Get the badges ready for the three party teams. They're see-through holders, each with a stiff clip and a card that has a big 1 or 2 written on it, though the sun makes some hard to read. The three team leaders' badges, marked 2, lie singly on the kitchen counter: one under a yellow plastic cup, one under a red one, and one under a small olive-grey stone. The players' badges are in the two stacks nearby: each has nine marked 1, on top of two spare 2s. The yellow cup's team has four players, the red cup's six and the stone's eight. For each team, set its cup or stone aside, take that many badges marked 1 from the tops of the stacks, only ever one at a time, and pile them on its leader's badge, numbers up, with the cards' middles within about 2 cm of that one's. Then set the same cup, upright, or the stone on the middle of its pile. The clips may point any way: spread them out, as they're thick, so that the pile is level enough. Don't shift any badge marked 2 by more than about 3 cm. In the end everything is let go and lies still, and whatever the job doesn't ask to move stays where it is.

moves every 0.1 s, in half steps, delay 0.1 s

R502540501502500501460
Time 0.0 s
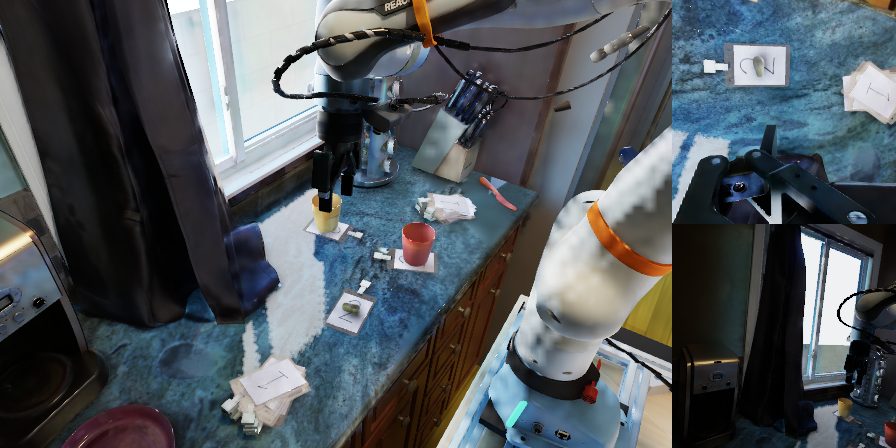C538 R499621412496596474461475412091e594525361

R504580502504500500460
R507610503509502500460
R512622503512502497470
R515626505517502497480
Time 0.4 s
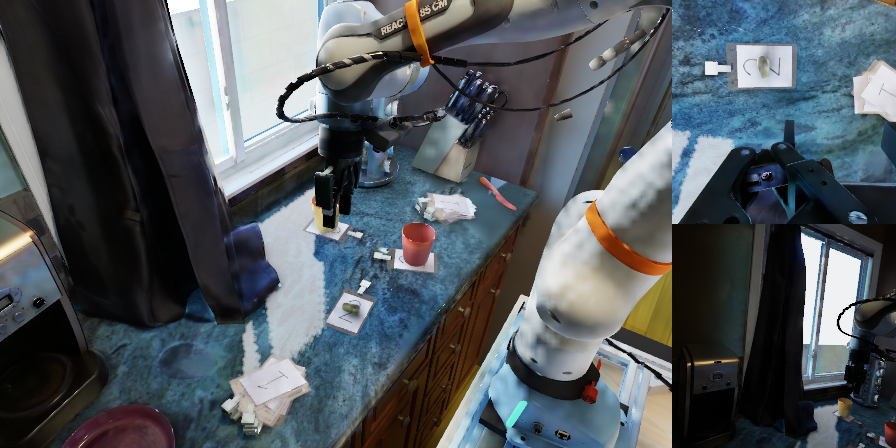C538 R499631413496597476460476412061e593525362

R516624508522502495491
R519626511524504496500
R521628512525506494500
R521626512524506496500
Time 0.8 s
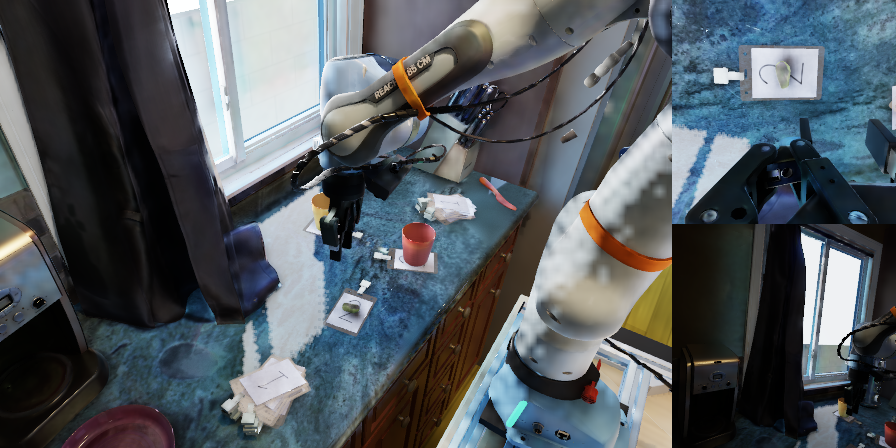C538 R501652414498599486458486410046e586524365

R519624511522508495500
R516618512520506496500
R514612513516506494500
R508598512511506496500
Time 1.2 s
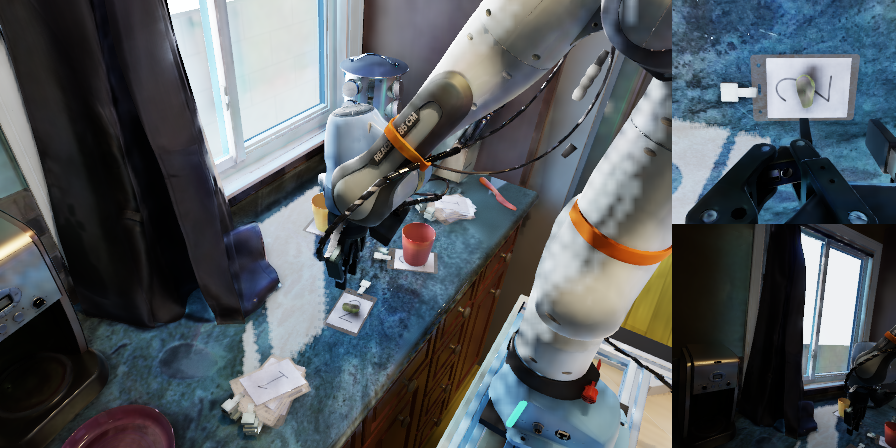C538 R504668414499600495456495410046e578525369

R504586511508504497500
R499564511505504498500
R500548509
R498526508
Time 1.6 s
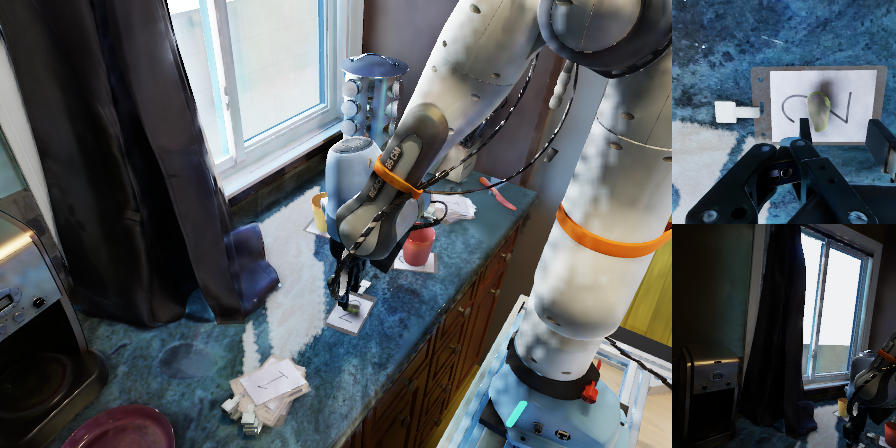C538 R505681414501600498455499411046e567527375

R496512509
R494502508
R493498510
R493498510
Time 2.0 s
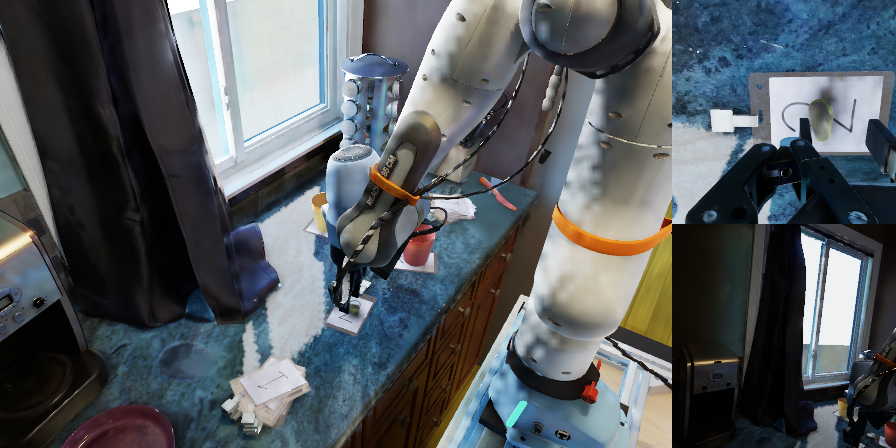C538 R505683414501600498455499411046e564527376

R493498510
R494498508
R495498506
R497500503
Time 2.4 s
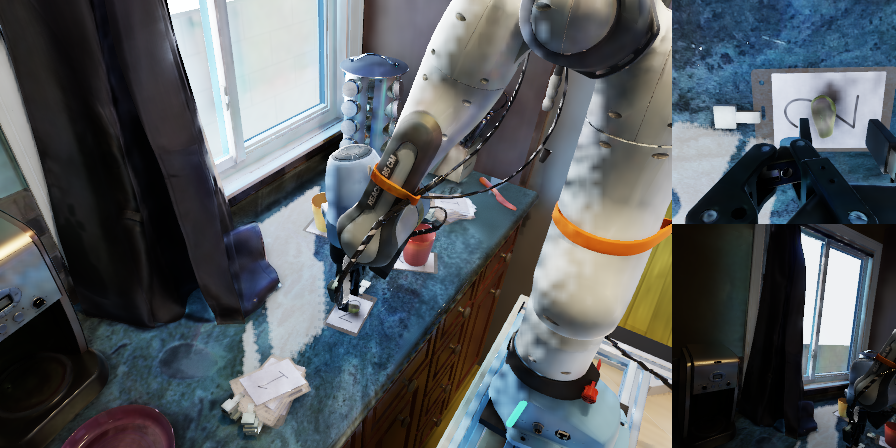C538 R505683415501600499454500411046e564527376

hold
hold
hold
hold
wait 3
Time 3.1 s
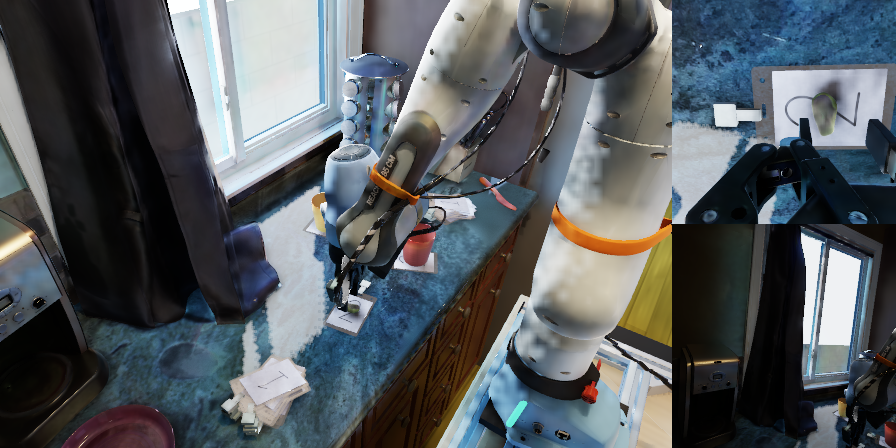C538 R505683415501600500454500411046e564528377

R504500502500490500500
R507500503500482500500
R511508505500472500500
R515516507500466500500
R515528507500472500500
R513538506500480500500
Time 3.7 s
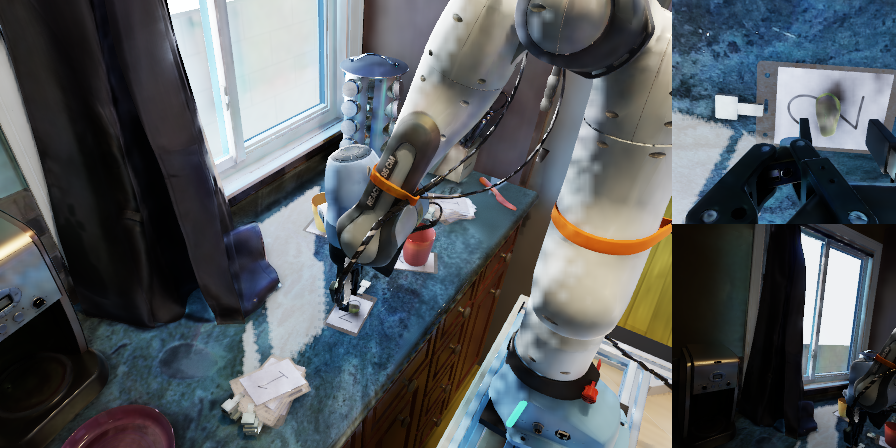C538 R505684416501600500464500407046e563528377

R510538502500488500500
R508534502500492500500
R507522503499494502500
R505512504
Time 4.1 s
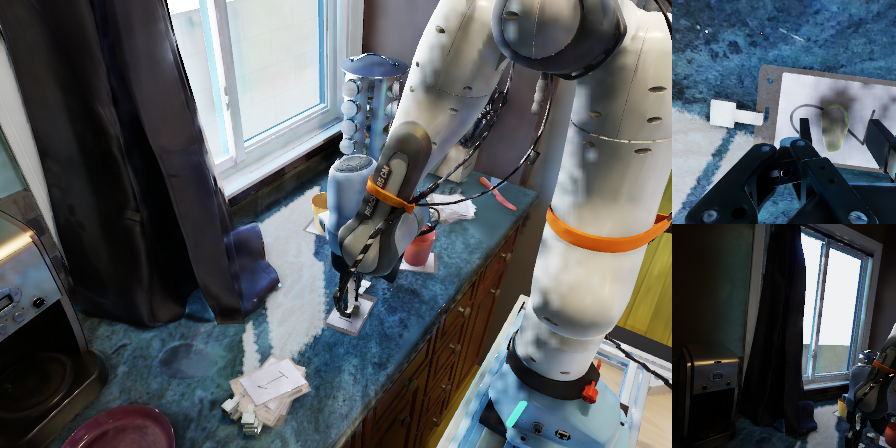C538 R506689416501600500468500405046e559530380

R503504503
hold
hold
hold
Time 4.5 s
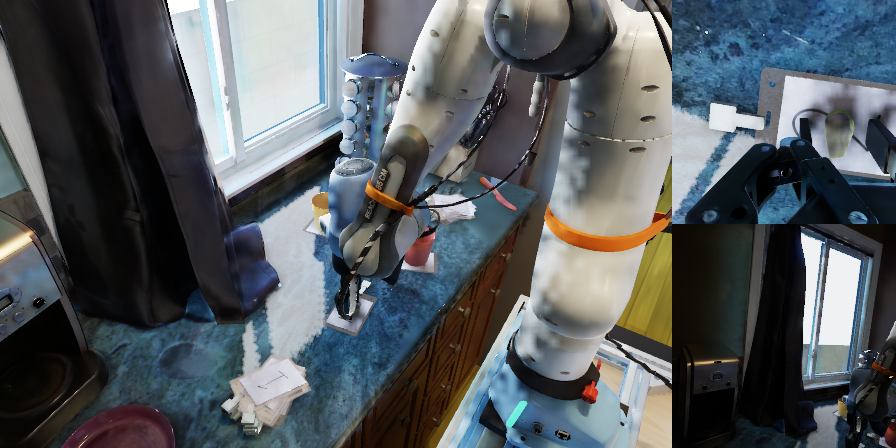C538 R506690416501600500469500405046e558530381

hold
hold
hold
hold
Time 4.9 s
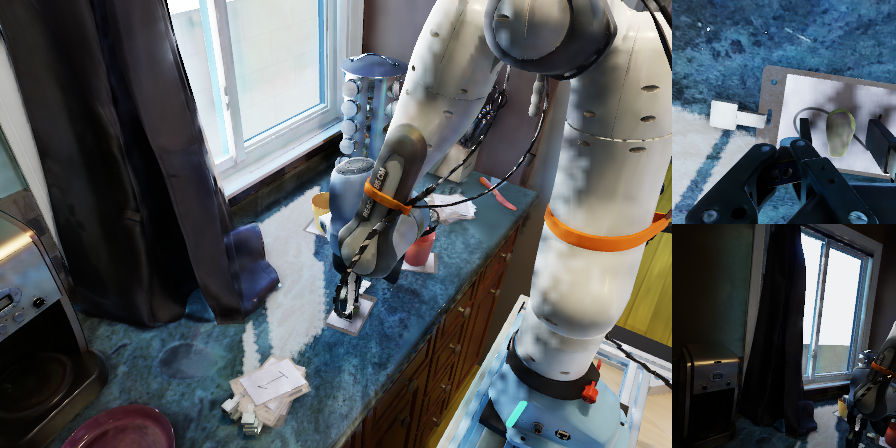C538 R506690416500600500470500404046e558530381

hold
hold
R503498499500500500460
R503500499500500500460
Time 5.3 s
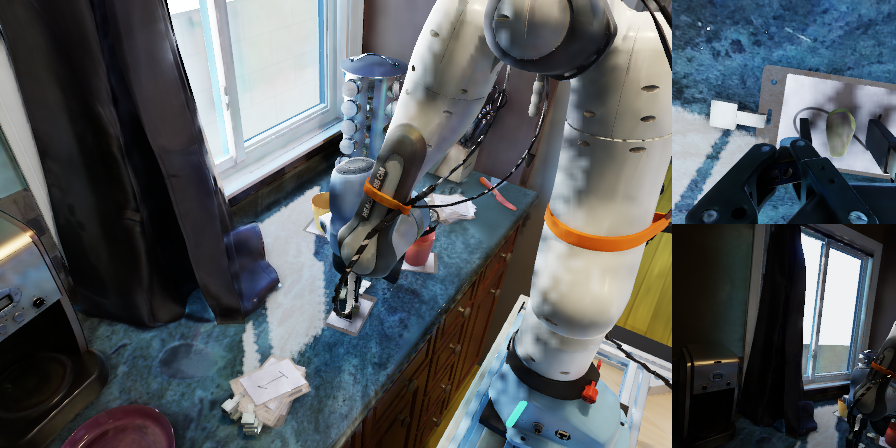C538 R506690416500600499471500404044e558530381

R503498499500500500460
R503498499500500500469
R502486496500500500479
R502474496500498500481
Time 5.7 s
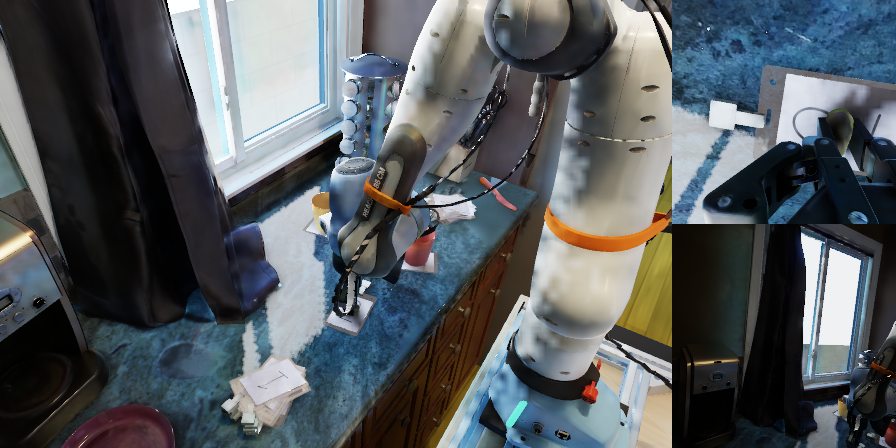C538 R506690416500600499470500404020e558530380

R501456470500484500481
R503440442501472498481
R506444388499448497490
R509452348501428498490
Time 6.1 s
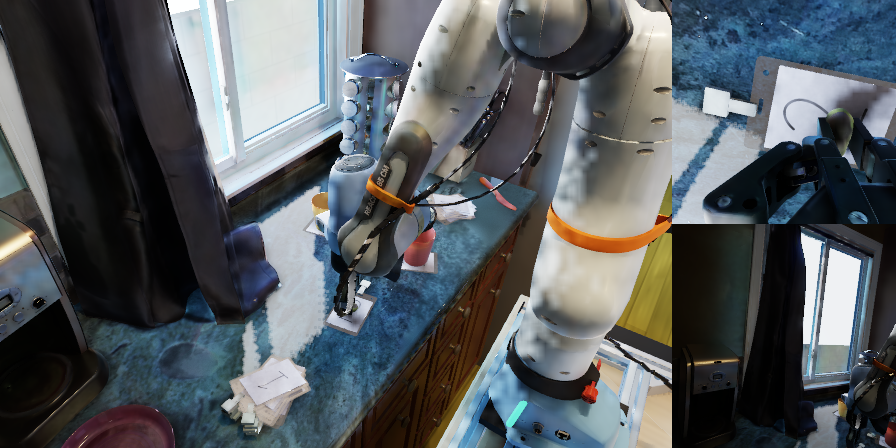C538 R505687413499600500478499402016e561529378

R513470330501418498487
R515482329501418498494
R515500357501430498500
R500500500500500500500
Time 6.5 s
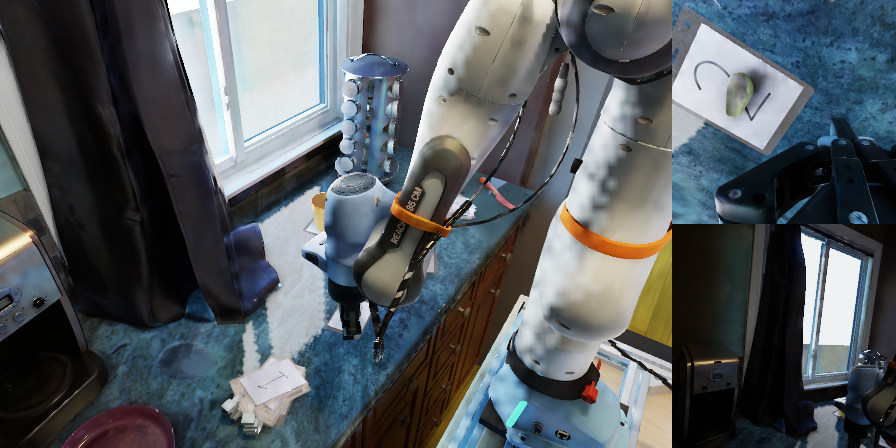C538 R505684390500600500517500401000e567526369

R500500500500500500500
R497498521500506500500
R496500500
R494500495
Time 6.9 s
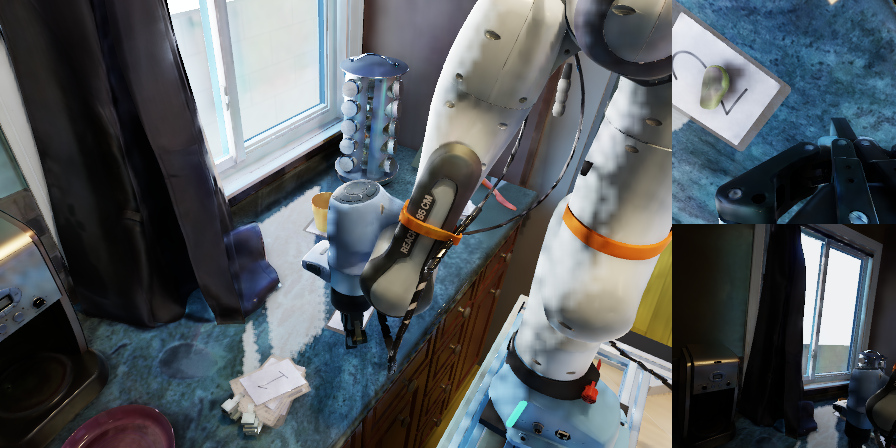C538 R506684388500600500521500402000e569526368

R494500495
R496490514500508500540
R496480533500520500540
R499472579500544500540
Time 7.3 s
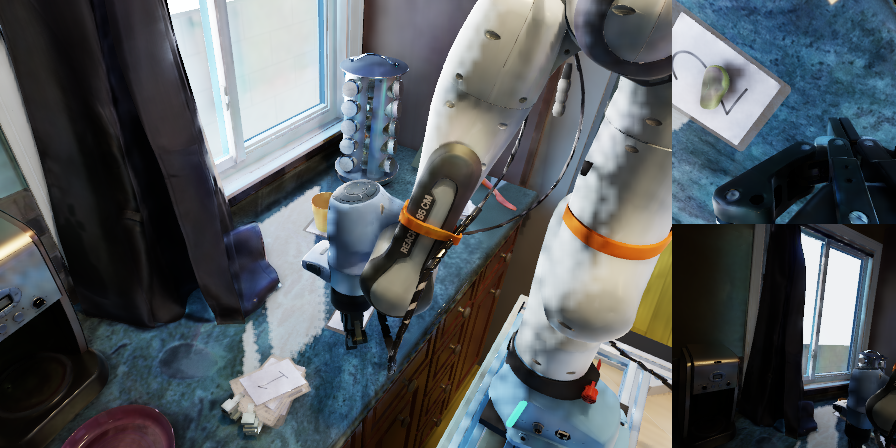C538 R506684388500600500520500402009e569526368

R500466619501566498532
R503476627499570497522
R504486619500564496513
R504504581498546495500
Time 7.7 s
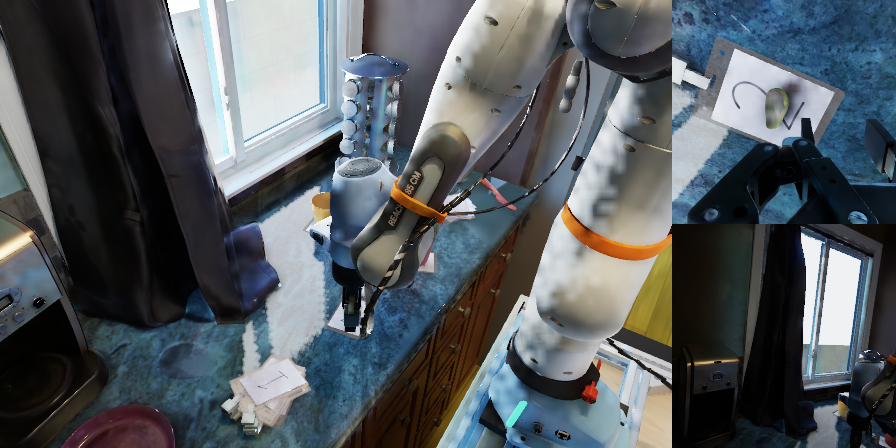C538 R506680405498600500489500401046e570526370

R502522547499530493500
R501530522499518493500
R498530510498512495500
R496522509500508496500
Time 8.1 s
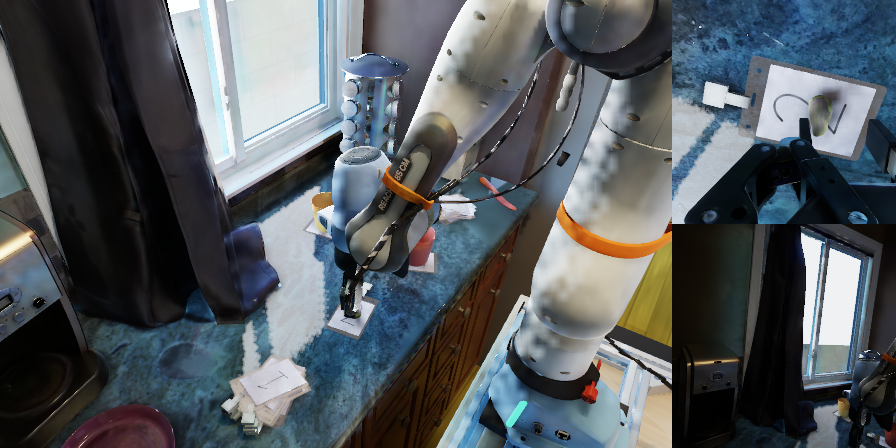C538 R507682410500600499478499402047e568526373

R493514510501506498500
R492508512
R492504512
R493504510
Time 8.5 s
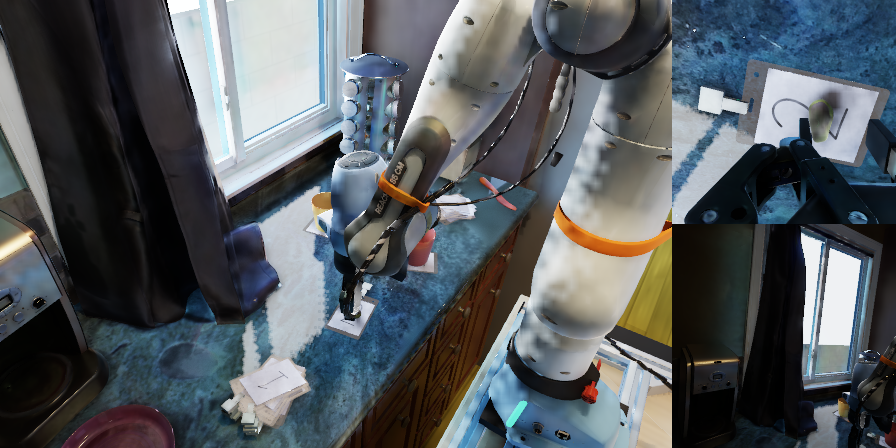C538 R507683410500600499478499402047e566527374

R495504511
R496504509
R497504505
R498504504
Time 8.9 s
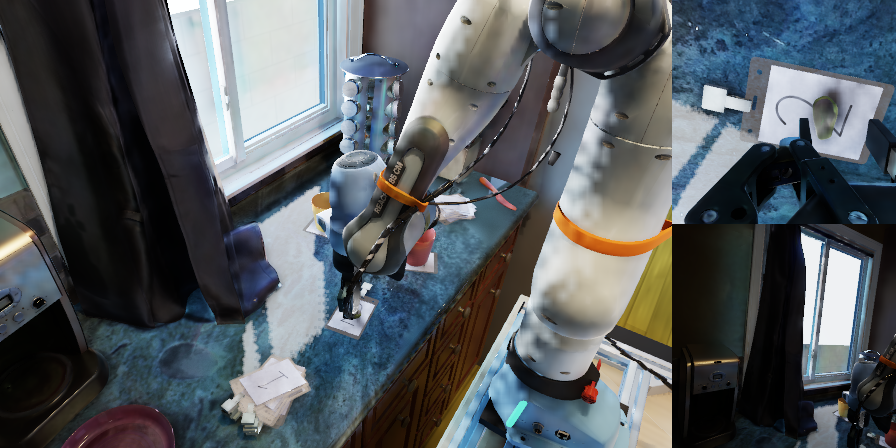C538 R506683411500600500476500403047e565527375

hold
hold
hold
hold
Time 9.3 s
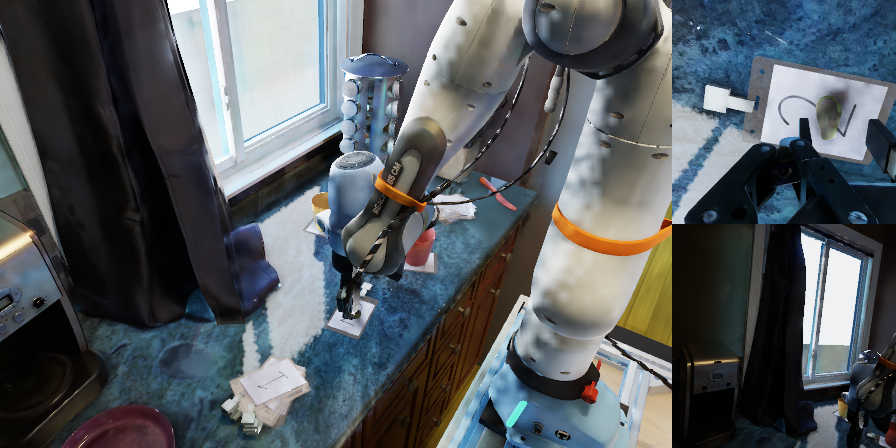C538 R506684412500600500476500403047e564527376

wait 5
R503498499
R504498500
R505504503
R509510504
R507520503
R508530502
R509532500
R507530499
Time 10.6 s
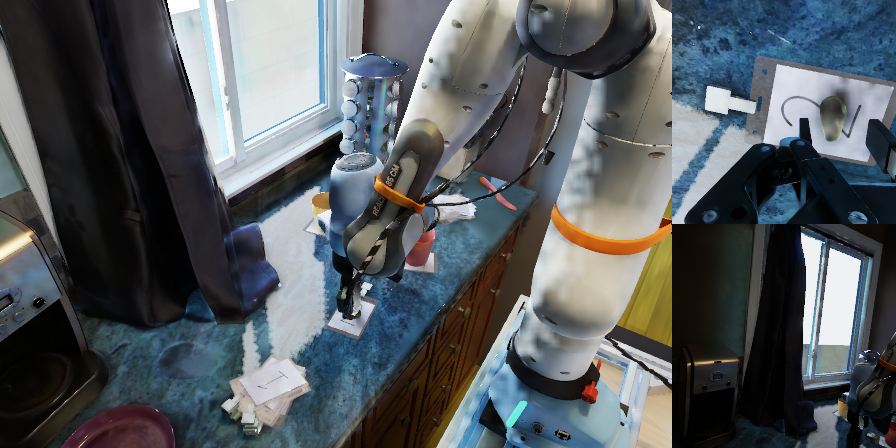C538 R506686412500600500475500403047e563528377

R507522499
R504514500
R504508502
R504504502
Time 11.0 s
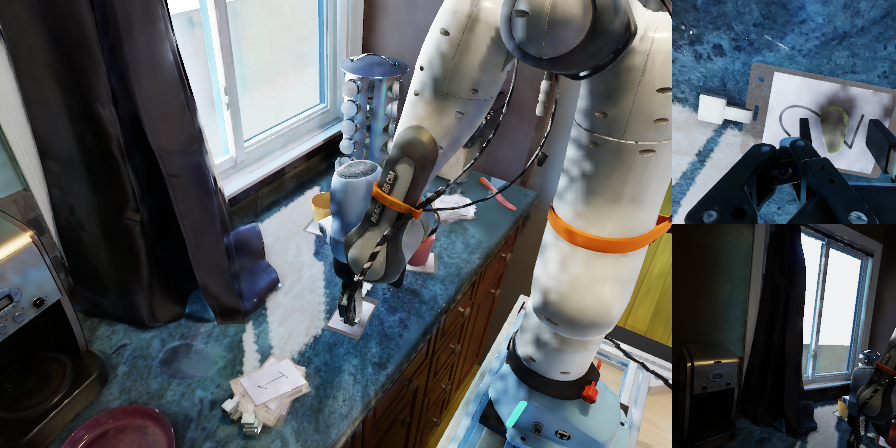C538 R507688412500600500475500403047e560529379

R504504502
R504504502
R502504501
hold
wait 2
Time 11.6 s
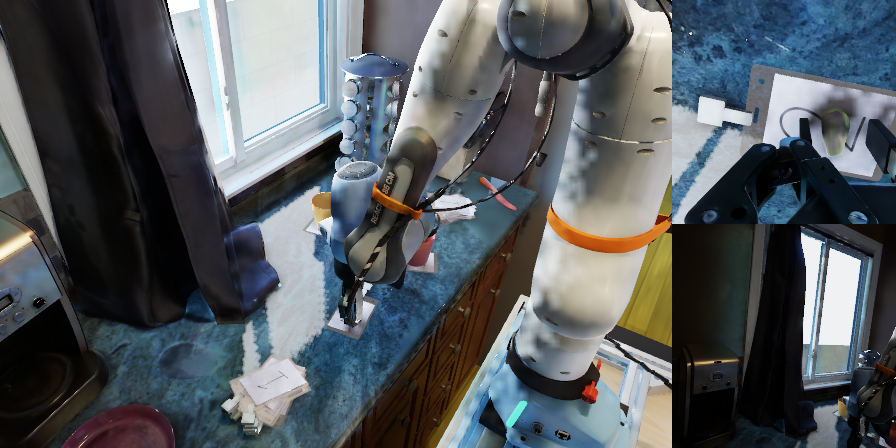C538 R507689412500600500476500403047e560529379

hold
hold
R499498502500500500460
R499500502500500500460
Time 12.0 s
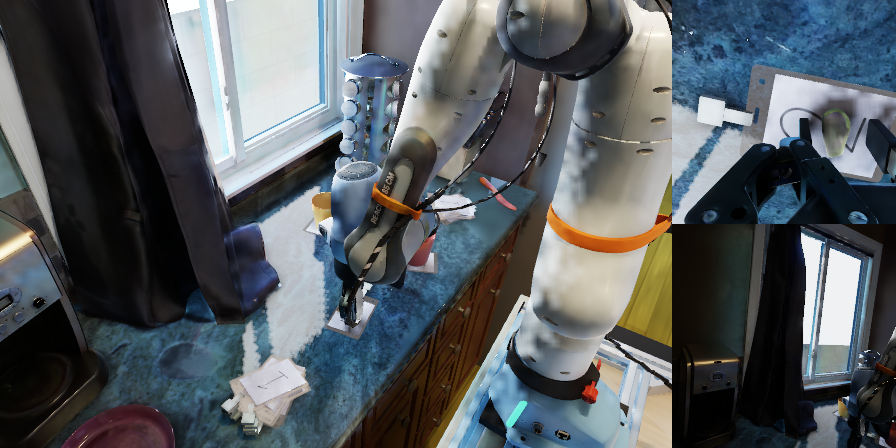C538 R507689412500600500476500403043e559529379

R499500502500500500460
R499500502500500500468
R500500500500500500479
R500500500500500500481
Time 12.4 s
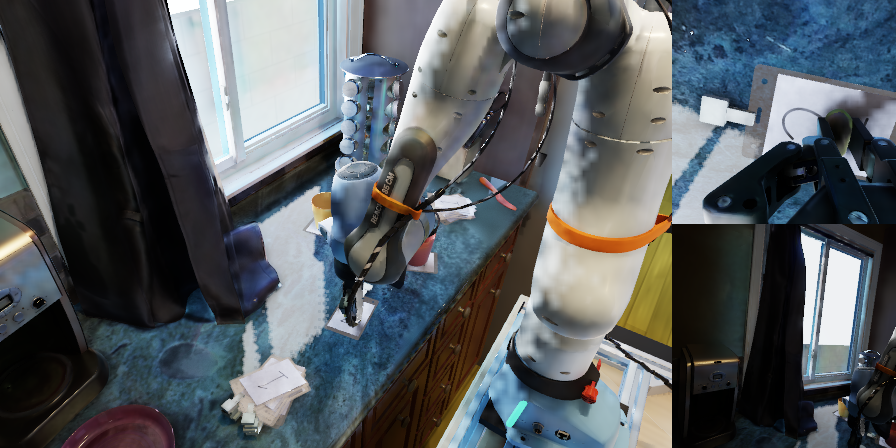C538 R507689412500600500476500403020e560529379

R500500500500500500481
R500488500500500500481
R500476500
R499464484498492499490
R499452469498484499490
R500456419499460497490
R500462372498438499490
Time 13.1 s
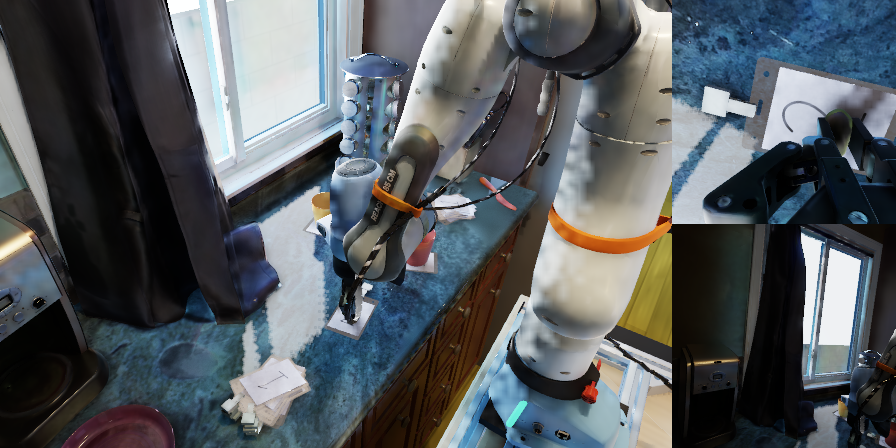C538 R506687411500600500481500402020e561528377

R505472337498424499490
R513480325499418497490
R517490349498430499490
R518498376500442500490
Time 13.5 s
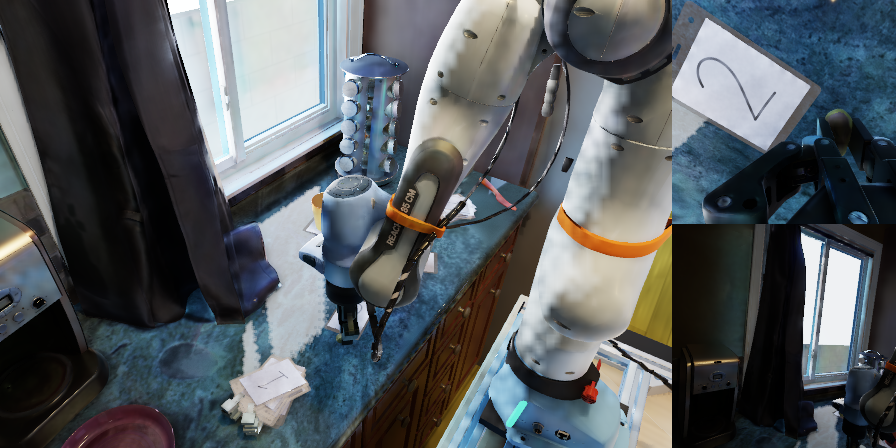C538 R504685390501600500518499402020e565527370

R515508419500460500490
R515516449499474502490
R512518475499486502490
R510520487499494502490
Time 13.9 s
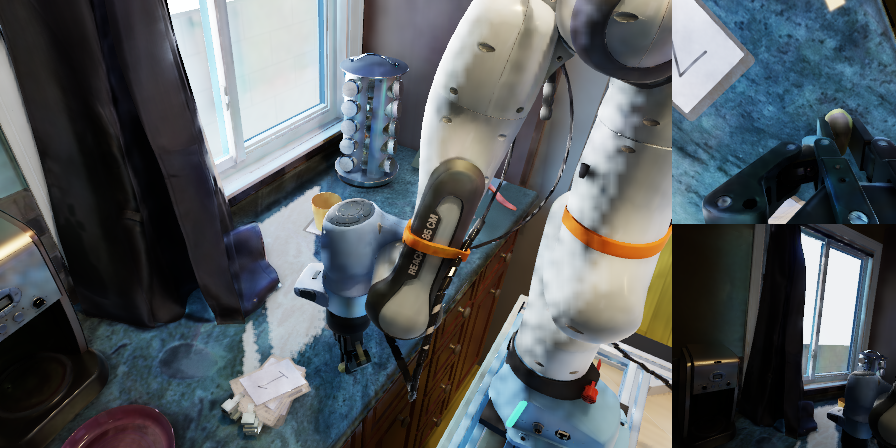C538 R505686378501600500539499408020e565526367

R509516491
R508514493
R507508494
R507504494
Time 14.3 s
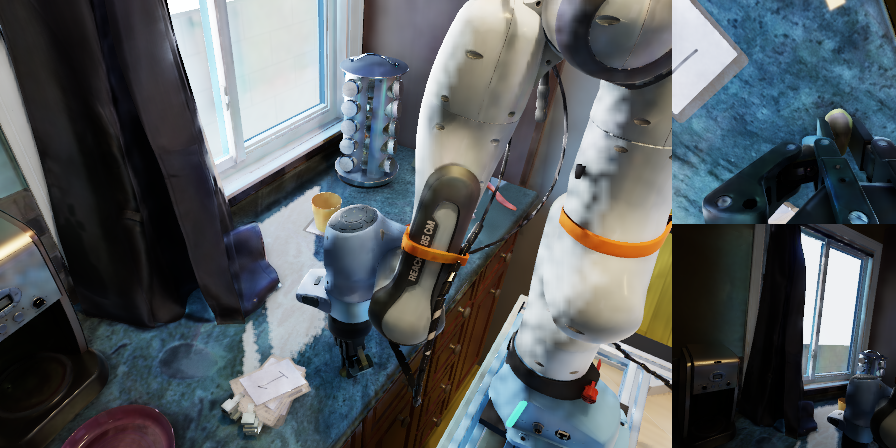C538 R505688377501600499541499409020e563527368

R504502495
R504500495
R504500495
R506500496
R506500496
hold
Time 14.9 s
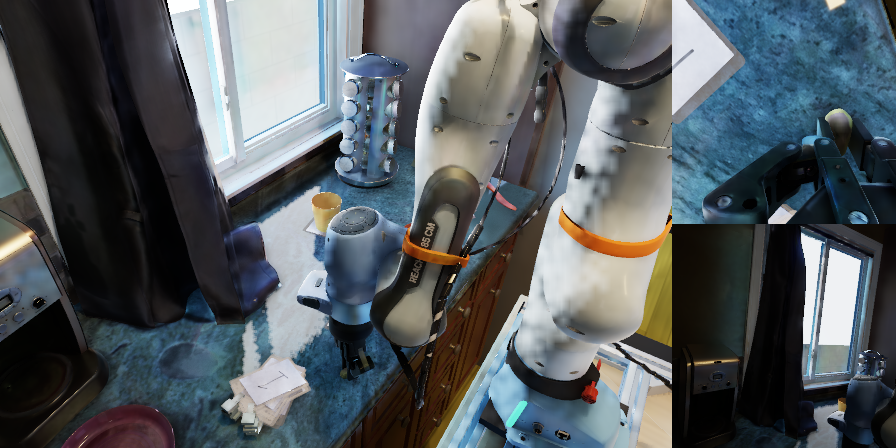C538 R506689377501600499541499409020e562527368

hold
hold
hold
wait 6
R499498502500502500527
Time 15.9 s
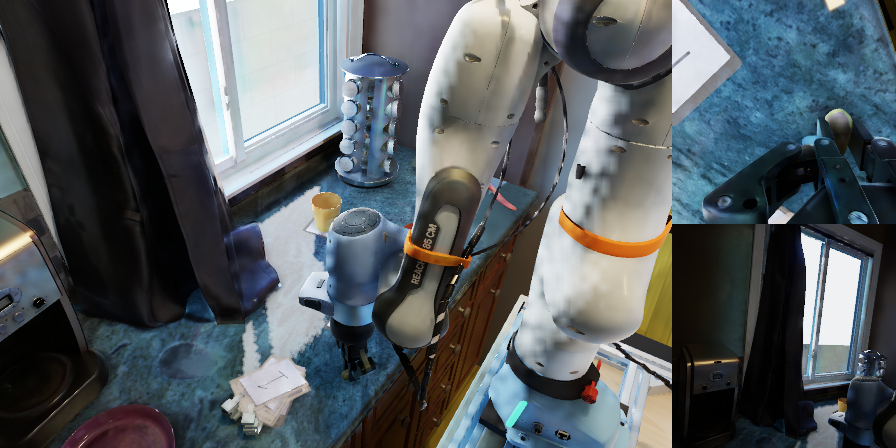C538 R506689376501600499541499409020e562527368

R499498502500502500527
R499482502500500500527
R500466500501500498517
R489438495500496500507
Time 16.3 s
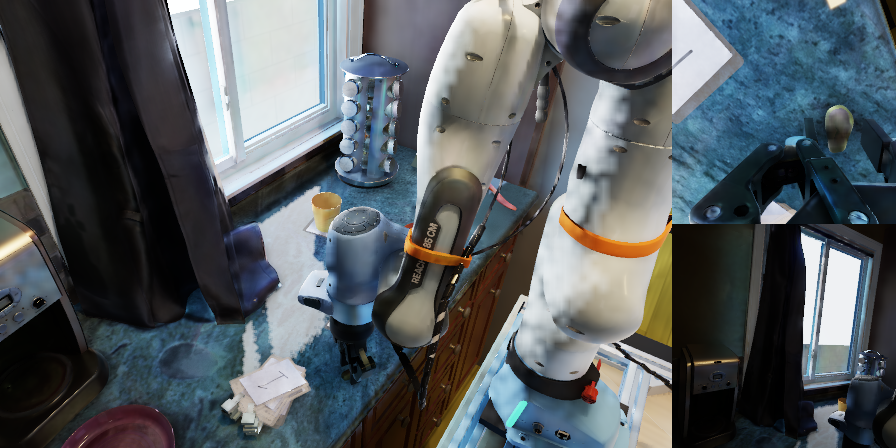C538 R505688377500600500541500409043e564527367

R481416489498492499500
R437414469496478500494
R398422448495464502494
R353448427490456502500
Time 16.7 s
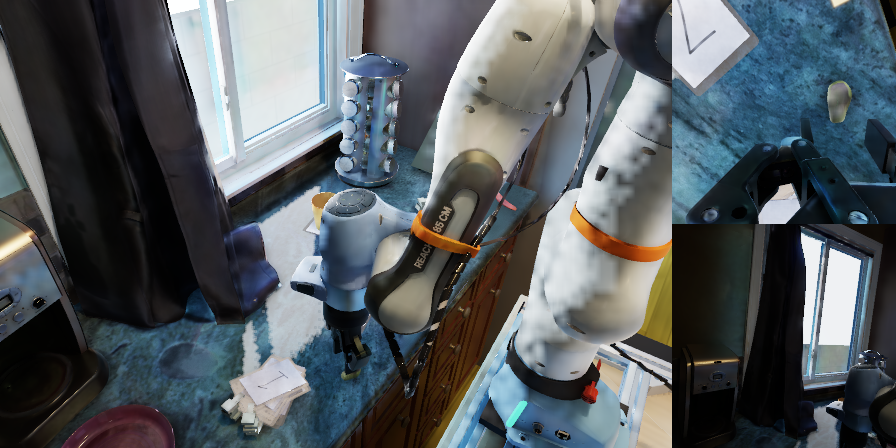C538 R501679376499600500544501410043e572525364

R324476414487450500500
R314502412485454500500
R311522413482458496500
R332538425484466492500
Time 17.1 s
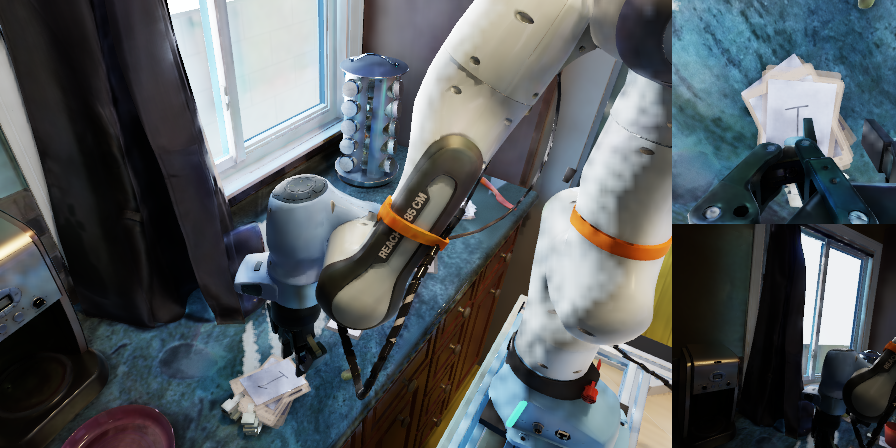C538 R475669364492600497564503423041e566526364

R352544434485474491500
R389548449488480492500
R417550460490486493500
R451546473493488492500
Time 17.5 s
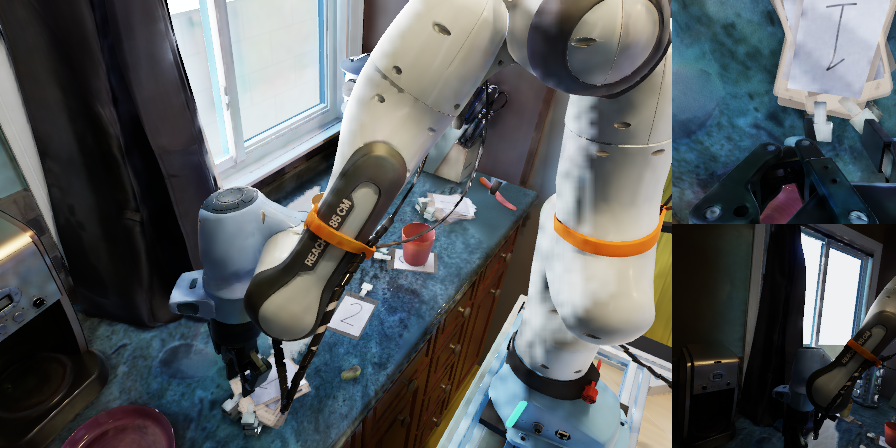C538 R457672357493599492571499430041e551531366

R471540482494492493500
R484532486496492494500
R490524489496494494500
R492520490496494494500
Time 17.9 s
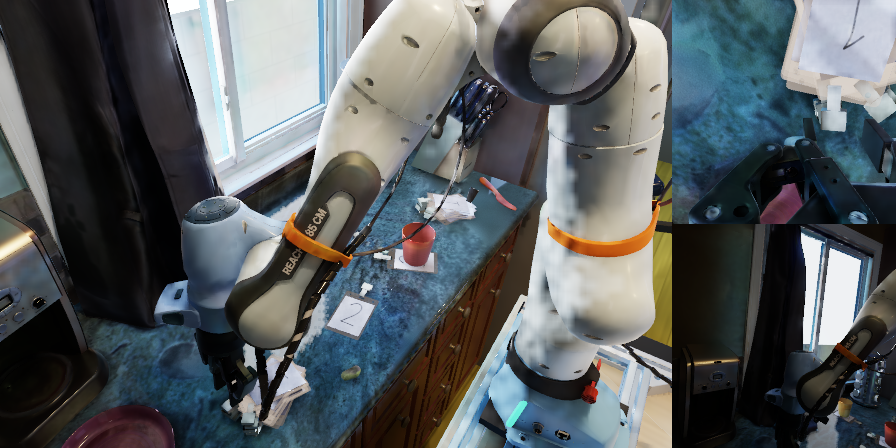C538 R455675356494599491572498430041e546533367

R492518490496494494500
R492520490496494494500
R493518490498494495500
R494516493
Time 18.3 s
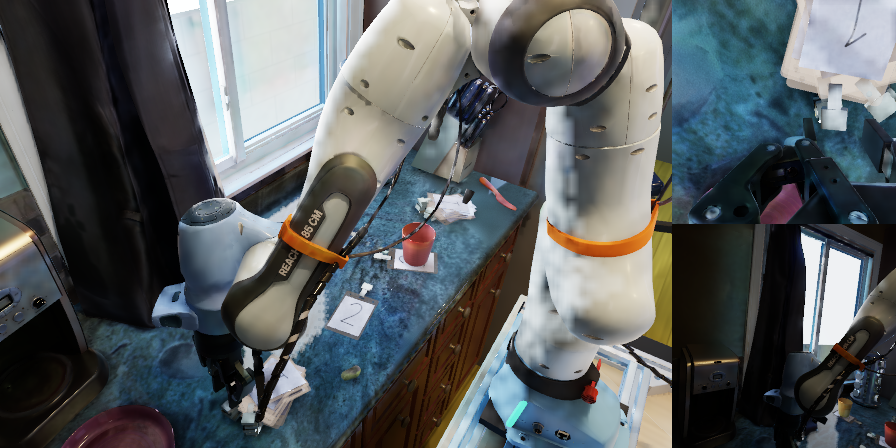C538 R454676355495599490573496432041e545534367

R496508498
hold
R500496504
R503494503
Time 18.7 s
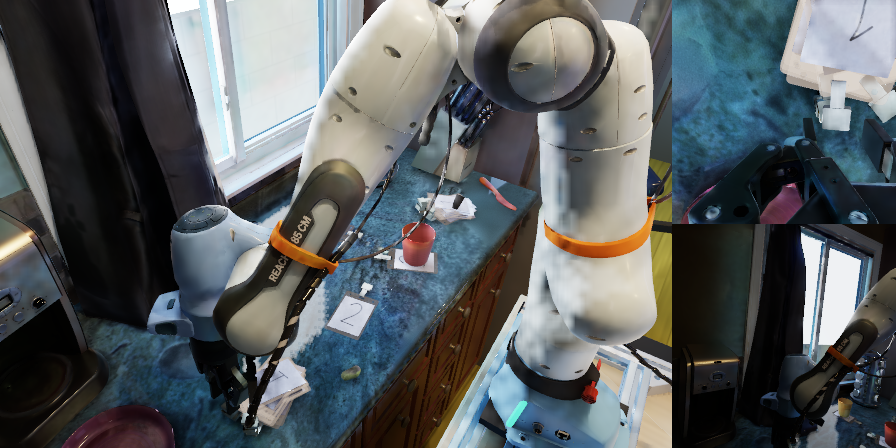C538 R453678355497599489574495433041e542535367

R504496502
R504496500
R504496500
R504496500
R504496500
R504496502
R504496502
R504504502
R505512503
R506520501
R504528500
R503526499
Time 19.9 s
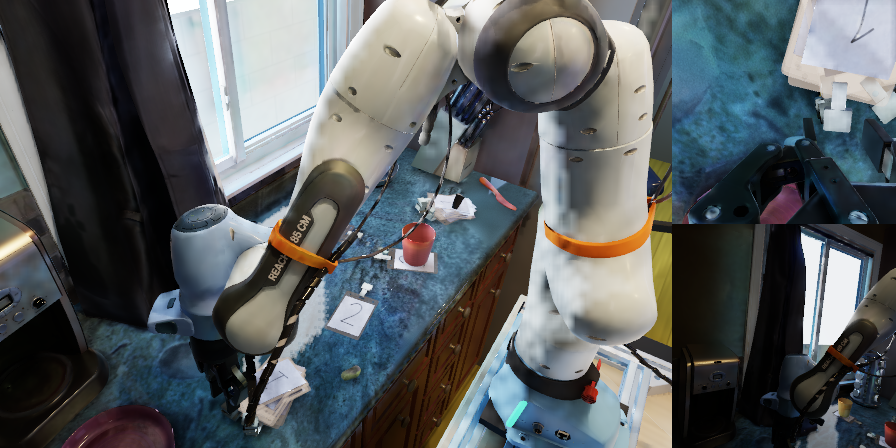C538 R453678355497599489574495433041e542535367

R498524499
R496520500
R493518501
R493516501
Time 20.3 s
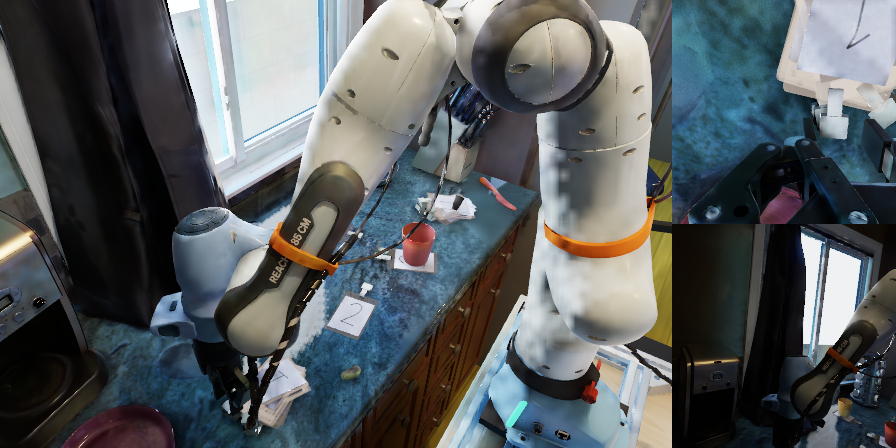C538 R454679355498599489574494433041e542536367

R494516499
R494516499
R496512500
R497508501
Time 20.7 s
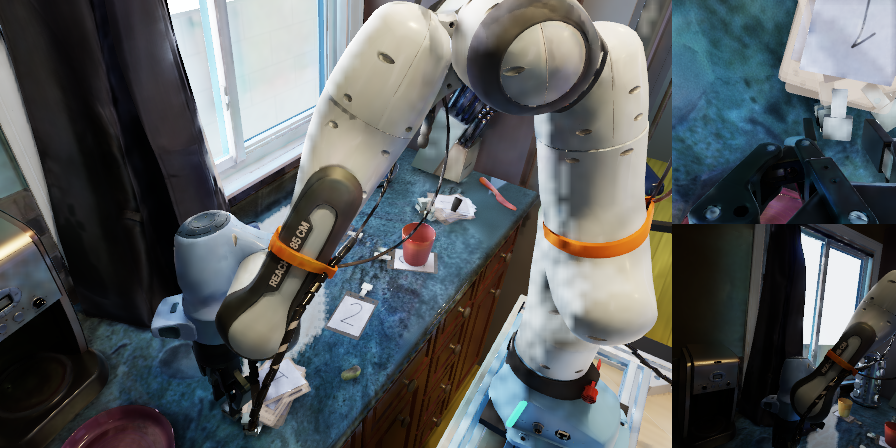C538 R454681355497599489574495433041e541536368

hold
hold
R499496502
R499496502
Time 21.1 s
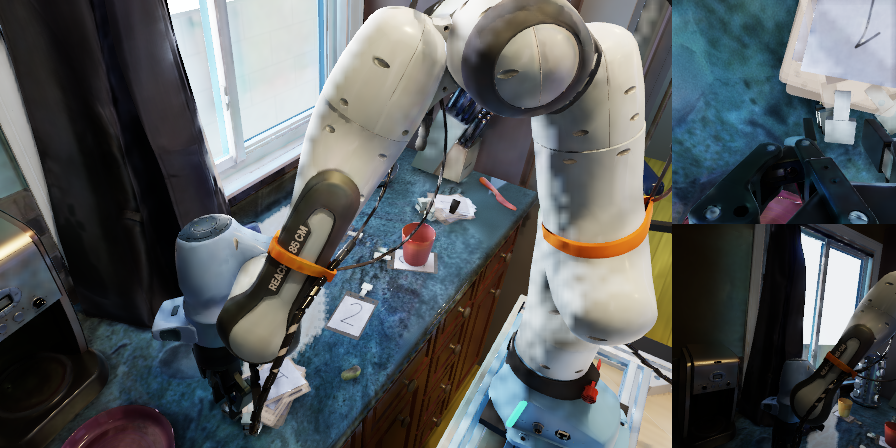C538 R454682355497599489574495432041e540537368

R499496502
R499496502
R499496502
R500496500
R500496500
R500496500
R500496500500502500460
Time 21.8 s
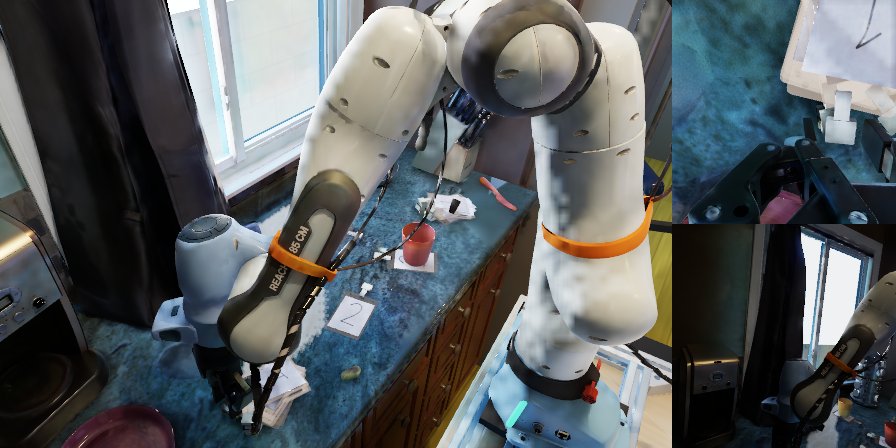C538 R454682355497599490574495433041e540537368

R500496500500502500460
R500496500500502500464
R500498500500502500474
R500498500498500499480
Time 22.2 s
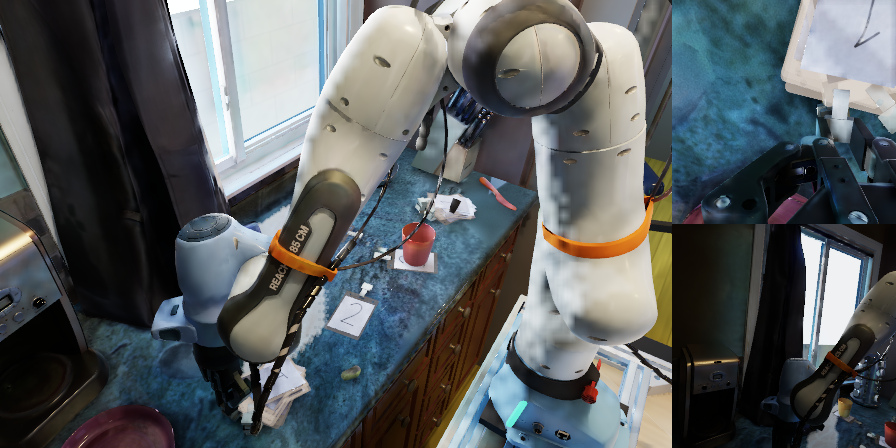C538 R453681355496599490574496433021e540536368

R502498501498500499480
R502486501498500499480
R502472501
R522454515501492498490
R543442526502484496490
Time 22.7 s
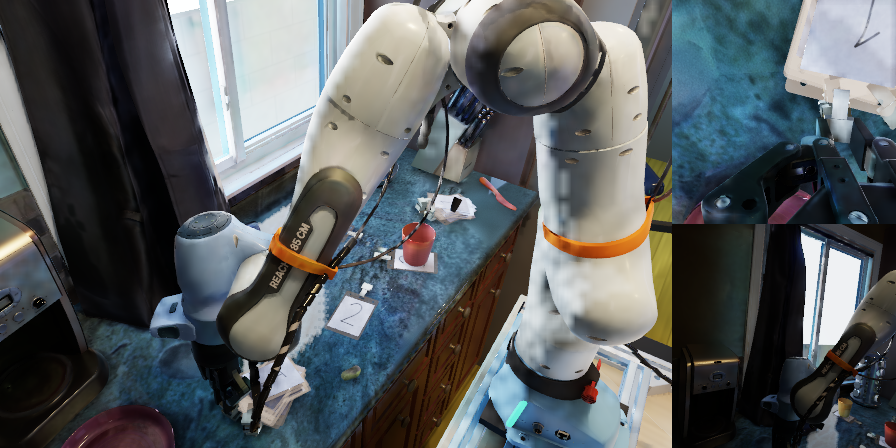C538 R453679355496599490574496432021e542536368

R591450560506462496490
R634466586508446497490
R673482611510432498490
R694492623512424499490
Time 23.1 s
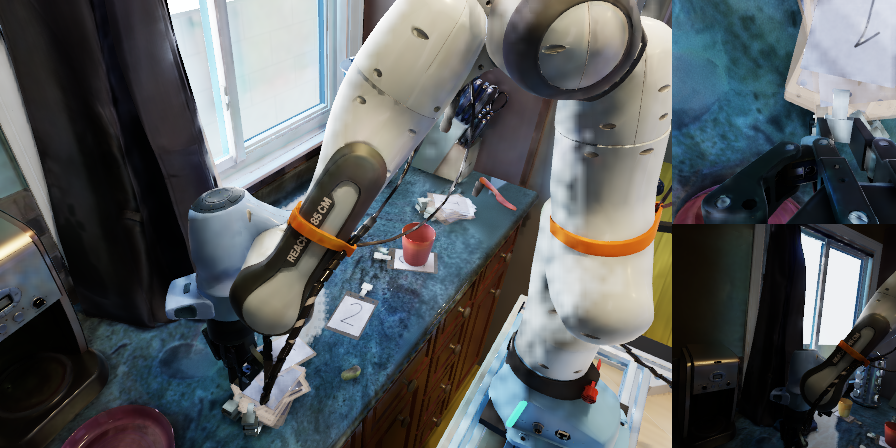C538 R464673365498600493586498449021e553530367

R697506622512422499490
R688518618512422503490
R661538601510430507490
R639556586510438507490
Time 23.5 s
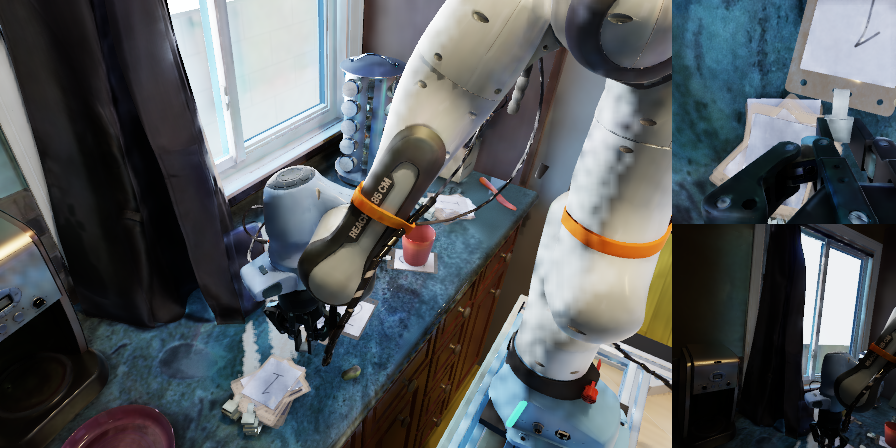C538 R491676384501600498599498483021e565526367

R602566560508452506490
R573572543506464505490
R539562525503476503490
R519554516501484503490
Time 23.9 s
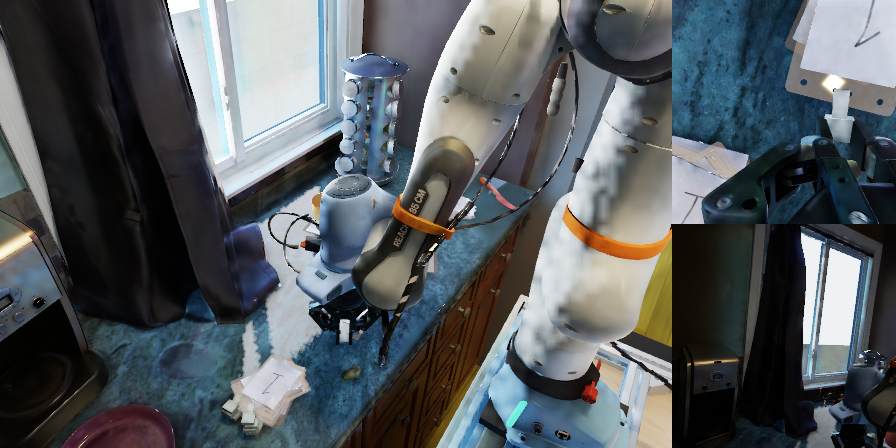C538 R503683391499600502600501500021e567526369

R506540511500490500490
R500530509500492500490
R498520510
R495514511
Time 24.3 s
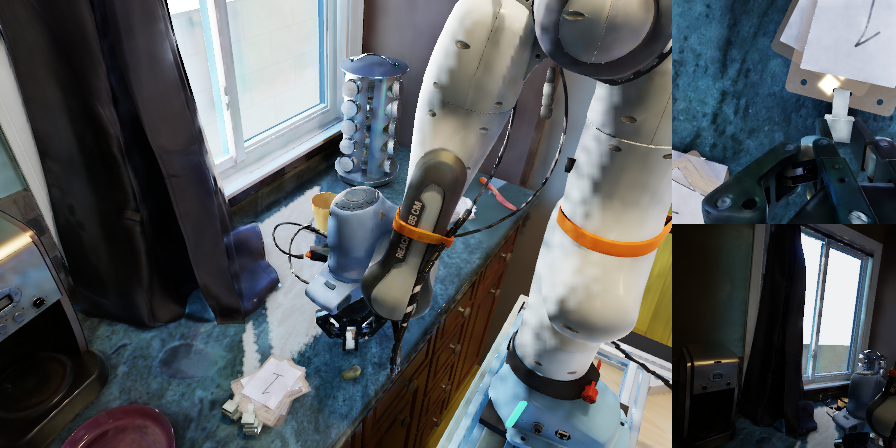C538 R505688391499600502600501504021e562527371

R495510511
R495510511
R495510511
R495508511
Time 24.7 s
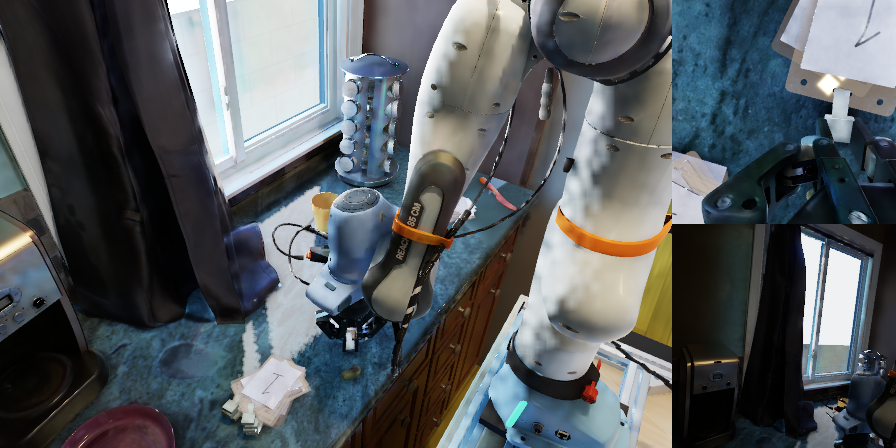C538 R505689391499600502600501505021e561528372

R496508509
R497504505
hold
hold
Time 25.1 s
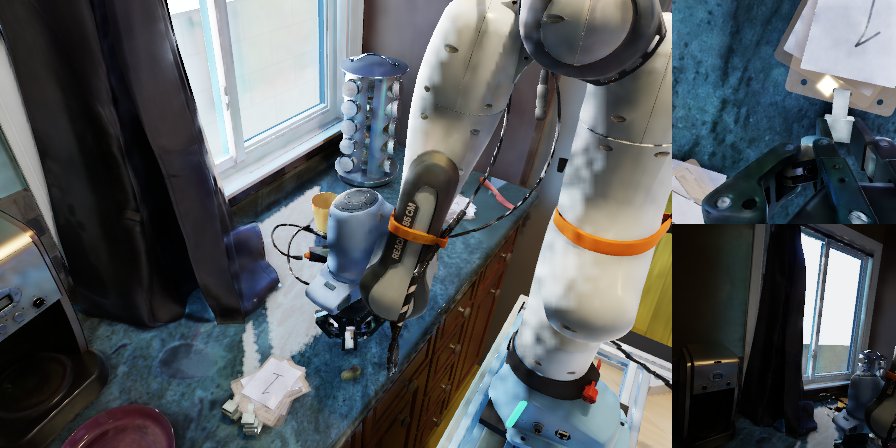C538 R505690393499600502600501506021e560528373

hold
hold
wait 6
R501500498500500500520
R501500498500500500520
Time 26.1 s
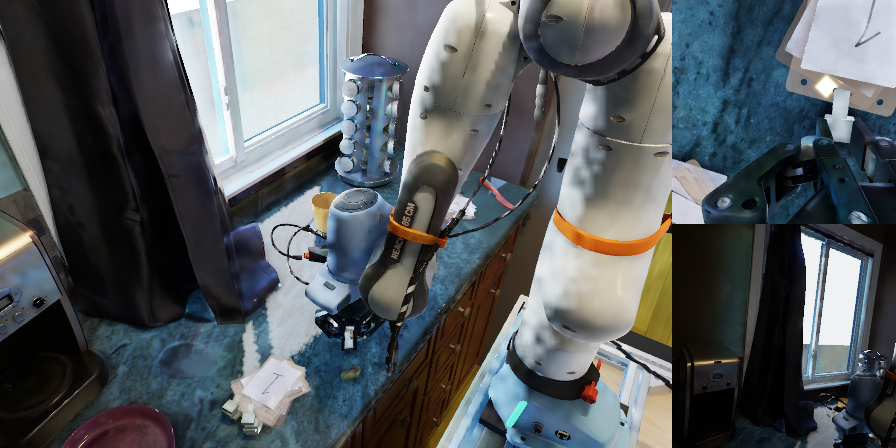C538 R505690393499600502600501506021e560528373

R501484498500500500520
R501468498500500500510
R492438490
R485412480498502499500
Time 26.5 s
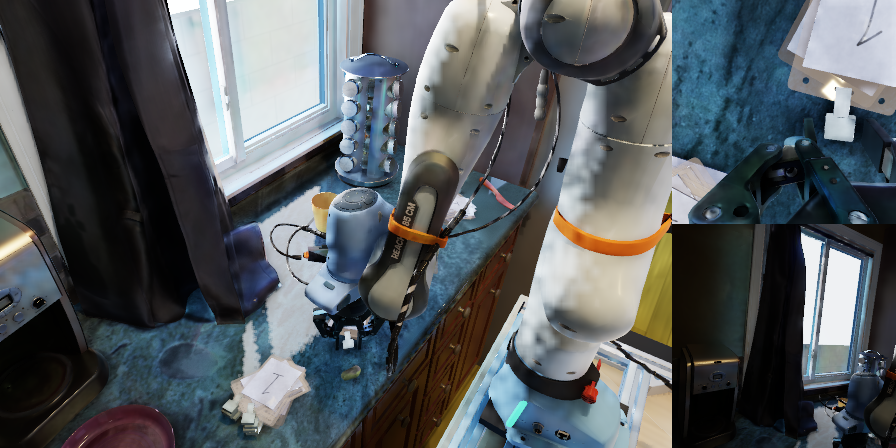C538 R504689393498600502600501507041e561528372

R452408447495504502500
R422414416492506503500
R390440376488508503500
R370466352485510500500
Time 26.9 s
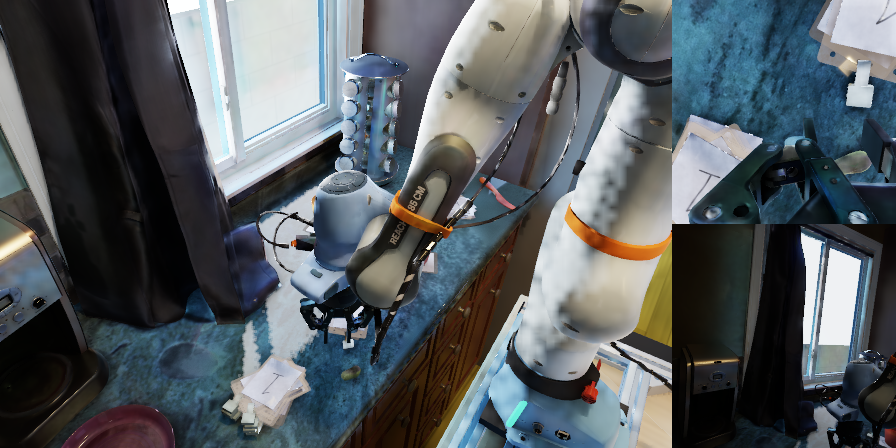C538 R497679387497600501600503506040e569526367

R363486344483512499500
R358500344482512496500
R371510363483512494500
R384516380483512494500
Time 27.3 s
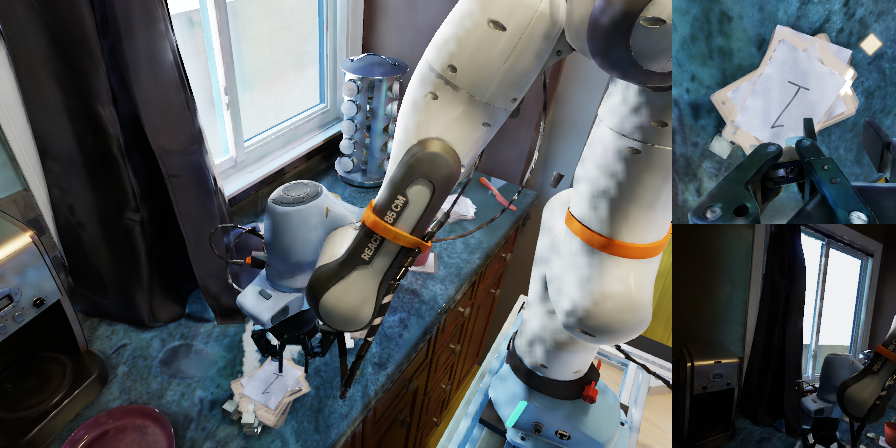C538 R478673366493600495600507504040e564527365

R410524408485512493500
R430530428488510492500
R456530451490508493500
R473528468493508492500
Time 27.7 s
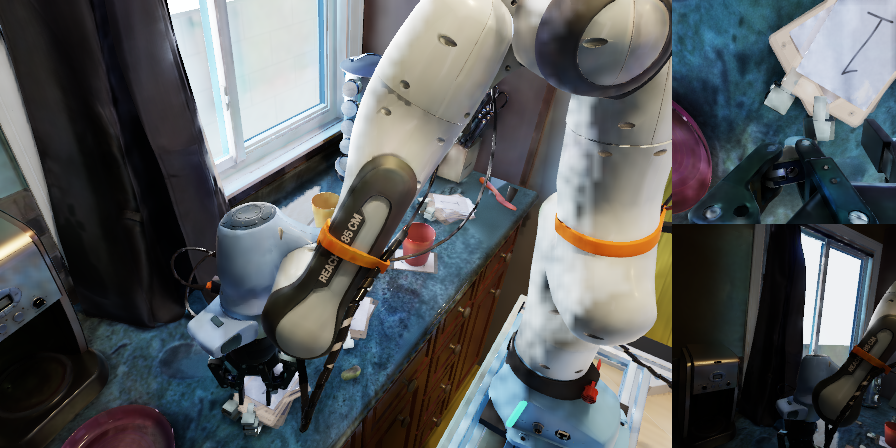C538 R465676353493599490600507501040e553530365

R486524478495506496500
R492522483495506496500
R493518486497506497500
R491516485496506498500
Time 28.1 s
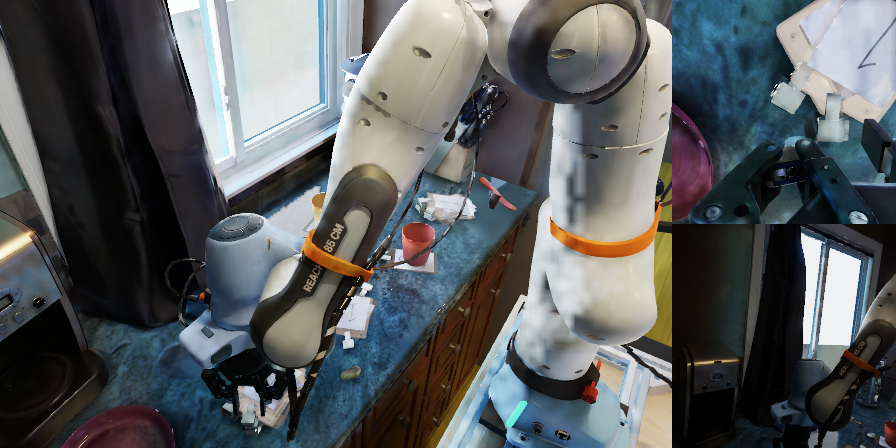C538 R464680351496599489600504501040e548532366

R491514487498506499500
R491512487498506499500
R491510487
R490506489
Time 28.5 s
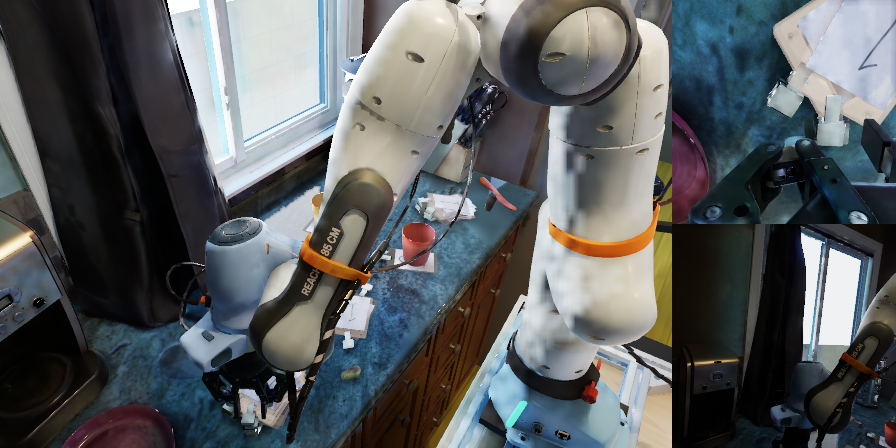C538 R464681351496599489600504501040e547533366

R490504489
R490504489
R490504489
R492504490
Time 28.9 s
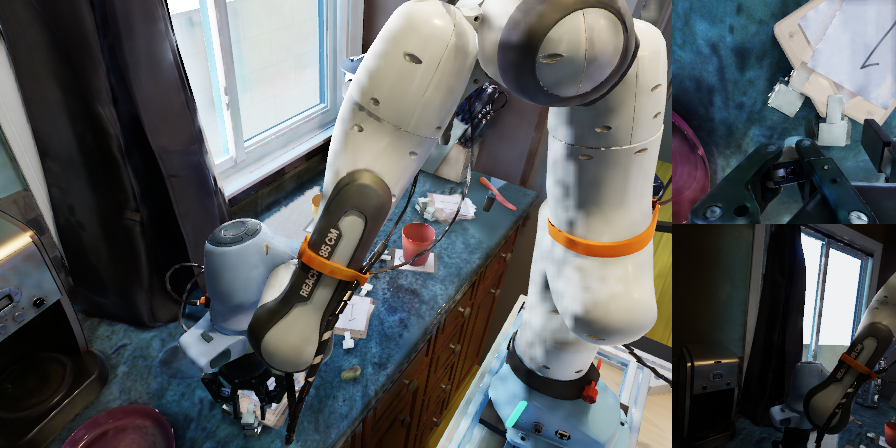C538 R464681351496599489600504500040e546533366

R494504495
hold
hold
hold
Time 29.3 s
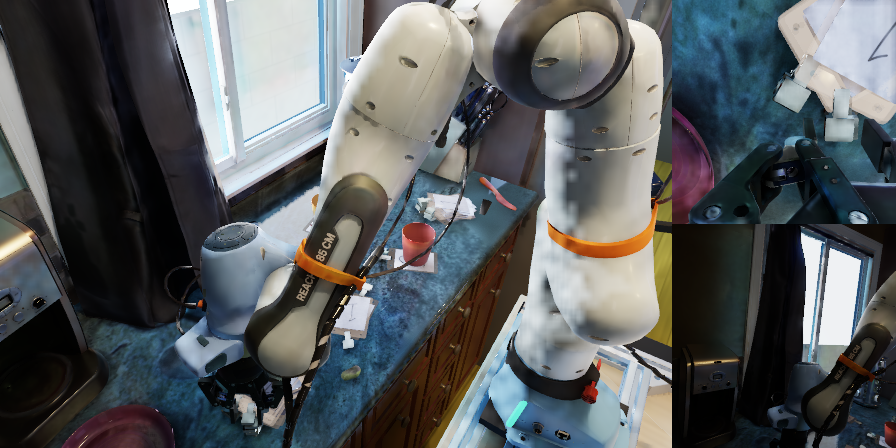C538 R463682350496599488600504498040e545534365

hold
hold
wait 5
R502498501500498500460
R503498499500498500460
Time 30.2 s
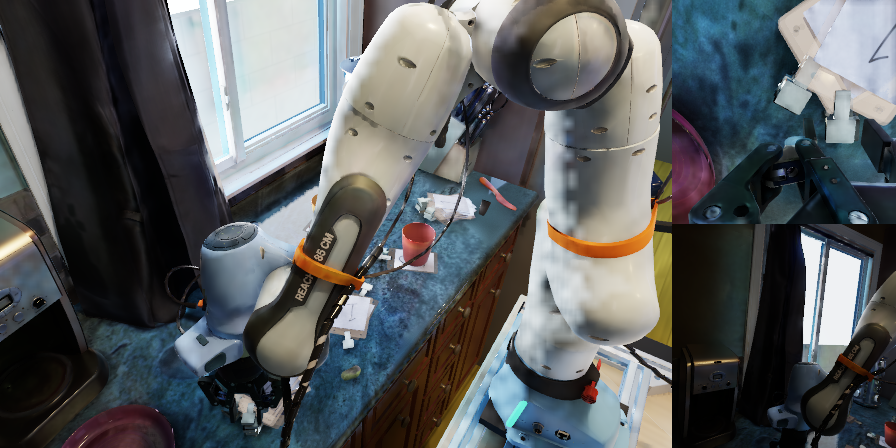C538 R462682350496599488600504498038e545534366

R502498501500498500464
R502498501500498500475
R502498501500498500480
R502498501500500500480
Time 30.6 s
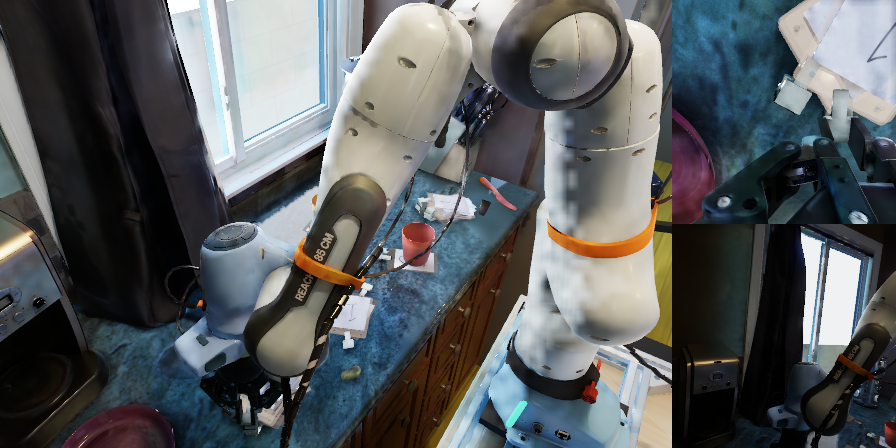C538 R462682350496599488600504498020e545534365

R504484502500500500480
R503472503
R516454527502510501490
R531438552503518499490
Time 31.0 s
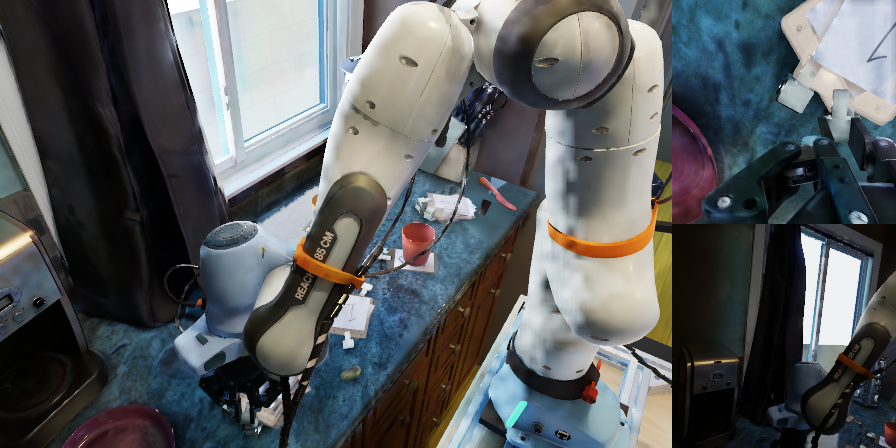C538 R461680350495599488600505497020e547533366

R560446603505536494490
R586458643508552493490
R606474675509564491490
R617488684510570489490
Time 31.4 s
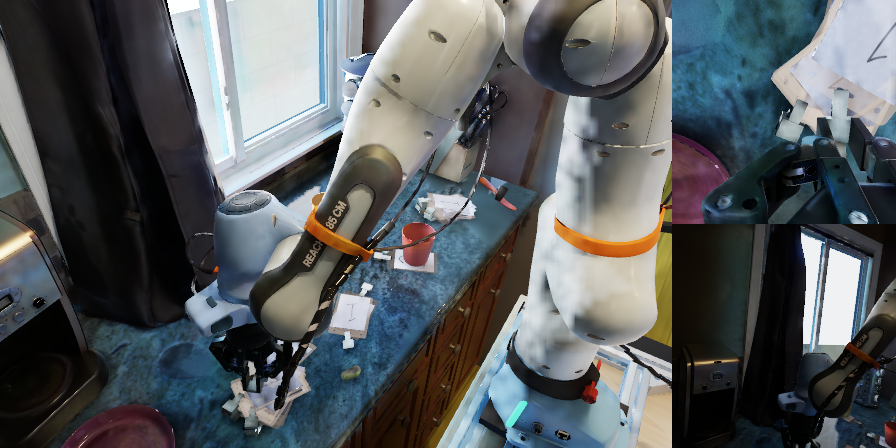C538 R466675363494599491598505482020e553530367

R616504677510568487490
R609518665510564487490
R592536635508556488490
R576552612506548492490
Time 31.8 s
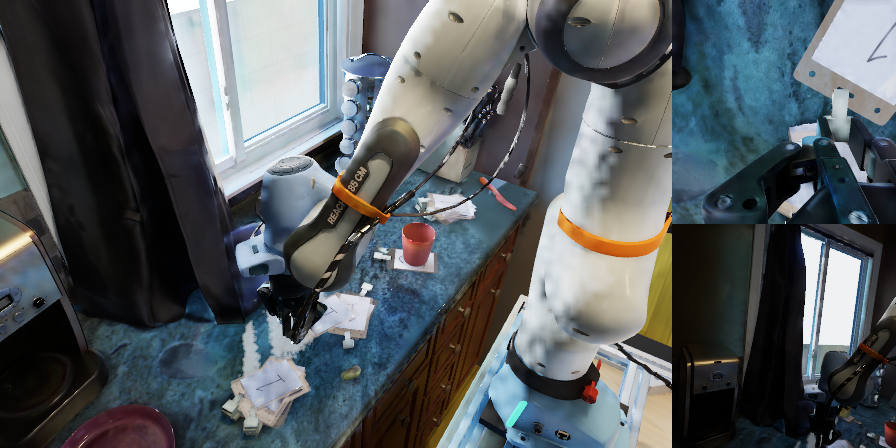C538 R482676393497600496586500448020e560528371

R553562580505536494490
R538574557504526495490
R521566532504516495490
R512556517503510497490
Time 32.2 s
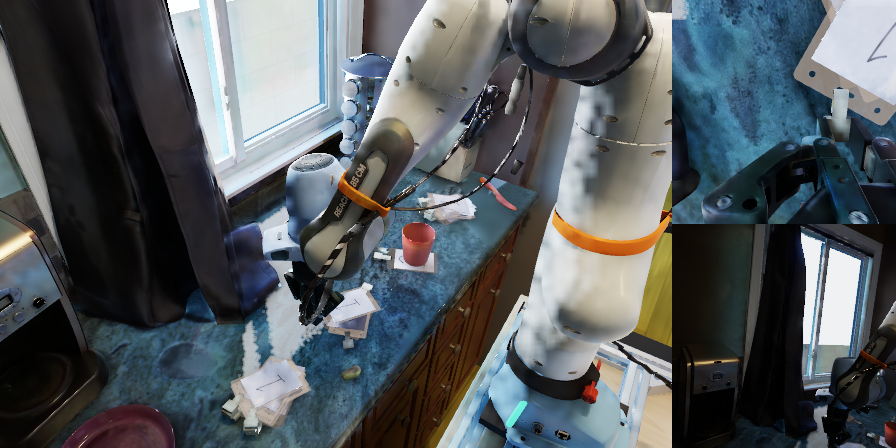C538 R488682403498600497578500437020e557529374

R506538507503506497490
R501524507
R499514506
R497508505
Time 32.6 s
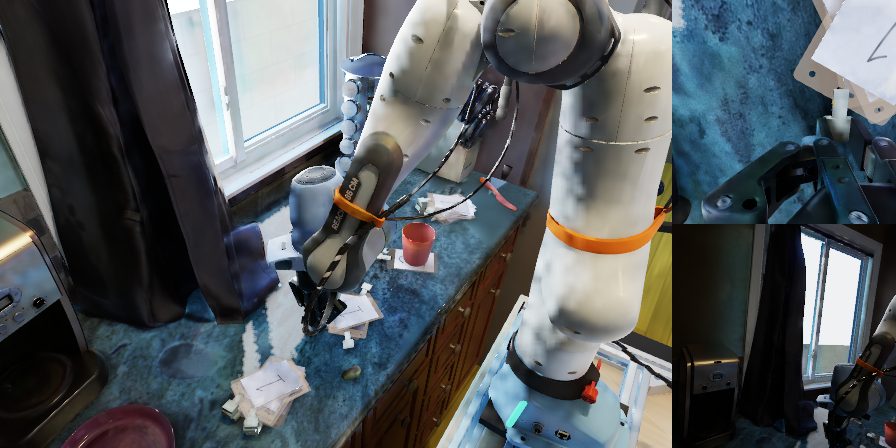C538 R489688403499600498577499436020e553531377

R497506505
R497506505
R499508506
R499506506
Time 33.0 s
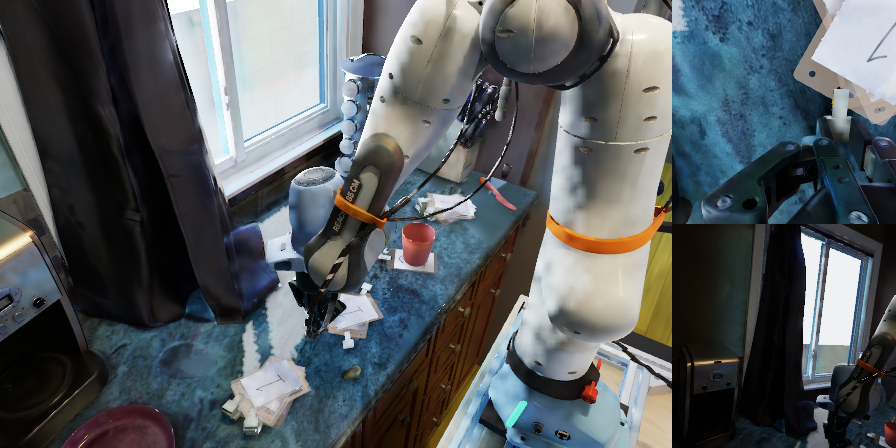C538 R489688404499600499576500435020e552531377

R500506504
R500504504
R502504501
R500504500
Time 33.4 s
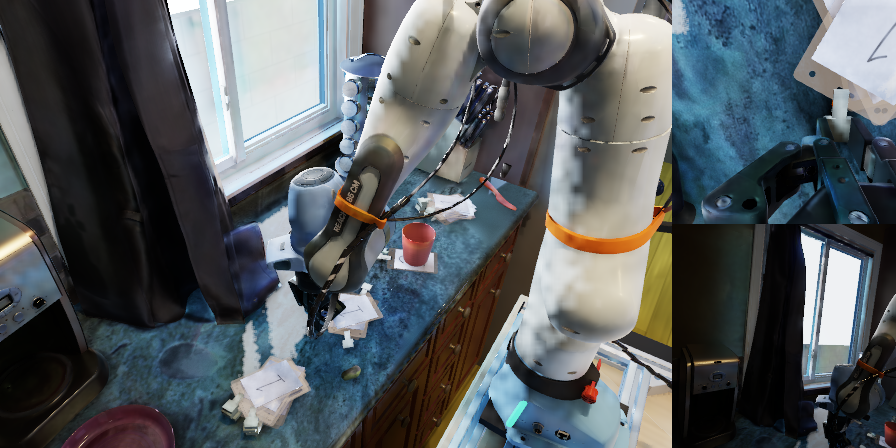C538 R489688404499600499575500434020e552532377

R501504498
R501504498
R501504498
R501504498
R501504498
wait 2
R501504498500500500520
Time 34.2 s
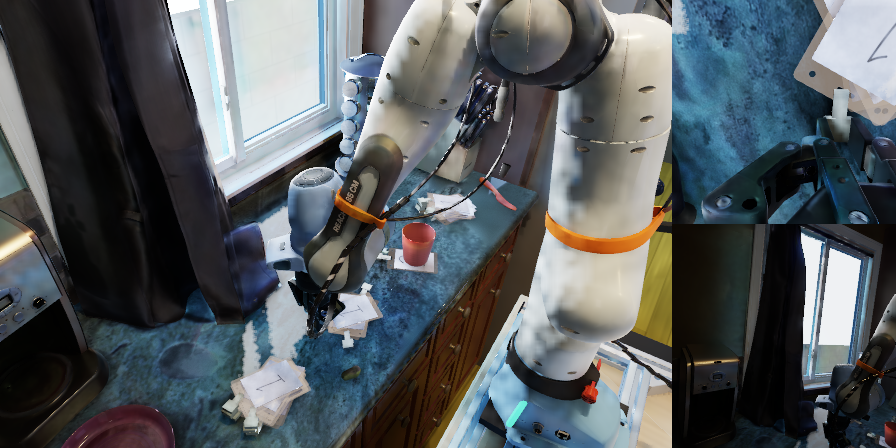C538 R489688404499600499575500434020e552532377

R501504498500500500520
R501488498500500500520
R499470497500500500511
R483440479499496502500
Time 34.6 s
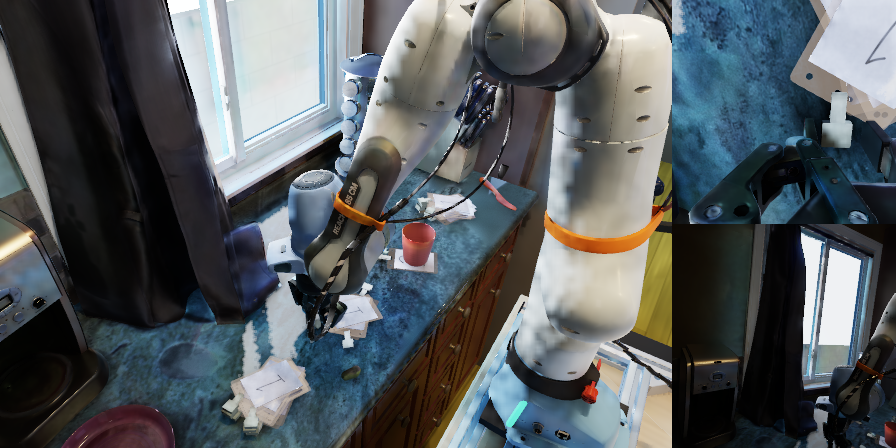C538 R489690404500600499576499434040e551532377

R470416460
R446412418495492502500
R425416381492488503500
R407436349490484502500
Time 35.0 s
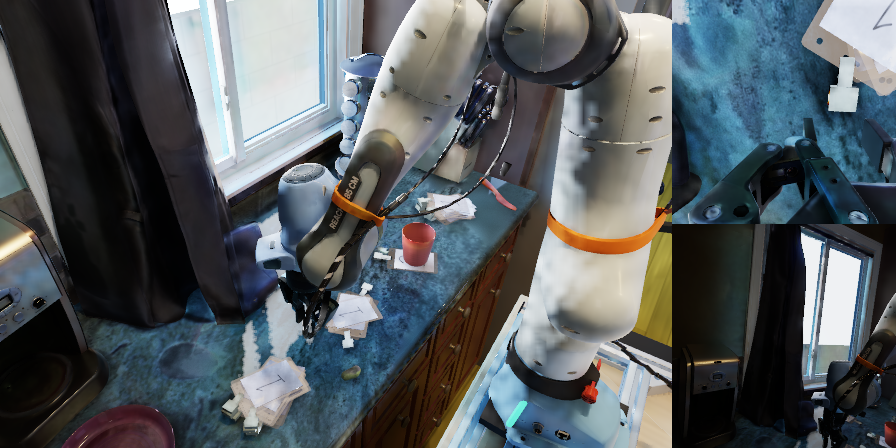C538 R483684399499600499578500437041e553531375

R398456329488484501500
R398470329488484501500
R400482339489486499500
R413490365490488498500
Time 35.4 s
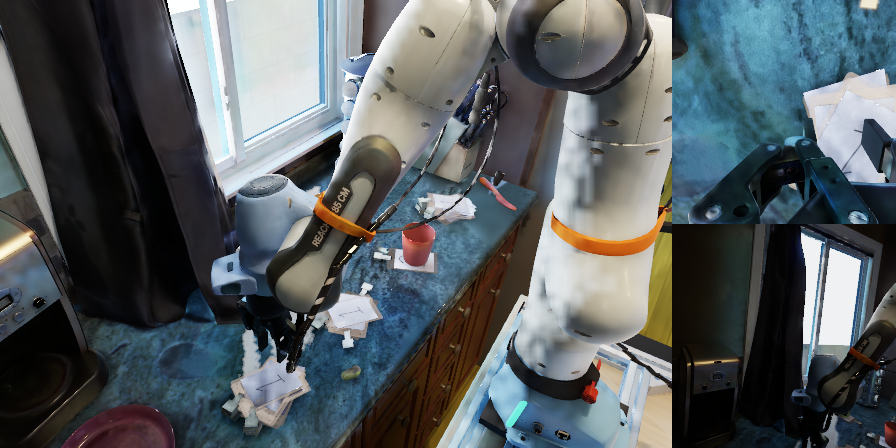C538 R466678373496600495584501446041e551531370

R423494385490490498500
R440502415491494496500
R454508437493496497500
R475510460494498495500
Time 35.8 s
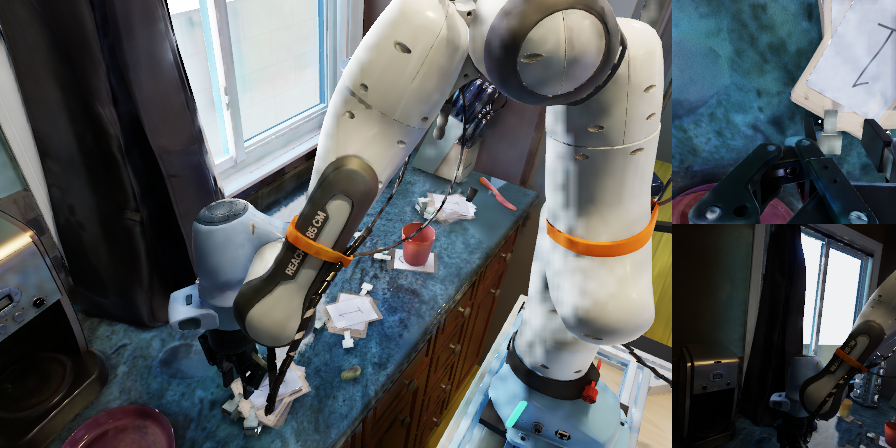C538 R456679359495600491587500451041e544534368

R488508474495500496500
R494504484
R498500486
R499498488
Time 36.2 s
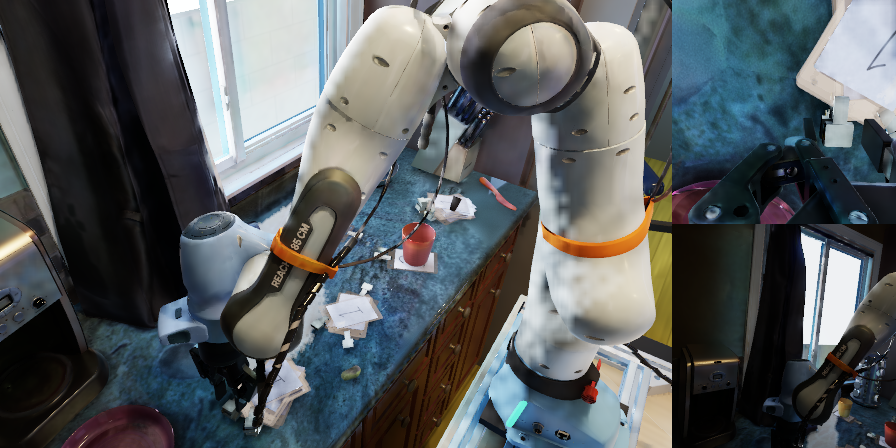C538 R455682357497599490587498451041e540537369

R499496488
R496494489
R496494489
R495490491
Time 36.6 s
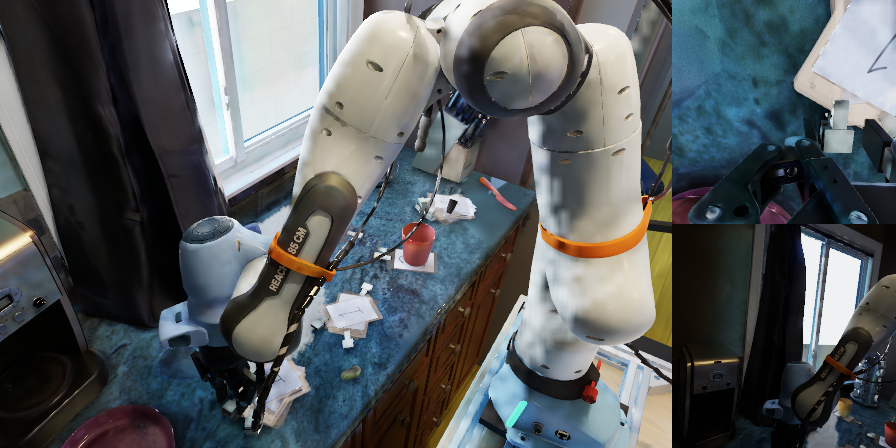C538 R455684357498599490587497451041e539537369

R495488491
R495486491
R495484491
R495484491
R497486492
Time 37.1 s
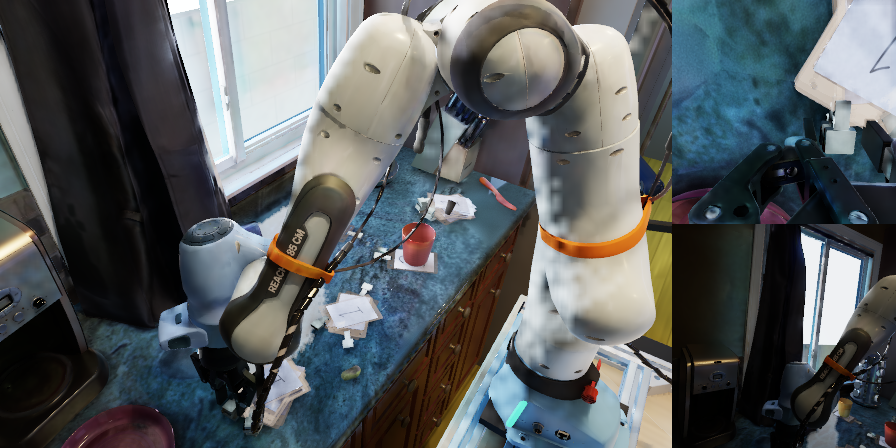C538 R454685357498599489587497451041e538538369

R501488494
R503488499
R505490503
R505492504
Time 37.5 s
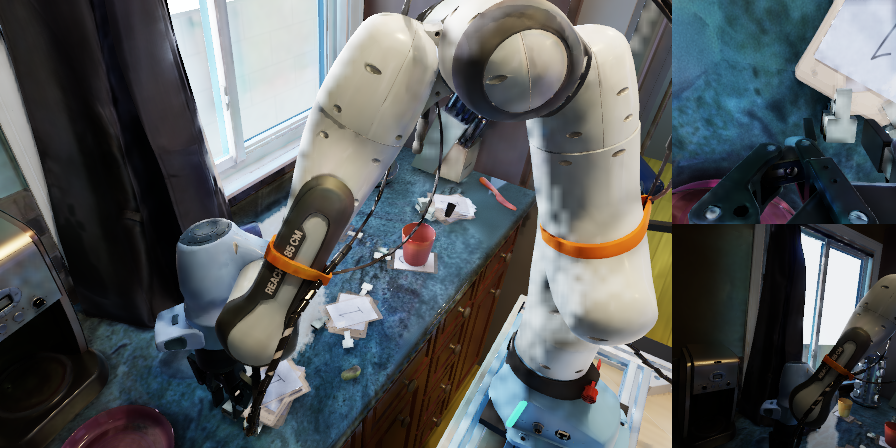C538 R453684355497599489587497450041e538538368

R507494503
R510498502
R511500501
R512502499
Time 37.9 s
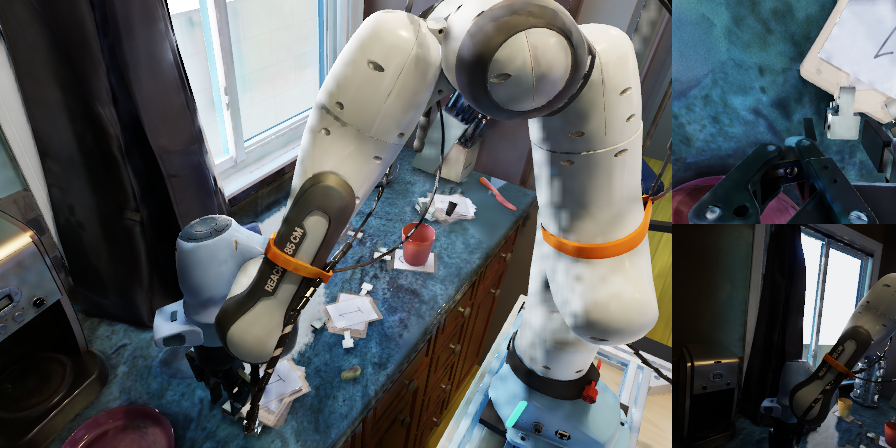C538 R453683356496599489587498450041e539537368

R509500500
R506500501
hold
hold
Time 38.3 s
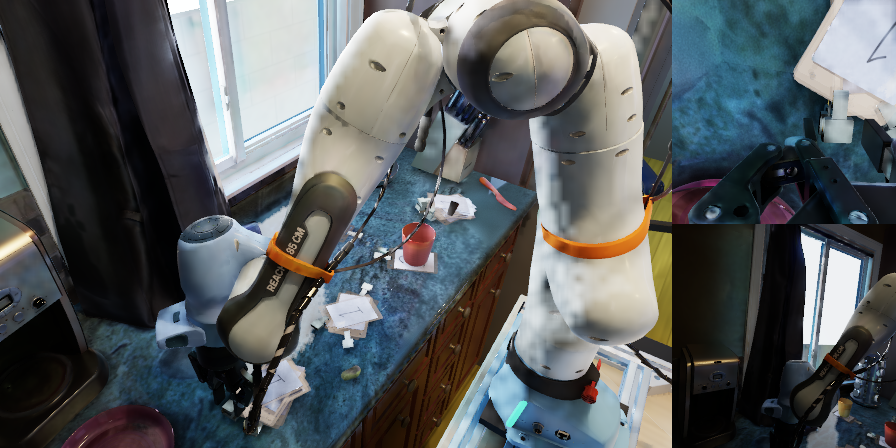C538 R454683356497599489587497451041e539537368

hold
hold
R500500500500500500460
R500502500500500500460
R500500500500500500464
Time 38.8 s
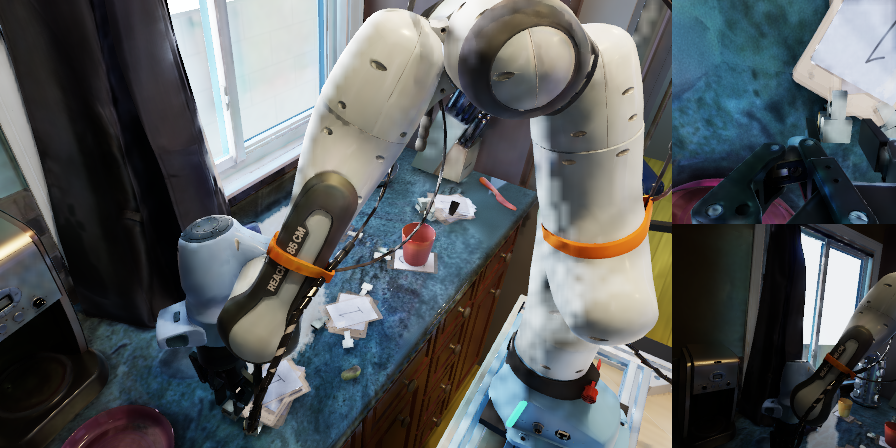C538 R454683356497599489587497451026e540537368

R500500500500500500474
R500500500500500500480
R500500500500500500480
R499486502500500500480
R501474503
R513456528500514500490
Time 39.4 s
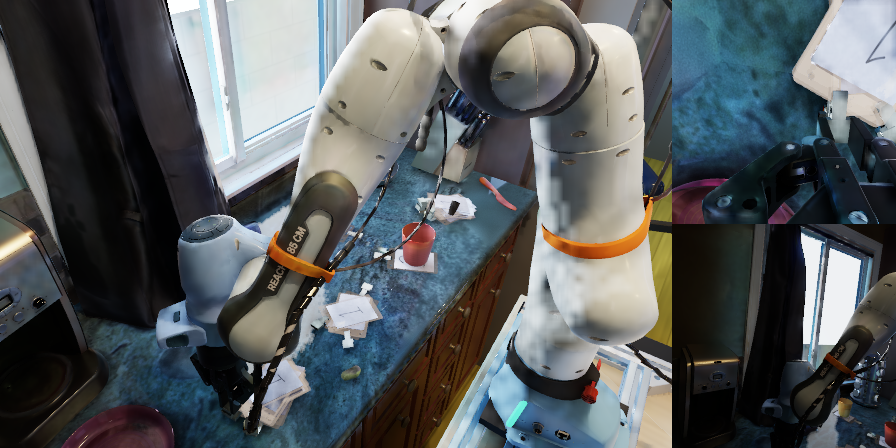C538 R454682356497599489587497451020e540537368

R526442554503528499490
R553450604503554497490
R576464641506574496490
R595480667506588496490
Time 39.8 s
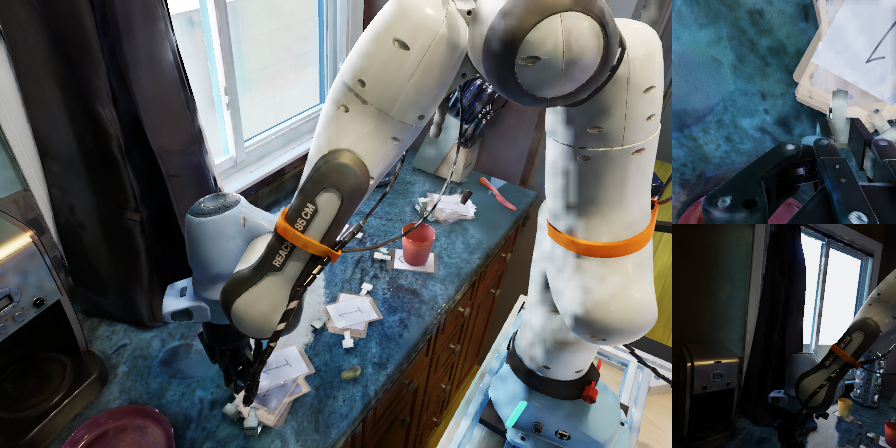C538 R457676364497599490579497439020e546533368

R605492678507596494490
R604496680506600496490
R598496680506600496490
R588504671508596497490
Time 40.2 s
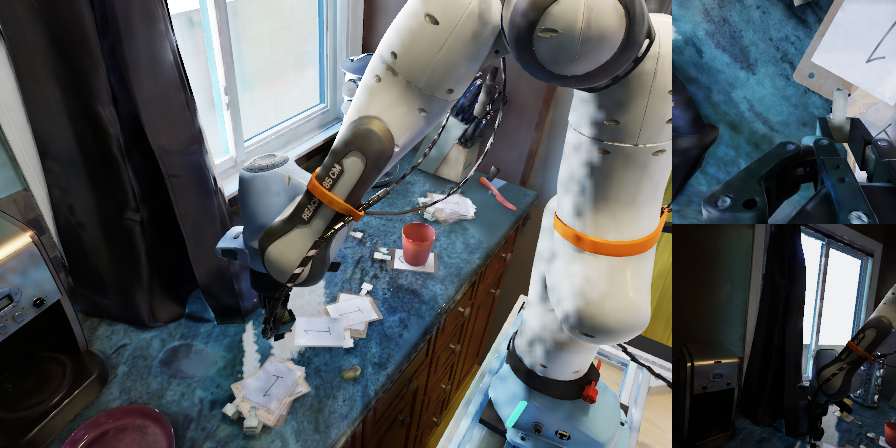C538 R473675391498600493543495410020e555530372

R581514663508590497490
R566534639508578497490
R553550619506566496490
R532564588506548496490
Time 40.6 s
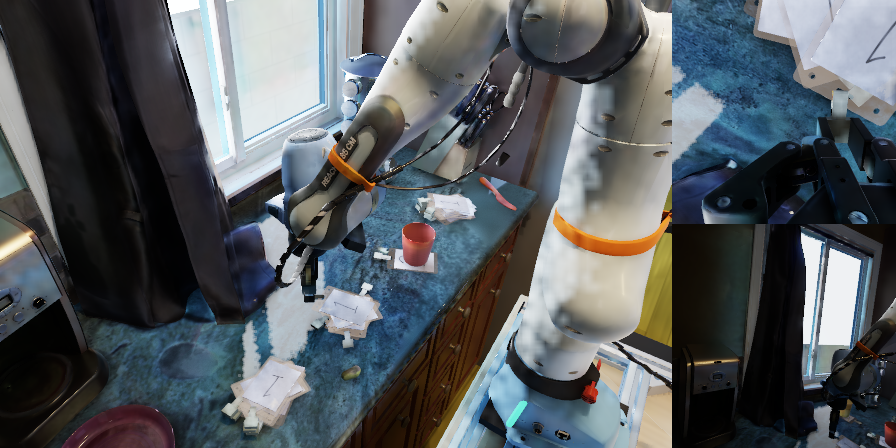C538 R486676414498600495500495400020e559529376

R518576566505536498490
R501570540504522500490
R490560526504514500490
R483544518504508500490
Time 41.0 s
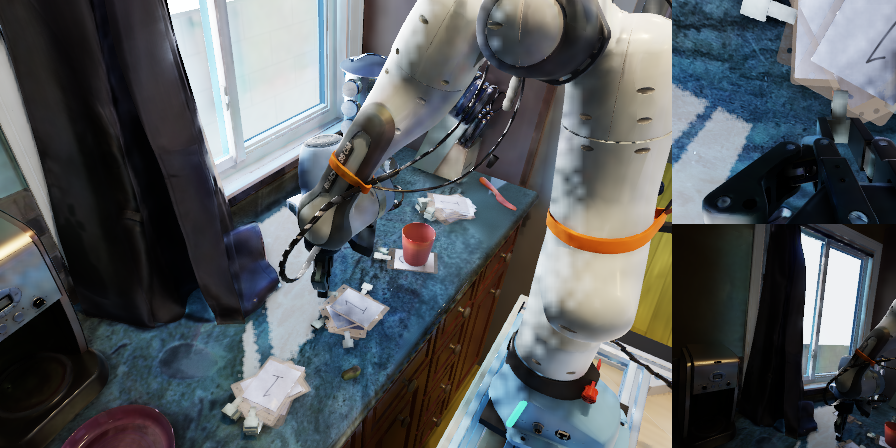C538 R492685422500600496484496401020e554531380

R479530517504506502490
R475520515504506502490
R475514515504504502490
R477514516504504502490
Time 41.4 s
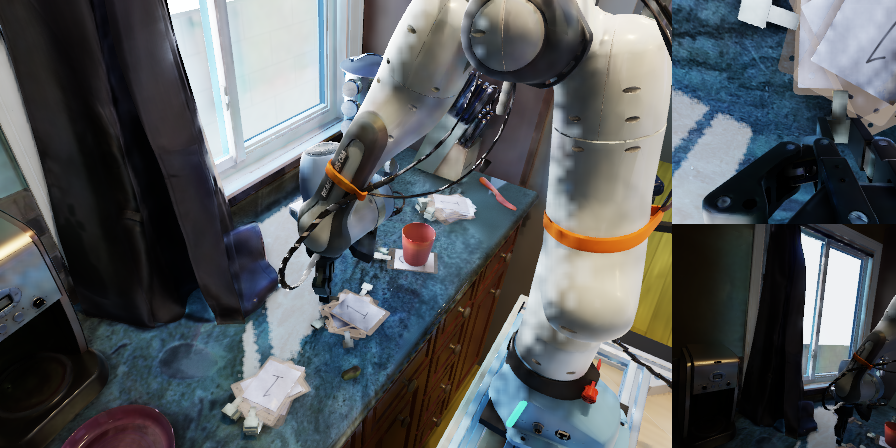C538 R493687422500600496483496401020e552532381

R477514516504504502490
R478514514504504502490
R481514513
R489512510
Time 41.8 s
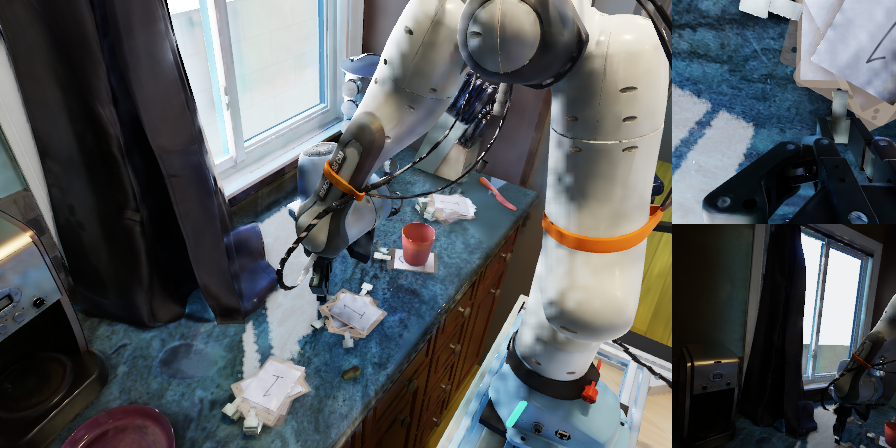C538 R491687423499600497482497402020e551533382

R494508508
R499502506
hold
hold
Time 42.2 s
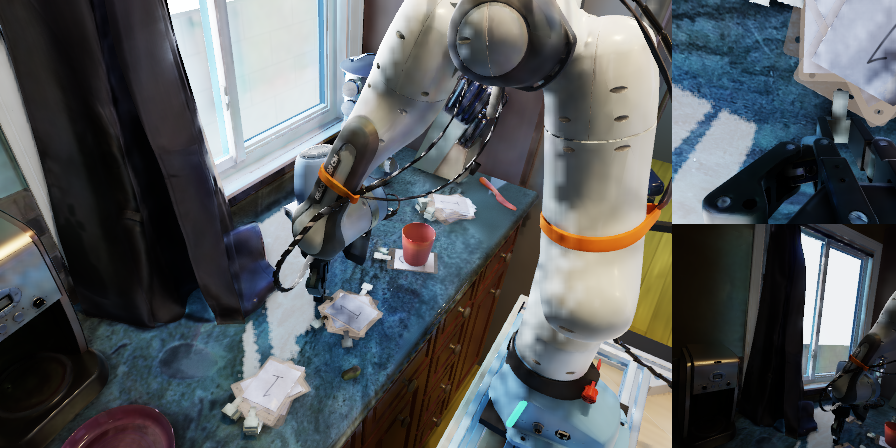C538 R489688424499600498481497402020e549534383

hold
hold
hold
hold
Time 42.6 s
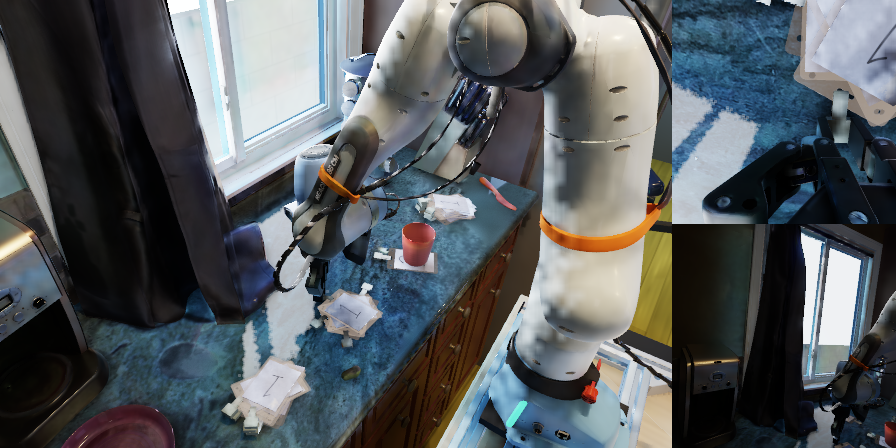C538 R489688425499600498481498402020e549534383

hold
R503500497
R503500497
R503500497500500500520
R503500497500500500520
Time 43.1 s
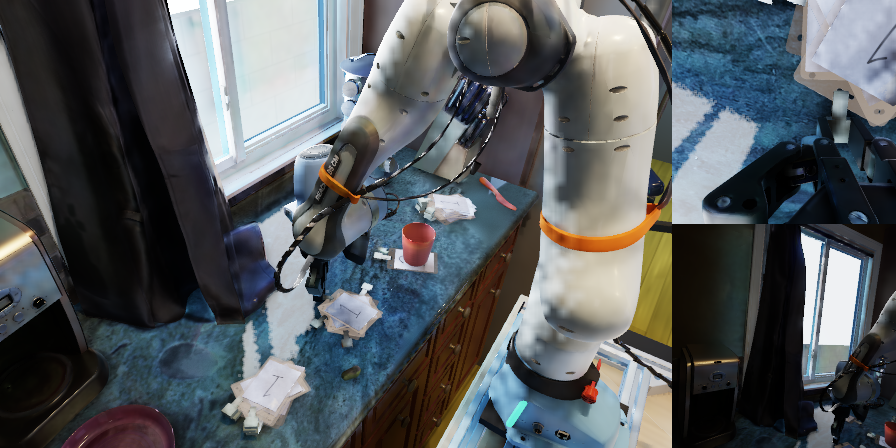C538 R489688425499600498482498402020e549534383

R503484497500500500520
R503470495500498500511
R499446469502482501500
R496422441501466503500
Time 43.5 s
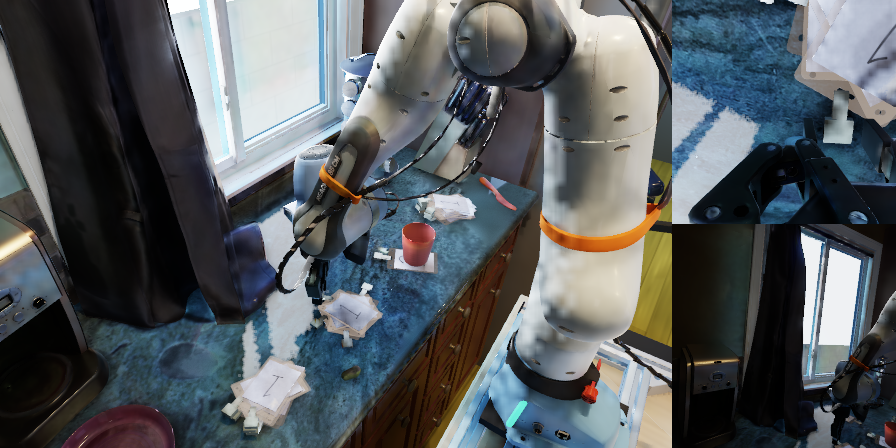C538 R489688425499600499483499401040e550534382

R489424385500434504500
R483434336500406504500
R475452301500382504500
R472468289500370504500
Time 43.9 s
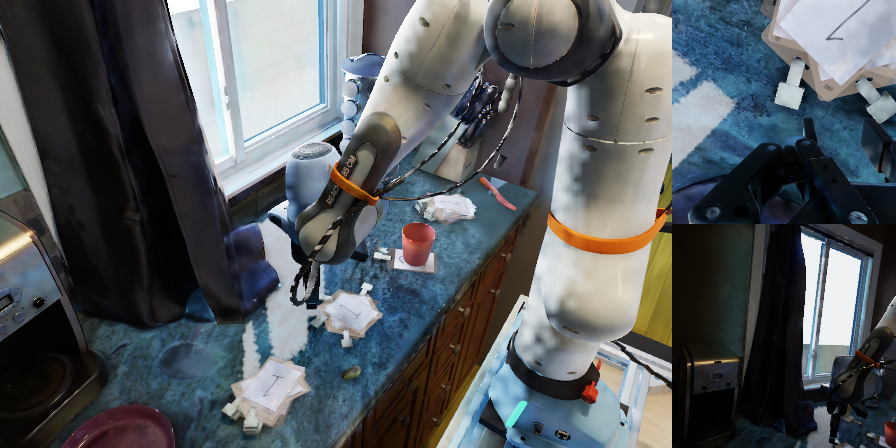C538 R484680407497600500522501402040e556530376

R463478294499366506500
R453482302498364508500
R443486315496368509500
R433488321494370508500
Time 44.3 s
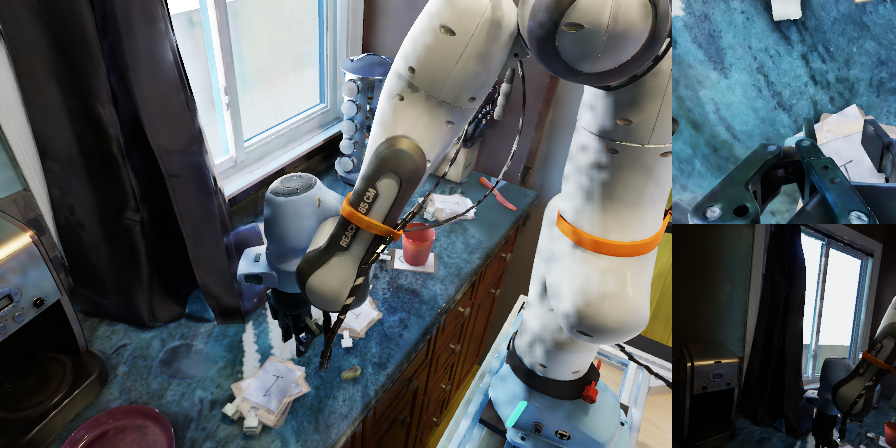C538 R479679380496600498573502432040e558529369

R426488345495384506500
R424494364494398504500
R436508395493420501500
R447518418495438497500
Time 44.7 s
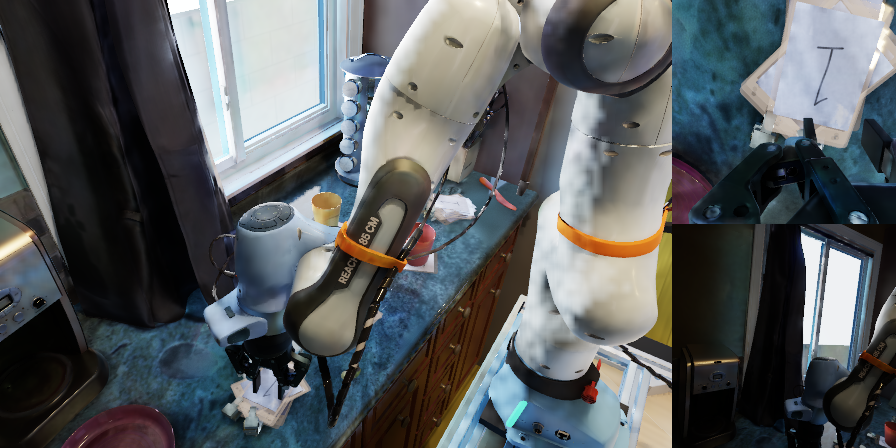C538 R470677357493600494598506482040e554529365

R466524449494460495500
R478524468495476496500
R487522481495486496500
R491516487497490497500
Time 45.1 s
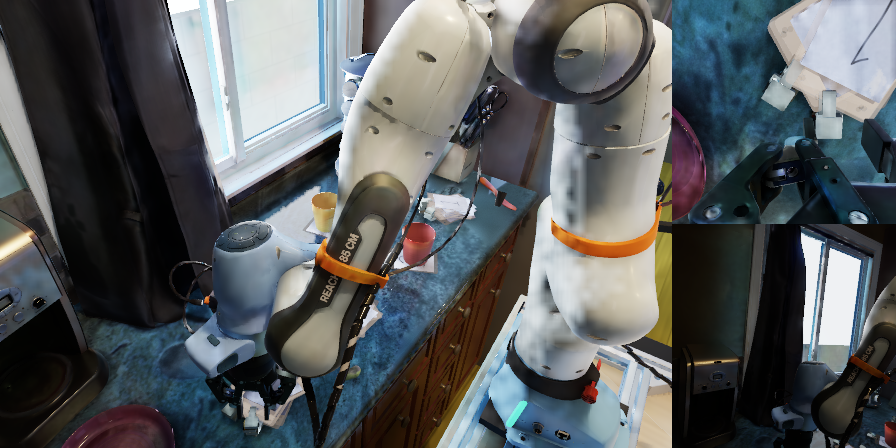C538 R465680350494599492600506501040e548532365

R490512489497494497500
R489510490498494499500
R489508490
R489508490
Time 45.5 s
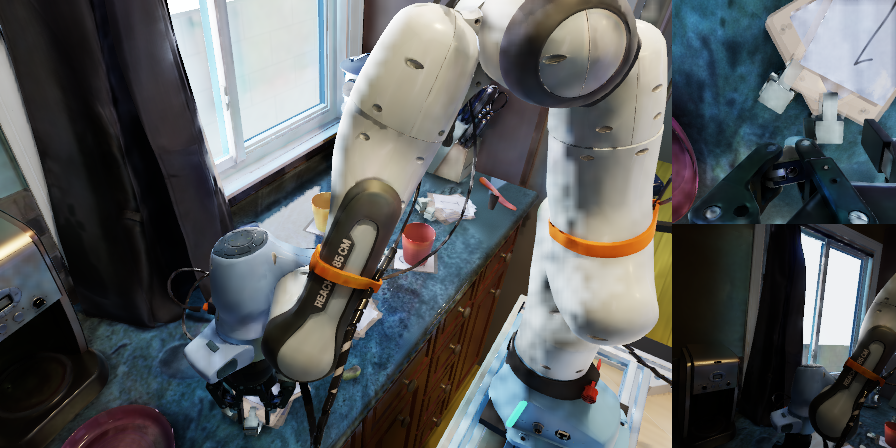C538 R465683350496600491600505502040e546533365

R488506492
R488502492
R488500492
R488498492
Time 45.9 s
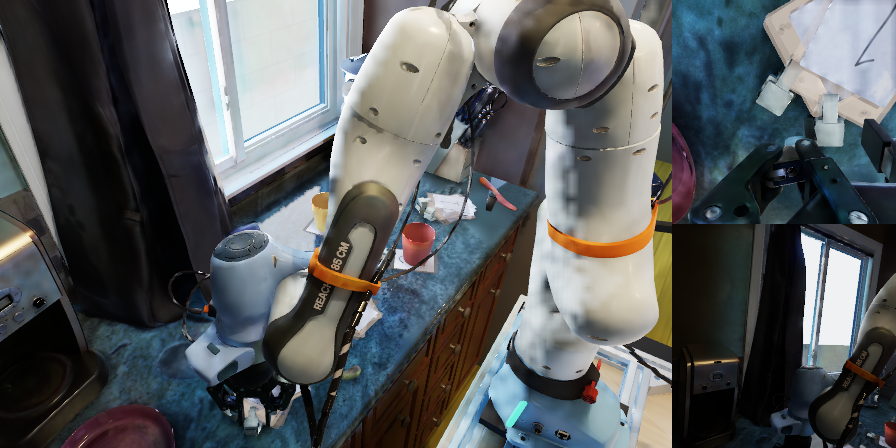C538 R466684350496600491600505502040e545534365

R488498492
R490498493
R495500496
hold
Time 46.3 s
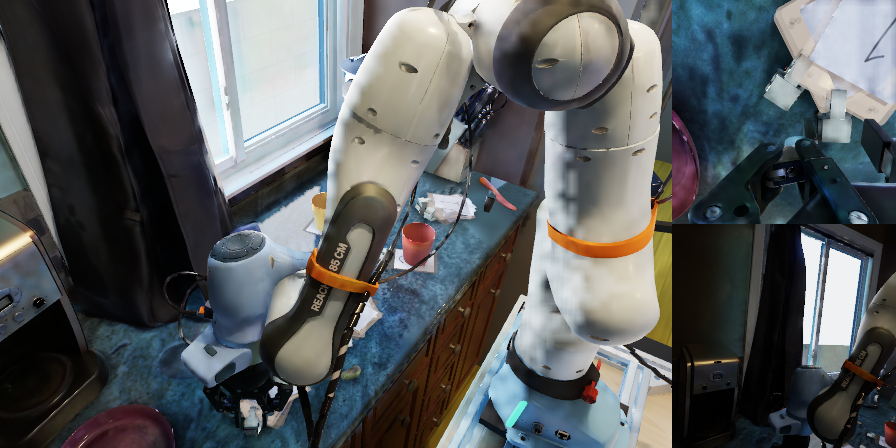C538 R464683349495599491600505505040e545534365

hold
hold
hold
hold
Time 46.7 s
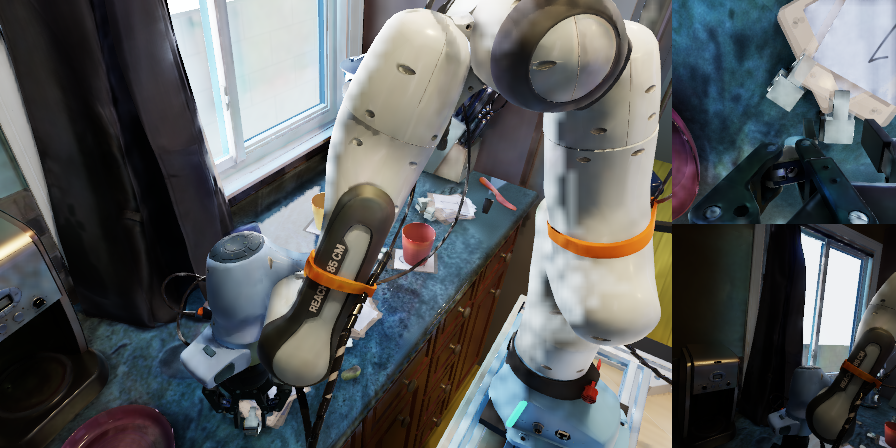C538 R464684349495599491600505505040e544534365

hold
R503498499499500497460
R502500501499500497460
R502498501499500497464
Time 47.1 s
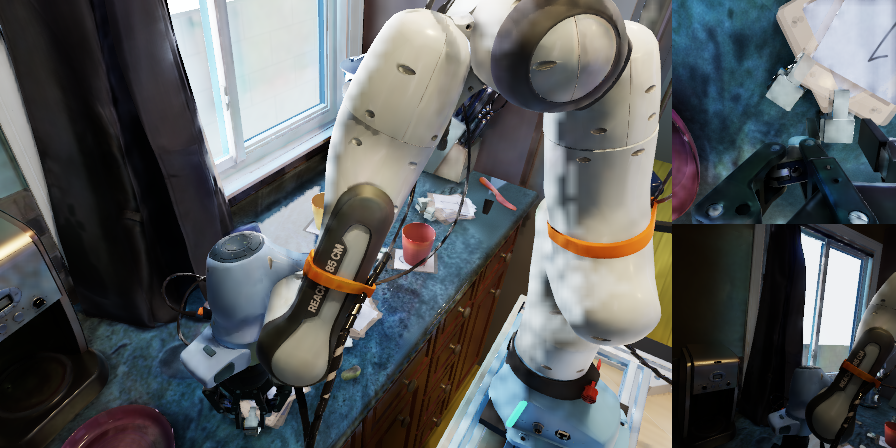C538 R464684349496599490600505505026e544534365

R500498500500500500475
R500498500500500500480
R500498500500500500480
R501486503500500500480
R503472503
R522454523502496501490
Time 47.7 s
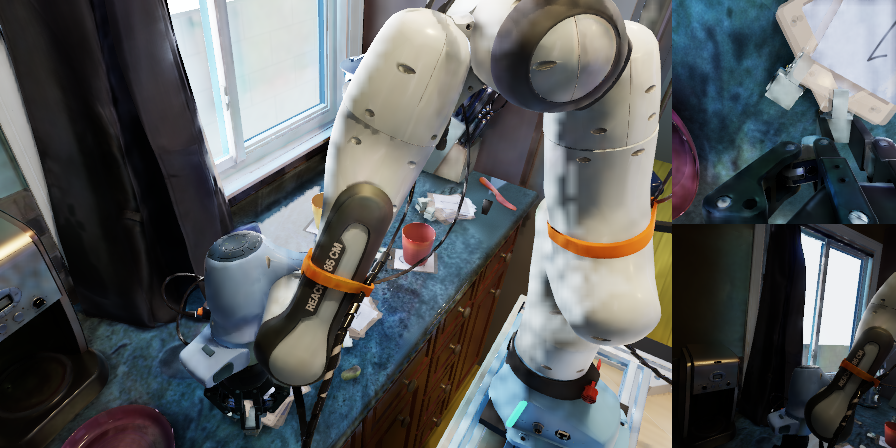C538 R464683349496599490600504505020e545533365

R543438544504492500490
R583442587506486501490
R621454620509480500490
R650470647511478501490
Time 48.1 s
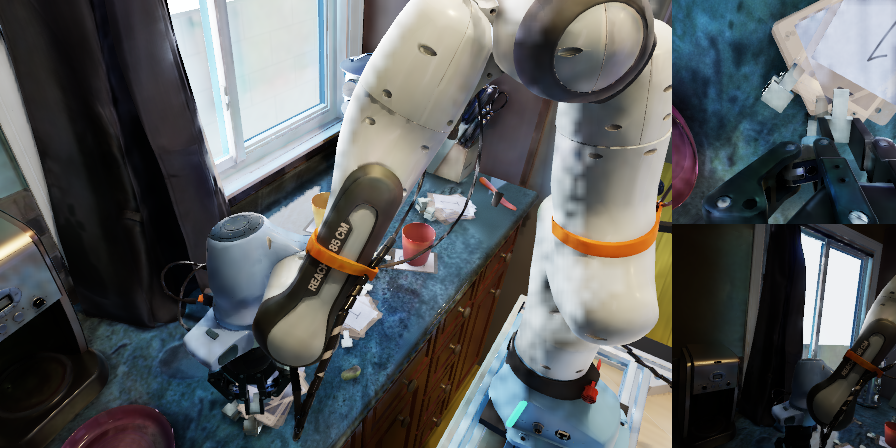C538 R467678354498600491599503510020e551531365

R668480657513476501490
R666492650513476501490
R659500637512476503490
R632518614512478503490
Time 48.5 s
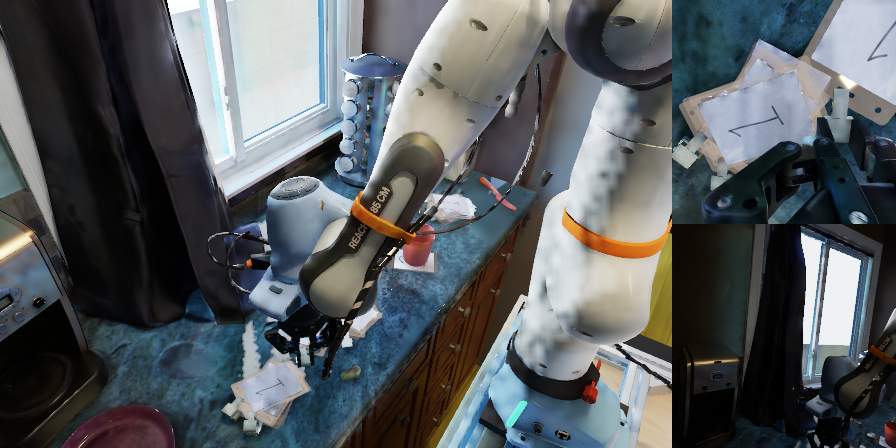C538 R488677377501600494598501521020e564527367

R611532598513480506490
R580546570511484505490
R559554549508488506490
R533548529506492505490
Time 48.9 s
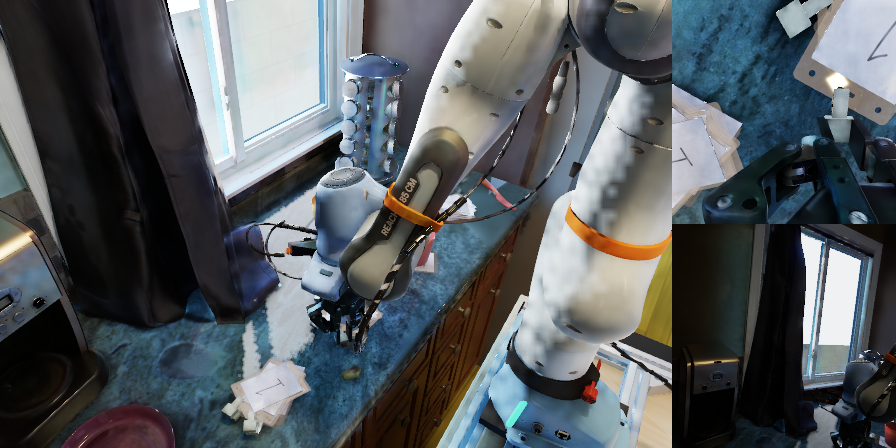C538 R504682391500600498595500530020e568526369

R518542517505494504490
R508532510505496503490
R505522509505498504490
R503514508
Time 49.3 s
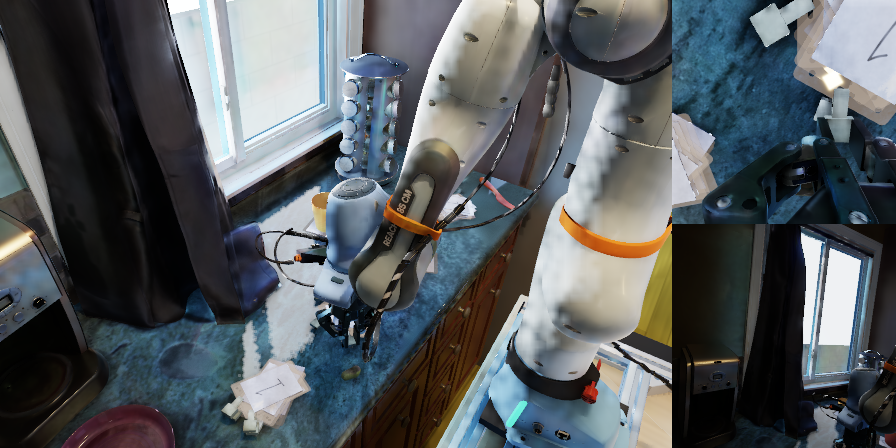C538 R506687392500600498595500532020e564527371

R503508508
R503504508
R503504508
R503504508
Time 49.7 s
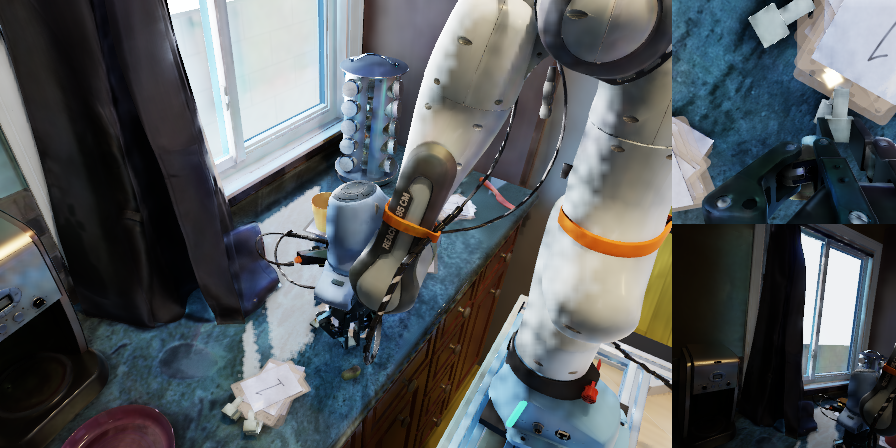C538 R506687392500600499595501532020e563527371

R506504507
R507504503
R508504502
R507502499
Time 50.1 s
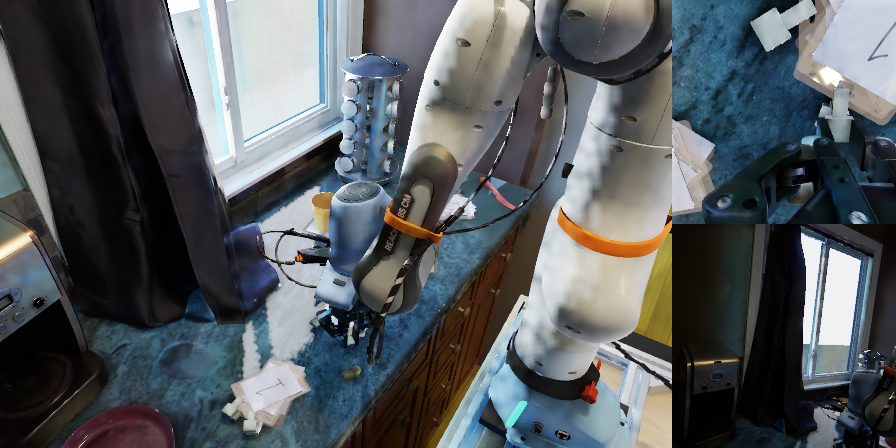C538 R505688393498600500595502533020e563527372

R507502499
R507502499
R505502498
R506502496
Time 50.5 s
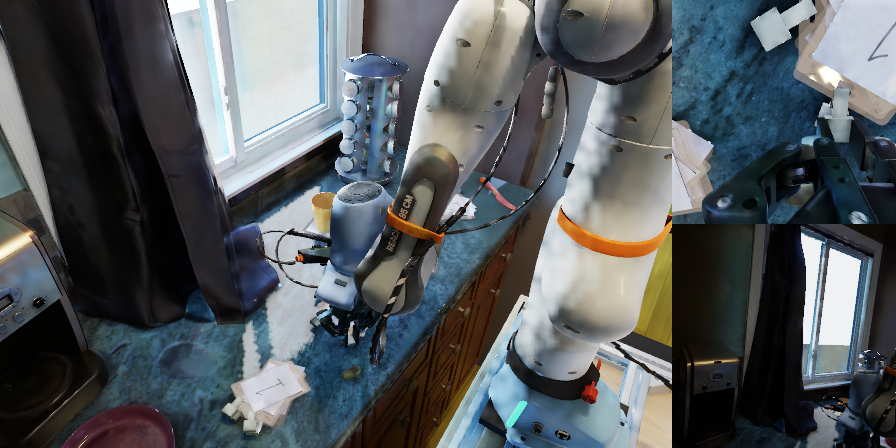C538 R505688394497600500594502533020e563527372

R506502496
R506502496
R506502496
R506502496
R504502495
R504502495499500497520
R504502495499500497520
R504488495499502497520
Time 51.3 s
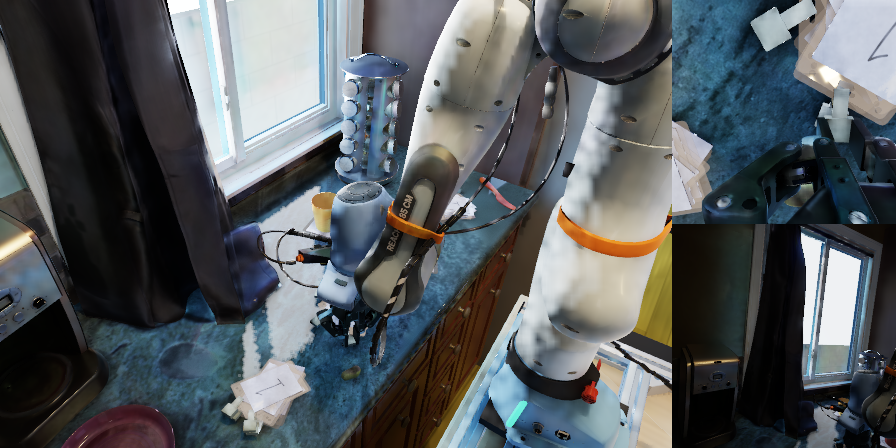C538 R506688394498600500594502533025e563527372

R495470497500502500511
R465444486500512500500
R441424470499520502500
R395424441497540501500
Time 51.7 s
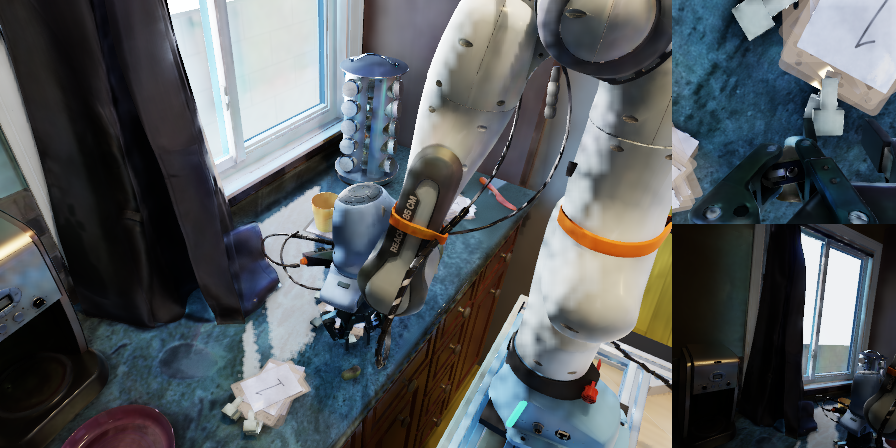C538 R507687392501600499596499529041e564527371

R357434414496556500500
R328454390494568499500
R312472373490576498500
R307488369487578499500
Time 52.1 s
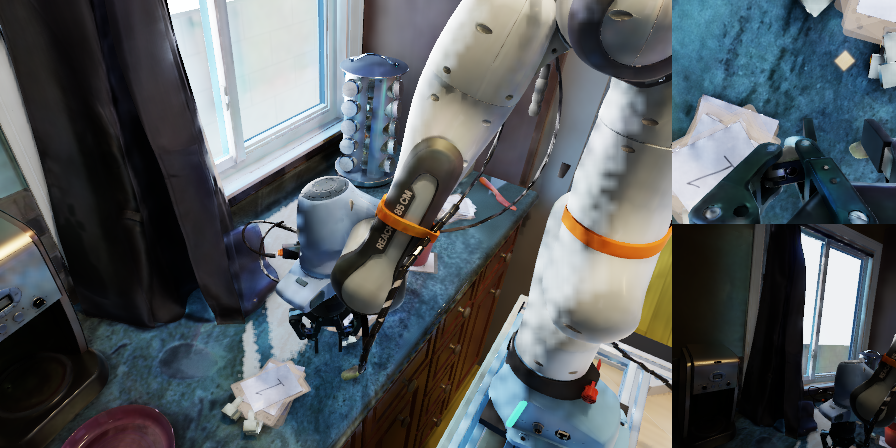C538 R489679379500600499600500499041e563527368

R309498370486580498500
R326504384486572498500
R343504396488564497500
R375508418490548498500
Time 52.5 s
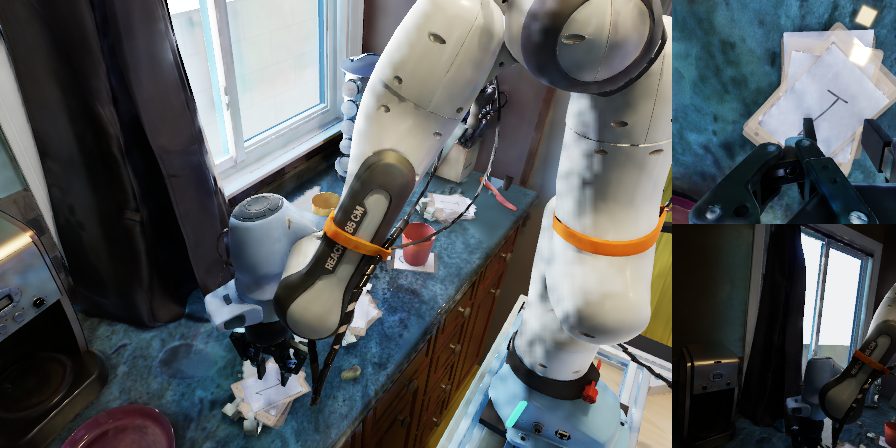C538 R469679365498600495594500467041e552531368

R398512435492538498500
R428512456494524499500
R449512472496514498500
R462508482498506499500
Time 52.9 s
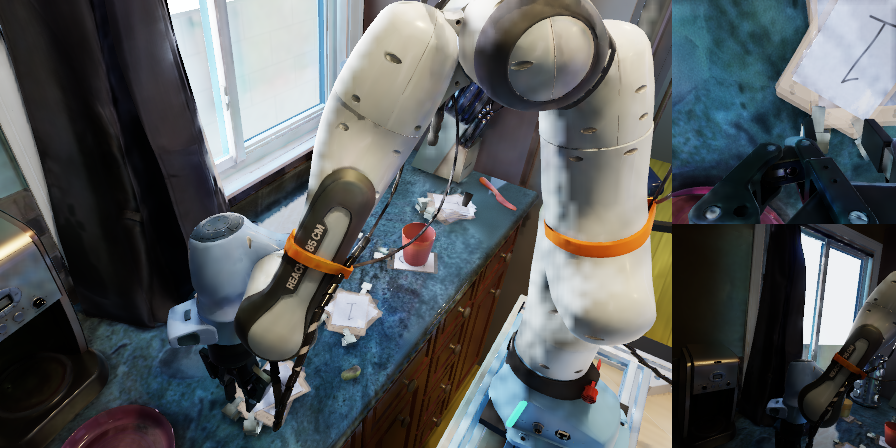C538 R459682357498600492587497450041e542535368

R467504485
R469502486
R469500486
R469498486
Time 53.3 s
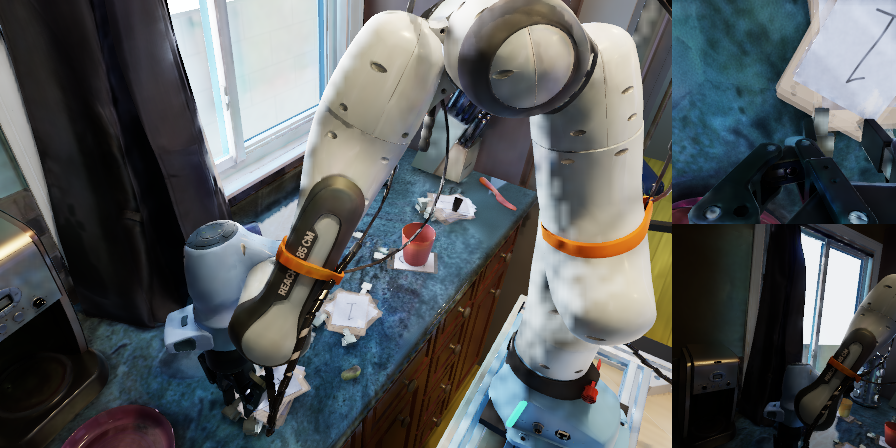C538 R458685357500600491586496449041e540537368

R469500486
R471500487
R471500487
R471500487
R471500487
R471500487
R473500487
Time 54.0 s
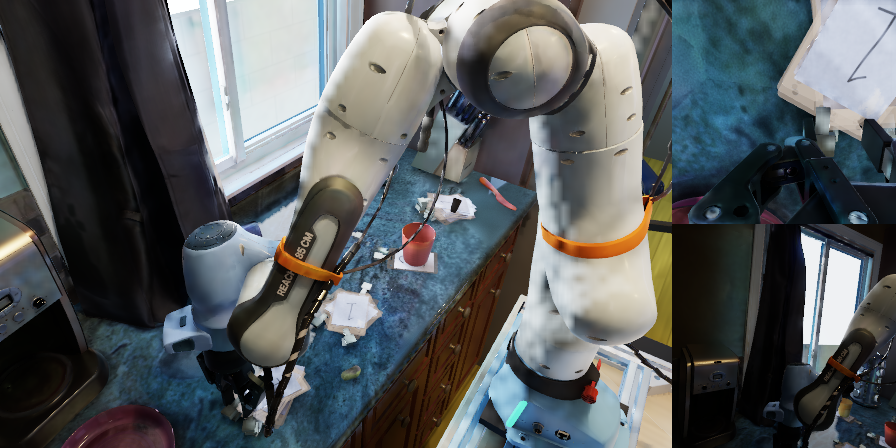C538 R457685356499600491586496449041e539537368

R481500489
R487500494
R494496499
R498490504
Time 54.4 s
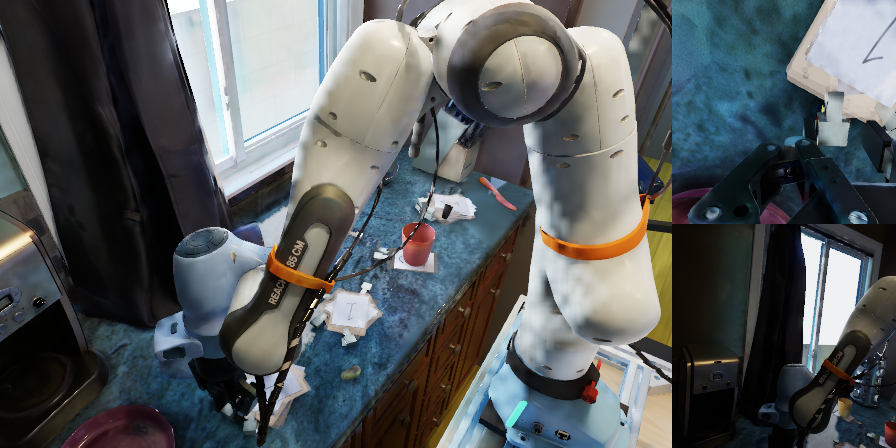C538 R454686354499600491586497449041e537539367

R502488505
R504490502
R506490501
R506490501
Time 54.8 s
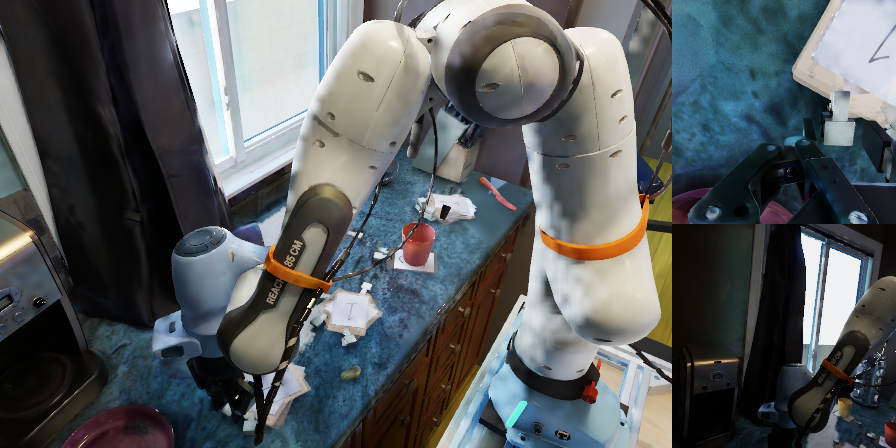C538 R453686355498600491586497448041e537539367

R506492501
R506492501
R509496500
R511498501
R511500501
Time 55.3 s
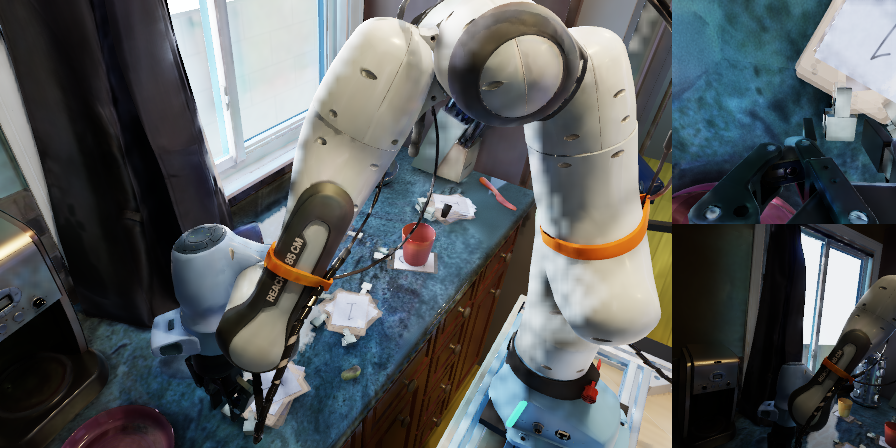C538 R453685355498600491586498448041e537538367

R509500500
R504500500
hold
hold
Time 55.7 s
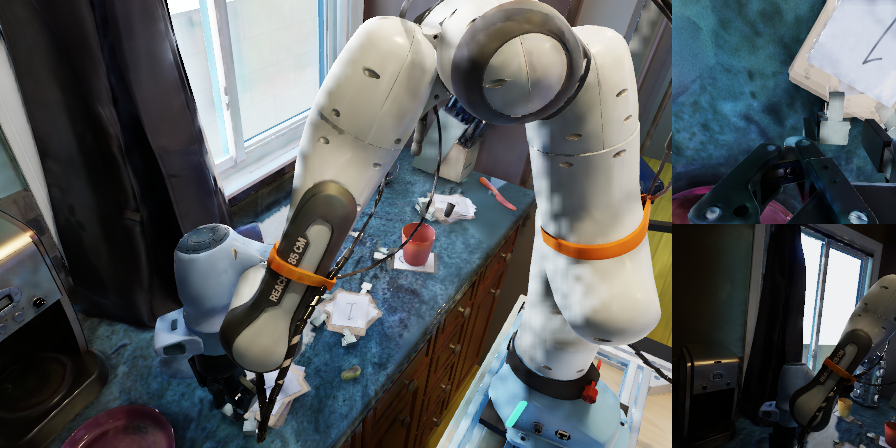C538 R454685355498600491585497448041e538538367

hold
R500500500500500500460
R498500499500500500460
R500500500500500500464
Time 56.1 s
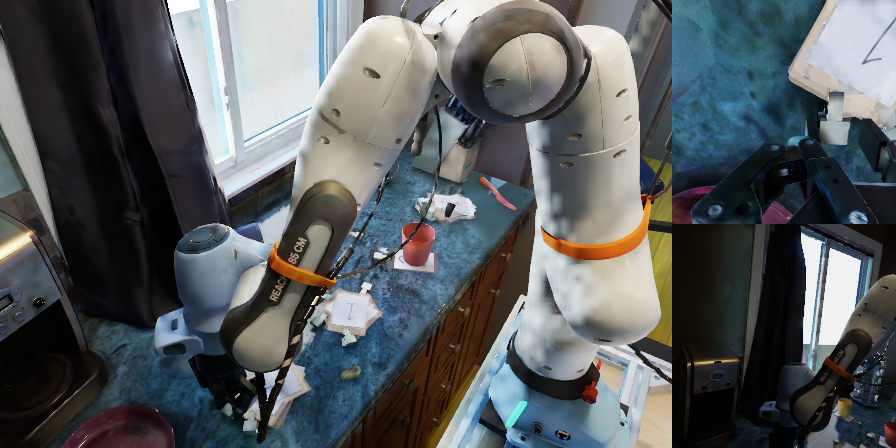C538 R454685355498600491585497448031e538538367

R500500500500500500474
R500500500500500500480
R500500500500500500480
R500486500500500500480
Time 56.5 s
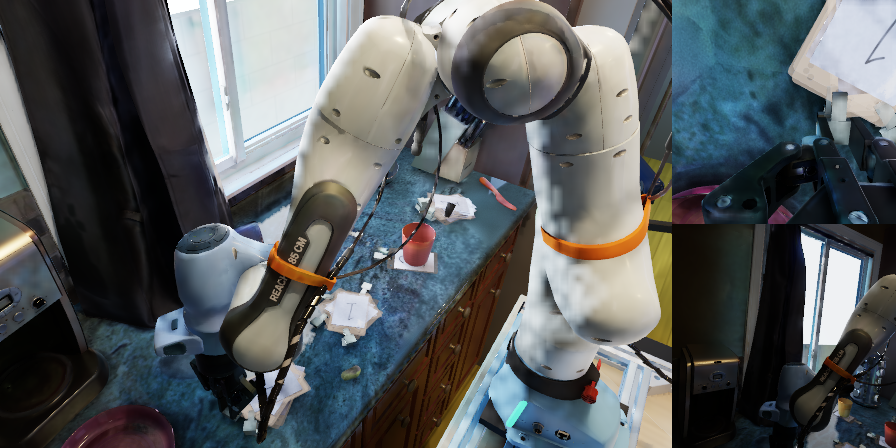C538 R454685355498600491585497448021e538538367

R501474503
R519456526500502500490
R537442548503504499490
R572450593505508498490
R598464627505510498490
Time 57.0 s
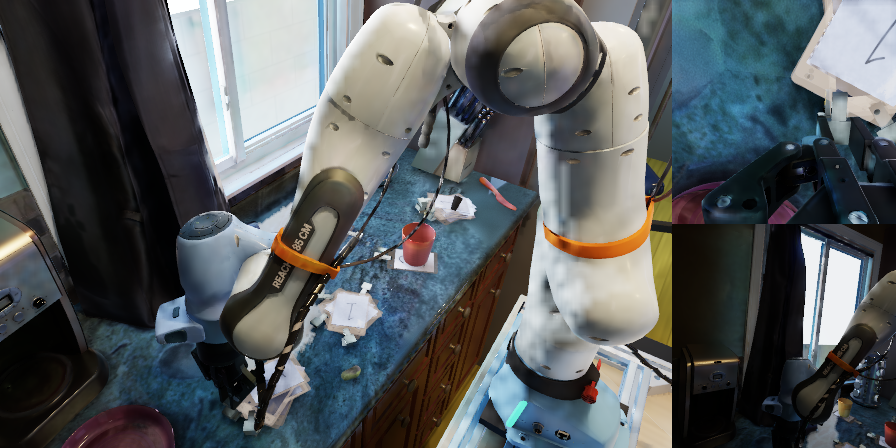C538 R456680359498600492584498446020e542535368

R621480653508514497490
R632490667508514497490
R625496659507514499490
R615502648508512502490
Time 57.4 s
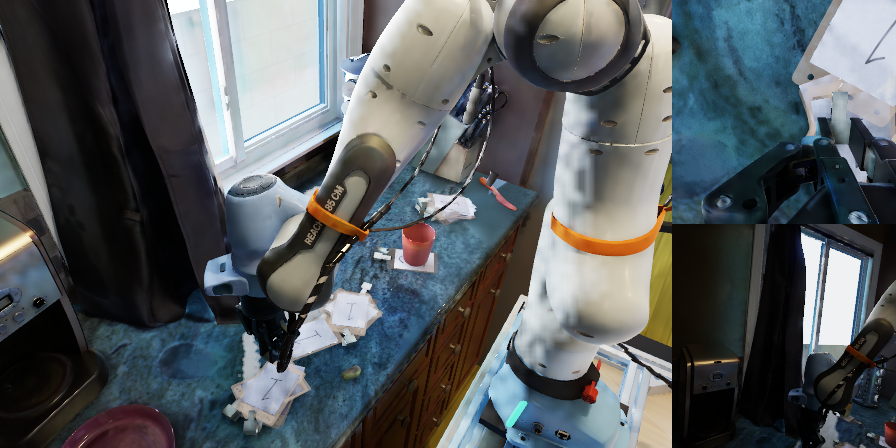C538 R474677384500600495579497439020e554530371

R591516622508510502490
R575532601508506502490
R549544571507502503490
R531552552507500503490
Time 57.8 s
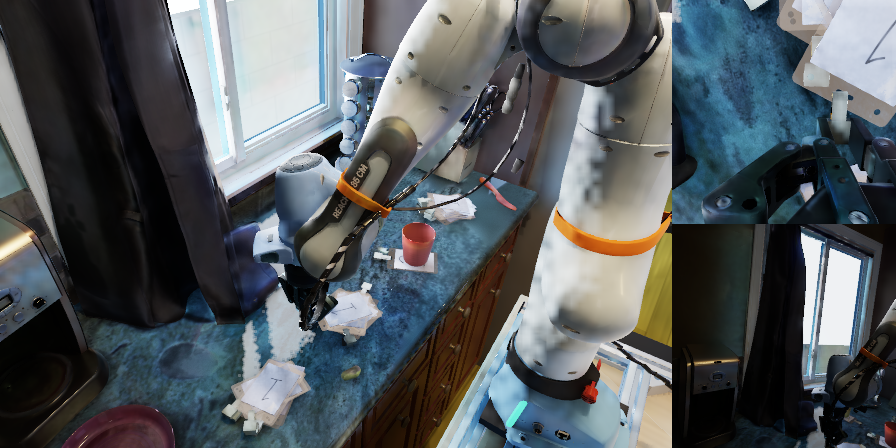C538 R488680400500600497575498434020e558529373

R512550532505498503490
R499546522
R492536516504496502490
R489526515504496502490
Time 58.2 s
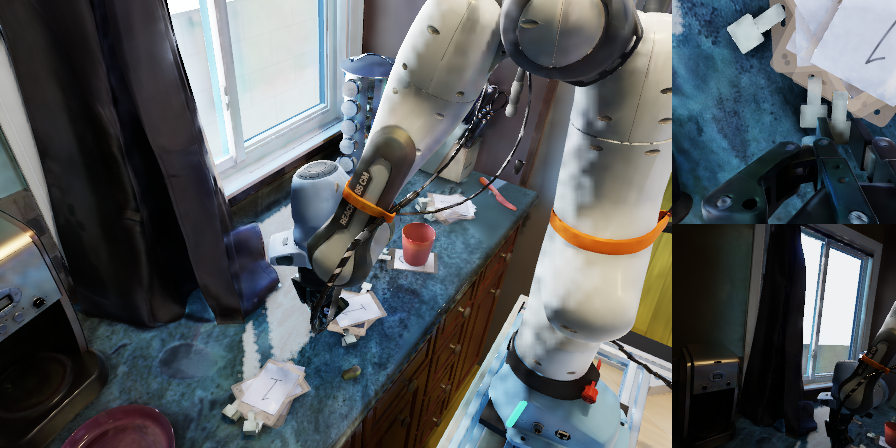C538 R491685402500600498574499433020e556530375

R488518516
R486514516
R486510516
R486510516
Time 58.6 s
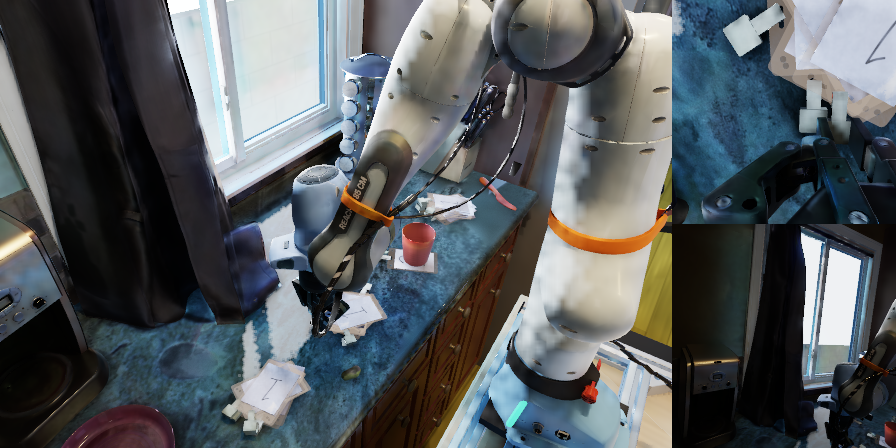C538 R491686402500600498574499433020e555530376

R486510516
R489510515
R490510511
R492508507
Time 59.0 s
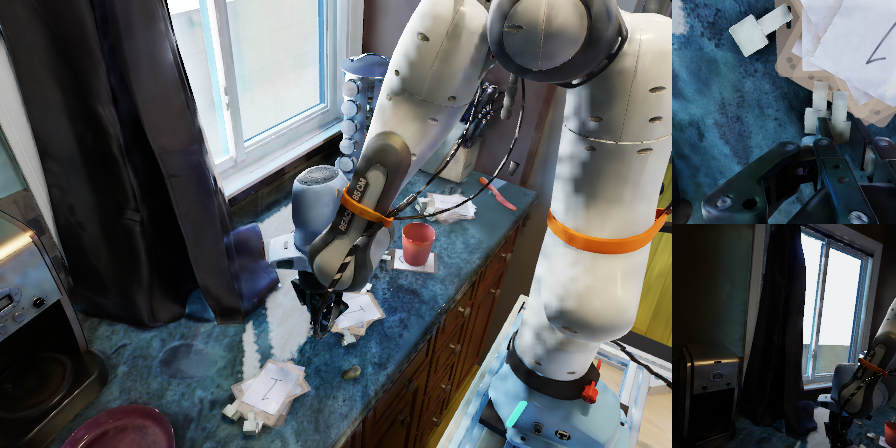C538 R490687404499600499575500434020e554531376

R494506504
R497504501
R499504497
R501504498
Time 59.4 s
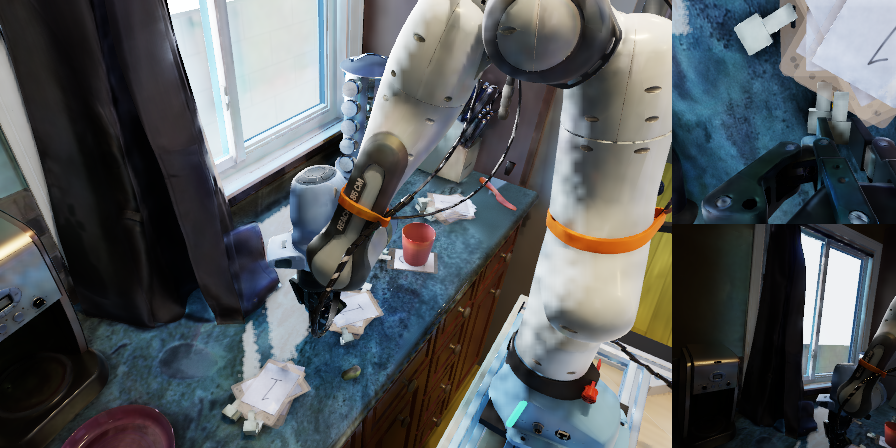C538 R489687405499600500575501434020e553531377

R501504498
R501504498
R501504498
R501504498
R501504498
R501504498
R502504496
R502504496500500500520
R502504496500500500520
R502490496500500500520
R500474496500498500511
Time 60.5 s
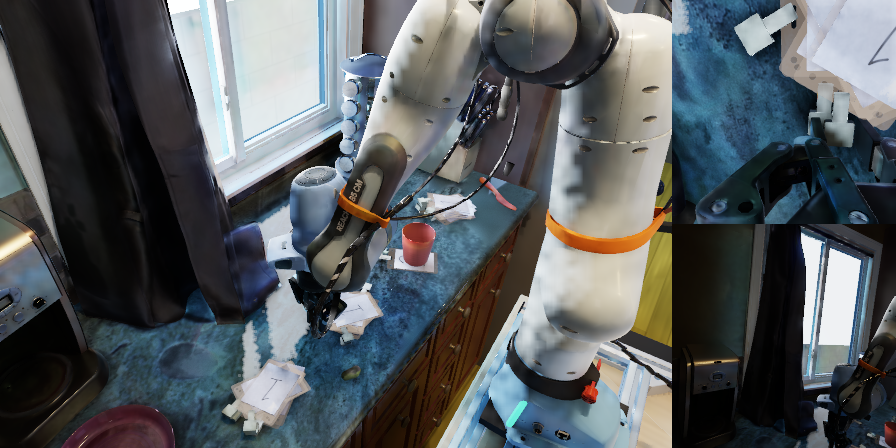C538 R489688405499600500575500434034e553531377

R488450474500490500500
R480432453499482502500
R463432404497466501500
R449438362495452502500
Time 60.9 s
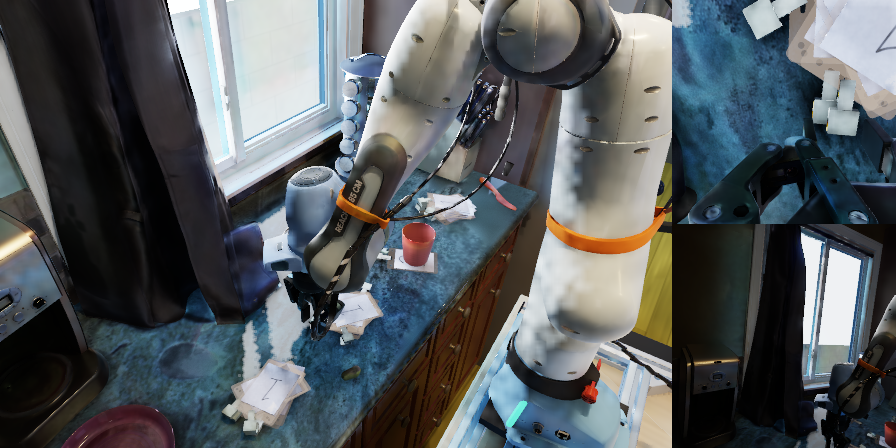C538 R486686402498600500579501439041e553531376

R437452326493440501500
R432464310493434501500
R433472311491434500500
R434480319491436500500
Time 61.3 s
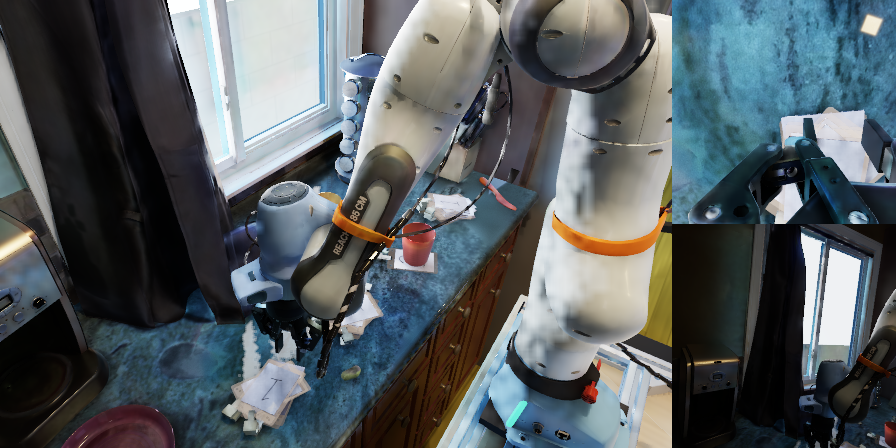C538 R474681375496600498595503470041e553530369

R441486347490444498500
R446492369491452496500
R459500402494464495500
R468508426494472495500
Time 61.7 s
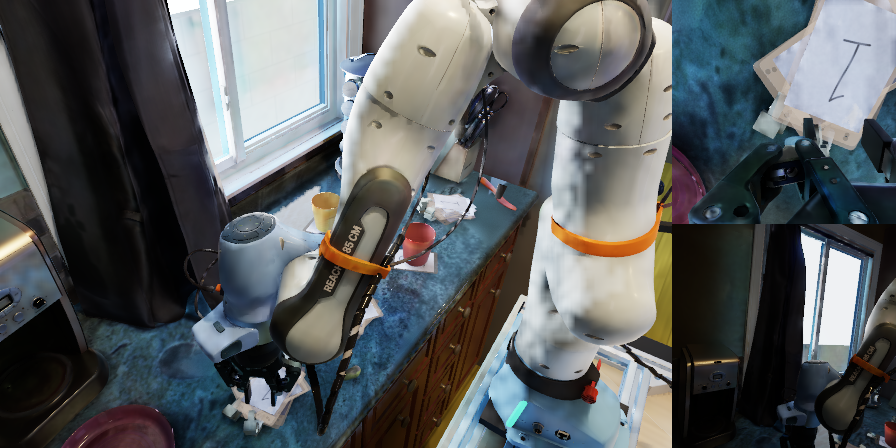C538 R467680355496600494600504495041e549532366

R483510455495484496500
R494510475498490495500
R499506488498496495500
R502502492
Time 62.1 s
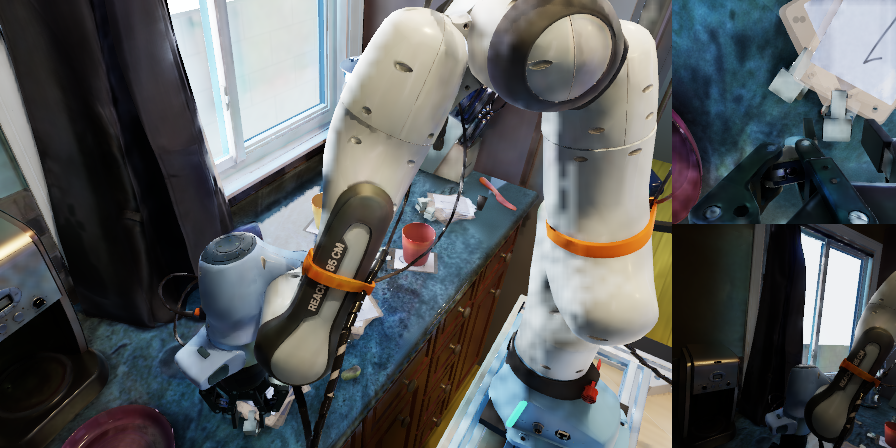C538 R463684349498600492600503504041e543535366

R501500494
R503498495
R500496496
R500494496
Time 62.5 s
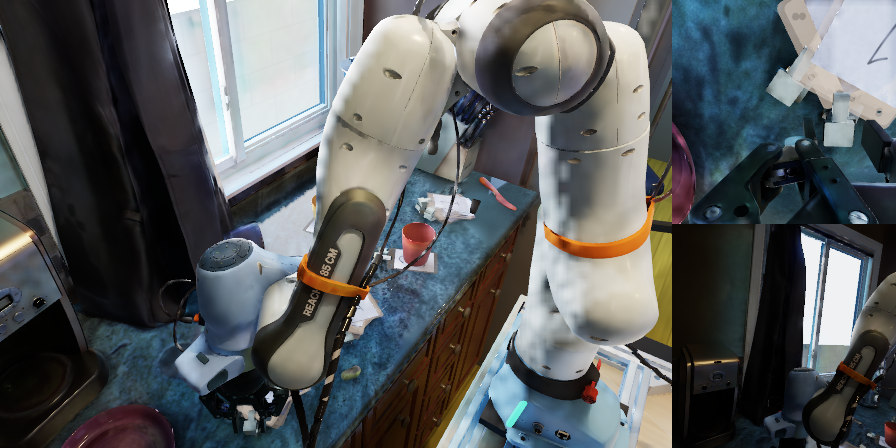C538 R464686348499600491600502504041e541536366

R499490497
R499488497
R499486497
R499486497
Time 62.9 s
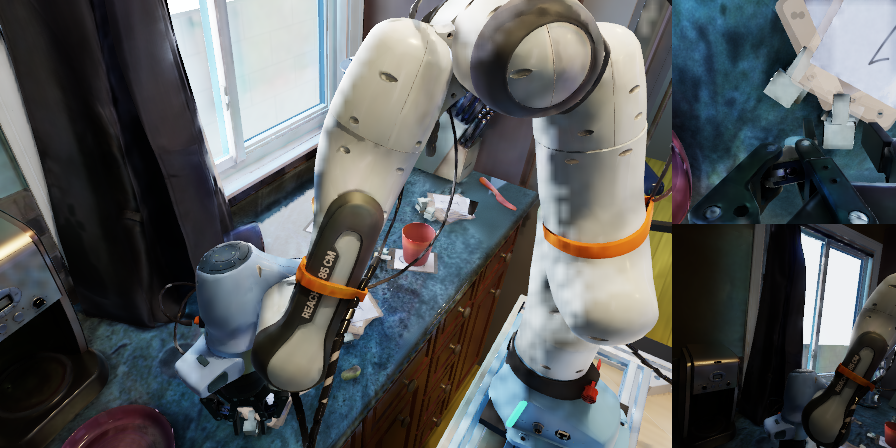C538 R464687348499600491600501505041e541536366

R499486497
R499486497
R501486498
R503488499
R505490498
R507492499
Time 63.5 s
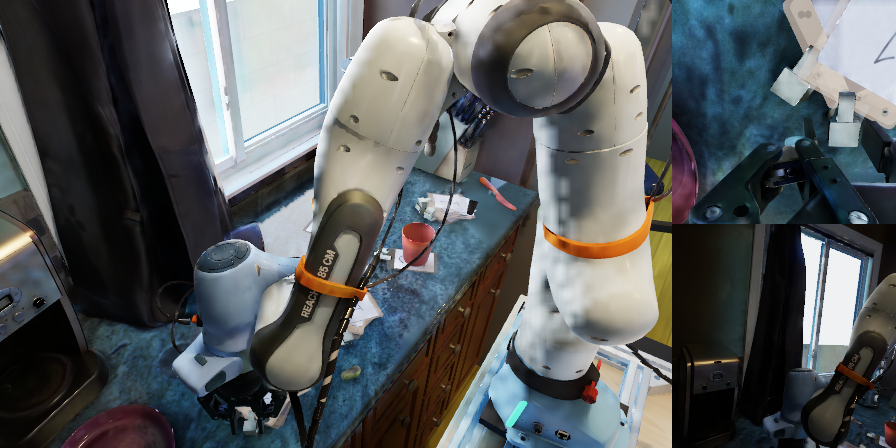C538 R463686348498600491600502505041e541536366

R509494500
R510496502
R510498502
R510500502
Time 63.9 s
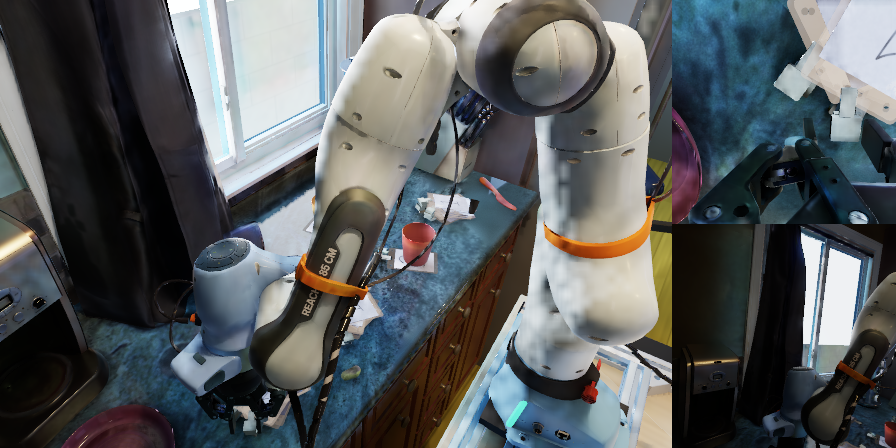C538 R462685347498600491600502505041e542536366

R508500502
R505502503
R502500501
hold
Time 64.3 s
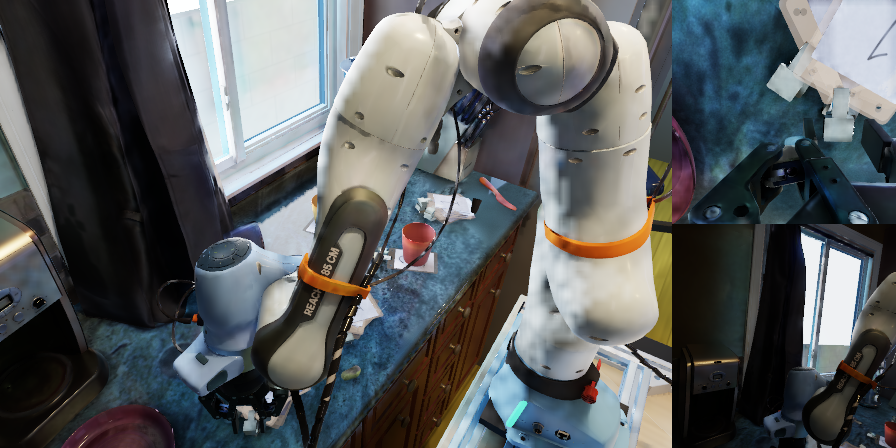C538 R464685348499600491600501505041e542535366

hold
hold
R500500500499500502460
R500502500500500500460
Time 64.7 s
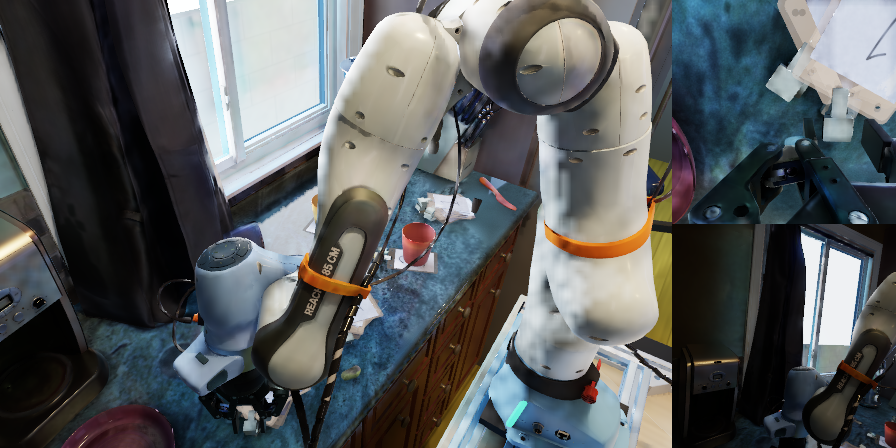C538 R464685348499600491600501505039e542535366

R498502499500500500464
R498500499499500502474
R498500499499500502480
R498500499499500502480
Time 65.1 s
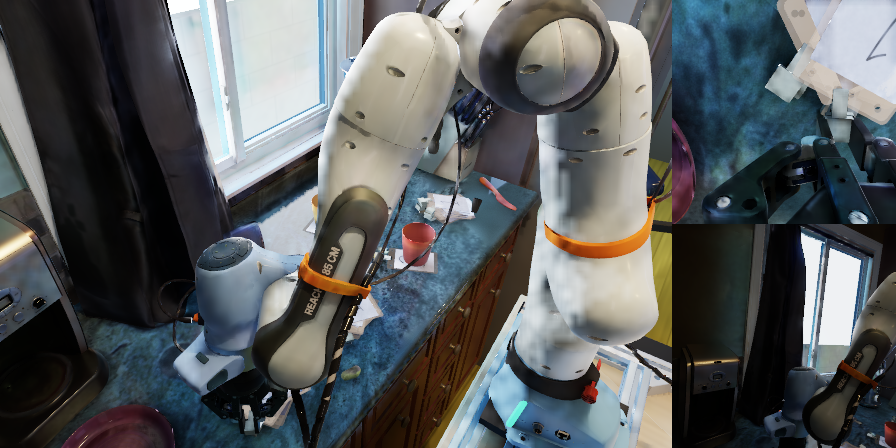C538 R464685348499600491600501505021e542535366

R499486502500502500480
R500472504
R511454534502522501490
R522440561503542499490
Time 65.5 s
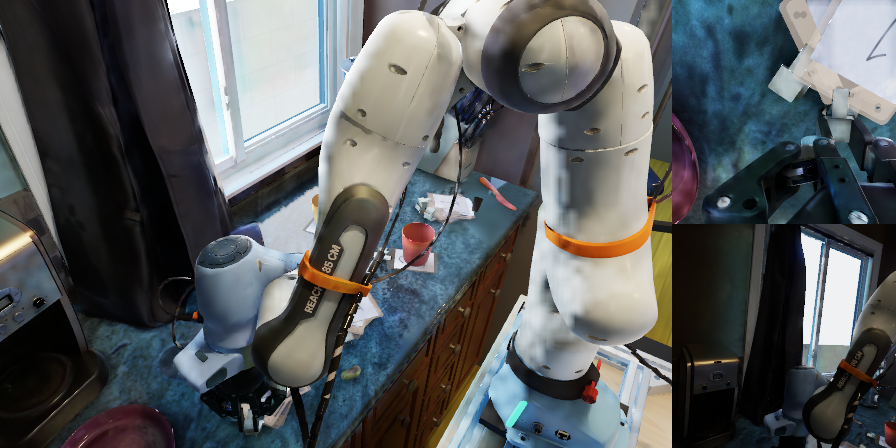C538 R463683349498600492600502502021e545534366

R544450615503578497490
R562464657503604497490
R575480687504622495490
R578492697504632495490
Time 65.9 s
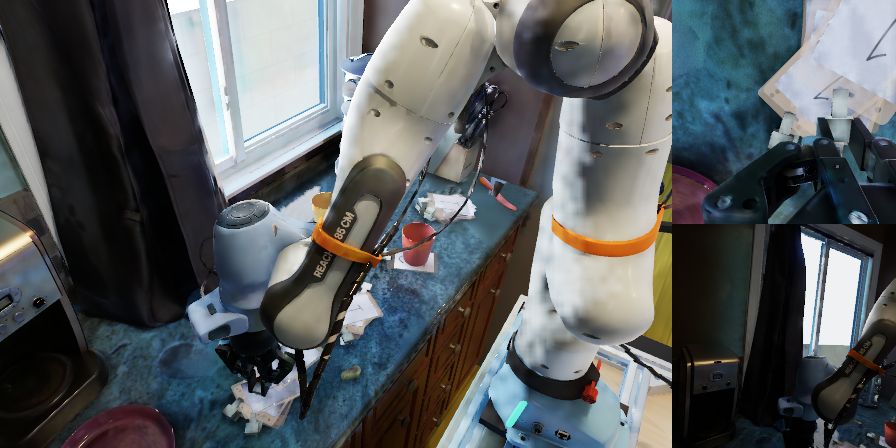C538 R468678365497600495594501466020e552531367

R577496696504636495490
R571496694506636496490
R564500686506632496490
R558502679504626495490
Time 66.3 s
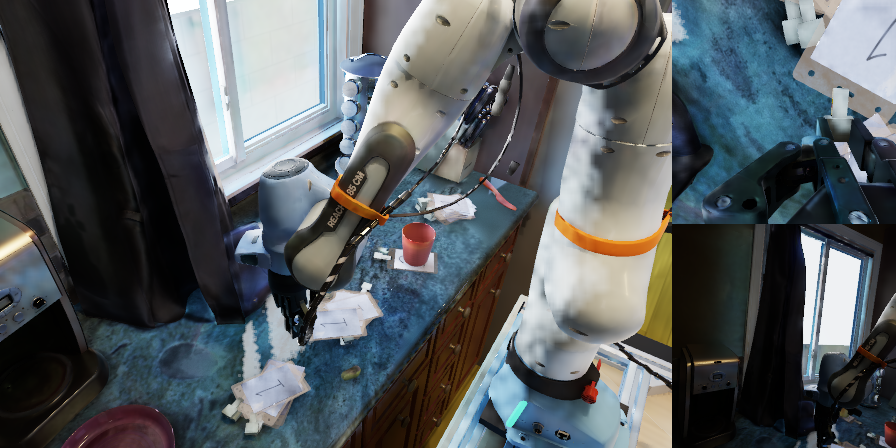C538 R481677398499600499543500410020e558529373

R548518652502608496490
R539532630502592496490
R522548596500566496490
R505562571502548496490
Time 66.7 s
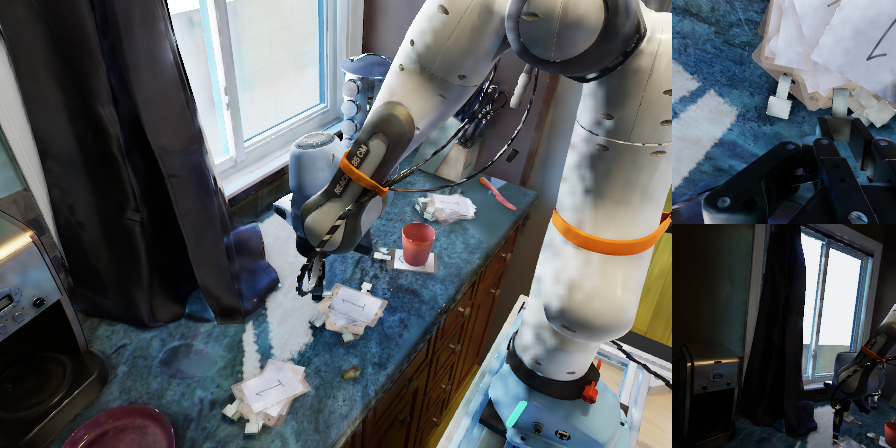C538 R490678417500600500497500400020e559529377

R490562546501528498490
R482556529501516498490
R480544519500508500490
R479530517
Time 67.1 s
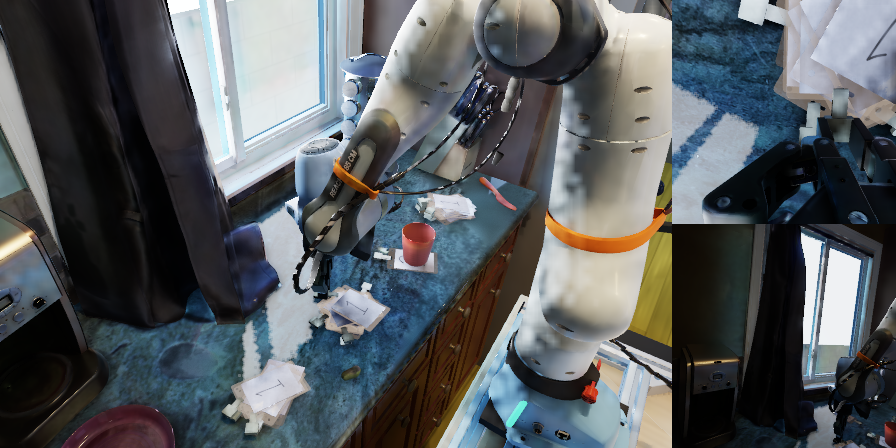C538 R492684422502600499482500402020e554531380

R479520517
R480516515
R480514515
R481514513
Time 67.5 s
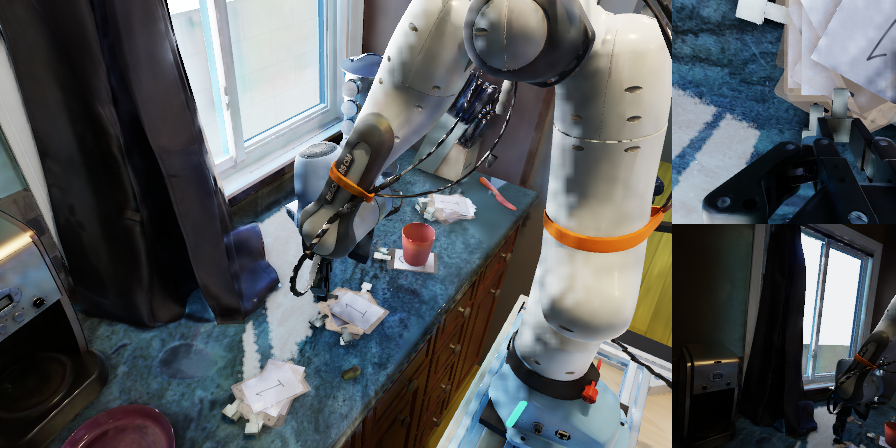C538 R492686423502600499481500402020e552532381

R481514513
R483514512
R490512508
R494506504
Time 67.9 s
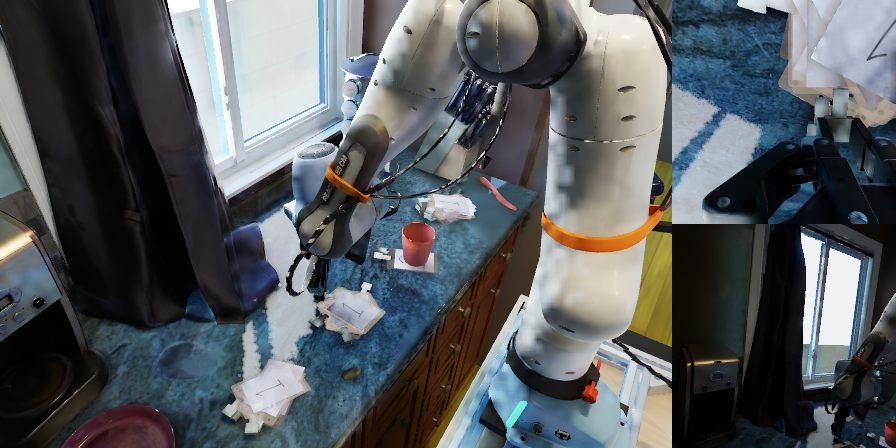C538 R490687424501600500480500402020e551533382

hold
hold
hold
hold
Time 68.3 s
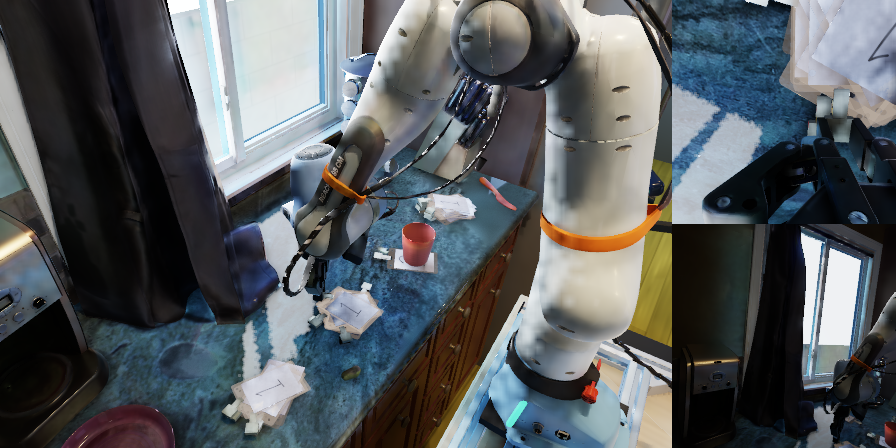C538 R489687425501600500480500402020e550534383

hold
R501500498500498500520
R503500499500500500520
R503488499500500500520
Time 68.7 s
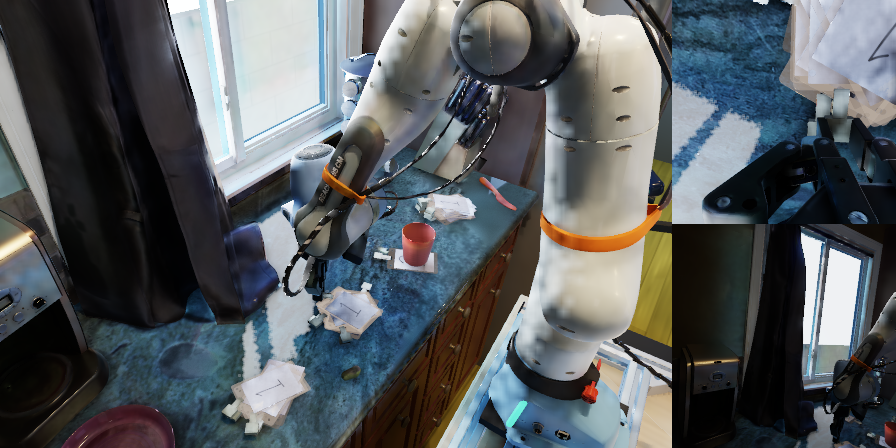C538 R489687424501600500481500402025e550534382

R503476497500500500511
R492460479500490500500
R482444458502480501500
R461448413499458502500
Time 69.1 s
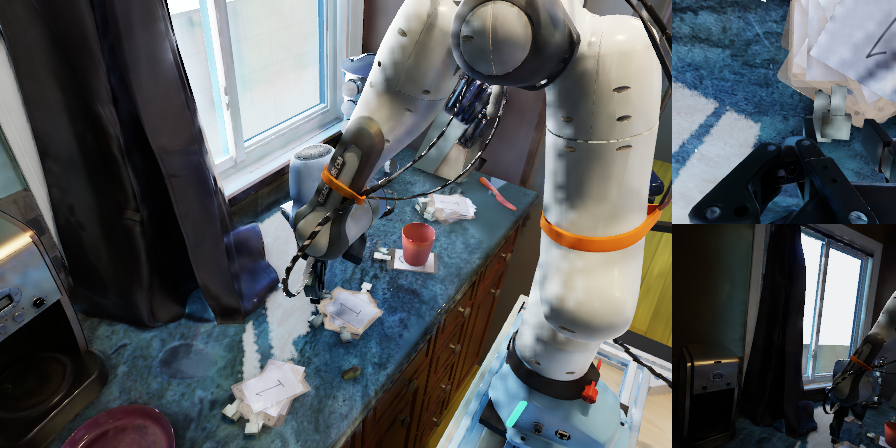C538 R488687424500600500483500401040e550534382

R447456372499440502500
R437468336497424501500
R434478319497414501500
R433482317497410501500
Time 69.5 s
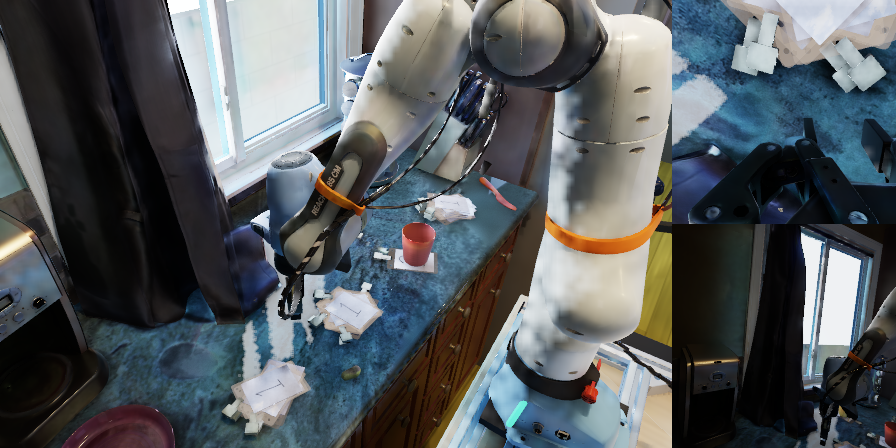C538 R476683406497600499512500401041e550532377

R430482322497408501500
R424484335497410501500
R422488345497412501500
R429496368496424498500
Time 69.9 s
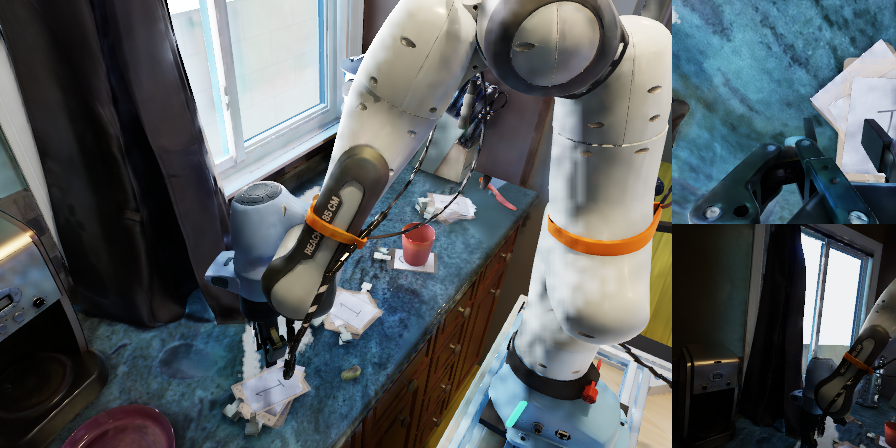C538 R465681377495600496556499417041e548533371

R436502387497434497500
R451510420500448496500
R462518445501460494500
R477520474503474495500
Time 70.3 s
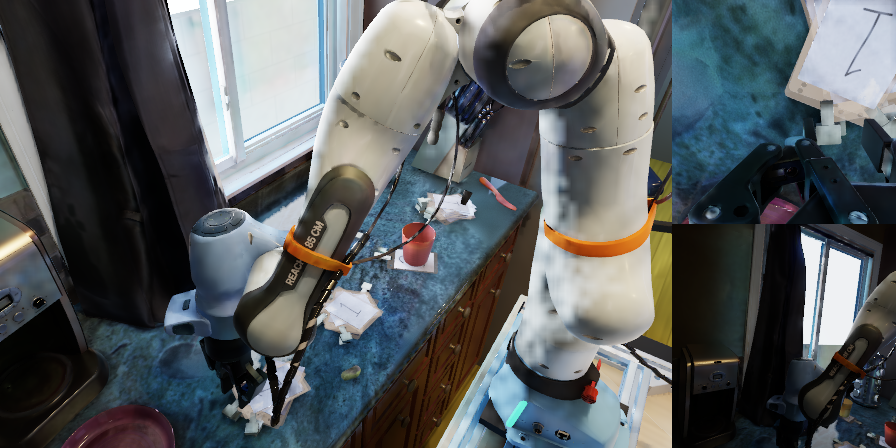C538 R456681358495600492579499439041e542535368

R488520492503484495500
R496518505503492495500
R498514508504494495500
R498510510503496497500
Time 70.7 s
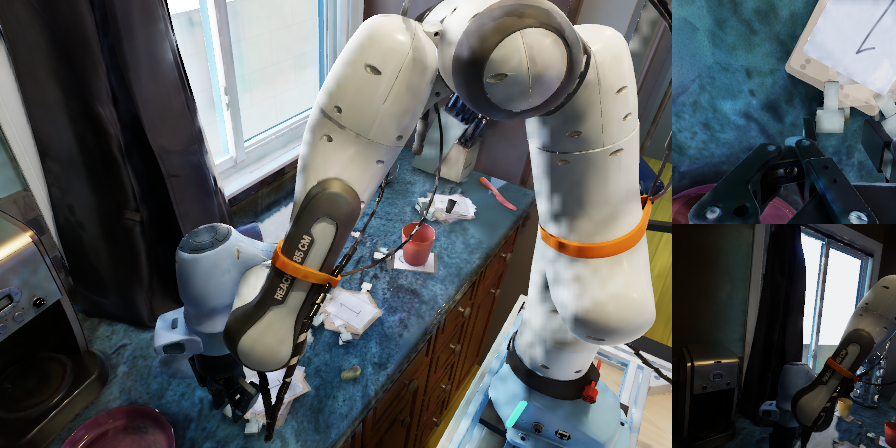C538 R454685354497600491584497445041e538538368

R498508510
R497506512
R495504511
R495502511
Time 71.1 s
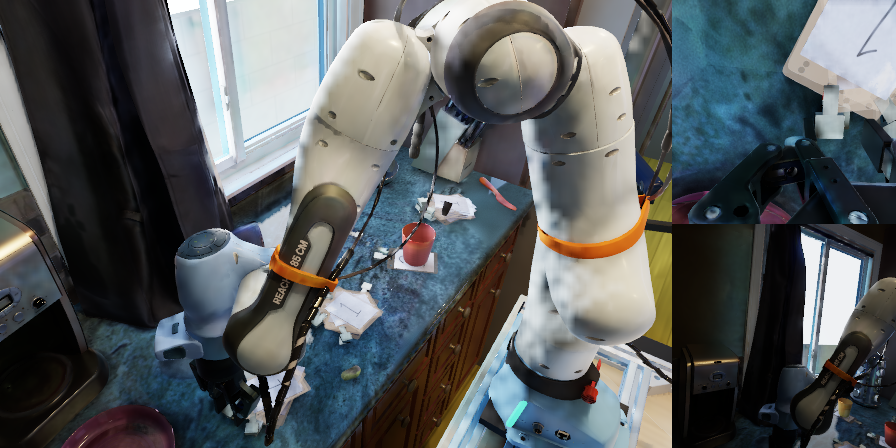C538 R454687354498600491584496446041e537539369

R494498513
R494496513
R494496513
R494496513
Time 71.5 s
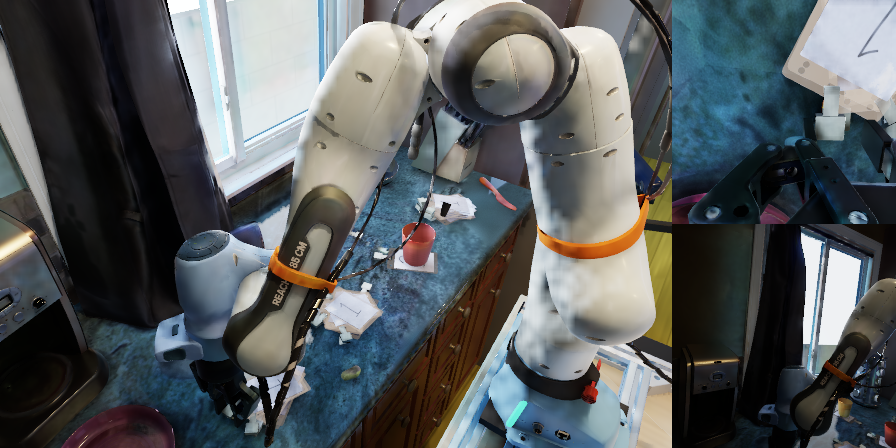C538 R454687354498600491584497446041e536539369

R497496512
R498498508
R500498504
hold
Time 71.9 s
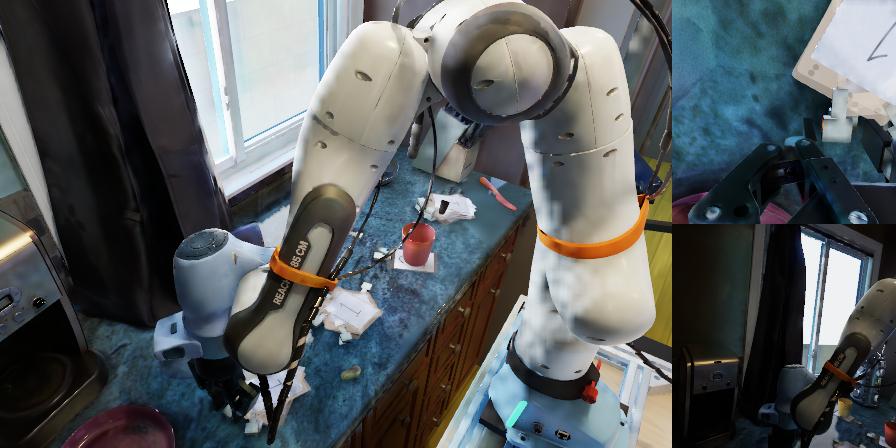C538 R453687355498600492585498448041e536539369

hold
hold
R503500499501502498460
R503500499501502498460
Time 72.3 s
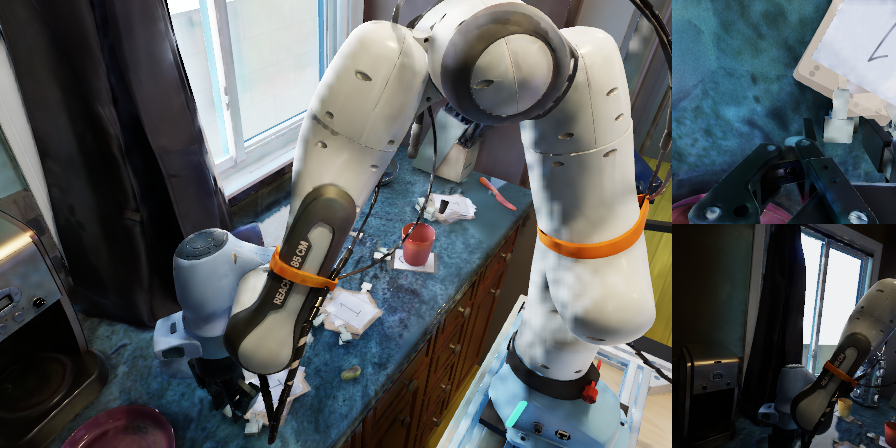C538 R453687355498600493585498447039e536539369

R503500499501500498464
R503500499499500497474
R503498499499500497480
R503498499498500499480
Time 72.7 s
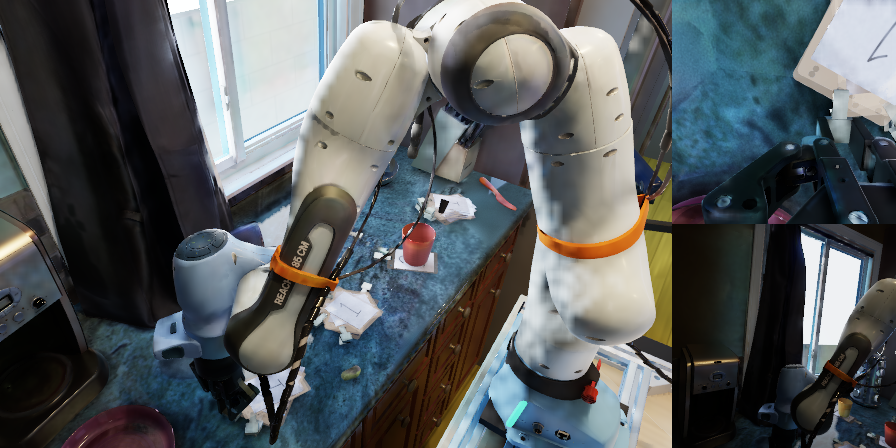C538 R454687355498600493584498446020e536539369

R502484501500500500480
R504470502
R530452521500492500490
R558436538502484501490
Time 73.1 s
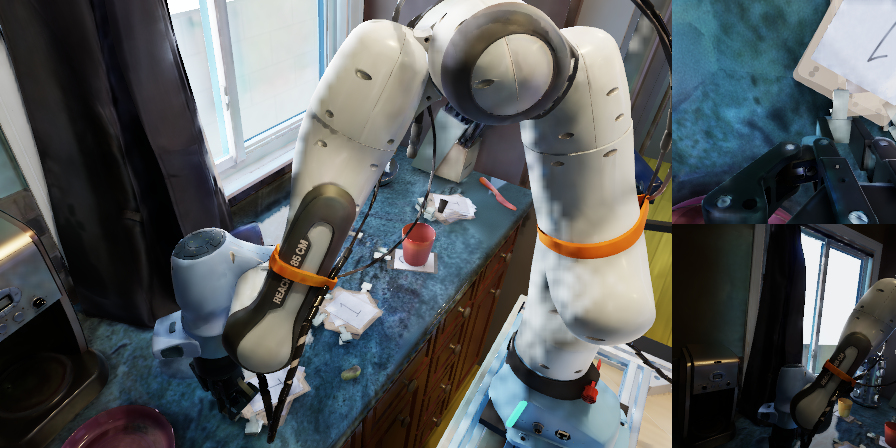C538 R453686356499600493584497446020e537539369

R608442572504466502490
R651454597504452502490
R688468613505436503490
R704476621505424504490
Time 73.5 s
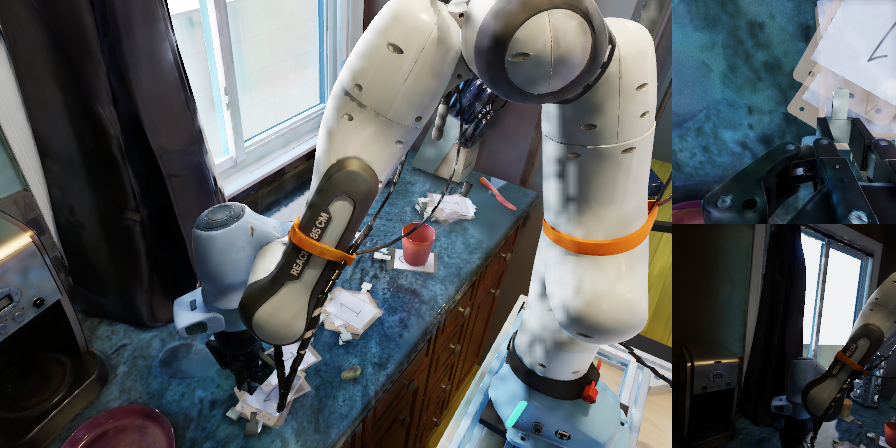C538 R464681366501600494592497460020e546534370

R699480617506414507490
R687482611506410511490
R658494593505416513490
R634506577505424513490
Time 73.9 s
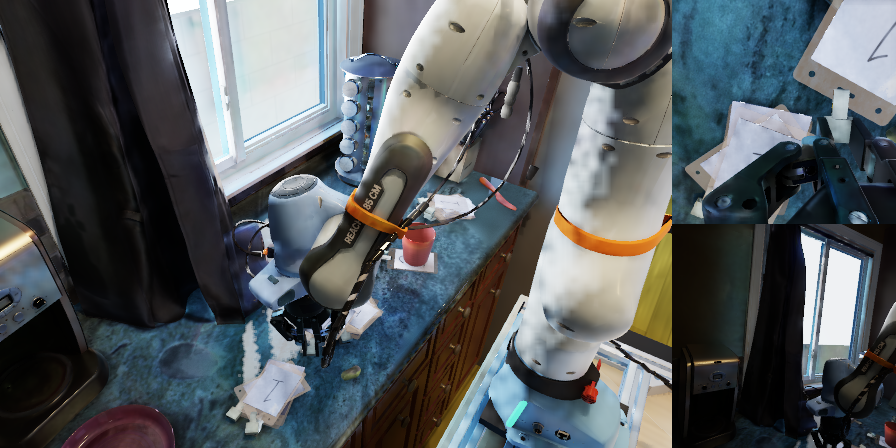C538 R493680386504600496600496506020e562527369

R595522551503442512490
R567532536504458511490
R538530518502474510490
R520526509503486508490
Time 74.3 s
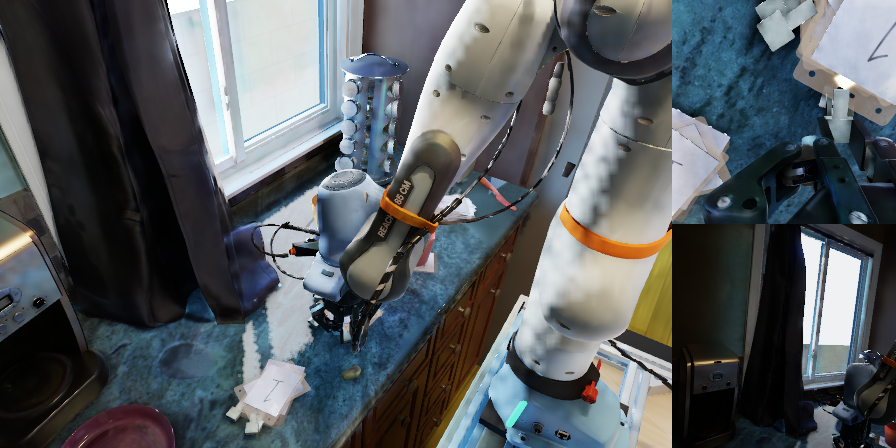C538 R504683392502600497596499528020e567526369

R510520507501492507490
R506516505502496505490
R505512504502496505490
R506508505
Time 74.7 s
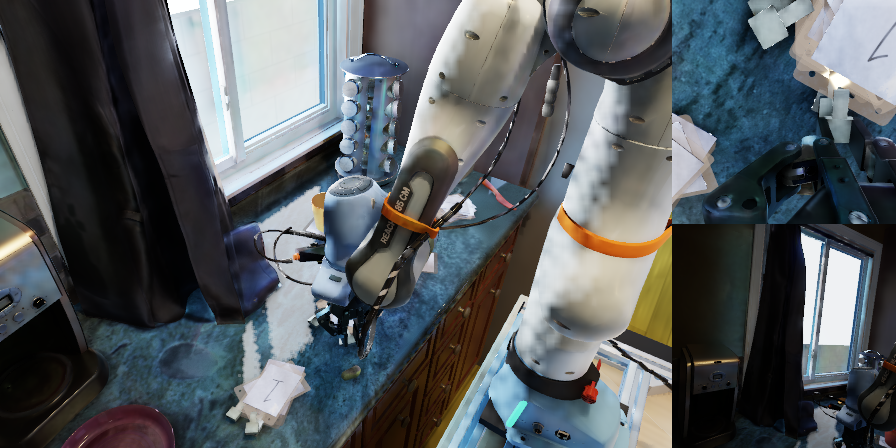C538 R506686392501600498595500532020e565527370

R506508505
R506508505
R506508505
R507506503
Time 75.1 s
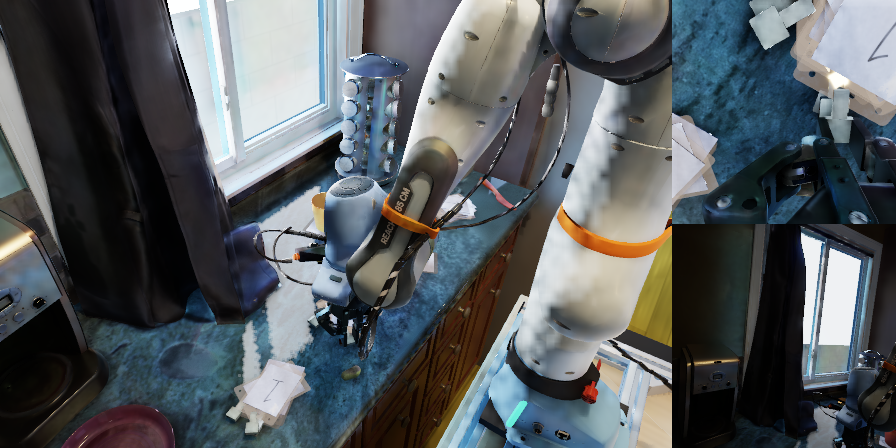C538 R505686393500600498595500532020e565527371

R507506503
R508506502
R508506502
R508506502
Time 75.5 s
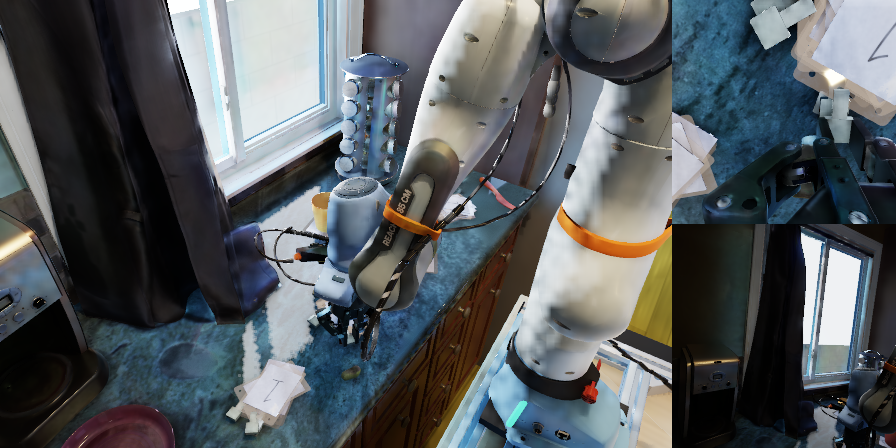C538 R505686393499600499594502533020e565527371

R506504501
R507504499
R507504499
R507504499
R507504499
R507504499
R505504498
R505504498
R505504498
R505504498498502499520
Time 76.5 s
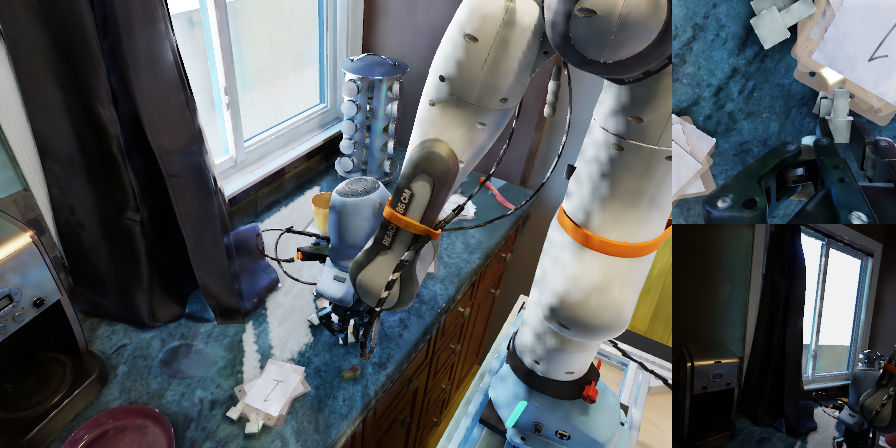C538 R505686393498600499594502533020e564527371

R505506498498502499520
R505494498499502497520
R499478497500500500511
R478460481500502500500
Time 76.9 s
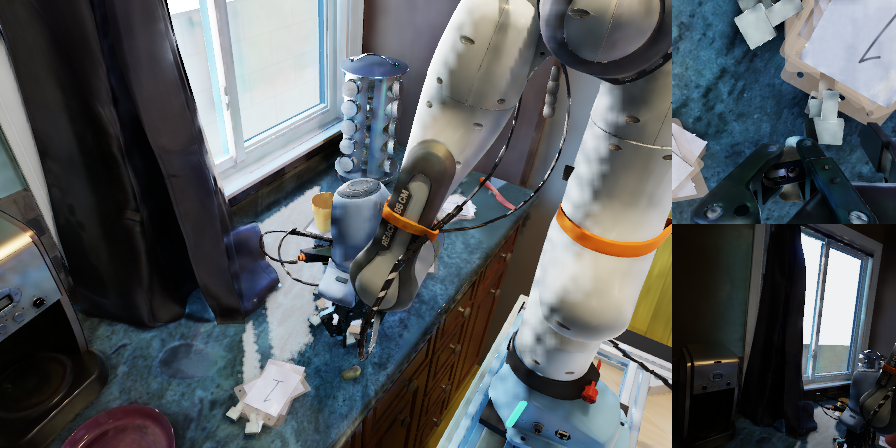C538 R507687393499600498595501532040e564527371

R463446465500504500500
R426446426498512499500
R394452391497518501500
R364460360496524500500
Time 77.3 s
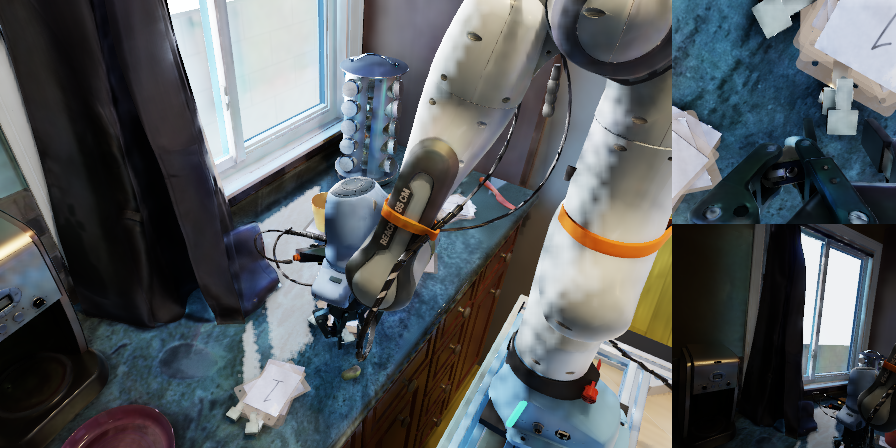C538 R503685389500600497595501530041e565527369

R350470343494528499500
R348480342493530497500
R349488346493530497500
R364494366495528496500
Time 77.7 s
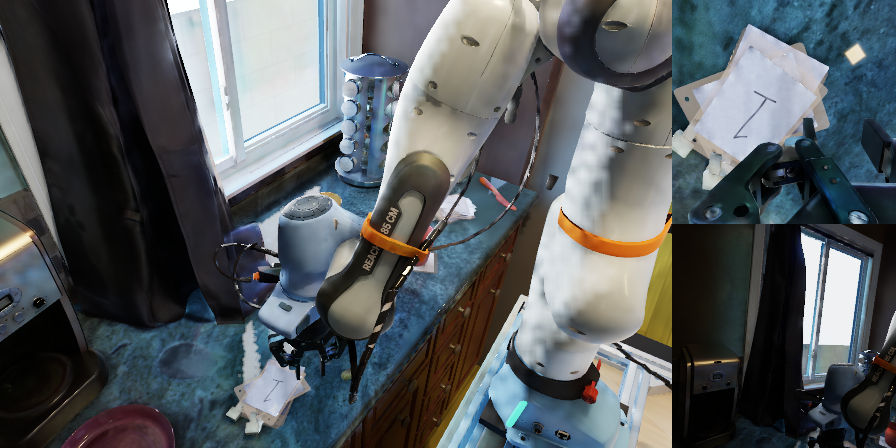C538 R482681365497600495599503517041e558528366

R377496386495524496500
R403502413498520495500
R423506433498516495500
R446506455500510496500
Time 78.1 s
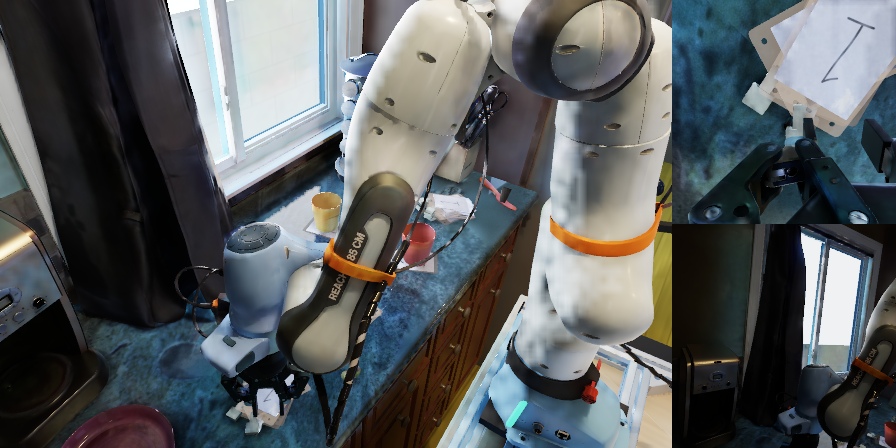C538 R470683352498600492600503508041e548532366

R462504472502506496500
R475502482
R479498488
R481496489
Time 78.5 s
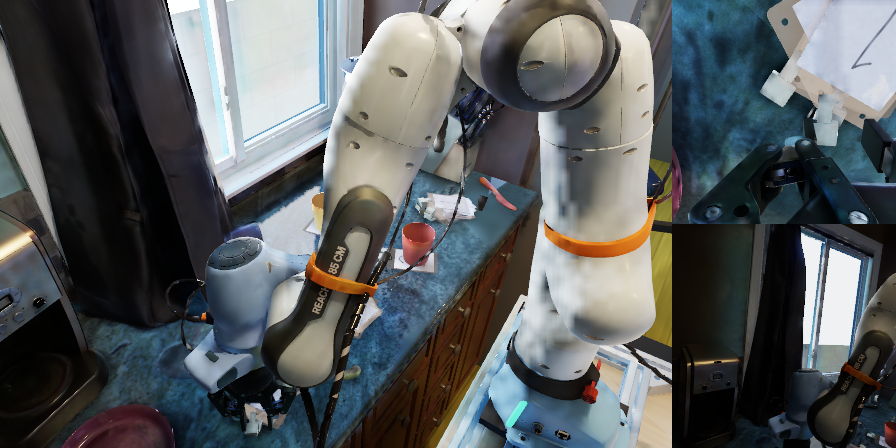C538 R466686349499600491600501505041e542535367

R483498490
R485500491
R481498489
R476490489
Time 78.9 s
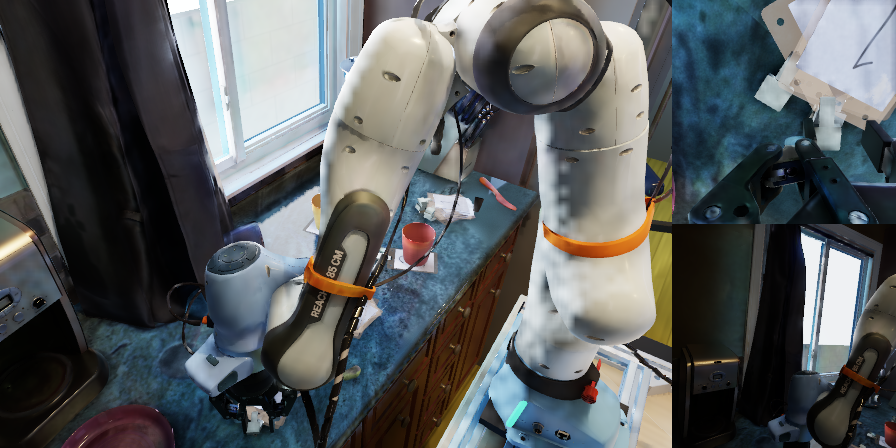C538 R467689349501600491600500505041e541536367

R475484488
R475480488
R476480489
R481482489
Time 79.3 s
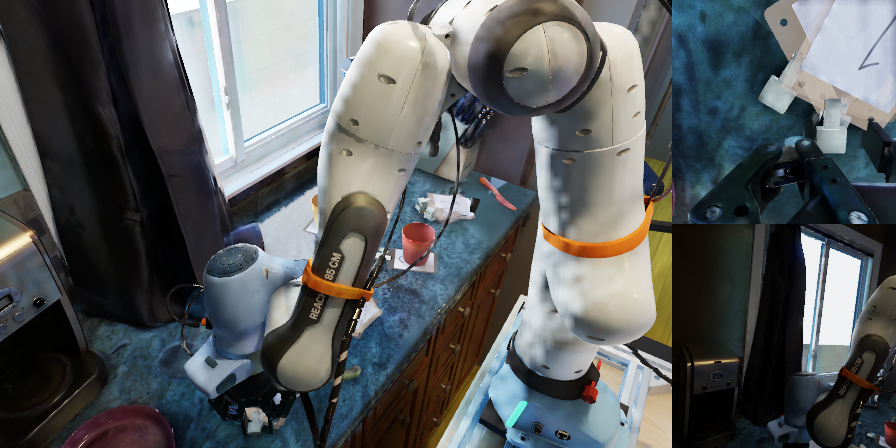C538 R466689349500600492600500505041e540536367

R487486494
R496492498
R503494503
R506496505
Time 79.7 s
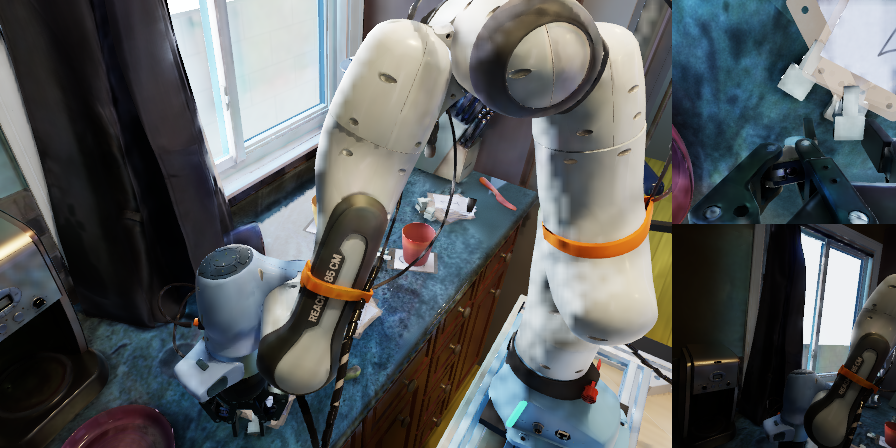C538 R463687347498600493600502504041e540536366

R507496503
R508496502
R506496501
R504496502
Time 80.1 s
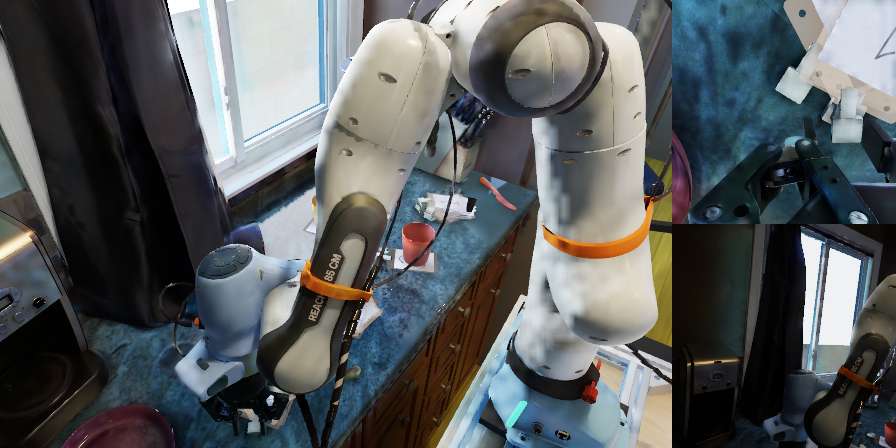C538 R464687348499600493600501504041e540536366

R502496501
R502496501
hold
hold
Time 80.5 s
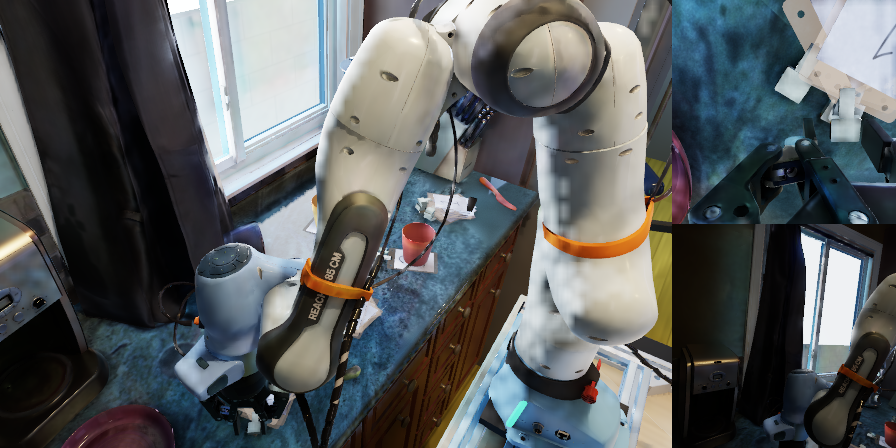C538 R464687348499600493600501504041e541536366

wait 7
R504500500
R508500502
R508500502
R506500501
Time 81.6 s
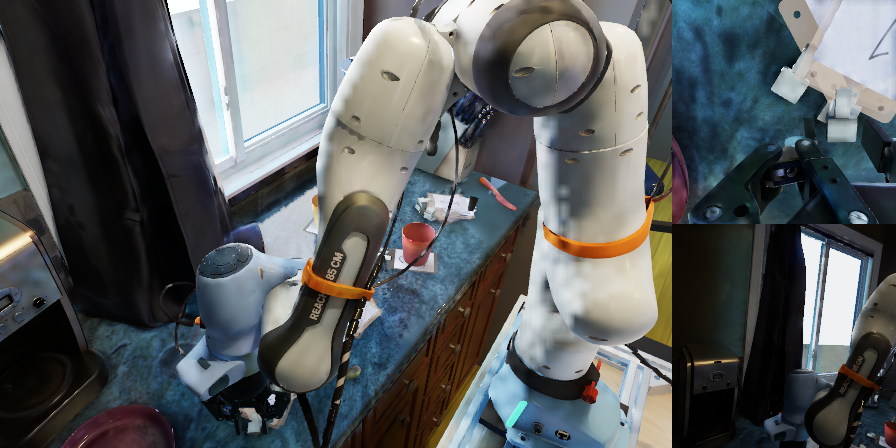C538 R465687348500600493600501504041e541536366

R504498502
hold
hold
hold
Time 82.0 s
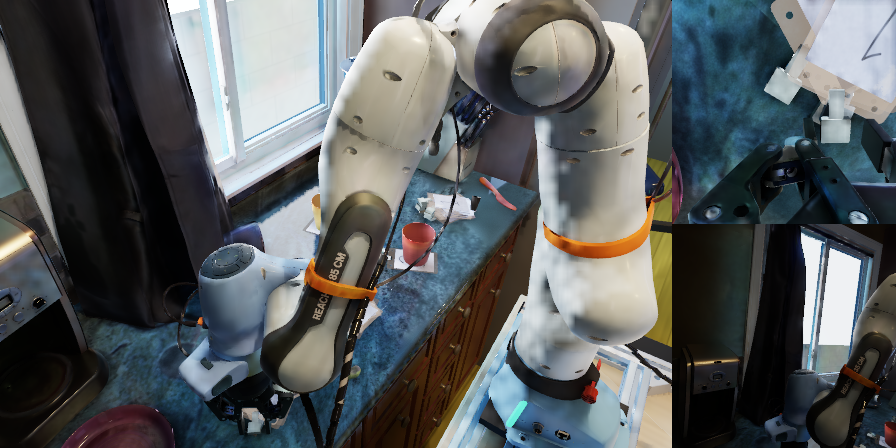C538 R466687348500600493600500504041e541536366

hold
hold
hold
hold
hold
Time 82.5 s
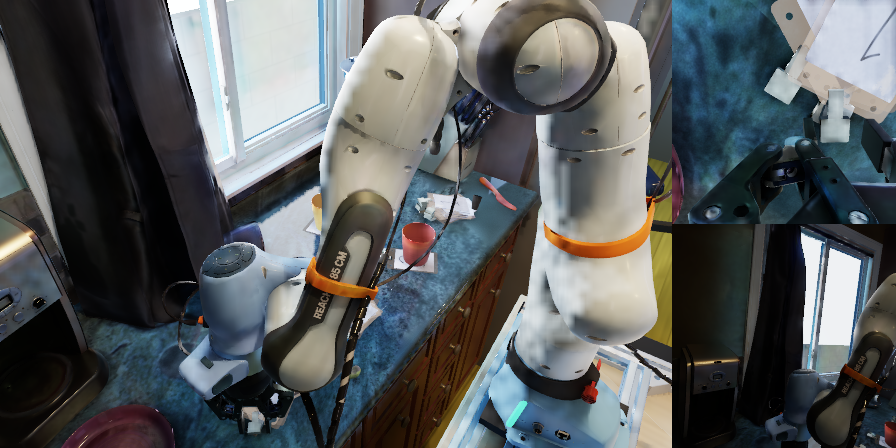C538 R466687348500600493600501504041e542536366

hold
hold
hold
hold
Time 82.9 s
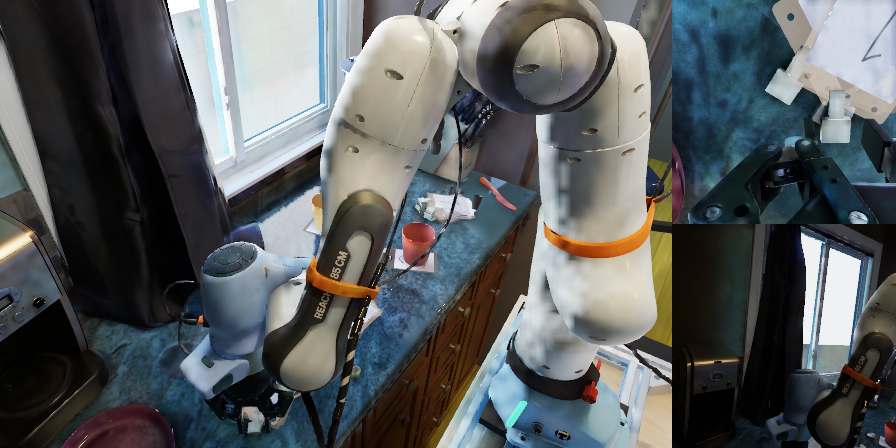C538 R465687348499600493600501504041e542536366

R498502499500500500460
R498502499500500500460
R498502499500500500464
R498502499500500500474
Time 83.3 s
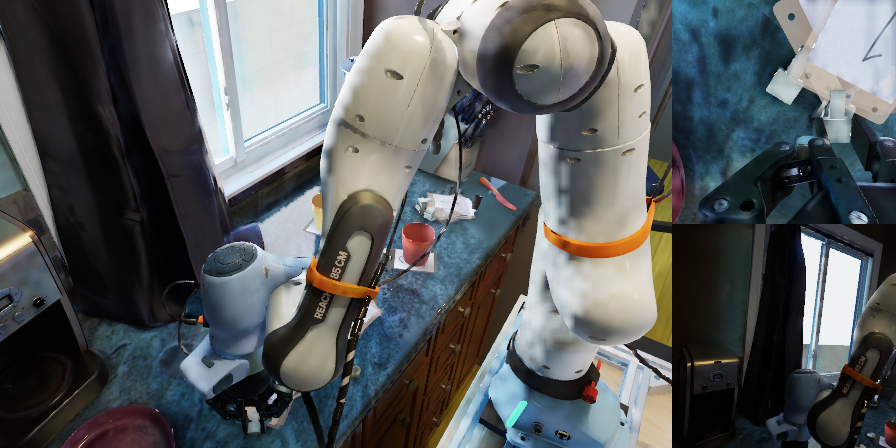C538 R465687348499600493600501504023e542535366

R498502499500500500480
R498502499500500500480
R500488500500502500480
R501474503
R513454530500512500490
R527436556501522498490
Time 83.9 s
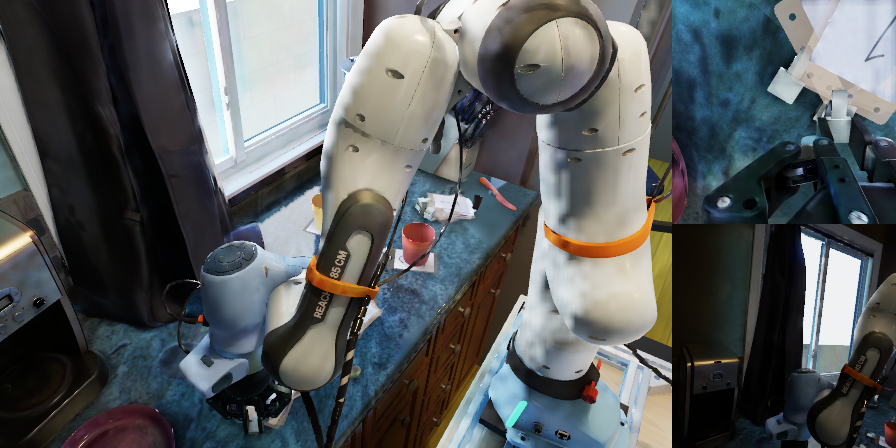C538 R465685349498600493600502503021e544534367

R553442608504540495490
R576452650505554494490
R591470679508566493490
R601482690507574490490
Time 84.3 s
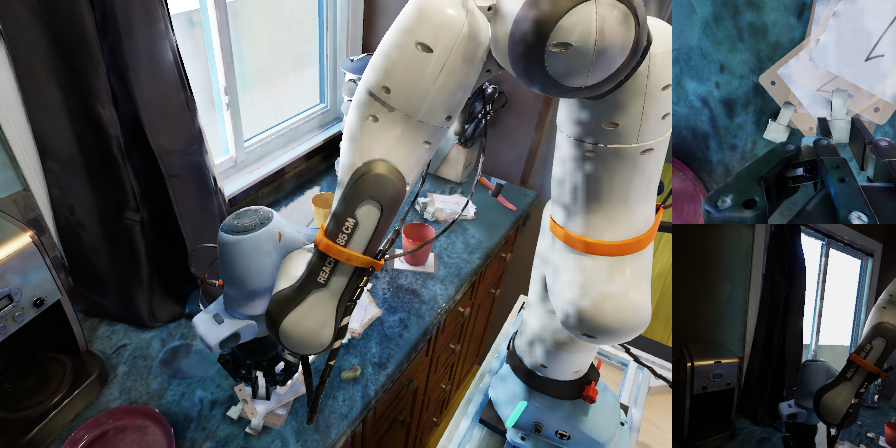C538 R471679367497600495598502481021e552531368

R598488678507574490490
R588492662504572491490
R572502630503560493490
R559514607503550493490
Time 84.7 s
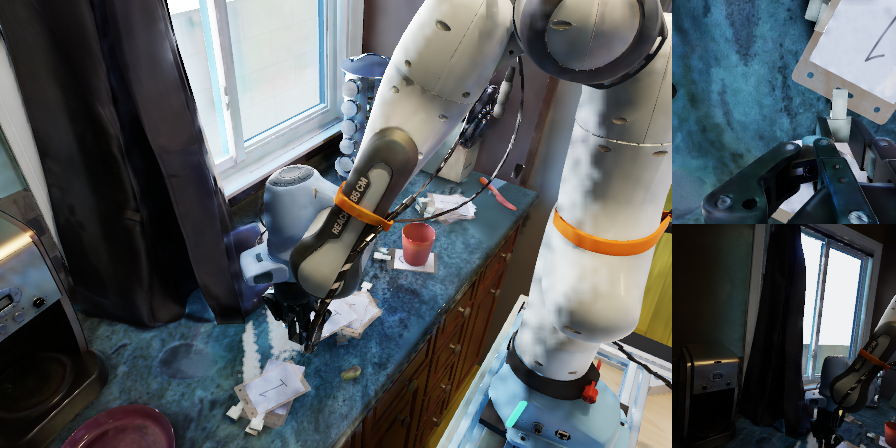C538 R482679391499600497587500452021e558529372

R542528572503536493490
R526538548503526495490
R512538526503516497490
R503536512503510497490
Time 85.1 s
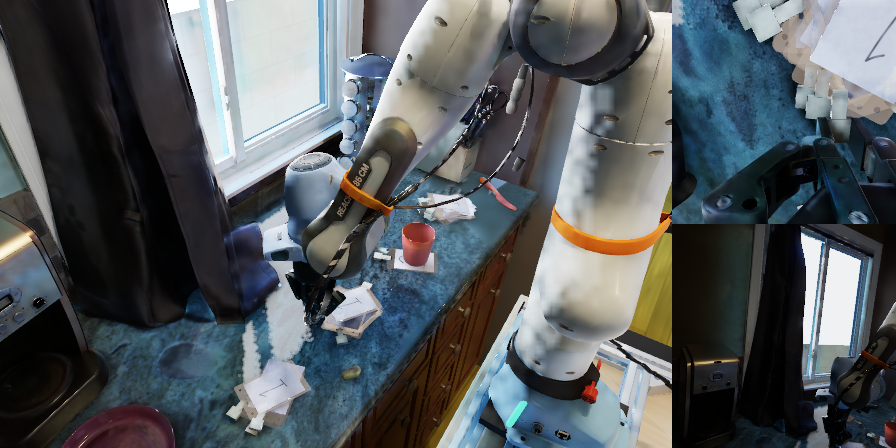C538 R489682403500600498577498436021e558529375

R501528507503506497490
R499522506
R497514507
R497510507
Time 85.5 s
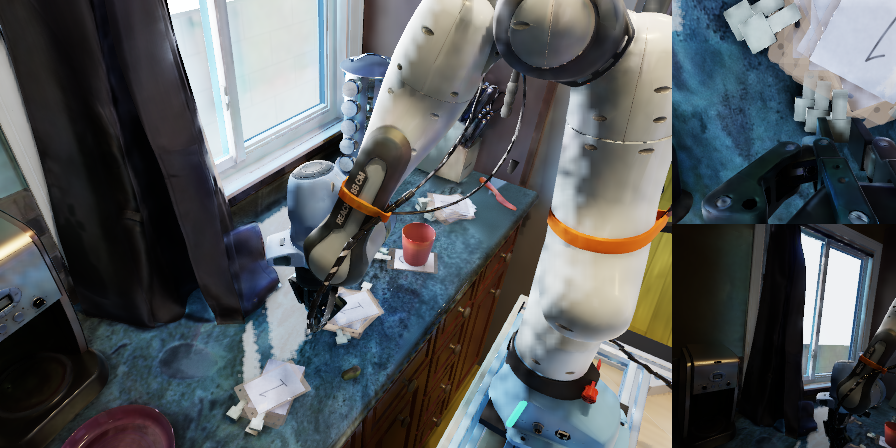C538 R489685403500600498576498435020e555530376

R497510507
R497510507
R497510507
R497510507
R497510505
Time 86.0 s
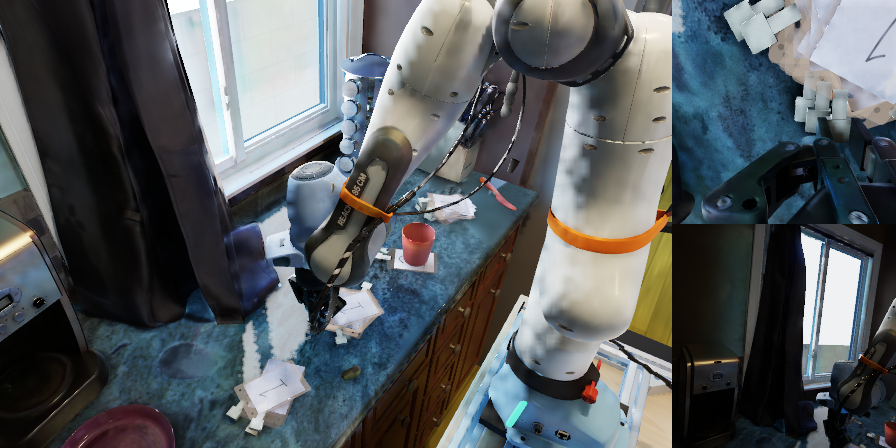C538 R489685403501600499576499435020e555530376

R497508505
R498508504
R499506502
R501504498
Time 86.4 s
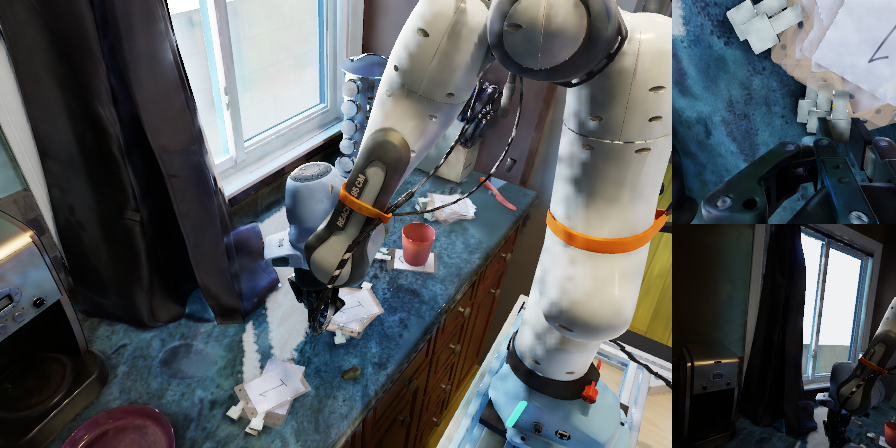C538 R489686404501600499575499434020e554531377

hold
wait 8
R501504498498498499520
R501504498498498499520
R501492498498498499520
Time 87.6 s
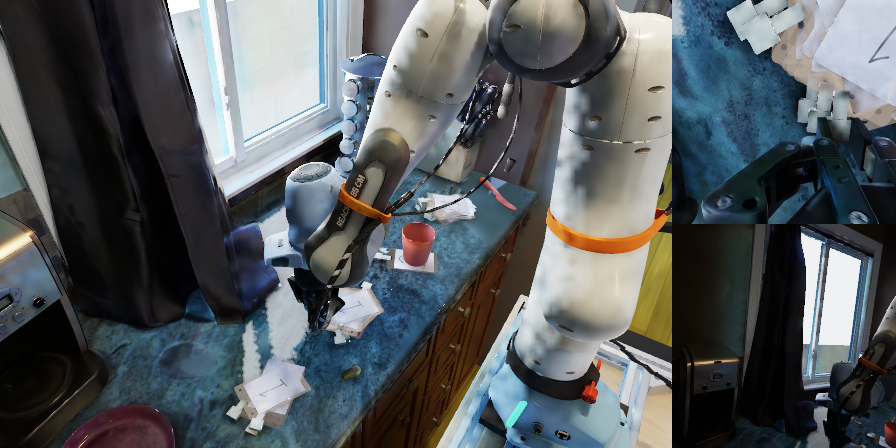C538 R489686404501600499575499434025e554531377

R499478497500498500511
R506458483499506502500
R516446466499514502500
R544446423499530502506
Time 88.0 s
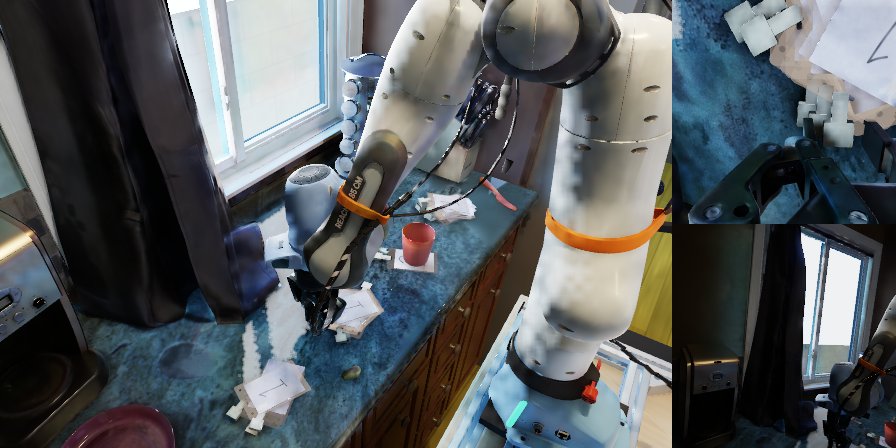C538 R489687404502600499574498433040e554531377

R572450383500544500506
R591456361500552500500
R597460357501552503500
R584468385503546503500
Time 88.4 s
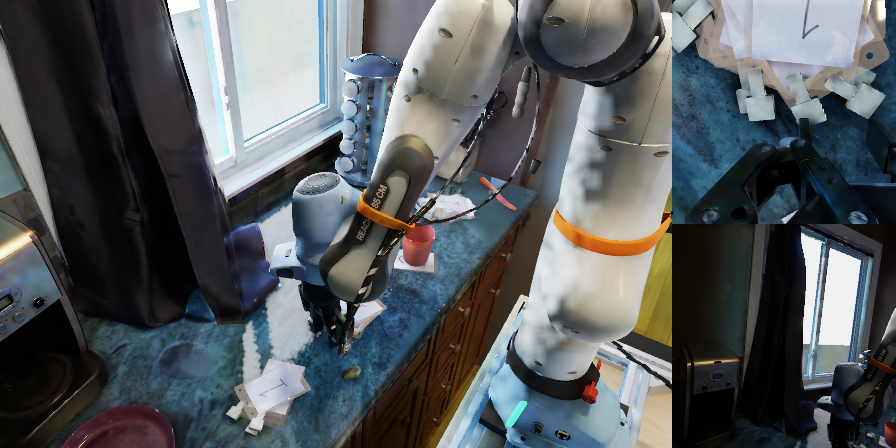C538 R495684391503600498559497420046e560528372

R572478412504538506500
R551488447504528506500
R534498469502518505500
R522500486502510505500
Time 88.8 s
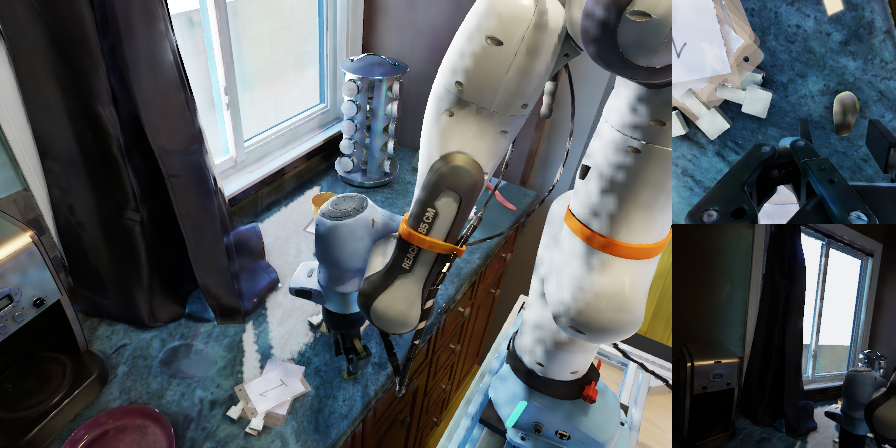C538 R504684377503600499545498411046e567526366

R514500493500506504500
R510498493
R509496495
R507494494
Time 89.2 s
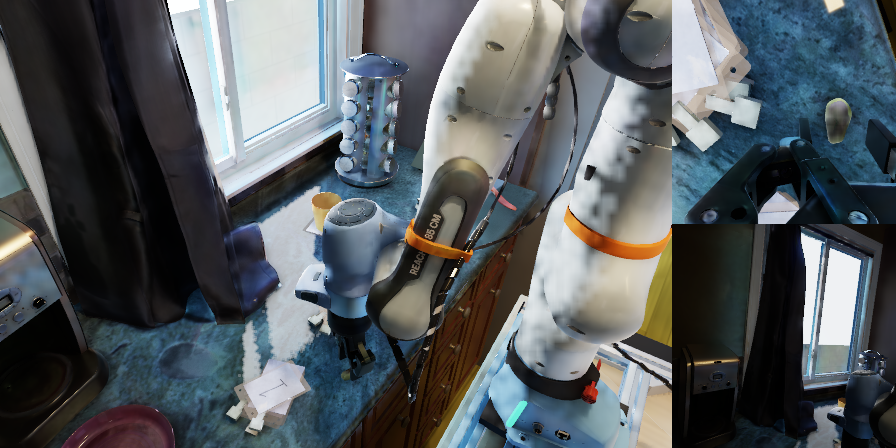C538 R505685377502600499543499410046e567526366

R507492494
R507492494
R507492494
R507492494
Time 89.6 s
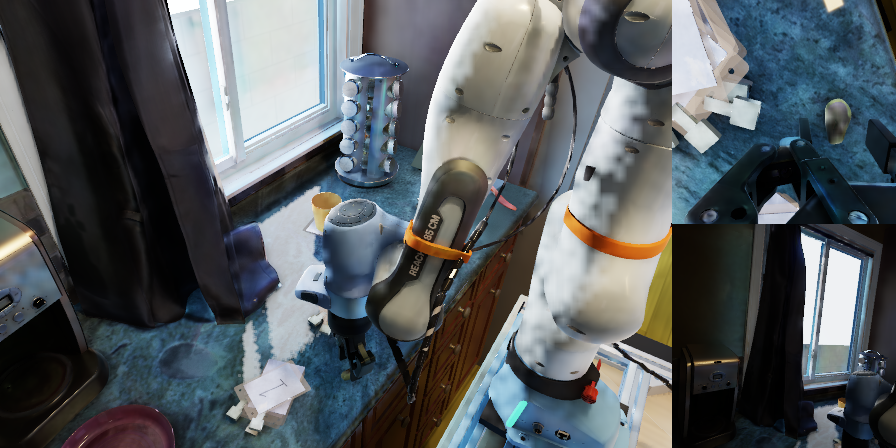C538 R505686377501600499542498409046e567526366

R508492497
R506490501
R503490503
R502492505
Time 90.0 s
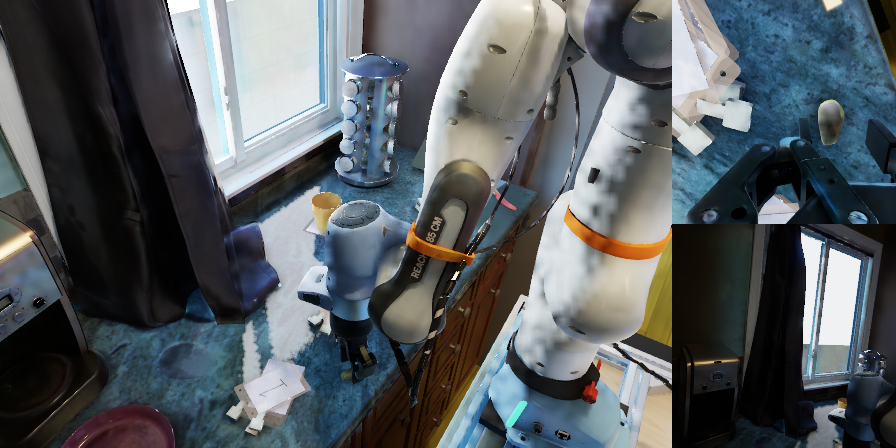C538 R506685376501600499541499409046e567526365

R501494503
hold
hold
hold
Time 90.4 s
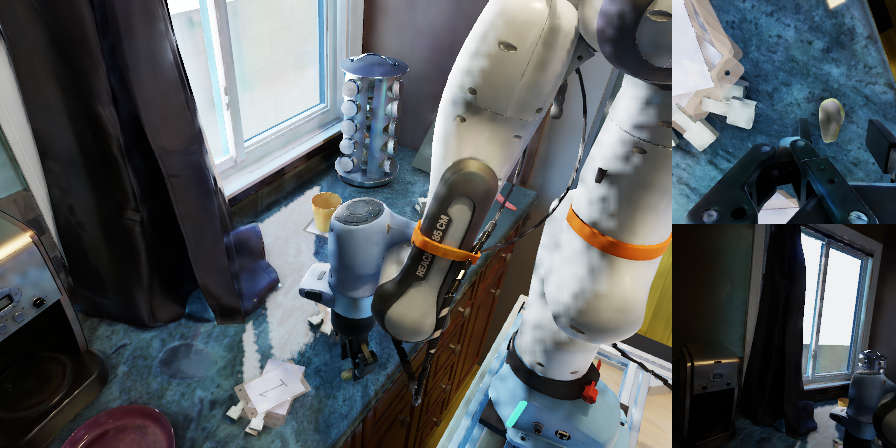C538 R506684376500600499541500409046e569525365

hold
hold
hold
hold
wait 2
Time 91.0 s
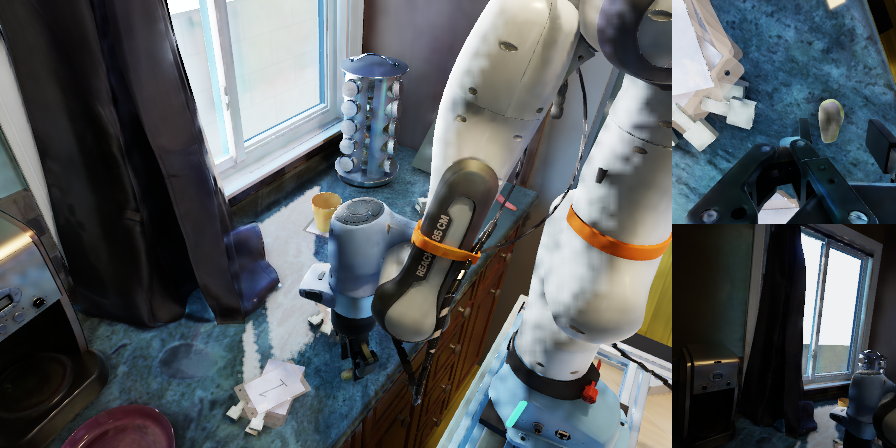C538 R506684376500600499542499409046e569525365

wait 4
R496508500
R496512500
R495524502
R493532501
R490536502
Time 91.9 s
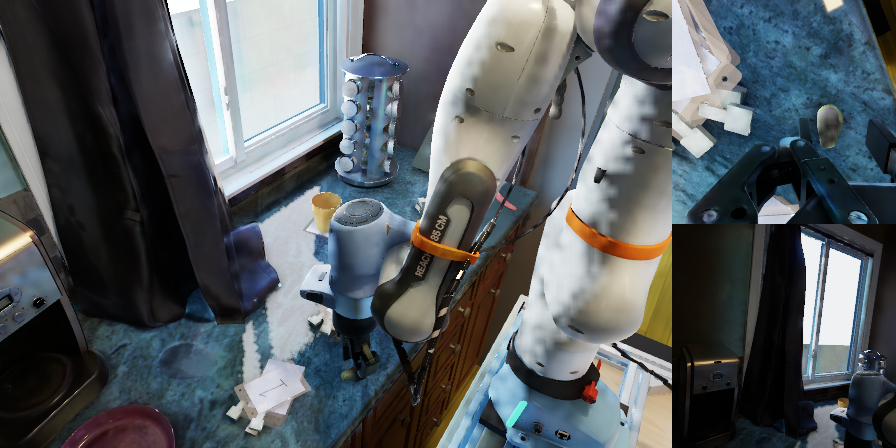C538 R507685376501600499541499409046e568526365

R488536501
R487528500
R487518499
R487512499
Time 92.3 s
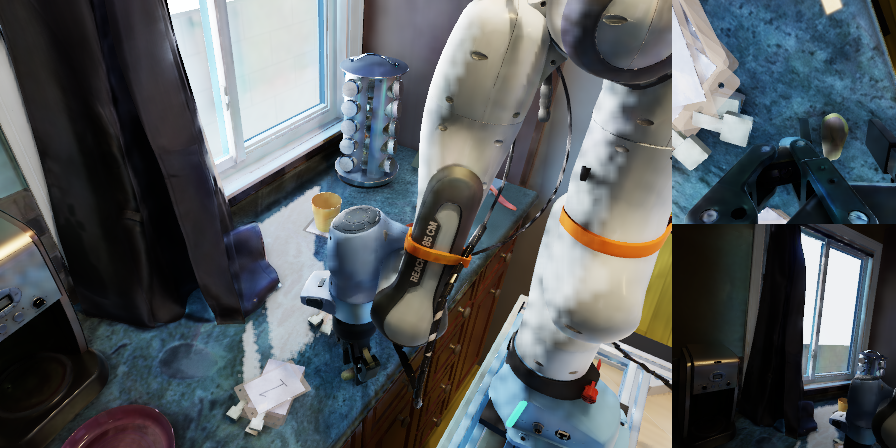C538 R507689377502600499543498410046e563527367

R487508499
R489506499
R489506499
R492506498
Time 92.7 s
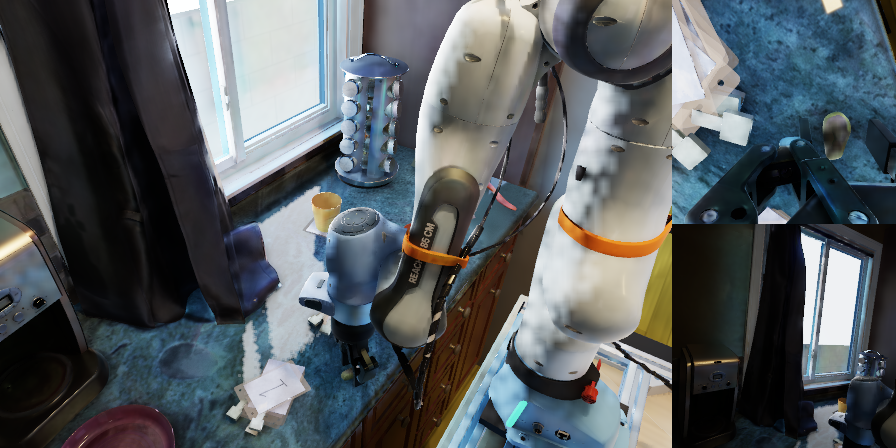C538 R507689376502600499543498410046e562527368

R496504500
hold
hold
hold
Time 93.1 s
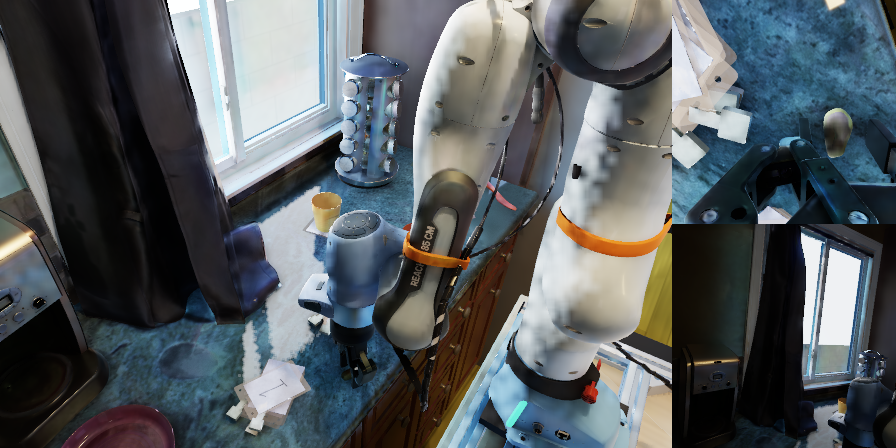C538 R506690376501600499542499409046e561528368

hold
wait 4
R501500498500500500460
R501500498500500500460
R501500498500500500460
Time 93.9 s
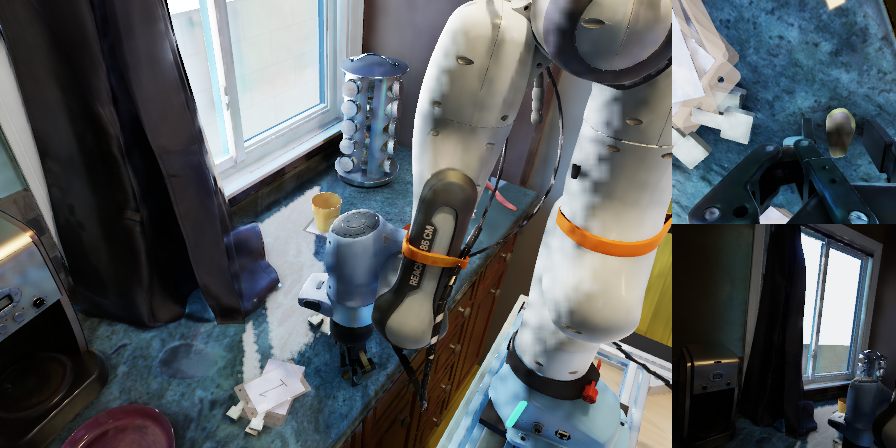C538 R506690376500600499541499409032e560528369

R501500498500500500469
R501500498500500500479
R501498498500500500481
R501484498500500500481
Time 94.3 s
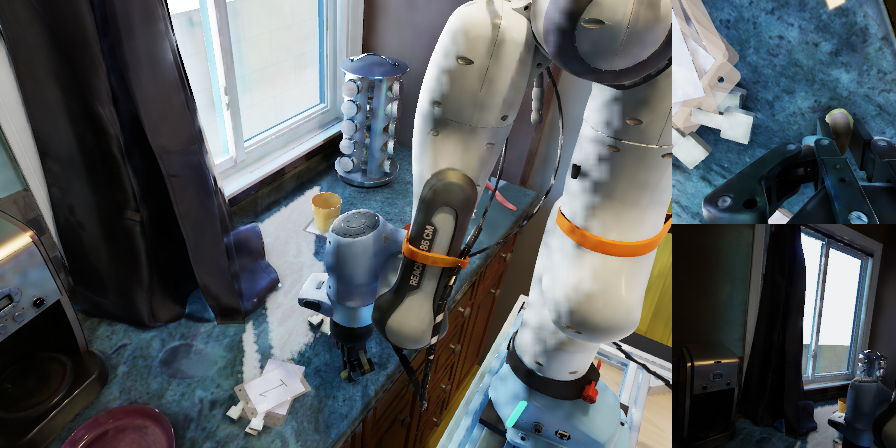C538 R506690376500600499541499409020e561527368

R501470498500500500481
R502446501
R502426501
R504426524
R506434549
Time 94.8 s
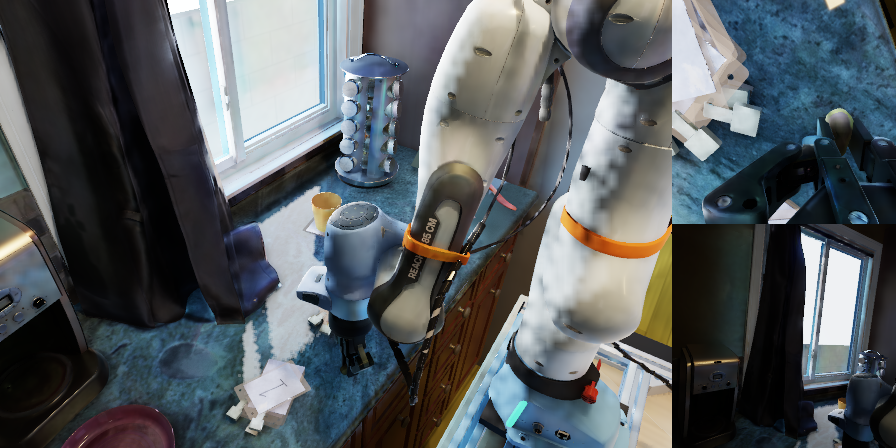C538 R505685378501600500540499408020e567526367

R510454597
R516472637
R516486655
R514494656
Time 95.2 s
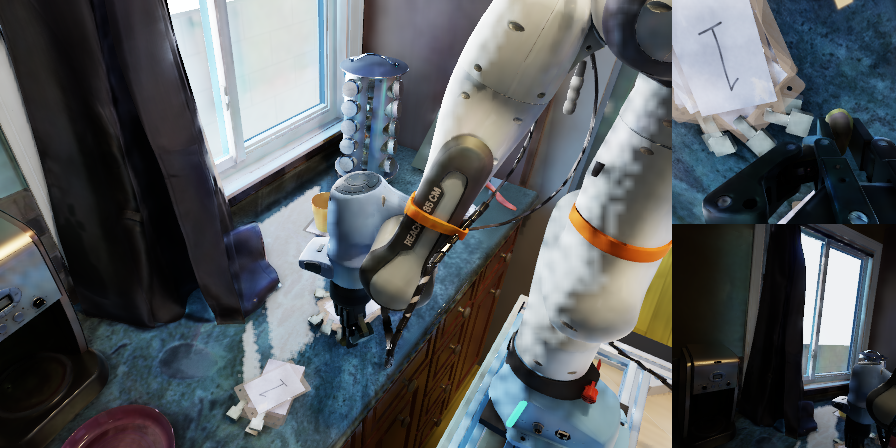C538 R506679394499600500540501408020e573525367

R507506627500496496490
R503516598498494495490
R500526562498494495490
R498532537496494494490
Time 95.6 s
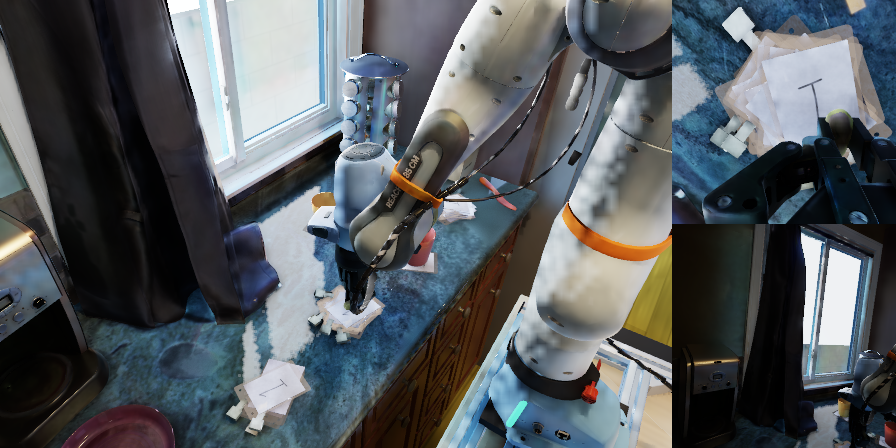C538 R507679410498600501539501408020e571525371

R498530519498496495490
R497526512
R496518509
R497514507
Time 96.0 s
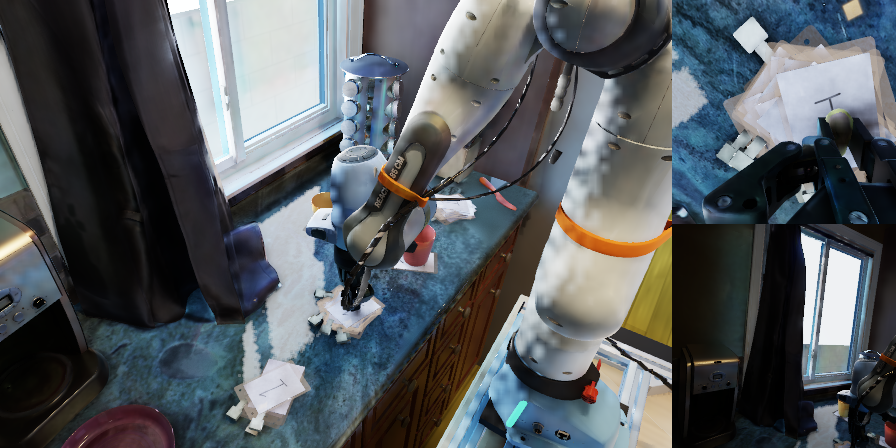C538 R507683413501600500540499408020e566527375

R497508507
R497506507
R495504506
R495502506
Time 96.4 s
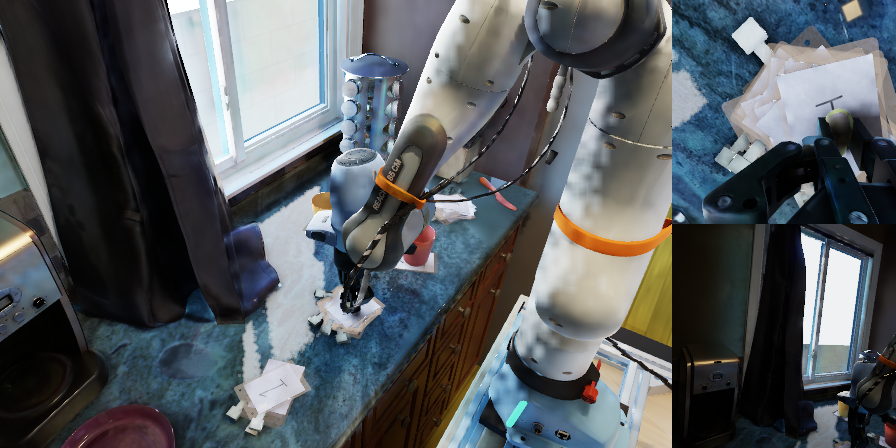C538 R507684413501600500540499408020e565527376

R495502506
R497502507
R497502505
R498502504
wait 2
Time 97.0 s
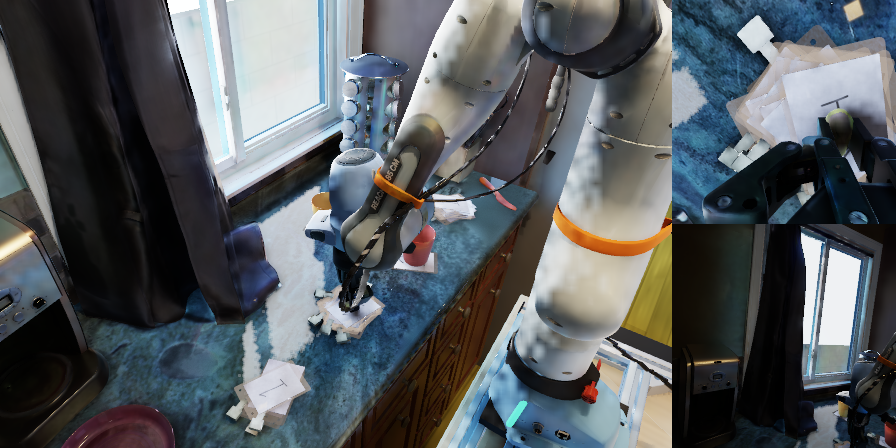C538 R507684414501600500541500409020e564527376

hold
hold
hold
hold
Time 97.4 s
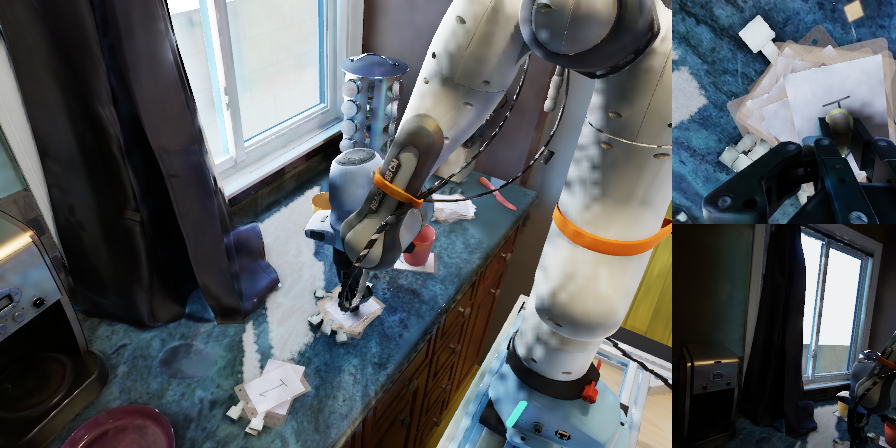C538 R507684414501600500541500409020e564527376

hold
hold
hold
R500500500500500500527
R500500500500500500527
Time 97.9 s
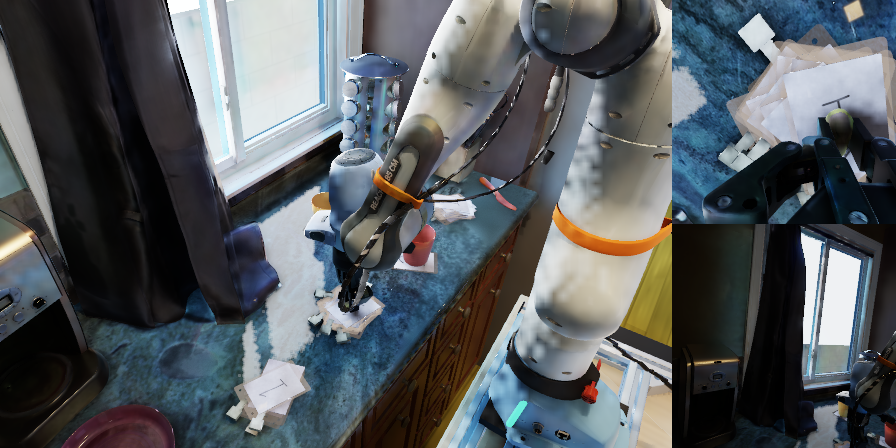C538 R507684414501600500541500409020e564527376

R500500500500500500527
R500500500500500500517
R500482500500500500507
R500462500
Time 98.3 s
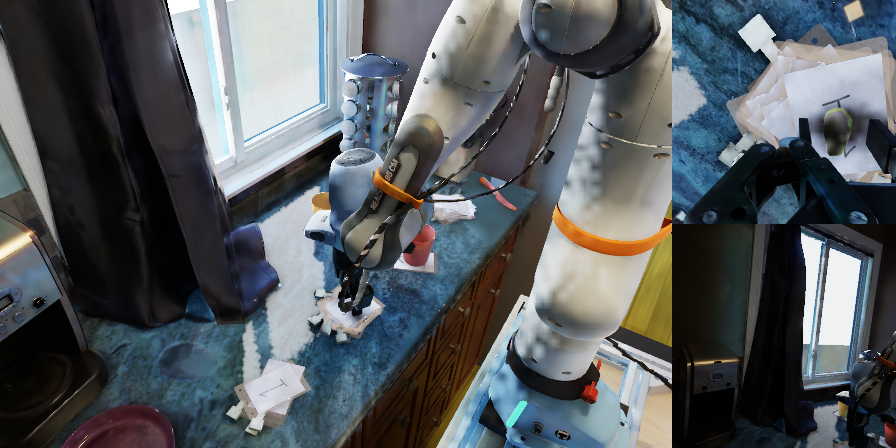C538 R507684414501600500541500409047e565527376

R509426513500498500500
R523392526
R557376568498492499540
R586372606500486500540
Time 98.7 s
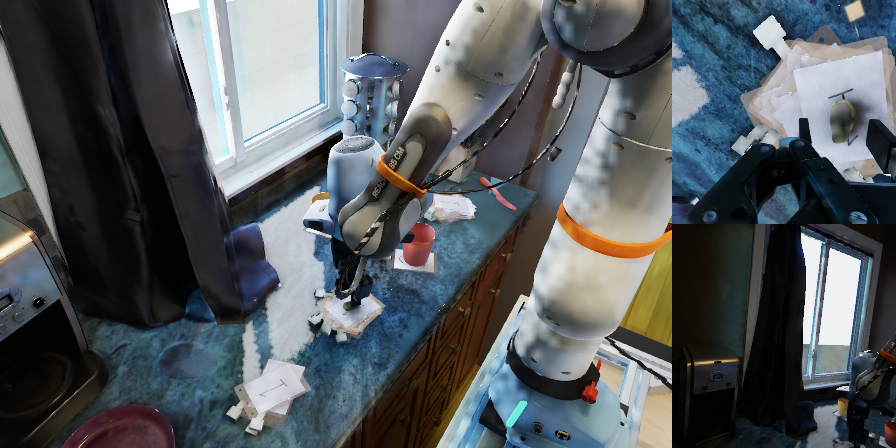C538 R506677416501600500542500409049e570526373

R622402636500482500540
R642436650498480499531
R652468639496478498521
R649488626495478497511
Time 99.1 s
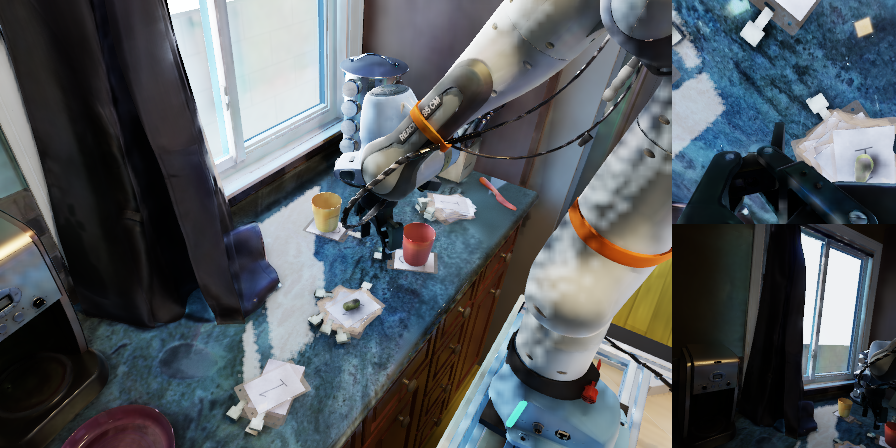C538 R525663441499600502550502413090e584524369

R628506599495480496500
R606518580495482496500
R573534551495486496500
R549544536495490496500
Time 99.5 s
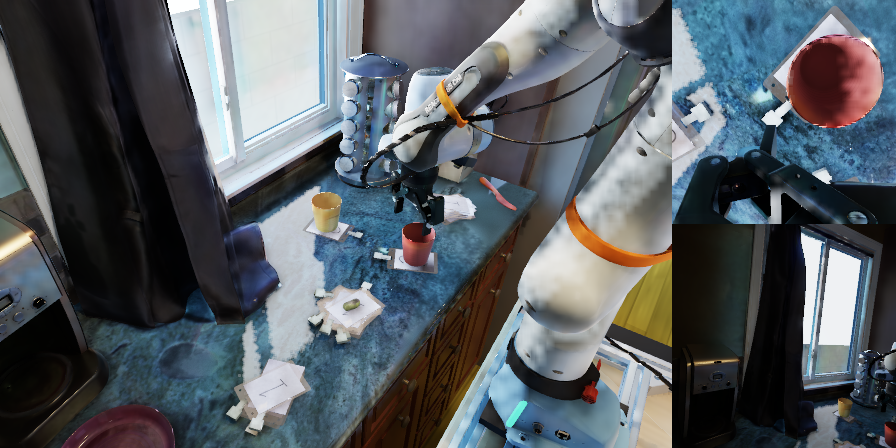C538 R544663455499600501557501418091e586525372

R524544520497494497500
R508542510
R497528505
R495518502
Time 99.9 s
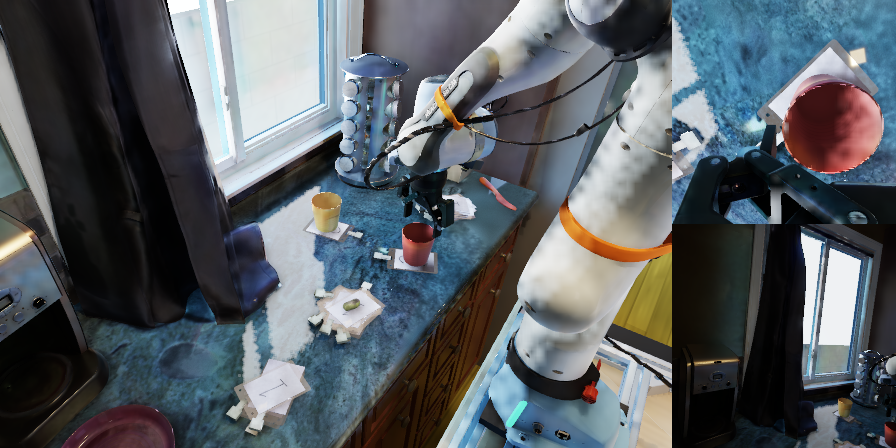C538 R548669457501600500559500419091e583525376

R493508501
R491504500
R491502500
R491502500
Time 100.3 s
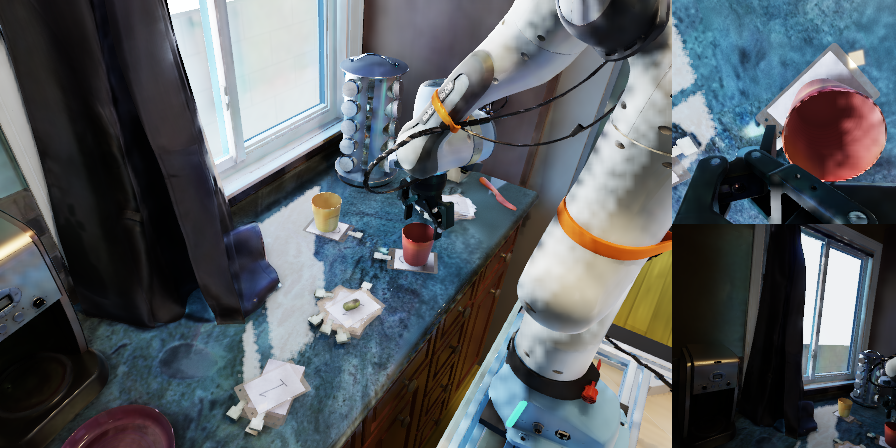C538 R548670457501600500559499419091e581525378

R491502500
R496502500
hold
hold
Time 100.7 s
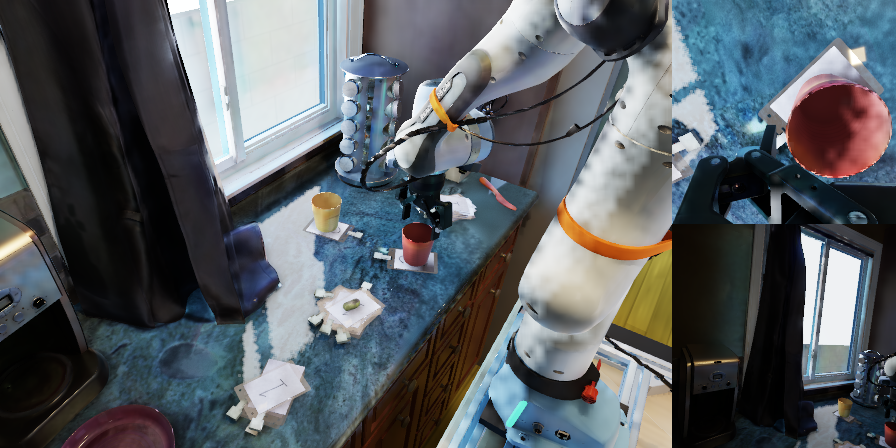C538 R546670457500600500559500419091e581525378

hold
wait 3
R499506497
R499512497
R497524497
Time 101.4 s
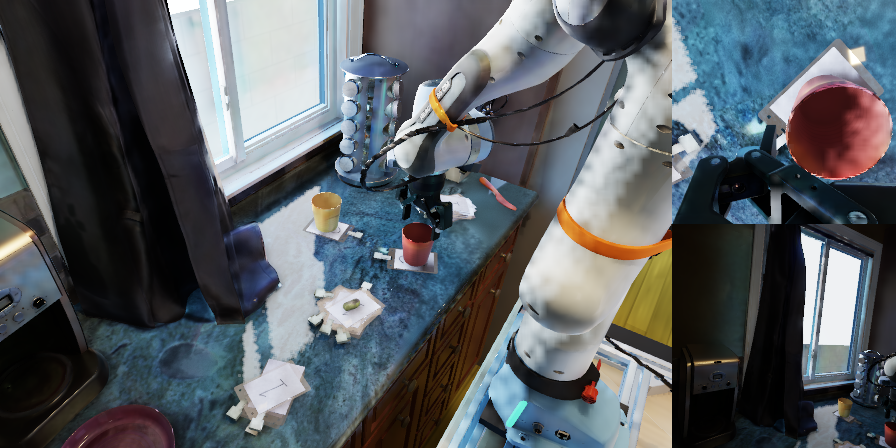C538 R547670457500600500559499419091e580526379

R498534495
R500536496
R501536494
R503526495
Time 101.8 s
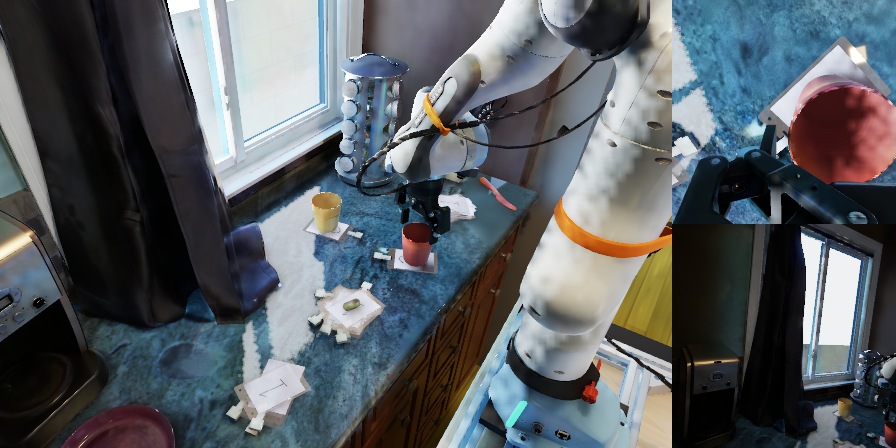C538 R546673457500600500559500419091e578526381

R503516495
R503506495
R502502496
R502500496
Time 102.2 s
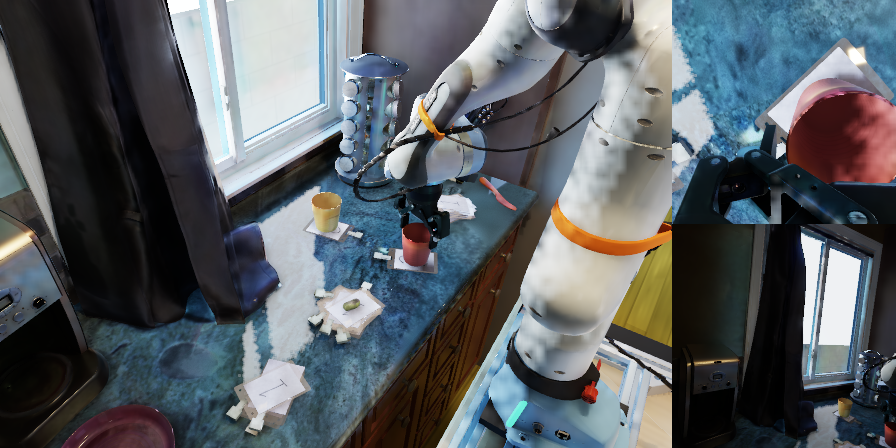C538 R546676457501600500559499419091e575527383

R500500496
R501500494
R501500494
R501500494
R500500496
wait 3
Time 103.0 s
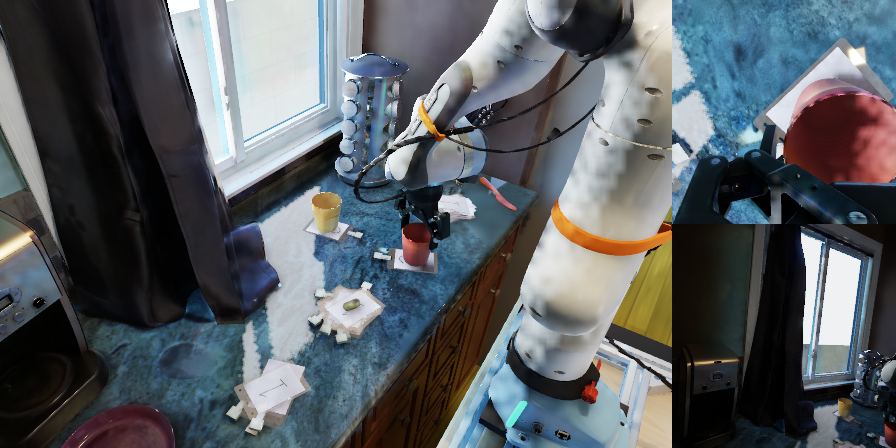C538 R546676457501600500559499419091e575527383

hold
R498498499500500500460
R498498499500500500460
R498498499500500500460
R498498499500500500460
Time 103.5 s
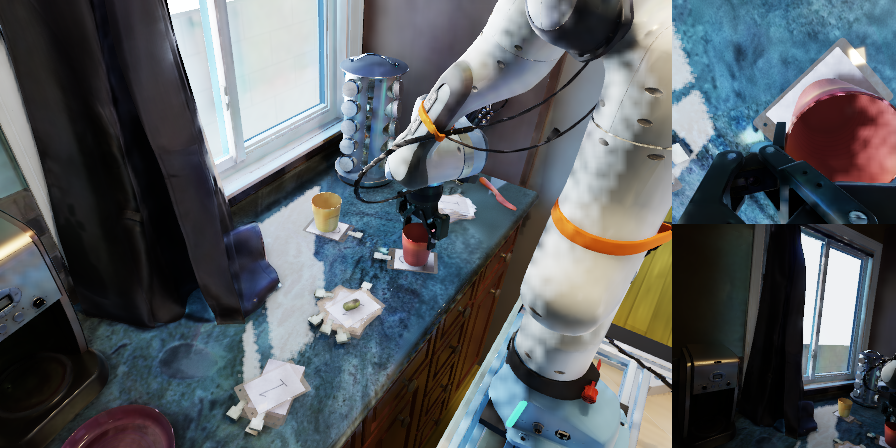C538 R546676457501600500559499419078e576527383

R496484498500500500460
R495470497500500500460
R465454495
R437442488
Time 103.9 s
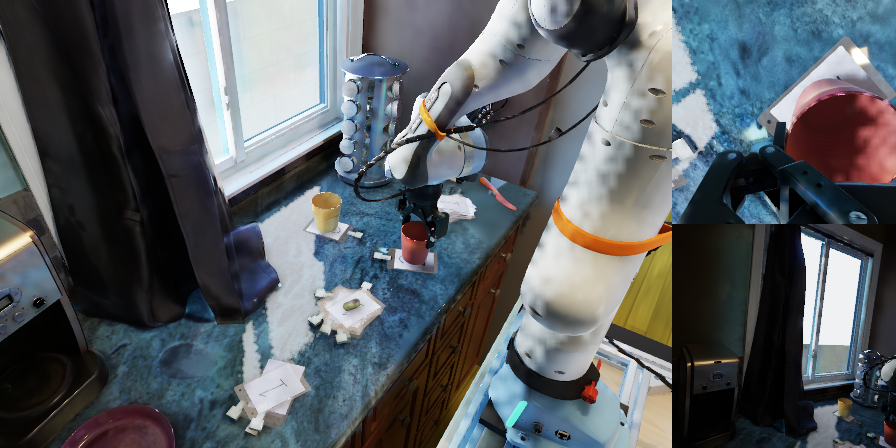C538 R545675457500600501559501419078e576526382

R383452481
R342466480
R313482480498502495490
R299498482496504494490
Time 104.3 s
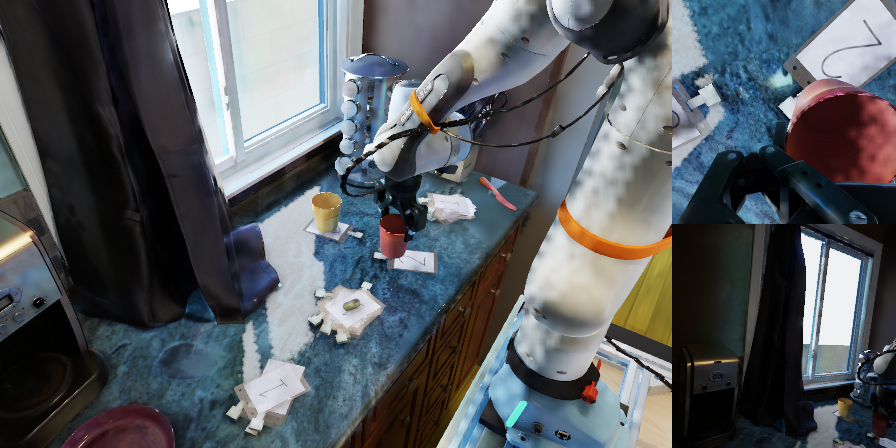C538 R525667453497600502560503420078e576526378

R305512487495504491490
R317522495495506491490
R346538504496506489490
R370548506496506489490
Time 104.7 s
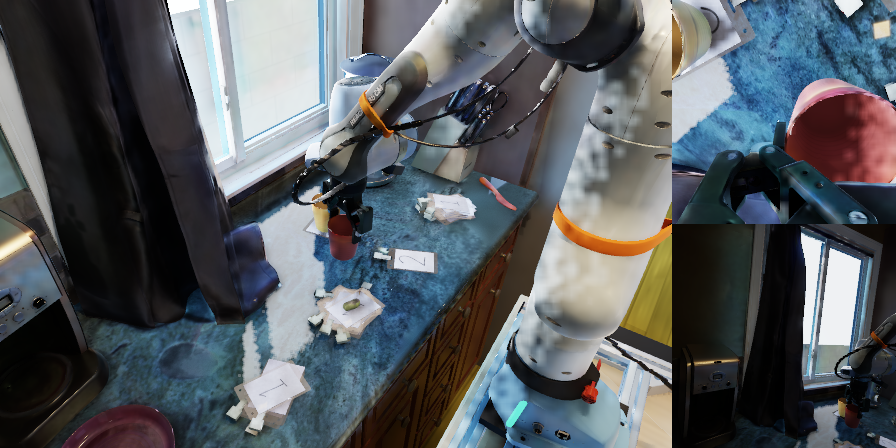C538 R497666449496600502561504421078e565528381

R409560511496506489490
R436566510495506491490
R464560512495506491490
R479550512496506494490
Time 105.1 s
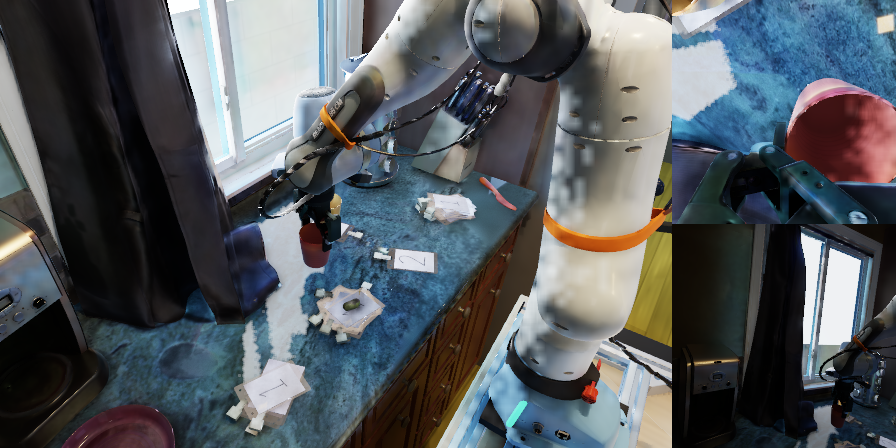C538 R487672448498600501561502421078e555532384

R485536513498504495490
R486528511
R486522511
R487518509
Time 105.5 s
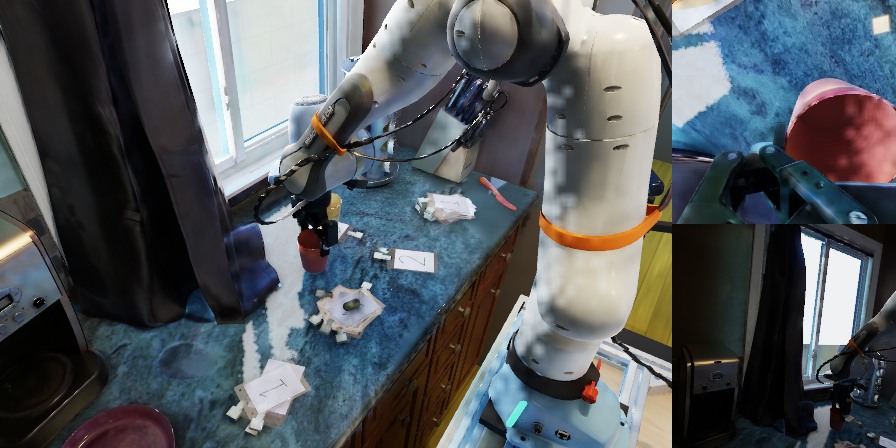C538 R486674449499600500560501420078e552534386

R487518509
R489518510
R489518510
R490518508
R493514506
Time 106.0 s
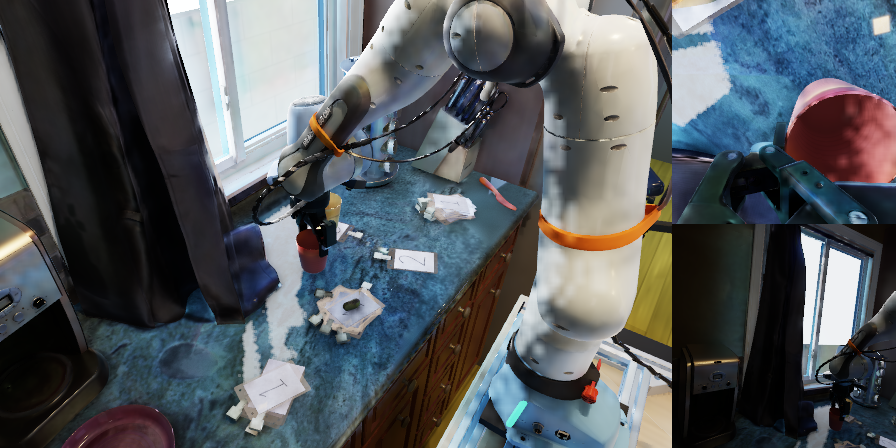C538 R485675449500600500560500420078e551534386

R496508505
hold
R504498502
R507500499
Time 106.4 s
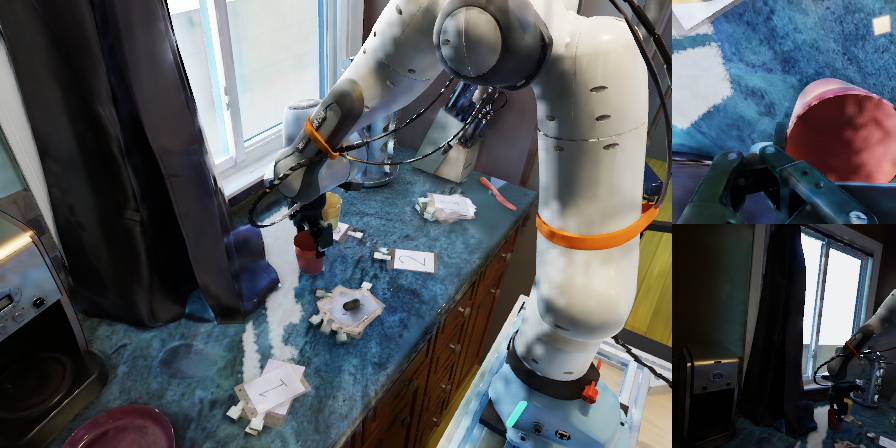C538 R484677450500600500559500420078e549536387

R505498498
R506498496
R504498495
R504498495
R504498495
R504498495
R504498495
R504500495498500499514
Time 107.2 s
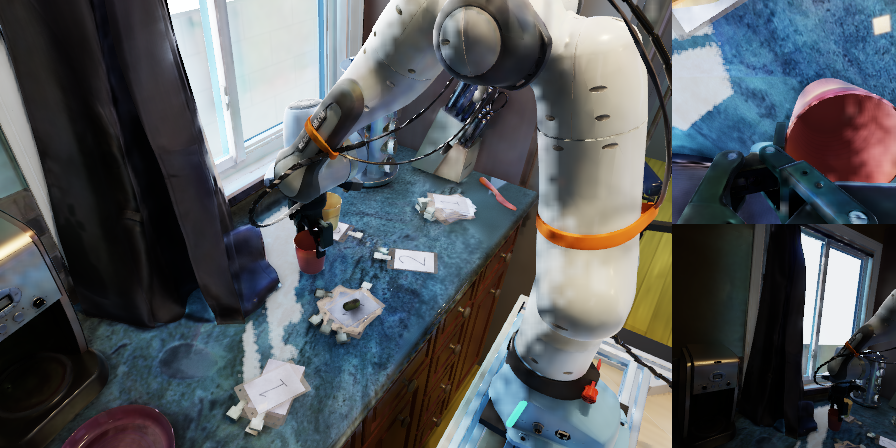C538 R484677450500600500559500419078e549536388

R504500495498500499514
R504500495498500499514
R503498497500500500506
R501482498
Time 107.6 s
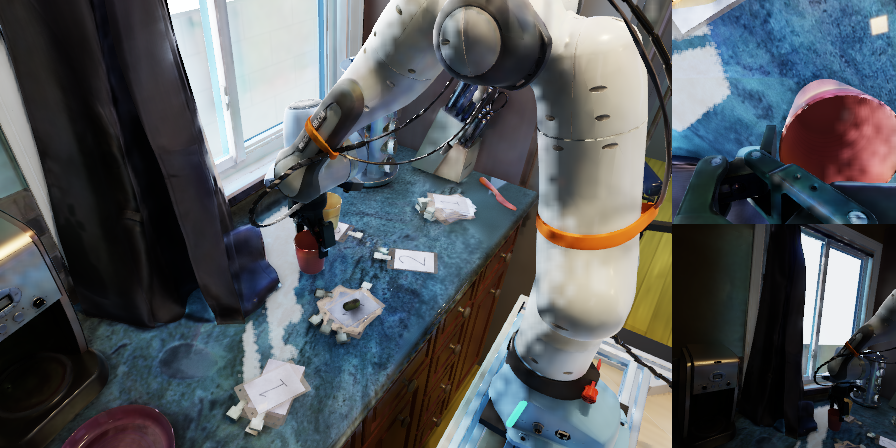C538 R485677450501600500559499419091e549536388

R500468500
R500448491
R499432482500498500500
R495440438500492500460
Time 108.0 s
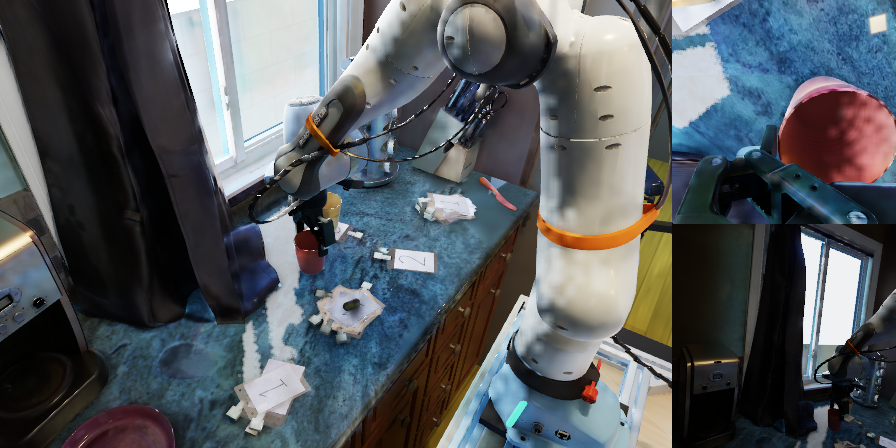C538 R484673449501600499559499419091e551534386

R493454396502486501460
R485474341501480503460
R481486304501476503464
R472490289501474503474
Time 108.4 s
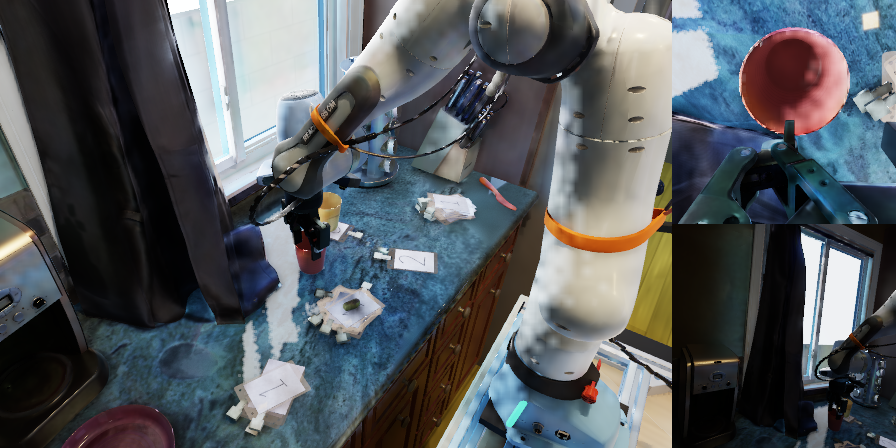C538 R482669431501600496565497424056e557531380

R465488290502474505485
R456488299504474506495
R449490306504474506500
R437494312503474508500
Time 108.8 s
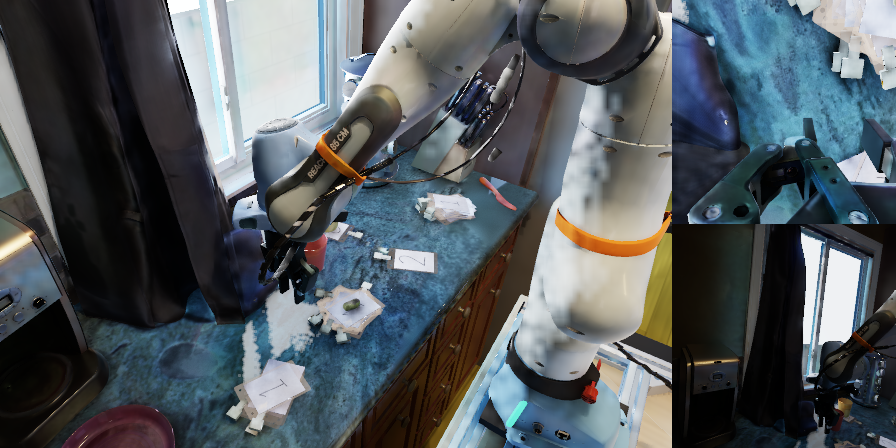C538 R476668402502600495574495433041e560528373

R425500315501474507500
R419520328501476507500
R412540342499478506500
R411566373500482504500
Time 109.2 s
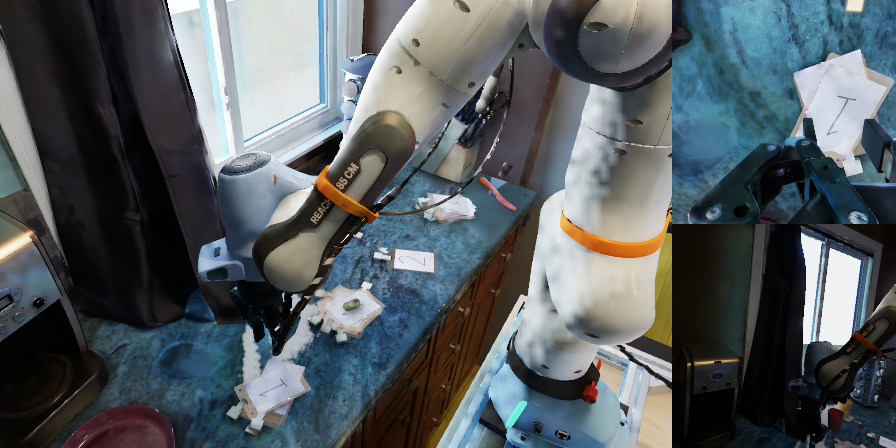C538 R467668370500600495583497445041e557529367

R414588396498484504500
R427600433499490502500
R440602459501492503500
R451580482
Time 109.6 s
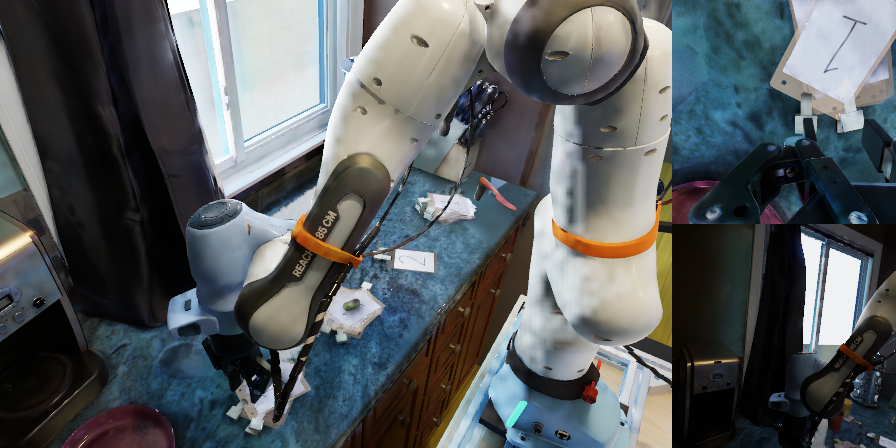C538 R461678357501600494587496450041e547533366

R461556493
R467534496
R470520499
R472514498502500505500
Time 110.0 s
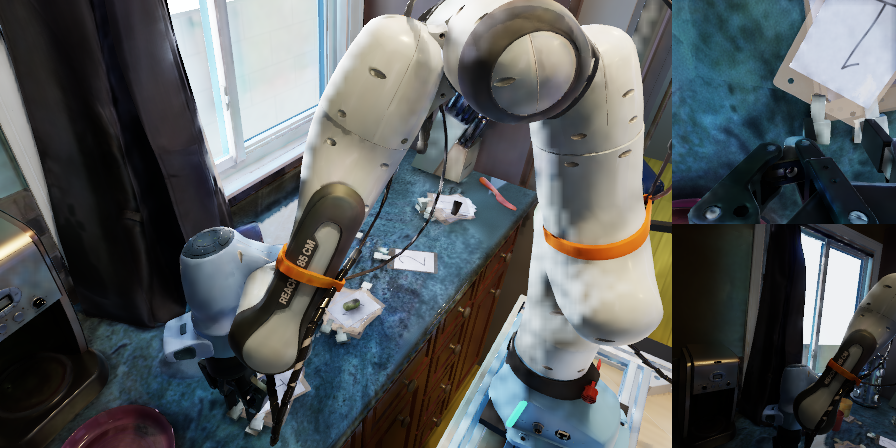C538 R459686355502600493587495451041e539537366

R474514499
R476514500
R478512501
R478512501
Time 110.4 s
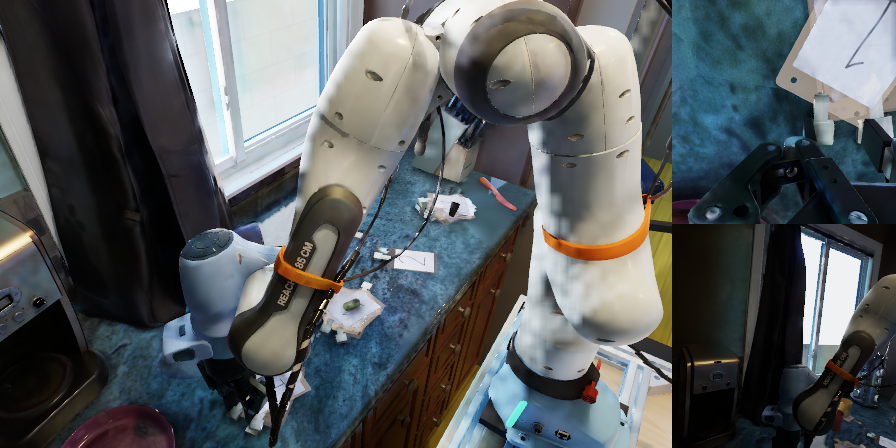C538 R458687355501600493587495451041e538538366

R478510501
R478510501
R478510501
R480508500
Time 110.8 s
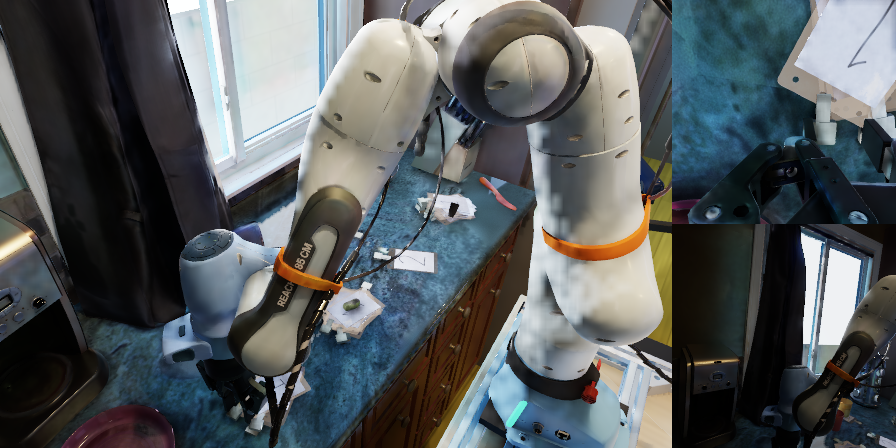C538 R458687355501600493587496451041e538538366

R487508500
R492504498
hold
hold
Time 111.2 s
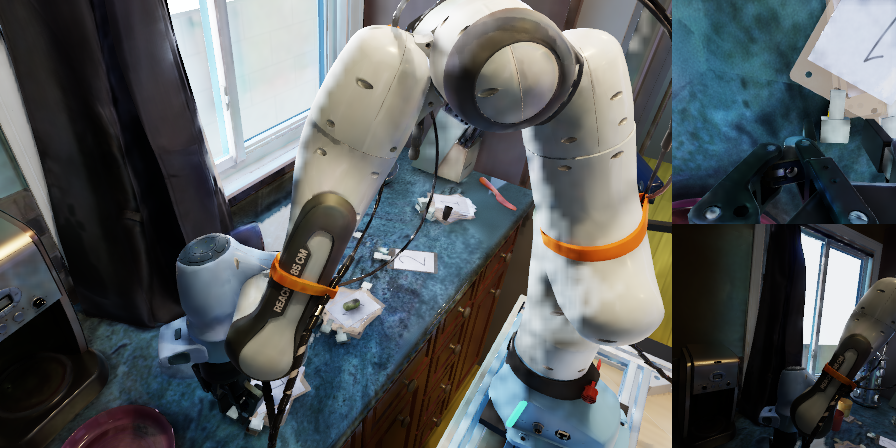C538 R456688355499600494587497451041e536539366

hold
R504496502
R504498502
R504498502
R504498502
R504498502
R504498502
R504498502
R504498502500500500460
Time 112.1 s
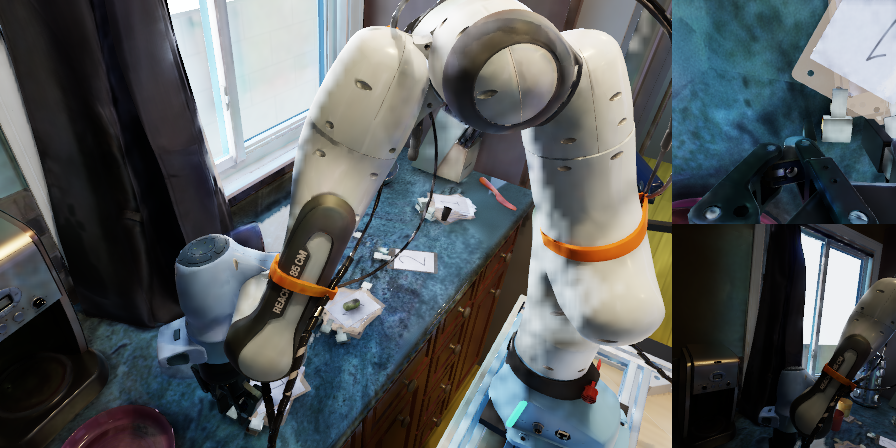C538 R455688355499600494587498451041e536539366

R504498502500500500460
R504498502500500500464
R503498499500500500474
R503496499500500500480
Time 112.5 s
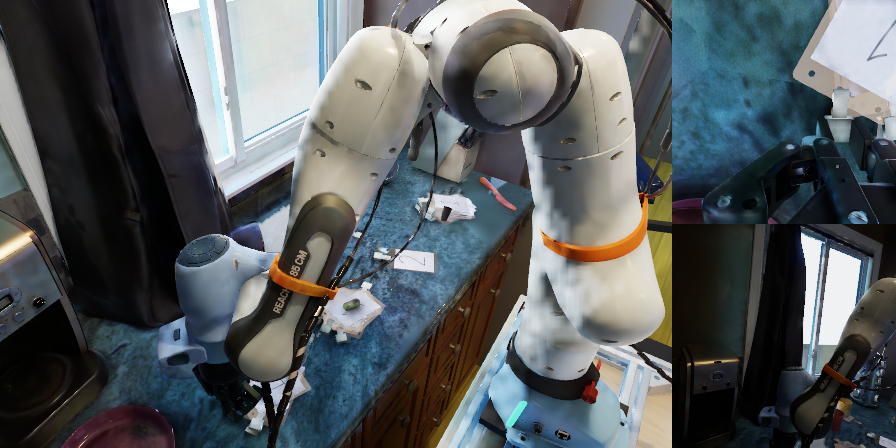C538 R455688355499600494587498451020e536539366

R503496499500500500480
R505480504500500500480
R506462507
R518434542500492500490
R534408573501486498490
R564408629499478497490
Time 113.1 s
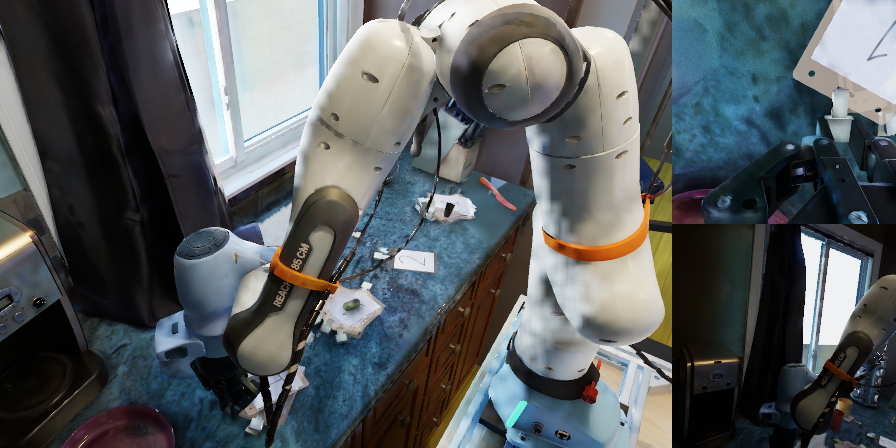C538 R455684357498600495588499452020e539537367

R588416666496472498490
R613444685492470498490
R628468685491470500490
R639484670490470502490
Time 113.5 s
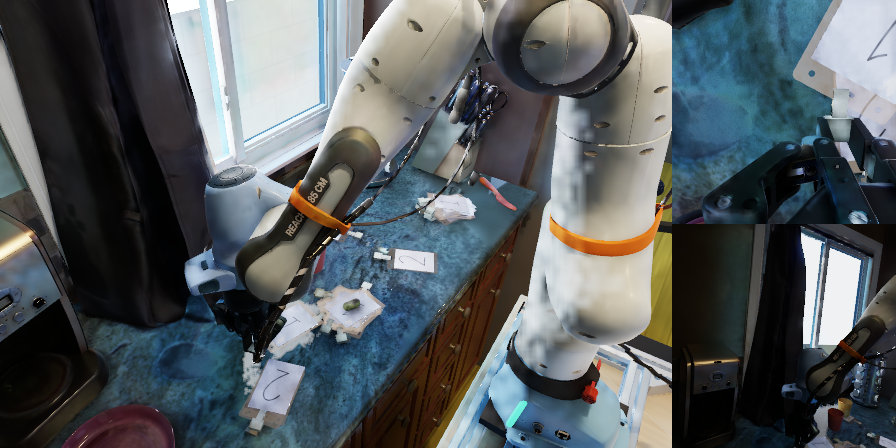C538 R466673387499600494593499464020e552531371

R644492655492472503490
R651492640497476503490
R655490631498478504490
R665490620503482503490
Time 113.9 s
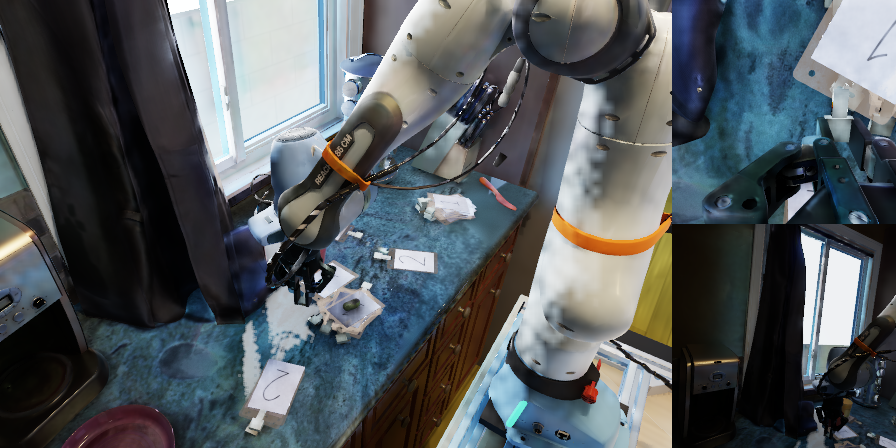C538 R485674410500600493596498474020e561528375

R672490615505484503490
R677502604508488502490
R676516595509490500490
R657538575509492500490
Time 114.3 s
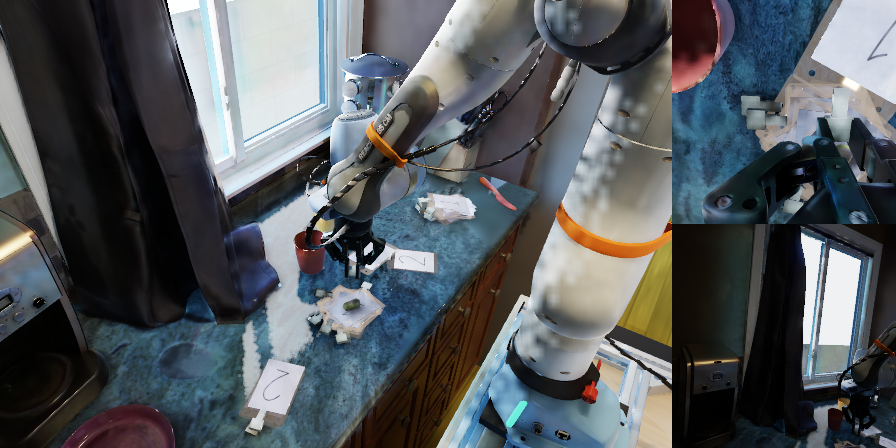C538 R511674429501600495598498479020e570526376

R638556559506494501490
R601566538504494502490
R574576530
R542566519
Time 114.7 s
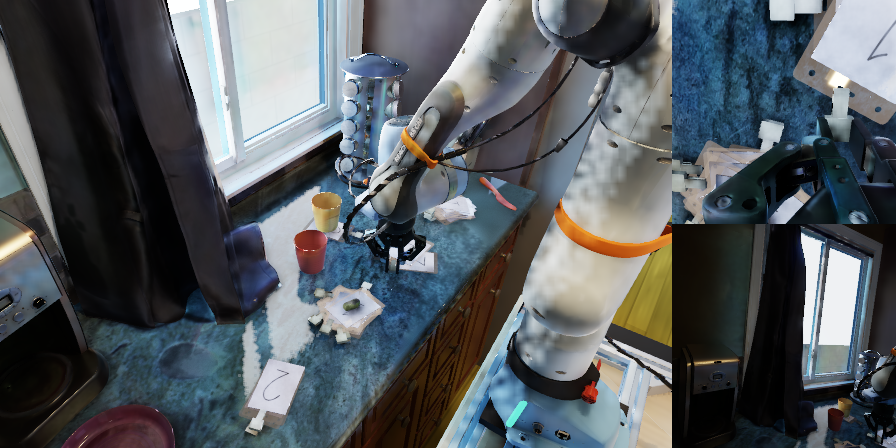C538 R531681437501600498598499480020e573526379

R519556516
R508540512
R499526511
R494516513
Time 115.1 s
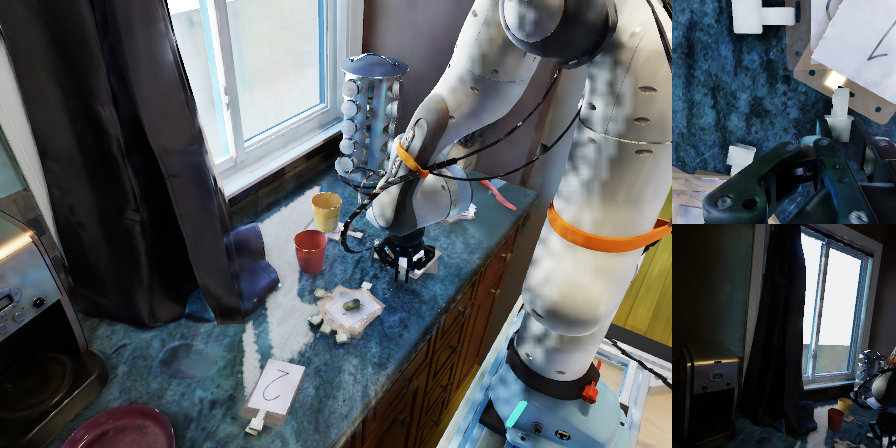C538 R536689438501600498598498480020e567528384

R492510512
R491506514
R491506514
R493506515
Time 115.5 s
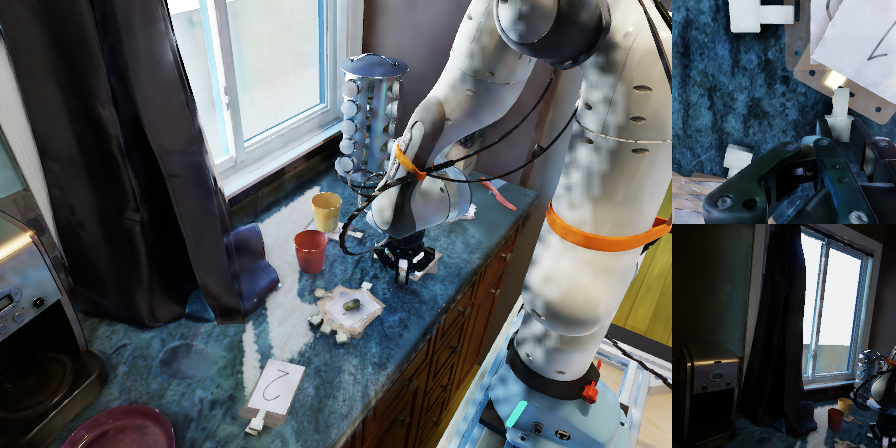C538 R536689438501600499598499481020e566529385

R494506513
R498506510
R502504505
hold
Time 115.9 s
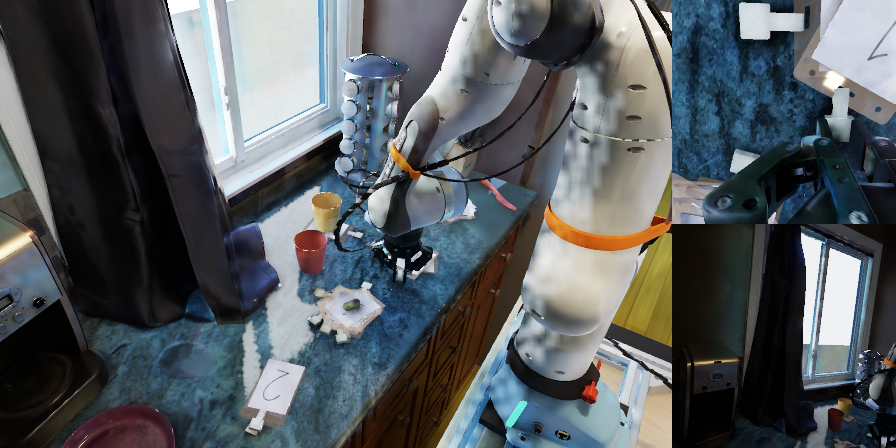C538 R535690439501600499598499482020e565529386

hold
hold
hold
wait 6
R499498497500500500520
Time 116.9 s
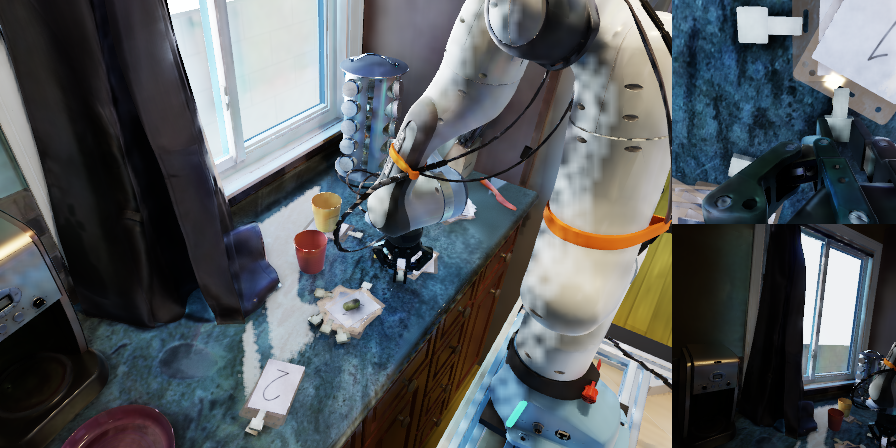C538 R535690440501600498598499482020e564530387

R499498497500500500520
R498482499500502500520
R500468500500502500511
R508440521500526500500
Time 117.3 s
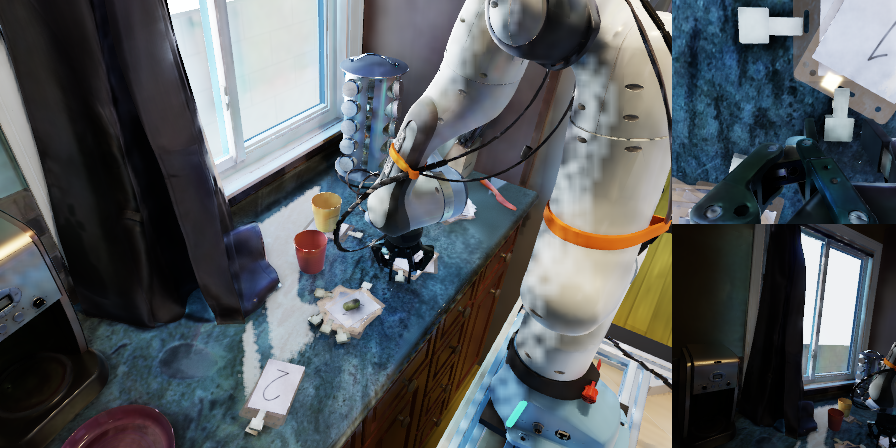C538 R534689440500600499598499482040e566529385

R519416540498550499500
R537410586497586497500
R549412626497612497500
R562440661498620495500
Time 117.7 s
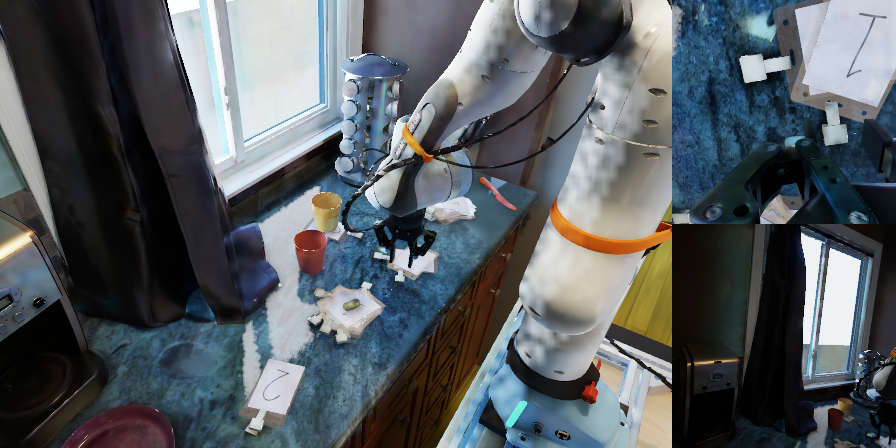C538 R536680447499600500590500457041e572527383

R569470680498618495500
R569496689495598497500
R566516691491582500500
R557526685489554504500
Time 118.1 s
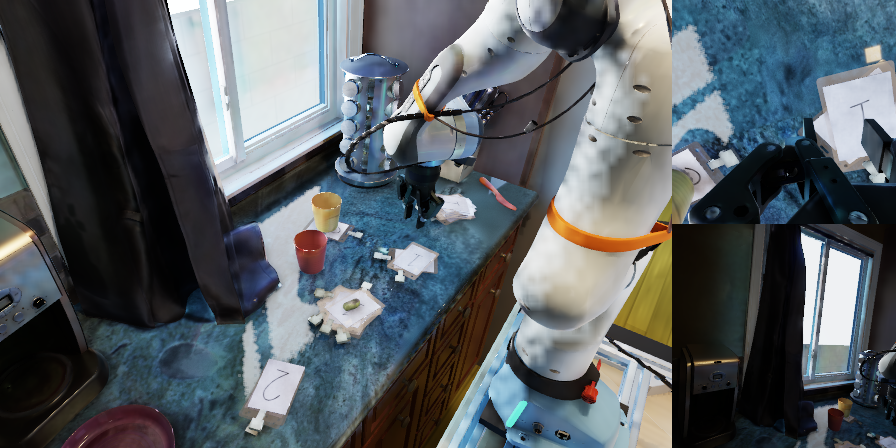C538 R547670475495600502550504413041e572529389

R552530678489534506500
R541534654489512506500
R532536631489498506500
R519538597489492504500
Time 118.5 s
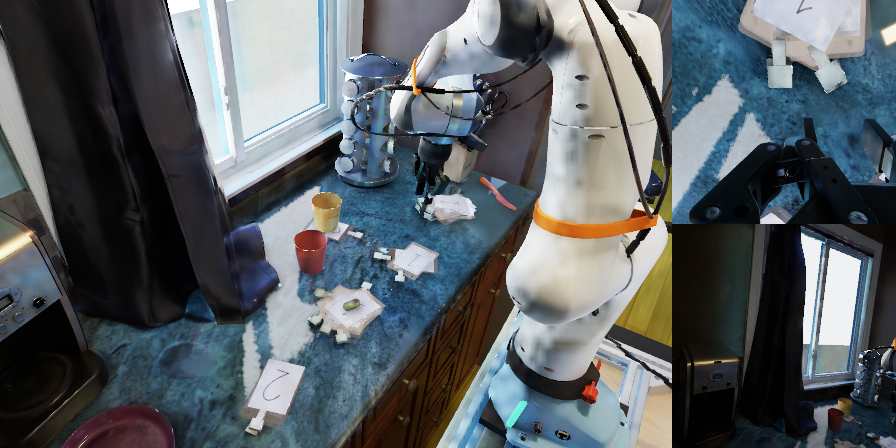C538 R556671498491600501537504407041e567536402

R507540570492490503500
R499538541493492501500
R494534522494494499500
R493526510494496499500
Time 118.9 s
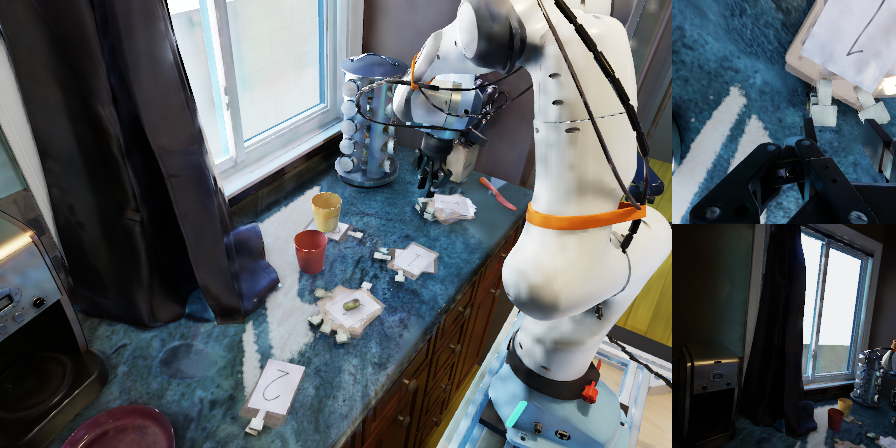C538 R558675506490600499540503408041e565541410

R495520506494496499500
R496516505494498499500
R497514505
R498514504
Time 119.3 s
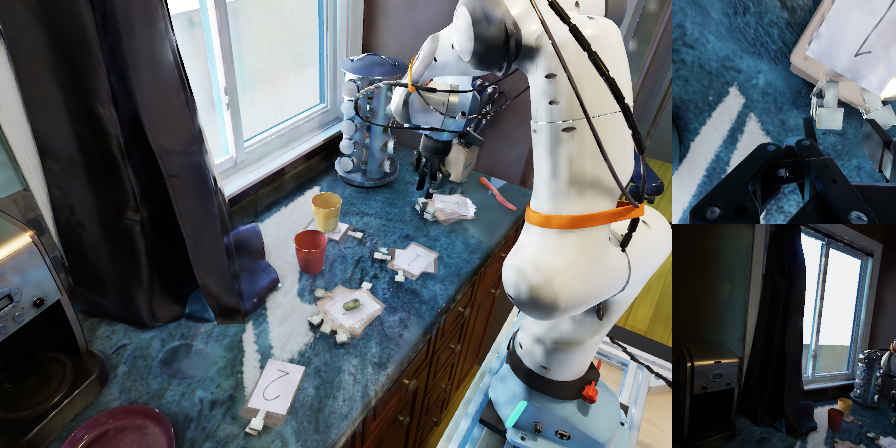C538 R557676506490600499541503409041e565542411

R498514504
R500514504
R500512504
R500506504
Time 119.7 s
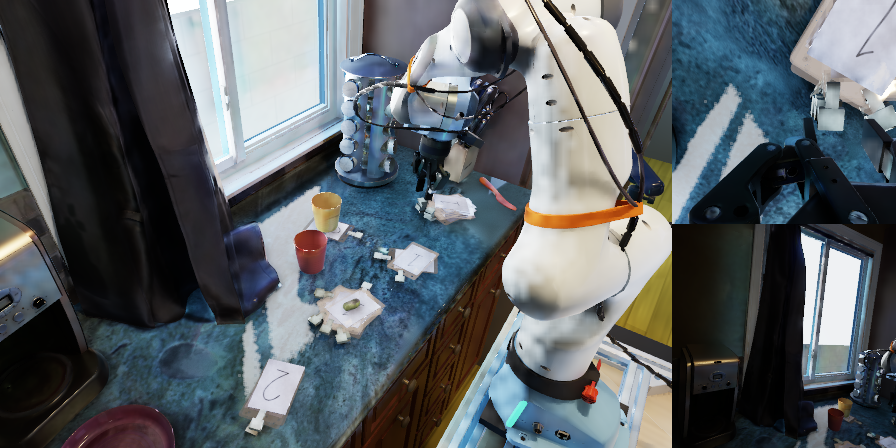C538 R557677507491600497541501409041e564543412

hold
hold
R499496497
R499496497
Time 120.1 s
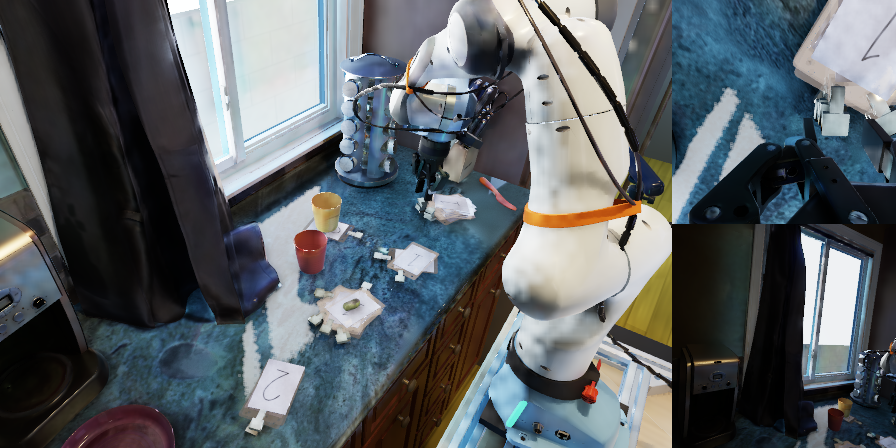C538 R557678507491600496541500409041e564544413

R500496496
R500496496
R500496496
R500496496
R500496496
R500496496
R500504496
R500512496
R500518496
R502526496
R503524497
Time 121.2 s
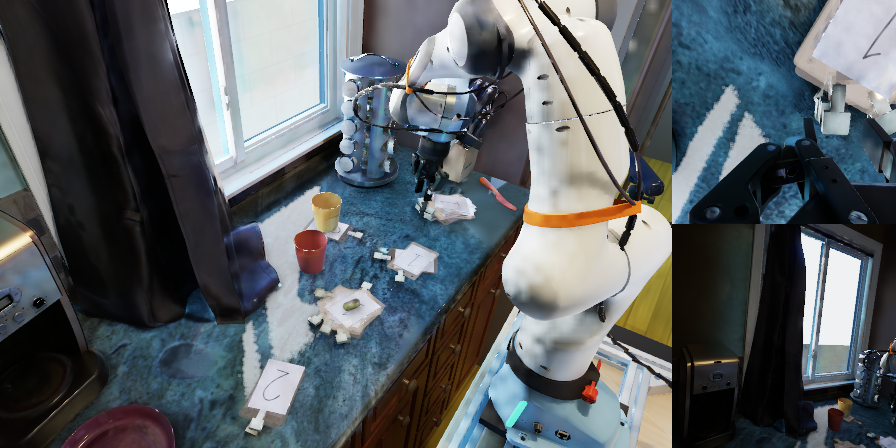C538 R556678507490599496541500409041e564544413

R504522500
R504518502
R503516503
R503516503
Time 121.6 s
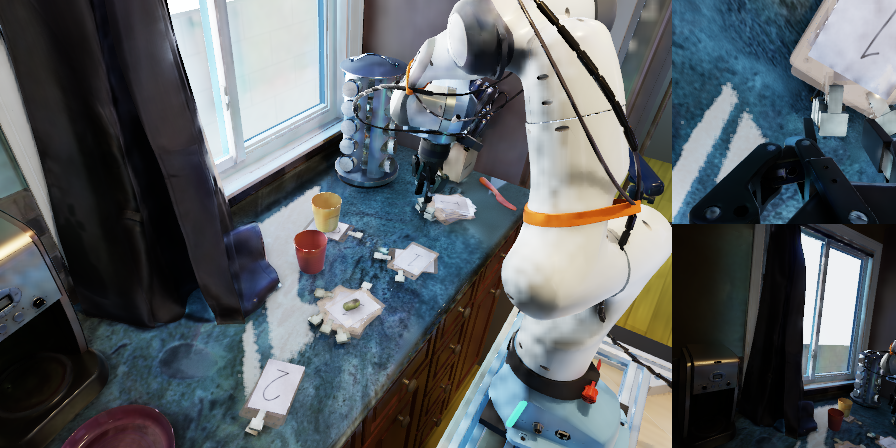C538 R557679506490599495541500409041e564544414

R503514503
R503512503
R503506503
hold
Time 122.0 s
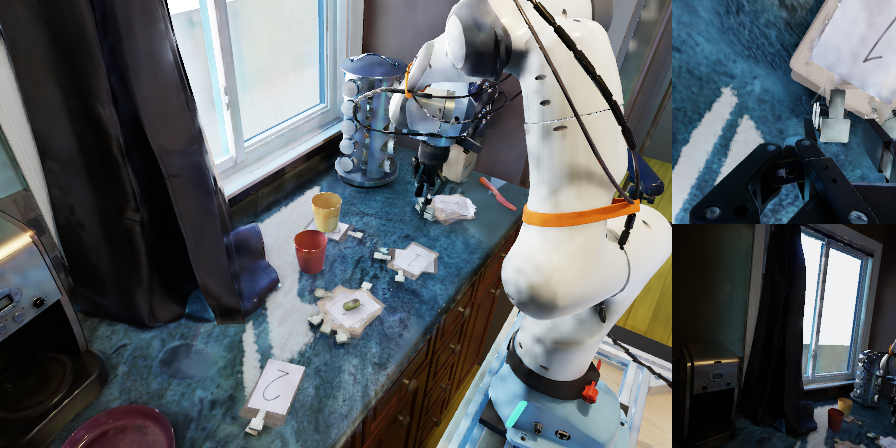C538 R557681507491599496541500409041e563545414

hold
hold
hold
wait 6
R498498499501500503460
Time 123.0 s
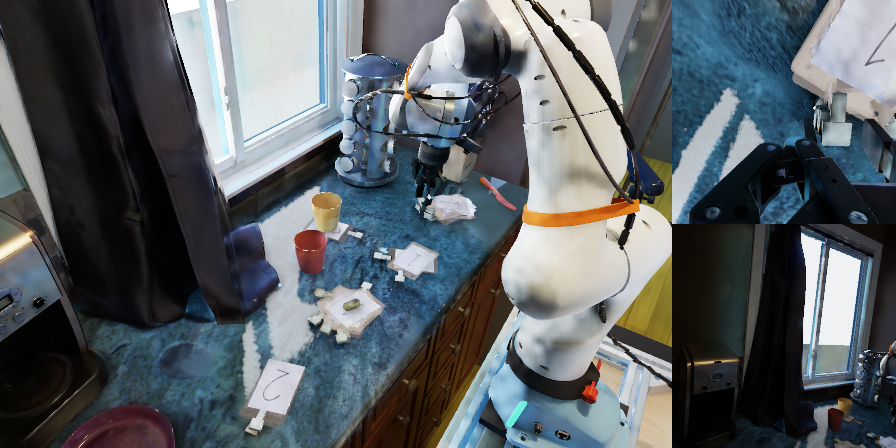C538 R557681507491600496541500409041e563545415

R498498499501500503460
R498498499500500500464
R499498497500500500474
R499498497500500500480
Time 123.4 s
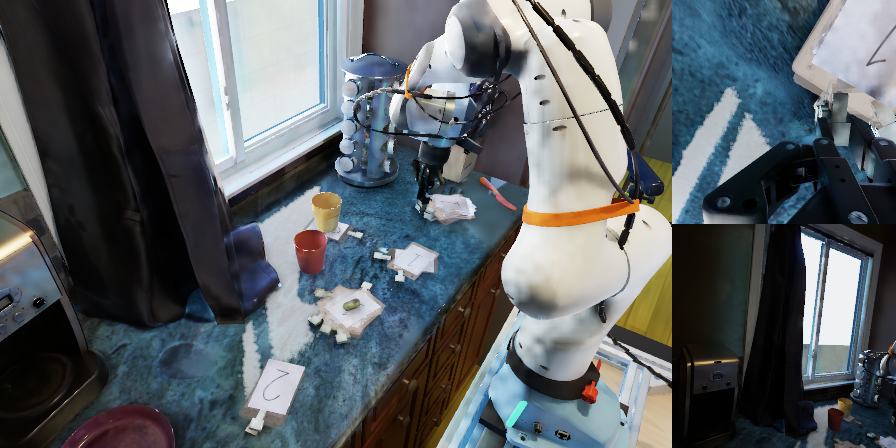C538 R557681507490599496541501409020e563545415

R499498497500500500480
R501484498500500500480
R502472496
R500456485501512498490
R501444474499524497490
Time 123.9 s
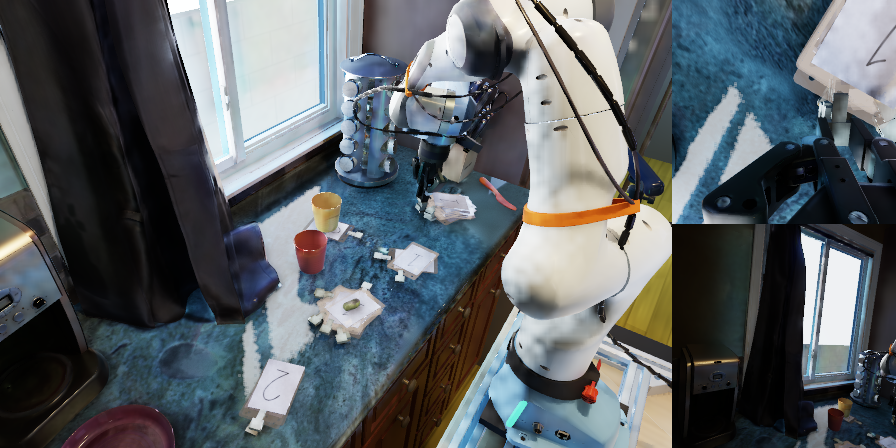C538 R556679508489599497541502409020e564544414

R501452450496550494490
R500464434496568489490
R496482419496588489490
R496494414497602488490
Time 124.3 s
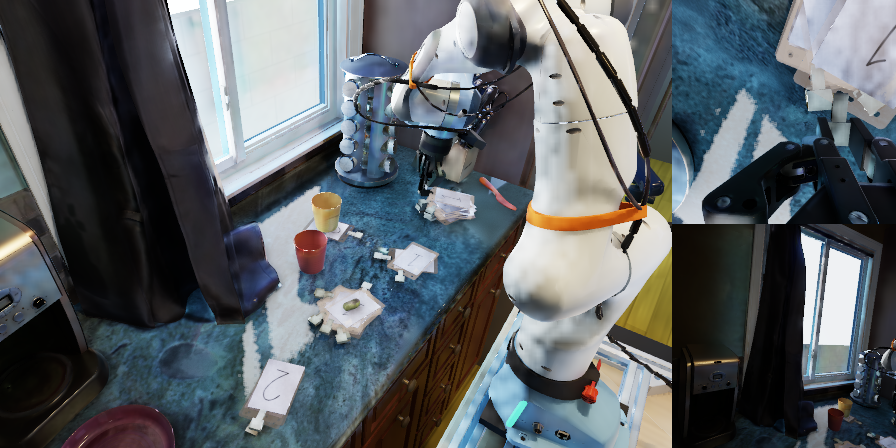C538 R556673504490599499518501402020e565539408

R497498411497614488490
R499498411495624487490
R498496418494628489490
R499494440497598492490
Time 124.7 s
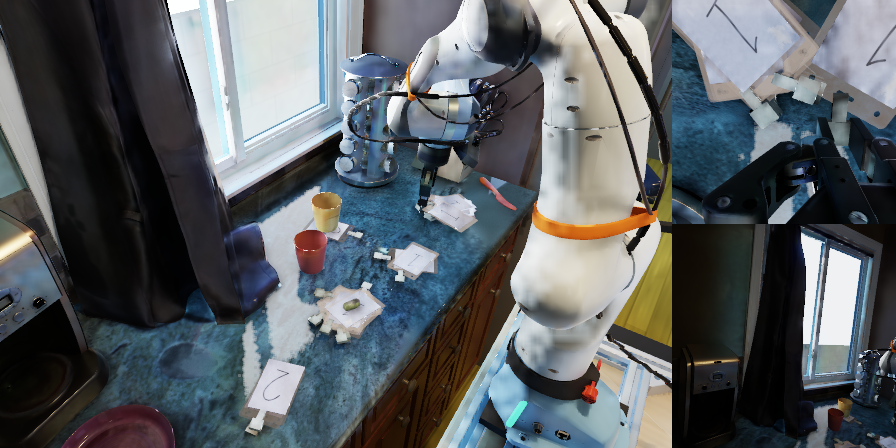C538 R554673492495600501463499407020e564535400

R499494445497600492490
R504494462499576493490
R504508458496592494490
R503520451496608494490
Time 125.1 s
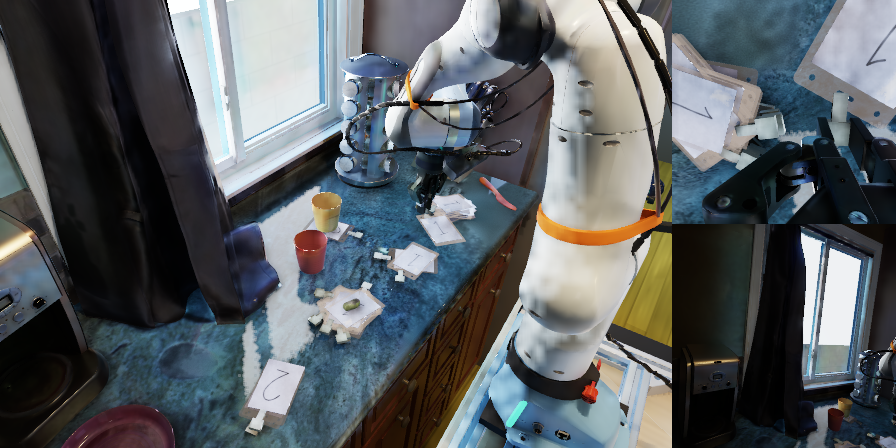C538 R553674483498600499422498438020e565533395

R503542451496610494490
R499556453496604494490
R500566467497582497490
R504572482498564495490
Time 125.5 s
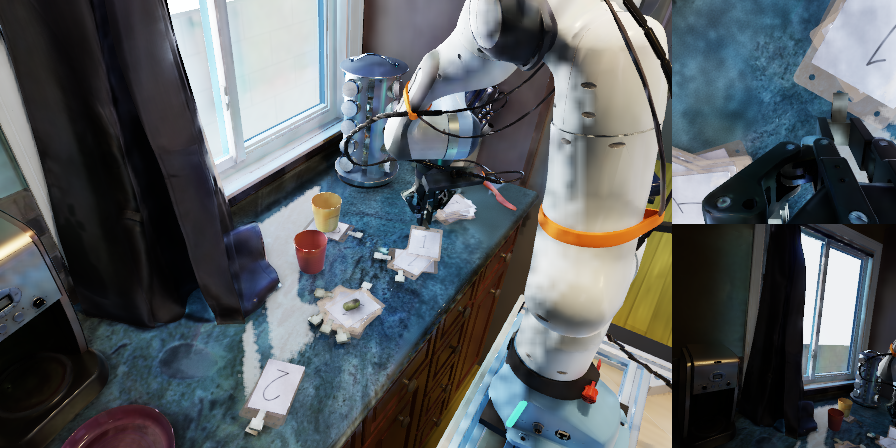C538 R553679476498600497402497479020e564533394

R507564499499540493490
R506554507500524491490
R506538511501512494490
R503526517501508494490
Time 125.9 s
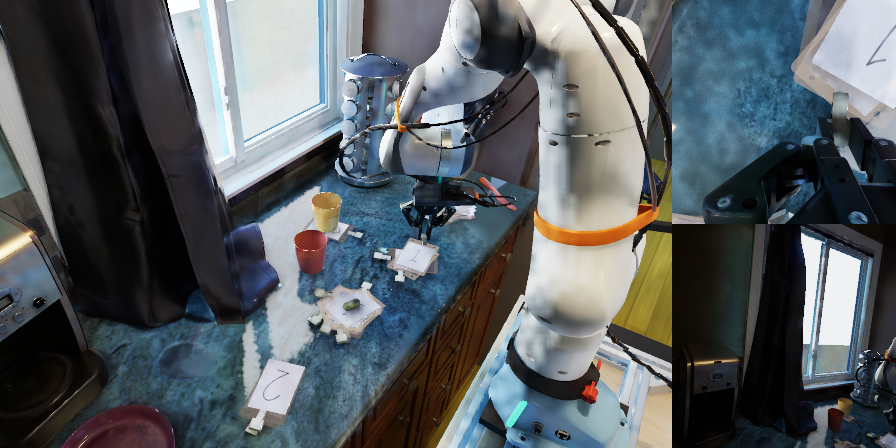C538 R553686473498600496400498498020e559535396

R504514520502506496490
R504508520502506496490
R503506521502506496490
R504506520
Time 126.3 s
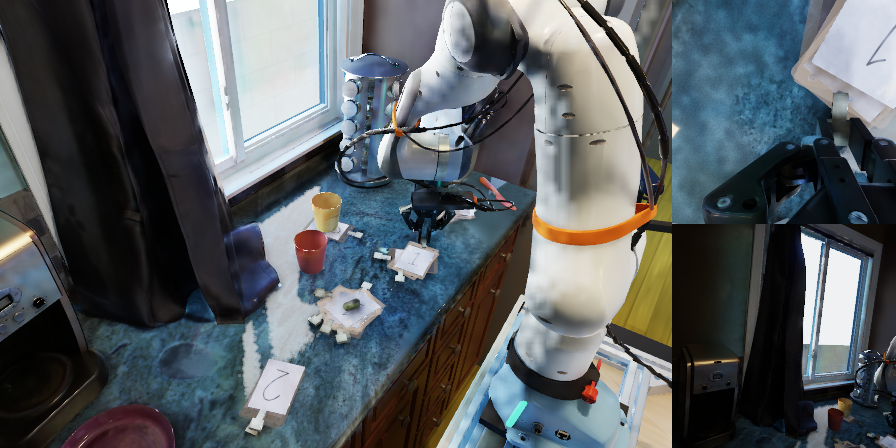C538 R553688472498600497400498499020e557536398

R502508519
R503508512
R503506508
R501504503
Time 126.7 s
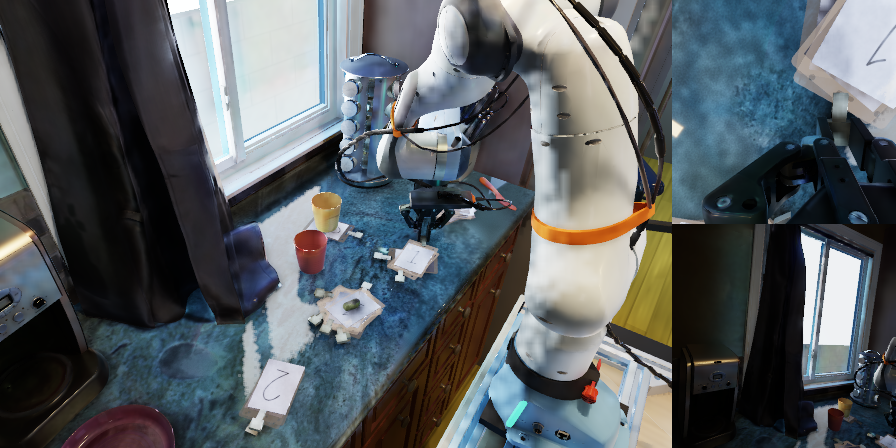C538 R553689475499600497400500501020e556537399

hold
R499498497
R497496497
R497496497
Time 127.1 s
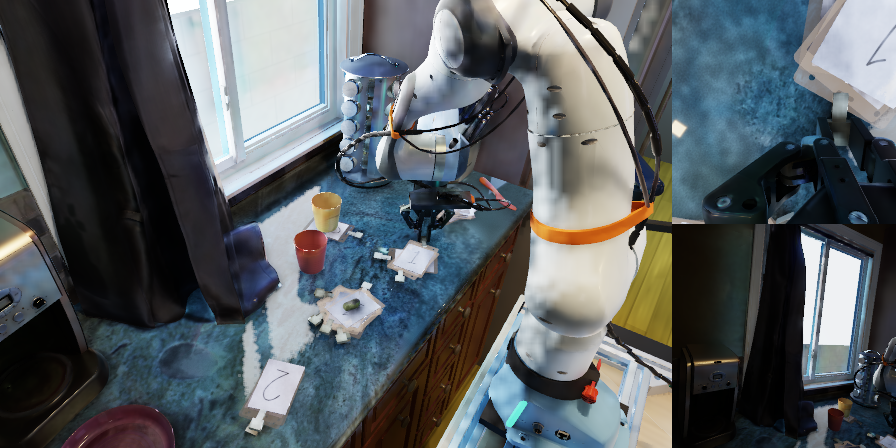C538 R553689475500600497400500502020e555538399

R497496497
R497496497
R497496497
R497496497
R497496497
R497496497499498502520
R497496497499498502520
R497480497499498502520
R497464497499498502511
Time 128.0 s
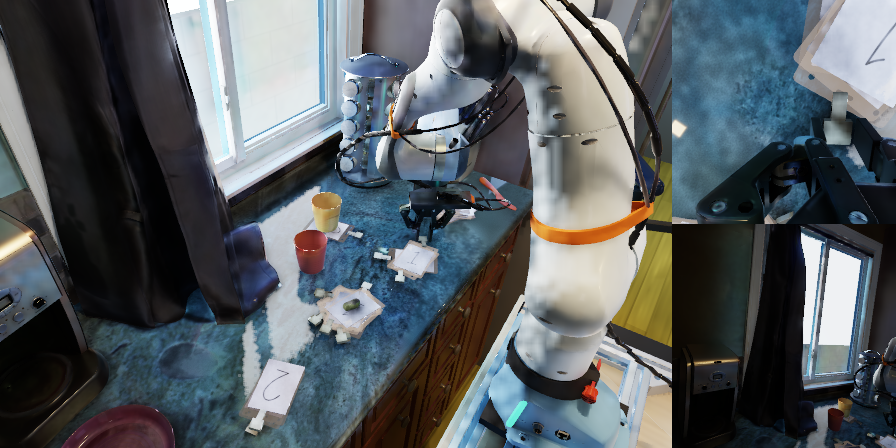C538 R553689475500600497400500502034e556537399

R502438501500484500500
R507418503500472500500
R512424512503448499500
R514436517504428500500
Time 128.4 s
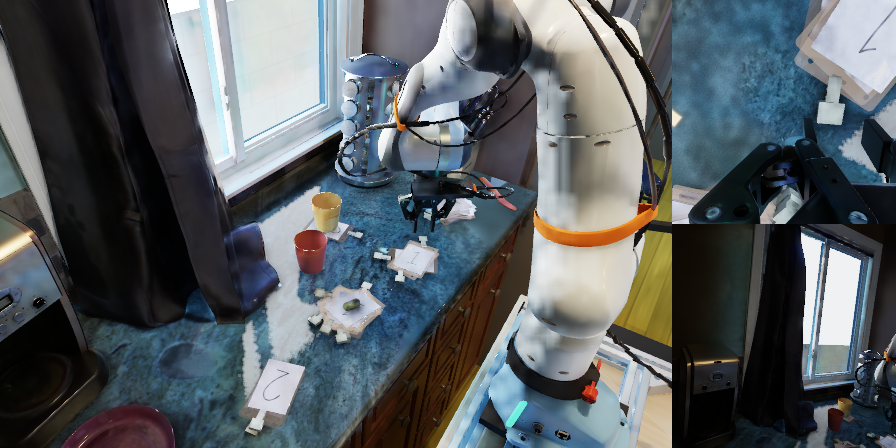C538 R553682477500600499400500493041e559535396

R519462522506406501500
R523482526506392501500
R528496530507380499500
R526502539509374500500
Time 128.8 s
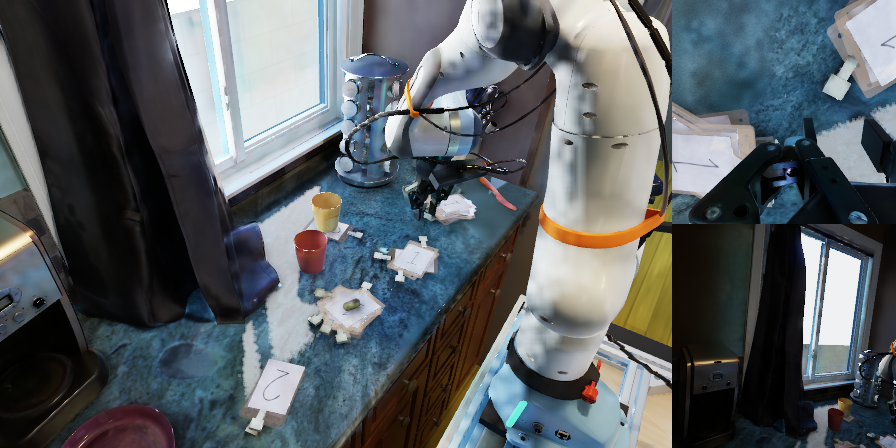C538 R554675481499600502417500445041e565532393

R522502548510368502500
R519504549509370504500
R516506542507400503500
R516510541505398503500
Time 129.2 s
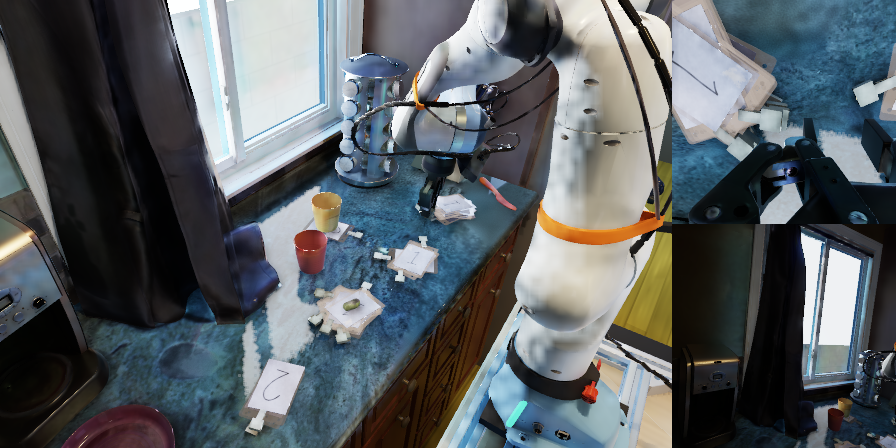C538 R557674486494600504464502407041e568532395

R510514531502422501500
R511516534501404503500
R512516536501390503500
R511518534501406503500
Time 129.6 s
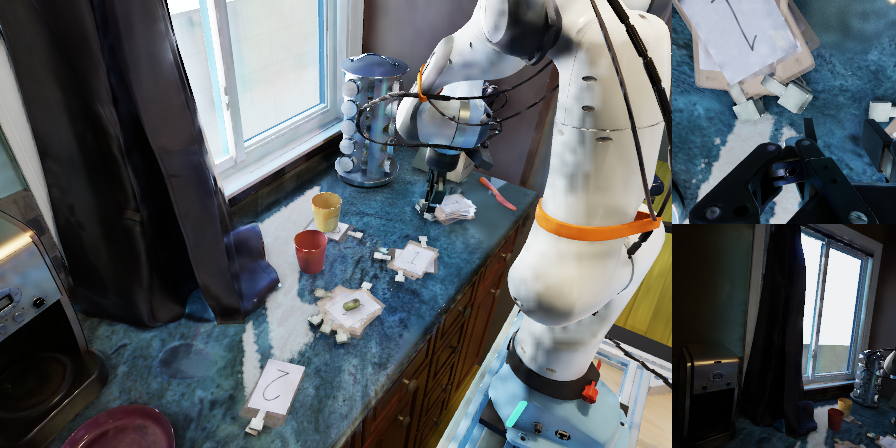C538 R558673489491600503508504400041e569533398

R515518538498394504500
R514518537498392504500
R514518537496388505500
R513526535497406503500
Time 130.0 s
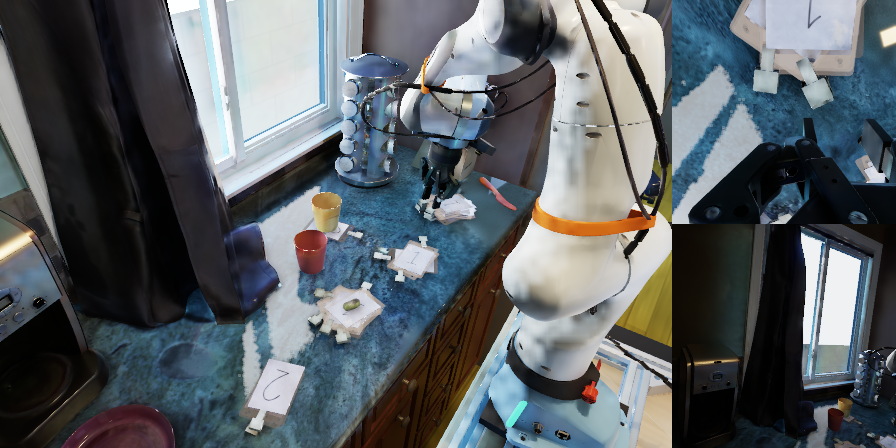C538 R559673493488599499551505414041e570535401

R513534530497422501500
R510542520496446498500
R509544513496466498500
R509542509495480497500
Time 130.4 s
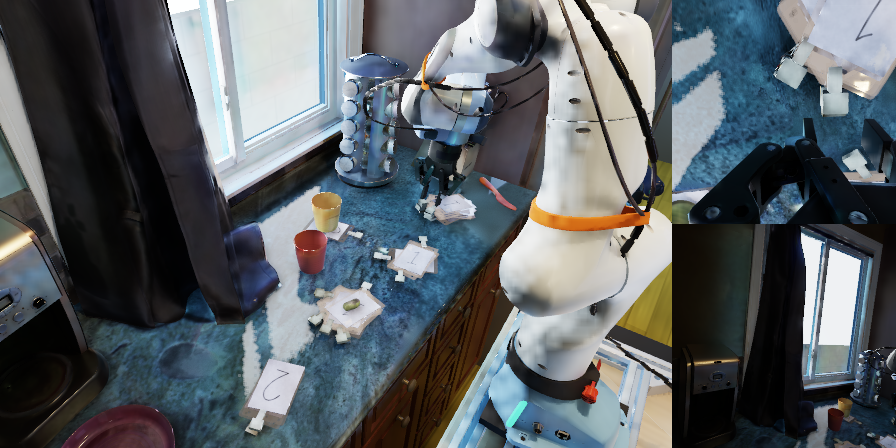C538 R559675496487599495577507437041e570537406

R510538507497488497500e511520534
R509534509497492497500e514518531
R511532510497494497500
R512528512
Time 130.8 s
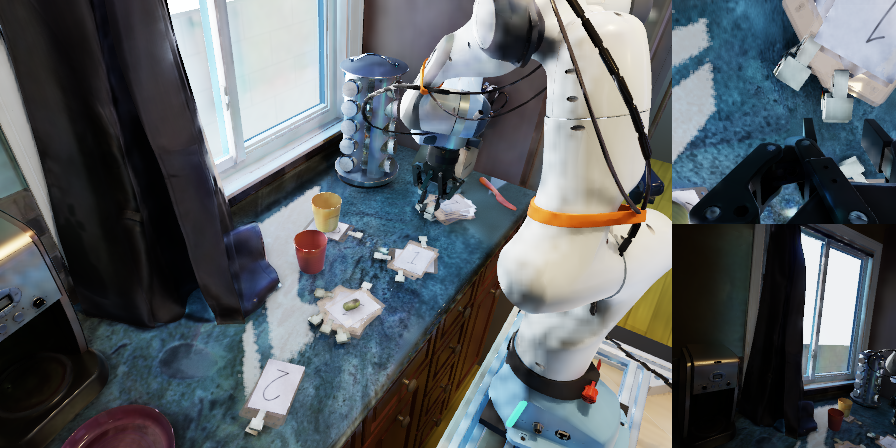C538 R559678495487599492581506441041e570539408

R510528511
R508526510
R508524510
R510522511
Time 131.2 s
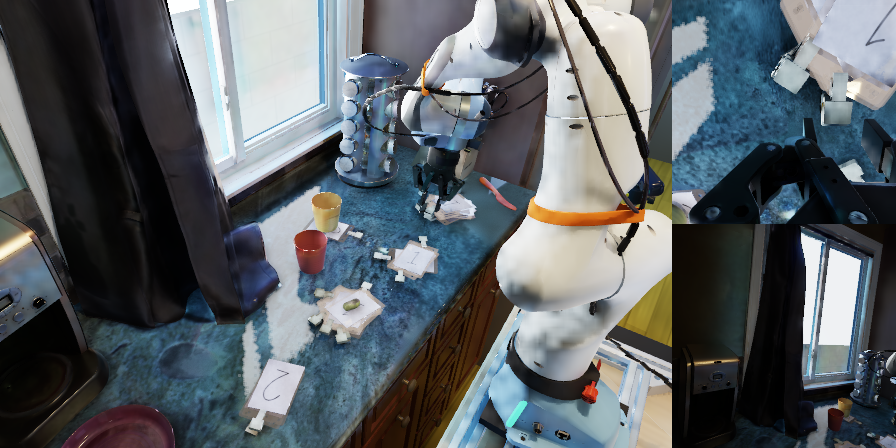C538 R559679495487599492581506441041e571539409

R510522511
R508520510
R505516509
R502508505
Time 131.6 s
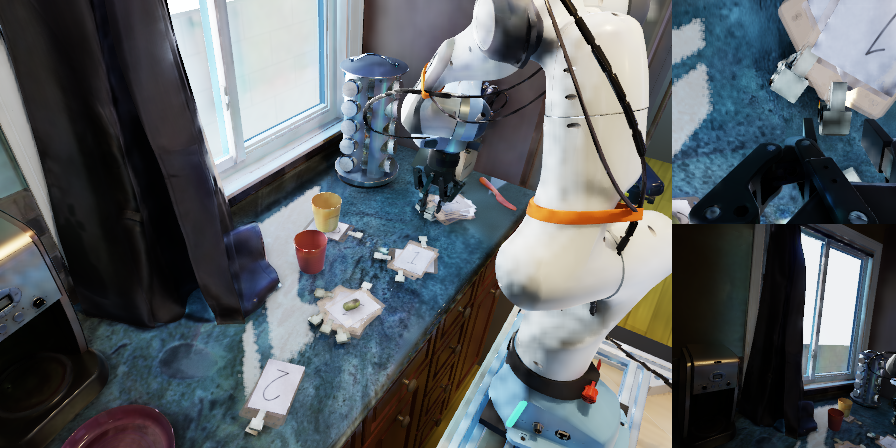C538 R561681496489599492582505442041e571540411

hold
R499496502
R498494499
R499496497
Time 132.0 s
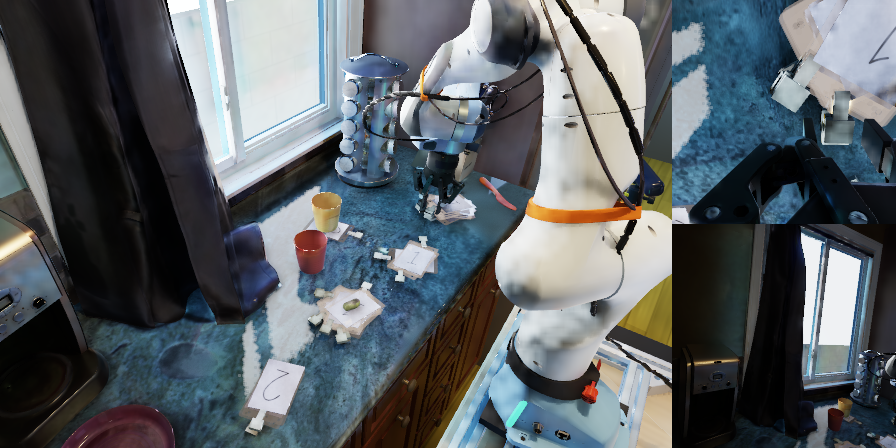C538 R561682497489599492582504442041e571541412

R500496496
R500496496
R500496496
R500496496
R500496496
R500496496
R500496496500500500460
R500498496500500500460
R500498496500500500464
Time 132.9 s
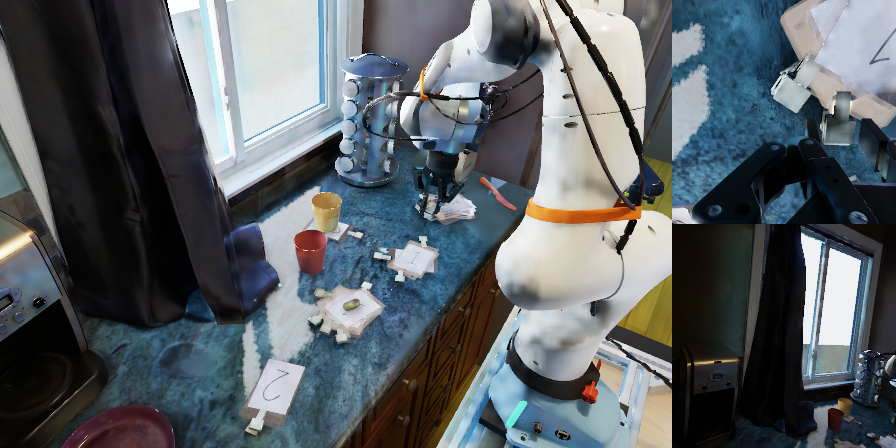C538 R561682497489599492581504442031e571541412

R500498496500500500474
R501498494500500500480e516496499
R501498494500500500480e519496498
R501484494499500502480
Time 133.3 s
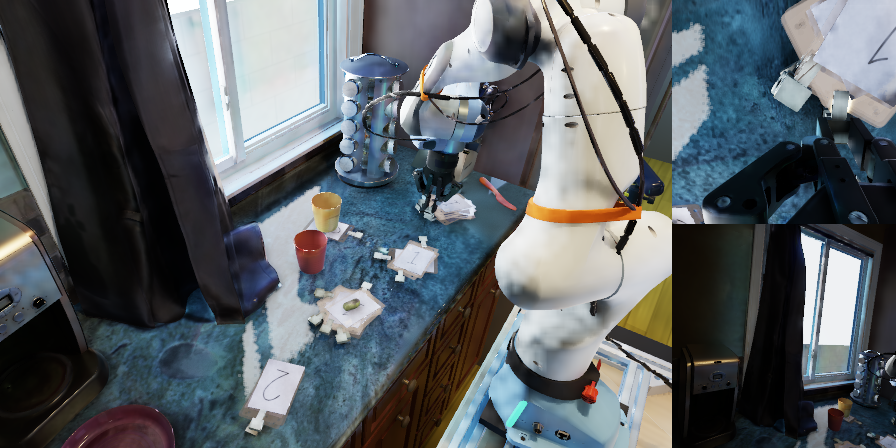C538 R560682497489599492582504442020e572541412

R502470496502502501490
R487454485503524499490
R471442471501544498490
R447454449501576494490
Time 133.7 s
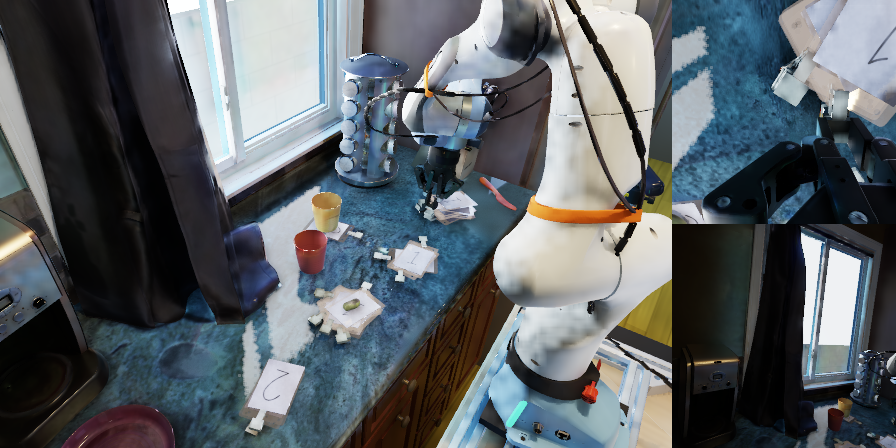C538 R560678497489599493578505437020e573539409

R432468433502596492490
R443486443502580492490
R443496438502584492490
R465500457501566494490
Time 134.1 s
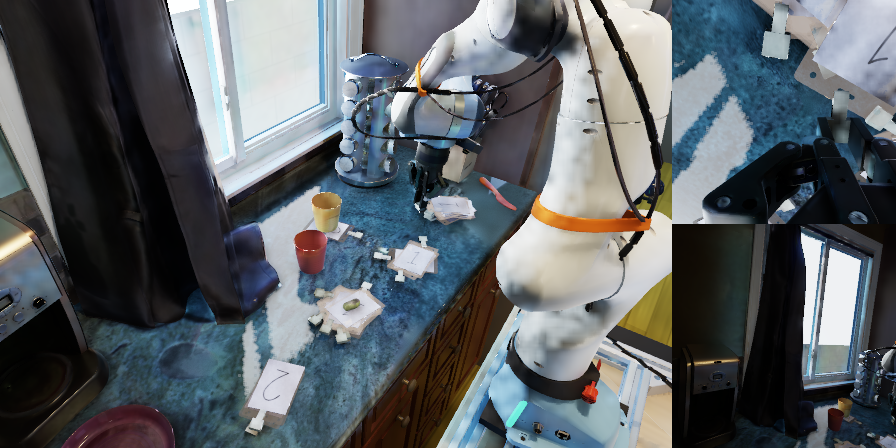C538 R551673489490599497546502411020e572534401

R463500456502576492490
R471500467501564494490
R459506459501576494490
R468506470501560494490
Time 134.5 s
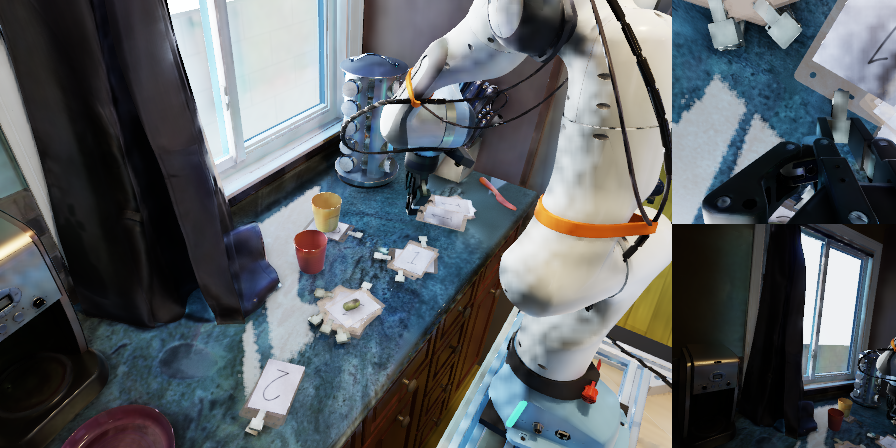C538 R545673483493600500512500401020e570532396

R459512461499572493490
R469510472500556496490
R467526471500560496490
R465544471500564496490
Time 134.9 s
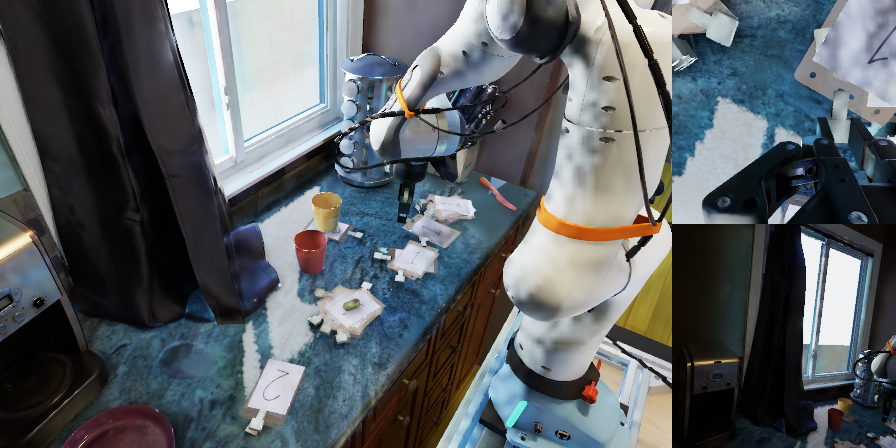C538 R538675477496600500479499402020e568532394

R470560475500558496490
R475574482500546496490
R485570495500528496490
R493562506500516496490
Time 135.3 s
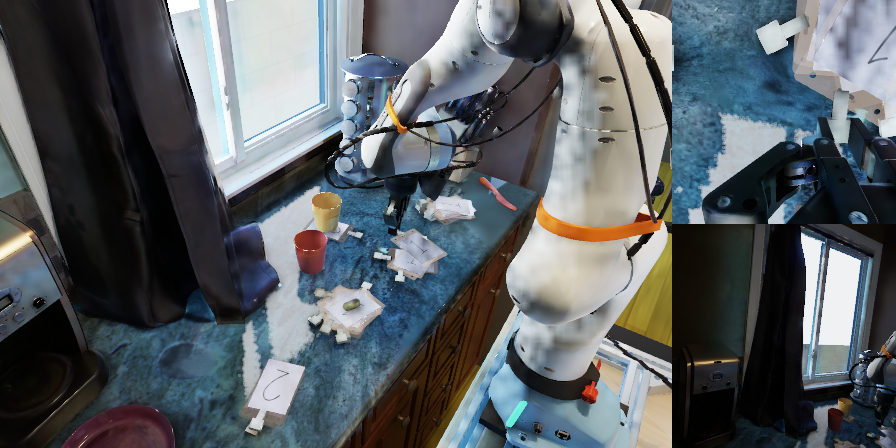C538 R534681471497600500454499411020e565533395

R496544514501510498490
R494532517500506500490
R493520519
R492516518
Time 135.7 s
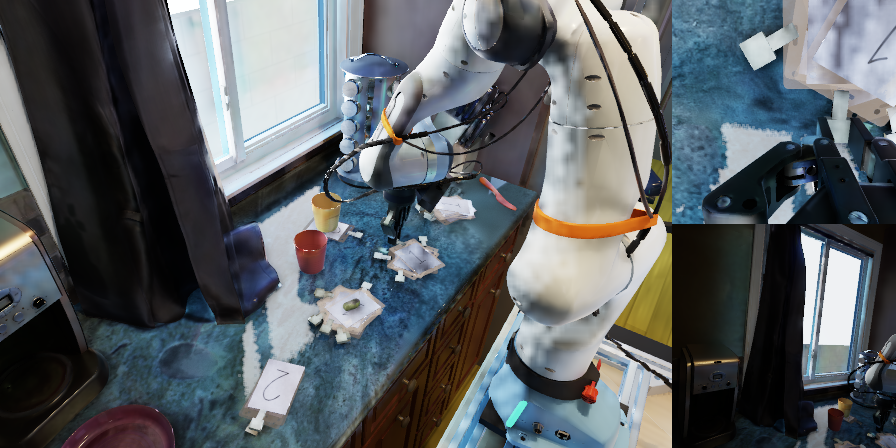C538 R534686470499600500450499414020e562535398

R491512520
R491512520
R491512520
R491512520
R492514518
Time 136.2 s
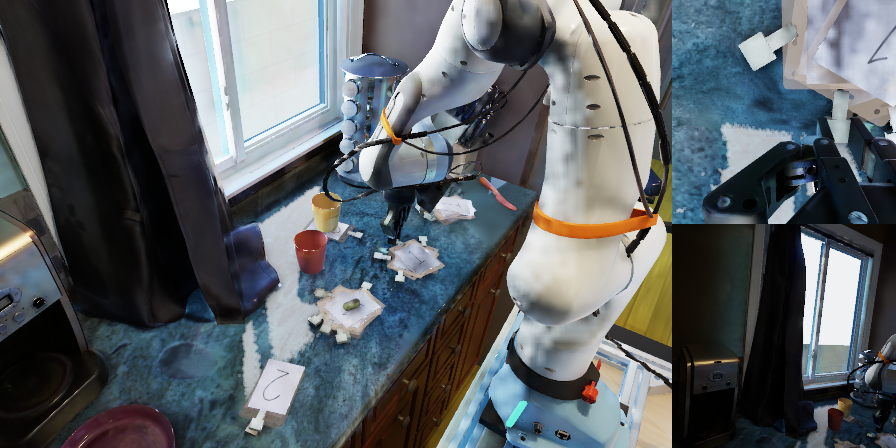C538 R534686471498600500448499414020e562535399

R494512513
R498510508
R501504503
hold
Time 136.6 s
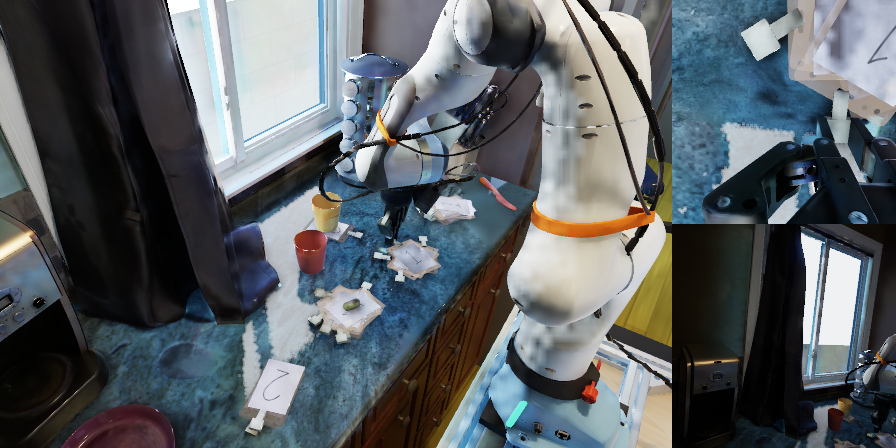C538 R533688472498600500448499414020e560536400

R503496499
R501494498
R501494498
R500494496
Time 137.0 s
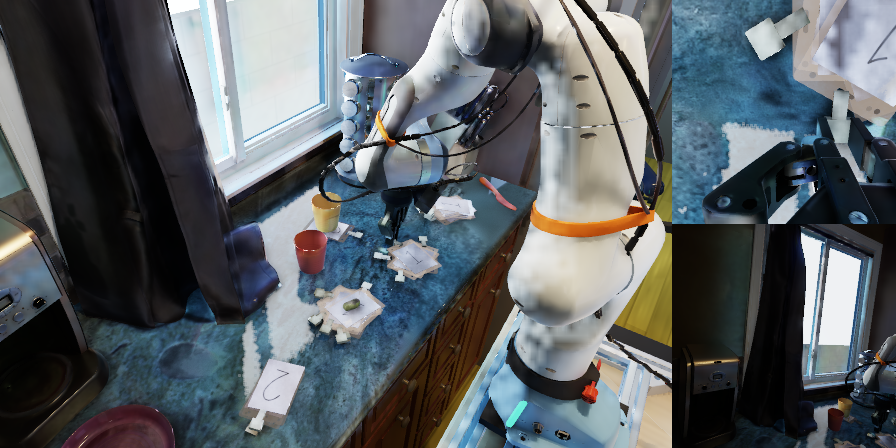C538 R533689473498600500449499414020e560537401

R500496496
R500496496
R500496496
R502496496
R502496496500500500521
R502496496500500500520
R502484496500500500520
R502470496500500500511
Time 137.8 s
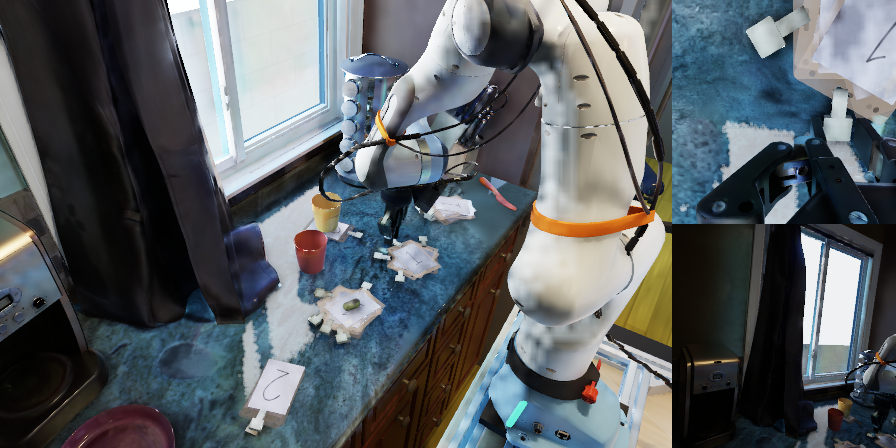C538 R533688473498600500449499414034e560536400

R516450514500486500500
R531432528499472502500
R559436563498446504500
R556454559499452502500
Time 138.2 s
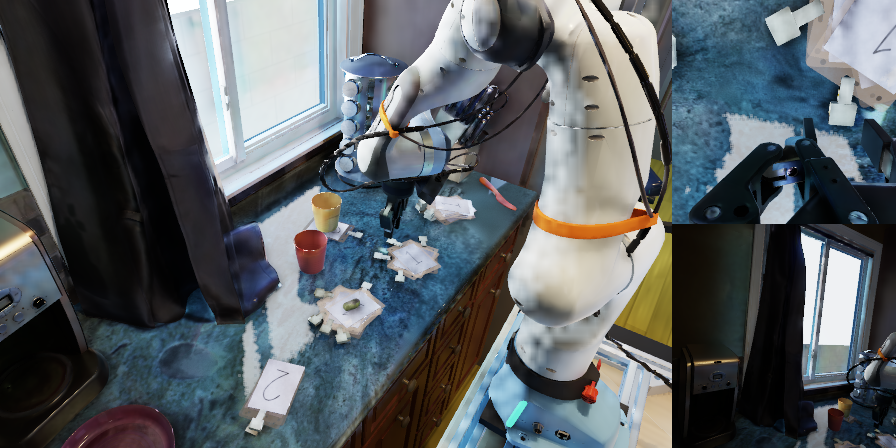C538 R534682476496600502456500410040e563535398

R573466589498436504500
R579486605497422505500
R585498625497406507500
R580510627494412508500
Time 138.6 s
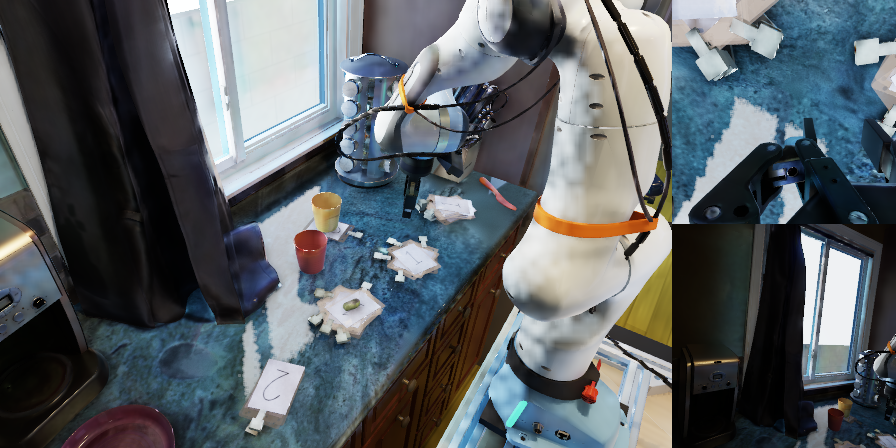C538 R545675487493600502488501401040e568534399

R570524620492420507500
R546538596491438505500
R525548575491452505500
R506548549492470503500
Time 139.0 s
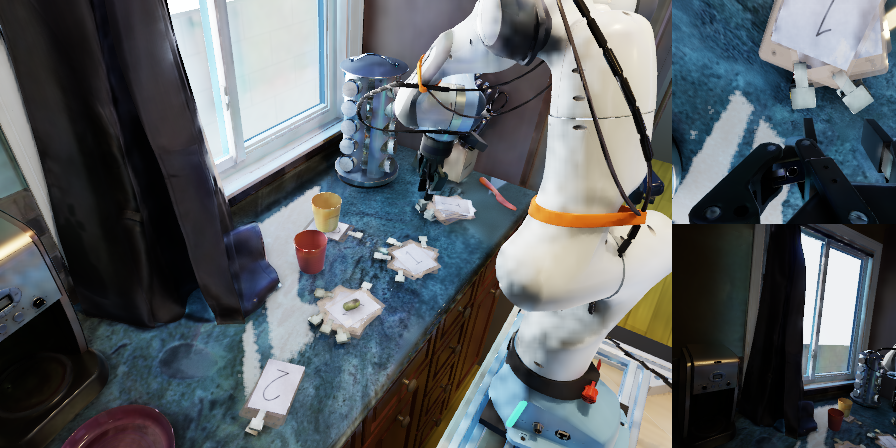C538 R557674502491600499526501404040e571538408

R495544529494484504500
R494540517495492502500
R495534511495496502500
R498530510
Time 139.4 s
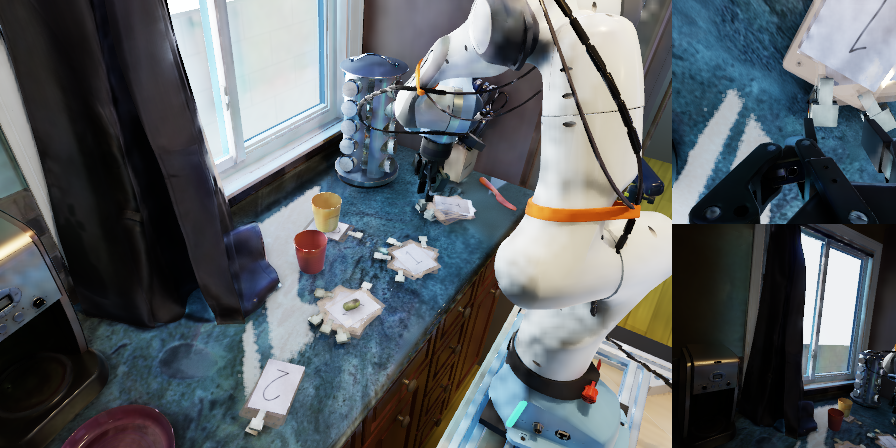C538 R557678506491600497536500407040e571542413

R499530513
R499528513
R500528513
R500526513
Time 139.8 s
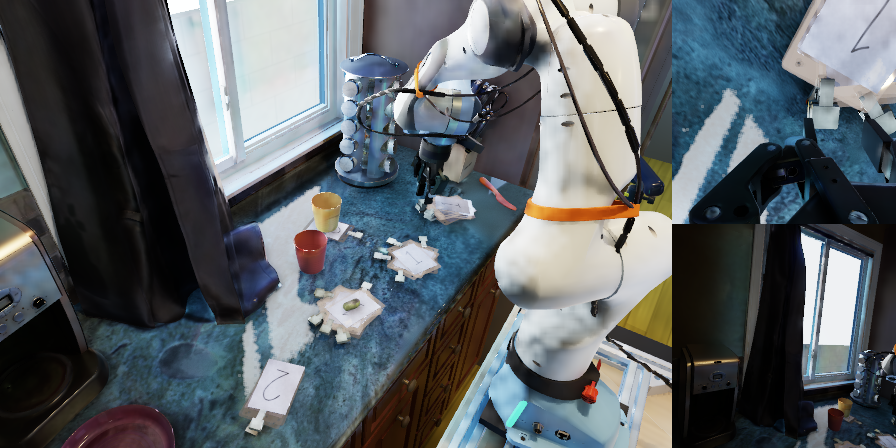C538 R557680506491599496536499407040e571543414

R500524513
R500522513
R500520513
R500518513
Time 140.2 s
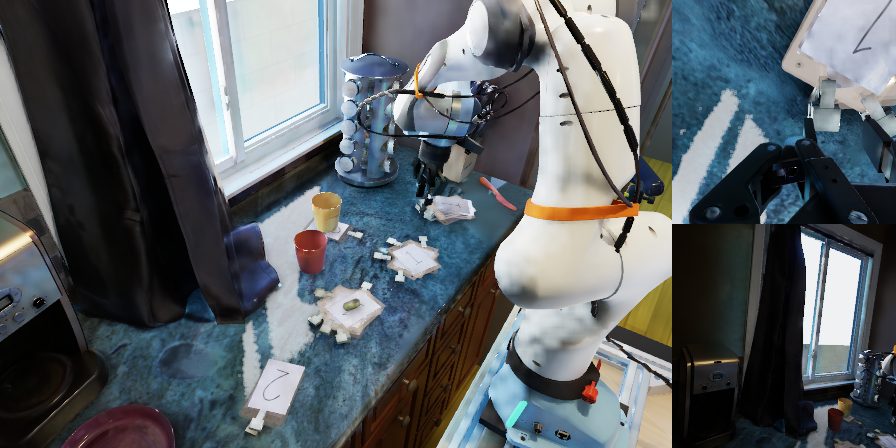C538 R557681506491599495536499407040e571544415

R500514509
R499508506
hold
R498496499
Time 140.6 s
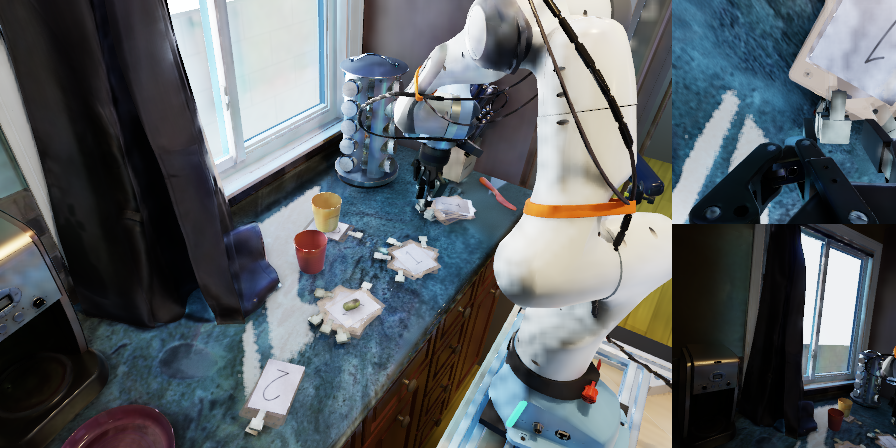C538 R557683507490599495536499407040e571546418

R499494497
R500494496
R500496496
R501496494
R501496494
R501496494
R501496494
R501496494
R501496494500500500460
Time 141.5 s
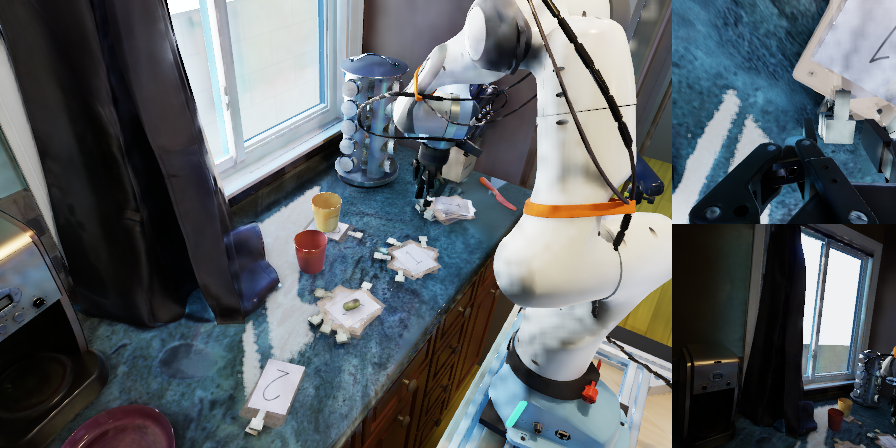C538 R557683508490599495536499407040e571546418

R501496494500500500460
R501496494500500500464
R501498494500500500475
R501498494500500500480
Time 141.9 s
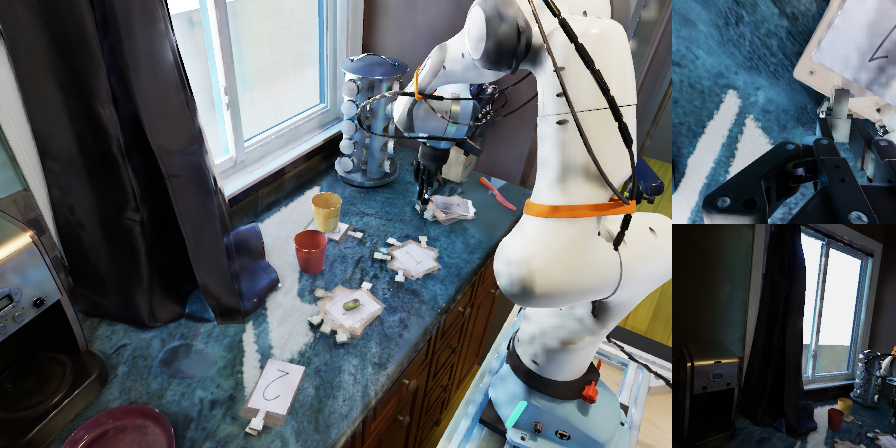C538 R557683508490599495536499407020e571546418

R500498496500500500480
R500486496500500500480
R499474497
R493458472501488498490
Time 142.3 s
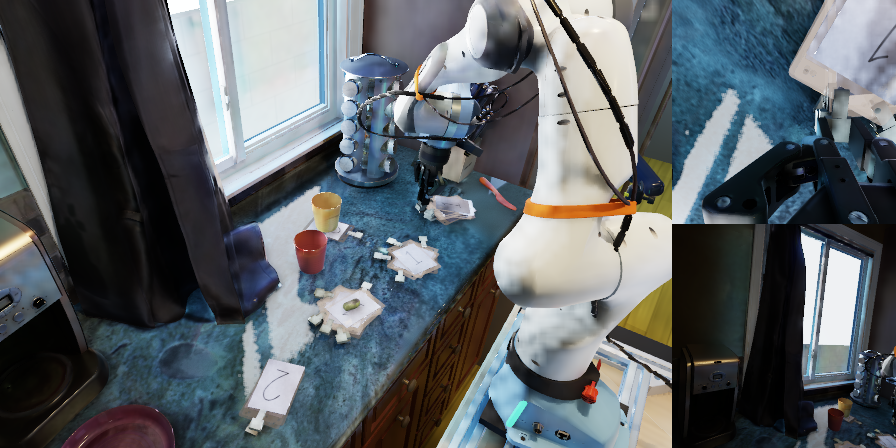C538 R557682507490599495536499407020e571544416

R487446448499476497490
R473452397501450494490
R465464356503432493490
R455478321504416491490
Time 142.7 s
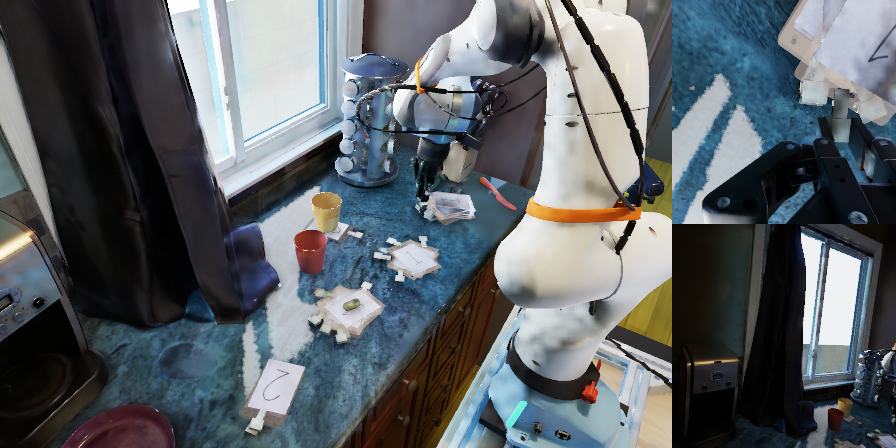C538 R554676500490599493549499413020e572540410

R455488303509408491490
R456492301513404491490
R457492302516404494490
R462500315515408496490
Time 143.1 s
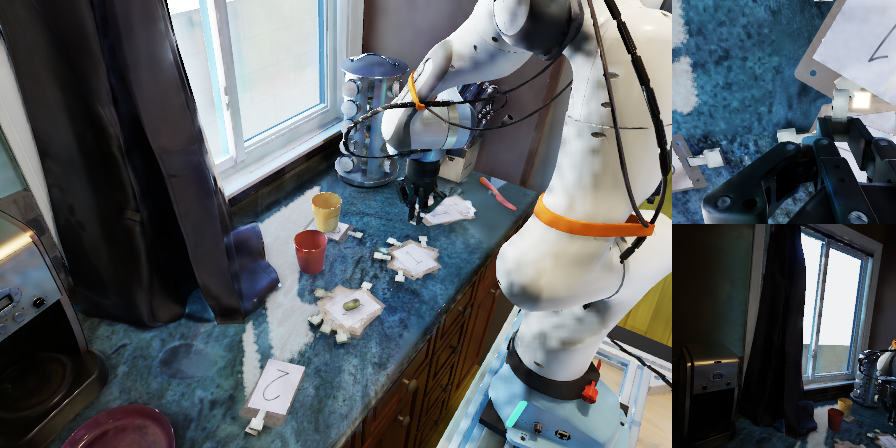C538 R545676468498600491585497448020e572531393

R464506329517414497490
R472522361516426499490
R474536389513438500490
R483546428511454501490
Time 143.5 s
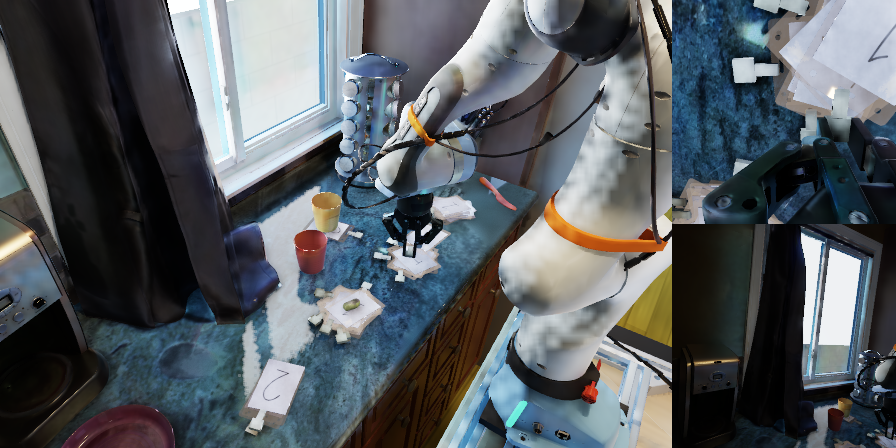C538 R540679443501600495599498484020e573526380

R486552458509466500490
R489544486508480502490
R489538504506488501490
R487530514504492502490
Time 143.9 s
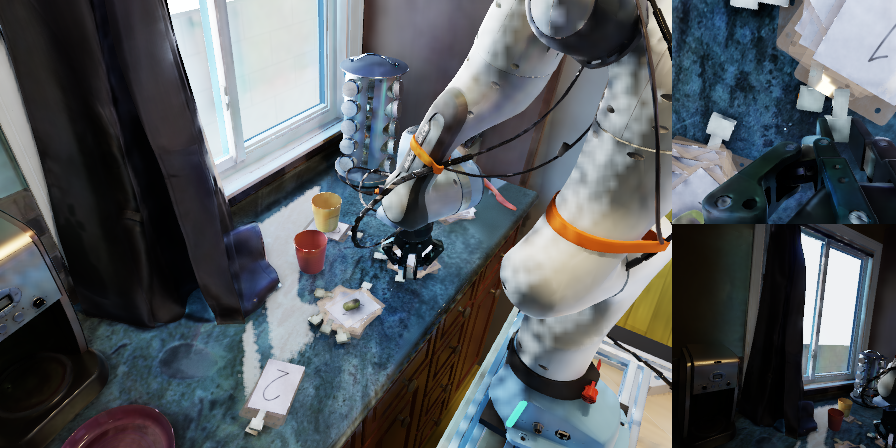C538 R540684436502600498600498496020e572526379

R485522517504494502490
R484516519
R484512519
R484508519
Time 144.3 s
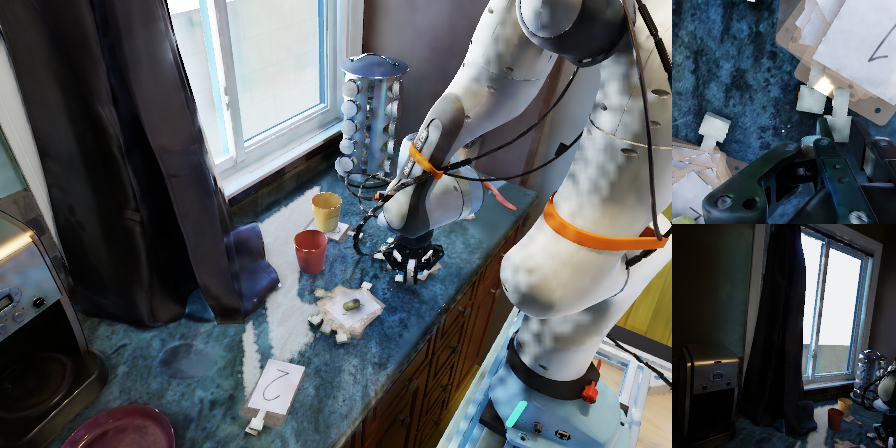C538 R540687435501600498600499497020e571527382

R484508519
R484508519
R485508517
R489506515
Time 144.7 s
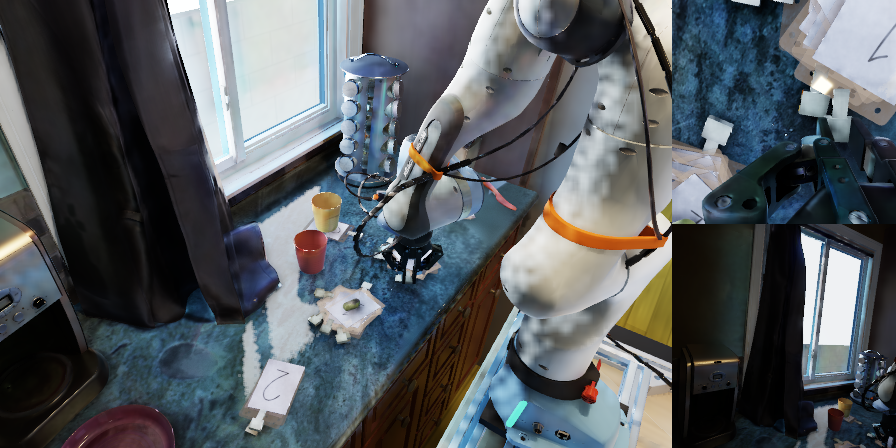C538 R539687436501600499600499498020e571527383

R491504509
R495502506
hold
hold
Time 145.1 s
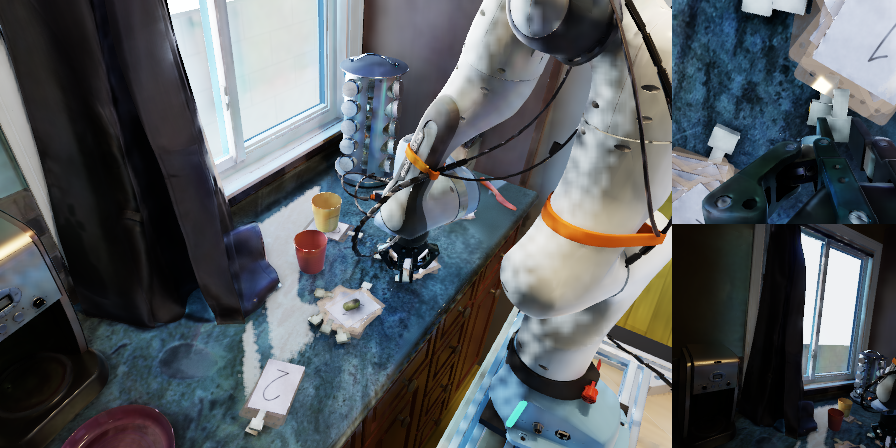C538 R538688438501600499600499499020e570528385

hold
R502498496
R502498496
R502498496
R502498496
R502498496
R502498496
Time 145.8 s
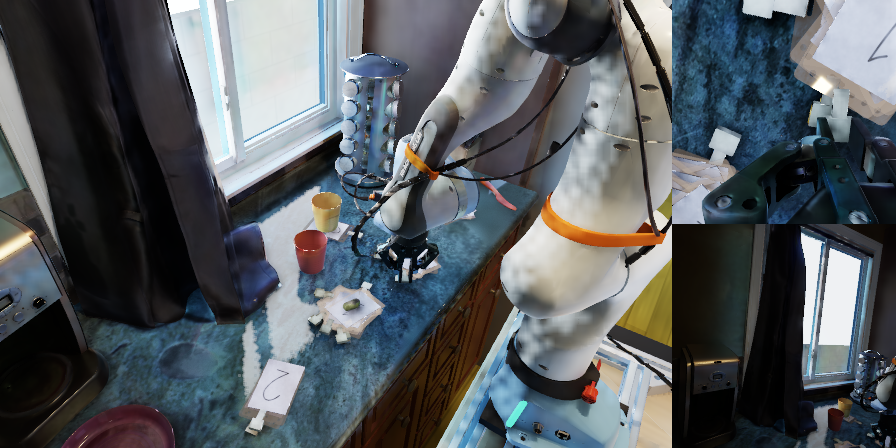C538 R538688438501600499600499499020e570528385

R502498496
R502498496501500498520
R503498497500500500520
R503484499500500500520
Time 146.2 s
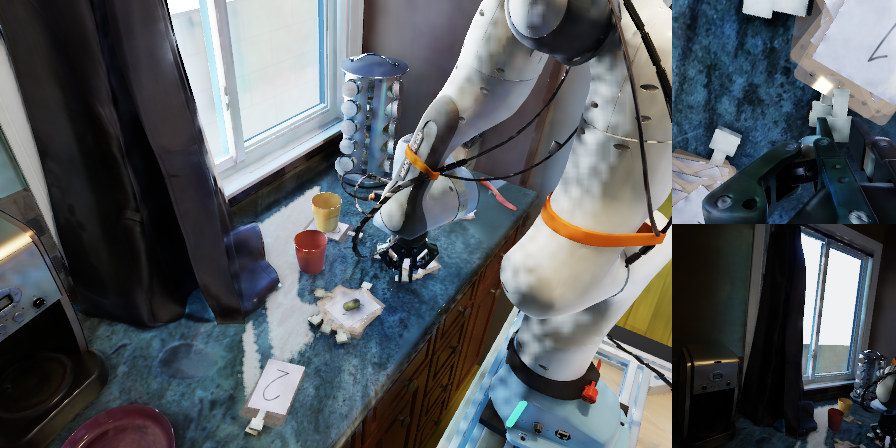C538 R537688438501600500600499499025e570528385

R504468500500500500511
R513446524499508502500
R524426544497514501500
R542430590494528504500
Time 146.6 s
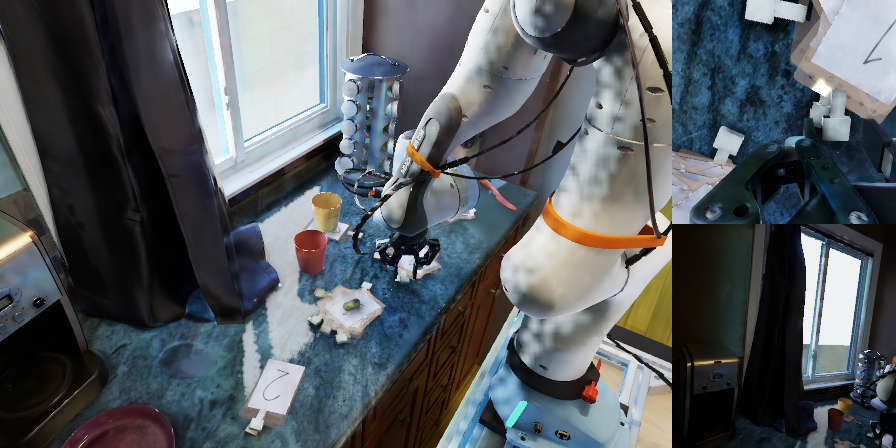C538 R538684440501600500600499496041e572527382

R553442633491538505500
R566464667490548507500
R572486688488552508500
R570506691487552509500
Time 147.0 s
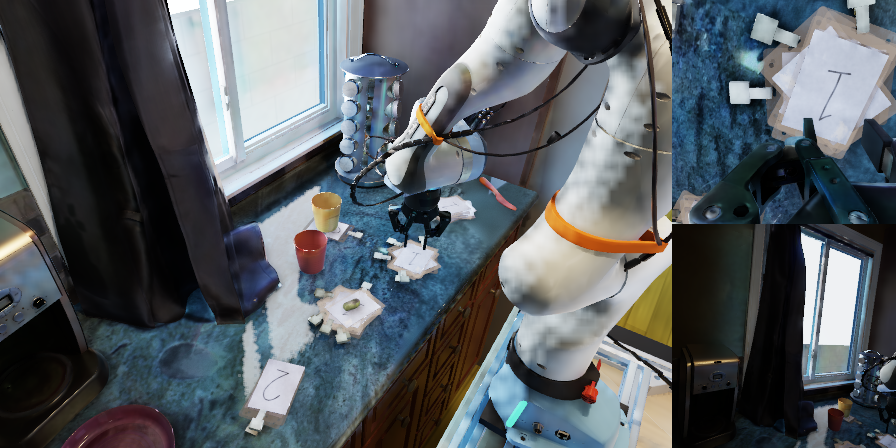C538 R546675456499600500597501477041e575527382

R564520690484550510500
R552528669487542509500
R540530651487536509500
R526534616490528508500
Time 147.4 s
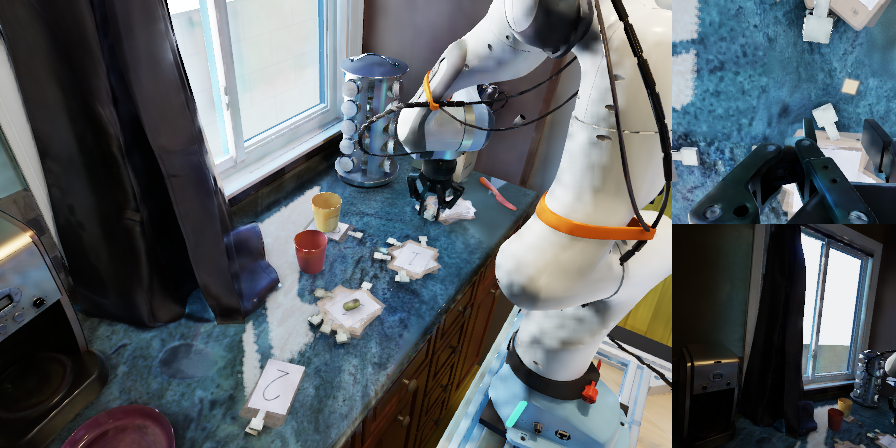C538 R557674482495600499588504453041e574531395

R516538589490522508500
R504536557490514507500
R497534534491508505500
R495530520493506506500
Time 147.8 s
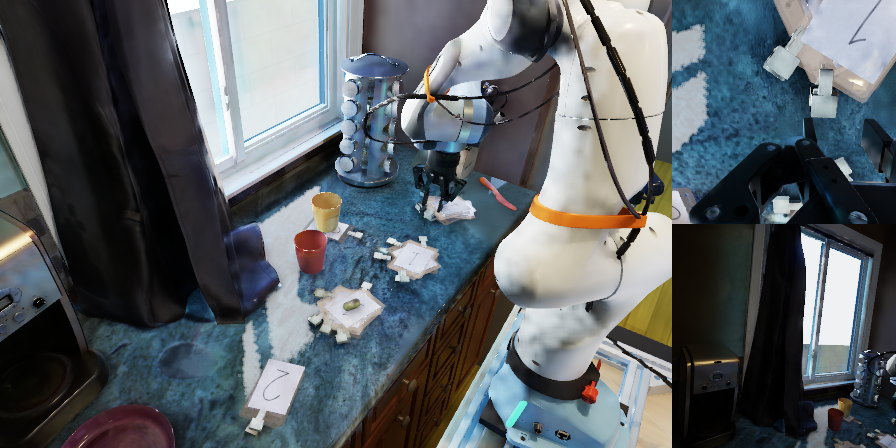C538 R561678494493600498583505444041e574536405

R494528513493504506500
R493524510495502506500
R493522510496502505500e514516526
R495522511496502505500e517516525
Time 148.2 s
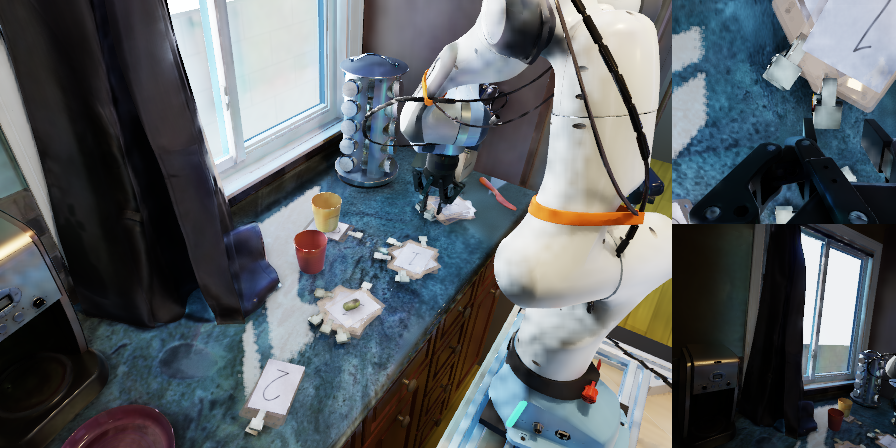C538 R560680494493600496582504443041e573538408

R497520512
R500518515
R500514515
R498514514
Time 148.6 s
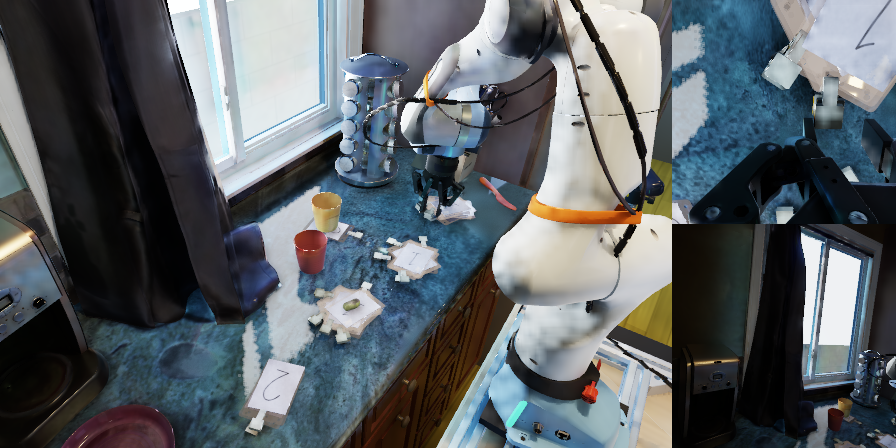C538 R560682494492600495582504442041e574538409

R498512514
R498512514
R500512513
R500510509
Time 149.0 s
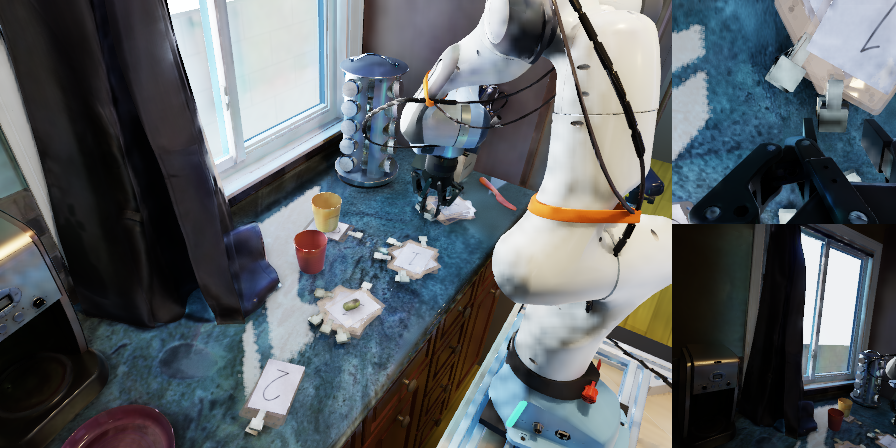C538 R560683495491599495581505442041e575539410

R500506504
hold
R499496497
R499494497
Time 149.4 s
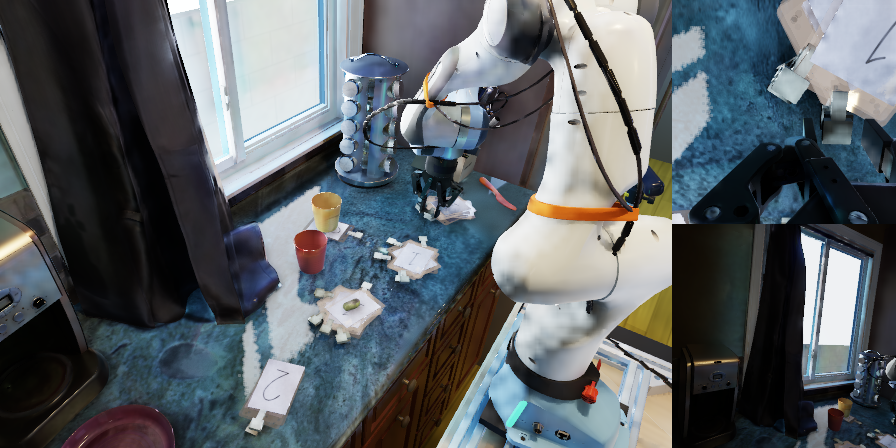C538 R560684496491599495581505442041e575540412

R500494496
R500496496
R501496494
R501496494
R501496494
R501496494
R501496494500498500460
R500496496500498500460
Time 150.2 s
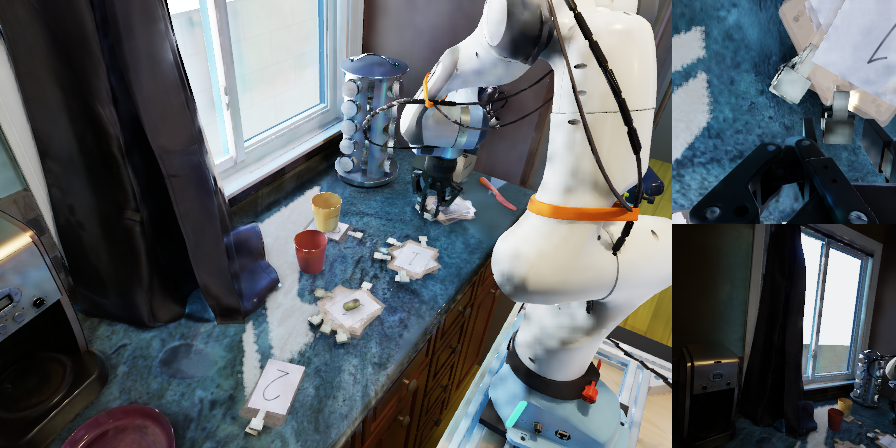C538 R560684496491599495581505442039e575540412

R500496496500498500464
R500496496500500500474
R500496496500500500480
R502498496500500500480
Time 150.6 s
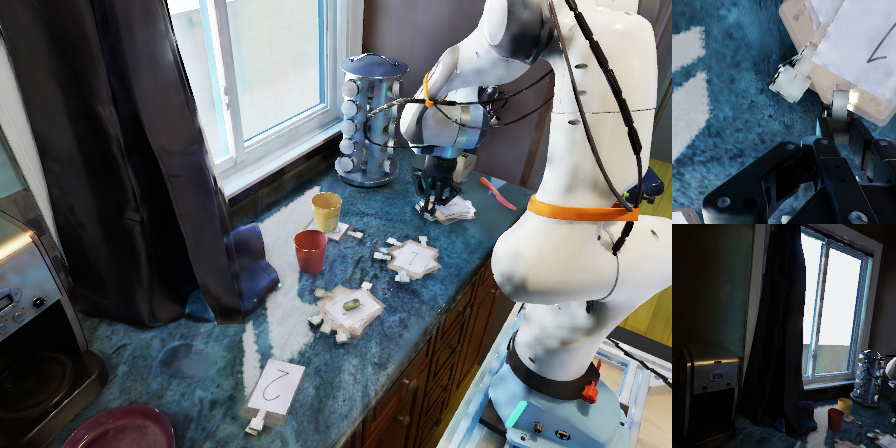C538 R560683496491599495581505442020e575540412

R500488496500500500480
R501476494
R484460477501506498490e509474462
R470446460502512496490e505462441
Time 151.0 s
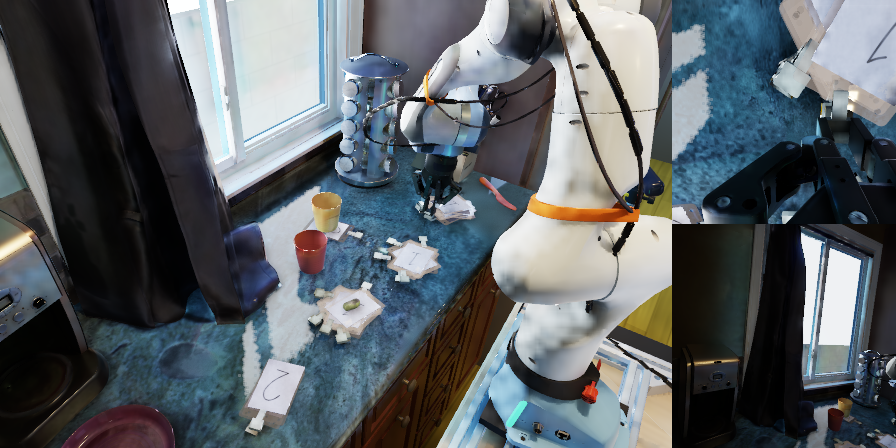C538 R559682496491599495582505442020e575539410

R438452420503524495490
R415462388503534493490
R396478359504542491490
R385488348507546490490
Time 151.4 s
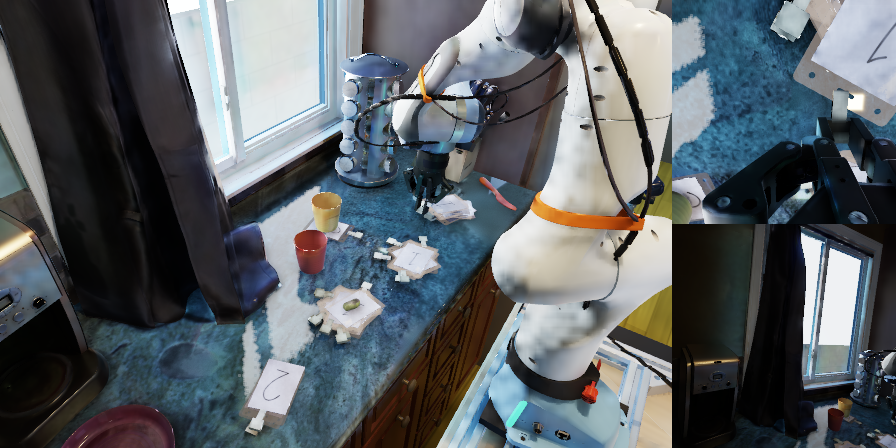C538 R549675483493600494574501432020e574534400

R389504354509546491490
R400512368509544491490
R421528395510538493490
R436540420509534495490
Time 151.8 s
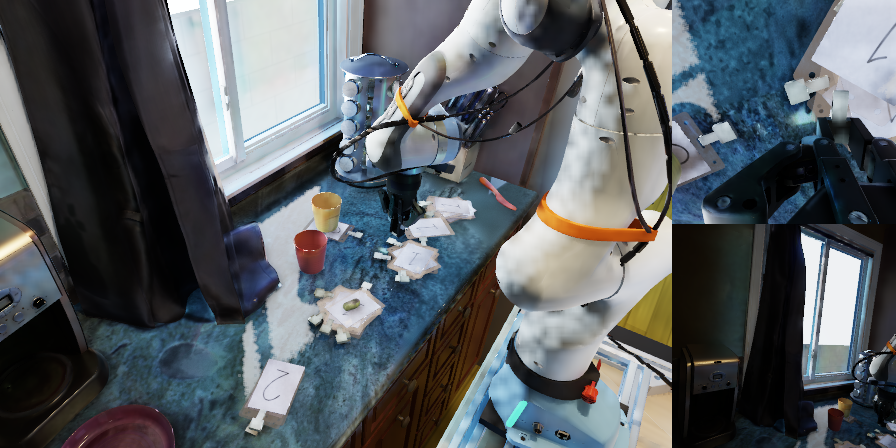C538 R533677463498600496561498421020e571530391

R455550449507526499490
R468556470504520500490
R479550493504512502490
R484546506504508502490
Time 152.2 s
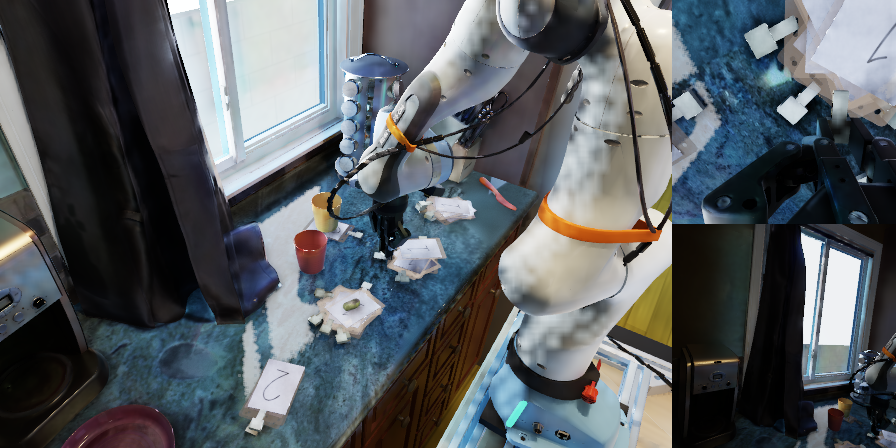C538 R527683452500600497551498414020e568530389

R485536513505506503490
R486528516505506503490
R486520516505504503490
R486514516504504502490
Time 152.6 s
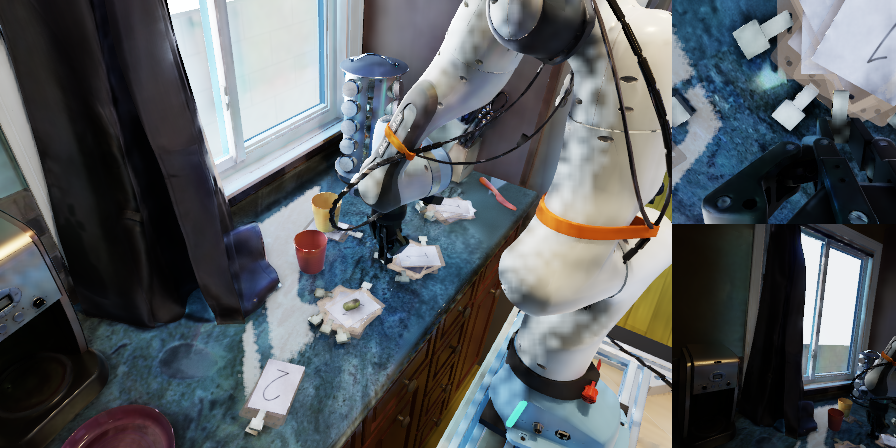C538 R527686452500600498550498414020e567531392

R486512516504504502490
R486510516504504502490
R486510516504504502490
R488510516
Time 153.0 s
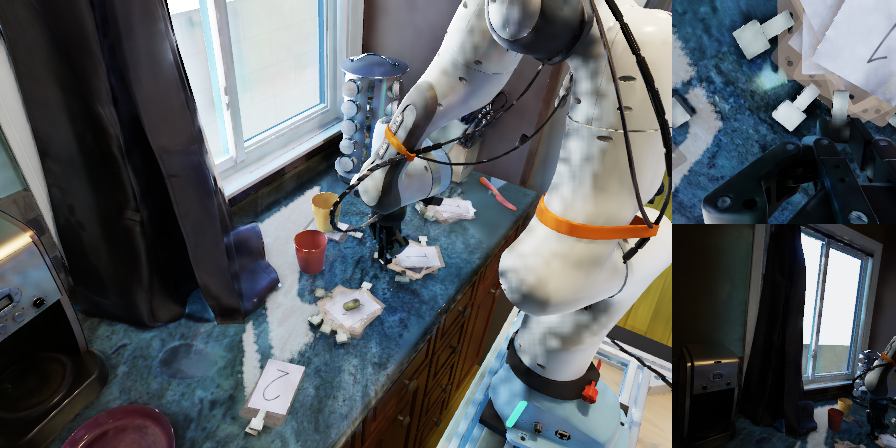C538 R527686452500600498550499413020e566531393

R490510513
R493506510
R497504507
hold
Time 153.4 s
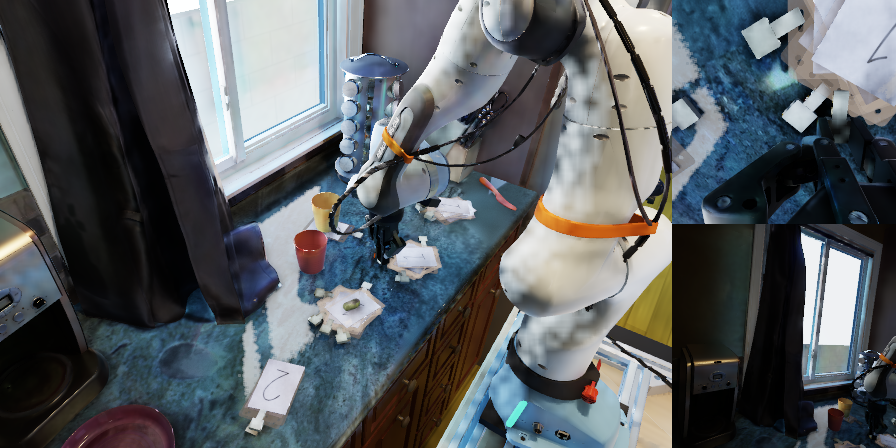C538 R526687453500600499549499413020e565532394

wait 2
R501496498
R501496498
R501496498
R501496498
R501496498
R501496498
R502496496
R501498498500500500520
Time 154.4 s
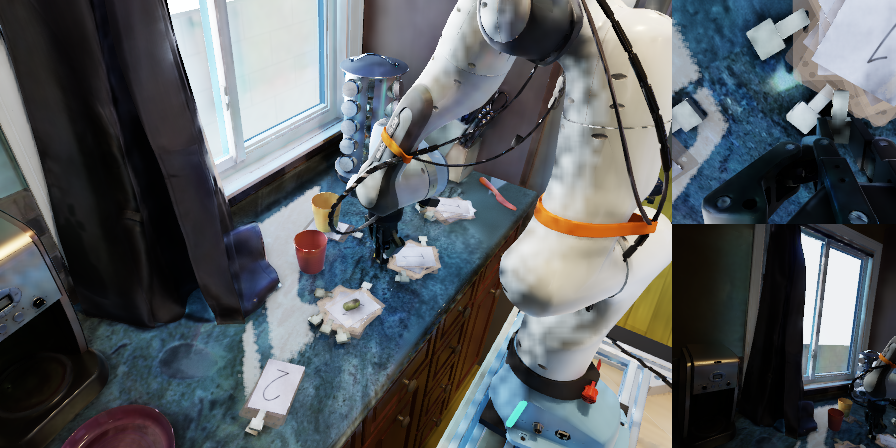C538 R526688454500600499549500413020e565532395

R501498498500500500520
R503482499500500500520
R503468499500500500511
R517448521499502502500
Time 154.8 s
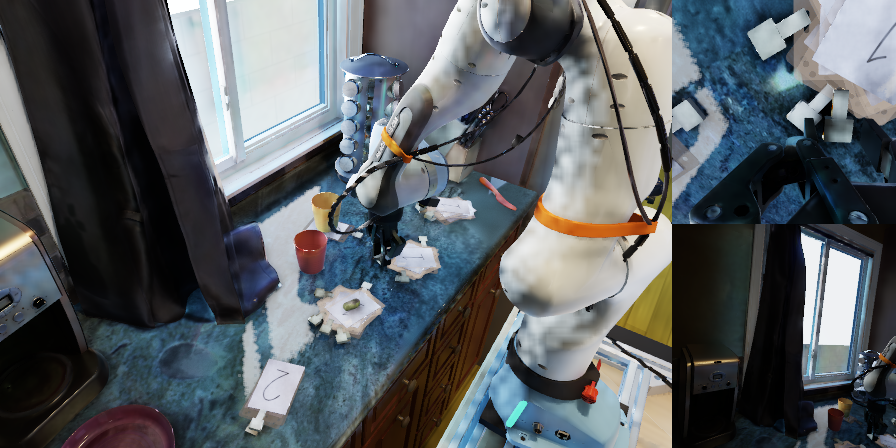C538 R525687454499600500549500413040e566532394

R531434538
R560444585496506505500
R585458625493508506500
R603480658490510507500
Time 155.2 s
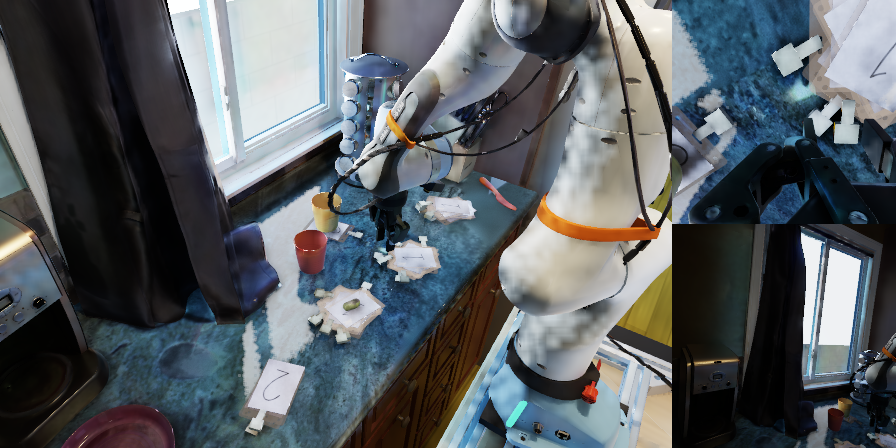C538 R529679461499600501547502412041e569530391

R609498674490510508500
R599514676488510508500
R588526671487508509500
R568534648487506509500
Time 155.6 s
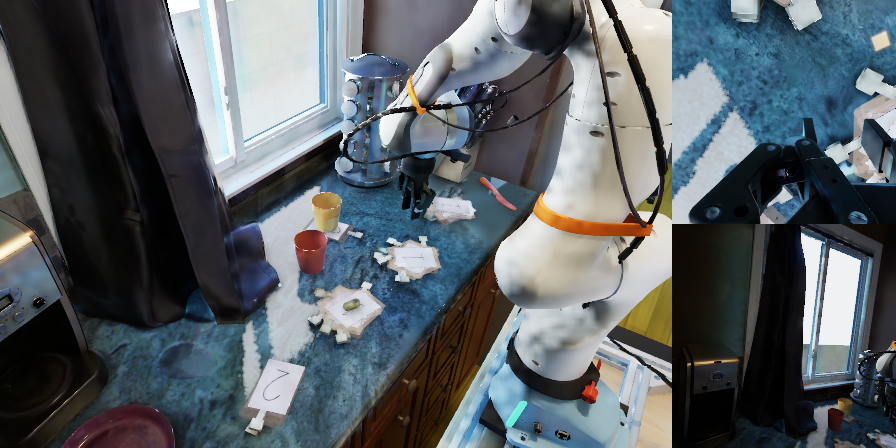C538 R547674485497600500541501409041e573533398

R553536628489504510500
R533540595491502509500
R520542571491500509500
R505538542492500507500
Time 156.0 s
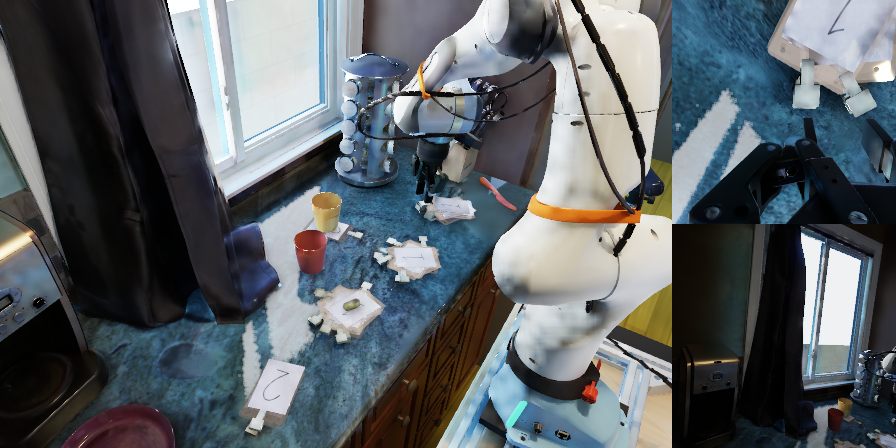C538 R557676503495600498537500407041e574539410

R498534523492498507500
R495526511495498506500
R495520506495498506500
R494516504495498506500
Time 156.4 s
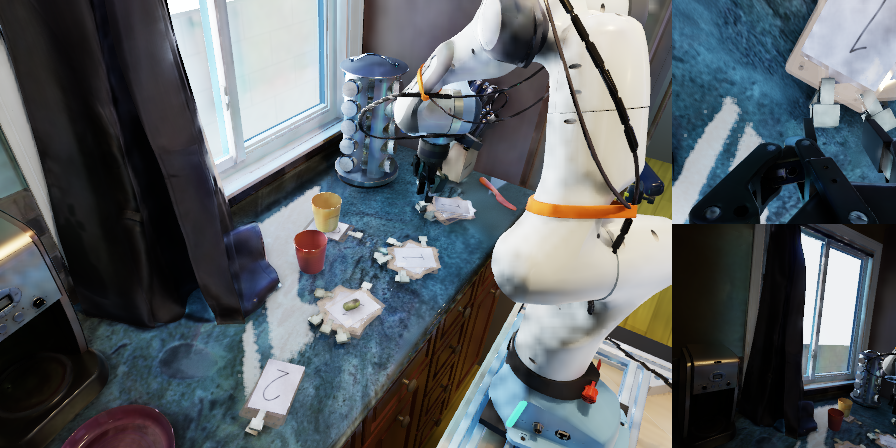C538 R558679506495600497537499407041e574543415

R494514504495498506500
R495516502495498506500
R495516502495498506500
R497516503496498505500
R498512504
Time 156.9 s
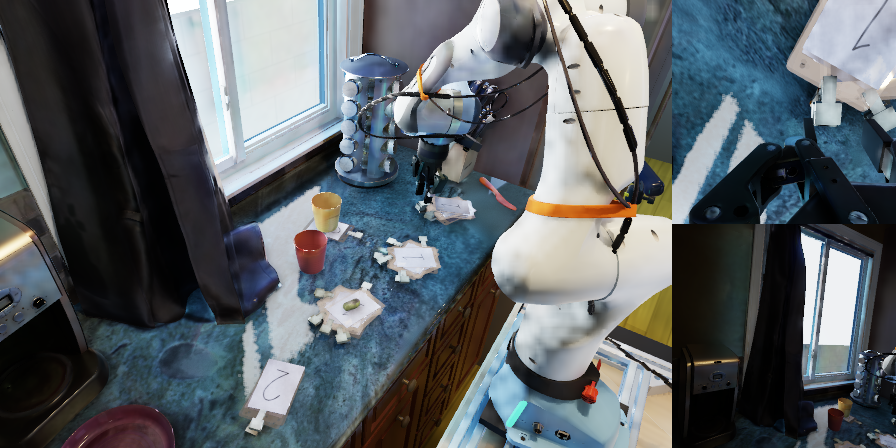C538 R557680506493600496537499407041e574543415

R499506502
hold
hold
R498496499
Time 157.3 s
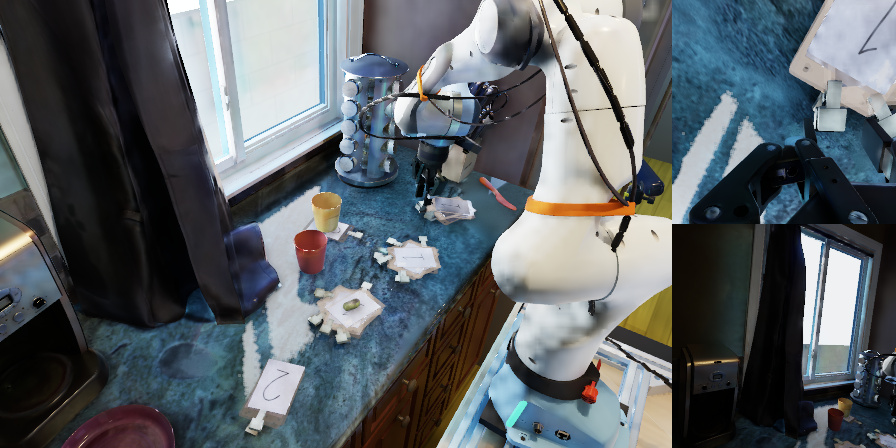C538 R557681507492600495538498407041e574545417

R499496497
R501496498
R502496496
R502496496
R502496496
R502496496
R502498496
R503504497
R504510500
R504518500
R506524501
R504524500
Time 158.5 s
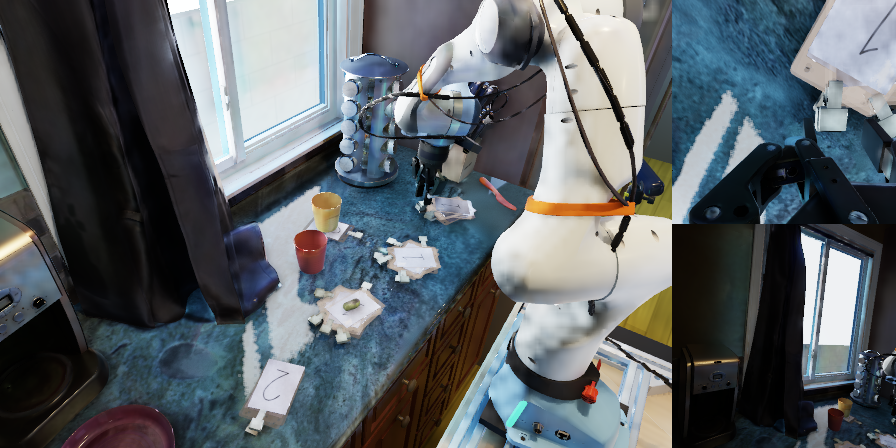C538 R557682507492600495538498407041e574545417

R504522502
R501518503
R500514504
R500512504
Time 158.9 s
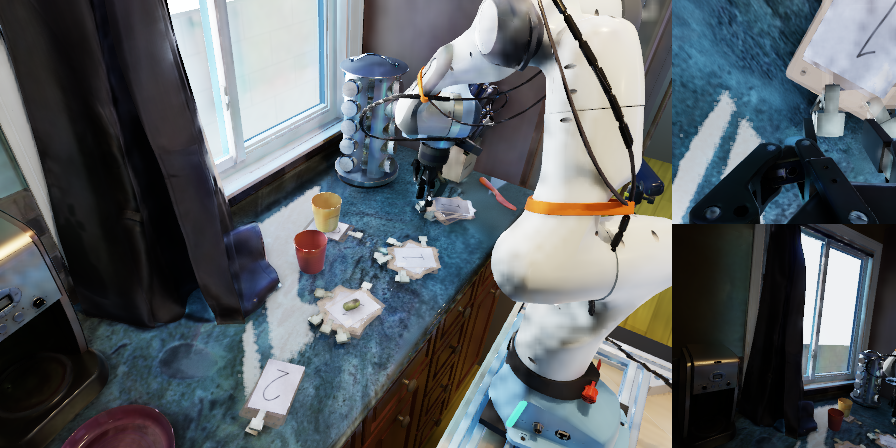C538 R558683507492599494538497407041e575545418

R500512504
R499512506
R499510506
R499508506
R500504504
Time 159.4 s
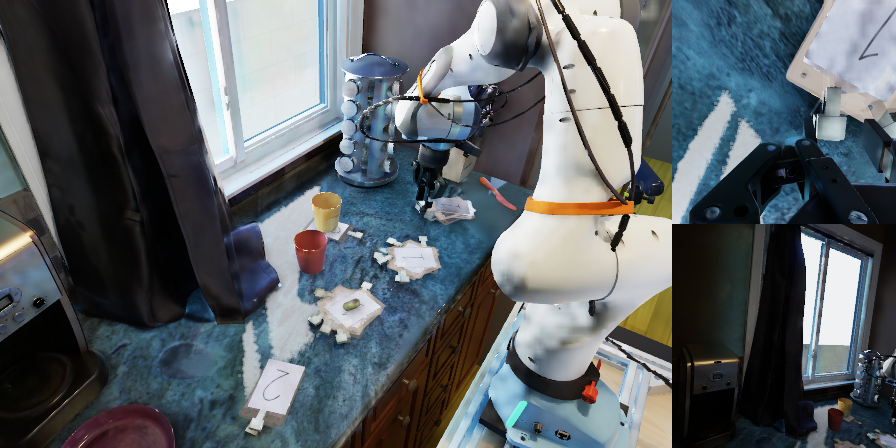C538 R558684507492600494538497407041e574546418

hold
hold
hold
hold
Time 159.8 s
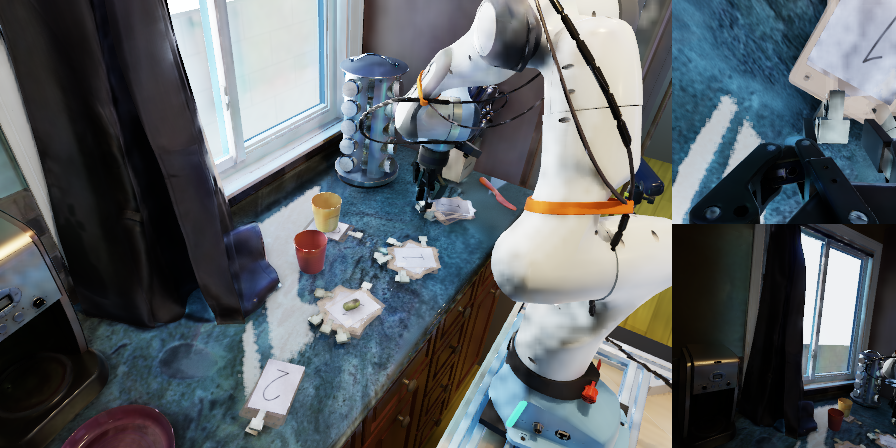C538 R558685507492600495538498407041e574546419

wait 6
R500498500500500500460
R500498500500500500460
R500498500500500500464
R500498500500500500474
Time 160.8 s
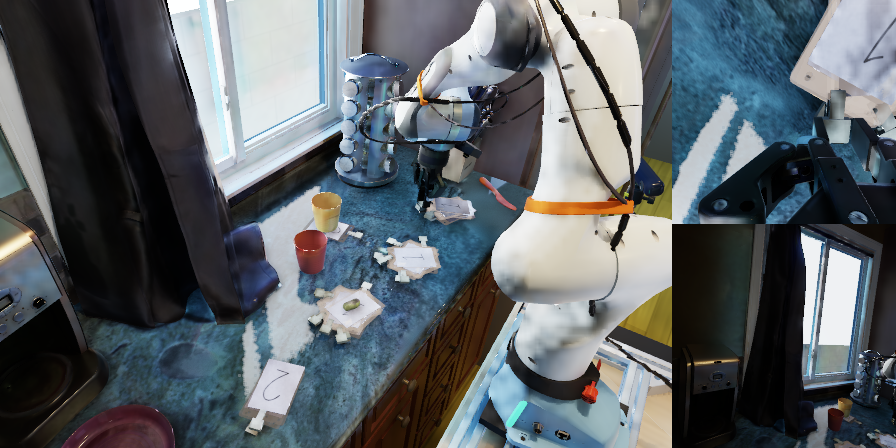C538 R558684507492600495538498407020e574546419

R498498499500500500480
R498498499500500500480
R499486497500502500480
R497472497
R483454475501518498490
R468440450499534497490
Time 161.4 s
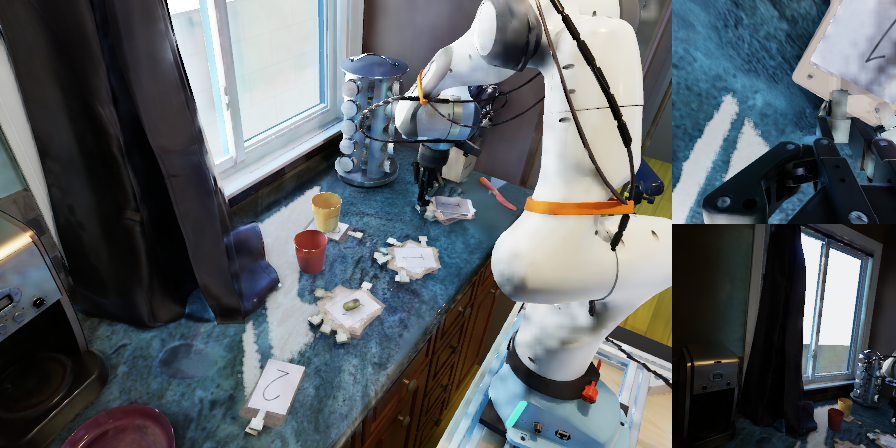C538 R557683508492600496537499407020e574545418

R439448399499568493490
R417460356496592489490
R407480334497604488490
R408496327498608486490
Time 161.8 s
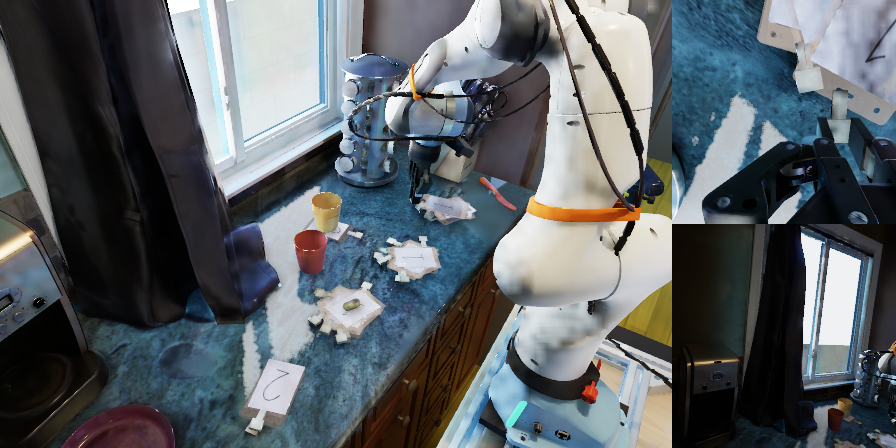C538 R548677499493600497508497400020e571540410

R430516346500596487490
R451530372500582487490
R478540410501560489490
R495546440500544491490
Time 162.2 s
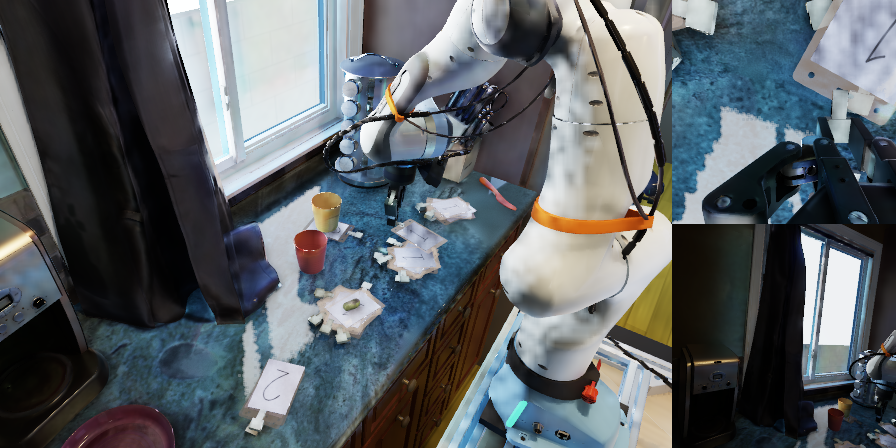C538 R533680478496600497463496407020e566535400

R509538467502528492490
R514532484503516495490
R513526495503510495490
R512522497503506495490
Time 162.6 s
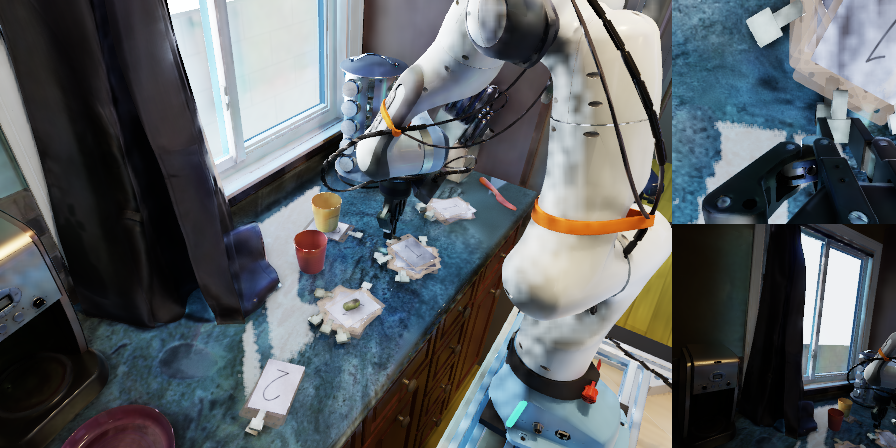C538 R532685473497600497451496413020e564535400

R510516498503504495490
R508512497503504495490
R508510497502504496490
R508508497
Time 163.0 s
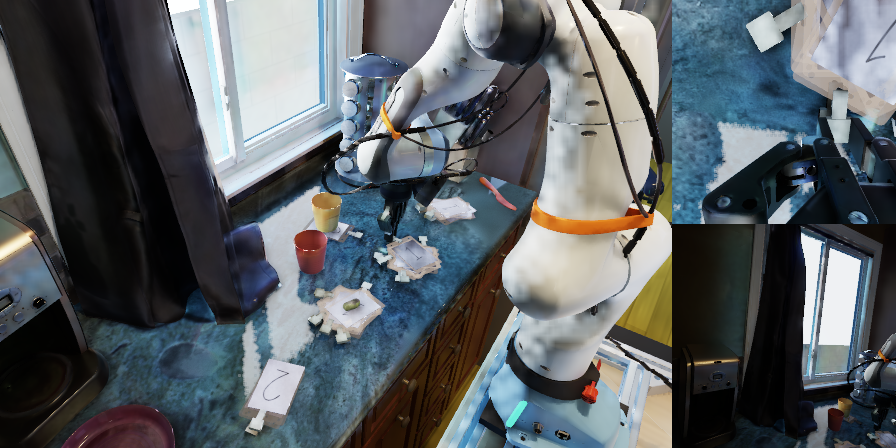C538 R532686473497600497450496413020e564536401

R508508497
R506508496
R504506495
R502504496
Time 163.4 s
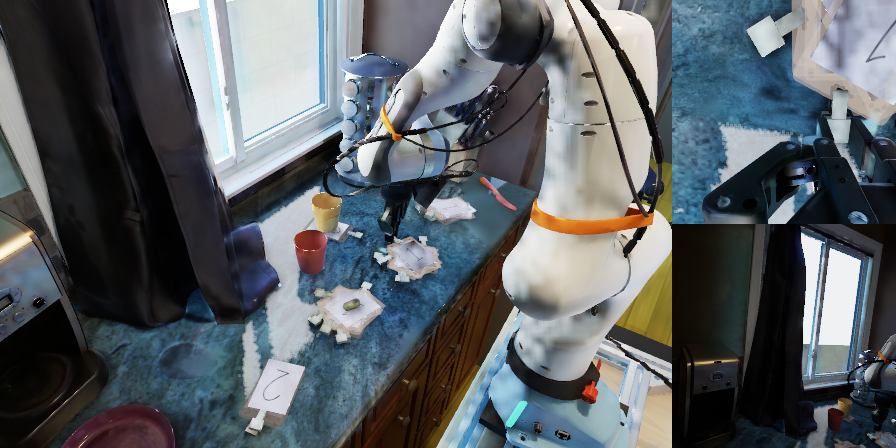C538 R533687473499600497449497414020e563536401

hold
hold
hold
hold
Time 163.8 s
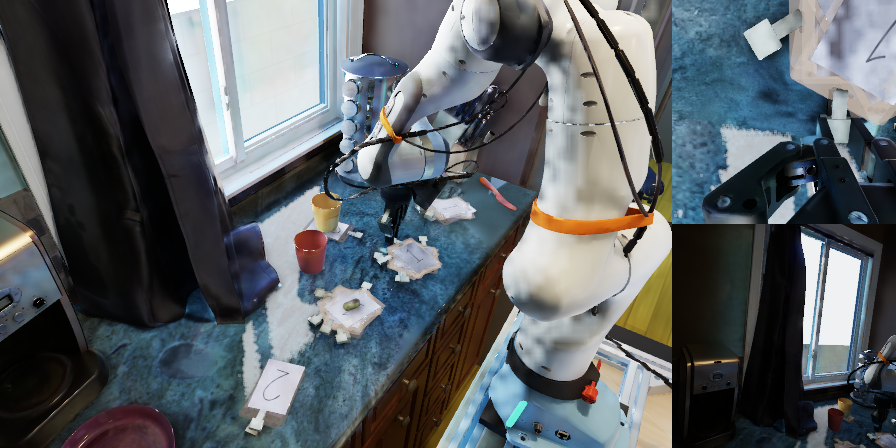C538 R533687472499600498449497414020e563536401

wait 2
R500498500500500500520
R500498500500500500520
R498482499500498500520
R498466499500498500511
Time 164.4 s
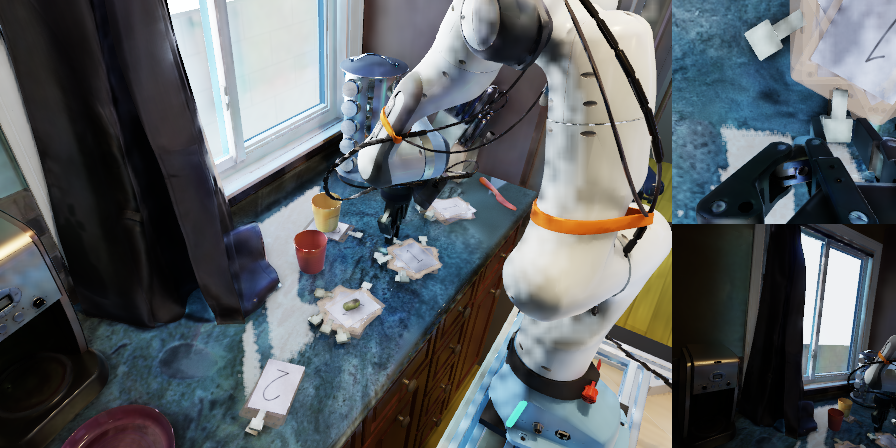C538 R533687472499600498449498414034e563536401

R475432488500490500500
R454402476500484500500
R408380451498466499540
R372368430498454499540
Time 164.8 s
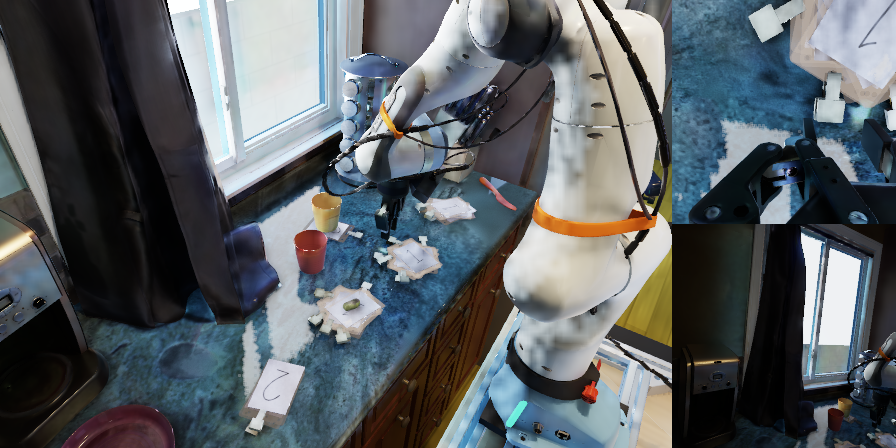C538 R529681472499600499454499411043e564534397

R342388414498442499540
R329412408498436499537
R341448415499436497527
R356476427497438497517
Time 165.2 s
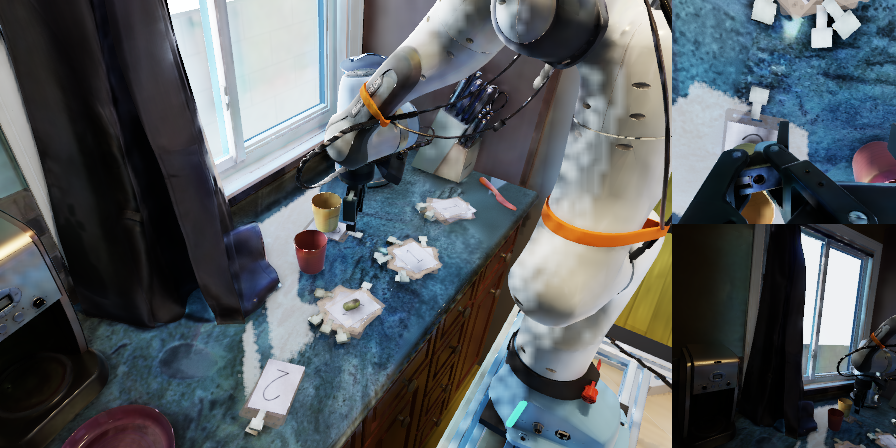C538 R506665461499600501479501402079e565529386

R386502445497448497508
R408522462495456496500
R437536480495468496500
R455546492495478496500
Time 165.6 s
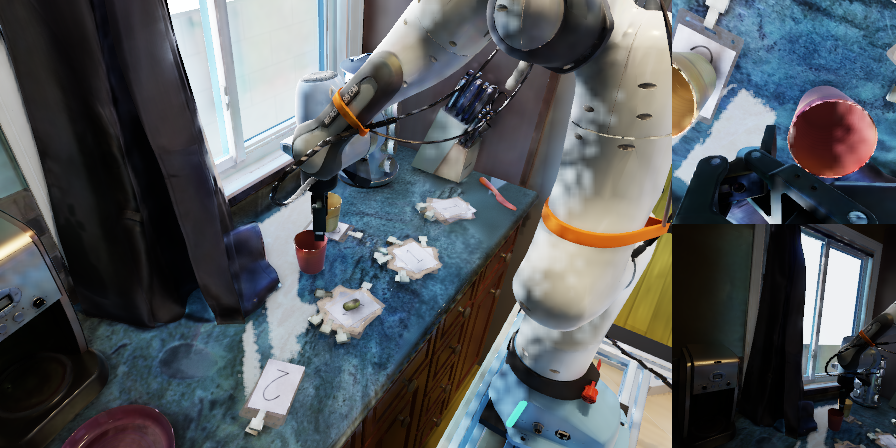C538 R488664450499600502504502400091e561530385

R472542503495486497500
R479534508496490498500
R482522509497492501500
R484510510499494502500
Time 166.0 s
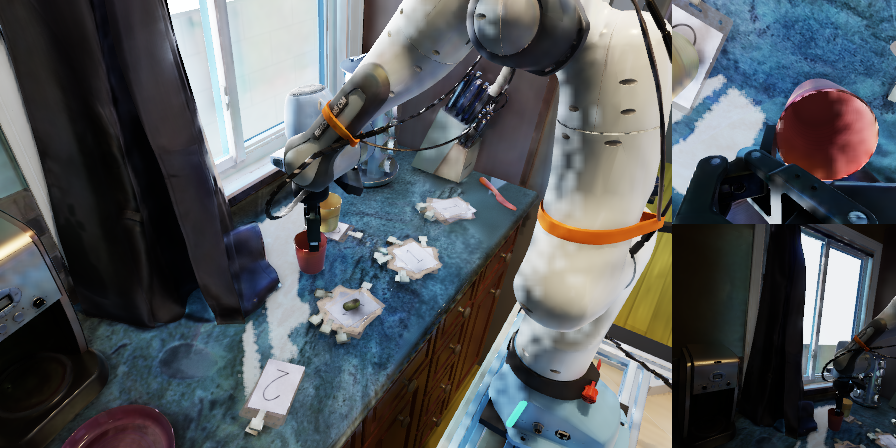C538 R486670449501600500509500400091e557532388

R485504509499494502500
R488500508497494501500
R489500506497494501500
R489500506
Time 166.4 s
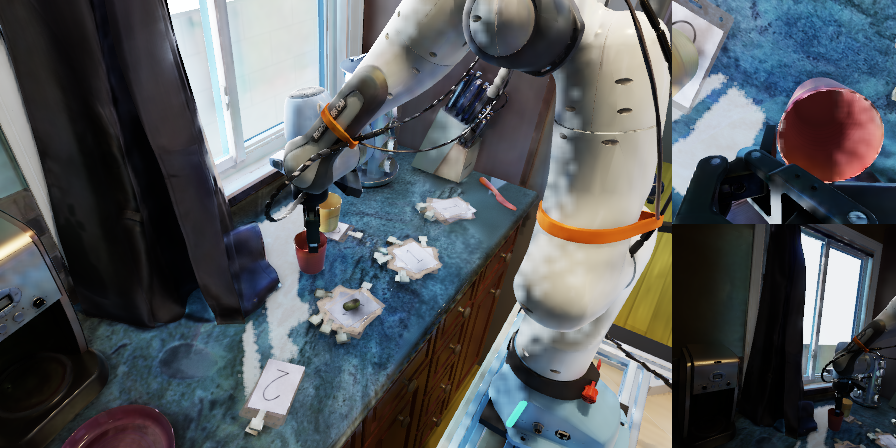C538 R485671449501600501510501401091e556533389

R491502505
R495502502
R496502498
R499502497
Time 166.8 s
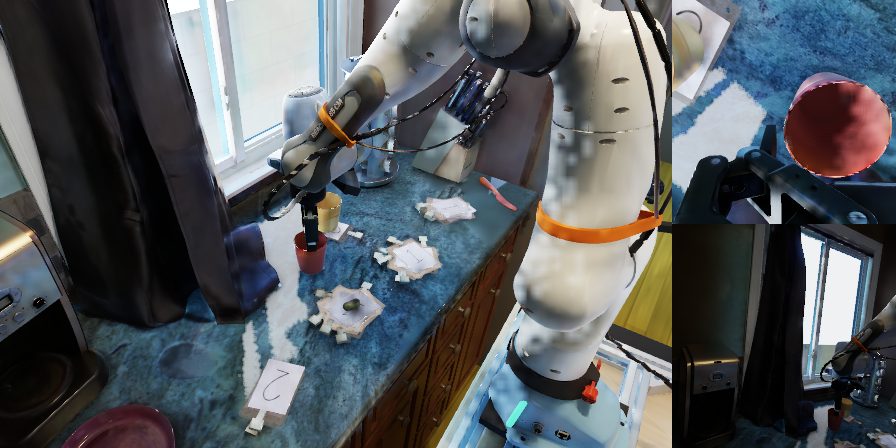C538 R484671450500600501512501401091e556533390

hold
R503498497
R503496497
R503496497
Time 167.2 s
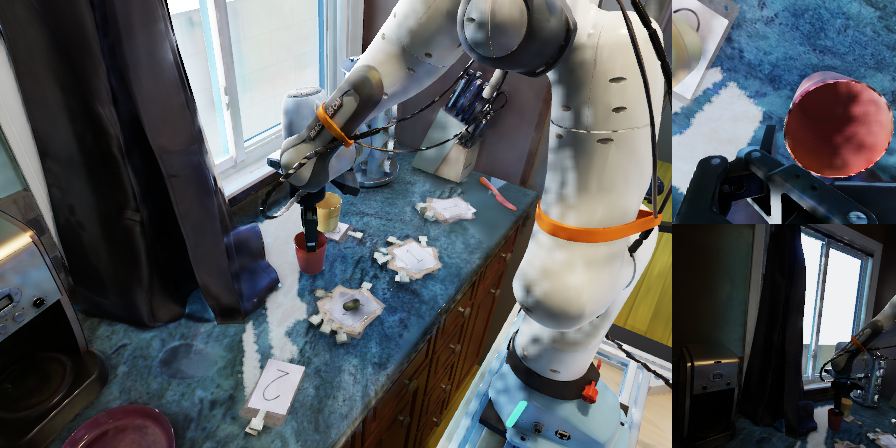C538 R484671450500600500512500401091e555534390

R501498498
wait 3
R503502499
R503508499
R503520499
R503530499
R501534498
R499536502
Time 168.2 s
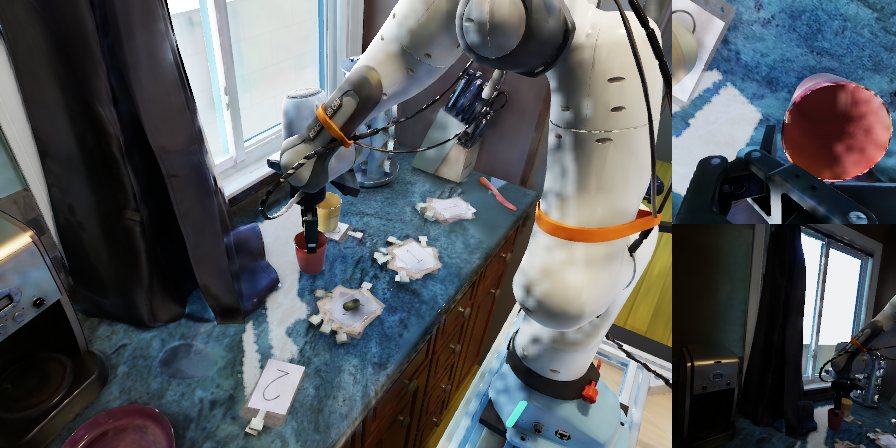C538 R484672450501600499512498401091e555534391

R496528505
R495520506
R494512508
R494508508505500503500
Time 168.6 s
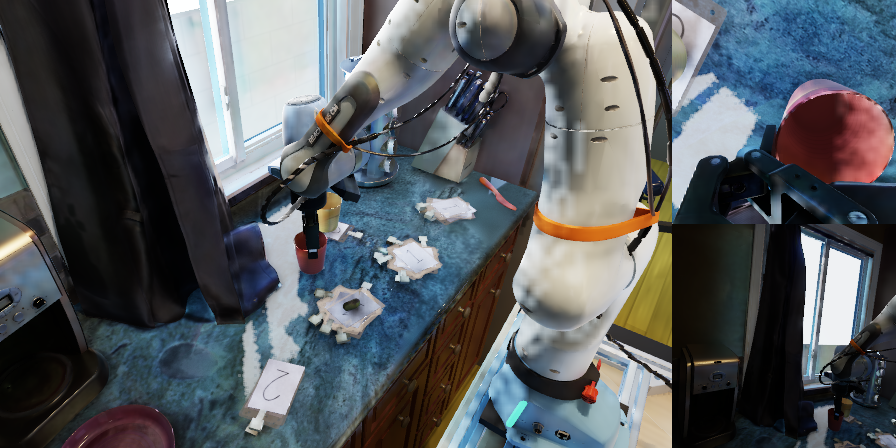C538 R485675449502600497512497401091e554535392

R494508508505500503500
R494508508505500503500
R497508507
R500508504
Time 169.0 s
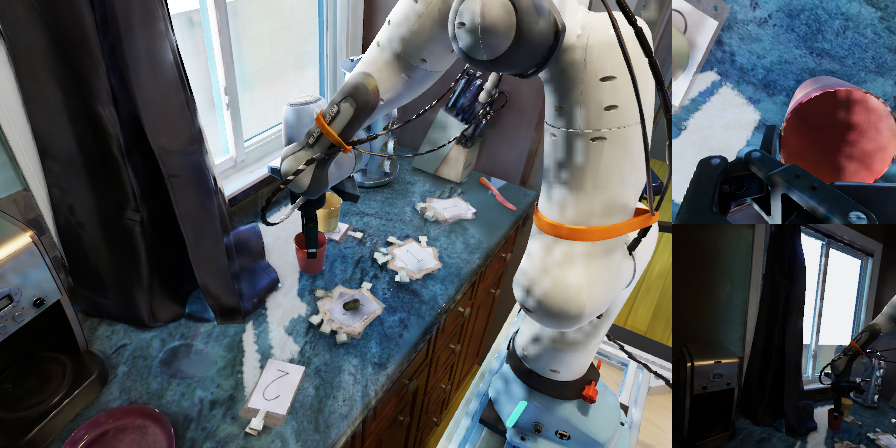C538 R484675450500600498512498401091e554535392

R502504501
hold
hold
hold
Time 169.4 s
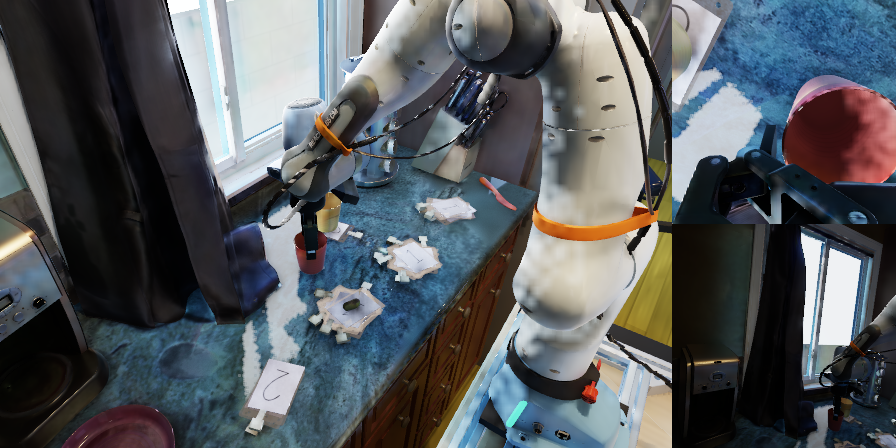C538 R483676450500600499513499401091e553536393

hold
hold
hold
hold
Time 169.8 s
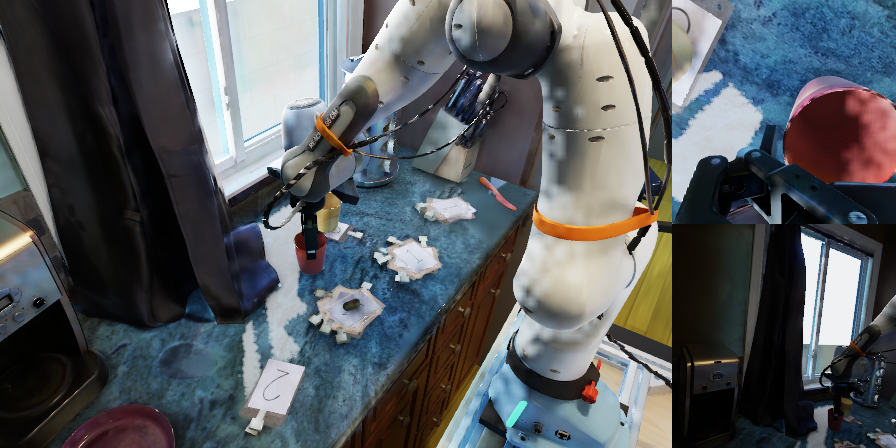C538 R484676450501600500512500401091e553536393

hold
hold
hold
R502498501500500500460
R502498501500500500460
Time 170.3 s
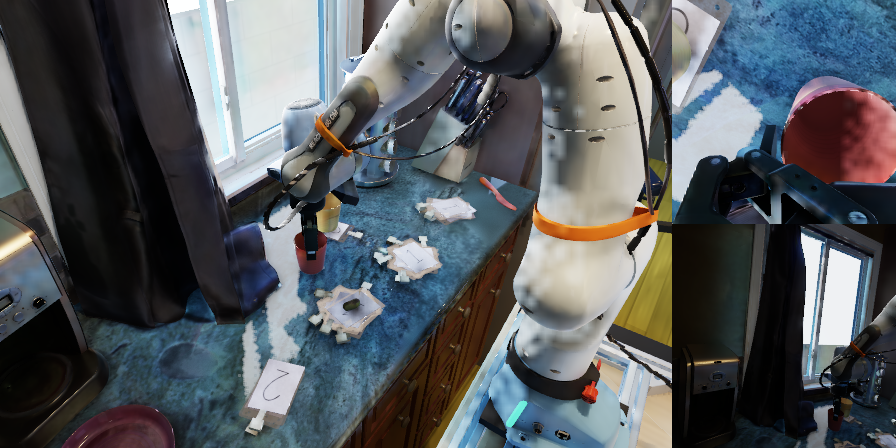C538 R484677450501600500512500401087e553536393

R502498501500500500460
R503496499500500500460
R504482500500500500460
R507468499500500500460
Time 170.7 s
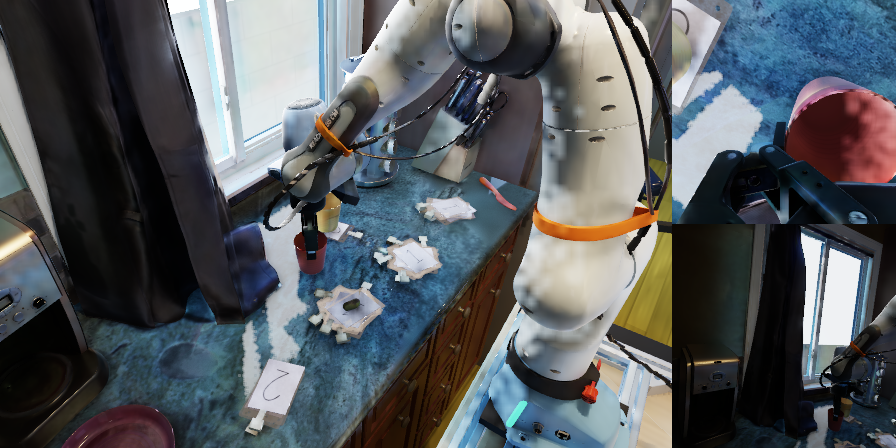C538 R484676450501600500512500401078e554535392

R540450503500496500490
R577436505498492499490
R637446508496484498490
R684460512496480498490
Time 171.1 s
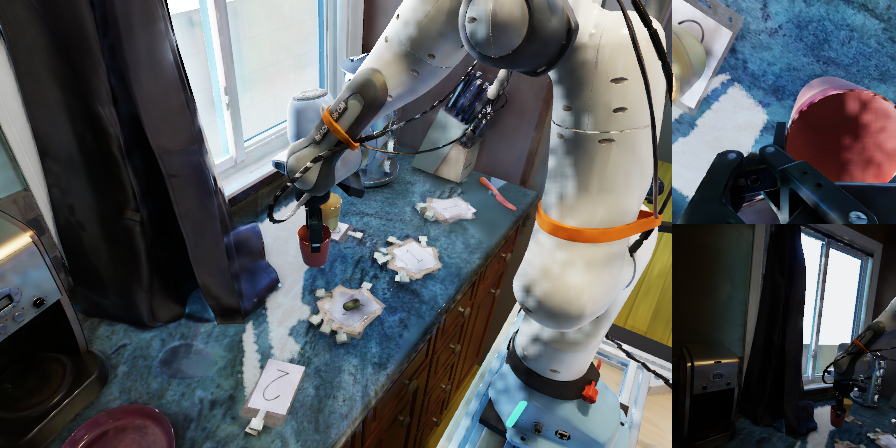C538 R490670452500600502514502401078e559532388

R713476511496476500490
R726486508496474500490
R705490505497474503490
R683490505498476504490
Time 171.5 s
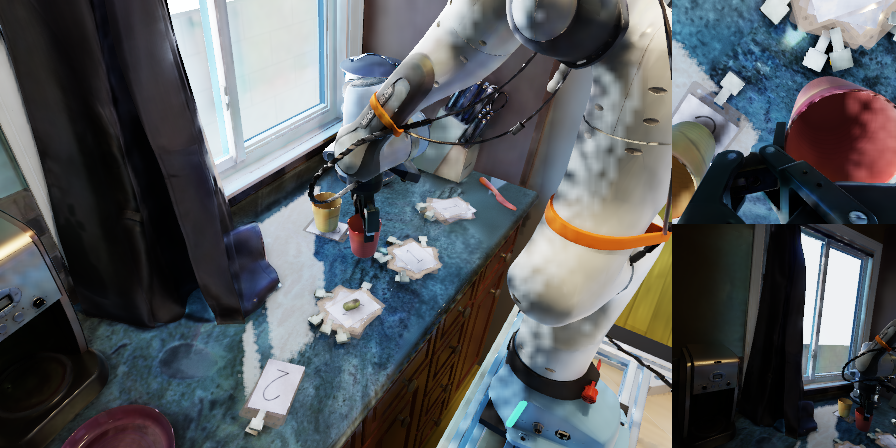C538 R519668455503600500523500403078e569528382

R644496503499480506490
R613502504499482506490
R572510502500486504490
R542518504500490504490
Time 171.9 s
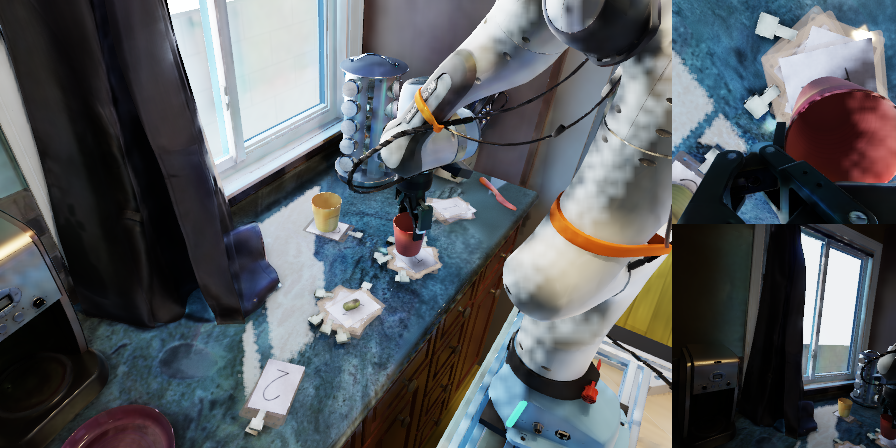C538 R544669456502600500532499405078e577525376

R515518505500492504490
R504518506500494504490
R500516509
R499514511
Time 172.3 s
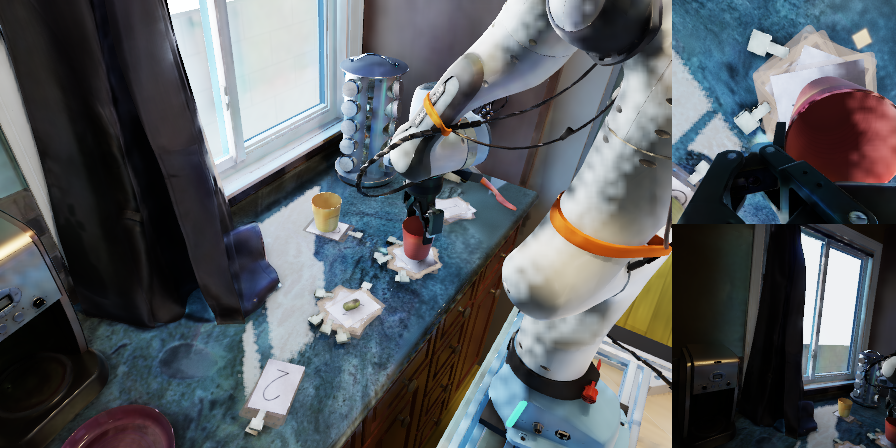C538 R546670455501600500534500406078e578525376

R499512511
R500510513
R500510513
R499508513
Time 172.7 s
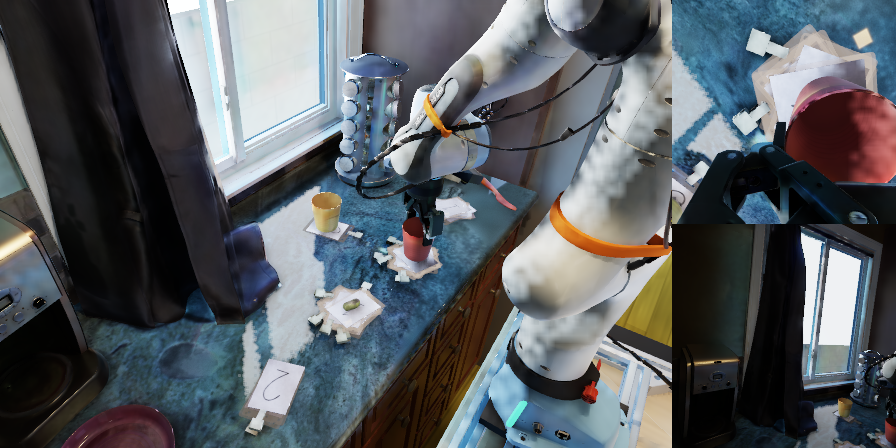C538 R546671455501600501534500406078e578525377

R499508513
R501508512
R499506511
R498502510
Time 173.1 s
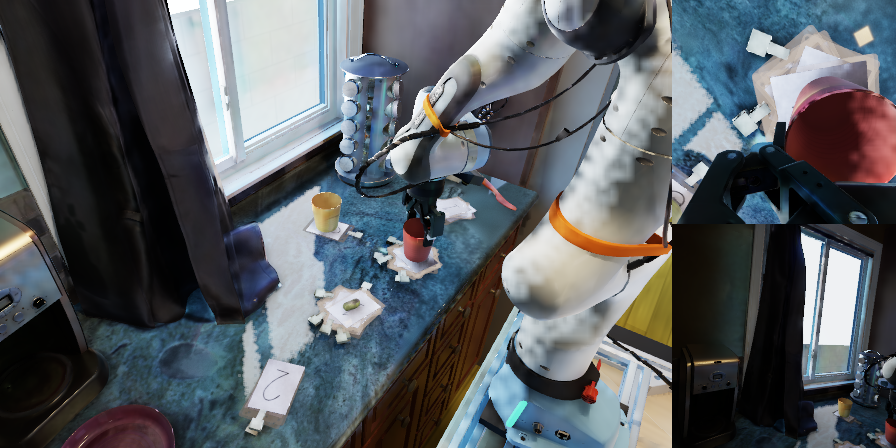C538 R546672456500600500535500406078e577526378

R494498508
R493498506
R497498501
hold
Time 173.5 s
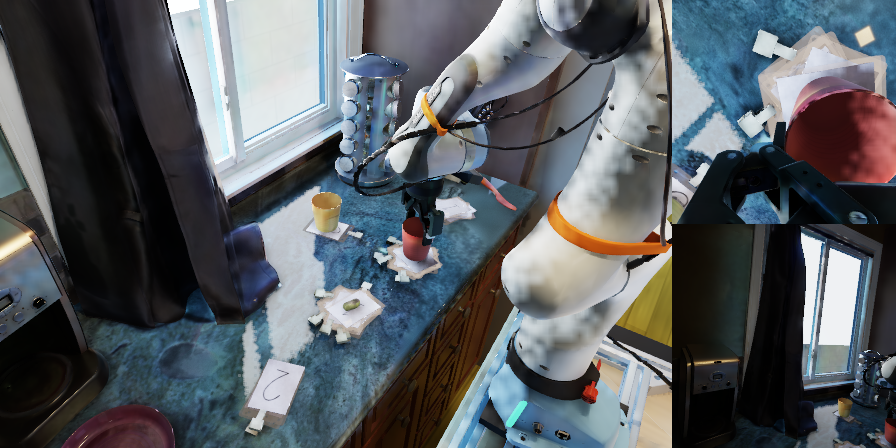C538 R545672457500600500535500406078e577526379

hold
R502498496
R502498496
R502498496
R502498496
R502498496
R502498496
R502498496
R502498496498502499514
R501498498500502500514
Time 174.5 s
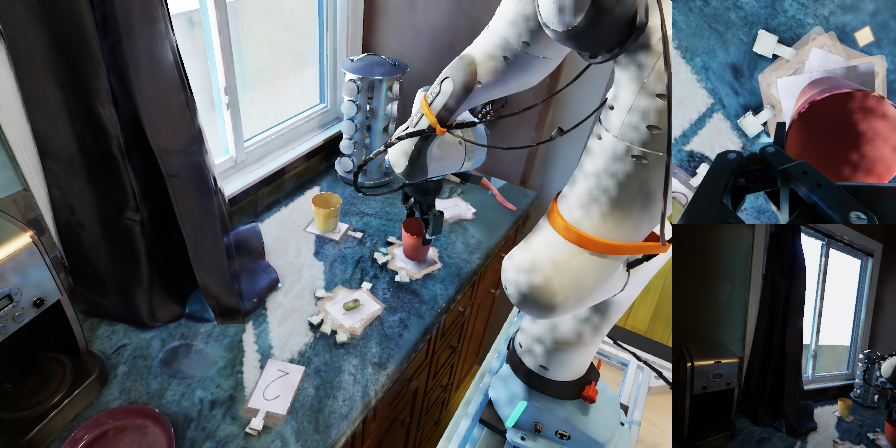C538 R546672457500600500535500406078e577526379

R500498500501502498514
R500498500501502498506
R498484499
R500470500
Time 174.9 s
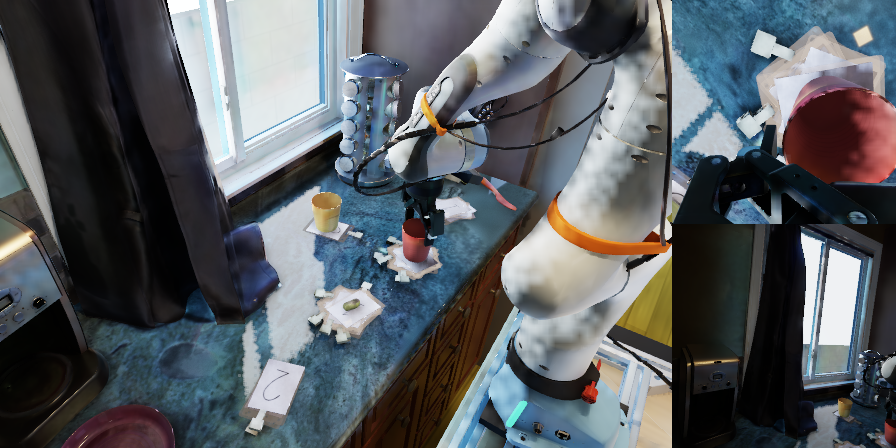C538 R546672457500600500535500406091e577526379

R493450506501498498500
R487436509
R456444528503494499500
R428460546503490499500
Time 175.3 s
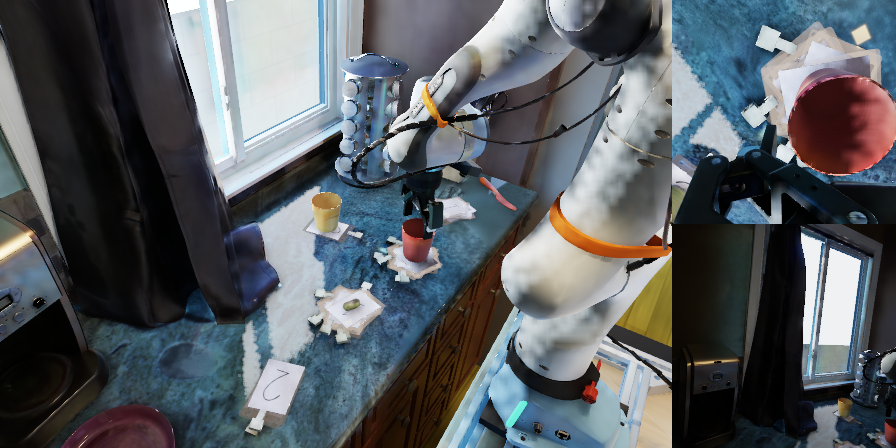C538 R544667457500600499535499406091e578525376

R385480572501484498500
R350498591499480497500
R325514606497476497500
R314528617497476497500
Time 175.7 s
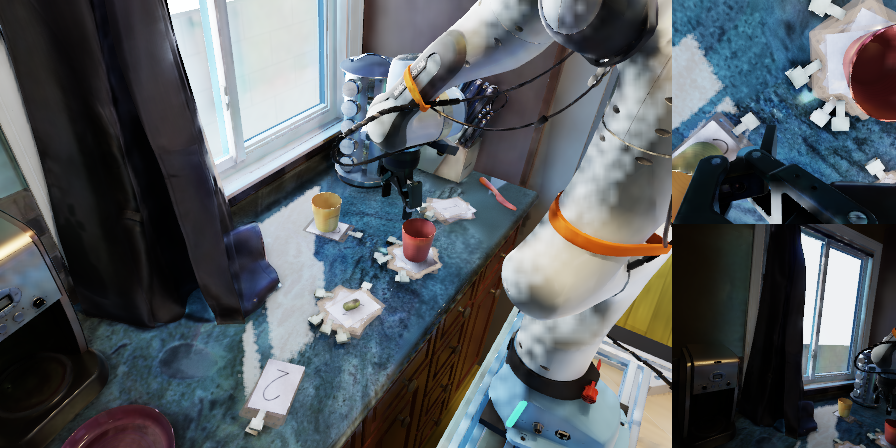C538 R530659466499600502543502410091e575526379

R324536614495478496500
R339538610495480496500
R370542596497484497500
R393546583498486495500
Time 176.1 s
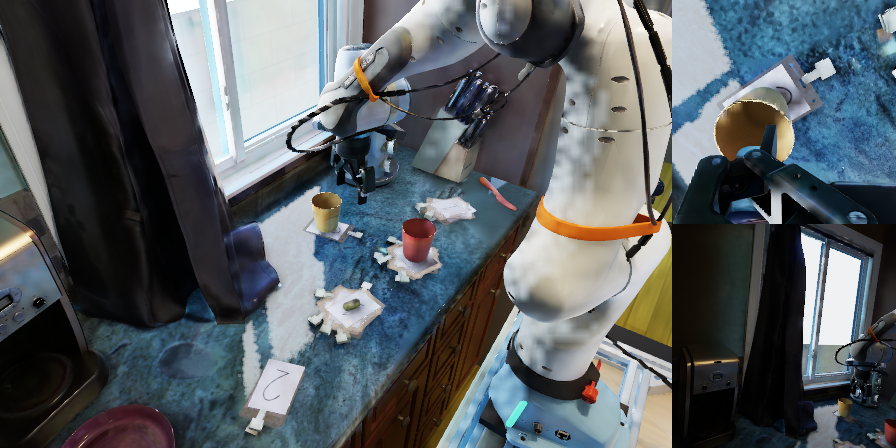C538 R505660479499600501553501415091e563533394

R428552561500490496500
R450556545500492496500
R471552529500494496500
R483546518500494496500
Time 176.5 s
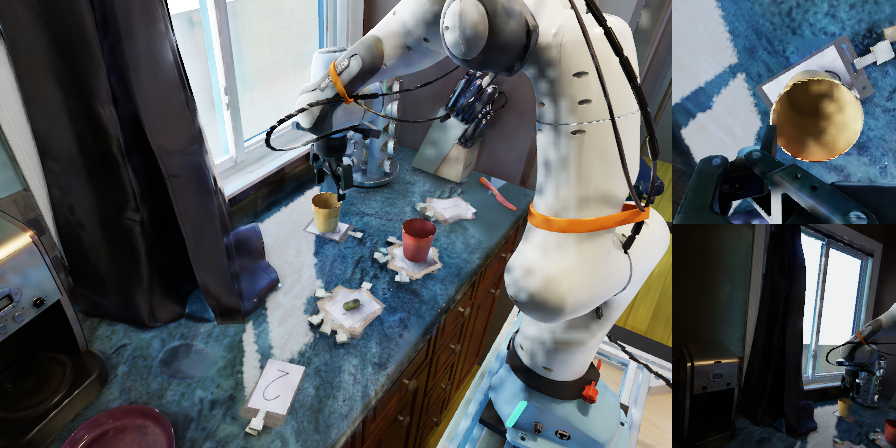C538 R494665487499600500555500417091e556540403

R488534512502494496500
R490524511502494496500
R491518509503494497500
R491516509503494497500
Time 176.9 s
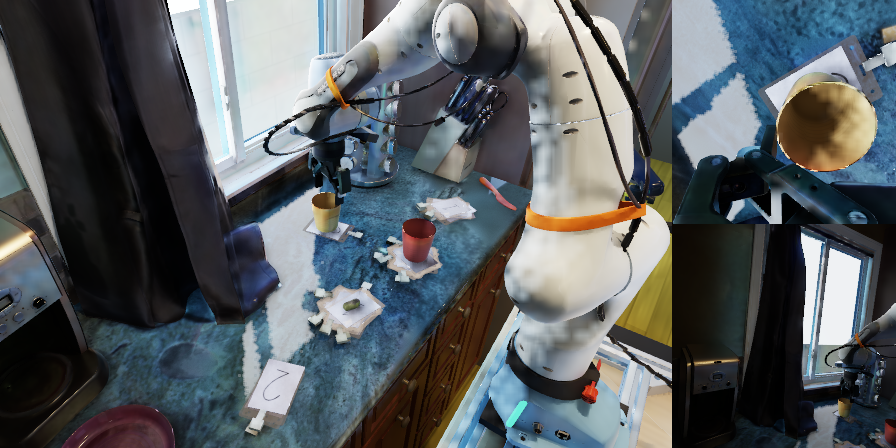C538 R494668488499600499556499417091e555542406

R492516507503494497500
R492516507502496496500
R493516506
R495514506
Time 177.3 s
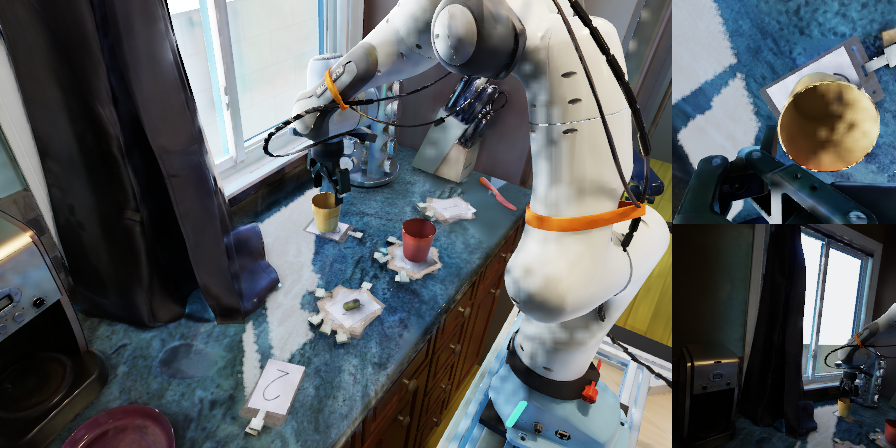C538 R493668488500600499557499418091e554542406

R497510505
R499504506
R502498505
R501496503
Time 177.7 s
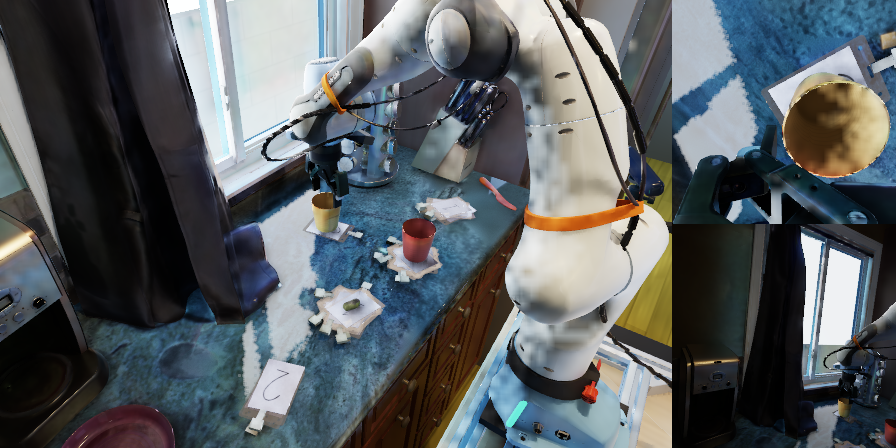C538 R493670489501600499558499418091e553544407

R502496501
hold
R500498496
R500498496
R500498496
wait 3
R502504496
R502510496
R502522496
R501532494
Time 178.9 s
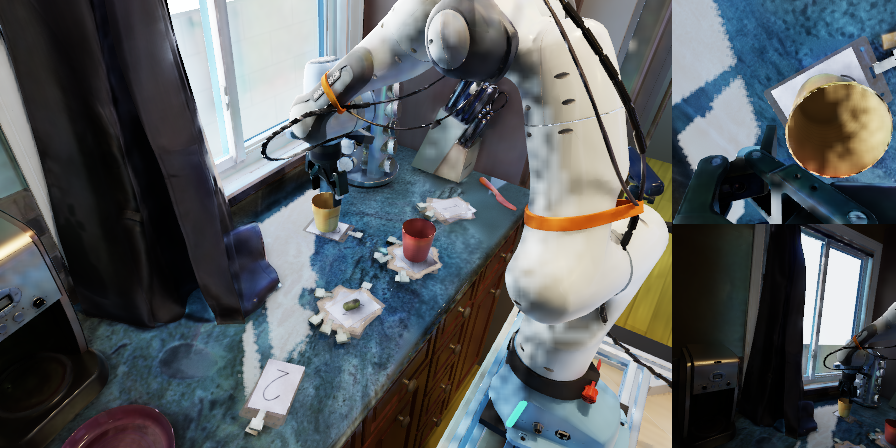C538 R492670489501600500557499418091e553544407

R501538494
R501538494
R500530496
R501520498
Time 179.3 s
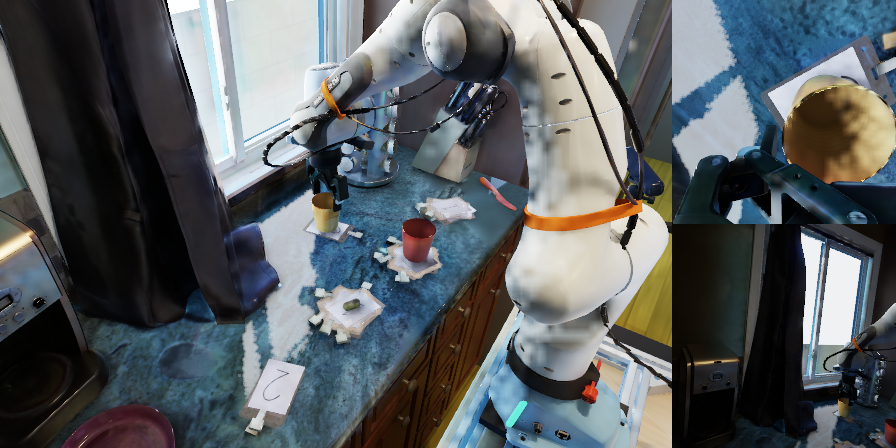C538 R492673489501600500557499418091e552545408

R500512500
R500508500
R500508500
R500508500
R501508498
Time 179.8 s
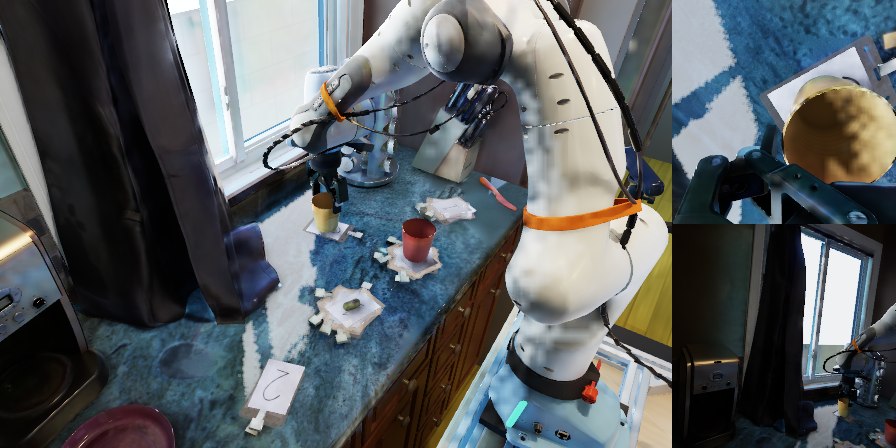C538 R492675489501600500557499418091e552545408

R501506498
hold
hold
hold
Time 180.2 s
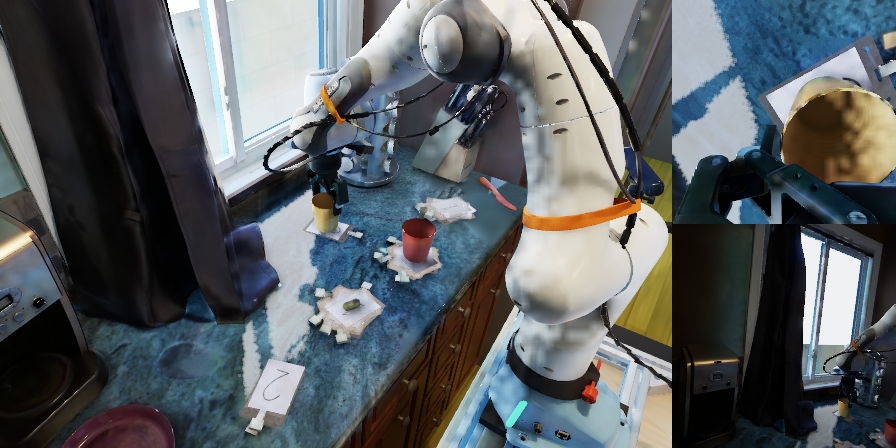C538 R492676489501600500557499418091e551546409

hold
R500498500500500500460
R500498500500500500460
R500498500500500500460
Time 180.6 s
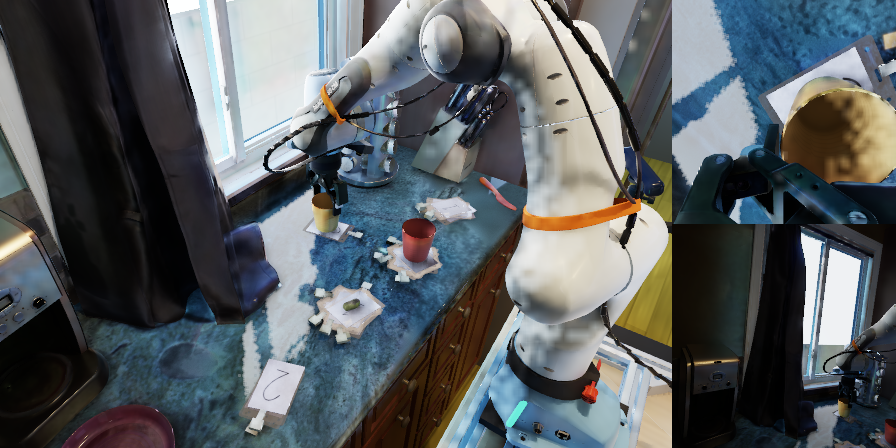C538 R492676489501600500557499418083e551546409

R500498500500500500460
R501486498500500500460
R502474496500500500460
R511456472
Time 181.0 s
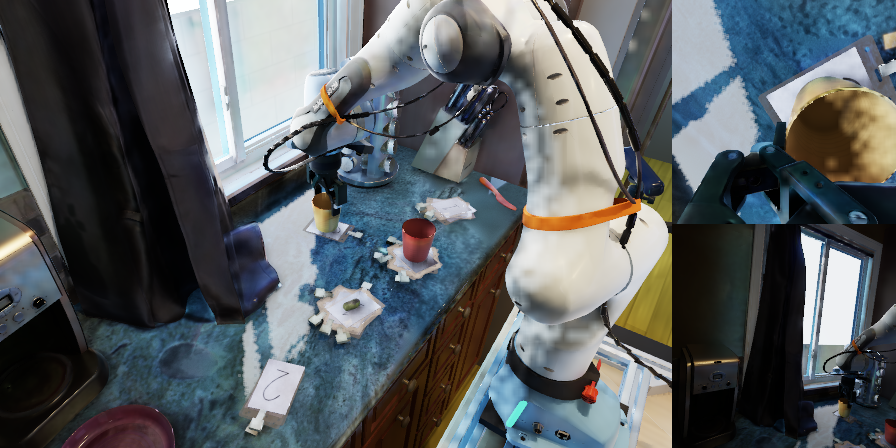C538 R492676489501600500557499418078e552545408

R522440448
R543444397
R561454354
R569470331
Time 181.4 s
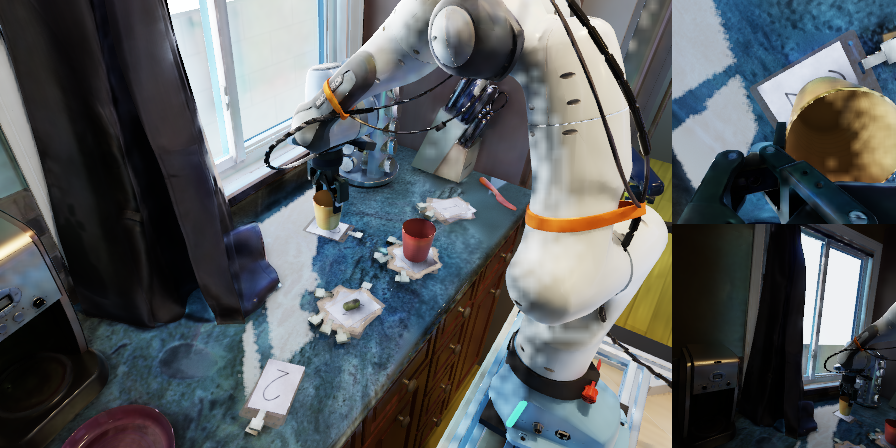C538 R494671483501600500557500418078e554541404

R571480328
R565496349
R556508374
R543518412
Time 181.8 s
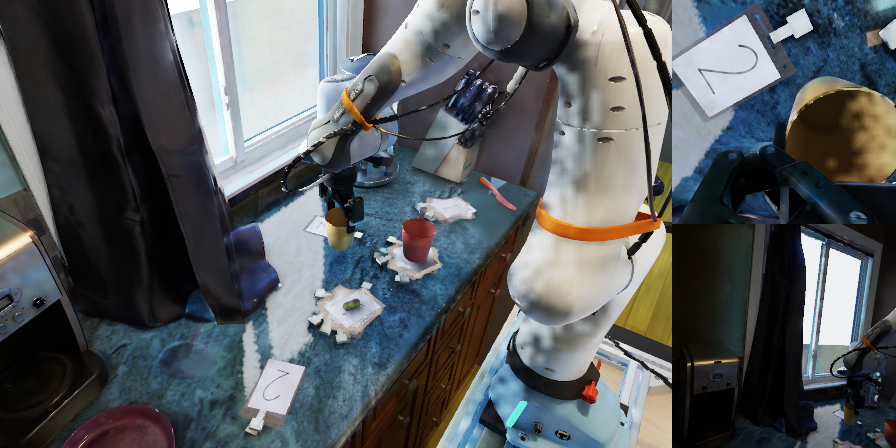C538 R503671459502600499558498418078e561532391

R530526441
R515520467
R506514483
R499506493
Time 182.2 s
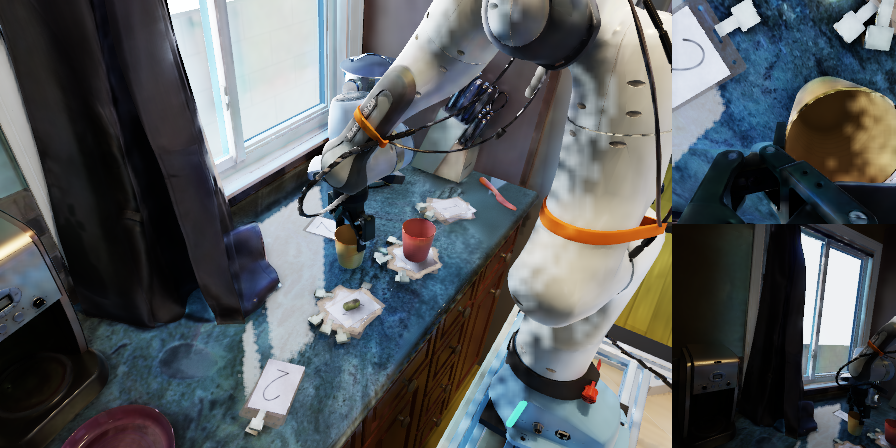C538 R507675453502600500558499418078e563530388

R495504496
R495502497
R495502497
R495500497
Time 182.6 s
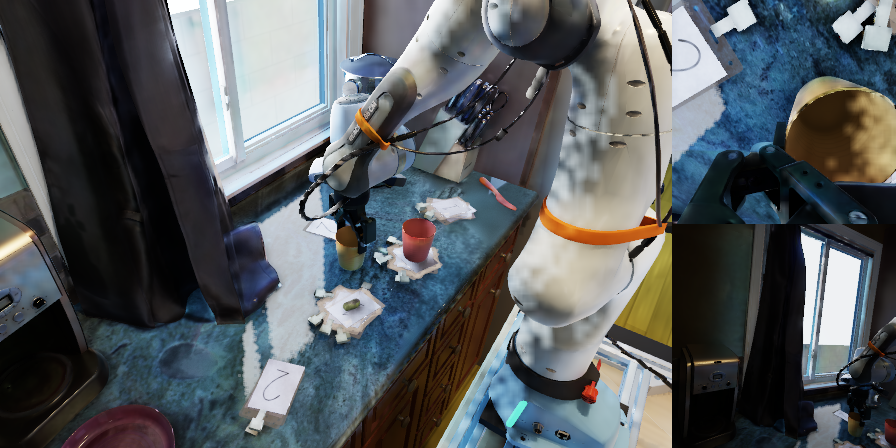C538 R507675452501600500557499418078e563530388

R495500497
R497500497
R496500498
hold
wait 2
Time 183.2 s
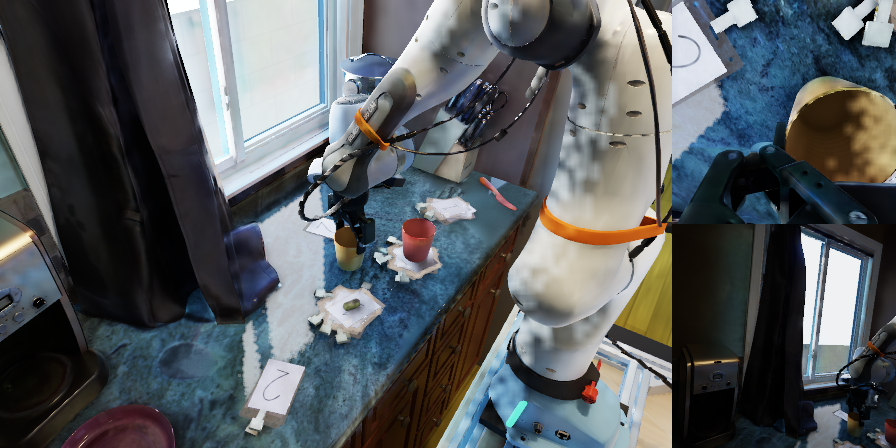C538 R507675452501600500557499418078e563530388

hold
hold
hold
R502502501502498501514
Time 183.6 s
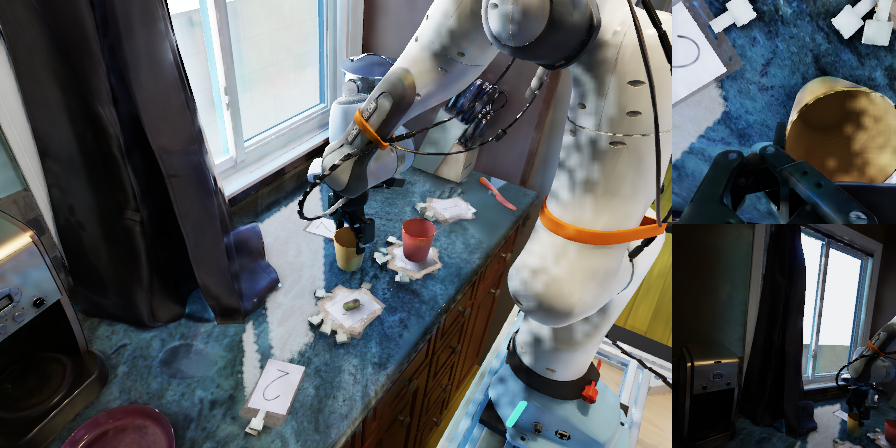C538 R507675452501600500557499418078e563530388

R502502501502498501514
R502502501500498500514
R503500499500498500506
R502484501
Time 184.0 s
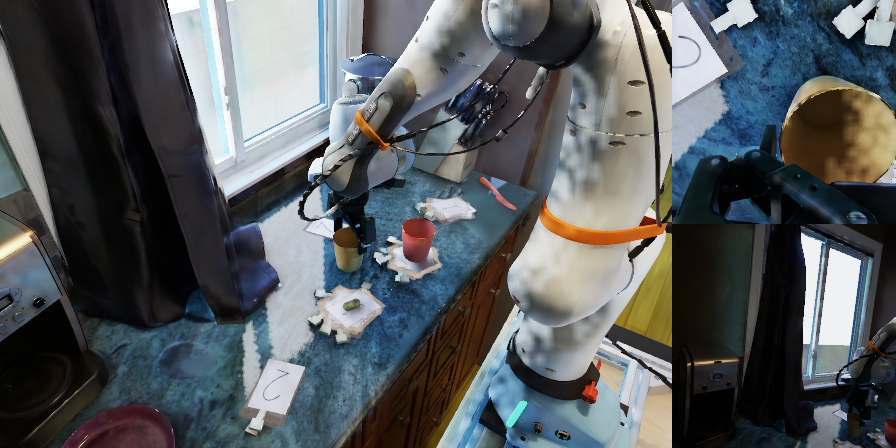C538 R507676452500600500557500418091e563530387

R502468501
R512442508
R522418515500494500500
R560420541497488501460
R591430566497482503460
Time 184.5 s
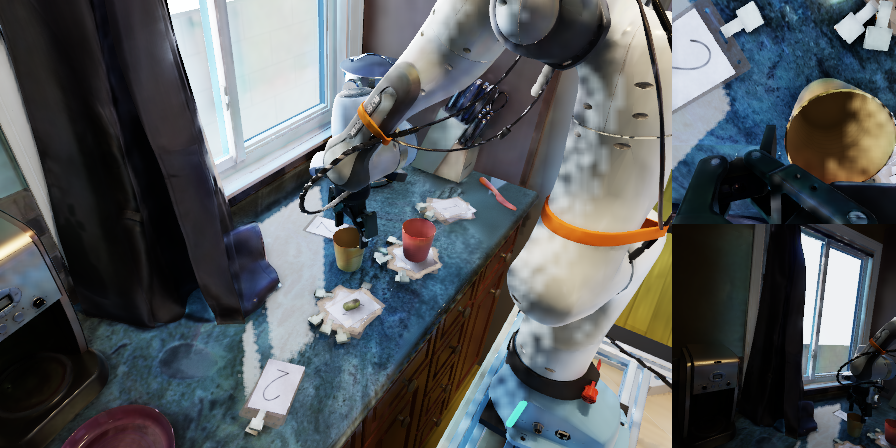C538 R508671454500600501558501418089e565529386

R632452596496476505460
R656472616495474506464
R665488625493470506474
R663498628493468506485
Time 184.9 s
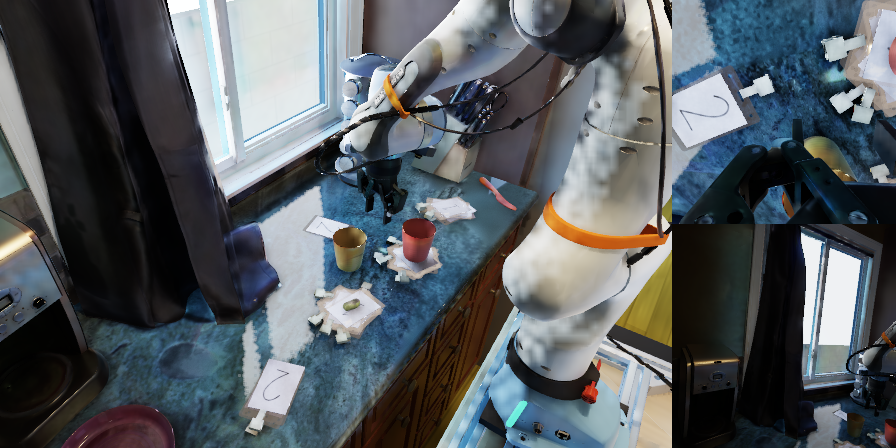C538 R526665468497600501566503425051e571528385

R645522624491468505495
R630544620490470507500
R602570604491474505500
R581588591491478505500
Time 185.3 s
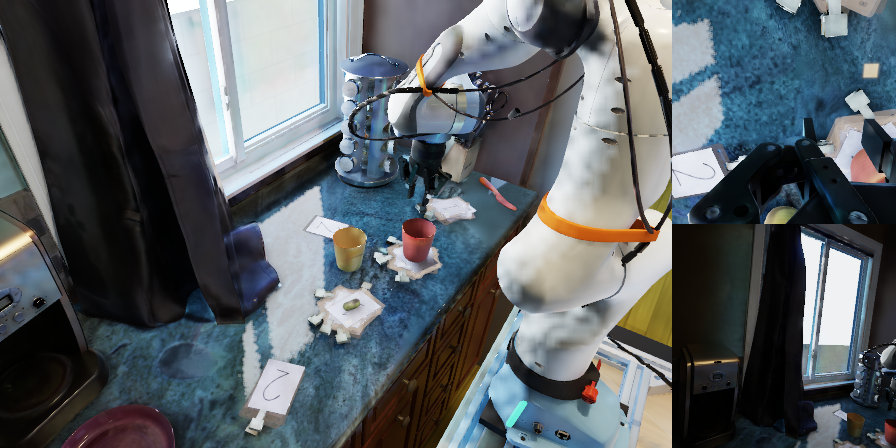C538 R553668487493600500576505436041e574531395

R550594567492484503500
R529592551493488501500
R509568537496492500500
R496544527497494501500
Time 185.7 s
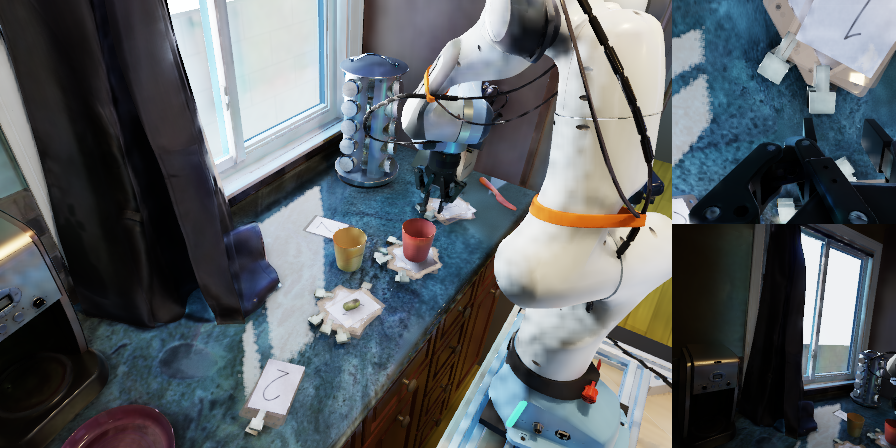C538 R562681493492600495580503440041e573537407

R492524523
R491510520
R492504516
R495504515
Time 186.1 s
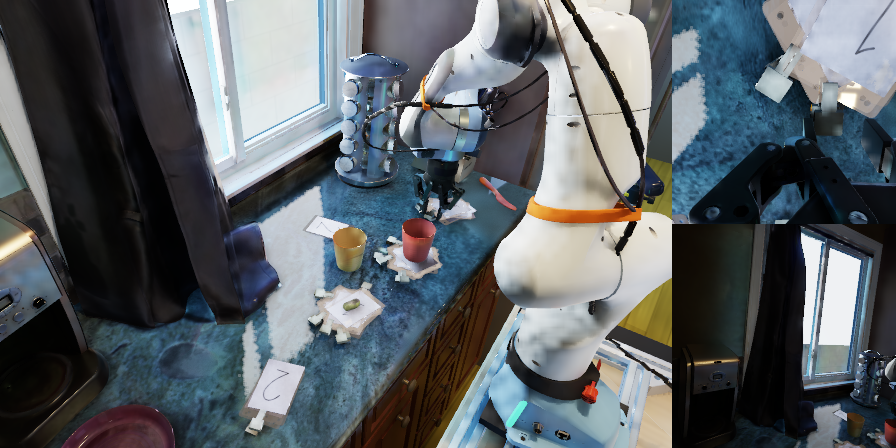C538 R561685494492600495581503441041e572540411

R496504514
R496504514
R496502514
R496500514
R496500514
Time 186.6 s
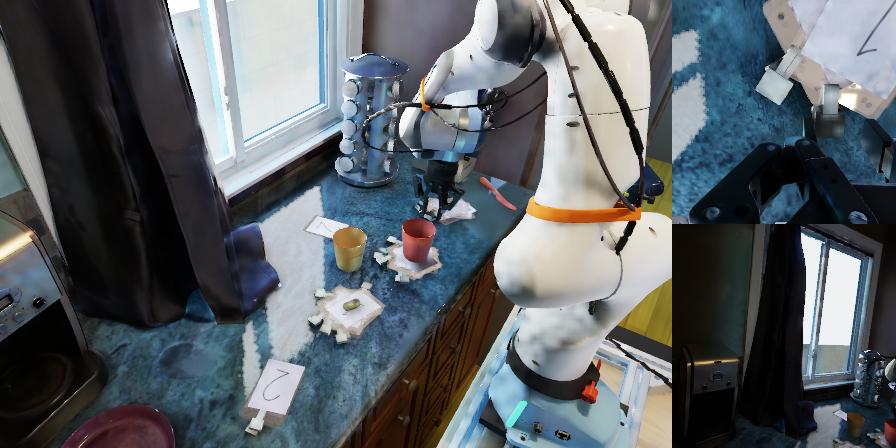C538 R561685495492600495581503441041e572541412

R495500511
R497500507
hold
hold
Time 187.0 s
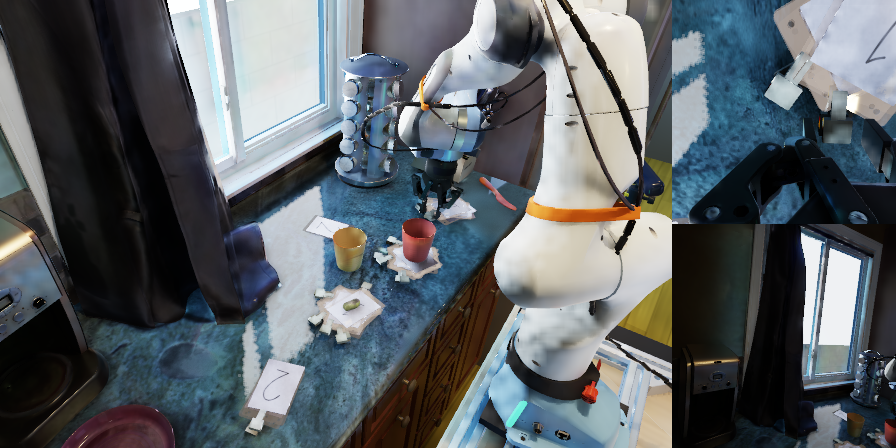C538 R560685497492600496581504442041e572541412

hold
R500498496
R500498496
R500498496
R500498496
hold
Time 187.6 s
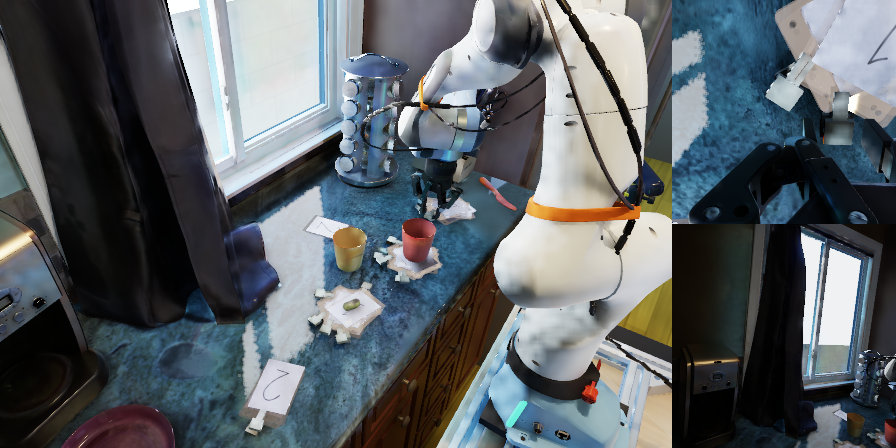C538 R560686496492600495581504442041e572541413

hold
hold
R500498500500500500460
R500498500502500501460
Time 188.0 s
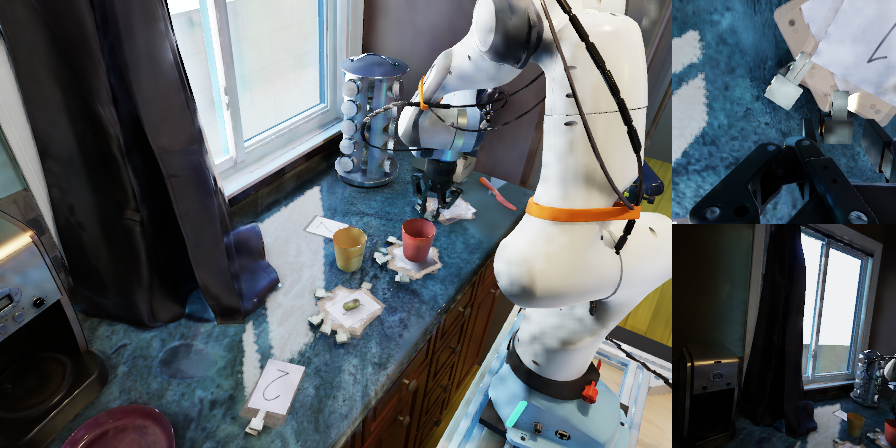C538 R560686496492600495581504442037e572541413

R500498500502500501464
R500498500500500500474
R500498500501500498480
R500498500501500498480
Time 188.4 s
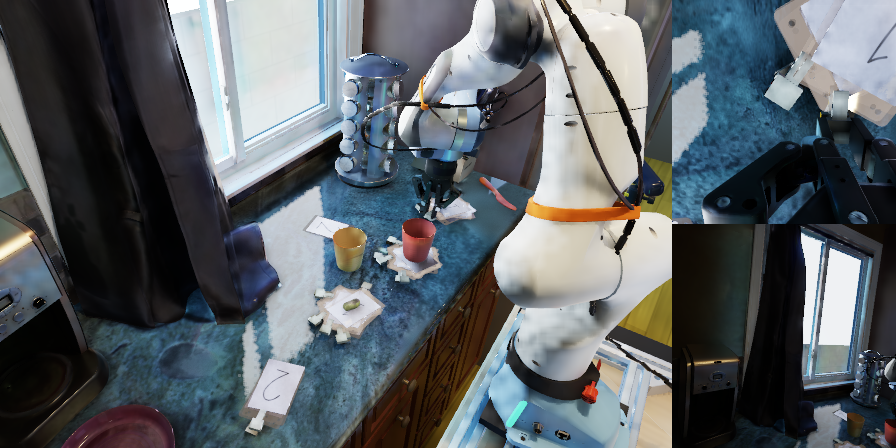C538 R560686496492600495581504442020e572541413

R498482499501502498480e513490491
R496468500e517484483
R470450504501524498490
R446438508502544496490
R402448512501574494490
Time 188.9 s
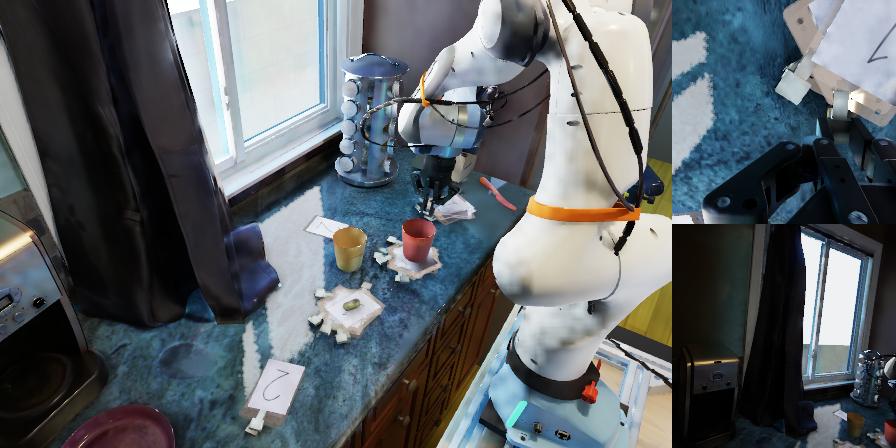C538 R558682497490599496578505438020e573540411

R408466508499564493490
R386484509497578492490
R420498507497562492490
R408504517498578490490
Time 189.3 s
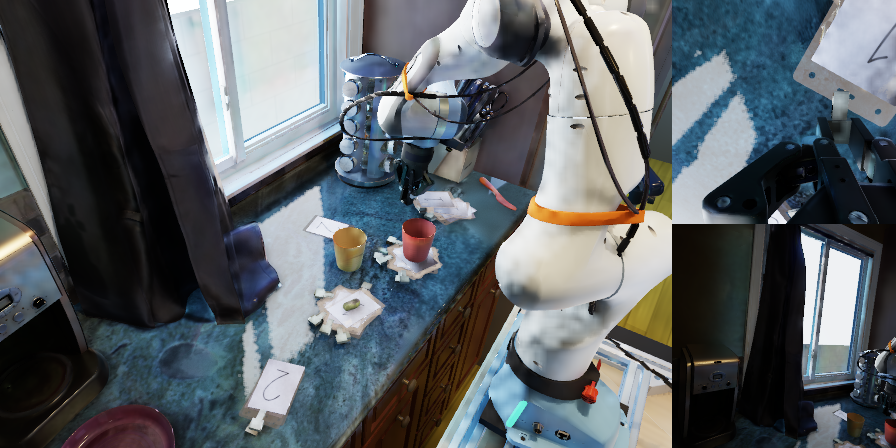C538 R542676498490599499553505415020e569539408

R432508519498564490490
R410512529498580490490
R426514527498566490490
R402516532498582490490
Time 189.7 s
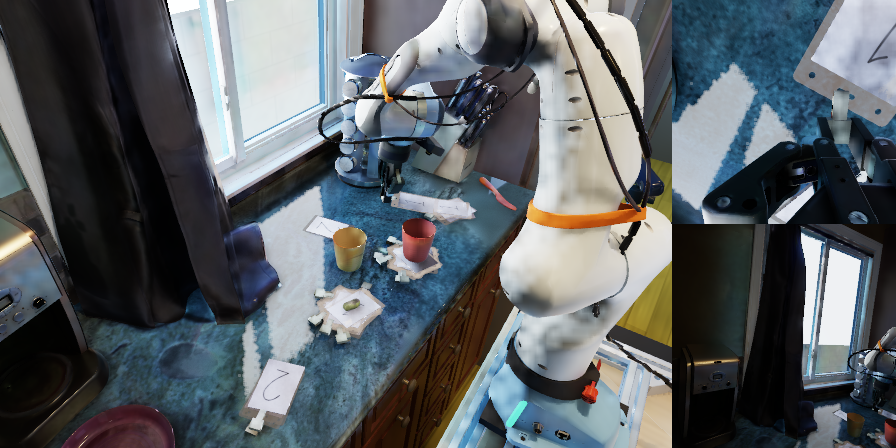C538 R527675500491600501516502401020e562541408

R423516528498566490490
R399516533498582490490
R423514528498564490490
R398518534496582489490
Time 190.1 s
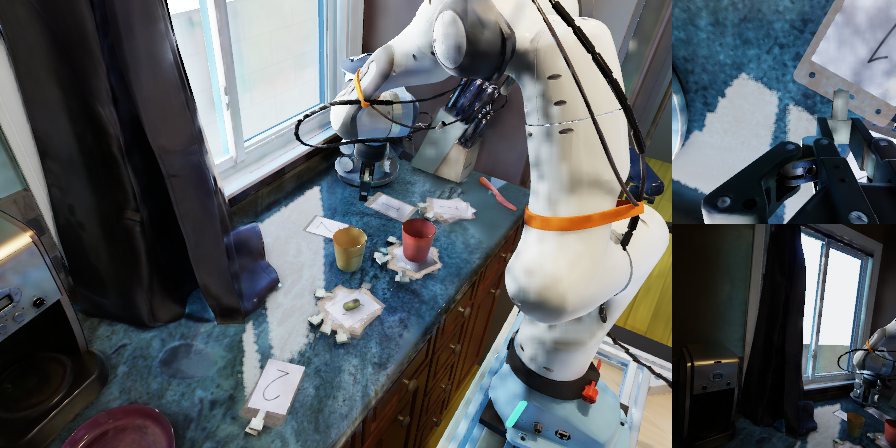C538 R514675501492600502485500401020e555544409

R377524538496596489490
R373540541496600489490
R371558540498592490490
R403576534500572491490
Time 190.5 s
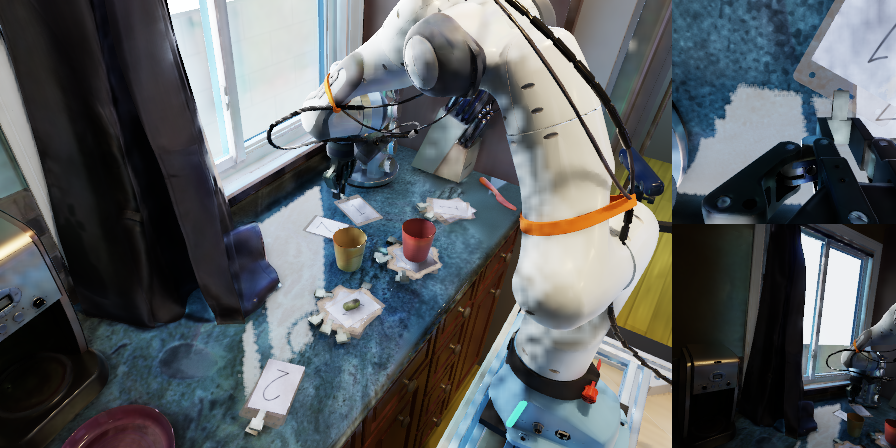C538 R497676504495600501444498417020e546550411

R431584534500554491490
R466574531502534492490
R486556526501520494490
R496536522503512495490
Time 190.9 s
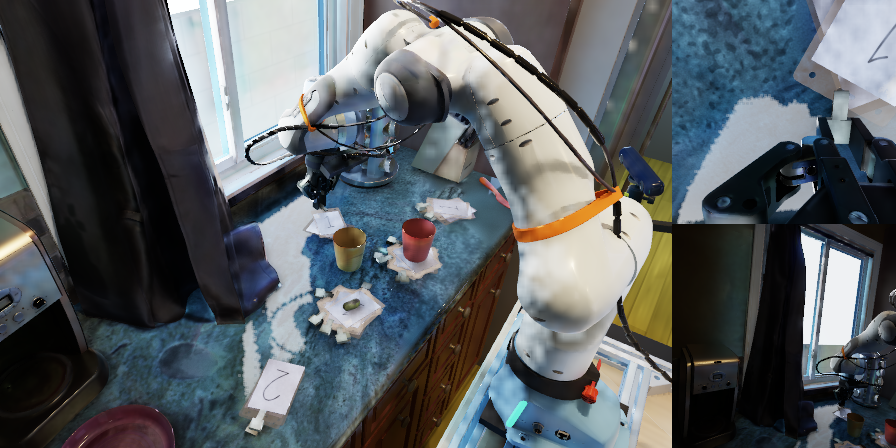C538 R487687506497600500425498434020e537561414

R498520519503508495490
R498512514502506496490
R497508512502506496490
R498510508502506496490
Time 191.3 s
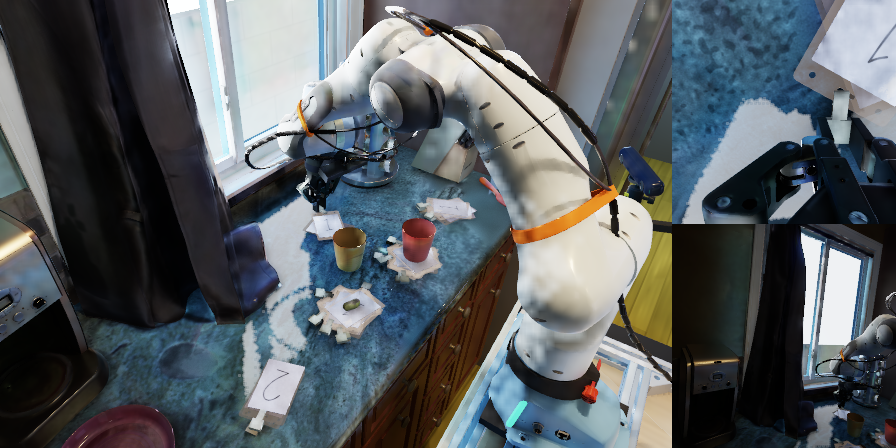C538 R486688507497600500424498435020e536563415

R498510508502506496490
R499510506503504495490
R499510506502504496490
R498508504
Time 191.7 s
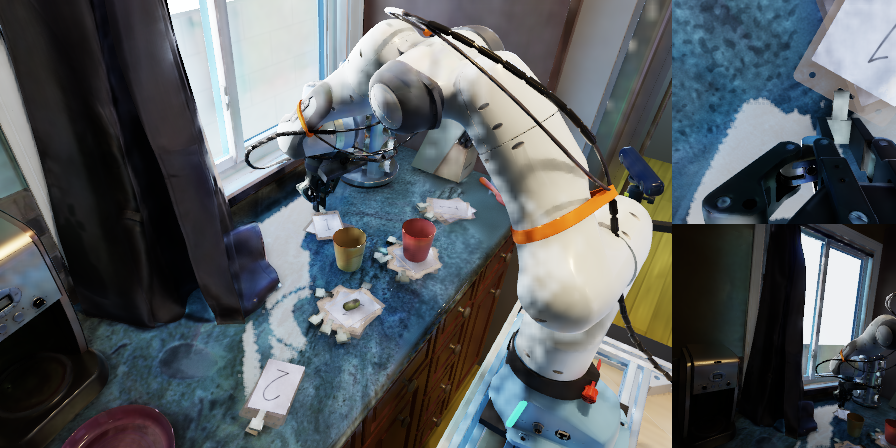C538 R487689508497600501423498436020e536564415

R497504501
hold
hold
hold
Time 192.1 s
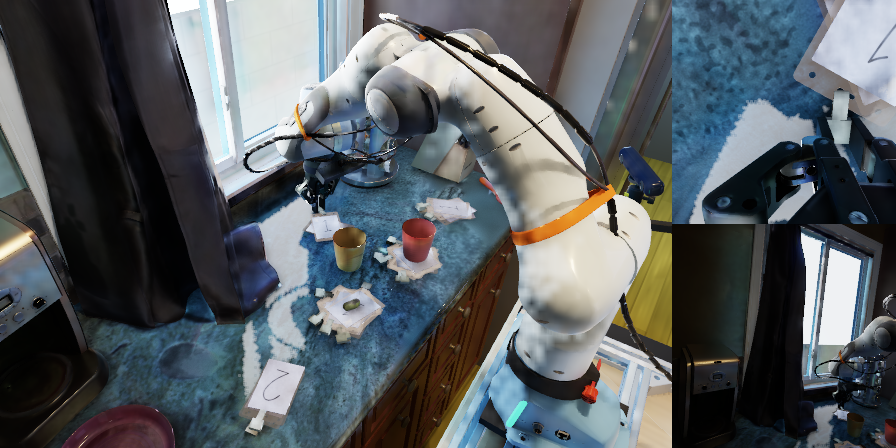C538 R486690508499600501422500437020e535565415

hold
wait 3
R501500498500500500520
R501500498500500500520
R503484497500498500520
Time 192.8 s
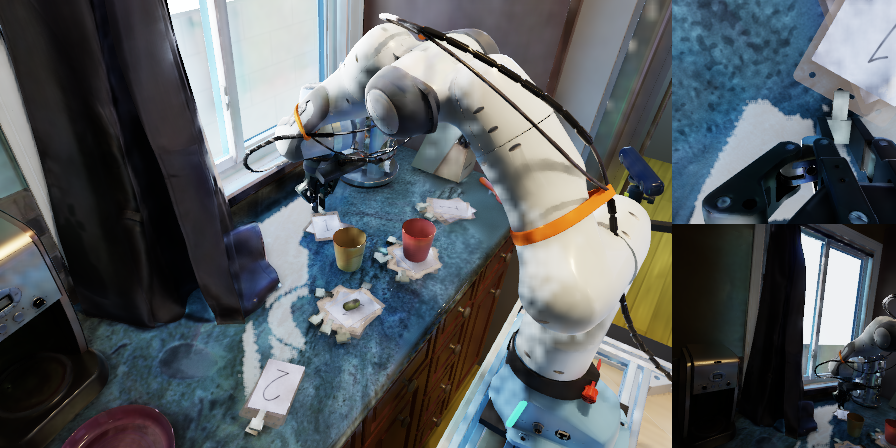C538 R486690508499600501422500437025e535565415

R503468497500498500511
R533448486500482500500
R561430478500468500500
R621438463501438503500
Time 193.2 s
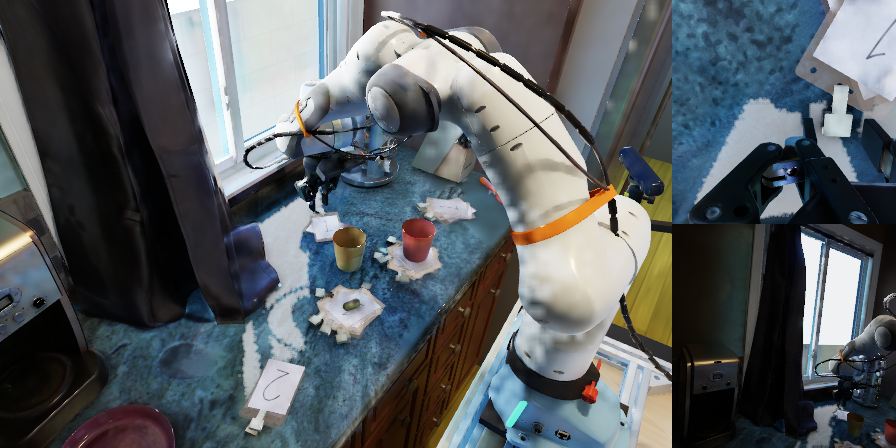C538 R487687509498600502424500435040e536563415

R672454447501416503500
R711472448502400505500
R726482450503392508500
R723486462502388510500
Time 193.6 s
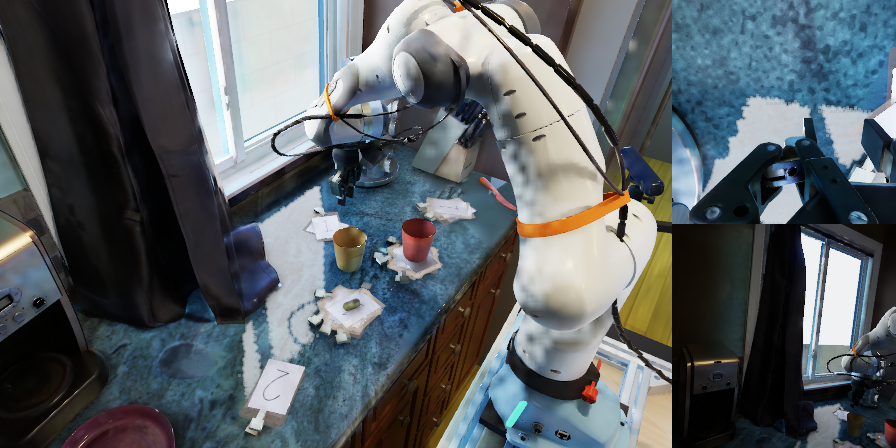C538 R509682507498600500453499412041e546553413

R714484476502386510500
R684484493505394509500
R659486505505404509500
R616494507504422506500
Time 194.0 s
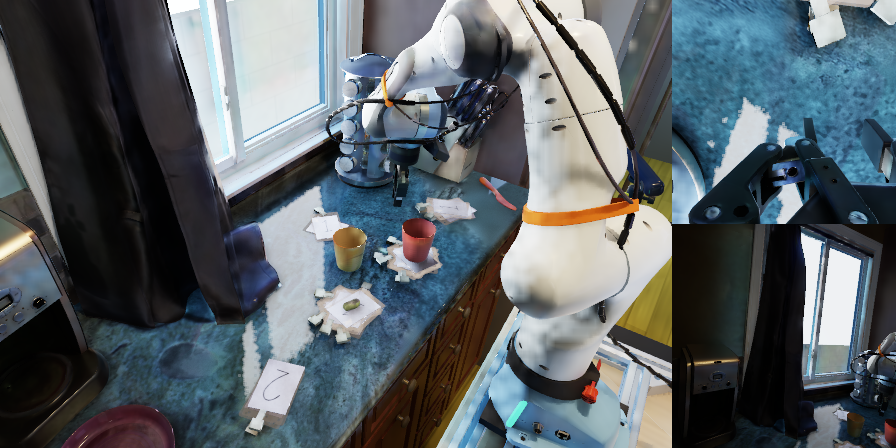C538 R546681507494600496509497400041e563546415

R583504506502438505500
R544510500501458503500
R516516499502472501500
R501520498502482501500
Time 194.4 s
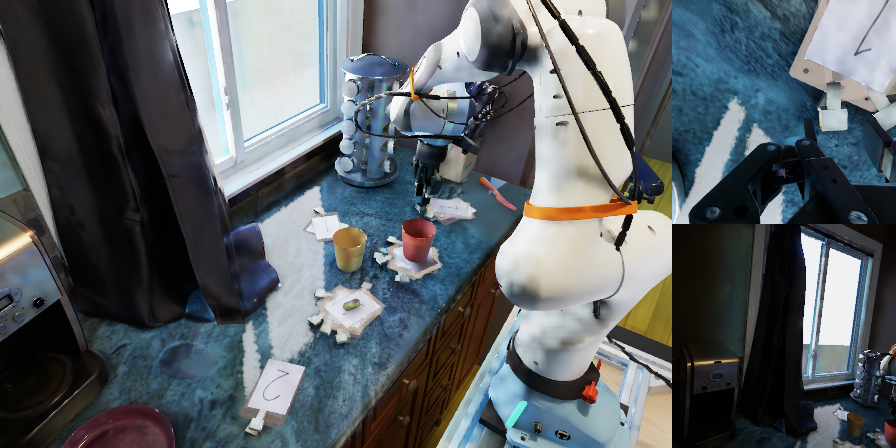C538 R557681508493600495529497404041e569545417

R495522497502486501500
R497522501502490501500
R500520504504492500500
R503516508504492500500
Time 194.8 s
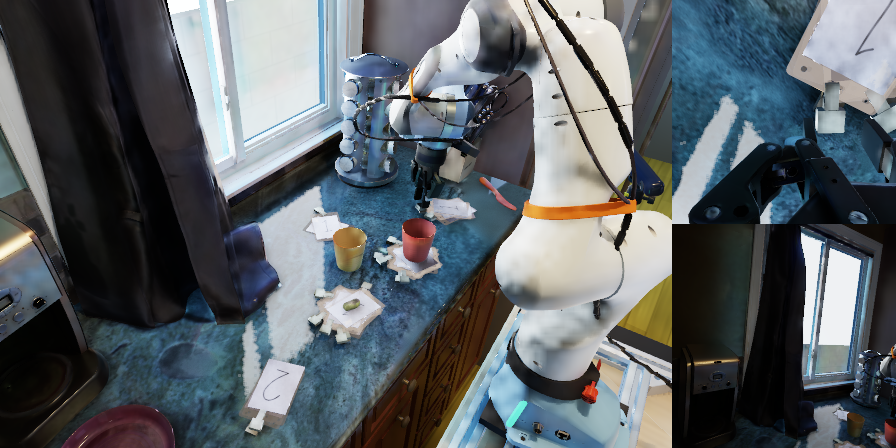C538 R556684507493600493533496406041e569546417

R502514510504494500500
R502512510506494501500
R501510512506494501500
R501508512506494501500
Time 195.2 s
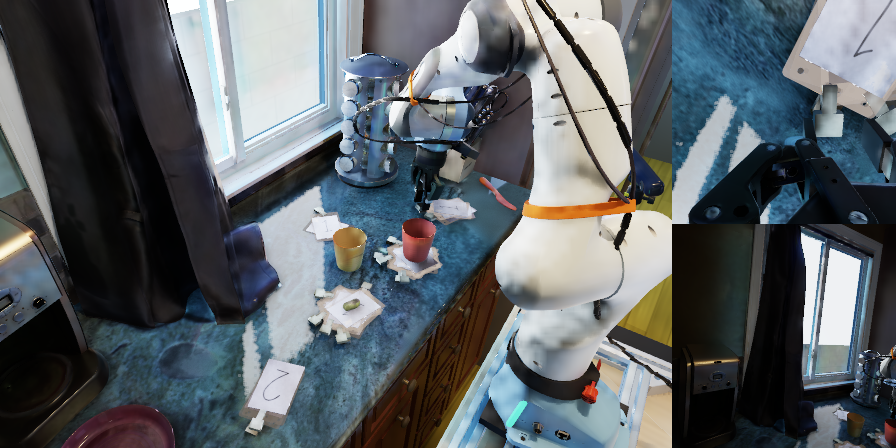C538 R556685506493599493533495406041e569547418

R501506512506494501500
R501506512506494501500
R501506512506494501500
R502506510504494500500
R502506505
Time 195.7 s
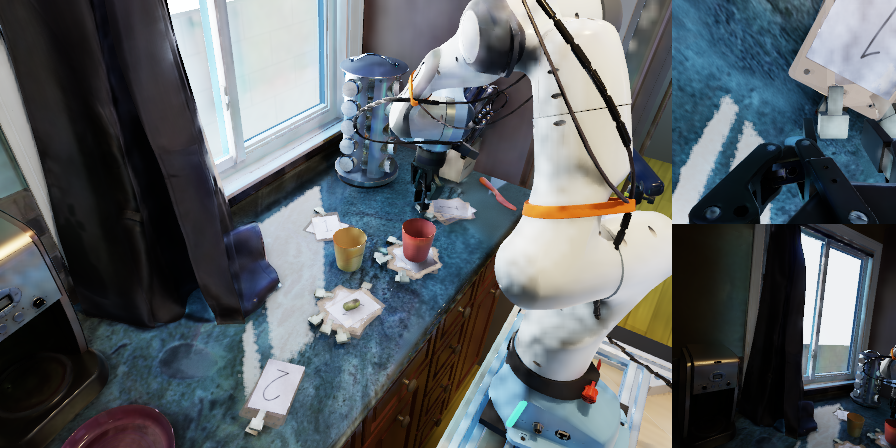C538 R556685507493600494535497406041e569547418

R502504501
hold
hold
hold
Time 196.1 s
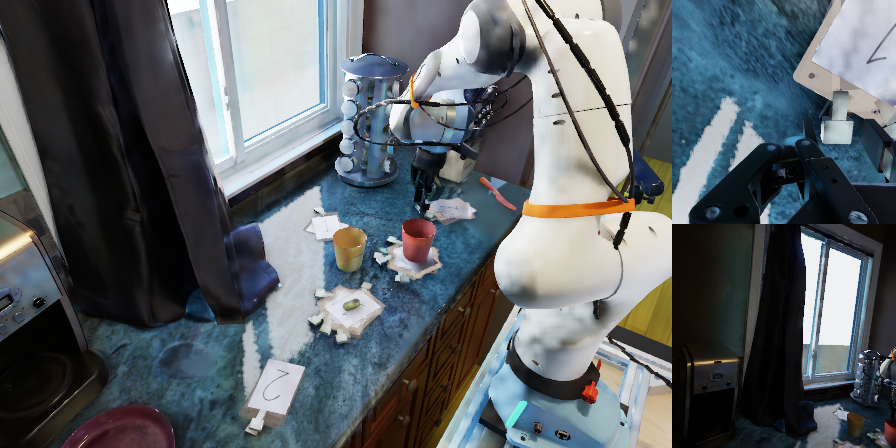C538 R556686508493600495536498407041e569547419

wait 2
R501498498500500500460
R501498498500500500460
R501498498500500500464
R501498498500500500474
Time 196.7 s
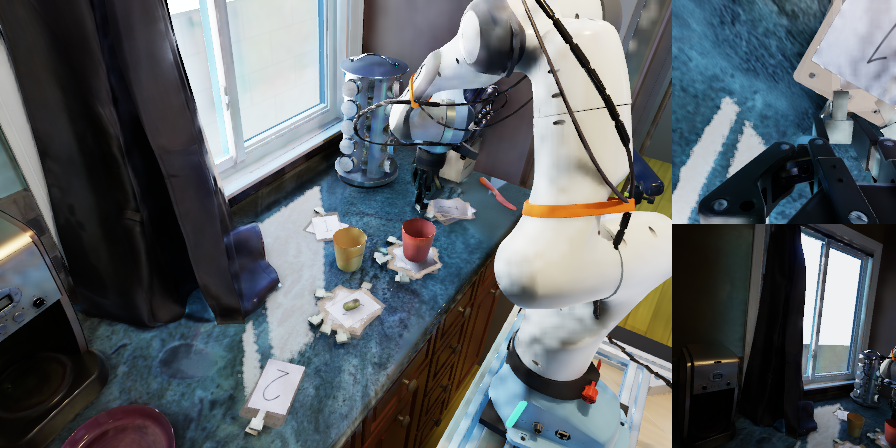C538 R556686508493600495536498407023e569547419

R501498498500500500480
R501498498500500500480
R499484497500500500480
R497468497
R466450482500488500490
R438434467501476498490
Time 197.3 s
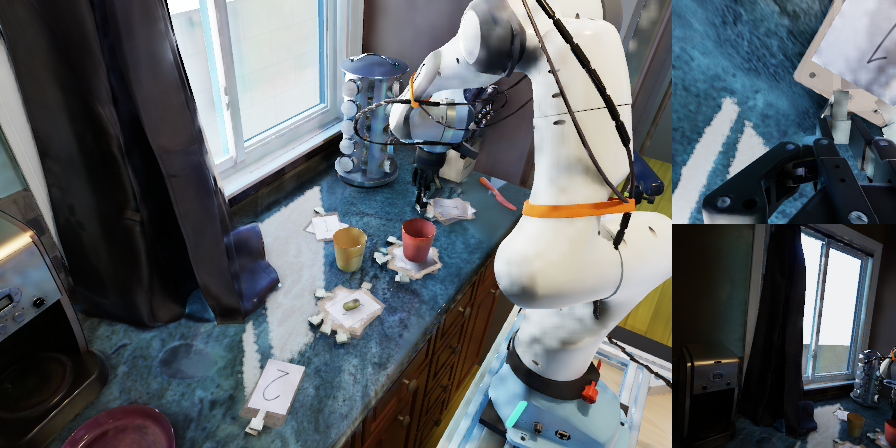C538 R556685508493600496537498407021e569547418

R384444435499458497490
R343458410497442497490
R316474388498432495490
R308486382498426495490
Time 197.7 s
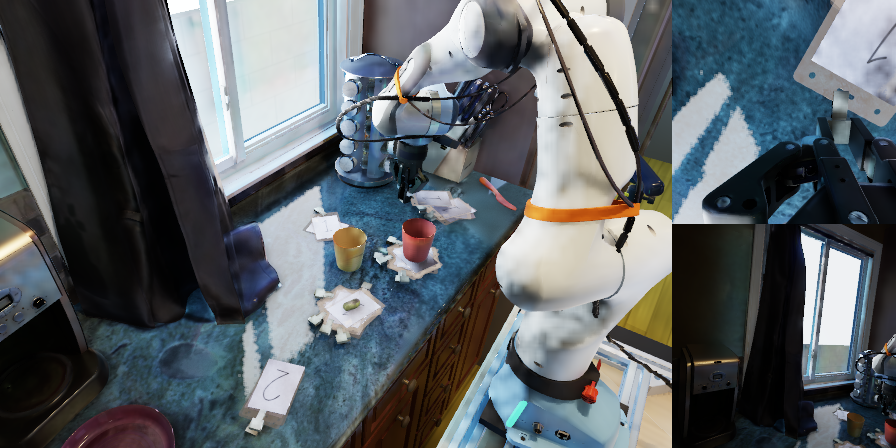C538 R540679503495600496555500417021e566543413

R312492382501424494490
R320492390503424495490
R332496400503428495490
R340498408503430497490
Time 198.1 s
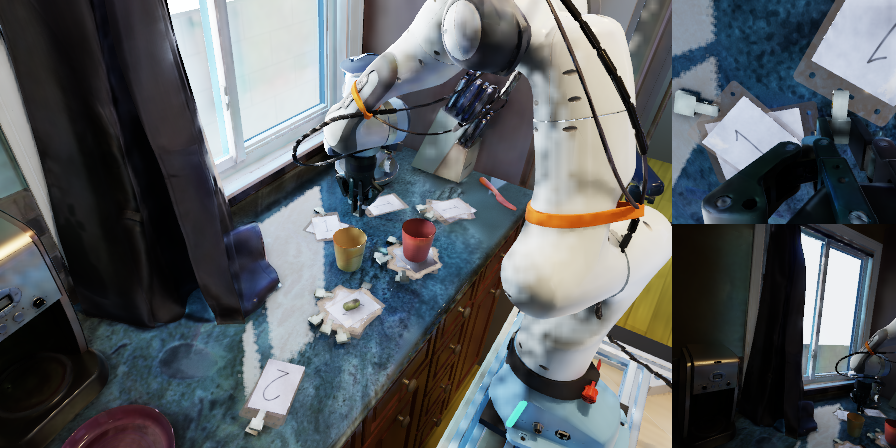C538 R506678484500600496586498448020e557542407

R362514427503440497490
R380530445503448497490
R412550470503462499490
R435566488501474498490
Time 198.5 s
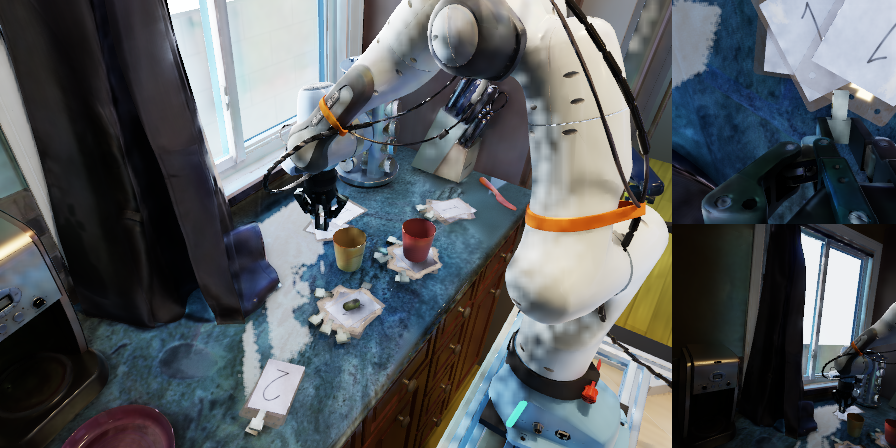C538 R486680472502600498597498475020e551543405

R462562502500486500490
R478552510500492500490
R485536513
R488522512
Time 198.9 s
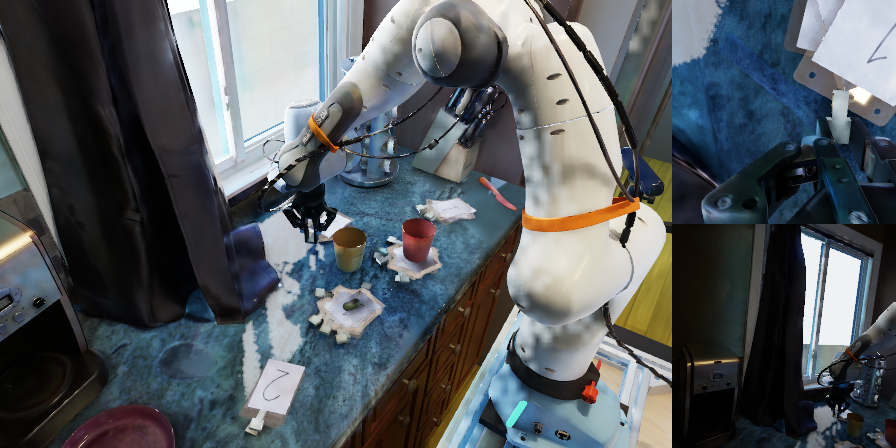C538 R483687470502600498598498481020e548547408

R488512512
R490506511
R490506511
R491506509
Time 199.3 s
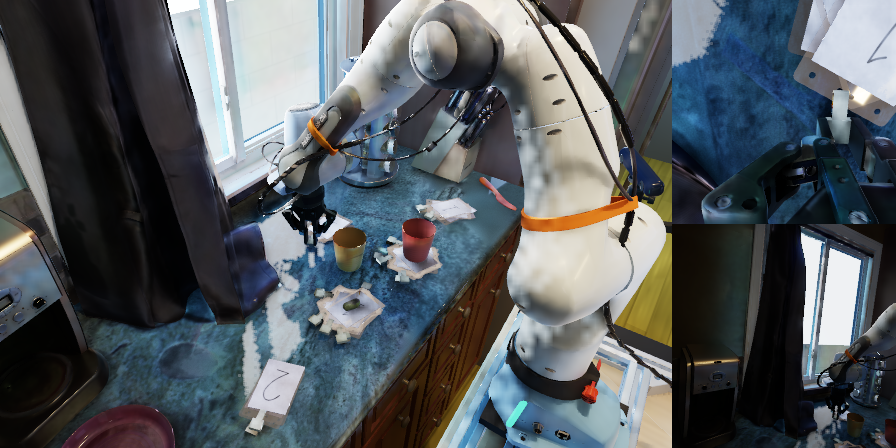C538 R483688471501600498598498481020e547548409

R492508507
R492508507
R496506505
R497504503
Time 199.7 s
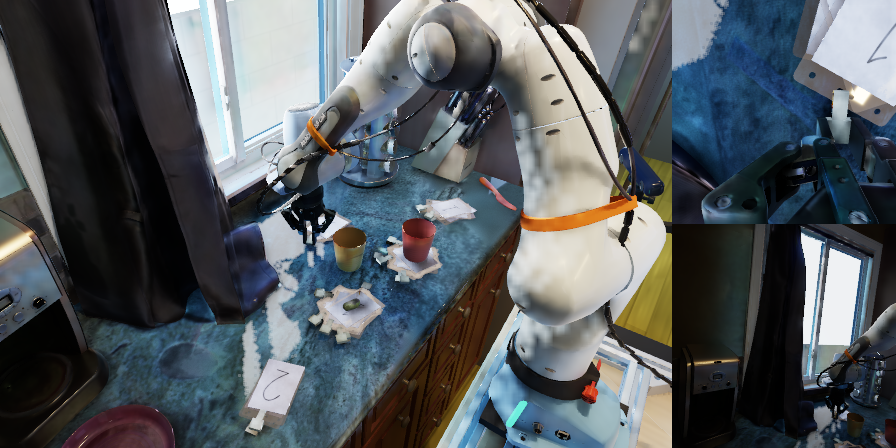C538 R482689472501600498598499481020e547549409

hold
hold
hold
R503498497
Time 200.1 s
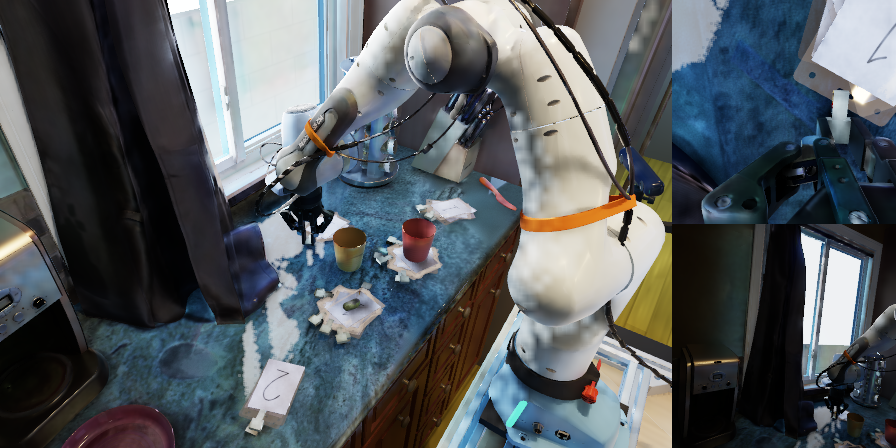C538 R481689472501600499598498482020e546549409

R503498497
R503498497
R503498497
R503498497
R503498497
R503498497498500499520
R503498497498500499520
R503484497498502499520
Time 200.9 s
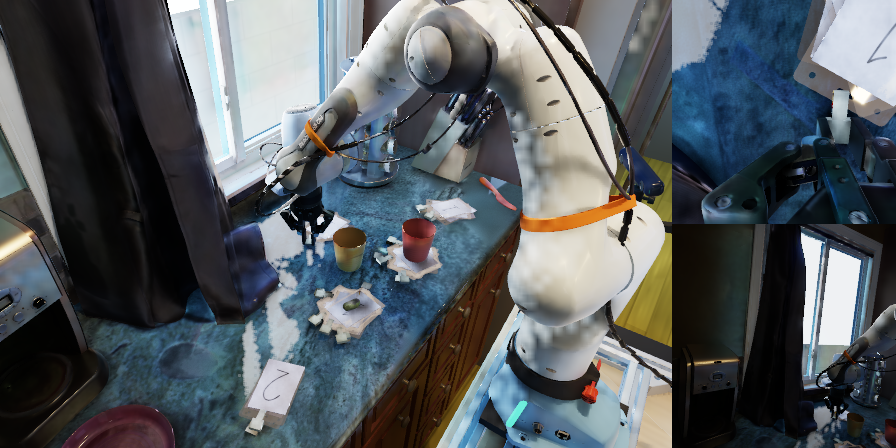C538 R482689472502600498598498482025e546549409

R503470499500502500511
R527452508500506500500
R551436515499510502500
R606444529498518504500
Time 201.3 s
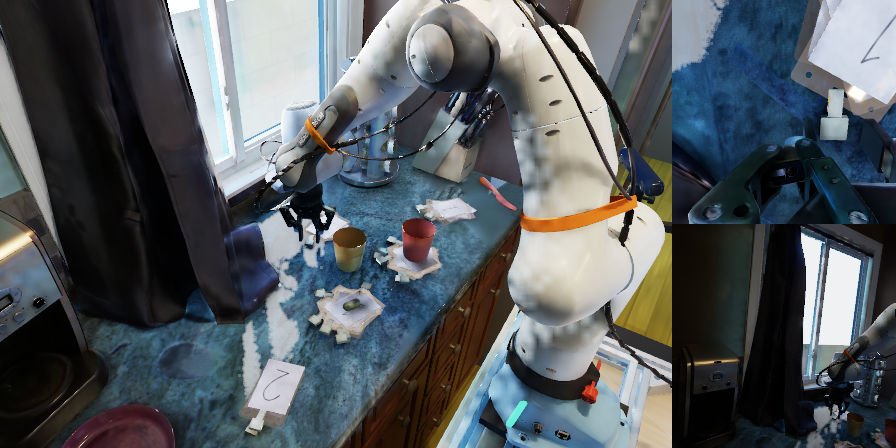C538 R483687473502600498598497481040e547548409

R651460537496524505500
R690478542496530505500
R708488541495532506500
R708492541497532507500
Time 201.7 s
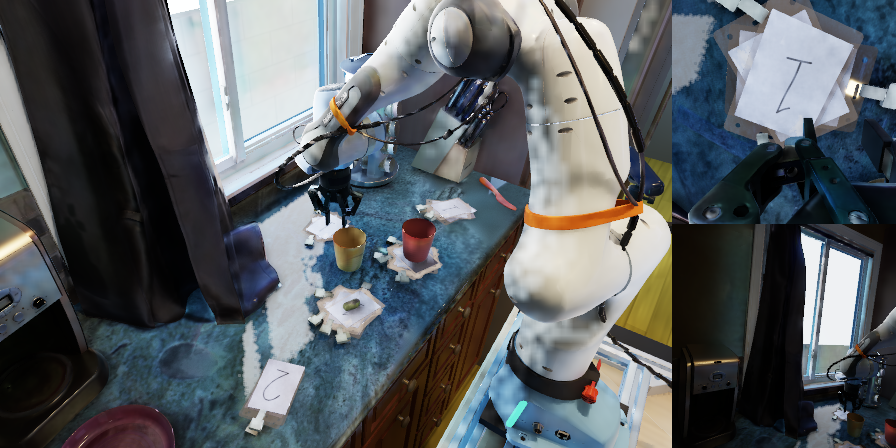C538 R503682481502600497595497470041e555543408

R701492542499532511500
R692492543502532510500
R685492544502532510500
R661492537502528510500
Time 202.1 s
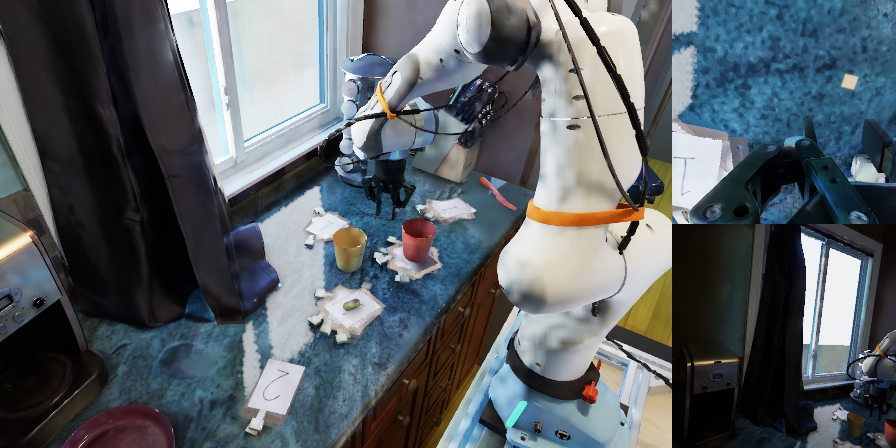C538 R535681490500600494589497454041e565540409

R637494533502526510500
R600502522503520508500
R570510515504514506500
R537516506504508506500
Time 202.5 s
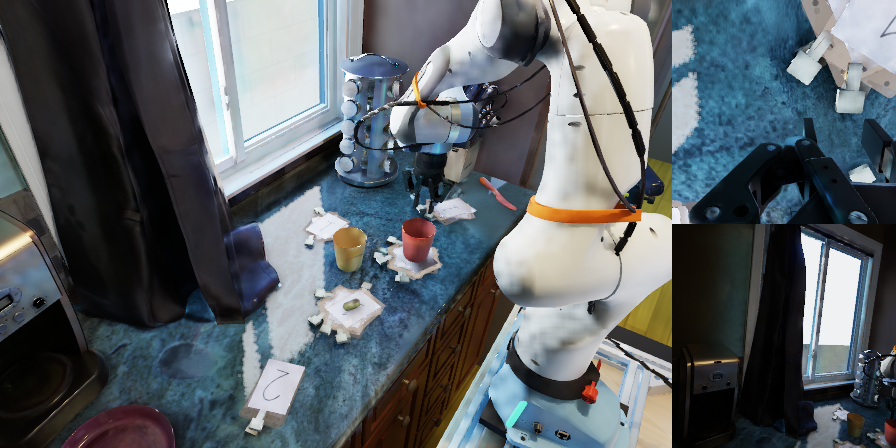C538 R557681496497600494582499443041e572540411

R514522502502506505500
R502526501503504503500
R499528502
R498528504505502504500
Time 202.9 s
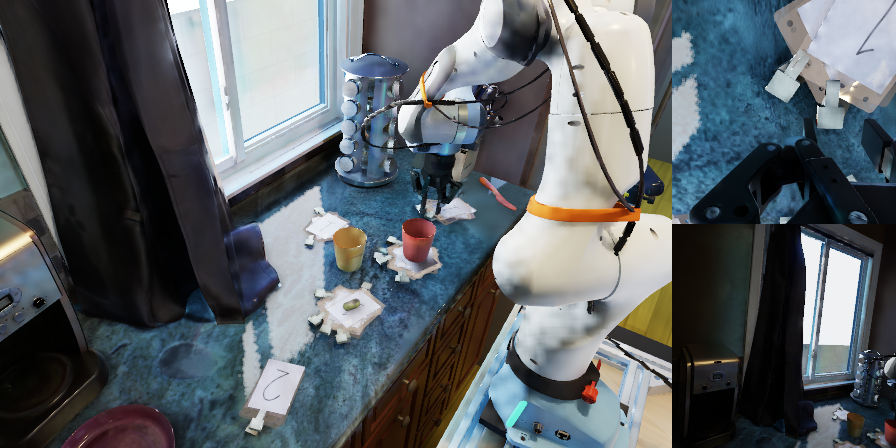C538 R561682496496600493581499441041e573540411

R497526505505502504500
R496522505505502504500
R496520505505502504500
R496514505505502504500
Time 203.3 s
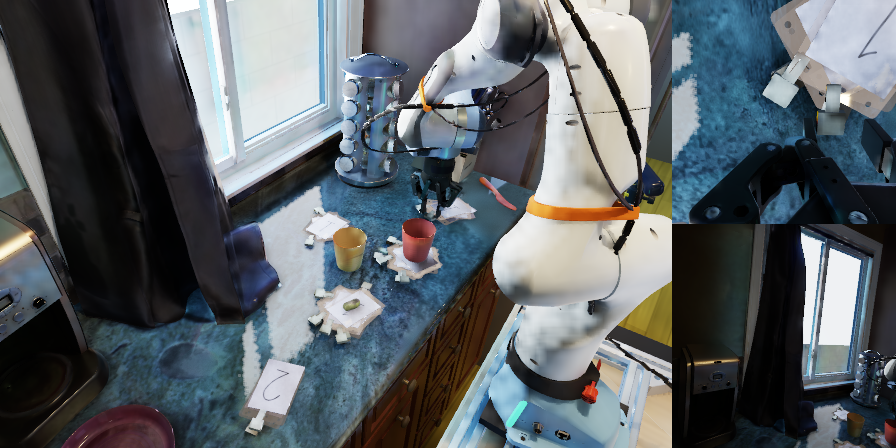C538 R561685496496600493581499441041e573541413

R496512505505502504500
R496510505505502504500
R495510506505502504500
R495510506505502504500
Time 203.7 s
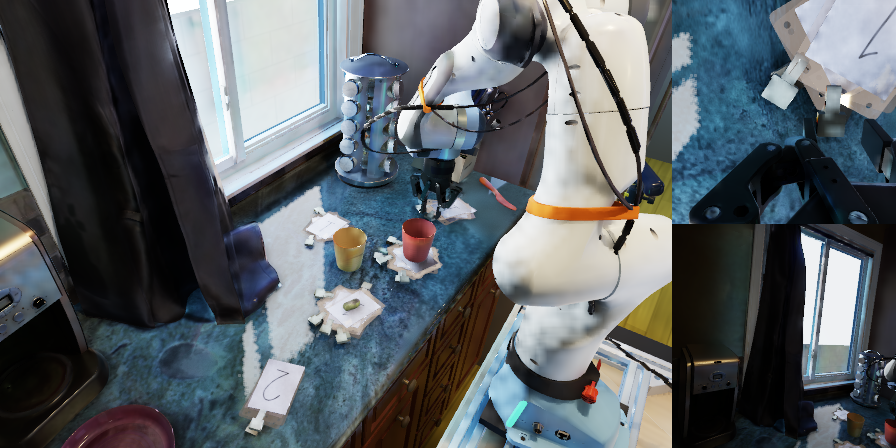C538 R561685496496600493581500441041e573542413

R497508503
R500506500
hold
hold
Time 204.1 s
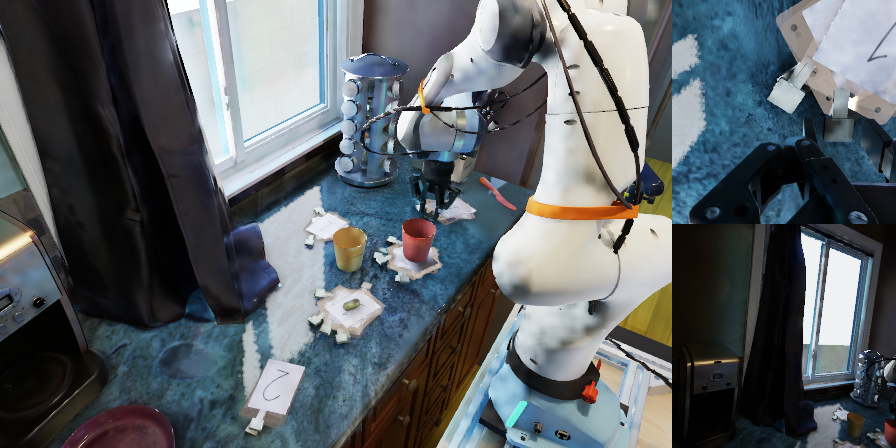C538 R560687497494600495580502441041e573542414

hold
hold
hold
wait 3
R501498498500500500460
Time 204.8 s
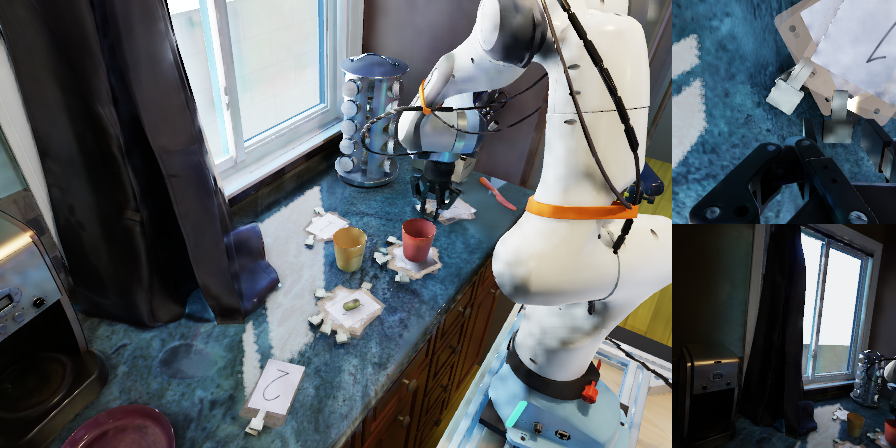C538 R560687497494600495580502441041e574542414

R501498498500500500460
R501498498500500500464
R501498498500500500474
R501498498500500500480
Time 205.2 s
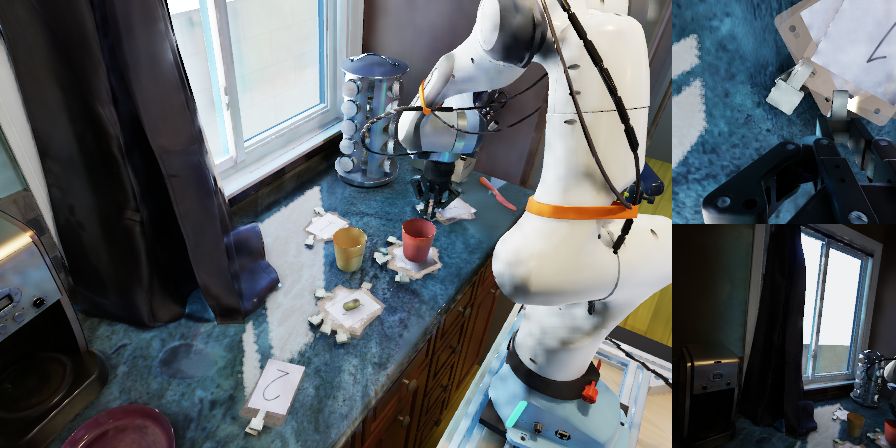C538 R560687497494600495580502441020e574542414

R501498498500500500480
R498484499500500500480
R496472498
R471454495501504498490
R444440492499510497490
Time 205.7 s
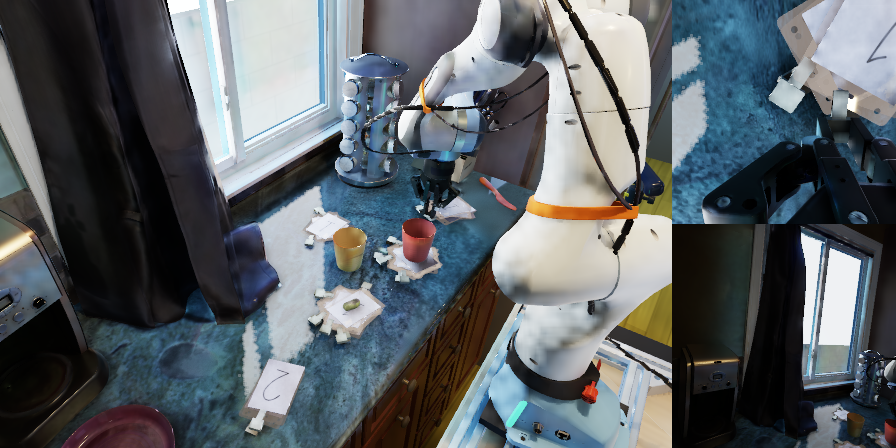C538 R560685497494600496580503441020e573541413

R391448483497522497490
R348462476498530495490
R314480473496536494490
R302492475497540492490
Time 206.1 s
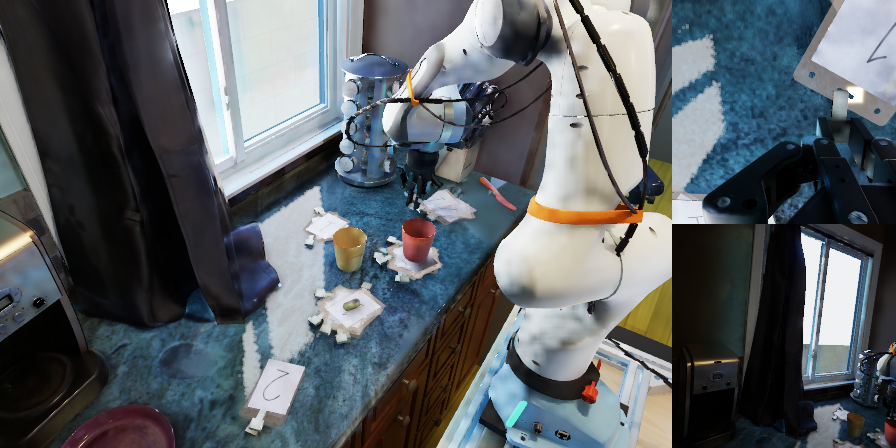C538 R545679496493600498574504433020e570539409

R303500484498542490490
R305504493498544490490
R308510501499544488490
R308516506497544488490
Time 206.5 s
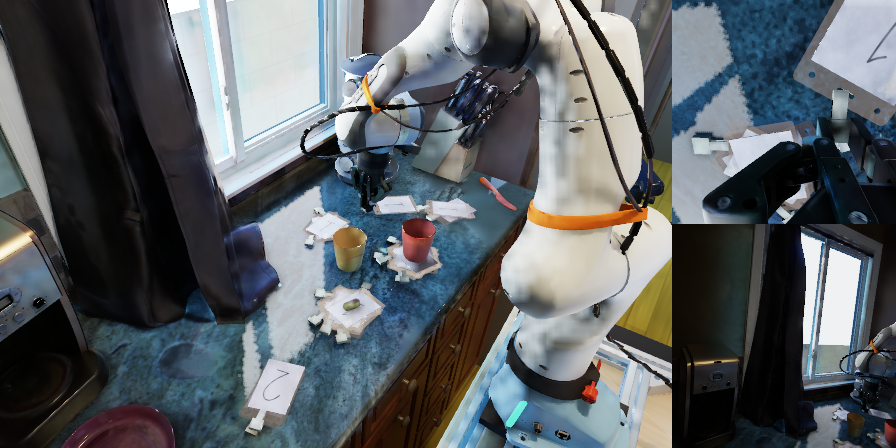C538 R514676490493600499560504420020e560540406

R319522511497542488490
R330528514497538488490
R361542519498534486490
R385552524500528487490
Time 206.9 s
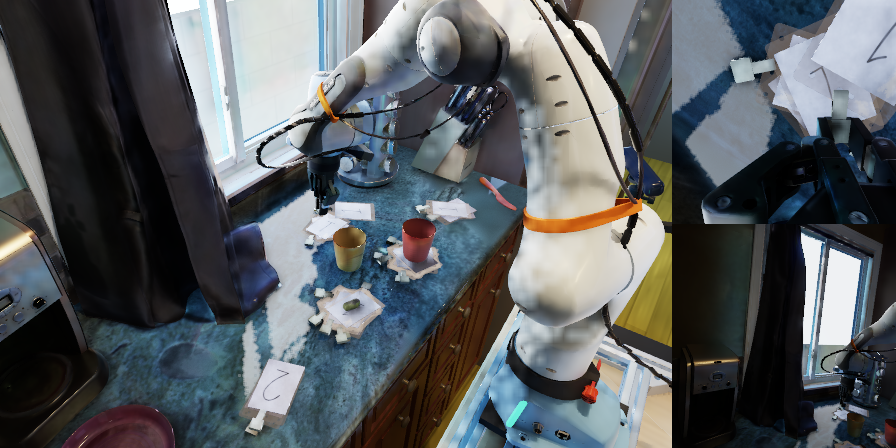C538 R486676487494600499544502410020e549546408

R422564526500522487490
R448568527501516487490
R472560527501510487490
R486548525501508489490
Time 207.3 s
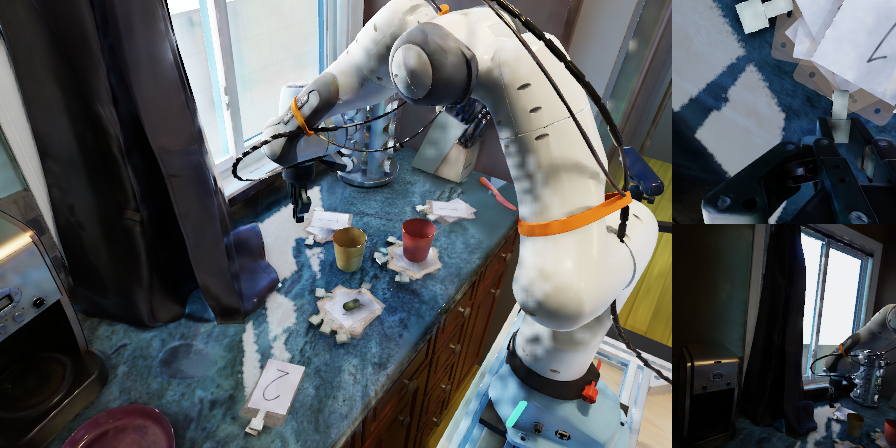C538 R474683487495600498536500407020e541553410

R494534523502506490490
R494524522502504490490
R496516518502504490490
R494514517502502492490
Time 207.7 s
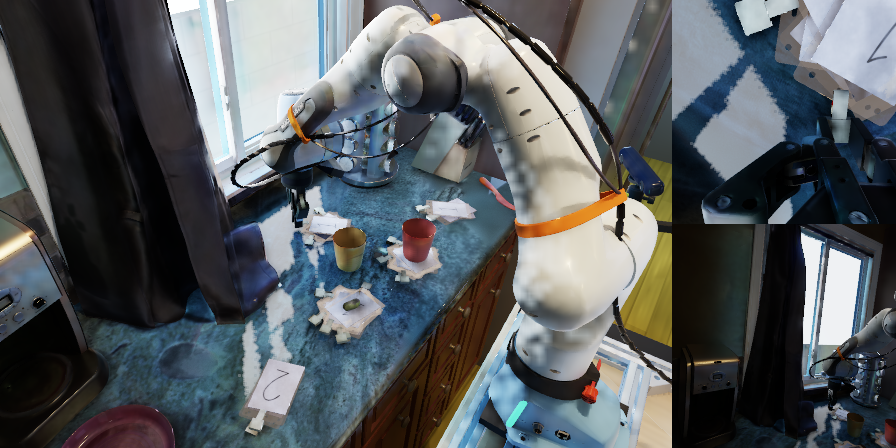C538 R473687488496600498534499406020e539557412

R495512515502502492490
R496514514502502492490
R499514513502502492490
R497512512502502492490
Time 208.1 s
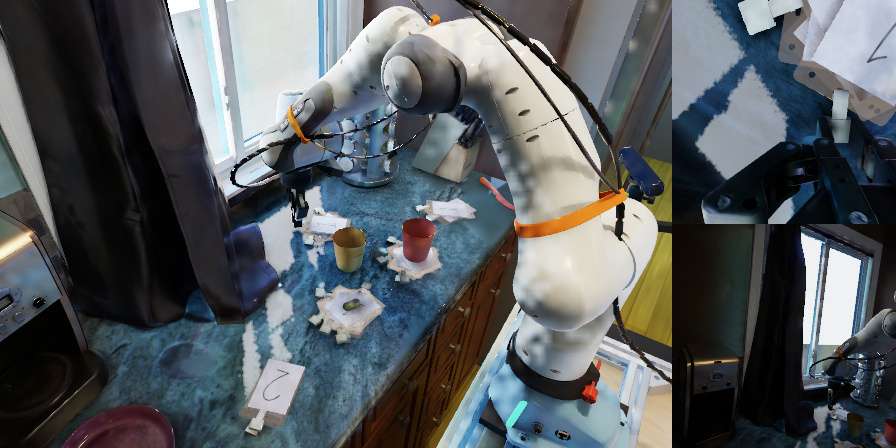C538 R473687488496600498534499406020e539557412

R496508509503502495490
R495504506
R498500504
hold
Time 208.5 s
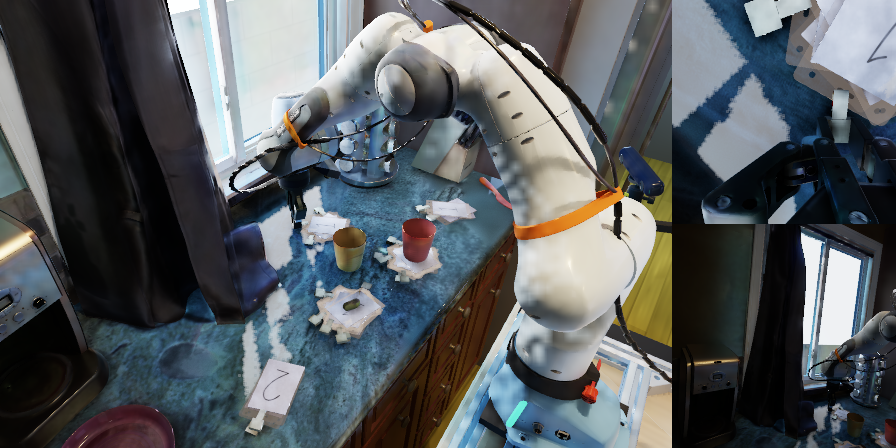C538 R472689490499600499533499406020e537560413

R503496499
R503496499
R502496496
R502496496
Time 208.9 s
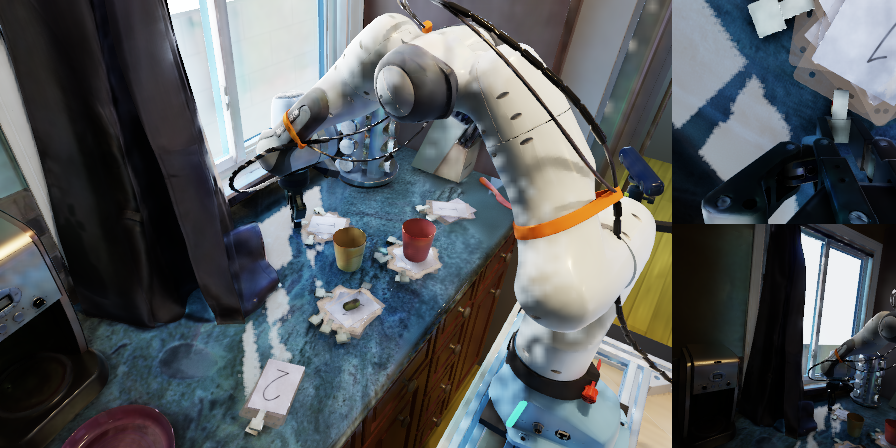C538 R472689490500600499533499406020e537560413

R502496496
R502496496
R502496496
R502496496
R502498496500500500520
R502498496500500500520
R502482496500500500520
R502468496500500500511
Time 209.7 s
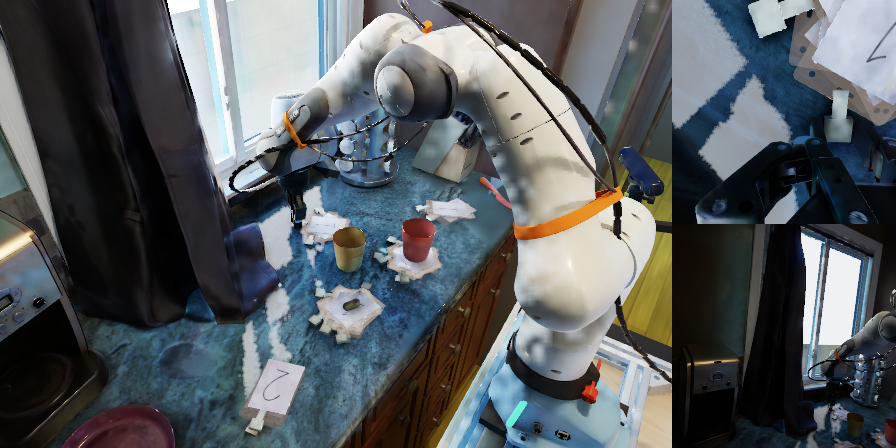C538 R472689490499600499533499406034e537560413

R522448499
R544434505
R599446515497498501500
R647462522
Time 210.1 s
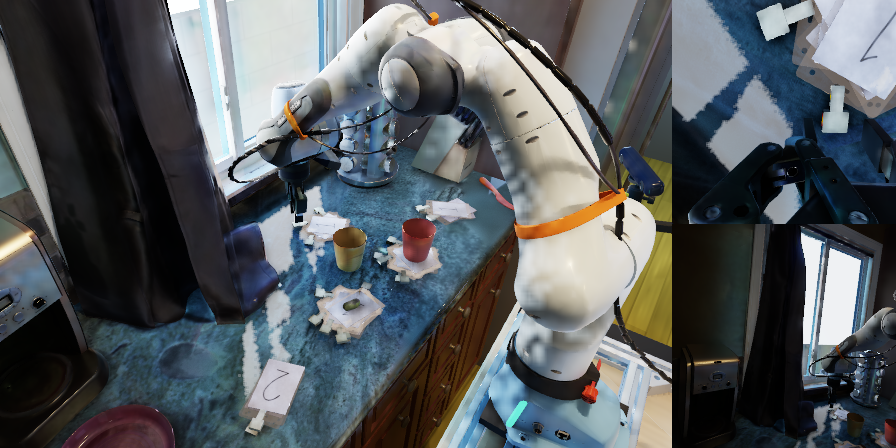C538 R474682491499600500532500405040e540556412

R692482527497496503500
R714496528496494505500
R716500529497494507500
R709500529499494511500
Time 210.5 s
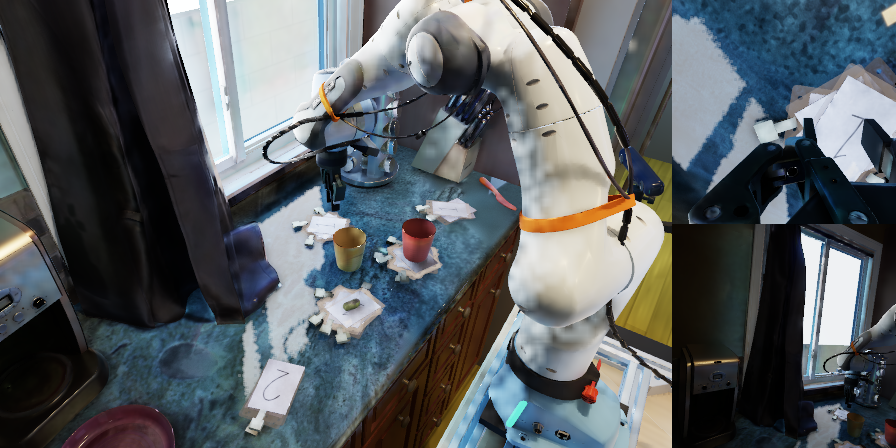C538 R501679498501600497533497406040e550549412

R701498527499494511500
R695498526501494512500
R675498526502494510500
R657500527502496510500
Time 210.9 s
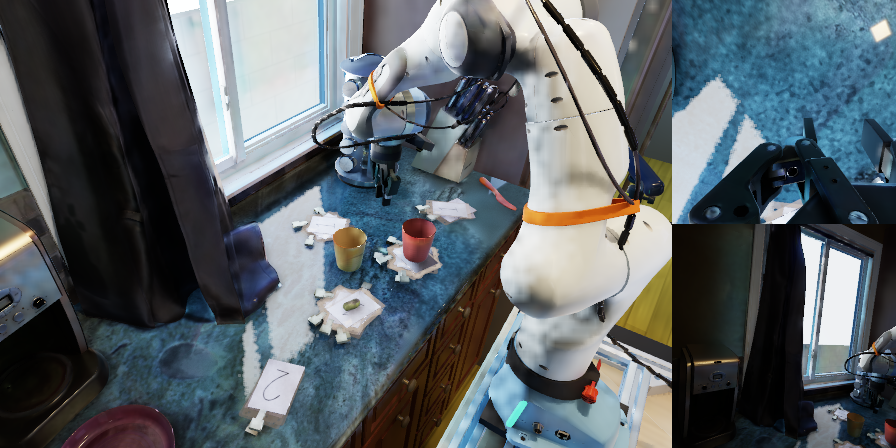C538 R537679504499600494534495406040e562545414

R622514521504496511500
R594526517505496509500
R554536512503496508500
R527544508504496506500
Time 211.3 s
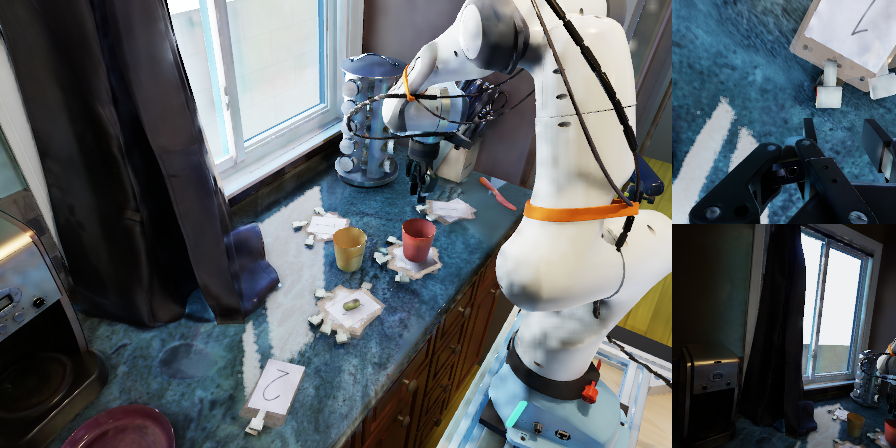C538 R554680506497600494534495406040e568544415

R505544509505496504500
R497542512506496505500
R494536513506496505500
R492530512506498505500
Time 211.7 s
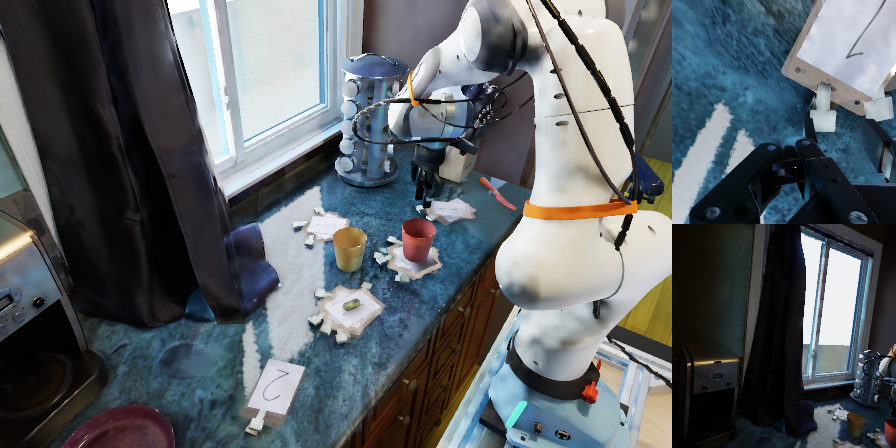C538 R557683506497600493535495407040e569545417

R493526510505498504500
R493524510505498504500
R495522511505498504500
R494518513506498505500
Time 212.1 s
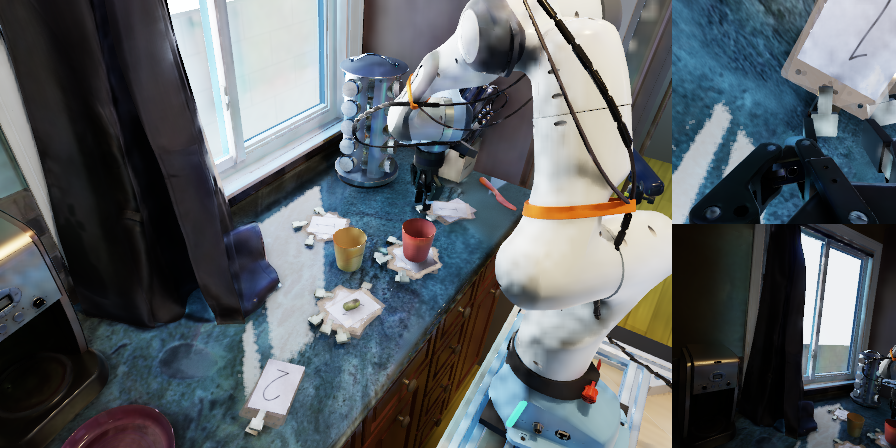C538 R557685506498600493535495407040e569546418

R494516513506498505500
R494516513506498507500
R493516510504498506500
R496514509
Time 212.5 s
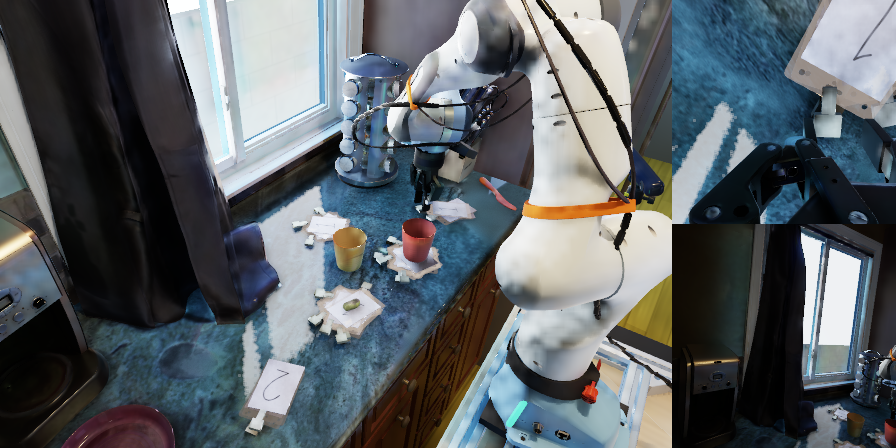C538 R556686507496600495536496407040e568547418

R499510506
R500506504
R500500504
R500496504
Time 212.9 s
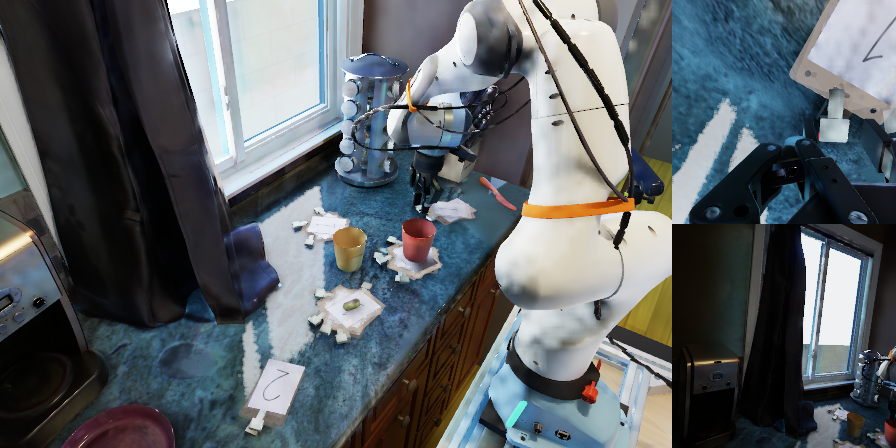C538 R556688507495600495536497407040e568548419

R498496504
R498496504
R498496504
R499496502
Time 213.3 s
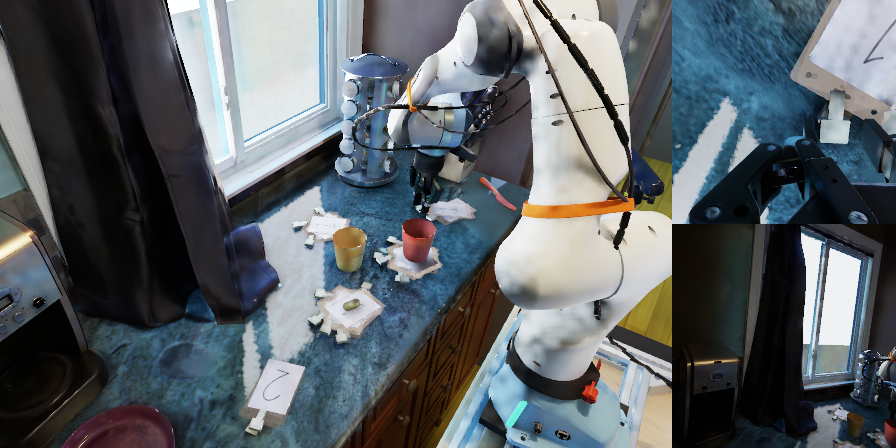C538 R556688507495600495536498407040e569548419

hold
hold
hold
hold
R501500498
R501502498
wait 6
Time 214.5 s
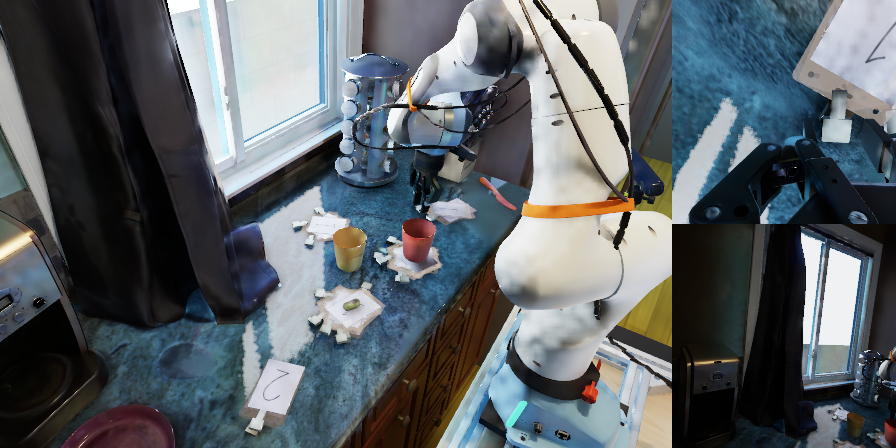C538 R556688507495600495536498407040e569548419

hold
R500504500
R500504500
R500504500
R500504500
R499504502
hold
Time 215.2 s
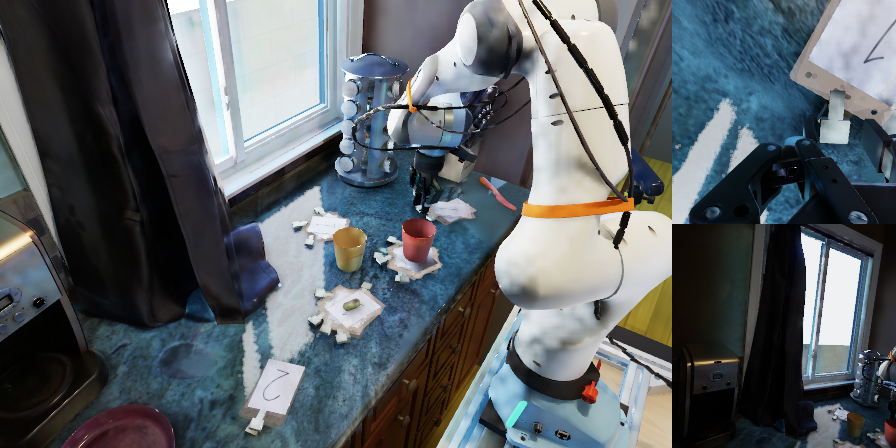C538 R556688507495600495536497407040e569548419

hold
hold
hold
R499500502502500501460
R500500500502500501460
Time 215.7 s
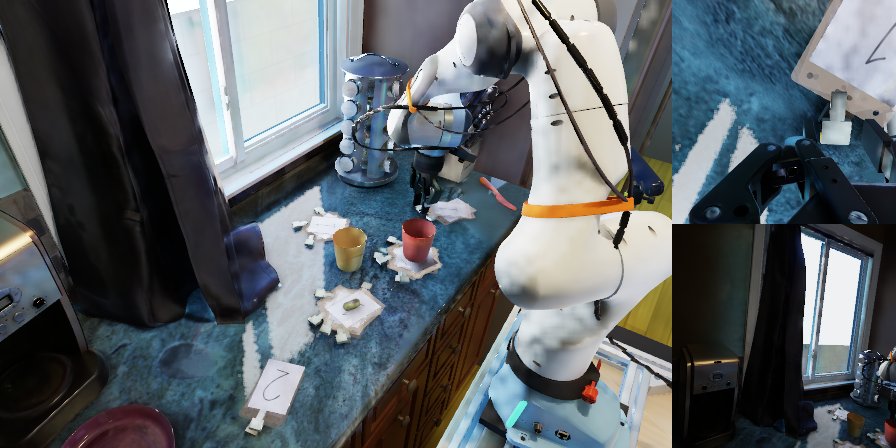C538 R556688507495600495536497407038e569548420

R500500500503500499464
R500500500503500499475
R500500500503500499480
R500500500503500499480
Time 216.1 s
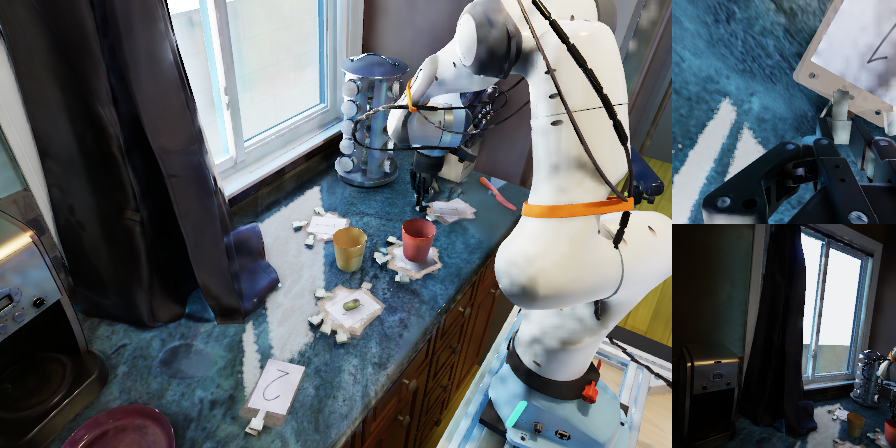C538 R556688507495600495536497407020e569548420

R499488497500500500480
R497476497
R471456487501514498490
R446436479501528498490
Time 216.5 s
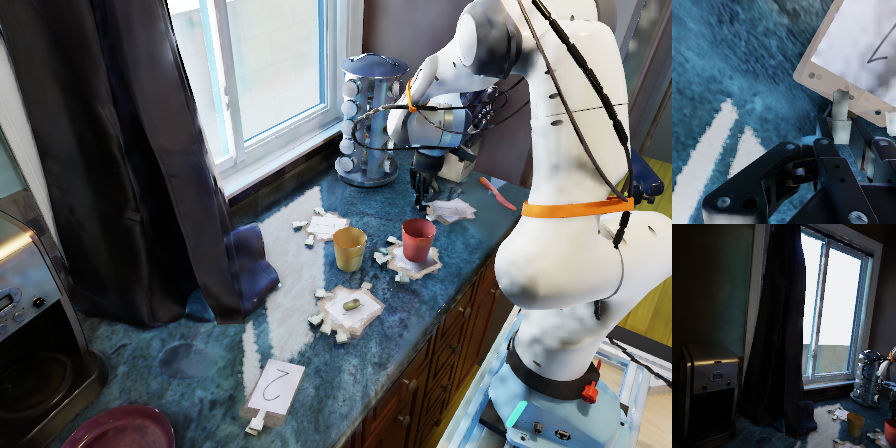C538 R556688508495600496536498407020e568548419

R394438467502554496490
R355448451502574496490
R328466447500590496490
R318480451501598494490
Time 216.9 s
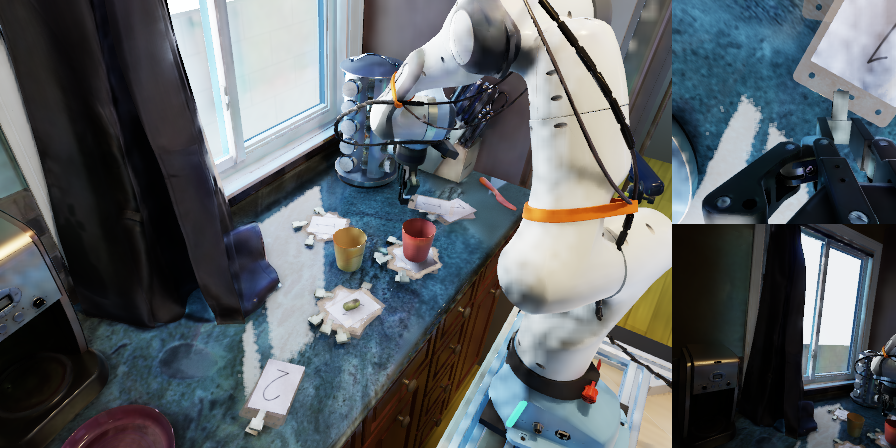C538 R536681505494600499505499400020e562546414

R318488473502602492490
R323490497502604492490
R336496526502598492490
R351506541500592491490
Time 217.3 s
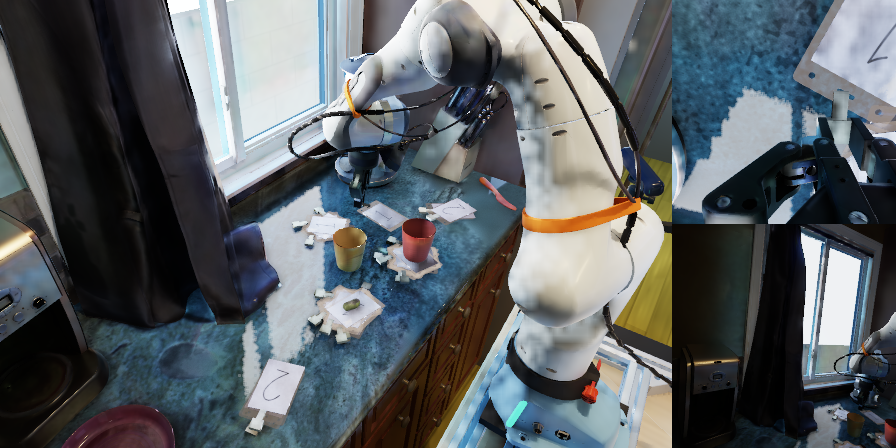C538 R510679500496600502462500408020e551547410

R379522548498578490490
R400534549496566489490
R433544544495548491490
R456548537497534492490
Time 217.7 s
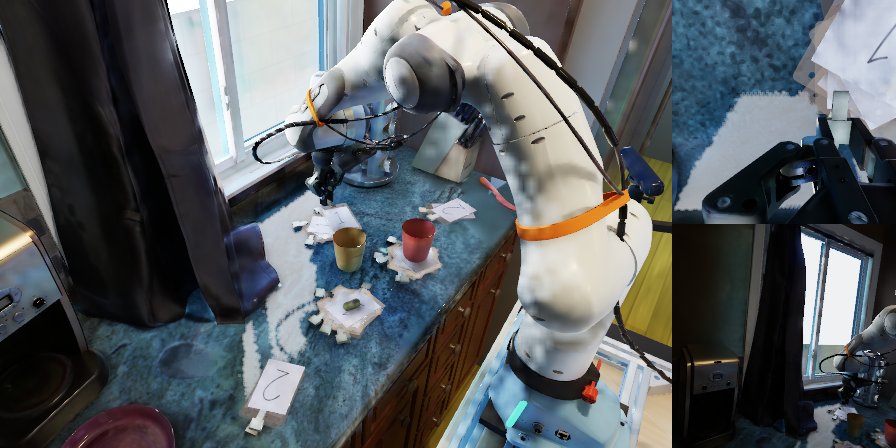C538 R489682505498600502428500430020e539556412

R480540528499520493490
R493528519499512493490
R499514511498508495490
R499504506498506495490
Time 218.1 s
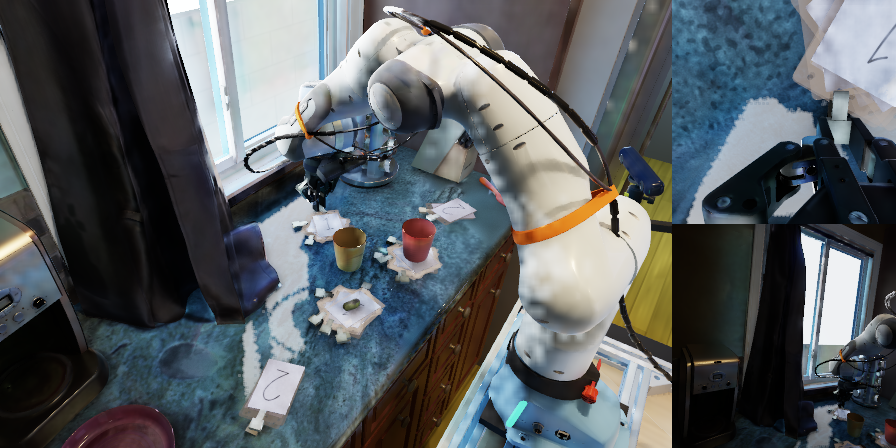C538 R486689508500600502424501435020e535563414

R500498504498504495490
R499496502498504495490
R502496501498504495490
R502496501498504495490
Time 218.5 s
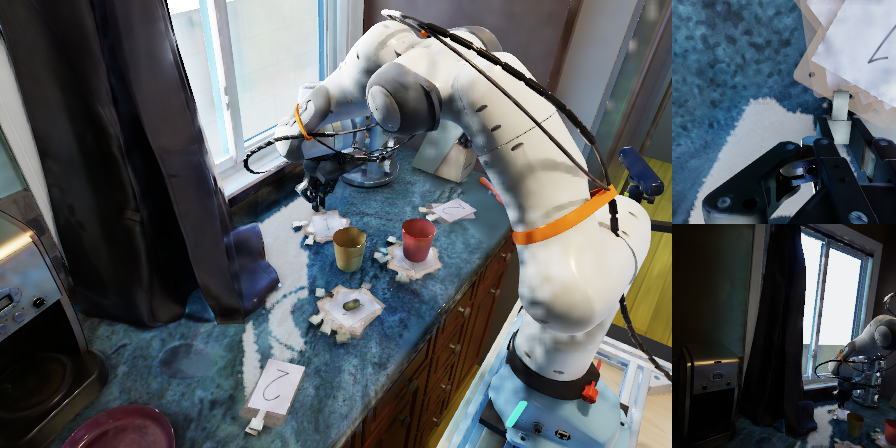C538 R486689508500600503423501436020e535564415

R502498501498502495490
hold
hold
hold
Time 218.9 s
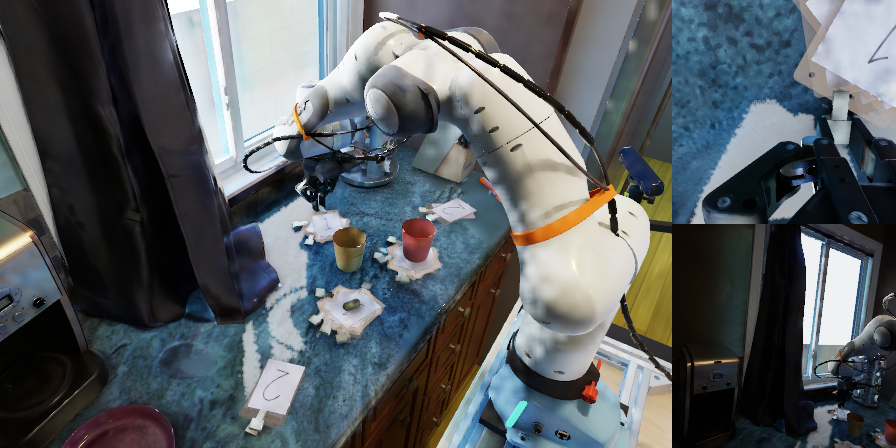C538 R486688508502600502423502436020e534564414

hold
hold
hold
hold
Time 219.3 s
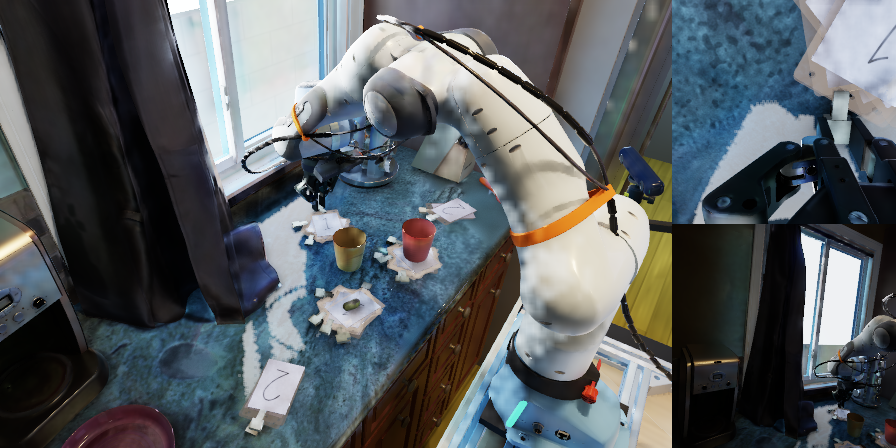C538 R486688508502600502423503437020e534565414

hold
hold
R501498498499500502520
R501500498499500502520
R502482496499500502520
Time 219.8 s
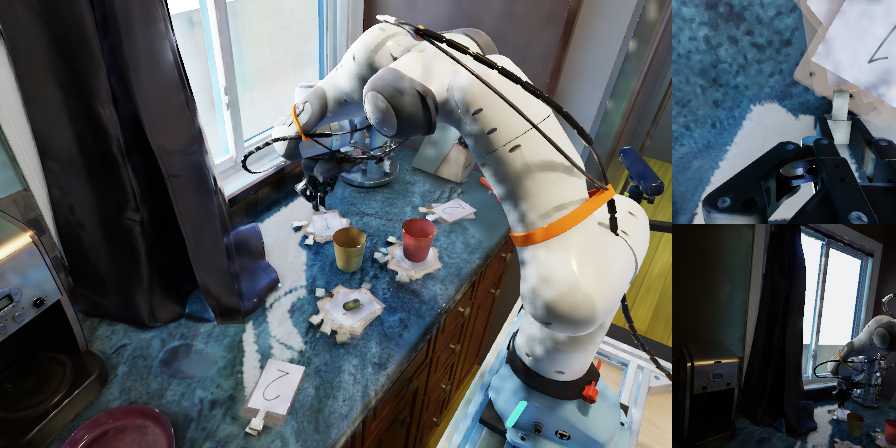C538 R486688508502600502423503437030e534565414

R500464496499500502511
R504428467499498502500
R510396436497494503500
R526372378496492505540
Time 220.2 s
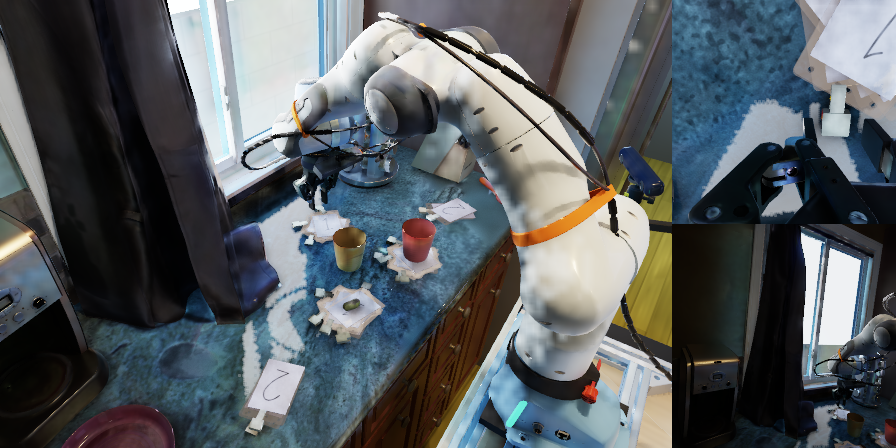C538 R486685508501600502423502437040e535562413

R543362326494490504540
R569384285492490503540
R587410260493492501537
R599448266496498500527
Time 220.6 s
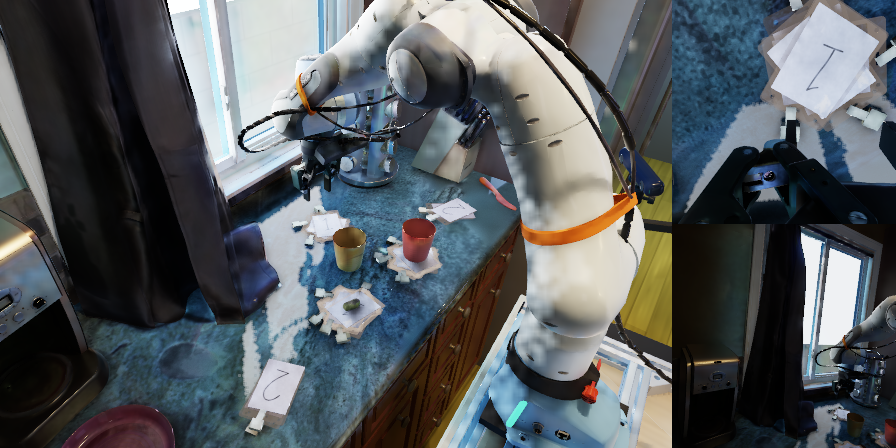C538 R487668491500600499425499434069e542547401

R603474281503502499517
R595500319504504500508
R584514347506504501500
R564526391505504503500
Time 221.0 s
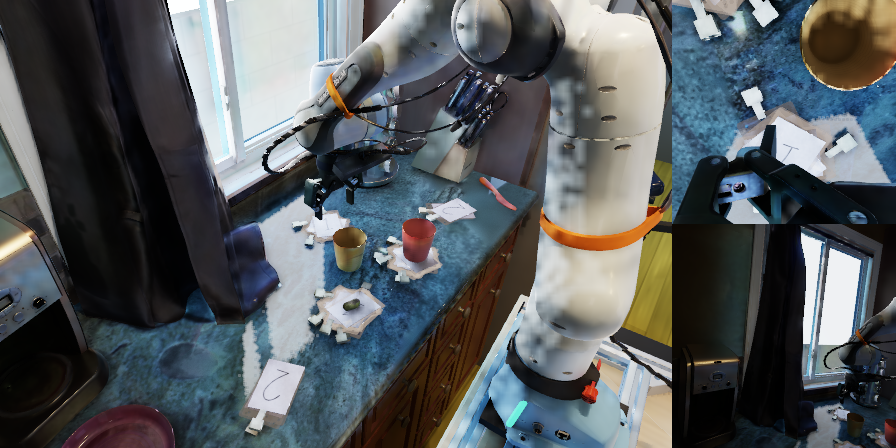C538 R499664464502600497423500436091e556533388

R546532424505502504500
R528528454505500504500
R515524472506498505500
R507514481506498505500
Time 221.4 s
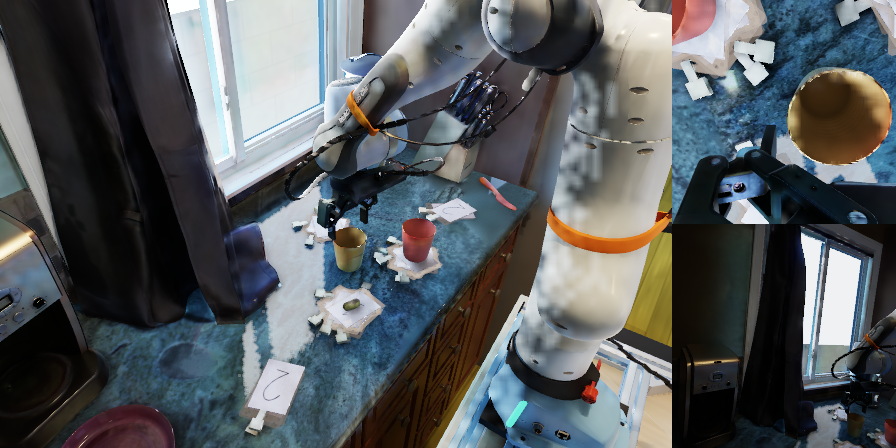C538 R506669454502600497422500437091e562530384

R502506486505498504500
R500502487
R499500488
R499500488
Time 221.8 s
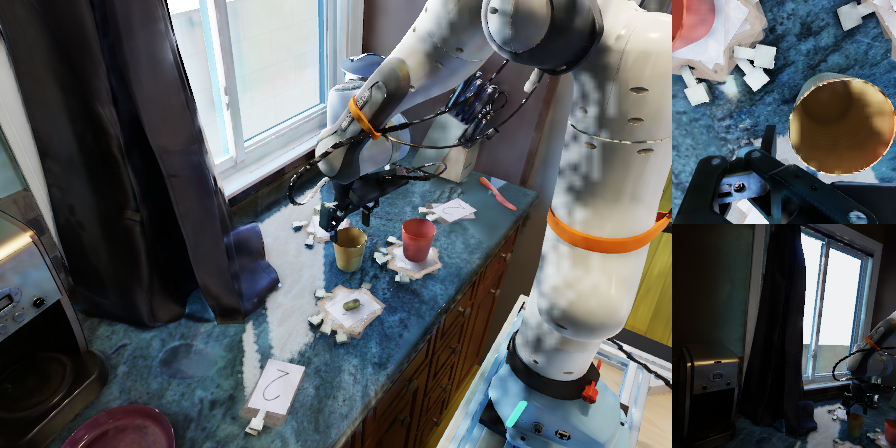C538 R506670453502600497422500438091e562530384

R499500488
R500500487
R500498487
R500496491
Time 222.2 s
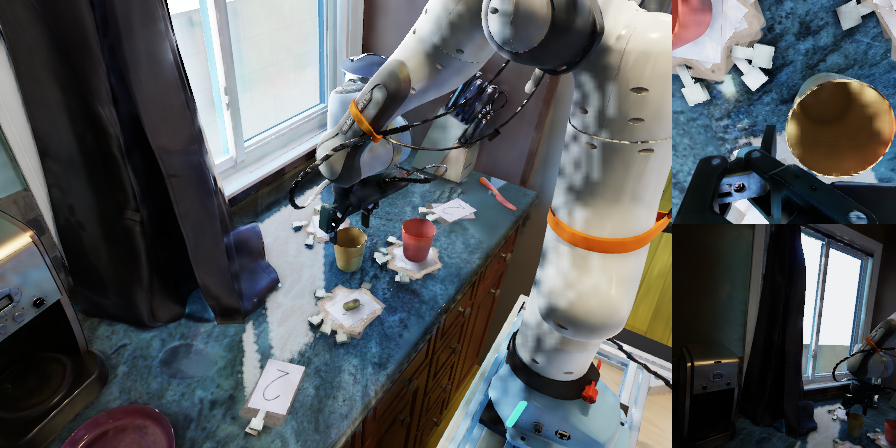C538 R506671453501600499422500437091e562530384

R500494496
R501494498
hold
hold
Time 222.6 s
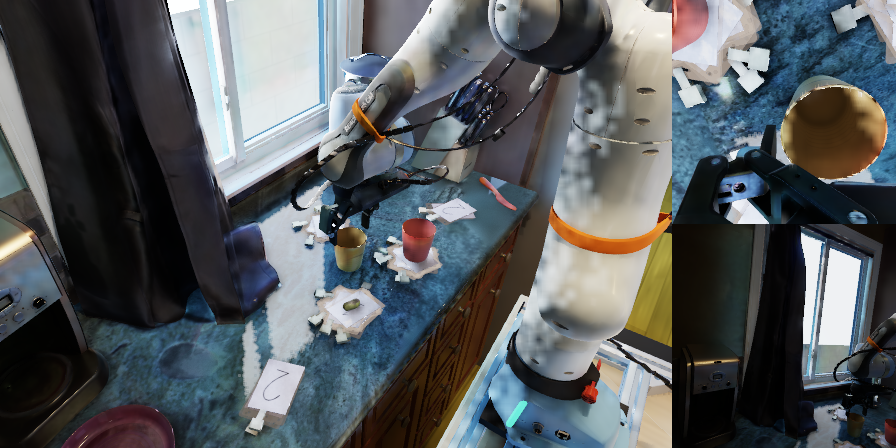C538 R506670452500600499422499437091e563529383

hold
R501502503
R501502503
hold
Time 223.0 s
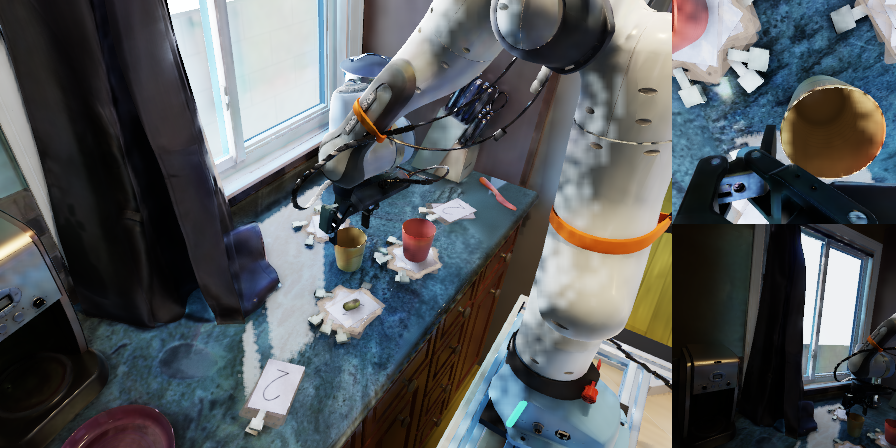C538 R506670452500600499422499437091e563529383

R501502503
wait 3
R501508503
R502514505
R501526507
R502536510
R499538511
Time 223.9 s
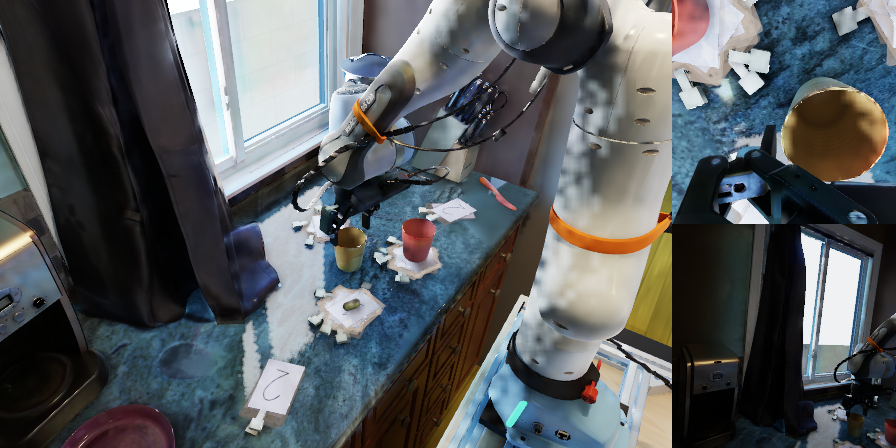C538 R506671452501600499422500437091e563529383

R498536510
R494526508
R494518508
R492510507
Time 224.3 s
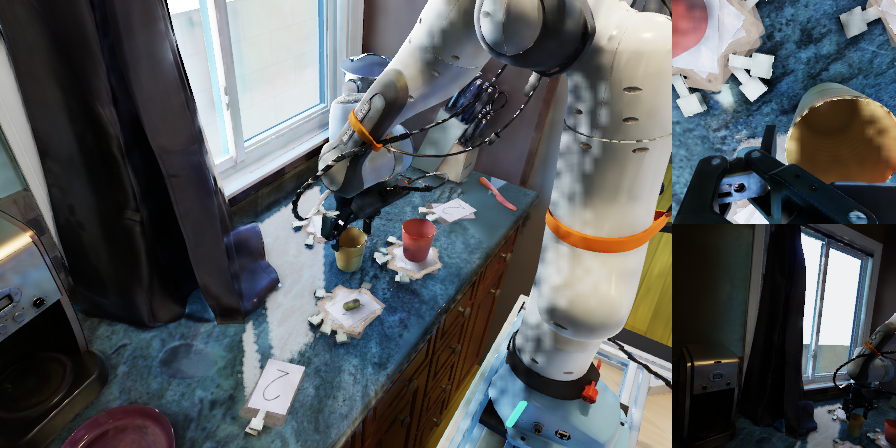C538 R507675452502600499422501437091e560530384

R491506509
R491504509
R491504509
R494504508
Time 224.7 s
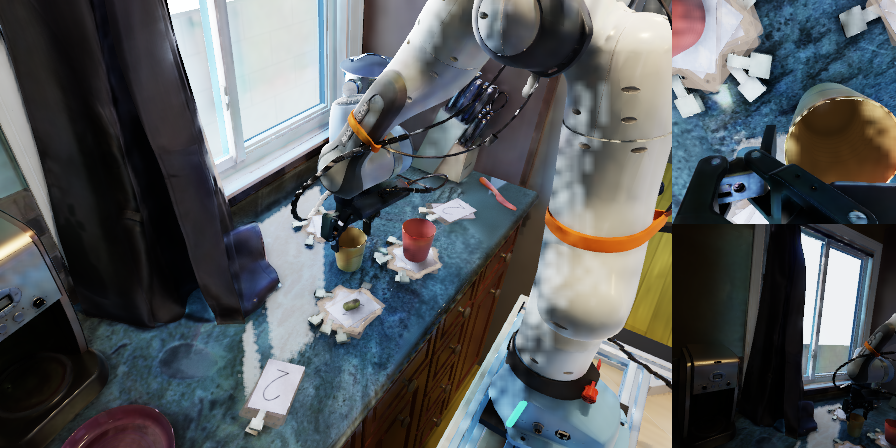C538 R507676452501600499422500437091e559531385

R497504507
R497504505
R497502503
hold
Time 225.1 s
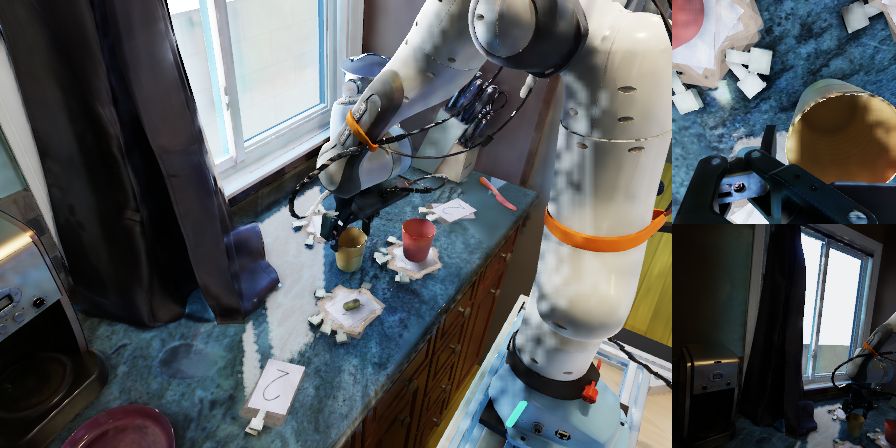C538 R507676453500600499422500437091e559531385

hold
hold
hold
hold
R503500499500500500460
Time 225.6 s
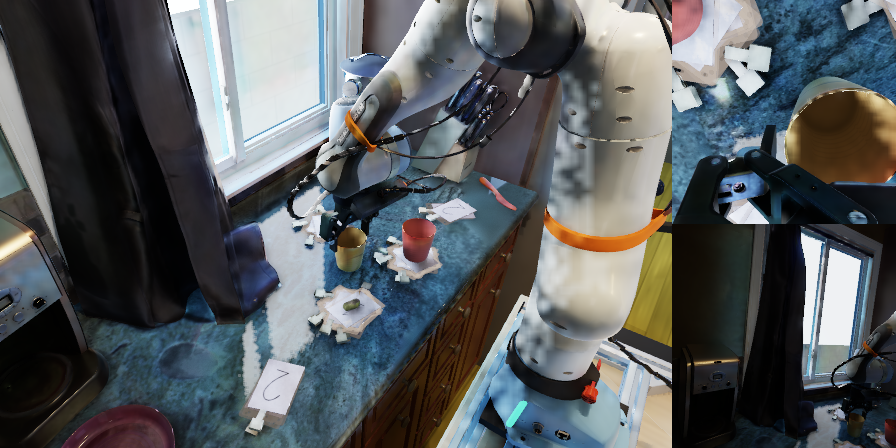C538 R506676453500600499423500437091e558531385

R503500499500500500460
R503500499500500500460
R503500499500500500460
R502486501500500500460
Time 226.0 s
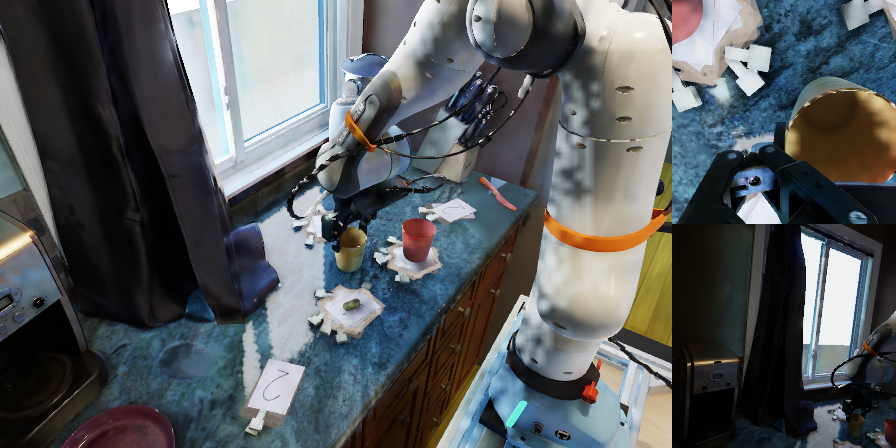C538 R506676453500600499423500437078e558531385

R501472503500500500460
R489450528
R483428552
R469428596
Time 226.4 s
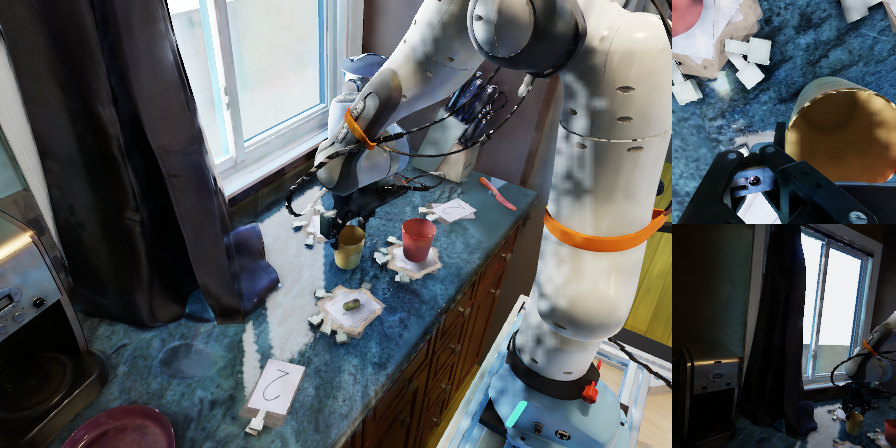C538 R505674455499600500422499437078e558531386

R459436631
R454462646
R451492649498500495490
R454526628497500492490
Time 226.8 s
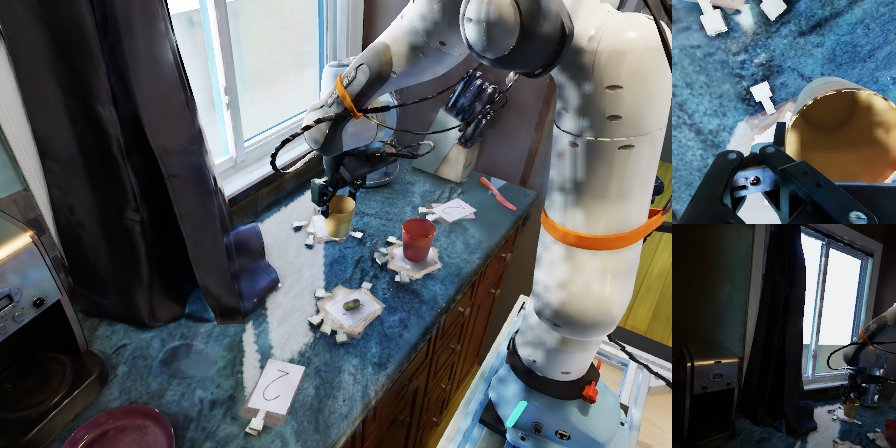C538 R499663472497600501422498437078e557533389

R457544608497498492490
R466554574496498494490
R473554549496498494490
R483540527495498496490
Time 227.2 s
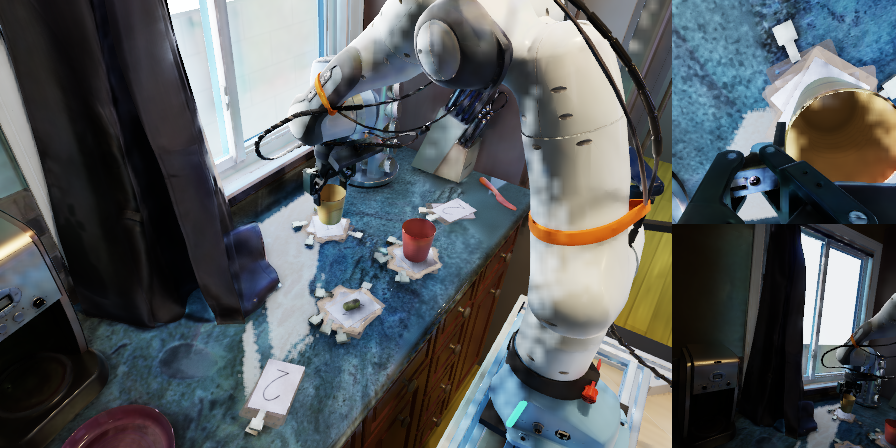C538 R494669487499600501422500437078e547541398

R487526514
R490510507
R494502504
R495498502
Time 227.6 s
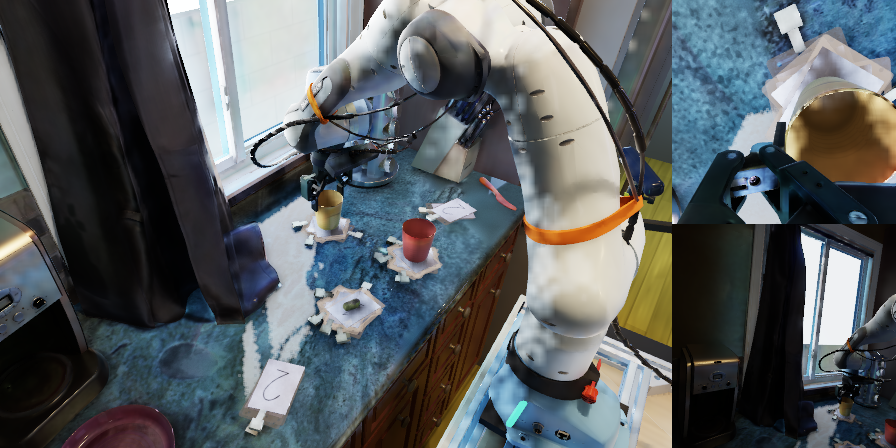C538 R493674489500600501422501437078e543545401

hold
hold
R496498500
hold
hold
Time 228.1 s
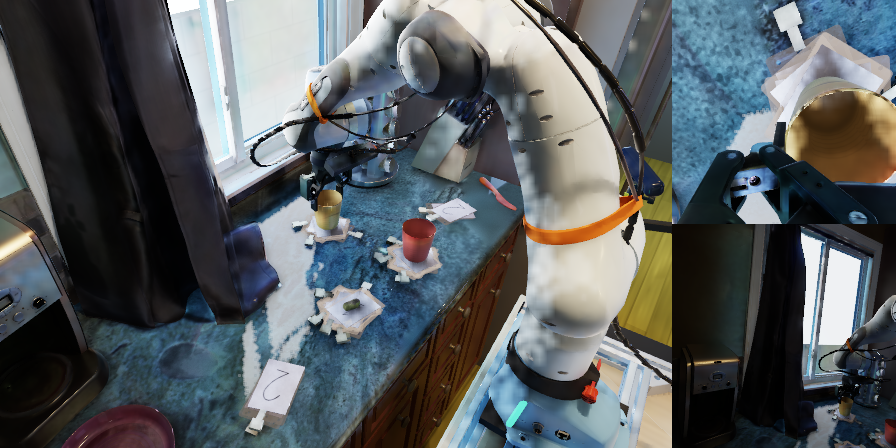C538 R492673489500600500423500437078e543545401

hold
hold
R502502501500500500514
R502502501500500500514
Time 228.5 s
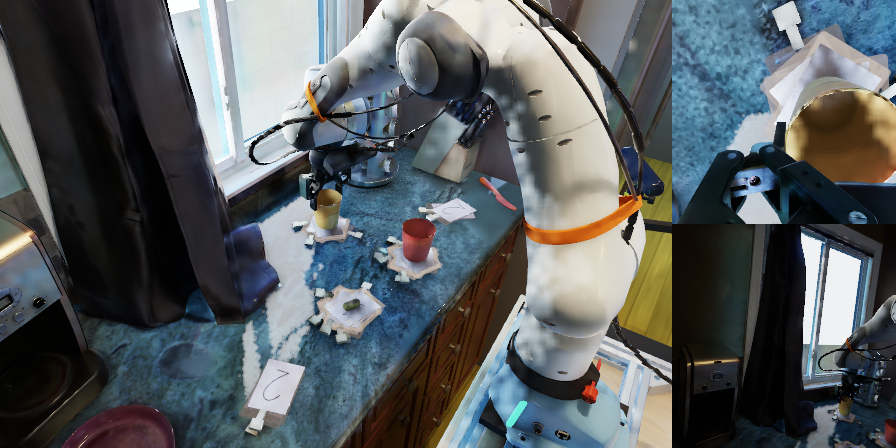C538 R492673489501600499423500437078e543546401

R500502500500500500514
R500500500500500500506
R500482500
R500464500
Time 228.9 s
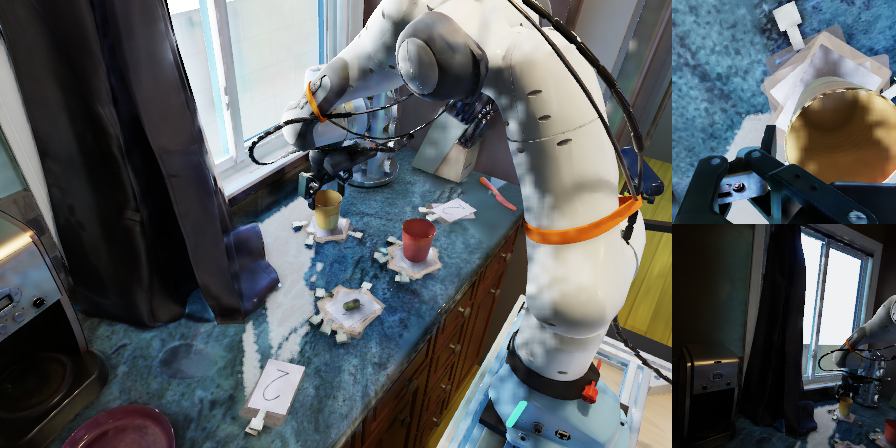C538 R492673489501600499423500437091e543545401

R510426487
R522390473
R546360444
R564344419
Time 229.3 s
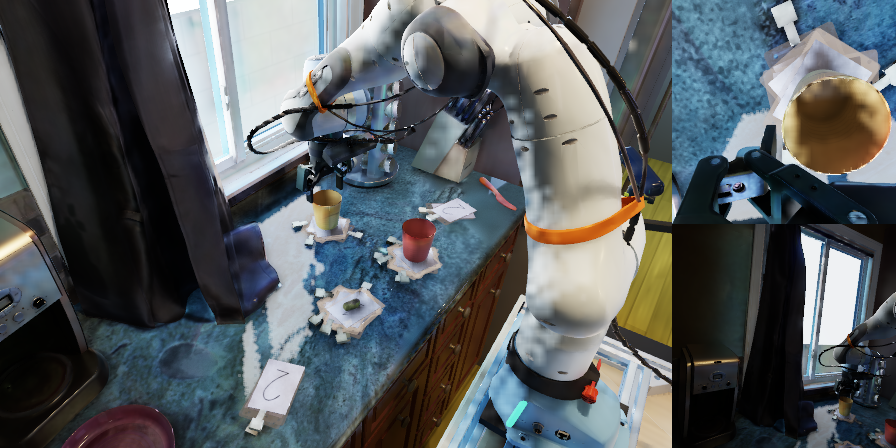C538 R492666489500600498423499436091e546543399

R565362411
R560386413
R545432431
R533470452
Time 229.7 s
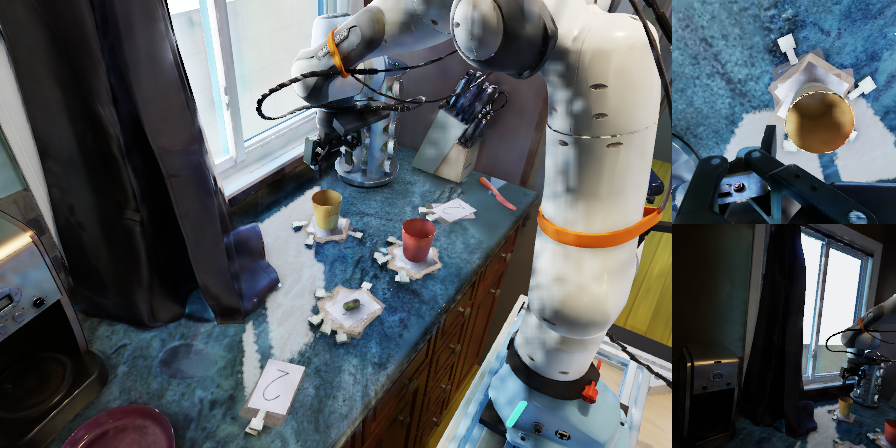C538 R498644481499600498424498435091e558533390

R527496466502504496500
R520508476503504495500
R518508480503504495500
R515504483503504497500
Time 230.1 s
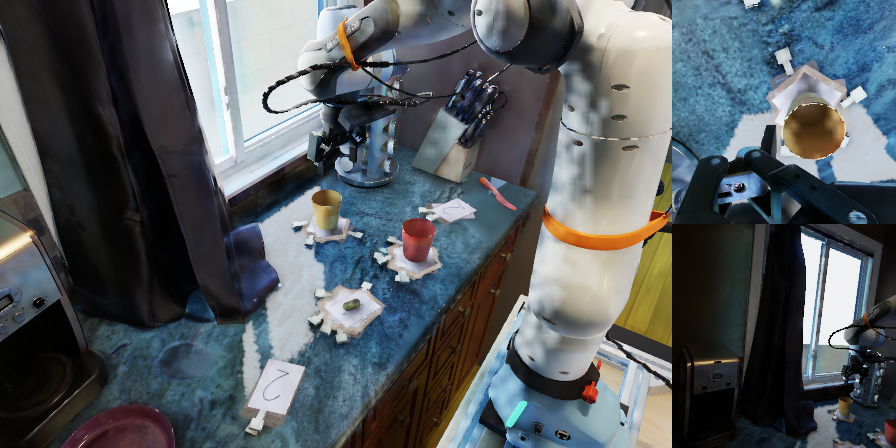C538 R499643479499600498424498435091e561531388

R511500485
R506496492
R503494497
R502496501
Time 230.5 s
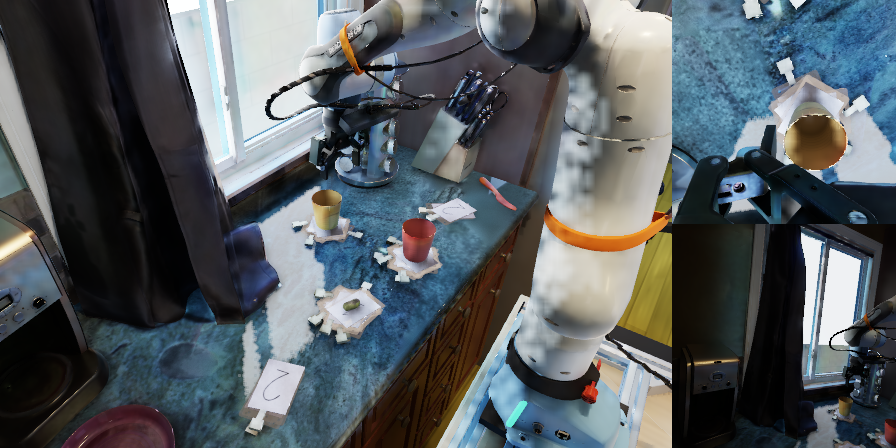C538 R501644477501600498423500436091e562530386

hold
R498502504
R498502504
R497502503
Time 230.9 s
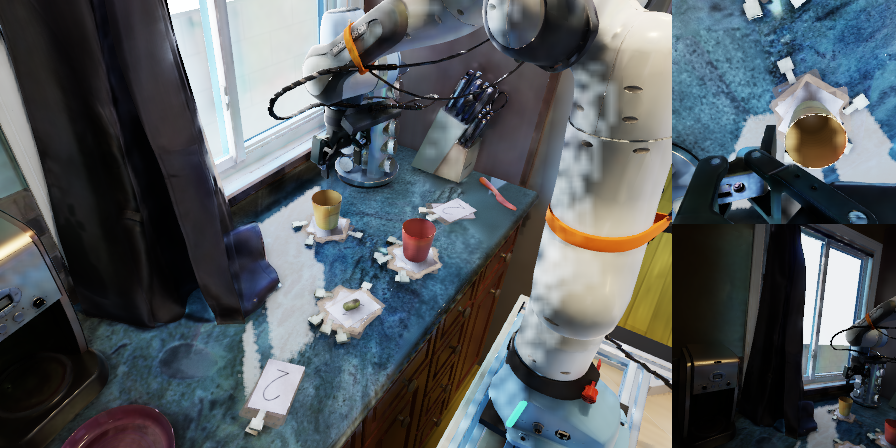C538 R501643477500600499423500437091e563530386

R497502503
R497502503
R498502504
R498502504
R498502504
R498502504
R498502504
R498502504
R498502504
R498502504
R498502504
R497500505
R498498504
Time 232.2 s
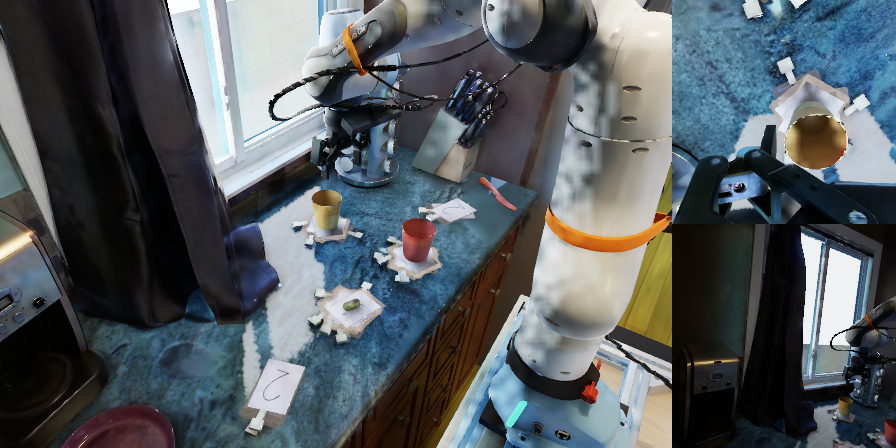C538 R501643477500600499423500437091e563530386

R497498503
hold
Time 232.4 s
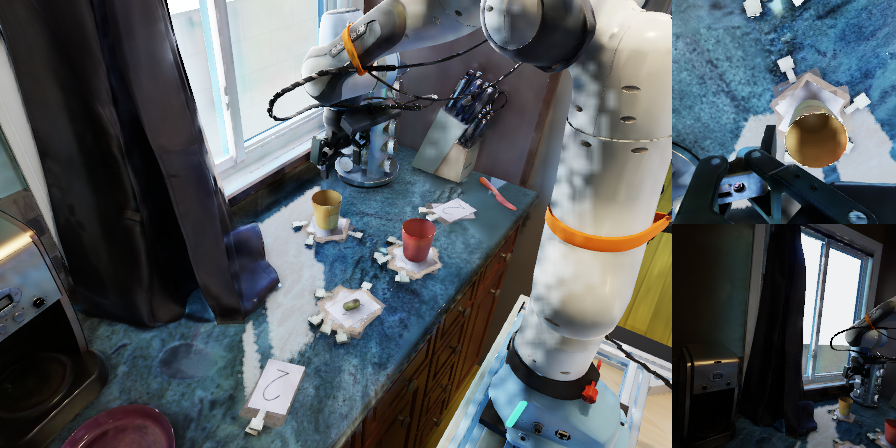C538 R501643477500600500423500437091e563530386

done
